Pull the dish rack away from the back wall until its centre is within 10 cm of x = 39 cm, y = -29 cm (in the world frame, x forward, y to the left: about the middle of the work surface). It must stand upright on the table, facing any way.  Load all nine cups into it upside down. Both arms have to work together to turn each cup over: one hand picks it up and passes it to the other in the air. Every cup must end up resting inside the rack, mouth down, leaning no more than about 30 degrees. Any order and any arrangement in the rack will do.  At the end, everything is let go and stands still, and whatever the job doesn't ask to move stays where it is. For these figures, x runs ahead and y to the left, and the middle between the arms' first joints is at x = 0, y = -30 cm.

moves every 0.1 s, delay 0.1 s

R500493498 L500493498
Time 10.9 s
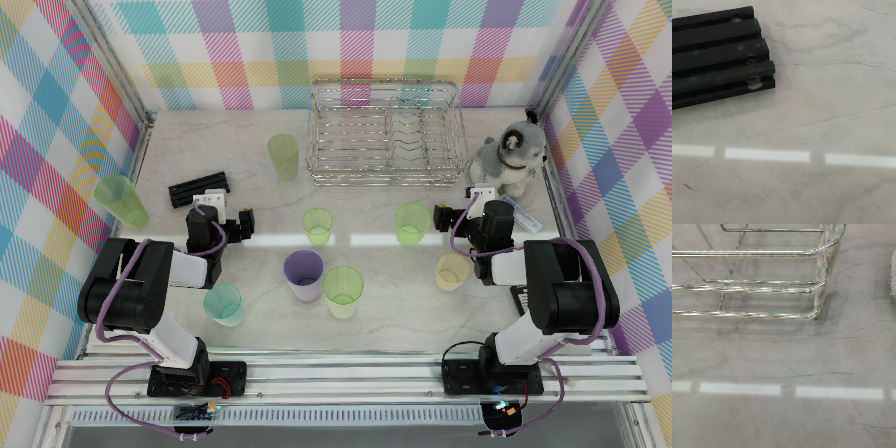C561 R574720389490544589599505509093 L431725391500549587600493504093

R500487495 L500486495
R500468489 L500467489
R499449485 L499450484
R499436480 L498439478
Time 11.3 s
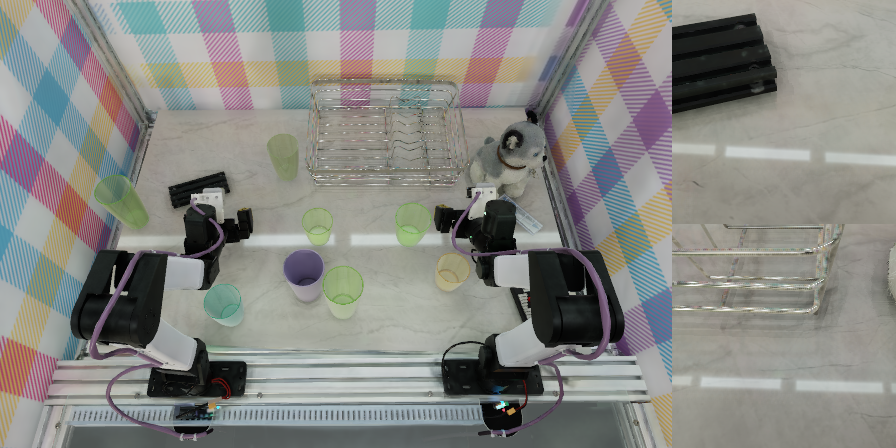C561 R574713386490544589599505509093 L430717389500547588600493504093

R498434477 L499438475
R497437472495499499500 L499441470494501501500
R495443466492498499500 L498445464490502502500
R493449459488496498500 L498451458487503503500
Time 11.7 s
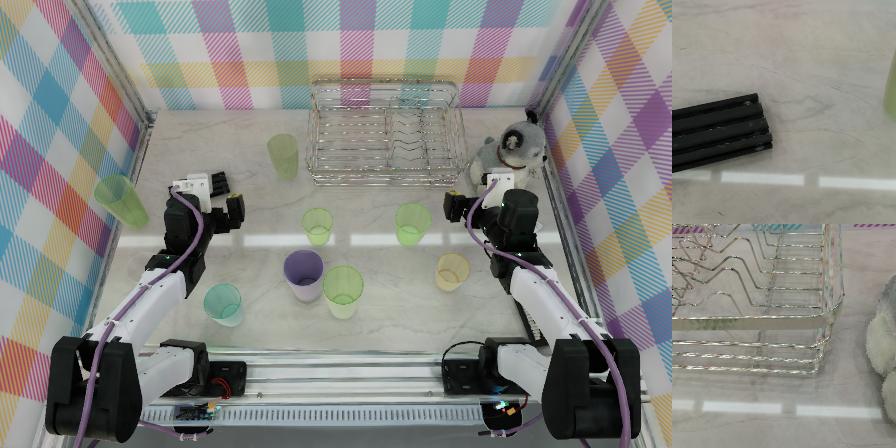C561 R574689380490539592600505509093 L431692383501542591600492502093

R490453454486495497500 L500453454486505503500
R488454450485493496500 L502455450485507504500
R486454448485492496500 L502455448485508504500
R487454446486492495500 L503454448486509503500
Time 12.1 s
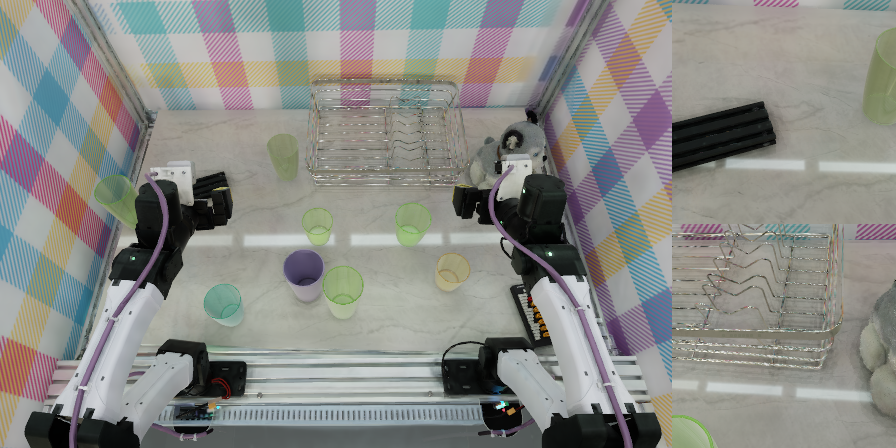C561 R573670369488546588599503512093 L431672372503549587600494500093

R486454445486492495500 L504453447486509503500
R487454444487492495500 L504453446487509503500
R489453444487493495500 L504453446487509503500
R492459448486495495500 L503459449487509503500
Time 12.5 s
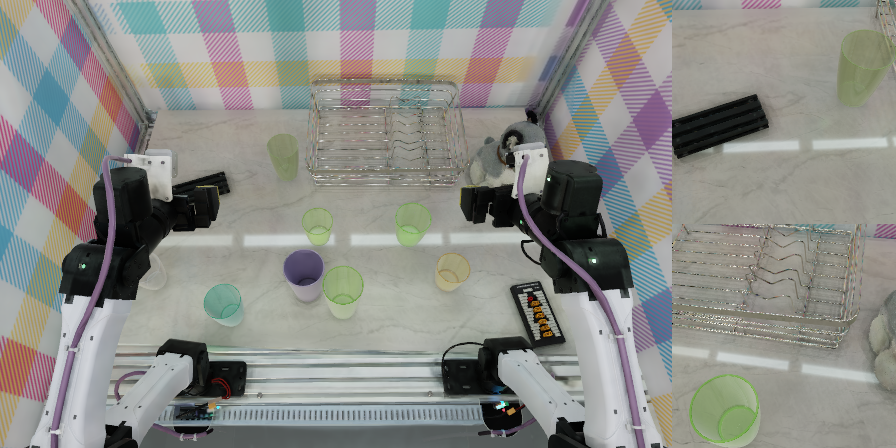C561 R568649354482551584598501521093 L432650358508552585600495493093

R494465452486496494500 L503464453486509504500
R499482462486498494500 L503479462486507503500
R503492469488500495500 L503489468488506503500
R506502479490502497500 L502502477490504502500
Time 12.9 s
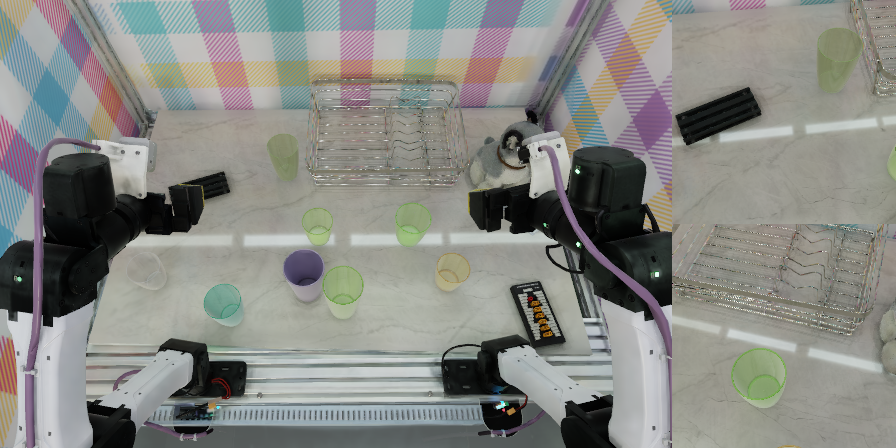C561 R566636343479558578596498527093 L433637348512558580599496488093

R505503486493502498500 L501505484493503502500
R504503491496502499500 L500504489496502501500
R504500494 L500501493
R504497496 L500498495
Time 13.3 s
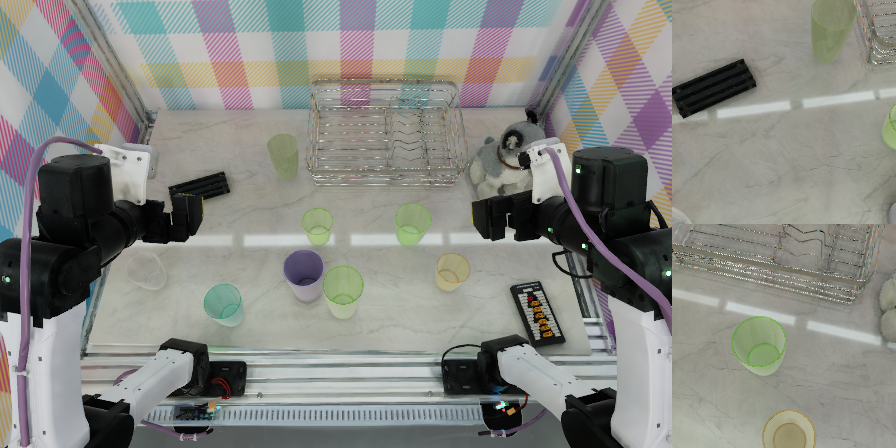C561 R566638341480564574596499527093 L433639345513563576599496487093

R504496497 L501497495
R503496497 L501497496
R502497498 L501498497
R502498499
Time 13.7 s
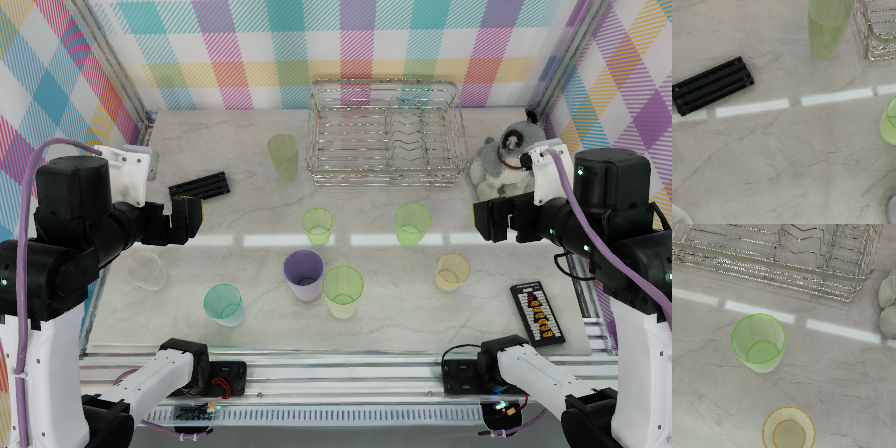C561 R567637340480564575596498527093 L434639344514563576599496485093

hold
hold
hold
hold
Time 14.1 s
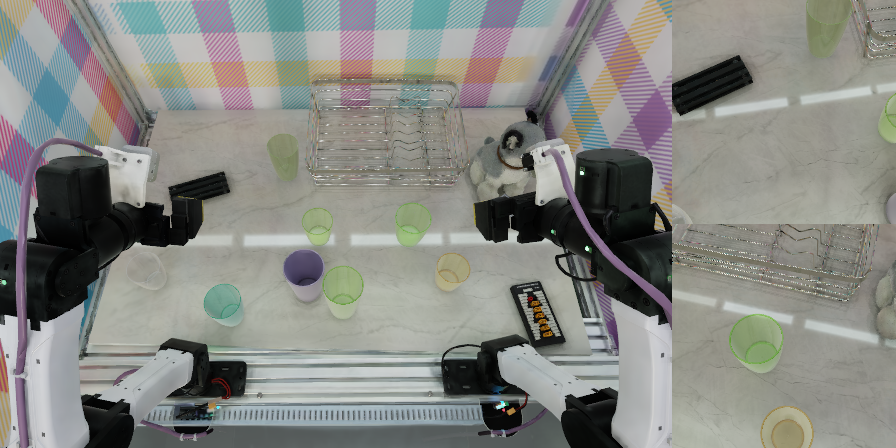C561 R567637340481563575596498526093 L434639344514564576599496485093

R500500502500501502500 L506502502
R499500504500501504500 L512506504500501500500
R498500508499501509500 L522513508499502500500
R495500512499499513500 L525520514499498500500
R491500513499497515500 L524519518500496500500
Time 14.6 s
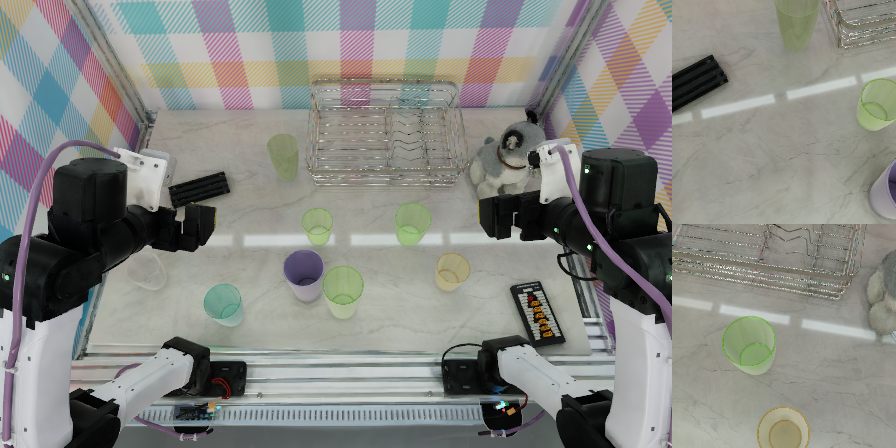C561 R570637341484564576598503519093 L442643343522566571596496473093

R486500516499494517500 L525517522502494499500
R484500518500493519500 L527516526503493499500
R484499519500494520500 L532518527502494499500
R485499517501493516500 L526513524503494498500
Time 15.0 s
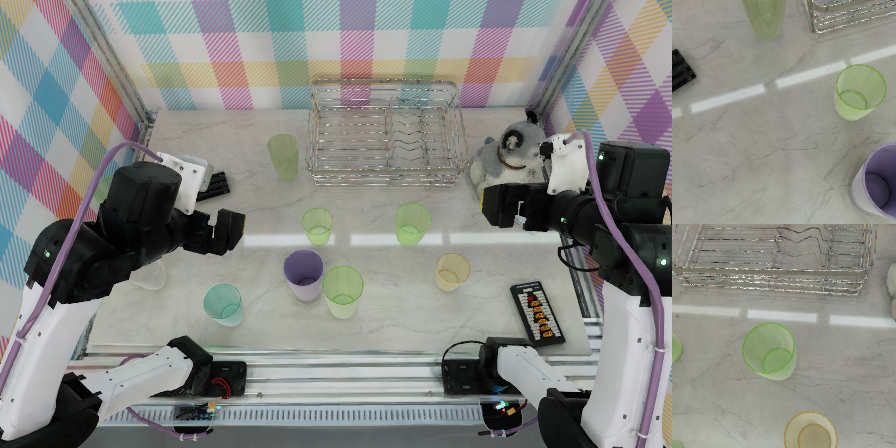C561 R569637344476563574597517516093 L452649346524569569595497469093

R485498517502494516500 L526513524503494498500
R486498518502495518500 L530514523503496498500
R488498519501496519500 L535516522503498497500
R489497517501495516500 L528514520503497498500
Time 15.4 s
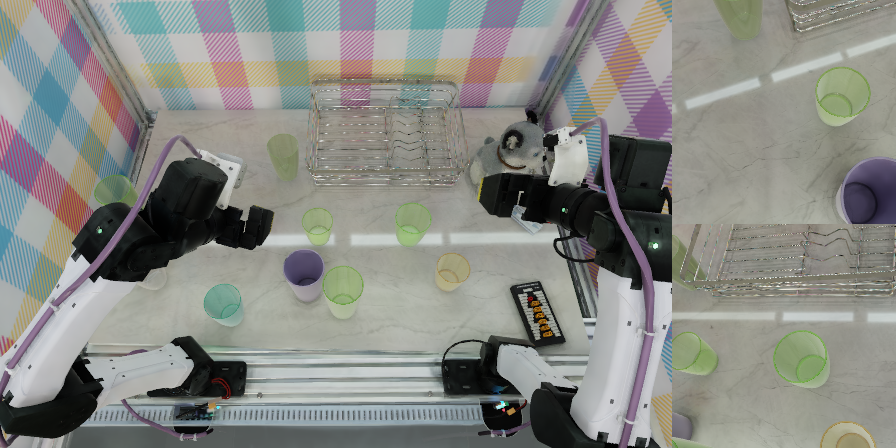C561 R568638347468560573594531516093 L462655350525570566594497467093

R489497517501495517500 L529515521503497498500
R488498517501495518500 L532515521503498498500
R489498518501496520500 L538520522502499498500
R489497516502496516500 L530517519502498498500
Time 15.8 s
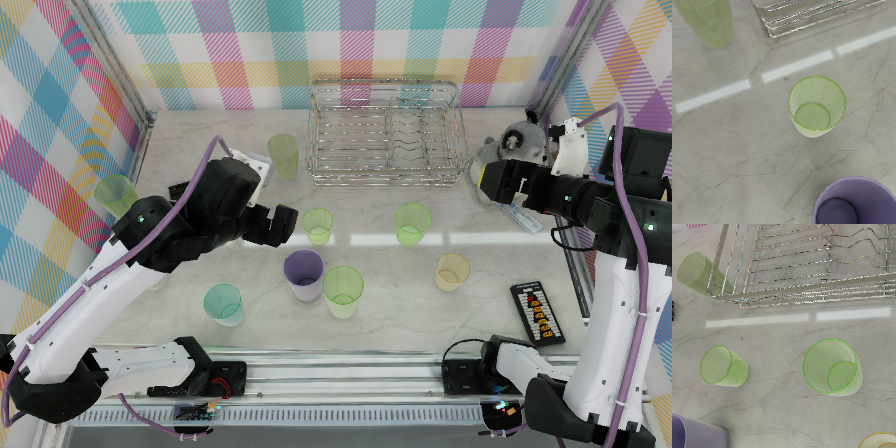C561 R567638351460558571589544514093 L471661354528571565593497463093

R490496516502496517500 L531517519502498498500
R490495516502496517500 L533516519502499497500
R491497517502497519500 L539521520502500498500
R491498515501496516500 L531520517
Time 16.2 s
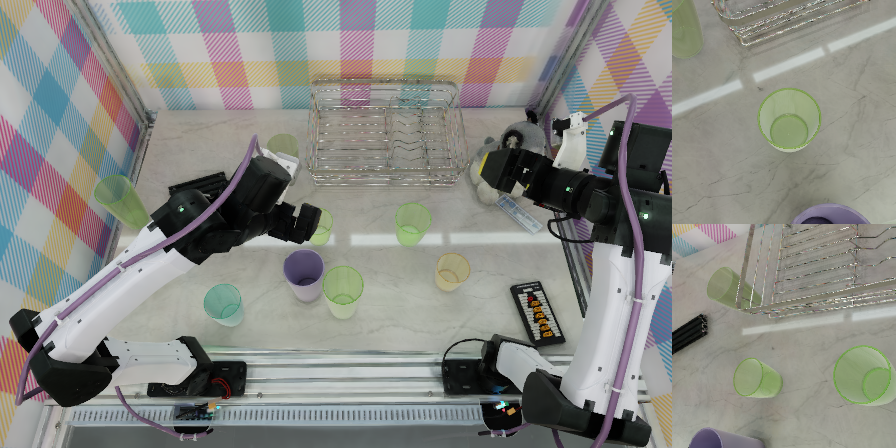C561 R566638355454553572582556512093 L481666358530572563592497460093

R491497515501496517500 L533520516501499498500
R492495516502496518500 L535519517501500497500
R492497517502497520500 L541522519501501498500
R492497515501496516500 L533518515
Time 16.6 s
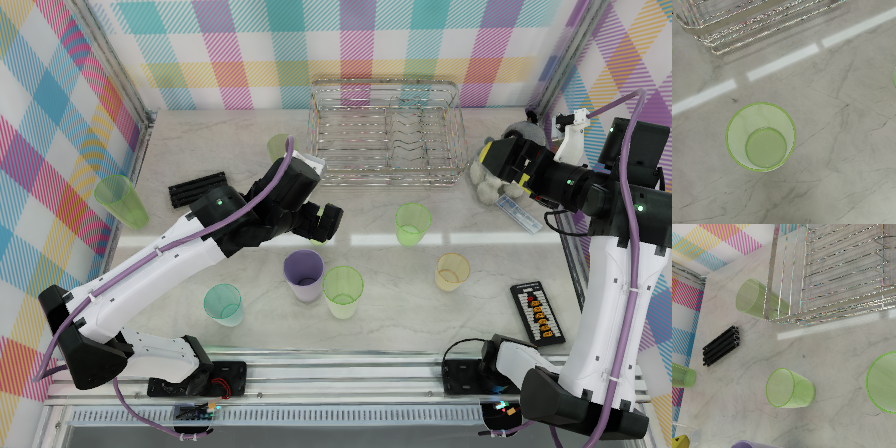C561 R565639358448547571573567509093 L490672362531573561590498457093

R492495515502496516500 L535516514501501497500
R492493515503496517500 L537514515501502496500
R493496516502497519500 L543518517500503496500
R493496512502497516500 L537513515501502496500
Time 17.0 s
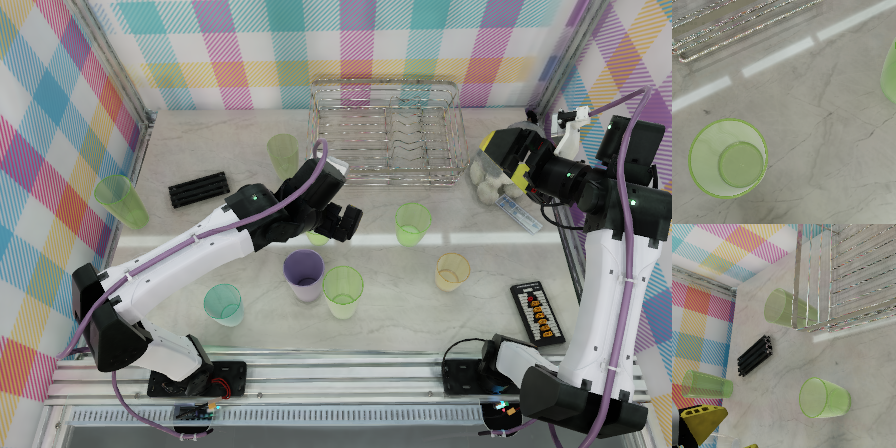C561 R565639362443541571563577506093 L499680365532575558589498454093

R493494512502497516500 L538511514501503495500
R493492512503496517500 L540510514502503495500
R493494513503496518500 L546514517502504496500
R493494510503496515500 L538513513502504497500
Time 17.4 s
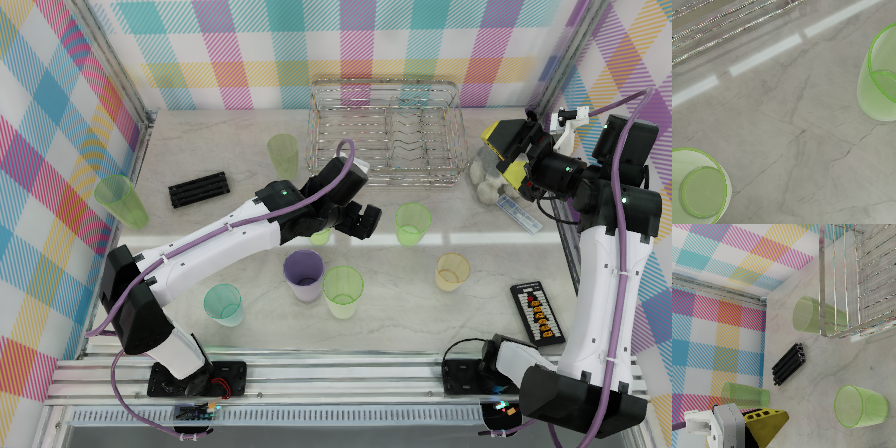C561 R564639366439534572551586503093 L510685369535575556587496451093

R493492509503496515500 L537514513501504497500
R492490509504496516500 L539513514501504497500
R492492511503496517500 L546515517501505497500
R492492507504496514500 L537516513501504498500
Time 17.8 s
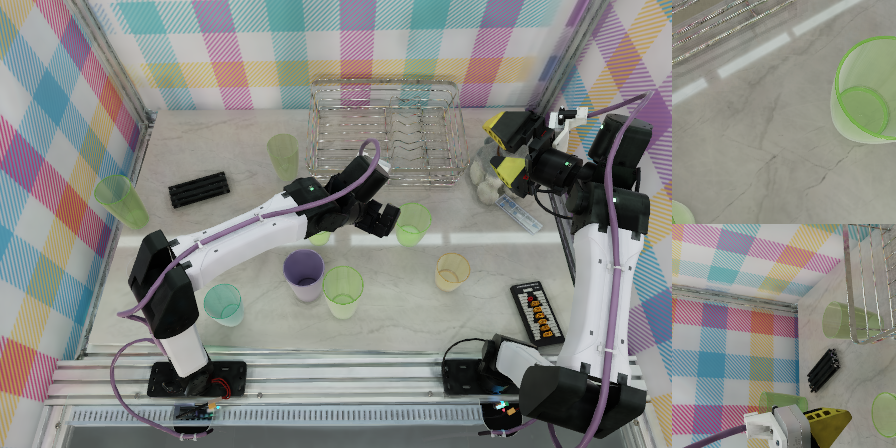C561 R564640371436527572538593499093 L520689373538575554585495447093

R491489506505496514500 L536518511501504499500
R491489506505496514500 L537518512501505498500
R490490507504496516500 L544519515501505498500
R489488503505495512500 L536519511500504498500
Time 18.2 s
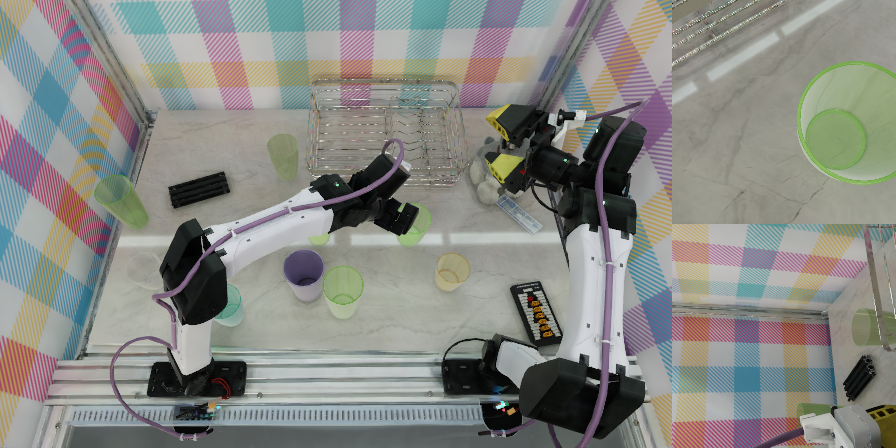C561 R565641375436519574524597496093 L530695376540576551582494444093

R489488502505495511500 L532518510500504499500
R489488501506495510500 L529515508500504499500
R489492501505495510500 L529514509501503498500
R489493500504495508500 L524517507500503500500
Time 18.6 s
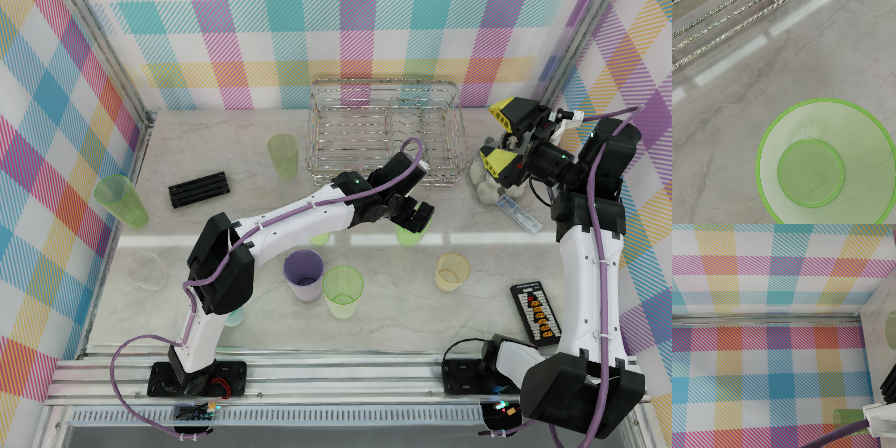C561 R564640377435512575512599495093 L538698379543576549580493441093

R490492499505495506500 L520518505
R491493498505495505500 L518515505
R492497498504495504500 L514514504500502500500
R491498498503495503500 L513514503
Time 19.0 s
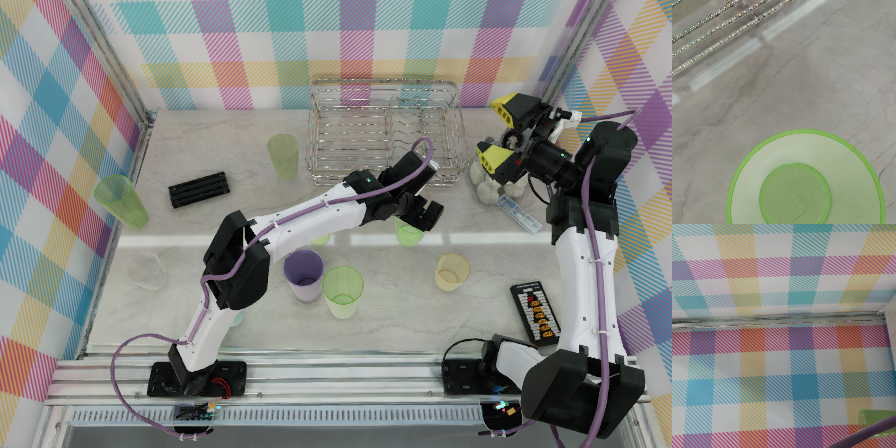C561 R564638378434506575506600496093 L543701381544576548579493439093

R491499498503495503500 L512515503
R491500499503495503500 L513515504500501501500
R492502499502496503500 L512515503
R492502499502496501500 L509514502
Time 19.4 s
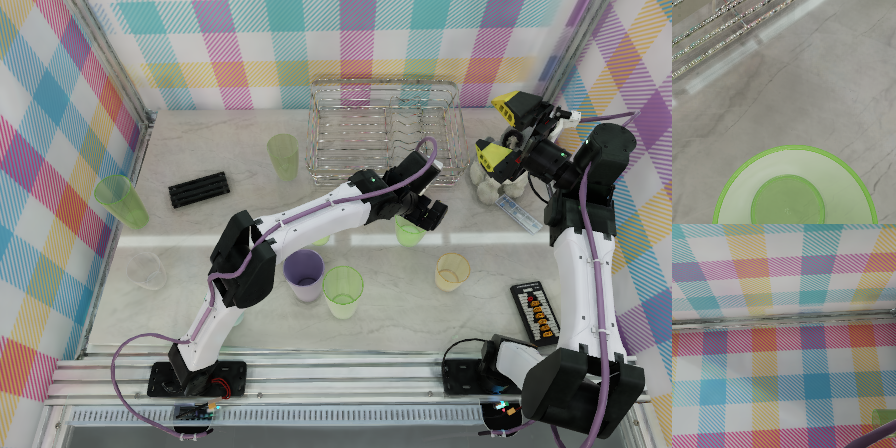C561 R563637379434504575502600497093 L546702382545575548578492438093

R493503499502496500500 L506513501
R493504499502496500500 L504513500
R494504499502496499500 L503513500
R494504499502496499500 L502514500
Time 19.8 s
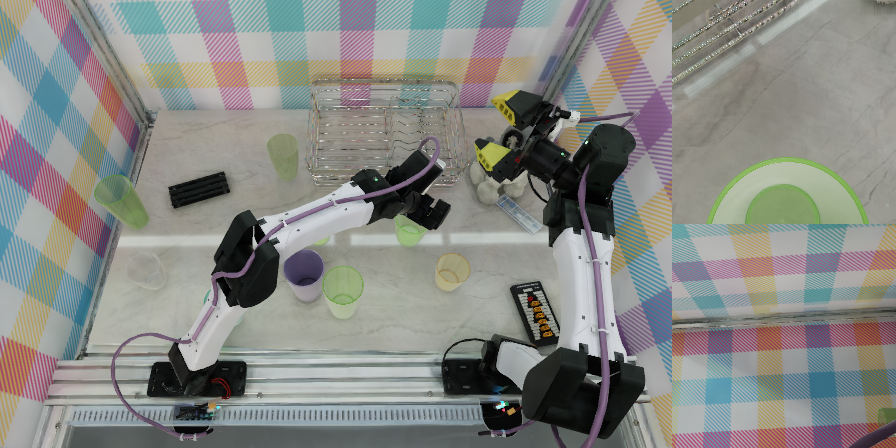C561 R563636379433503575501600498093 L546701382546575548578492438093

R494504498501497499500 L502514500
R495503499501497499500 L502513500
R497502499 L502508500
L501501500
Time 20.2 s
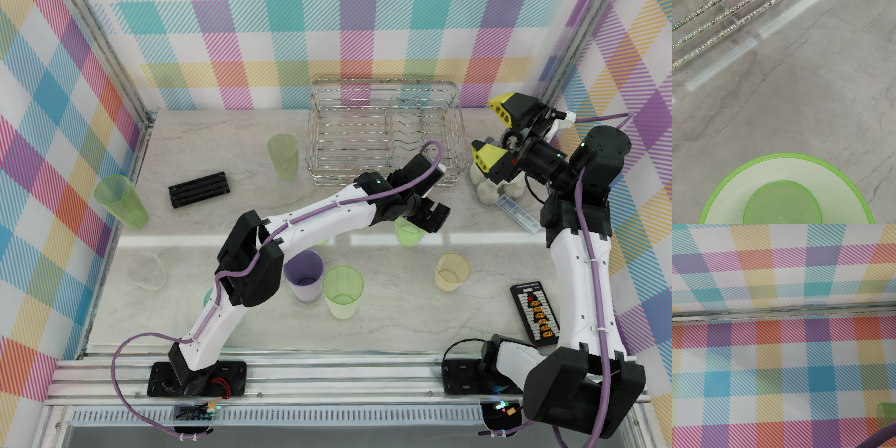C561 R562637378432502573501600498093 L547706382544577547578493438093

L501498501
L501497501
L501497501
L501498501
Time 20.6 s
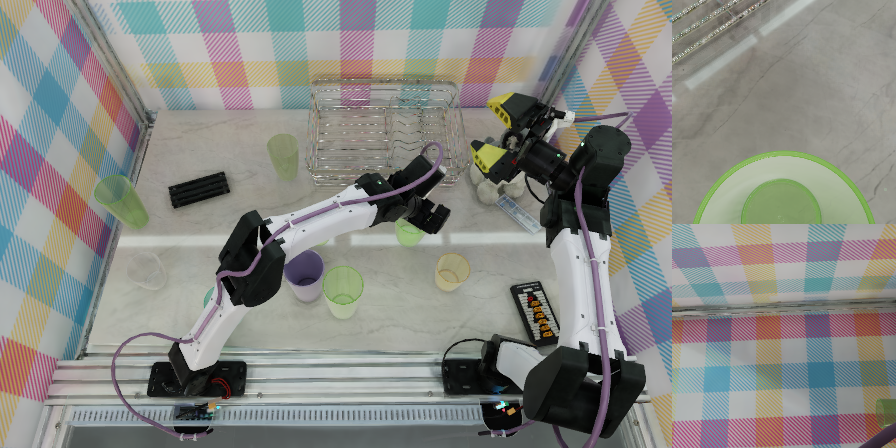C561 R561637378431502572502600499093 L547706382544577547578493438093

L500498501
hold
hold
hold
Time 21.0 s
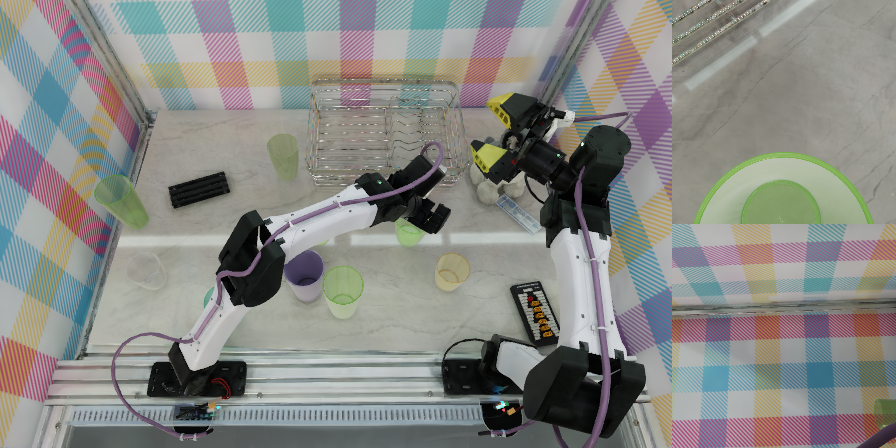C561 R561637378431502572502600499093 L547705382544577547578493438093

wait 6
L501507501499501501500
L501514500499501502500
L501527500497501504500
L500540499496500507500
L499546499495500508500
L498543498495500507500
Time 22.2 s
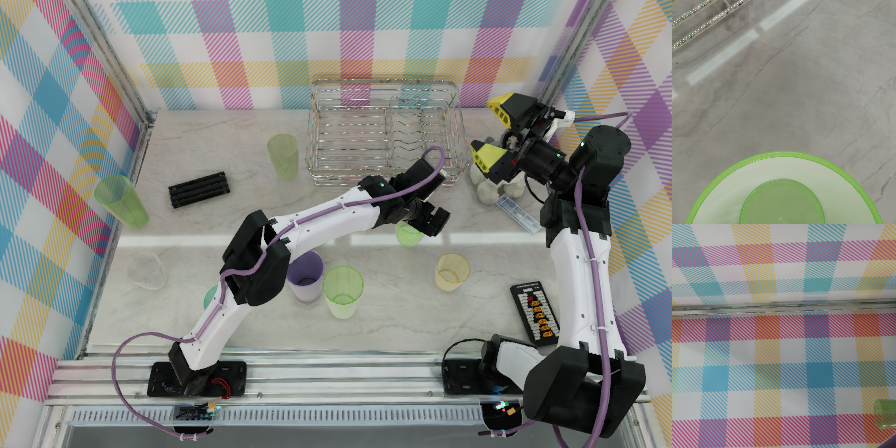C561 R561637378431502572502600499093 L547713382541580545578495438093

L498530498496500505500
L498520499497500504500
L498514499498500503500
L499512499
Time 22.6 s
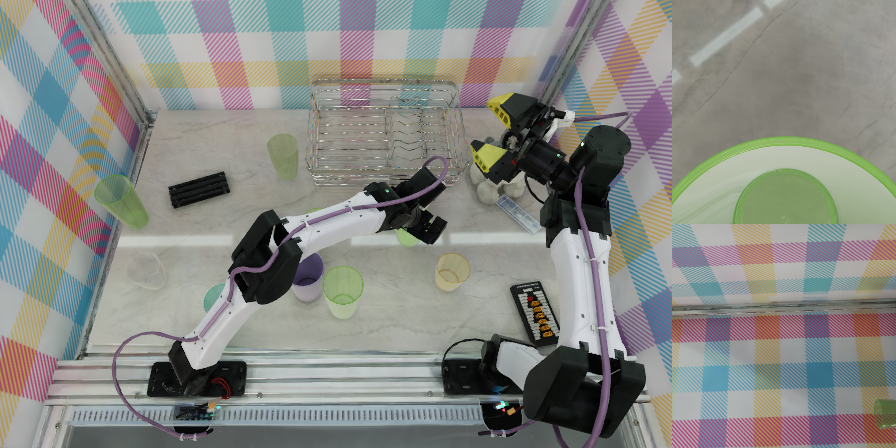C561 R561637378431502572502600499093 L547719381538582543578496438093

L498510499
L498509499
L498509499
L498509499
L498508499
L499505499
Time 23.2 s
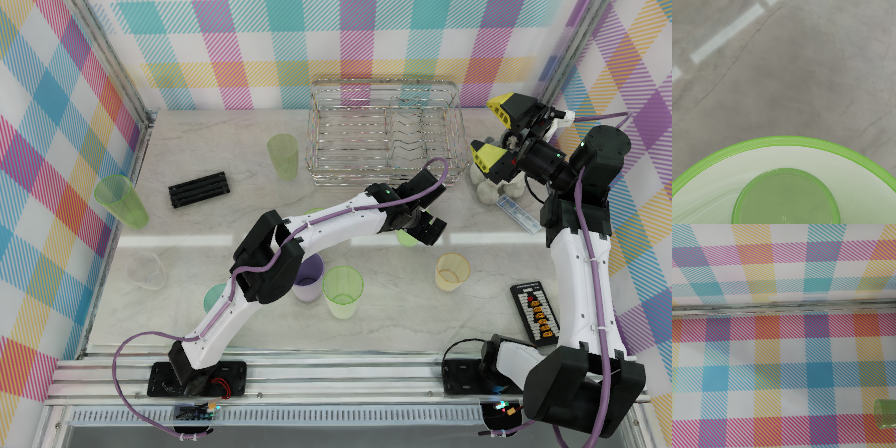C561 R561637378431502572502600499093 L547721381537583542578497438093

L499502499499500500471
L499500499499500500471
L498500499499500500485
L498500499499500500486
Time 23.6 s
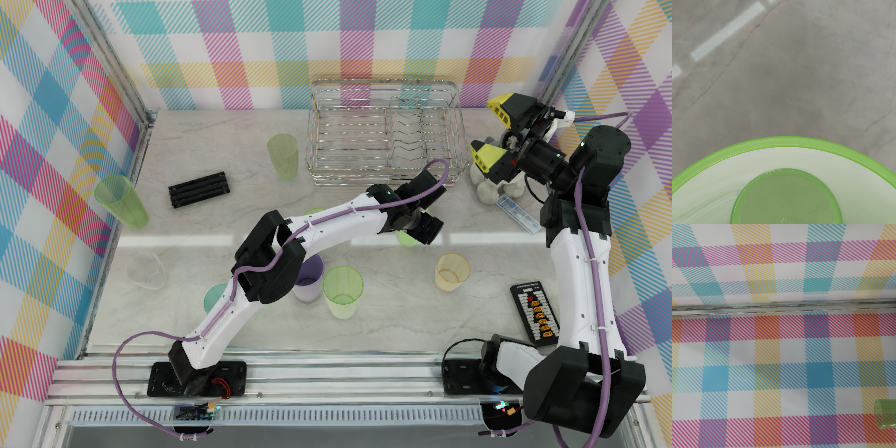C561 R561637378431502572502600499093 L547722381537583542578497438079

L499500498499500500486
L499500498500500500486
L499493499
L499486500501500498490
L499471501502499495490
L499457501503498492490
L499450501504498491490
L496437504504496488490
L493430506504493485490
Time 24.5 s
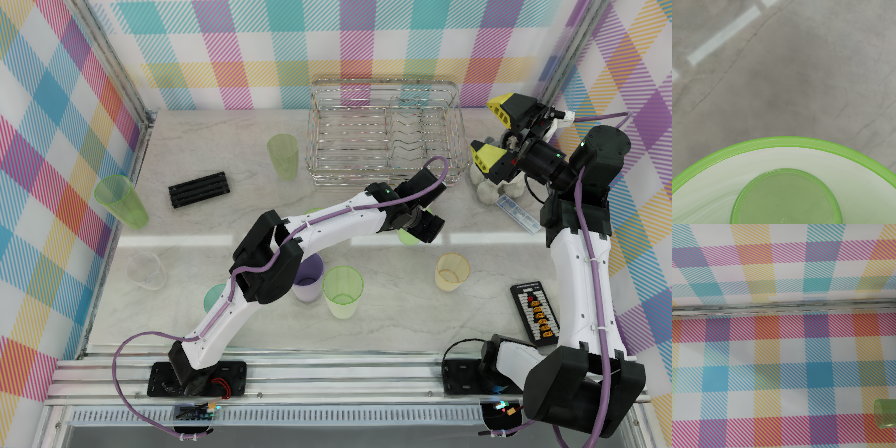C561 R561637378431502572502600499093 L548716381540581543578495437079

L492432507503491485490
L487435511502488483490
L483438515500485482490
L482444516500485483490
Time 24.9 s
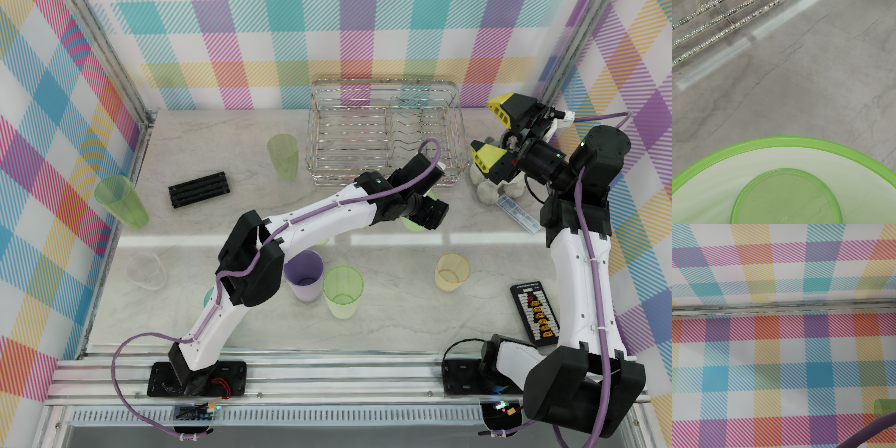C561 R561637378431502572502600499093 L547702383546575548581487443079

L481442517499483480490
L479442516499482478490
L476444516499481475490
L476445518500480472490
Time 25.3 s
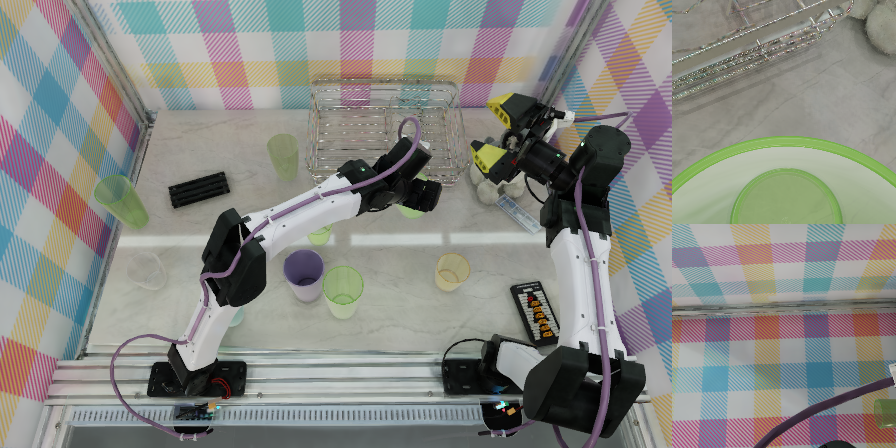C561 R561637378431502572502600499093 L540692386548570553586475456079

L477446519501480469490
L479447519502480468490
L479449518503481467490
L478448517504481466490
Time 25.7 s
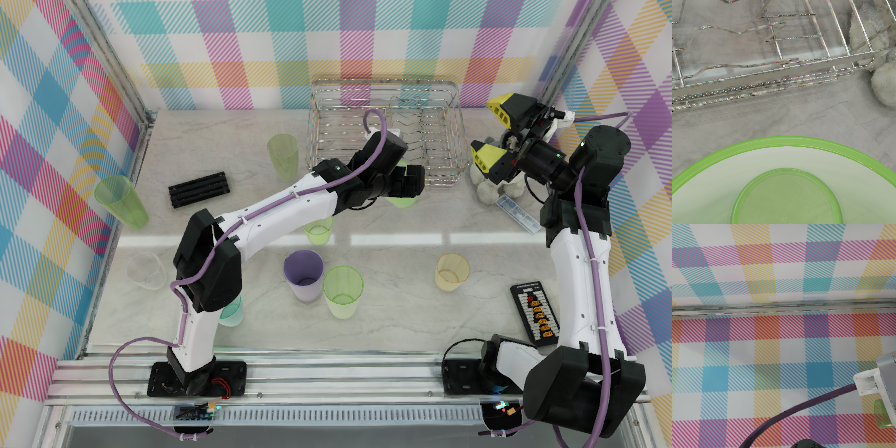C561 R561637378431502572502600499093 L532687390550563560586457473079

L476448516504482465490
L475447516504482464490
L473446514505483463490
L473446512505483463490
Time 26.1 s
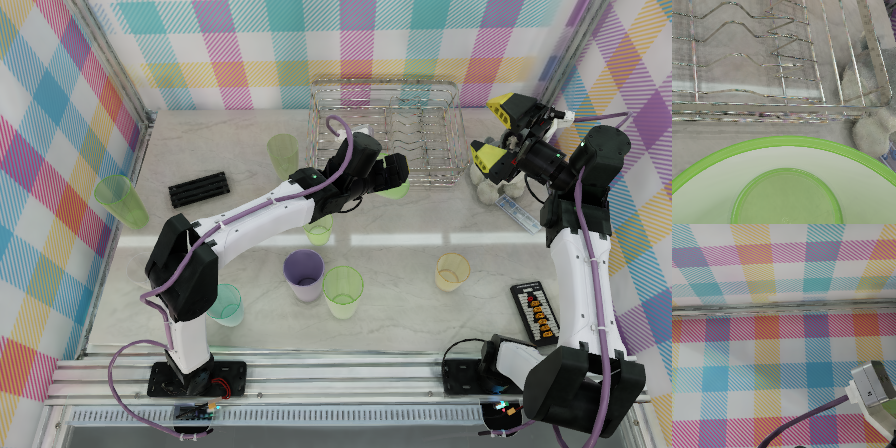C561 R561637378431502572502600499093 L524683392551552568578439488079

R494504503500498500500 L471447510505484463490
R489508506500497500500 L471447509505485463490
R478514511500493500500 L471449507506486464490
R470516516502491500500 L472450505506488466490
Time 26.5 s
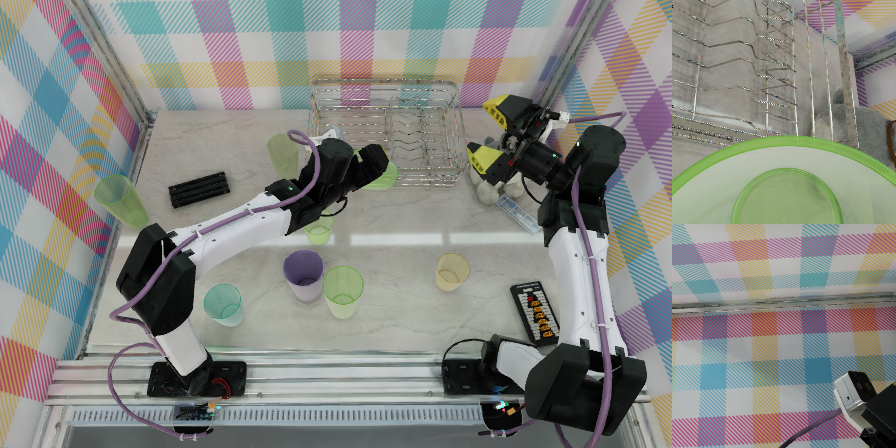C561 R558641379428504569501600495093 L515679393552540576562421500079

R470513517504491500500 L476452504507490469490
R470511518506492499500 L477453503507491471490
R470508519507492499500 L477455501507492472490
R468508520508492500500 L475457500507492472490
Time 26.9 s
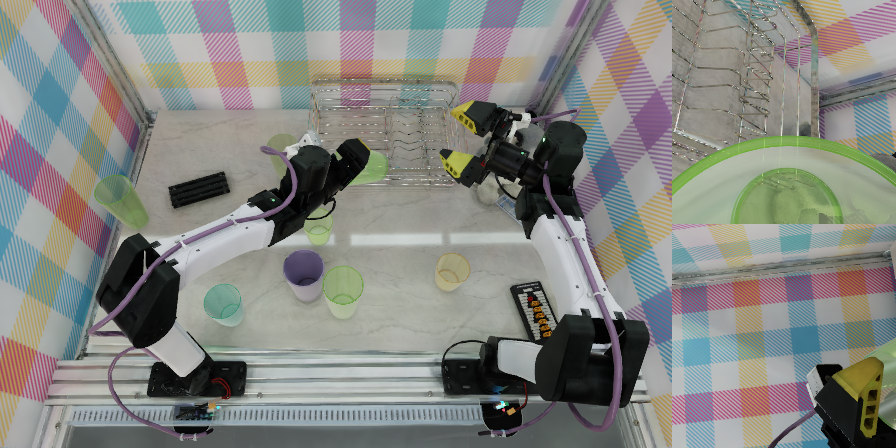C561 R547649384420506559502600492093 L508676393551530580546411505079

R477504515508494500500 L480459500507493476490
R477503515508495500500 L480459499508494476490
R474503516508494500500 L478460498508494475490
R467507519507491500500 L473461496508493474490
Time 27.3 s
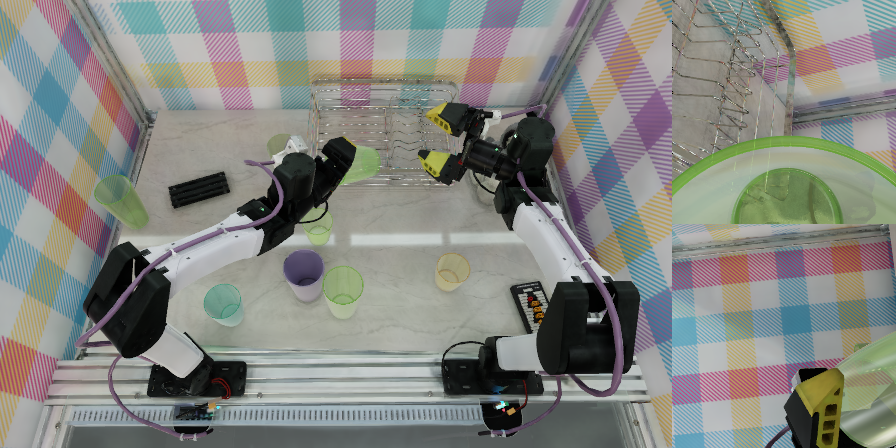C561 R538655388415506552502600493093 L504674392550523583532406507079

R475503516507493500500 L477461498508494477490
R479494515509494501500 L480460497508495478490
R480485513512495501500 L481461497508495479490
R479484513512494501500 L480464496508496480490
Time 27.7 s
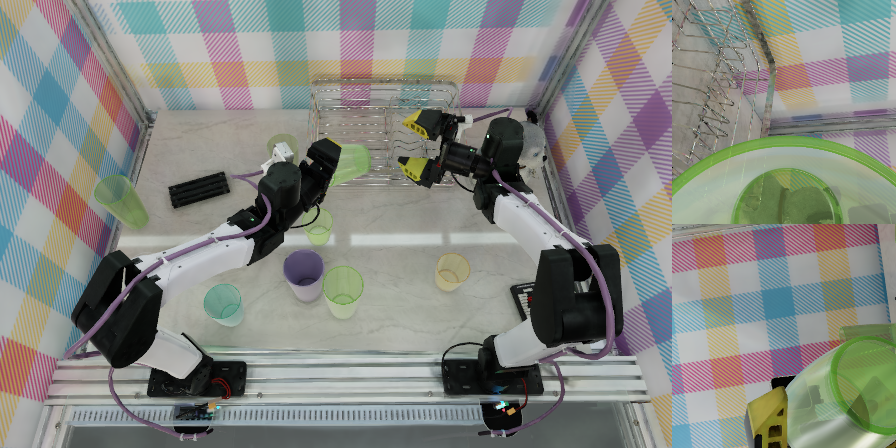C561 R531663392411507545503599490093 L499672391549516586520402507079

R480487512510495501500 L481465497508496481490
R484487510510496501500 L483465497508496483490
R487486508509496501500 L485465497508497484490
R489485508509496501500 L486466497508497485490
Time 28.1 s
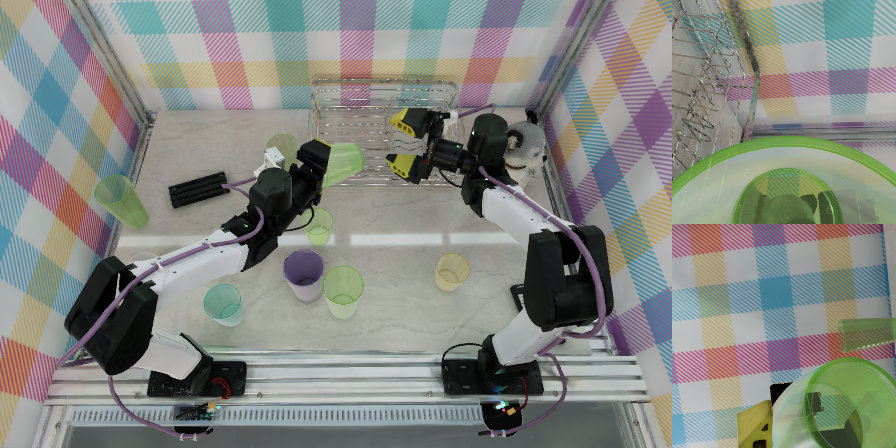C561 R526666395409507541503600491093 L496671391548512587512401507079

R490484507509496501500 L486468497508497486490
R489485506509496501500 L487469497508497487490
R488486504509496502500 L486469497508497488490
R488486504509495502500 L486469497508497488490
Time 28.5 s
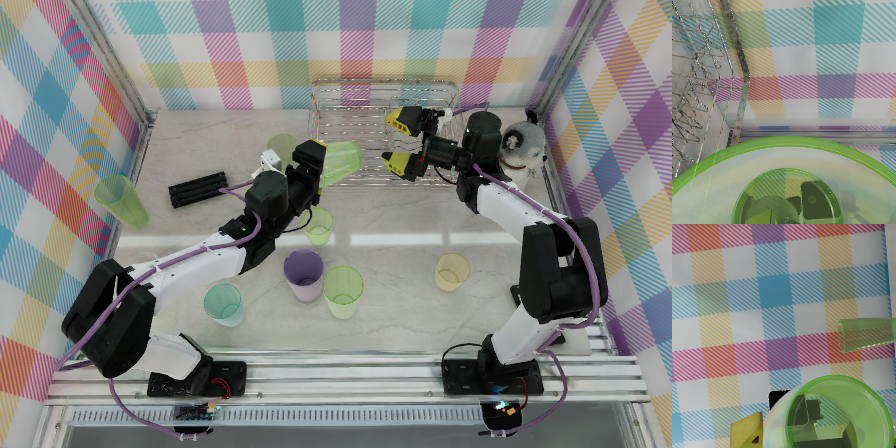C561 R524667396408506540503600492093 L495671390547510588507401507079

R491485504508496501500 L487469498508497489490
R493483503508497501500 L489470498508498489490
R495482501508497501500 L490471498508498490490
R495483500507497501500 L490472498507498491490
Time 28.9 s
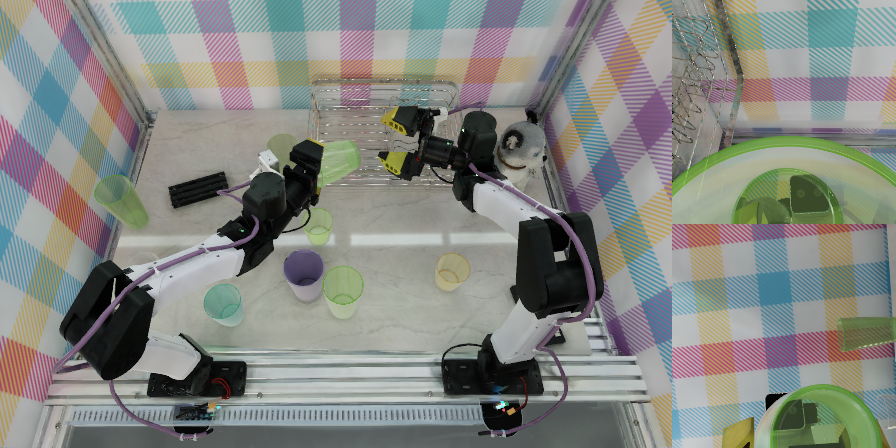C561 R523667397408506539503600493093 L494670390547508588505400507079

R495484500507497501500 L490472498507498491490
R495483500507497501500 L492474498507498492490
R496486500506498501500 L495481499505499494490
R497492500504498501500 L498491500503499497490
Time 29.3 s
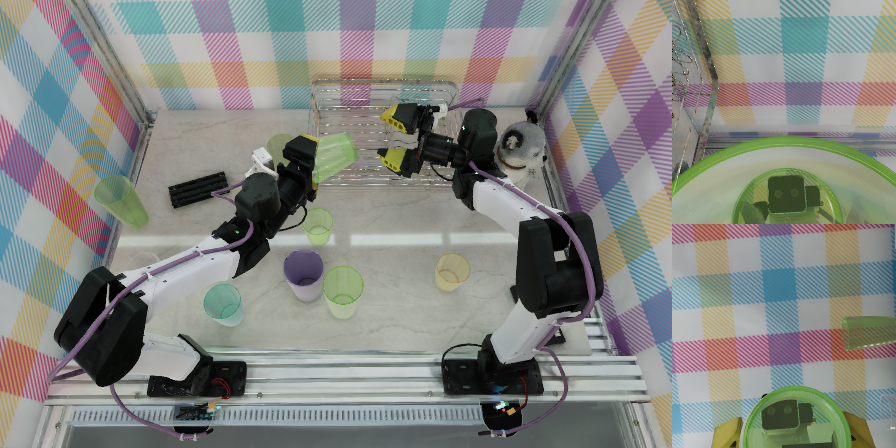C561 R522664397407503537503600498093 L492663389546500589498400501079

R499497500 L499498501
hold
hold
L500502501
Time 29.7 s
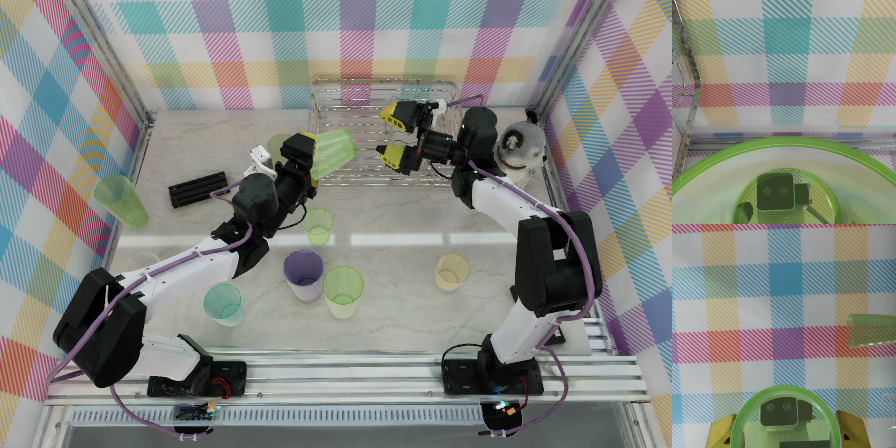C561 R521663397407502536502600500093 L492662389546498589497400499079

L500502501
L500502501
L500502500
L500502501
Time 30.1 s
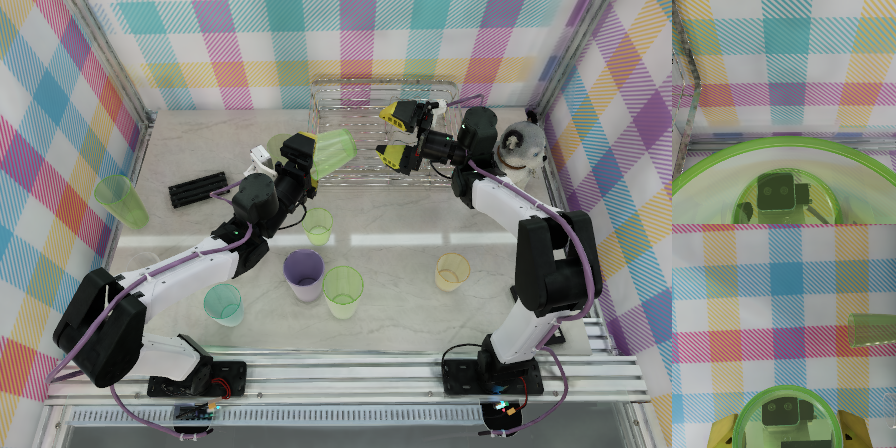C561 R521663397407502536502600499093 L492662389546498589497400499079

L500502500
L500502500
L500502500
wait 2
L500502500
L501502500
hold
L500502500
R490500497
R480500494
R469499491
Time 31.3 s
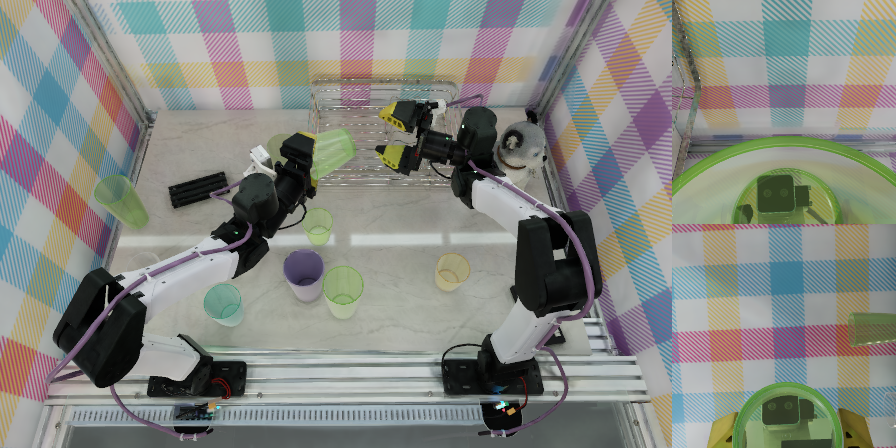C561 R519663396406502535502600499093 L491662390545498589497400499079

R467499491500501500500
R473499494
R486499499500504500500
R490499500500505500500
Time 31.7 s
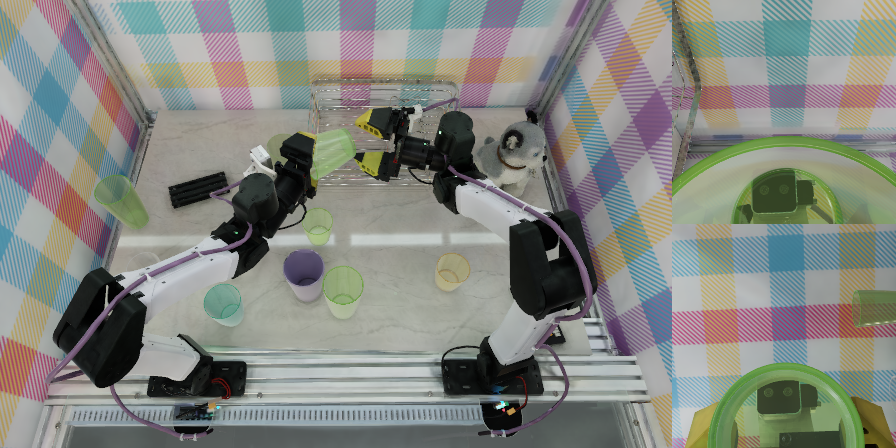C561 R508663392405502531502600499093 L491662390545498589497400500079

R491499501500505500500
R489499499500504500500
R489499498500504499500
R492500500500504499500
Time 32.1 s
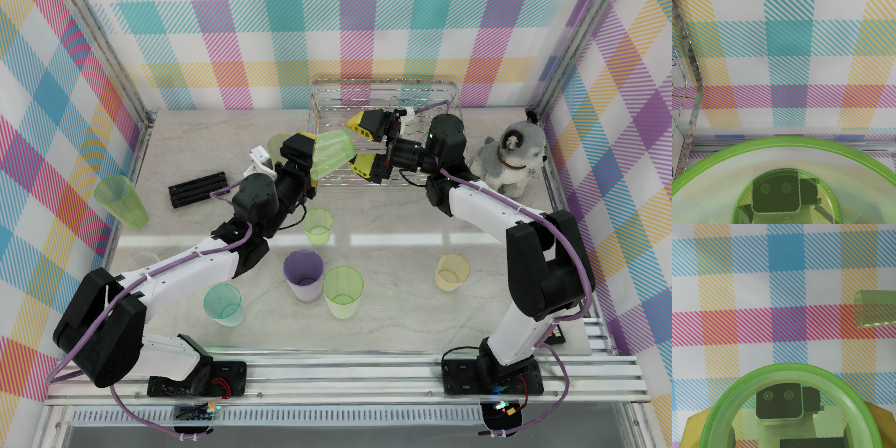C561 R505663391405502531502600499093 L491663390545499589497400500079

R496500501500504499500
R496500501500504499500
R495500500500504499500
R493500499500503499500
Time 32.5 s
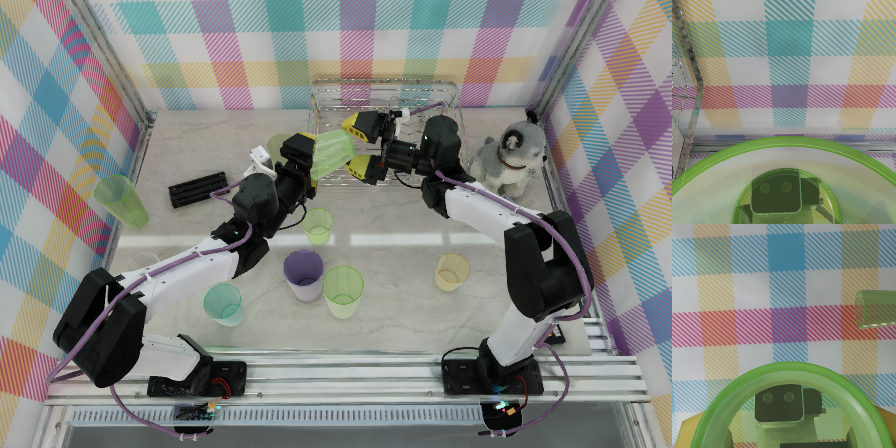C561 R503663390405502532502600499093 L491663390545499589497400500079

R495500499500503499500
R499500501500503499486
R501500502500504499486
R501500502500504499493
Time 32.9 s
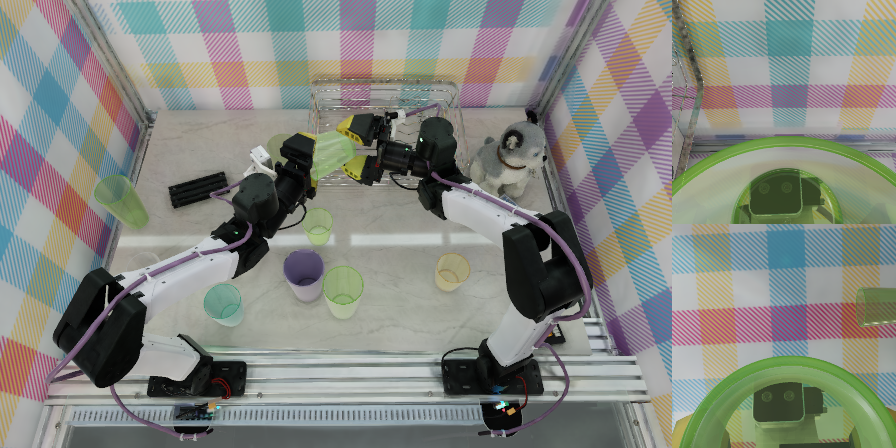C561 R501663390405502532502600499079 L491663390545499589497400500079

R501500502500503499500
R501500502500503499500
hold
R501499500500502499470
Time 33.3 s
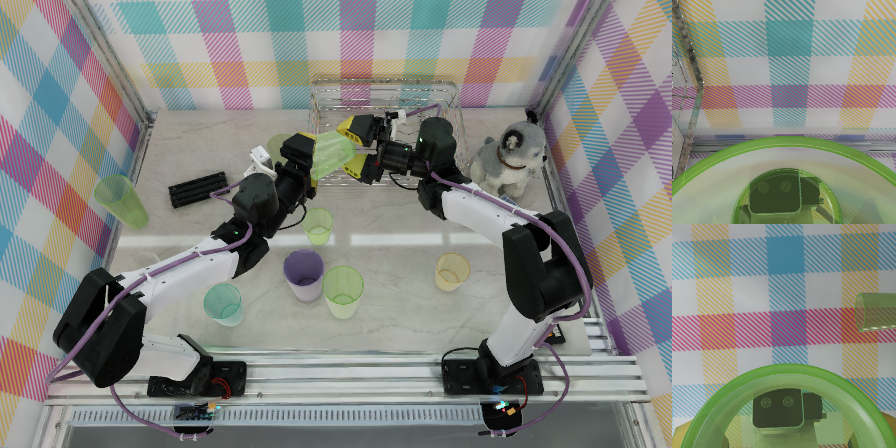C561 R501663390406503534502600499079 L491663390545499589497400500079

R501498499501501500470
R501498498501500500483
R501497498501500500484
R501497498501500500484
R501497498
R501497498
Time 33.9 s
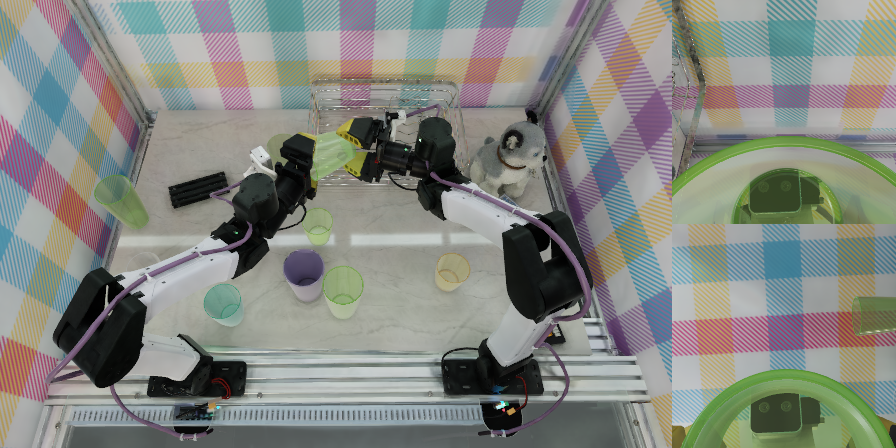C561 R501664391406503535503600498066 L491663390545499589497400501079

R501498498
R501498499
R501498499
R500498499
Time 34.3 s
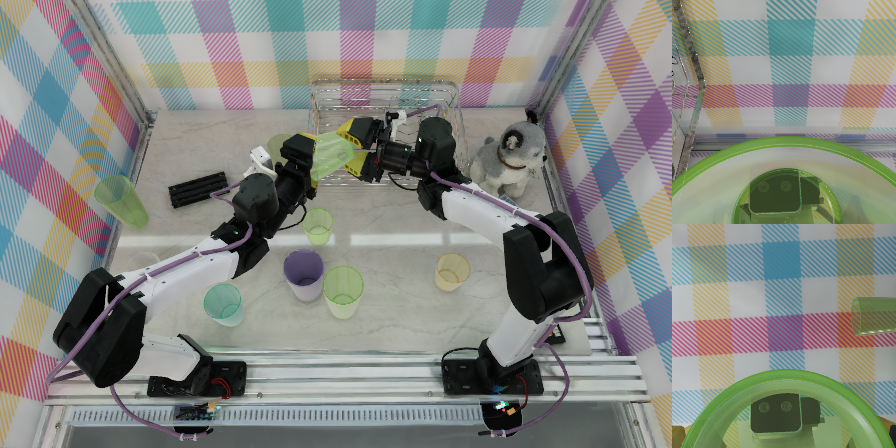C561 R501663390406503535503600499066 L491663389546499589497400500079

R500498499
R500498499
R500498499
R500498499
R500498499
hold
L500500501500500500515
L499500501500500500515
L498500502500499500512
L498500502
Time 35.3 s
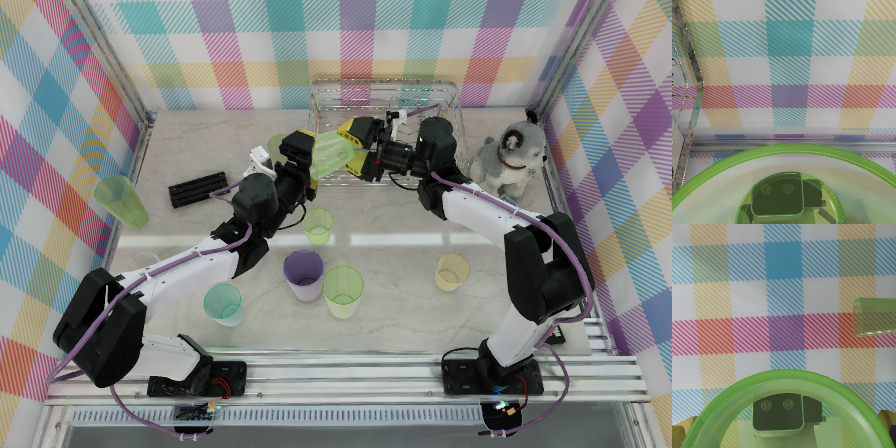C561 R501663390406503535503600500066 L491663390545499589497400500092

R503502503500501500490 L494500504500499501500
R507503506500502499490 L490501507500498501500
R512505513502504496490 L488504508500498505500
R516507519503505492490 L488508508500500508500
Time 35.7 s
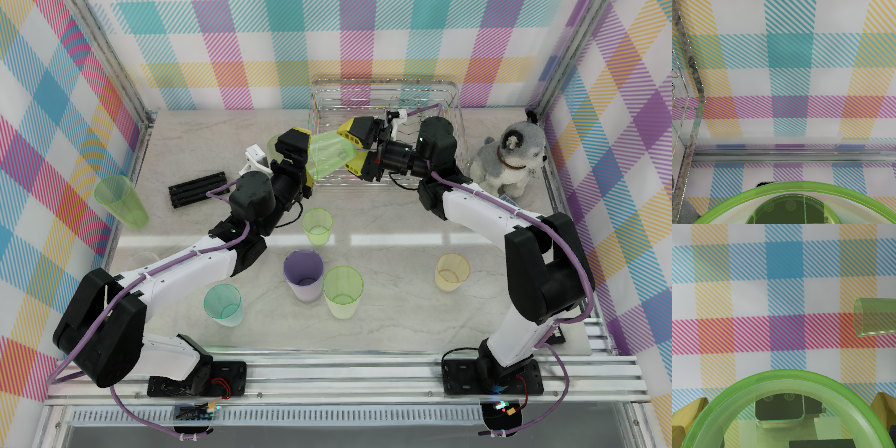C561 R502663390406503535503600501066 L487663392542499591498400500092

R519511527504506487490 L494515503499505514500
R517512532505506483490 L500521498497509519500
R514515534507506480490 L506527493496512524500
R512525536505506477490 L509528491496514526500
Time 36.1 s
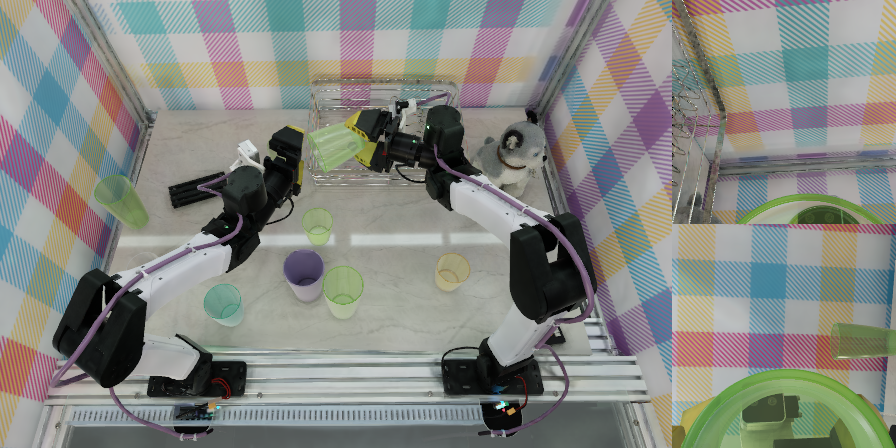C561 R506660397409509541515598512066 L484667394544505590512401500092

R512537538503507475490 L510526490496515526500
R513545540501508473490 L510524490496516526500
R515547539500508473490 L510522490496516526500
R516545538501508473490 L509523491496516526500
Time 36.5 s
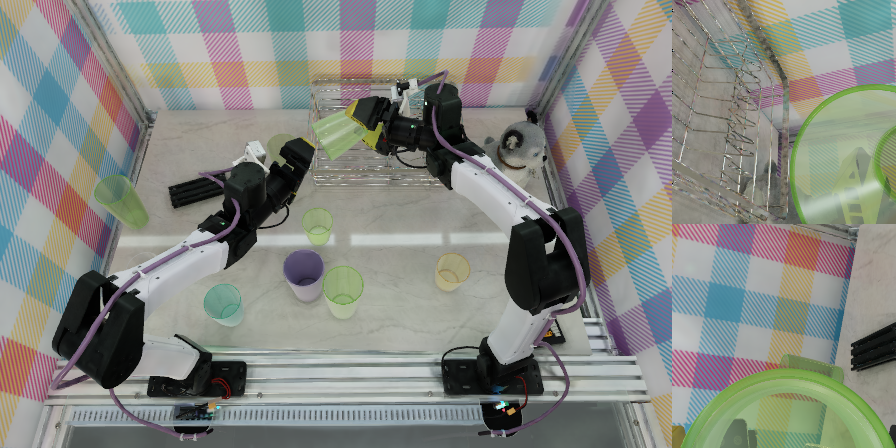C561 R508663406415522547536591521066 L486675392552520583536407501092

R517542537502507473490 L509527490496515527500
R517542536502507473490 L508530490495515527500
R517541536502507473490 L508535491494515528500
R518542536502507474490 L508537491493515528500
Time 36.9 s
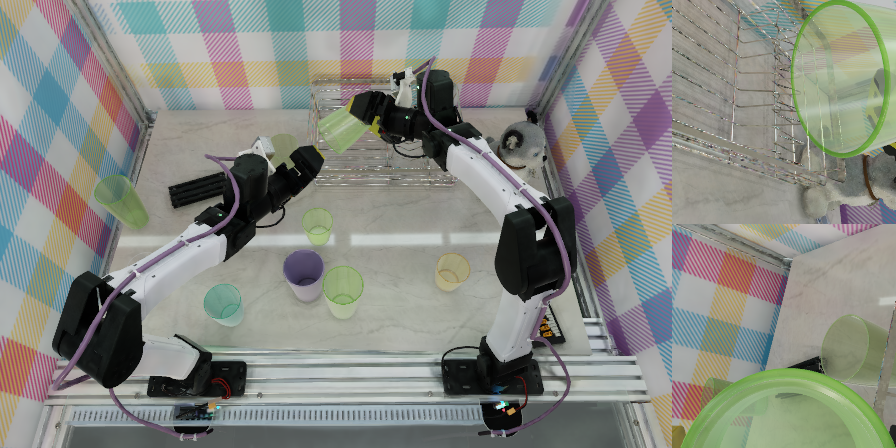C561 R511668415424536555556578527066 L487679390555533577556418496092

R518541536502507474490 L507538490493515528500
R518541535503508474490 L507538489493515528500
R518540535503508474490 L508537488493515528500
R518539535503507474490 L508537487493515528500
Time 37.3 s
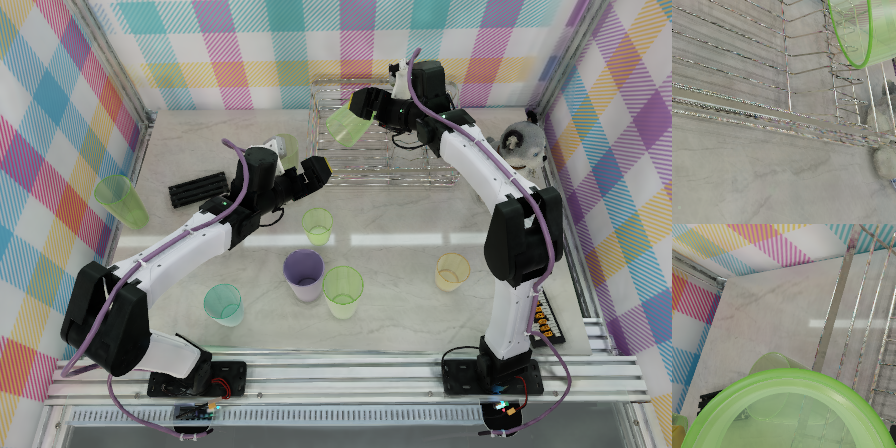C561 R515672424437545563574561529066 L488687390552550569574434491092

R518538536503507474490 L507537486493515528500
R516538534503507473490 L506537486493515529500
R516539533503507473490 L503536487494514529500
R514539532503507473490 L502536488494513530500
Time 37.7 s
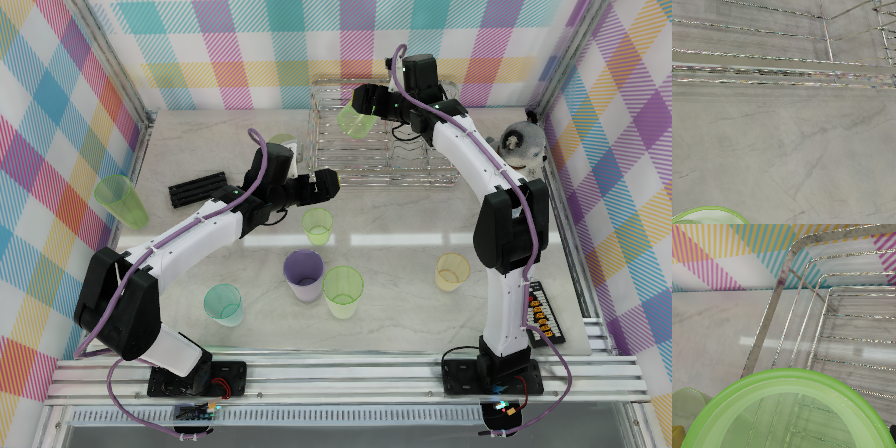C561 R519676434452551572587540529066 L490694387549564560586452481092

R513538530503506475490 L500535487494512529500
R513537527502506477490 L499532488494510526500
R512534523501506480490 L497529488494509523500
R509529517499504486490 L496523490495506517500
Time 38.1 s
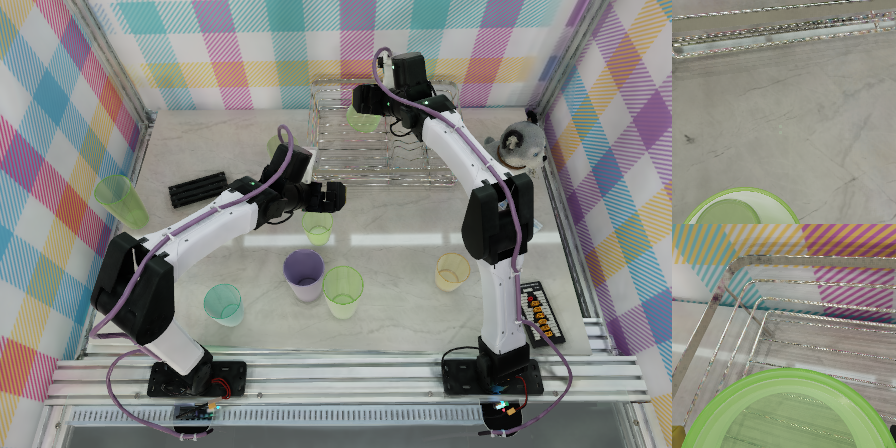C561 R522681441466553578594519528066 L491701386540575553592471473092

R507527515499504488490 L497520491495505516500
R505527514499503489490 L498519491496504515500
R504528515499504490490 L500518492496504514500
R503529515498503490490 L499519491495504514500
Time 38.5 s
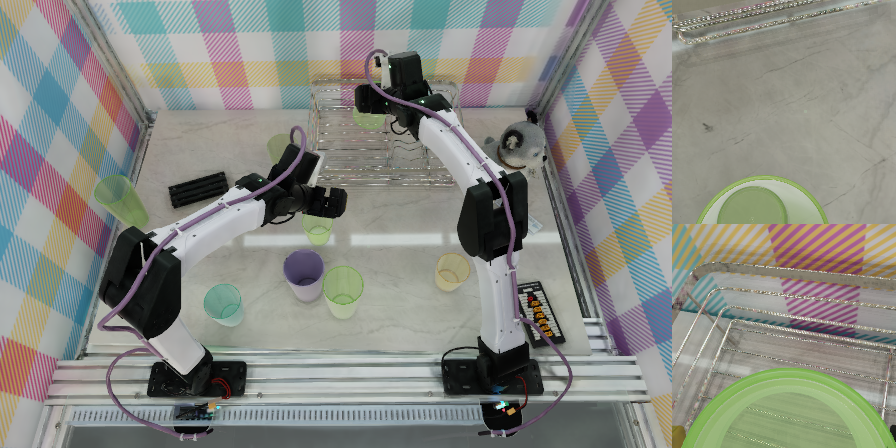C561 R524682444473553580596509527066 L491704385535579551593480469092

R503528514498503491490 L498518492495504513500
R503526514498503492490 L498517492495504513500
R504527512498503492490 L498517491495504513500
R503526511497503494490 L499515491495503511500
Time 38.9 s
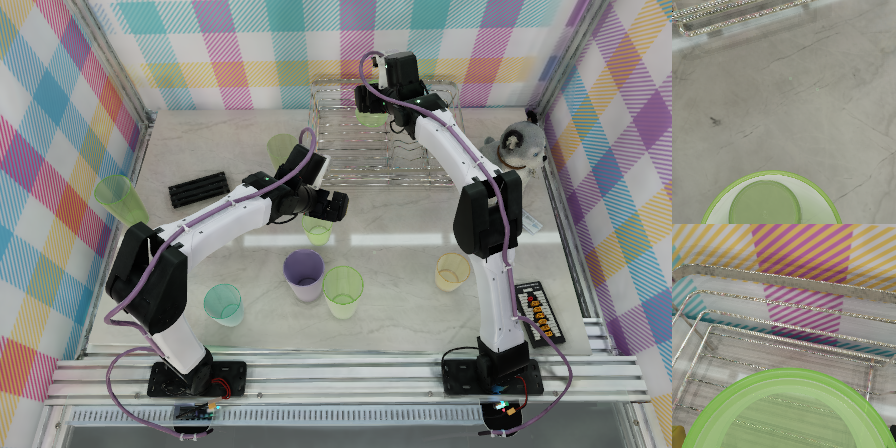C561 R524682447477552582597503526066 L491706385530582549593486465092

R501527508496503495490 L498514492495501509500
R500525507496502496490 L498513492496500507500
R500525506496502497490 L498512493496500506500
R500526505496502497490 L498512492496500506500
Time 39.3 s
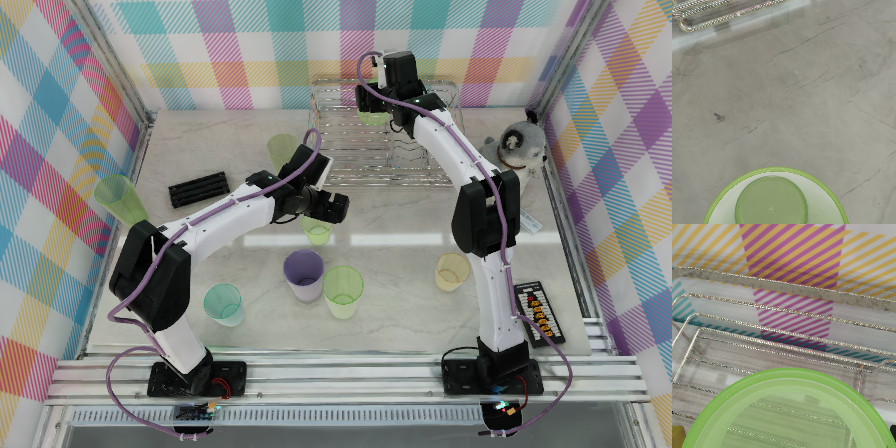C561 R525683447479552583597500525066 L491706384529583549593489465092

R500526505496502498490 L499512492496500506500
R499524504496502498490 L499510493496500505500
R499517503497501499490 L498506496497500503500
R500507501 L498502498
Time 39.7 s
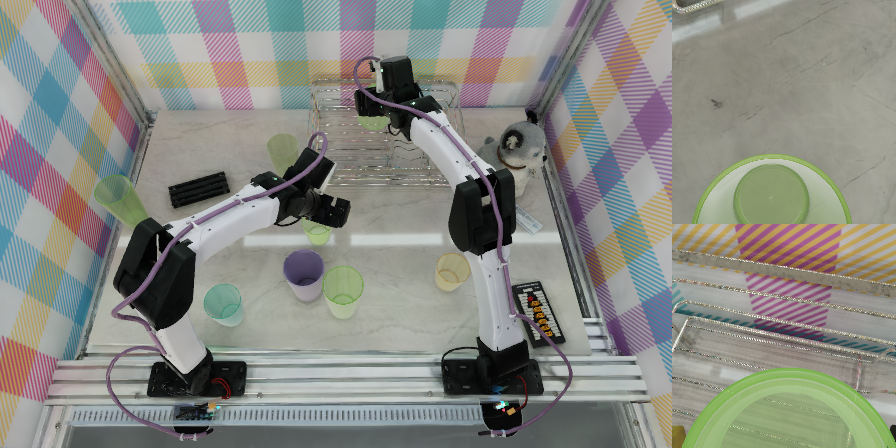C561 R524690448481556581597498524066 L491709382525585545593492464092

R501497500
R501494501
R501494501
R501495500
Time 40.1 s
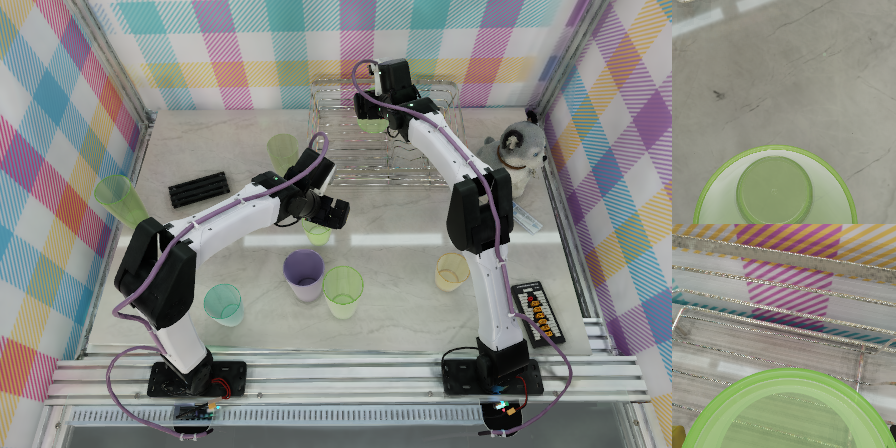C561 R524690449481556581597498524066 L490709382525586545593492464092

R501497500
hold
R501498500
R501498500
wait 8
R499509500498500500490 L500507501498500501500
R499518501496500499490 L499515500497500502500
R498533502494500498490 L499527499494500505500
R498548503491500497490 L498537497492500507500
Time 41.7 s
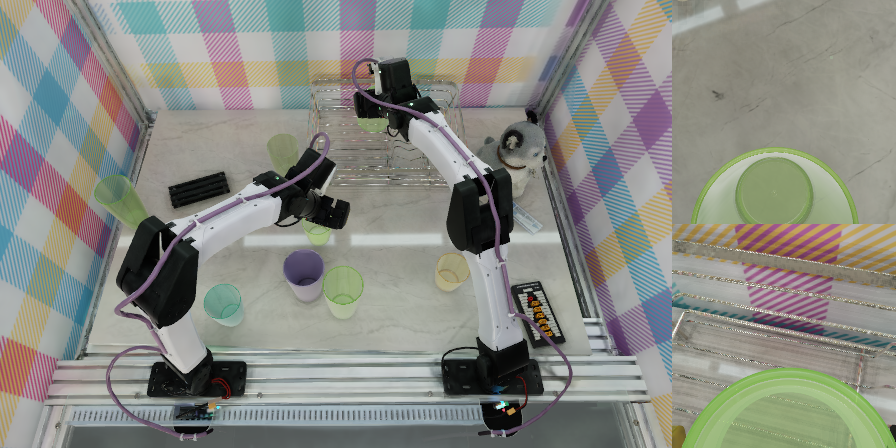C561 R524690449481556581597499524066 L491712382523587543593493464092

R499547503491500497490 L498530498494500505500
R499550502491500497490 L497525497495500504500
R500547501491500497490 L498522497495500504500
R500539501493500498490 L498522497495500504500
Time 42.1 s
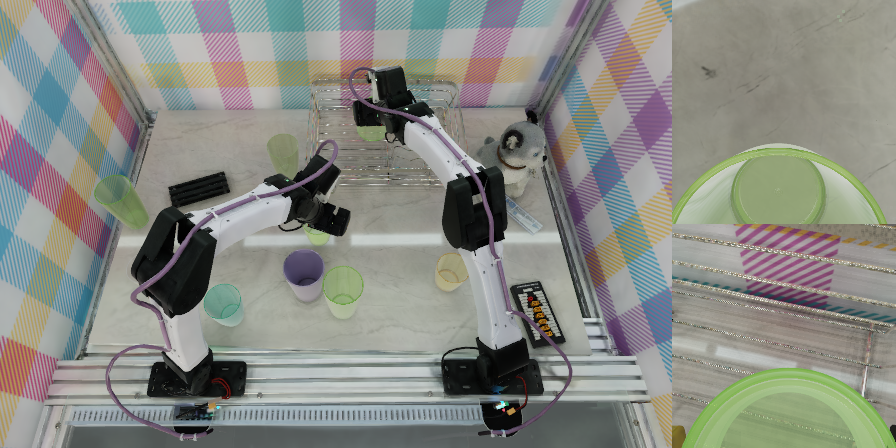C561 R524700449483561577597498524066 L490720382519591538593495465092

R500536500494500498490 L497522497495500504500
R500529499495500498490 L498512498497500502500
R500523499496500499490 L499505498
R500522499496500499490 L499504498
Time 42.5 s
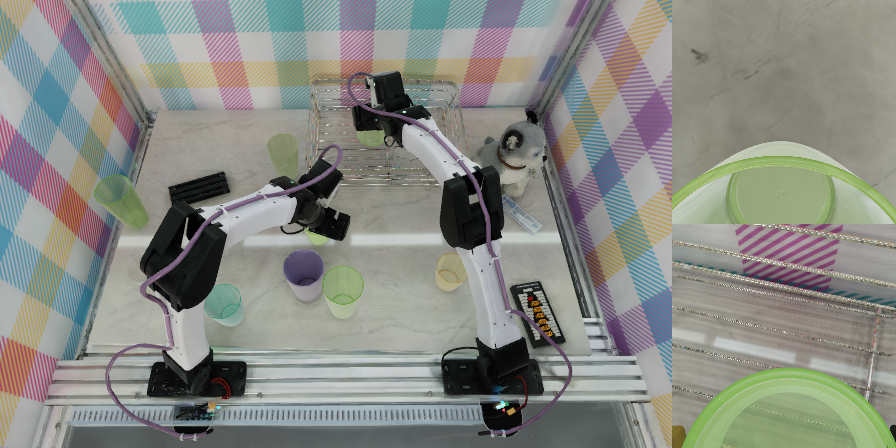C561 R524703450483563576597497524066 L490725381517592535594496465092

R500522499496500499490 L499504499
R500522499496500499490 L499504499
R500522499496500499490 L499504498
R500521499496500499490 L499504498
R500515499497500499490 L499503499
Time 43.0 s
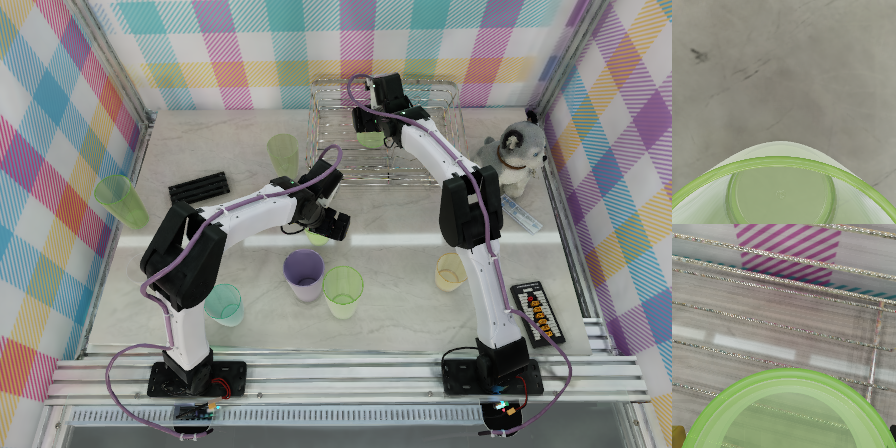C561 R524707450483564575597497524066 L490725381516592535594497465092

R500508499498500499514 L499503499499500500463
R500501499499500500510 L499502499499500500463
R500499499500500500508 L499501499500500500480
R500499499 L499501499500500500486
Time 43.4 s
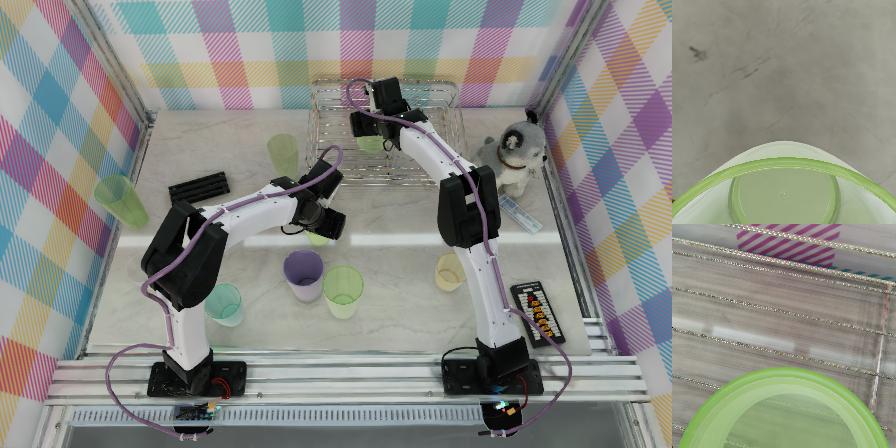C561 R524709450484565574597497524076 L490726381516593534594497465070

R500499499 L499501499500500500486
L499501499500500500486
R501492499 L500495500501500499490
R501485499502500501500 L500489500502500498490
R501466498505500502500 L501477501504500494490
R500446497509500503500 L502464503505499490490
R500431493510499506500 L503454504505498484490
R501417488511499510500 L503448505504496479490
R501427489509499509500 L502460504503496483490
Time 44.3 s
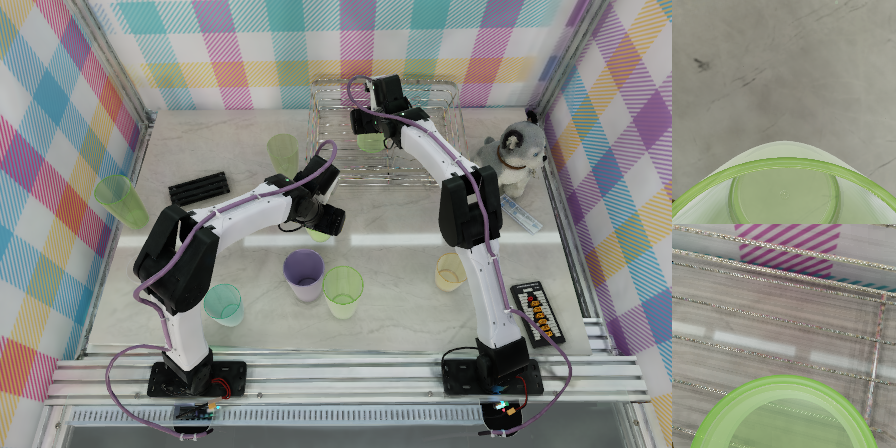C561 R524701449483562577597499523076 L490718382524590537593489466070

R498441482504497514500 L503466502501496481490
R497458476499495517500 L505469502499496478490
R497470469494494522500 L506464503498495474490
R496468466493494525500 L507456506499494471490
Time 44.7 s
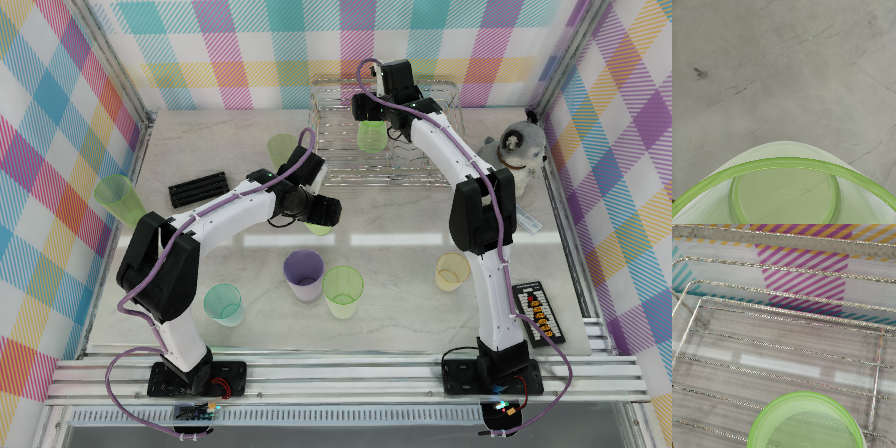C561 R524691444474560576596511524076 L489713382535587535592474472070

R494463464493493527500 L510453505500495470490
R492459463494492529500 L511453504500495469490
R490459462494492529500 L511454504500495469490
R489460463494492530500 L511453504500495469490
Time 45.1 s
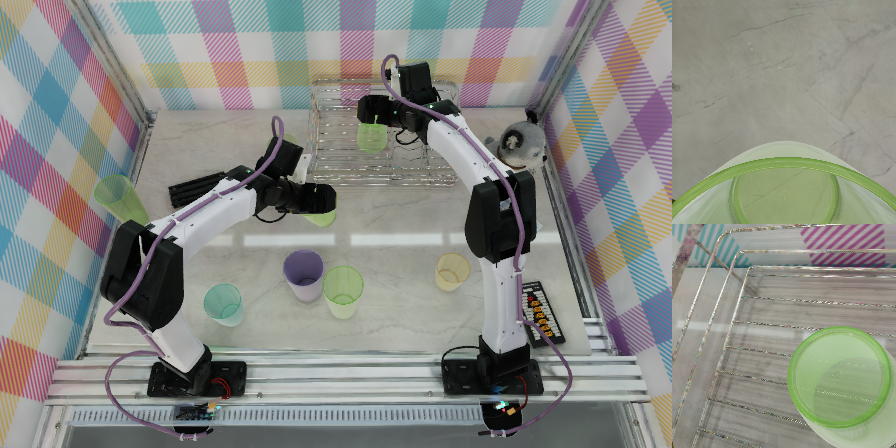C561 R525688435458561568590536523076 L490705384552577536585452481070

R489459465495492530500 L511451505500496469490
R488458466496491530500 L511449505501496469490
R489456466496491530505 L510447505501496468490
R489454465497491531505 L509447504501496468490
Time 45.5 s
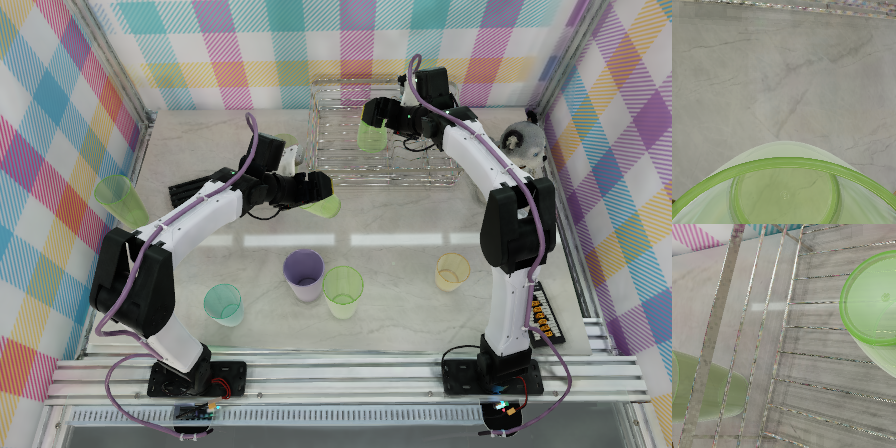C561 R524685425442556559578560519078 L491697385566565538572432490070

R489454464497491531500 L509445504502496468490
R490454463497491530500 L509444504502496468490
R490453464498491530500 L508443504503496468490
R490453464498491530500 L507441504503496468490
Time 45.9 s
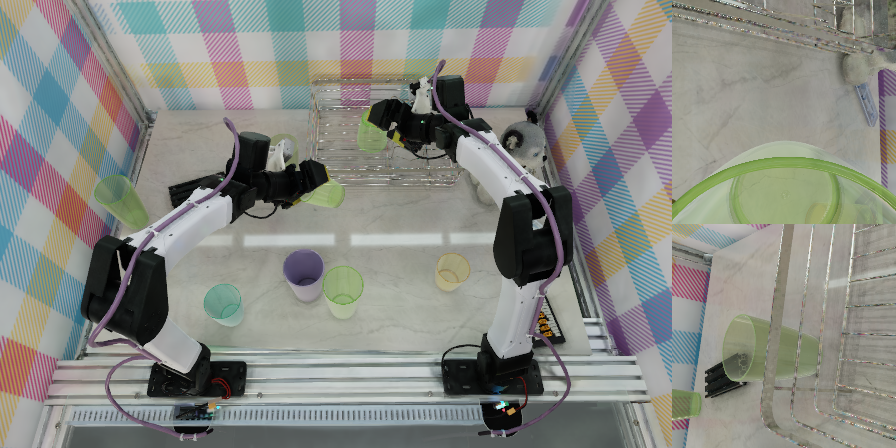C561 R523681416427546551559580512080 L493690387577548541553415499070

R491454463498491530500 L506440504504496468490
R492454463498491530500 L505438503504496468490
R493454464499491529500 L504438503505497470490
R493454467501492526500 L503440502506497472490
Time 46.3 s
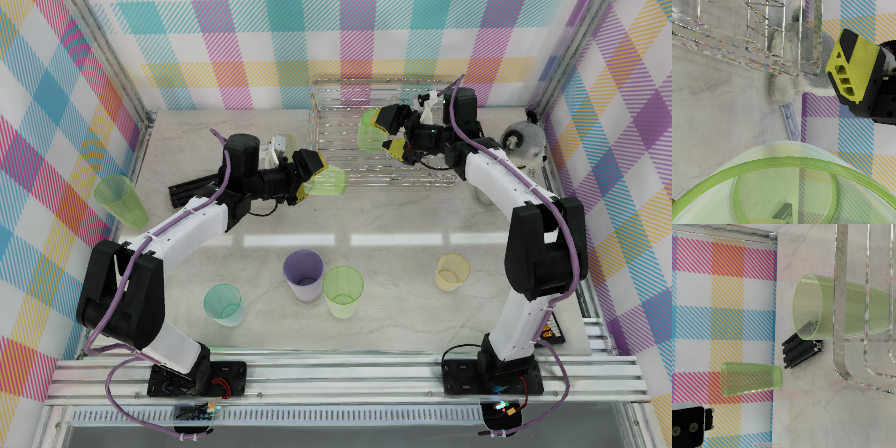C561 R522677407416530545535594502080 L494682389584530546531405507070

R494456471503492522500 L501444501507498476490
R496458473504493519500 L500449498507498479490
R497461476505493516500 L499452497508499482490
R499465477505494513500 L498456497508499484490
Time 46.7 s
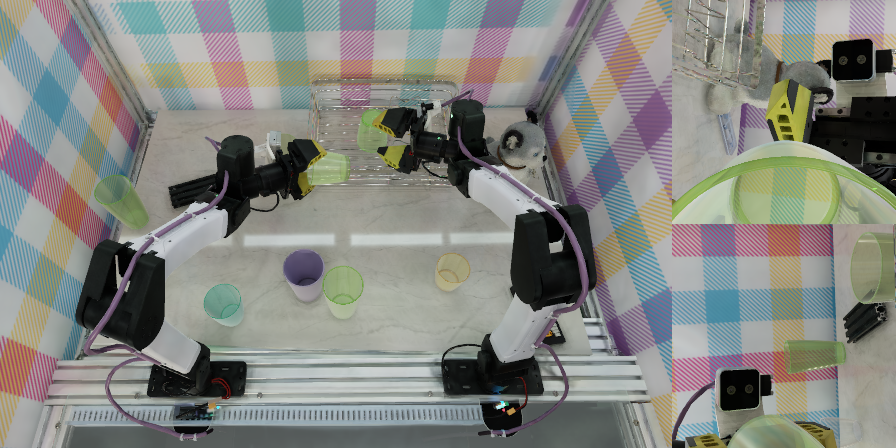C561 R521672402410517541517598497080 L495675390585517549514401510070

R499467479505494511500 L498458496508499486490
R500469479505495510500 L498460496508499487490
R500471479505495509500 L498462496508499488490
R500473479505495509500 L497463496509499488490
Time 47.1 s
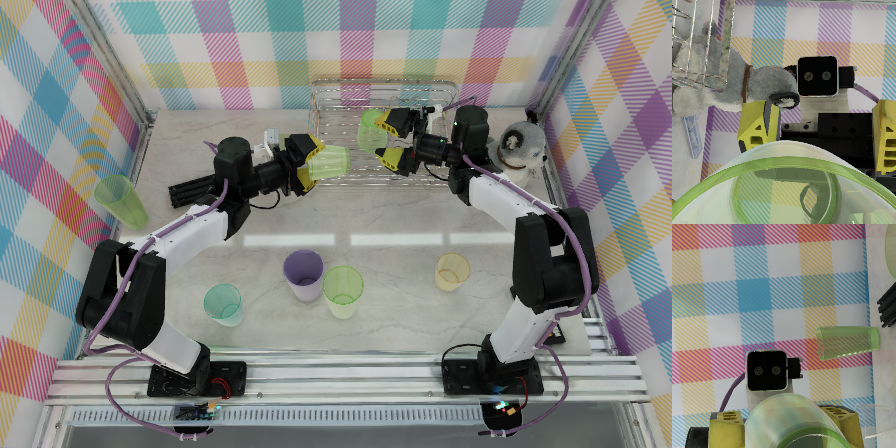C561 R521669399409510539508599494080 L495671391586510551505401511070

R500474482506496507500 L497467495509499490490
R501476484507496505500 L497470495509499492490
R501477486508497503500 L497472495509500494490
R501479486508497502500 L497473496509500495490
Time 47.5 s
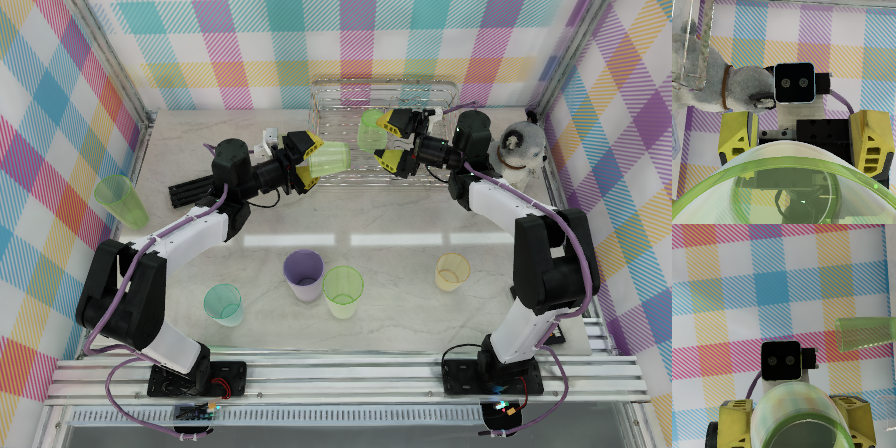C561 R521668398408506538503600493080 L495669391586506551500401511070

R501481487507497501500 L497474496509500496490
R501482487507497501500 L497475496509500496490
R501484489506498501500 L497476496509500496490
R501490493504499500500 L498480496507500497490
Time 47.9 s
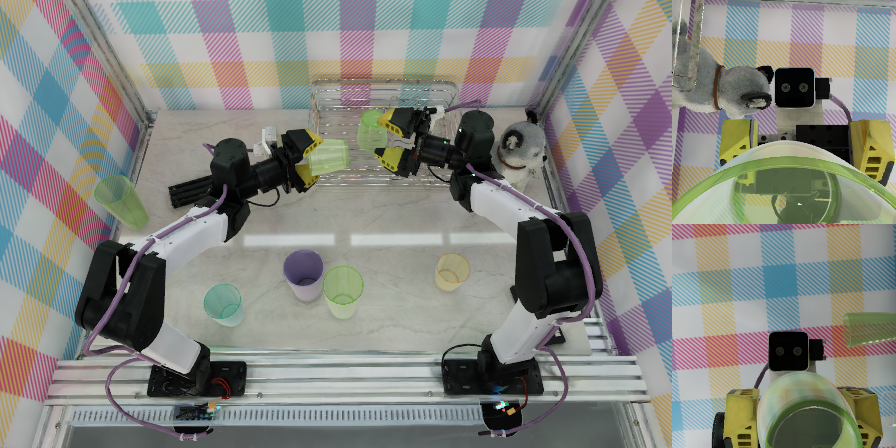C561 R521663395407502537502600498080 L495665390586502551498400507070

R501498498 L498489498504500498490
R500503501 L499498499
R500504501 L500503500
R500504502 L500504500
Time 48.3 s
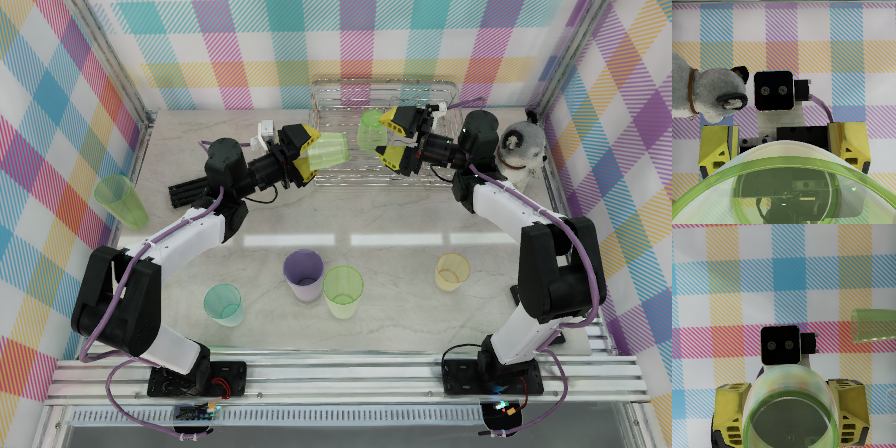C561 R521662395407501536501600500080 L495662390586497551496400502070

R500504502 L500503500
R500504501 L500503500
R500504501 L500503500
R500504501 L501503500
R500504501 L501503500
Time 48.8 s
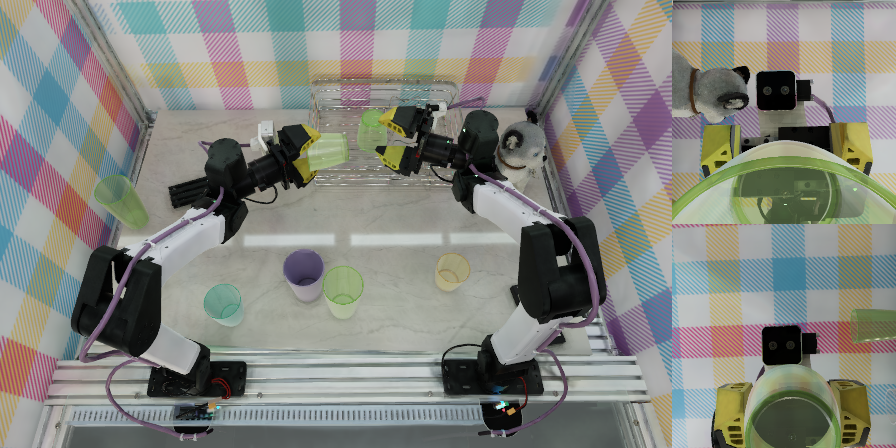C561 R521662395407501536502600500080 L495662390586498551496400502070

R500503501 L501502500
R500503501 L501502500
R500503501 L500502500
R500502501 L501503500
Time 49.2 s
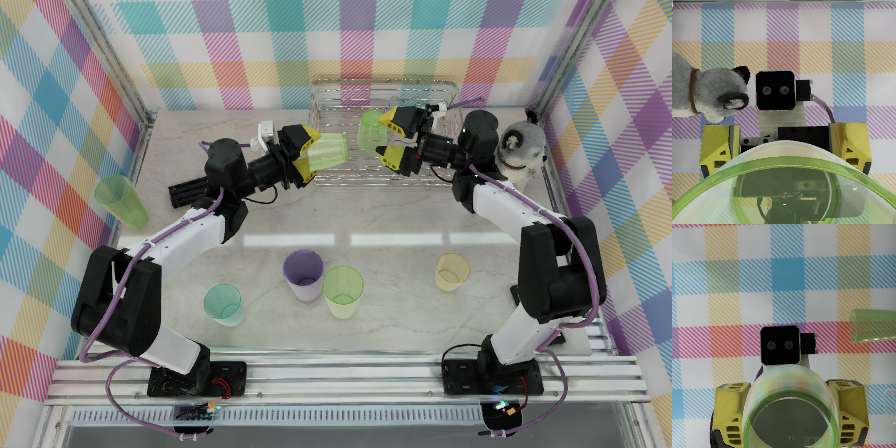C561 R521662395407502536502600500080 L495662390586498551496400502070

R500502501 L500502500
L500502501
L500502500
L500502501
R489501499 L500502501
R479500497 L500502501
R469500495 L500502501
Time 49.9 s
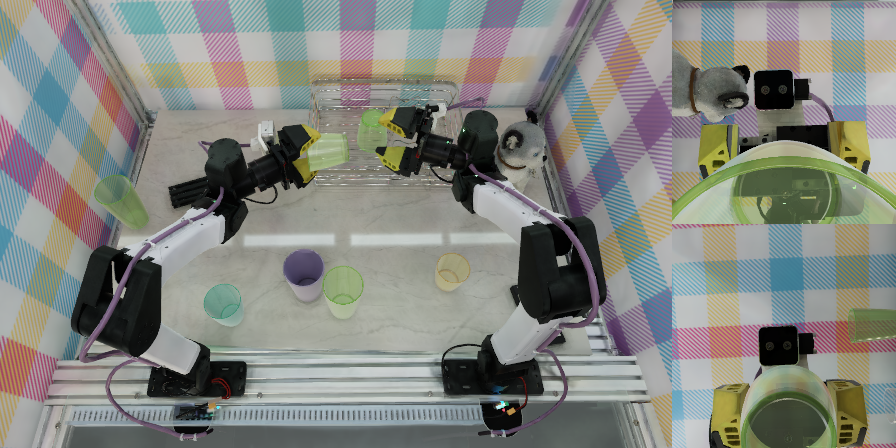C561 R520663394407502536502600499080 L495662390586498551496400502070

R465499494 L500502501
R469499496 L500502501
R481498501 L500502501
R486498502501503500500 L500502501
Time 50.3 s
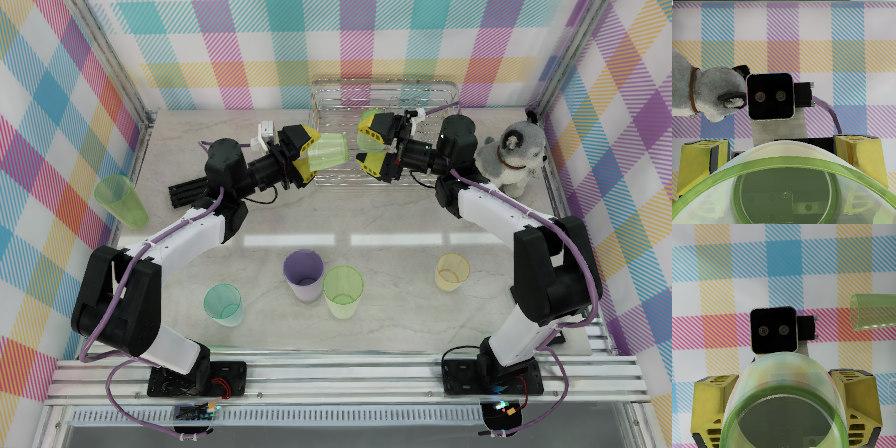C561 R509663390406503533503600498080 L495662390586498551496400502070

R487498502501503500500
R485497500
R485497500
R487497501
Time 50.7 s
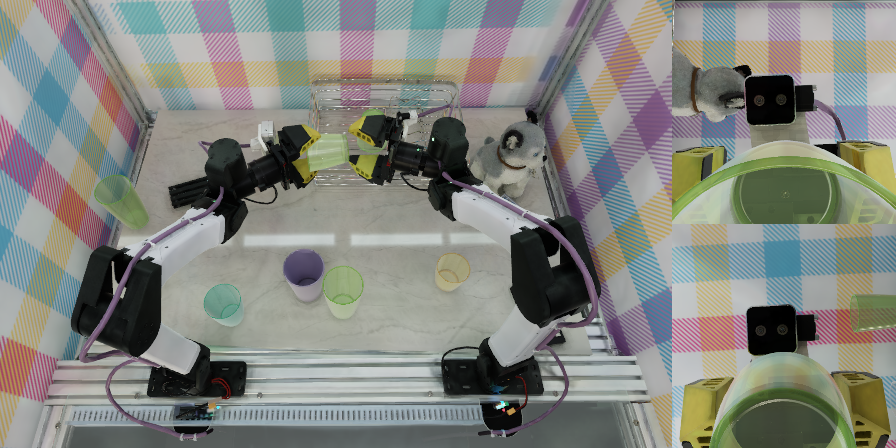C561 R506663389406503534503600498080 L495662390586498551496400502070

R491497502
R492496502
R491496501
R489496500
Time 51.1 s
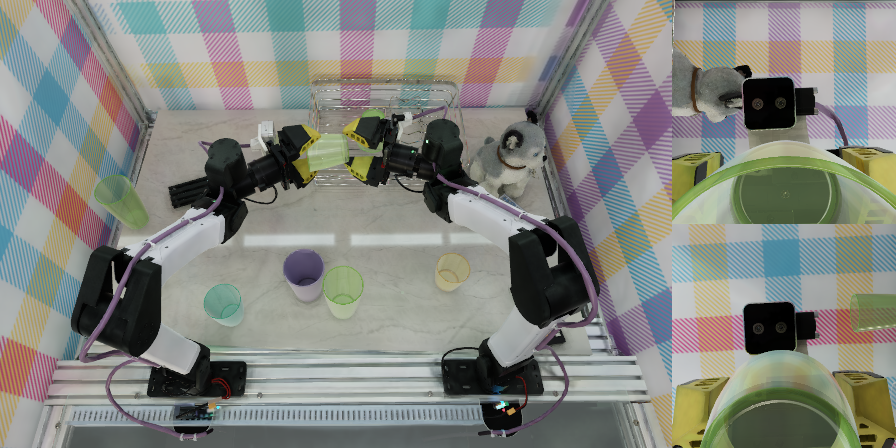C561 R504664389406504535503600498080 L495662390586498551496400502070

R491496501
R494496502502502501490
R496496503502502501490
R497496503502501501494
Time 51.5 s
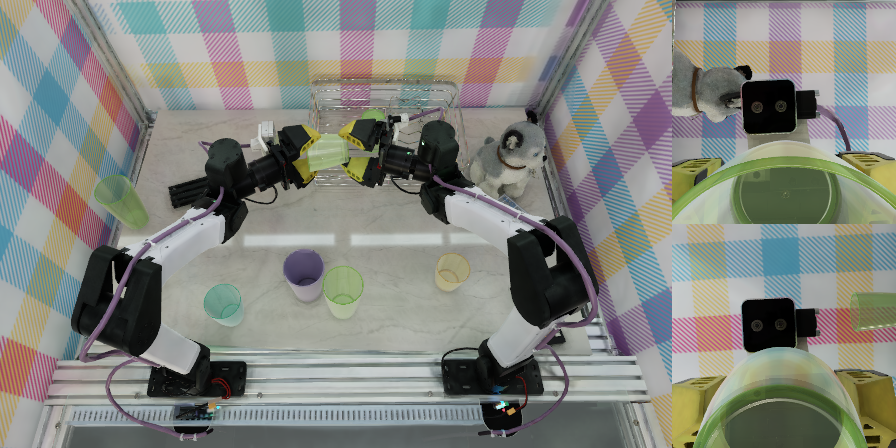C561 R502664388406504535503600498071 L495663390586498551496400503070

R496496502
R496496502
R497496502
R498496503502501501470
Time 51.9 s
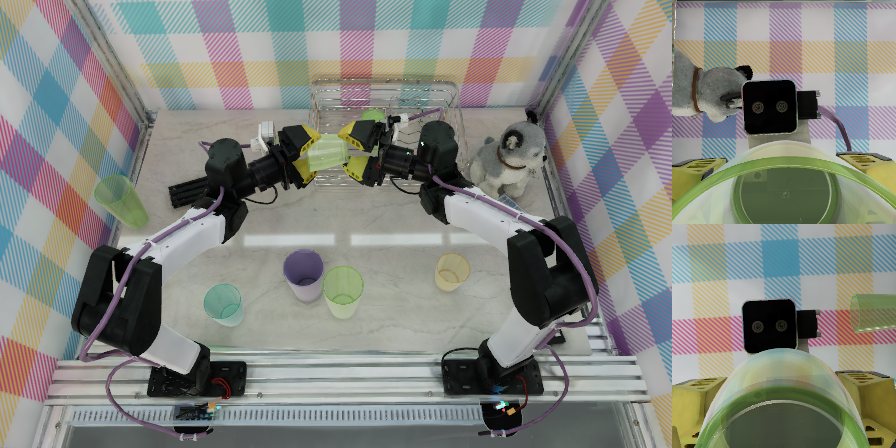C561 R502664388406504535503600498071 L495663390586498551496400503070

R499496503502501501470
R499496502501501501484
R499496502501500501484
R499496502501500501484
R499496502
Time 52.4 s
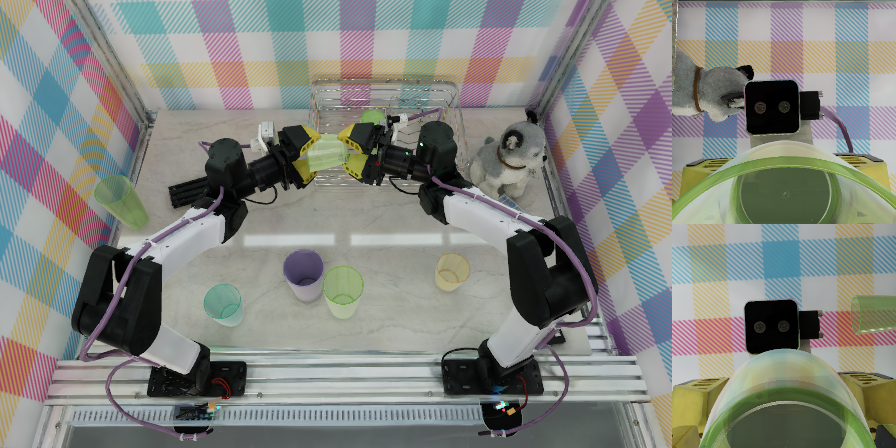C561 R501664389407503536503600498057 L494663390586499551497400503070

R500496502 L501498499
R500496501 L501498499
R500496501 L501498499
R500496501 L502498499
R500496501 L502498499
R500496501 L501498499
R501496500 L500498499
R501496500
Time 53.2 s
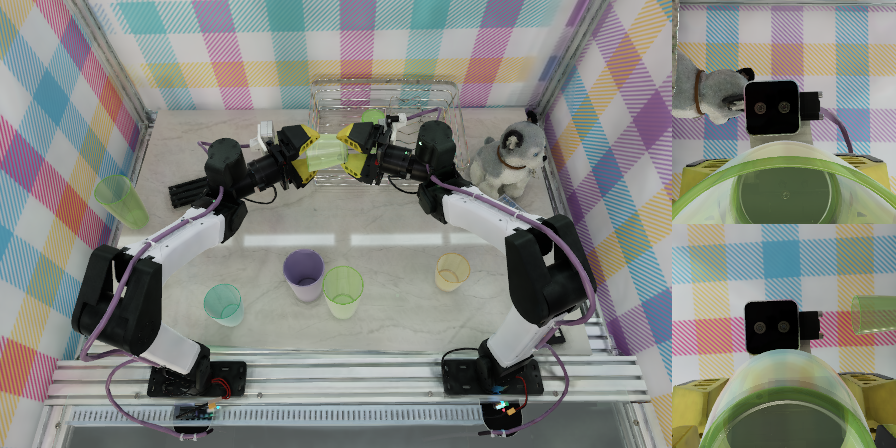C561 R501664389407503535503600498057 L494663390586499552497400503070

R501496500
R501496500
R501496500
R501497500
R501497500
R501497500
R501497500
R500497500
R500497500
R501497500
R500497500
R500497500
R500497500
R500497500
R500497500
R500497500
R500497500 L499499500500499500524
R500497500 L499499501500499500524
L498500502500499500518
R500510498497500498490 L497501502
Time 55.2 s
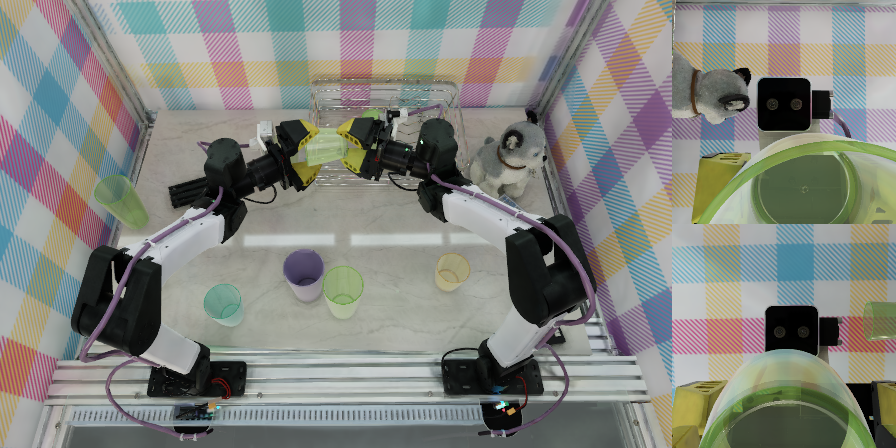C561 R501660390407499536500600503057 L494662390585497552495400503092

R504512500496501497490 L493503506500498502500
R508512503496502497490 L490504508501497502500
R516513507495504494490 L484507515503497505500
R522514510494506491490 L478509521505497508500
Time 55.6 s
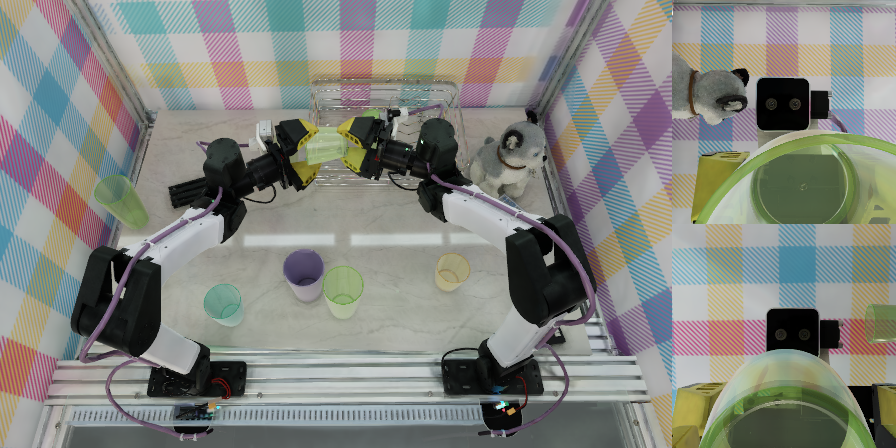C561 R502660390407500537501600503057 L493662391585497553495400503092

R530515513493509486490 L479514524509501513500
R532513512493511483490 L487519523511506518500
R532512508492511480490 L493528521511510522500
R532515505491511478490 L495536519510512524500
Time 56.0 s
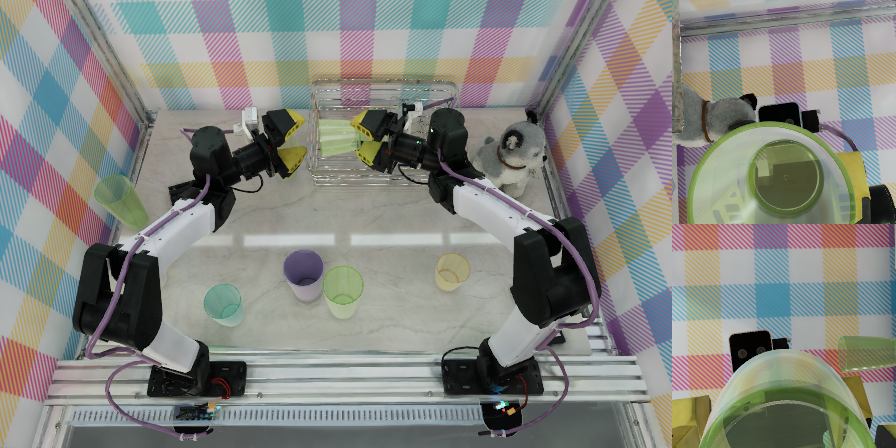C561 R510661397413511548512599500057 L486660398585500553506401490092

R533521504489511477490 L494540517510512525500
R534526503488511476490 L494541517510513525500
R535528502487511476490 L493542516510513525500
R535527501487511476490 L492542515510513525500
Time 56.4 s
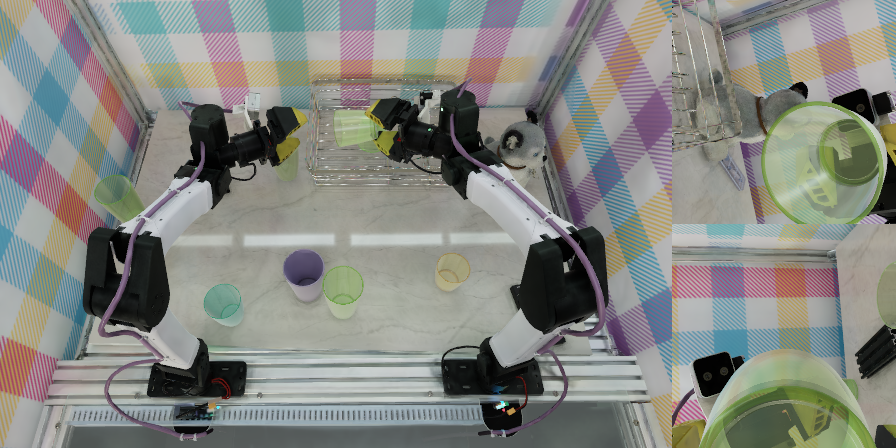C561 R519662403424528558530595493057 L485665404588512546526407475092

R535526500487511476490 L491543514510513525500
R535528500487511476490 L491543513509513525500
R536531500486510476490 L490543512508514525500
R536535501484511476490 L489544511508514525500
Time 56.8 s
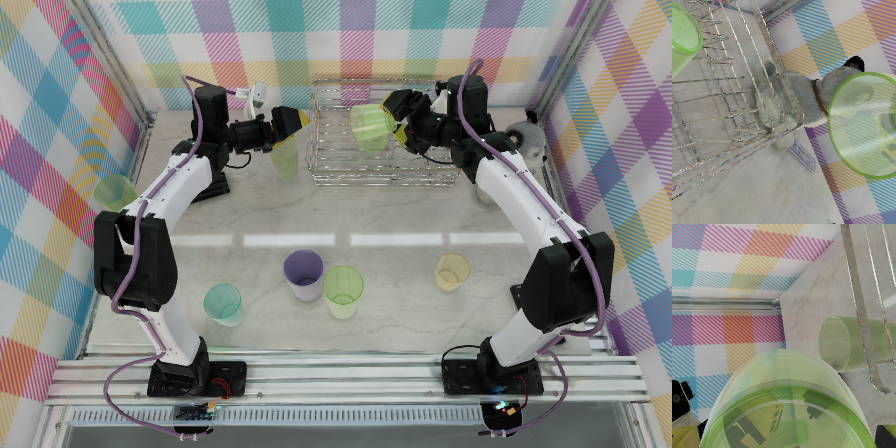C561 R528660406439542567546588487057 L483671410588526540543420458092

R537539503483511476490 L488545510508514524500
R536544503482511476490 L487547510507513524500
R537545502481511476490 L486547511507512525500
R538543501481512476490 L485546512507511525500
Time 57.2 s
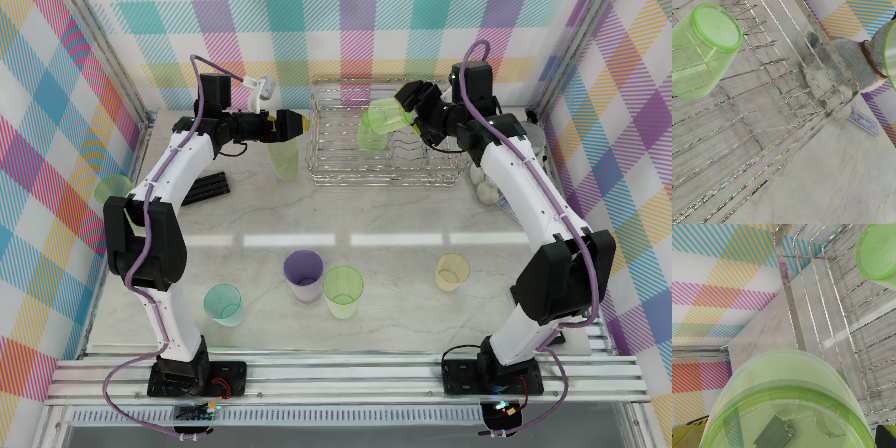C561 R537662411457555572559577476057 L481676415585539535552437443092

R538540500482512476490 L484546511507511526500
R539539499482512476490 L483546510507511526500
R540539499482512476490 L483546510506512526500
R540539499482512476490 L483546510506512525500
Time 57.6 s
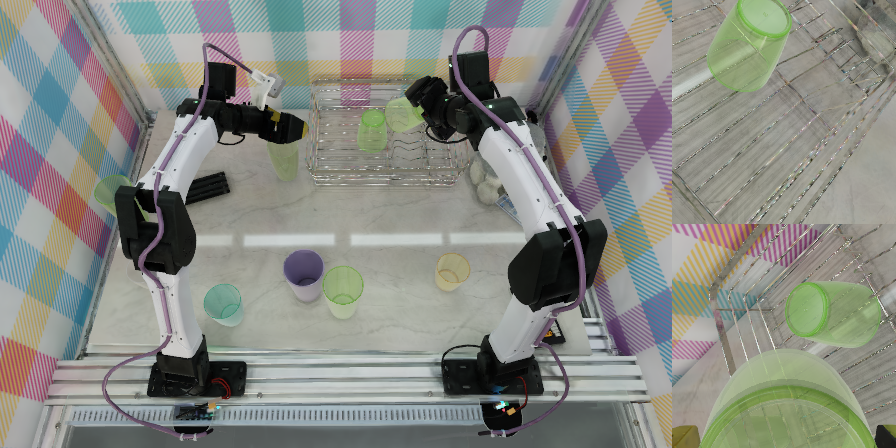C561 R546664416479565573568564464057 L478681421578552534558459430092

R541539498481512476490 L484546510506512525500
R541538497481512476490 L484547508505512526500
R531535493483508482490 L487541502501509520500
R530534491483508483490 L489540501501509518500
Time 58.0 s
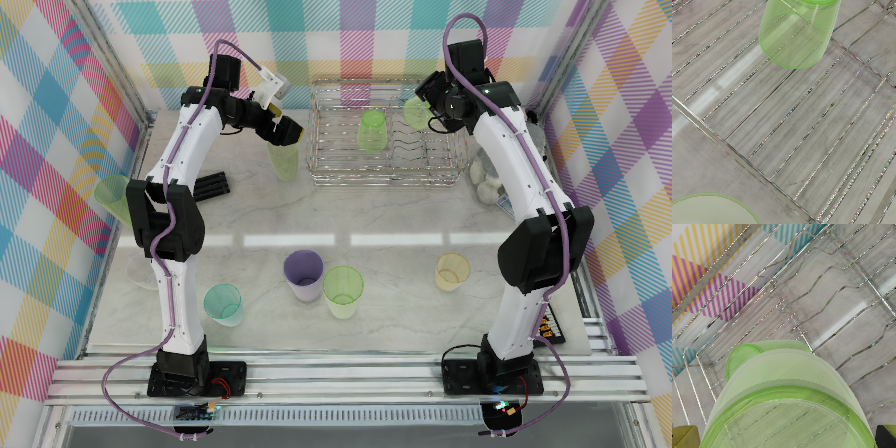C561 R555666421500570572573549452057 L474687427569563536559481422092

R528533490483507483490 L490539500500509517500
R527531493483507484490 L491537503500509517500
R522531490484505487490 L493535500498507513500
R520532488484505488490 L494535497497506512500
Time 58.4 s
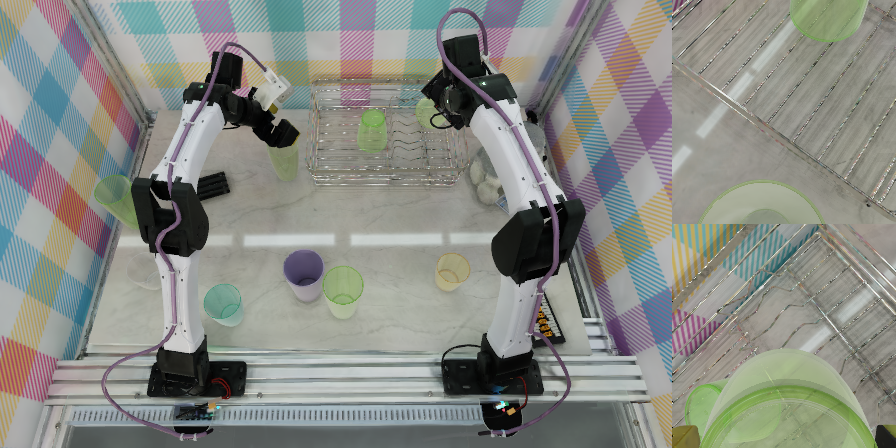C561 R560668423513571569573540445057 L471690430562569538557494418092

R519531487484504488490 L495534496496506512500
R518529489485504489490 L496534497496507512500
R518530490484504489490 L496534497496507511500
R516530489484503490490 L496534496495506510500
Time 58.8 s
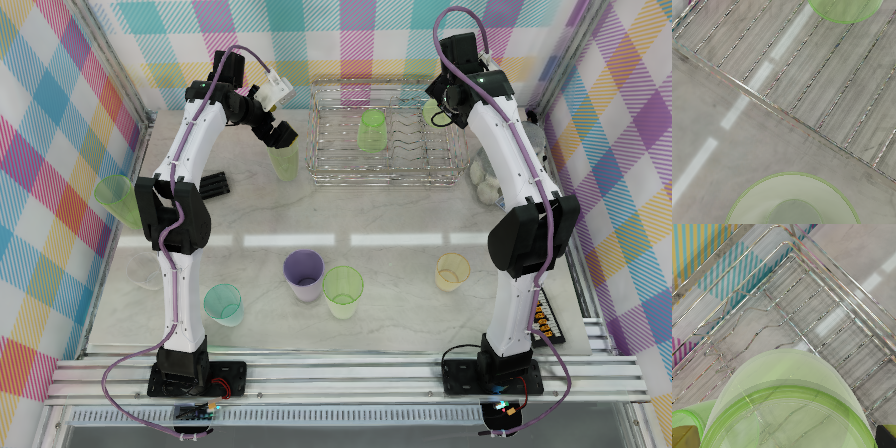C561 R563668424520571567573535441057 L470691431558572539554502416092

R516530488484503490490 L496533495495506510500
R516530487484503490490 L497533496495506510500
R514529487485502492490 L498531495494505508500
R512528487486501493490 L498530493493504506500
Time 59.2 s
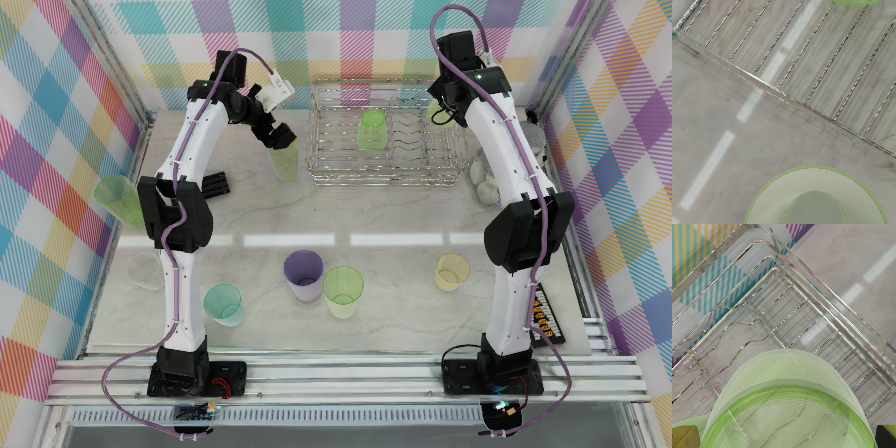C561 R565669425526571566573531439057 L469693433554574540552508415092

R510528486486500494490 L498529491492503505500
R509528486486500495490 L499529491492503504500
R508528486486500495490 L499528491491503504500
R508528486486500495490 L499529491491503504500
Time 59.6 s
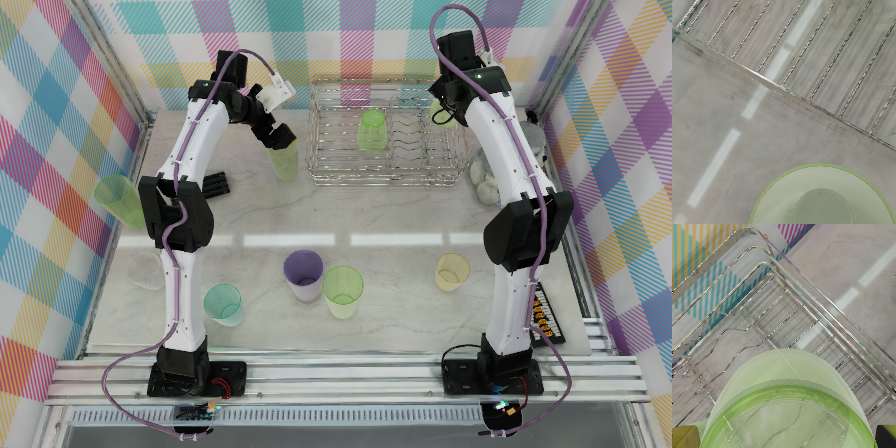C561 R566669425527571565573530438057 L469693433554574540551509414092

R507527486486500496490 L499527491492502504500
R505523488488500497490 L500518493494502503500
R503515490492500498490 L500507495497501501500
R501507493496500499490 L500503497
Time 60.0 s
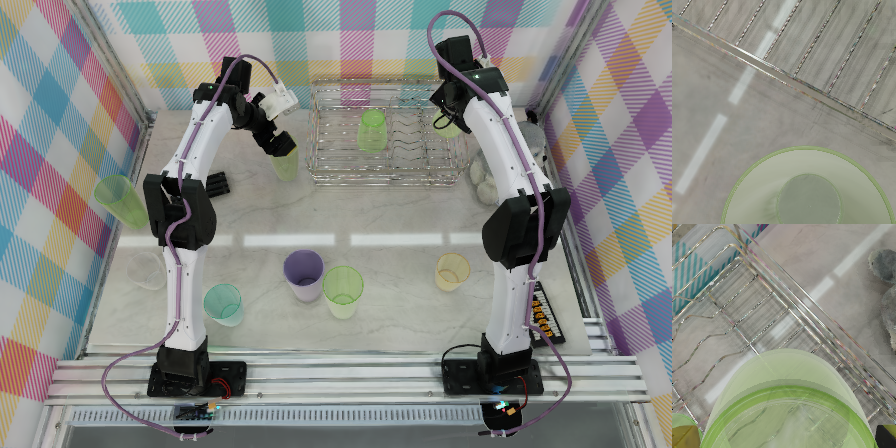C561 R567675422530576558574520436057 L469700430552579533549505413092

R500501496
R500500497
R500499498
hold
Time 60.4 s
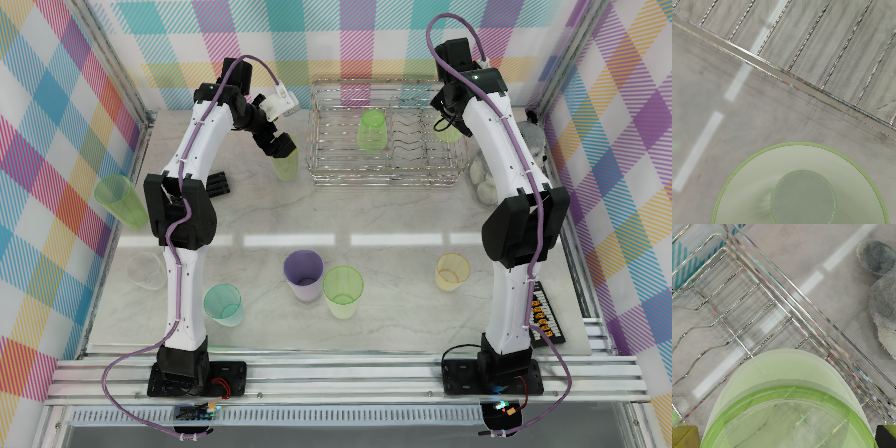C561 R568676422530577556574519435057 L469700430552579533549504413092

R499497499
R499497500
R499496500
R499496500
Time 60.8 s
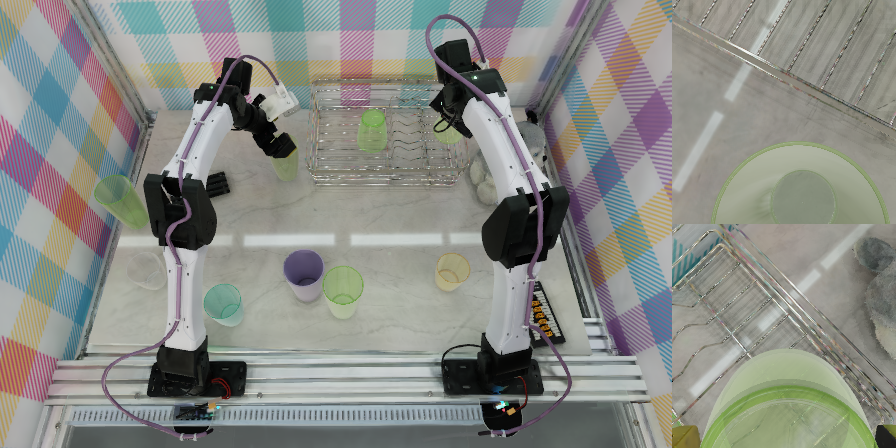C561 R568677421530577556574518435057 L469700430552579533549504413092

R499495500
R500496500
R500495500
R500495500
R499495500
R500495500
R500495500
R500504502499500500490 L501507500498500500500
R499513504497500499490 L501514500497500500500
R499527507494500499490 L502526500494500501500
R500541510491500498490 L502536500492500501500
R500555511487500497490 L502537500492500501500
R499567513485500497490 L502533500493500501500
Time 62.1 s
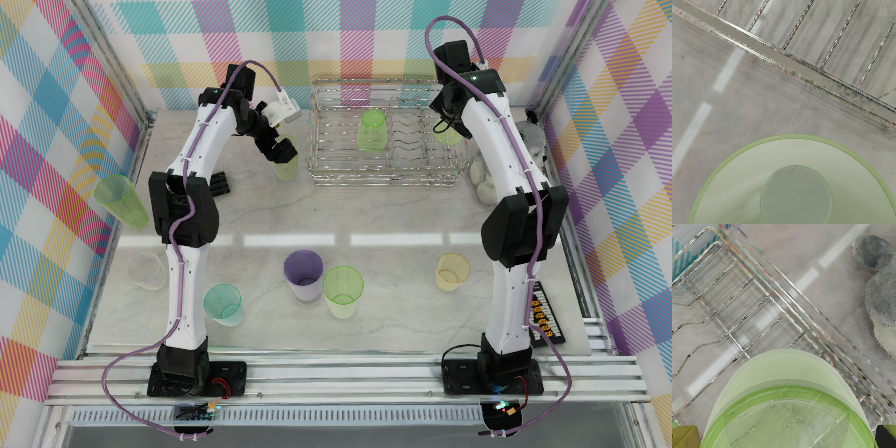C561 R568681422531579553574515434057 L469710430551582527549499413092

R499569511484500497490 L501520500495500501500
R500564508485500497490 L501513500497500500500
R500556506487500497490 L502505500
R500551504488500498490 L502499500
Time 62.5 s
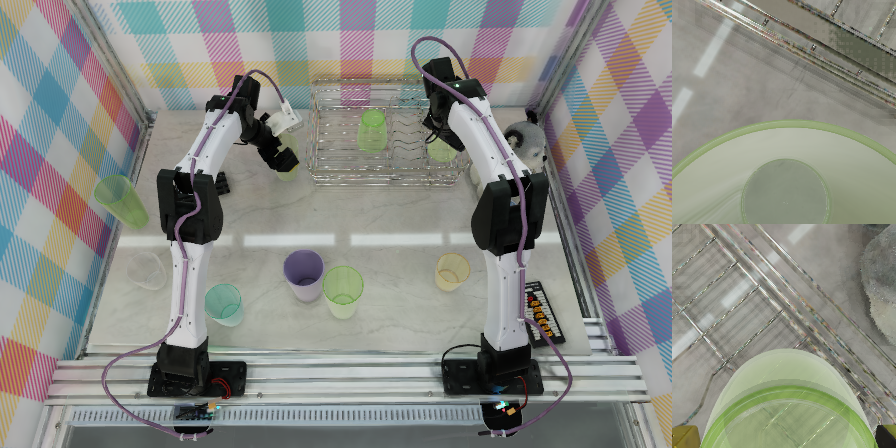C561 R567698424533584542574504433057 L469717429550583523549495413092

R501542503490500498490 L502498500
R501535503492500498490 L502498500
R501526502494500499490 L502497500
R501521502495500499490 L502498500
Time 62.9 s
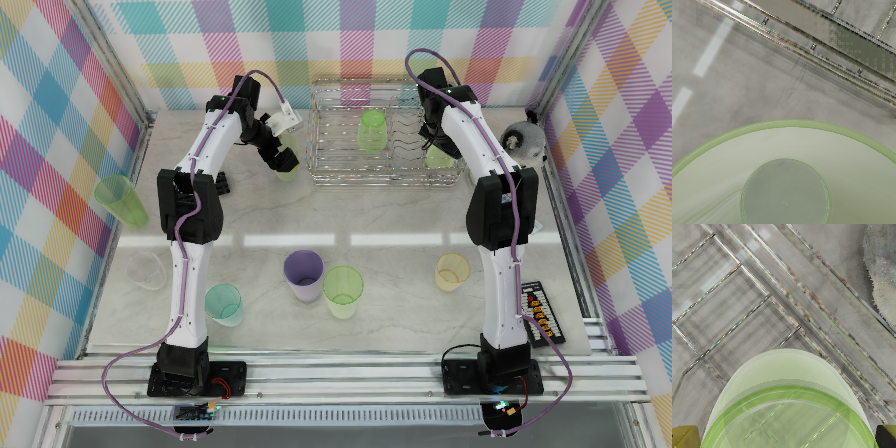C561 R567704424534586538574500433057 L469717429550583523549495413092

R501519502495500499490 L502498500
R501519502495500499490 L501498500
R501519502495500499490 L501497501
R501520501495500499490 L501498500
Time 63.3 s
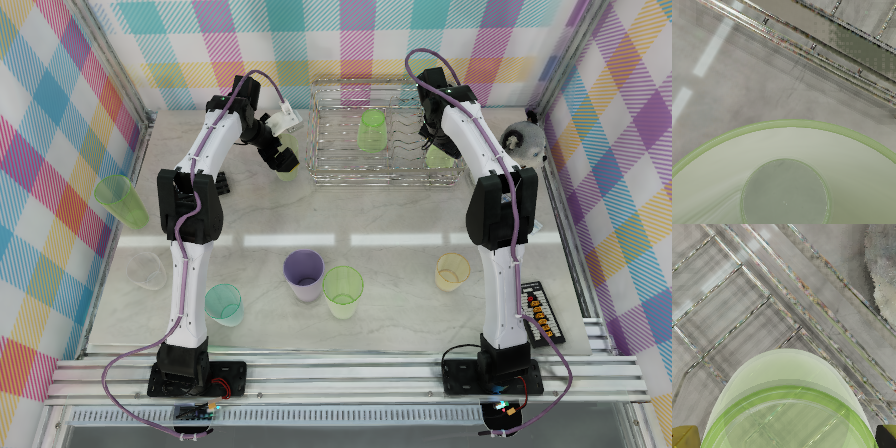C561 R567704425534586539574501433057 L469717429550583523549495413092

R501520499495500499490 L501498500
R502514498496500499490 L501498500
R501506498497499499514 L501498501500500500468
R501502498498499500511 L501498501500500500468
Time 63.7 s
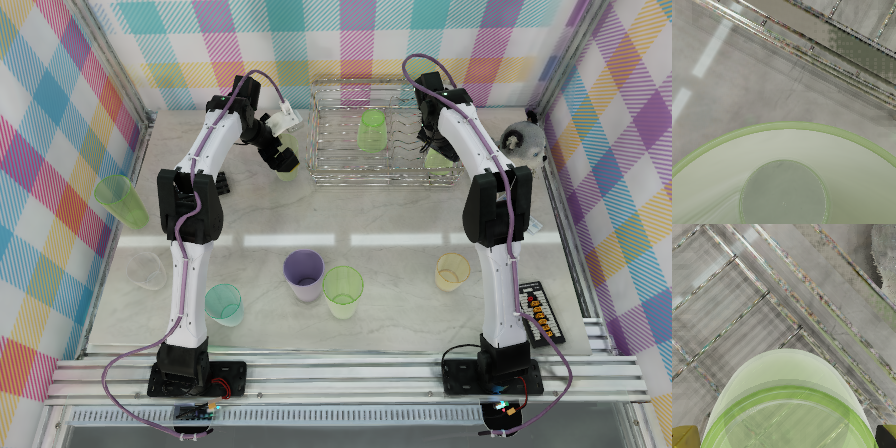C561 R567709425535587536574497433059 L469717429551583523549495413078

R500500499499499500508 L500498501500500500483
L500500500500500500486
L499501499499500500485
L499501499499500500486
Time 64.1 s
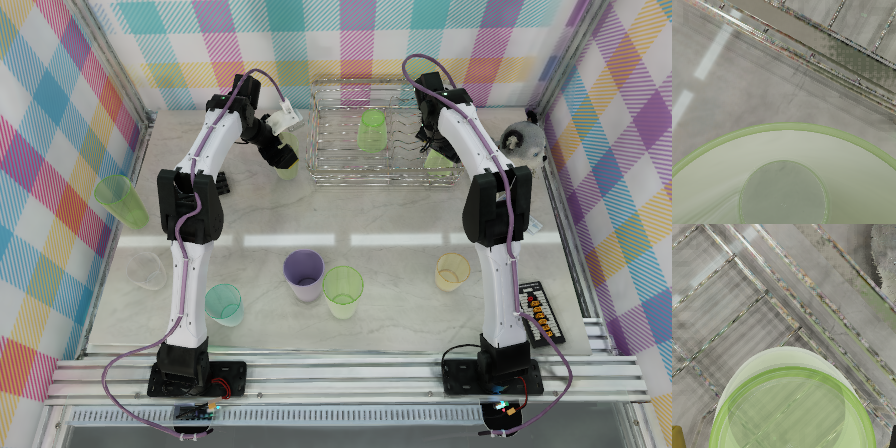C561 R567709425535587535575497433068 L469716430551583524549495413076

R500495499501500501500 L500494499501500500490
R500490499502500501500 L500486500503500500490
R500477499505500501500 L500466500507500499490
R499463498508500502500 L500446500511500498490
R495447495511500502500 L499423498516500497490
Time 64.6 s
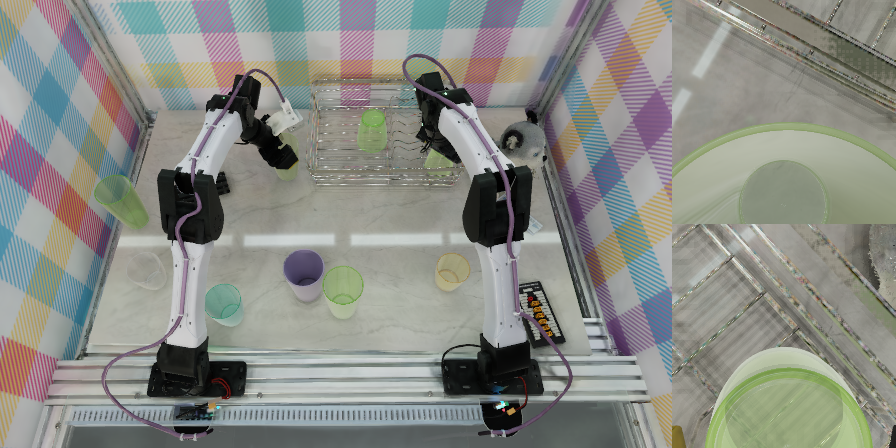C561 R567709425535587535574497433068 L469716429551583523549495413076

R495448495511500502500 L499425498516500497490
R491436492513500503500 L499413496519500496490
R487440489512500503500 L498421494517500497490
R480445486511500503500 L498428492515500497490
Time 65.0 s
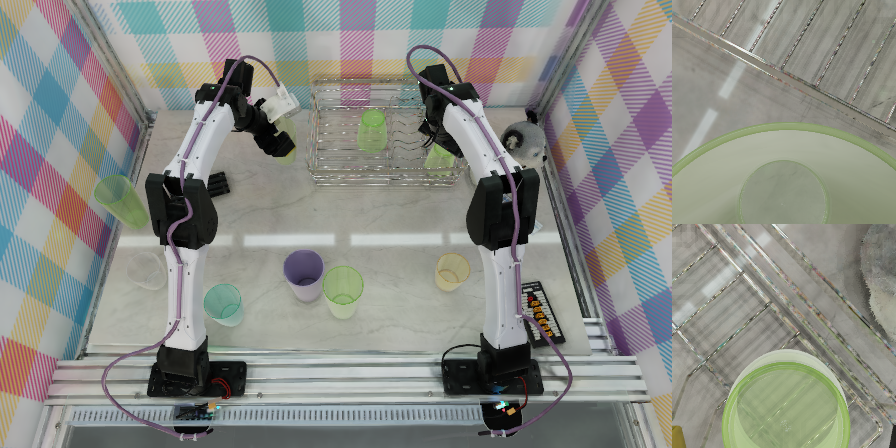C561 R568699424534585540575501433068 L469697430553578534549505413076

R475449485510500503500 L498432490515500497490
R480457488509501503500 L498443491512500497490
R479458486509500506500 L499440488512498495490
R477458482509499508500 L500438484511497492490
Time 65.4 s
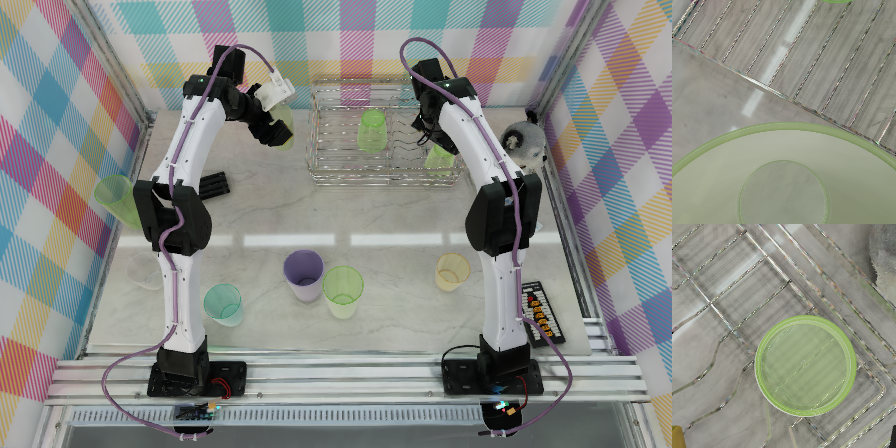C561 R561693421532585543576504435068 L469685428554574540549511414076

R474458481510496513500 L502446481506494487490
R472462480510493517500 L505452481503492482490
R472470484510491522500 L508462484500490479490
R472473492512490524500 L509468487499488477490
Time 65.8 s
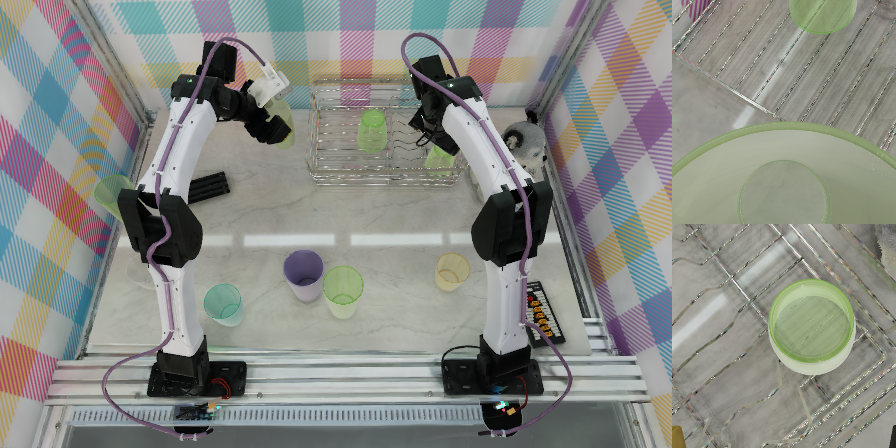C561 R557686414523586546578513438068 L470678421559569541556501417076

R471473496513489526500 L509469489498488476490
R471471498514489526500 L509465490499487475490
R472468499515488526506 L510461491500487474490
R470466499516487526506 L510460490501487473490
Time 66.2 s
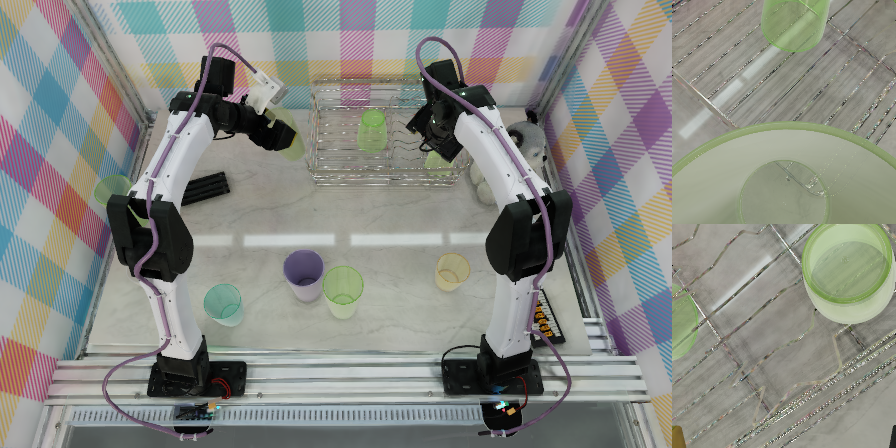C561 R552685410502587549577530444070 L473679416567562541565478427076

R470465498516486527506 L510459489501487473490
R469464498516486527500 L510460489501487473490
R469463497516486527500 L511459489501487474490
R469462497517485526500 L511460489501488474490
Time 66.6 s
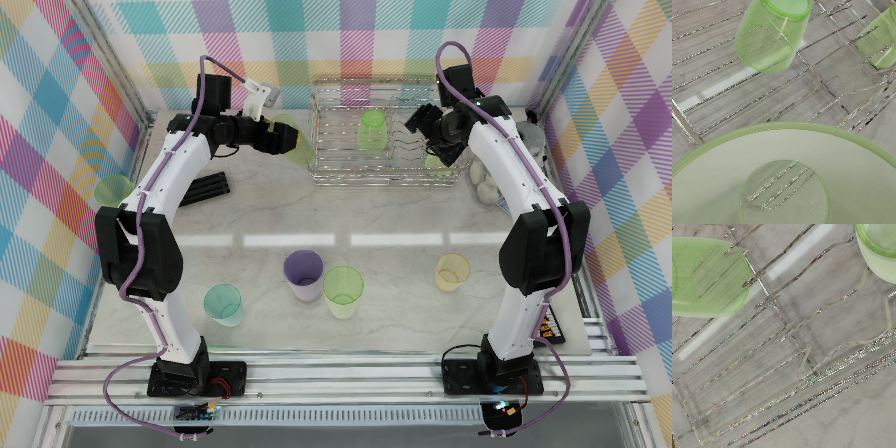C561 R548683408480583552573548452075 L476678411573552545568456441076

R469462496517485527505 L510459489501488474490
R469460495517485527505 L509460489501487473490
R469459494517485527505 L508460489501487473490
R469457493517485527500 L508459488501487473490
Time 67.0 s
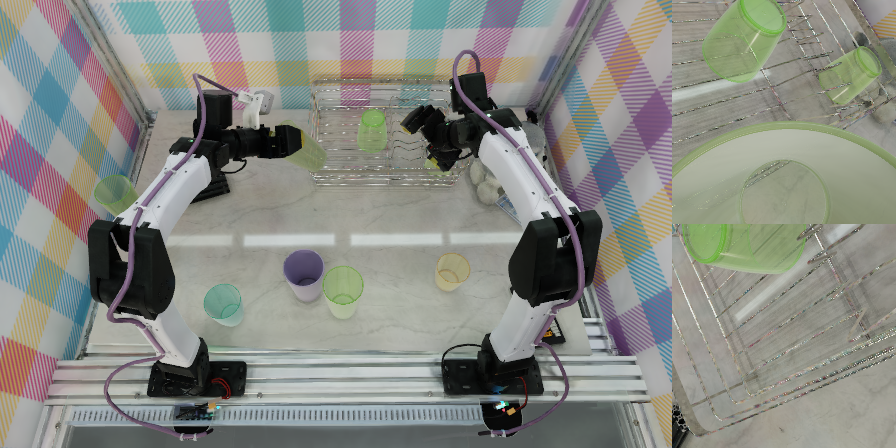C561 R543682406460574553566564461081 L479677406576541550563436457076

R469456492517485528500 L507458489501486473490
R470455492517485528500 L506457489501486473490
R470454490518485528505 L505457490502484474490
R471453489518485528505 L503458491502483474490
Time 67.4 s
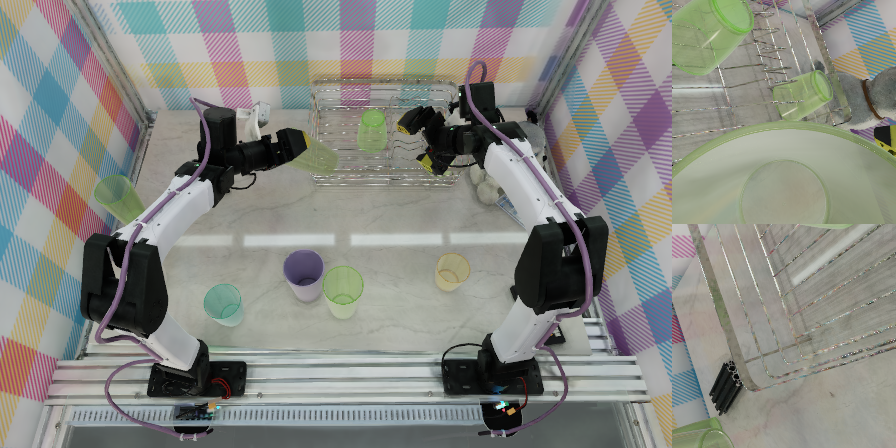C561 R538680404441561552554578470084 L484675400578530554551418472076

R471452487518485528505 L501459491501482474490
R473450487518485527500 L499459491501482474490
R473450485518484527500 L498458491501481474490
R474450484519484527500 L497458491501480473490
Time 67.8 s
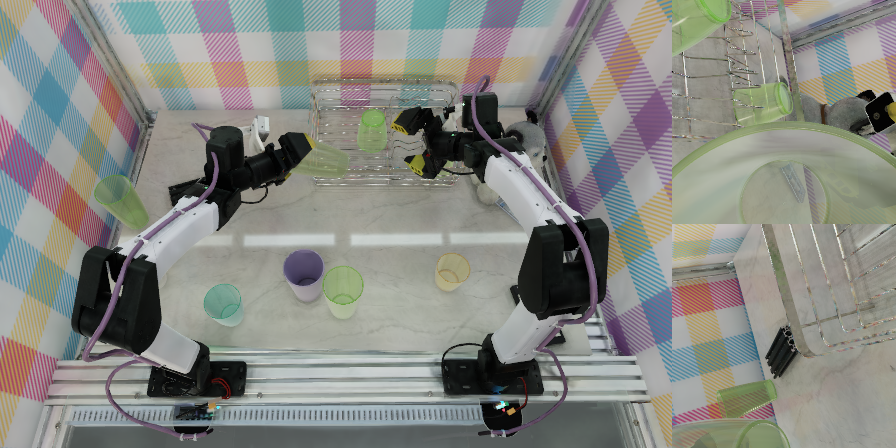C561 R532677403425544549538590477088 L488674395576522561536407489076

R476450482518484526500 L496458492502481474490
R479450481518485523500 L493459494503482475490
R482450482518486520500 L491460496504483478490
R484455481517487517500 L490460497505484480490
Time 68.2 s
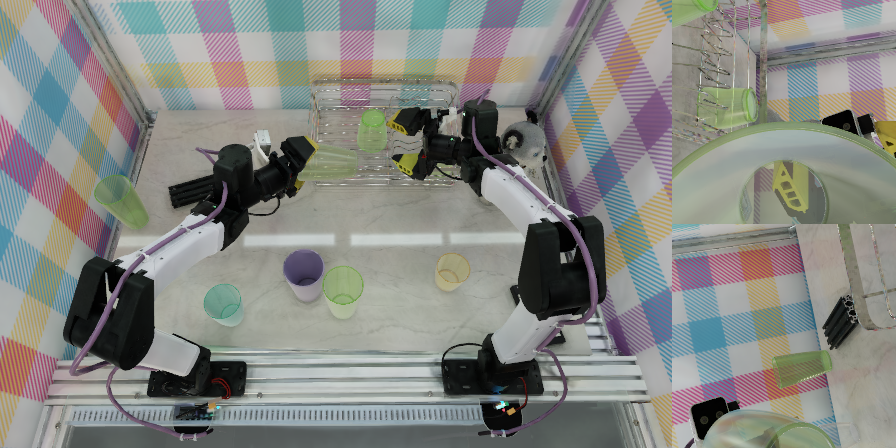C561 R528673401415525546520597484088 L490673392571516568520402502076

R485460481515488515500 L490461496506485481490
R485466480514488514500 L490462495506485481490
R488471481512489511500 L489464497508487484490
R489476482511490509500 L488464497508488486490
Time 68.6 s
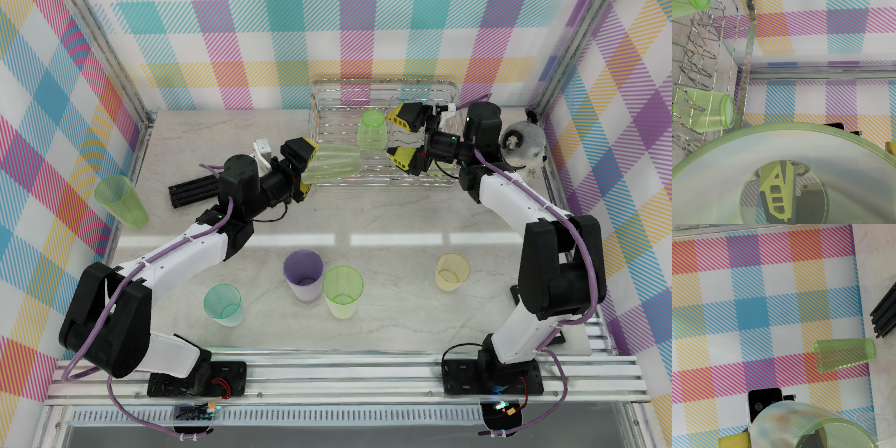C561 R526667400411512544509599492088 L492672390567513573509401509076

R489480483509490508500 L487463498509488487490
R490485484508491506500 L487464498510490488490
R491490485506492505500 L487465499511492490490
R491493485505493503500 L486466500512492492490
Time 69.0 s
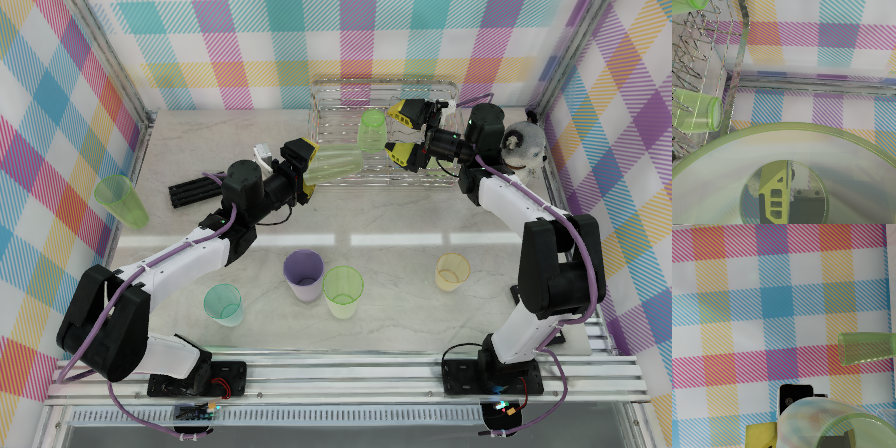C561 R526664400409505542504600496088 L492671390564511576503401512076

R491494485505493502500 L487467500512493493490
R491495486505493502500 L487467499512493493490
R493494488505494502500 L490469500512495494490
R495493491505496501500 L493474501510496495490
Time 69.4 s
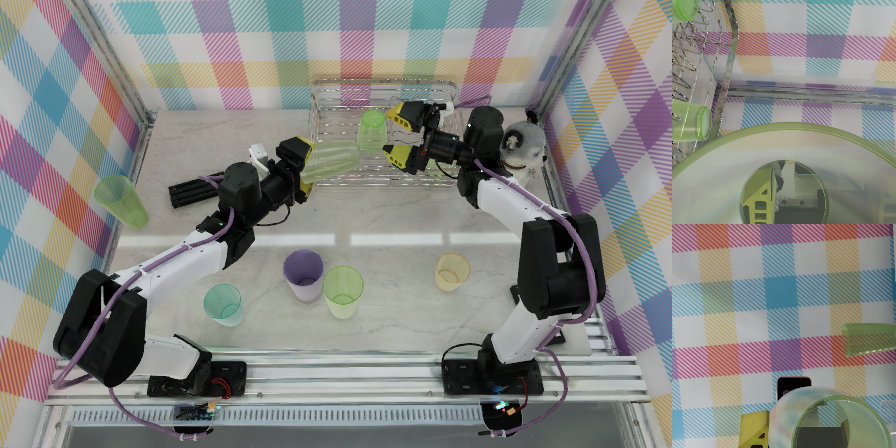C561 R524664397408504538503600496088 L489667389561506579500400507076

R498493495504498501500 L497483501507498496490
R499494498503499500500 L498492501504499498490
R500496499 L500496500
R500497500
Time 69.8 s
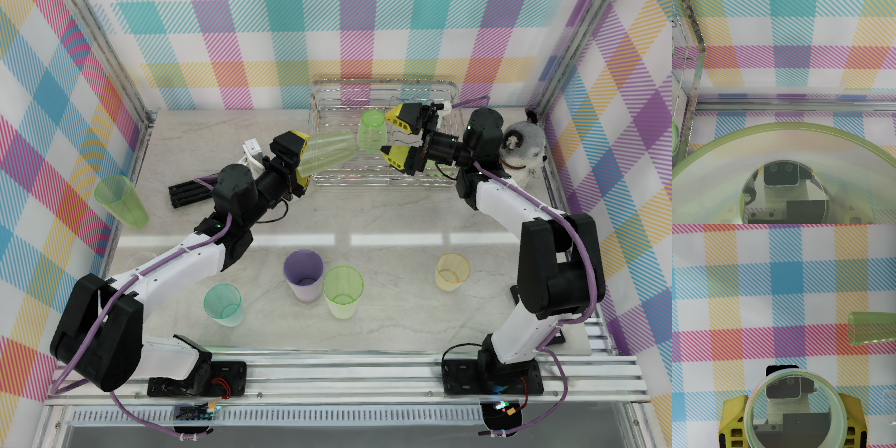C561 R524663396407502536502600499088 L488663390560499580497400501076

R501498500
R501498500
R501497500
R501498500
R501498500
R501498500
R500498500
R500498500
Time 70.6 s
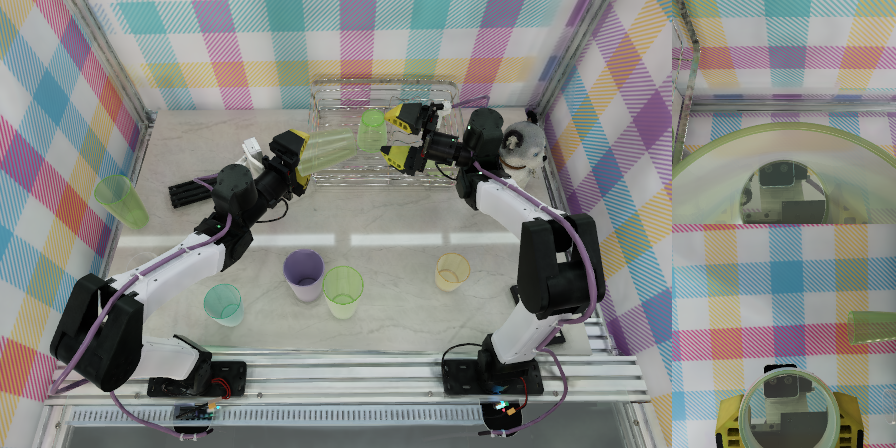C561 R524663396407502536502600499088 L488662390560498580496400501076

R501498500
R501498500
R500498500
R500498500
R500498500
R500498500
R492498500
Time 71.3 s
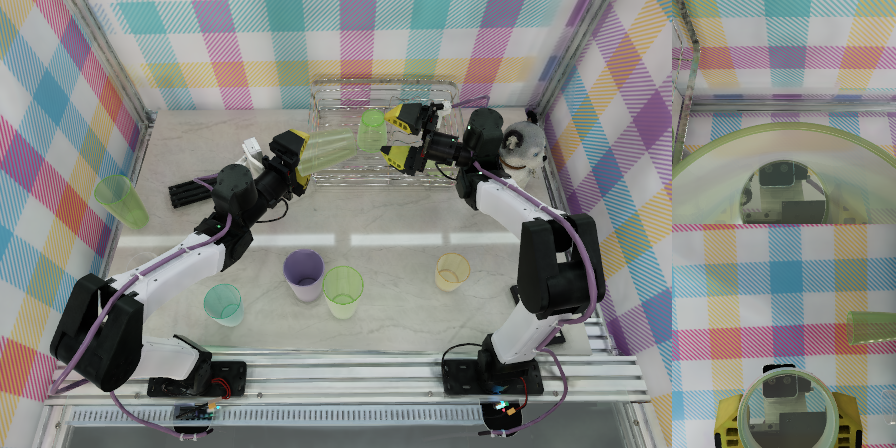C561 R524663396407502536502600500088 L488662390560498580496400501076

R484498499
R472498499500499500500
R467498500
R476498503
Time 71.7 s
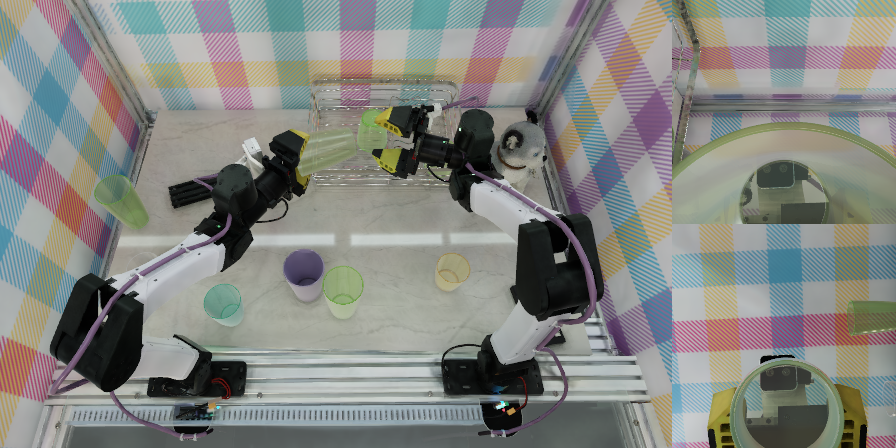C561 R516663393405502532502600499088 L488662390560498580496400501076

R480499505501503500500
R483500507500504500500
R481501506500504500500
R484501506500503500500
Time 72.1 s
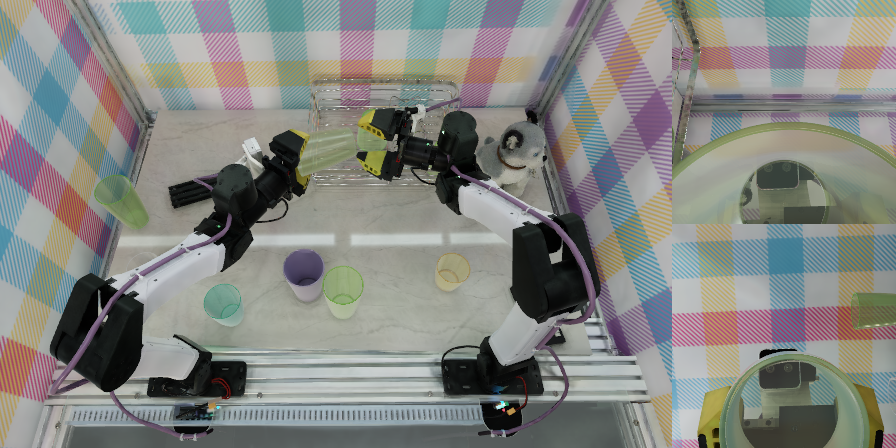C561 R509662391405502532502600500088 L488662390560498580496400501076

R487502507500503500500
R490502508500504500500
R490502507500503500500
R490503507500503500500
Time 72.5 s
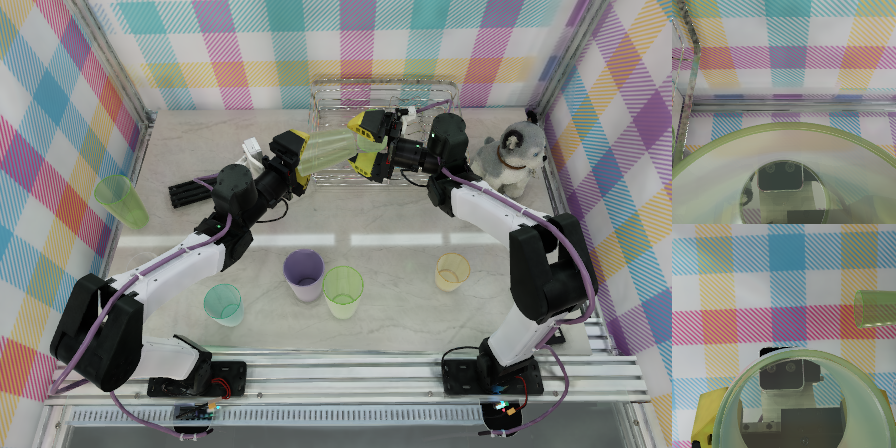C561 R505662390405502532502600500088 L488662390560499580497400501076

R493503507500503500500
R493503507500503500500
R493503507
R493503507
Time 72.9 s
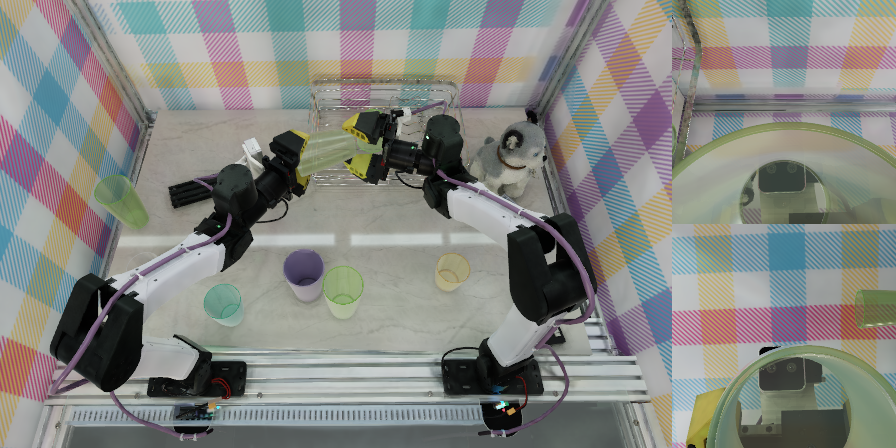C561 R503662390405502532502600500088 L488663390560499580497400501076

R495503507500503500486
R497503508500503500486
R499503509500503500492
R499503508
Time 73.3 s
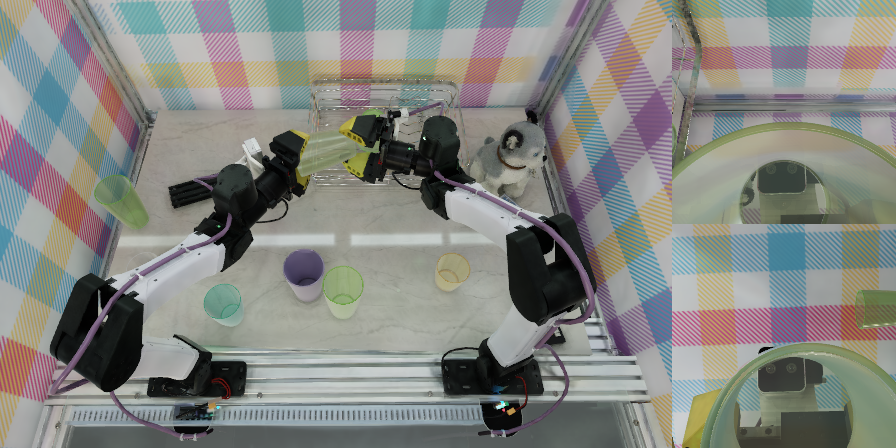C561 R502662389406502533503600500075 L488663390560499580497400501076

R499503508
R499503507
R498503506500501500470
R499503506500501500470
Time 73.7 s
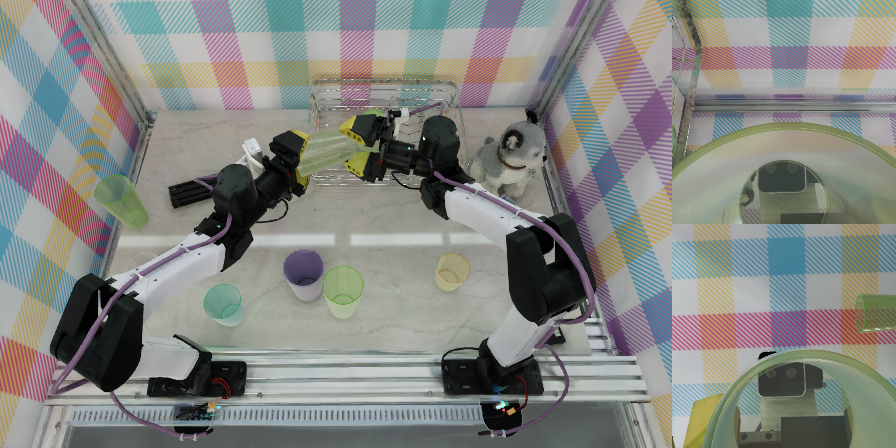C561 R502663390406503534503600499063 L488662390559498581496400500076

R499499504501501501483
R500499503501501501483
R500499503501501501483
R500499503 L501501499
R500499503 L501501499
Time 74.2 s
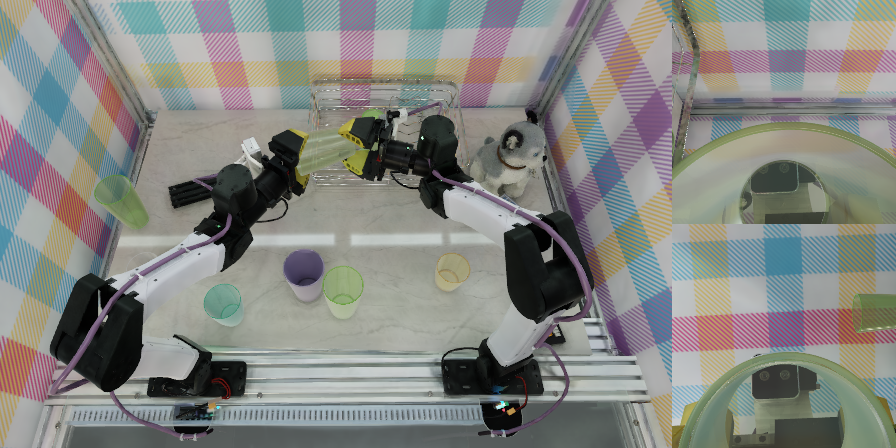C561 R502663391406503533503600499063 L488662390559498581497400500076

R501499502 L502501498
R501499502 L502501498
R501499502 L502501498
R501499502 L502501498
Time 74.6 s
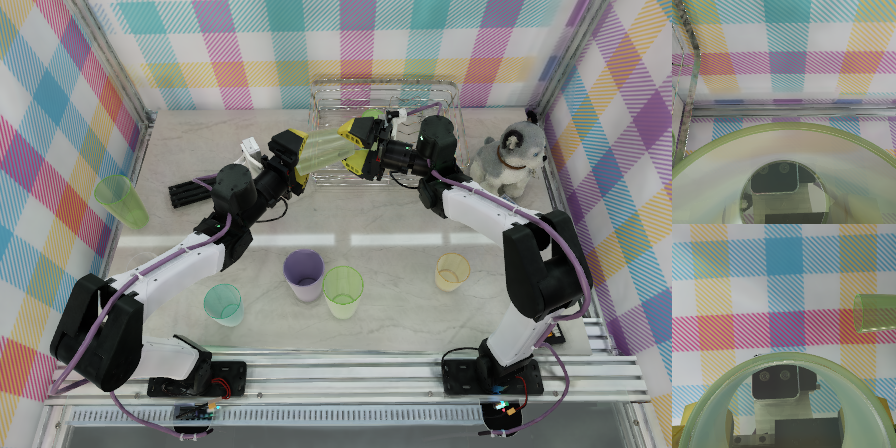C561 R502663391406503533502600499063 L488662390558498581497400500076

R501498501 L502501498
R501499501 L502501498
R501499501 L502501498
R501499501 L502501498
R501499501 L502501498
R501499501 L502501498
R501499501 L502501498
R501499501 L502501498
R501499501 L502501498
R501499501 L502501498
R501499501 L502501498
L501501499499501500517
L500501499499501500517
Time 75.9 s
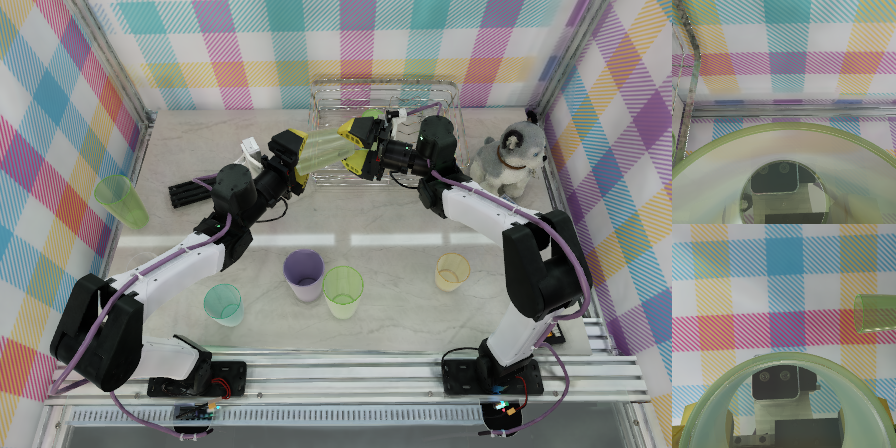C561 R502663391406502534502600500063 L488662390559498581497400500079

L499501501499500500514
R498503494498496499490 L490497507501495499500
R500504494498496499490 L484498512502493500500
R503504496498496498490 L479498516502491501500
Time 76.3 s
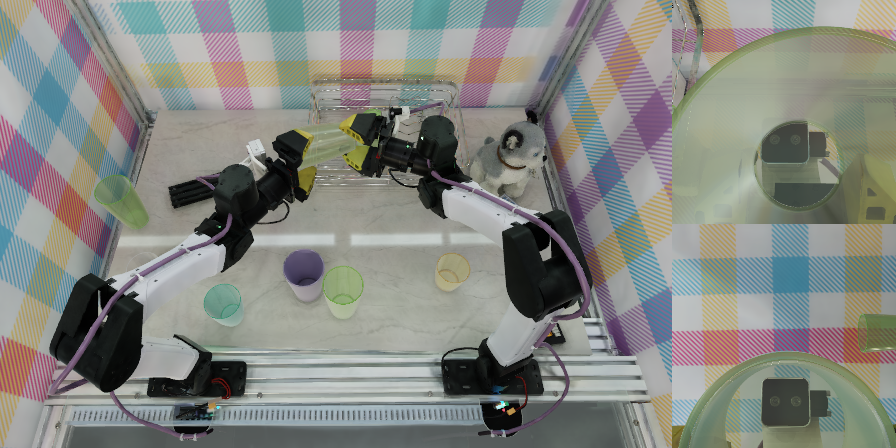C561 R502662393408501538502600502063 L491663388564500577497400502092

R506504499499497497490 L475498519505492503500
R509505502499498495490 L470499522507492506500
R513506506500499491490 L472500521512495511500
R513508508501499488490 L479501517516499515500
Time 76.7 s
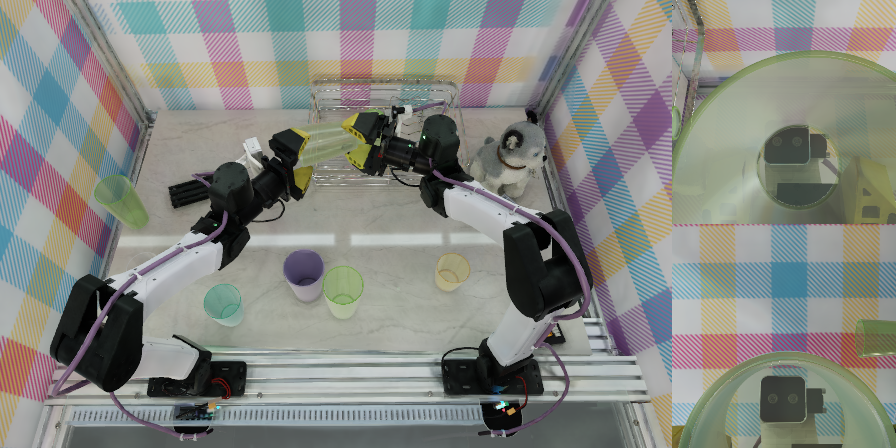C561 R505662395409502541504600504063 L487663390565500576500400500092

R510510506502499484490 L487502513518504518500
R508514504502498481490 L491503513520506519500
R506518503501498479490 L492504514521507520500
R508520503501499479490 L493502514521507520500
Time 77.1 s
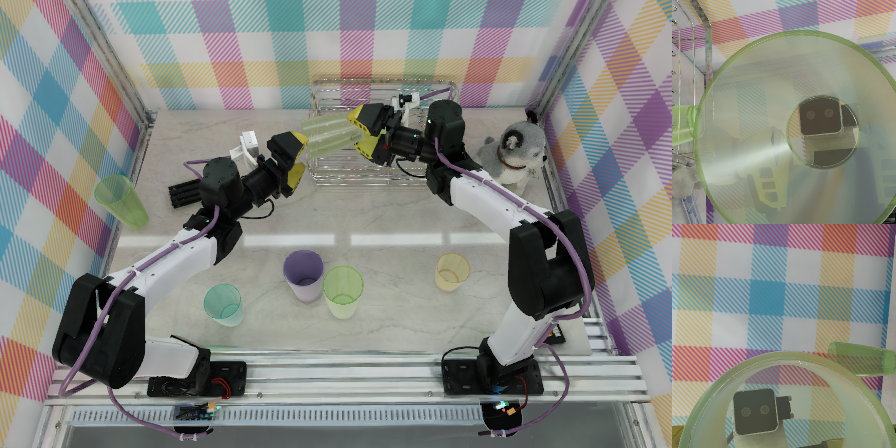C561 R507661400411510544517598512063 L487665389574501568515402486092

R509522504500499479490 L493500514522507520500
R509525504499499478490 L493500514522508520500
R509525504499499478490 L492504515522508520493
R509526503499499478490 L492507515521507520493
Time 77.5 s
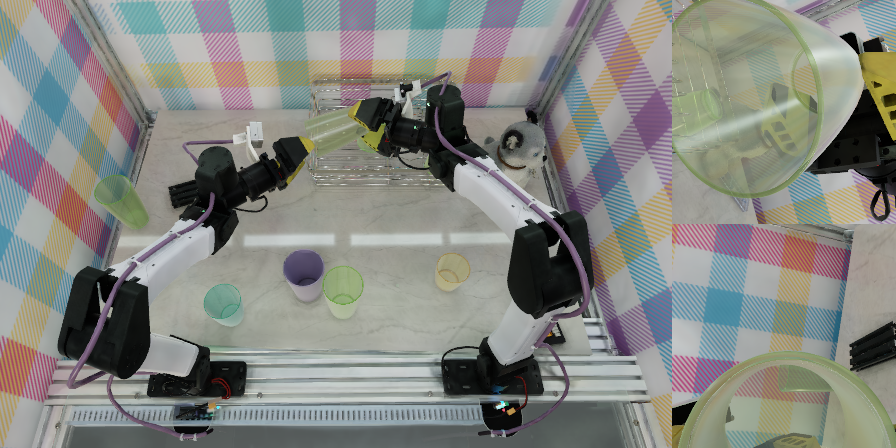C561 R510662404415522548535592518063 L488664388583504556527410466090

R510526502499499478490 L492509514521507520490
R510525502499499478490 L492509515521507520494
R510524502499499479490 L492510516520507521491
R510523501499499479490 L491511516520507521494
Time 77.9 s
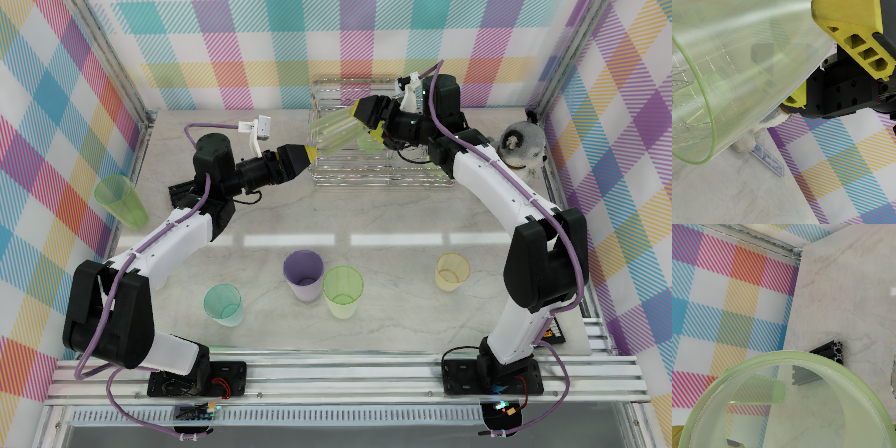C561 R512664408423534553552582523063 L490665387589510544535423447078

R509523500499498479490 L491514515520507521491
R509522500499498479490 L491516515519508522494
R509521500499498479490 L491518516519508522491
R509521499500498479490 L490519516518508522494
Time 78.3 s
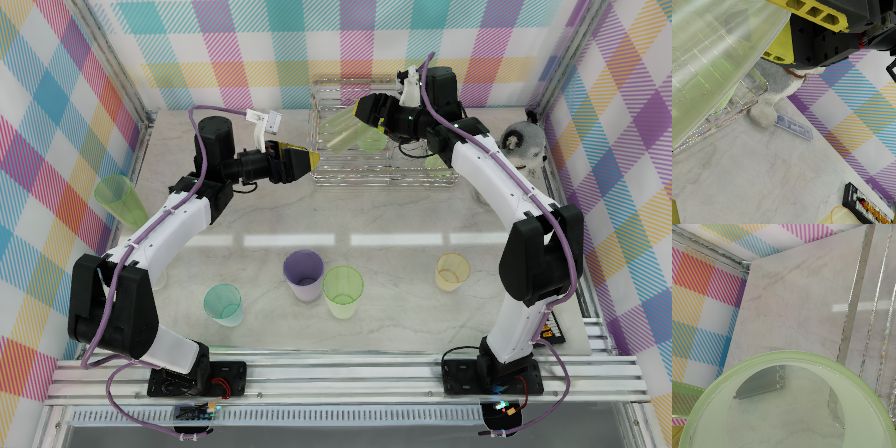C561 R516667412432544559567569525063 L491665387593519533537440429067

R508520499500498479490 L489521515518508522491
R506520498499498480490 L489523514518508523493
R504519498499498480490 L489523514518508523490
R504519498499498480490 L489524513517508523494
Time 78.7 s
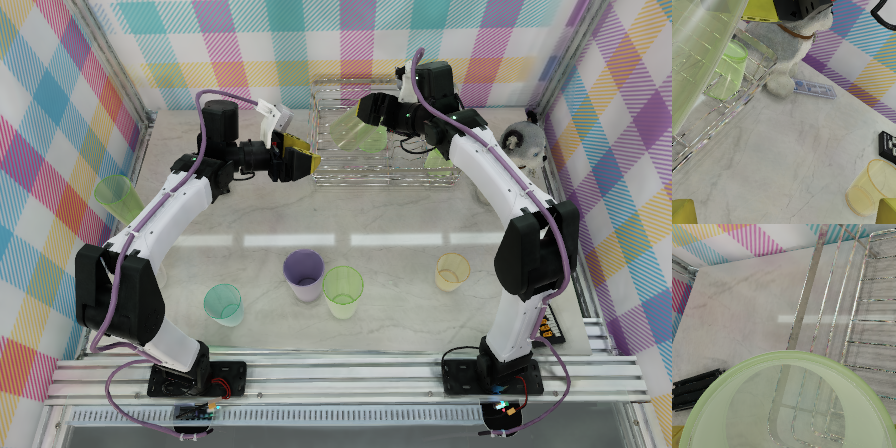C561 R519669416443552564580554527063 L491666387592530525535460415055

R505519498500498480490 L490525512517509523491
R506518499500498479490 L491526512517509524494
R506518499500498479490 L490527512517508525491
R506517500500498479490 L490528512517508526494
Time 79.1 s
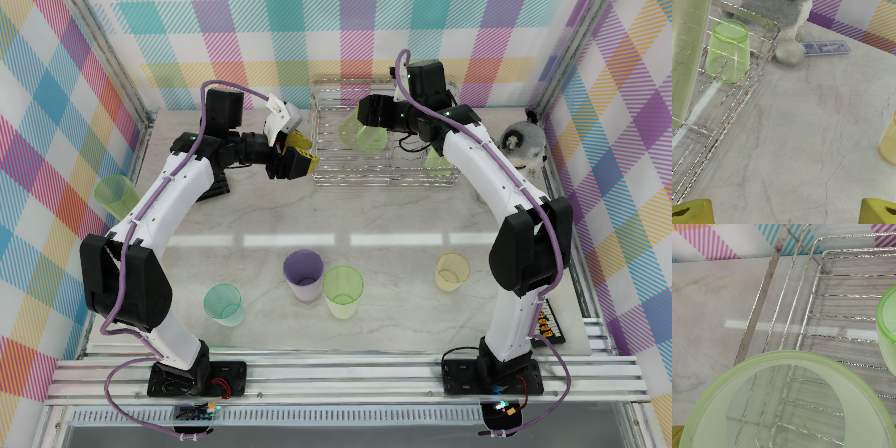C561 R521671419455557569589537528063 L491667388589541518528481406045

R506517500500498480490 L490529511517509526495
R506517500499498480490 L489529512517509526500
R503515497498498485490 L488528512512505522500
R502514496497498486490 L487527512511504521500
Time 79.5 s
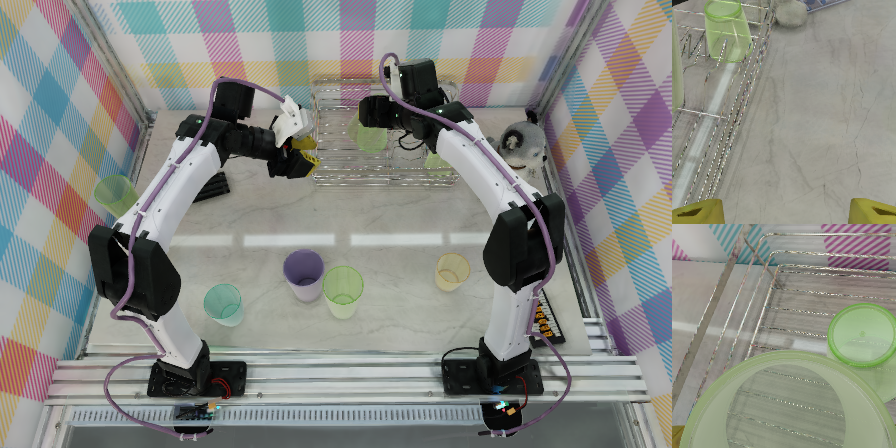C561 R524673423467559574594519527063 L492669387583553515517500402040

R502514495497498487490 L487526513511504520500
R501514496497498487490 L488524514511504520500
R501515497497498487490 L488524514512505521500
R501514497497497487490 L488524514513506522500
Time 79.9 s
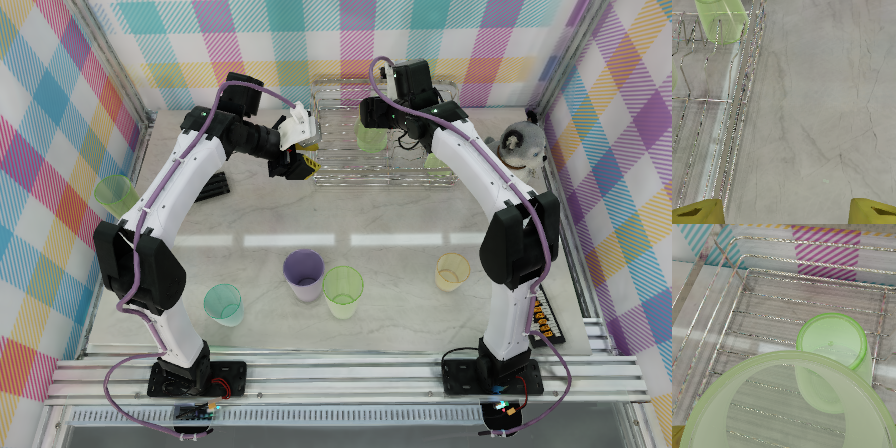C561 R525674424475559576596508526063 L492670387578561514509511401040

R501513496497497489490 L488524514511505520500
R500512495496497491490 L487524514509503518500
R498510493496497494490 L486523514506500515500
R495510492495496496490 L486521515504498512500
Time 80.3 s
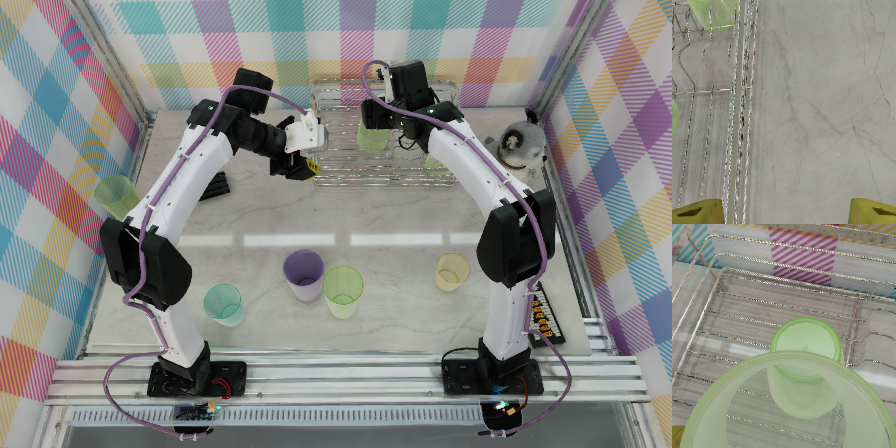C561 R527675426480559578597499525063 L492672387572568513499520402040

R494510492495496497490 L486519516502497510500
R494510492495496498490 L487518516502496509500
R494510492495496498490 L488517516502496508500
R495510492494496499490 L488517516501496508500
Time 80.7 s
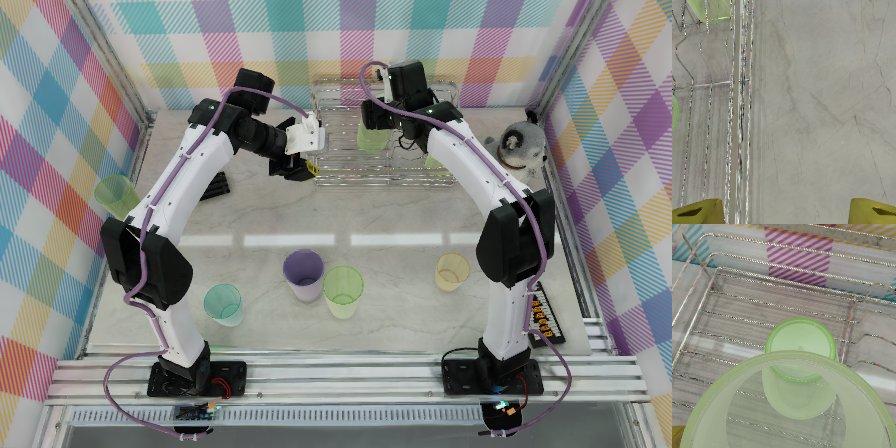C561 R527675425481560578597498526063 L492673387570570514498522402040

R496508493495497499490 L490515513501496507500
R497505495496498500490 L492511510501497505500
R497502497 L493504506501498503500
R497500498 L495502503
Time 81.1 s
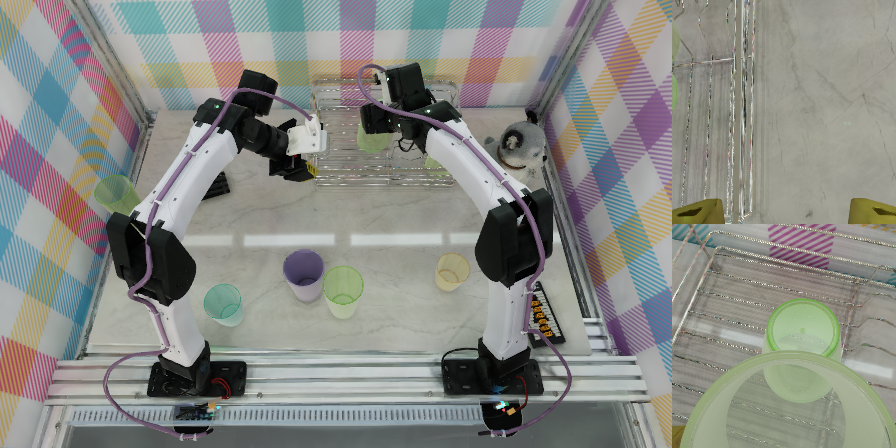C561 R527677424481563575596497527063 L490676389566573515498522402040

R497499499 L496501502
R498500500 L498500501
hold
hold
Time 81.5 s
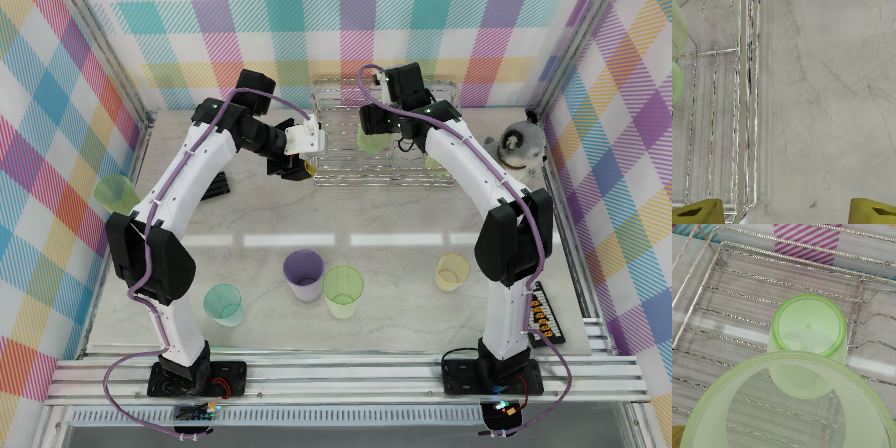C561 R526677424480564574596497528063 L489677390565574516499522403040

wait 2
R499510502499500500490 L499501502
R497520504497500499490 L497502504499499500500
R496534506494500498490 L492504509499497500500
R495544507492500497490 L489504512499496500500
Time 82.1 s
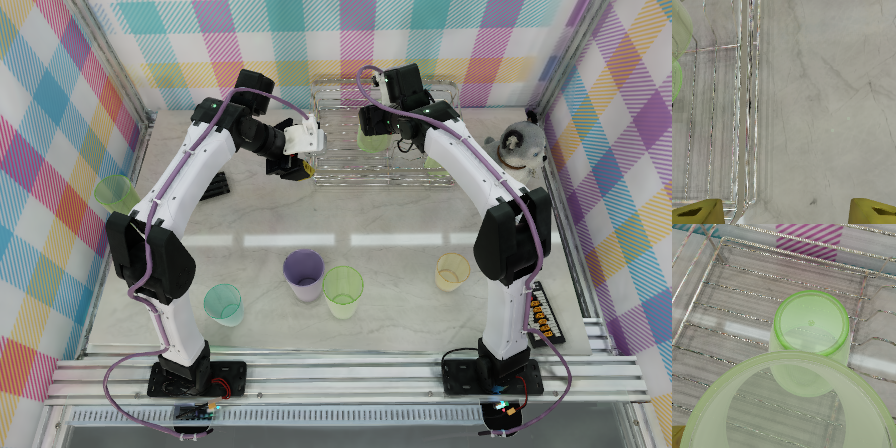C561 R525682424481566572596497528063 L488678391565574516500521402040

R496534505494500497490 L492502510499497500500
R498532504495500498490 L488505515499496500500
R499530504495501498490 L484507519499494500500
R500524503497501498490 L486506516499495500500
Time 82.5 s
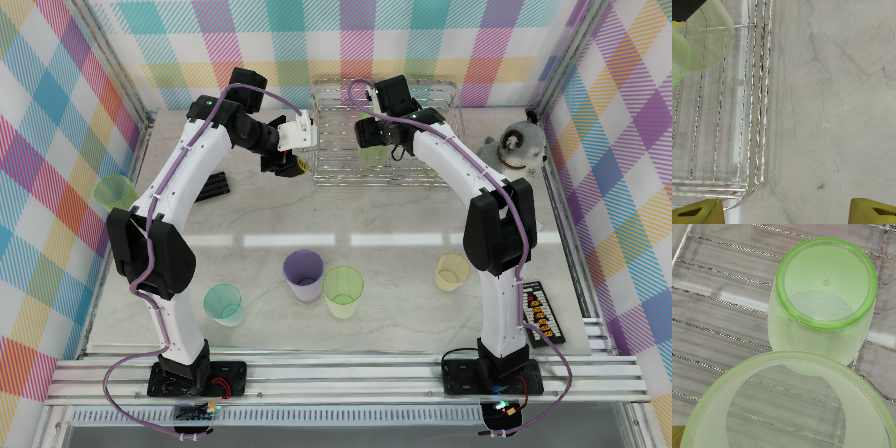C561 R524694425483572567596496529063 L483680395563575518505520402040

R500526503496501498490 L482507520499494500500
R500523503497501498490 L480507523499493500500
R501520502497501498490 L474510527498492500500
R501519502497501499490 L470512529497491500500
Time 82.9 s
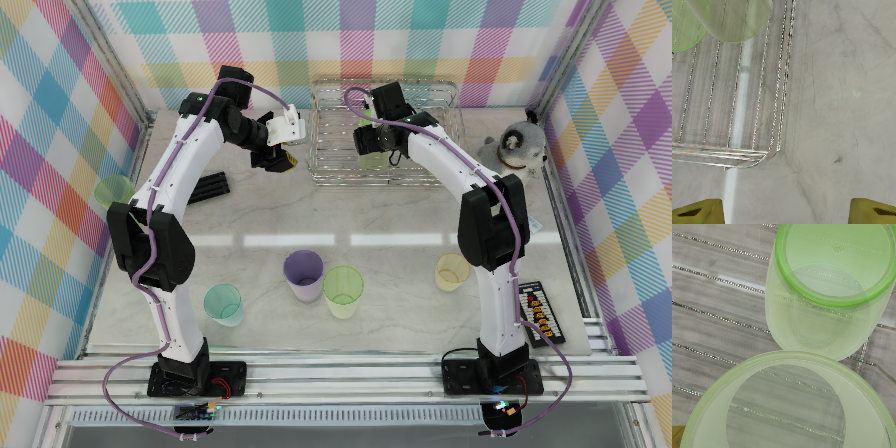C561 R524702426484576563595495529063 L475683402561576522513518402040

R501512502 L470513527497491500500
R501505502 L472513524497492500500
R501501502 L480513519496494500500
R501500502 L487513517496496500500
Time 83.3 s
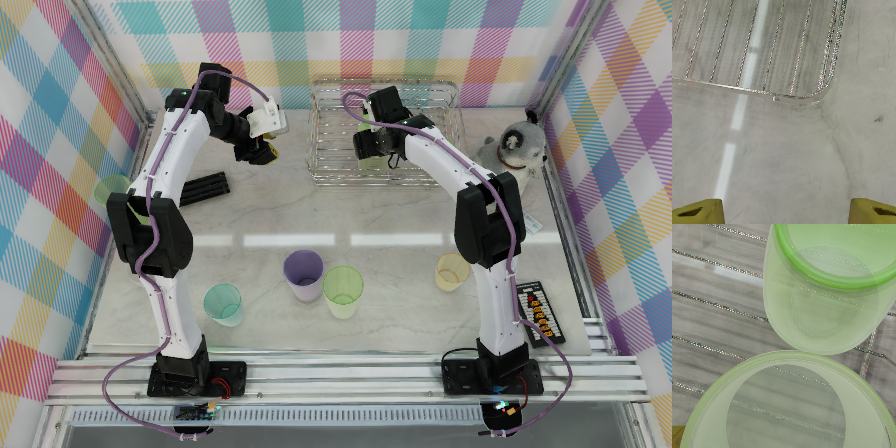C561 R524705426485577561595495529063 L464688411558577526523515404040

R501500502 L500513511496499500500
R501500502 L510514507496502500500
R501500502 L523514501496505500500
R501500502 L535514497496507500500
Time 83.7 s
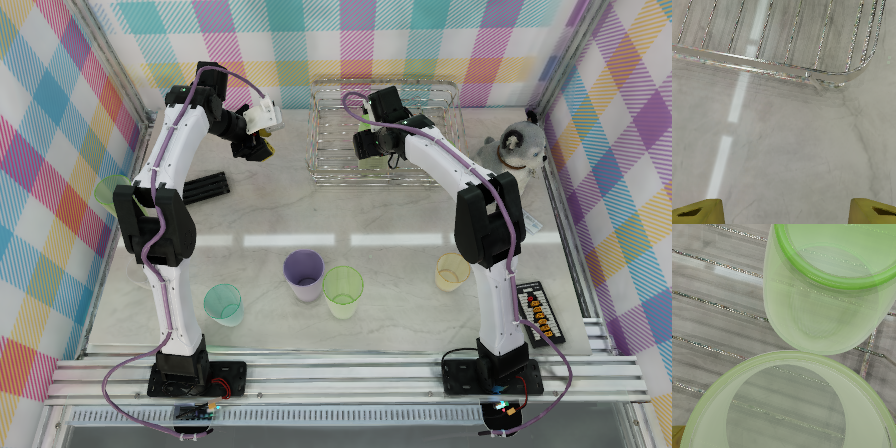C561 R524705426485577561595495529063 L463692416558578525524513404040

R501500502501501500514 L544515492496510500500
R501500501501501500511 L550515489495511500500
R501492501502500501508 L549515489495511500500
R501486500503500501500 L546515488495510500500
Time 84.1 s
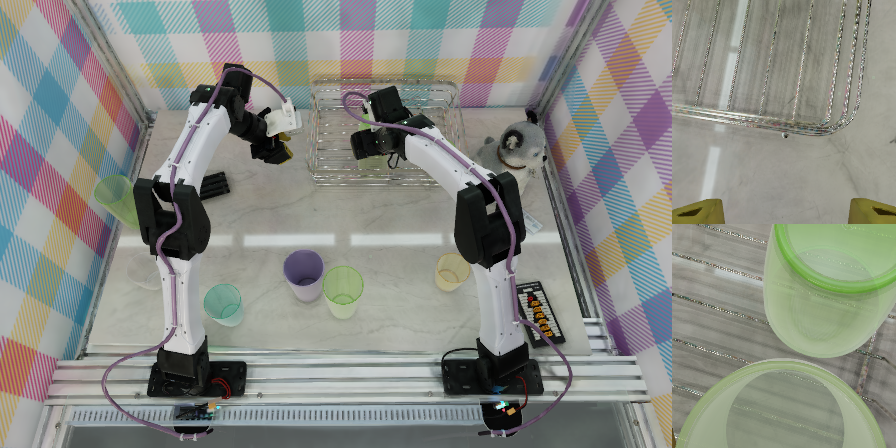C561 R524704426485577562595495529073 L477697415560579516513510401040

R502472497506500502500 L541514487495509500500
R504458494508500503500 L537513486495508500500
R504451493509499503500 L530510488496507500500
R510443483511496504500 L525508489496506500500
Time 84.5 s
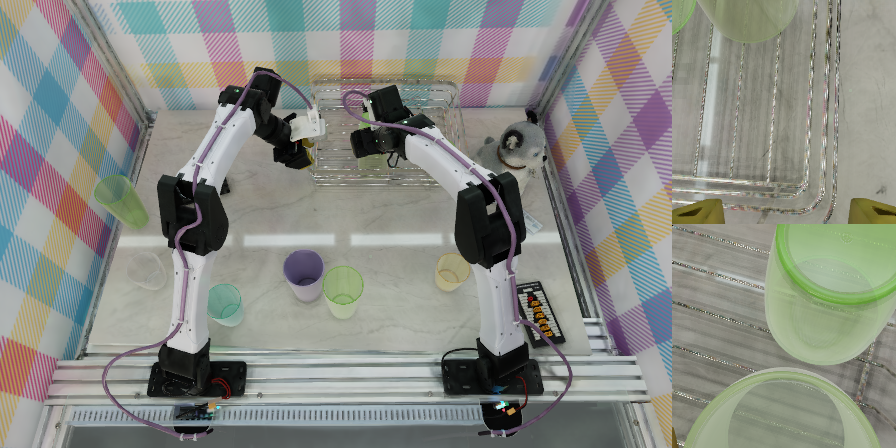C561 R523701426484575564596496529073 L488701413560579509505507400040

R515442475513493504500 L523508489496505500500
R516451472511492503500 L520507490496505500500
R519459470512488502500 L518506489496504500500
R522467467512485501500 L515505490497503500500
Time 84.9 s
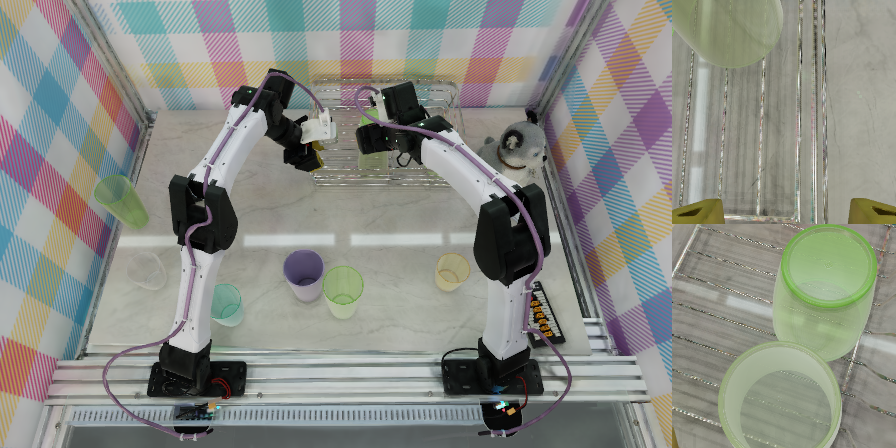C561 R527688420477568570594497534073 L493702412560580506502506400040

R524475462511483500500 L512505490497503500500
R514472459512479500505 L510504492497502500500
R502469457514476501500 L509504492497502500500
R495473464512479501500 L508504493498502500500
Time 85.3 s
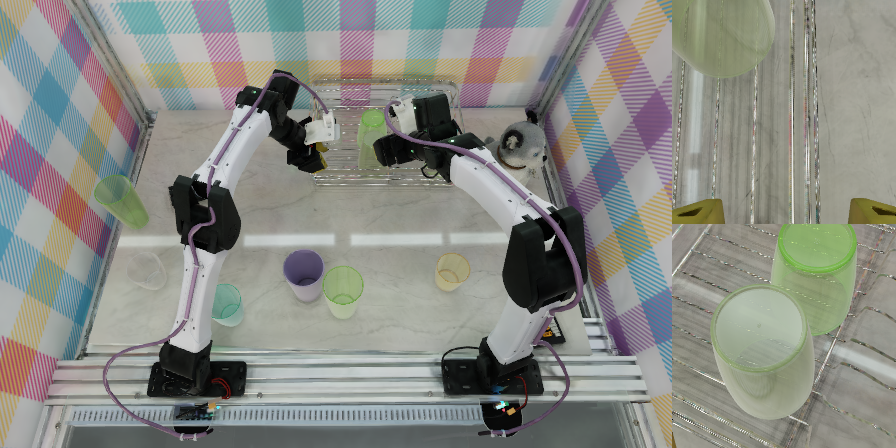C561 R534685409466563570588495547077 L494703412560580504501505400040

R483478466510480500500 L508503493
R474482468509480500500 L508503493
R469487465507479500500 L508503493
R464488461507478500507 L507503494
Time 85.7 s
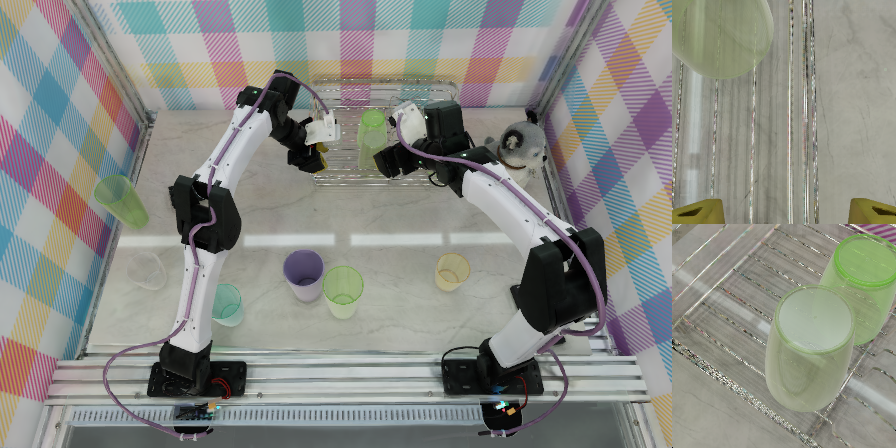C561 R529682401454559567579492561077 L495703411560580504500505400040

R463486460507479500507 L505503496
R463486459507480500500 L501503498
R474487468506484501500
R476488467506484501500
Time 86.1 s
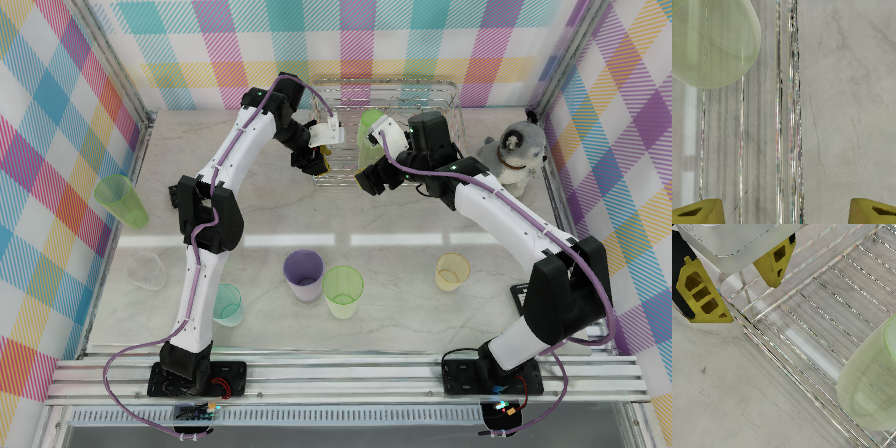C561 R517680391442556559566490575083 L496704410560580502499504400040

R476489465505484501500
R470489458506482500500
R475489464505484501500
R478489464505484501507
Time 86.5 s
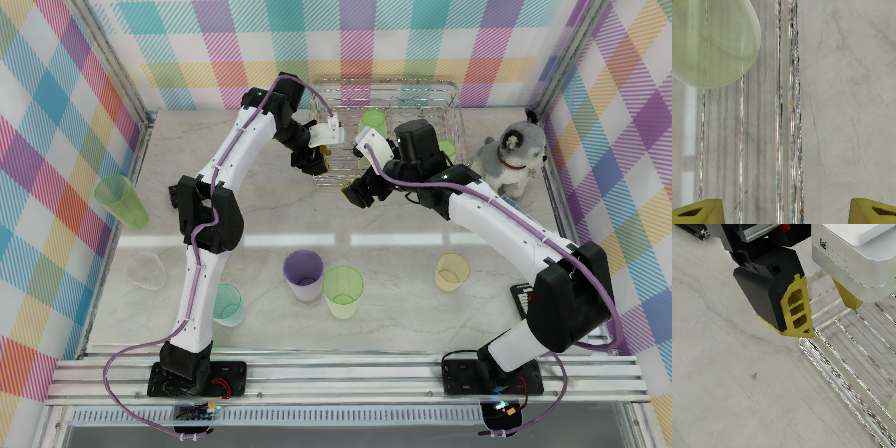C561 R508679383434555551555488583083 L496704410560580502499504400040

R479490463505484501507
R474491456505482501500
R480491461505484501500
R482490462505485501500
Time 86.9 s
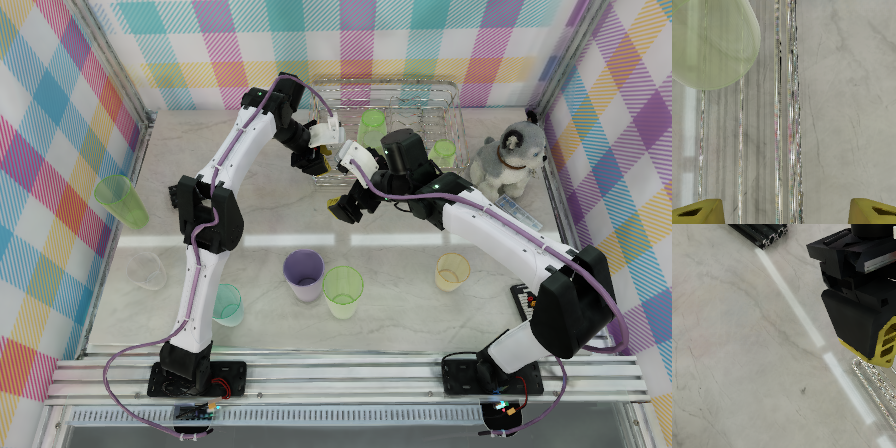C561 R500678374427554542542487590090 L496704410560580502499504400040

R482490461505484501500
R478491455505482501500
R484493460504484501500
R488494463504486501500
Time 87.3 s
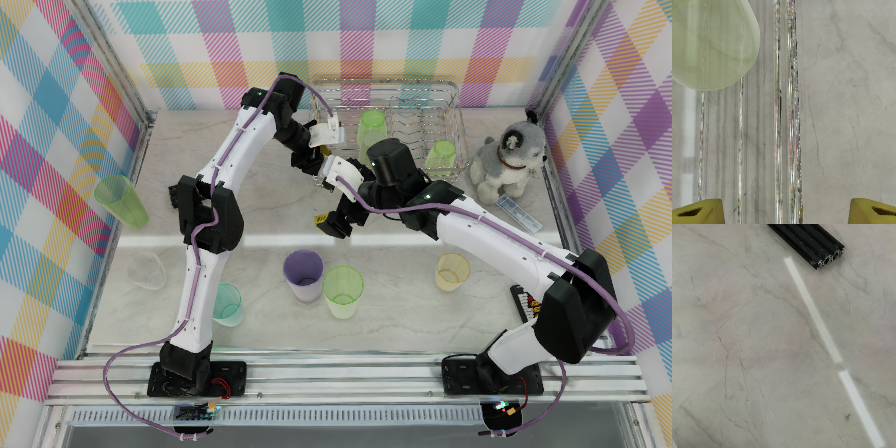C561 R493676365421552533530484594090 L496704410560580502498504400040

R492494467503488501500
R492494466503488501500
R493494469503489501500
R496494472503490501500
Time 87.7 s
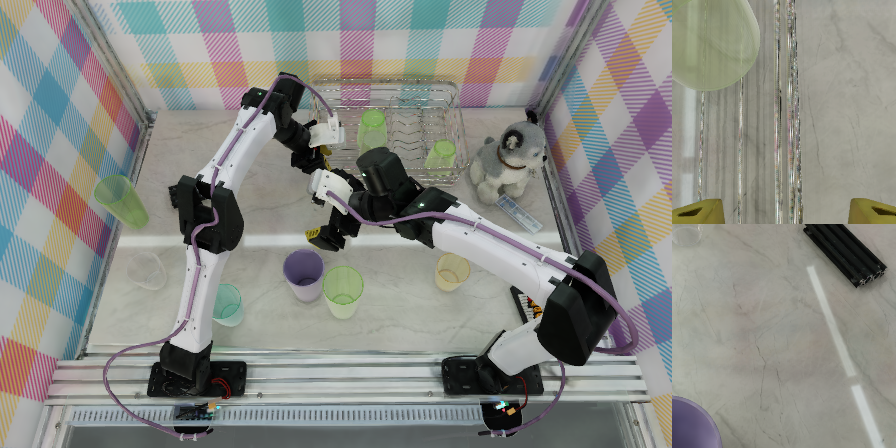C561 R488676359418551527521483596090 L496704410560580502498504400040

R499495476502491501500
R501495478502492501500
R501495479502493501500
R501495478502493501500
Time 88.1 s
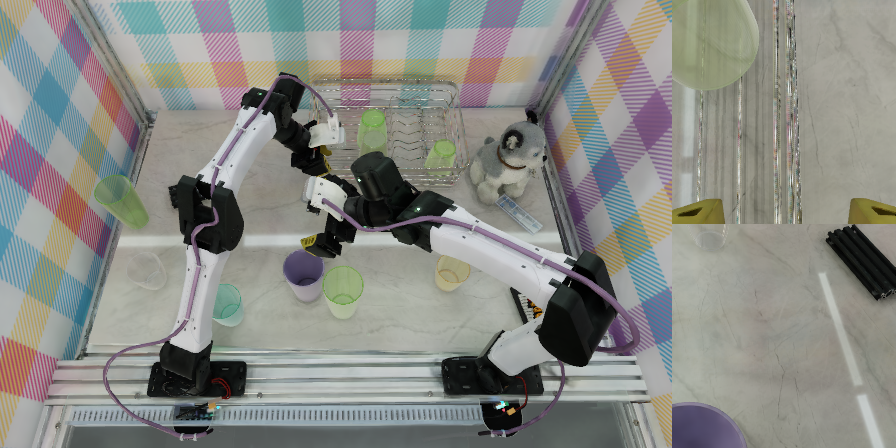C561 R486675355417551523516482597090 L496704410560580502498503400040

R501495478502493501500
R502495480502493501500
R504495483502494501500
R506495485502495501500
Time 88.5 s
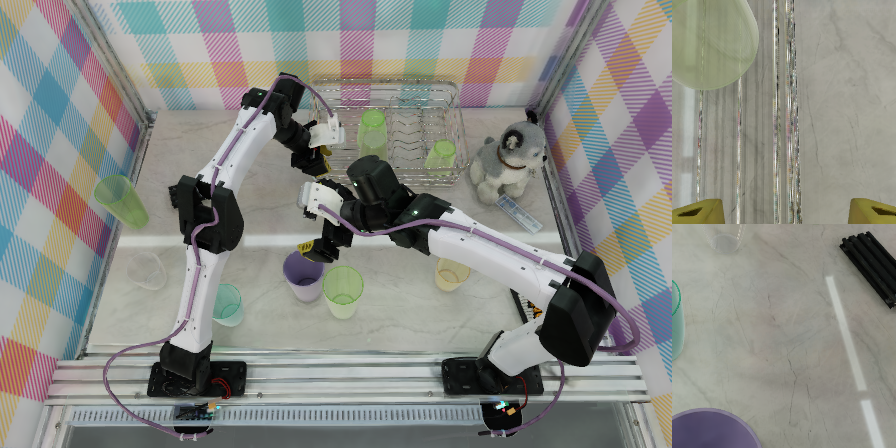C561 R485675353416551521513482597090 L496704410560580502498503400040

R506495486502496500500
R506495486502496501500
R506495486501496501500
R507495487501497501500
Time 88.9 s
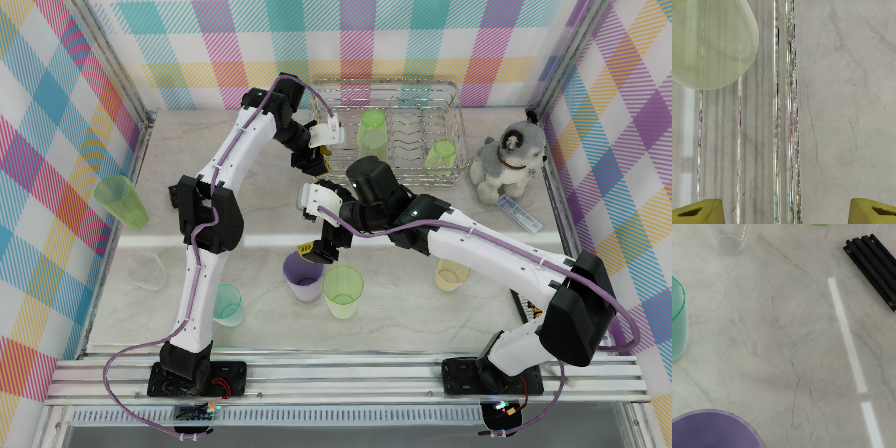C561 R485675352416551520512481597090 L496704410560580502498503400040

R506496489501497500500
R504500492
R502505496
R502508498498499498500
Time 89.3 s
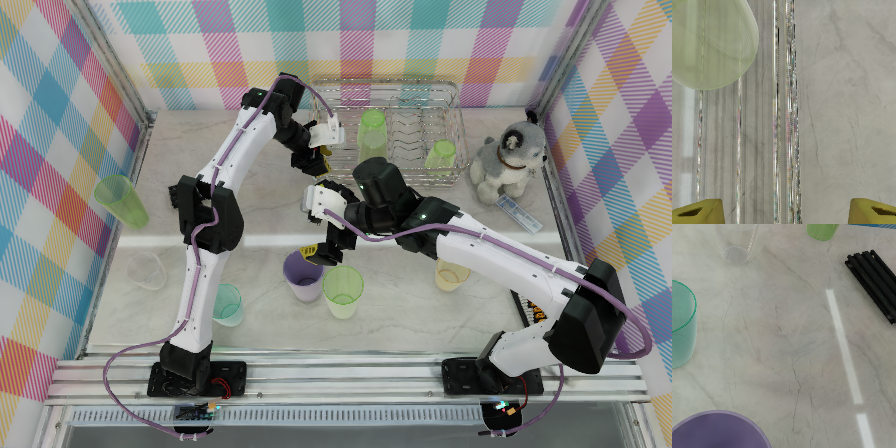C561 R486672350415548519510479597090 L496704410560580502498503400040

R502507498
R501504500
R501502501
hold
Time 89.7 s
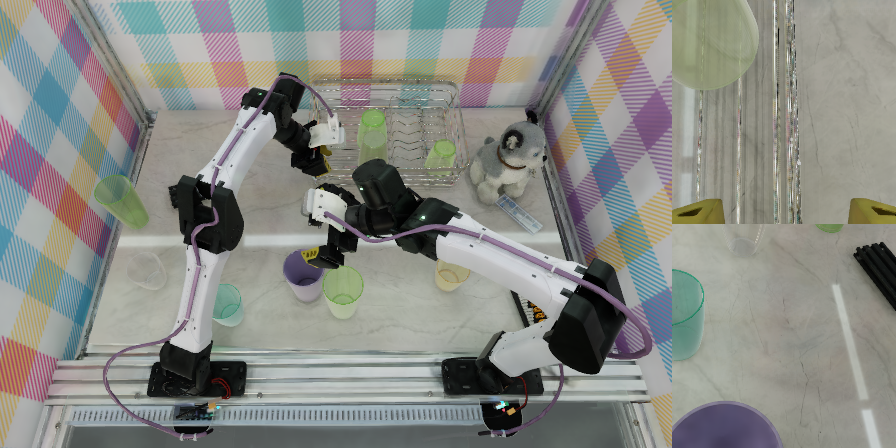C561 R486674349415550518509480598090 L496704410560580502498503400040

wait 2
L501508500498500501500
L502517500496500501500
L501527500494500502493
L501537500492500503493
L501538500492500503493
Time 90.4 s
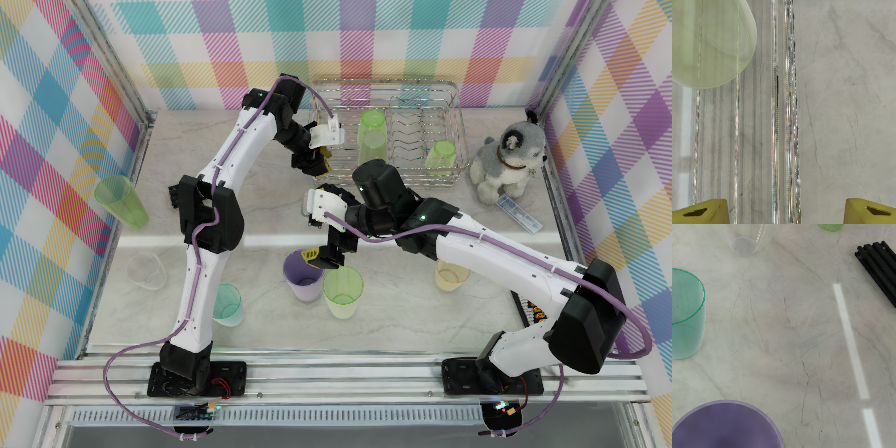C561 R486674349415550518509480598090 L496707410559581500498501400034

L501532500494500503500
L500519500496499501500
L500512500
L501510501
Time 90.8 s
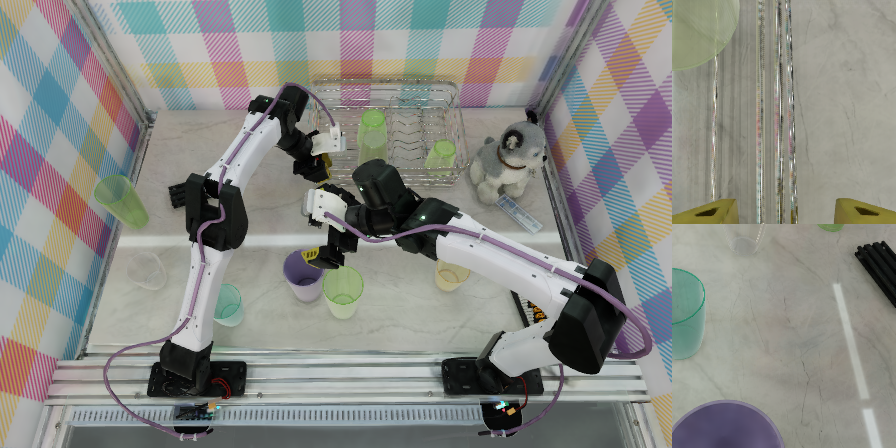C561 R486674349415550518509480598090 L496714409558582495498495400031

L502506502
L502504503
L502504503
L502504503500500500469
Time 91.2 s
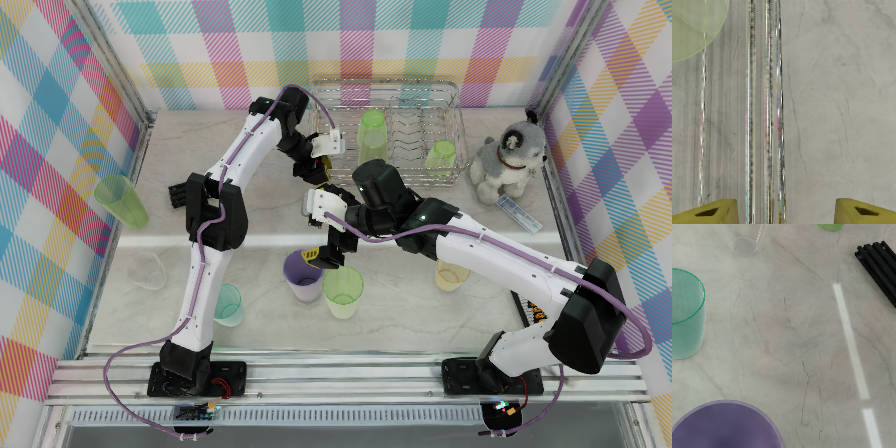C561 R486674349415550518509480598090 L496714408557582495499495400031

L501504502500500500469
L501503503500500500489
L501503501
L501503501
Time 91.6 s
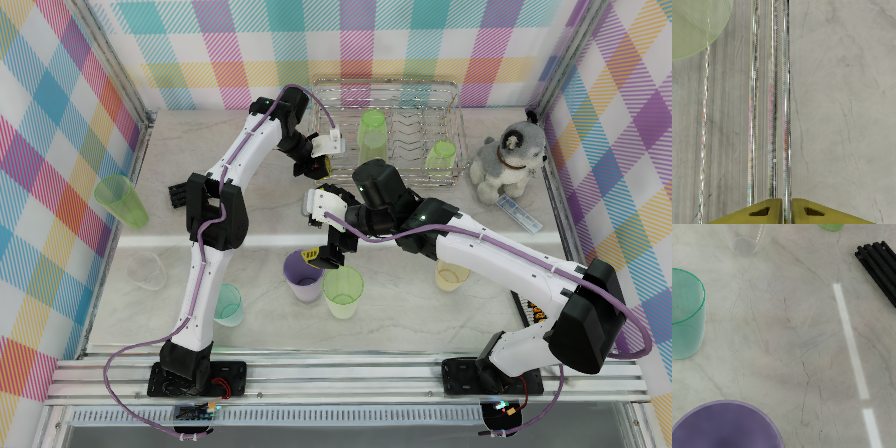C561 R486674349415550518509480598090 L496715409558582495500494400002

L500503500
L500493500
L500483500
L500483500
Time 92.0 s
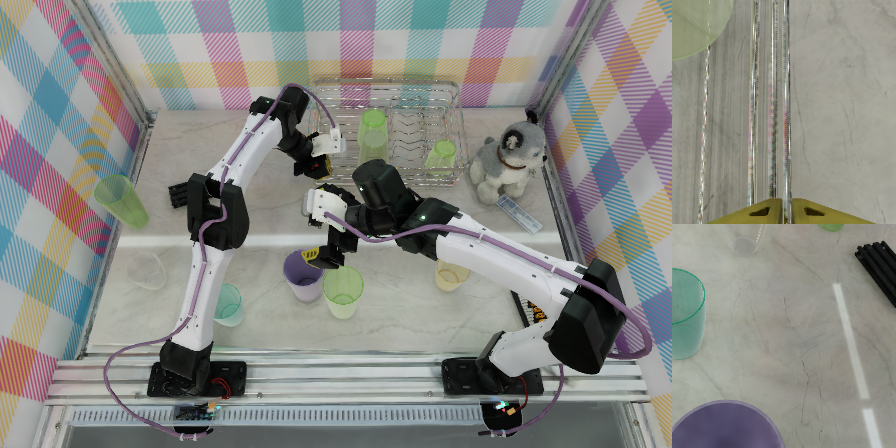C561 R486674349415550518509480598090 L496715410558582495499494400002

L499483497
L498483496
L498484496
L497484494
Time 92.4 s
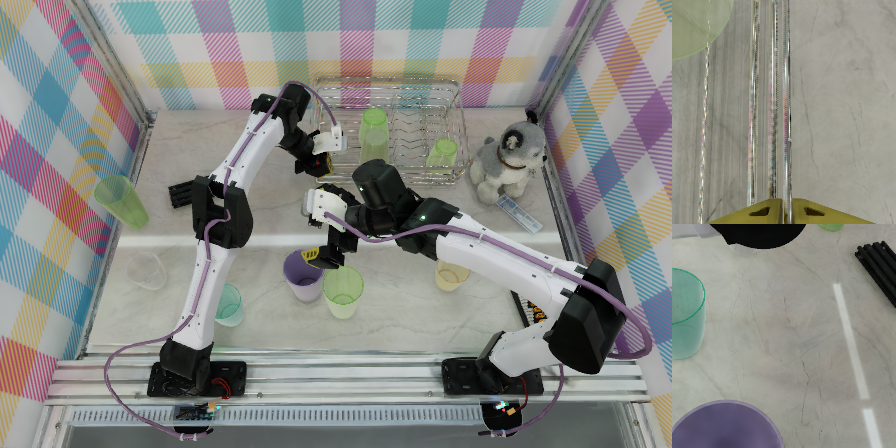C561 R486674349415550518509480598090 L496715410557582495499494400002

L495484491
L491484486
L487484481
L483484476
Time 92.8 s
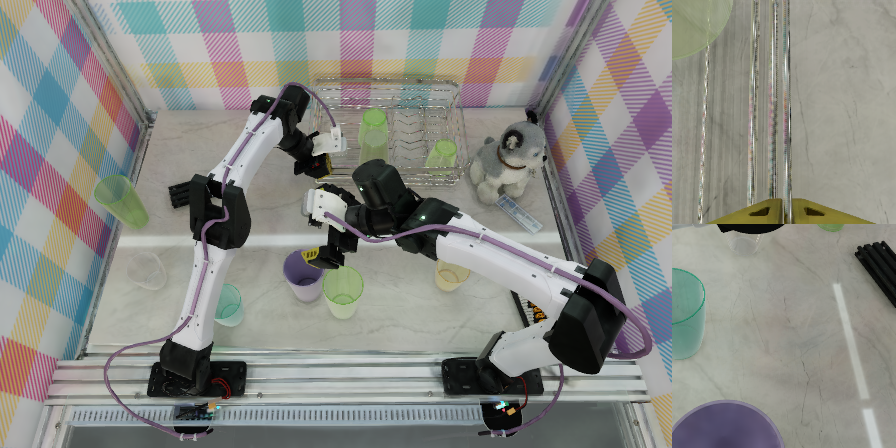C561 R486674349415550518509480598090 L496715408557582494499494400002

L482484473
L480484472
L478483473
L477483474
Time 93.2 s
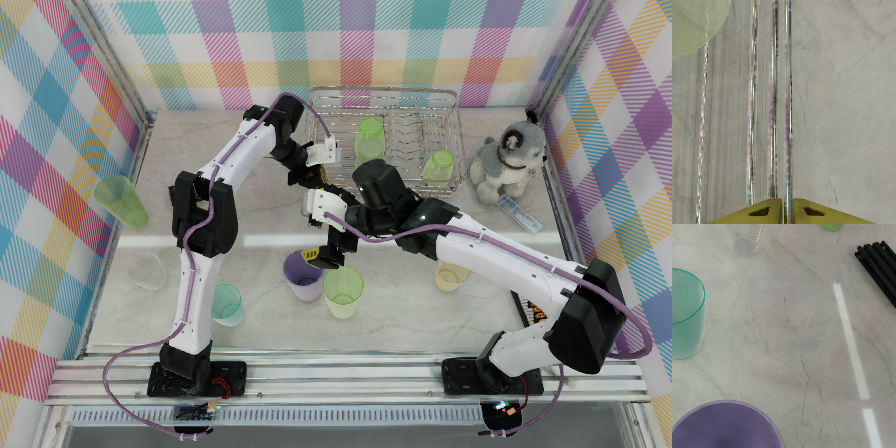C561 R486674349415550518509480598090 L492715400557582493498493400002

L476483474
L476482474503500499499
L476482474503500499499
L476482474503500499499
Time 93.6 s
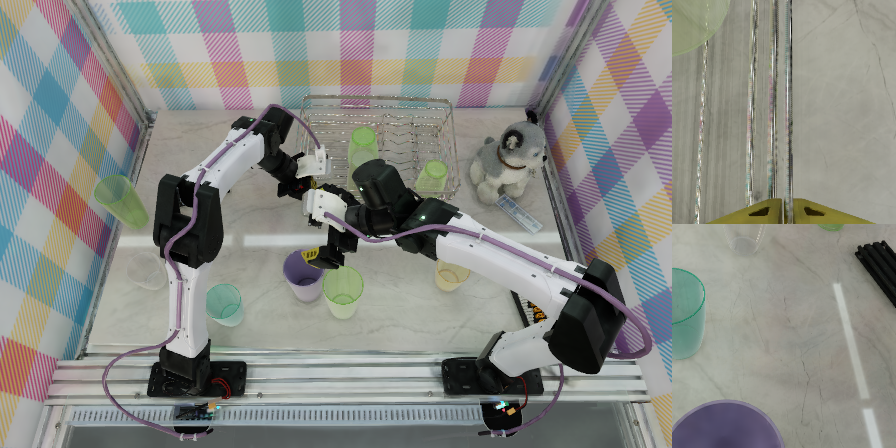C561 R486674349415550518509480598090 L486715392557582492498492400002

L476482473503499499499
L476482473503499498499
L477482473503499498499
L477481474504500498499
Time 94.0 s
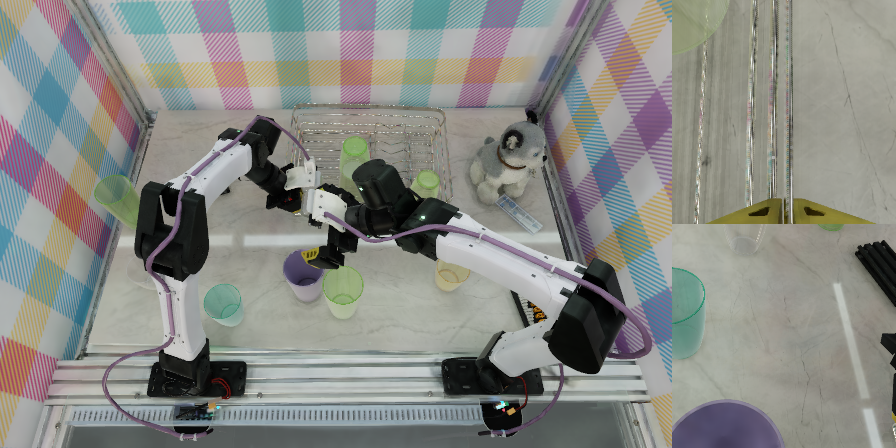C561 R486674349415550518509480598090 L480715384556582492498492400002

L478481474504500498499
L478481473504500498499
L478482473504500498499
L479482473504500498499
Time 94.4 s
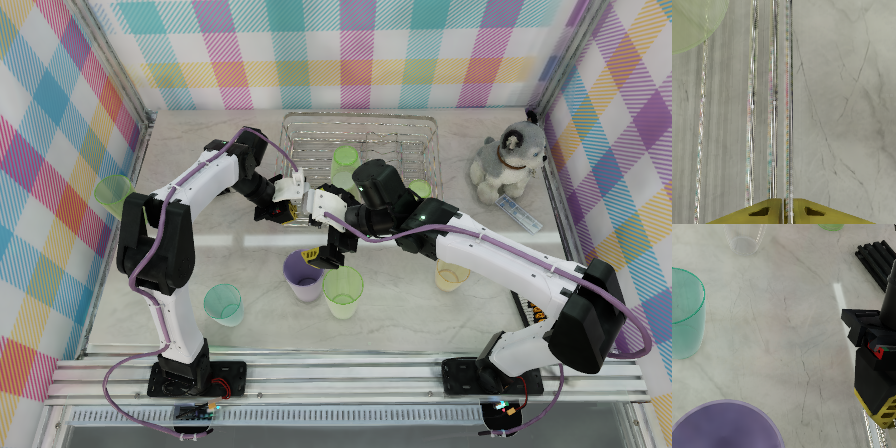C561 R486674349415550518509480598090 L475714376556582492499491400002

L479483473504500498499
L479483472504500498499
L479484472504500498499
L480485473504501498499
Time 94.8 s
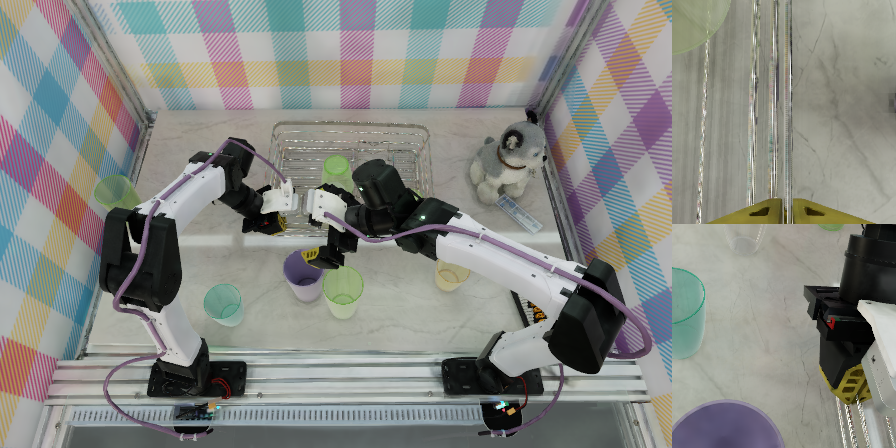C561 R486674349415550518509480598090 L469713369556583493499492400002

L482485475504501498499
L486486479503501498499
L489486482503501497499
L493490486503501497499
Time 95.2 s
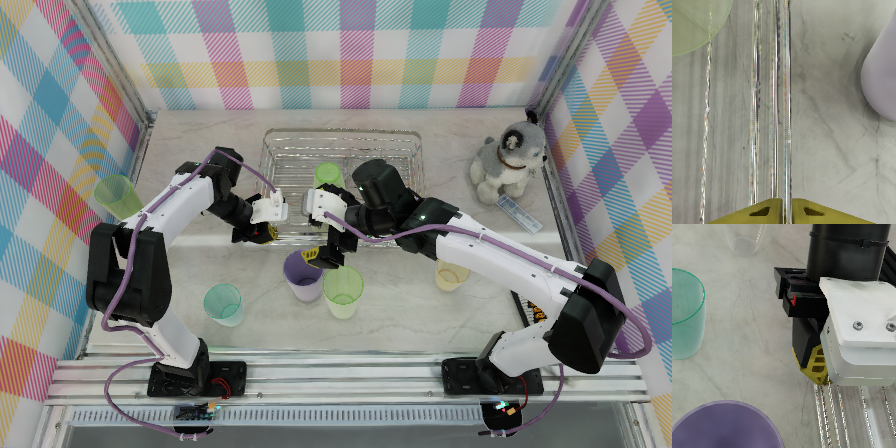C561 R486674349415550518509480598090 L465713364556583494500492400002

L495494488503501497499
L497500490503501498499
L498505491502501498499
L499503492502501498499
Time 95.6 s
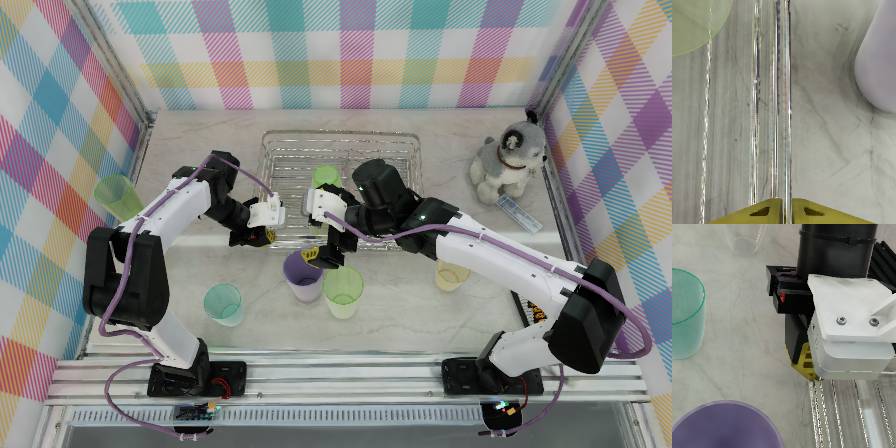C561 R486674349415550518509480598090 L464714364556583495499494400002

L499499492
L499498492
L499498492
L499498491
L499498492
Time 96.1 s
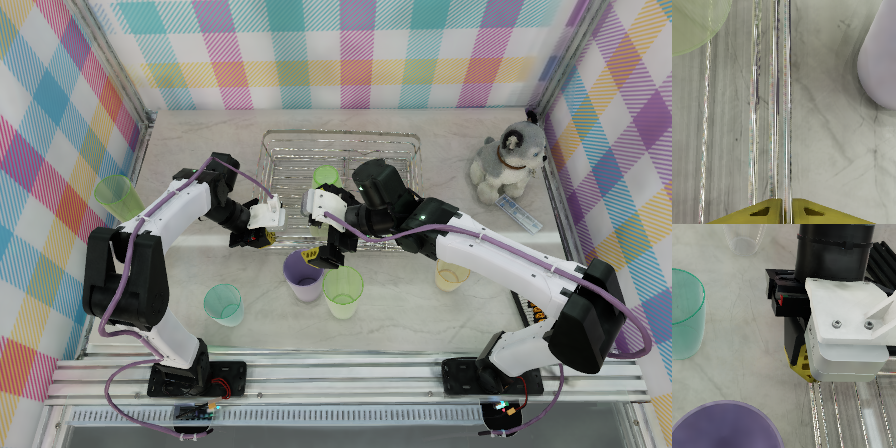C561 R486674349415550518509480598090 L464715363556583495499495400002

L499498492500500498521
L499498494499500498521
L499498496499500499515
L498498501
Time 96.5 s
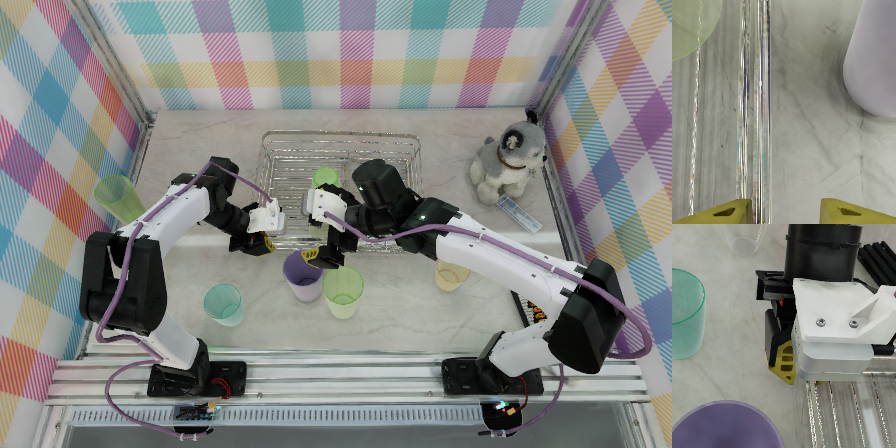C561 R486674349415550518509480598090 L465715361558581494498495400021

L497498501
L497499501
L498490501504499500500
L499481501508500500500
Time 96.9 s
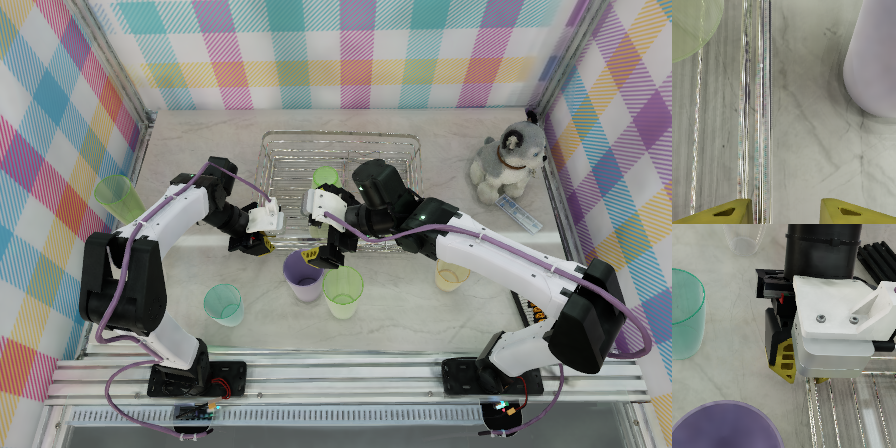C561 R486674349415550518509480598090 L464714361559581495498495400021

L499466500514500498500
L499457499518500498500
L498461498516500498500
L498469498513500499500
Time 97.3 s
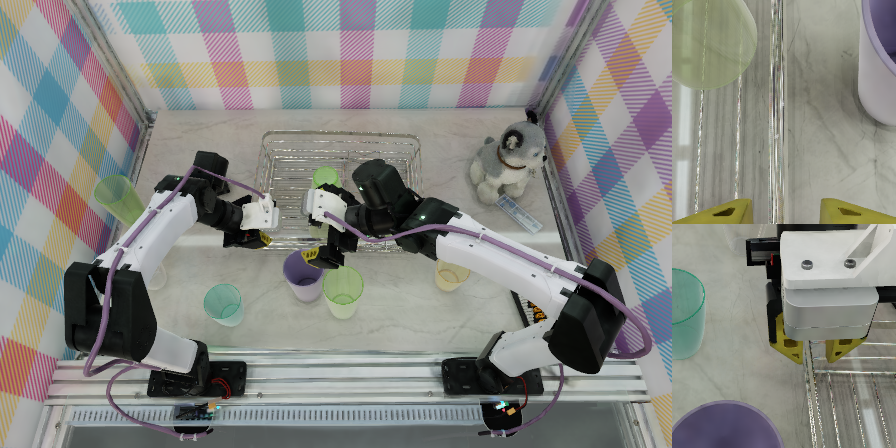C561 R486674349415550518509480598090 L464700362561578511498515401021

L499487500506499500500
L499497502
L500501504
L500502504
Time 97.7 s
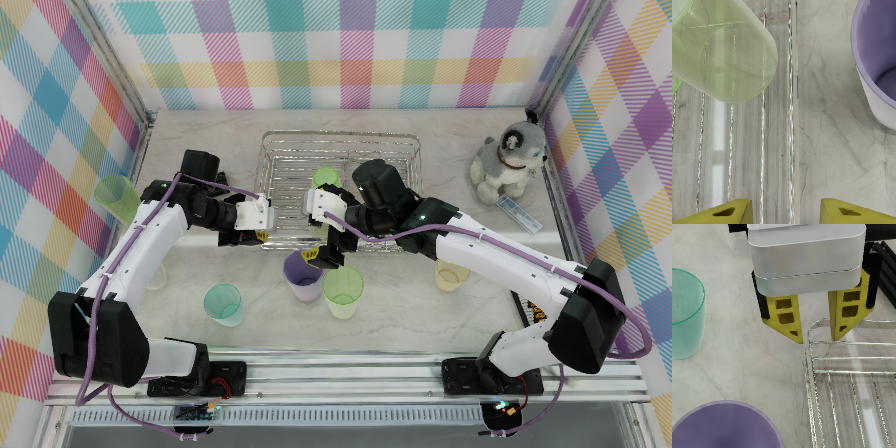C561 R486674349415550518509480598090 L464696361562577515498520402021

L500502504
L500502504
L500502504
L500502504
L500502503
L500502503
L500502502
L500502502
hold
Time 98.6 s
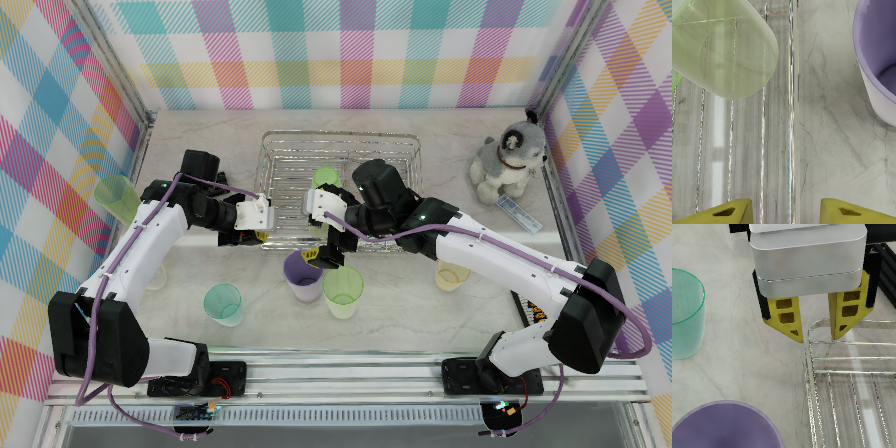C561 R486674349415550518509480598090 L464697361561578515499519402021

hold
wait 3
L501497502499499498500
L501494503498498497500
L502488504493496493500
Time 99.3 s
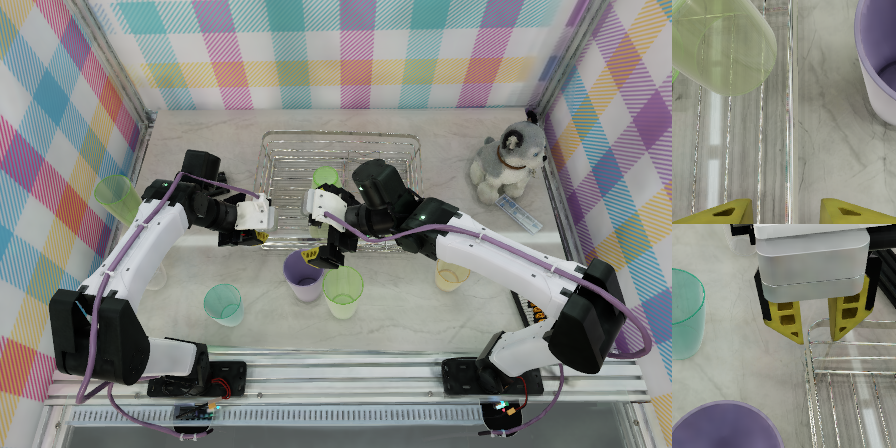C561 R486674349415550518509480598090 L464697361561578514500518402021

L503481506489493490500
L503475506484490486500
L503474503480489483500
L504473500478488482500
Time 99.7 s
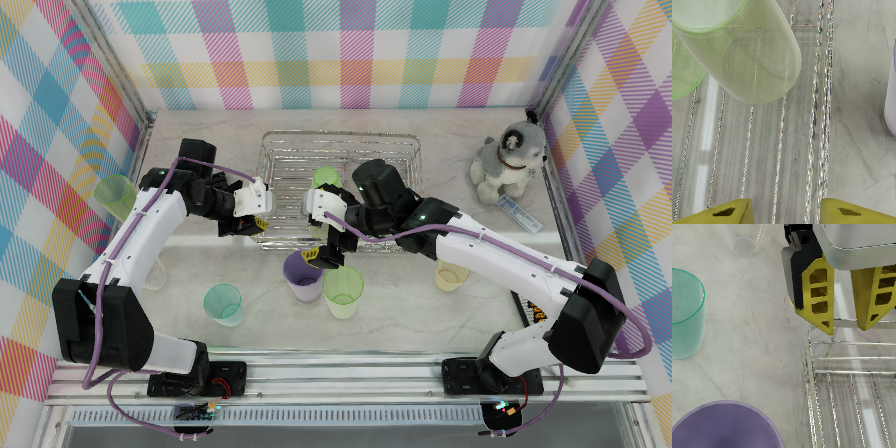C561 R486674349415550518509480598090 L464692366566574514510510401021

L505472498477488481500
L506471497476488480500
L506470498475488480500
L505470499475488480507
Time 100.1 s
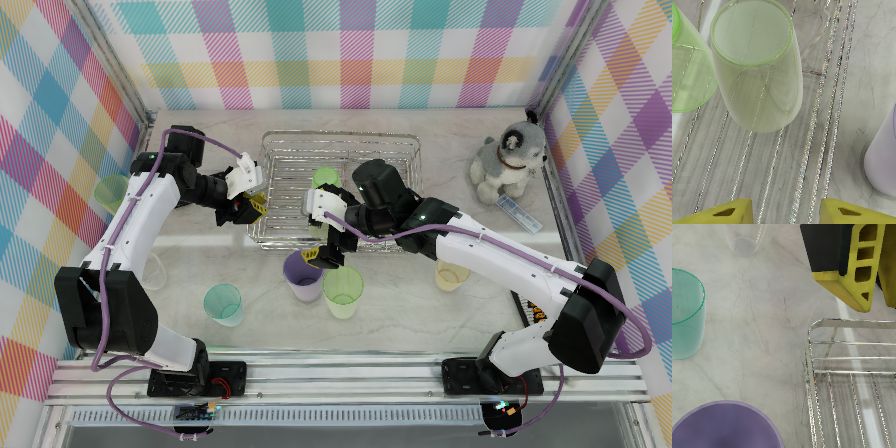C561 R486674349415550518509480598090 L465685369576564511523490403021

L506470499475488480507
L505469499475488479512
L505469500475488479509
L505468501475487479512
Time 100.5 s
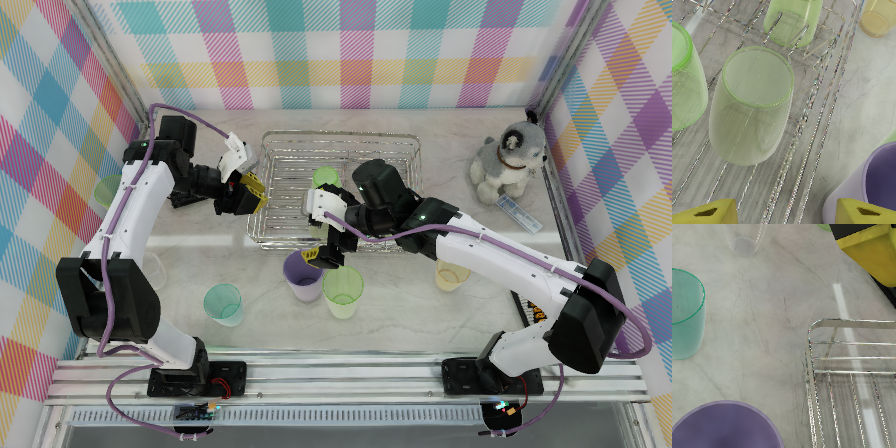C561 R486674349415550518509480598090 L466677371584553510531468411036

L505468502476487479508
L504467503476487479512
L503465506478487479508
L503463509480487479512
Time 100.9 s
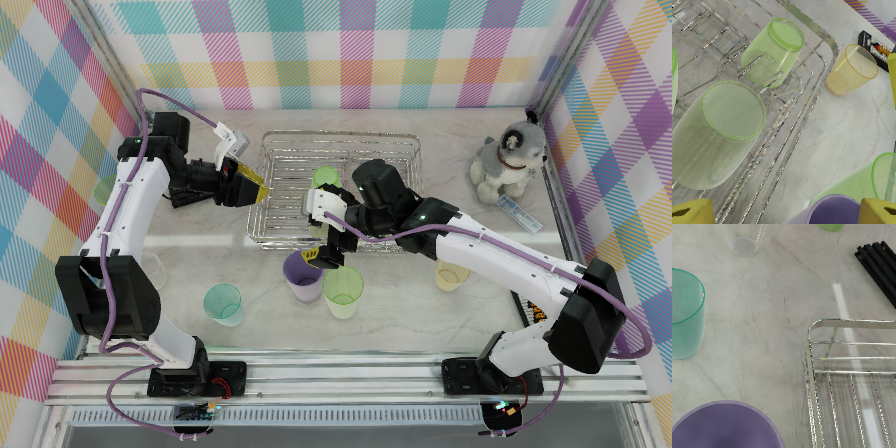C561 R486674349415550518509480598090 L467671372590541511536442427050

L503461510482487479508
R494503497500499499500 L502460509483488479512
R488506495499498499500 L501459507483488479509
R477512492499496498500 L501461505484489480513
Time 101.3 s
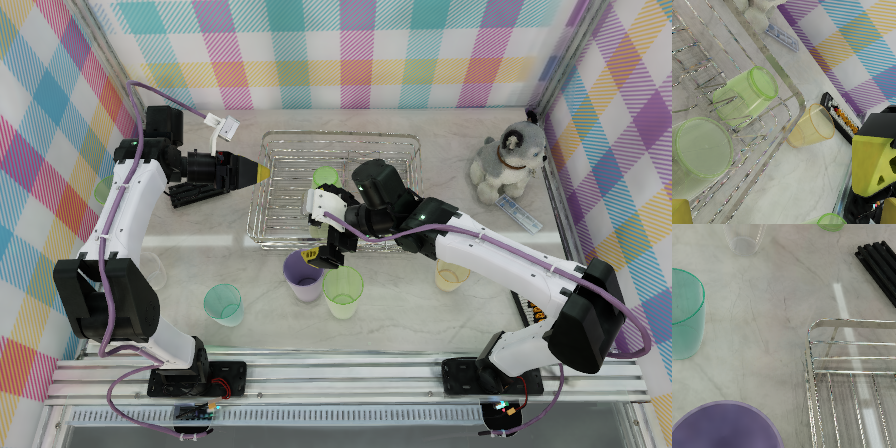C561 R485675349415550517508481598090 L468664376594529519534423446066

R468516488499494497500 L501463505486489481508
R468514489499495498500 L500467504490492484500
R468514490499496498500 L500468504492493486508
R467514491500496498500 L500468504493493487508
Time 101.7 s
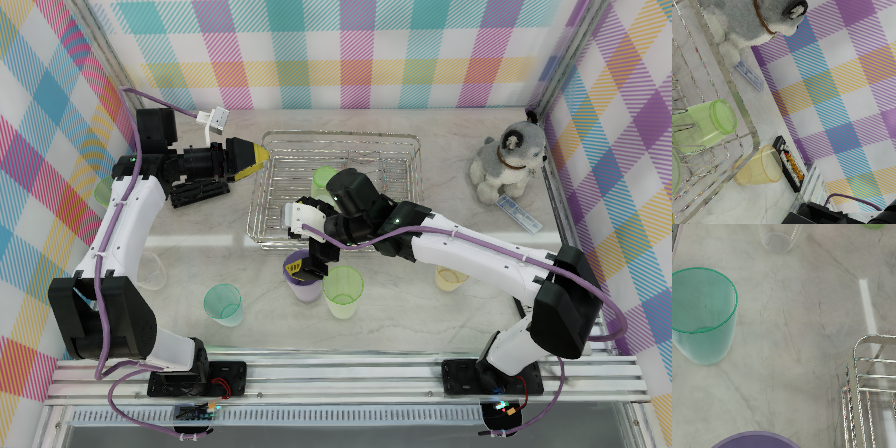C561 R476681344416554508498484599090 L469657379595518526527411464077

R463515490500496497500 L499469503492493487505
R473512494 L499474500496495490500
R474513494500498498500 L500473501497495491505
R472514494500498498500 L500474501496494491505
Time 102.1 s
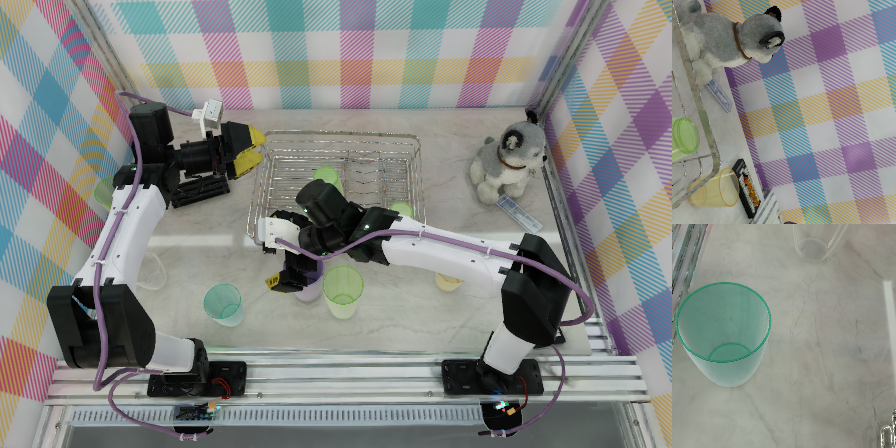C561 R466686340417556501491485598090 L469652381594511531519405476083

R464516491499496497500 L500473502495493490500
R473514492499498497500 L500477500498494493500
R475516492499498496500 L499477501498493493500
R474517491499497496500 L499476502497492492500
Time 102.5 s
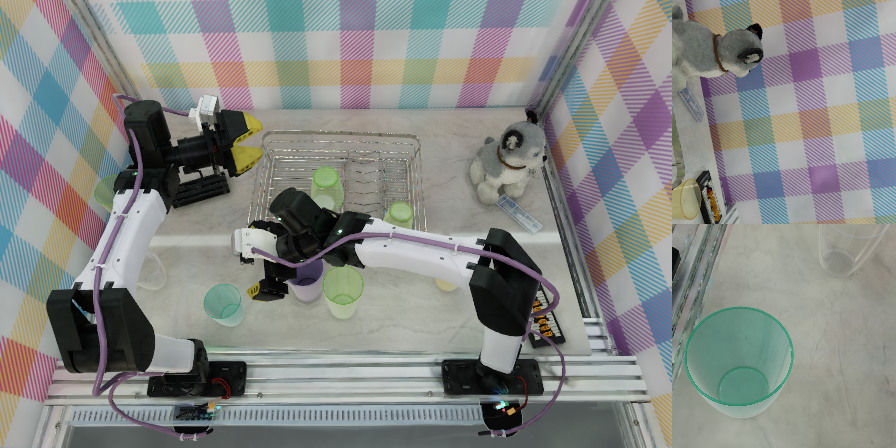C561 R456689336418558495485486598090 L469648383593507536512402487086

R467520489498496495500 L500476502496491491500
R477522489498497494500 L500478501498492493500
R482523489497497493500 L500478501499493494500
R487521490497498493500 L499479501500493494500
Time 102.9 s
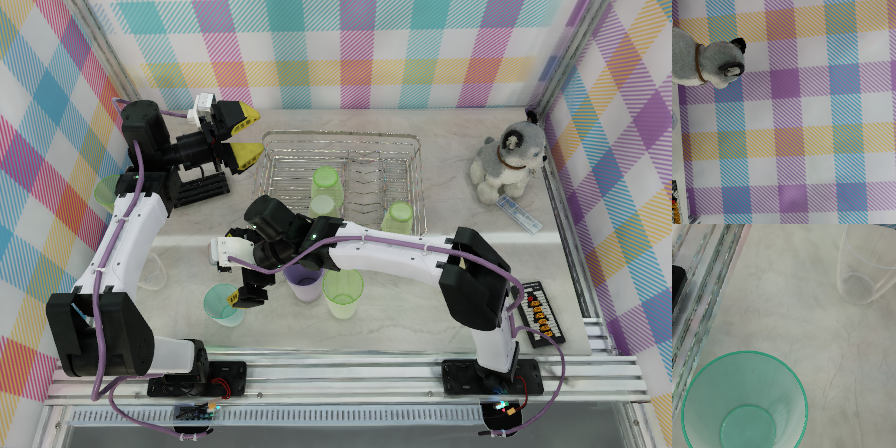C561 R446693334419558491480487597090 L469644385591504541505400497086

R485519490498498494500 L499480500500493495500
R489521488497497493500 L500480499501494495500
R492521489497497493500 L500481498502494496500
R495519491497498493500 L499481498504495497500
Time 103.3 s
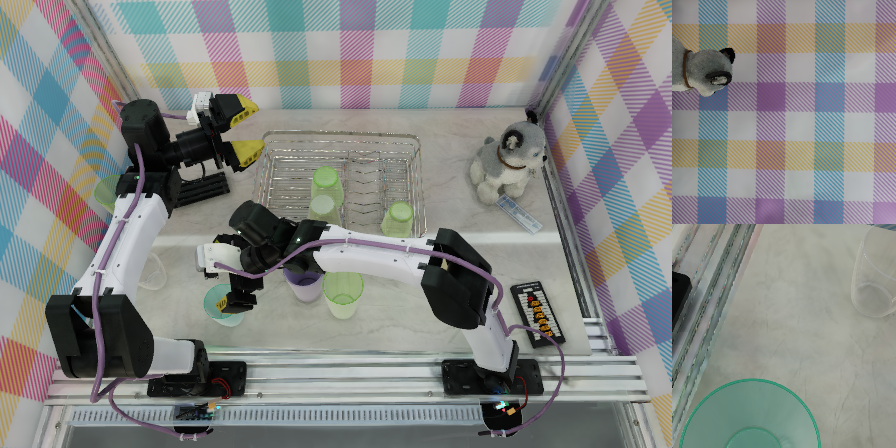C561 R440695332420559488477487596090 L469642386589502545500400505086

R497518491497498493500 L499482497505495497500
R497517490497498494500 L499482497505496498500
R497517490497498494500 L499481496506496498500
R497517490497498494500 L499482496506496498500
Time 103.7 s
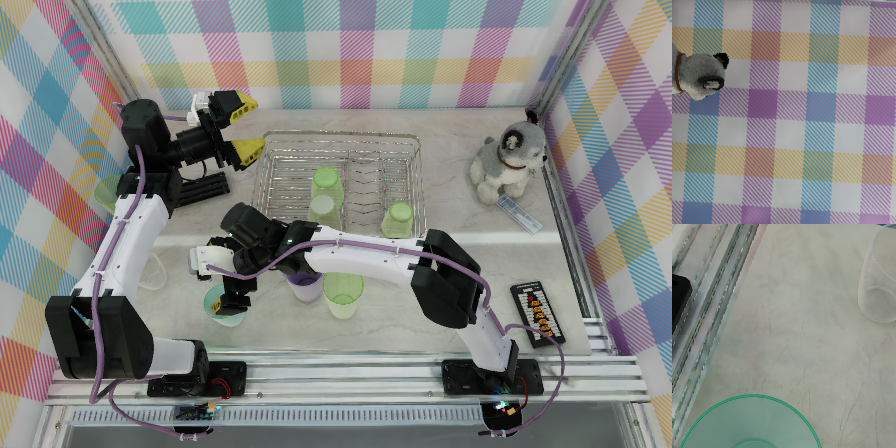C561 R437696331421559487476488596090 L469642387588502547497400509086

R498517490497498494500 L499481496506496498500
R501515491498498494500 L499482496508497499500
R503514491498498494500 L499482495509497499500
R504513492498499494500 L499482495509497499500
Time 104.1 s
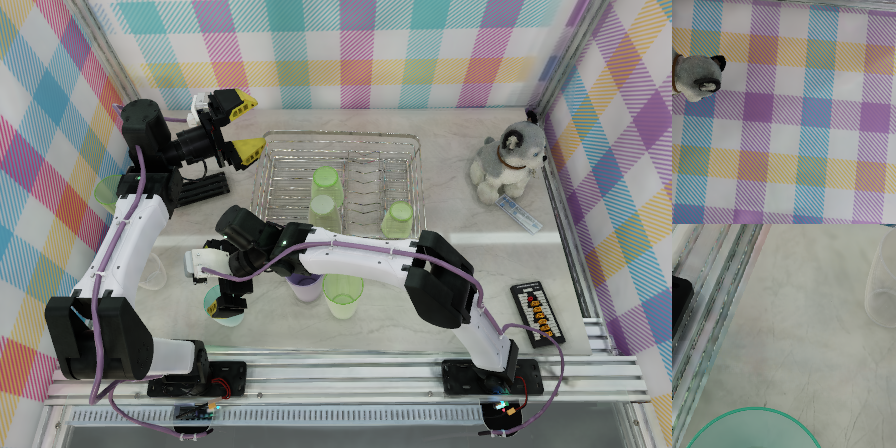C561 R436697331421560486475489596090 L469641387588502548496401511086

R504513493498499495500 L499483495509498500500
R504514493498499495500 L499486495508498500500
R504514493498499495500 L499493498505499500500
R504514494498499495500
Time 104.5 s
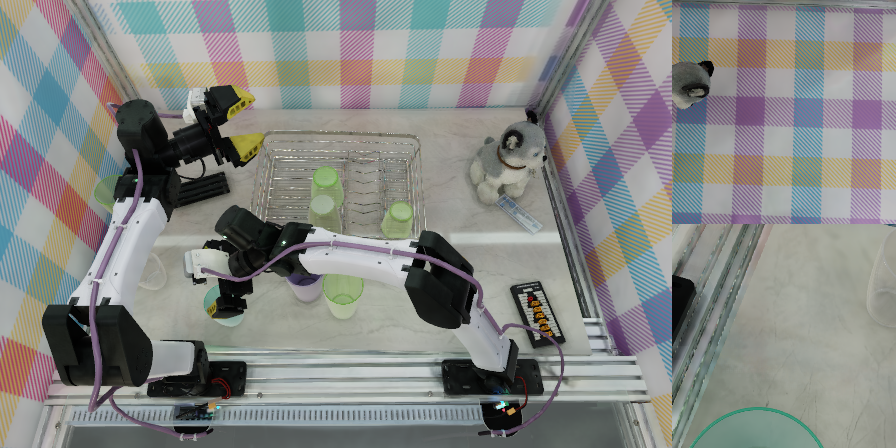C561 R436698330422561486474489596090 L469636386587498550495400503086

R504511495498499496500 L500503501
R503507498 L500504501
R502502500 L500504501
L500503500
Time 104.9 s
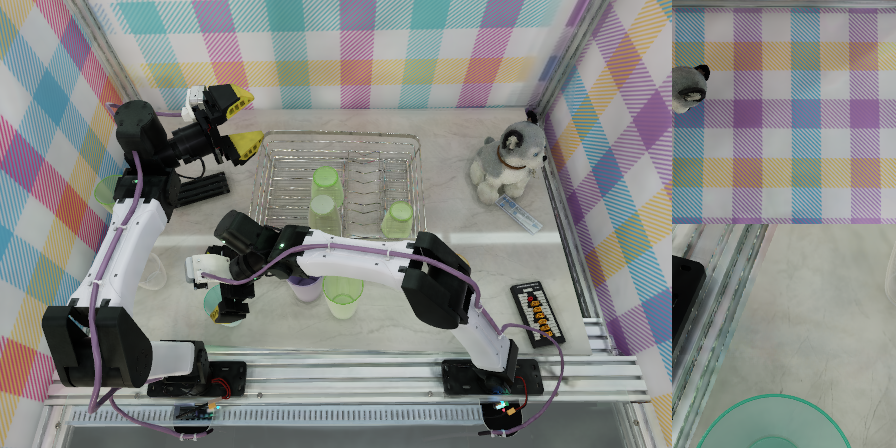C561 R437701329424563484473492596090 L469636386587497550495400502086

L500503500
L500502500
hold
hold
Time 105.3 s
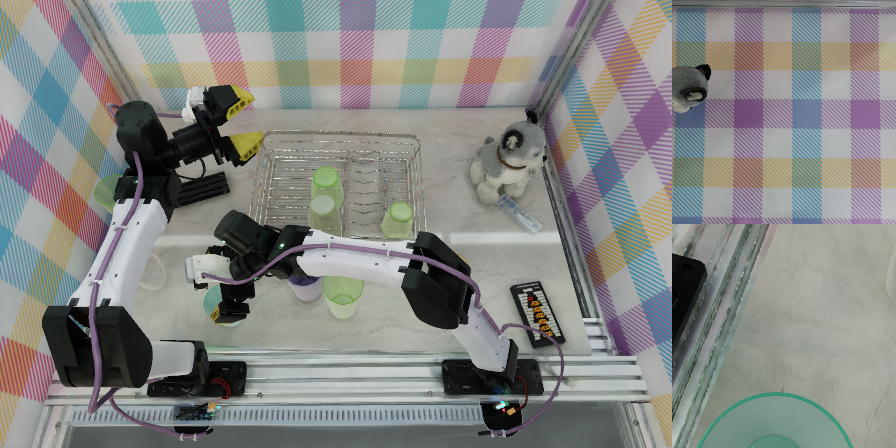C561 R437701328424563484473492596090 L469637386587497550496400503086

hold
R499508500500500499500
R498516500499500497500
R497529500498500495500
R496538499497500493500
R497536499498501494500
R497528499498501495500
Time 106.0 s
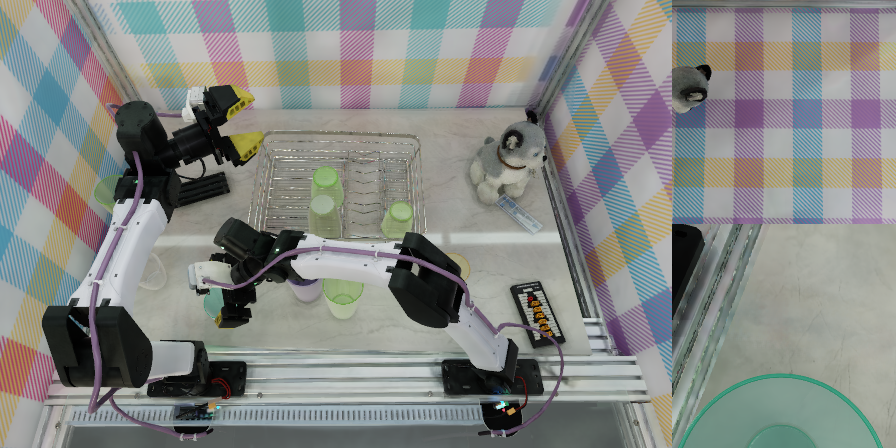C561 R437713328430569482472497596090 L469637386587497550496400502086

R497516499
R497510500500501499500
R497504500
R496501500
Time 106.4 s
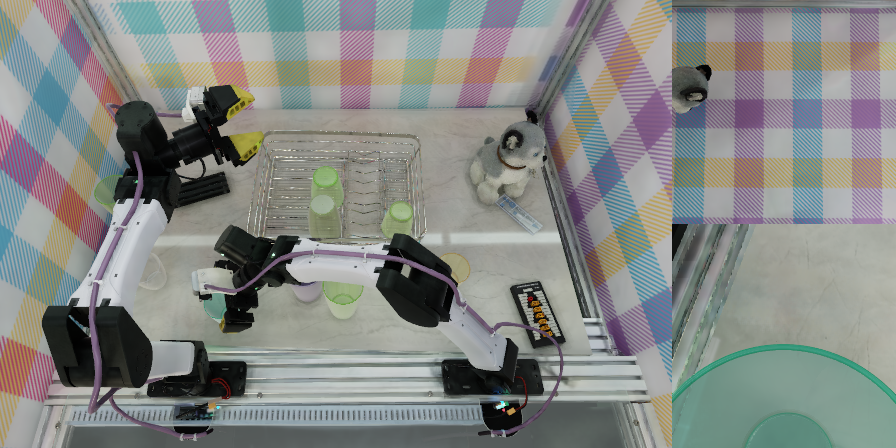C561 R437718328432571481472499596090 L469637386587497550496400502086

R496500500
R496500500
R496500500
R496500500
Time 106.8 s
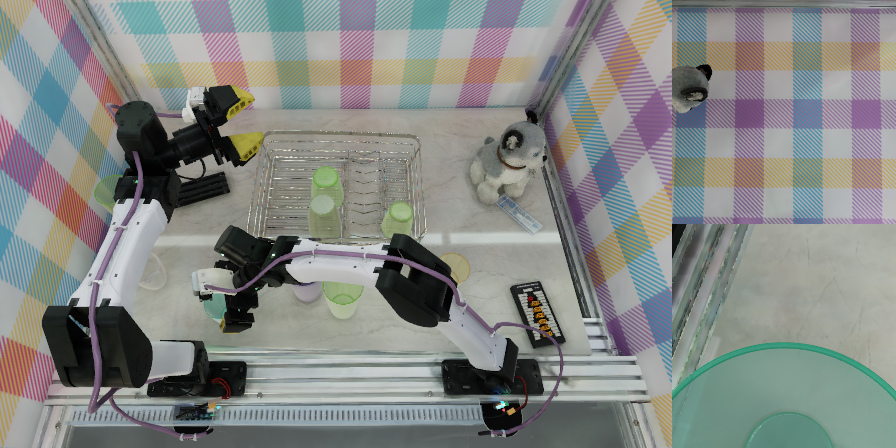C561 R437718328432571481472499596090 L469637386587498550496400503086

R496499500
R497499501
R497497502501501501468
R497497503501501501468
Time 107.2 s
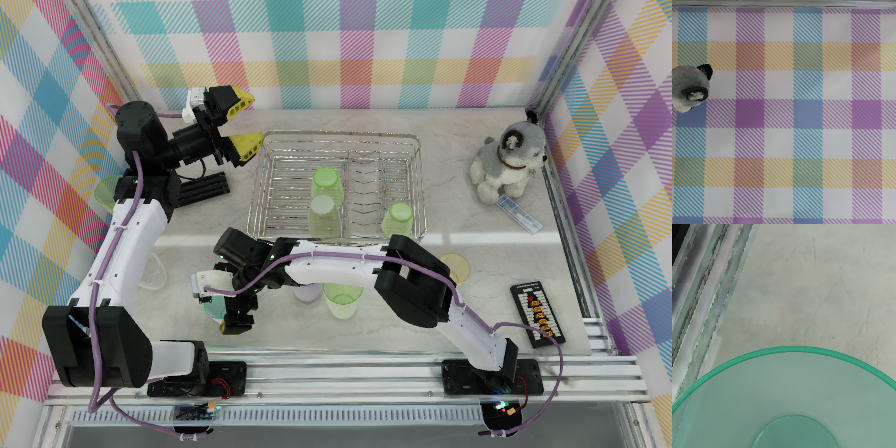C561 R437718327432571480472499596076 L469637386587498550496400503086

R498498503501501501483
R498498503501501500484
R499498503501501500484
R499498502500501500484
R500491501500500502490
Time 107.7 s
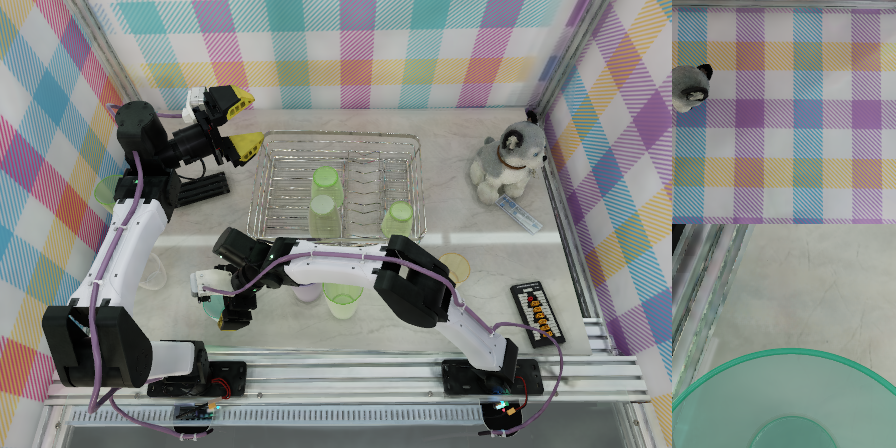C561 R436718328432571481472499596075 L469637386587498550496400503086

R500483501501500503490
R500469501502500506490
R501454502502501508490
R502445503502501510490
R505431506501503512490
R510421508499504513490
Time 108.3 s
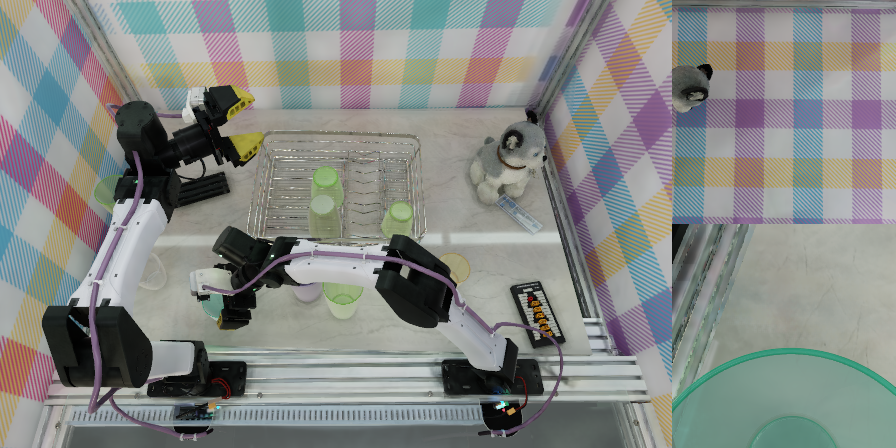C561 R436714328430569482474498596075 L469637386587498550496400503086

R514419508497505513490
R514435507497504511490
R518442507494504509490
R521446505492504508490
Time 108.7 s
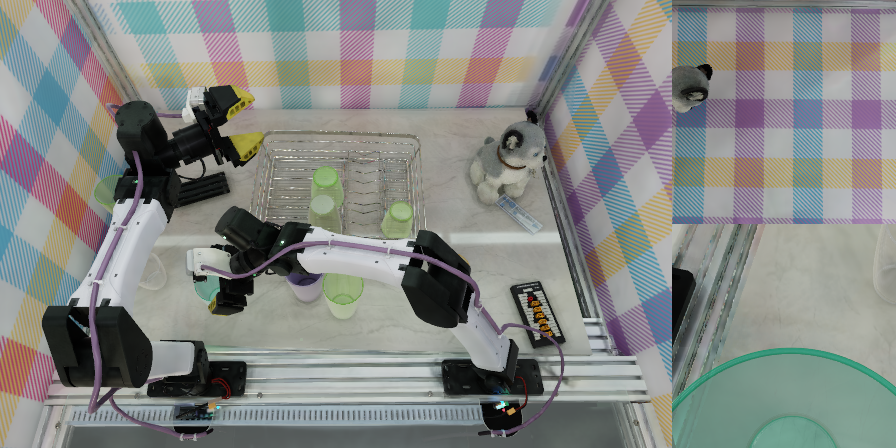C561 R437697332422562487480496598075 L469637386587498550496400503086

R524442505490505508490
R523447502491504507490
R525445501491504508490
R527445500490504508490
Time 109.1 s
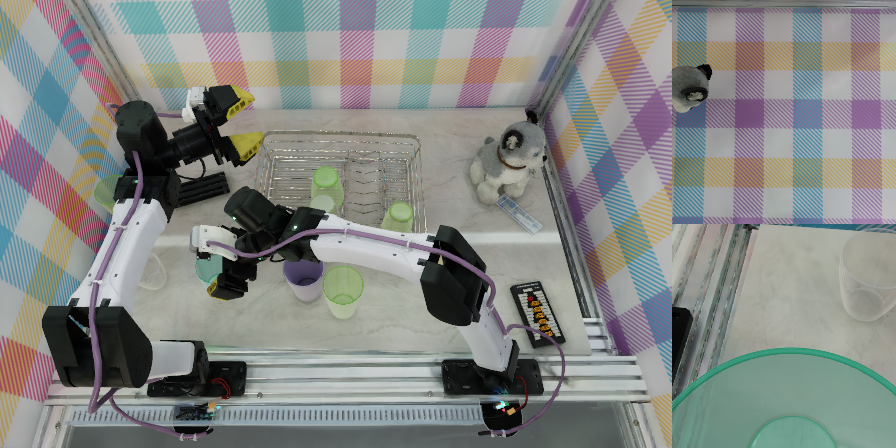C561 R440686336418556489487501599075 L469637386587498550496400503086

R530444502488505508490
R526453500490503506490
R529455502489504507490
R532457503487506508490
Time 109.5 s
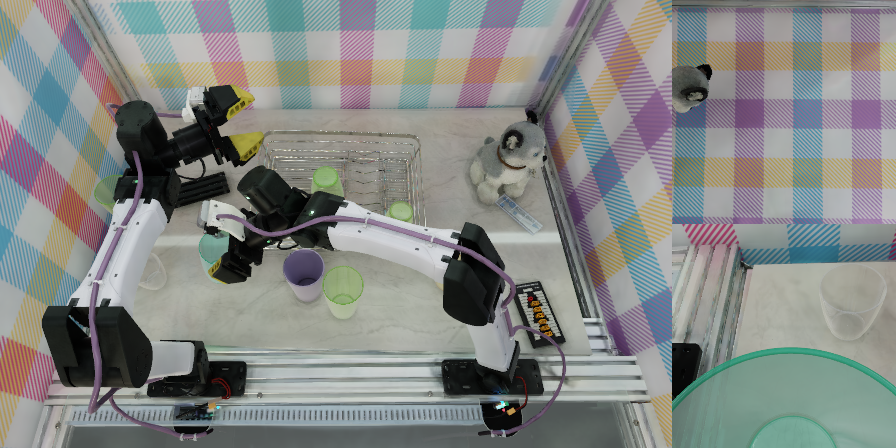C561 R444676339414550491494509599075 L469637386587498550496400503086

R532460502487505508490
R536459507486508512490
R537458510485510516490
R540462513483512518490
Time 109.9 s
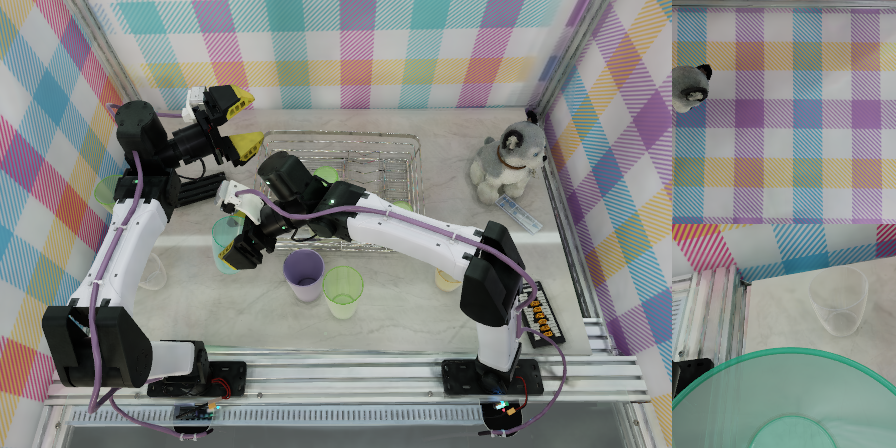C561 R453671344411546494505523597075 L469637386587498550496400503086

R539461517484513520490
R538461518485513522490
R537463517485513522490
R538465516486513522490
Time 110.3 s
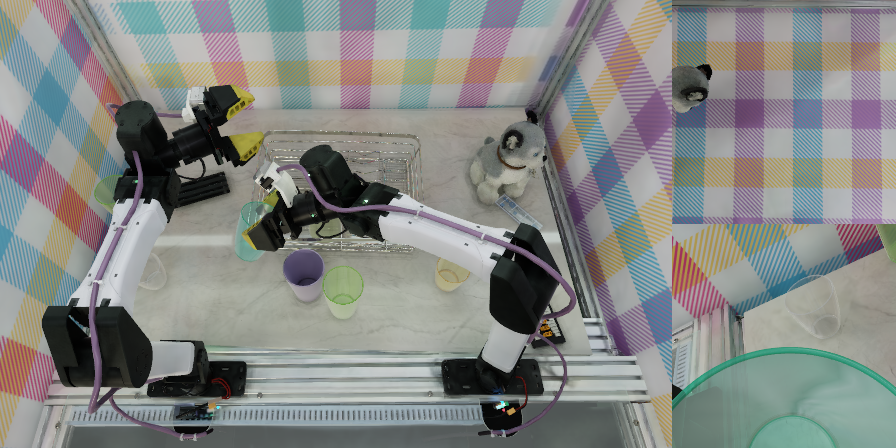C561 R464670352406535503519543588075 L469637386587498550496400503086

R538466516486513523490
R538467515487513523490
R538467516487513523490
R538467516488513522490
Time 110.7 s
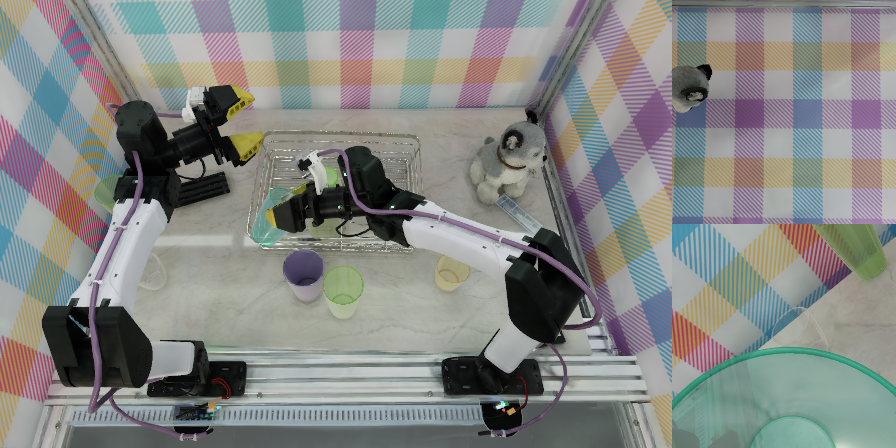C561 R474670360404524516528562573075 L469637386587498550496400503086

R539467516488513522490
R540468515488514522490
R541470515488514521490
R541472516488515520490
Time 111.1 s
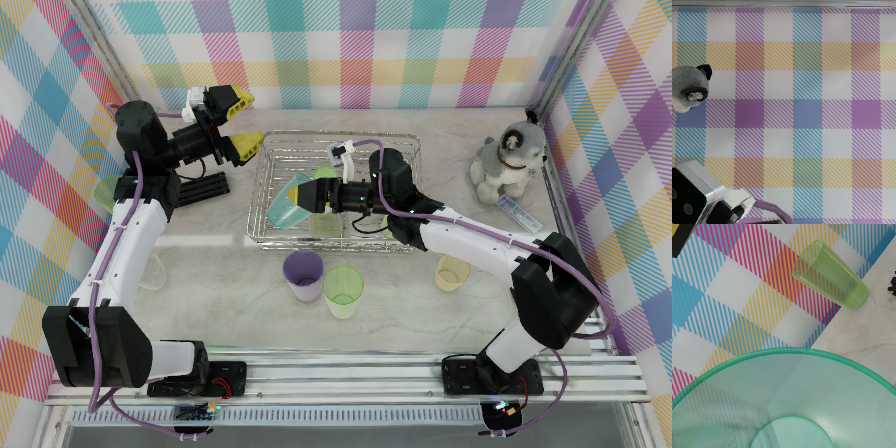C561 R484669368405515528528579555075 L469637386587498550496400503086

R542473518489516520490
R542474519489517519490 L503505502
R543475520489518519490 L506509504500501500500
R543475519489518519490 L514521508500504500500
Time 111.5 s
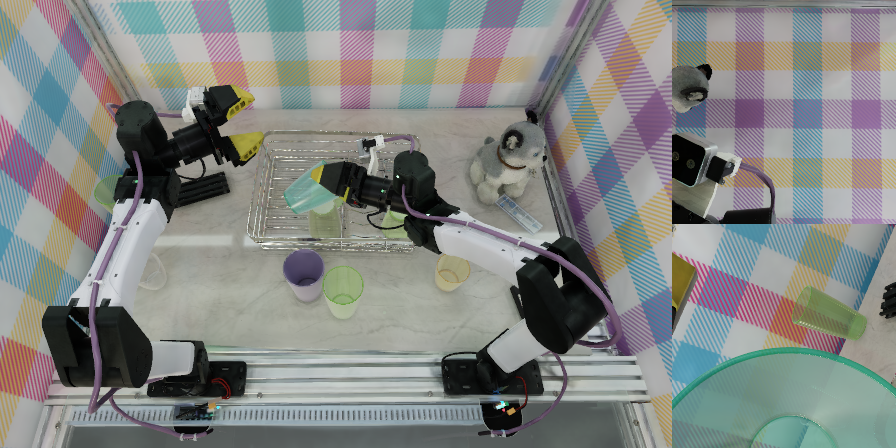C561 R494669376409509541525590535075 L469637386587498549496400503086

R543476519489518518490 L520533513500505500500
R533477511493513514490 L516532513500504500500
R531478509495512513490 L516536512500504500500
R530480507495512512490 L517533512502504500500
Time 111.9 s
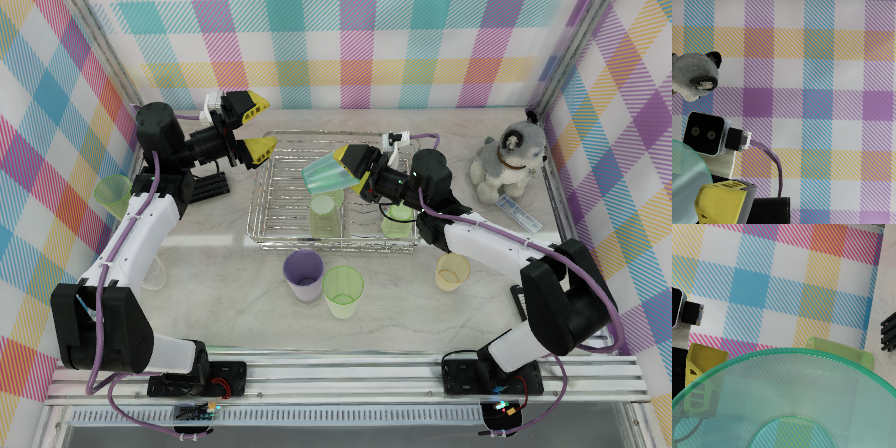C561 R502668382415506553518597517075 L474645389589499545496400505086

R532482508495513512490 L520535512503505500500
R526482505498510509490 L515530509502503500500
R524481504499509509490 L512526507502503500500
R522481502499508508490 L510520506503502500500
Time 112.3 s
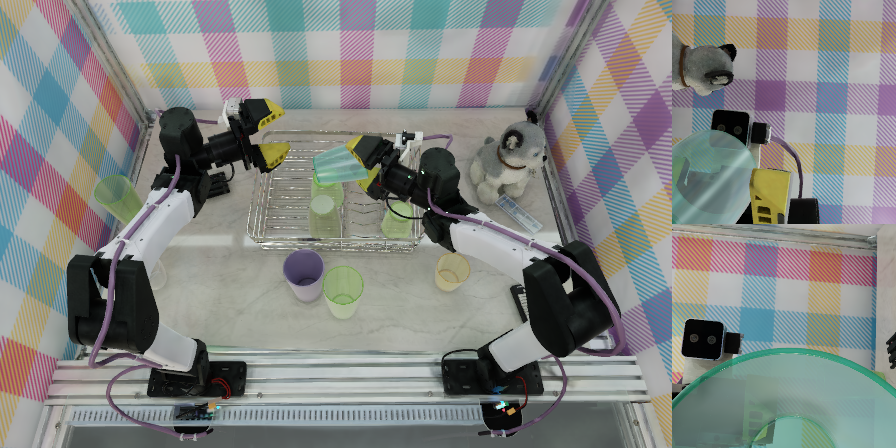C561 R507668386420507560513599506075 L480652392591499541496400506086

R523481502500508508490 L511521506503503500500
R522482501501508507490 L510523506502502500500
R520482500501507506490 L508521504
R518482498502506505490 L507518503502502500500
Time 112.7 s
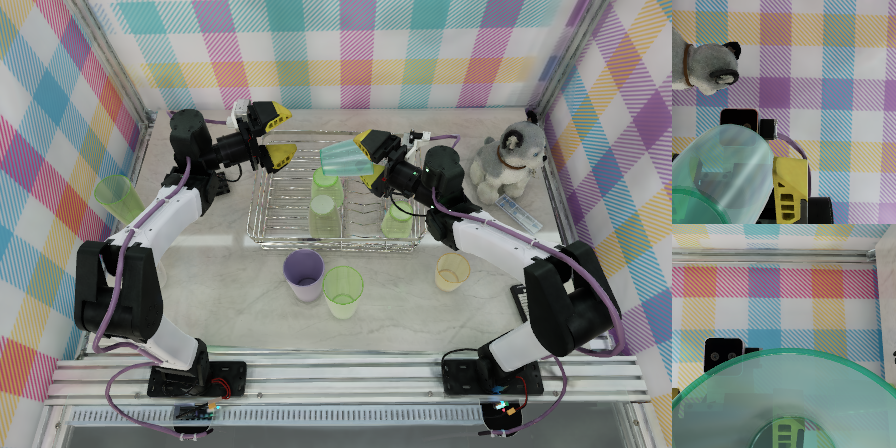C561 R510668389424507564508600500075 L482656394592498538496400505086

R517482498502506505490 L506517503
R517483498503506504490 L506518503
R517483498502506504490 L506518502
R517483497503505504490 L506517502501502500500
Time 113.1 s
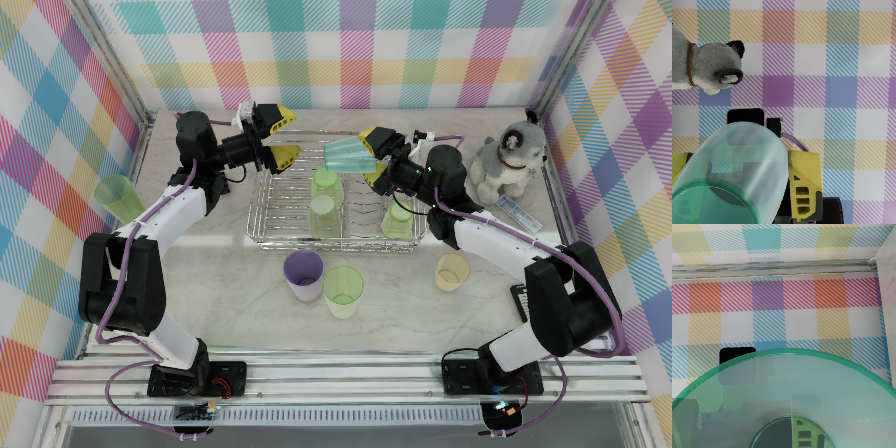C561 R512667391425507566506600496075 L484658395593498537496400504086

R515483496503505503490 L504516501
R513484495504504502490 L502515501
R511484494504503502490 L502512500
R511484493505503502490 L501511499
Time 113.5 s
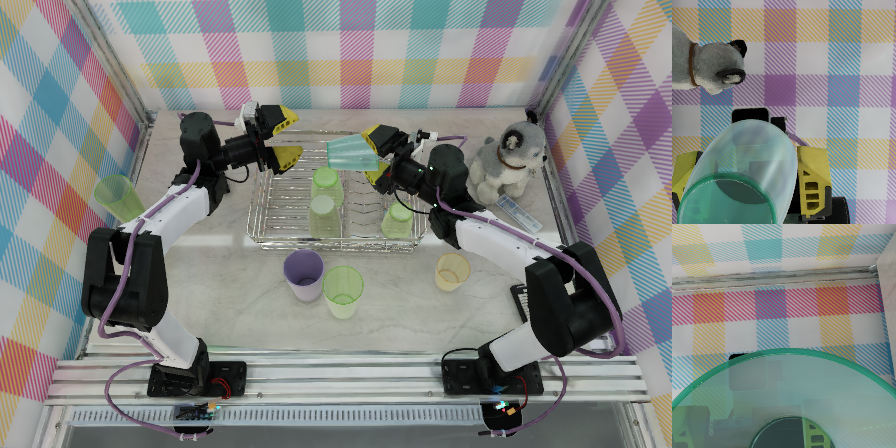C561 R513667391427507568504600495075 L485659396593498537496400503086

R510484493505503501490 L501511499
R511484493505503501490 L501512499
R509486494504502501490 L501511499
R506492497503501500490 L501508499
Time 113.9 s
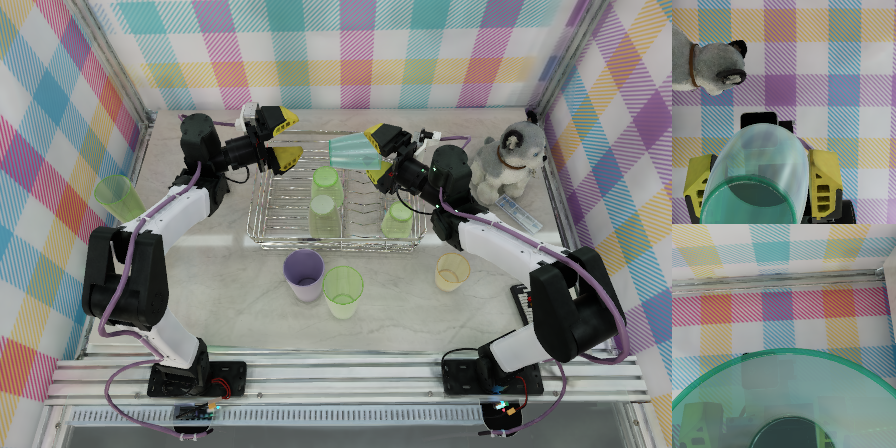C561 R515663390428503569503600498075 L485661396593498537496400504086

R502500499 L501503499
R500503500
R500502500
hold
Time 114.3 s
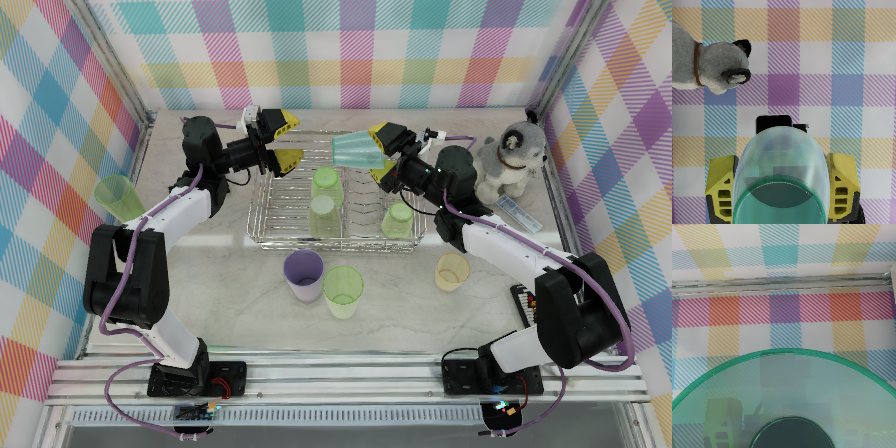C561 R516663390428503569503600498075 L485662396593498537496400503086

hold
L508502498
L516502496
L528502494499502500500
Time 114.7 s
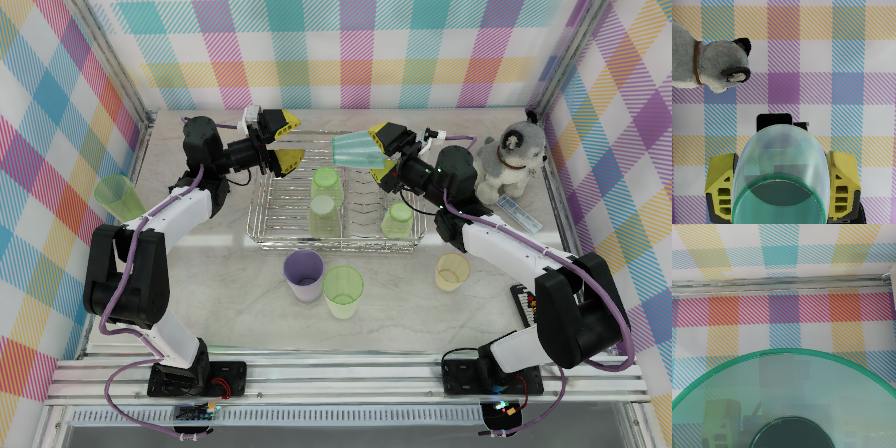C561 R516663390428503569503600499075 L487662394594498534496400503086

L532503495
L522502500
L518498502501496500500
L516496503501495500500
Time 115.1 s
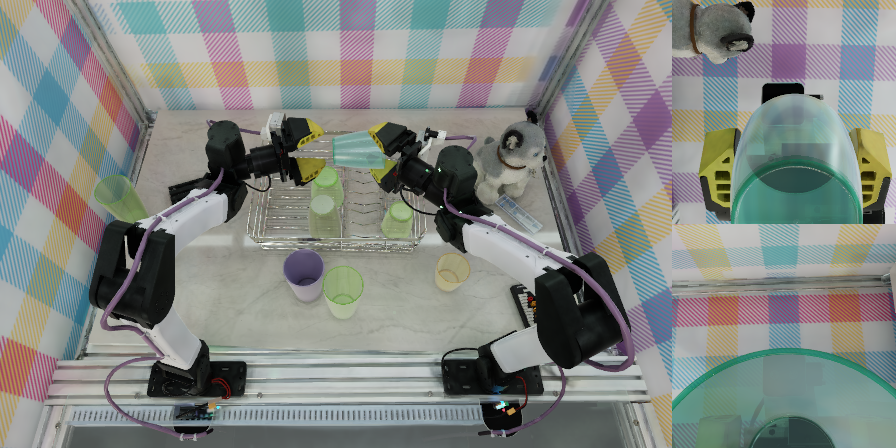C561 R516663390428503569503600499075 L498664390596499529497400505086

L516496503501495500500
L514496503501496500500
L510496505501495500500
L507496507501495500500
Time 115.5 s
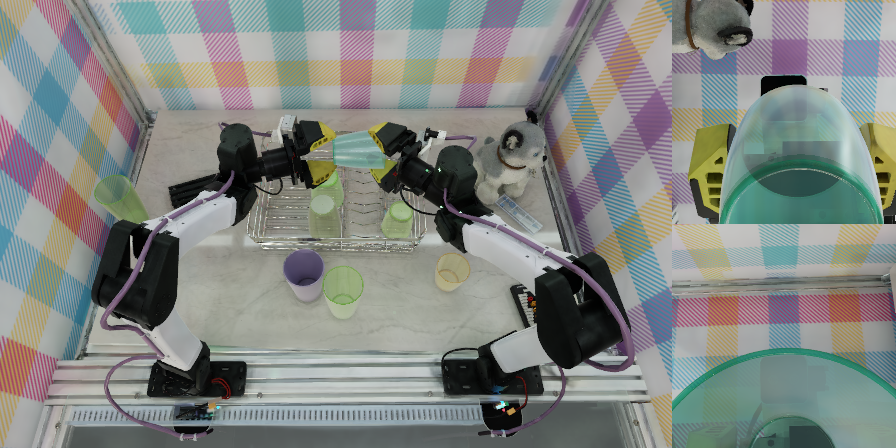C561 R516663390428503569503600499075 L503664389596499529497400504086

L507495506501495499500
L507495505500495499500
L505494506501495499500
L505494506501496499500
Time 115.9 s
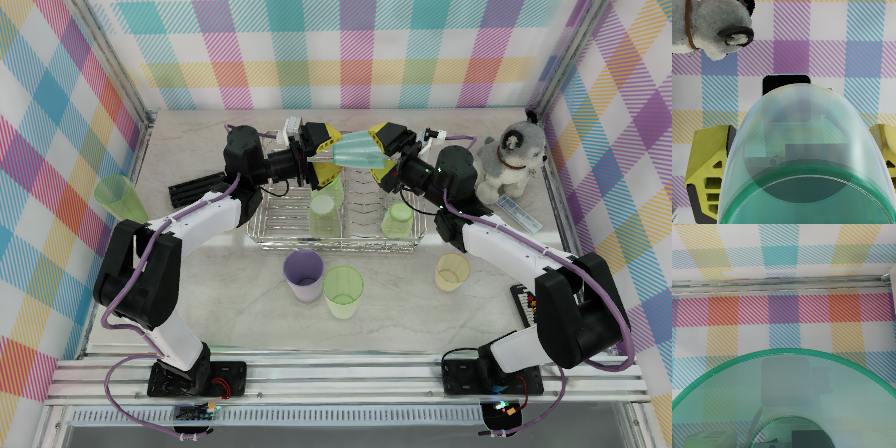C561 R516663390428503569503600499075 L506665388596499530498400504086

L505494506501496499500
L504494505501496499500
L503493506501496499487
L500493507501496499487
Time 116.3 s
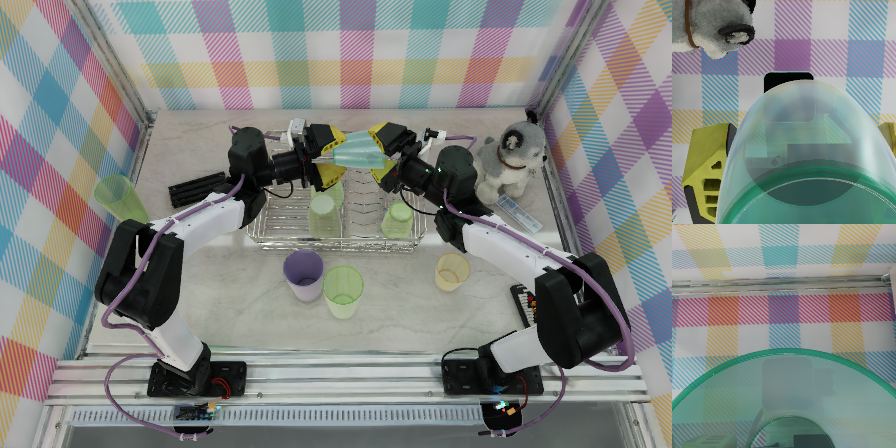C561 R516663390428503569503600499075 L507665387595499530498400505080

L499493508501496499492
L499494507500496500500
L499494507500496500500
L499495507500496500500
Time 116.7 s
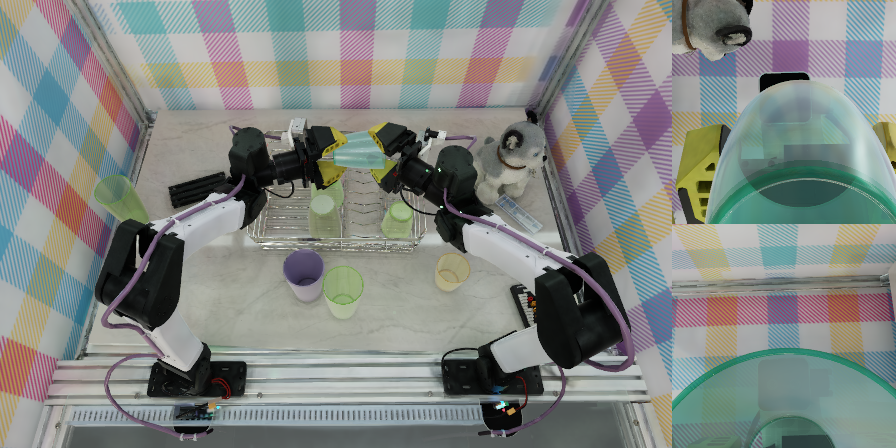C561 R516663390428503569504600499075 L507665388595499531497400504073

L499495506500497500470
L500496503500499500470
R499498500 L499499501499500500483
L499499501499500500483
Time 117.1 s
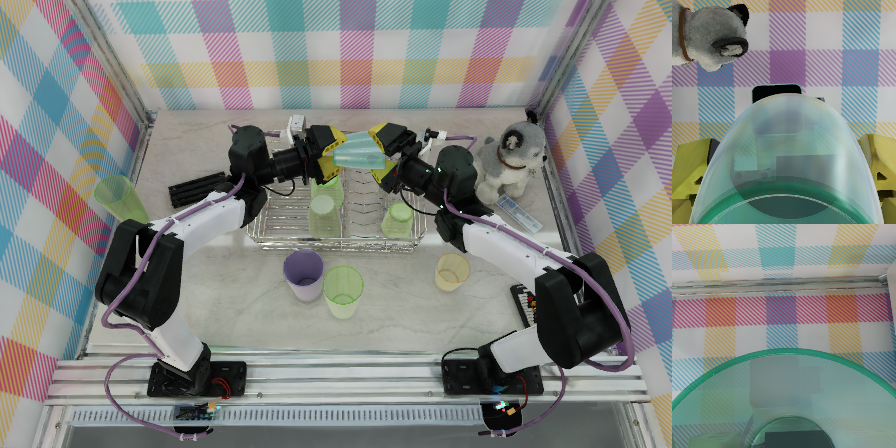C561 R516664390428504570504600498075 L507663389595498533497400502061

L499500501499500500483
hold
hold
hold
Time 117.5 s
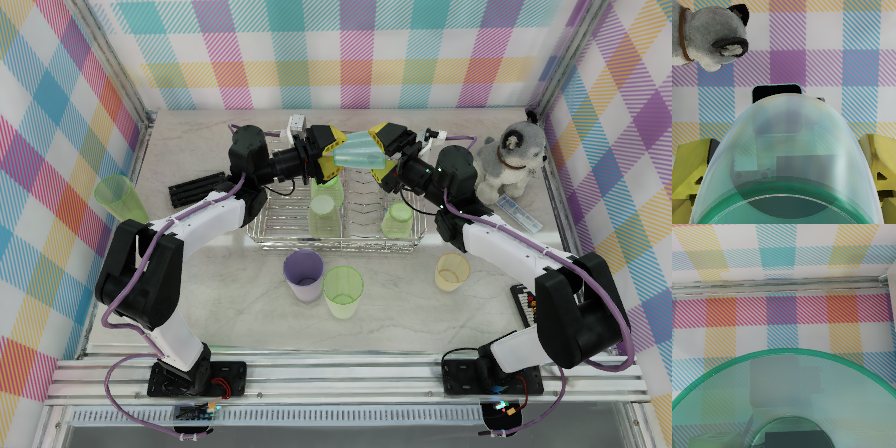C561 R516664390428504570504600498075 L507663389595498533497400502061

hold
R500499501501501501519
R501499501500501501519
R502500502500501501515
R504505503
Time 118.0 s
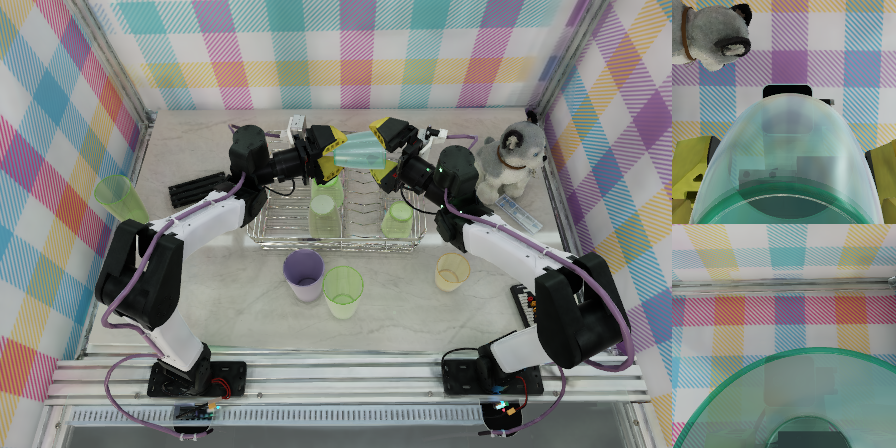C561 R516662390428501570502600501092 L507664389594499533497400504061

R507506504498502499500 L497498503501499500490
R510506505498503499500 L493497507502497501490
R513505504498503496500 L488494512505494504490
R514504502499502493500 L483491518508491508490
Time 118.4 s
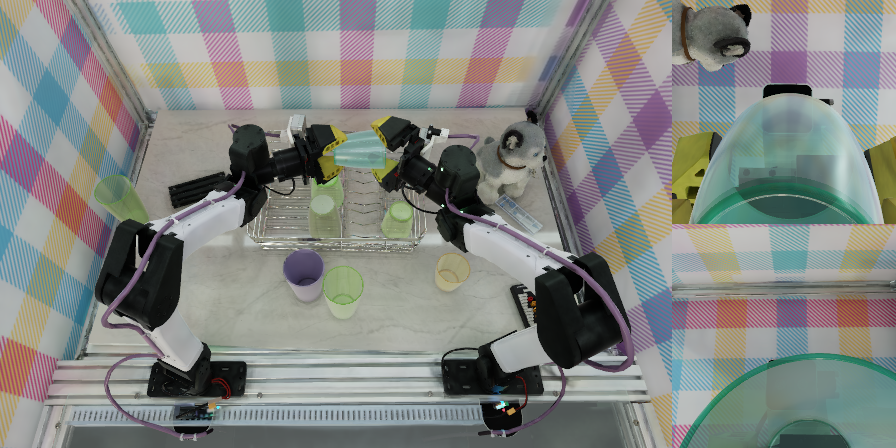C561 R518661391429500571502600501092 L507663390594499533498400504061

R509502493500499488500 L481486519513489514490
R504498485501495484500 L482482517516488518490
R497493475503491480500 L483479511519490521490
R493491471504489478500 L482477506520491523490
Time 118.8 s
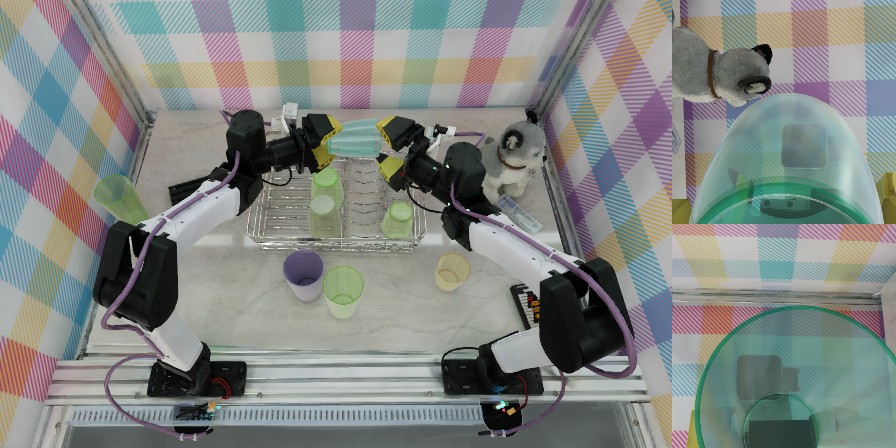C561 R520660390429505571512599506092 L504661396590509543512401496061

R490498468502488476500 L481480503520493525490
R488506467500487474500 L480483501519494526490
R486515465499486473500 L479486498518496527490
R487519463499485473500 L479487496517498528490
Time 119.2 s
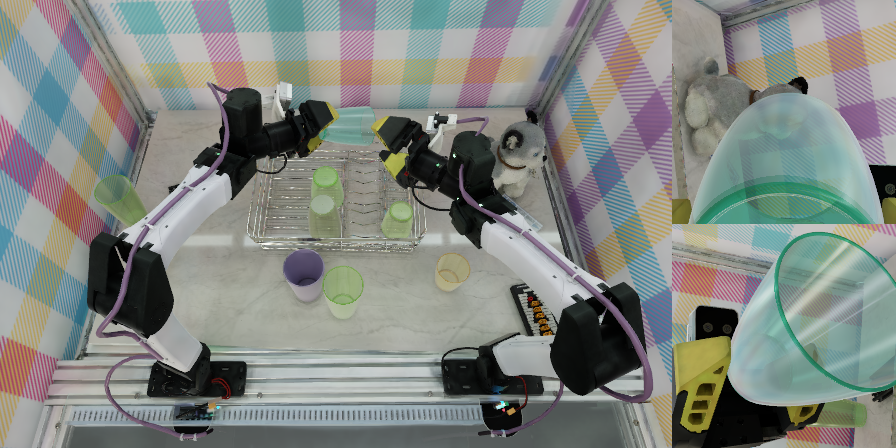C561 R518655383425513565530594516092 L500656399583523551535408483060

R488524461499486473500 L478487492516500528490
R489526461499486474500 L478486490516501528490
R489525460500486474500 L477493488515503529490
R492525461501486474500 L476498486513504530490
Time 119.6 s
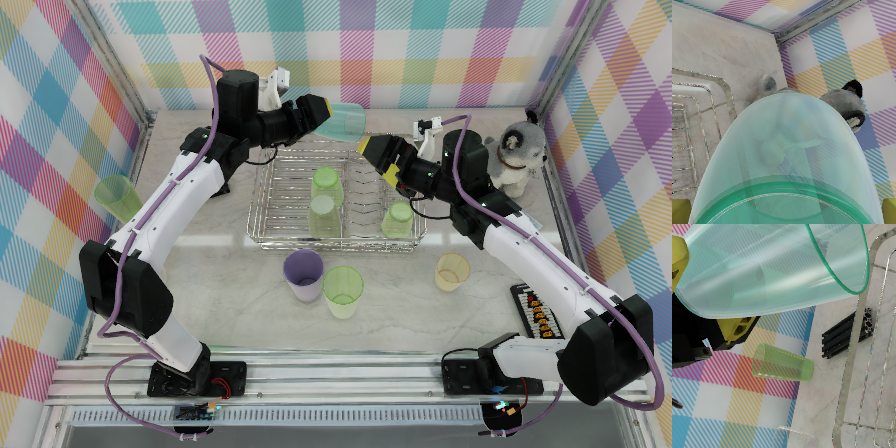C561 R514659374422527556547585525092 L494653399575537555558423473060

R494524462501487474500 L476504485512506530490
R496523463502488474500 L476508484512507530490
R497523464502489473500 L476512483511509530490
R499523464503490473500 L476511482510510529490
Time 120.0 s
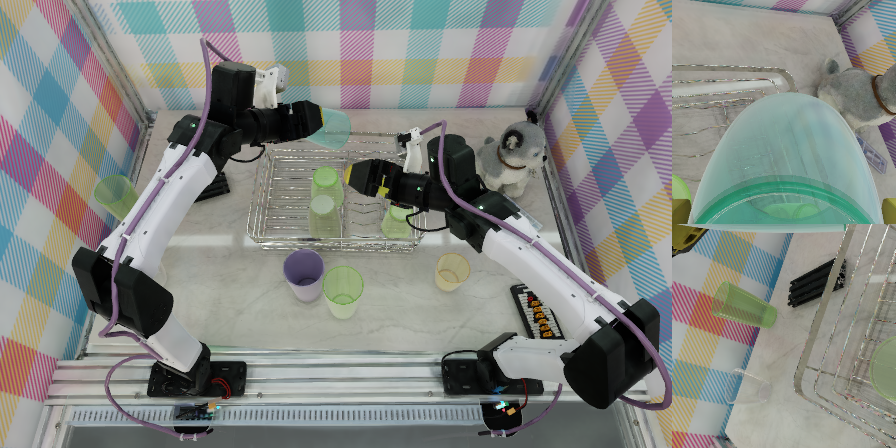C561 R510663365421540547559572537092 L488655397564552556575444465060

R500523464503490473500 L475507481510511529490
R502524464503490473500 L475504480510512528490
R503524465503490473500 L474504479508513528490
R504524466503490472500 L474504478507514528490
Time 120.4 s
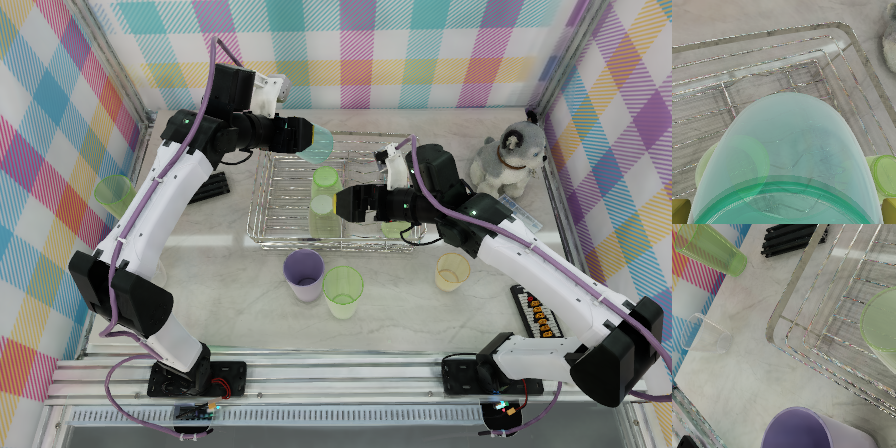C561 R506667356425552541566556549092 L481659393553565554584468455060

R505529467503491472500 L474506477507515527490
R506534468503491471500 L474512476505515527490
R507541470502492471500 L477524476504514524490
R508543473501492472500 L479531477504513520490
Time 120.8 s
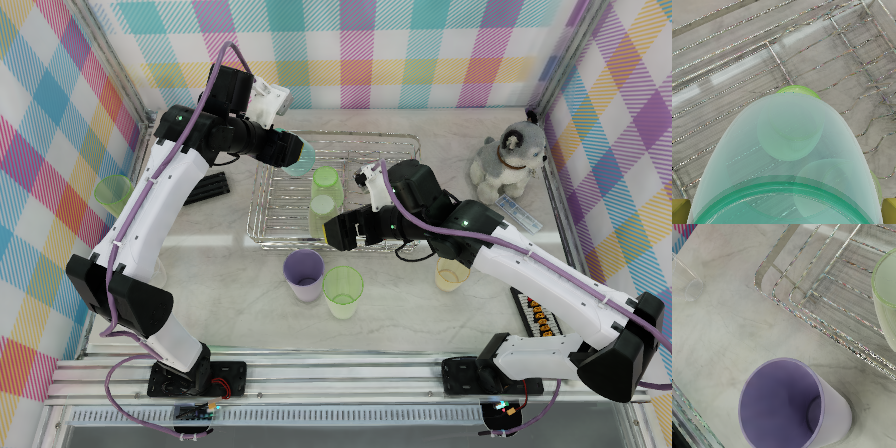C561 R503671347431562538569539561092 L474663388542576550583491445060

R510540479500494475500 L483531479503511515490
R511540481500495476500 L488532486503510512490
R511540481500495477500 L492531492504509509490
R510542479500495476500 L494534495505509508490
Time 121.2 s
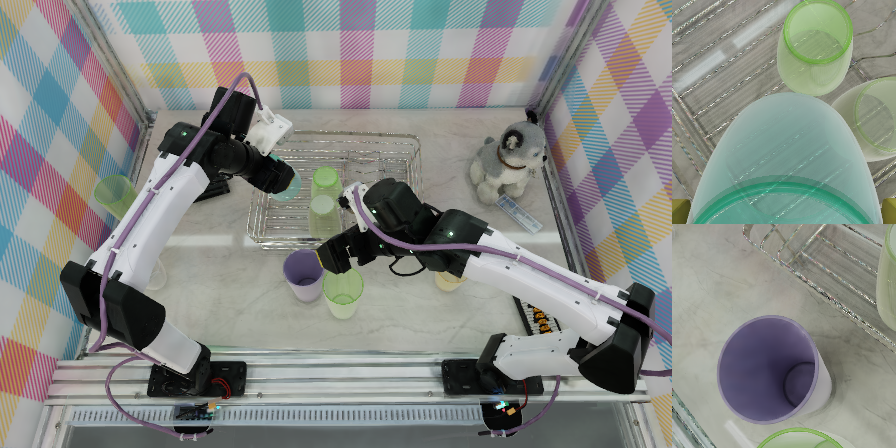C561 R501676342438569537569526568092 L469676382534584543579500438060

R513540482499496478500 L496523497506507505490
R516540484498497479500 L499518501506506504490
R518538486498498480500 L501514503505505502490
R517538485498497480500 L502515503504505502490
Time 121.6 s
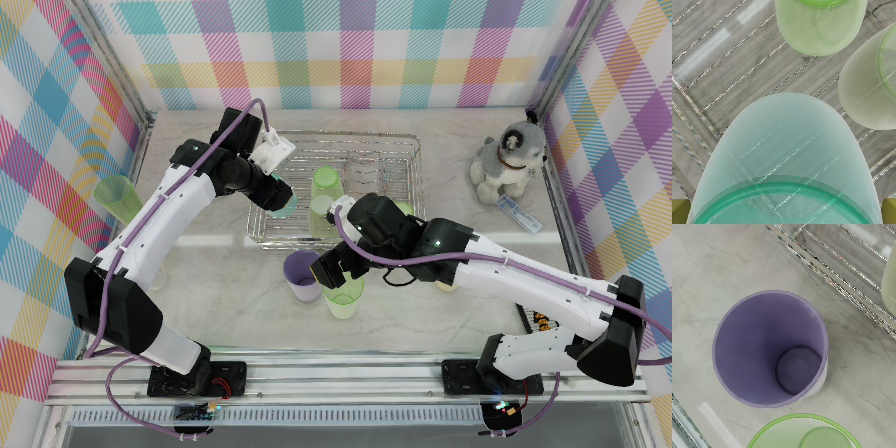C561 R499680339442573537568518571092 L467686381530586540576504435060

R516537485497497481500 L501516501502505502490
R518536487497498481500 L501515501502504502490
R519533488497498482500 L502515501501504502490
R519532488497499483500 L502515502500503502490
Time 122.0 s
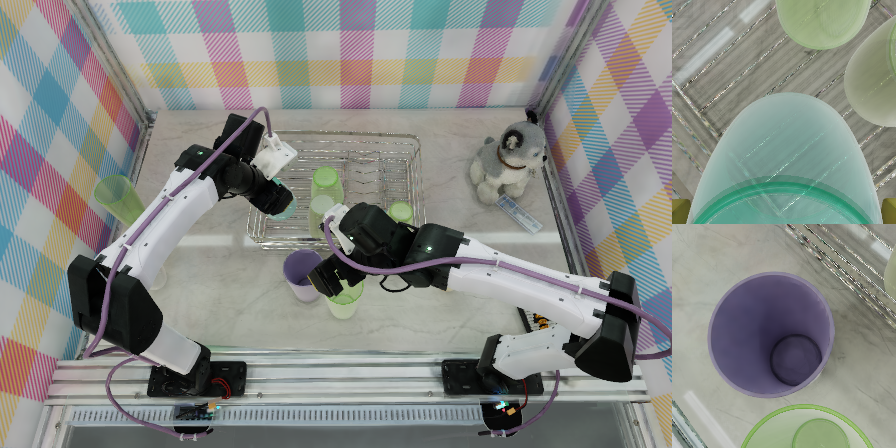C561 R498683337445575537567513573092 L467690381529587540575506434060

R519531488497499483500 L503515502500503502490
R519531488497499484500 L503517502499503502490
R520531489496499484500 L503518501498503502490
R520530489496499484500 L502518501498503502490
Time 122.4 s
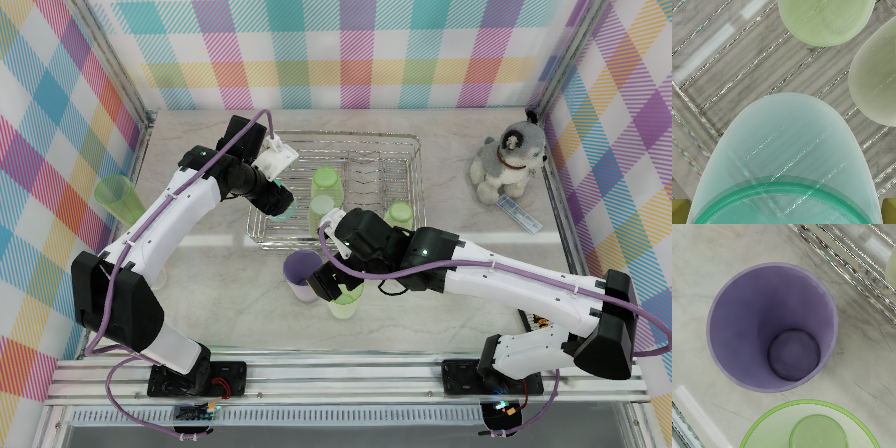C561 R498684336446576537566511574092 L467692381528588539575506434060

R519529490496499484500 L502515500498503502490
R520528490496499485500 L502512499499503501490
R520526491496499485500 L502510499
R520525491497499486500 L502509499
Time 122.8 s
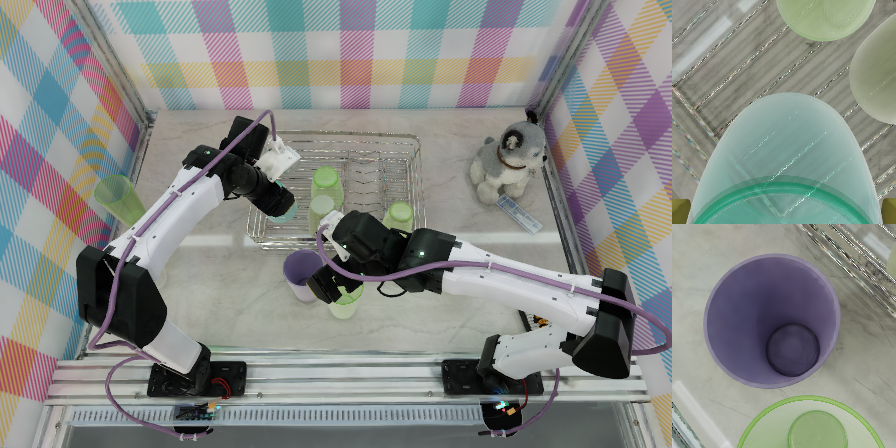C561 R498685336447577537566510574092 L467694382527589538574505433060

R520525491497499486500 L502509499
R520524491497499486500 L501509499
R519522492496499487500 L501507499
R516517493497500490500 L502504499
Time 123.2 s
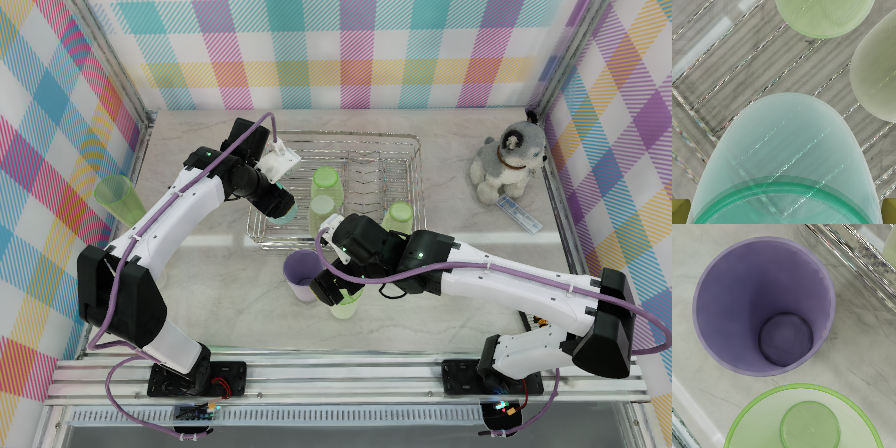C561 R500688335452580536566506575092 L467695381527589537573506432060

R512512495497500493500 L502501500
R508507496498500495500
R504502498
hold
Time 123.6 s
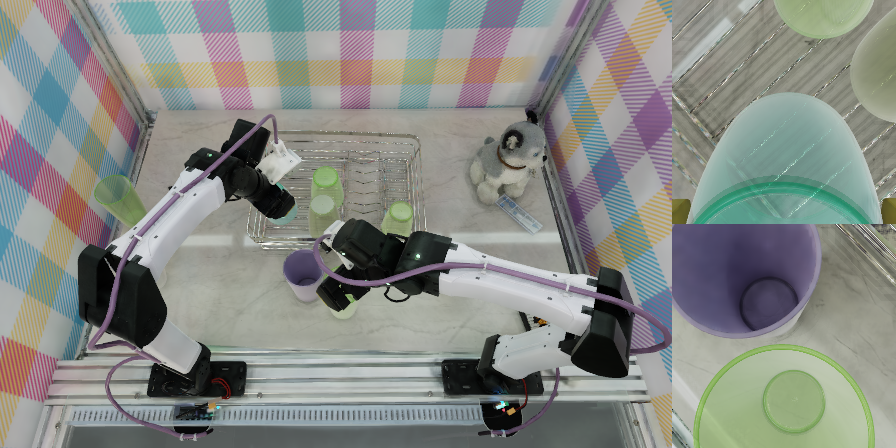C561 R503692334458584534566503575092 L467695382527589538573506432060

R499498500
R498497501
R497497501
R497497501
R497497501
R498497501
R498496501
R498496501
R498496501
R498497501
R498496501
R498497501
R498497501
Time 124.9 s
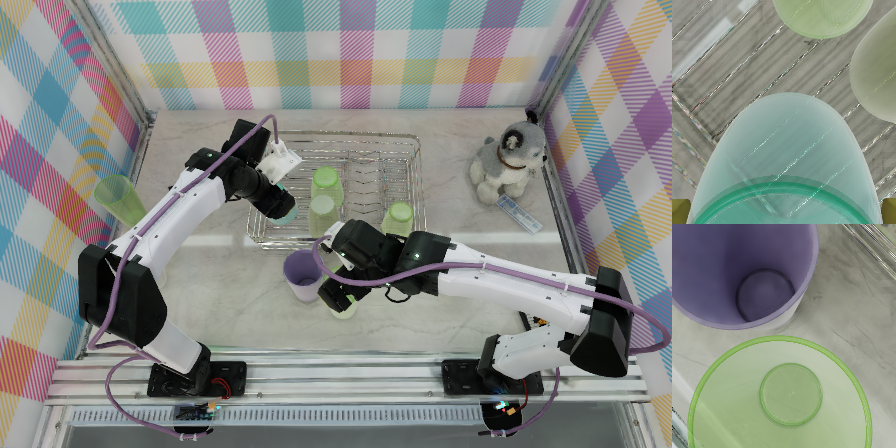C561 R503692334458584534566503575092 L467695382527589537573506432060

R499498500
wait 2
R497502499 L500504500499500500490
R495505498499500500500 L500508500498500501490
R495505498 L500515501496500502490
R496505500 L500520502494500503490
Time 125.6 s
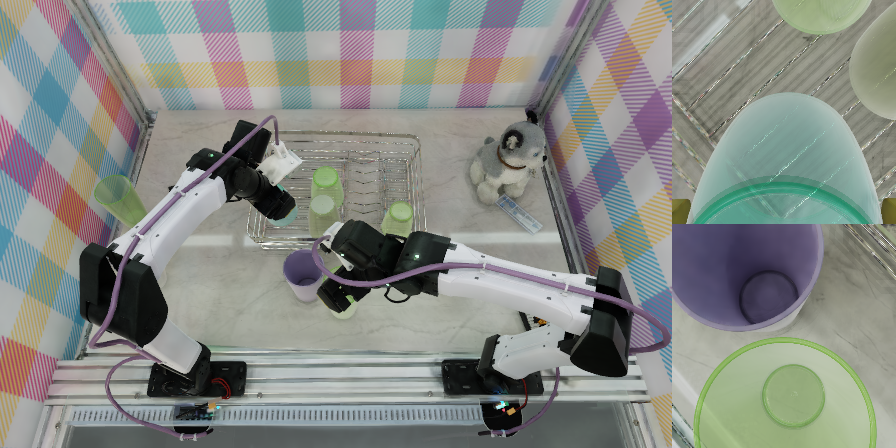C561 R503692333458584533566503575092 L467698382527590535573505432060

R497503500 L499523502493500503490
R497502501 L499524502493500503490
R497502501 L499520501494500503490
R497502501 L499518500494500502490
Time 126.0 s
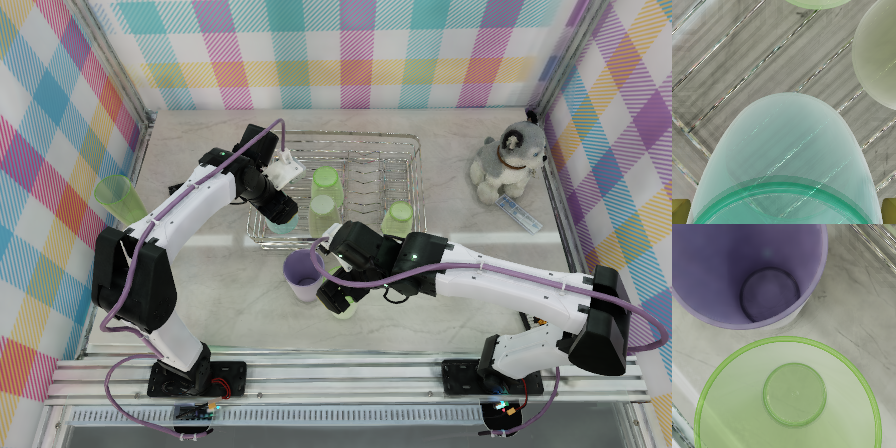C561 R503693333458585533566503575092 L467706382523593528573502431060

R497502500 L499515500495500502490
R498501500 L499512500496500502490
R498509500498501498500 L499508500
R499517501497501495500 L499505500
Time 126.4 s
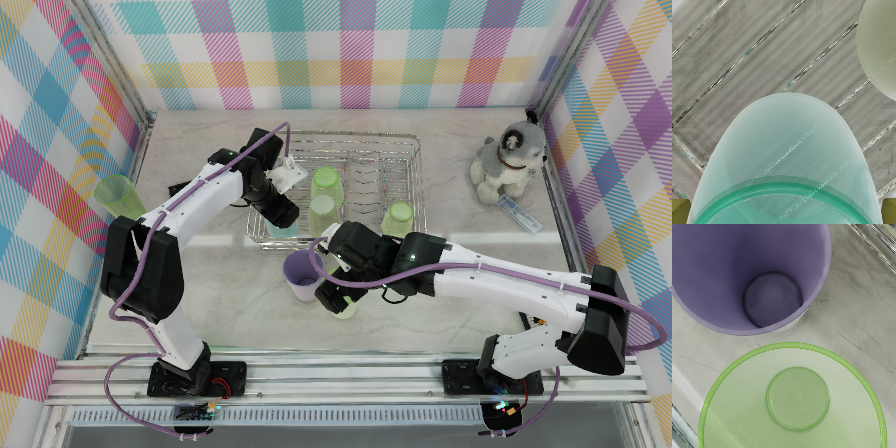C561 R502693333458584533566503575092 L467711381521595523572500431060

R499528501496500491500 L498502501
R499533501495500489500 L498501501
R500530501495500490500
R501525500496500492500
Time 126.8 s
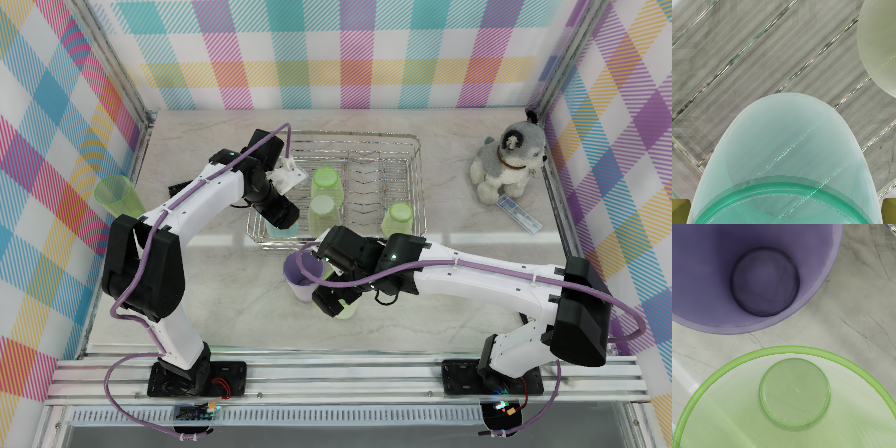C561 R501703333468590529566500575092 L467712381521595523572500431060

R501516500498500495500
R501511500498500496500
R502507500499500497500
R503505500
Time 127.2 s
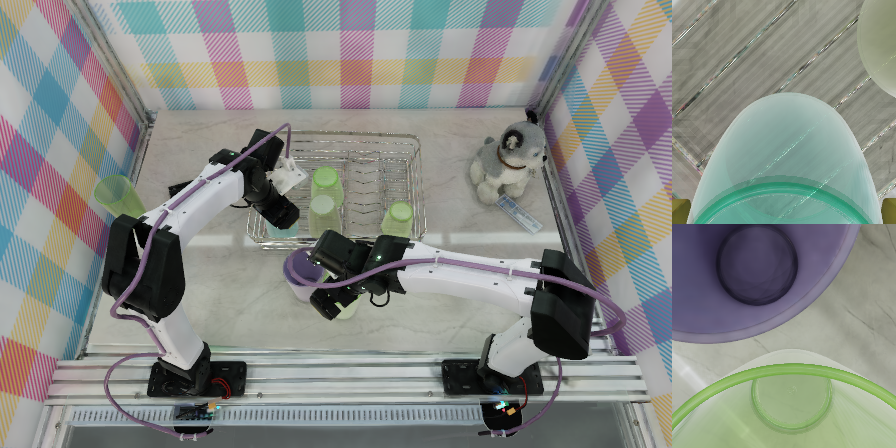C561 R501707333472592527566499575092 L467712381521595523572500431060

R503502500
R503501500
R503501499
R503501499
R503501499499500498472 L501500500499500500514
R503501499499500498472 L501499500500500500511
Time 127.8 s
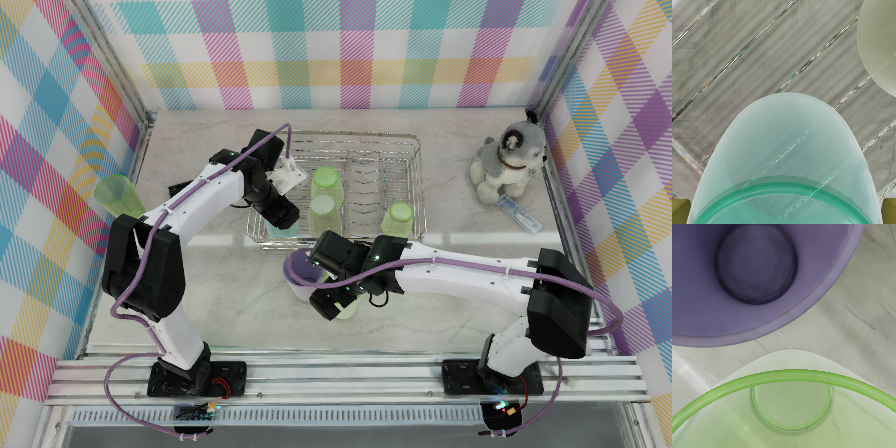C561 R500707334472592527566499575079 L467712381521595522572500431062

R503501499499500498485 L501499500500500500508
R503501499499500498485 L500498500
R503501499499500499485
R503501499
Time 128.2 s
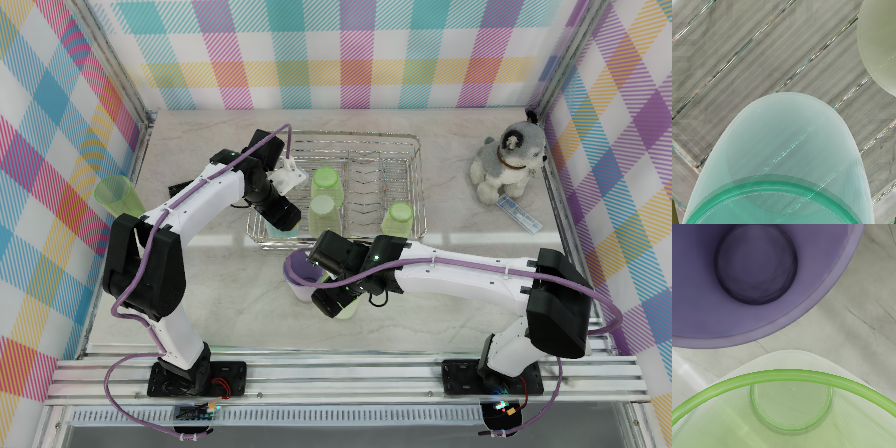C561 R500707334472592527566498575080 L467712381521595522572500431071

R503494499501500501490 L500492500502500499500
R503487499502500503490 L500485500504500498500
R505469498505500509490 L501471500507499495500
R506450497507500515490 L501456500510499492500
R508437497510500519490 L502452501509497489500
R509436496510500520490 L501455502506496487500
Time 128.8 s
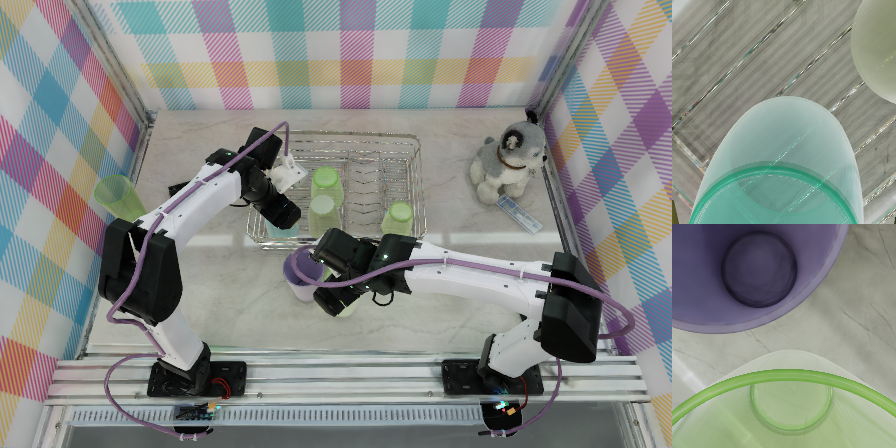C561 R502698333463588531567501575080 L468705381525593528572501430071

R509444496509500518490 L500463502502495487500
R507463497506500512490 L498475500500495490500
R508463497506500513490 L499478498497494488500
R510458497507500516490 L500478497494493486500
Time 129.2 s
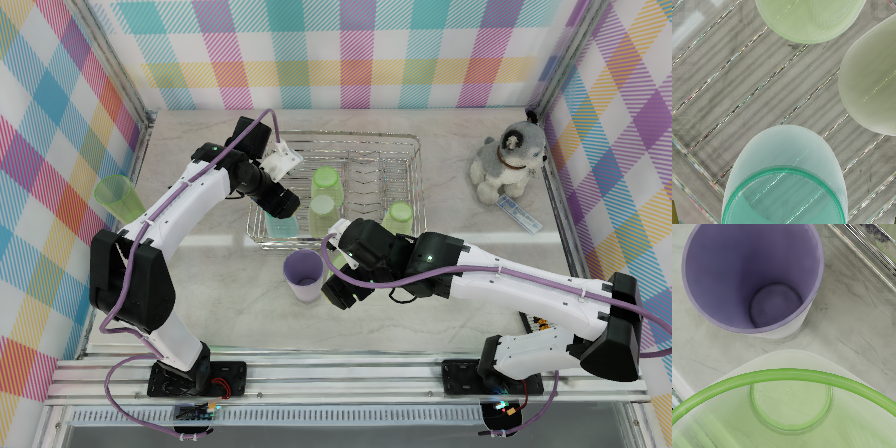C561 R504686332453581536566506575080 L469700383534589530573495432071

R511450496508500519490 L500476499493492484500
R513450501506502523490 L502475500491491482500
R513457507502503524490 L504477499489491479500
R510470518497505525490 L505478499486491477500
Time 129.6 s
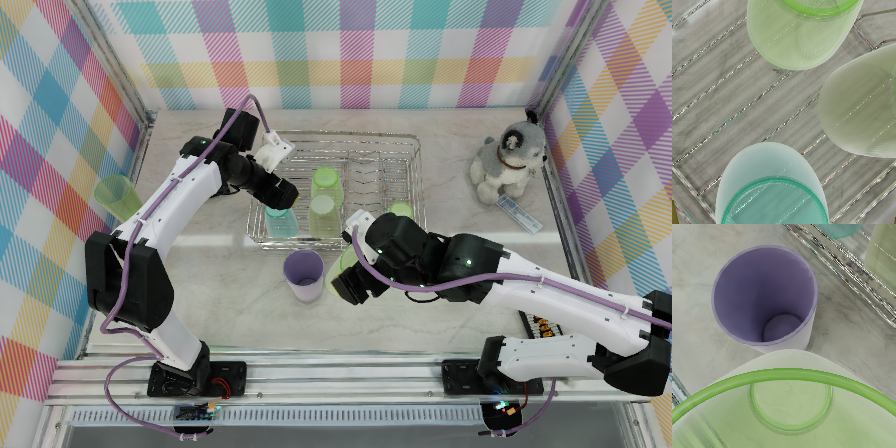C561 R510674333442571541567512573080 L470693385546584529575481437071

R504479522493505527490 L506481499485491476500
R498483525491504530490 L507482499483491476505
R494480525491502532490 L508483499483491476505
R492474525493502534490 L509481500483491475505
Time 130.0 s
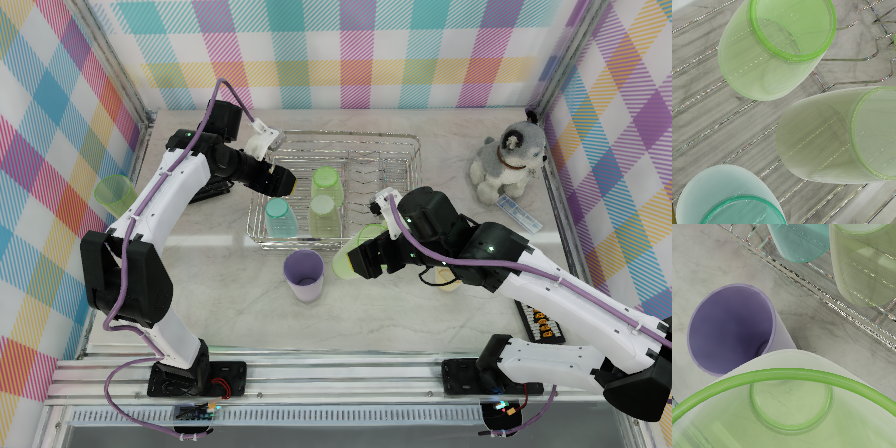C561 R515675343437566541573532560080 L472688387561575525573458446075

R491470525494501535490 L508480501484491475500
R491471526494501535490 L509478503484492474500
R492473527494501534490 L509477506486492474500
R492475528494501533490 L509476508487491474506
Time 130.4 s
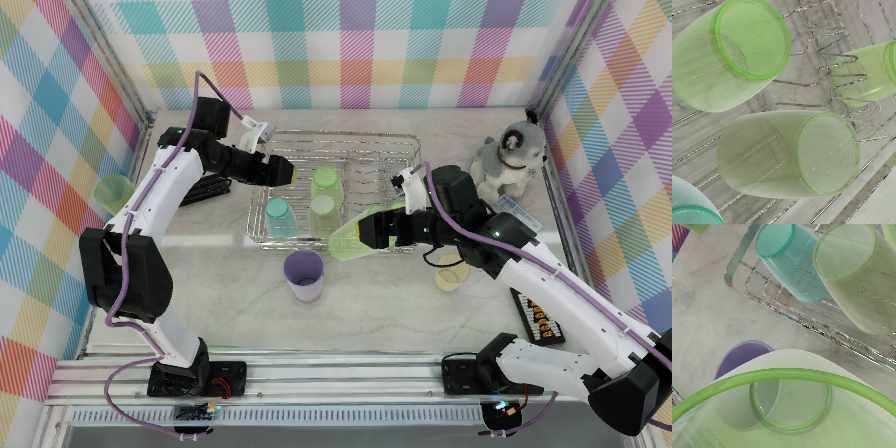C561 R517672352427554541568557546080 L474684387575563521565436460077

R492476528494501532490 L509475509487491473506
R494475528495501532490 L508478508487492473505
R496473528496501532490 L507479507486492474500
R497472528496502531490 L506477507487492474500
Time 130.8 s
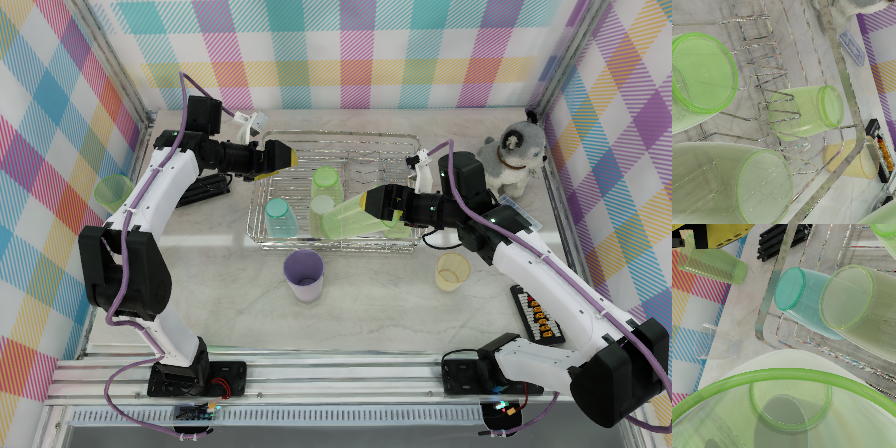C561 R518672363420542542556577529080 L477679390586546523551418473083

R498471528496502531490 L506473507488492474500
R499471527497502531490 L505470507489492473505
R501472527497502530490 L504464507490492473505
R502472525498502529490 L503459506493492474500
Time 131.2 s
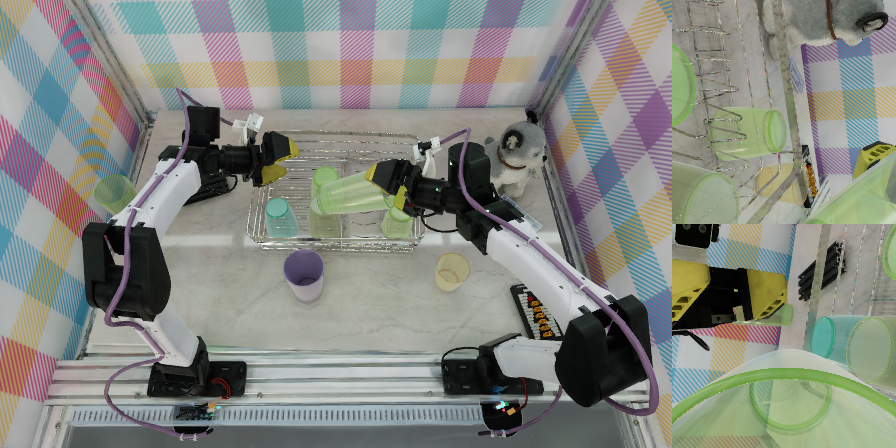C561 R519671374416529546538592512080 L479678392592529525532406492088

R502471522499502526490 L502458506495493476500
R502472516501501522490 L500460505497494480500
R502473511503500519490 L499463503499495483500
R501476507504499516490 L499467501500496486500
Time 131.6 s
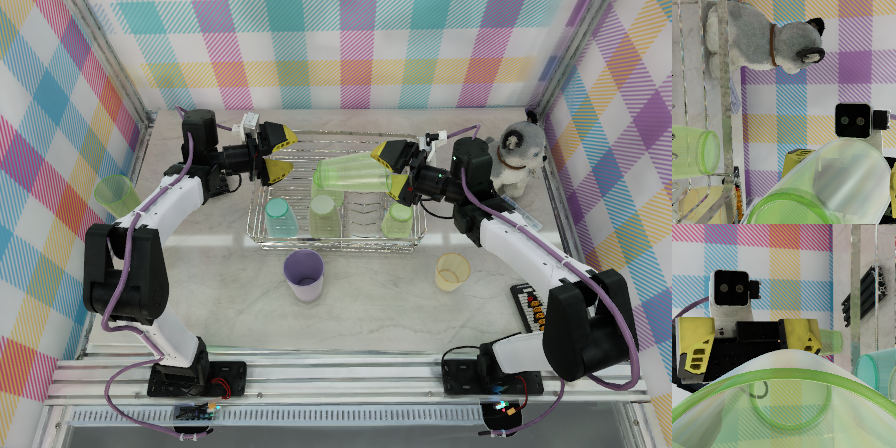C561 R520669382416518550521598500080 L481672395594513531514401502088

R501479505505498514490 L499471499500496488500
R502481503505498512490 L499474499501497490500
R502483503505498511490 L499476498501497491500
R502484499506498508490 L499480498502498493500
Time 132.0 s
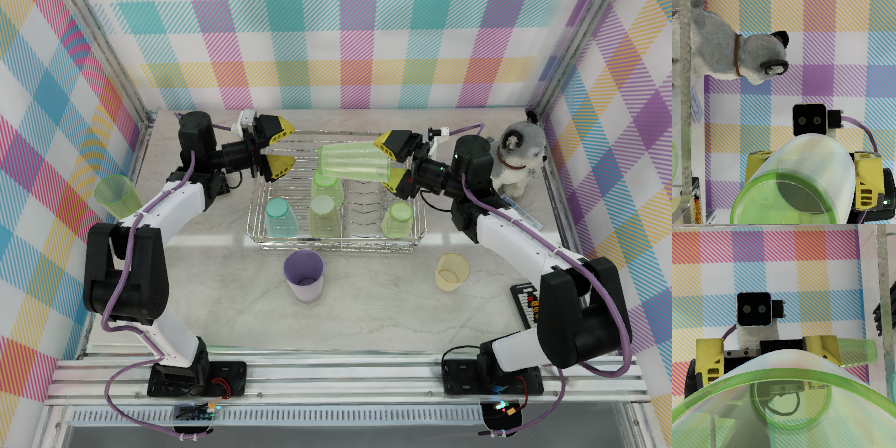C561 R520667386416512552511599495080 L481668396594505533504400504088

R501485499506498508490 L499483498501497493500
R502485499506498508490 L499484498501497493500
R502486499507498507490 L499487498501497494500
R502488497507498505490 L499488499501497496500
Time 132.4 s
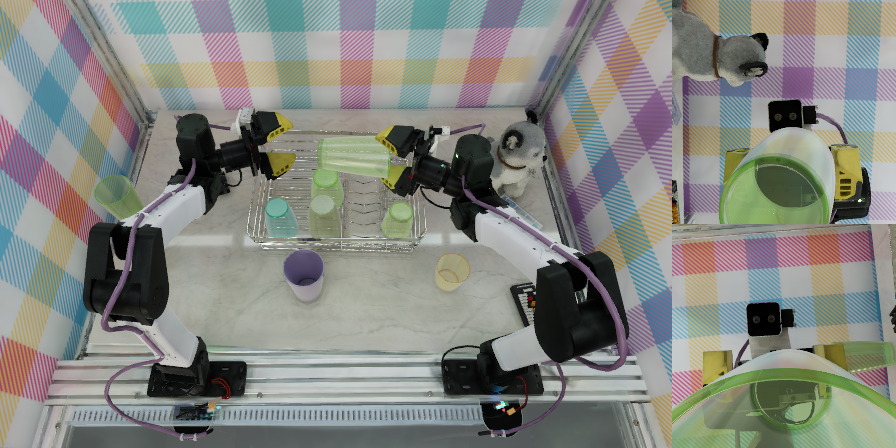C561 R520666388416509553506600493080 L481665396594500534499400505088

R501487495508498504490 L498490500502497497500
R501487494508498503490 L498492500502497498500
R501488494508498503490 L498493500502497499500
R501489494508497502490 L498495500501497499500
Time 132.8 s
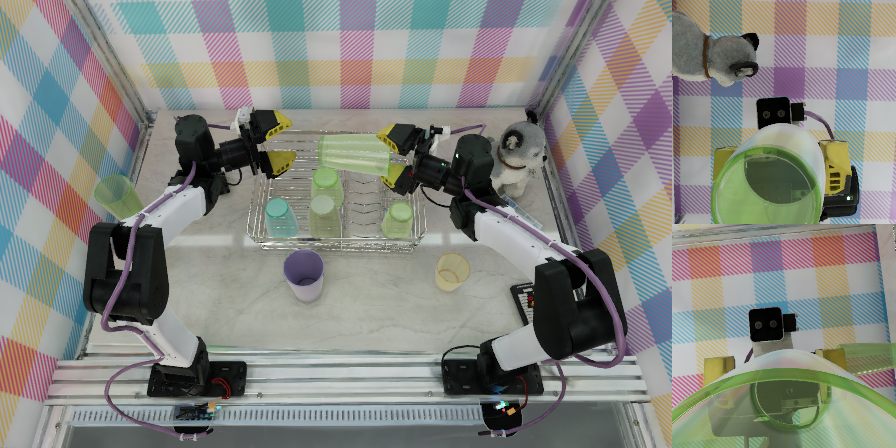C561 R520666388416508553504600492080 L481664396594499534497400505088

R501488494508498502490 L498495500501497499500
R500486496508498502490 L498494500
R499487496507498502490 L499493499
R500488497506499501490 L499493499
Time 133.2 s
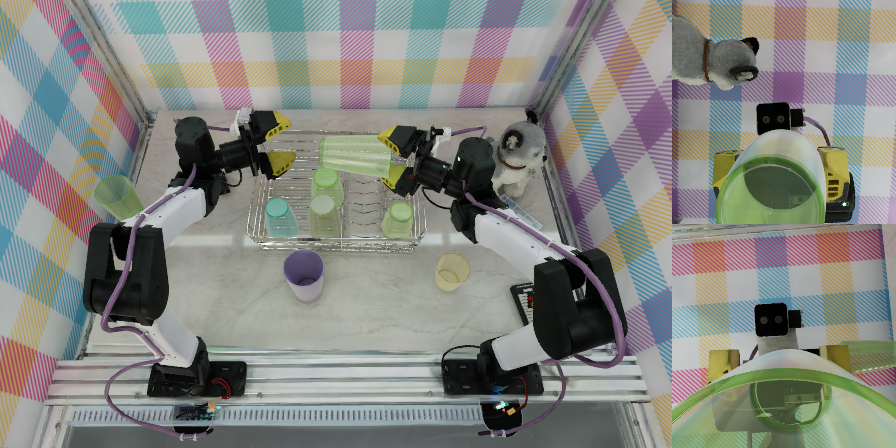C561 R520665387415505552503600496080 L481664396593498536496400505088

R500492498504500501490 L500496499
R501496499
R501498499
hold
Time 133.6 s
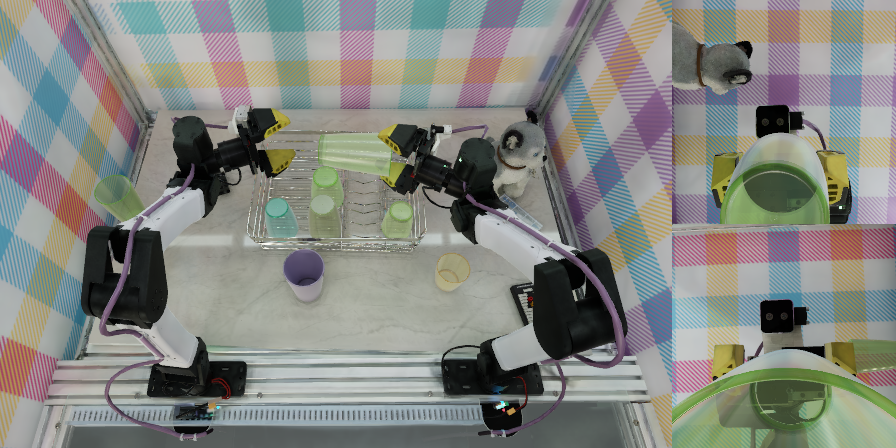C561 R520664387414502552502600499080 L480662396593498537496400504088

hold
R501498500
R501498500
R501498500
R500498500
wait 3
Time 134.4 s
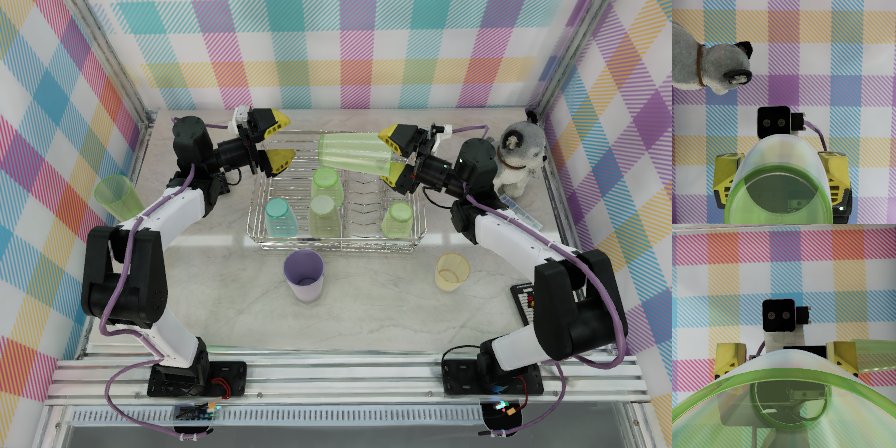C561 R520663386414502552502600500080 L480662396593498537496400504088

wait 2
L507502498
L515502496
L526502492500501500500
L531502491
L522501495
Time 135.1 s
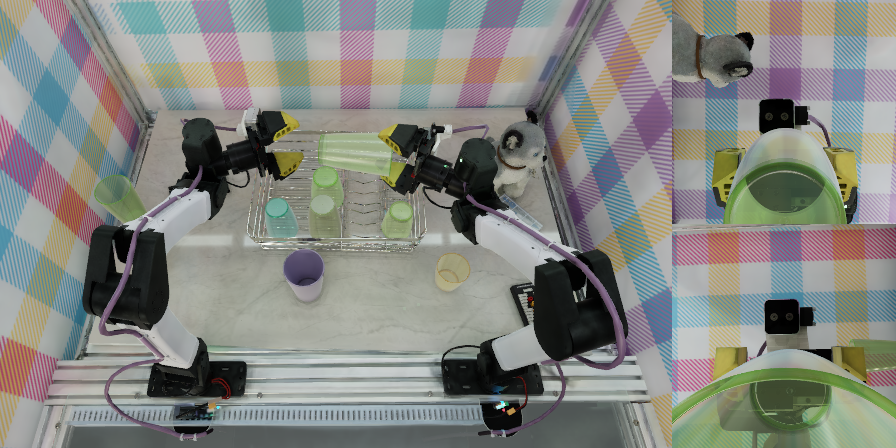C561 R520663386414502552502600500080 L488663393594498534496400505088

L519499497
L517498498
L517498498
L515498497
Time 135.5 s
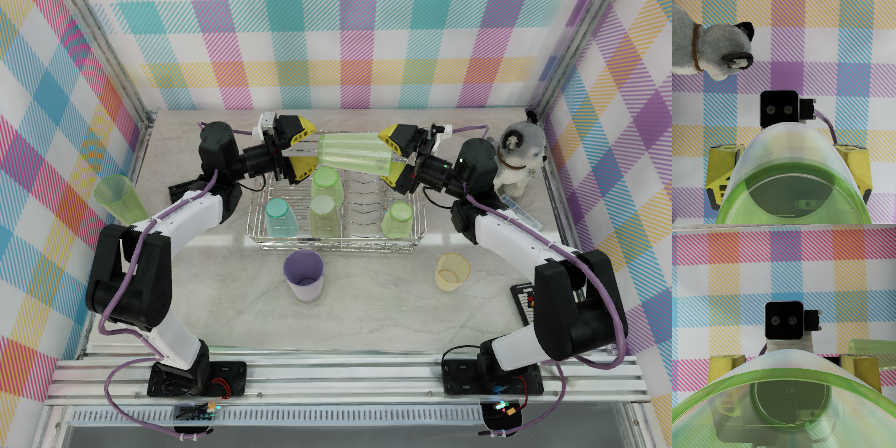C561 R520663386414502552502600500080 L495664392594498534496400505088

L511498498
L508498500
L508498499
L508498499
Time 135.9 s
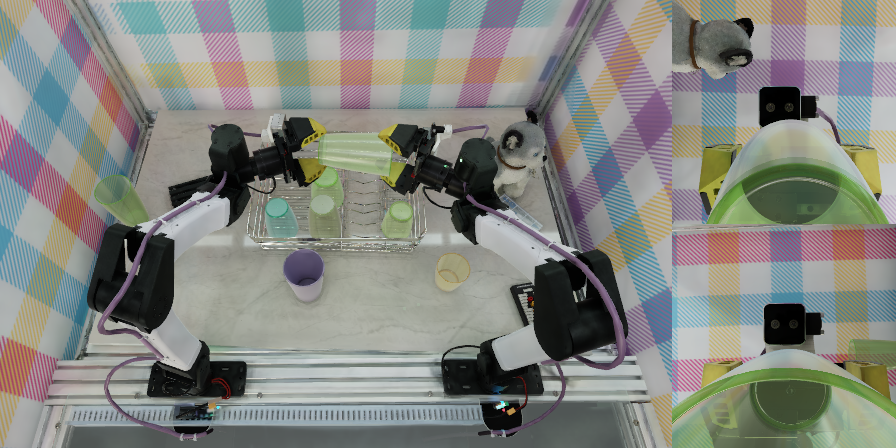C561 R520663386414502552502600500080 L498664391594498535496400505088

L506498499
L506498499
L506498499
L505498499
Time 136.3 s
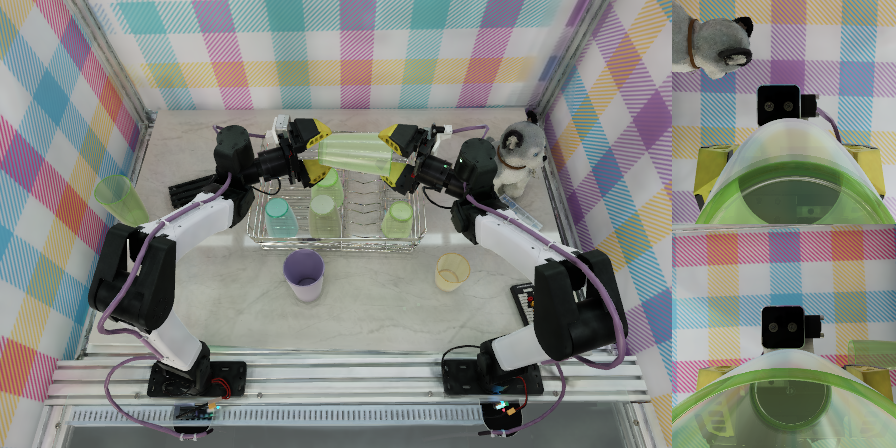C561 R521663387415502552502600499080 L501664390594498535496400505088

L503498500501500500487
L501498501501500500487
L501498501501500500492
L501498501
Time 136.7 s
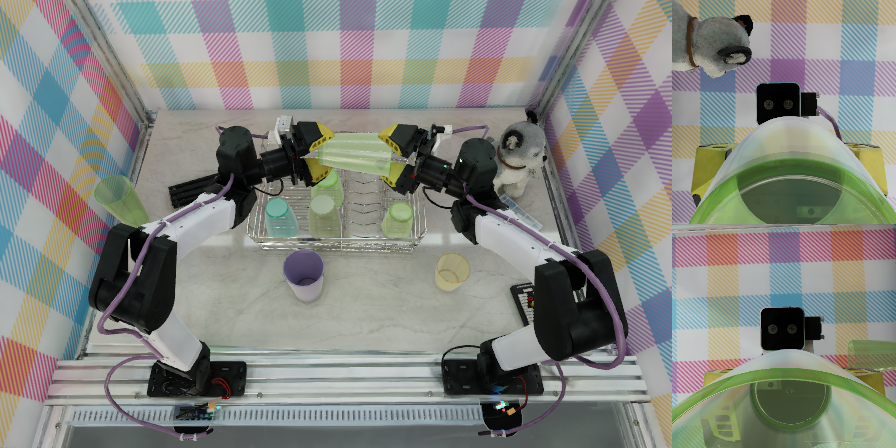C561 R521663387415502552502600499080 L501664390594498535496400505075

L501498501
L501498501
L501498501501500500470
L501498501501500500470
L501499501501500500482
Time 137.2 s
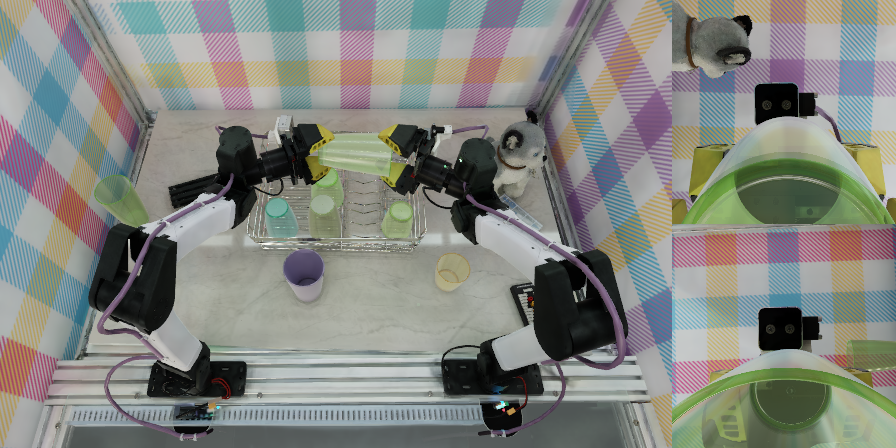C561 R521664387415502552502600499080 L501664390594498535496400505063

L501499501501500500482
L501499501501500500482
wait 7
R501499500500500500514
R502499501500500500513
R502499501500500500511
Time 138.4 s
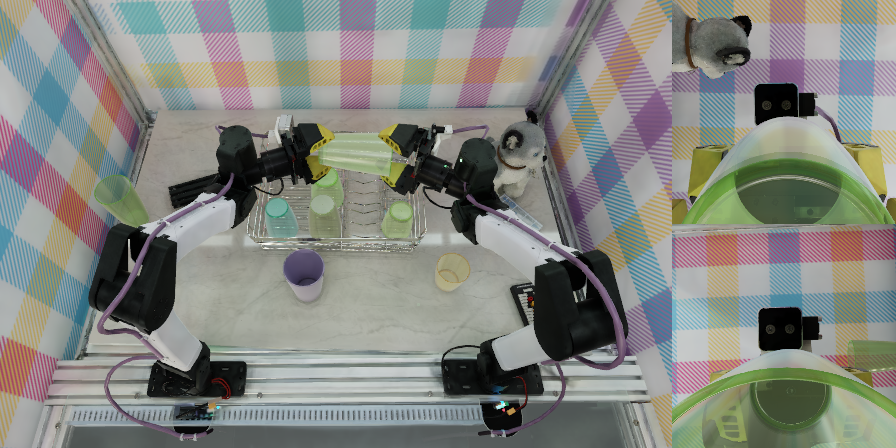C561 R521663387415502552502600499091 L502663390594498535497400504063

R503500502
R507501504500501499500 L495500504500499501490
R511501505500502499500 L491500507500498501490
R511502503501502495500 L486497511501497505490
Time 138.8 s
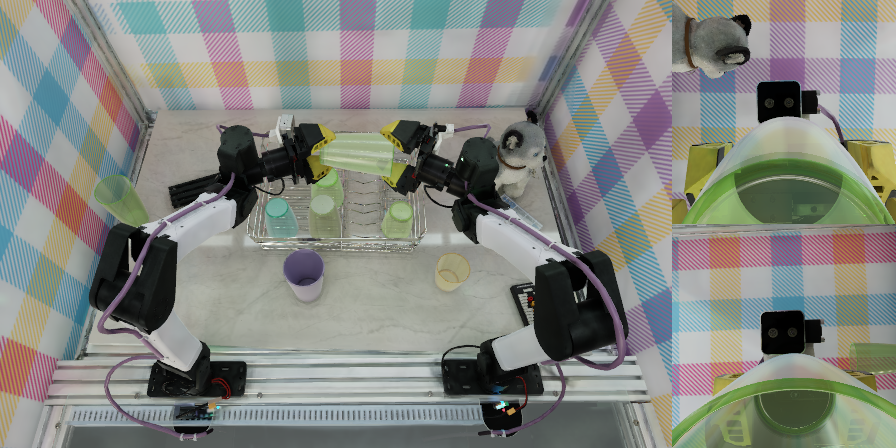C561 R522663388416502554502600500092 L502663390594498535497400503063

R508502500502501492500 L482497515502496508490
R498503492504497486500 L478495519503496513490
R489505486505494481500 L478496517504497518490
R481510480506491477500 L479501515504499522490
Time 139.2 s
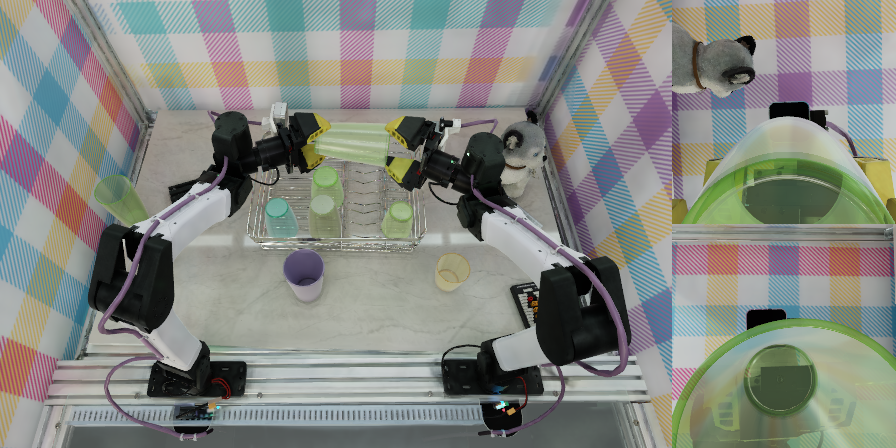C561 R524660388416505555509599506092 L498659396592504539506400497063

R476517475505489475500 L481507512503500524490
R474530473503488473500 L481516511502500525490
R475538474502489472500 L481527511501499526490
R477542475503490471500 L480534511500499527490
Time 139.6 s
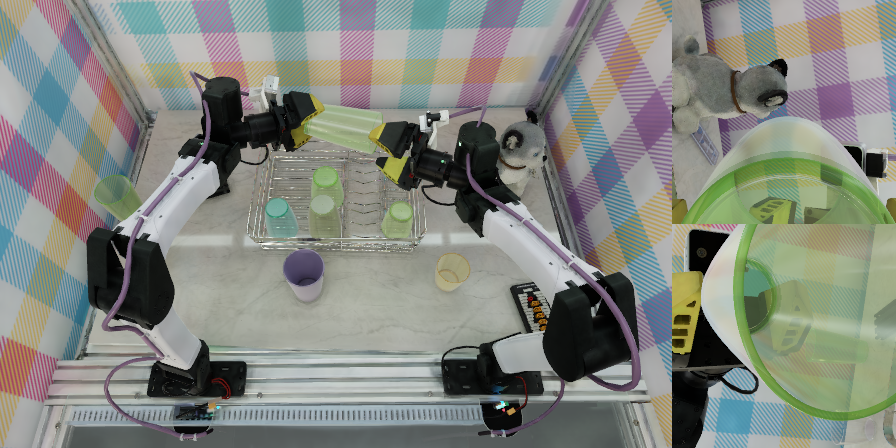C561 R516659380413516546528594519092 L494655402589520541528405487063

R478542475504490471500 L479534511500499527490
R479541474504490471500 L478530511501500526490
R480539475505489471500 L477527511502500526490
R481540475505489471500 L477527510503499526490
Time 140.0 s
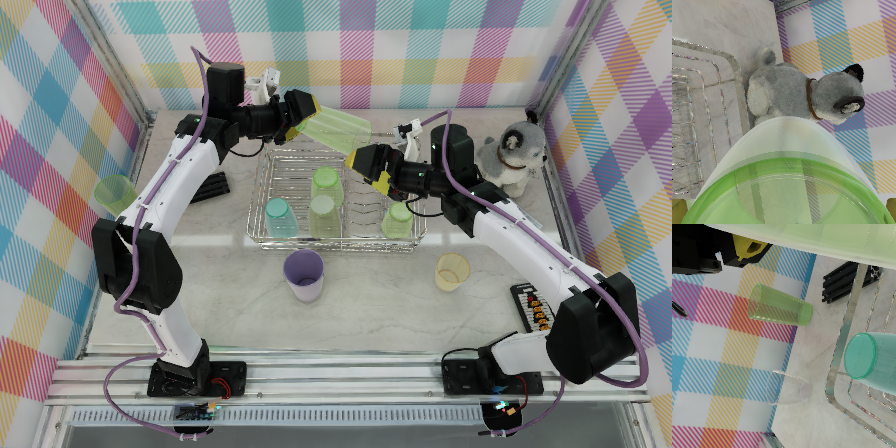C561 R508665372414533539546583531092 L489661407581539544551416482063

R481542475505489471500 L477527510503499526490
R482547476504490470500 L477527509502499525490
R482550477503490469500 L478525510503500525490
R482552478503490469500 L479524510503500525490
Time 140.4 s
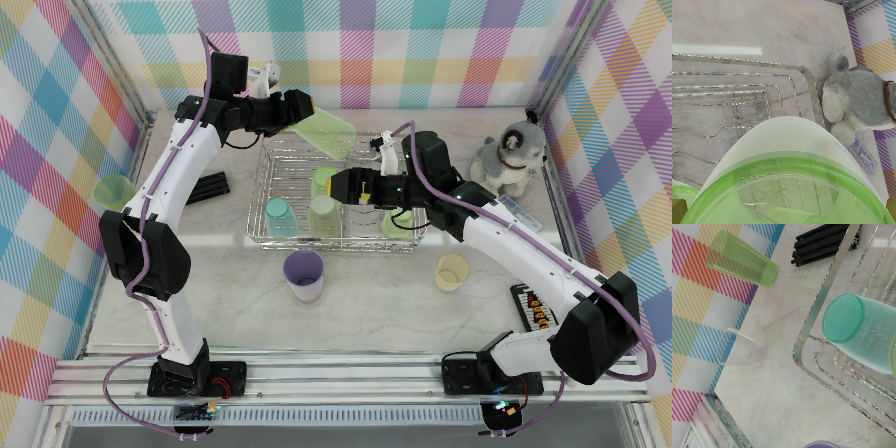C561 R500668364419546535558568546092 L484665412568555548570432478063

R483553479503490468500 L479523509503500525490
R484553478503490468500 L480522509503500525490
R485551478504491468500 L480522509503500525490
R486550478504491468500 L481521509503500525490
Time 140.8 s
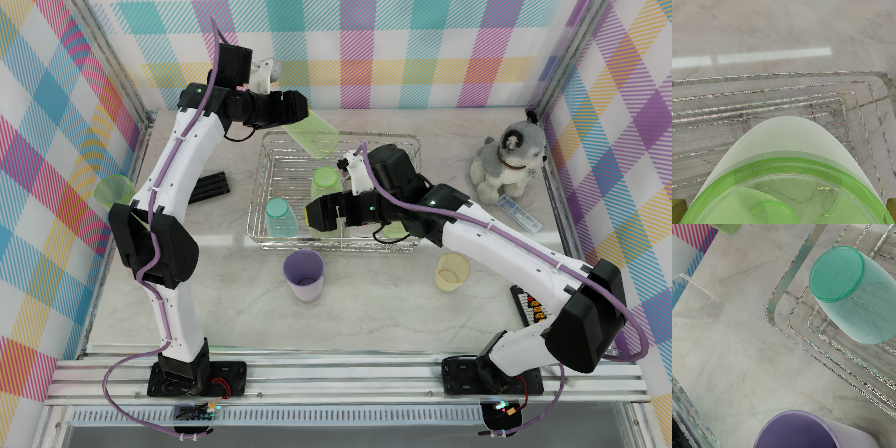C561 R492675357427560532566549557092 L478669418553566553584453475063

R486550478504491467500 L482521509503500525490
R489549480504491468500 L483520508503500523490
R492547482503492470500 L484519508503499521490
R498545485502493472500 L485516506502499518490
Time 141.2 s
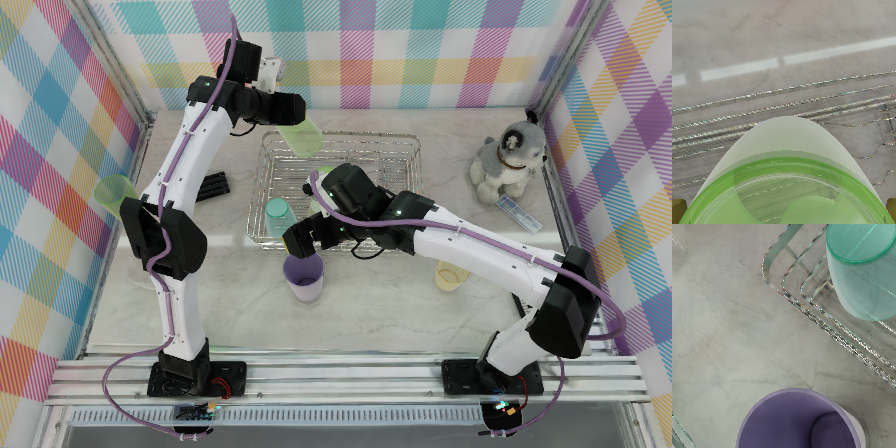C561 R484682350438572532568529567092 L473674421537573557593474472063

R501541488502494475500 L487513505501499515490
R502538489501495478500 L489511504501499512490
R503536489500496480500 L491510502500499510490
R503534490499496481500 L493510501499500508490
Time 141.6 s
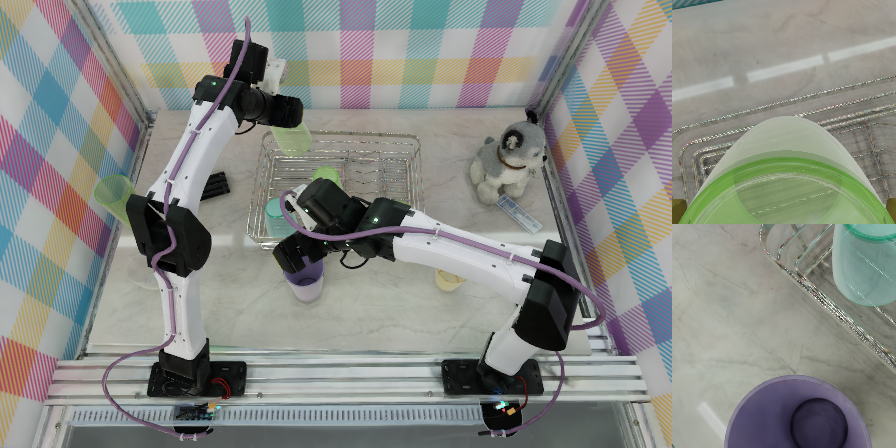C561 R482685347446577534568517571092 L470675424527575560595488472063

R504533490499496482500 L494510501499500507490
R506532492498496483500 L495509500498500506490
R506532491498496483500 L495509499498499505490
R505532491498496483500 L496508499498499505490
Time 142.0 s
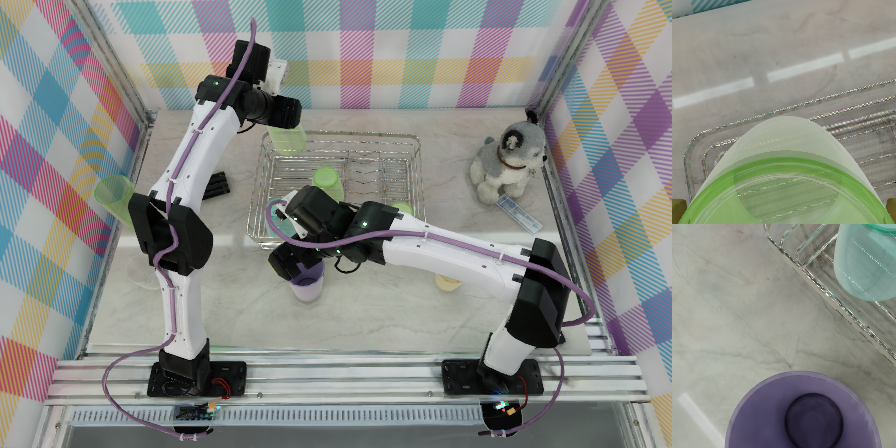C561 R480686346450579535568511573092 L469676425523576561596494471063

R505532490498496484500 L496509499498499505490
R506531491497497485500 L497509498498499503490
R509530493497498487500 L498508497497499502490
R509528495497498488500 L498508497497499501490
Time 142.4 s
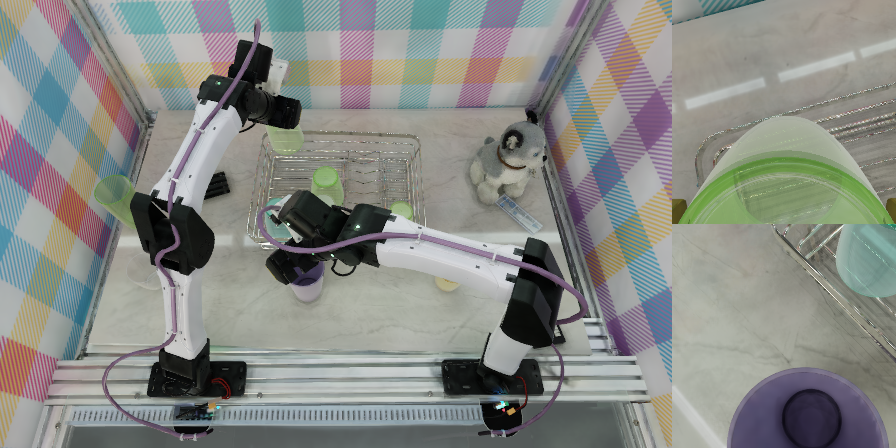C561 R479687345452580535567508574092 L468676426521576562596497472063

R508528495496498488500 L498508497497499501490
R508528494496498488500 L499508497497500501490
R508525494496498489500 L499508497497500501490
R506516495498498493500 L499507497
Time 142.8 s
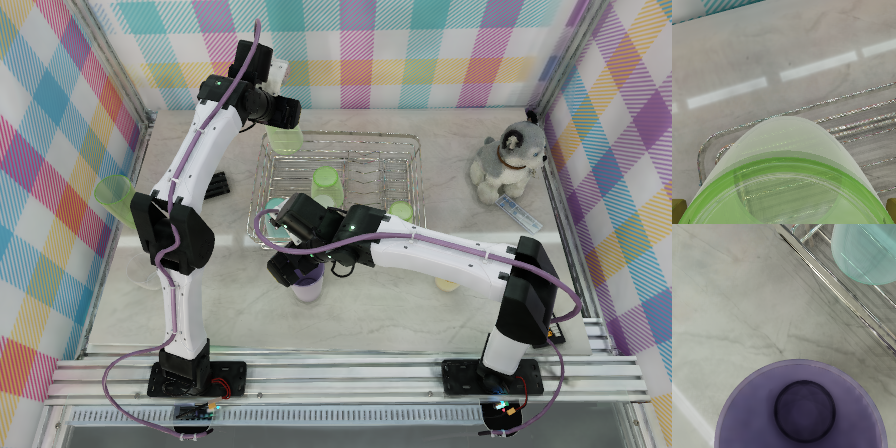C561 R480693345458584533567504574092 L468677425520576561596497472063

R504506497499499496500 L499506498
R502502499 L500505498
R501502499 L500503499
hold
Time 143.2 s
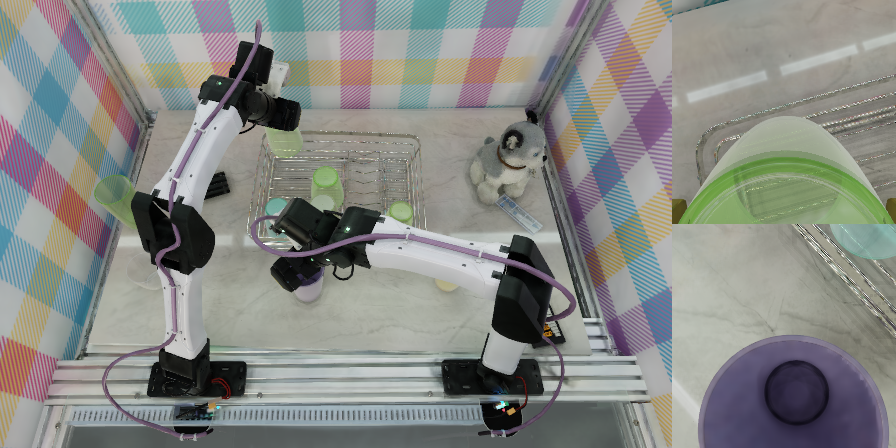C561 R482694344461586532566502575092 L468678425520577560596497472063

hold
hold
hold
hold
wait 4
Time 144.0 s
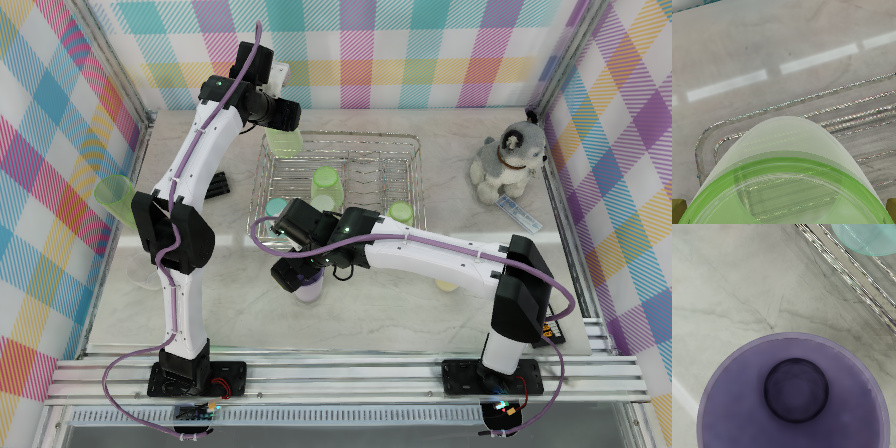C561 R482694344461586532566502575092 L468678425520578560596497472063

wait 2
R499507502499500499500 L500509501498500500490
R498514502498500497500 L501517503496500501490
R498527502497500494500 L502530505494500502490
R498535502496500493500 L502539506492500502490
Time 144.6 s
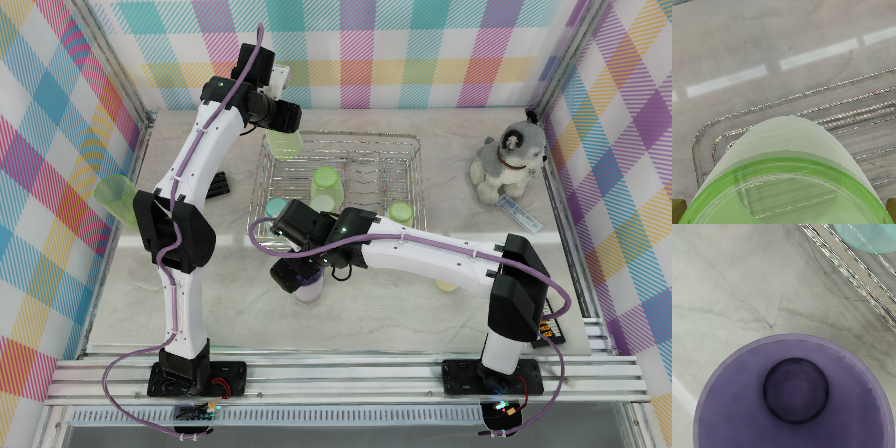C561 R481698344464588531566501575092 L468683425519580557596497472063

R499534502496500493500 L502541505492499502490
R500531502496500493500 L501540505492499502490
R500522501497500496500 L501532505494499502490
R500515501498501497500 L501525505496500501490
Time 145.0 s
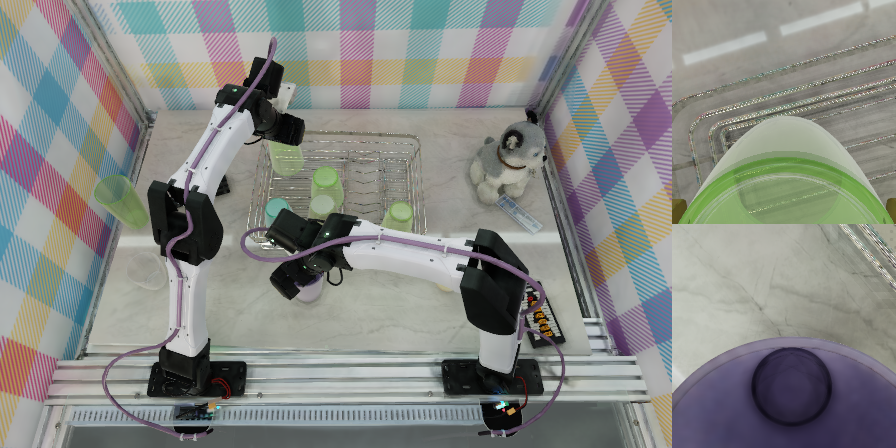C561 R481709344472592527566498575092 L468697426516586548596498472063

R500507502 L501516504498500500490
R500503502 L501510504499499500490
R500501502 L501504504
L501502505
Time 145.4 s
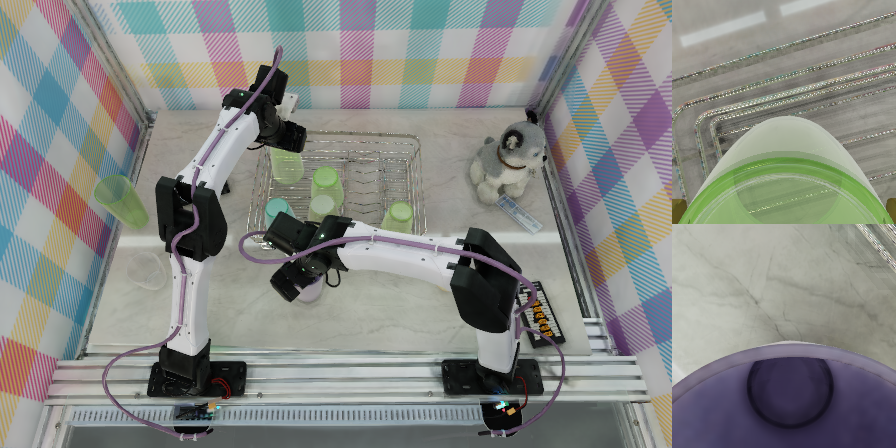C561 R481710344473593526566498575092 L468702426515588545596498472063

L501500504
L501501504
L501501504
L501501504
L501500504
L501500504
R500501500500500500477 L501500504501500499514
R500501500500500501477 L500500503501500499511
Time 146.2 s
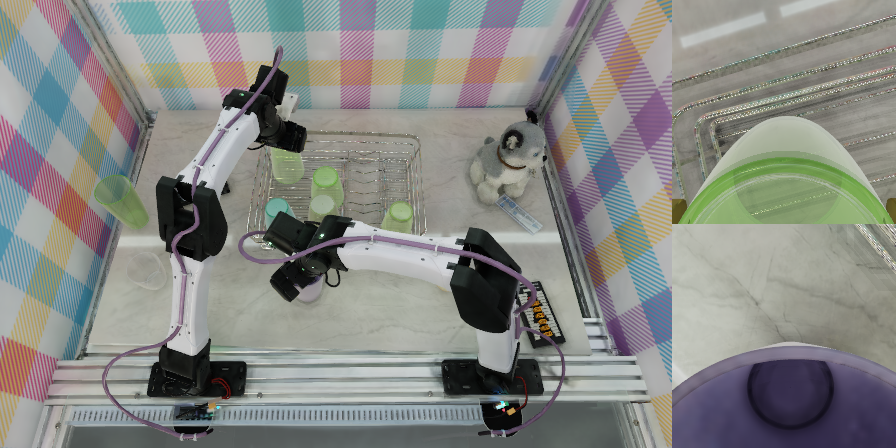C561 R481710344473593526566498575084 L468702426515588545596498472064

R500500500500500501485 L500500503500500499508
R500501500500500500485 L500497501
R500501499500500500485 L500495500
R500501499 L501494499
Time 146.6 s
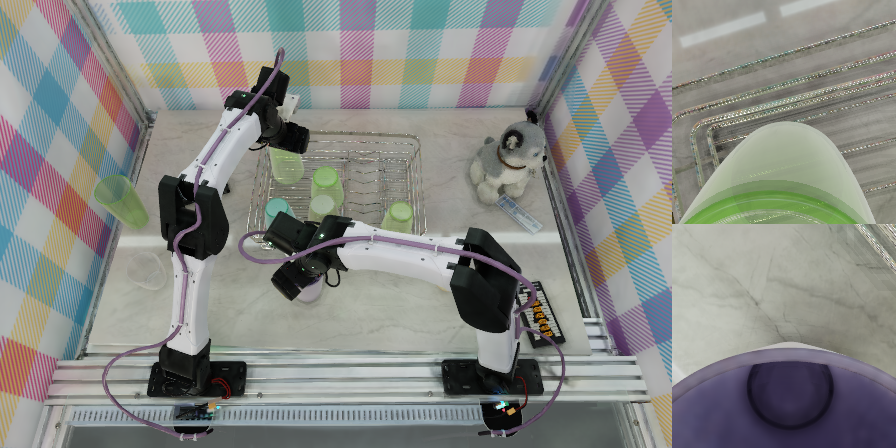C561 R481710344473593526566498575084 L469704427515588545596498472073

R500493500501500502490 L500489498502500499500
R500486500502500504490 L500484497
R501466501504500508490 L499469496506500498500
R502446500505500512490 L498453494509500496500
R505423502505501516490 L497441490510499493500
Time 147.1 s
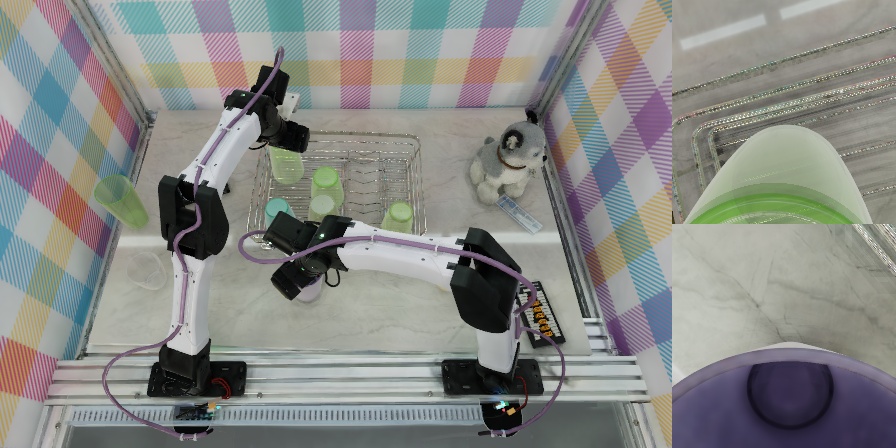C561 R481708344471592527566498575084 L469702427515587546596498472073

R507406503504502518490 L498431487511499489500
R507424502502502514490 L499446487508500491500
R509436499499502511490 L501464486503500489500
R513450495496501507490 L501480486499500488500
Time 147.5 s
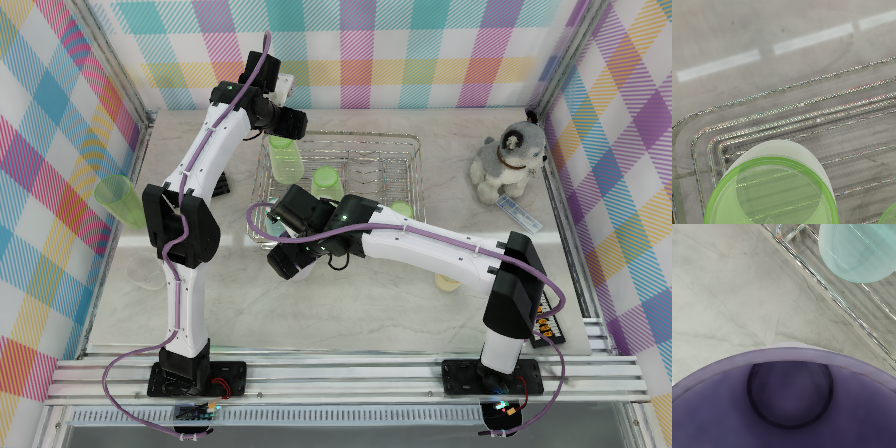C561 R480687348458584534568504573084 L470686426521581555596494472073

R515449495494501506490 L501484485497500486500
R513455495496501506490 L498482488498500488500
R515456497494502510490 L499475487499500485500
R519458499492503512490 L501473484498500481500
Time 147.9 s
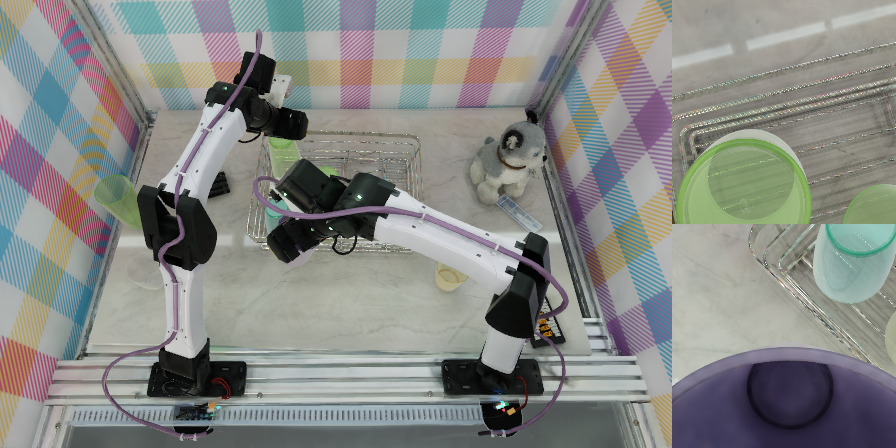C561 R481676350455583533570510571084 L471687423529581551595483473073

R518461498493503512490 L501475484498500483500
R519457501494505518490 L502474484498500480500
R520458501493505522490 L504474483497500478500
R522459504492506526490 L505475481496500475505
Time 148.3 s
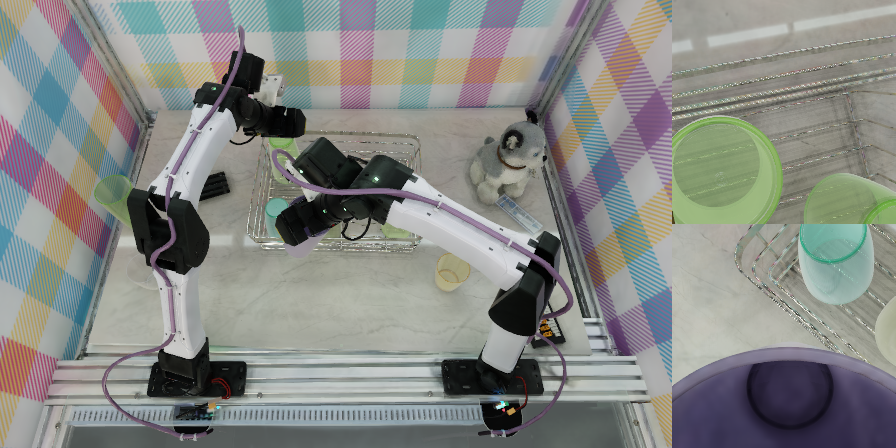C561 R487671354450581530574522564084 L472685419541578547591466476073

R522461510492508529490 L506472481496500473505
R517462511492507531490 L507470480496500472506
R512461510493506532490 L508469480496501472500
R510459510494506533490 L509468480496501472500
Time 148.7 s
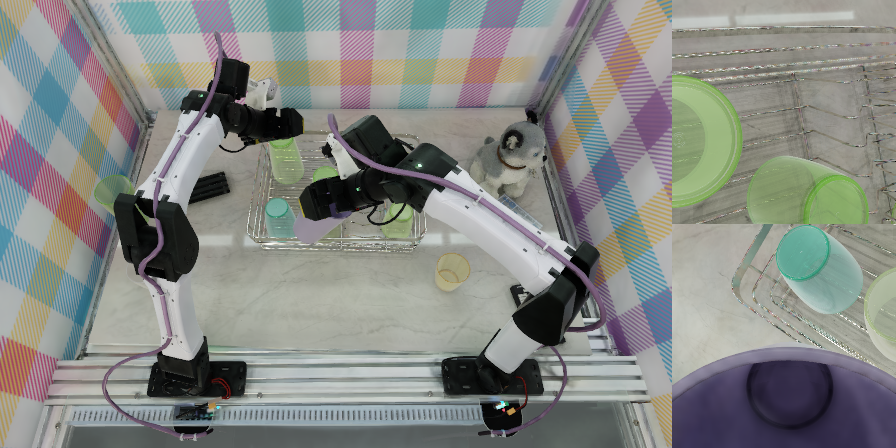C561 R496666361439573530576544549084 L474682415557570543581445482080

R510457510495505534490 L509468480496501471500
R511460510495505534490 L509468479496501471505
R512463511496505534490 L508468479497502471505
R511469510497505534490 L508466480497502471505
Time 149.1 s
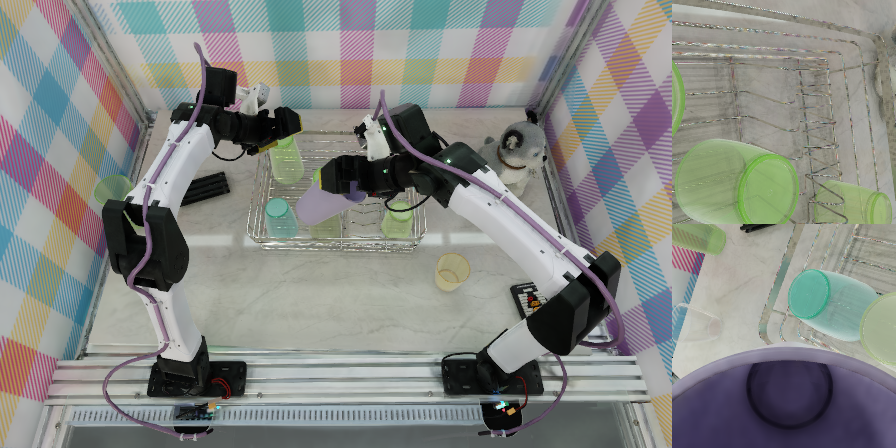C561 R503664369427560532568566532084 L476680410572557539566425488084

R511472510498505534490 L507465480498502471500
R511472510499505534490 L507465480498502471500
R512470512500505534490 L506465480498502471500
R513467512502505534490 L506463480498502472505
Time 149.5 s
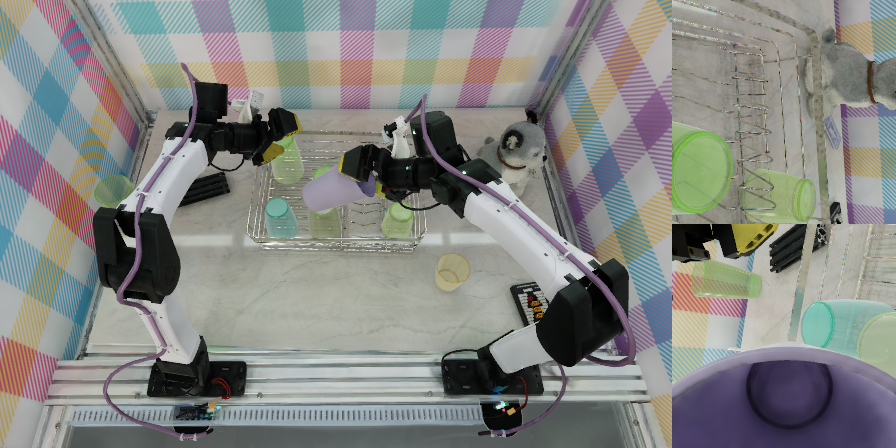C561 R509669375419545537553584514084 L479677405584540537545411496087

R513466512503505533490 L505462480498502472505
R513465511504505532490 L504462480499502473500
R511463508505504529490 L503464481500502475500
R509463505506502525490 L501465484502502479500
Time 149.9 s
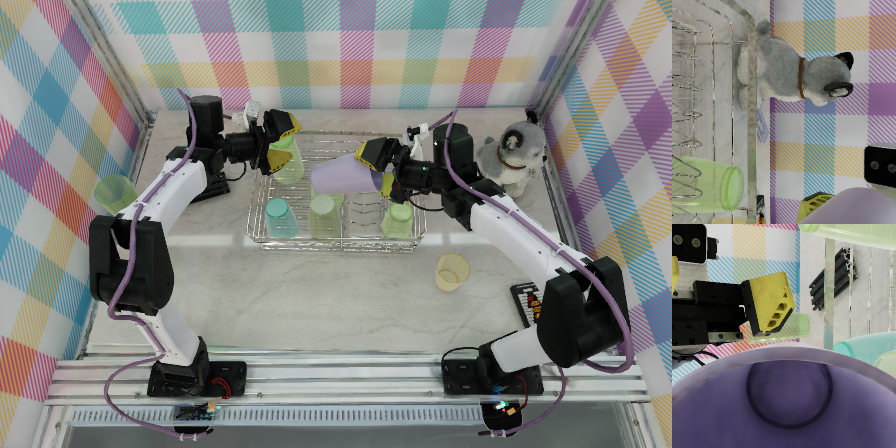C561 R515671382416528546532595500084 L482673401590522536522403504091

R507465503507501521490 L500466486503502482500
R505470501506500518490 L499468486504501485500
R505476500505499515490 L498471486504501488500
R504482500505499513490 L498474486505502490500
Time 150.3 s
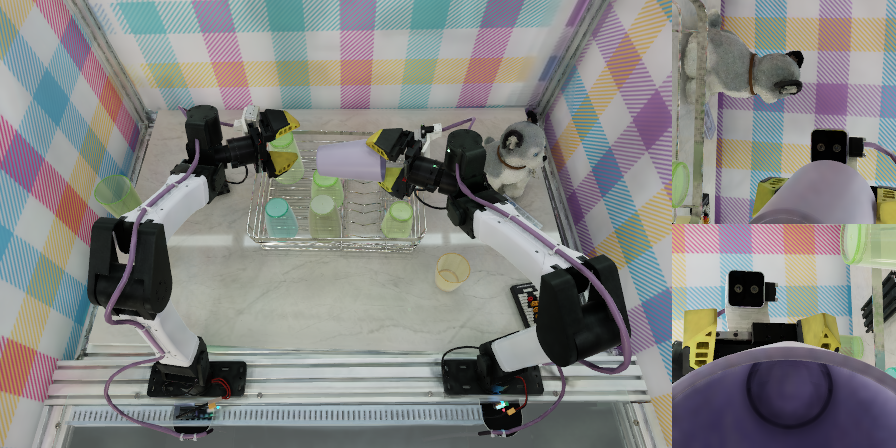C561 R517666385415514551515599498084 L482670400592510537507401507091

R504486500504499511490 L498476486505502491500
R504490500503499510490 L498479485504502492500
R505490500503499509490 L499481485504502492500
R503489499504499507490 L499481486504501494500
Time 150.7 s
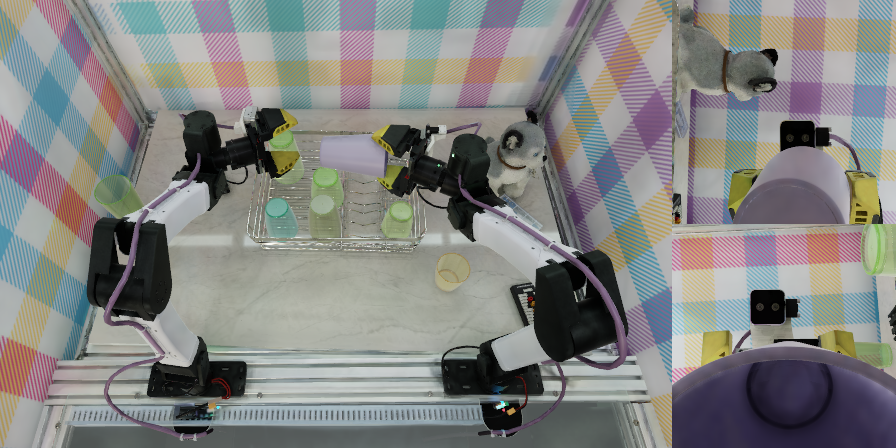C561 R519666388416508553507600495084 L483667399593503537500400508091

R501489496505498505490 L498483487505501496500
R499489494505497503490 L499485488505502497500
R499490494505497502490 L499486488505502498500
R499491494505497502490 L499487488505502499500
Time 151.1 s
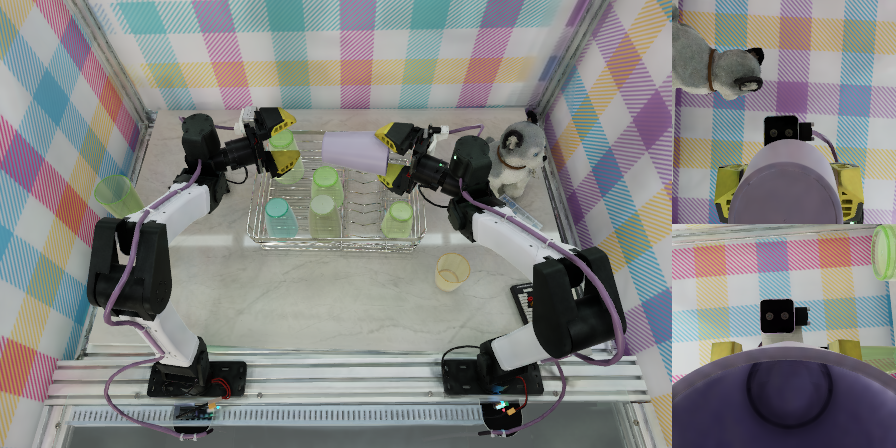C561 R519665388416506554504600495084 L483665399593500537497400508091

R499491494505497502490 L499489488505501499500
R499493495505497501490 L499490490504501499500
R500494496503498501490 L499493494503501500500
R500496497 L500498498
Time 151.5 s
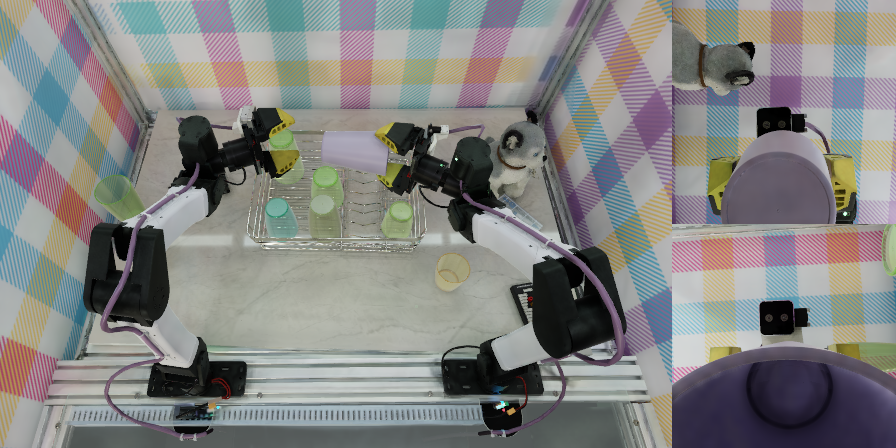C561 R519664387415503552502600498084 L482662396593498536496400504091

R500498498 L500501499
hold
hold
hold
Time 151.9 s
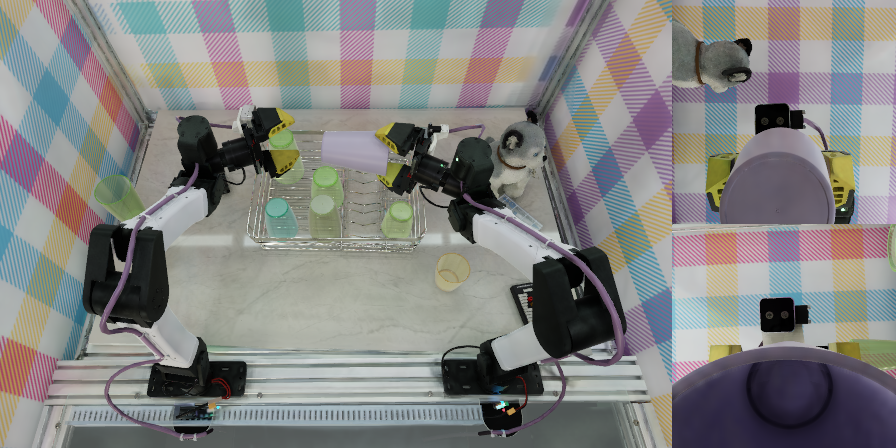C561 R519664387414502552502600499084 L482662396593498536496400504091

hold
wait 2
L499502501
L500502501
L500502501
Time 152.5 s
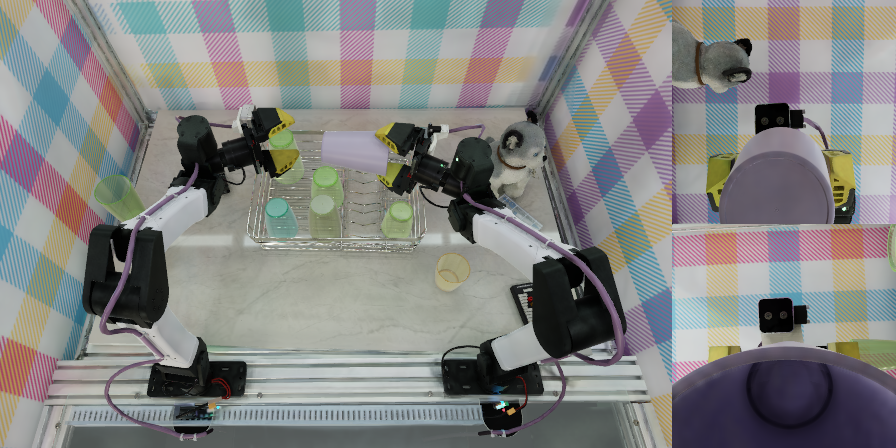C561 R519664387414502552502600499084 L482662396593498536496400503091

hold
hold
hold
hold
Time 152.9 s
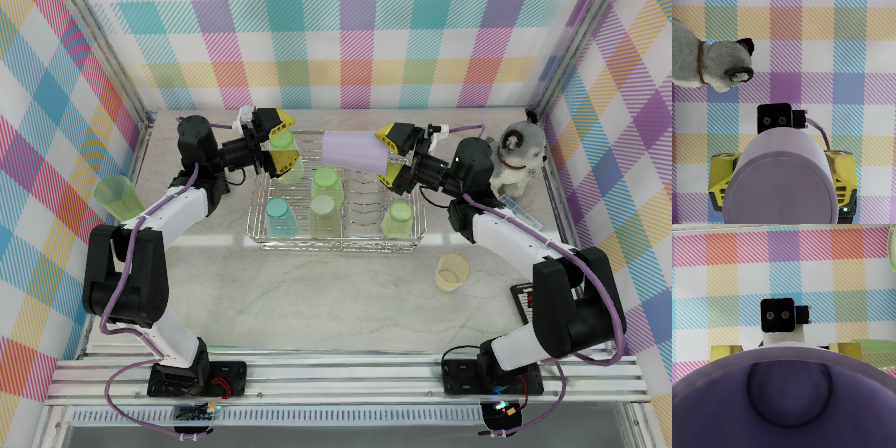C561 R519664387414502552502600499084 L482663396593498536497400504091

L507500500
L515501498500501500500
L526502496
L534502495500501500500
L526503499
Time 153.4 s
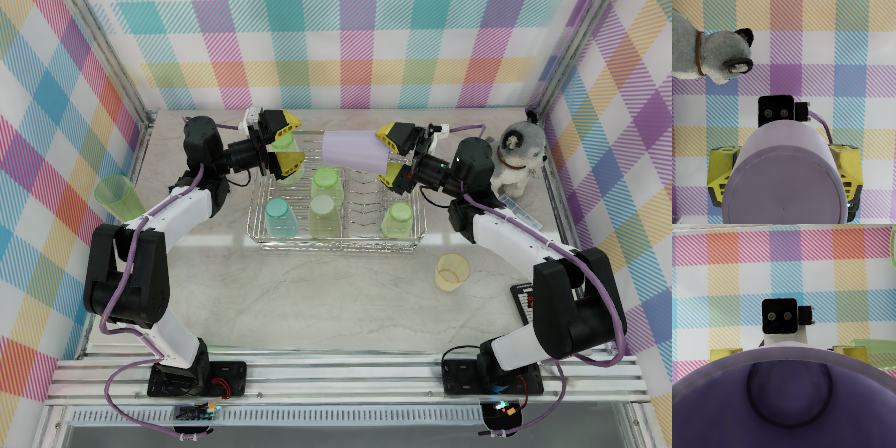C561 R519663387414502552502600499084 L489663393595498532497400504091

L521503502
L519503505500497500500
L519503505500496500500
L517503504
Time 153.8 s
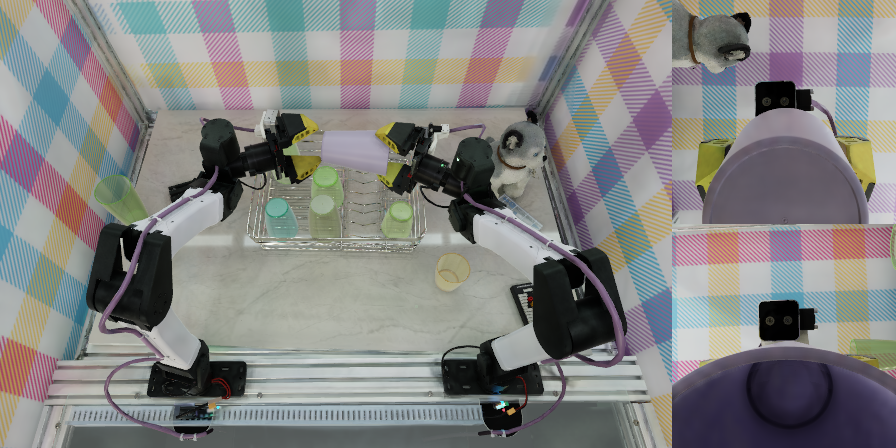C561 R519663387414502552502600499085 L496663391595498531497400504091

L515503505500497500500
L511503507500496500500
L511503507500497500500
L511503506
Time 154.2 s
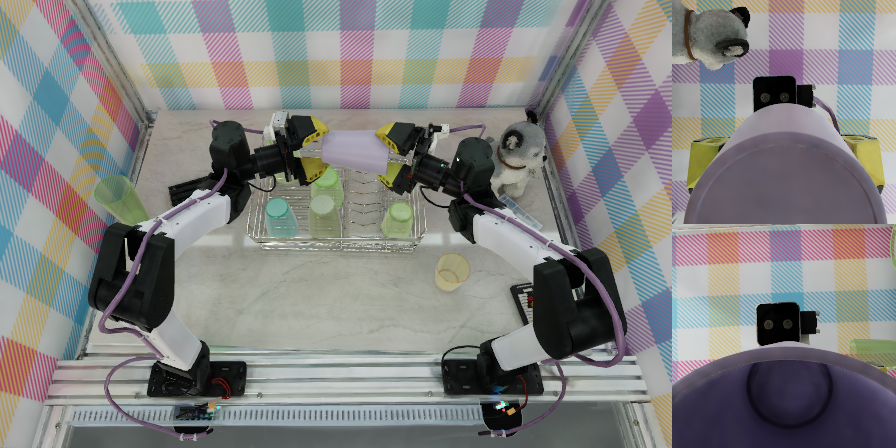C561 R519663387414502552502600499085 L499663390595498531497400504091

L509503507
L509504507
L510503507
L509503507
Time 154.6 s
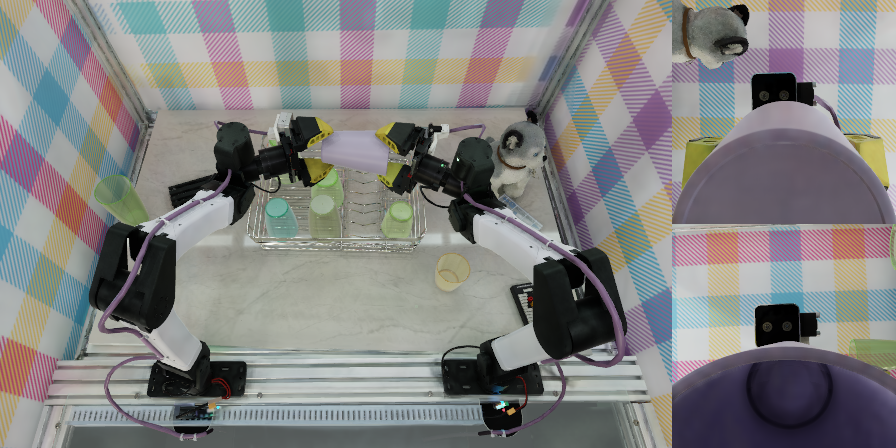C561 R519663387414502552502600499085 L501663389595498531497400504091

L507503507500497500487
L505503509500497500487
L504504509500497500492
L504504508
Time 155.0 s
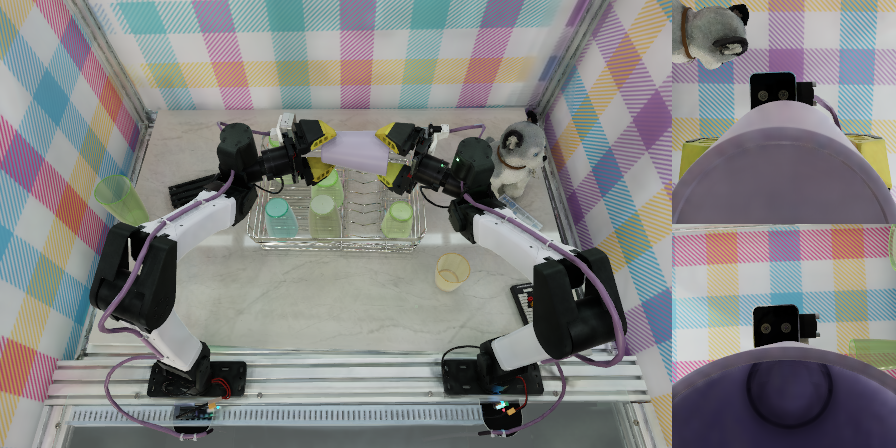C561 R519663387414502552502600499085 L502663389595498532497400503079

L504503508
L504503507
L502502506500499500470
L501500503501499500470
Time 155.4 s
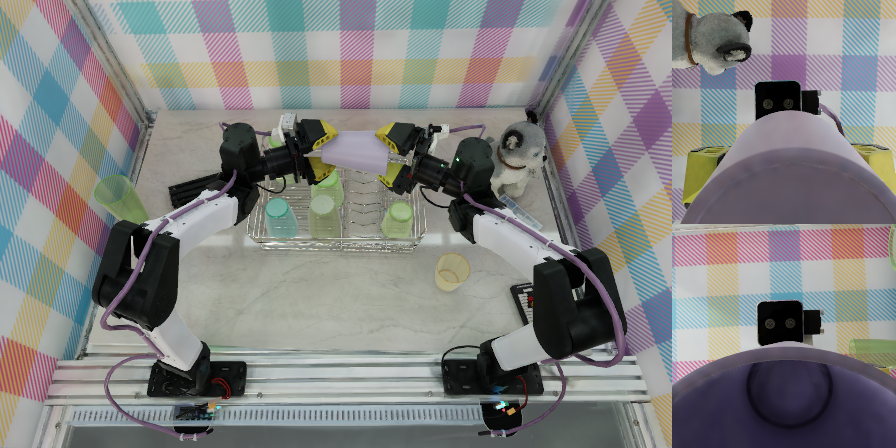C561 R519664387414503552502600498085 L503664391594499533497400504065

R500498500 L500500501500500500483
R500498500 L500499501501500499484
R500498500 L500499501501500499484
R500498500
R500498500
R500498500
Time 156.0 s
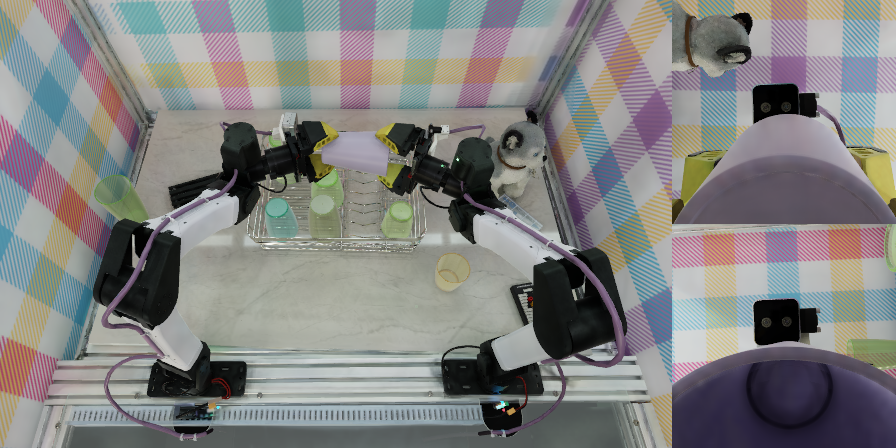C561 R519664387415503552502600498085 L503664391594498533497400504065

R500498500
R500498500
R500498500
hold
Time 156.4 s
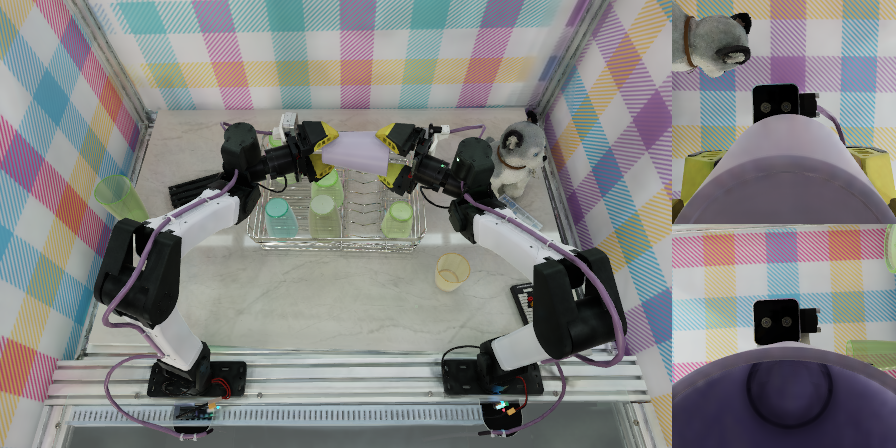C561 R519664387415503552503600499085 L503664391594498533497400503065

hold
R500498500
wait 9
R501499501501500500514
R501499501501500500509
R502499501501501500507
R503504502 L500503500
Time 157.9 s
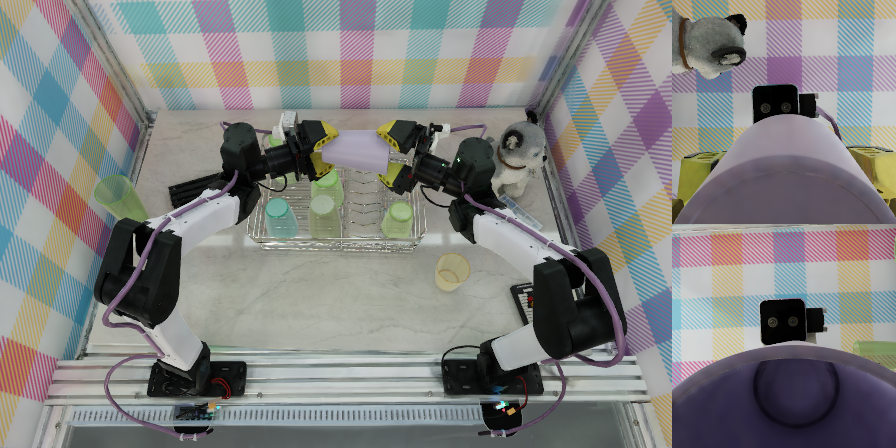C561 R519662387415500552500600500092 L503663391594497533496400501065

R505506503 L496504503498499502490
R507507504498502498500 L492504506498498503490
R513505506498503498500 L486504508500496507490
R517503507498504497500 L479505512502494512490
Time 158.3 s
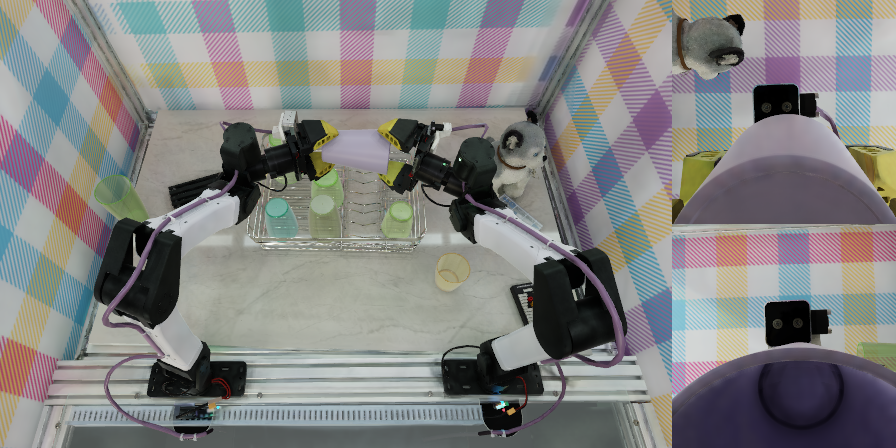C561 R520662387415500553500600500092 L503662391594497533496400501065

R525498508499505497500 L474505512505493519490
R529492507499505497500 L470507510507493524490
R532481504500505498500 L471510506507493528490
R530477501500503498500 L474510501507495530490
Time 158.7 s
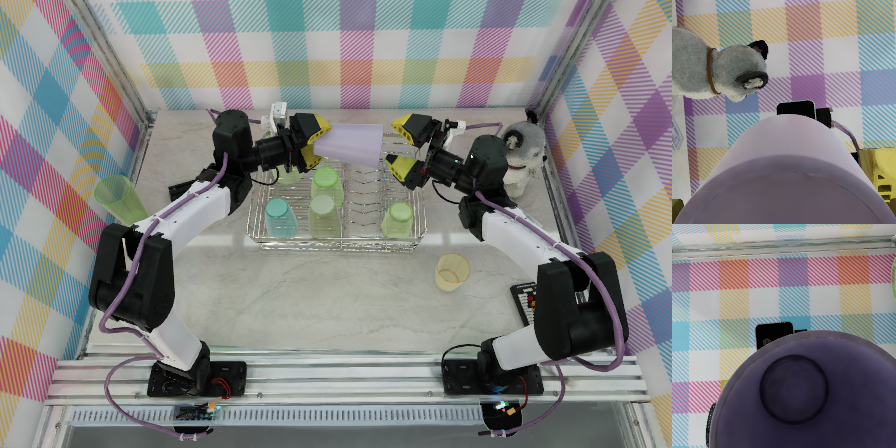C561 R529659390419499559500600501092 L497664397591510540513401495065

R528478499497501497500 L476505496509497530490
R528482499494500497500 L474500494510498530490
R527484498493499497494 L472500493511498529490
R526485497492498497494 L471499492511498529490
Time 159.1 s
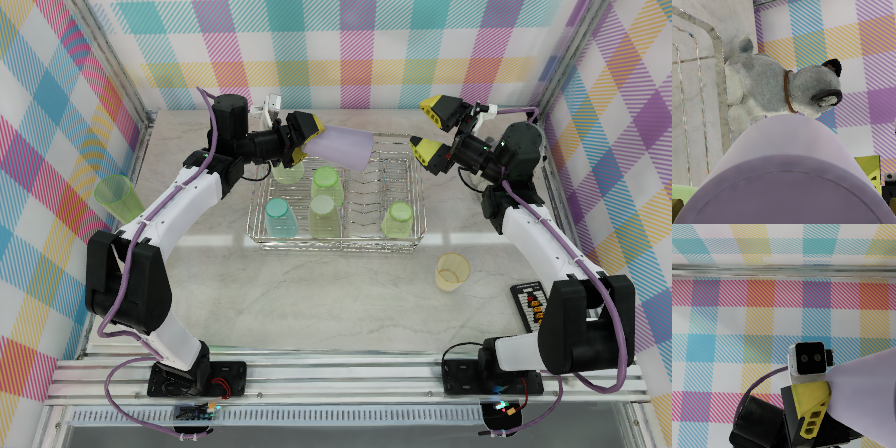C561 R540647391422496563500600506090 L492666399584530546539409489065

R524488497492498498495 L471499491510498529490
R523489497491498498500 L471497491510498529490
R519493496491498499500 L471494491511498529490
R516495496491498499500 L472494491511498529490
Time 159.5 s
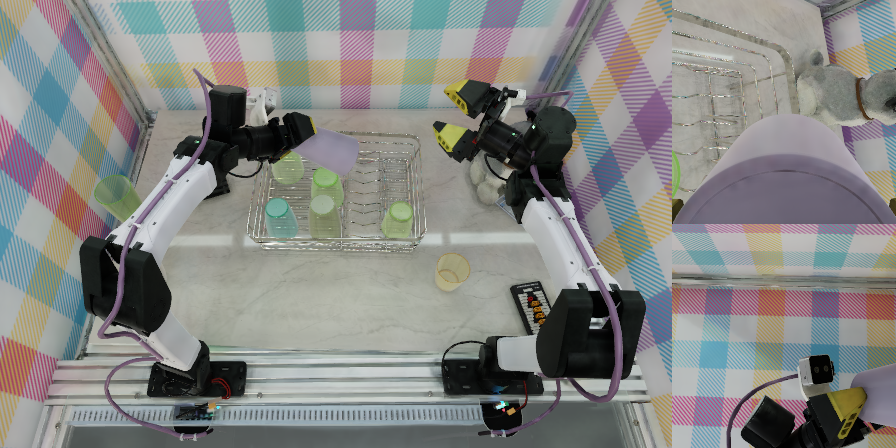C561 R549639391423497564501600506085 L485668400571547552563424483065

R510500497492497499500 L473494490511498529490
R507503498492498499500 L473492489511499529490
R503506499492498499500 L475491488511499529490
R501508500492498499500 L475489489511499529490
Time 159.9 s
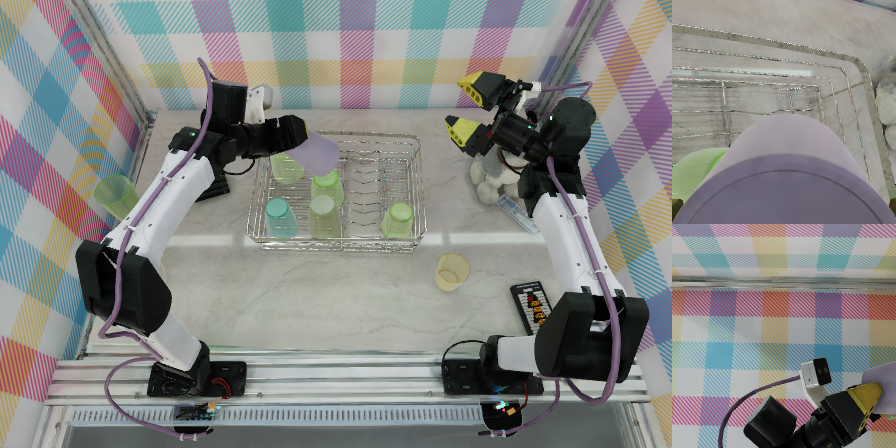C561 R552636390423498563501600505085 L478670402554559559581445481065

R501508500493498499500 L475488489511499528490
R501508500494499499500 L475487490510499526490
R501509501495499499500 L477487489509500522490
R501509501495499499500 L479485489508500519490
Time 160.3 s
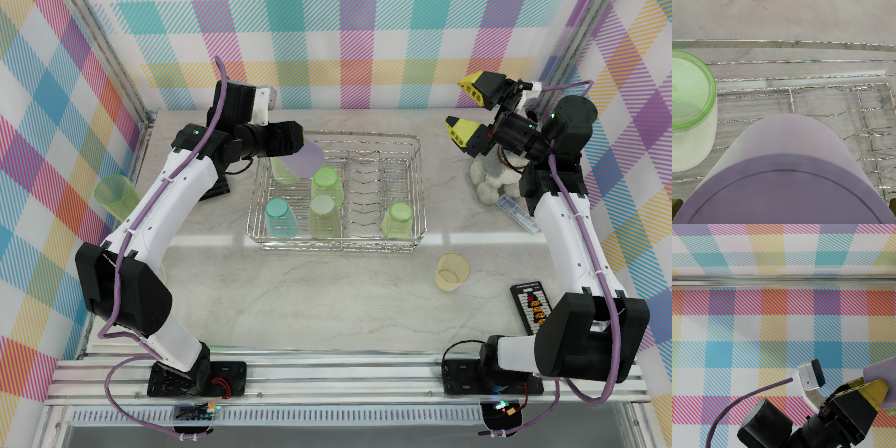C561 R551636390422499563501600503085 L473671402538566565592468479065

R501508501495499499500 L481484489507500517490
R501508501495499499500 L482484489507500517490
R500508501496500500500 L485484489505500513490
R500508502497500500500 L487483489505501511490
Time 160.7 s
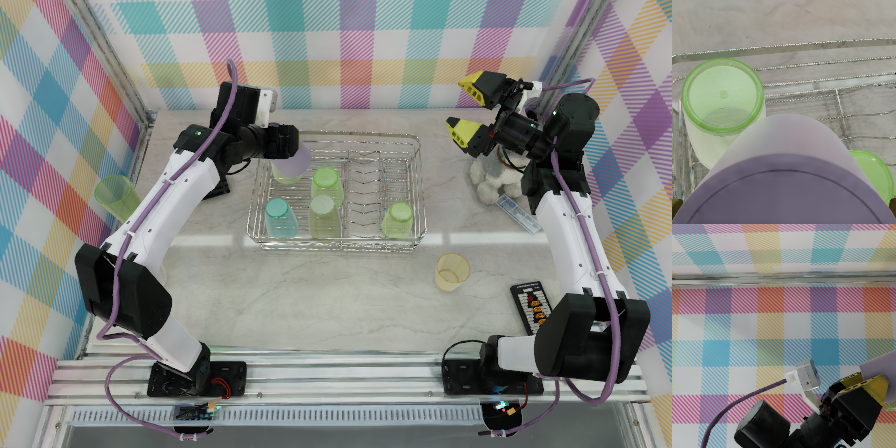C561 R552636390422501562502600501085 L469671402527568569596483479065

R500507502 L487483489505501510490
R500506502 L490483488504501507490
R500505502 L492483488503501505490
R500504502 L493484488502501503490
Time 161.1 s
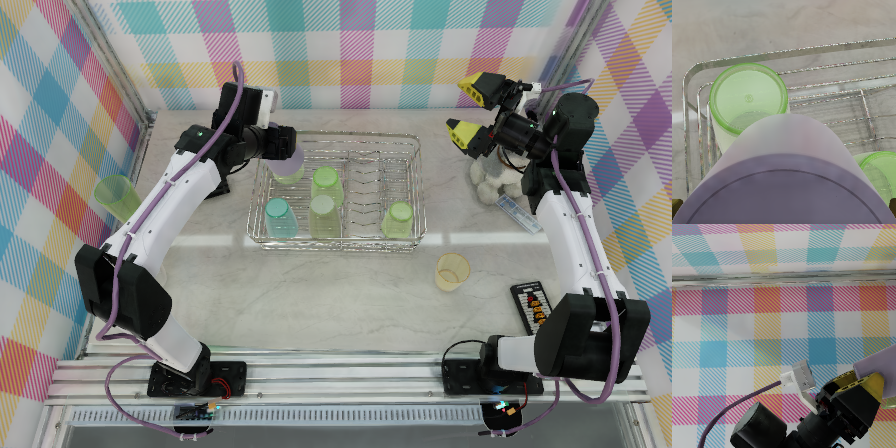C561 R552637390422501562502600501085 L467671403523567570597489479065

R500504502 L494485488501502503490
R500504502 L495485487501502503490
R500504502 L495485487501502502490
R500504502 L496486489
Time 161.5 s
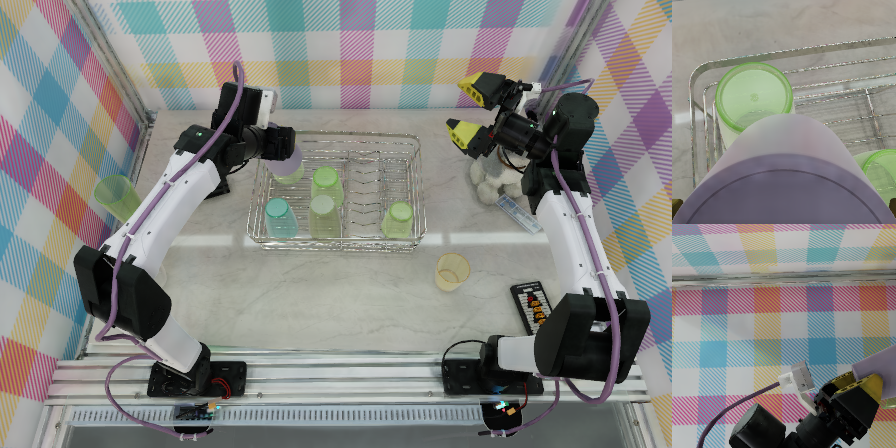C561 R552637390422501562502600501085 L467669402522567570597491479065

R500504502 L497490493
R500504502 L499497497
R500504501 L500503499
R500503501 L500505500
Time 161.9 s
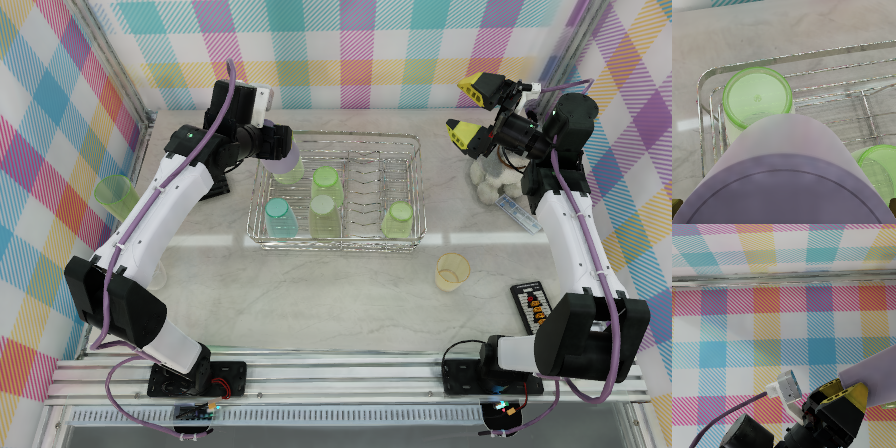C561 R552638390422502562502600500085 L466666400522566571597492478065

L501504501
L501503501
L501503501
L501503501
L501503501
L501503501
L500503501
L500503501
L500503501
L500503501
L500502501
L500502501
L500502501
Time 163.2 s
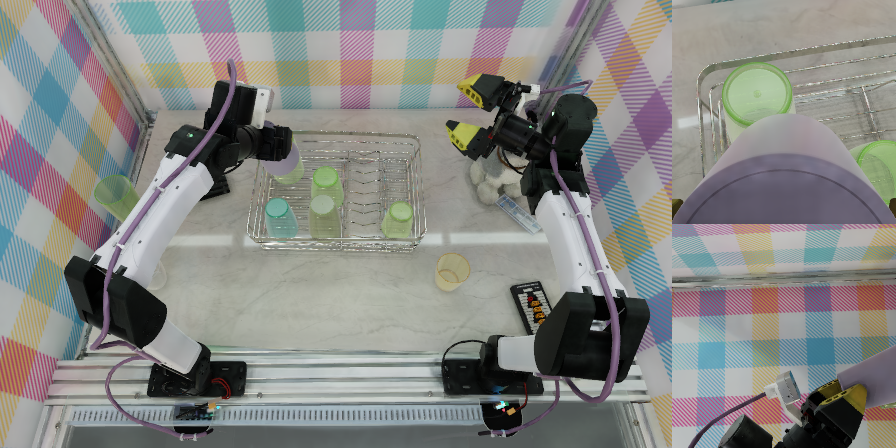C561 R552638390422502562502600500085 L466666399522567571597492477065

L500502501
R503500501 L501511503498500501490
R505500501499501500500 L502518506496500502490
R509500502499503500500 L504531509493500503490
R514500503499504500500 L505540512491500504490
R517499503499505500500 L505545511490500505490
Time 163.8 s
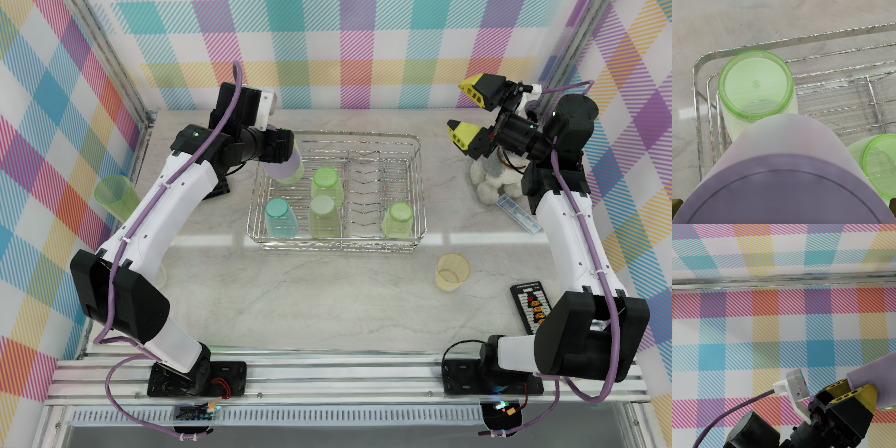C561 R554638391423502564502600500085 L467673401521571567597493478065

R517499503499505500500 L505545510490500505490
R514500503499504500500 L504543509490500505490
R511500502499503500500 L504543509490500505490
R507499501 L503544507490500505490
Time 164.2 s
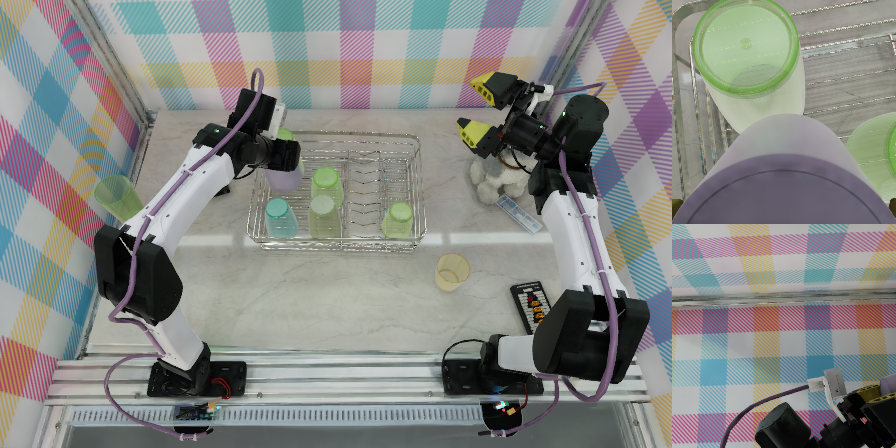C561 R558638392426502567502600500085 L468688403517580558598495479065

R504499501 L503543506490500505490
R503499500 L501538505492500504490
R502500501 L501533504493500503490
R502499501 L500525503495500502490
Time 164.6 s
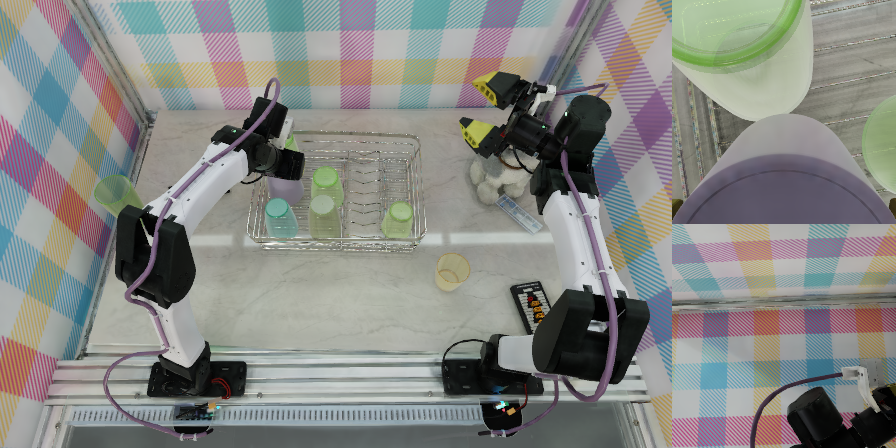C561 R558638392426502567502600500085 L468700404513586550598497479065

R502499501 L501520502496500502490
R502499500 L501514501497500502490
R502499500 L501510500497500501490
L499508500
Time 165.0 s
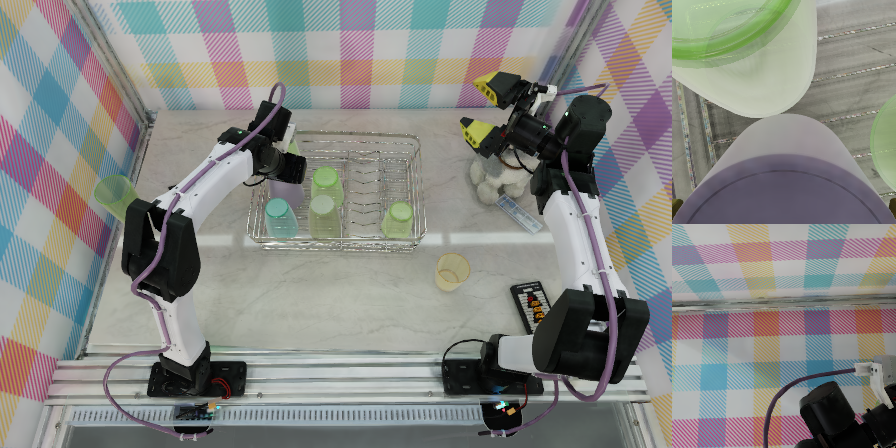C561 R559638392426502568502600499085 L468703405512587548598498479065

L499506500
R500498500 L500506500
R500497500 L500506500
R500497500 L500505500
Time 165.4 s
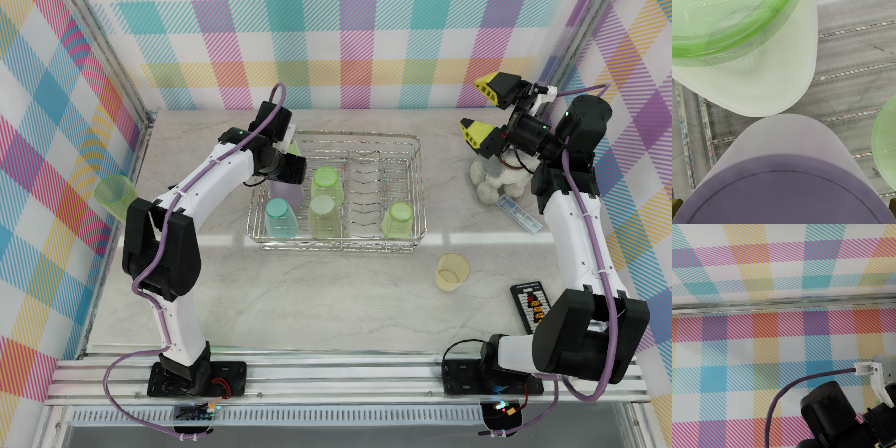C561 R559638392427502568502600498085 L468704405512587547598498479065

L500502500
L500500500500500500514
L500498500500500500511
L500498500500500500508
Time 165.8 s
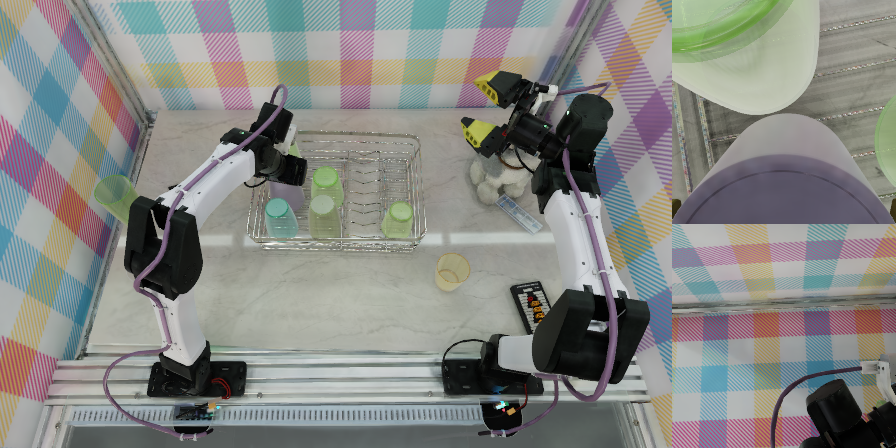C561 R559638392427502568502600498085 L468705405512588546598498479076

hold
hold
hold
L500491499502500499500
L499485498503500499500
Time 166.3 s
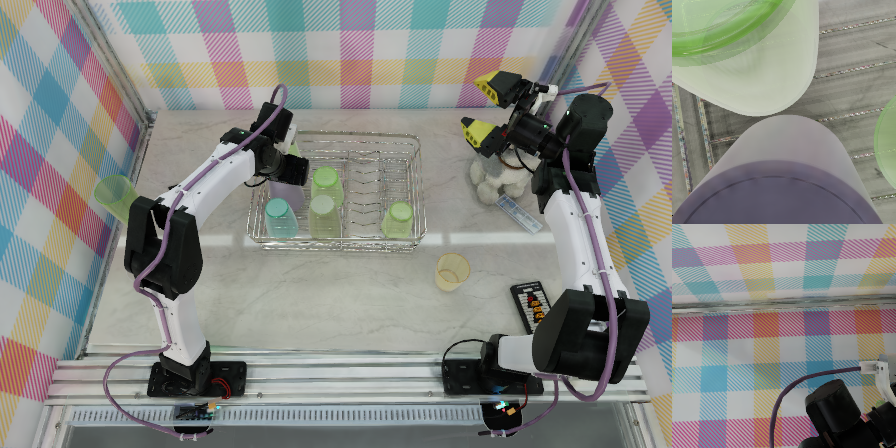C561 R559638392427502568502600499085 L468705405512588547598498479075

L500471497506500497500
L501456496509500496500
L501448495510500495500
L505440495510500496500
L510441493508501497500
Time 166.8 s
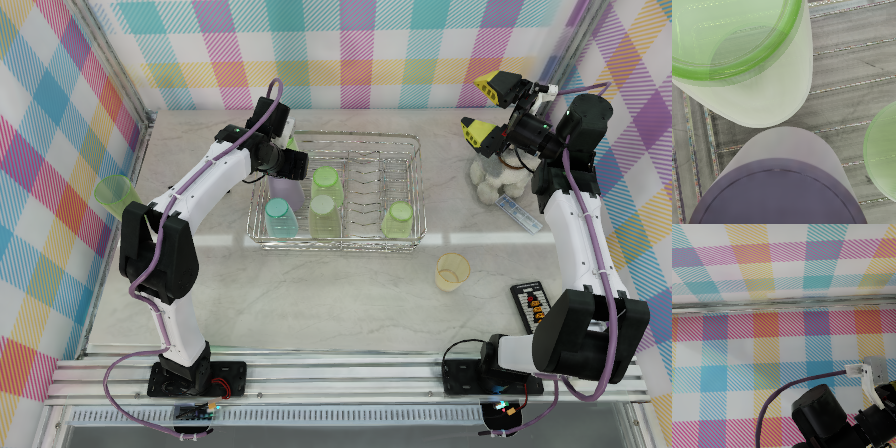C561 R559638392427502568502600499085 L469695406515583553598496479075

L513445491505501498500
L507463489
L507468489
L509472488498498501500
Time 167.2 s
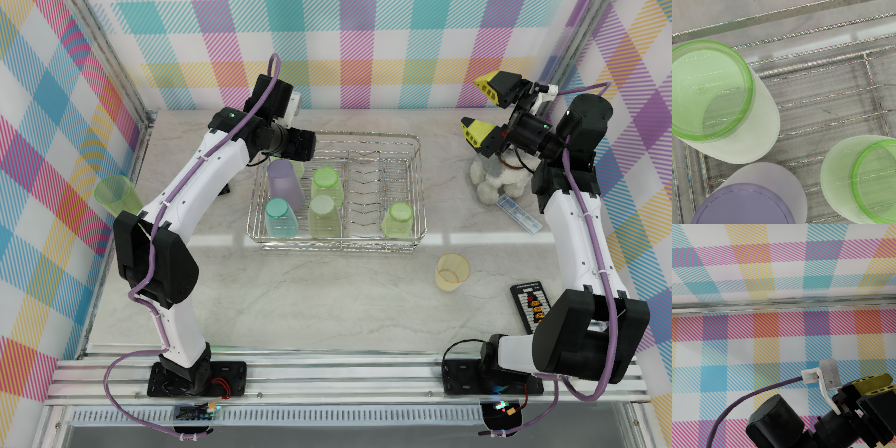C561 R559638392427502568502600499085 L475680407519579559597495475075

L516466490
L512481491497498502500
L514490489495498503500
L517495487494498504500
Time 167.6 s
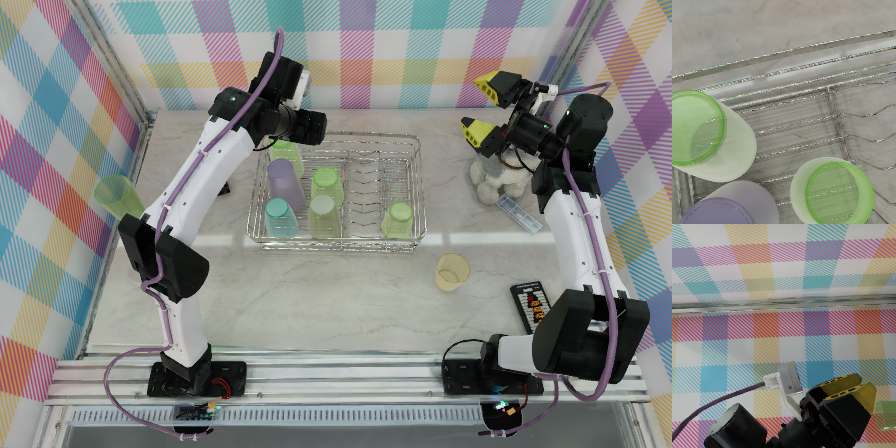C561 R559638392427502568502600499085 L482667406521576561596494474075

L522489489495498504500
L529495486496499503500
L530506483496498504500
L529516482495498505500
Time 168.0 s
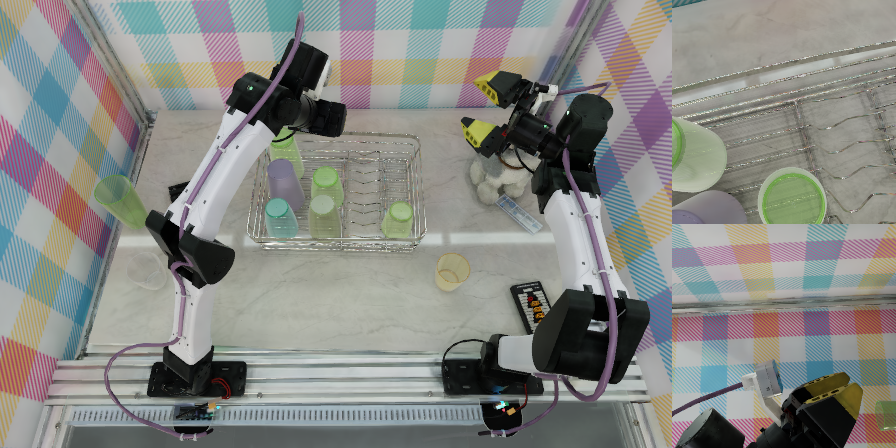C561 R559638392427502568502600499085 L494660405523575562596494472075

L530521484496498504505
L530524485497498503505
L529524485498497502500
L521521491499497502500
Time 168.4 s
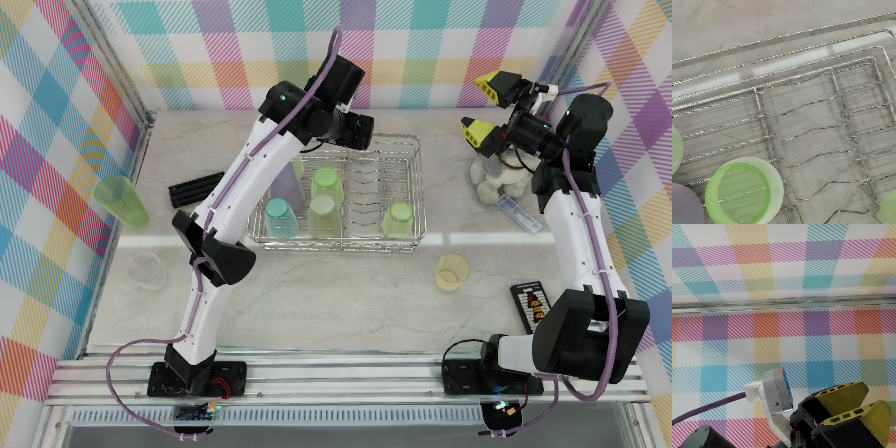C561 R559638392427502568502600499085 L506665399523577559595495469080

L525522494501497501500
L528524495502497500500
L534527492503497499500
L529520494503498498500
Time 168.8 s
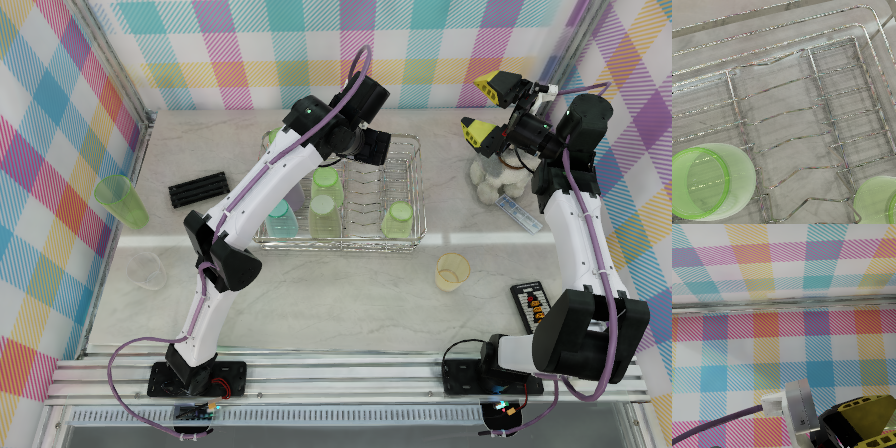C561 R559638392427502568502600499085 L514672395522578558595497469080

L530517493504498497506
L530515493505497496506
L533521490504497497500
L526518492504497497500
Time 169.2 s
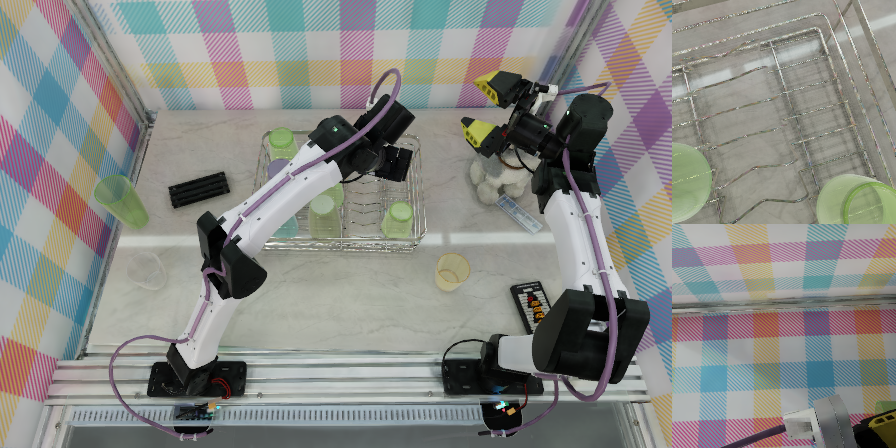C561 R559638392427502568502600499085 L524677390524577560594496467085

L528520490504498497500
L527523489503497497500
L531523486504498497500
L525519490504498497500
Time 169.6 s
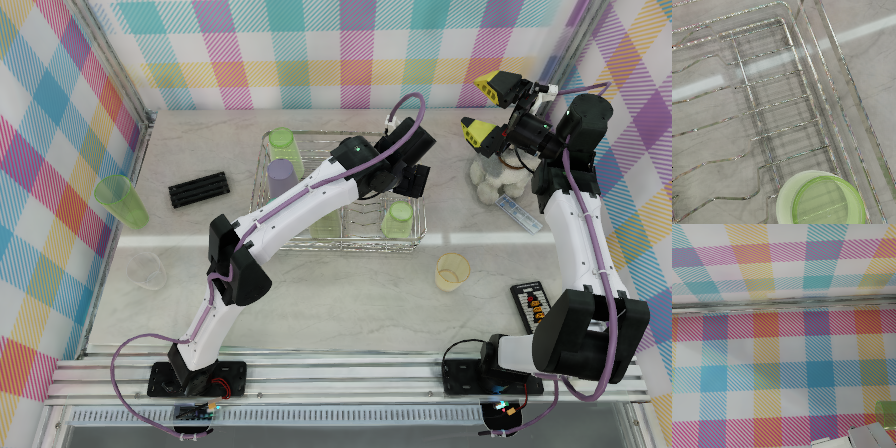C561 R559638392427502568502600499085 L533681385527575561594494465085

L526523487503498498505
L526525486503497498505
L529527483503497497500
L522525486503497498500
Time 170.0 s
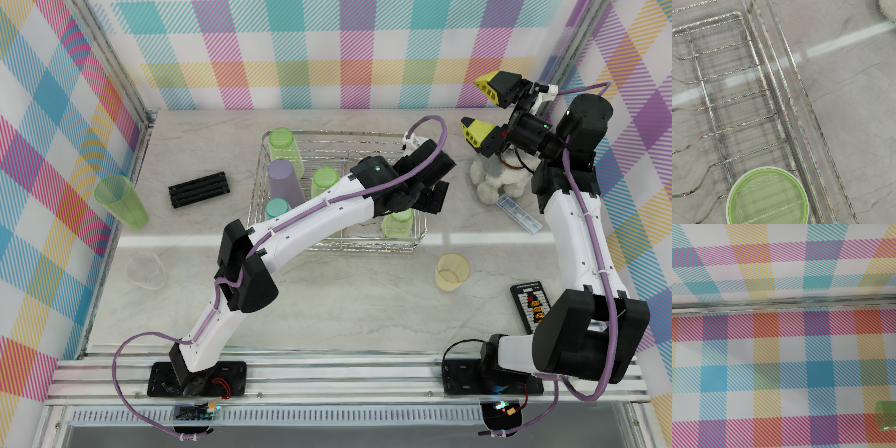C561 R559638392427502568502600499085 L542686379530573562593493464089

L522525483503498498500
L523524483503497497500
L526527480504498497500
L521525484503498498500
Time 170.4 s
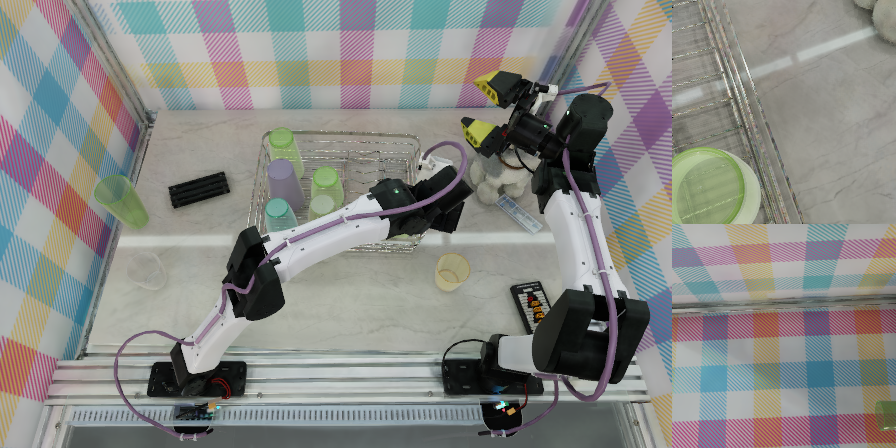C561 R559638392427502568502600499085 L550691372532571563592492462089

L520526482503498498500
L520525481503497497500
L522527478503497497500
L518525482503497498500
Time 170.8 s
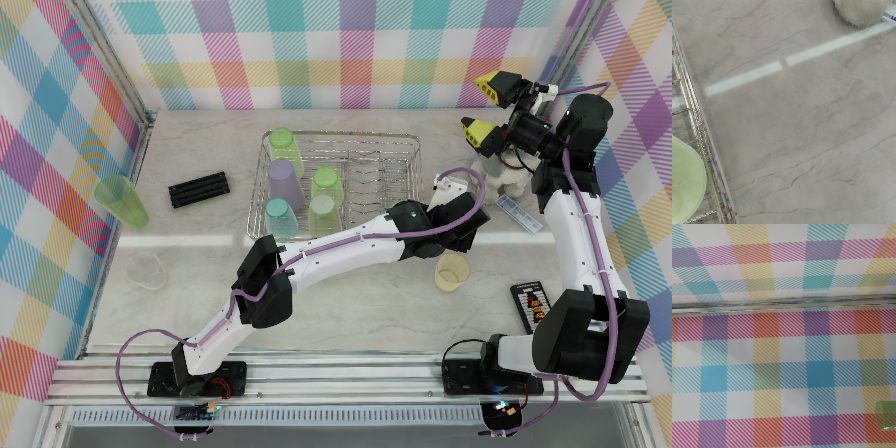C561 R559638392427502568502600499085 L557697365535569563591490460089

L515525482502498498500
L512521486503497498500
L510519488503497498500
L510519489503497498500
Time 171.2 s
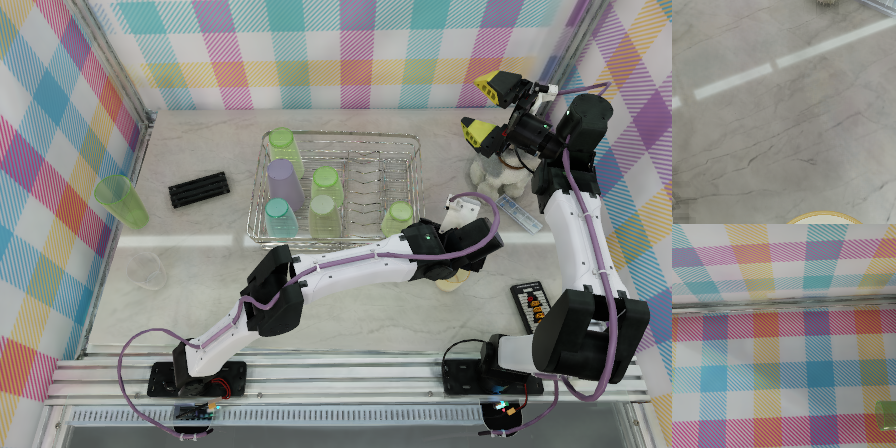C561 R559638392427502568502600499085 L563701358537568564591489459089

L508519490502498499500
L505518493502497500500
L503517495502497500500
L502517496502497500500
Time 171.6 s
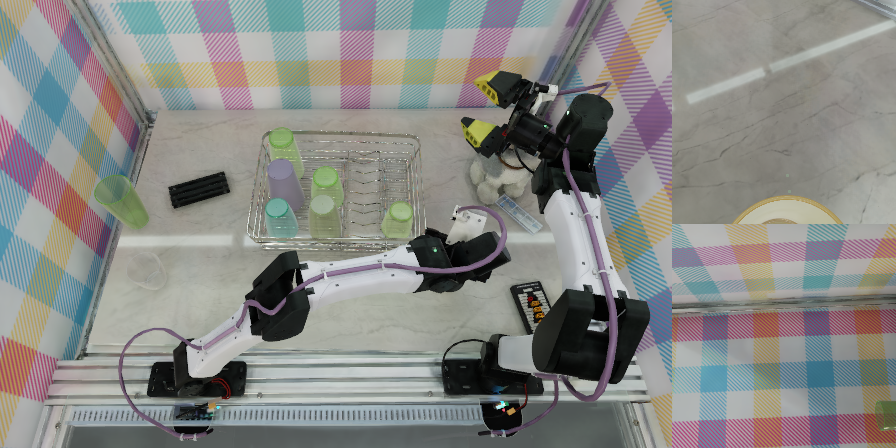C561 R559638392427502568502600499085 L565704355538567564590488458089

L503515496502497500500
L503516495502498500500
L503516495
L501514497
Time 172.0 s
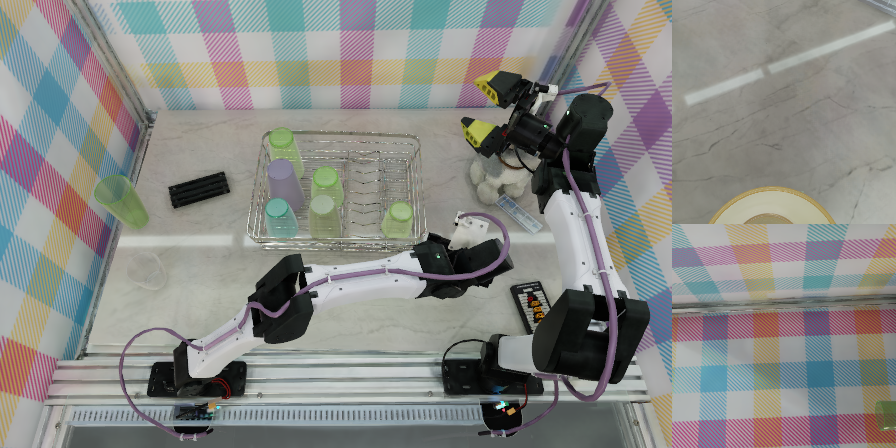C561 R559638392427502568502600499085 L567705353539566564590487458089

L499513500501497501500
L498512502501497501500
L498512502501497501500
L498511502502497501500
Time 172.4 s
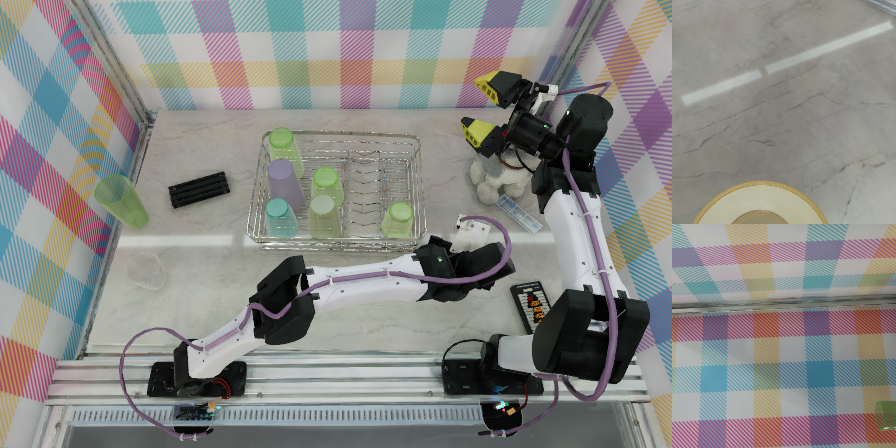C561 R559638392427502568502600499085 L568706352540566564590487458089

L498511502502497501500
L498510502
L498509500
L499504500
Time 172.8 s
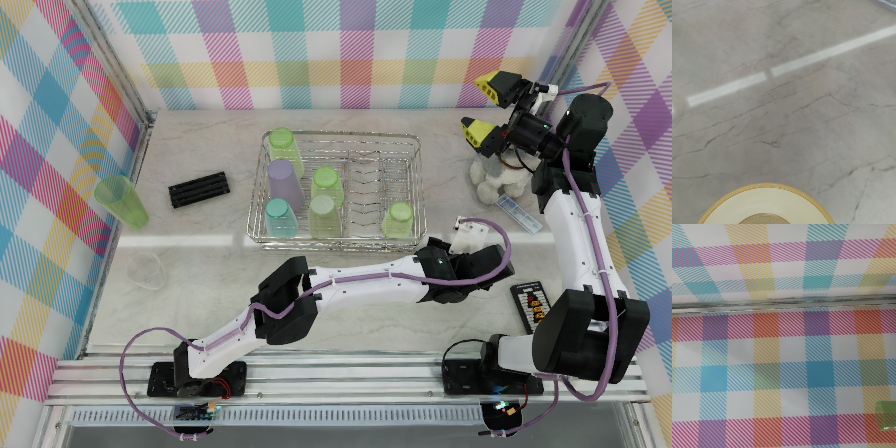C561 R559638392427502568502600499085 L567708353537565566591488460089

hold
hold
hold
hold
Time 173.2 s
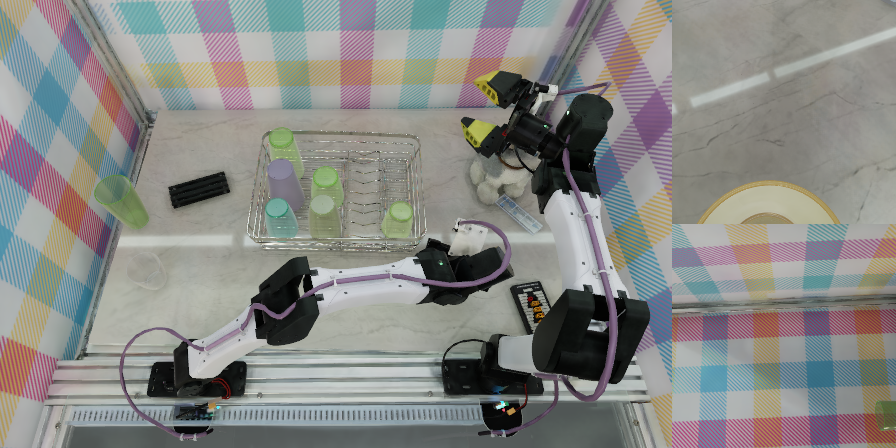C561 R559638392427502568502600499085 L567708353537565566591489460089

hold
L500507500499500502500
L500515500499500503500
L499528500499501505500
L499535500498501507500
L498535500498501507500
L498533500498500507500
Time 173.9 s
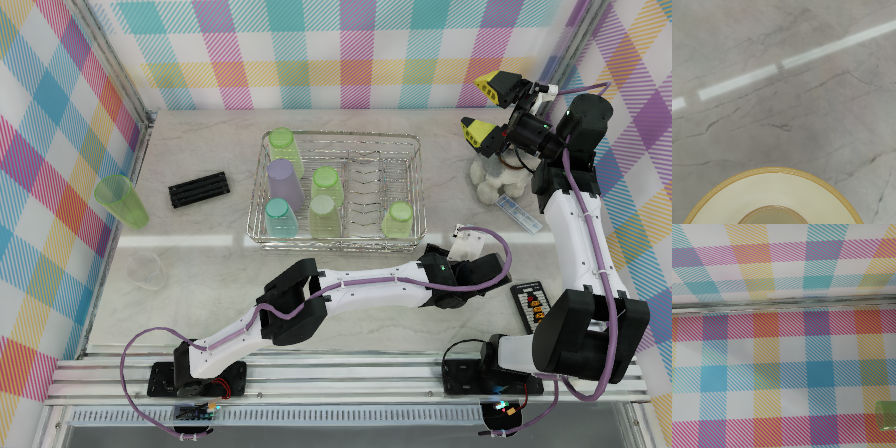C561 R559638392427502568502600499085 L566718352533568565592494460089

L498523500499501505500
L499513501499501503500
L500504501
hold
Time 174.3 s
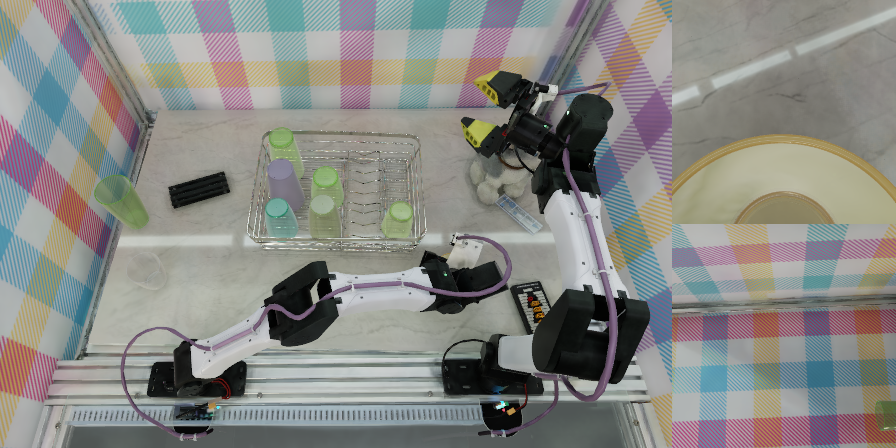C561 R559638392427502568502600499085 L566725352530570565592497460089

hold
L499502501
L499502501
L499502501
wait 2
L500502499499501501465
L500502498499501501465
L500502498499501501482
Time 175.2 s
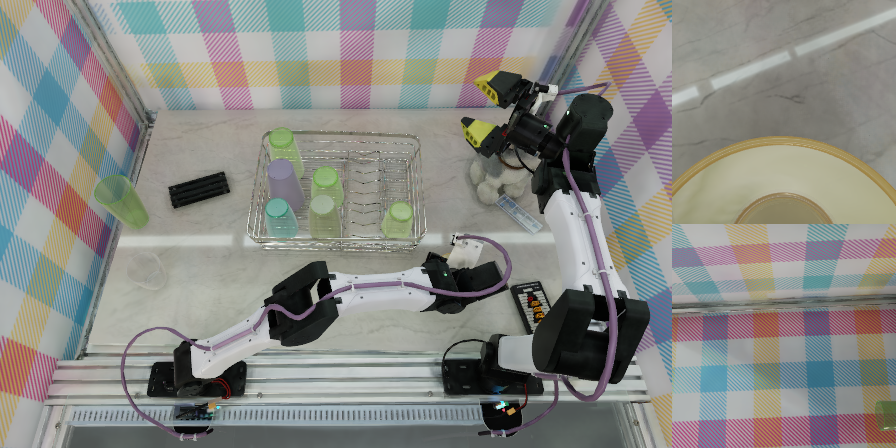C561 R559638392427502568502600499085 L566724352530570565592497460070

L500502499499500501486
L500502499499500501486
L500501499499500501486
L500494499500500499490
L500488499500500498490
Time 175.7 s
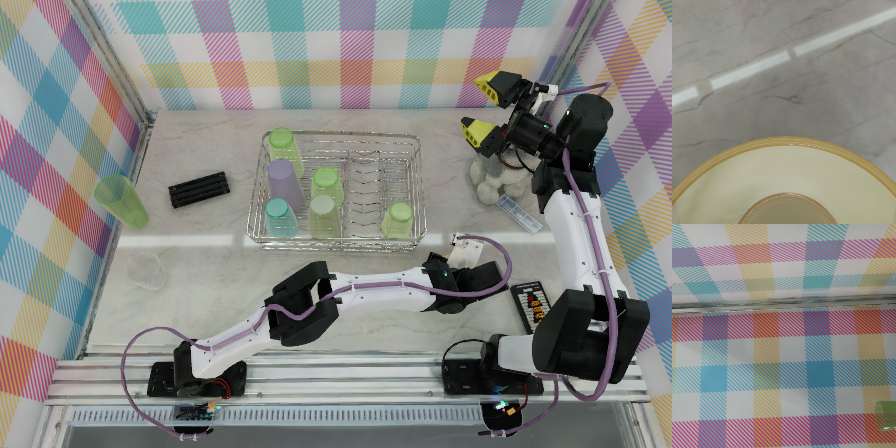C561 R559638392427502568502600499085 L566724352531570565592497460070

L501473499500500495490
L501458500501500492490
L501451500501500491490
L501437500502500488490
L499423502503499485490
L498429502503499487490
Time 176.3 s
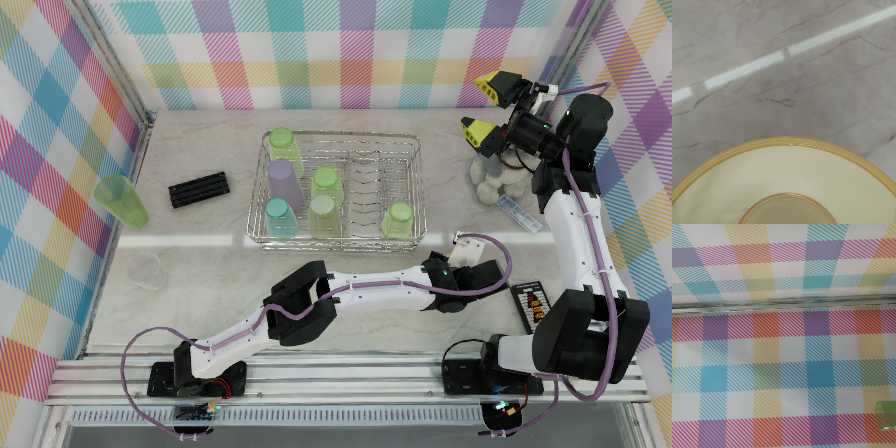C561 R559638392427502568502600499085 L567720352534569564591493459070

L497427503503499486490
L497443502503499489490
L492440504502498488490
L487434506501498485490
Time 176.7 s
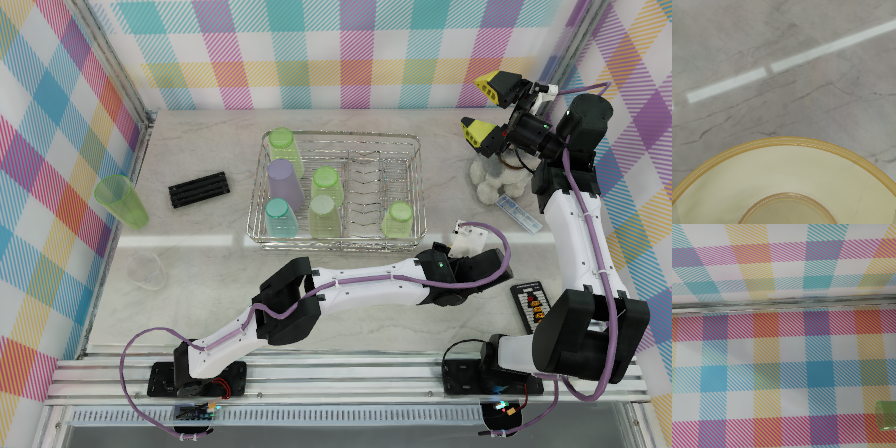C561 R559638392427502568502600499085 L567709352538566565590488459070

L484425508501497482490
L488431509502497483490
L487430515501495479490
L482434518500494478490
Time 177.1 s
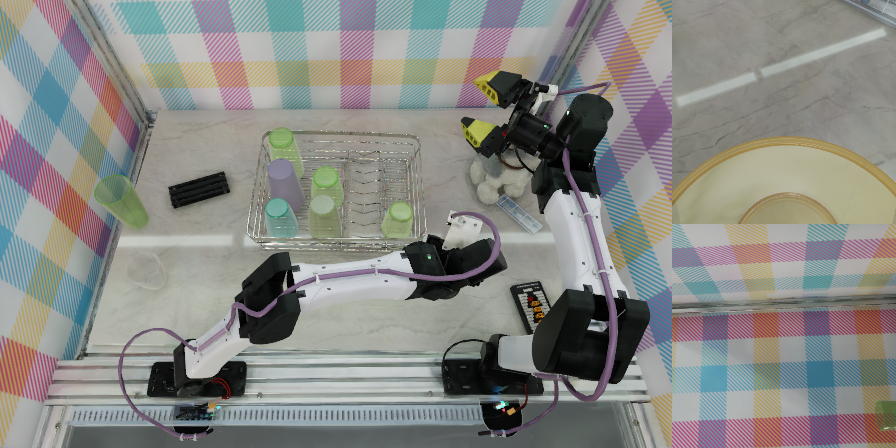C561 R559638392427502568502600499085 L563698352543563565589482459070

L475434520499493477490
L473429524498492472490
L471426524498492469490
L475432521498493470490
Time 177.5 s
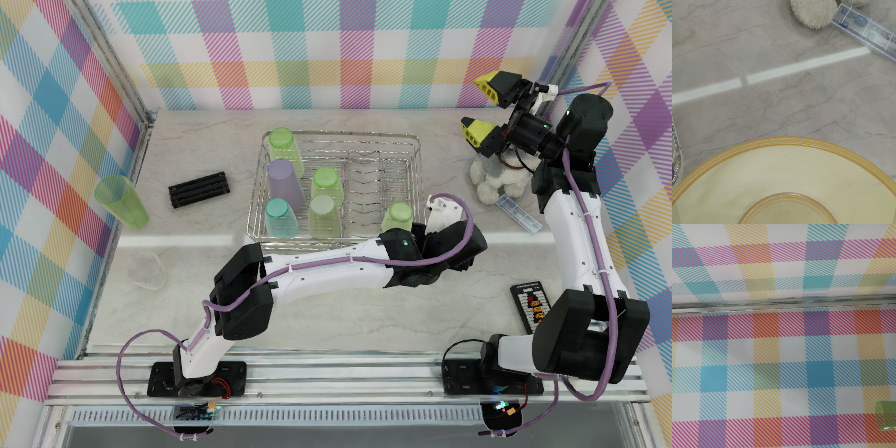C561 R559638392427502568502600499085 L554690357546561565589470465070

L474438521498493468490
L472444522498493467490
L476451518498494471490
L475449521499493468490
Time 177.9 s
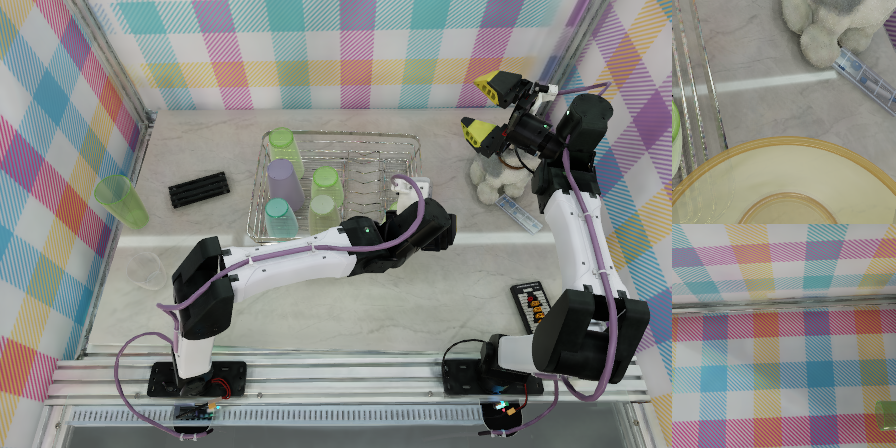C561 R559638392427502568502600499085 L544685363551556566585455473070

L473447521499493465490
L476451517500494469490
L474447520500494467490
L473446520500494465490
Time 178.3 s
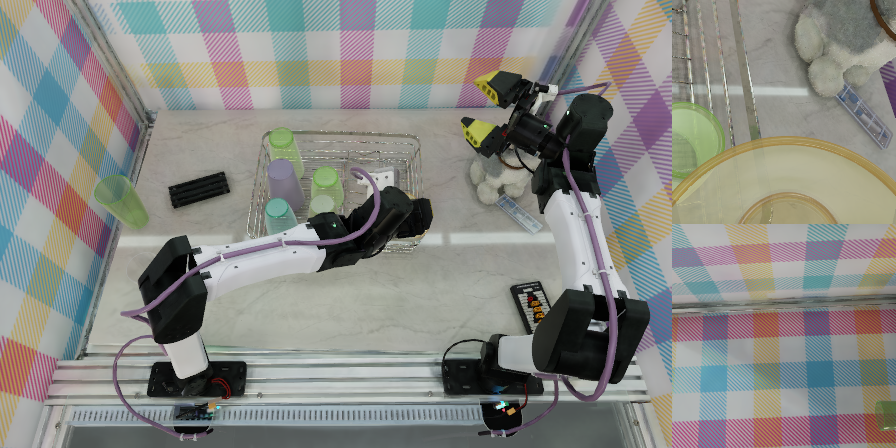C561 R559638392427502568502600499085 L536683368556549567577439480070

L476451516501495469490
R495503500500499500500 L473449518501494468490
R490506501500497500500 L472447518501494465490
R490507501 L475451514502495469490
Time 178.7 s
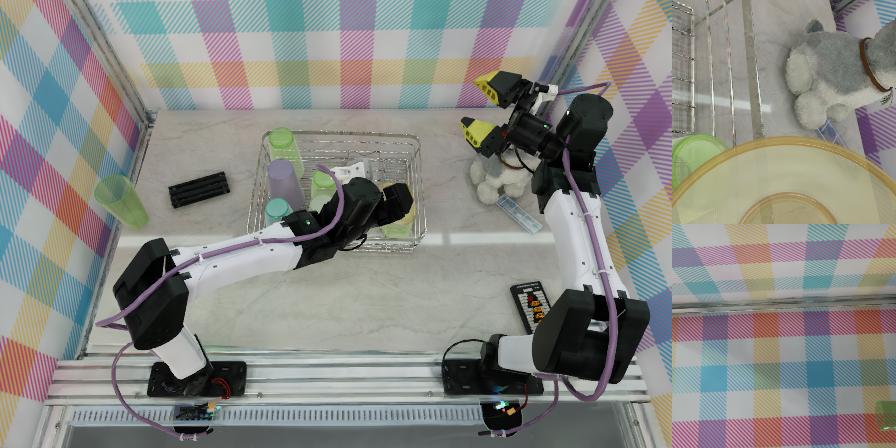C561 R559638392427502568502600499085 L527681373559541569566426488070

R479515503500494500500 L472448517502495468490
R469523504500491500500 L472447517503495467490
R469525503499492501500 L474450514503496470490
R468530504498491501500 L473450513503496470490
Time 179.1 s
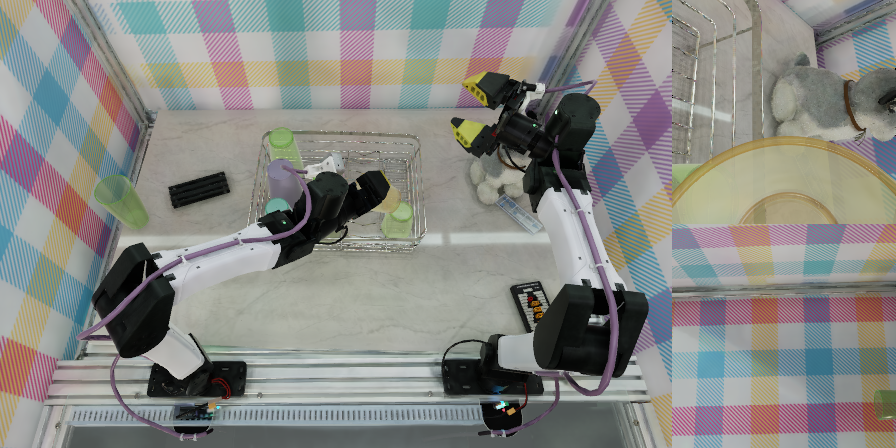C561 R552641393421502562502600500085 L517680380560534573553415496070

R467529504499491500500 L475448511504497470490
R463529504500490500500 L472450512504496470490
R461532504499490500500 L470450513504496470490
R461532503500490500500 L470449513504496469490
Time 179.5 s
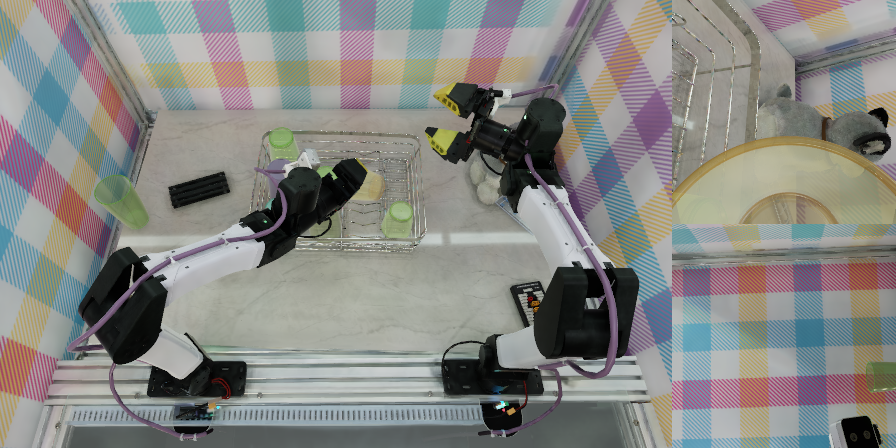C561 R541649394415502553502600499085 L509678385560526576538407502070

R463530503500490500500 L470450511505497470490
R474523501500493500500 L479450506507498475490
R478521501500495500500 L482450503507499477490
R480518500501495500500 L484451501508499478490
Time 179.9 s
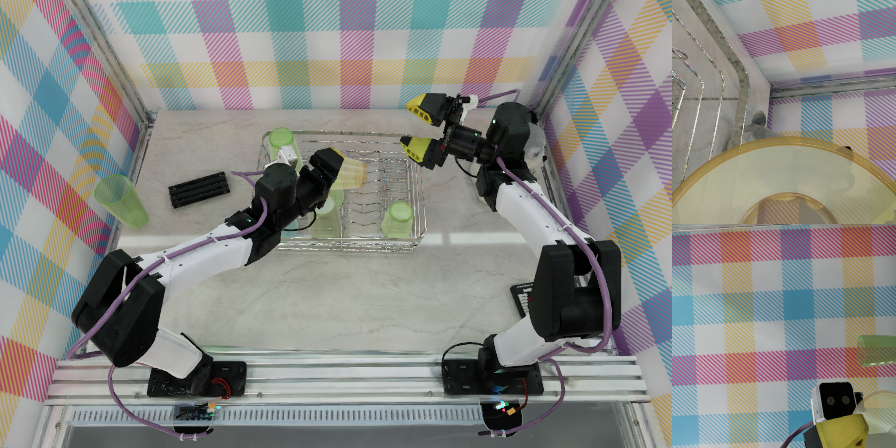C561 R532655395411502545502600499085 L502676389560519578523403506070

R478519499500495500500 L481453502508498479490
R480521499499495500500 L481455502508498481490
R484518499499496500500 L484455500508499482490
R486516499499496500500 L486455499509499483490
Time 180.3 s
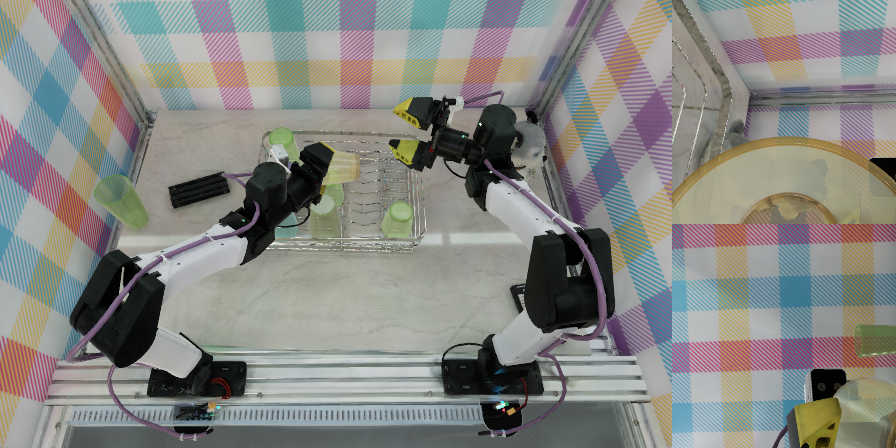C561 R527658395409502541502600500085 L498675392559515580513401509070

R487515499499497500500 L487457497509500485490
R488514498499497500500 L487457497509500486490
R488513498499497500500 L487458497509499486490
R488513498499497500500 L487458497509499486490
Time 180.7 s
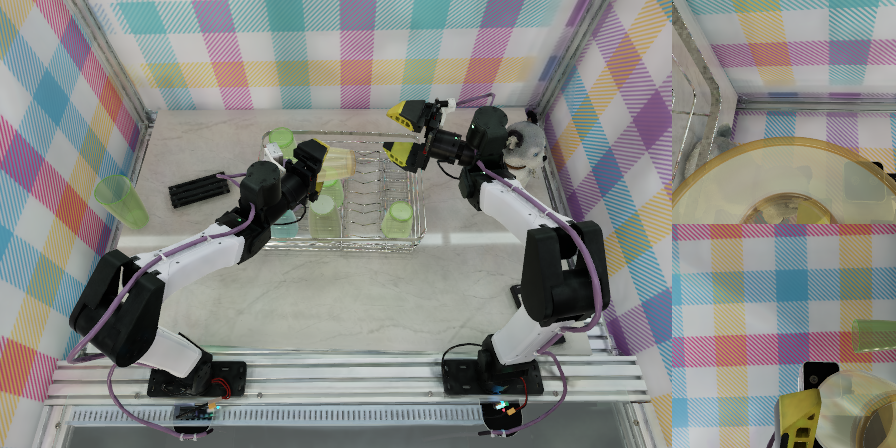C561 R524660396408502539502600501085 L496674393558513580508401509070

R490512498499497500500 L489458496509499487490
R492510497 L490458495510500488490
R494507497 L491459494510500489490
R494506496 L492460494510500490490
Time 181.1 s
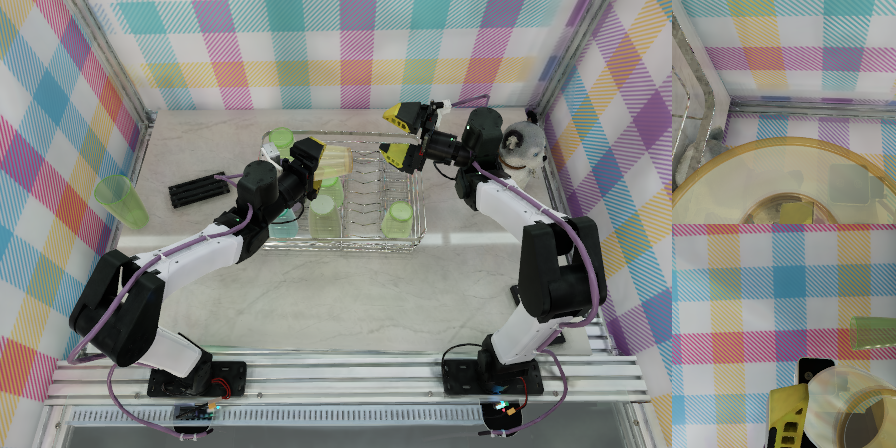C561 R523661396407501538502600501085 L495673394558511580505401510070

R494507496 L492460494510500490490
R494507497 L492460494510500490490
R495507497 L493463495509500491490
R498508498 L496473496507500494490
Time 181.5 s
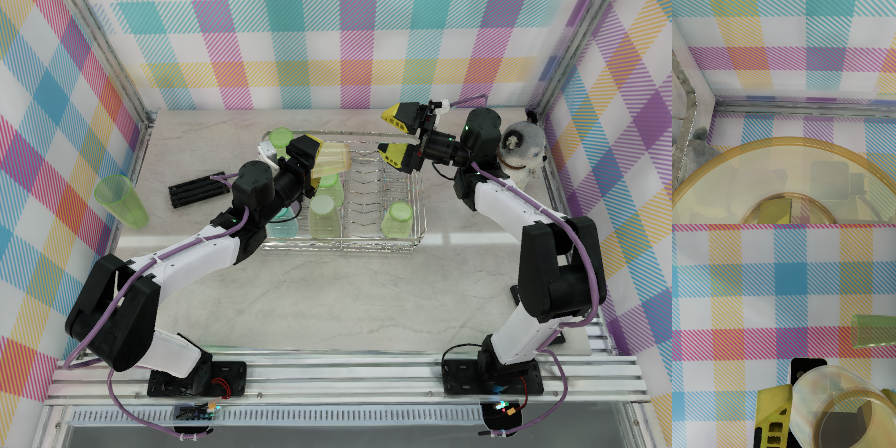C561 R522661396407501537502600502085 L493667393559504581500400505070

R499507498 L499486498504500497490
R500504499 L500497500
hold
L500503500
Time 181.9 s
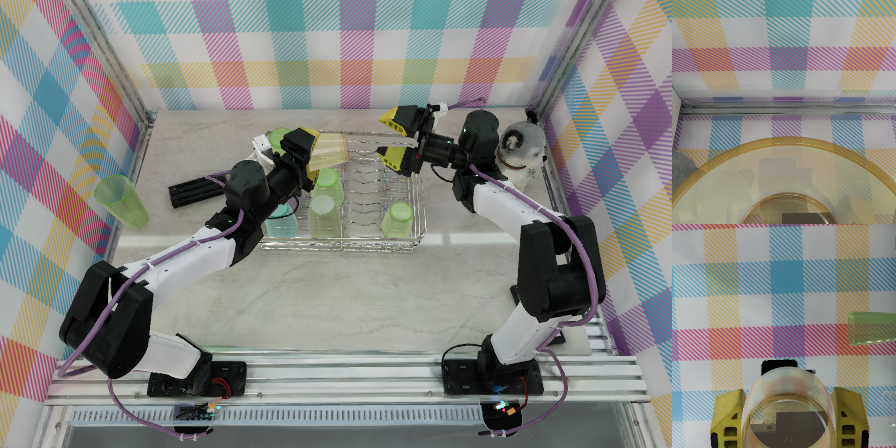C561 R522663395407502537502600500085 L493662392559498581497400500070

L500503500
L500503500
L500502500
L500502500
L500502500
L500502500
L500502500
L500502500
L500502500
L500502500
L500502501
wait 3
R492500499
R485500497
R473500495
R468500495
R478500500499505500500
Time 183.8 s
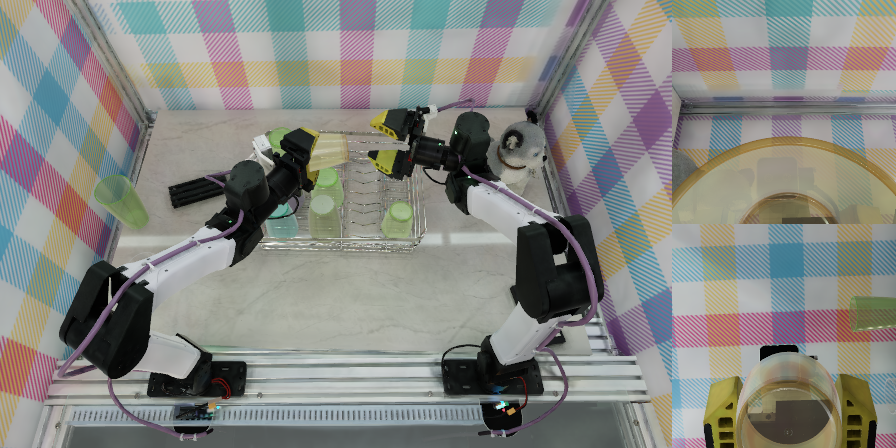C561 R514663391405502531502600500085 L493663392559499581497400501070

R483500503499506500500
R486500504499507500500
R485500503499507500500
R487500502500506500500
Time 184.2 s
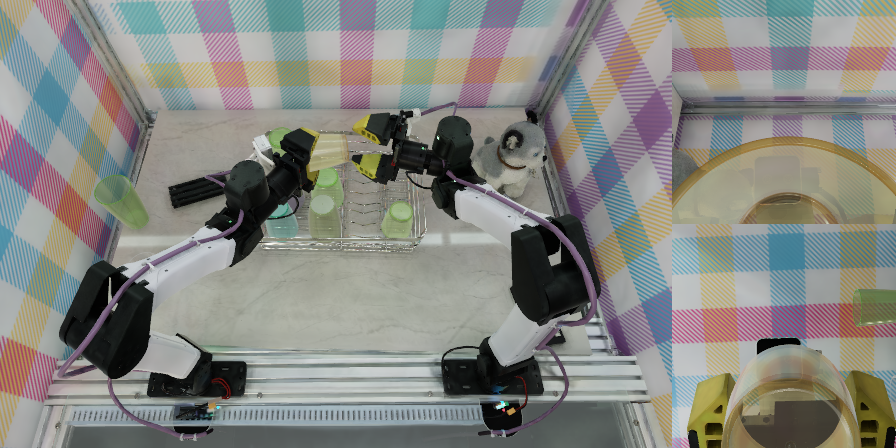C561 R507663389405502532502600500085 L493663392559499581497400501070

R491500504500506500500
R495500505500506500500
R495500504500506500500
R494500503500505500500
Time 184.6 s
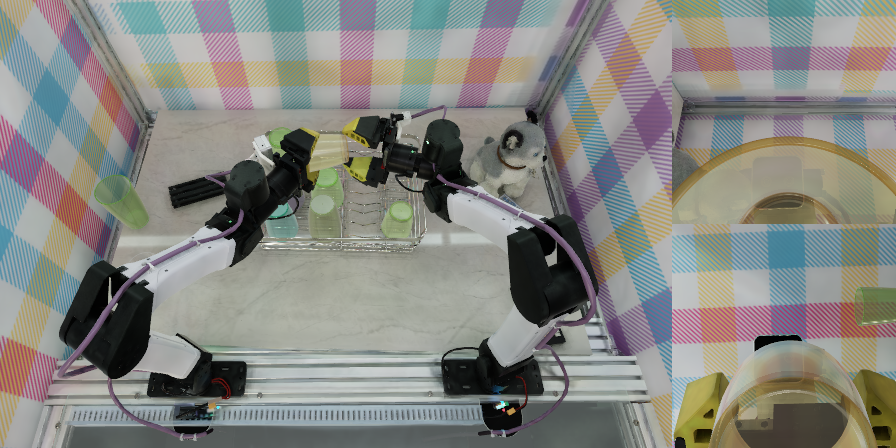C561 R503663388405502533502600500085 L493663392559499581497400501070

R496500504500505500500
R496499504500505500500
R496499504500505500500
R497499504500505500500
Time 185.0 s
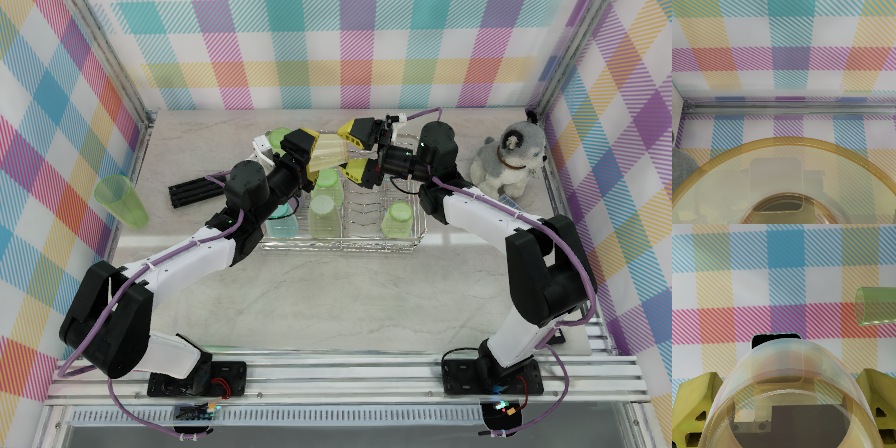C561 R501663387406502533502600500085 L493663392559499581497400501070

R499499504500504500485
R501499506500504500485
R502500506500504500492
R502499506500504500500
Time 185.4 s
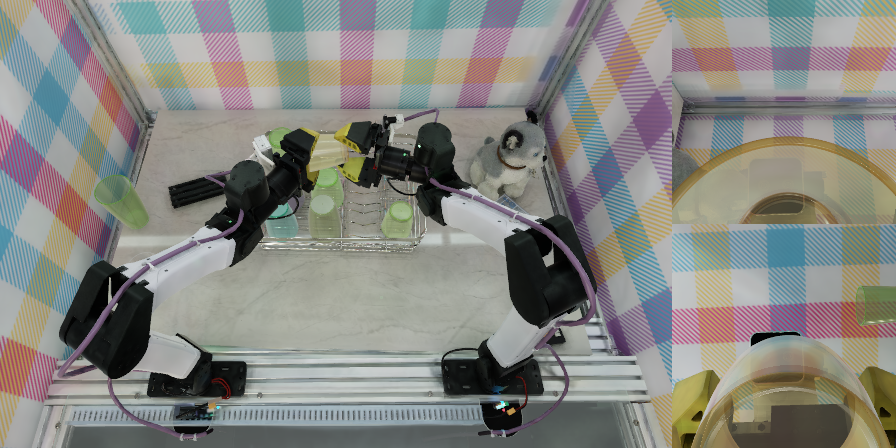C561 R500663387406502533502600500071 L493663392559499581497400501070

R502499506500504500500
R502499505500504500500
R501499503500503500470
R501500502500502500470
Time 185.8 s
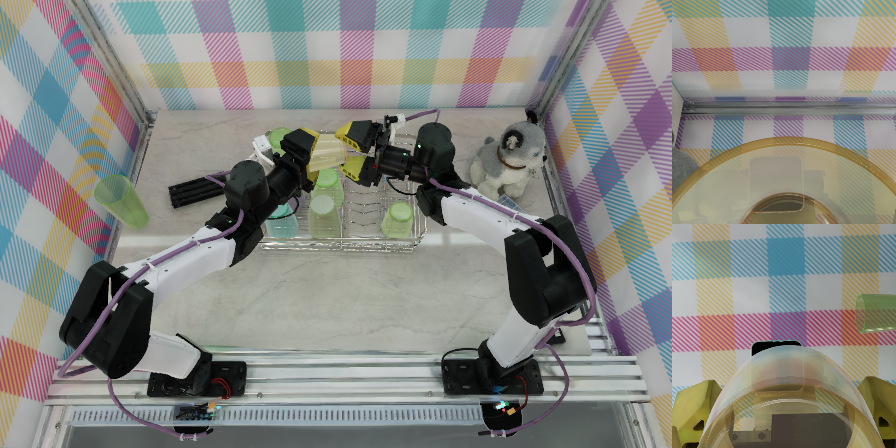C561 R500663388407502536502600500060 L493663392559499581497400501070

R500499500500500500482
R500499500500500500482
R500499500500500500482
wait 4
L500500500500500500524
L499500501500500500524
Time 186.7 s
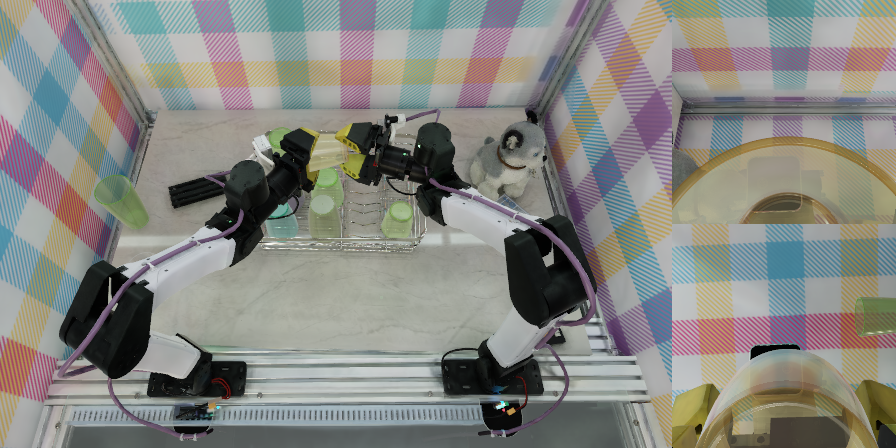C561 R500663388407502536502600500059 L493663392559499581497400501075

L498500501500499500518
L497499502
R504499502501500499490 L494499503500498500500
R508499505501501499490 L489499506
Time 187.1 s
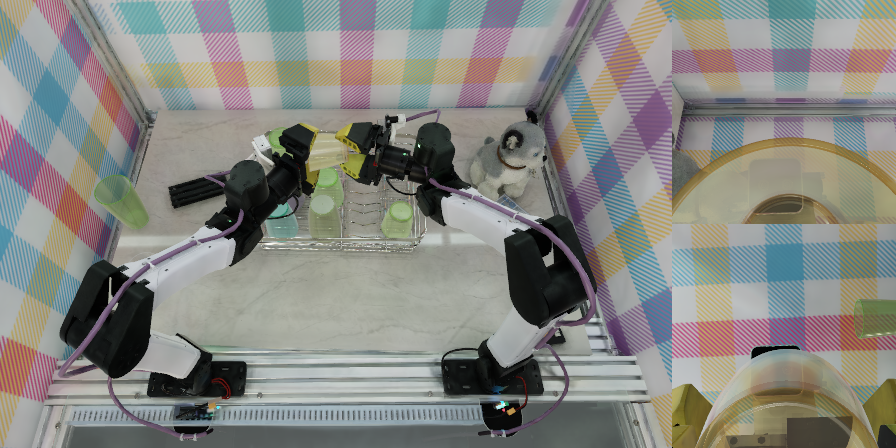C561 R500664389407502537502600499059 L492663393558499581497400501092

R515501510504500495490 L479499508499496503500
R520502514508499492490 L471500509499495506500
R521503516512496488490 L464499506497496510500
R517504513515492485490 L460493502498498513500
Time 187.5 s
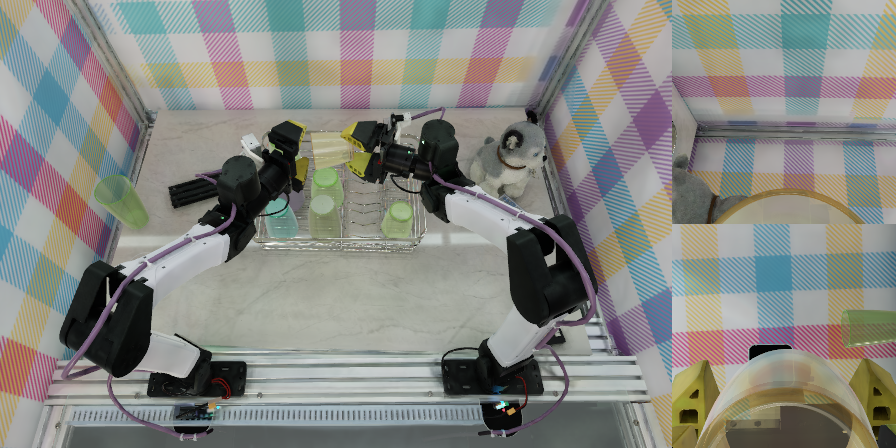C561 R506665393409507540508600502059 L483667398552506585501400506092

R509506506512491487490 L469488497499500511500
R508510503512489485490 L469489494499501514500
R509513504512488484490 L469496492496503517500
R509510504511489486490 L472499492496502515500
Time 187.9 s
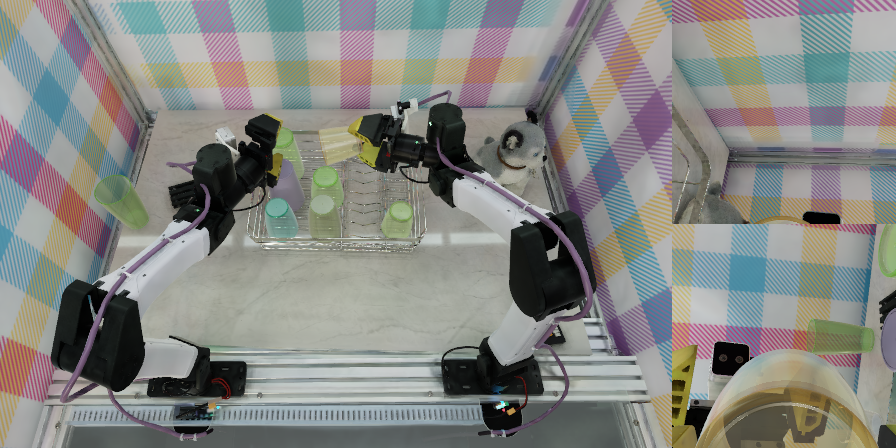C561 R508666397408515536521597514059 L470665399547515587512401510092

R511511504512488486490 L470499491496503516500
R511513502512487485490 L469502489495503518500
R509511502510488487490 L472500490496503515500
R511512501510488486490 L470500490496503516500
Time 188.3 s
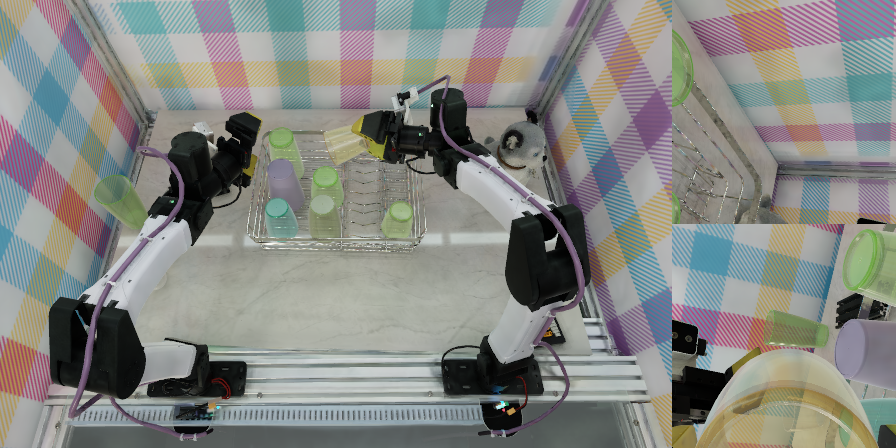C561 R512668400408524532533590527059 L458666400542527587526405517092

R511513501511487485490 L469503489495504517500
R510511500509488488490 L473502490496503515500
R512513500509487488490 L471504490496503516500
R513514500509487487490 L469508490495504517500
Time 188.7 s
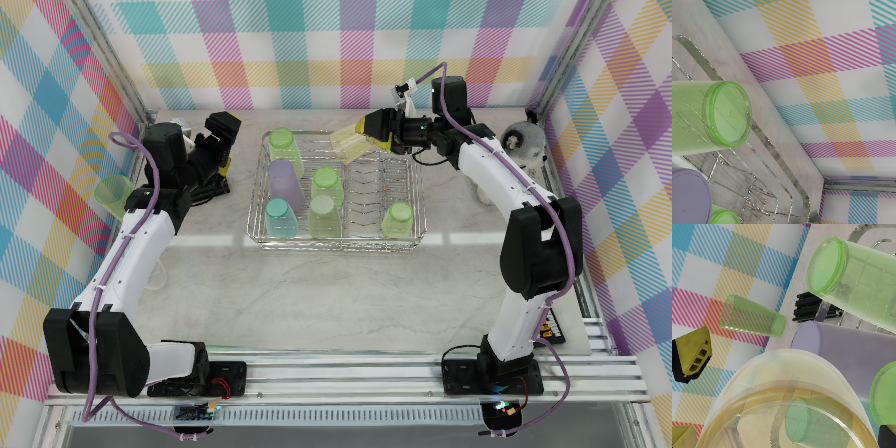C561 R515671403410534529543581539059 L447668399537537585538410522092

R511511501508488489490 L472506492496503515500
R512511500509488488490 L470508493495503516500
R513513500510488486490 L470514494493504517500
R512512502508490488490 L473514495493503515500
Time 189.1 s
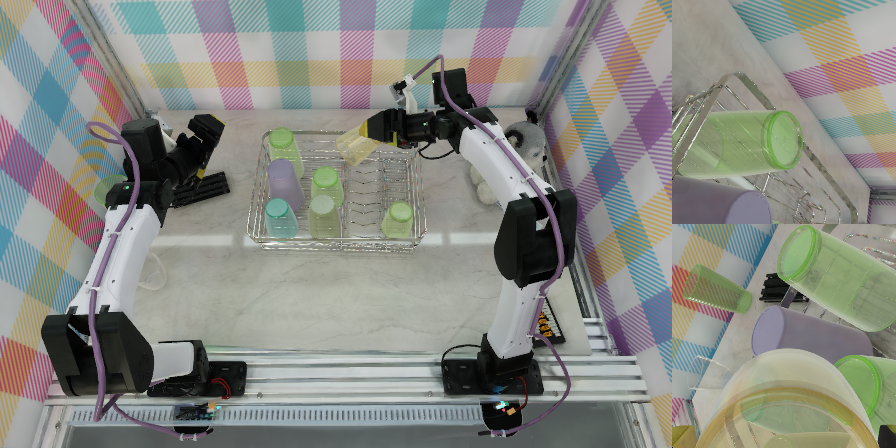C561 R517673405413542524548570552059 L435669398529546584551418527092

R515514503509491487490 L471515495493503516500
R516516503509491486490 L469514494493503517500
R514514503507492487490 L472511495494503515500
R515514505508491487490 L468512495493502516500
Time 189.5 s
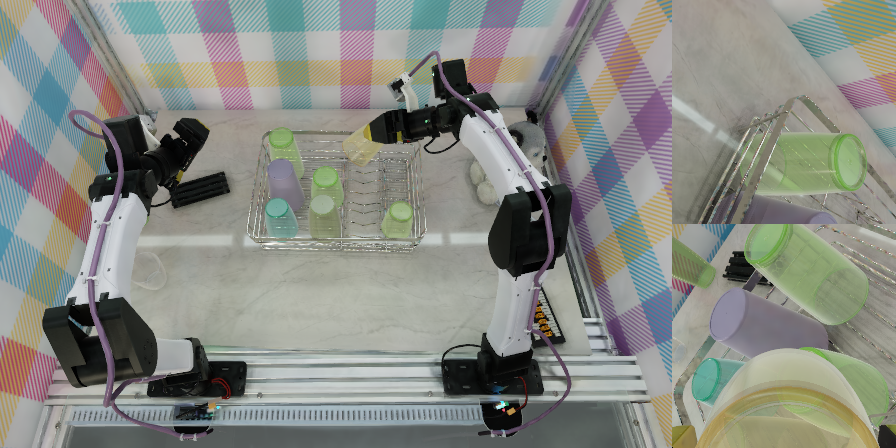C561 R520675408417551524553556563059 L424673398521555581561428533092

R516515505508490486490 L466513495493502518500
R515513504507491488490 L469512496494501516500
R516514503507491487490 L466513496493500517500
R516515503508491486490 L463514496492500519500
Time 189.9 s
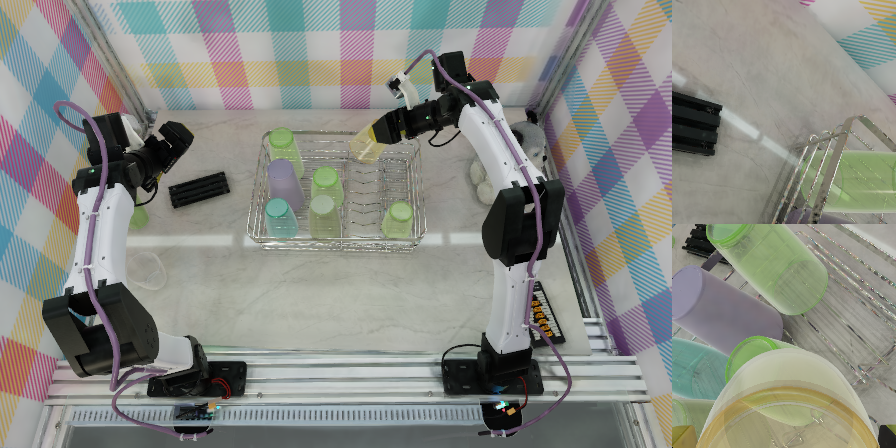C561 R523678411423559524555542572059 L414676398514562578570438536092

R514513503507492488490 L466511497493500517500
R515514504507492487490 L464514496493500517500
R516515505508491486490 L462515495492500518500
R515513505507492488490 L466514496493500516500
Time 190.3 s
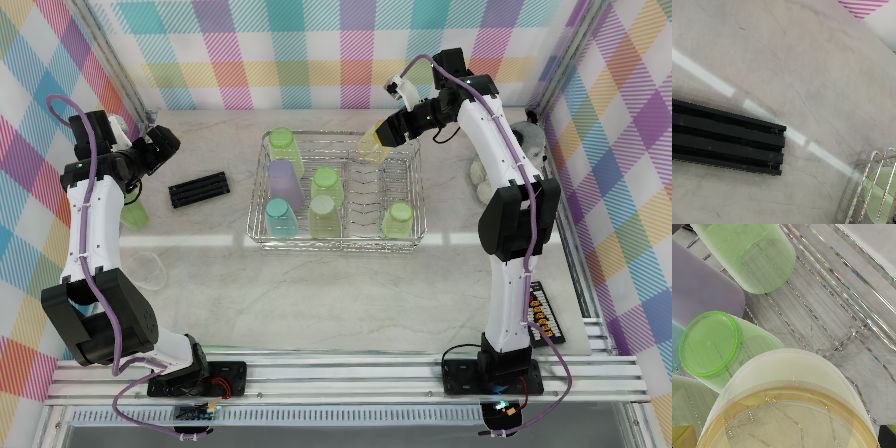C561 R526680413430566526554526580059 L402679397503567574578452541092

R516514505507492487490 L464515496493499517500
R516514506507492486490 L462516497493500518500
R515513506506492488490 L465515497493499517500
R515514506507492487490 L462515499494499518500
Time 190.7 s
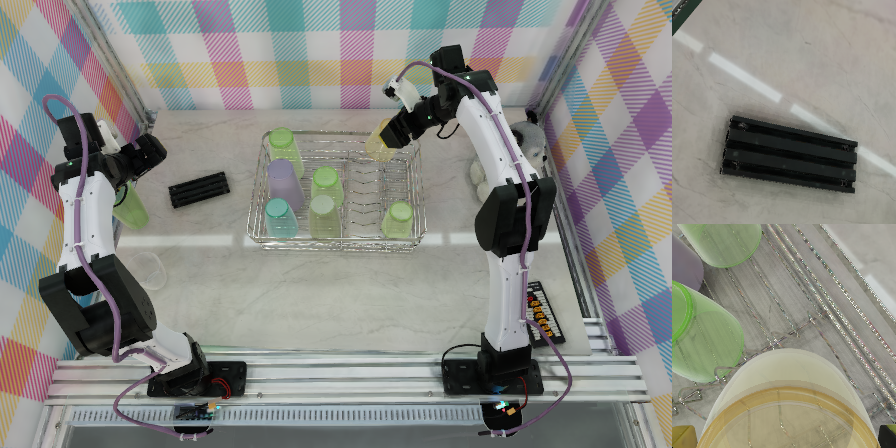C561 R530682416437572529551510585059 L391685396493573568583466545092

R515515505506492487490 L463513500495500518500
R515514505506492488490 L463511502496500517500
R511511504504494492490 L472506503498500514500
R510511503503494493490 L477504504499500513500
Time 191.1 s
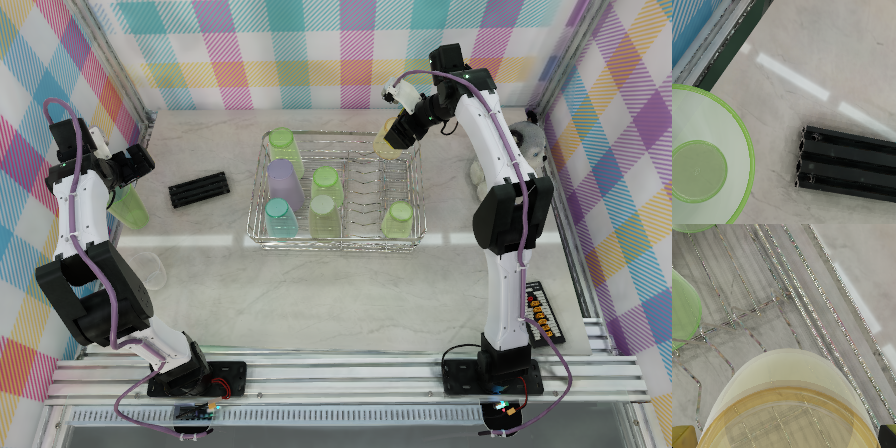C561 R533685418445577532546496589059 L381691395483576563586480548092

R509510503503495494490 L479501504500500512500
R509510503503495494490 L479503503499499511500
R508510503502496495490 L480505502499499509500
R507510503502496495490 L483504502499499508500
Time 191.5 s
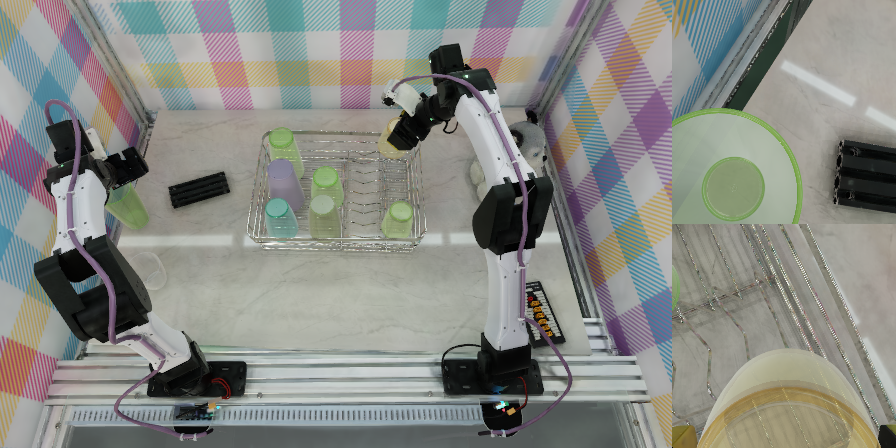C561 R535686419449579534542489590059 L376692395478575562587487548092

R506509503502496496490 L485502502500500508500
R505509503501496497490 L486502502499500507500
R504509503501497498490 L487503502499499507500
R504509504501497498490 L487504502499499507500
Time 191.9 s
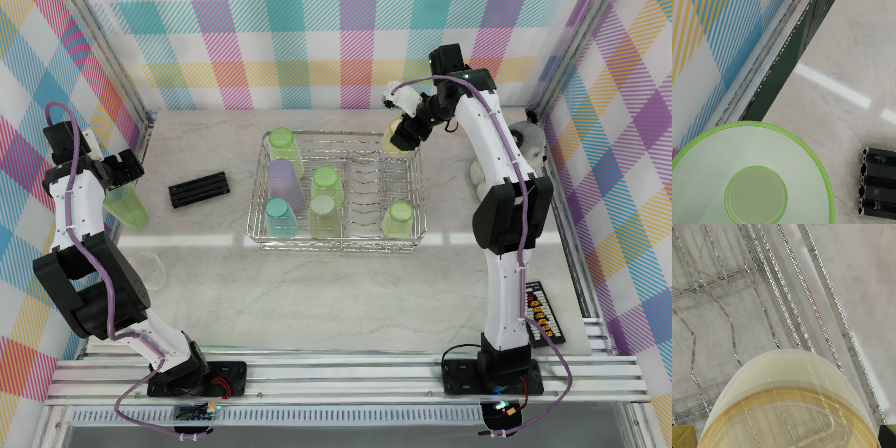C561 R536686420451580535540484591059 L373693395475575560587491548092

R503509504501497498490 L489501502500499506500
R502509503 L491500502501499505500
R501508503 L493500501500499504500
R501508503 L494501501500500504500
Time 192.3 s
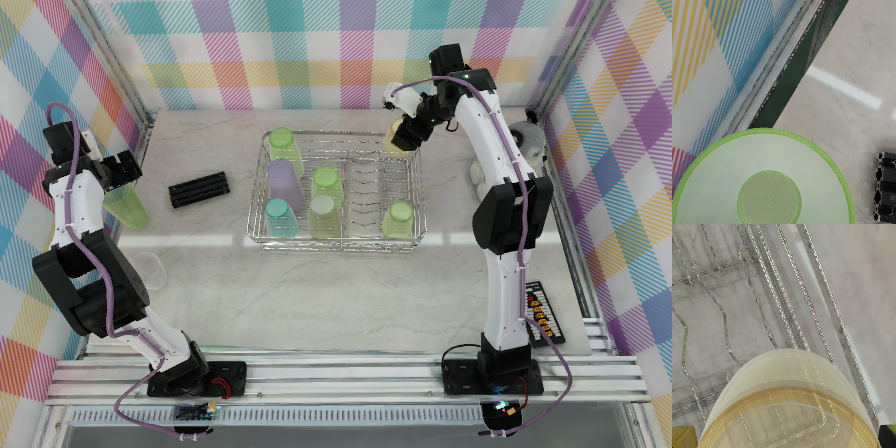C561 R537686420453581536538482591059 L372693396472575560587493548092

R501508502 L495501501500500503500
R501508502 L495501501500499503500
R500508502 L496501501
R500507501 L497502500
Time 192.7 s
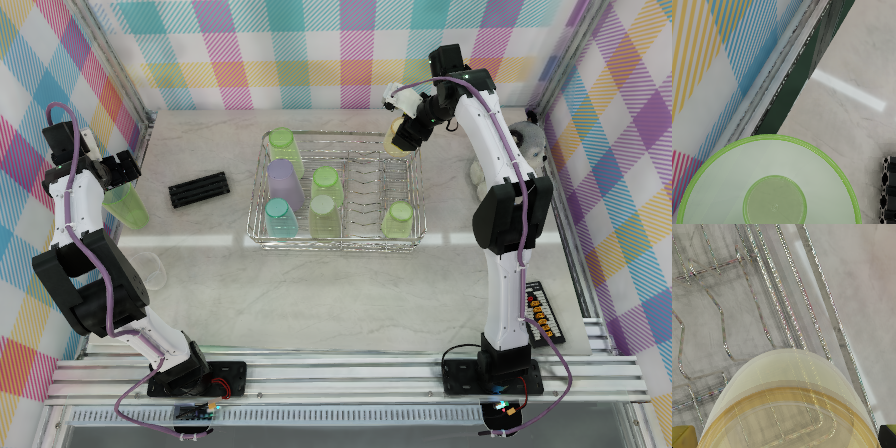C561 R537687421453581536537481591059 L370693396471574560587495549092

R500505501 L499502500
L500502499
R498498499 L501502499
R497498499 L501503499
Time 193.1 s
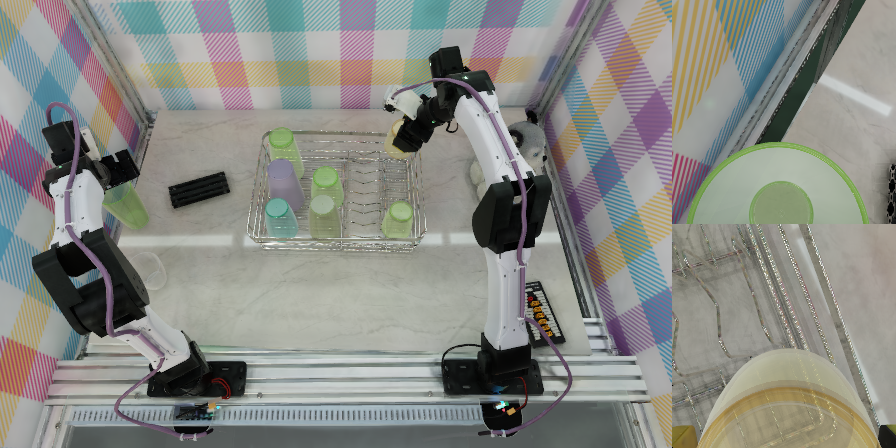C561 R538689421453581535537482591059 L370693396469574560587496549092

R498498499 L501503499
R498499499 L502503499
L501503499
hold
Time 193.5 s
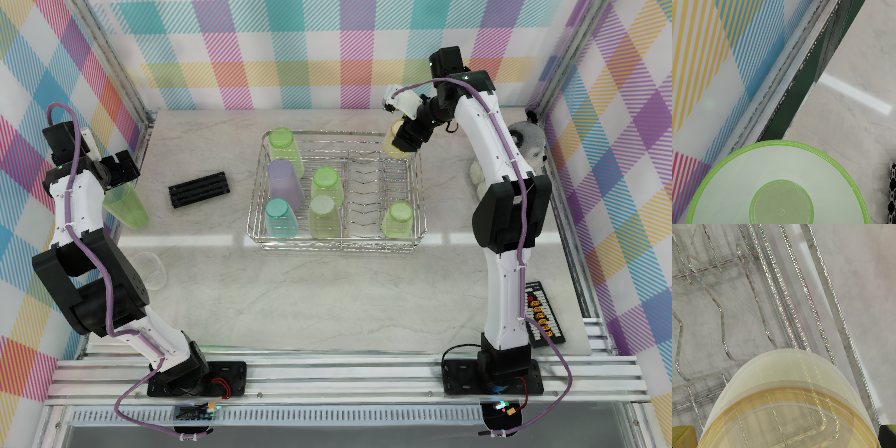C561 R537689421452581534537483591059 L370693396470574560587496549092

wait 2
R500505500499500500490 L499503500
R499512501497500500490 L496506500498501499500
R499523501495500499490 L496506500
R499532502493500499490 L497503500
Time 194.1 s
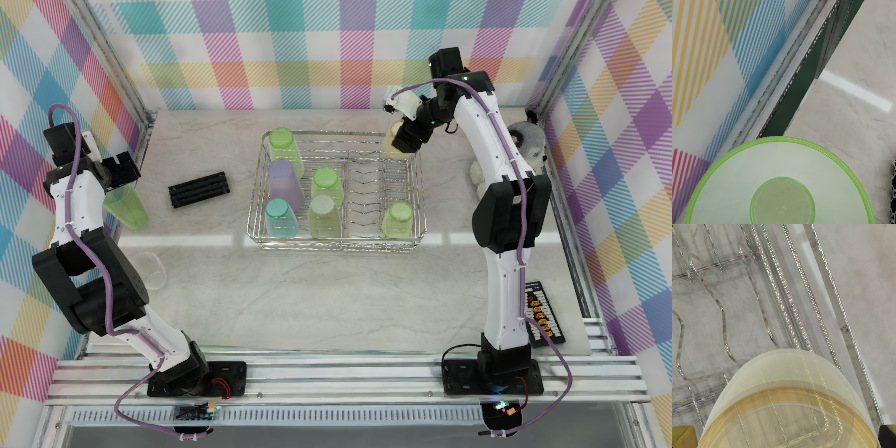C561 R537691421452581533537484592059 L369696395470575558587497549092

R499538502492501499490 L500497501
R499540501492501499490 L501495501
R499536500492500499490 L501494501
R499532501493500499490 L501495501
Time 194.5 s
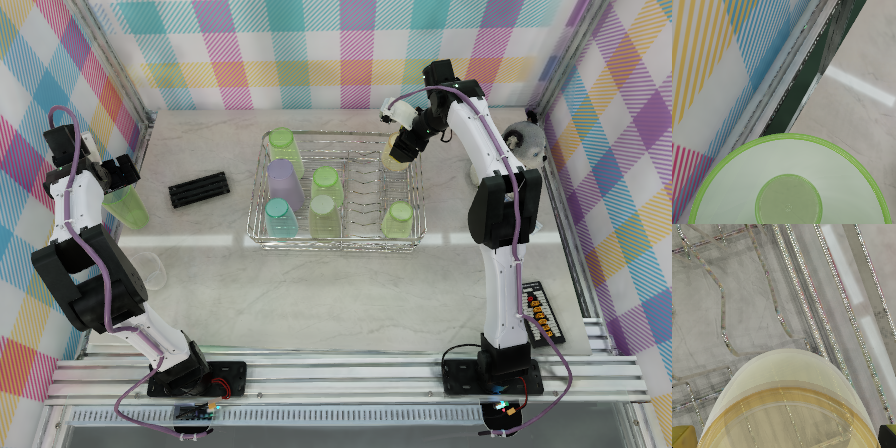C561 R537703421453585526536492593059 L369696395470576558587497549092

R499525501494500499490 L500495501
R499518501496501499490 L500495501
R499510501497501499490 L500502501500500499500
R499505501 L500511502498500498500
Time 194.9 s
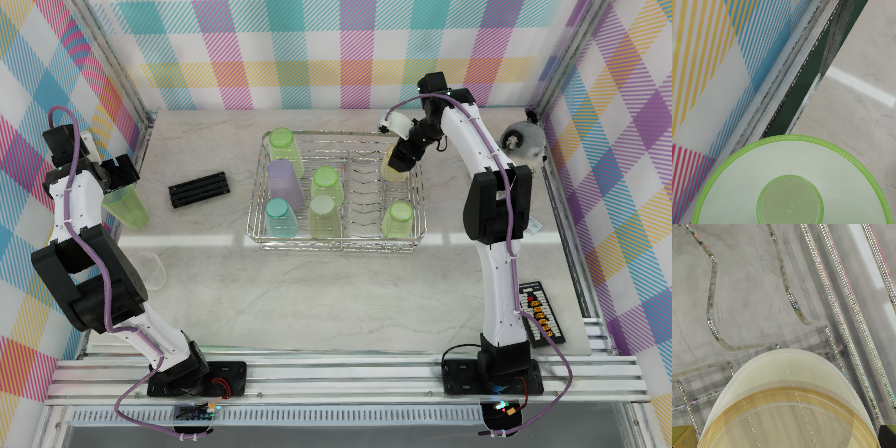C561 R537711421454587521536497593059 L368696395470576558587497549092

R500503501 L501524502495500496500
L500534503492500495500
L500534502492500495500
L501528501494500496500
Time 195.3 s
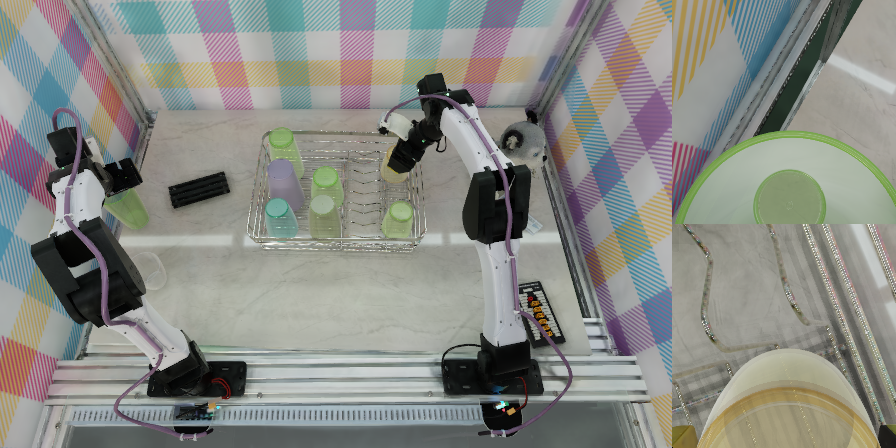C561 R537712421454587520536497593059 L368704396473580553587497549092

L502518500496500497500
L502514500497500498500
L502511500498500498500
R501498500 L502509500
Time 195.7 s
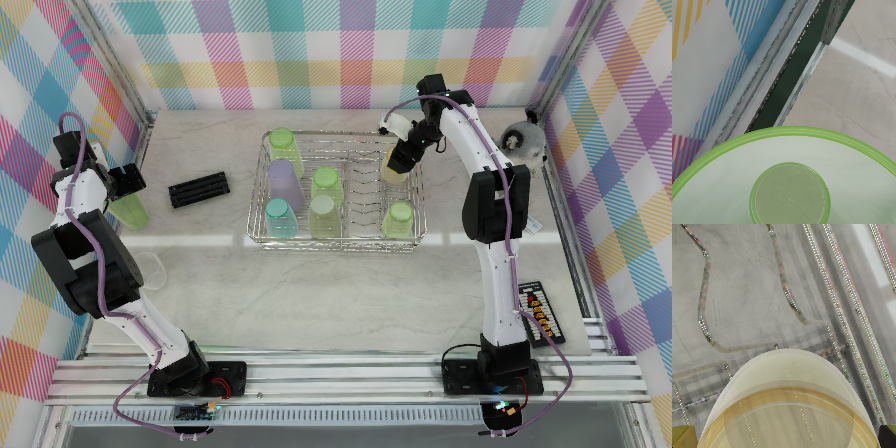C561 R537712421454587520537498593059 L368708396474582551587497549092

R501499499 L502506500
L502506500
R502500499 L501506499
R502500499 L501505499
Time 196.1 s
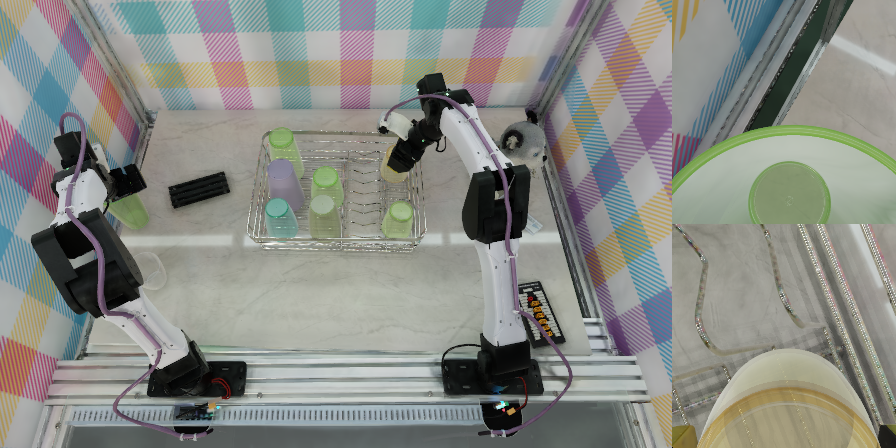C561 R537712422454587521537498593059 L368709396475582551587497549092

R501500499499500500514 L501504499499500499472
R501500499499500500511 L501503499499500499472
R501500498499500500508 L501502499499500499484
R500503497 L501502499499500499485
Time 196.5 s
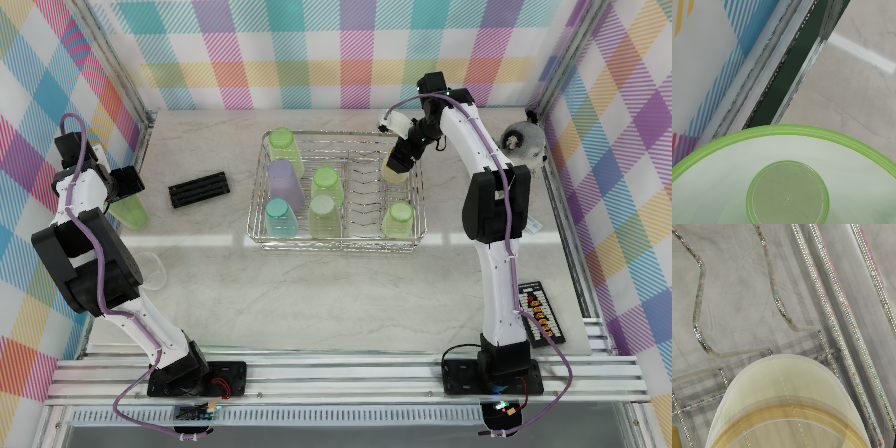C561 R537711422454586522537496593070 L368709396475583551587497549080

R500503497 L501503499499500499485
R500503497 L501502499
R501496498500500500500 L501498499500500500490
R500489498502499500500 L501493499501500501490
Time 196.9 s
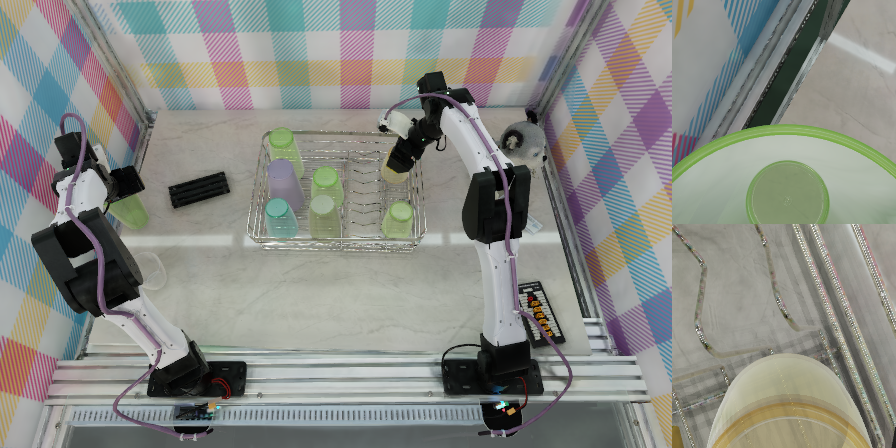C561 R537711422454586521537497593069 L368709396475583550587497549080

R500471498506500501500 L505482498504500500490
R500453498510500502500 L508472498507500500490
R500439496510501505500 L520462496509500497490
R499427493510503508500 L530451494512500494490
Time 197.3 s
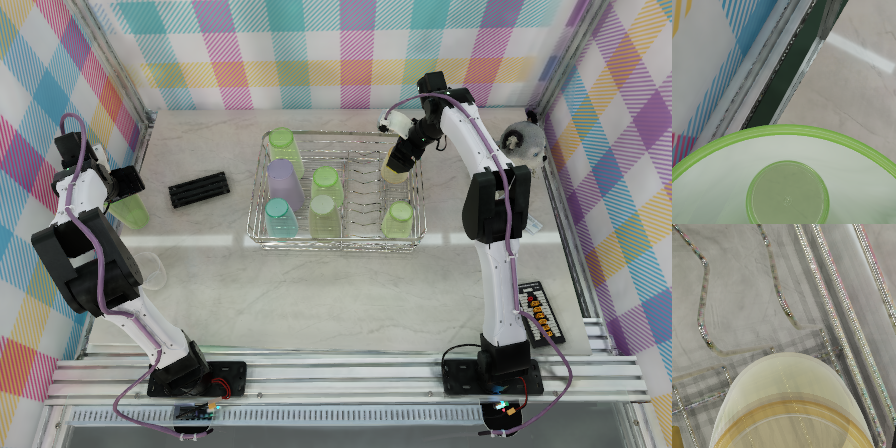C561 R537709422454586522537496593069 L369708396476582551587495549080

R496432491505505512500 L541449493513500490490
R495440490501507516500 L548455492513500487490
R495452491499506515500 L544469493510500487490
R494458488496507516500 L545475491508500485490
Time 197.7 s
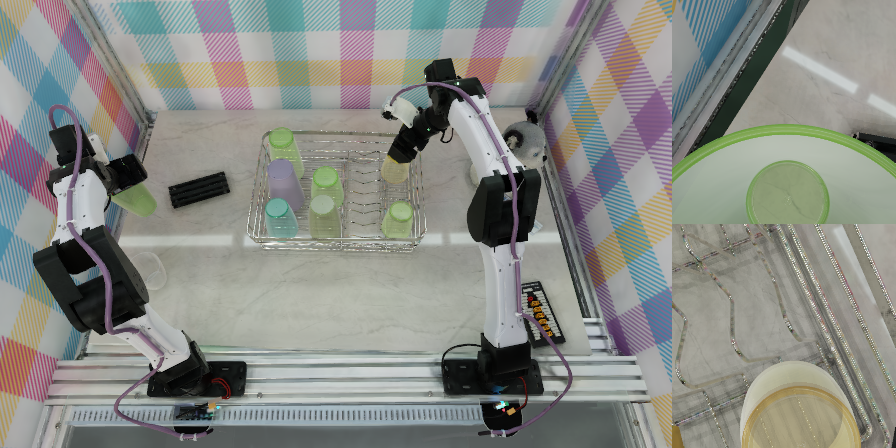C561 R537699420449582524543500590069 L379696396483578561586481547080

R492457487495507518500 L546475491508500484490
R492459488496506517500 L542474491508500486490
R492457488495506518500 L545469492509500486490
R492455488495507519500 L546468491510500485490
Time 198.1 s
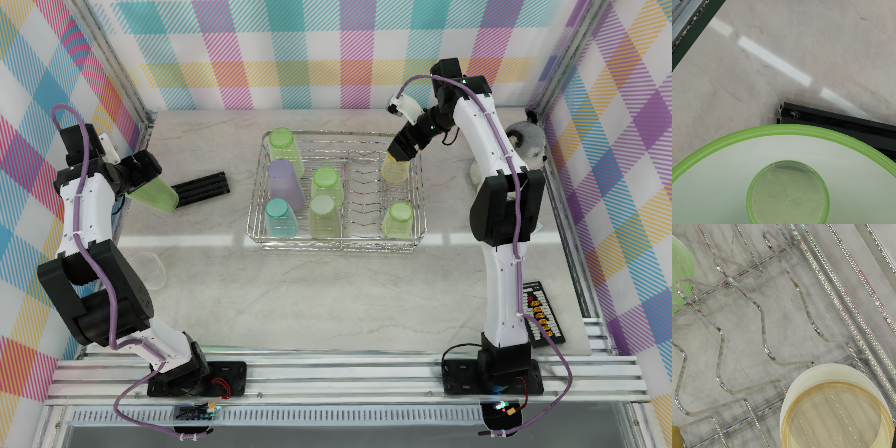C561 R536697418442579520550515586069 L390692395494576565583468546080

R492456489496506518500 L542472491509500486490
R492457488495506519504 L544472490509500485490
R491456486495507520500 L545471491510500484490
R492457486496506518500 L541473491509500486490
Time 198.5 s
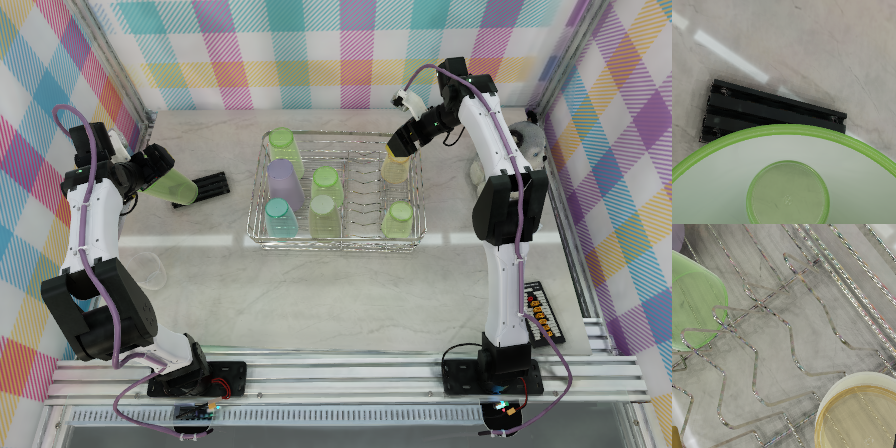C561 R534693416433572517553531579072 L402687394504572569577454544080

R492457485495506518500 L543470492510500485490
R491456488496507519500 L544467493511500484490
R492461489496506518500 L540469494511500486490
R493460490497506519505 L541466494512500485490
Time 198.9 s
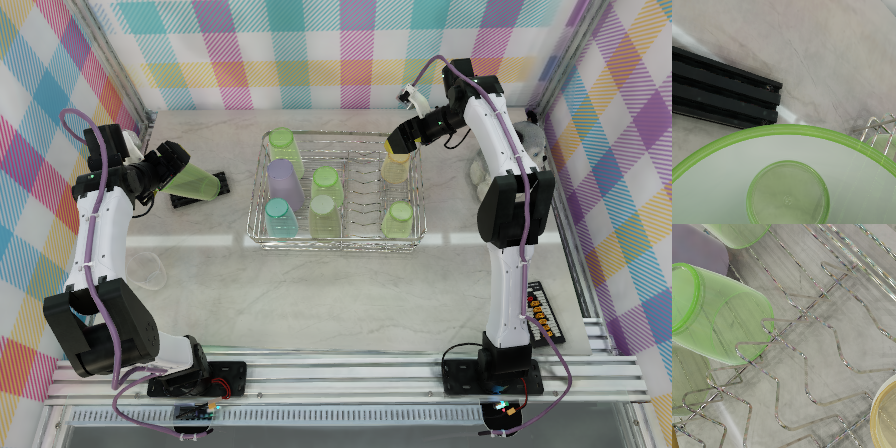C561 R533690412426566514555547569072 L415683392514568572570442542080

R493458492498507520505 L542464496514499485490
R493459493499506518500 L538465497514500486490
R493456493499506519500 L540462498515500485490
R492455493499507520500 L540460498515499484490
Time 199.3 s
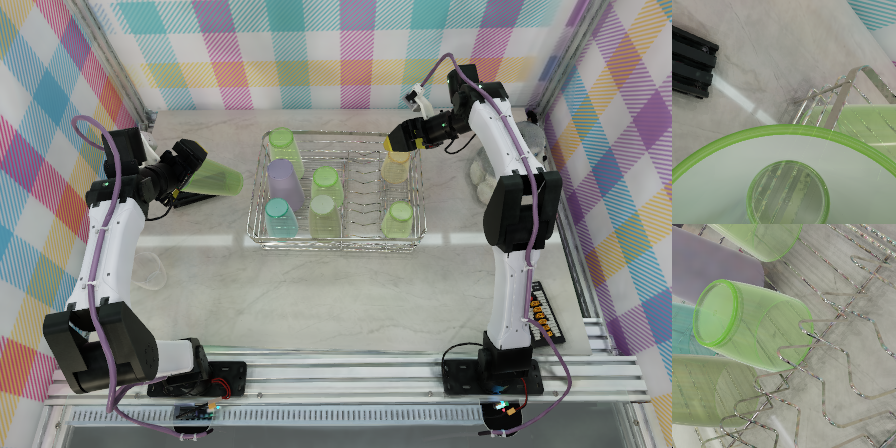C561 R532687410420558514554561558077 L427679391522562575562432539080

R493458492500506518500 L536462498515499486490
R493457492500506518505 L539460497516499485490
R493454494500507519505 L539458498516498484490
R494457493501506518500 L533460498515498485490
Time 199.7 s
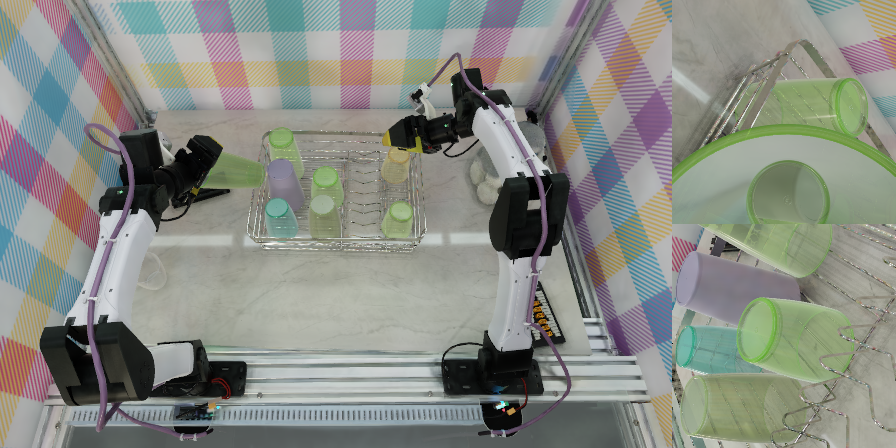C561 R531685407414549515550574545081 L439674390531554578552422534080

R495456493500506519500 L533458499516497485490
R495455493500506520500 L534458498517496483490
R495457494502505518500 L529460498516496485490
R495455493501505518505 L533459498517496484490
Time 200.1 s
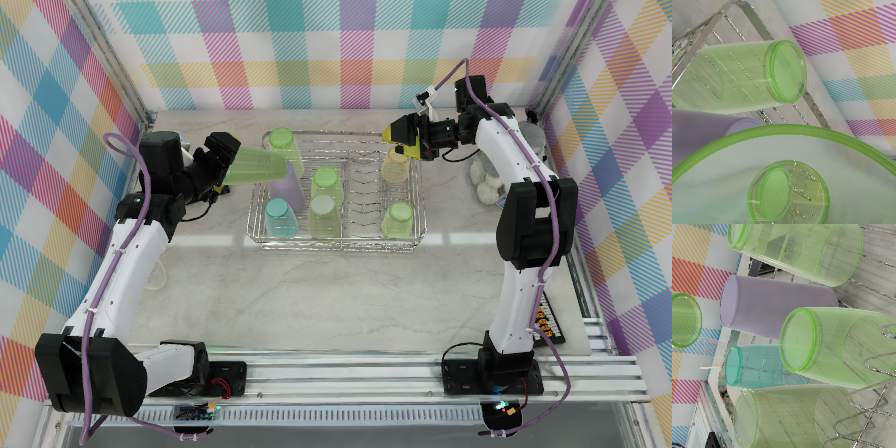C561 R529682405410539518543585530081 L452671389539546580542414529080

R495453493501506519505 L533457499518495482490
R496455492502505517500 L526459499518494484490
R496454491502505518500 L529461497518495482490
R495452491502506519500 L531461498519494480490
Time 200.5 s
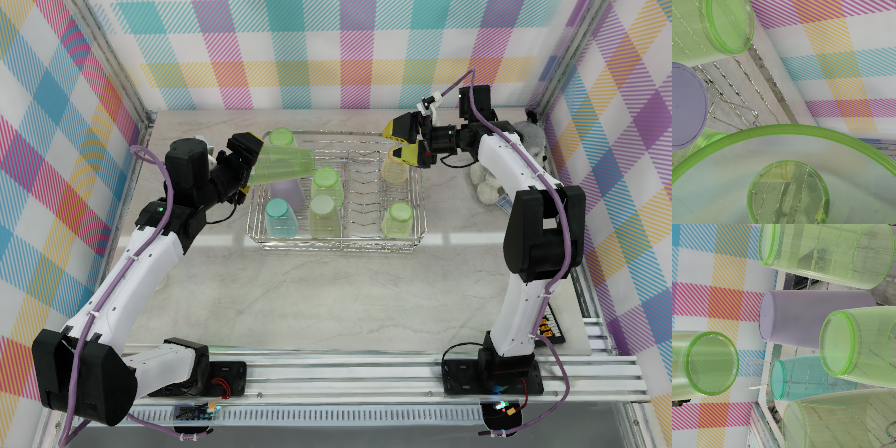C561 R528679404407530523534593517086 L464669388544537582532408525080

R495455490504504516500 L524461498518494482490
R495453490504504516500 L526464498519494481490
R495452491505504515500 L523466500519494480490
R495455488505504515500 L522471500518493480490
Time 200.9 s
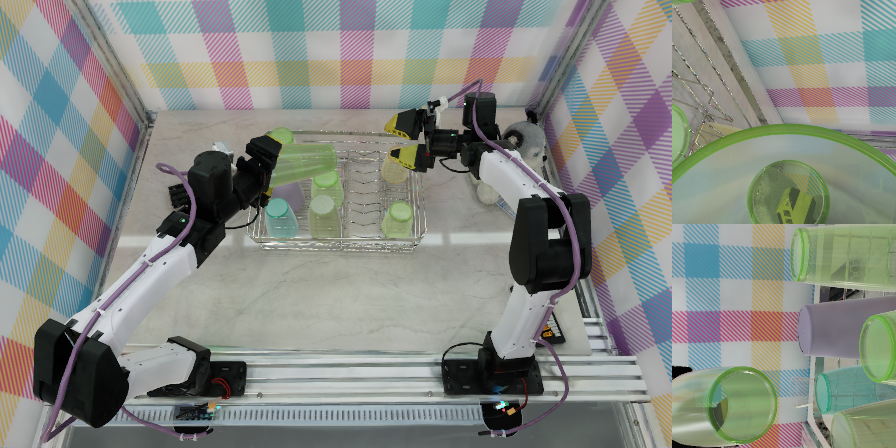C561 R528676403407520529522597503086 L474668387547526585521404518080

R495458489507502511500 L516471501515495484490
R495458489508502510500 L511469502515494484490
R495460489508502509500 L508468501514494485490
R495463487508502508500 L509472500513495486490
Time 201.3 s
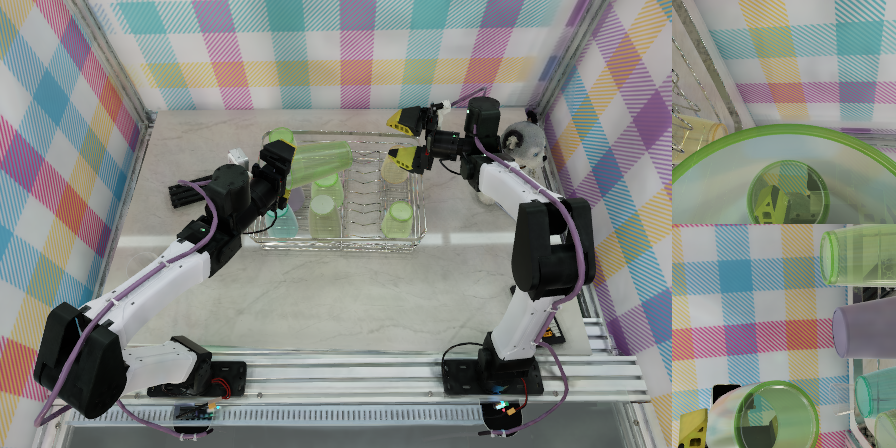C561 R528673402406513532513599496086 L480669387547517587512402513080

R496464489509503507500 L509474498512496487490
R497465490509503506500 L506474499512496488490
R498466490510503505500 L503474499511496488490
R498467491510503505500 L504474498511496489490
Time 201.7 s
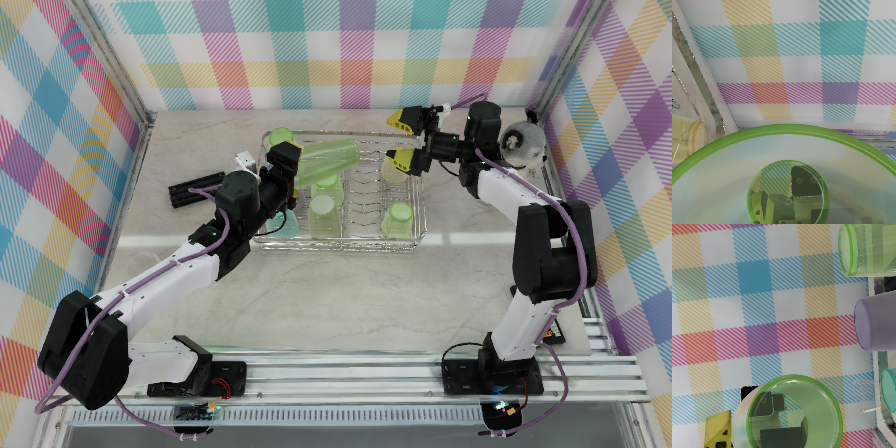C561 R527671401406510532507599491086 L484669387548513587508401510080

R497468490510504505500 L504475497511496489490
R497469490510504505500 L505476497510497489490
R498470490511503503500 L502476497509497490490
R499469492512502502500 L499474498509496491490
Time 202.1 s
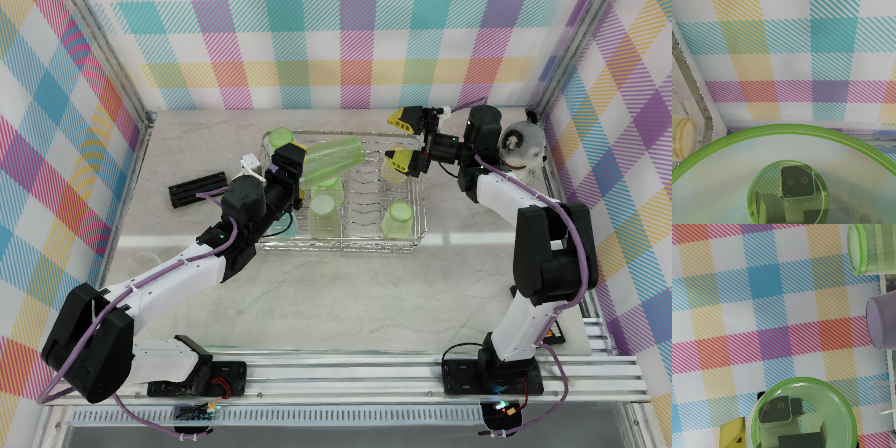C561 R526671400406508534504599488086 L486670387548509587505400508080

R499470492513502502500 L497474497509496491490
R499471492513502501500 L496475497508497492490
R499472492513502501500 L497477497508497492490
R499475492512501501500 L497477497508497493490
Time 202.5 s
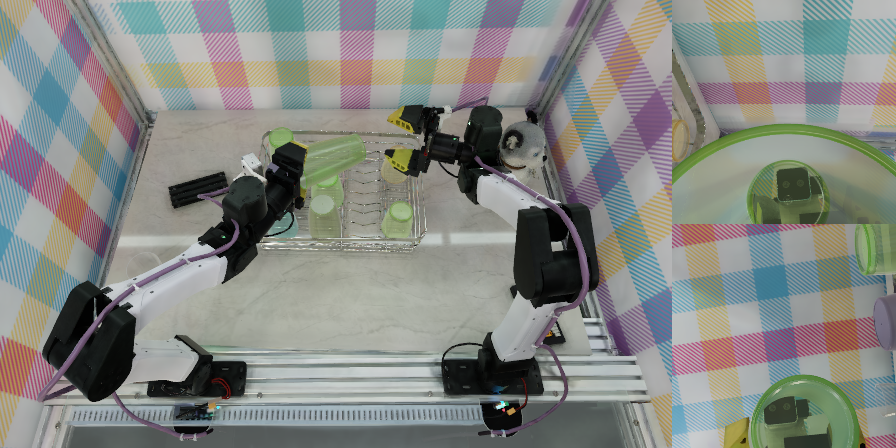C561 R526668399407506535503600491086 L486669388547507588503400507080

R500482495509501501500 L497478497507498493490
R500492499505501500500 L497480498506498494490
L497483498505499496490
R500503501 L498487498504500497490
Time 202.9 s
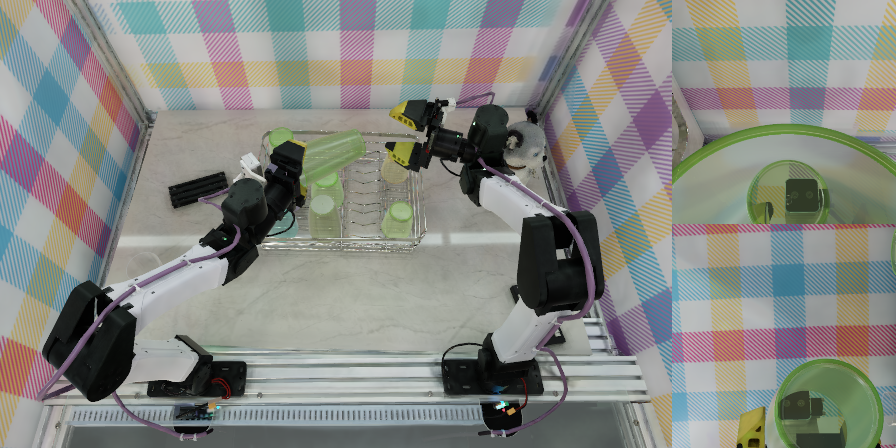C561 R526663398407502536502600500086 L486665388545502589499400503080

R500503500 L499491498
R500502500 L499496498
L500500499
L500502500
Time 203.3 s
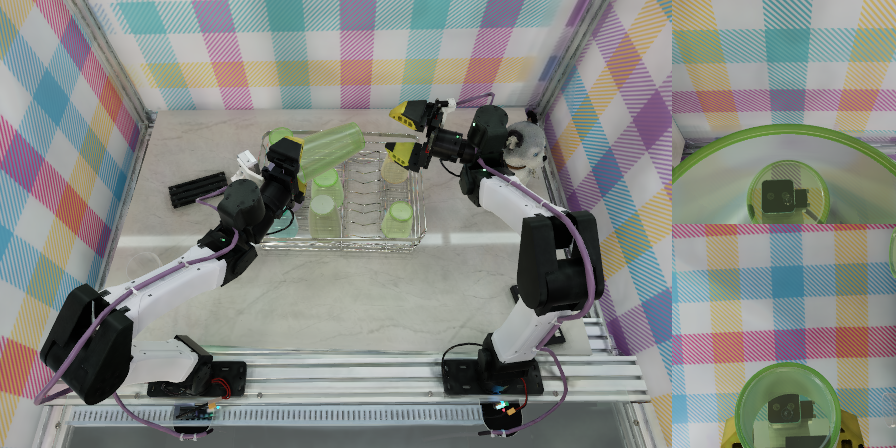C561 R526663398407502537502600499086 L485662387545498589497400499080

L501503500
L501503500
L502503500
L501502500
L501502500
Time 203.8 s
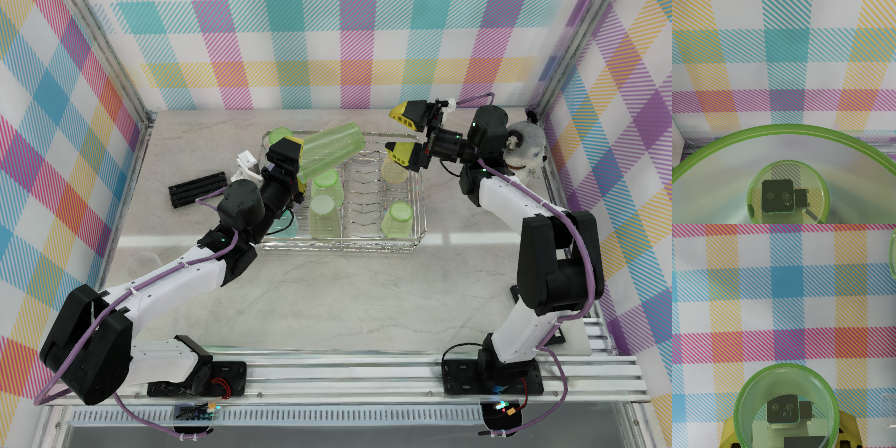C561 R526663398407502537502600500086 L485662387545498589497400499080

L501502500
L501503500
L501502500
L501502500
L501502500
L501502500
L501502500
L501502500
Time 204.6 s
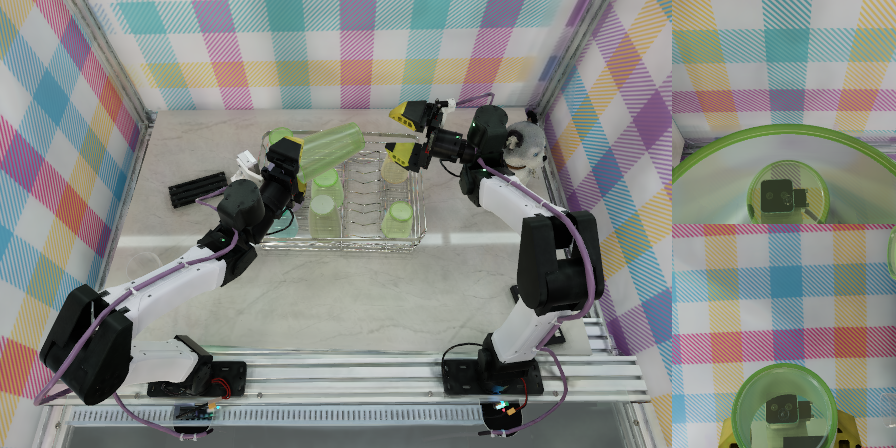C561 R526663398407502537502600499086 L485662387545498589497400499080

L501502500
R492499500
R485499499
R473498497
R469497497500500500500
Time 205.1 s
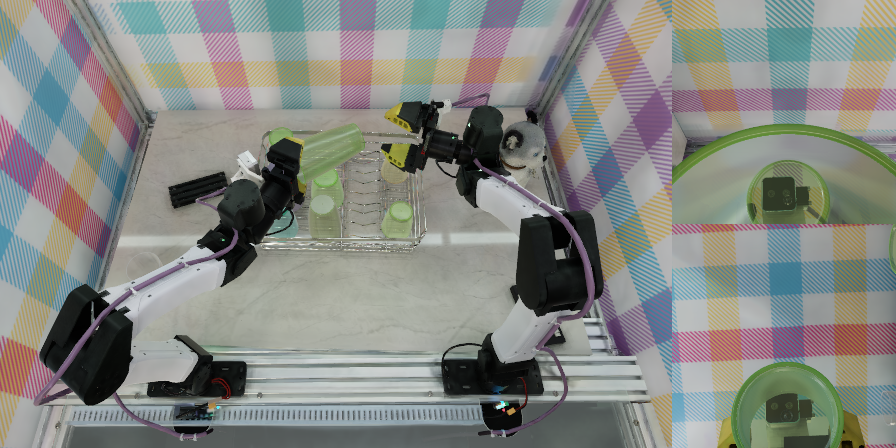C561 R522663397406502535502600499086 L486663387545499589497400500080

R478497500
R482497501
R485495503502503500500
R483495502502502500500
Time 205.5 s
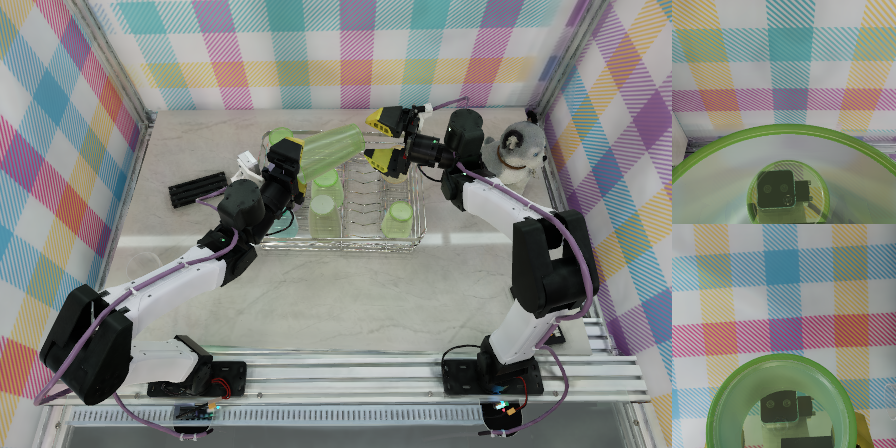C561 R514664395406503534503600497086 L486663387545499589497400500080

R485494501
R489494502
R492494504502502501500
R492494503502502501500
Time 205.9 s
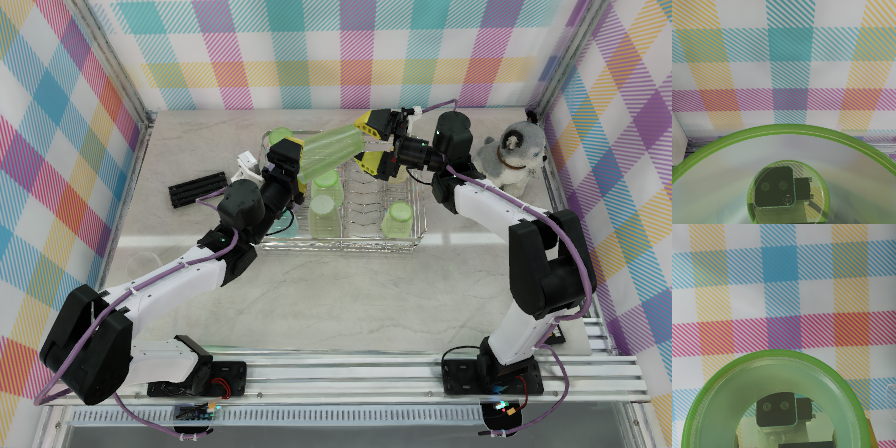C561 R509664393406504534503600497086 L486663387545499589497400500080

R492494503502502501500
R494494503
R494494503
R494494503
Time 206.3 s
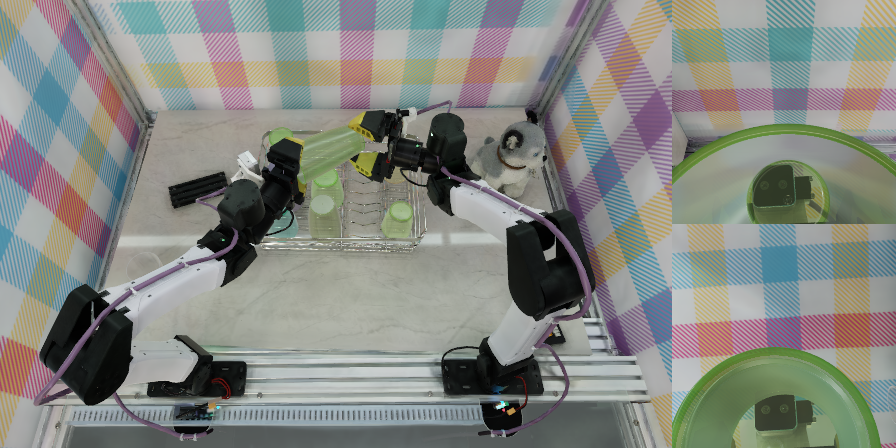C561 R506664393406504535503600497086 L486663387545499589497400500080

R495494503
R497494503502501501488
R499494504502501501488
R500494504502501501493
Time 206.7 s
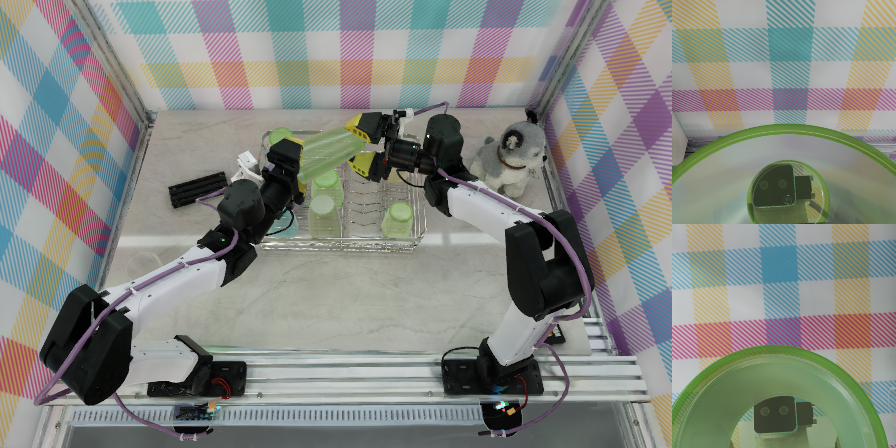C561 R505664393406504535503600497075 L486663387545499589497400500080

R500493504
R499494503
R499494503
R499496502502500501470
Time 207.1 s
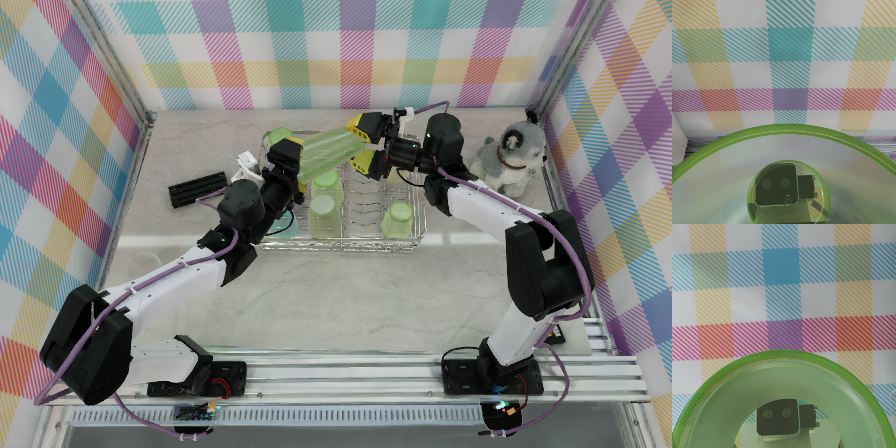C561 R505663393407503535503600498074 L486663387545499589497400500080

R500498502501500501470
R500499501501500501481
R500499501501500501481
R500499501501500501481
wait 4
L499501501499499500514
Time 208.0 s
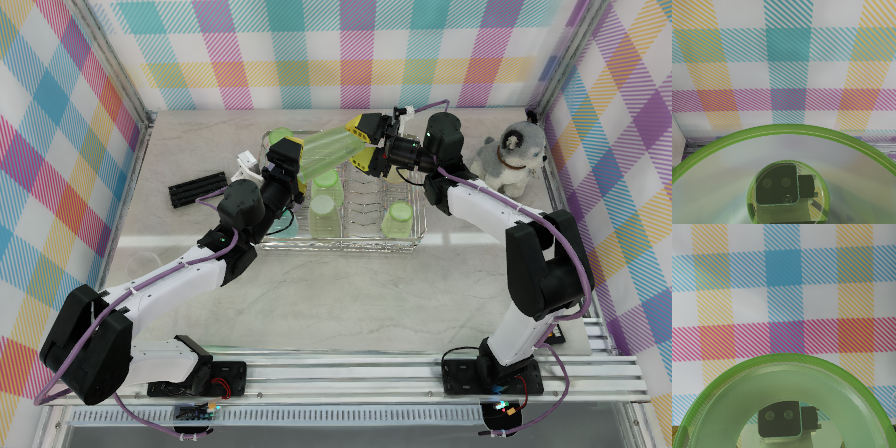C561 R505663393407503536503600499064 L485662387545498589497400500080

L498502501499499500513
L497502502499499500511
R500503501 L497502502
R504505503498501498490 L492502504499498501500
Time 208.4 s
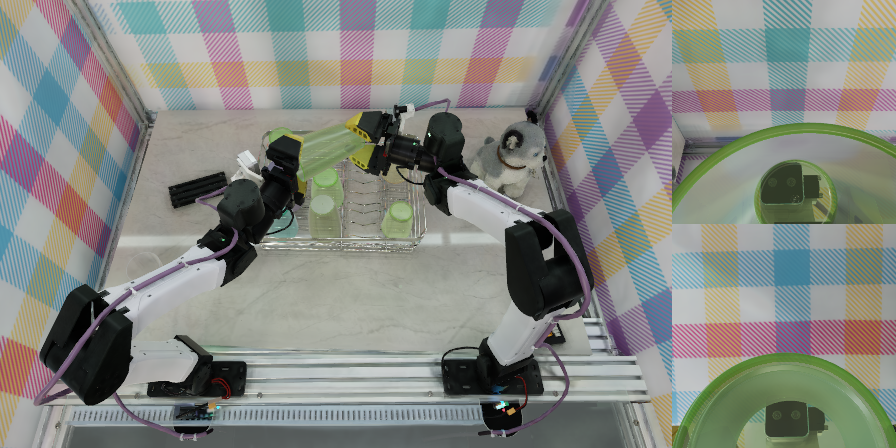C561 R505662393407501536501600501064 L485662387545498589497400500092

R507505506499502497490 L487503506499497501500
R510505511503502494490 L473507507497495506500
R511506515506502490490 L462512506496495510500
R508507517510501486490 L456517498494497516500
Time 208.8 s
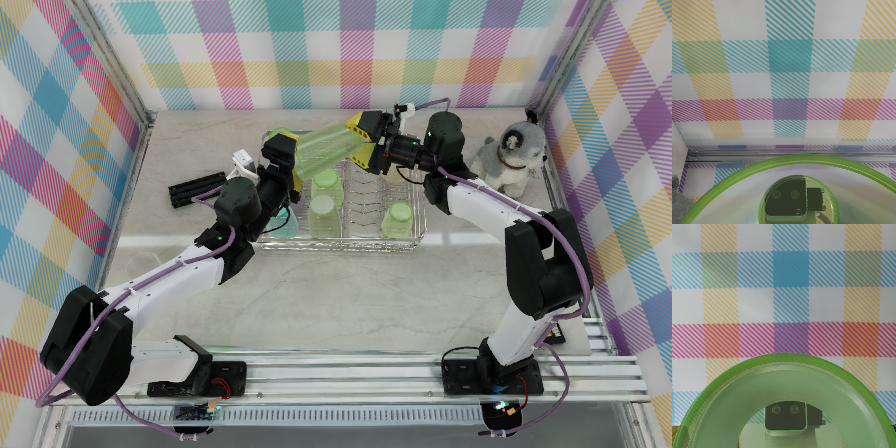C561 R506661395407501537503600505064 L480663389541500591499400501092

R504509515512500483490 L456522490493500520500
R500512509509498485490 L468526486492502520500
R498517507508498483490 L469535484490504522500
R497519507509497482490 L468543482487504524500
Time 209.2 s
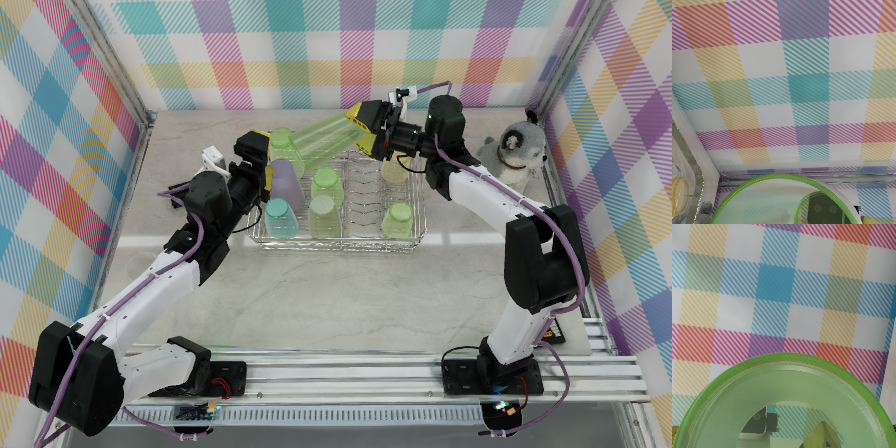C561 R506660400408506538514597520064 L467663388539508592512401504092

R498517506508497484490 L470540484488504522500
R499515507509498483490 L469539481488504523500
R498516507510498482490 L468540480488505524500
R498515506508498483490 L471534482490505521500
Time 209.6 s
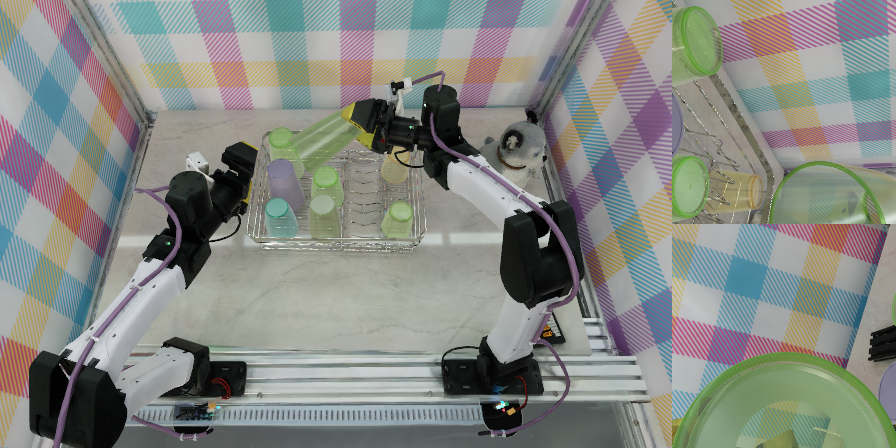C561 R505661403408513538526591533064 L457671384536525590530406514092

R497516505509497482490 L469531480490505521500
R495518504509497481490 L468530479490506522500
R495517502508497483490 L471524481491505520500
R495518502509497483490 L470522481492506520500
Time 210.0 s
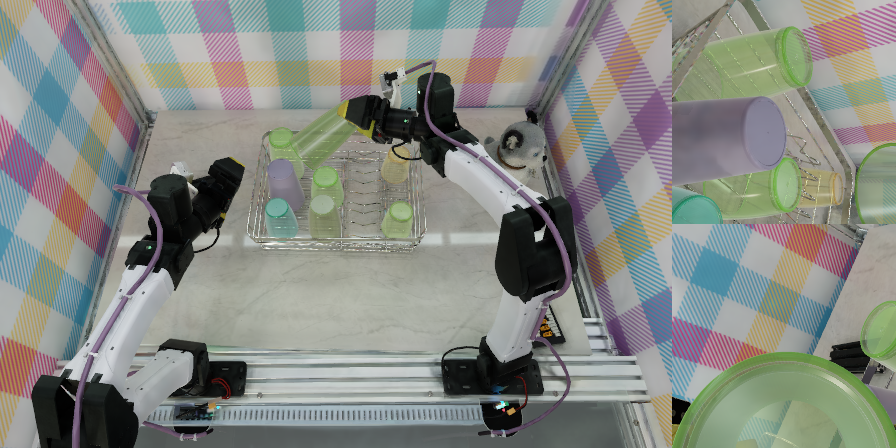C561 R504661407410520540538581545064 L446679380531540586546414523092

R496517503510496482490 L469521480492507521500
R497515503508497483490 L472519481493506519500
R496514503509496482490 L471520480492507520500
R496515503510496481490 L470521479491507521500
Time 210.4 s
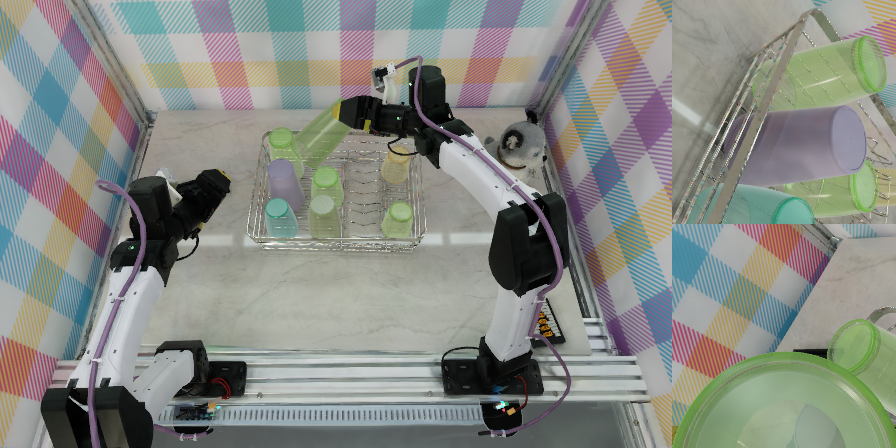C561 R503663410413526542547569555064 L436684376526551582560425527092

R496515502508496484490 L472518481492506519500
R497517501508496483490 L471521480491506520500
R497517502509496481490 L469523479490507521500
R497515501508497483490 L471521481491506518500
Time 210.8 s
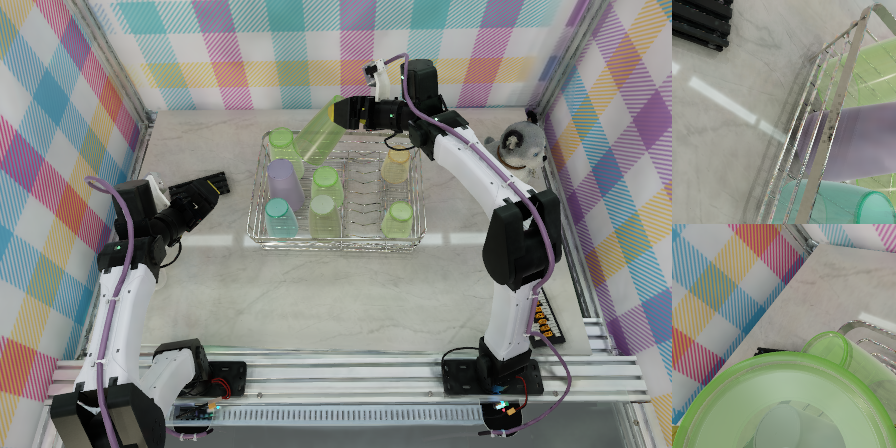C561 R501664413416532544554554565064 L426689372518561578573439531092

R497513501509496483490 L470523481490506519500
R497515502510496482490 L468525481489507520500
R497514502508496483490 L471522482490506518500
R497514502509496482490 L468522482490505519500
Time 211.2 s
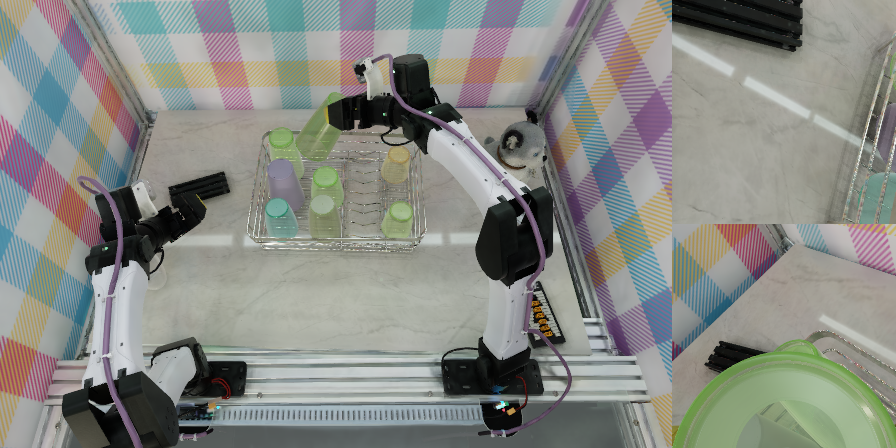C561 R499664416420537547559537572064 L416694368510569572583454532092

R497515502510496481490 L465523480489505521500
R498513501508496483490 L468522482490504519500
R498514502509496483490 L466525480488504520500
R498514502509496483490 L467526480488504520500
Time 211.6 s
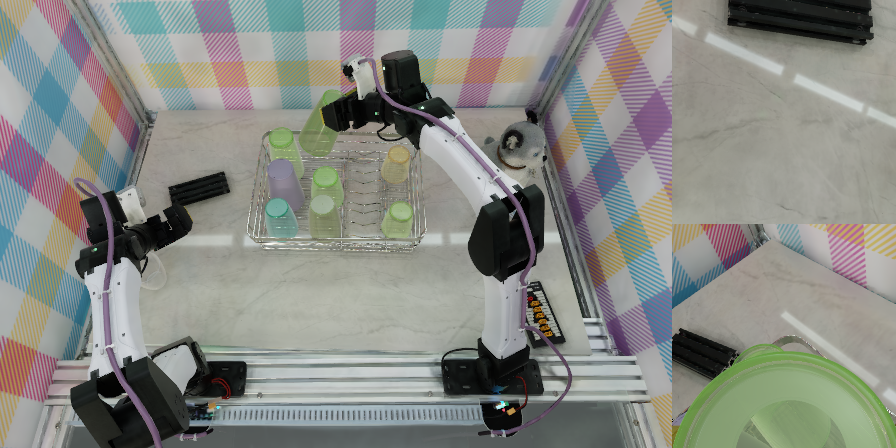C561 R498665418424541551561519577064 L406697365500573568590471531092

R498513502508497483490 L468527479488503518500
R498512501507497484490 L472528479488502516500
R499511499505497486490 L476527480489502514500
R500511498504497488490 L479524483490502512500
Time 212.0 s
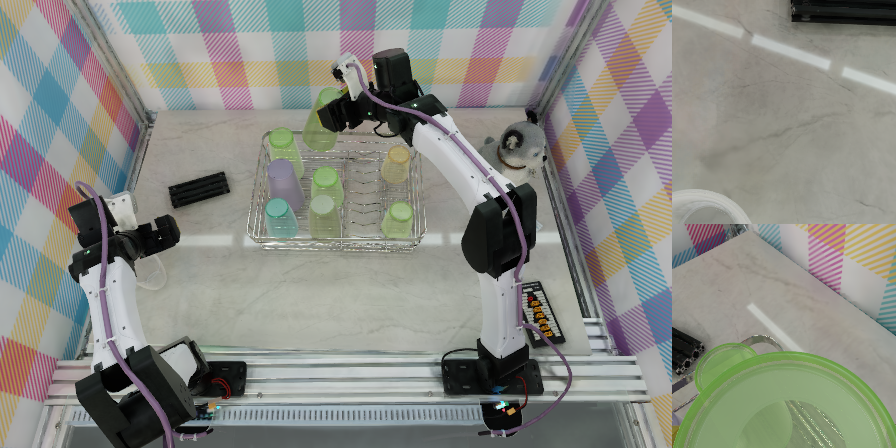C561 R496666420428544555562503579064 L398701360490577563594487531092

R501512498503497489490 L481521486492502511500
R500512498502497491490 L484518488493501509500
R499511497501497492490 L487517489494501508500
R499510496500497492490 L487516490494500507500
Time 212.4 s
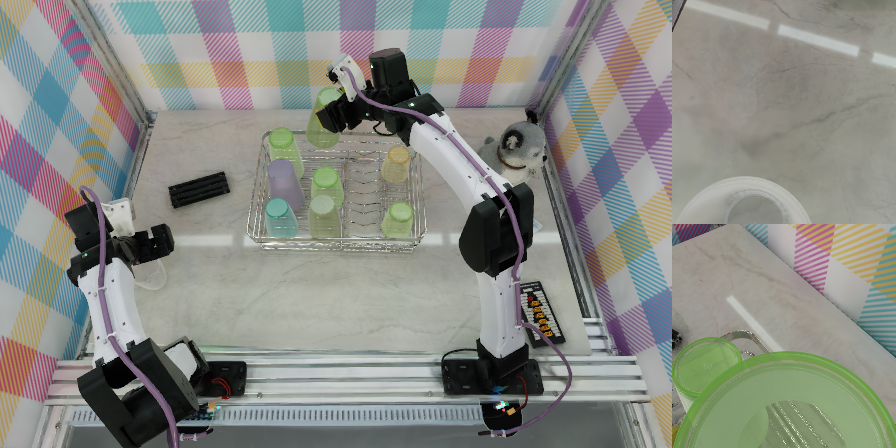C561 R497667422431545557561494579064 L394704358485579560595495530092

R499508496500497493490 L487516490494500507500
R499508496500497493490 L487516490494500507500
R499509495499498494490 L489516490495500506500
R499510495498498494490 L492515491495500504500
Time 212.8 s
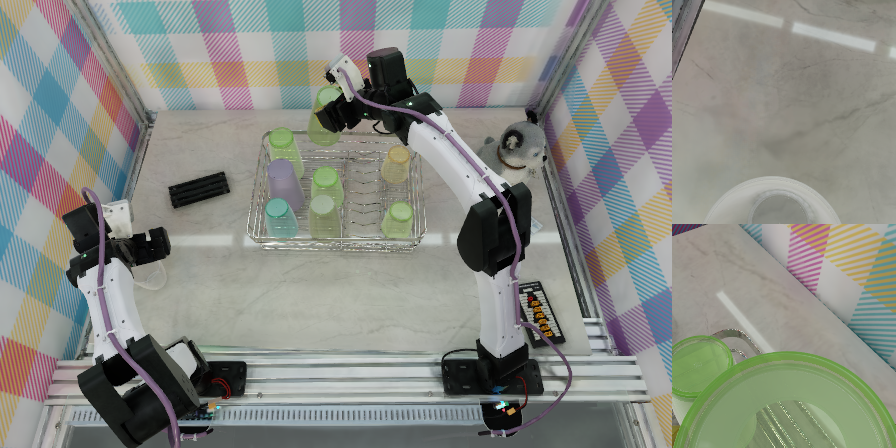C561 R496666422432545558560489579064 L391705358482579558596501529092

R499510494498498495490 L494514491496499503500
R500509494497498496490 L495512492496499502500
R500509494497498496490 L495512492496499502500
R500509494497498497490 L496512492496499502500
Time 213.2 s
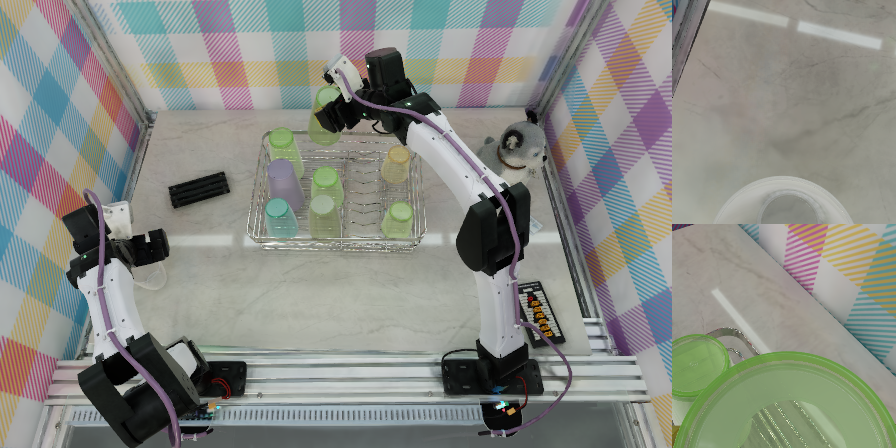C561 R496667422433546558560488579064 L390705357481579558596502528092

R500508494497498497490 L496512492496499502500
R499506496498498498490 L497510493497499501500
R499504497 L498506495
R499501498 L498502498
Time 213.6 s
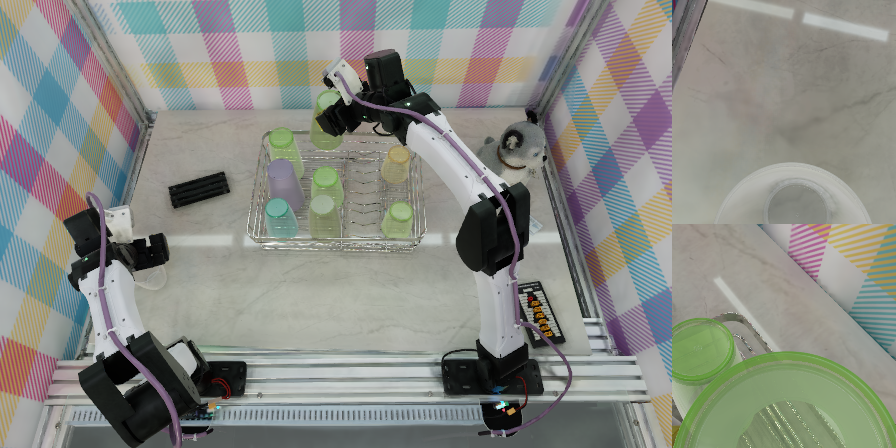C561 R496669421433549556558488580064 L389708355480581555596504529092

hold
R499498500
R499498500
R499498500
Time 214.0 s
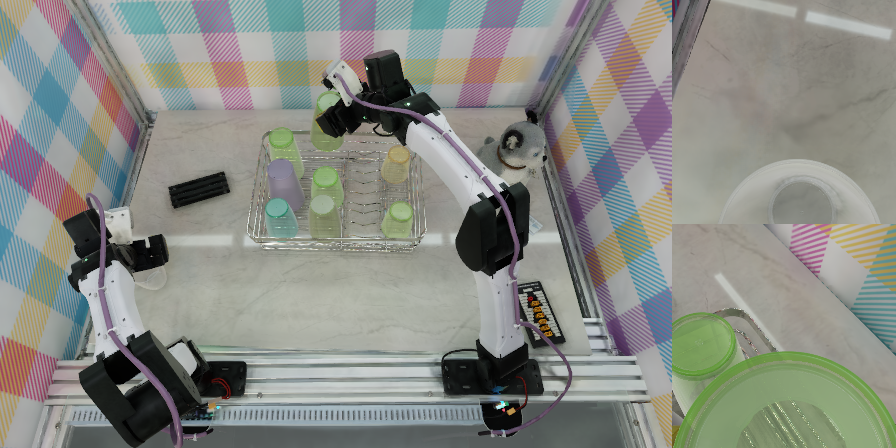C561 R496669421433549556558488580064 L389708355479581555596504529092

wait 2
R498507501498500500490 L501505500498500498500
R497515503497500499490 L501511499496500497500
R496528504495500498490 L501521498492500495500
R495538505493500498490 L501527497490500493500
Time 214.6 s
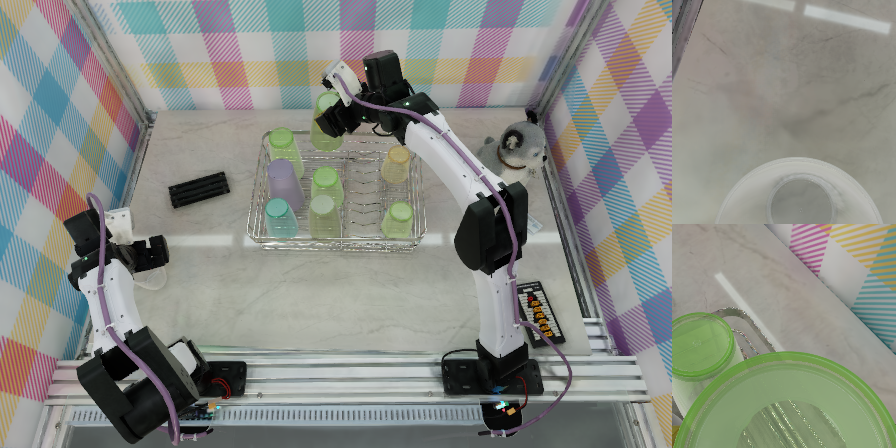C561 R496672422434551555558489581064 L389711355482583552596503529092

R495544505492500497490 L502530496489500492500
R495546505492500497490 L502529496489500492500
R496547504492500497490 L503524496491500494500
R497546503492500497490 L503519497492500495500
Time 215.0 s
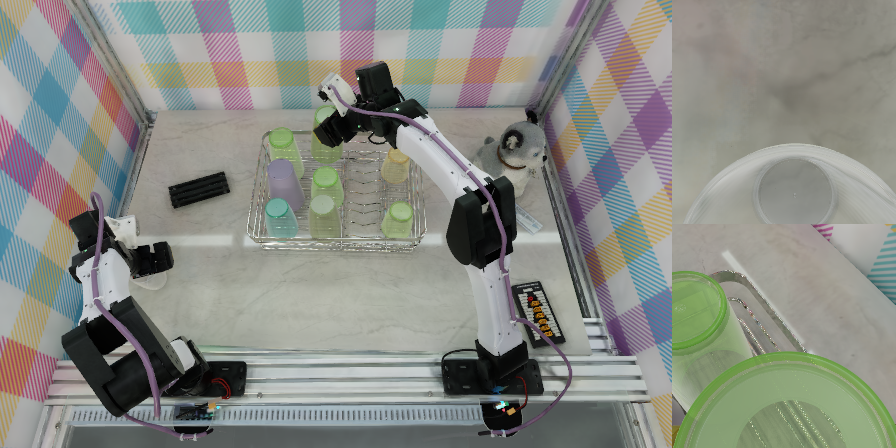C561 R494685424436558551557493581064 L390722353489591541595498530092

R498542502492500497490 L503512498495500497500
R498540502493500497490 L503509498496500497500
R499531500494500498490 L502504499
R499521500496500499490 L503502499
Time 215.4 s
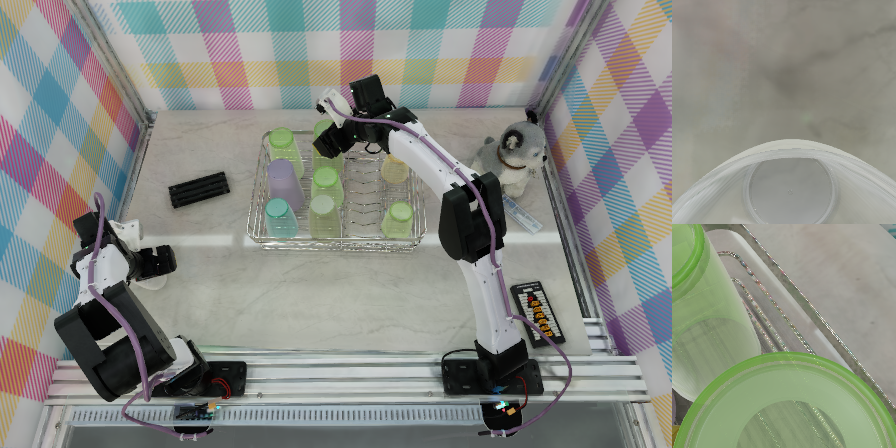C561 R493696424438563546557497582064 L390725352491592537595497530092

R501512500 L502501499
R502507500 L502500500
R502505500 L502500499
R501505500 L502500499
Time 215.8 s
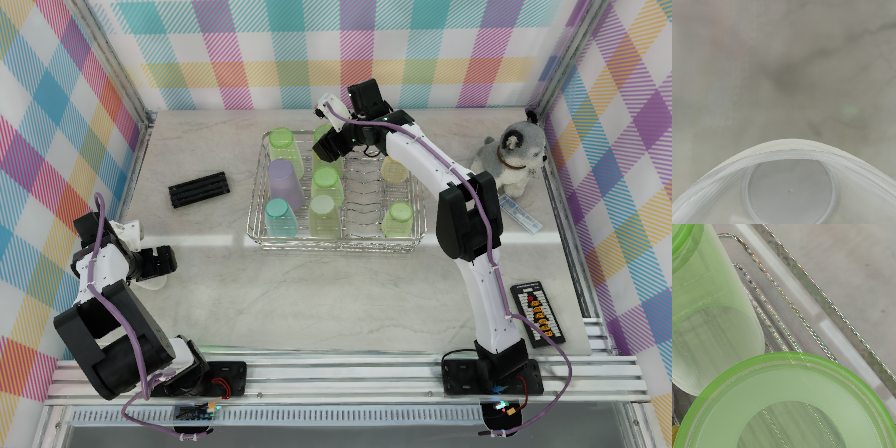C561 R493698424438564545557497582064 L390725352492593537595497530092

R501505500 L502500499
R502505500
R501505500
R501505500
R501505500499501500514 L502499500499500499464
R501505500499501500511 L501500500499500499464
R501504500500501500508 L501499500500500500481
R502504499 L501499500500500500486
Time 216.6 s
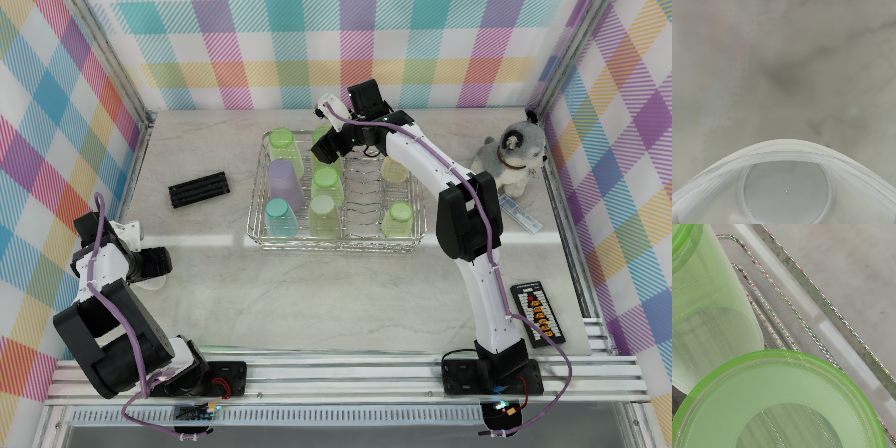C561 R493699425438564546557497582074 L390725352492593537595497530071

R502503499 L501499499500500500486
L501499499500500500486
R501490500 L500494500502500501490
R502483499502500501500 L499489502504500502490
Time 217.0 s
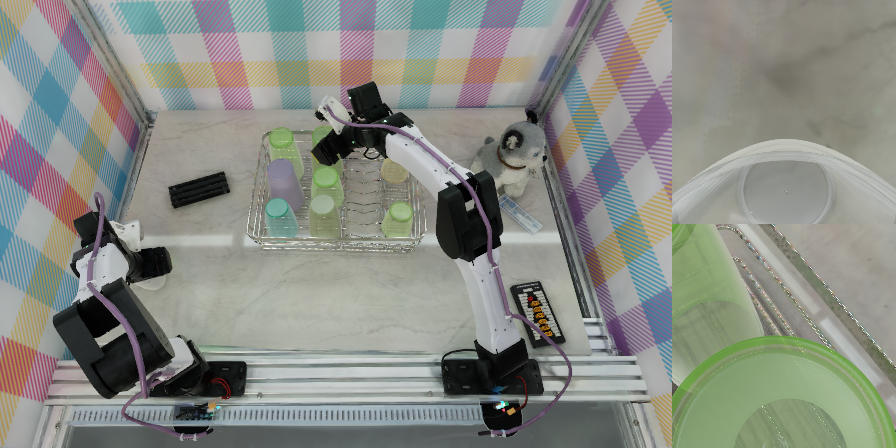C561 R493700424438564545557497582074 L390725352492593537595497530071

R503464497505500503500 L502476505508500503490
R504444495508500504500 L504464508512500504490
R506431491508501508500 L515454513514500500490
R509420487507502512500 L526451516514500493490
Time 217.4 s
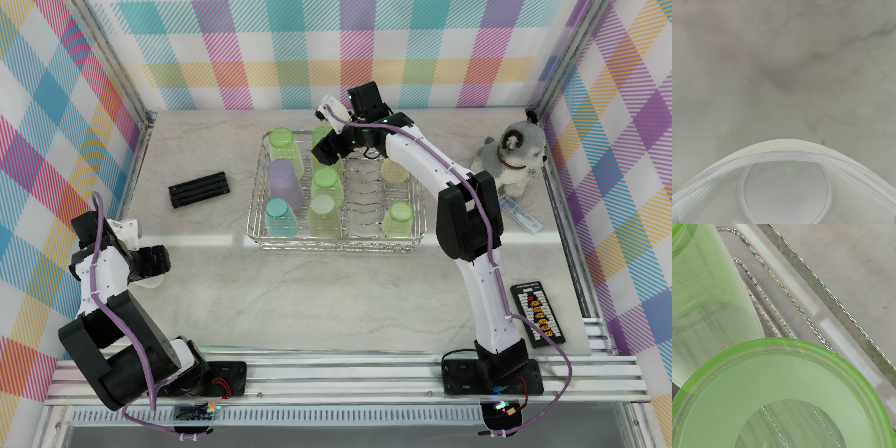C561 R494697424437563546557497582074 L391718353488590543595498530071

R508430487506501511500 L524466512509500492490
R509447487501501512500 L529474509506500487490
R510465488495502512500 L535478508505499484490
R511476487491502513500 L540473511506500482490
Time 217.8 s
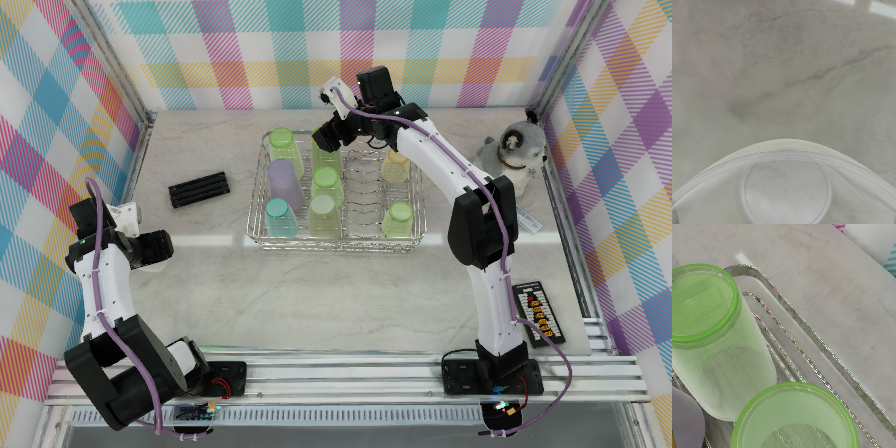C561 R495684422432556548559502581074 L398709357496588548595489529071

R512474485490503515500 L542469513507500480490
R512468483490502516500 L542468513507499479490
R511461483492502517500 L541470512506499480490
R510458484493502518500 L543471511506500479490
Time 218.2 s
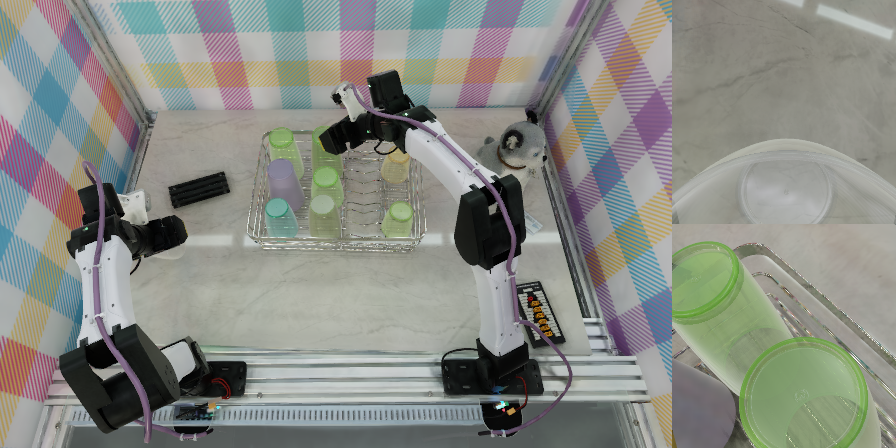C561 R499685419429556543562521576074 L410701362510585552592472527071

R510460483492502519500 L545471511506500478490
R509463484493502518500 L542473511506500479490
R509464484492502518500 L543472512506499478490
R510464483492502518500 L543471513507499478490
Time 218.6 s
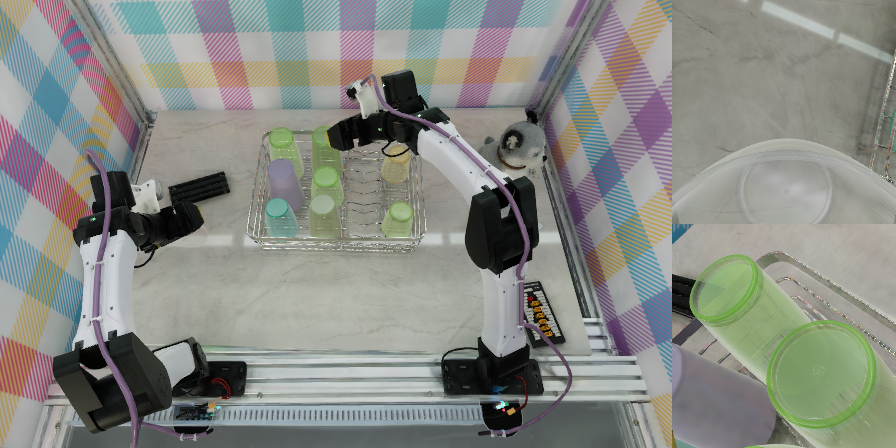C561 R502683416423551539561539569074 L422695365524580555586456526071

R509463484493501517500 L540472513507499479490
R510462484493502517504 L541470515508500479490
R509461484492502518500 L542466519511500478490
R509464484493501517500 L539464521512500480490
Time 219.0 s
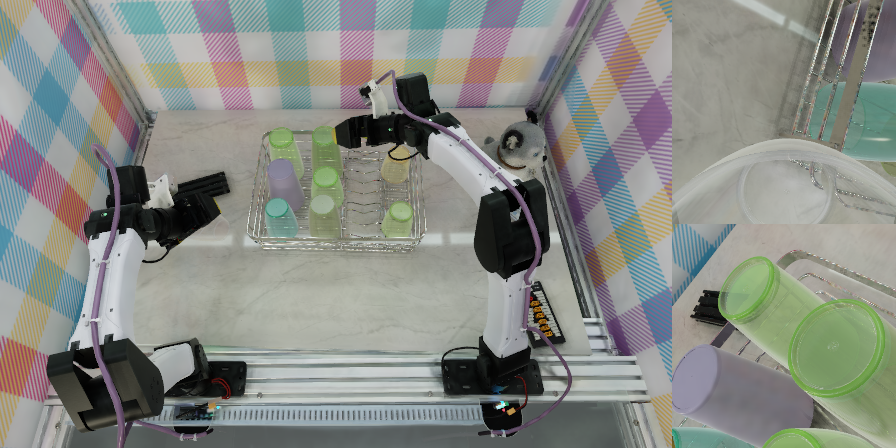C561 R505681413418545536557555560077 L434692367538575554577442527071

R509464484492501517500 L540462522513500479490
R510464483492502518500 L541461523513499478490
R510465483493501517500 L539462522513500479490
R510464483493501517500 L540461521513500478490
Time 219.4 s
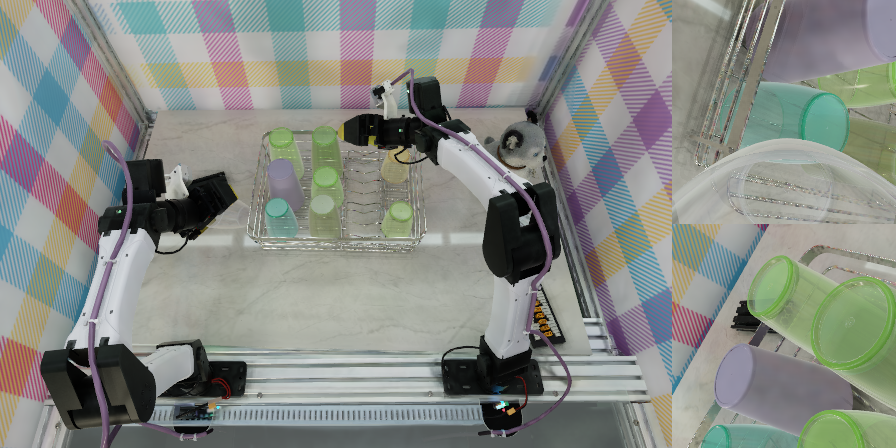C561 R508679409414539534551571549077 L446686372549565558565428525071

R510462484493502518500 L542462520512500477490
R510464485494501516500 L540466518511500479490
R510464484493501517500 L541468517511501478490
R511463484493502517500 L541469518511500477490
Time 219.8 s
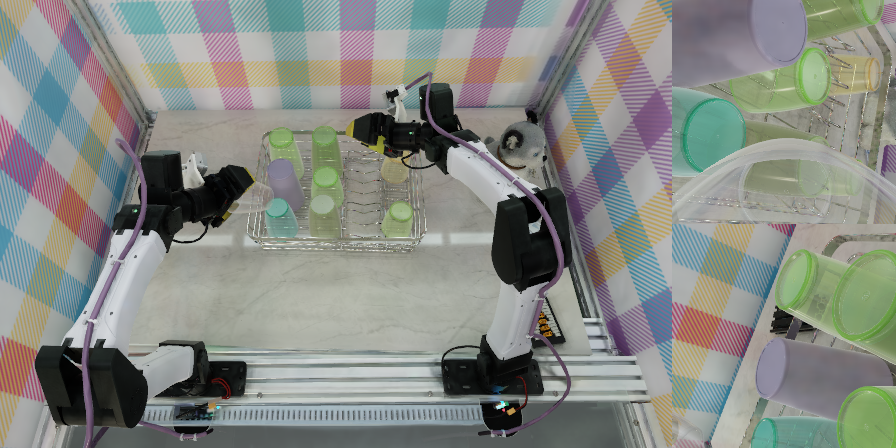C561 R511677407411531533542583537077 L458679376559552562552417521071

R510466484493502516500 L538471518510501478490
R511465484493502516505 L540471519510501477490
R511464484493502517505 L541471520511500477490
R511466484494501516500 L537474517510501479490
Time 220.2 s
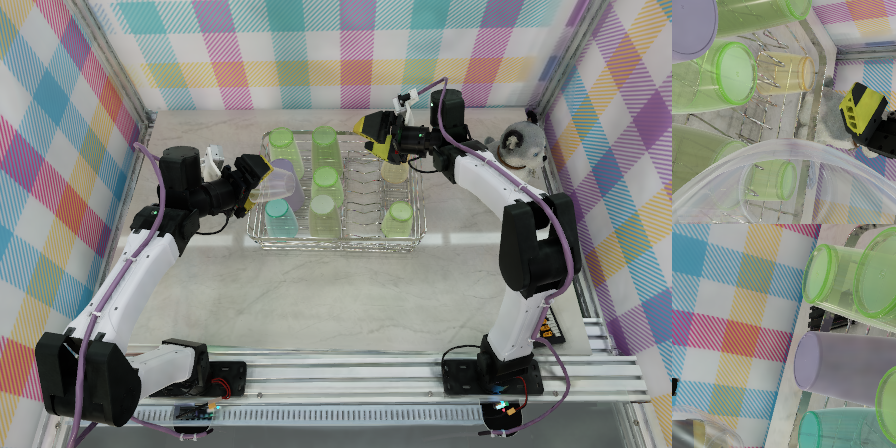C561 R514675403409523533532592523082 L470674380567539563536408517071

R511465484494501516500 L537472518511500478490
R511465485494501516500 L535471520512498478490
R510466484495502515500 L533473518512498479490
R510467485496502514500 L529473515512498480490
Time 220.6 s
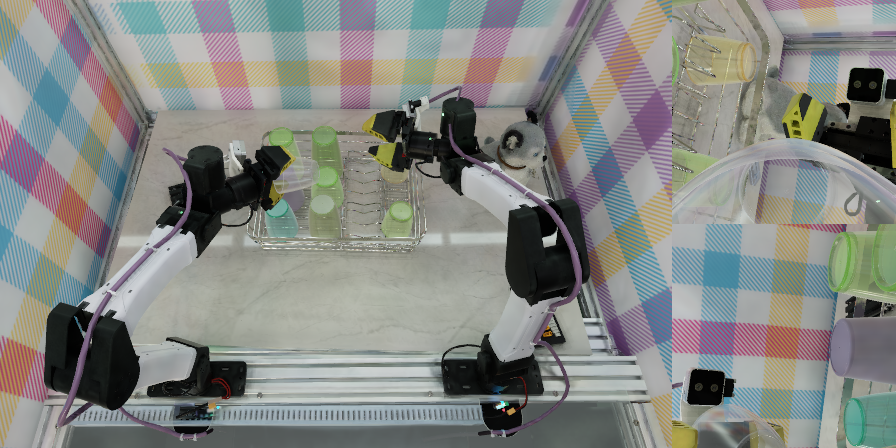C561 R517672401407515534519598509082 L483672384574525562521403515071

R509468487497501512500 L522472514512497482490
R508469489499501510500 L517473512511497484490
R507471490500501508500 L514475510511498486490
R506474489501501507500 L511478508510498488490
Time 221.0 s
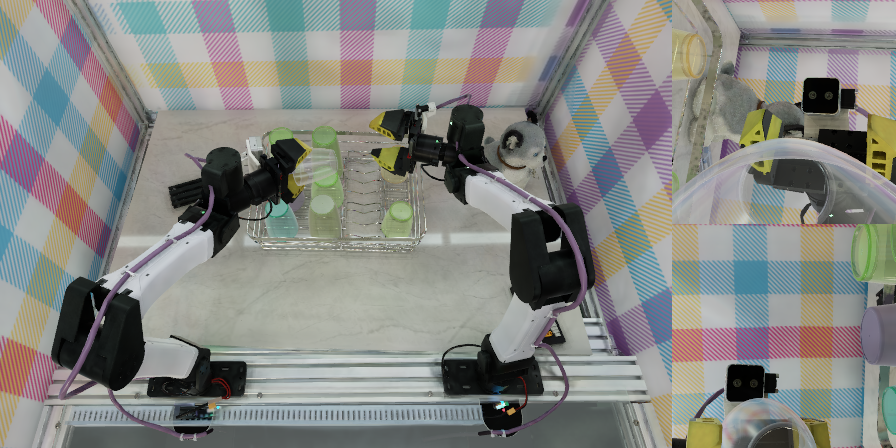C561 R519670399407509535510599501082 L489669387576514564509401511071

R506475490502500506500 L508481506509498490490
R506476491502500505500 L508482505509498491490
R507477492502501505500 L508483504509498491490
R506478491502501505500 L508484504508499491490
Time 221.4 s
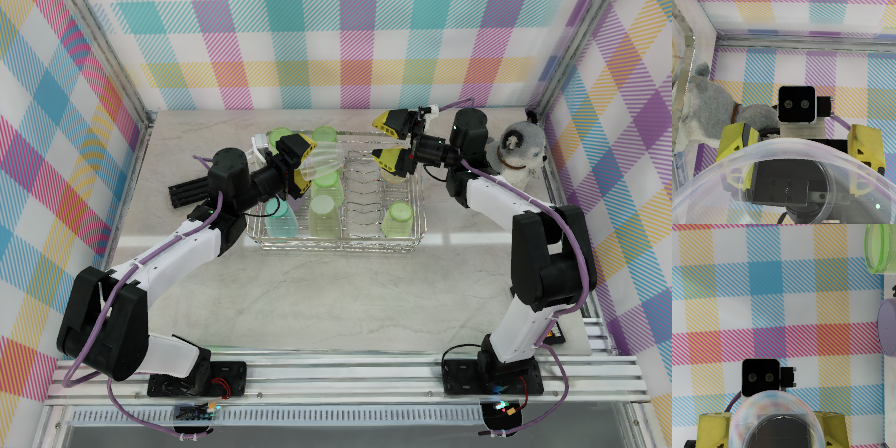C561 R519669398407506535505600497082 L492667389576509565504401509071

R506479491503501504500 L506484504508499492490
R505478492504501503500 L503484503508499493490
R505478493505500502500 L501484502508499494490
R504479493506500501500 L500484501508499495490
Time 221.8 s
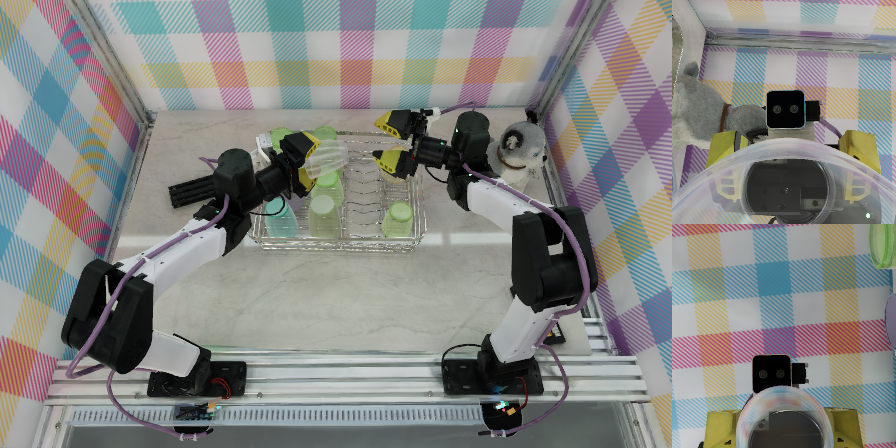C561 R520668398407504536503600494082 L494667390576506565501400509071

R504481493506500501500 L500486501508499495490
R504481494505501500500 L500486501508499496490
R503483494505501500500 L500486501507499496490
R502490497503500500500 L500489500506499496490
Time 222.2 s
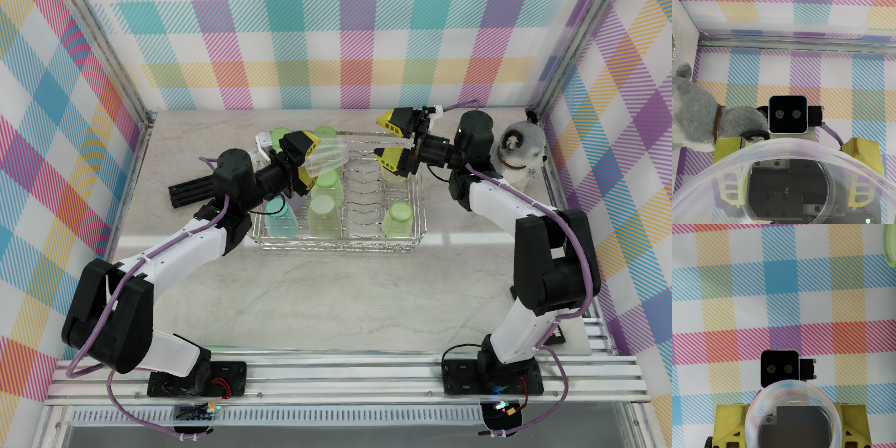C561 R521664396407502536502600499082 L494665390576504565499400507071

L500491500505499497490
R500504502 L500492500505500497490
R500504502 L500493500504500498490
R500504502 L500495500
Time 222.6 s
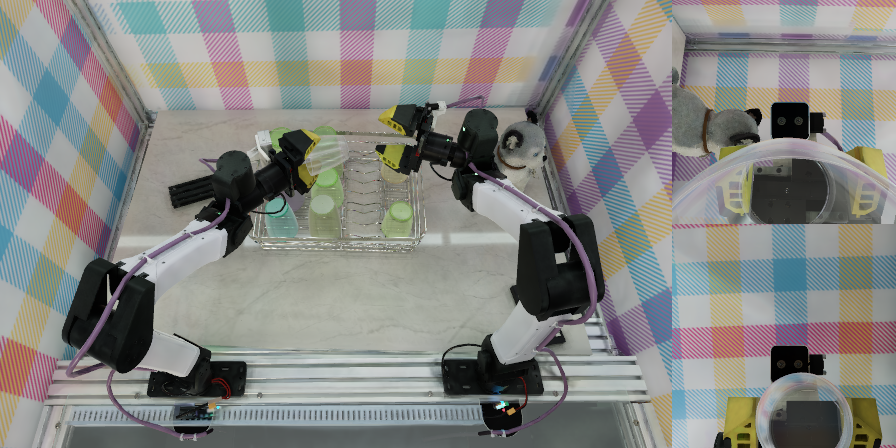C561 R521662396407501536501600500082 L494663390575500566497400503071

R500504502 L500498500
R500504502
R499504502
R500504502
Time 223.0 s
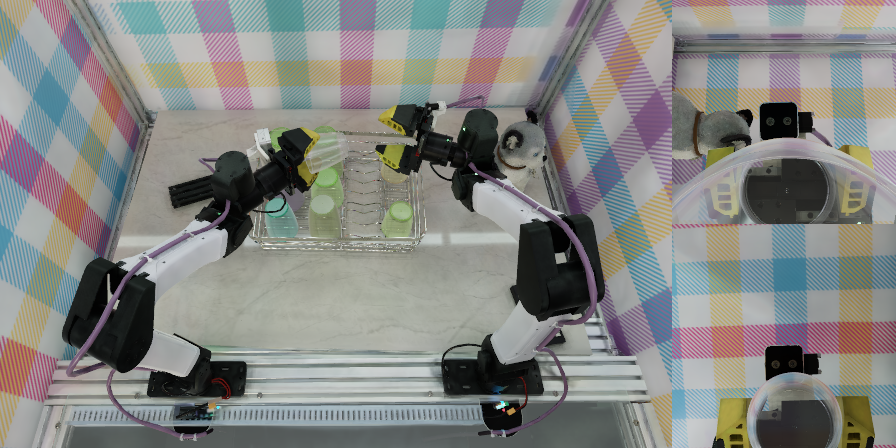C561 R521662395407501536501600500082 L494662390575498566496400501071

R500504502 L500502500
R500504502
R500504502
R500504502
R500503502
R500503501
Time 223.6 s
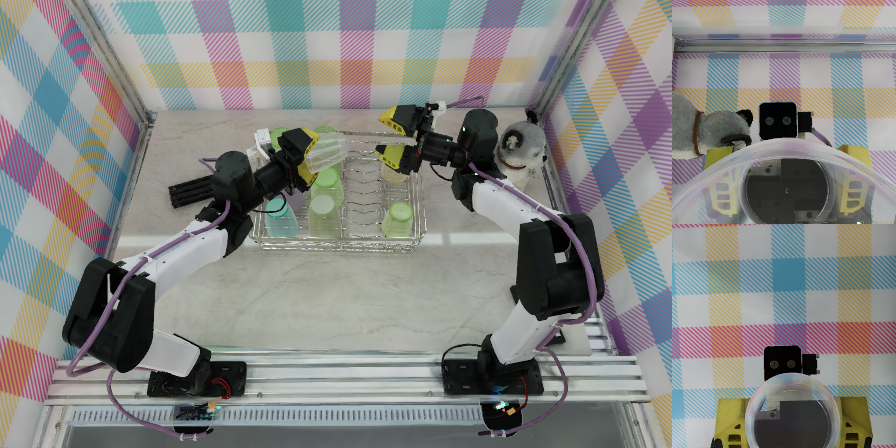C561 R521663396407502536502600500082 L494662390575498566496400501071

R500501500
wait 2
R491500499
R483499498
R472498496
R463497495
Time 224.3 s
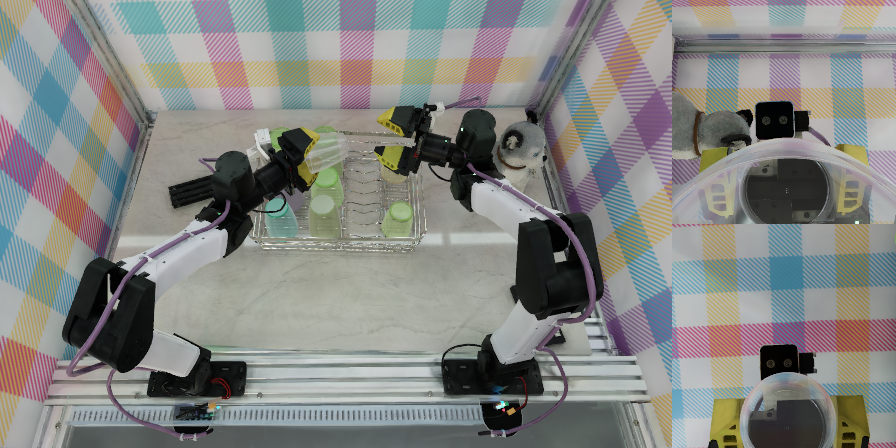C561 R518663394406502534502600499082 L494662390575498566496400501071

R471497499
R476496501501503500500
R480495503501505500500
R480494503502505500500
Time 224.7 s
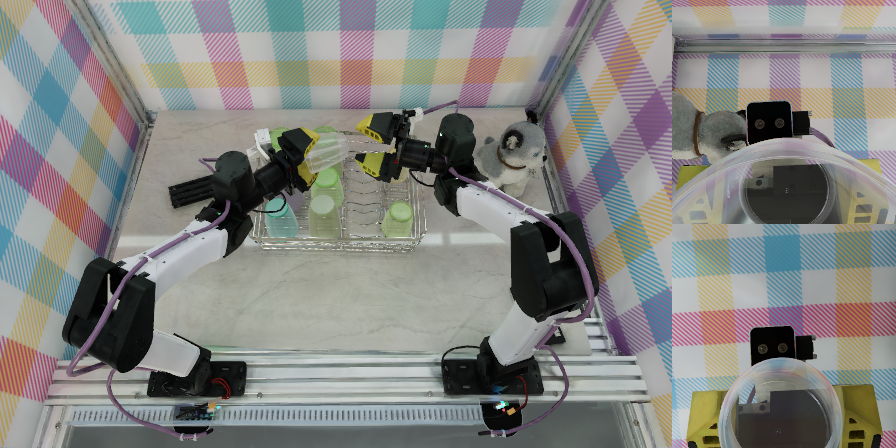C561 R509664392405503532503600498082 L494662390575498566496400501071

R481494501502504501500
R485494502502504501500
R488493504502504501500
R489493503502504501500
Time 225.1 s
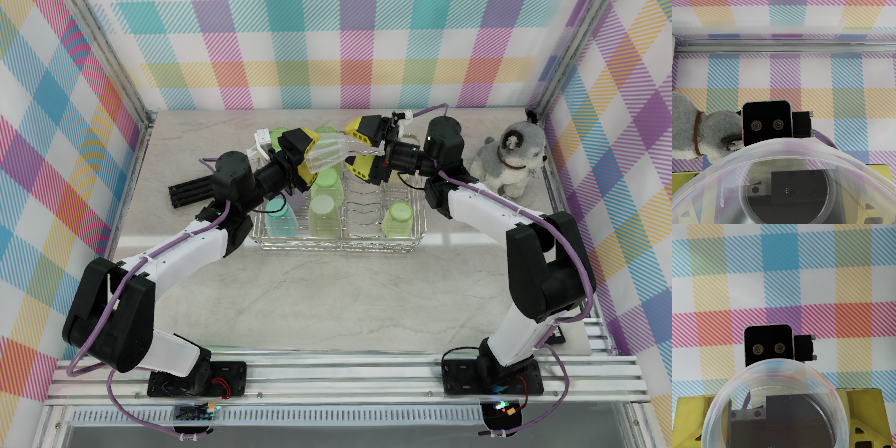C561 R504665390405503532503600498082 L494663390575498566496400502071

R488492502502504501500
R491492502502504501500
R491492502502503501500
R491492502502503501500
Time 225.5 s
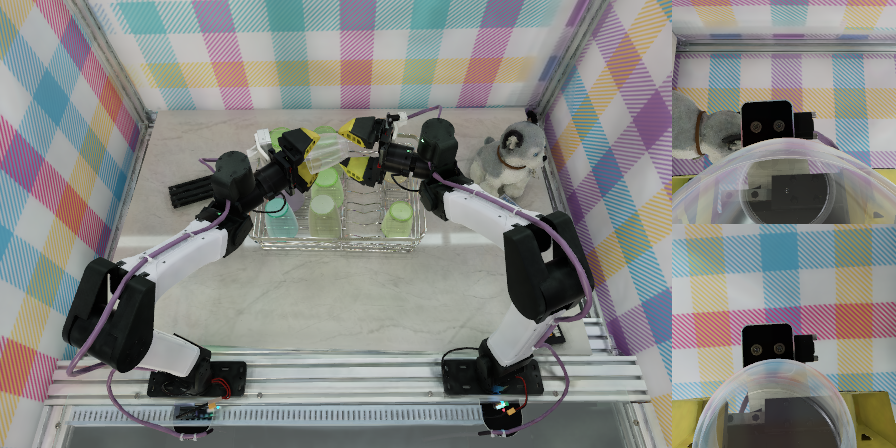C561 R502665389405504533503600498082 L494663390575499566496400502071

R491492502502503501500
R493492502502503501487
R495493503502503501487
R497493504502503501492
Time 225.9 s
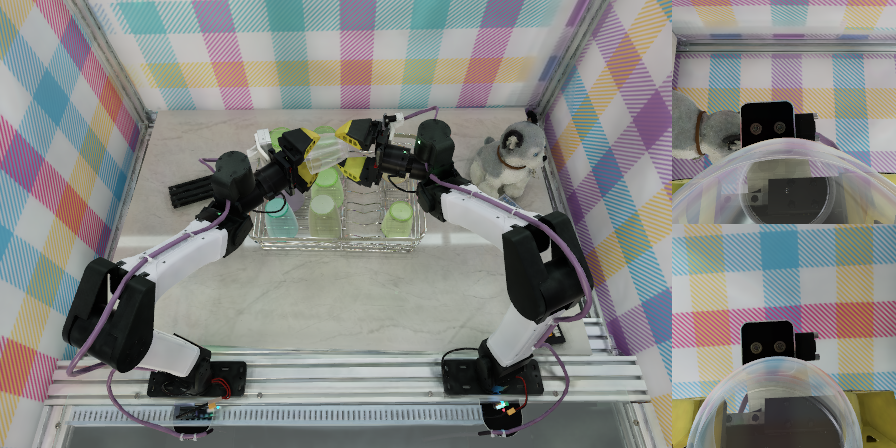C561 R500664389406503533503600498070 L494663390575499566496400502071

R497493504502503501500
R497493504502503501500
R497494503502502501500
R498495502501502501470
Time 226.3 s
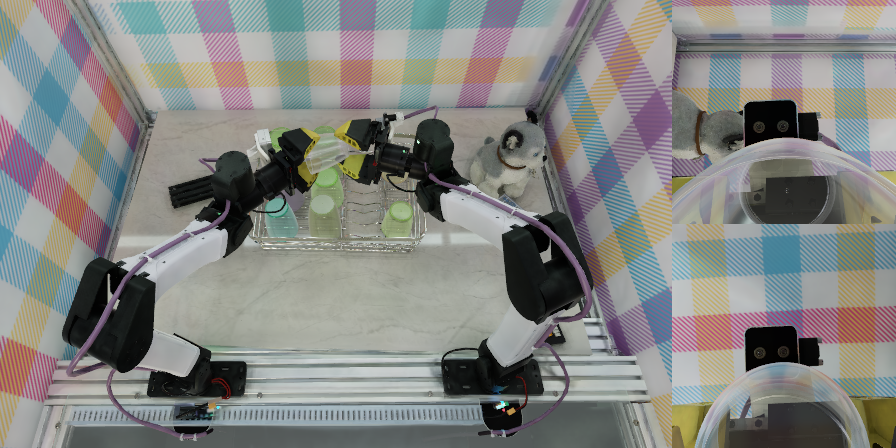C561 R500663390406503534503600499069 L494663390575499566497400502071

R499497501501501500470
R500498500501501500482
R500498500501501500482
R500498500501500500482
R500498500
R500498500
R500498500
R500498500
R500498500
R500498500
R500498500
R500498500
R500498500
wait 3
L499500500500500500523
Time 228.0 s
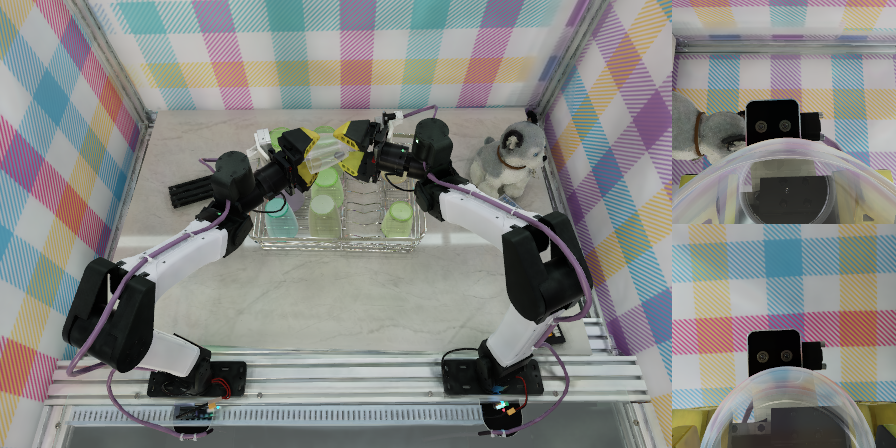C561 R500663390406503535503600499058 L494663390575498566496400502071

L499500501500499500523
L498501501499499500517
R500502499 L497501502
R504503501498501500490 L492500504500498501500
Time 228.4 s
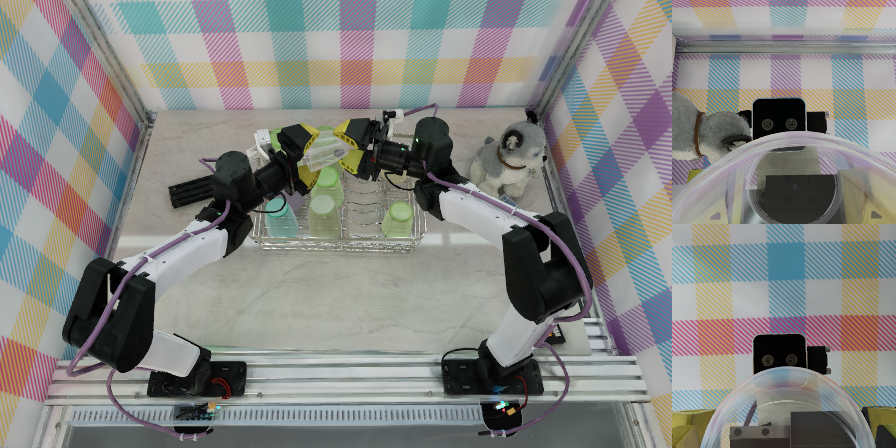C561 R499662390407502536503600501058 L494663390575499566496400502092

R509503504498502499490 L489500506500497501500
R516506507498506495490 L479499507503497504500
R522509510497509491490 L470498508506496507500
R526511509497512486490 L467496500510500513500
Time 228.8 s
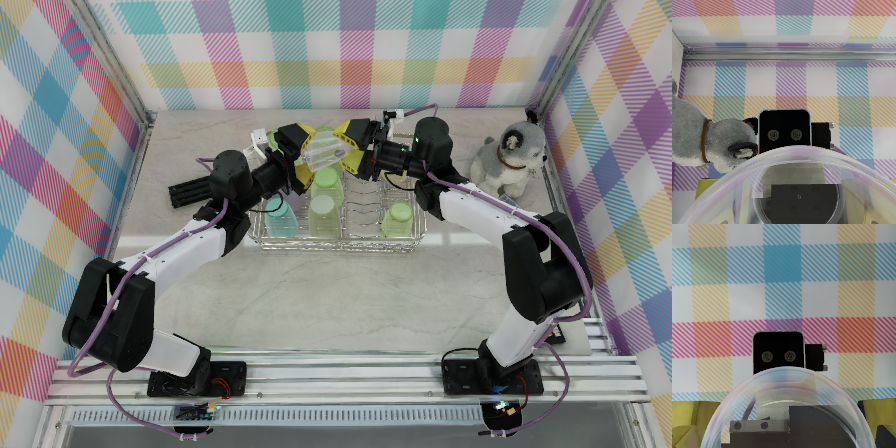C561 R501665392408506538506600499058 L489665393573501569500400502092

R527507506498513482490 L469492489513504517500
R526503501499514479490 L473489480515508520500
R526503499499514478490 L475490477516510522500
R527509498497514476490 L476494477516511523500
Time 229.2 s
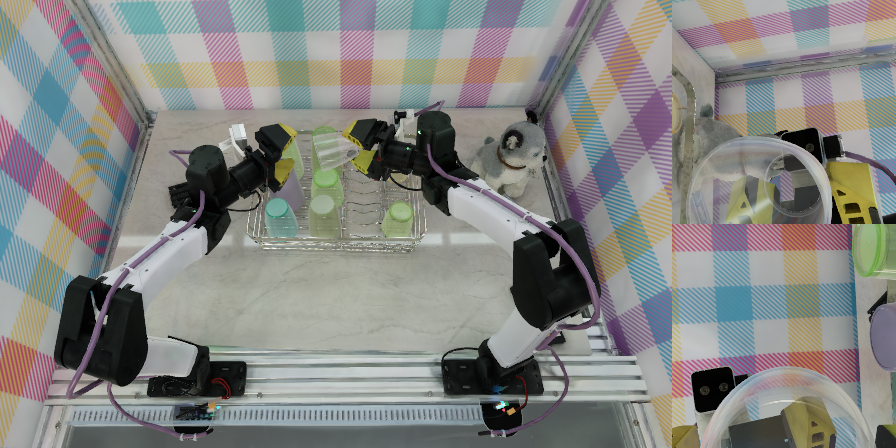C561 R507667395416522550524597497058 L479664390573507568517402491092

R528515498495514476490 L476494477516511523500
R527517497495514475490 L477490477517511523500
R526516495495514475490 L477486477518512523500
R525513494496514475490 L477484477518512523500
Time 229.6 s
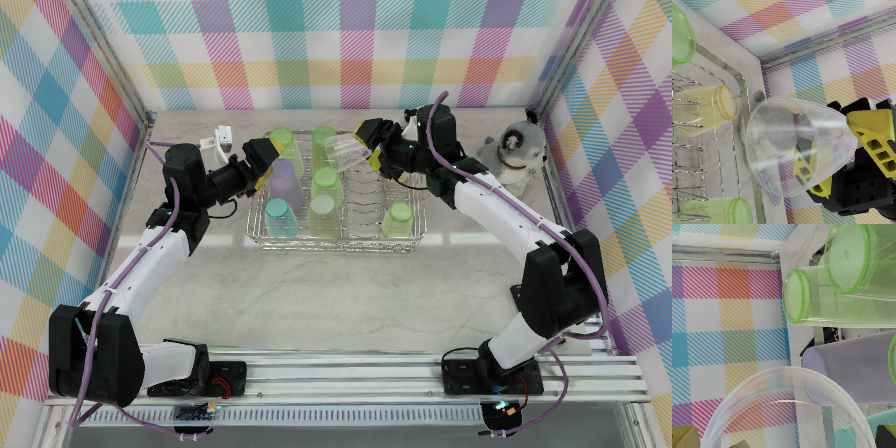C561 R513673397432543559546588489058 L471665385576517563538410478092

R526510494497514476490 L476486477518512523500
R528509495497514476490 L476489475517512523500
R529509495497515476490 L476490474517512523500
R530509495497515476490 L476490474516512523500
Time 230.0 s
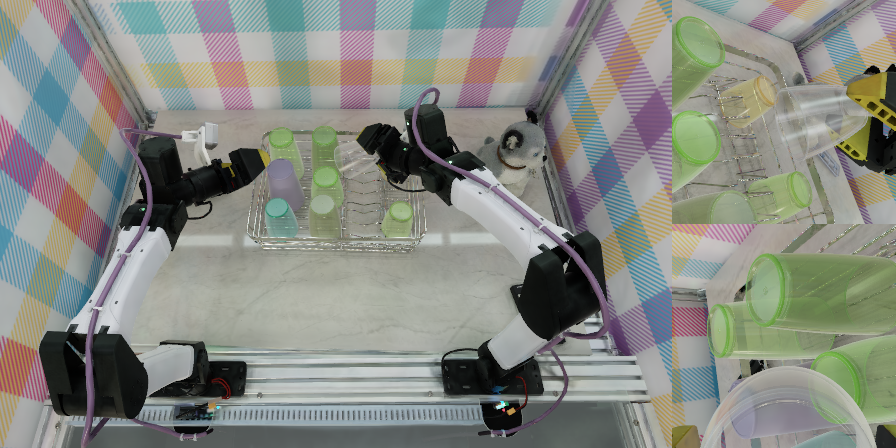C561 R518676397451558566563575481058 L462664381575527560556426463092

R530512496496515476490 L477490473516512523500
R530515496495516475490 L477490473516512523500
R530518498494516475490 L477491472516512522500
R530524498493516474490 L477491472516513522500
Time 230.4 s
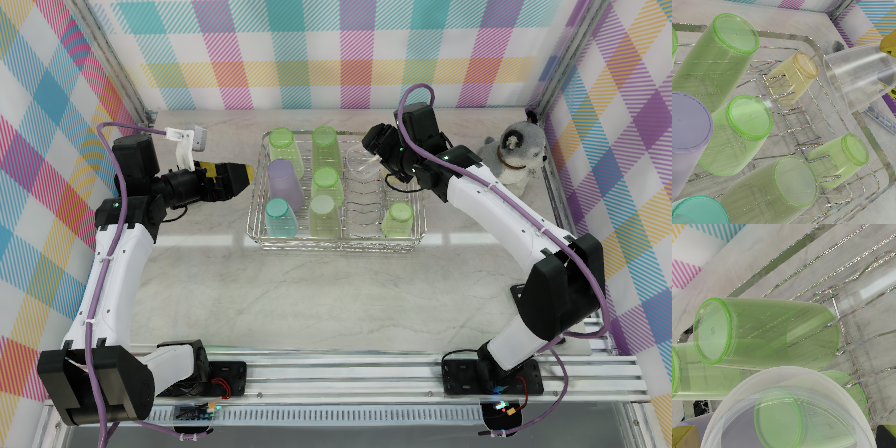C561 R523676397474565572575561473058 L454663376572537559568447450092

R531528498492516473490 L478491472516513522500
R531527497492516474490 L480491472515513521500
R529523496494515476490 L483491473513512519500
R527518495495513479490 L487492476511510515500
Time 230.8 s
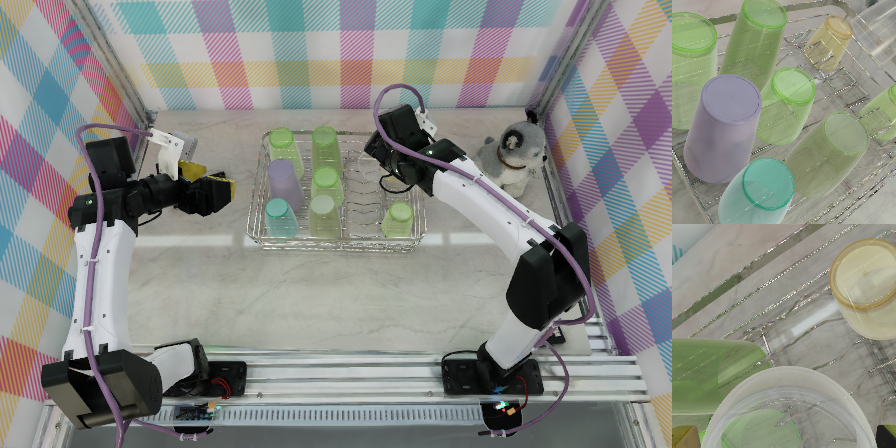C561 R529681398498570571582542461058 L445663371567546558573470439092

R524516495495512482490 L490492479509509512500
R522514496495510485490 L493492481508508510500
R519513495495509487490 L494490483507506508500
R518513494495509489490 L494490485507505507500
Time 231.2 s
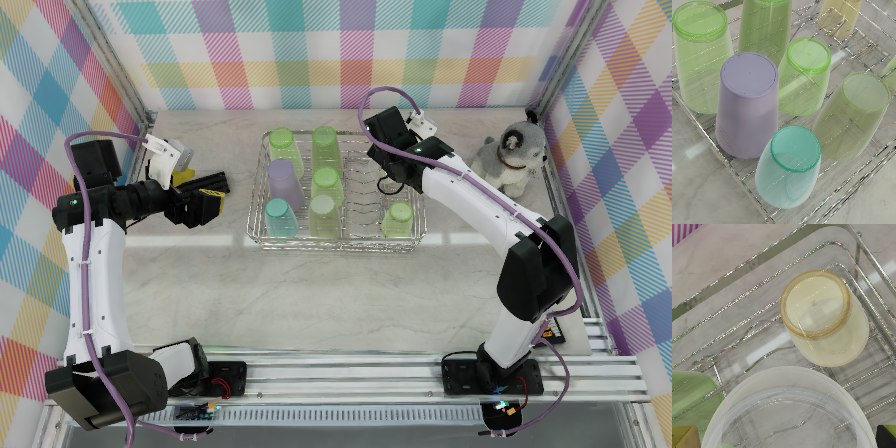C561 R532683399513570570584530455057 L441663367565551556571484432092

R515512494496508490490 L495490487506504505500
R515512494496508490490 L495489487506504505500
R515513494496508490490 L495488487506504505500
R513512494496507492490 L497488489505503504500
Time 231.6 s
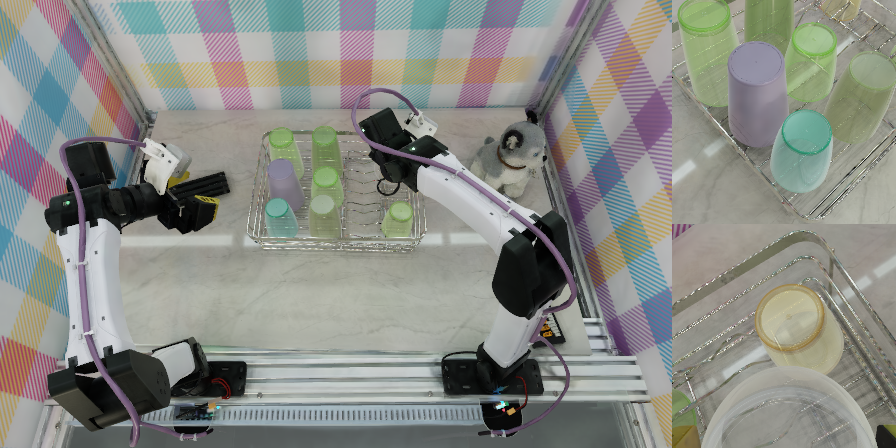C561 R534685399520569569584523452057 L439663366563553557570492429092

R512510494496506494490 L500490490503502502500
R510509493496505496490 L502491491
R509508494497504497490 L501490492
R509509494496504497490 L501490492
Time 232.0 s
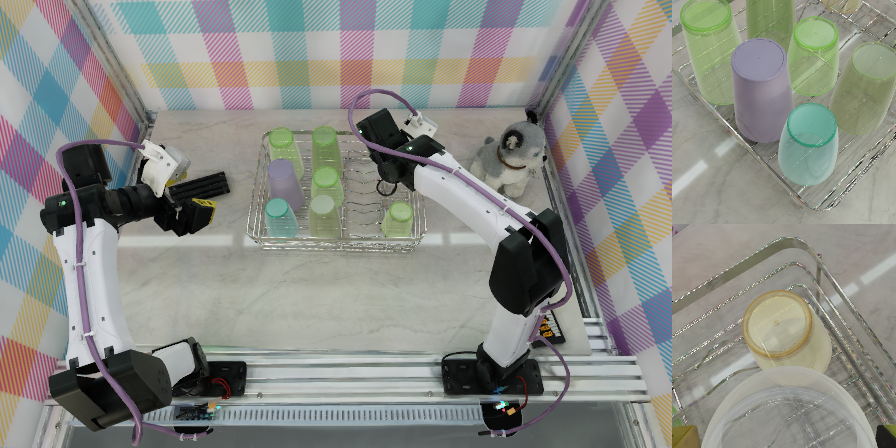C561 R535685399523569569584522451057 L438663365563554556569495428092

R509509494496504497490 L501490493
R508509494497504497490 L501491494
R506507496498503498490 L502494495
R504504498 L502497497
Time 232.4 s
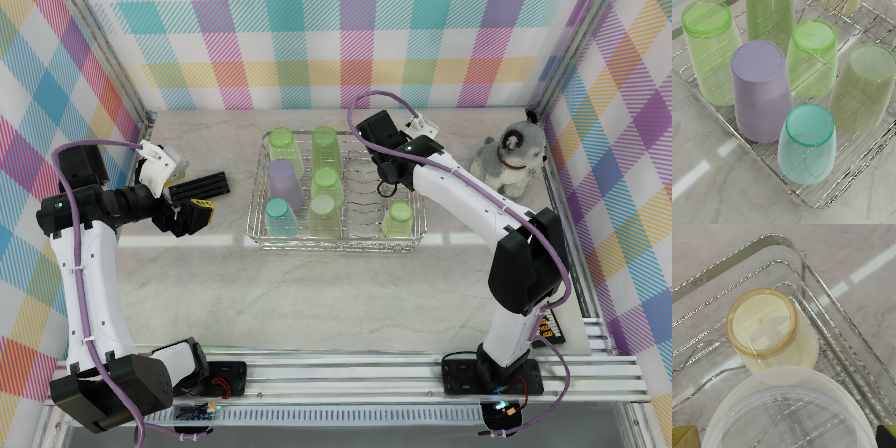C561 R537686398526569567583519448057 L438661364563553557569496428092

R502503498 L502499499
R501503499
R501503499
R500503500
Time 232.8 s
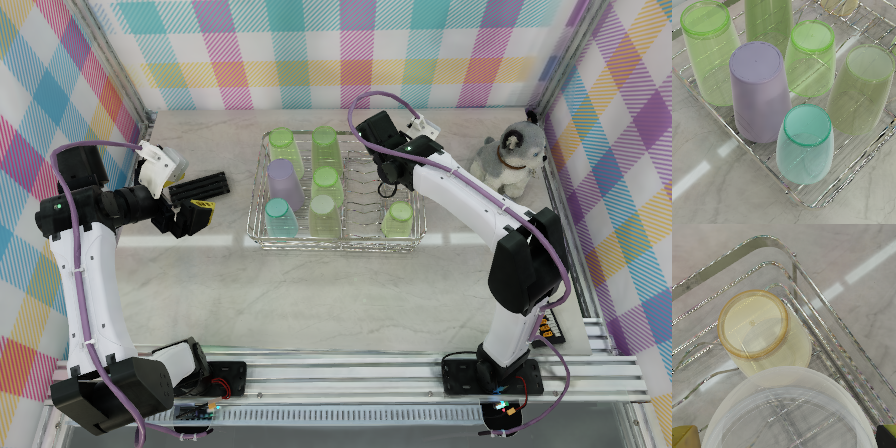C561 R537686398527570566583518447057 L439661363563553557569496428092

R500503500
R500502500
hold
hold
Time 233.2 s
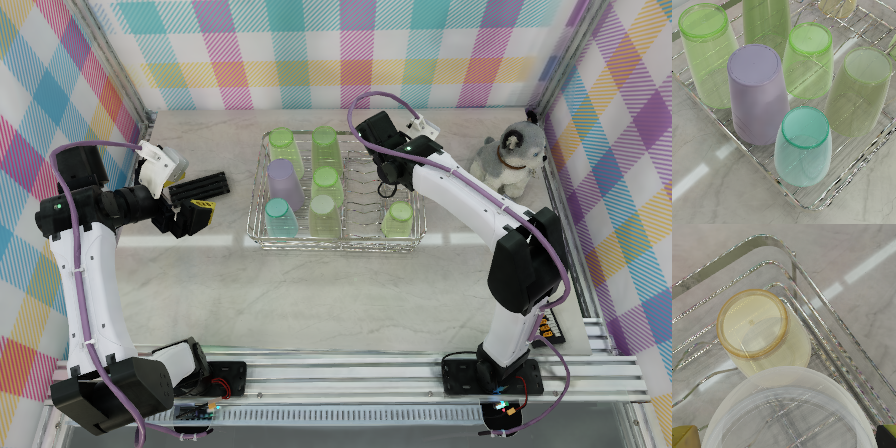C561 R537687398527570566583518447057 L439661363563553557569495428092

hold
R499510501498499499490
R498519502496499498490
R497533503493499496490
R496541504492499496490
R496544503491499495490
R496542504492499496490
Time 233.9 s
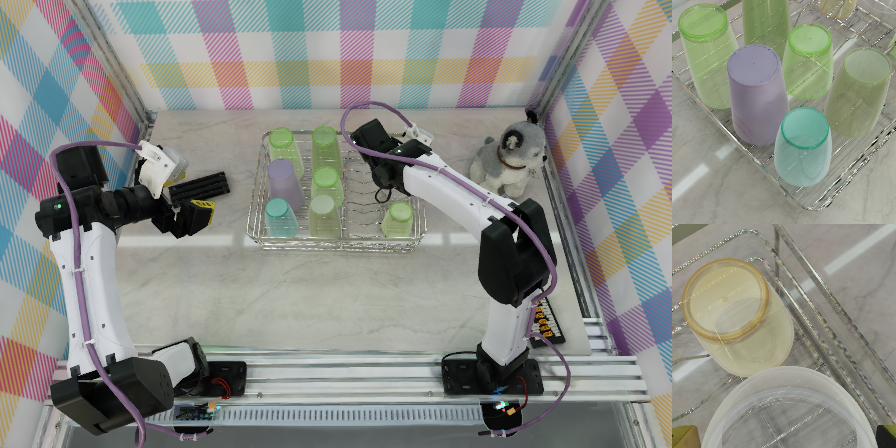C561 R537699398532574559584507446057 L439661363563553557569495428092

R495533504494499497490
R496527503495499498490
R496519503497499500490
R496514503498499500490
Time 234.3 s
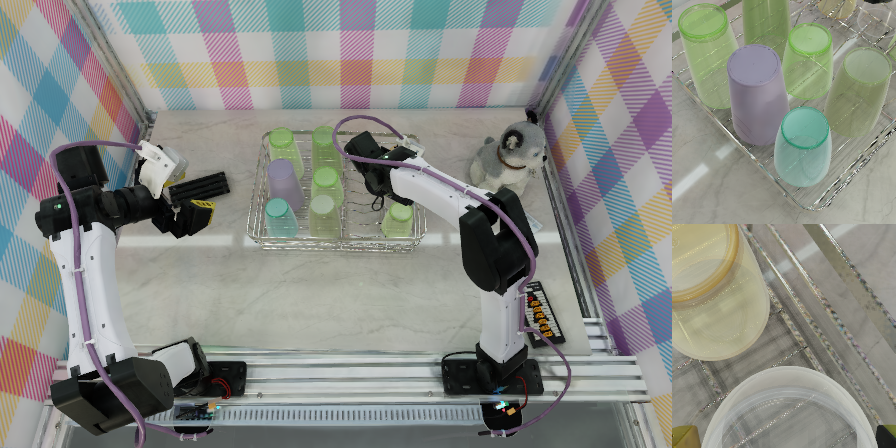C561 R537709398537576553584498445057 L439661363563553557569495428092

R496508503
R496505503
R496502503
R496500503
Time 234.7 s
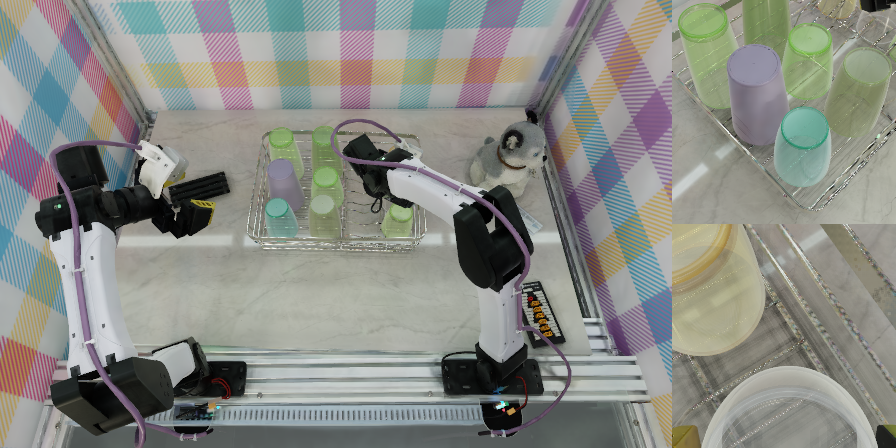C561 R537711398537577552584497445057 L439661363563553557569495428092

R496501503
R496500503
R496500502
R497500502
R497500501500499502514
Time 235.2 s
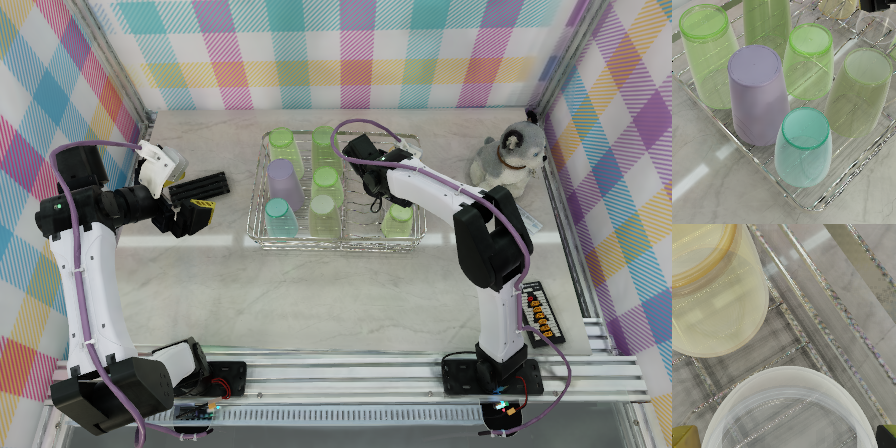C561 R537711399537576553584498445057 L439661363563552557569495428092

R497501501500499501511
R498501500500500501508
hold
R499501499
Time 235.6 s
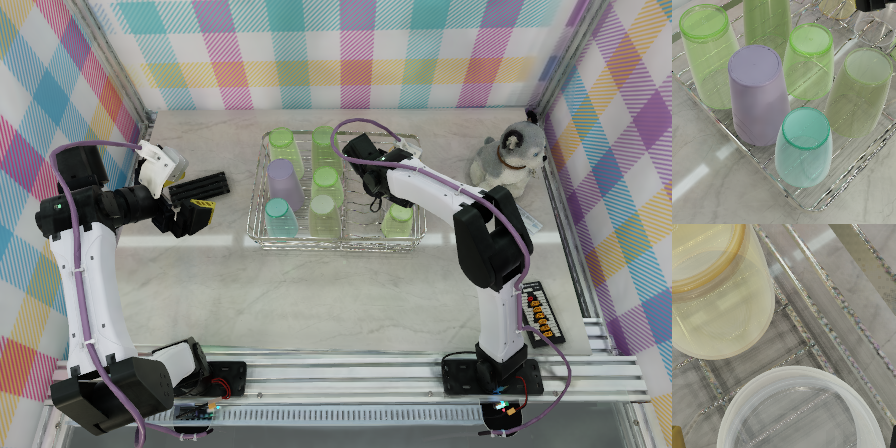C561 R536711399536576554584499445068 L439661363563552557569495428092

hold
R499495499501500501500
R500489499502500502500
R500474499505500504505
R500459499509500506505
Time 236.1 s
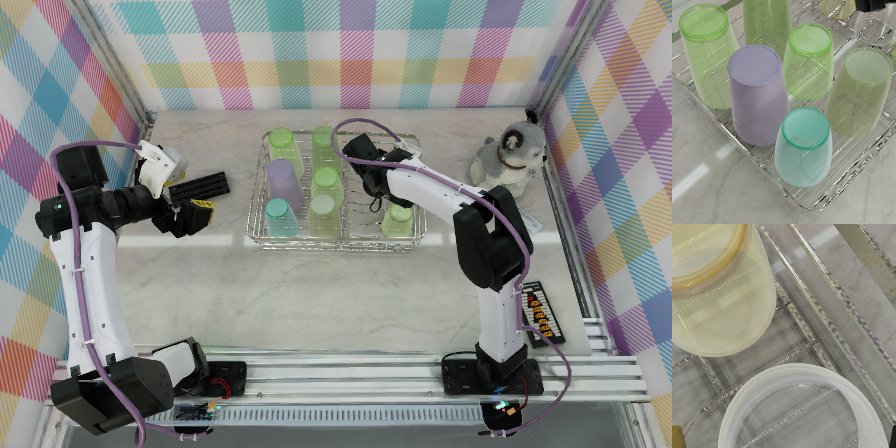C561 R536711399536577553584499446069 L439661363563552557569495428092

R501457499509500506500
R502445497512500508510
R503440496513500508510
R504440495513500508506
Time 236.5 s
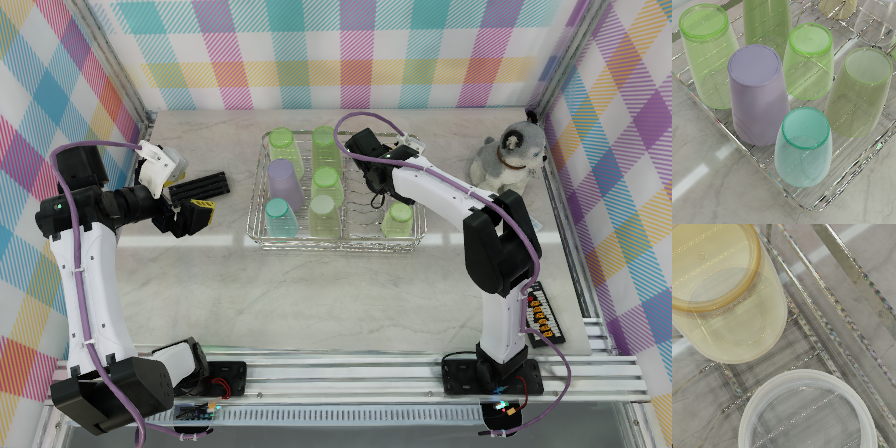C561 R536702399531575559584507446081 L439661363563552557569495428092

R504452495511500506500
R504458494509500506511
R504463494508500505511
R505463494508500505506
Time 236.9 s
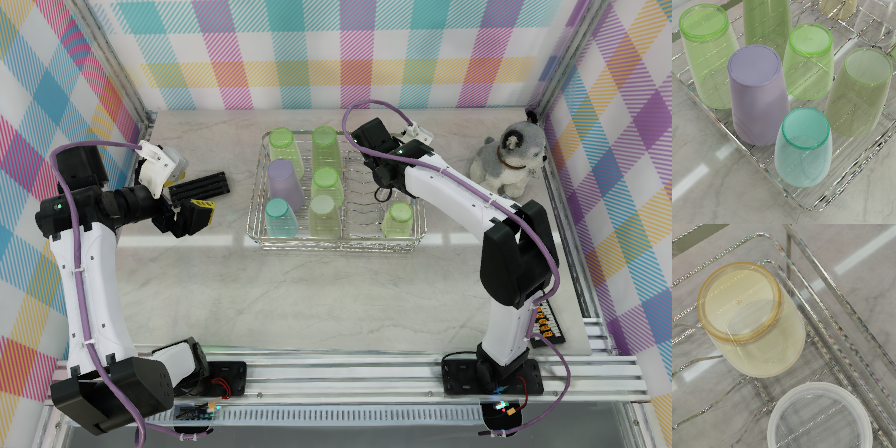C561 R536693398528572564583515447092 L439661363563552557569495428092

R505463494508500505500
R505465494508500505500
R504468494507500504500
R504471494507500504500
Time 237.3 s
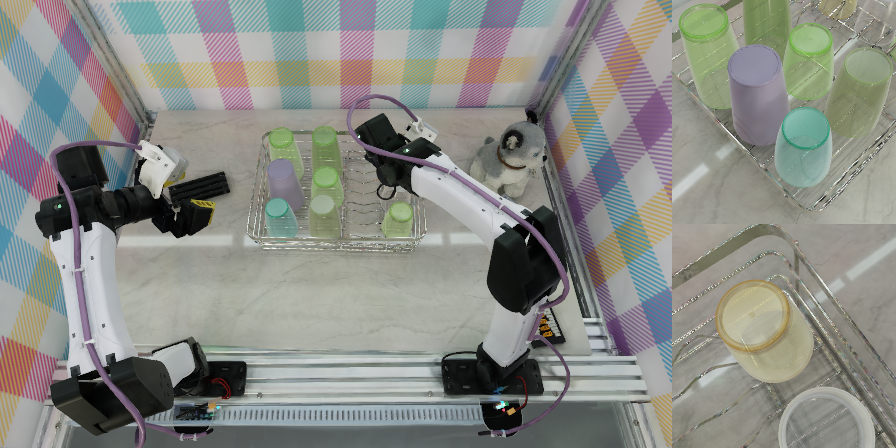C561 R536688398526570567583519447092 L439661363563552557569495428092

R504472494506500504500
R504471494507500504500
R504471494507500504500
R504473494506500504500
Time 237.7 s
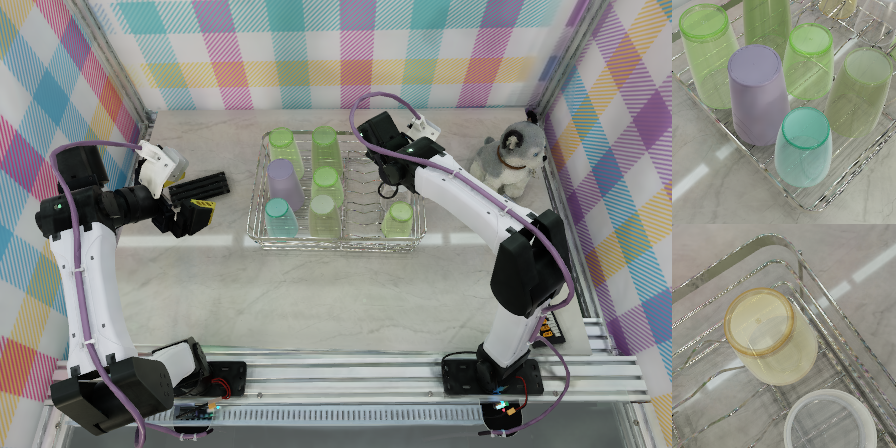C561 R537685398525569568583521448092 L439661363563552557569495428092

R504476495505500503500
R503479495505500503500
R503480496505500503500
R503480496505500503500
R503480495504500503500
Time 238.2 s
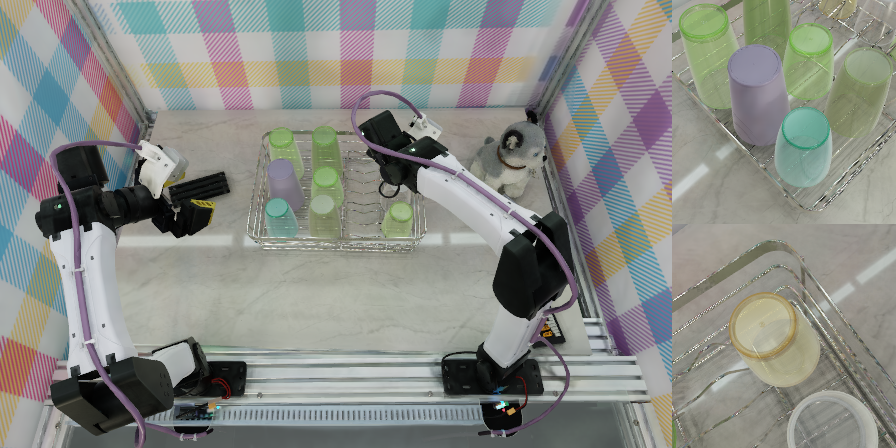C561 R537684397524568569582523448092 L439661363563552557569495428092

R503482496504500502500
R502489497
R501497499
R501502500
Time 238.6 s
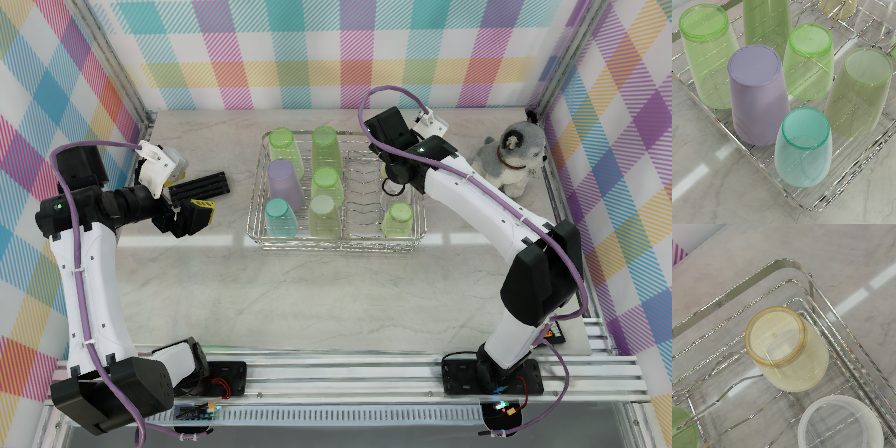C561 R537679396523566571582527449092 L439661363563552557569495428092

R501503500
R500503500
R500503500
R500503500
R501503500
R501503500
R500503500
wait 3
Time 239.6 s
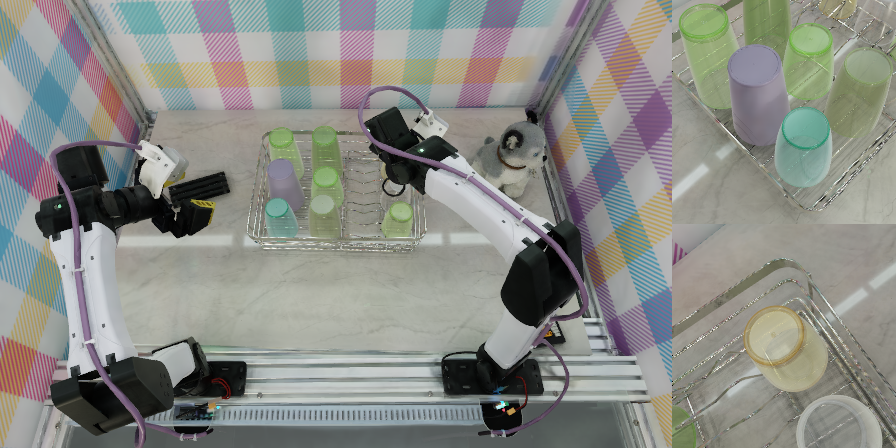C561 R537679396523566571582527449092 L439661363563552557569495428092

hold
hold
hold
hold
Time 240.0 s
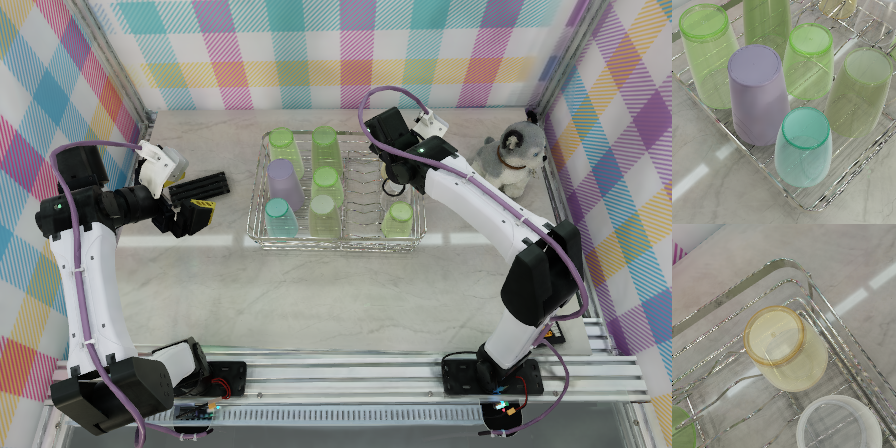C561 R537679396523566571582527449092 L439661363563552557569495428092

hold
hold
hold
hold
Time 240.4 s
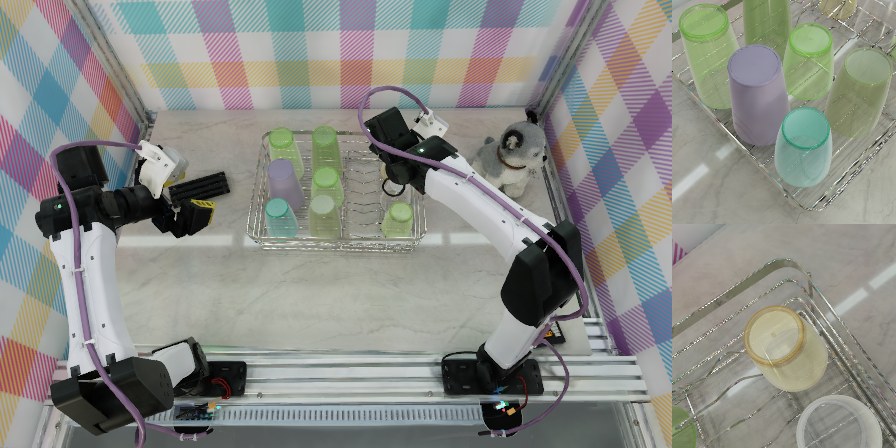C561 R537679396523566571582527449092 L439661363563552557569495428092

hold
hold
hold
hold
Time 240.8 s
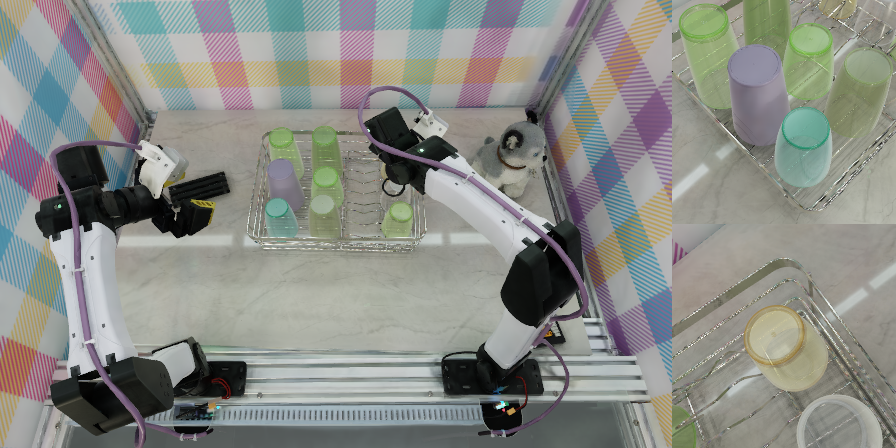C561 R537679396523566571582527449092 L439661363563552557569495428092

done
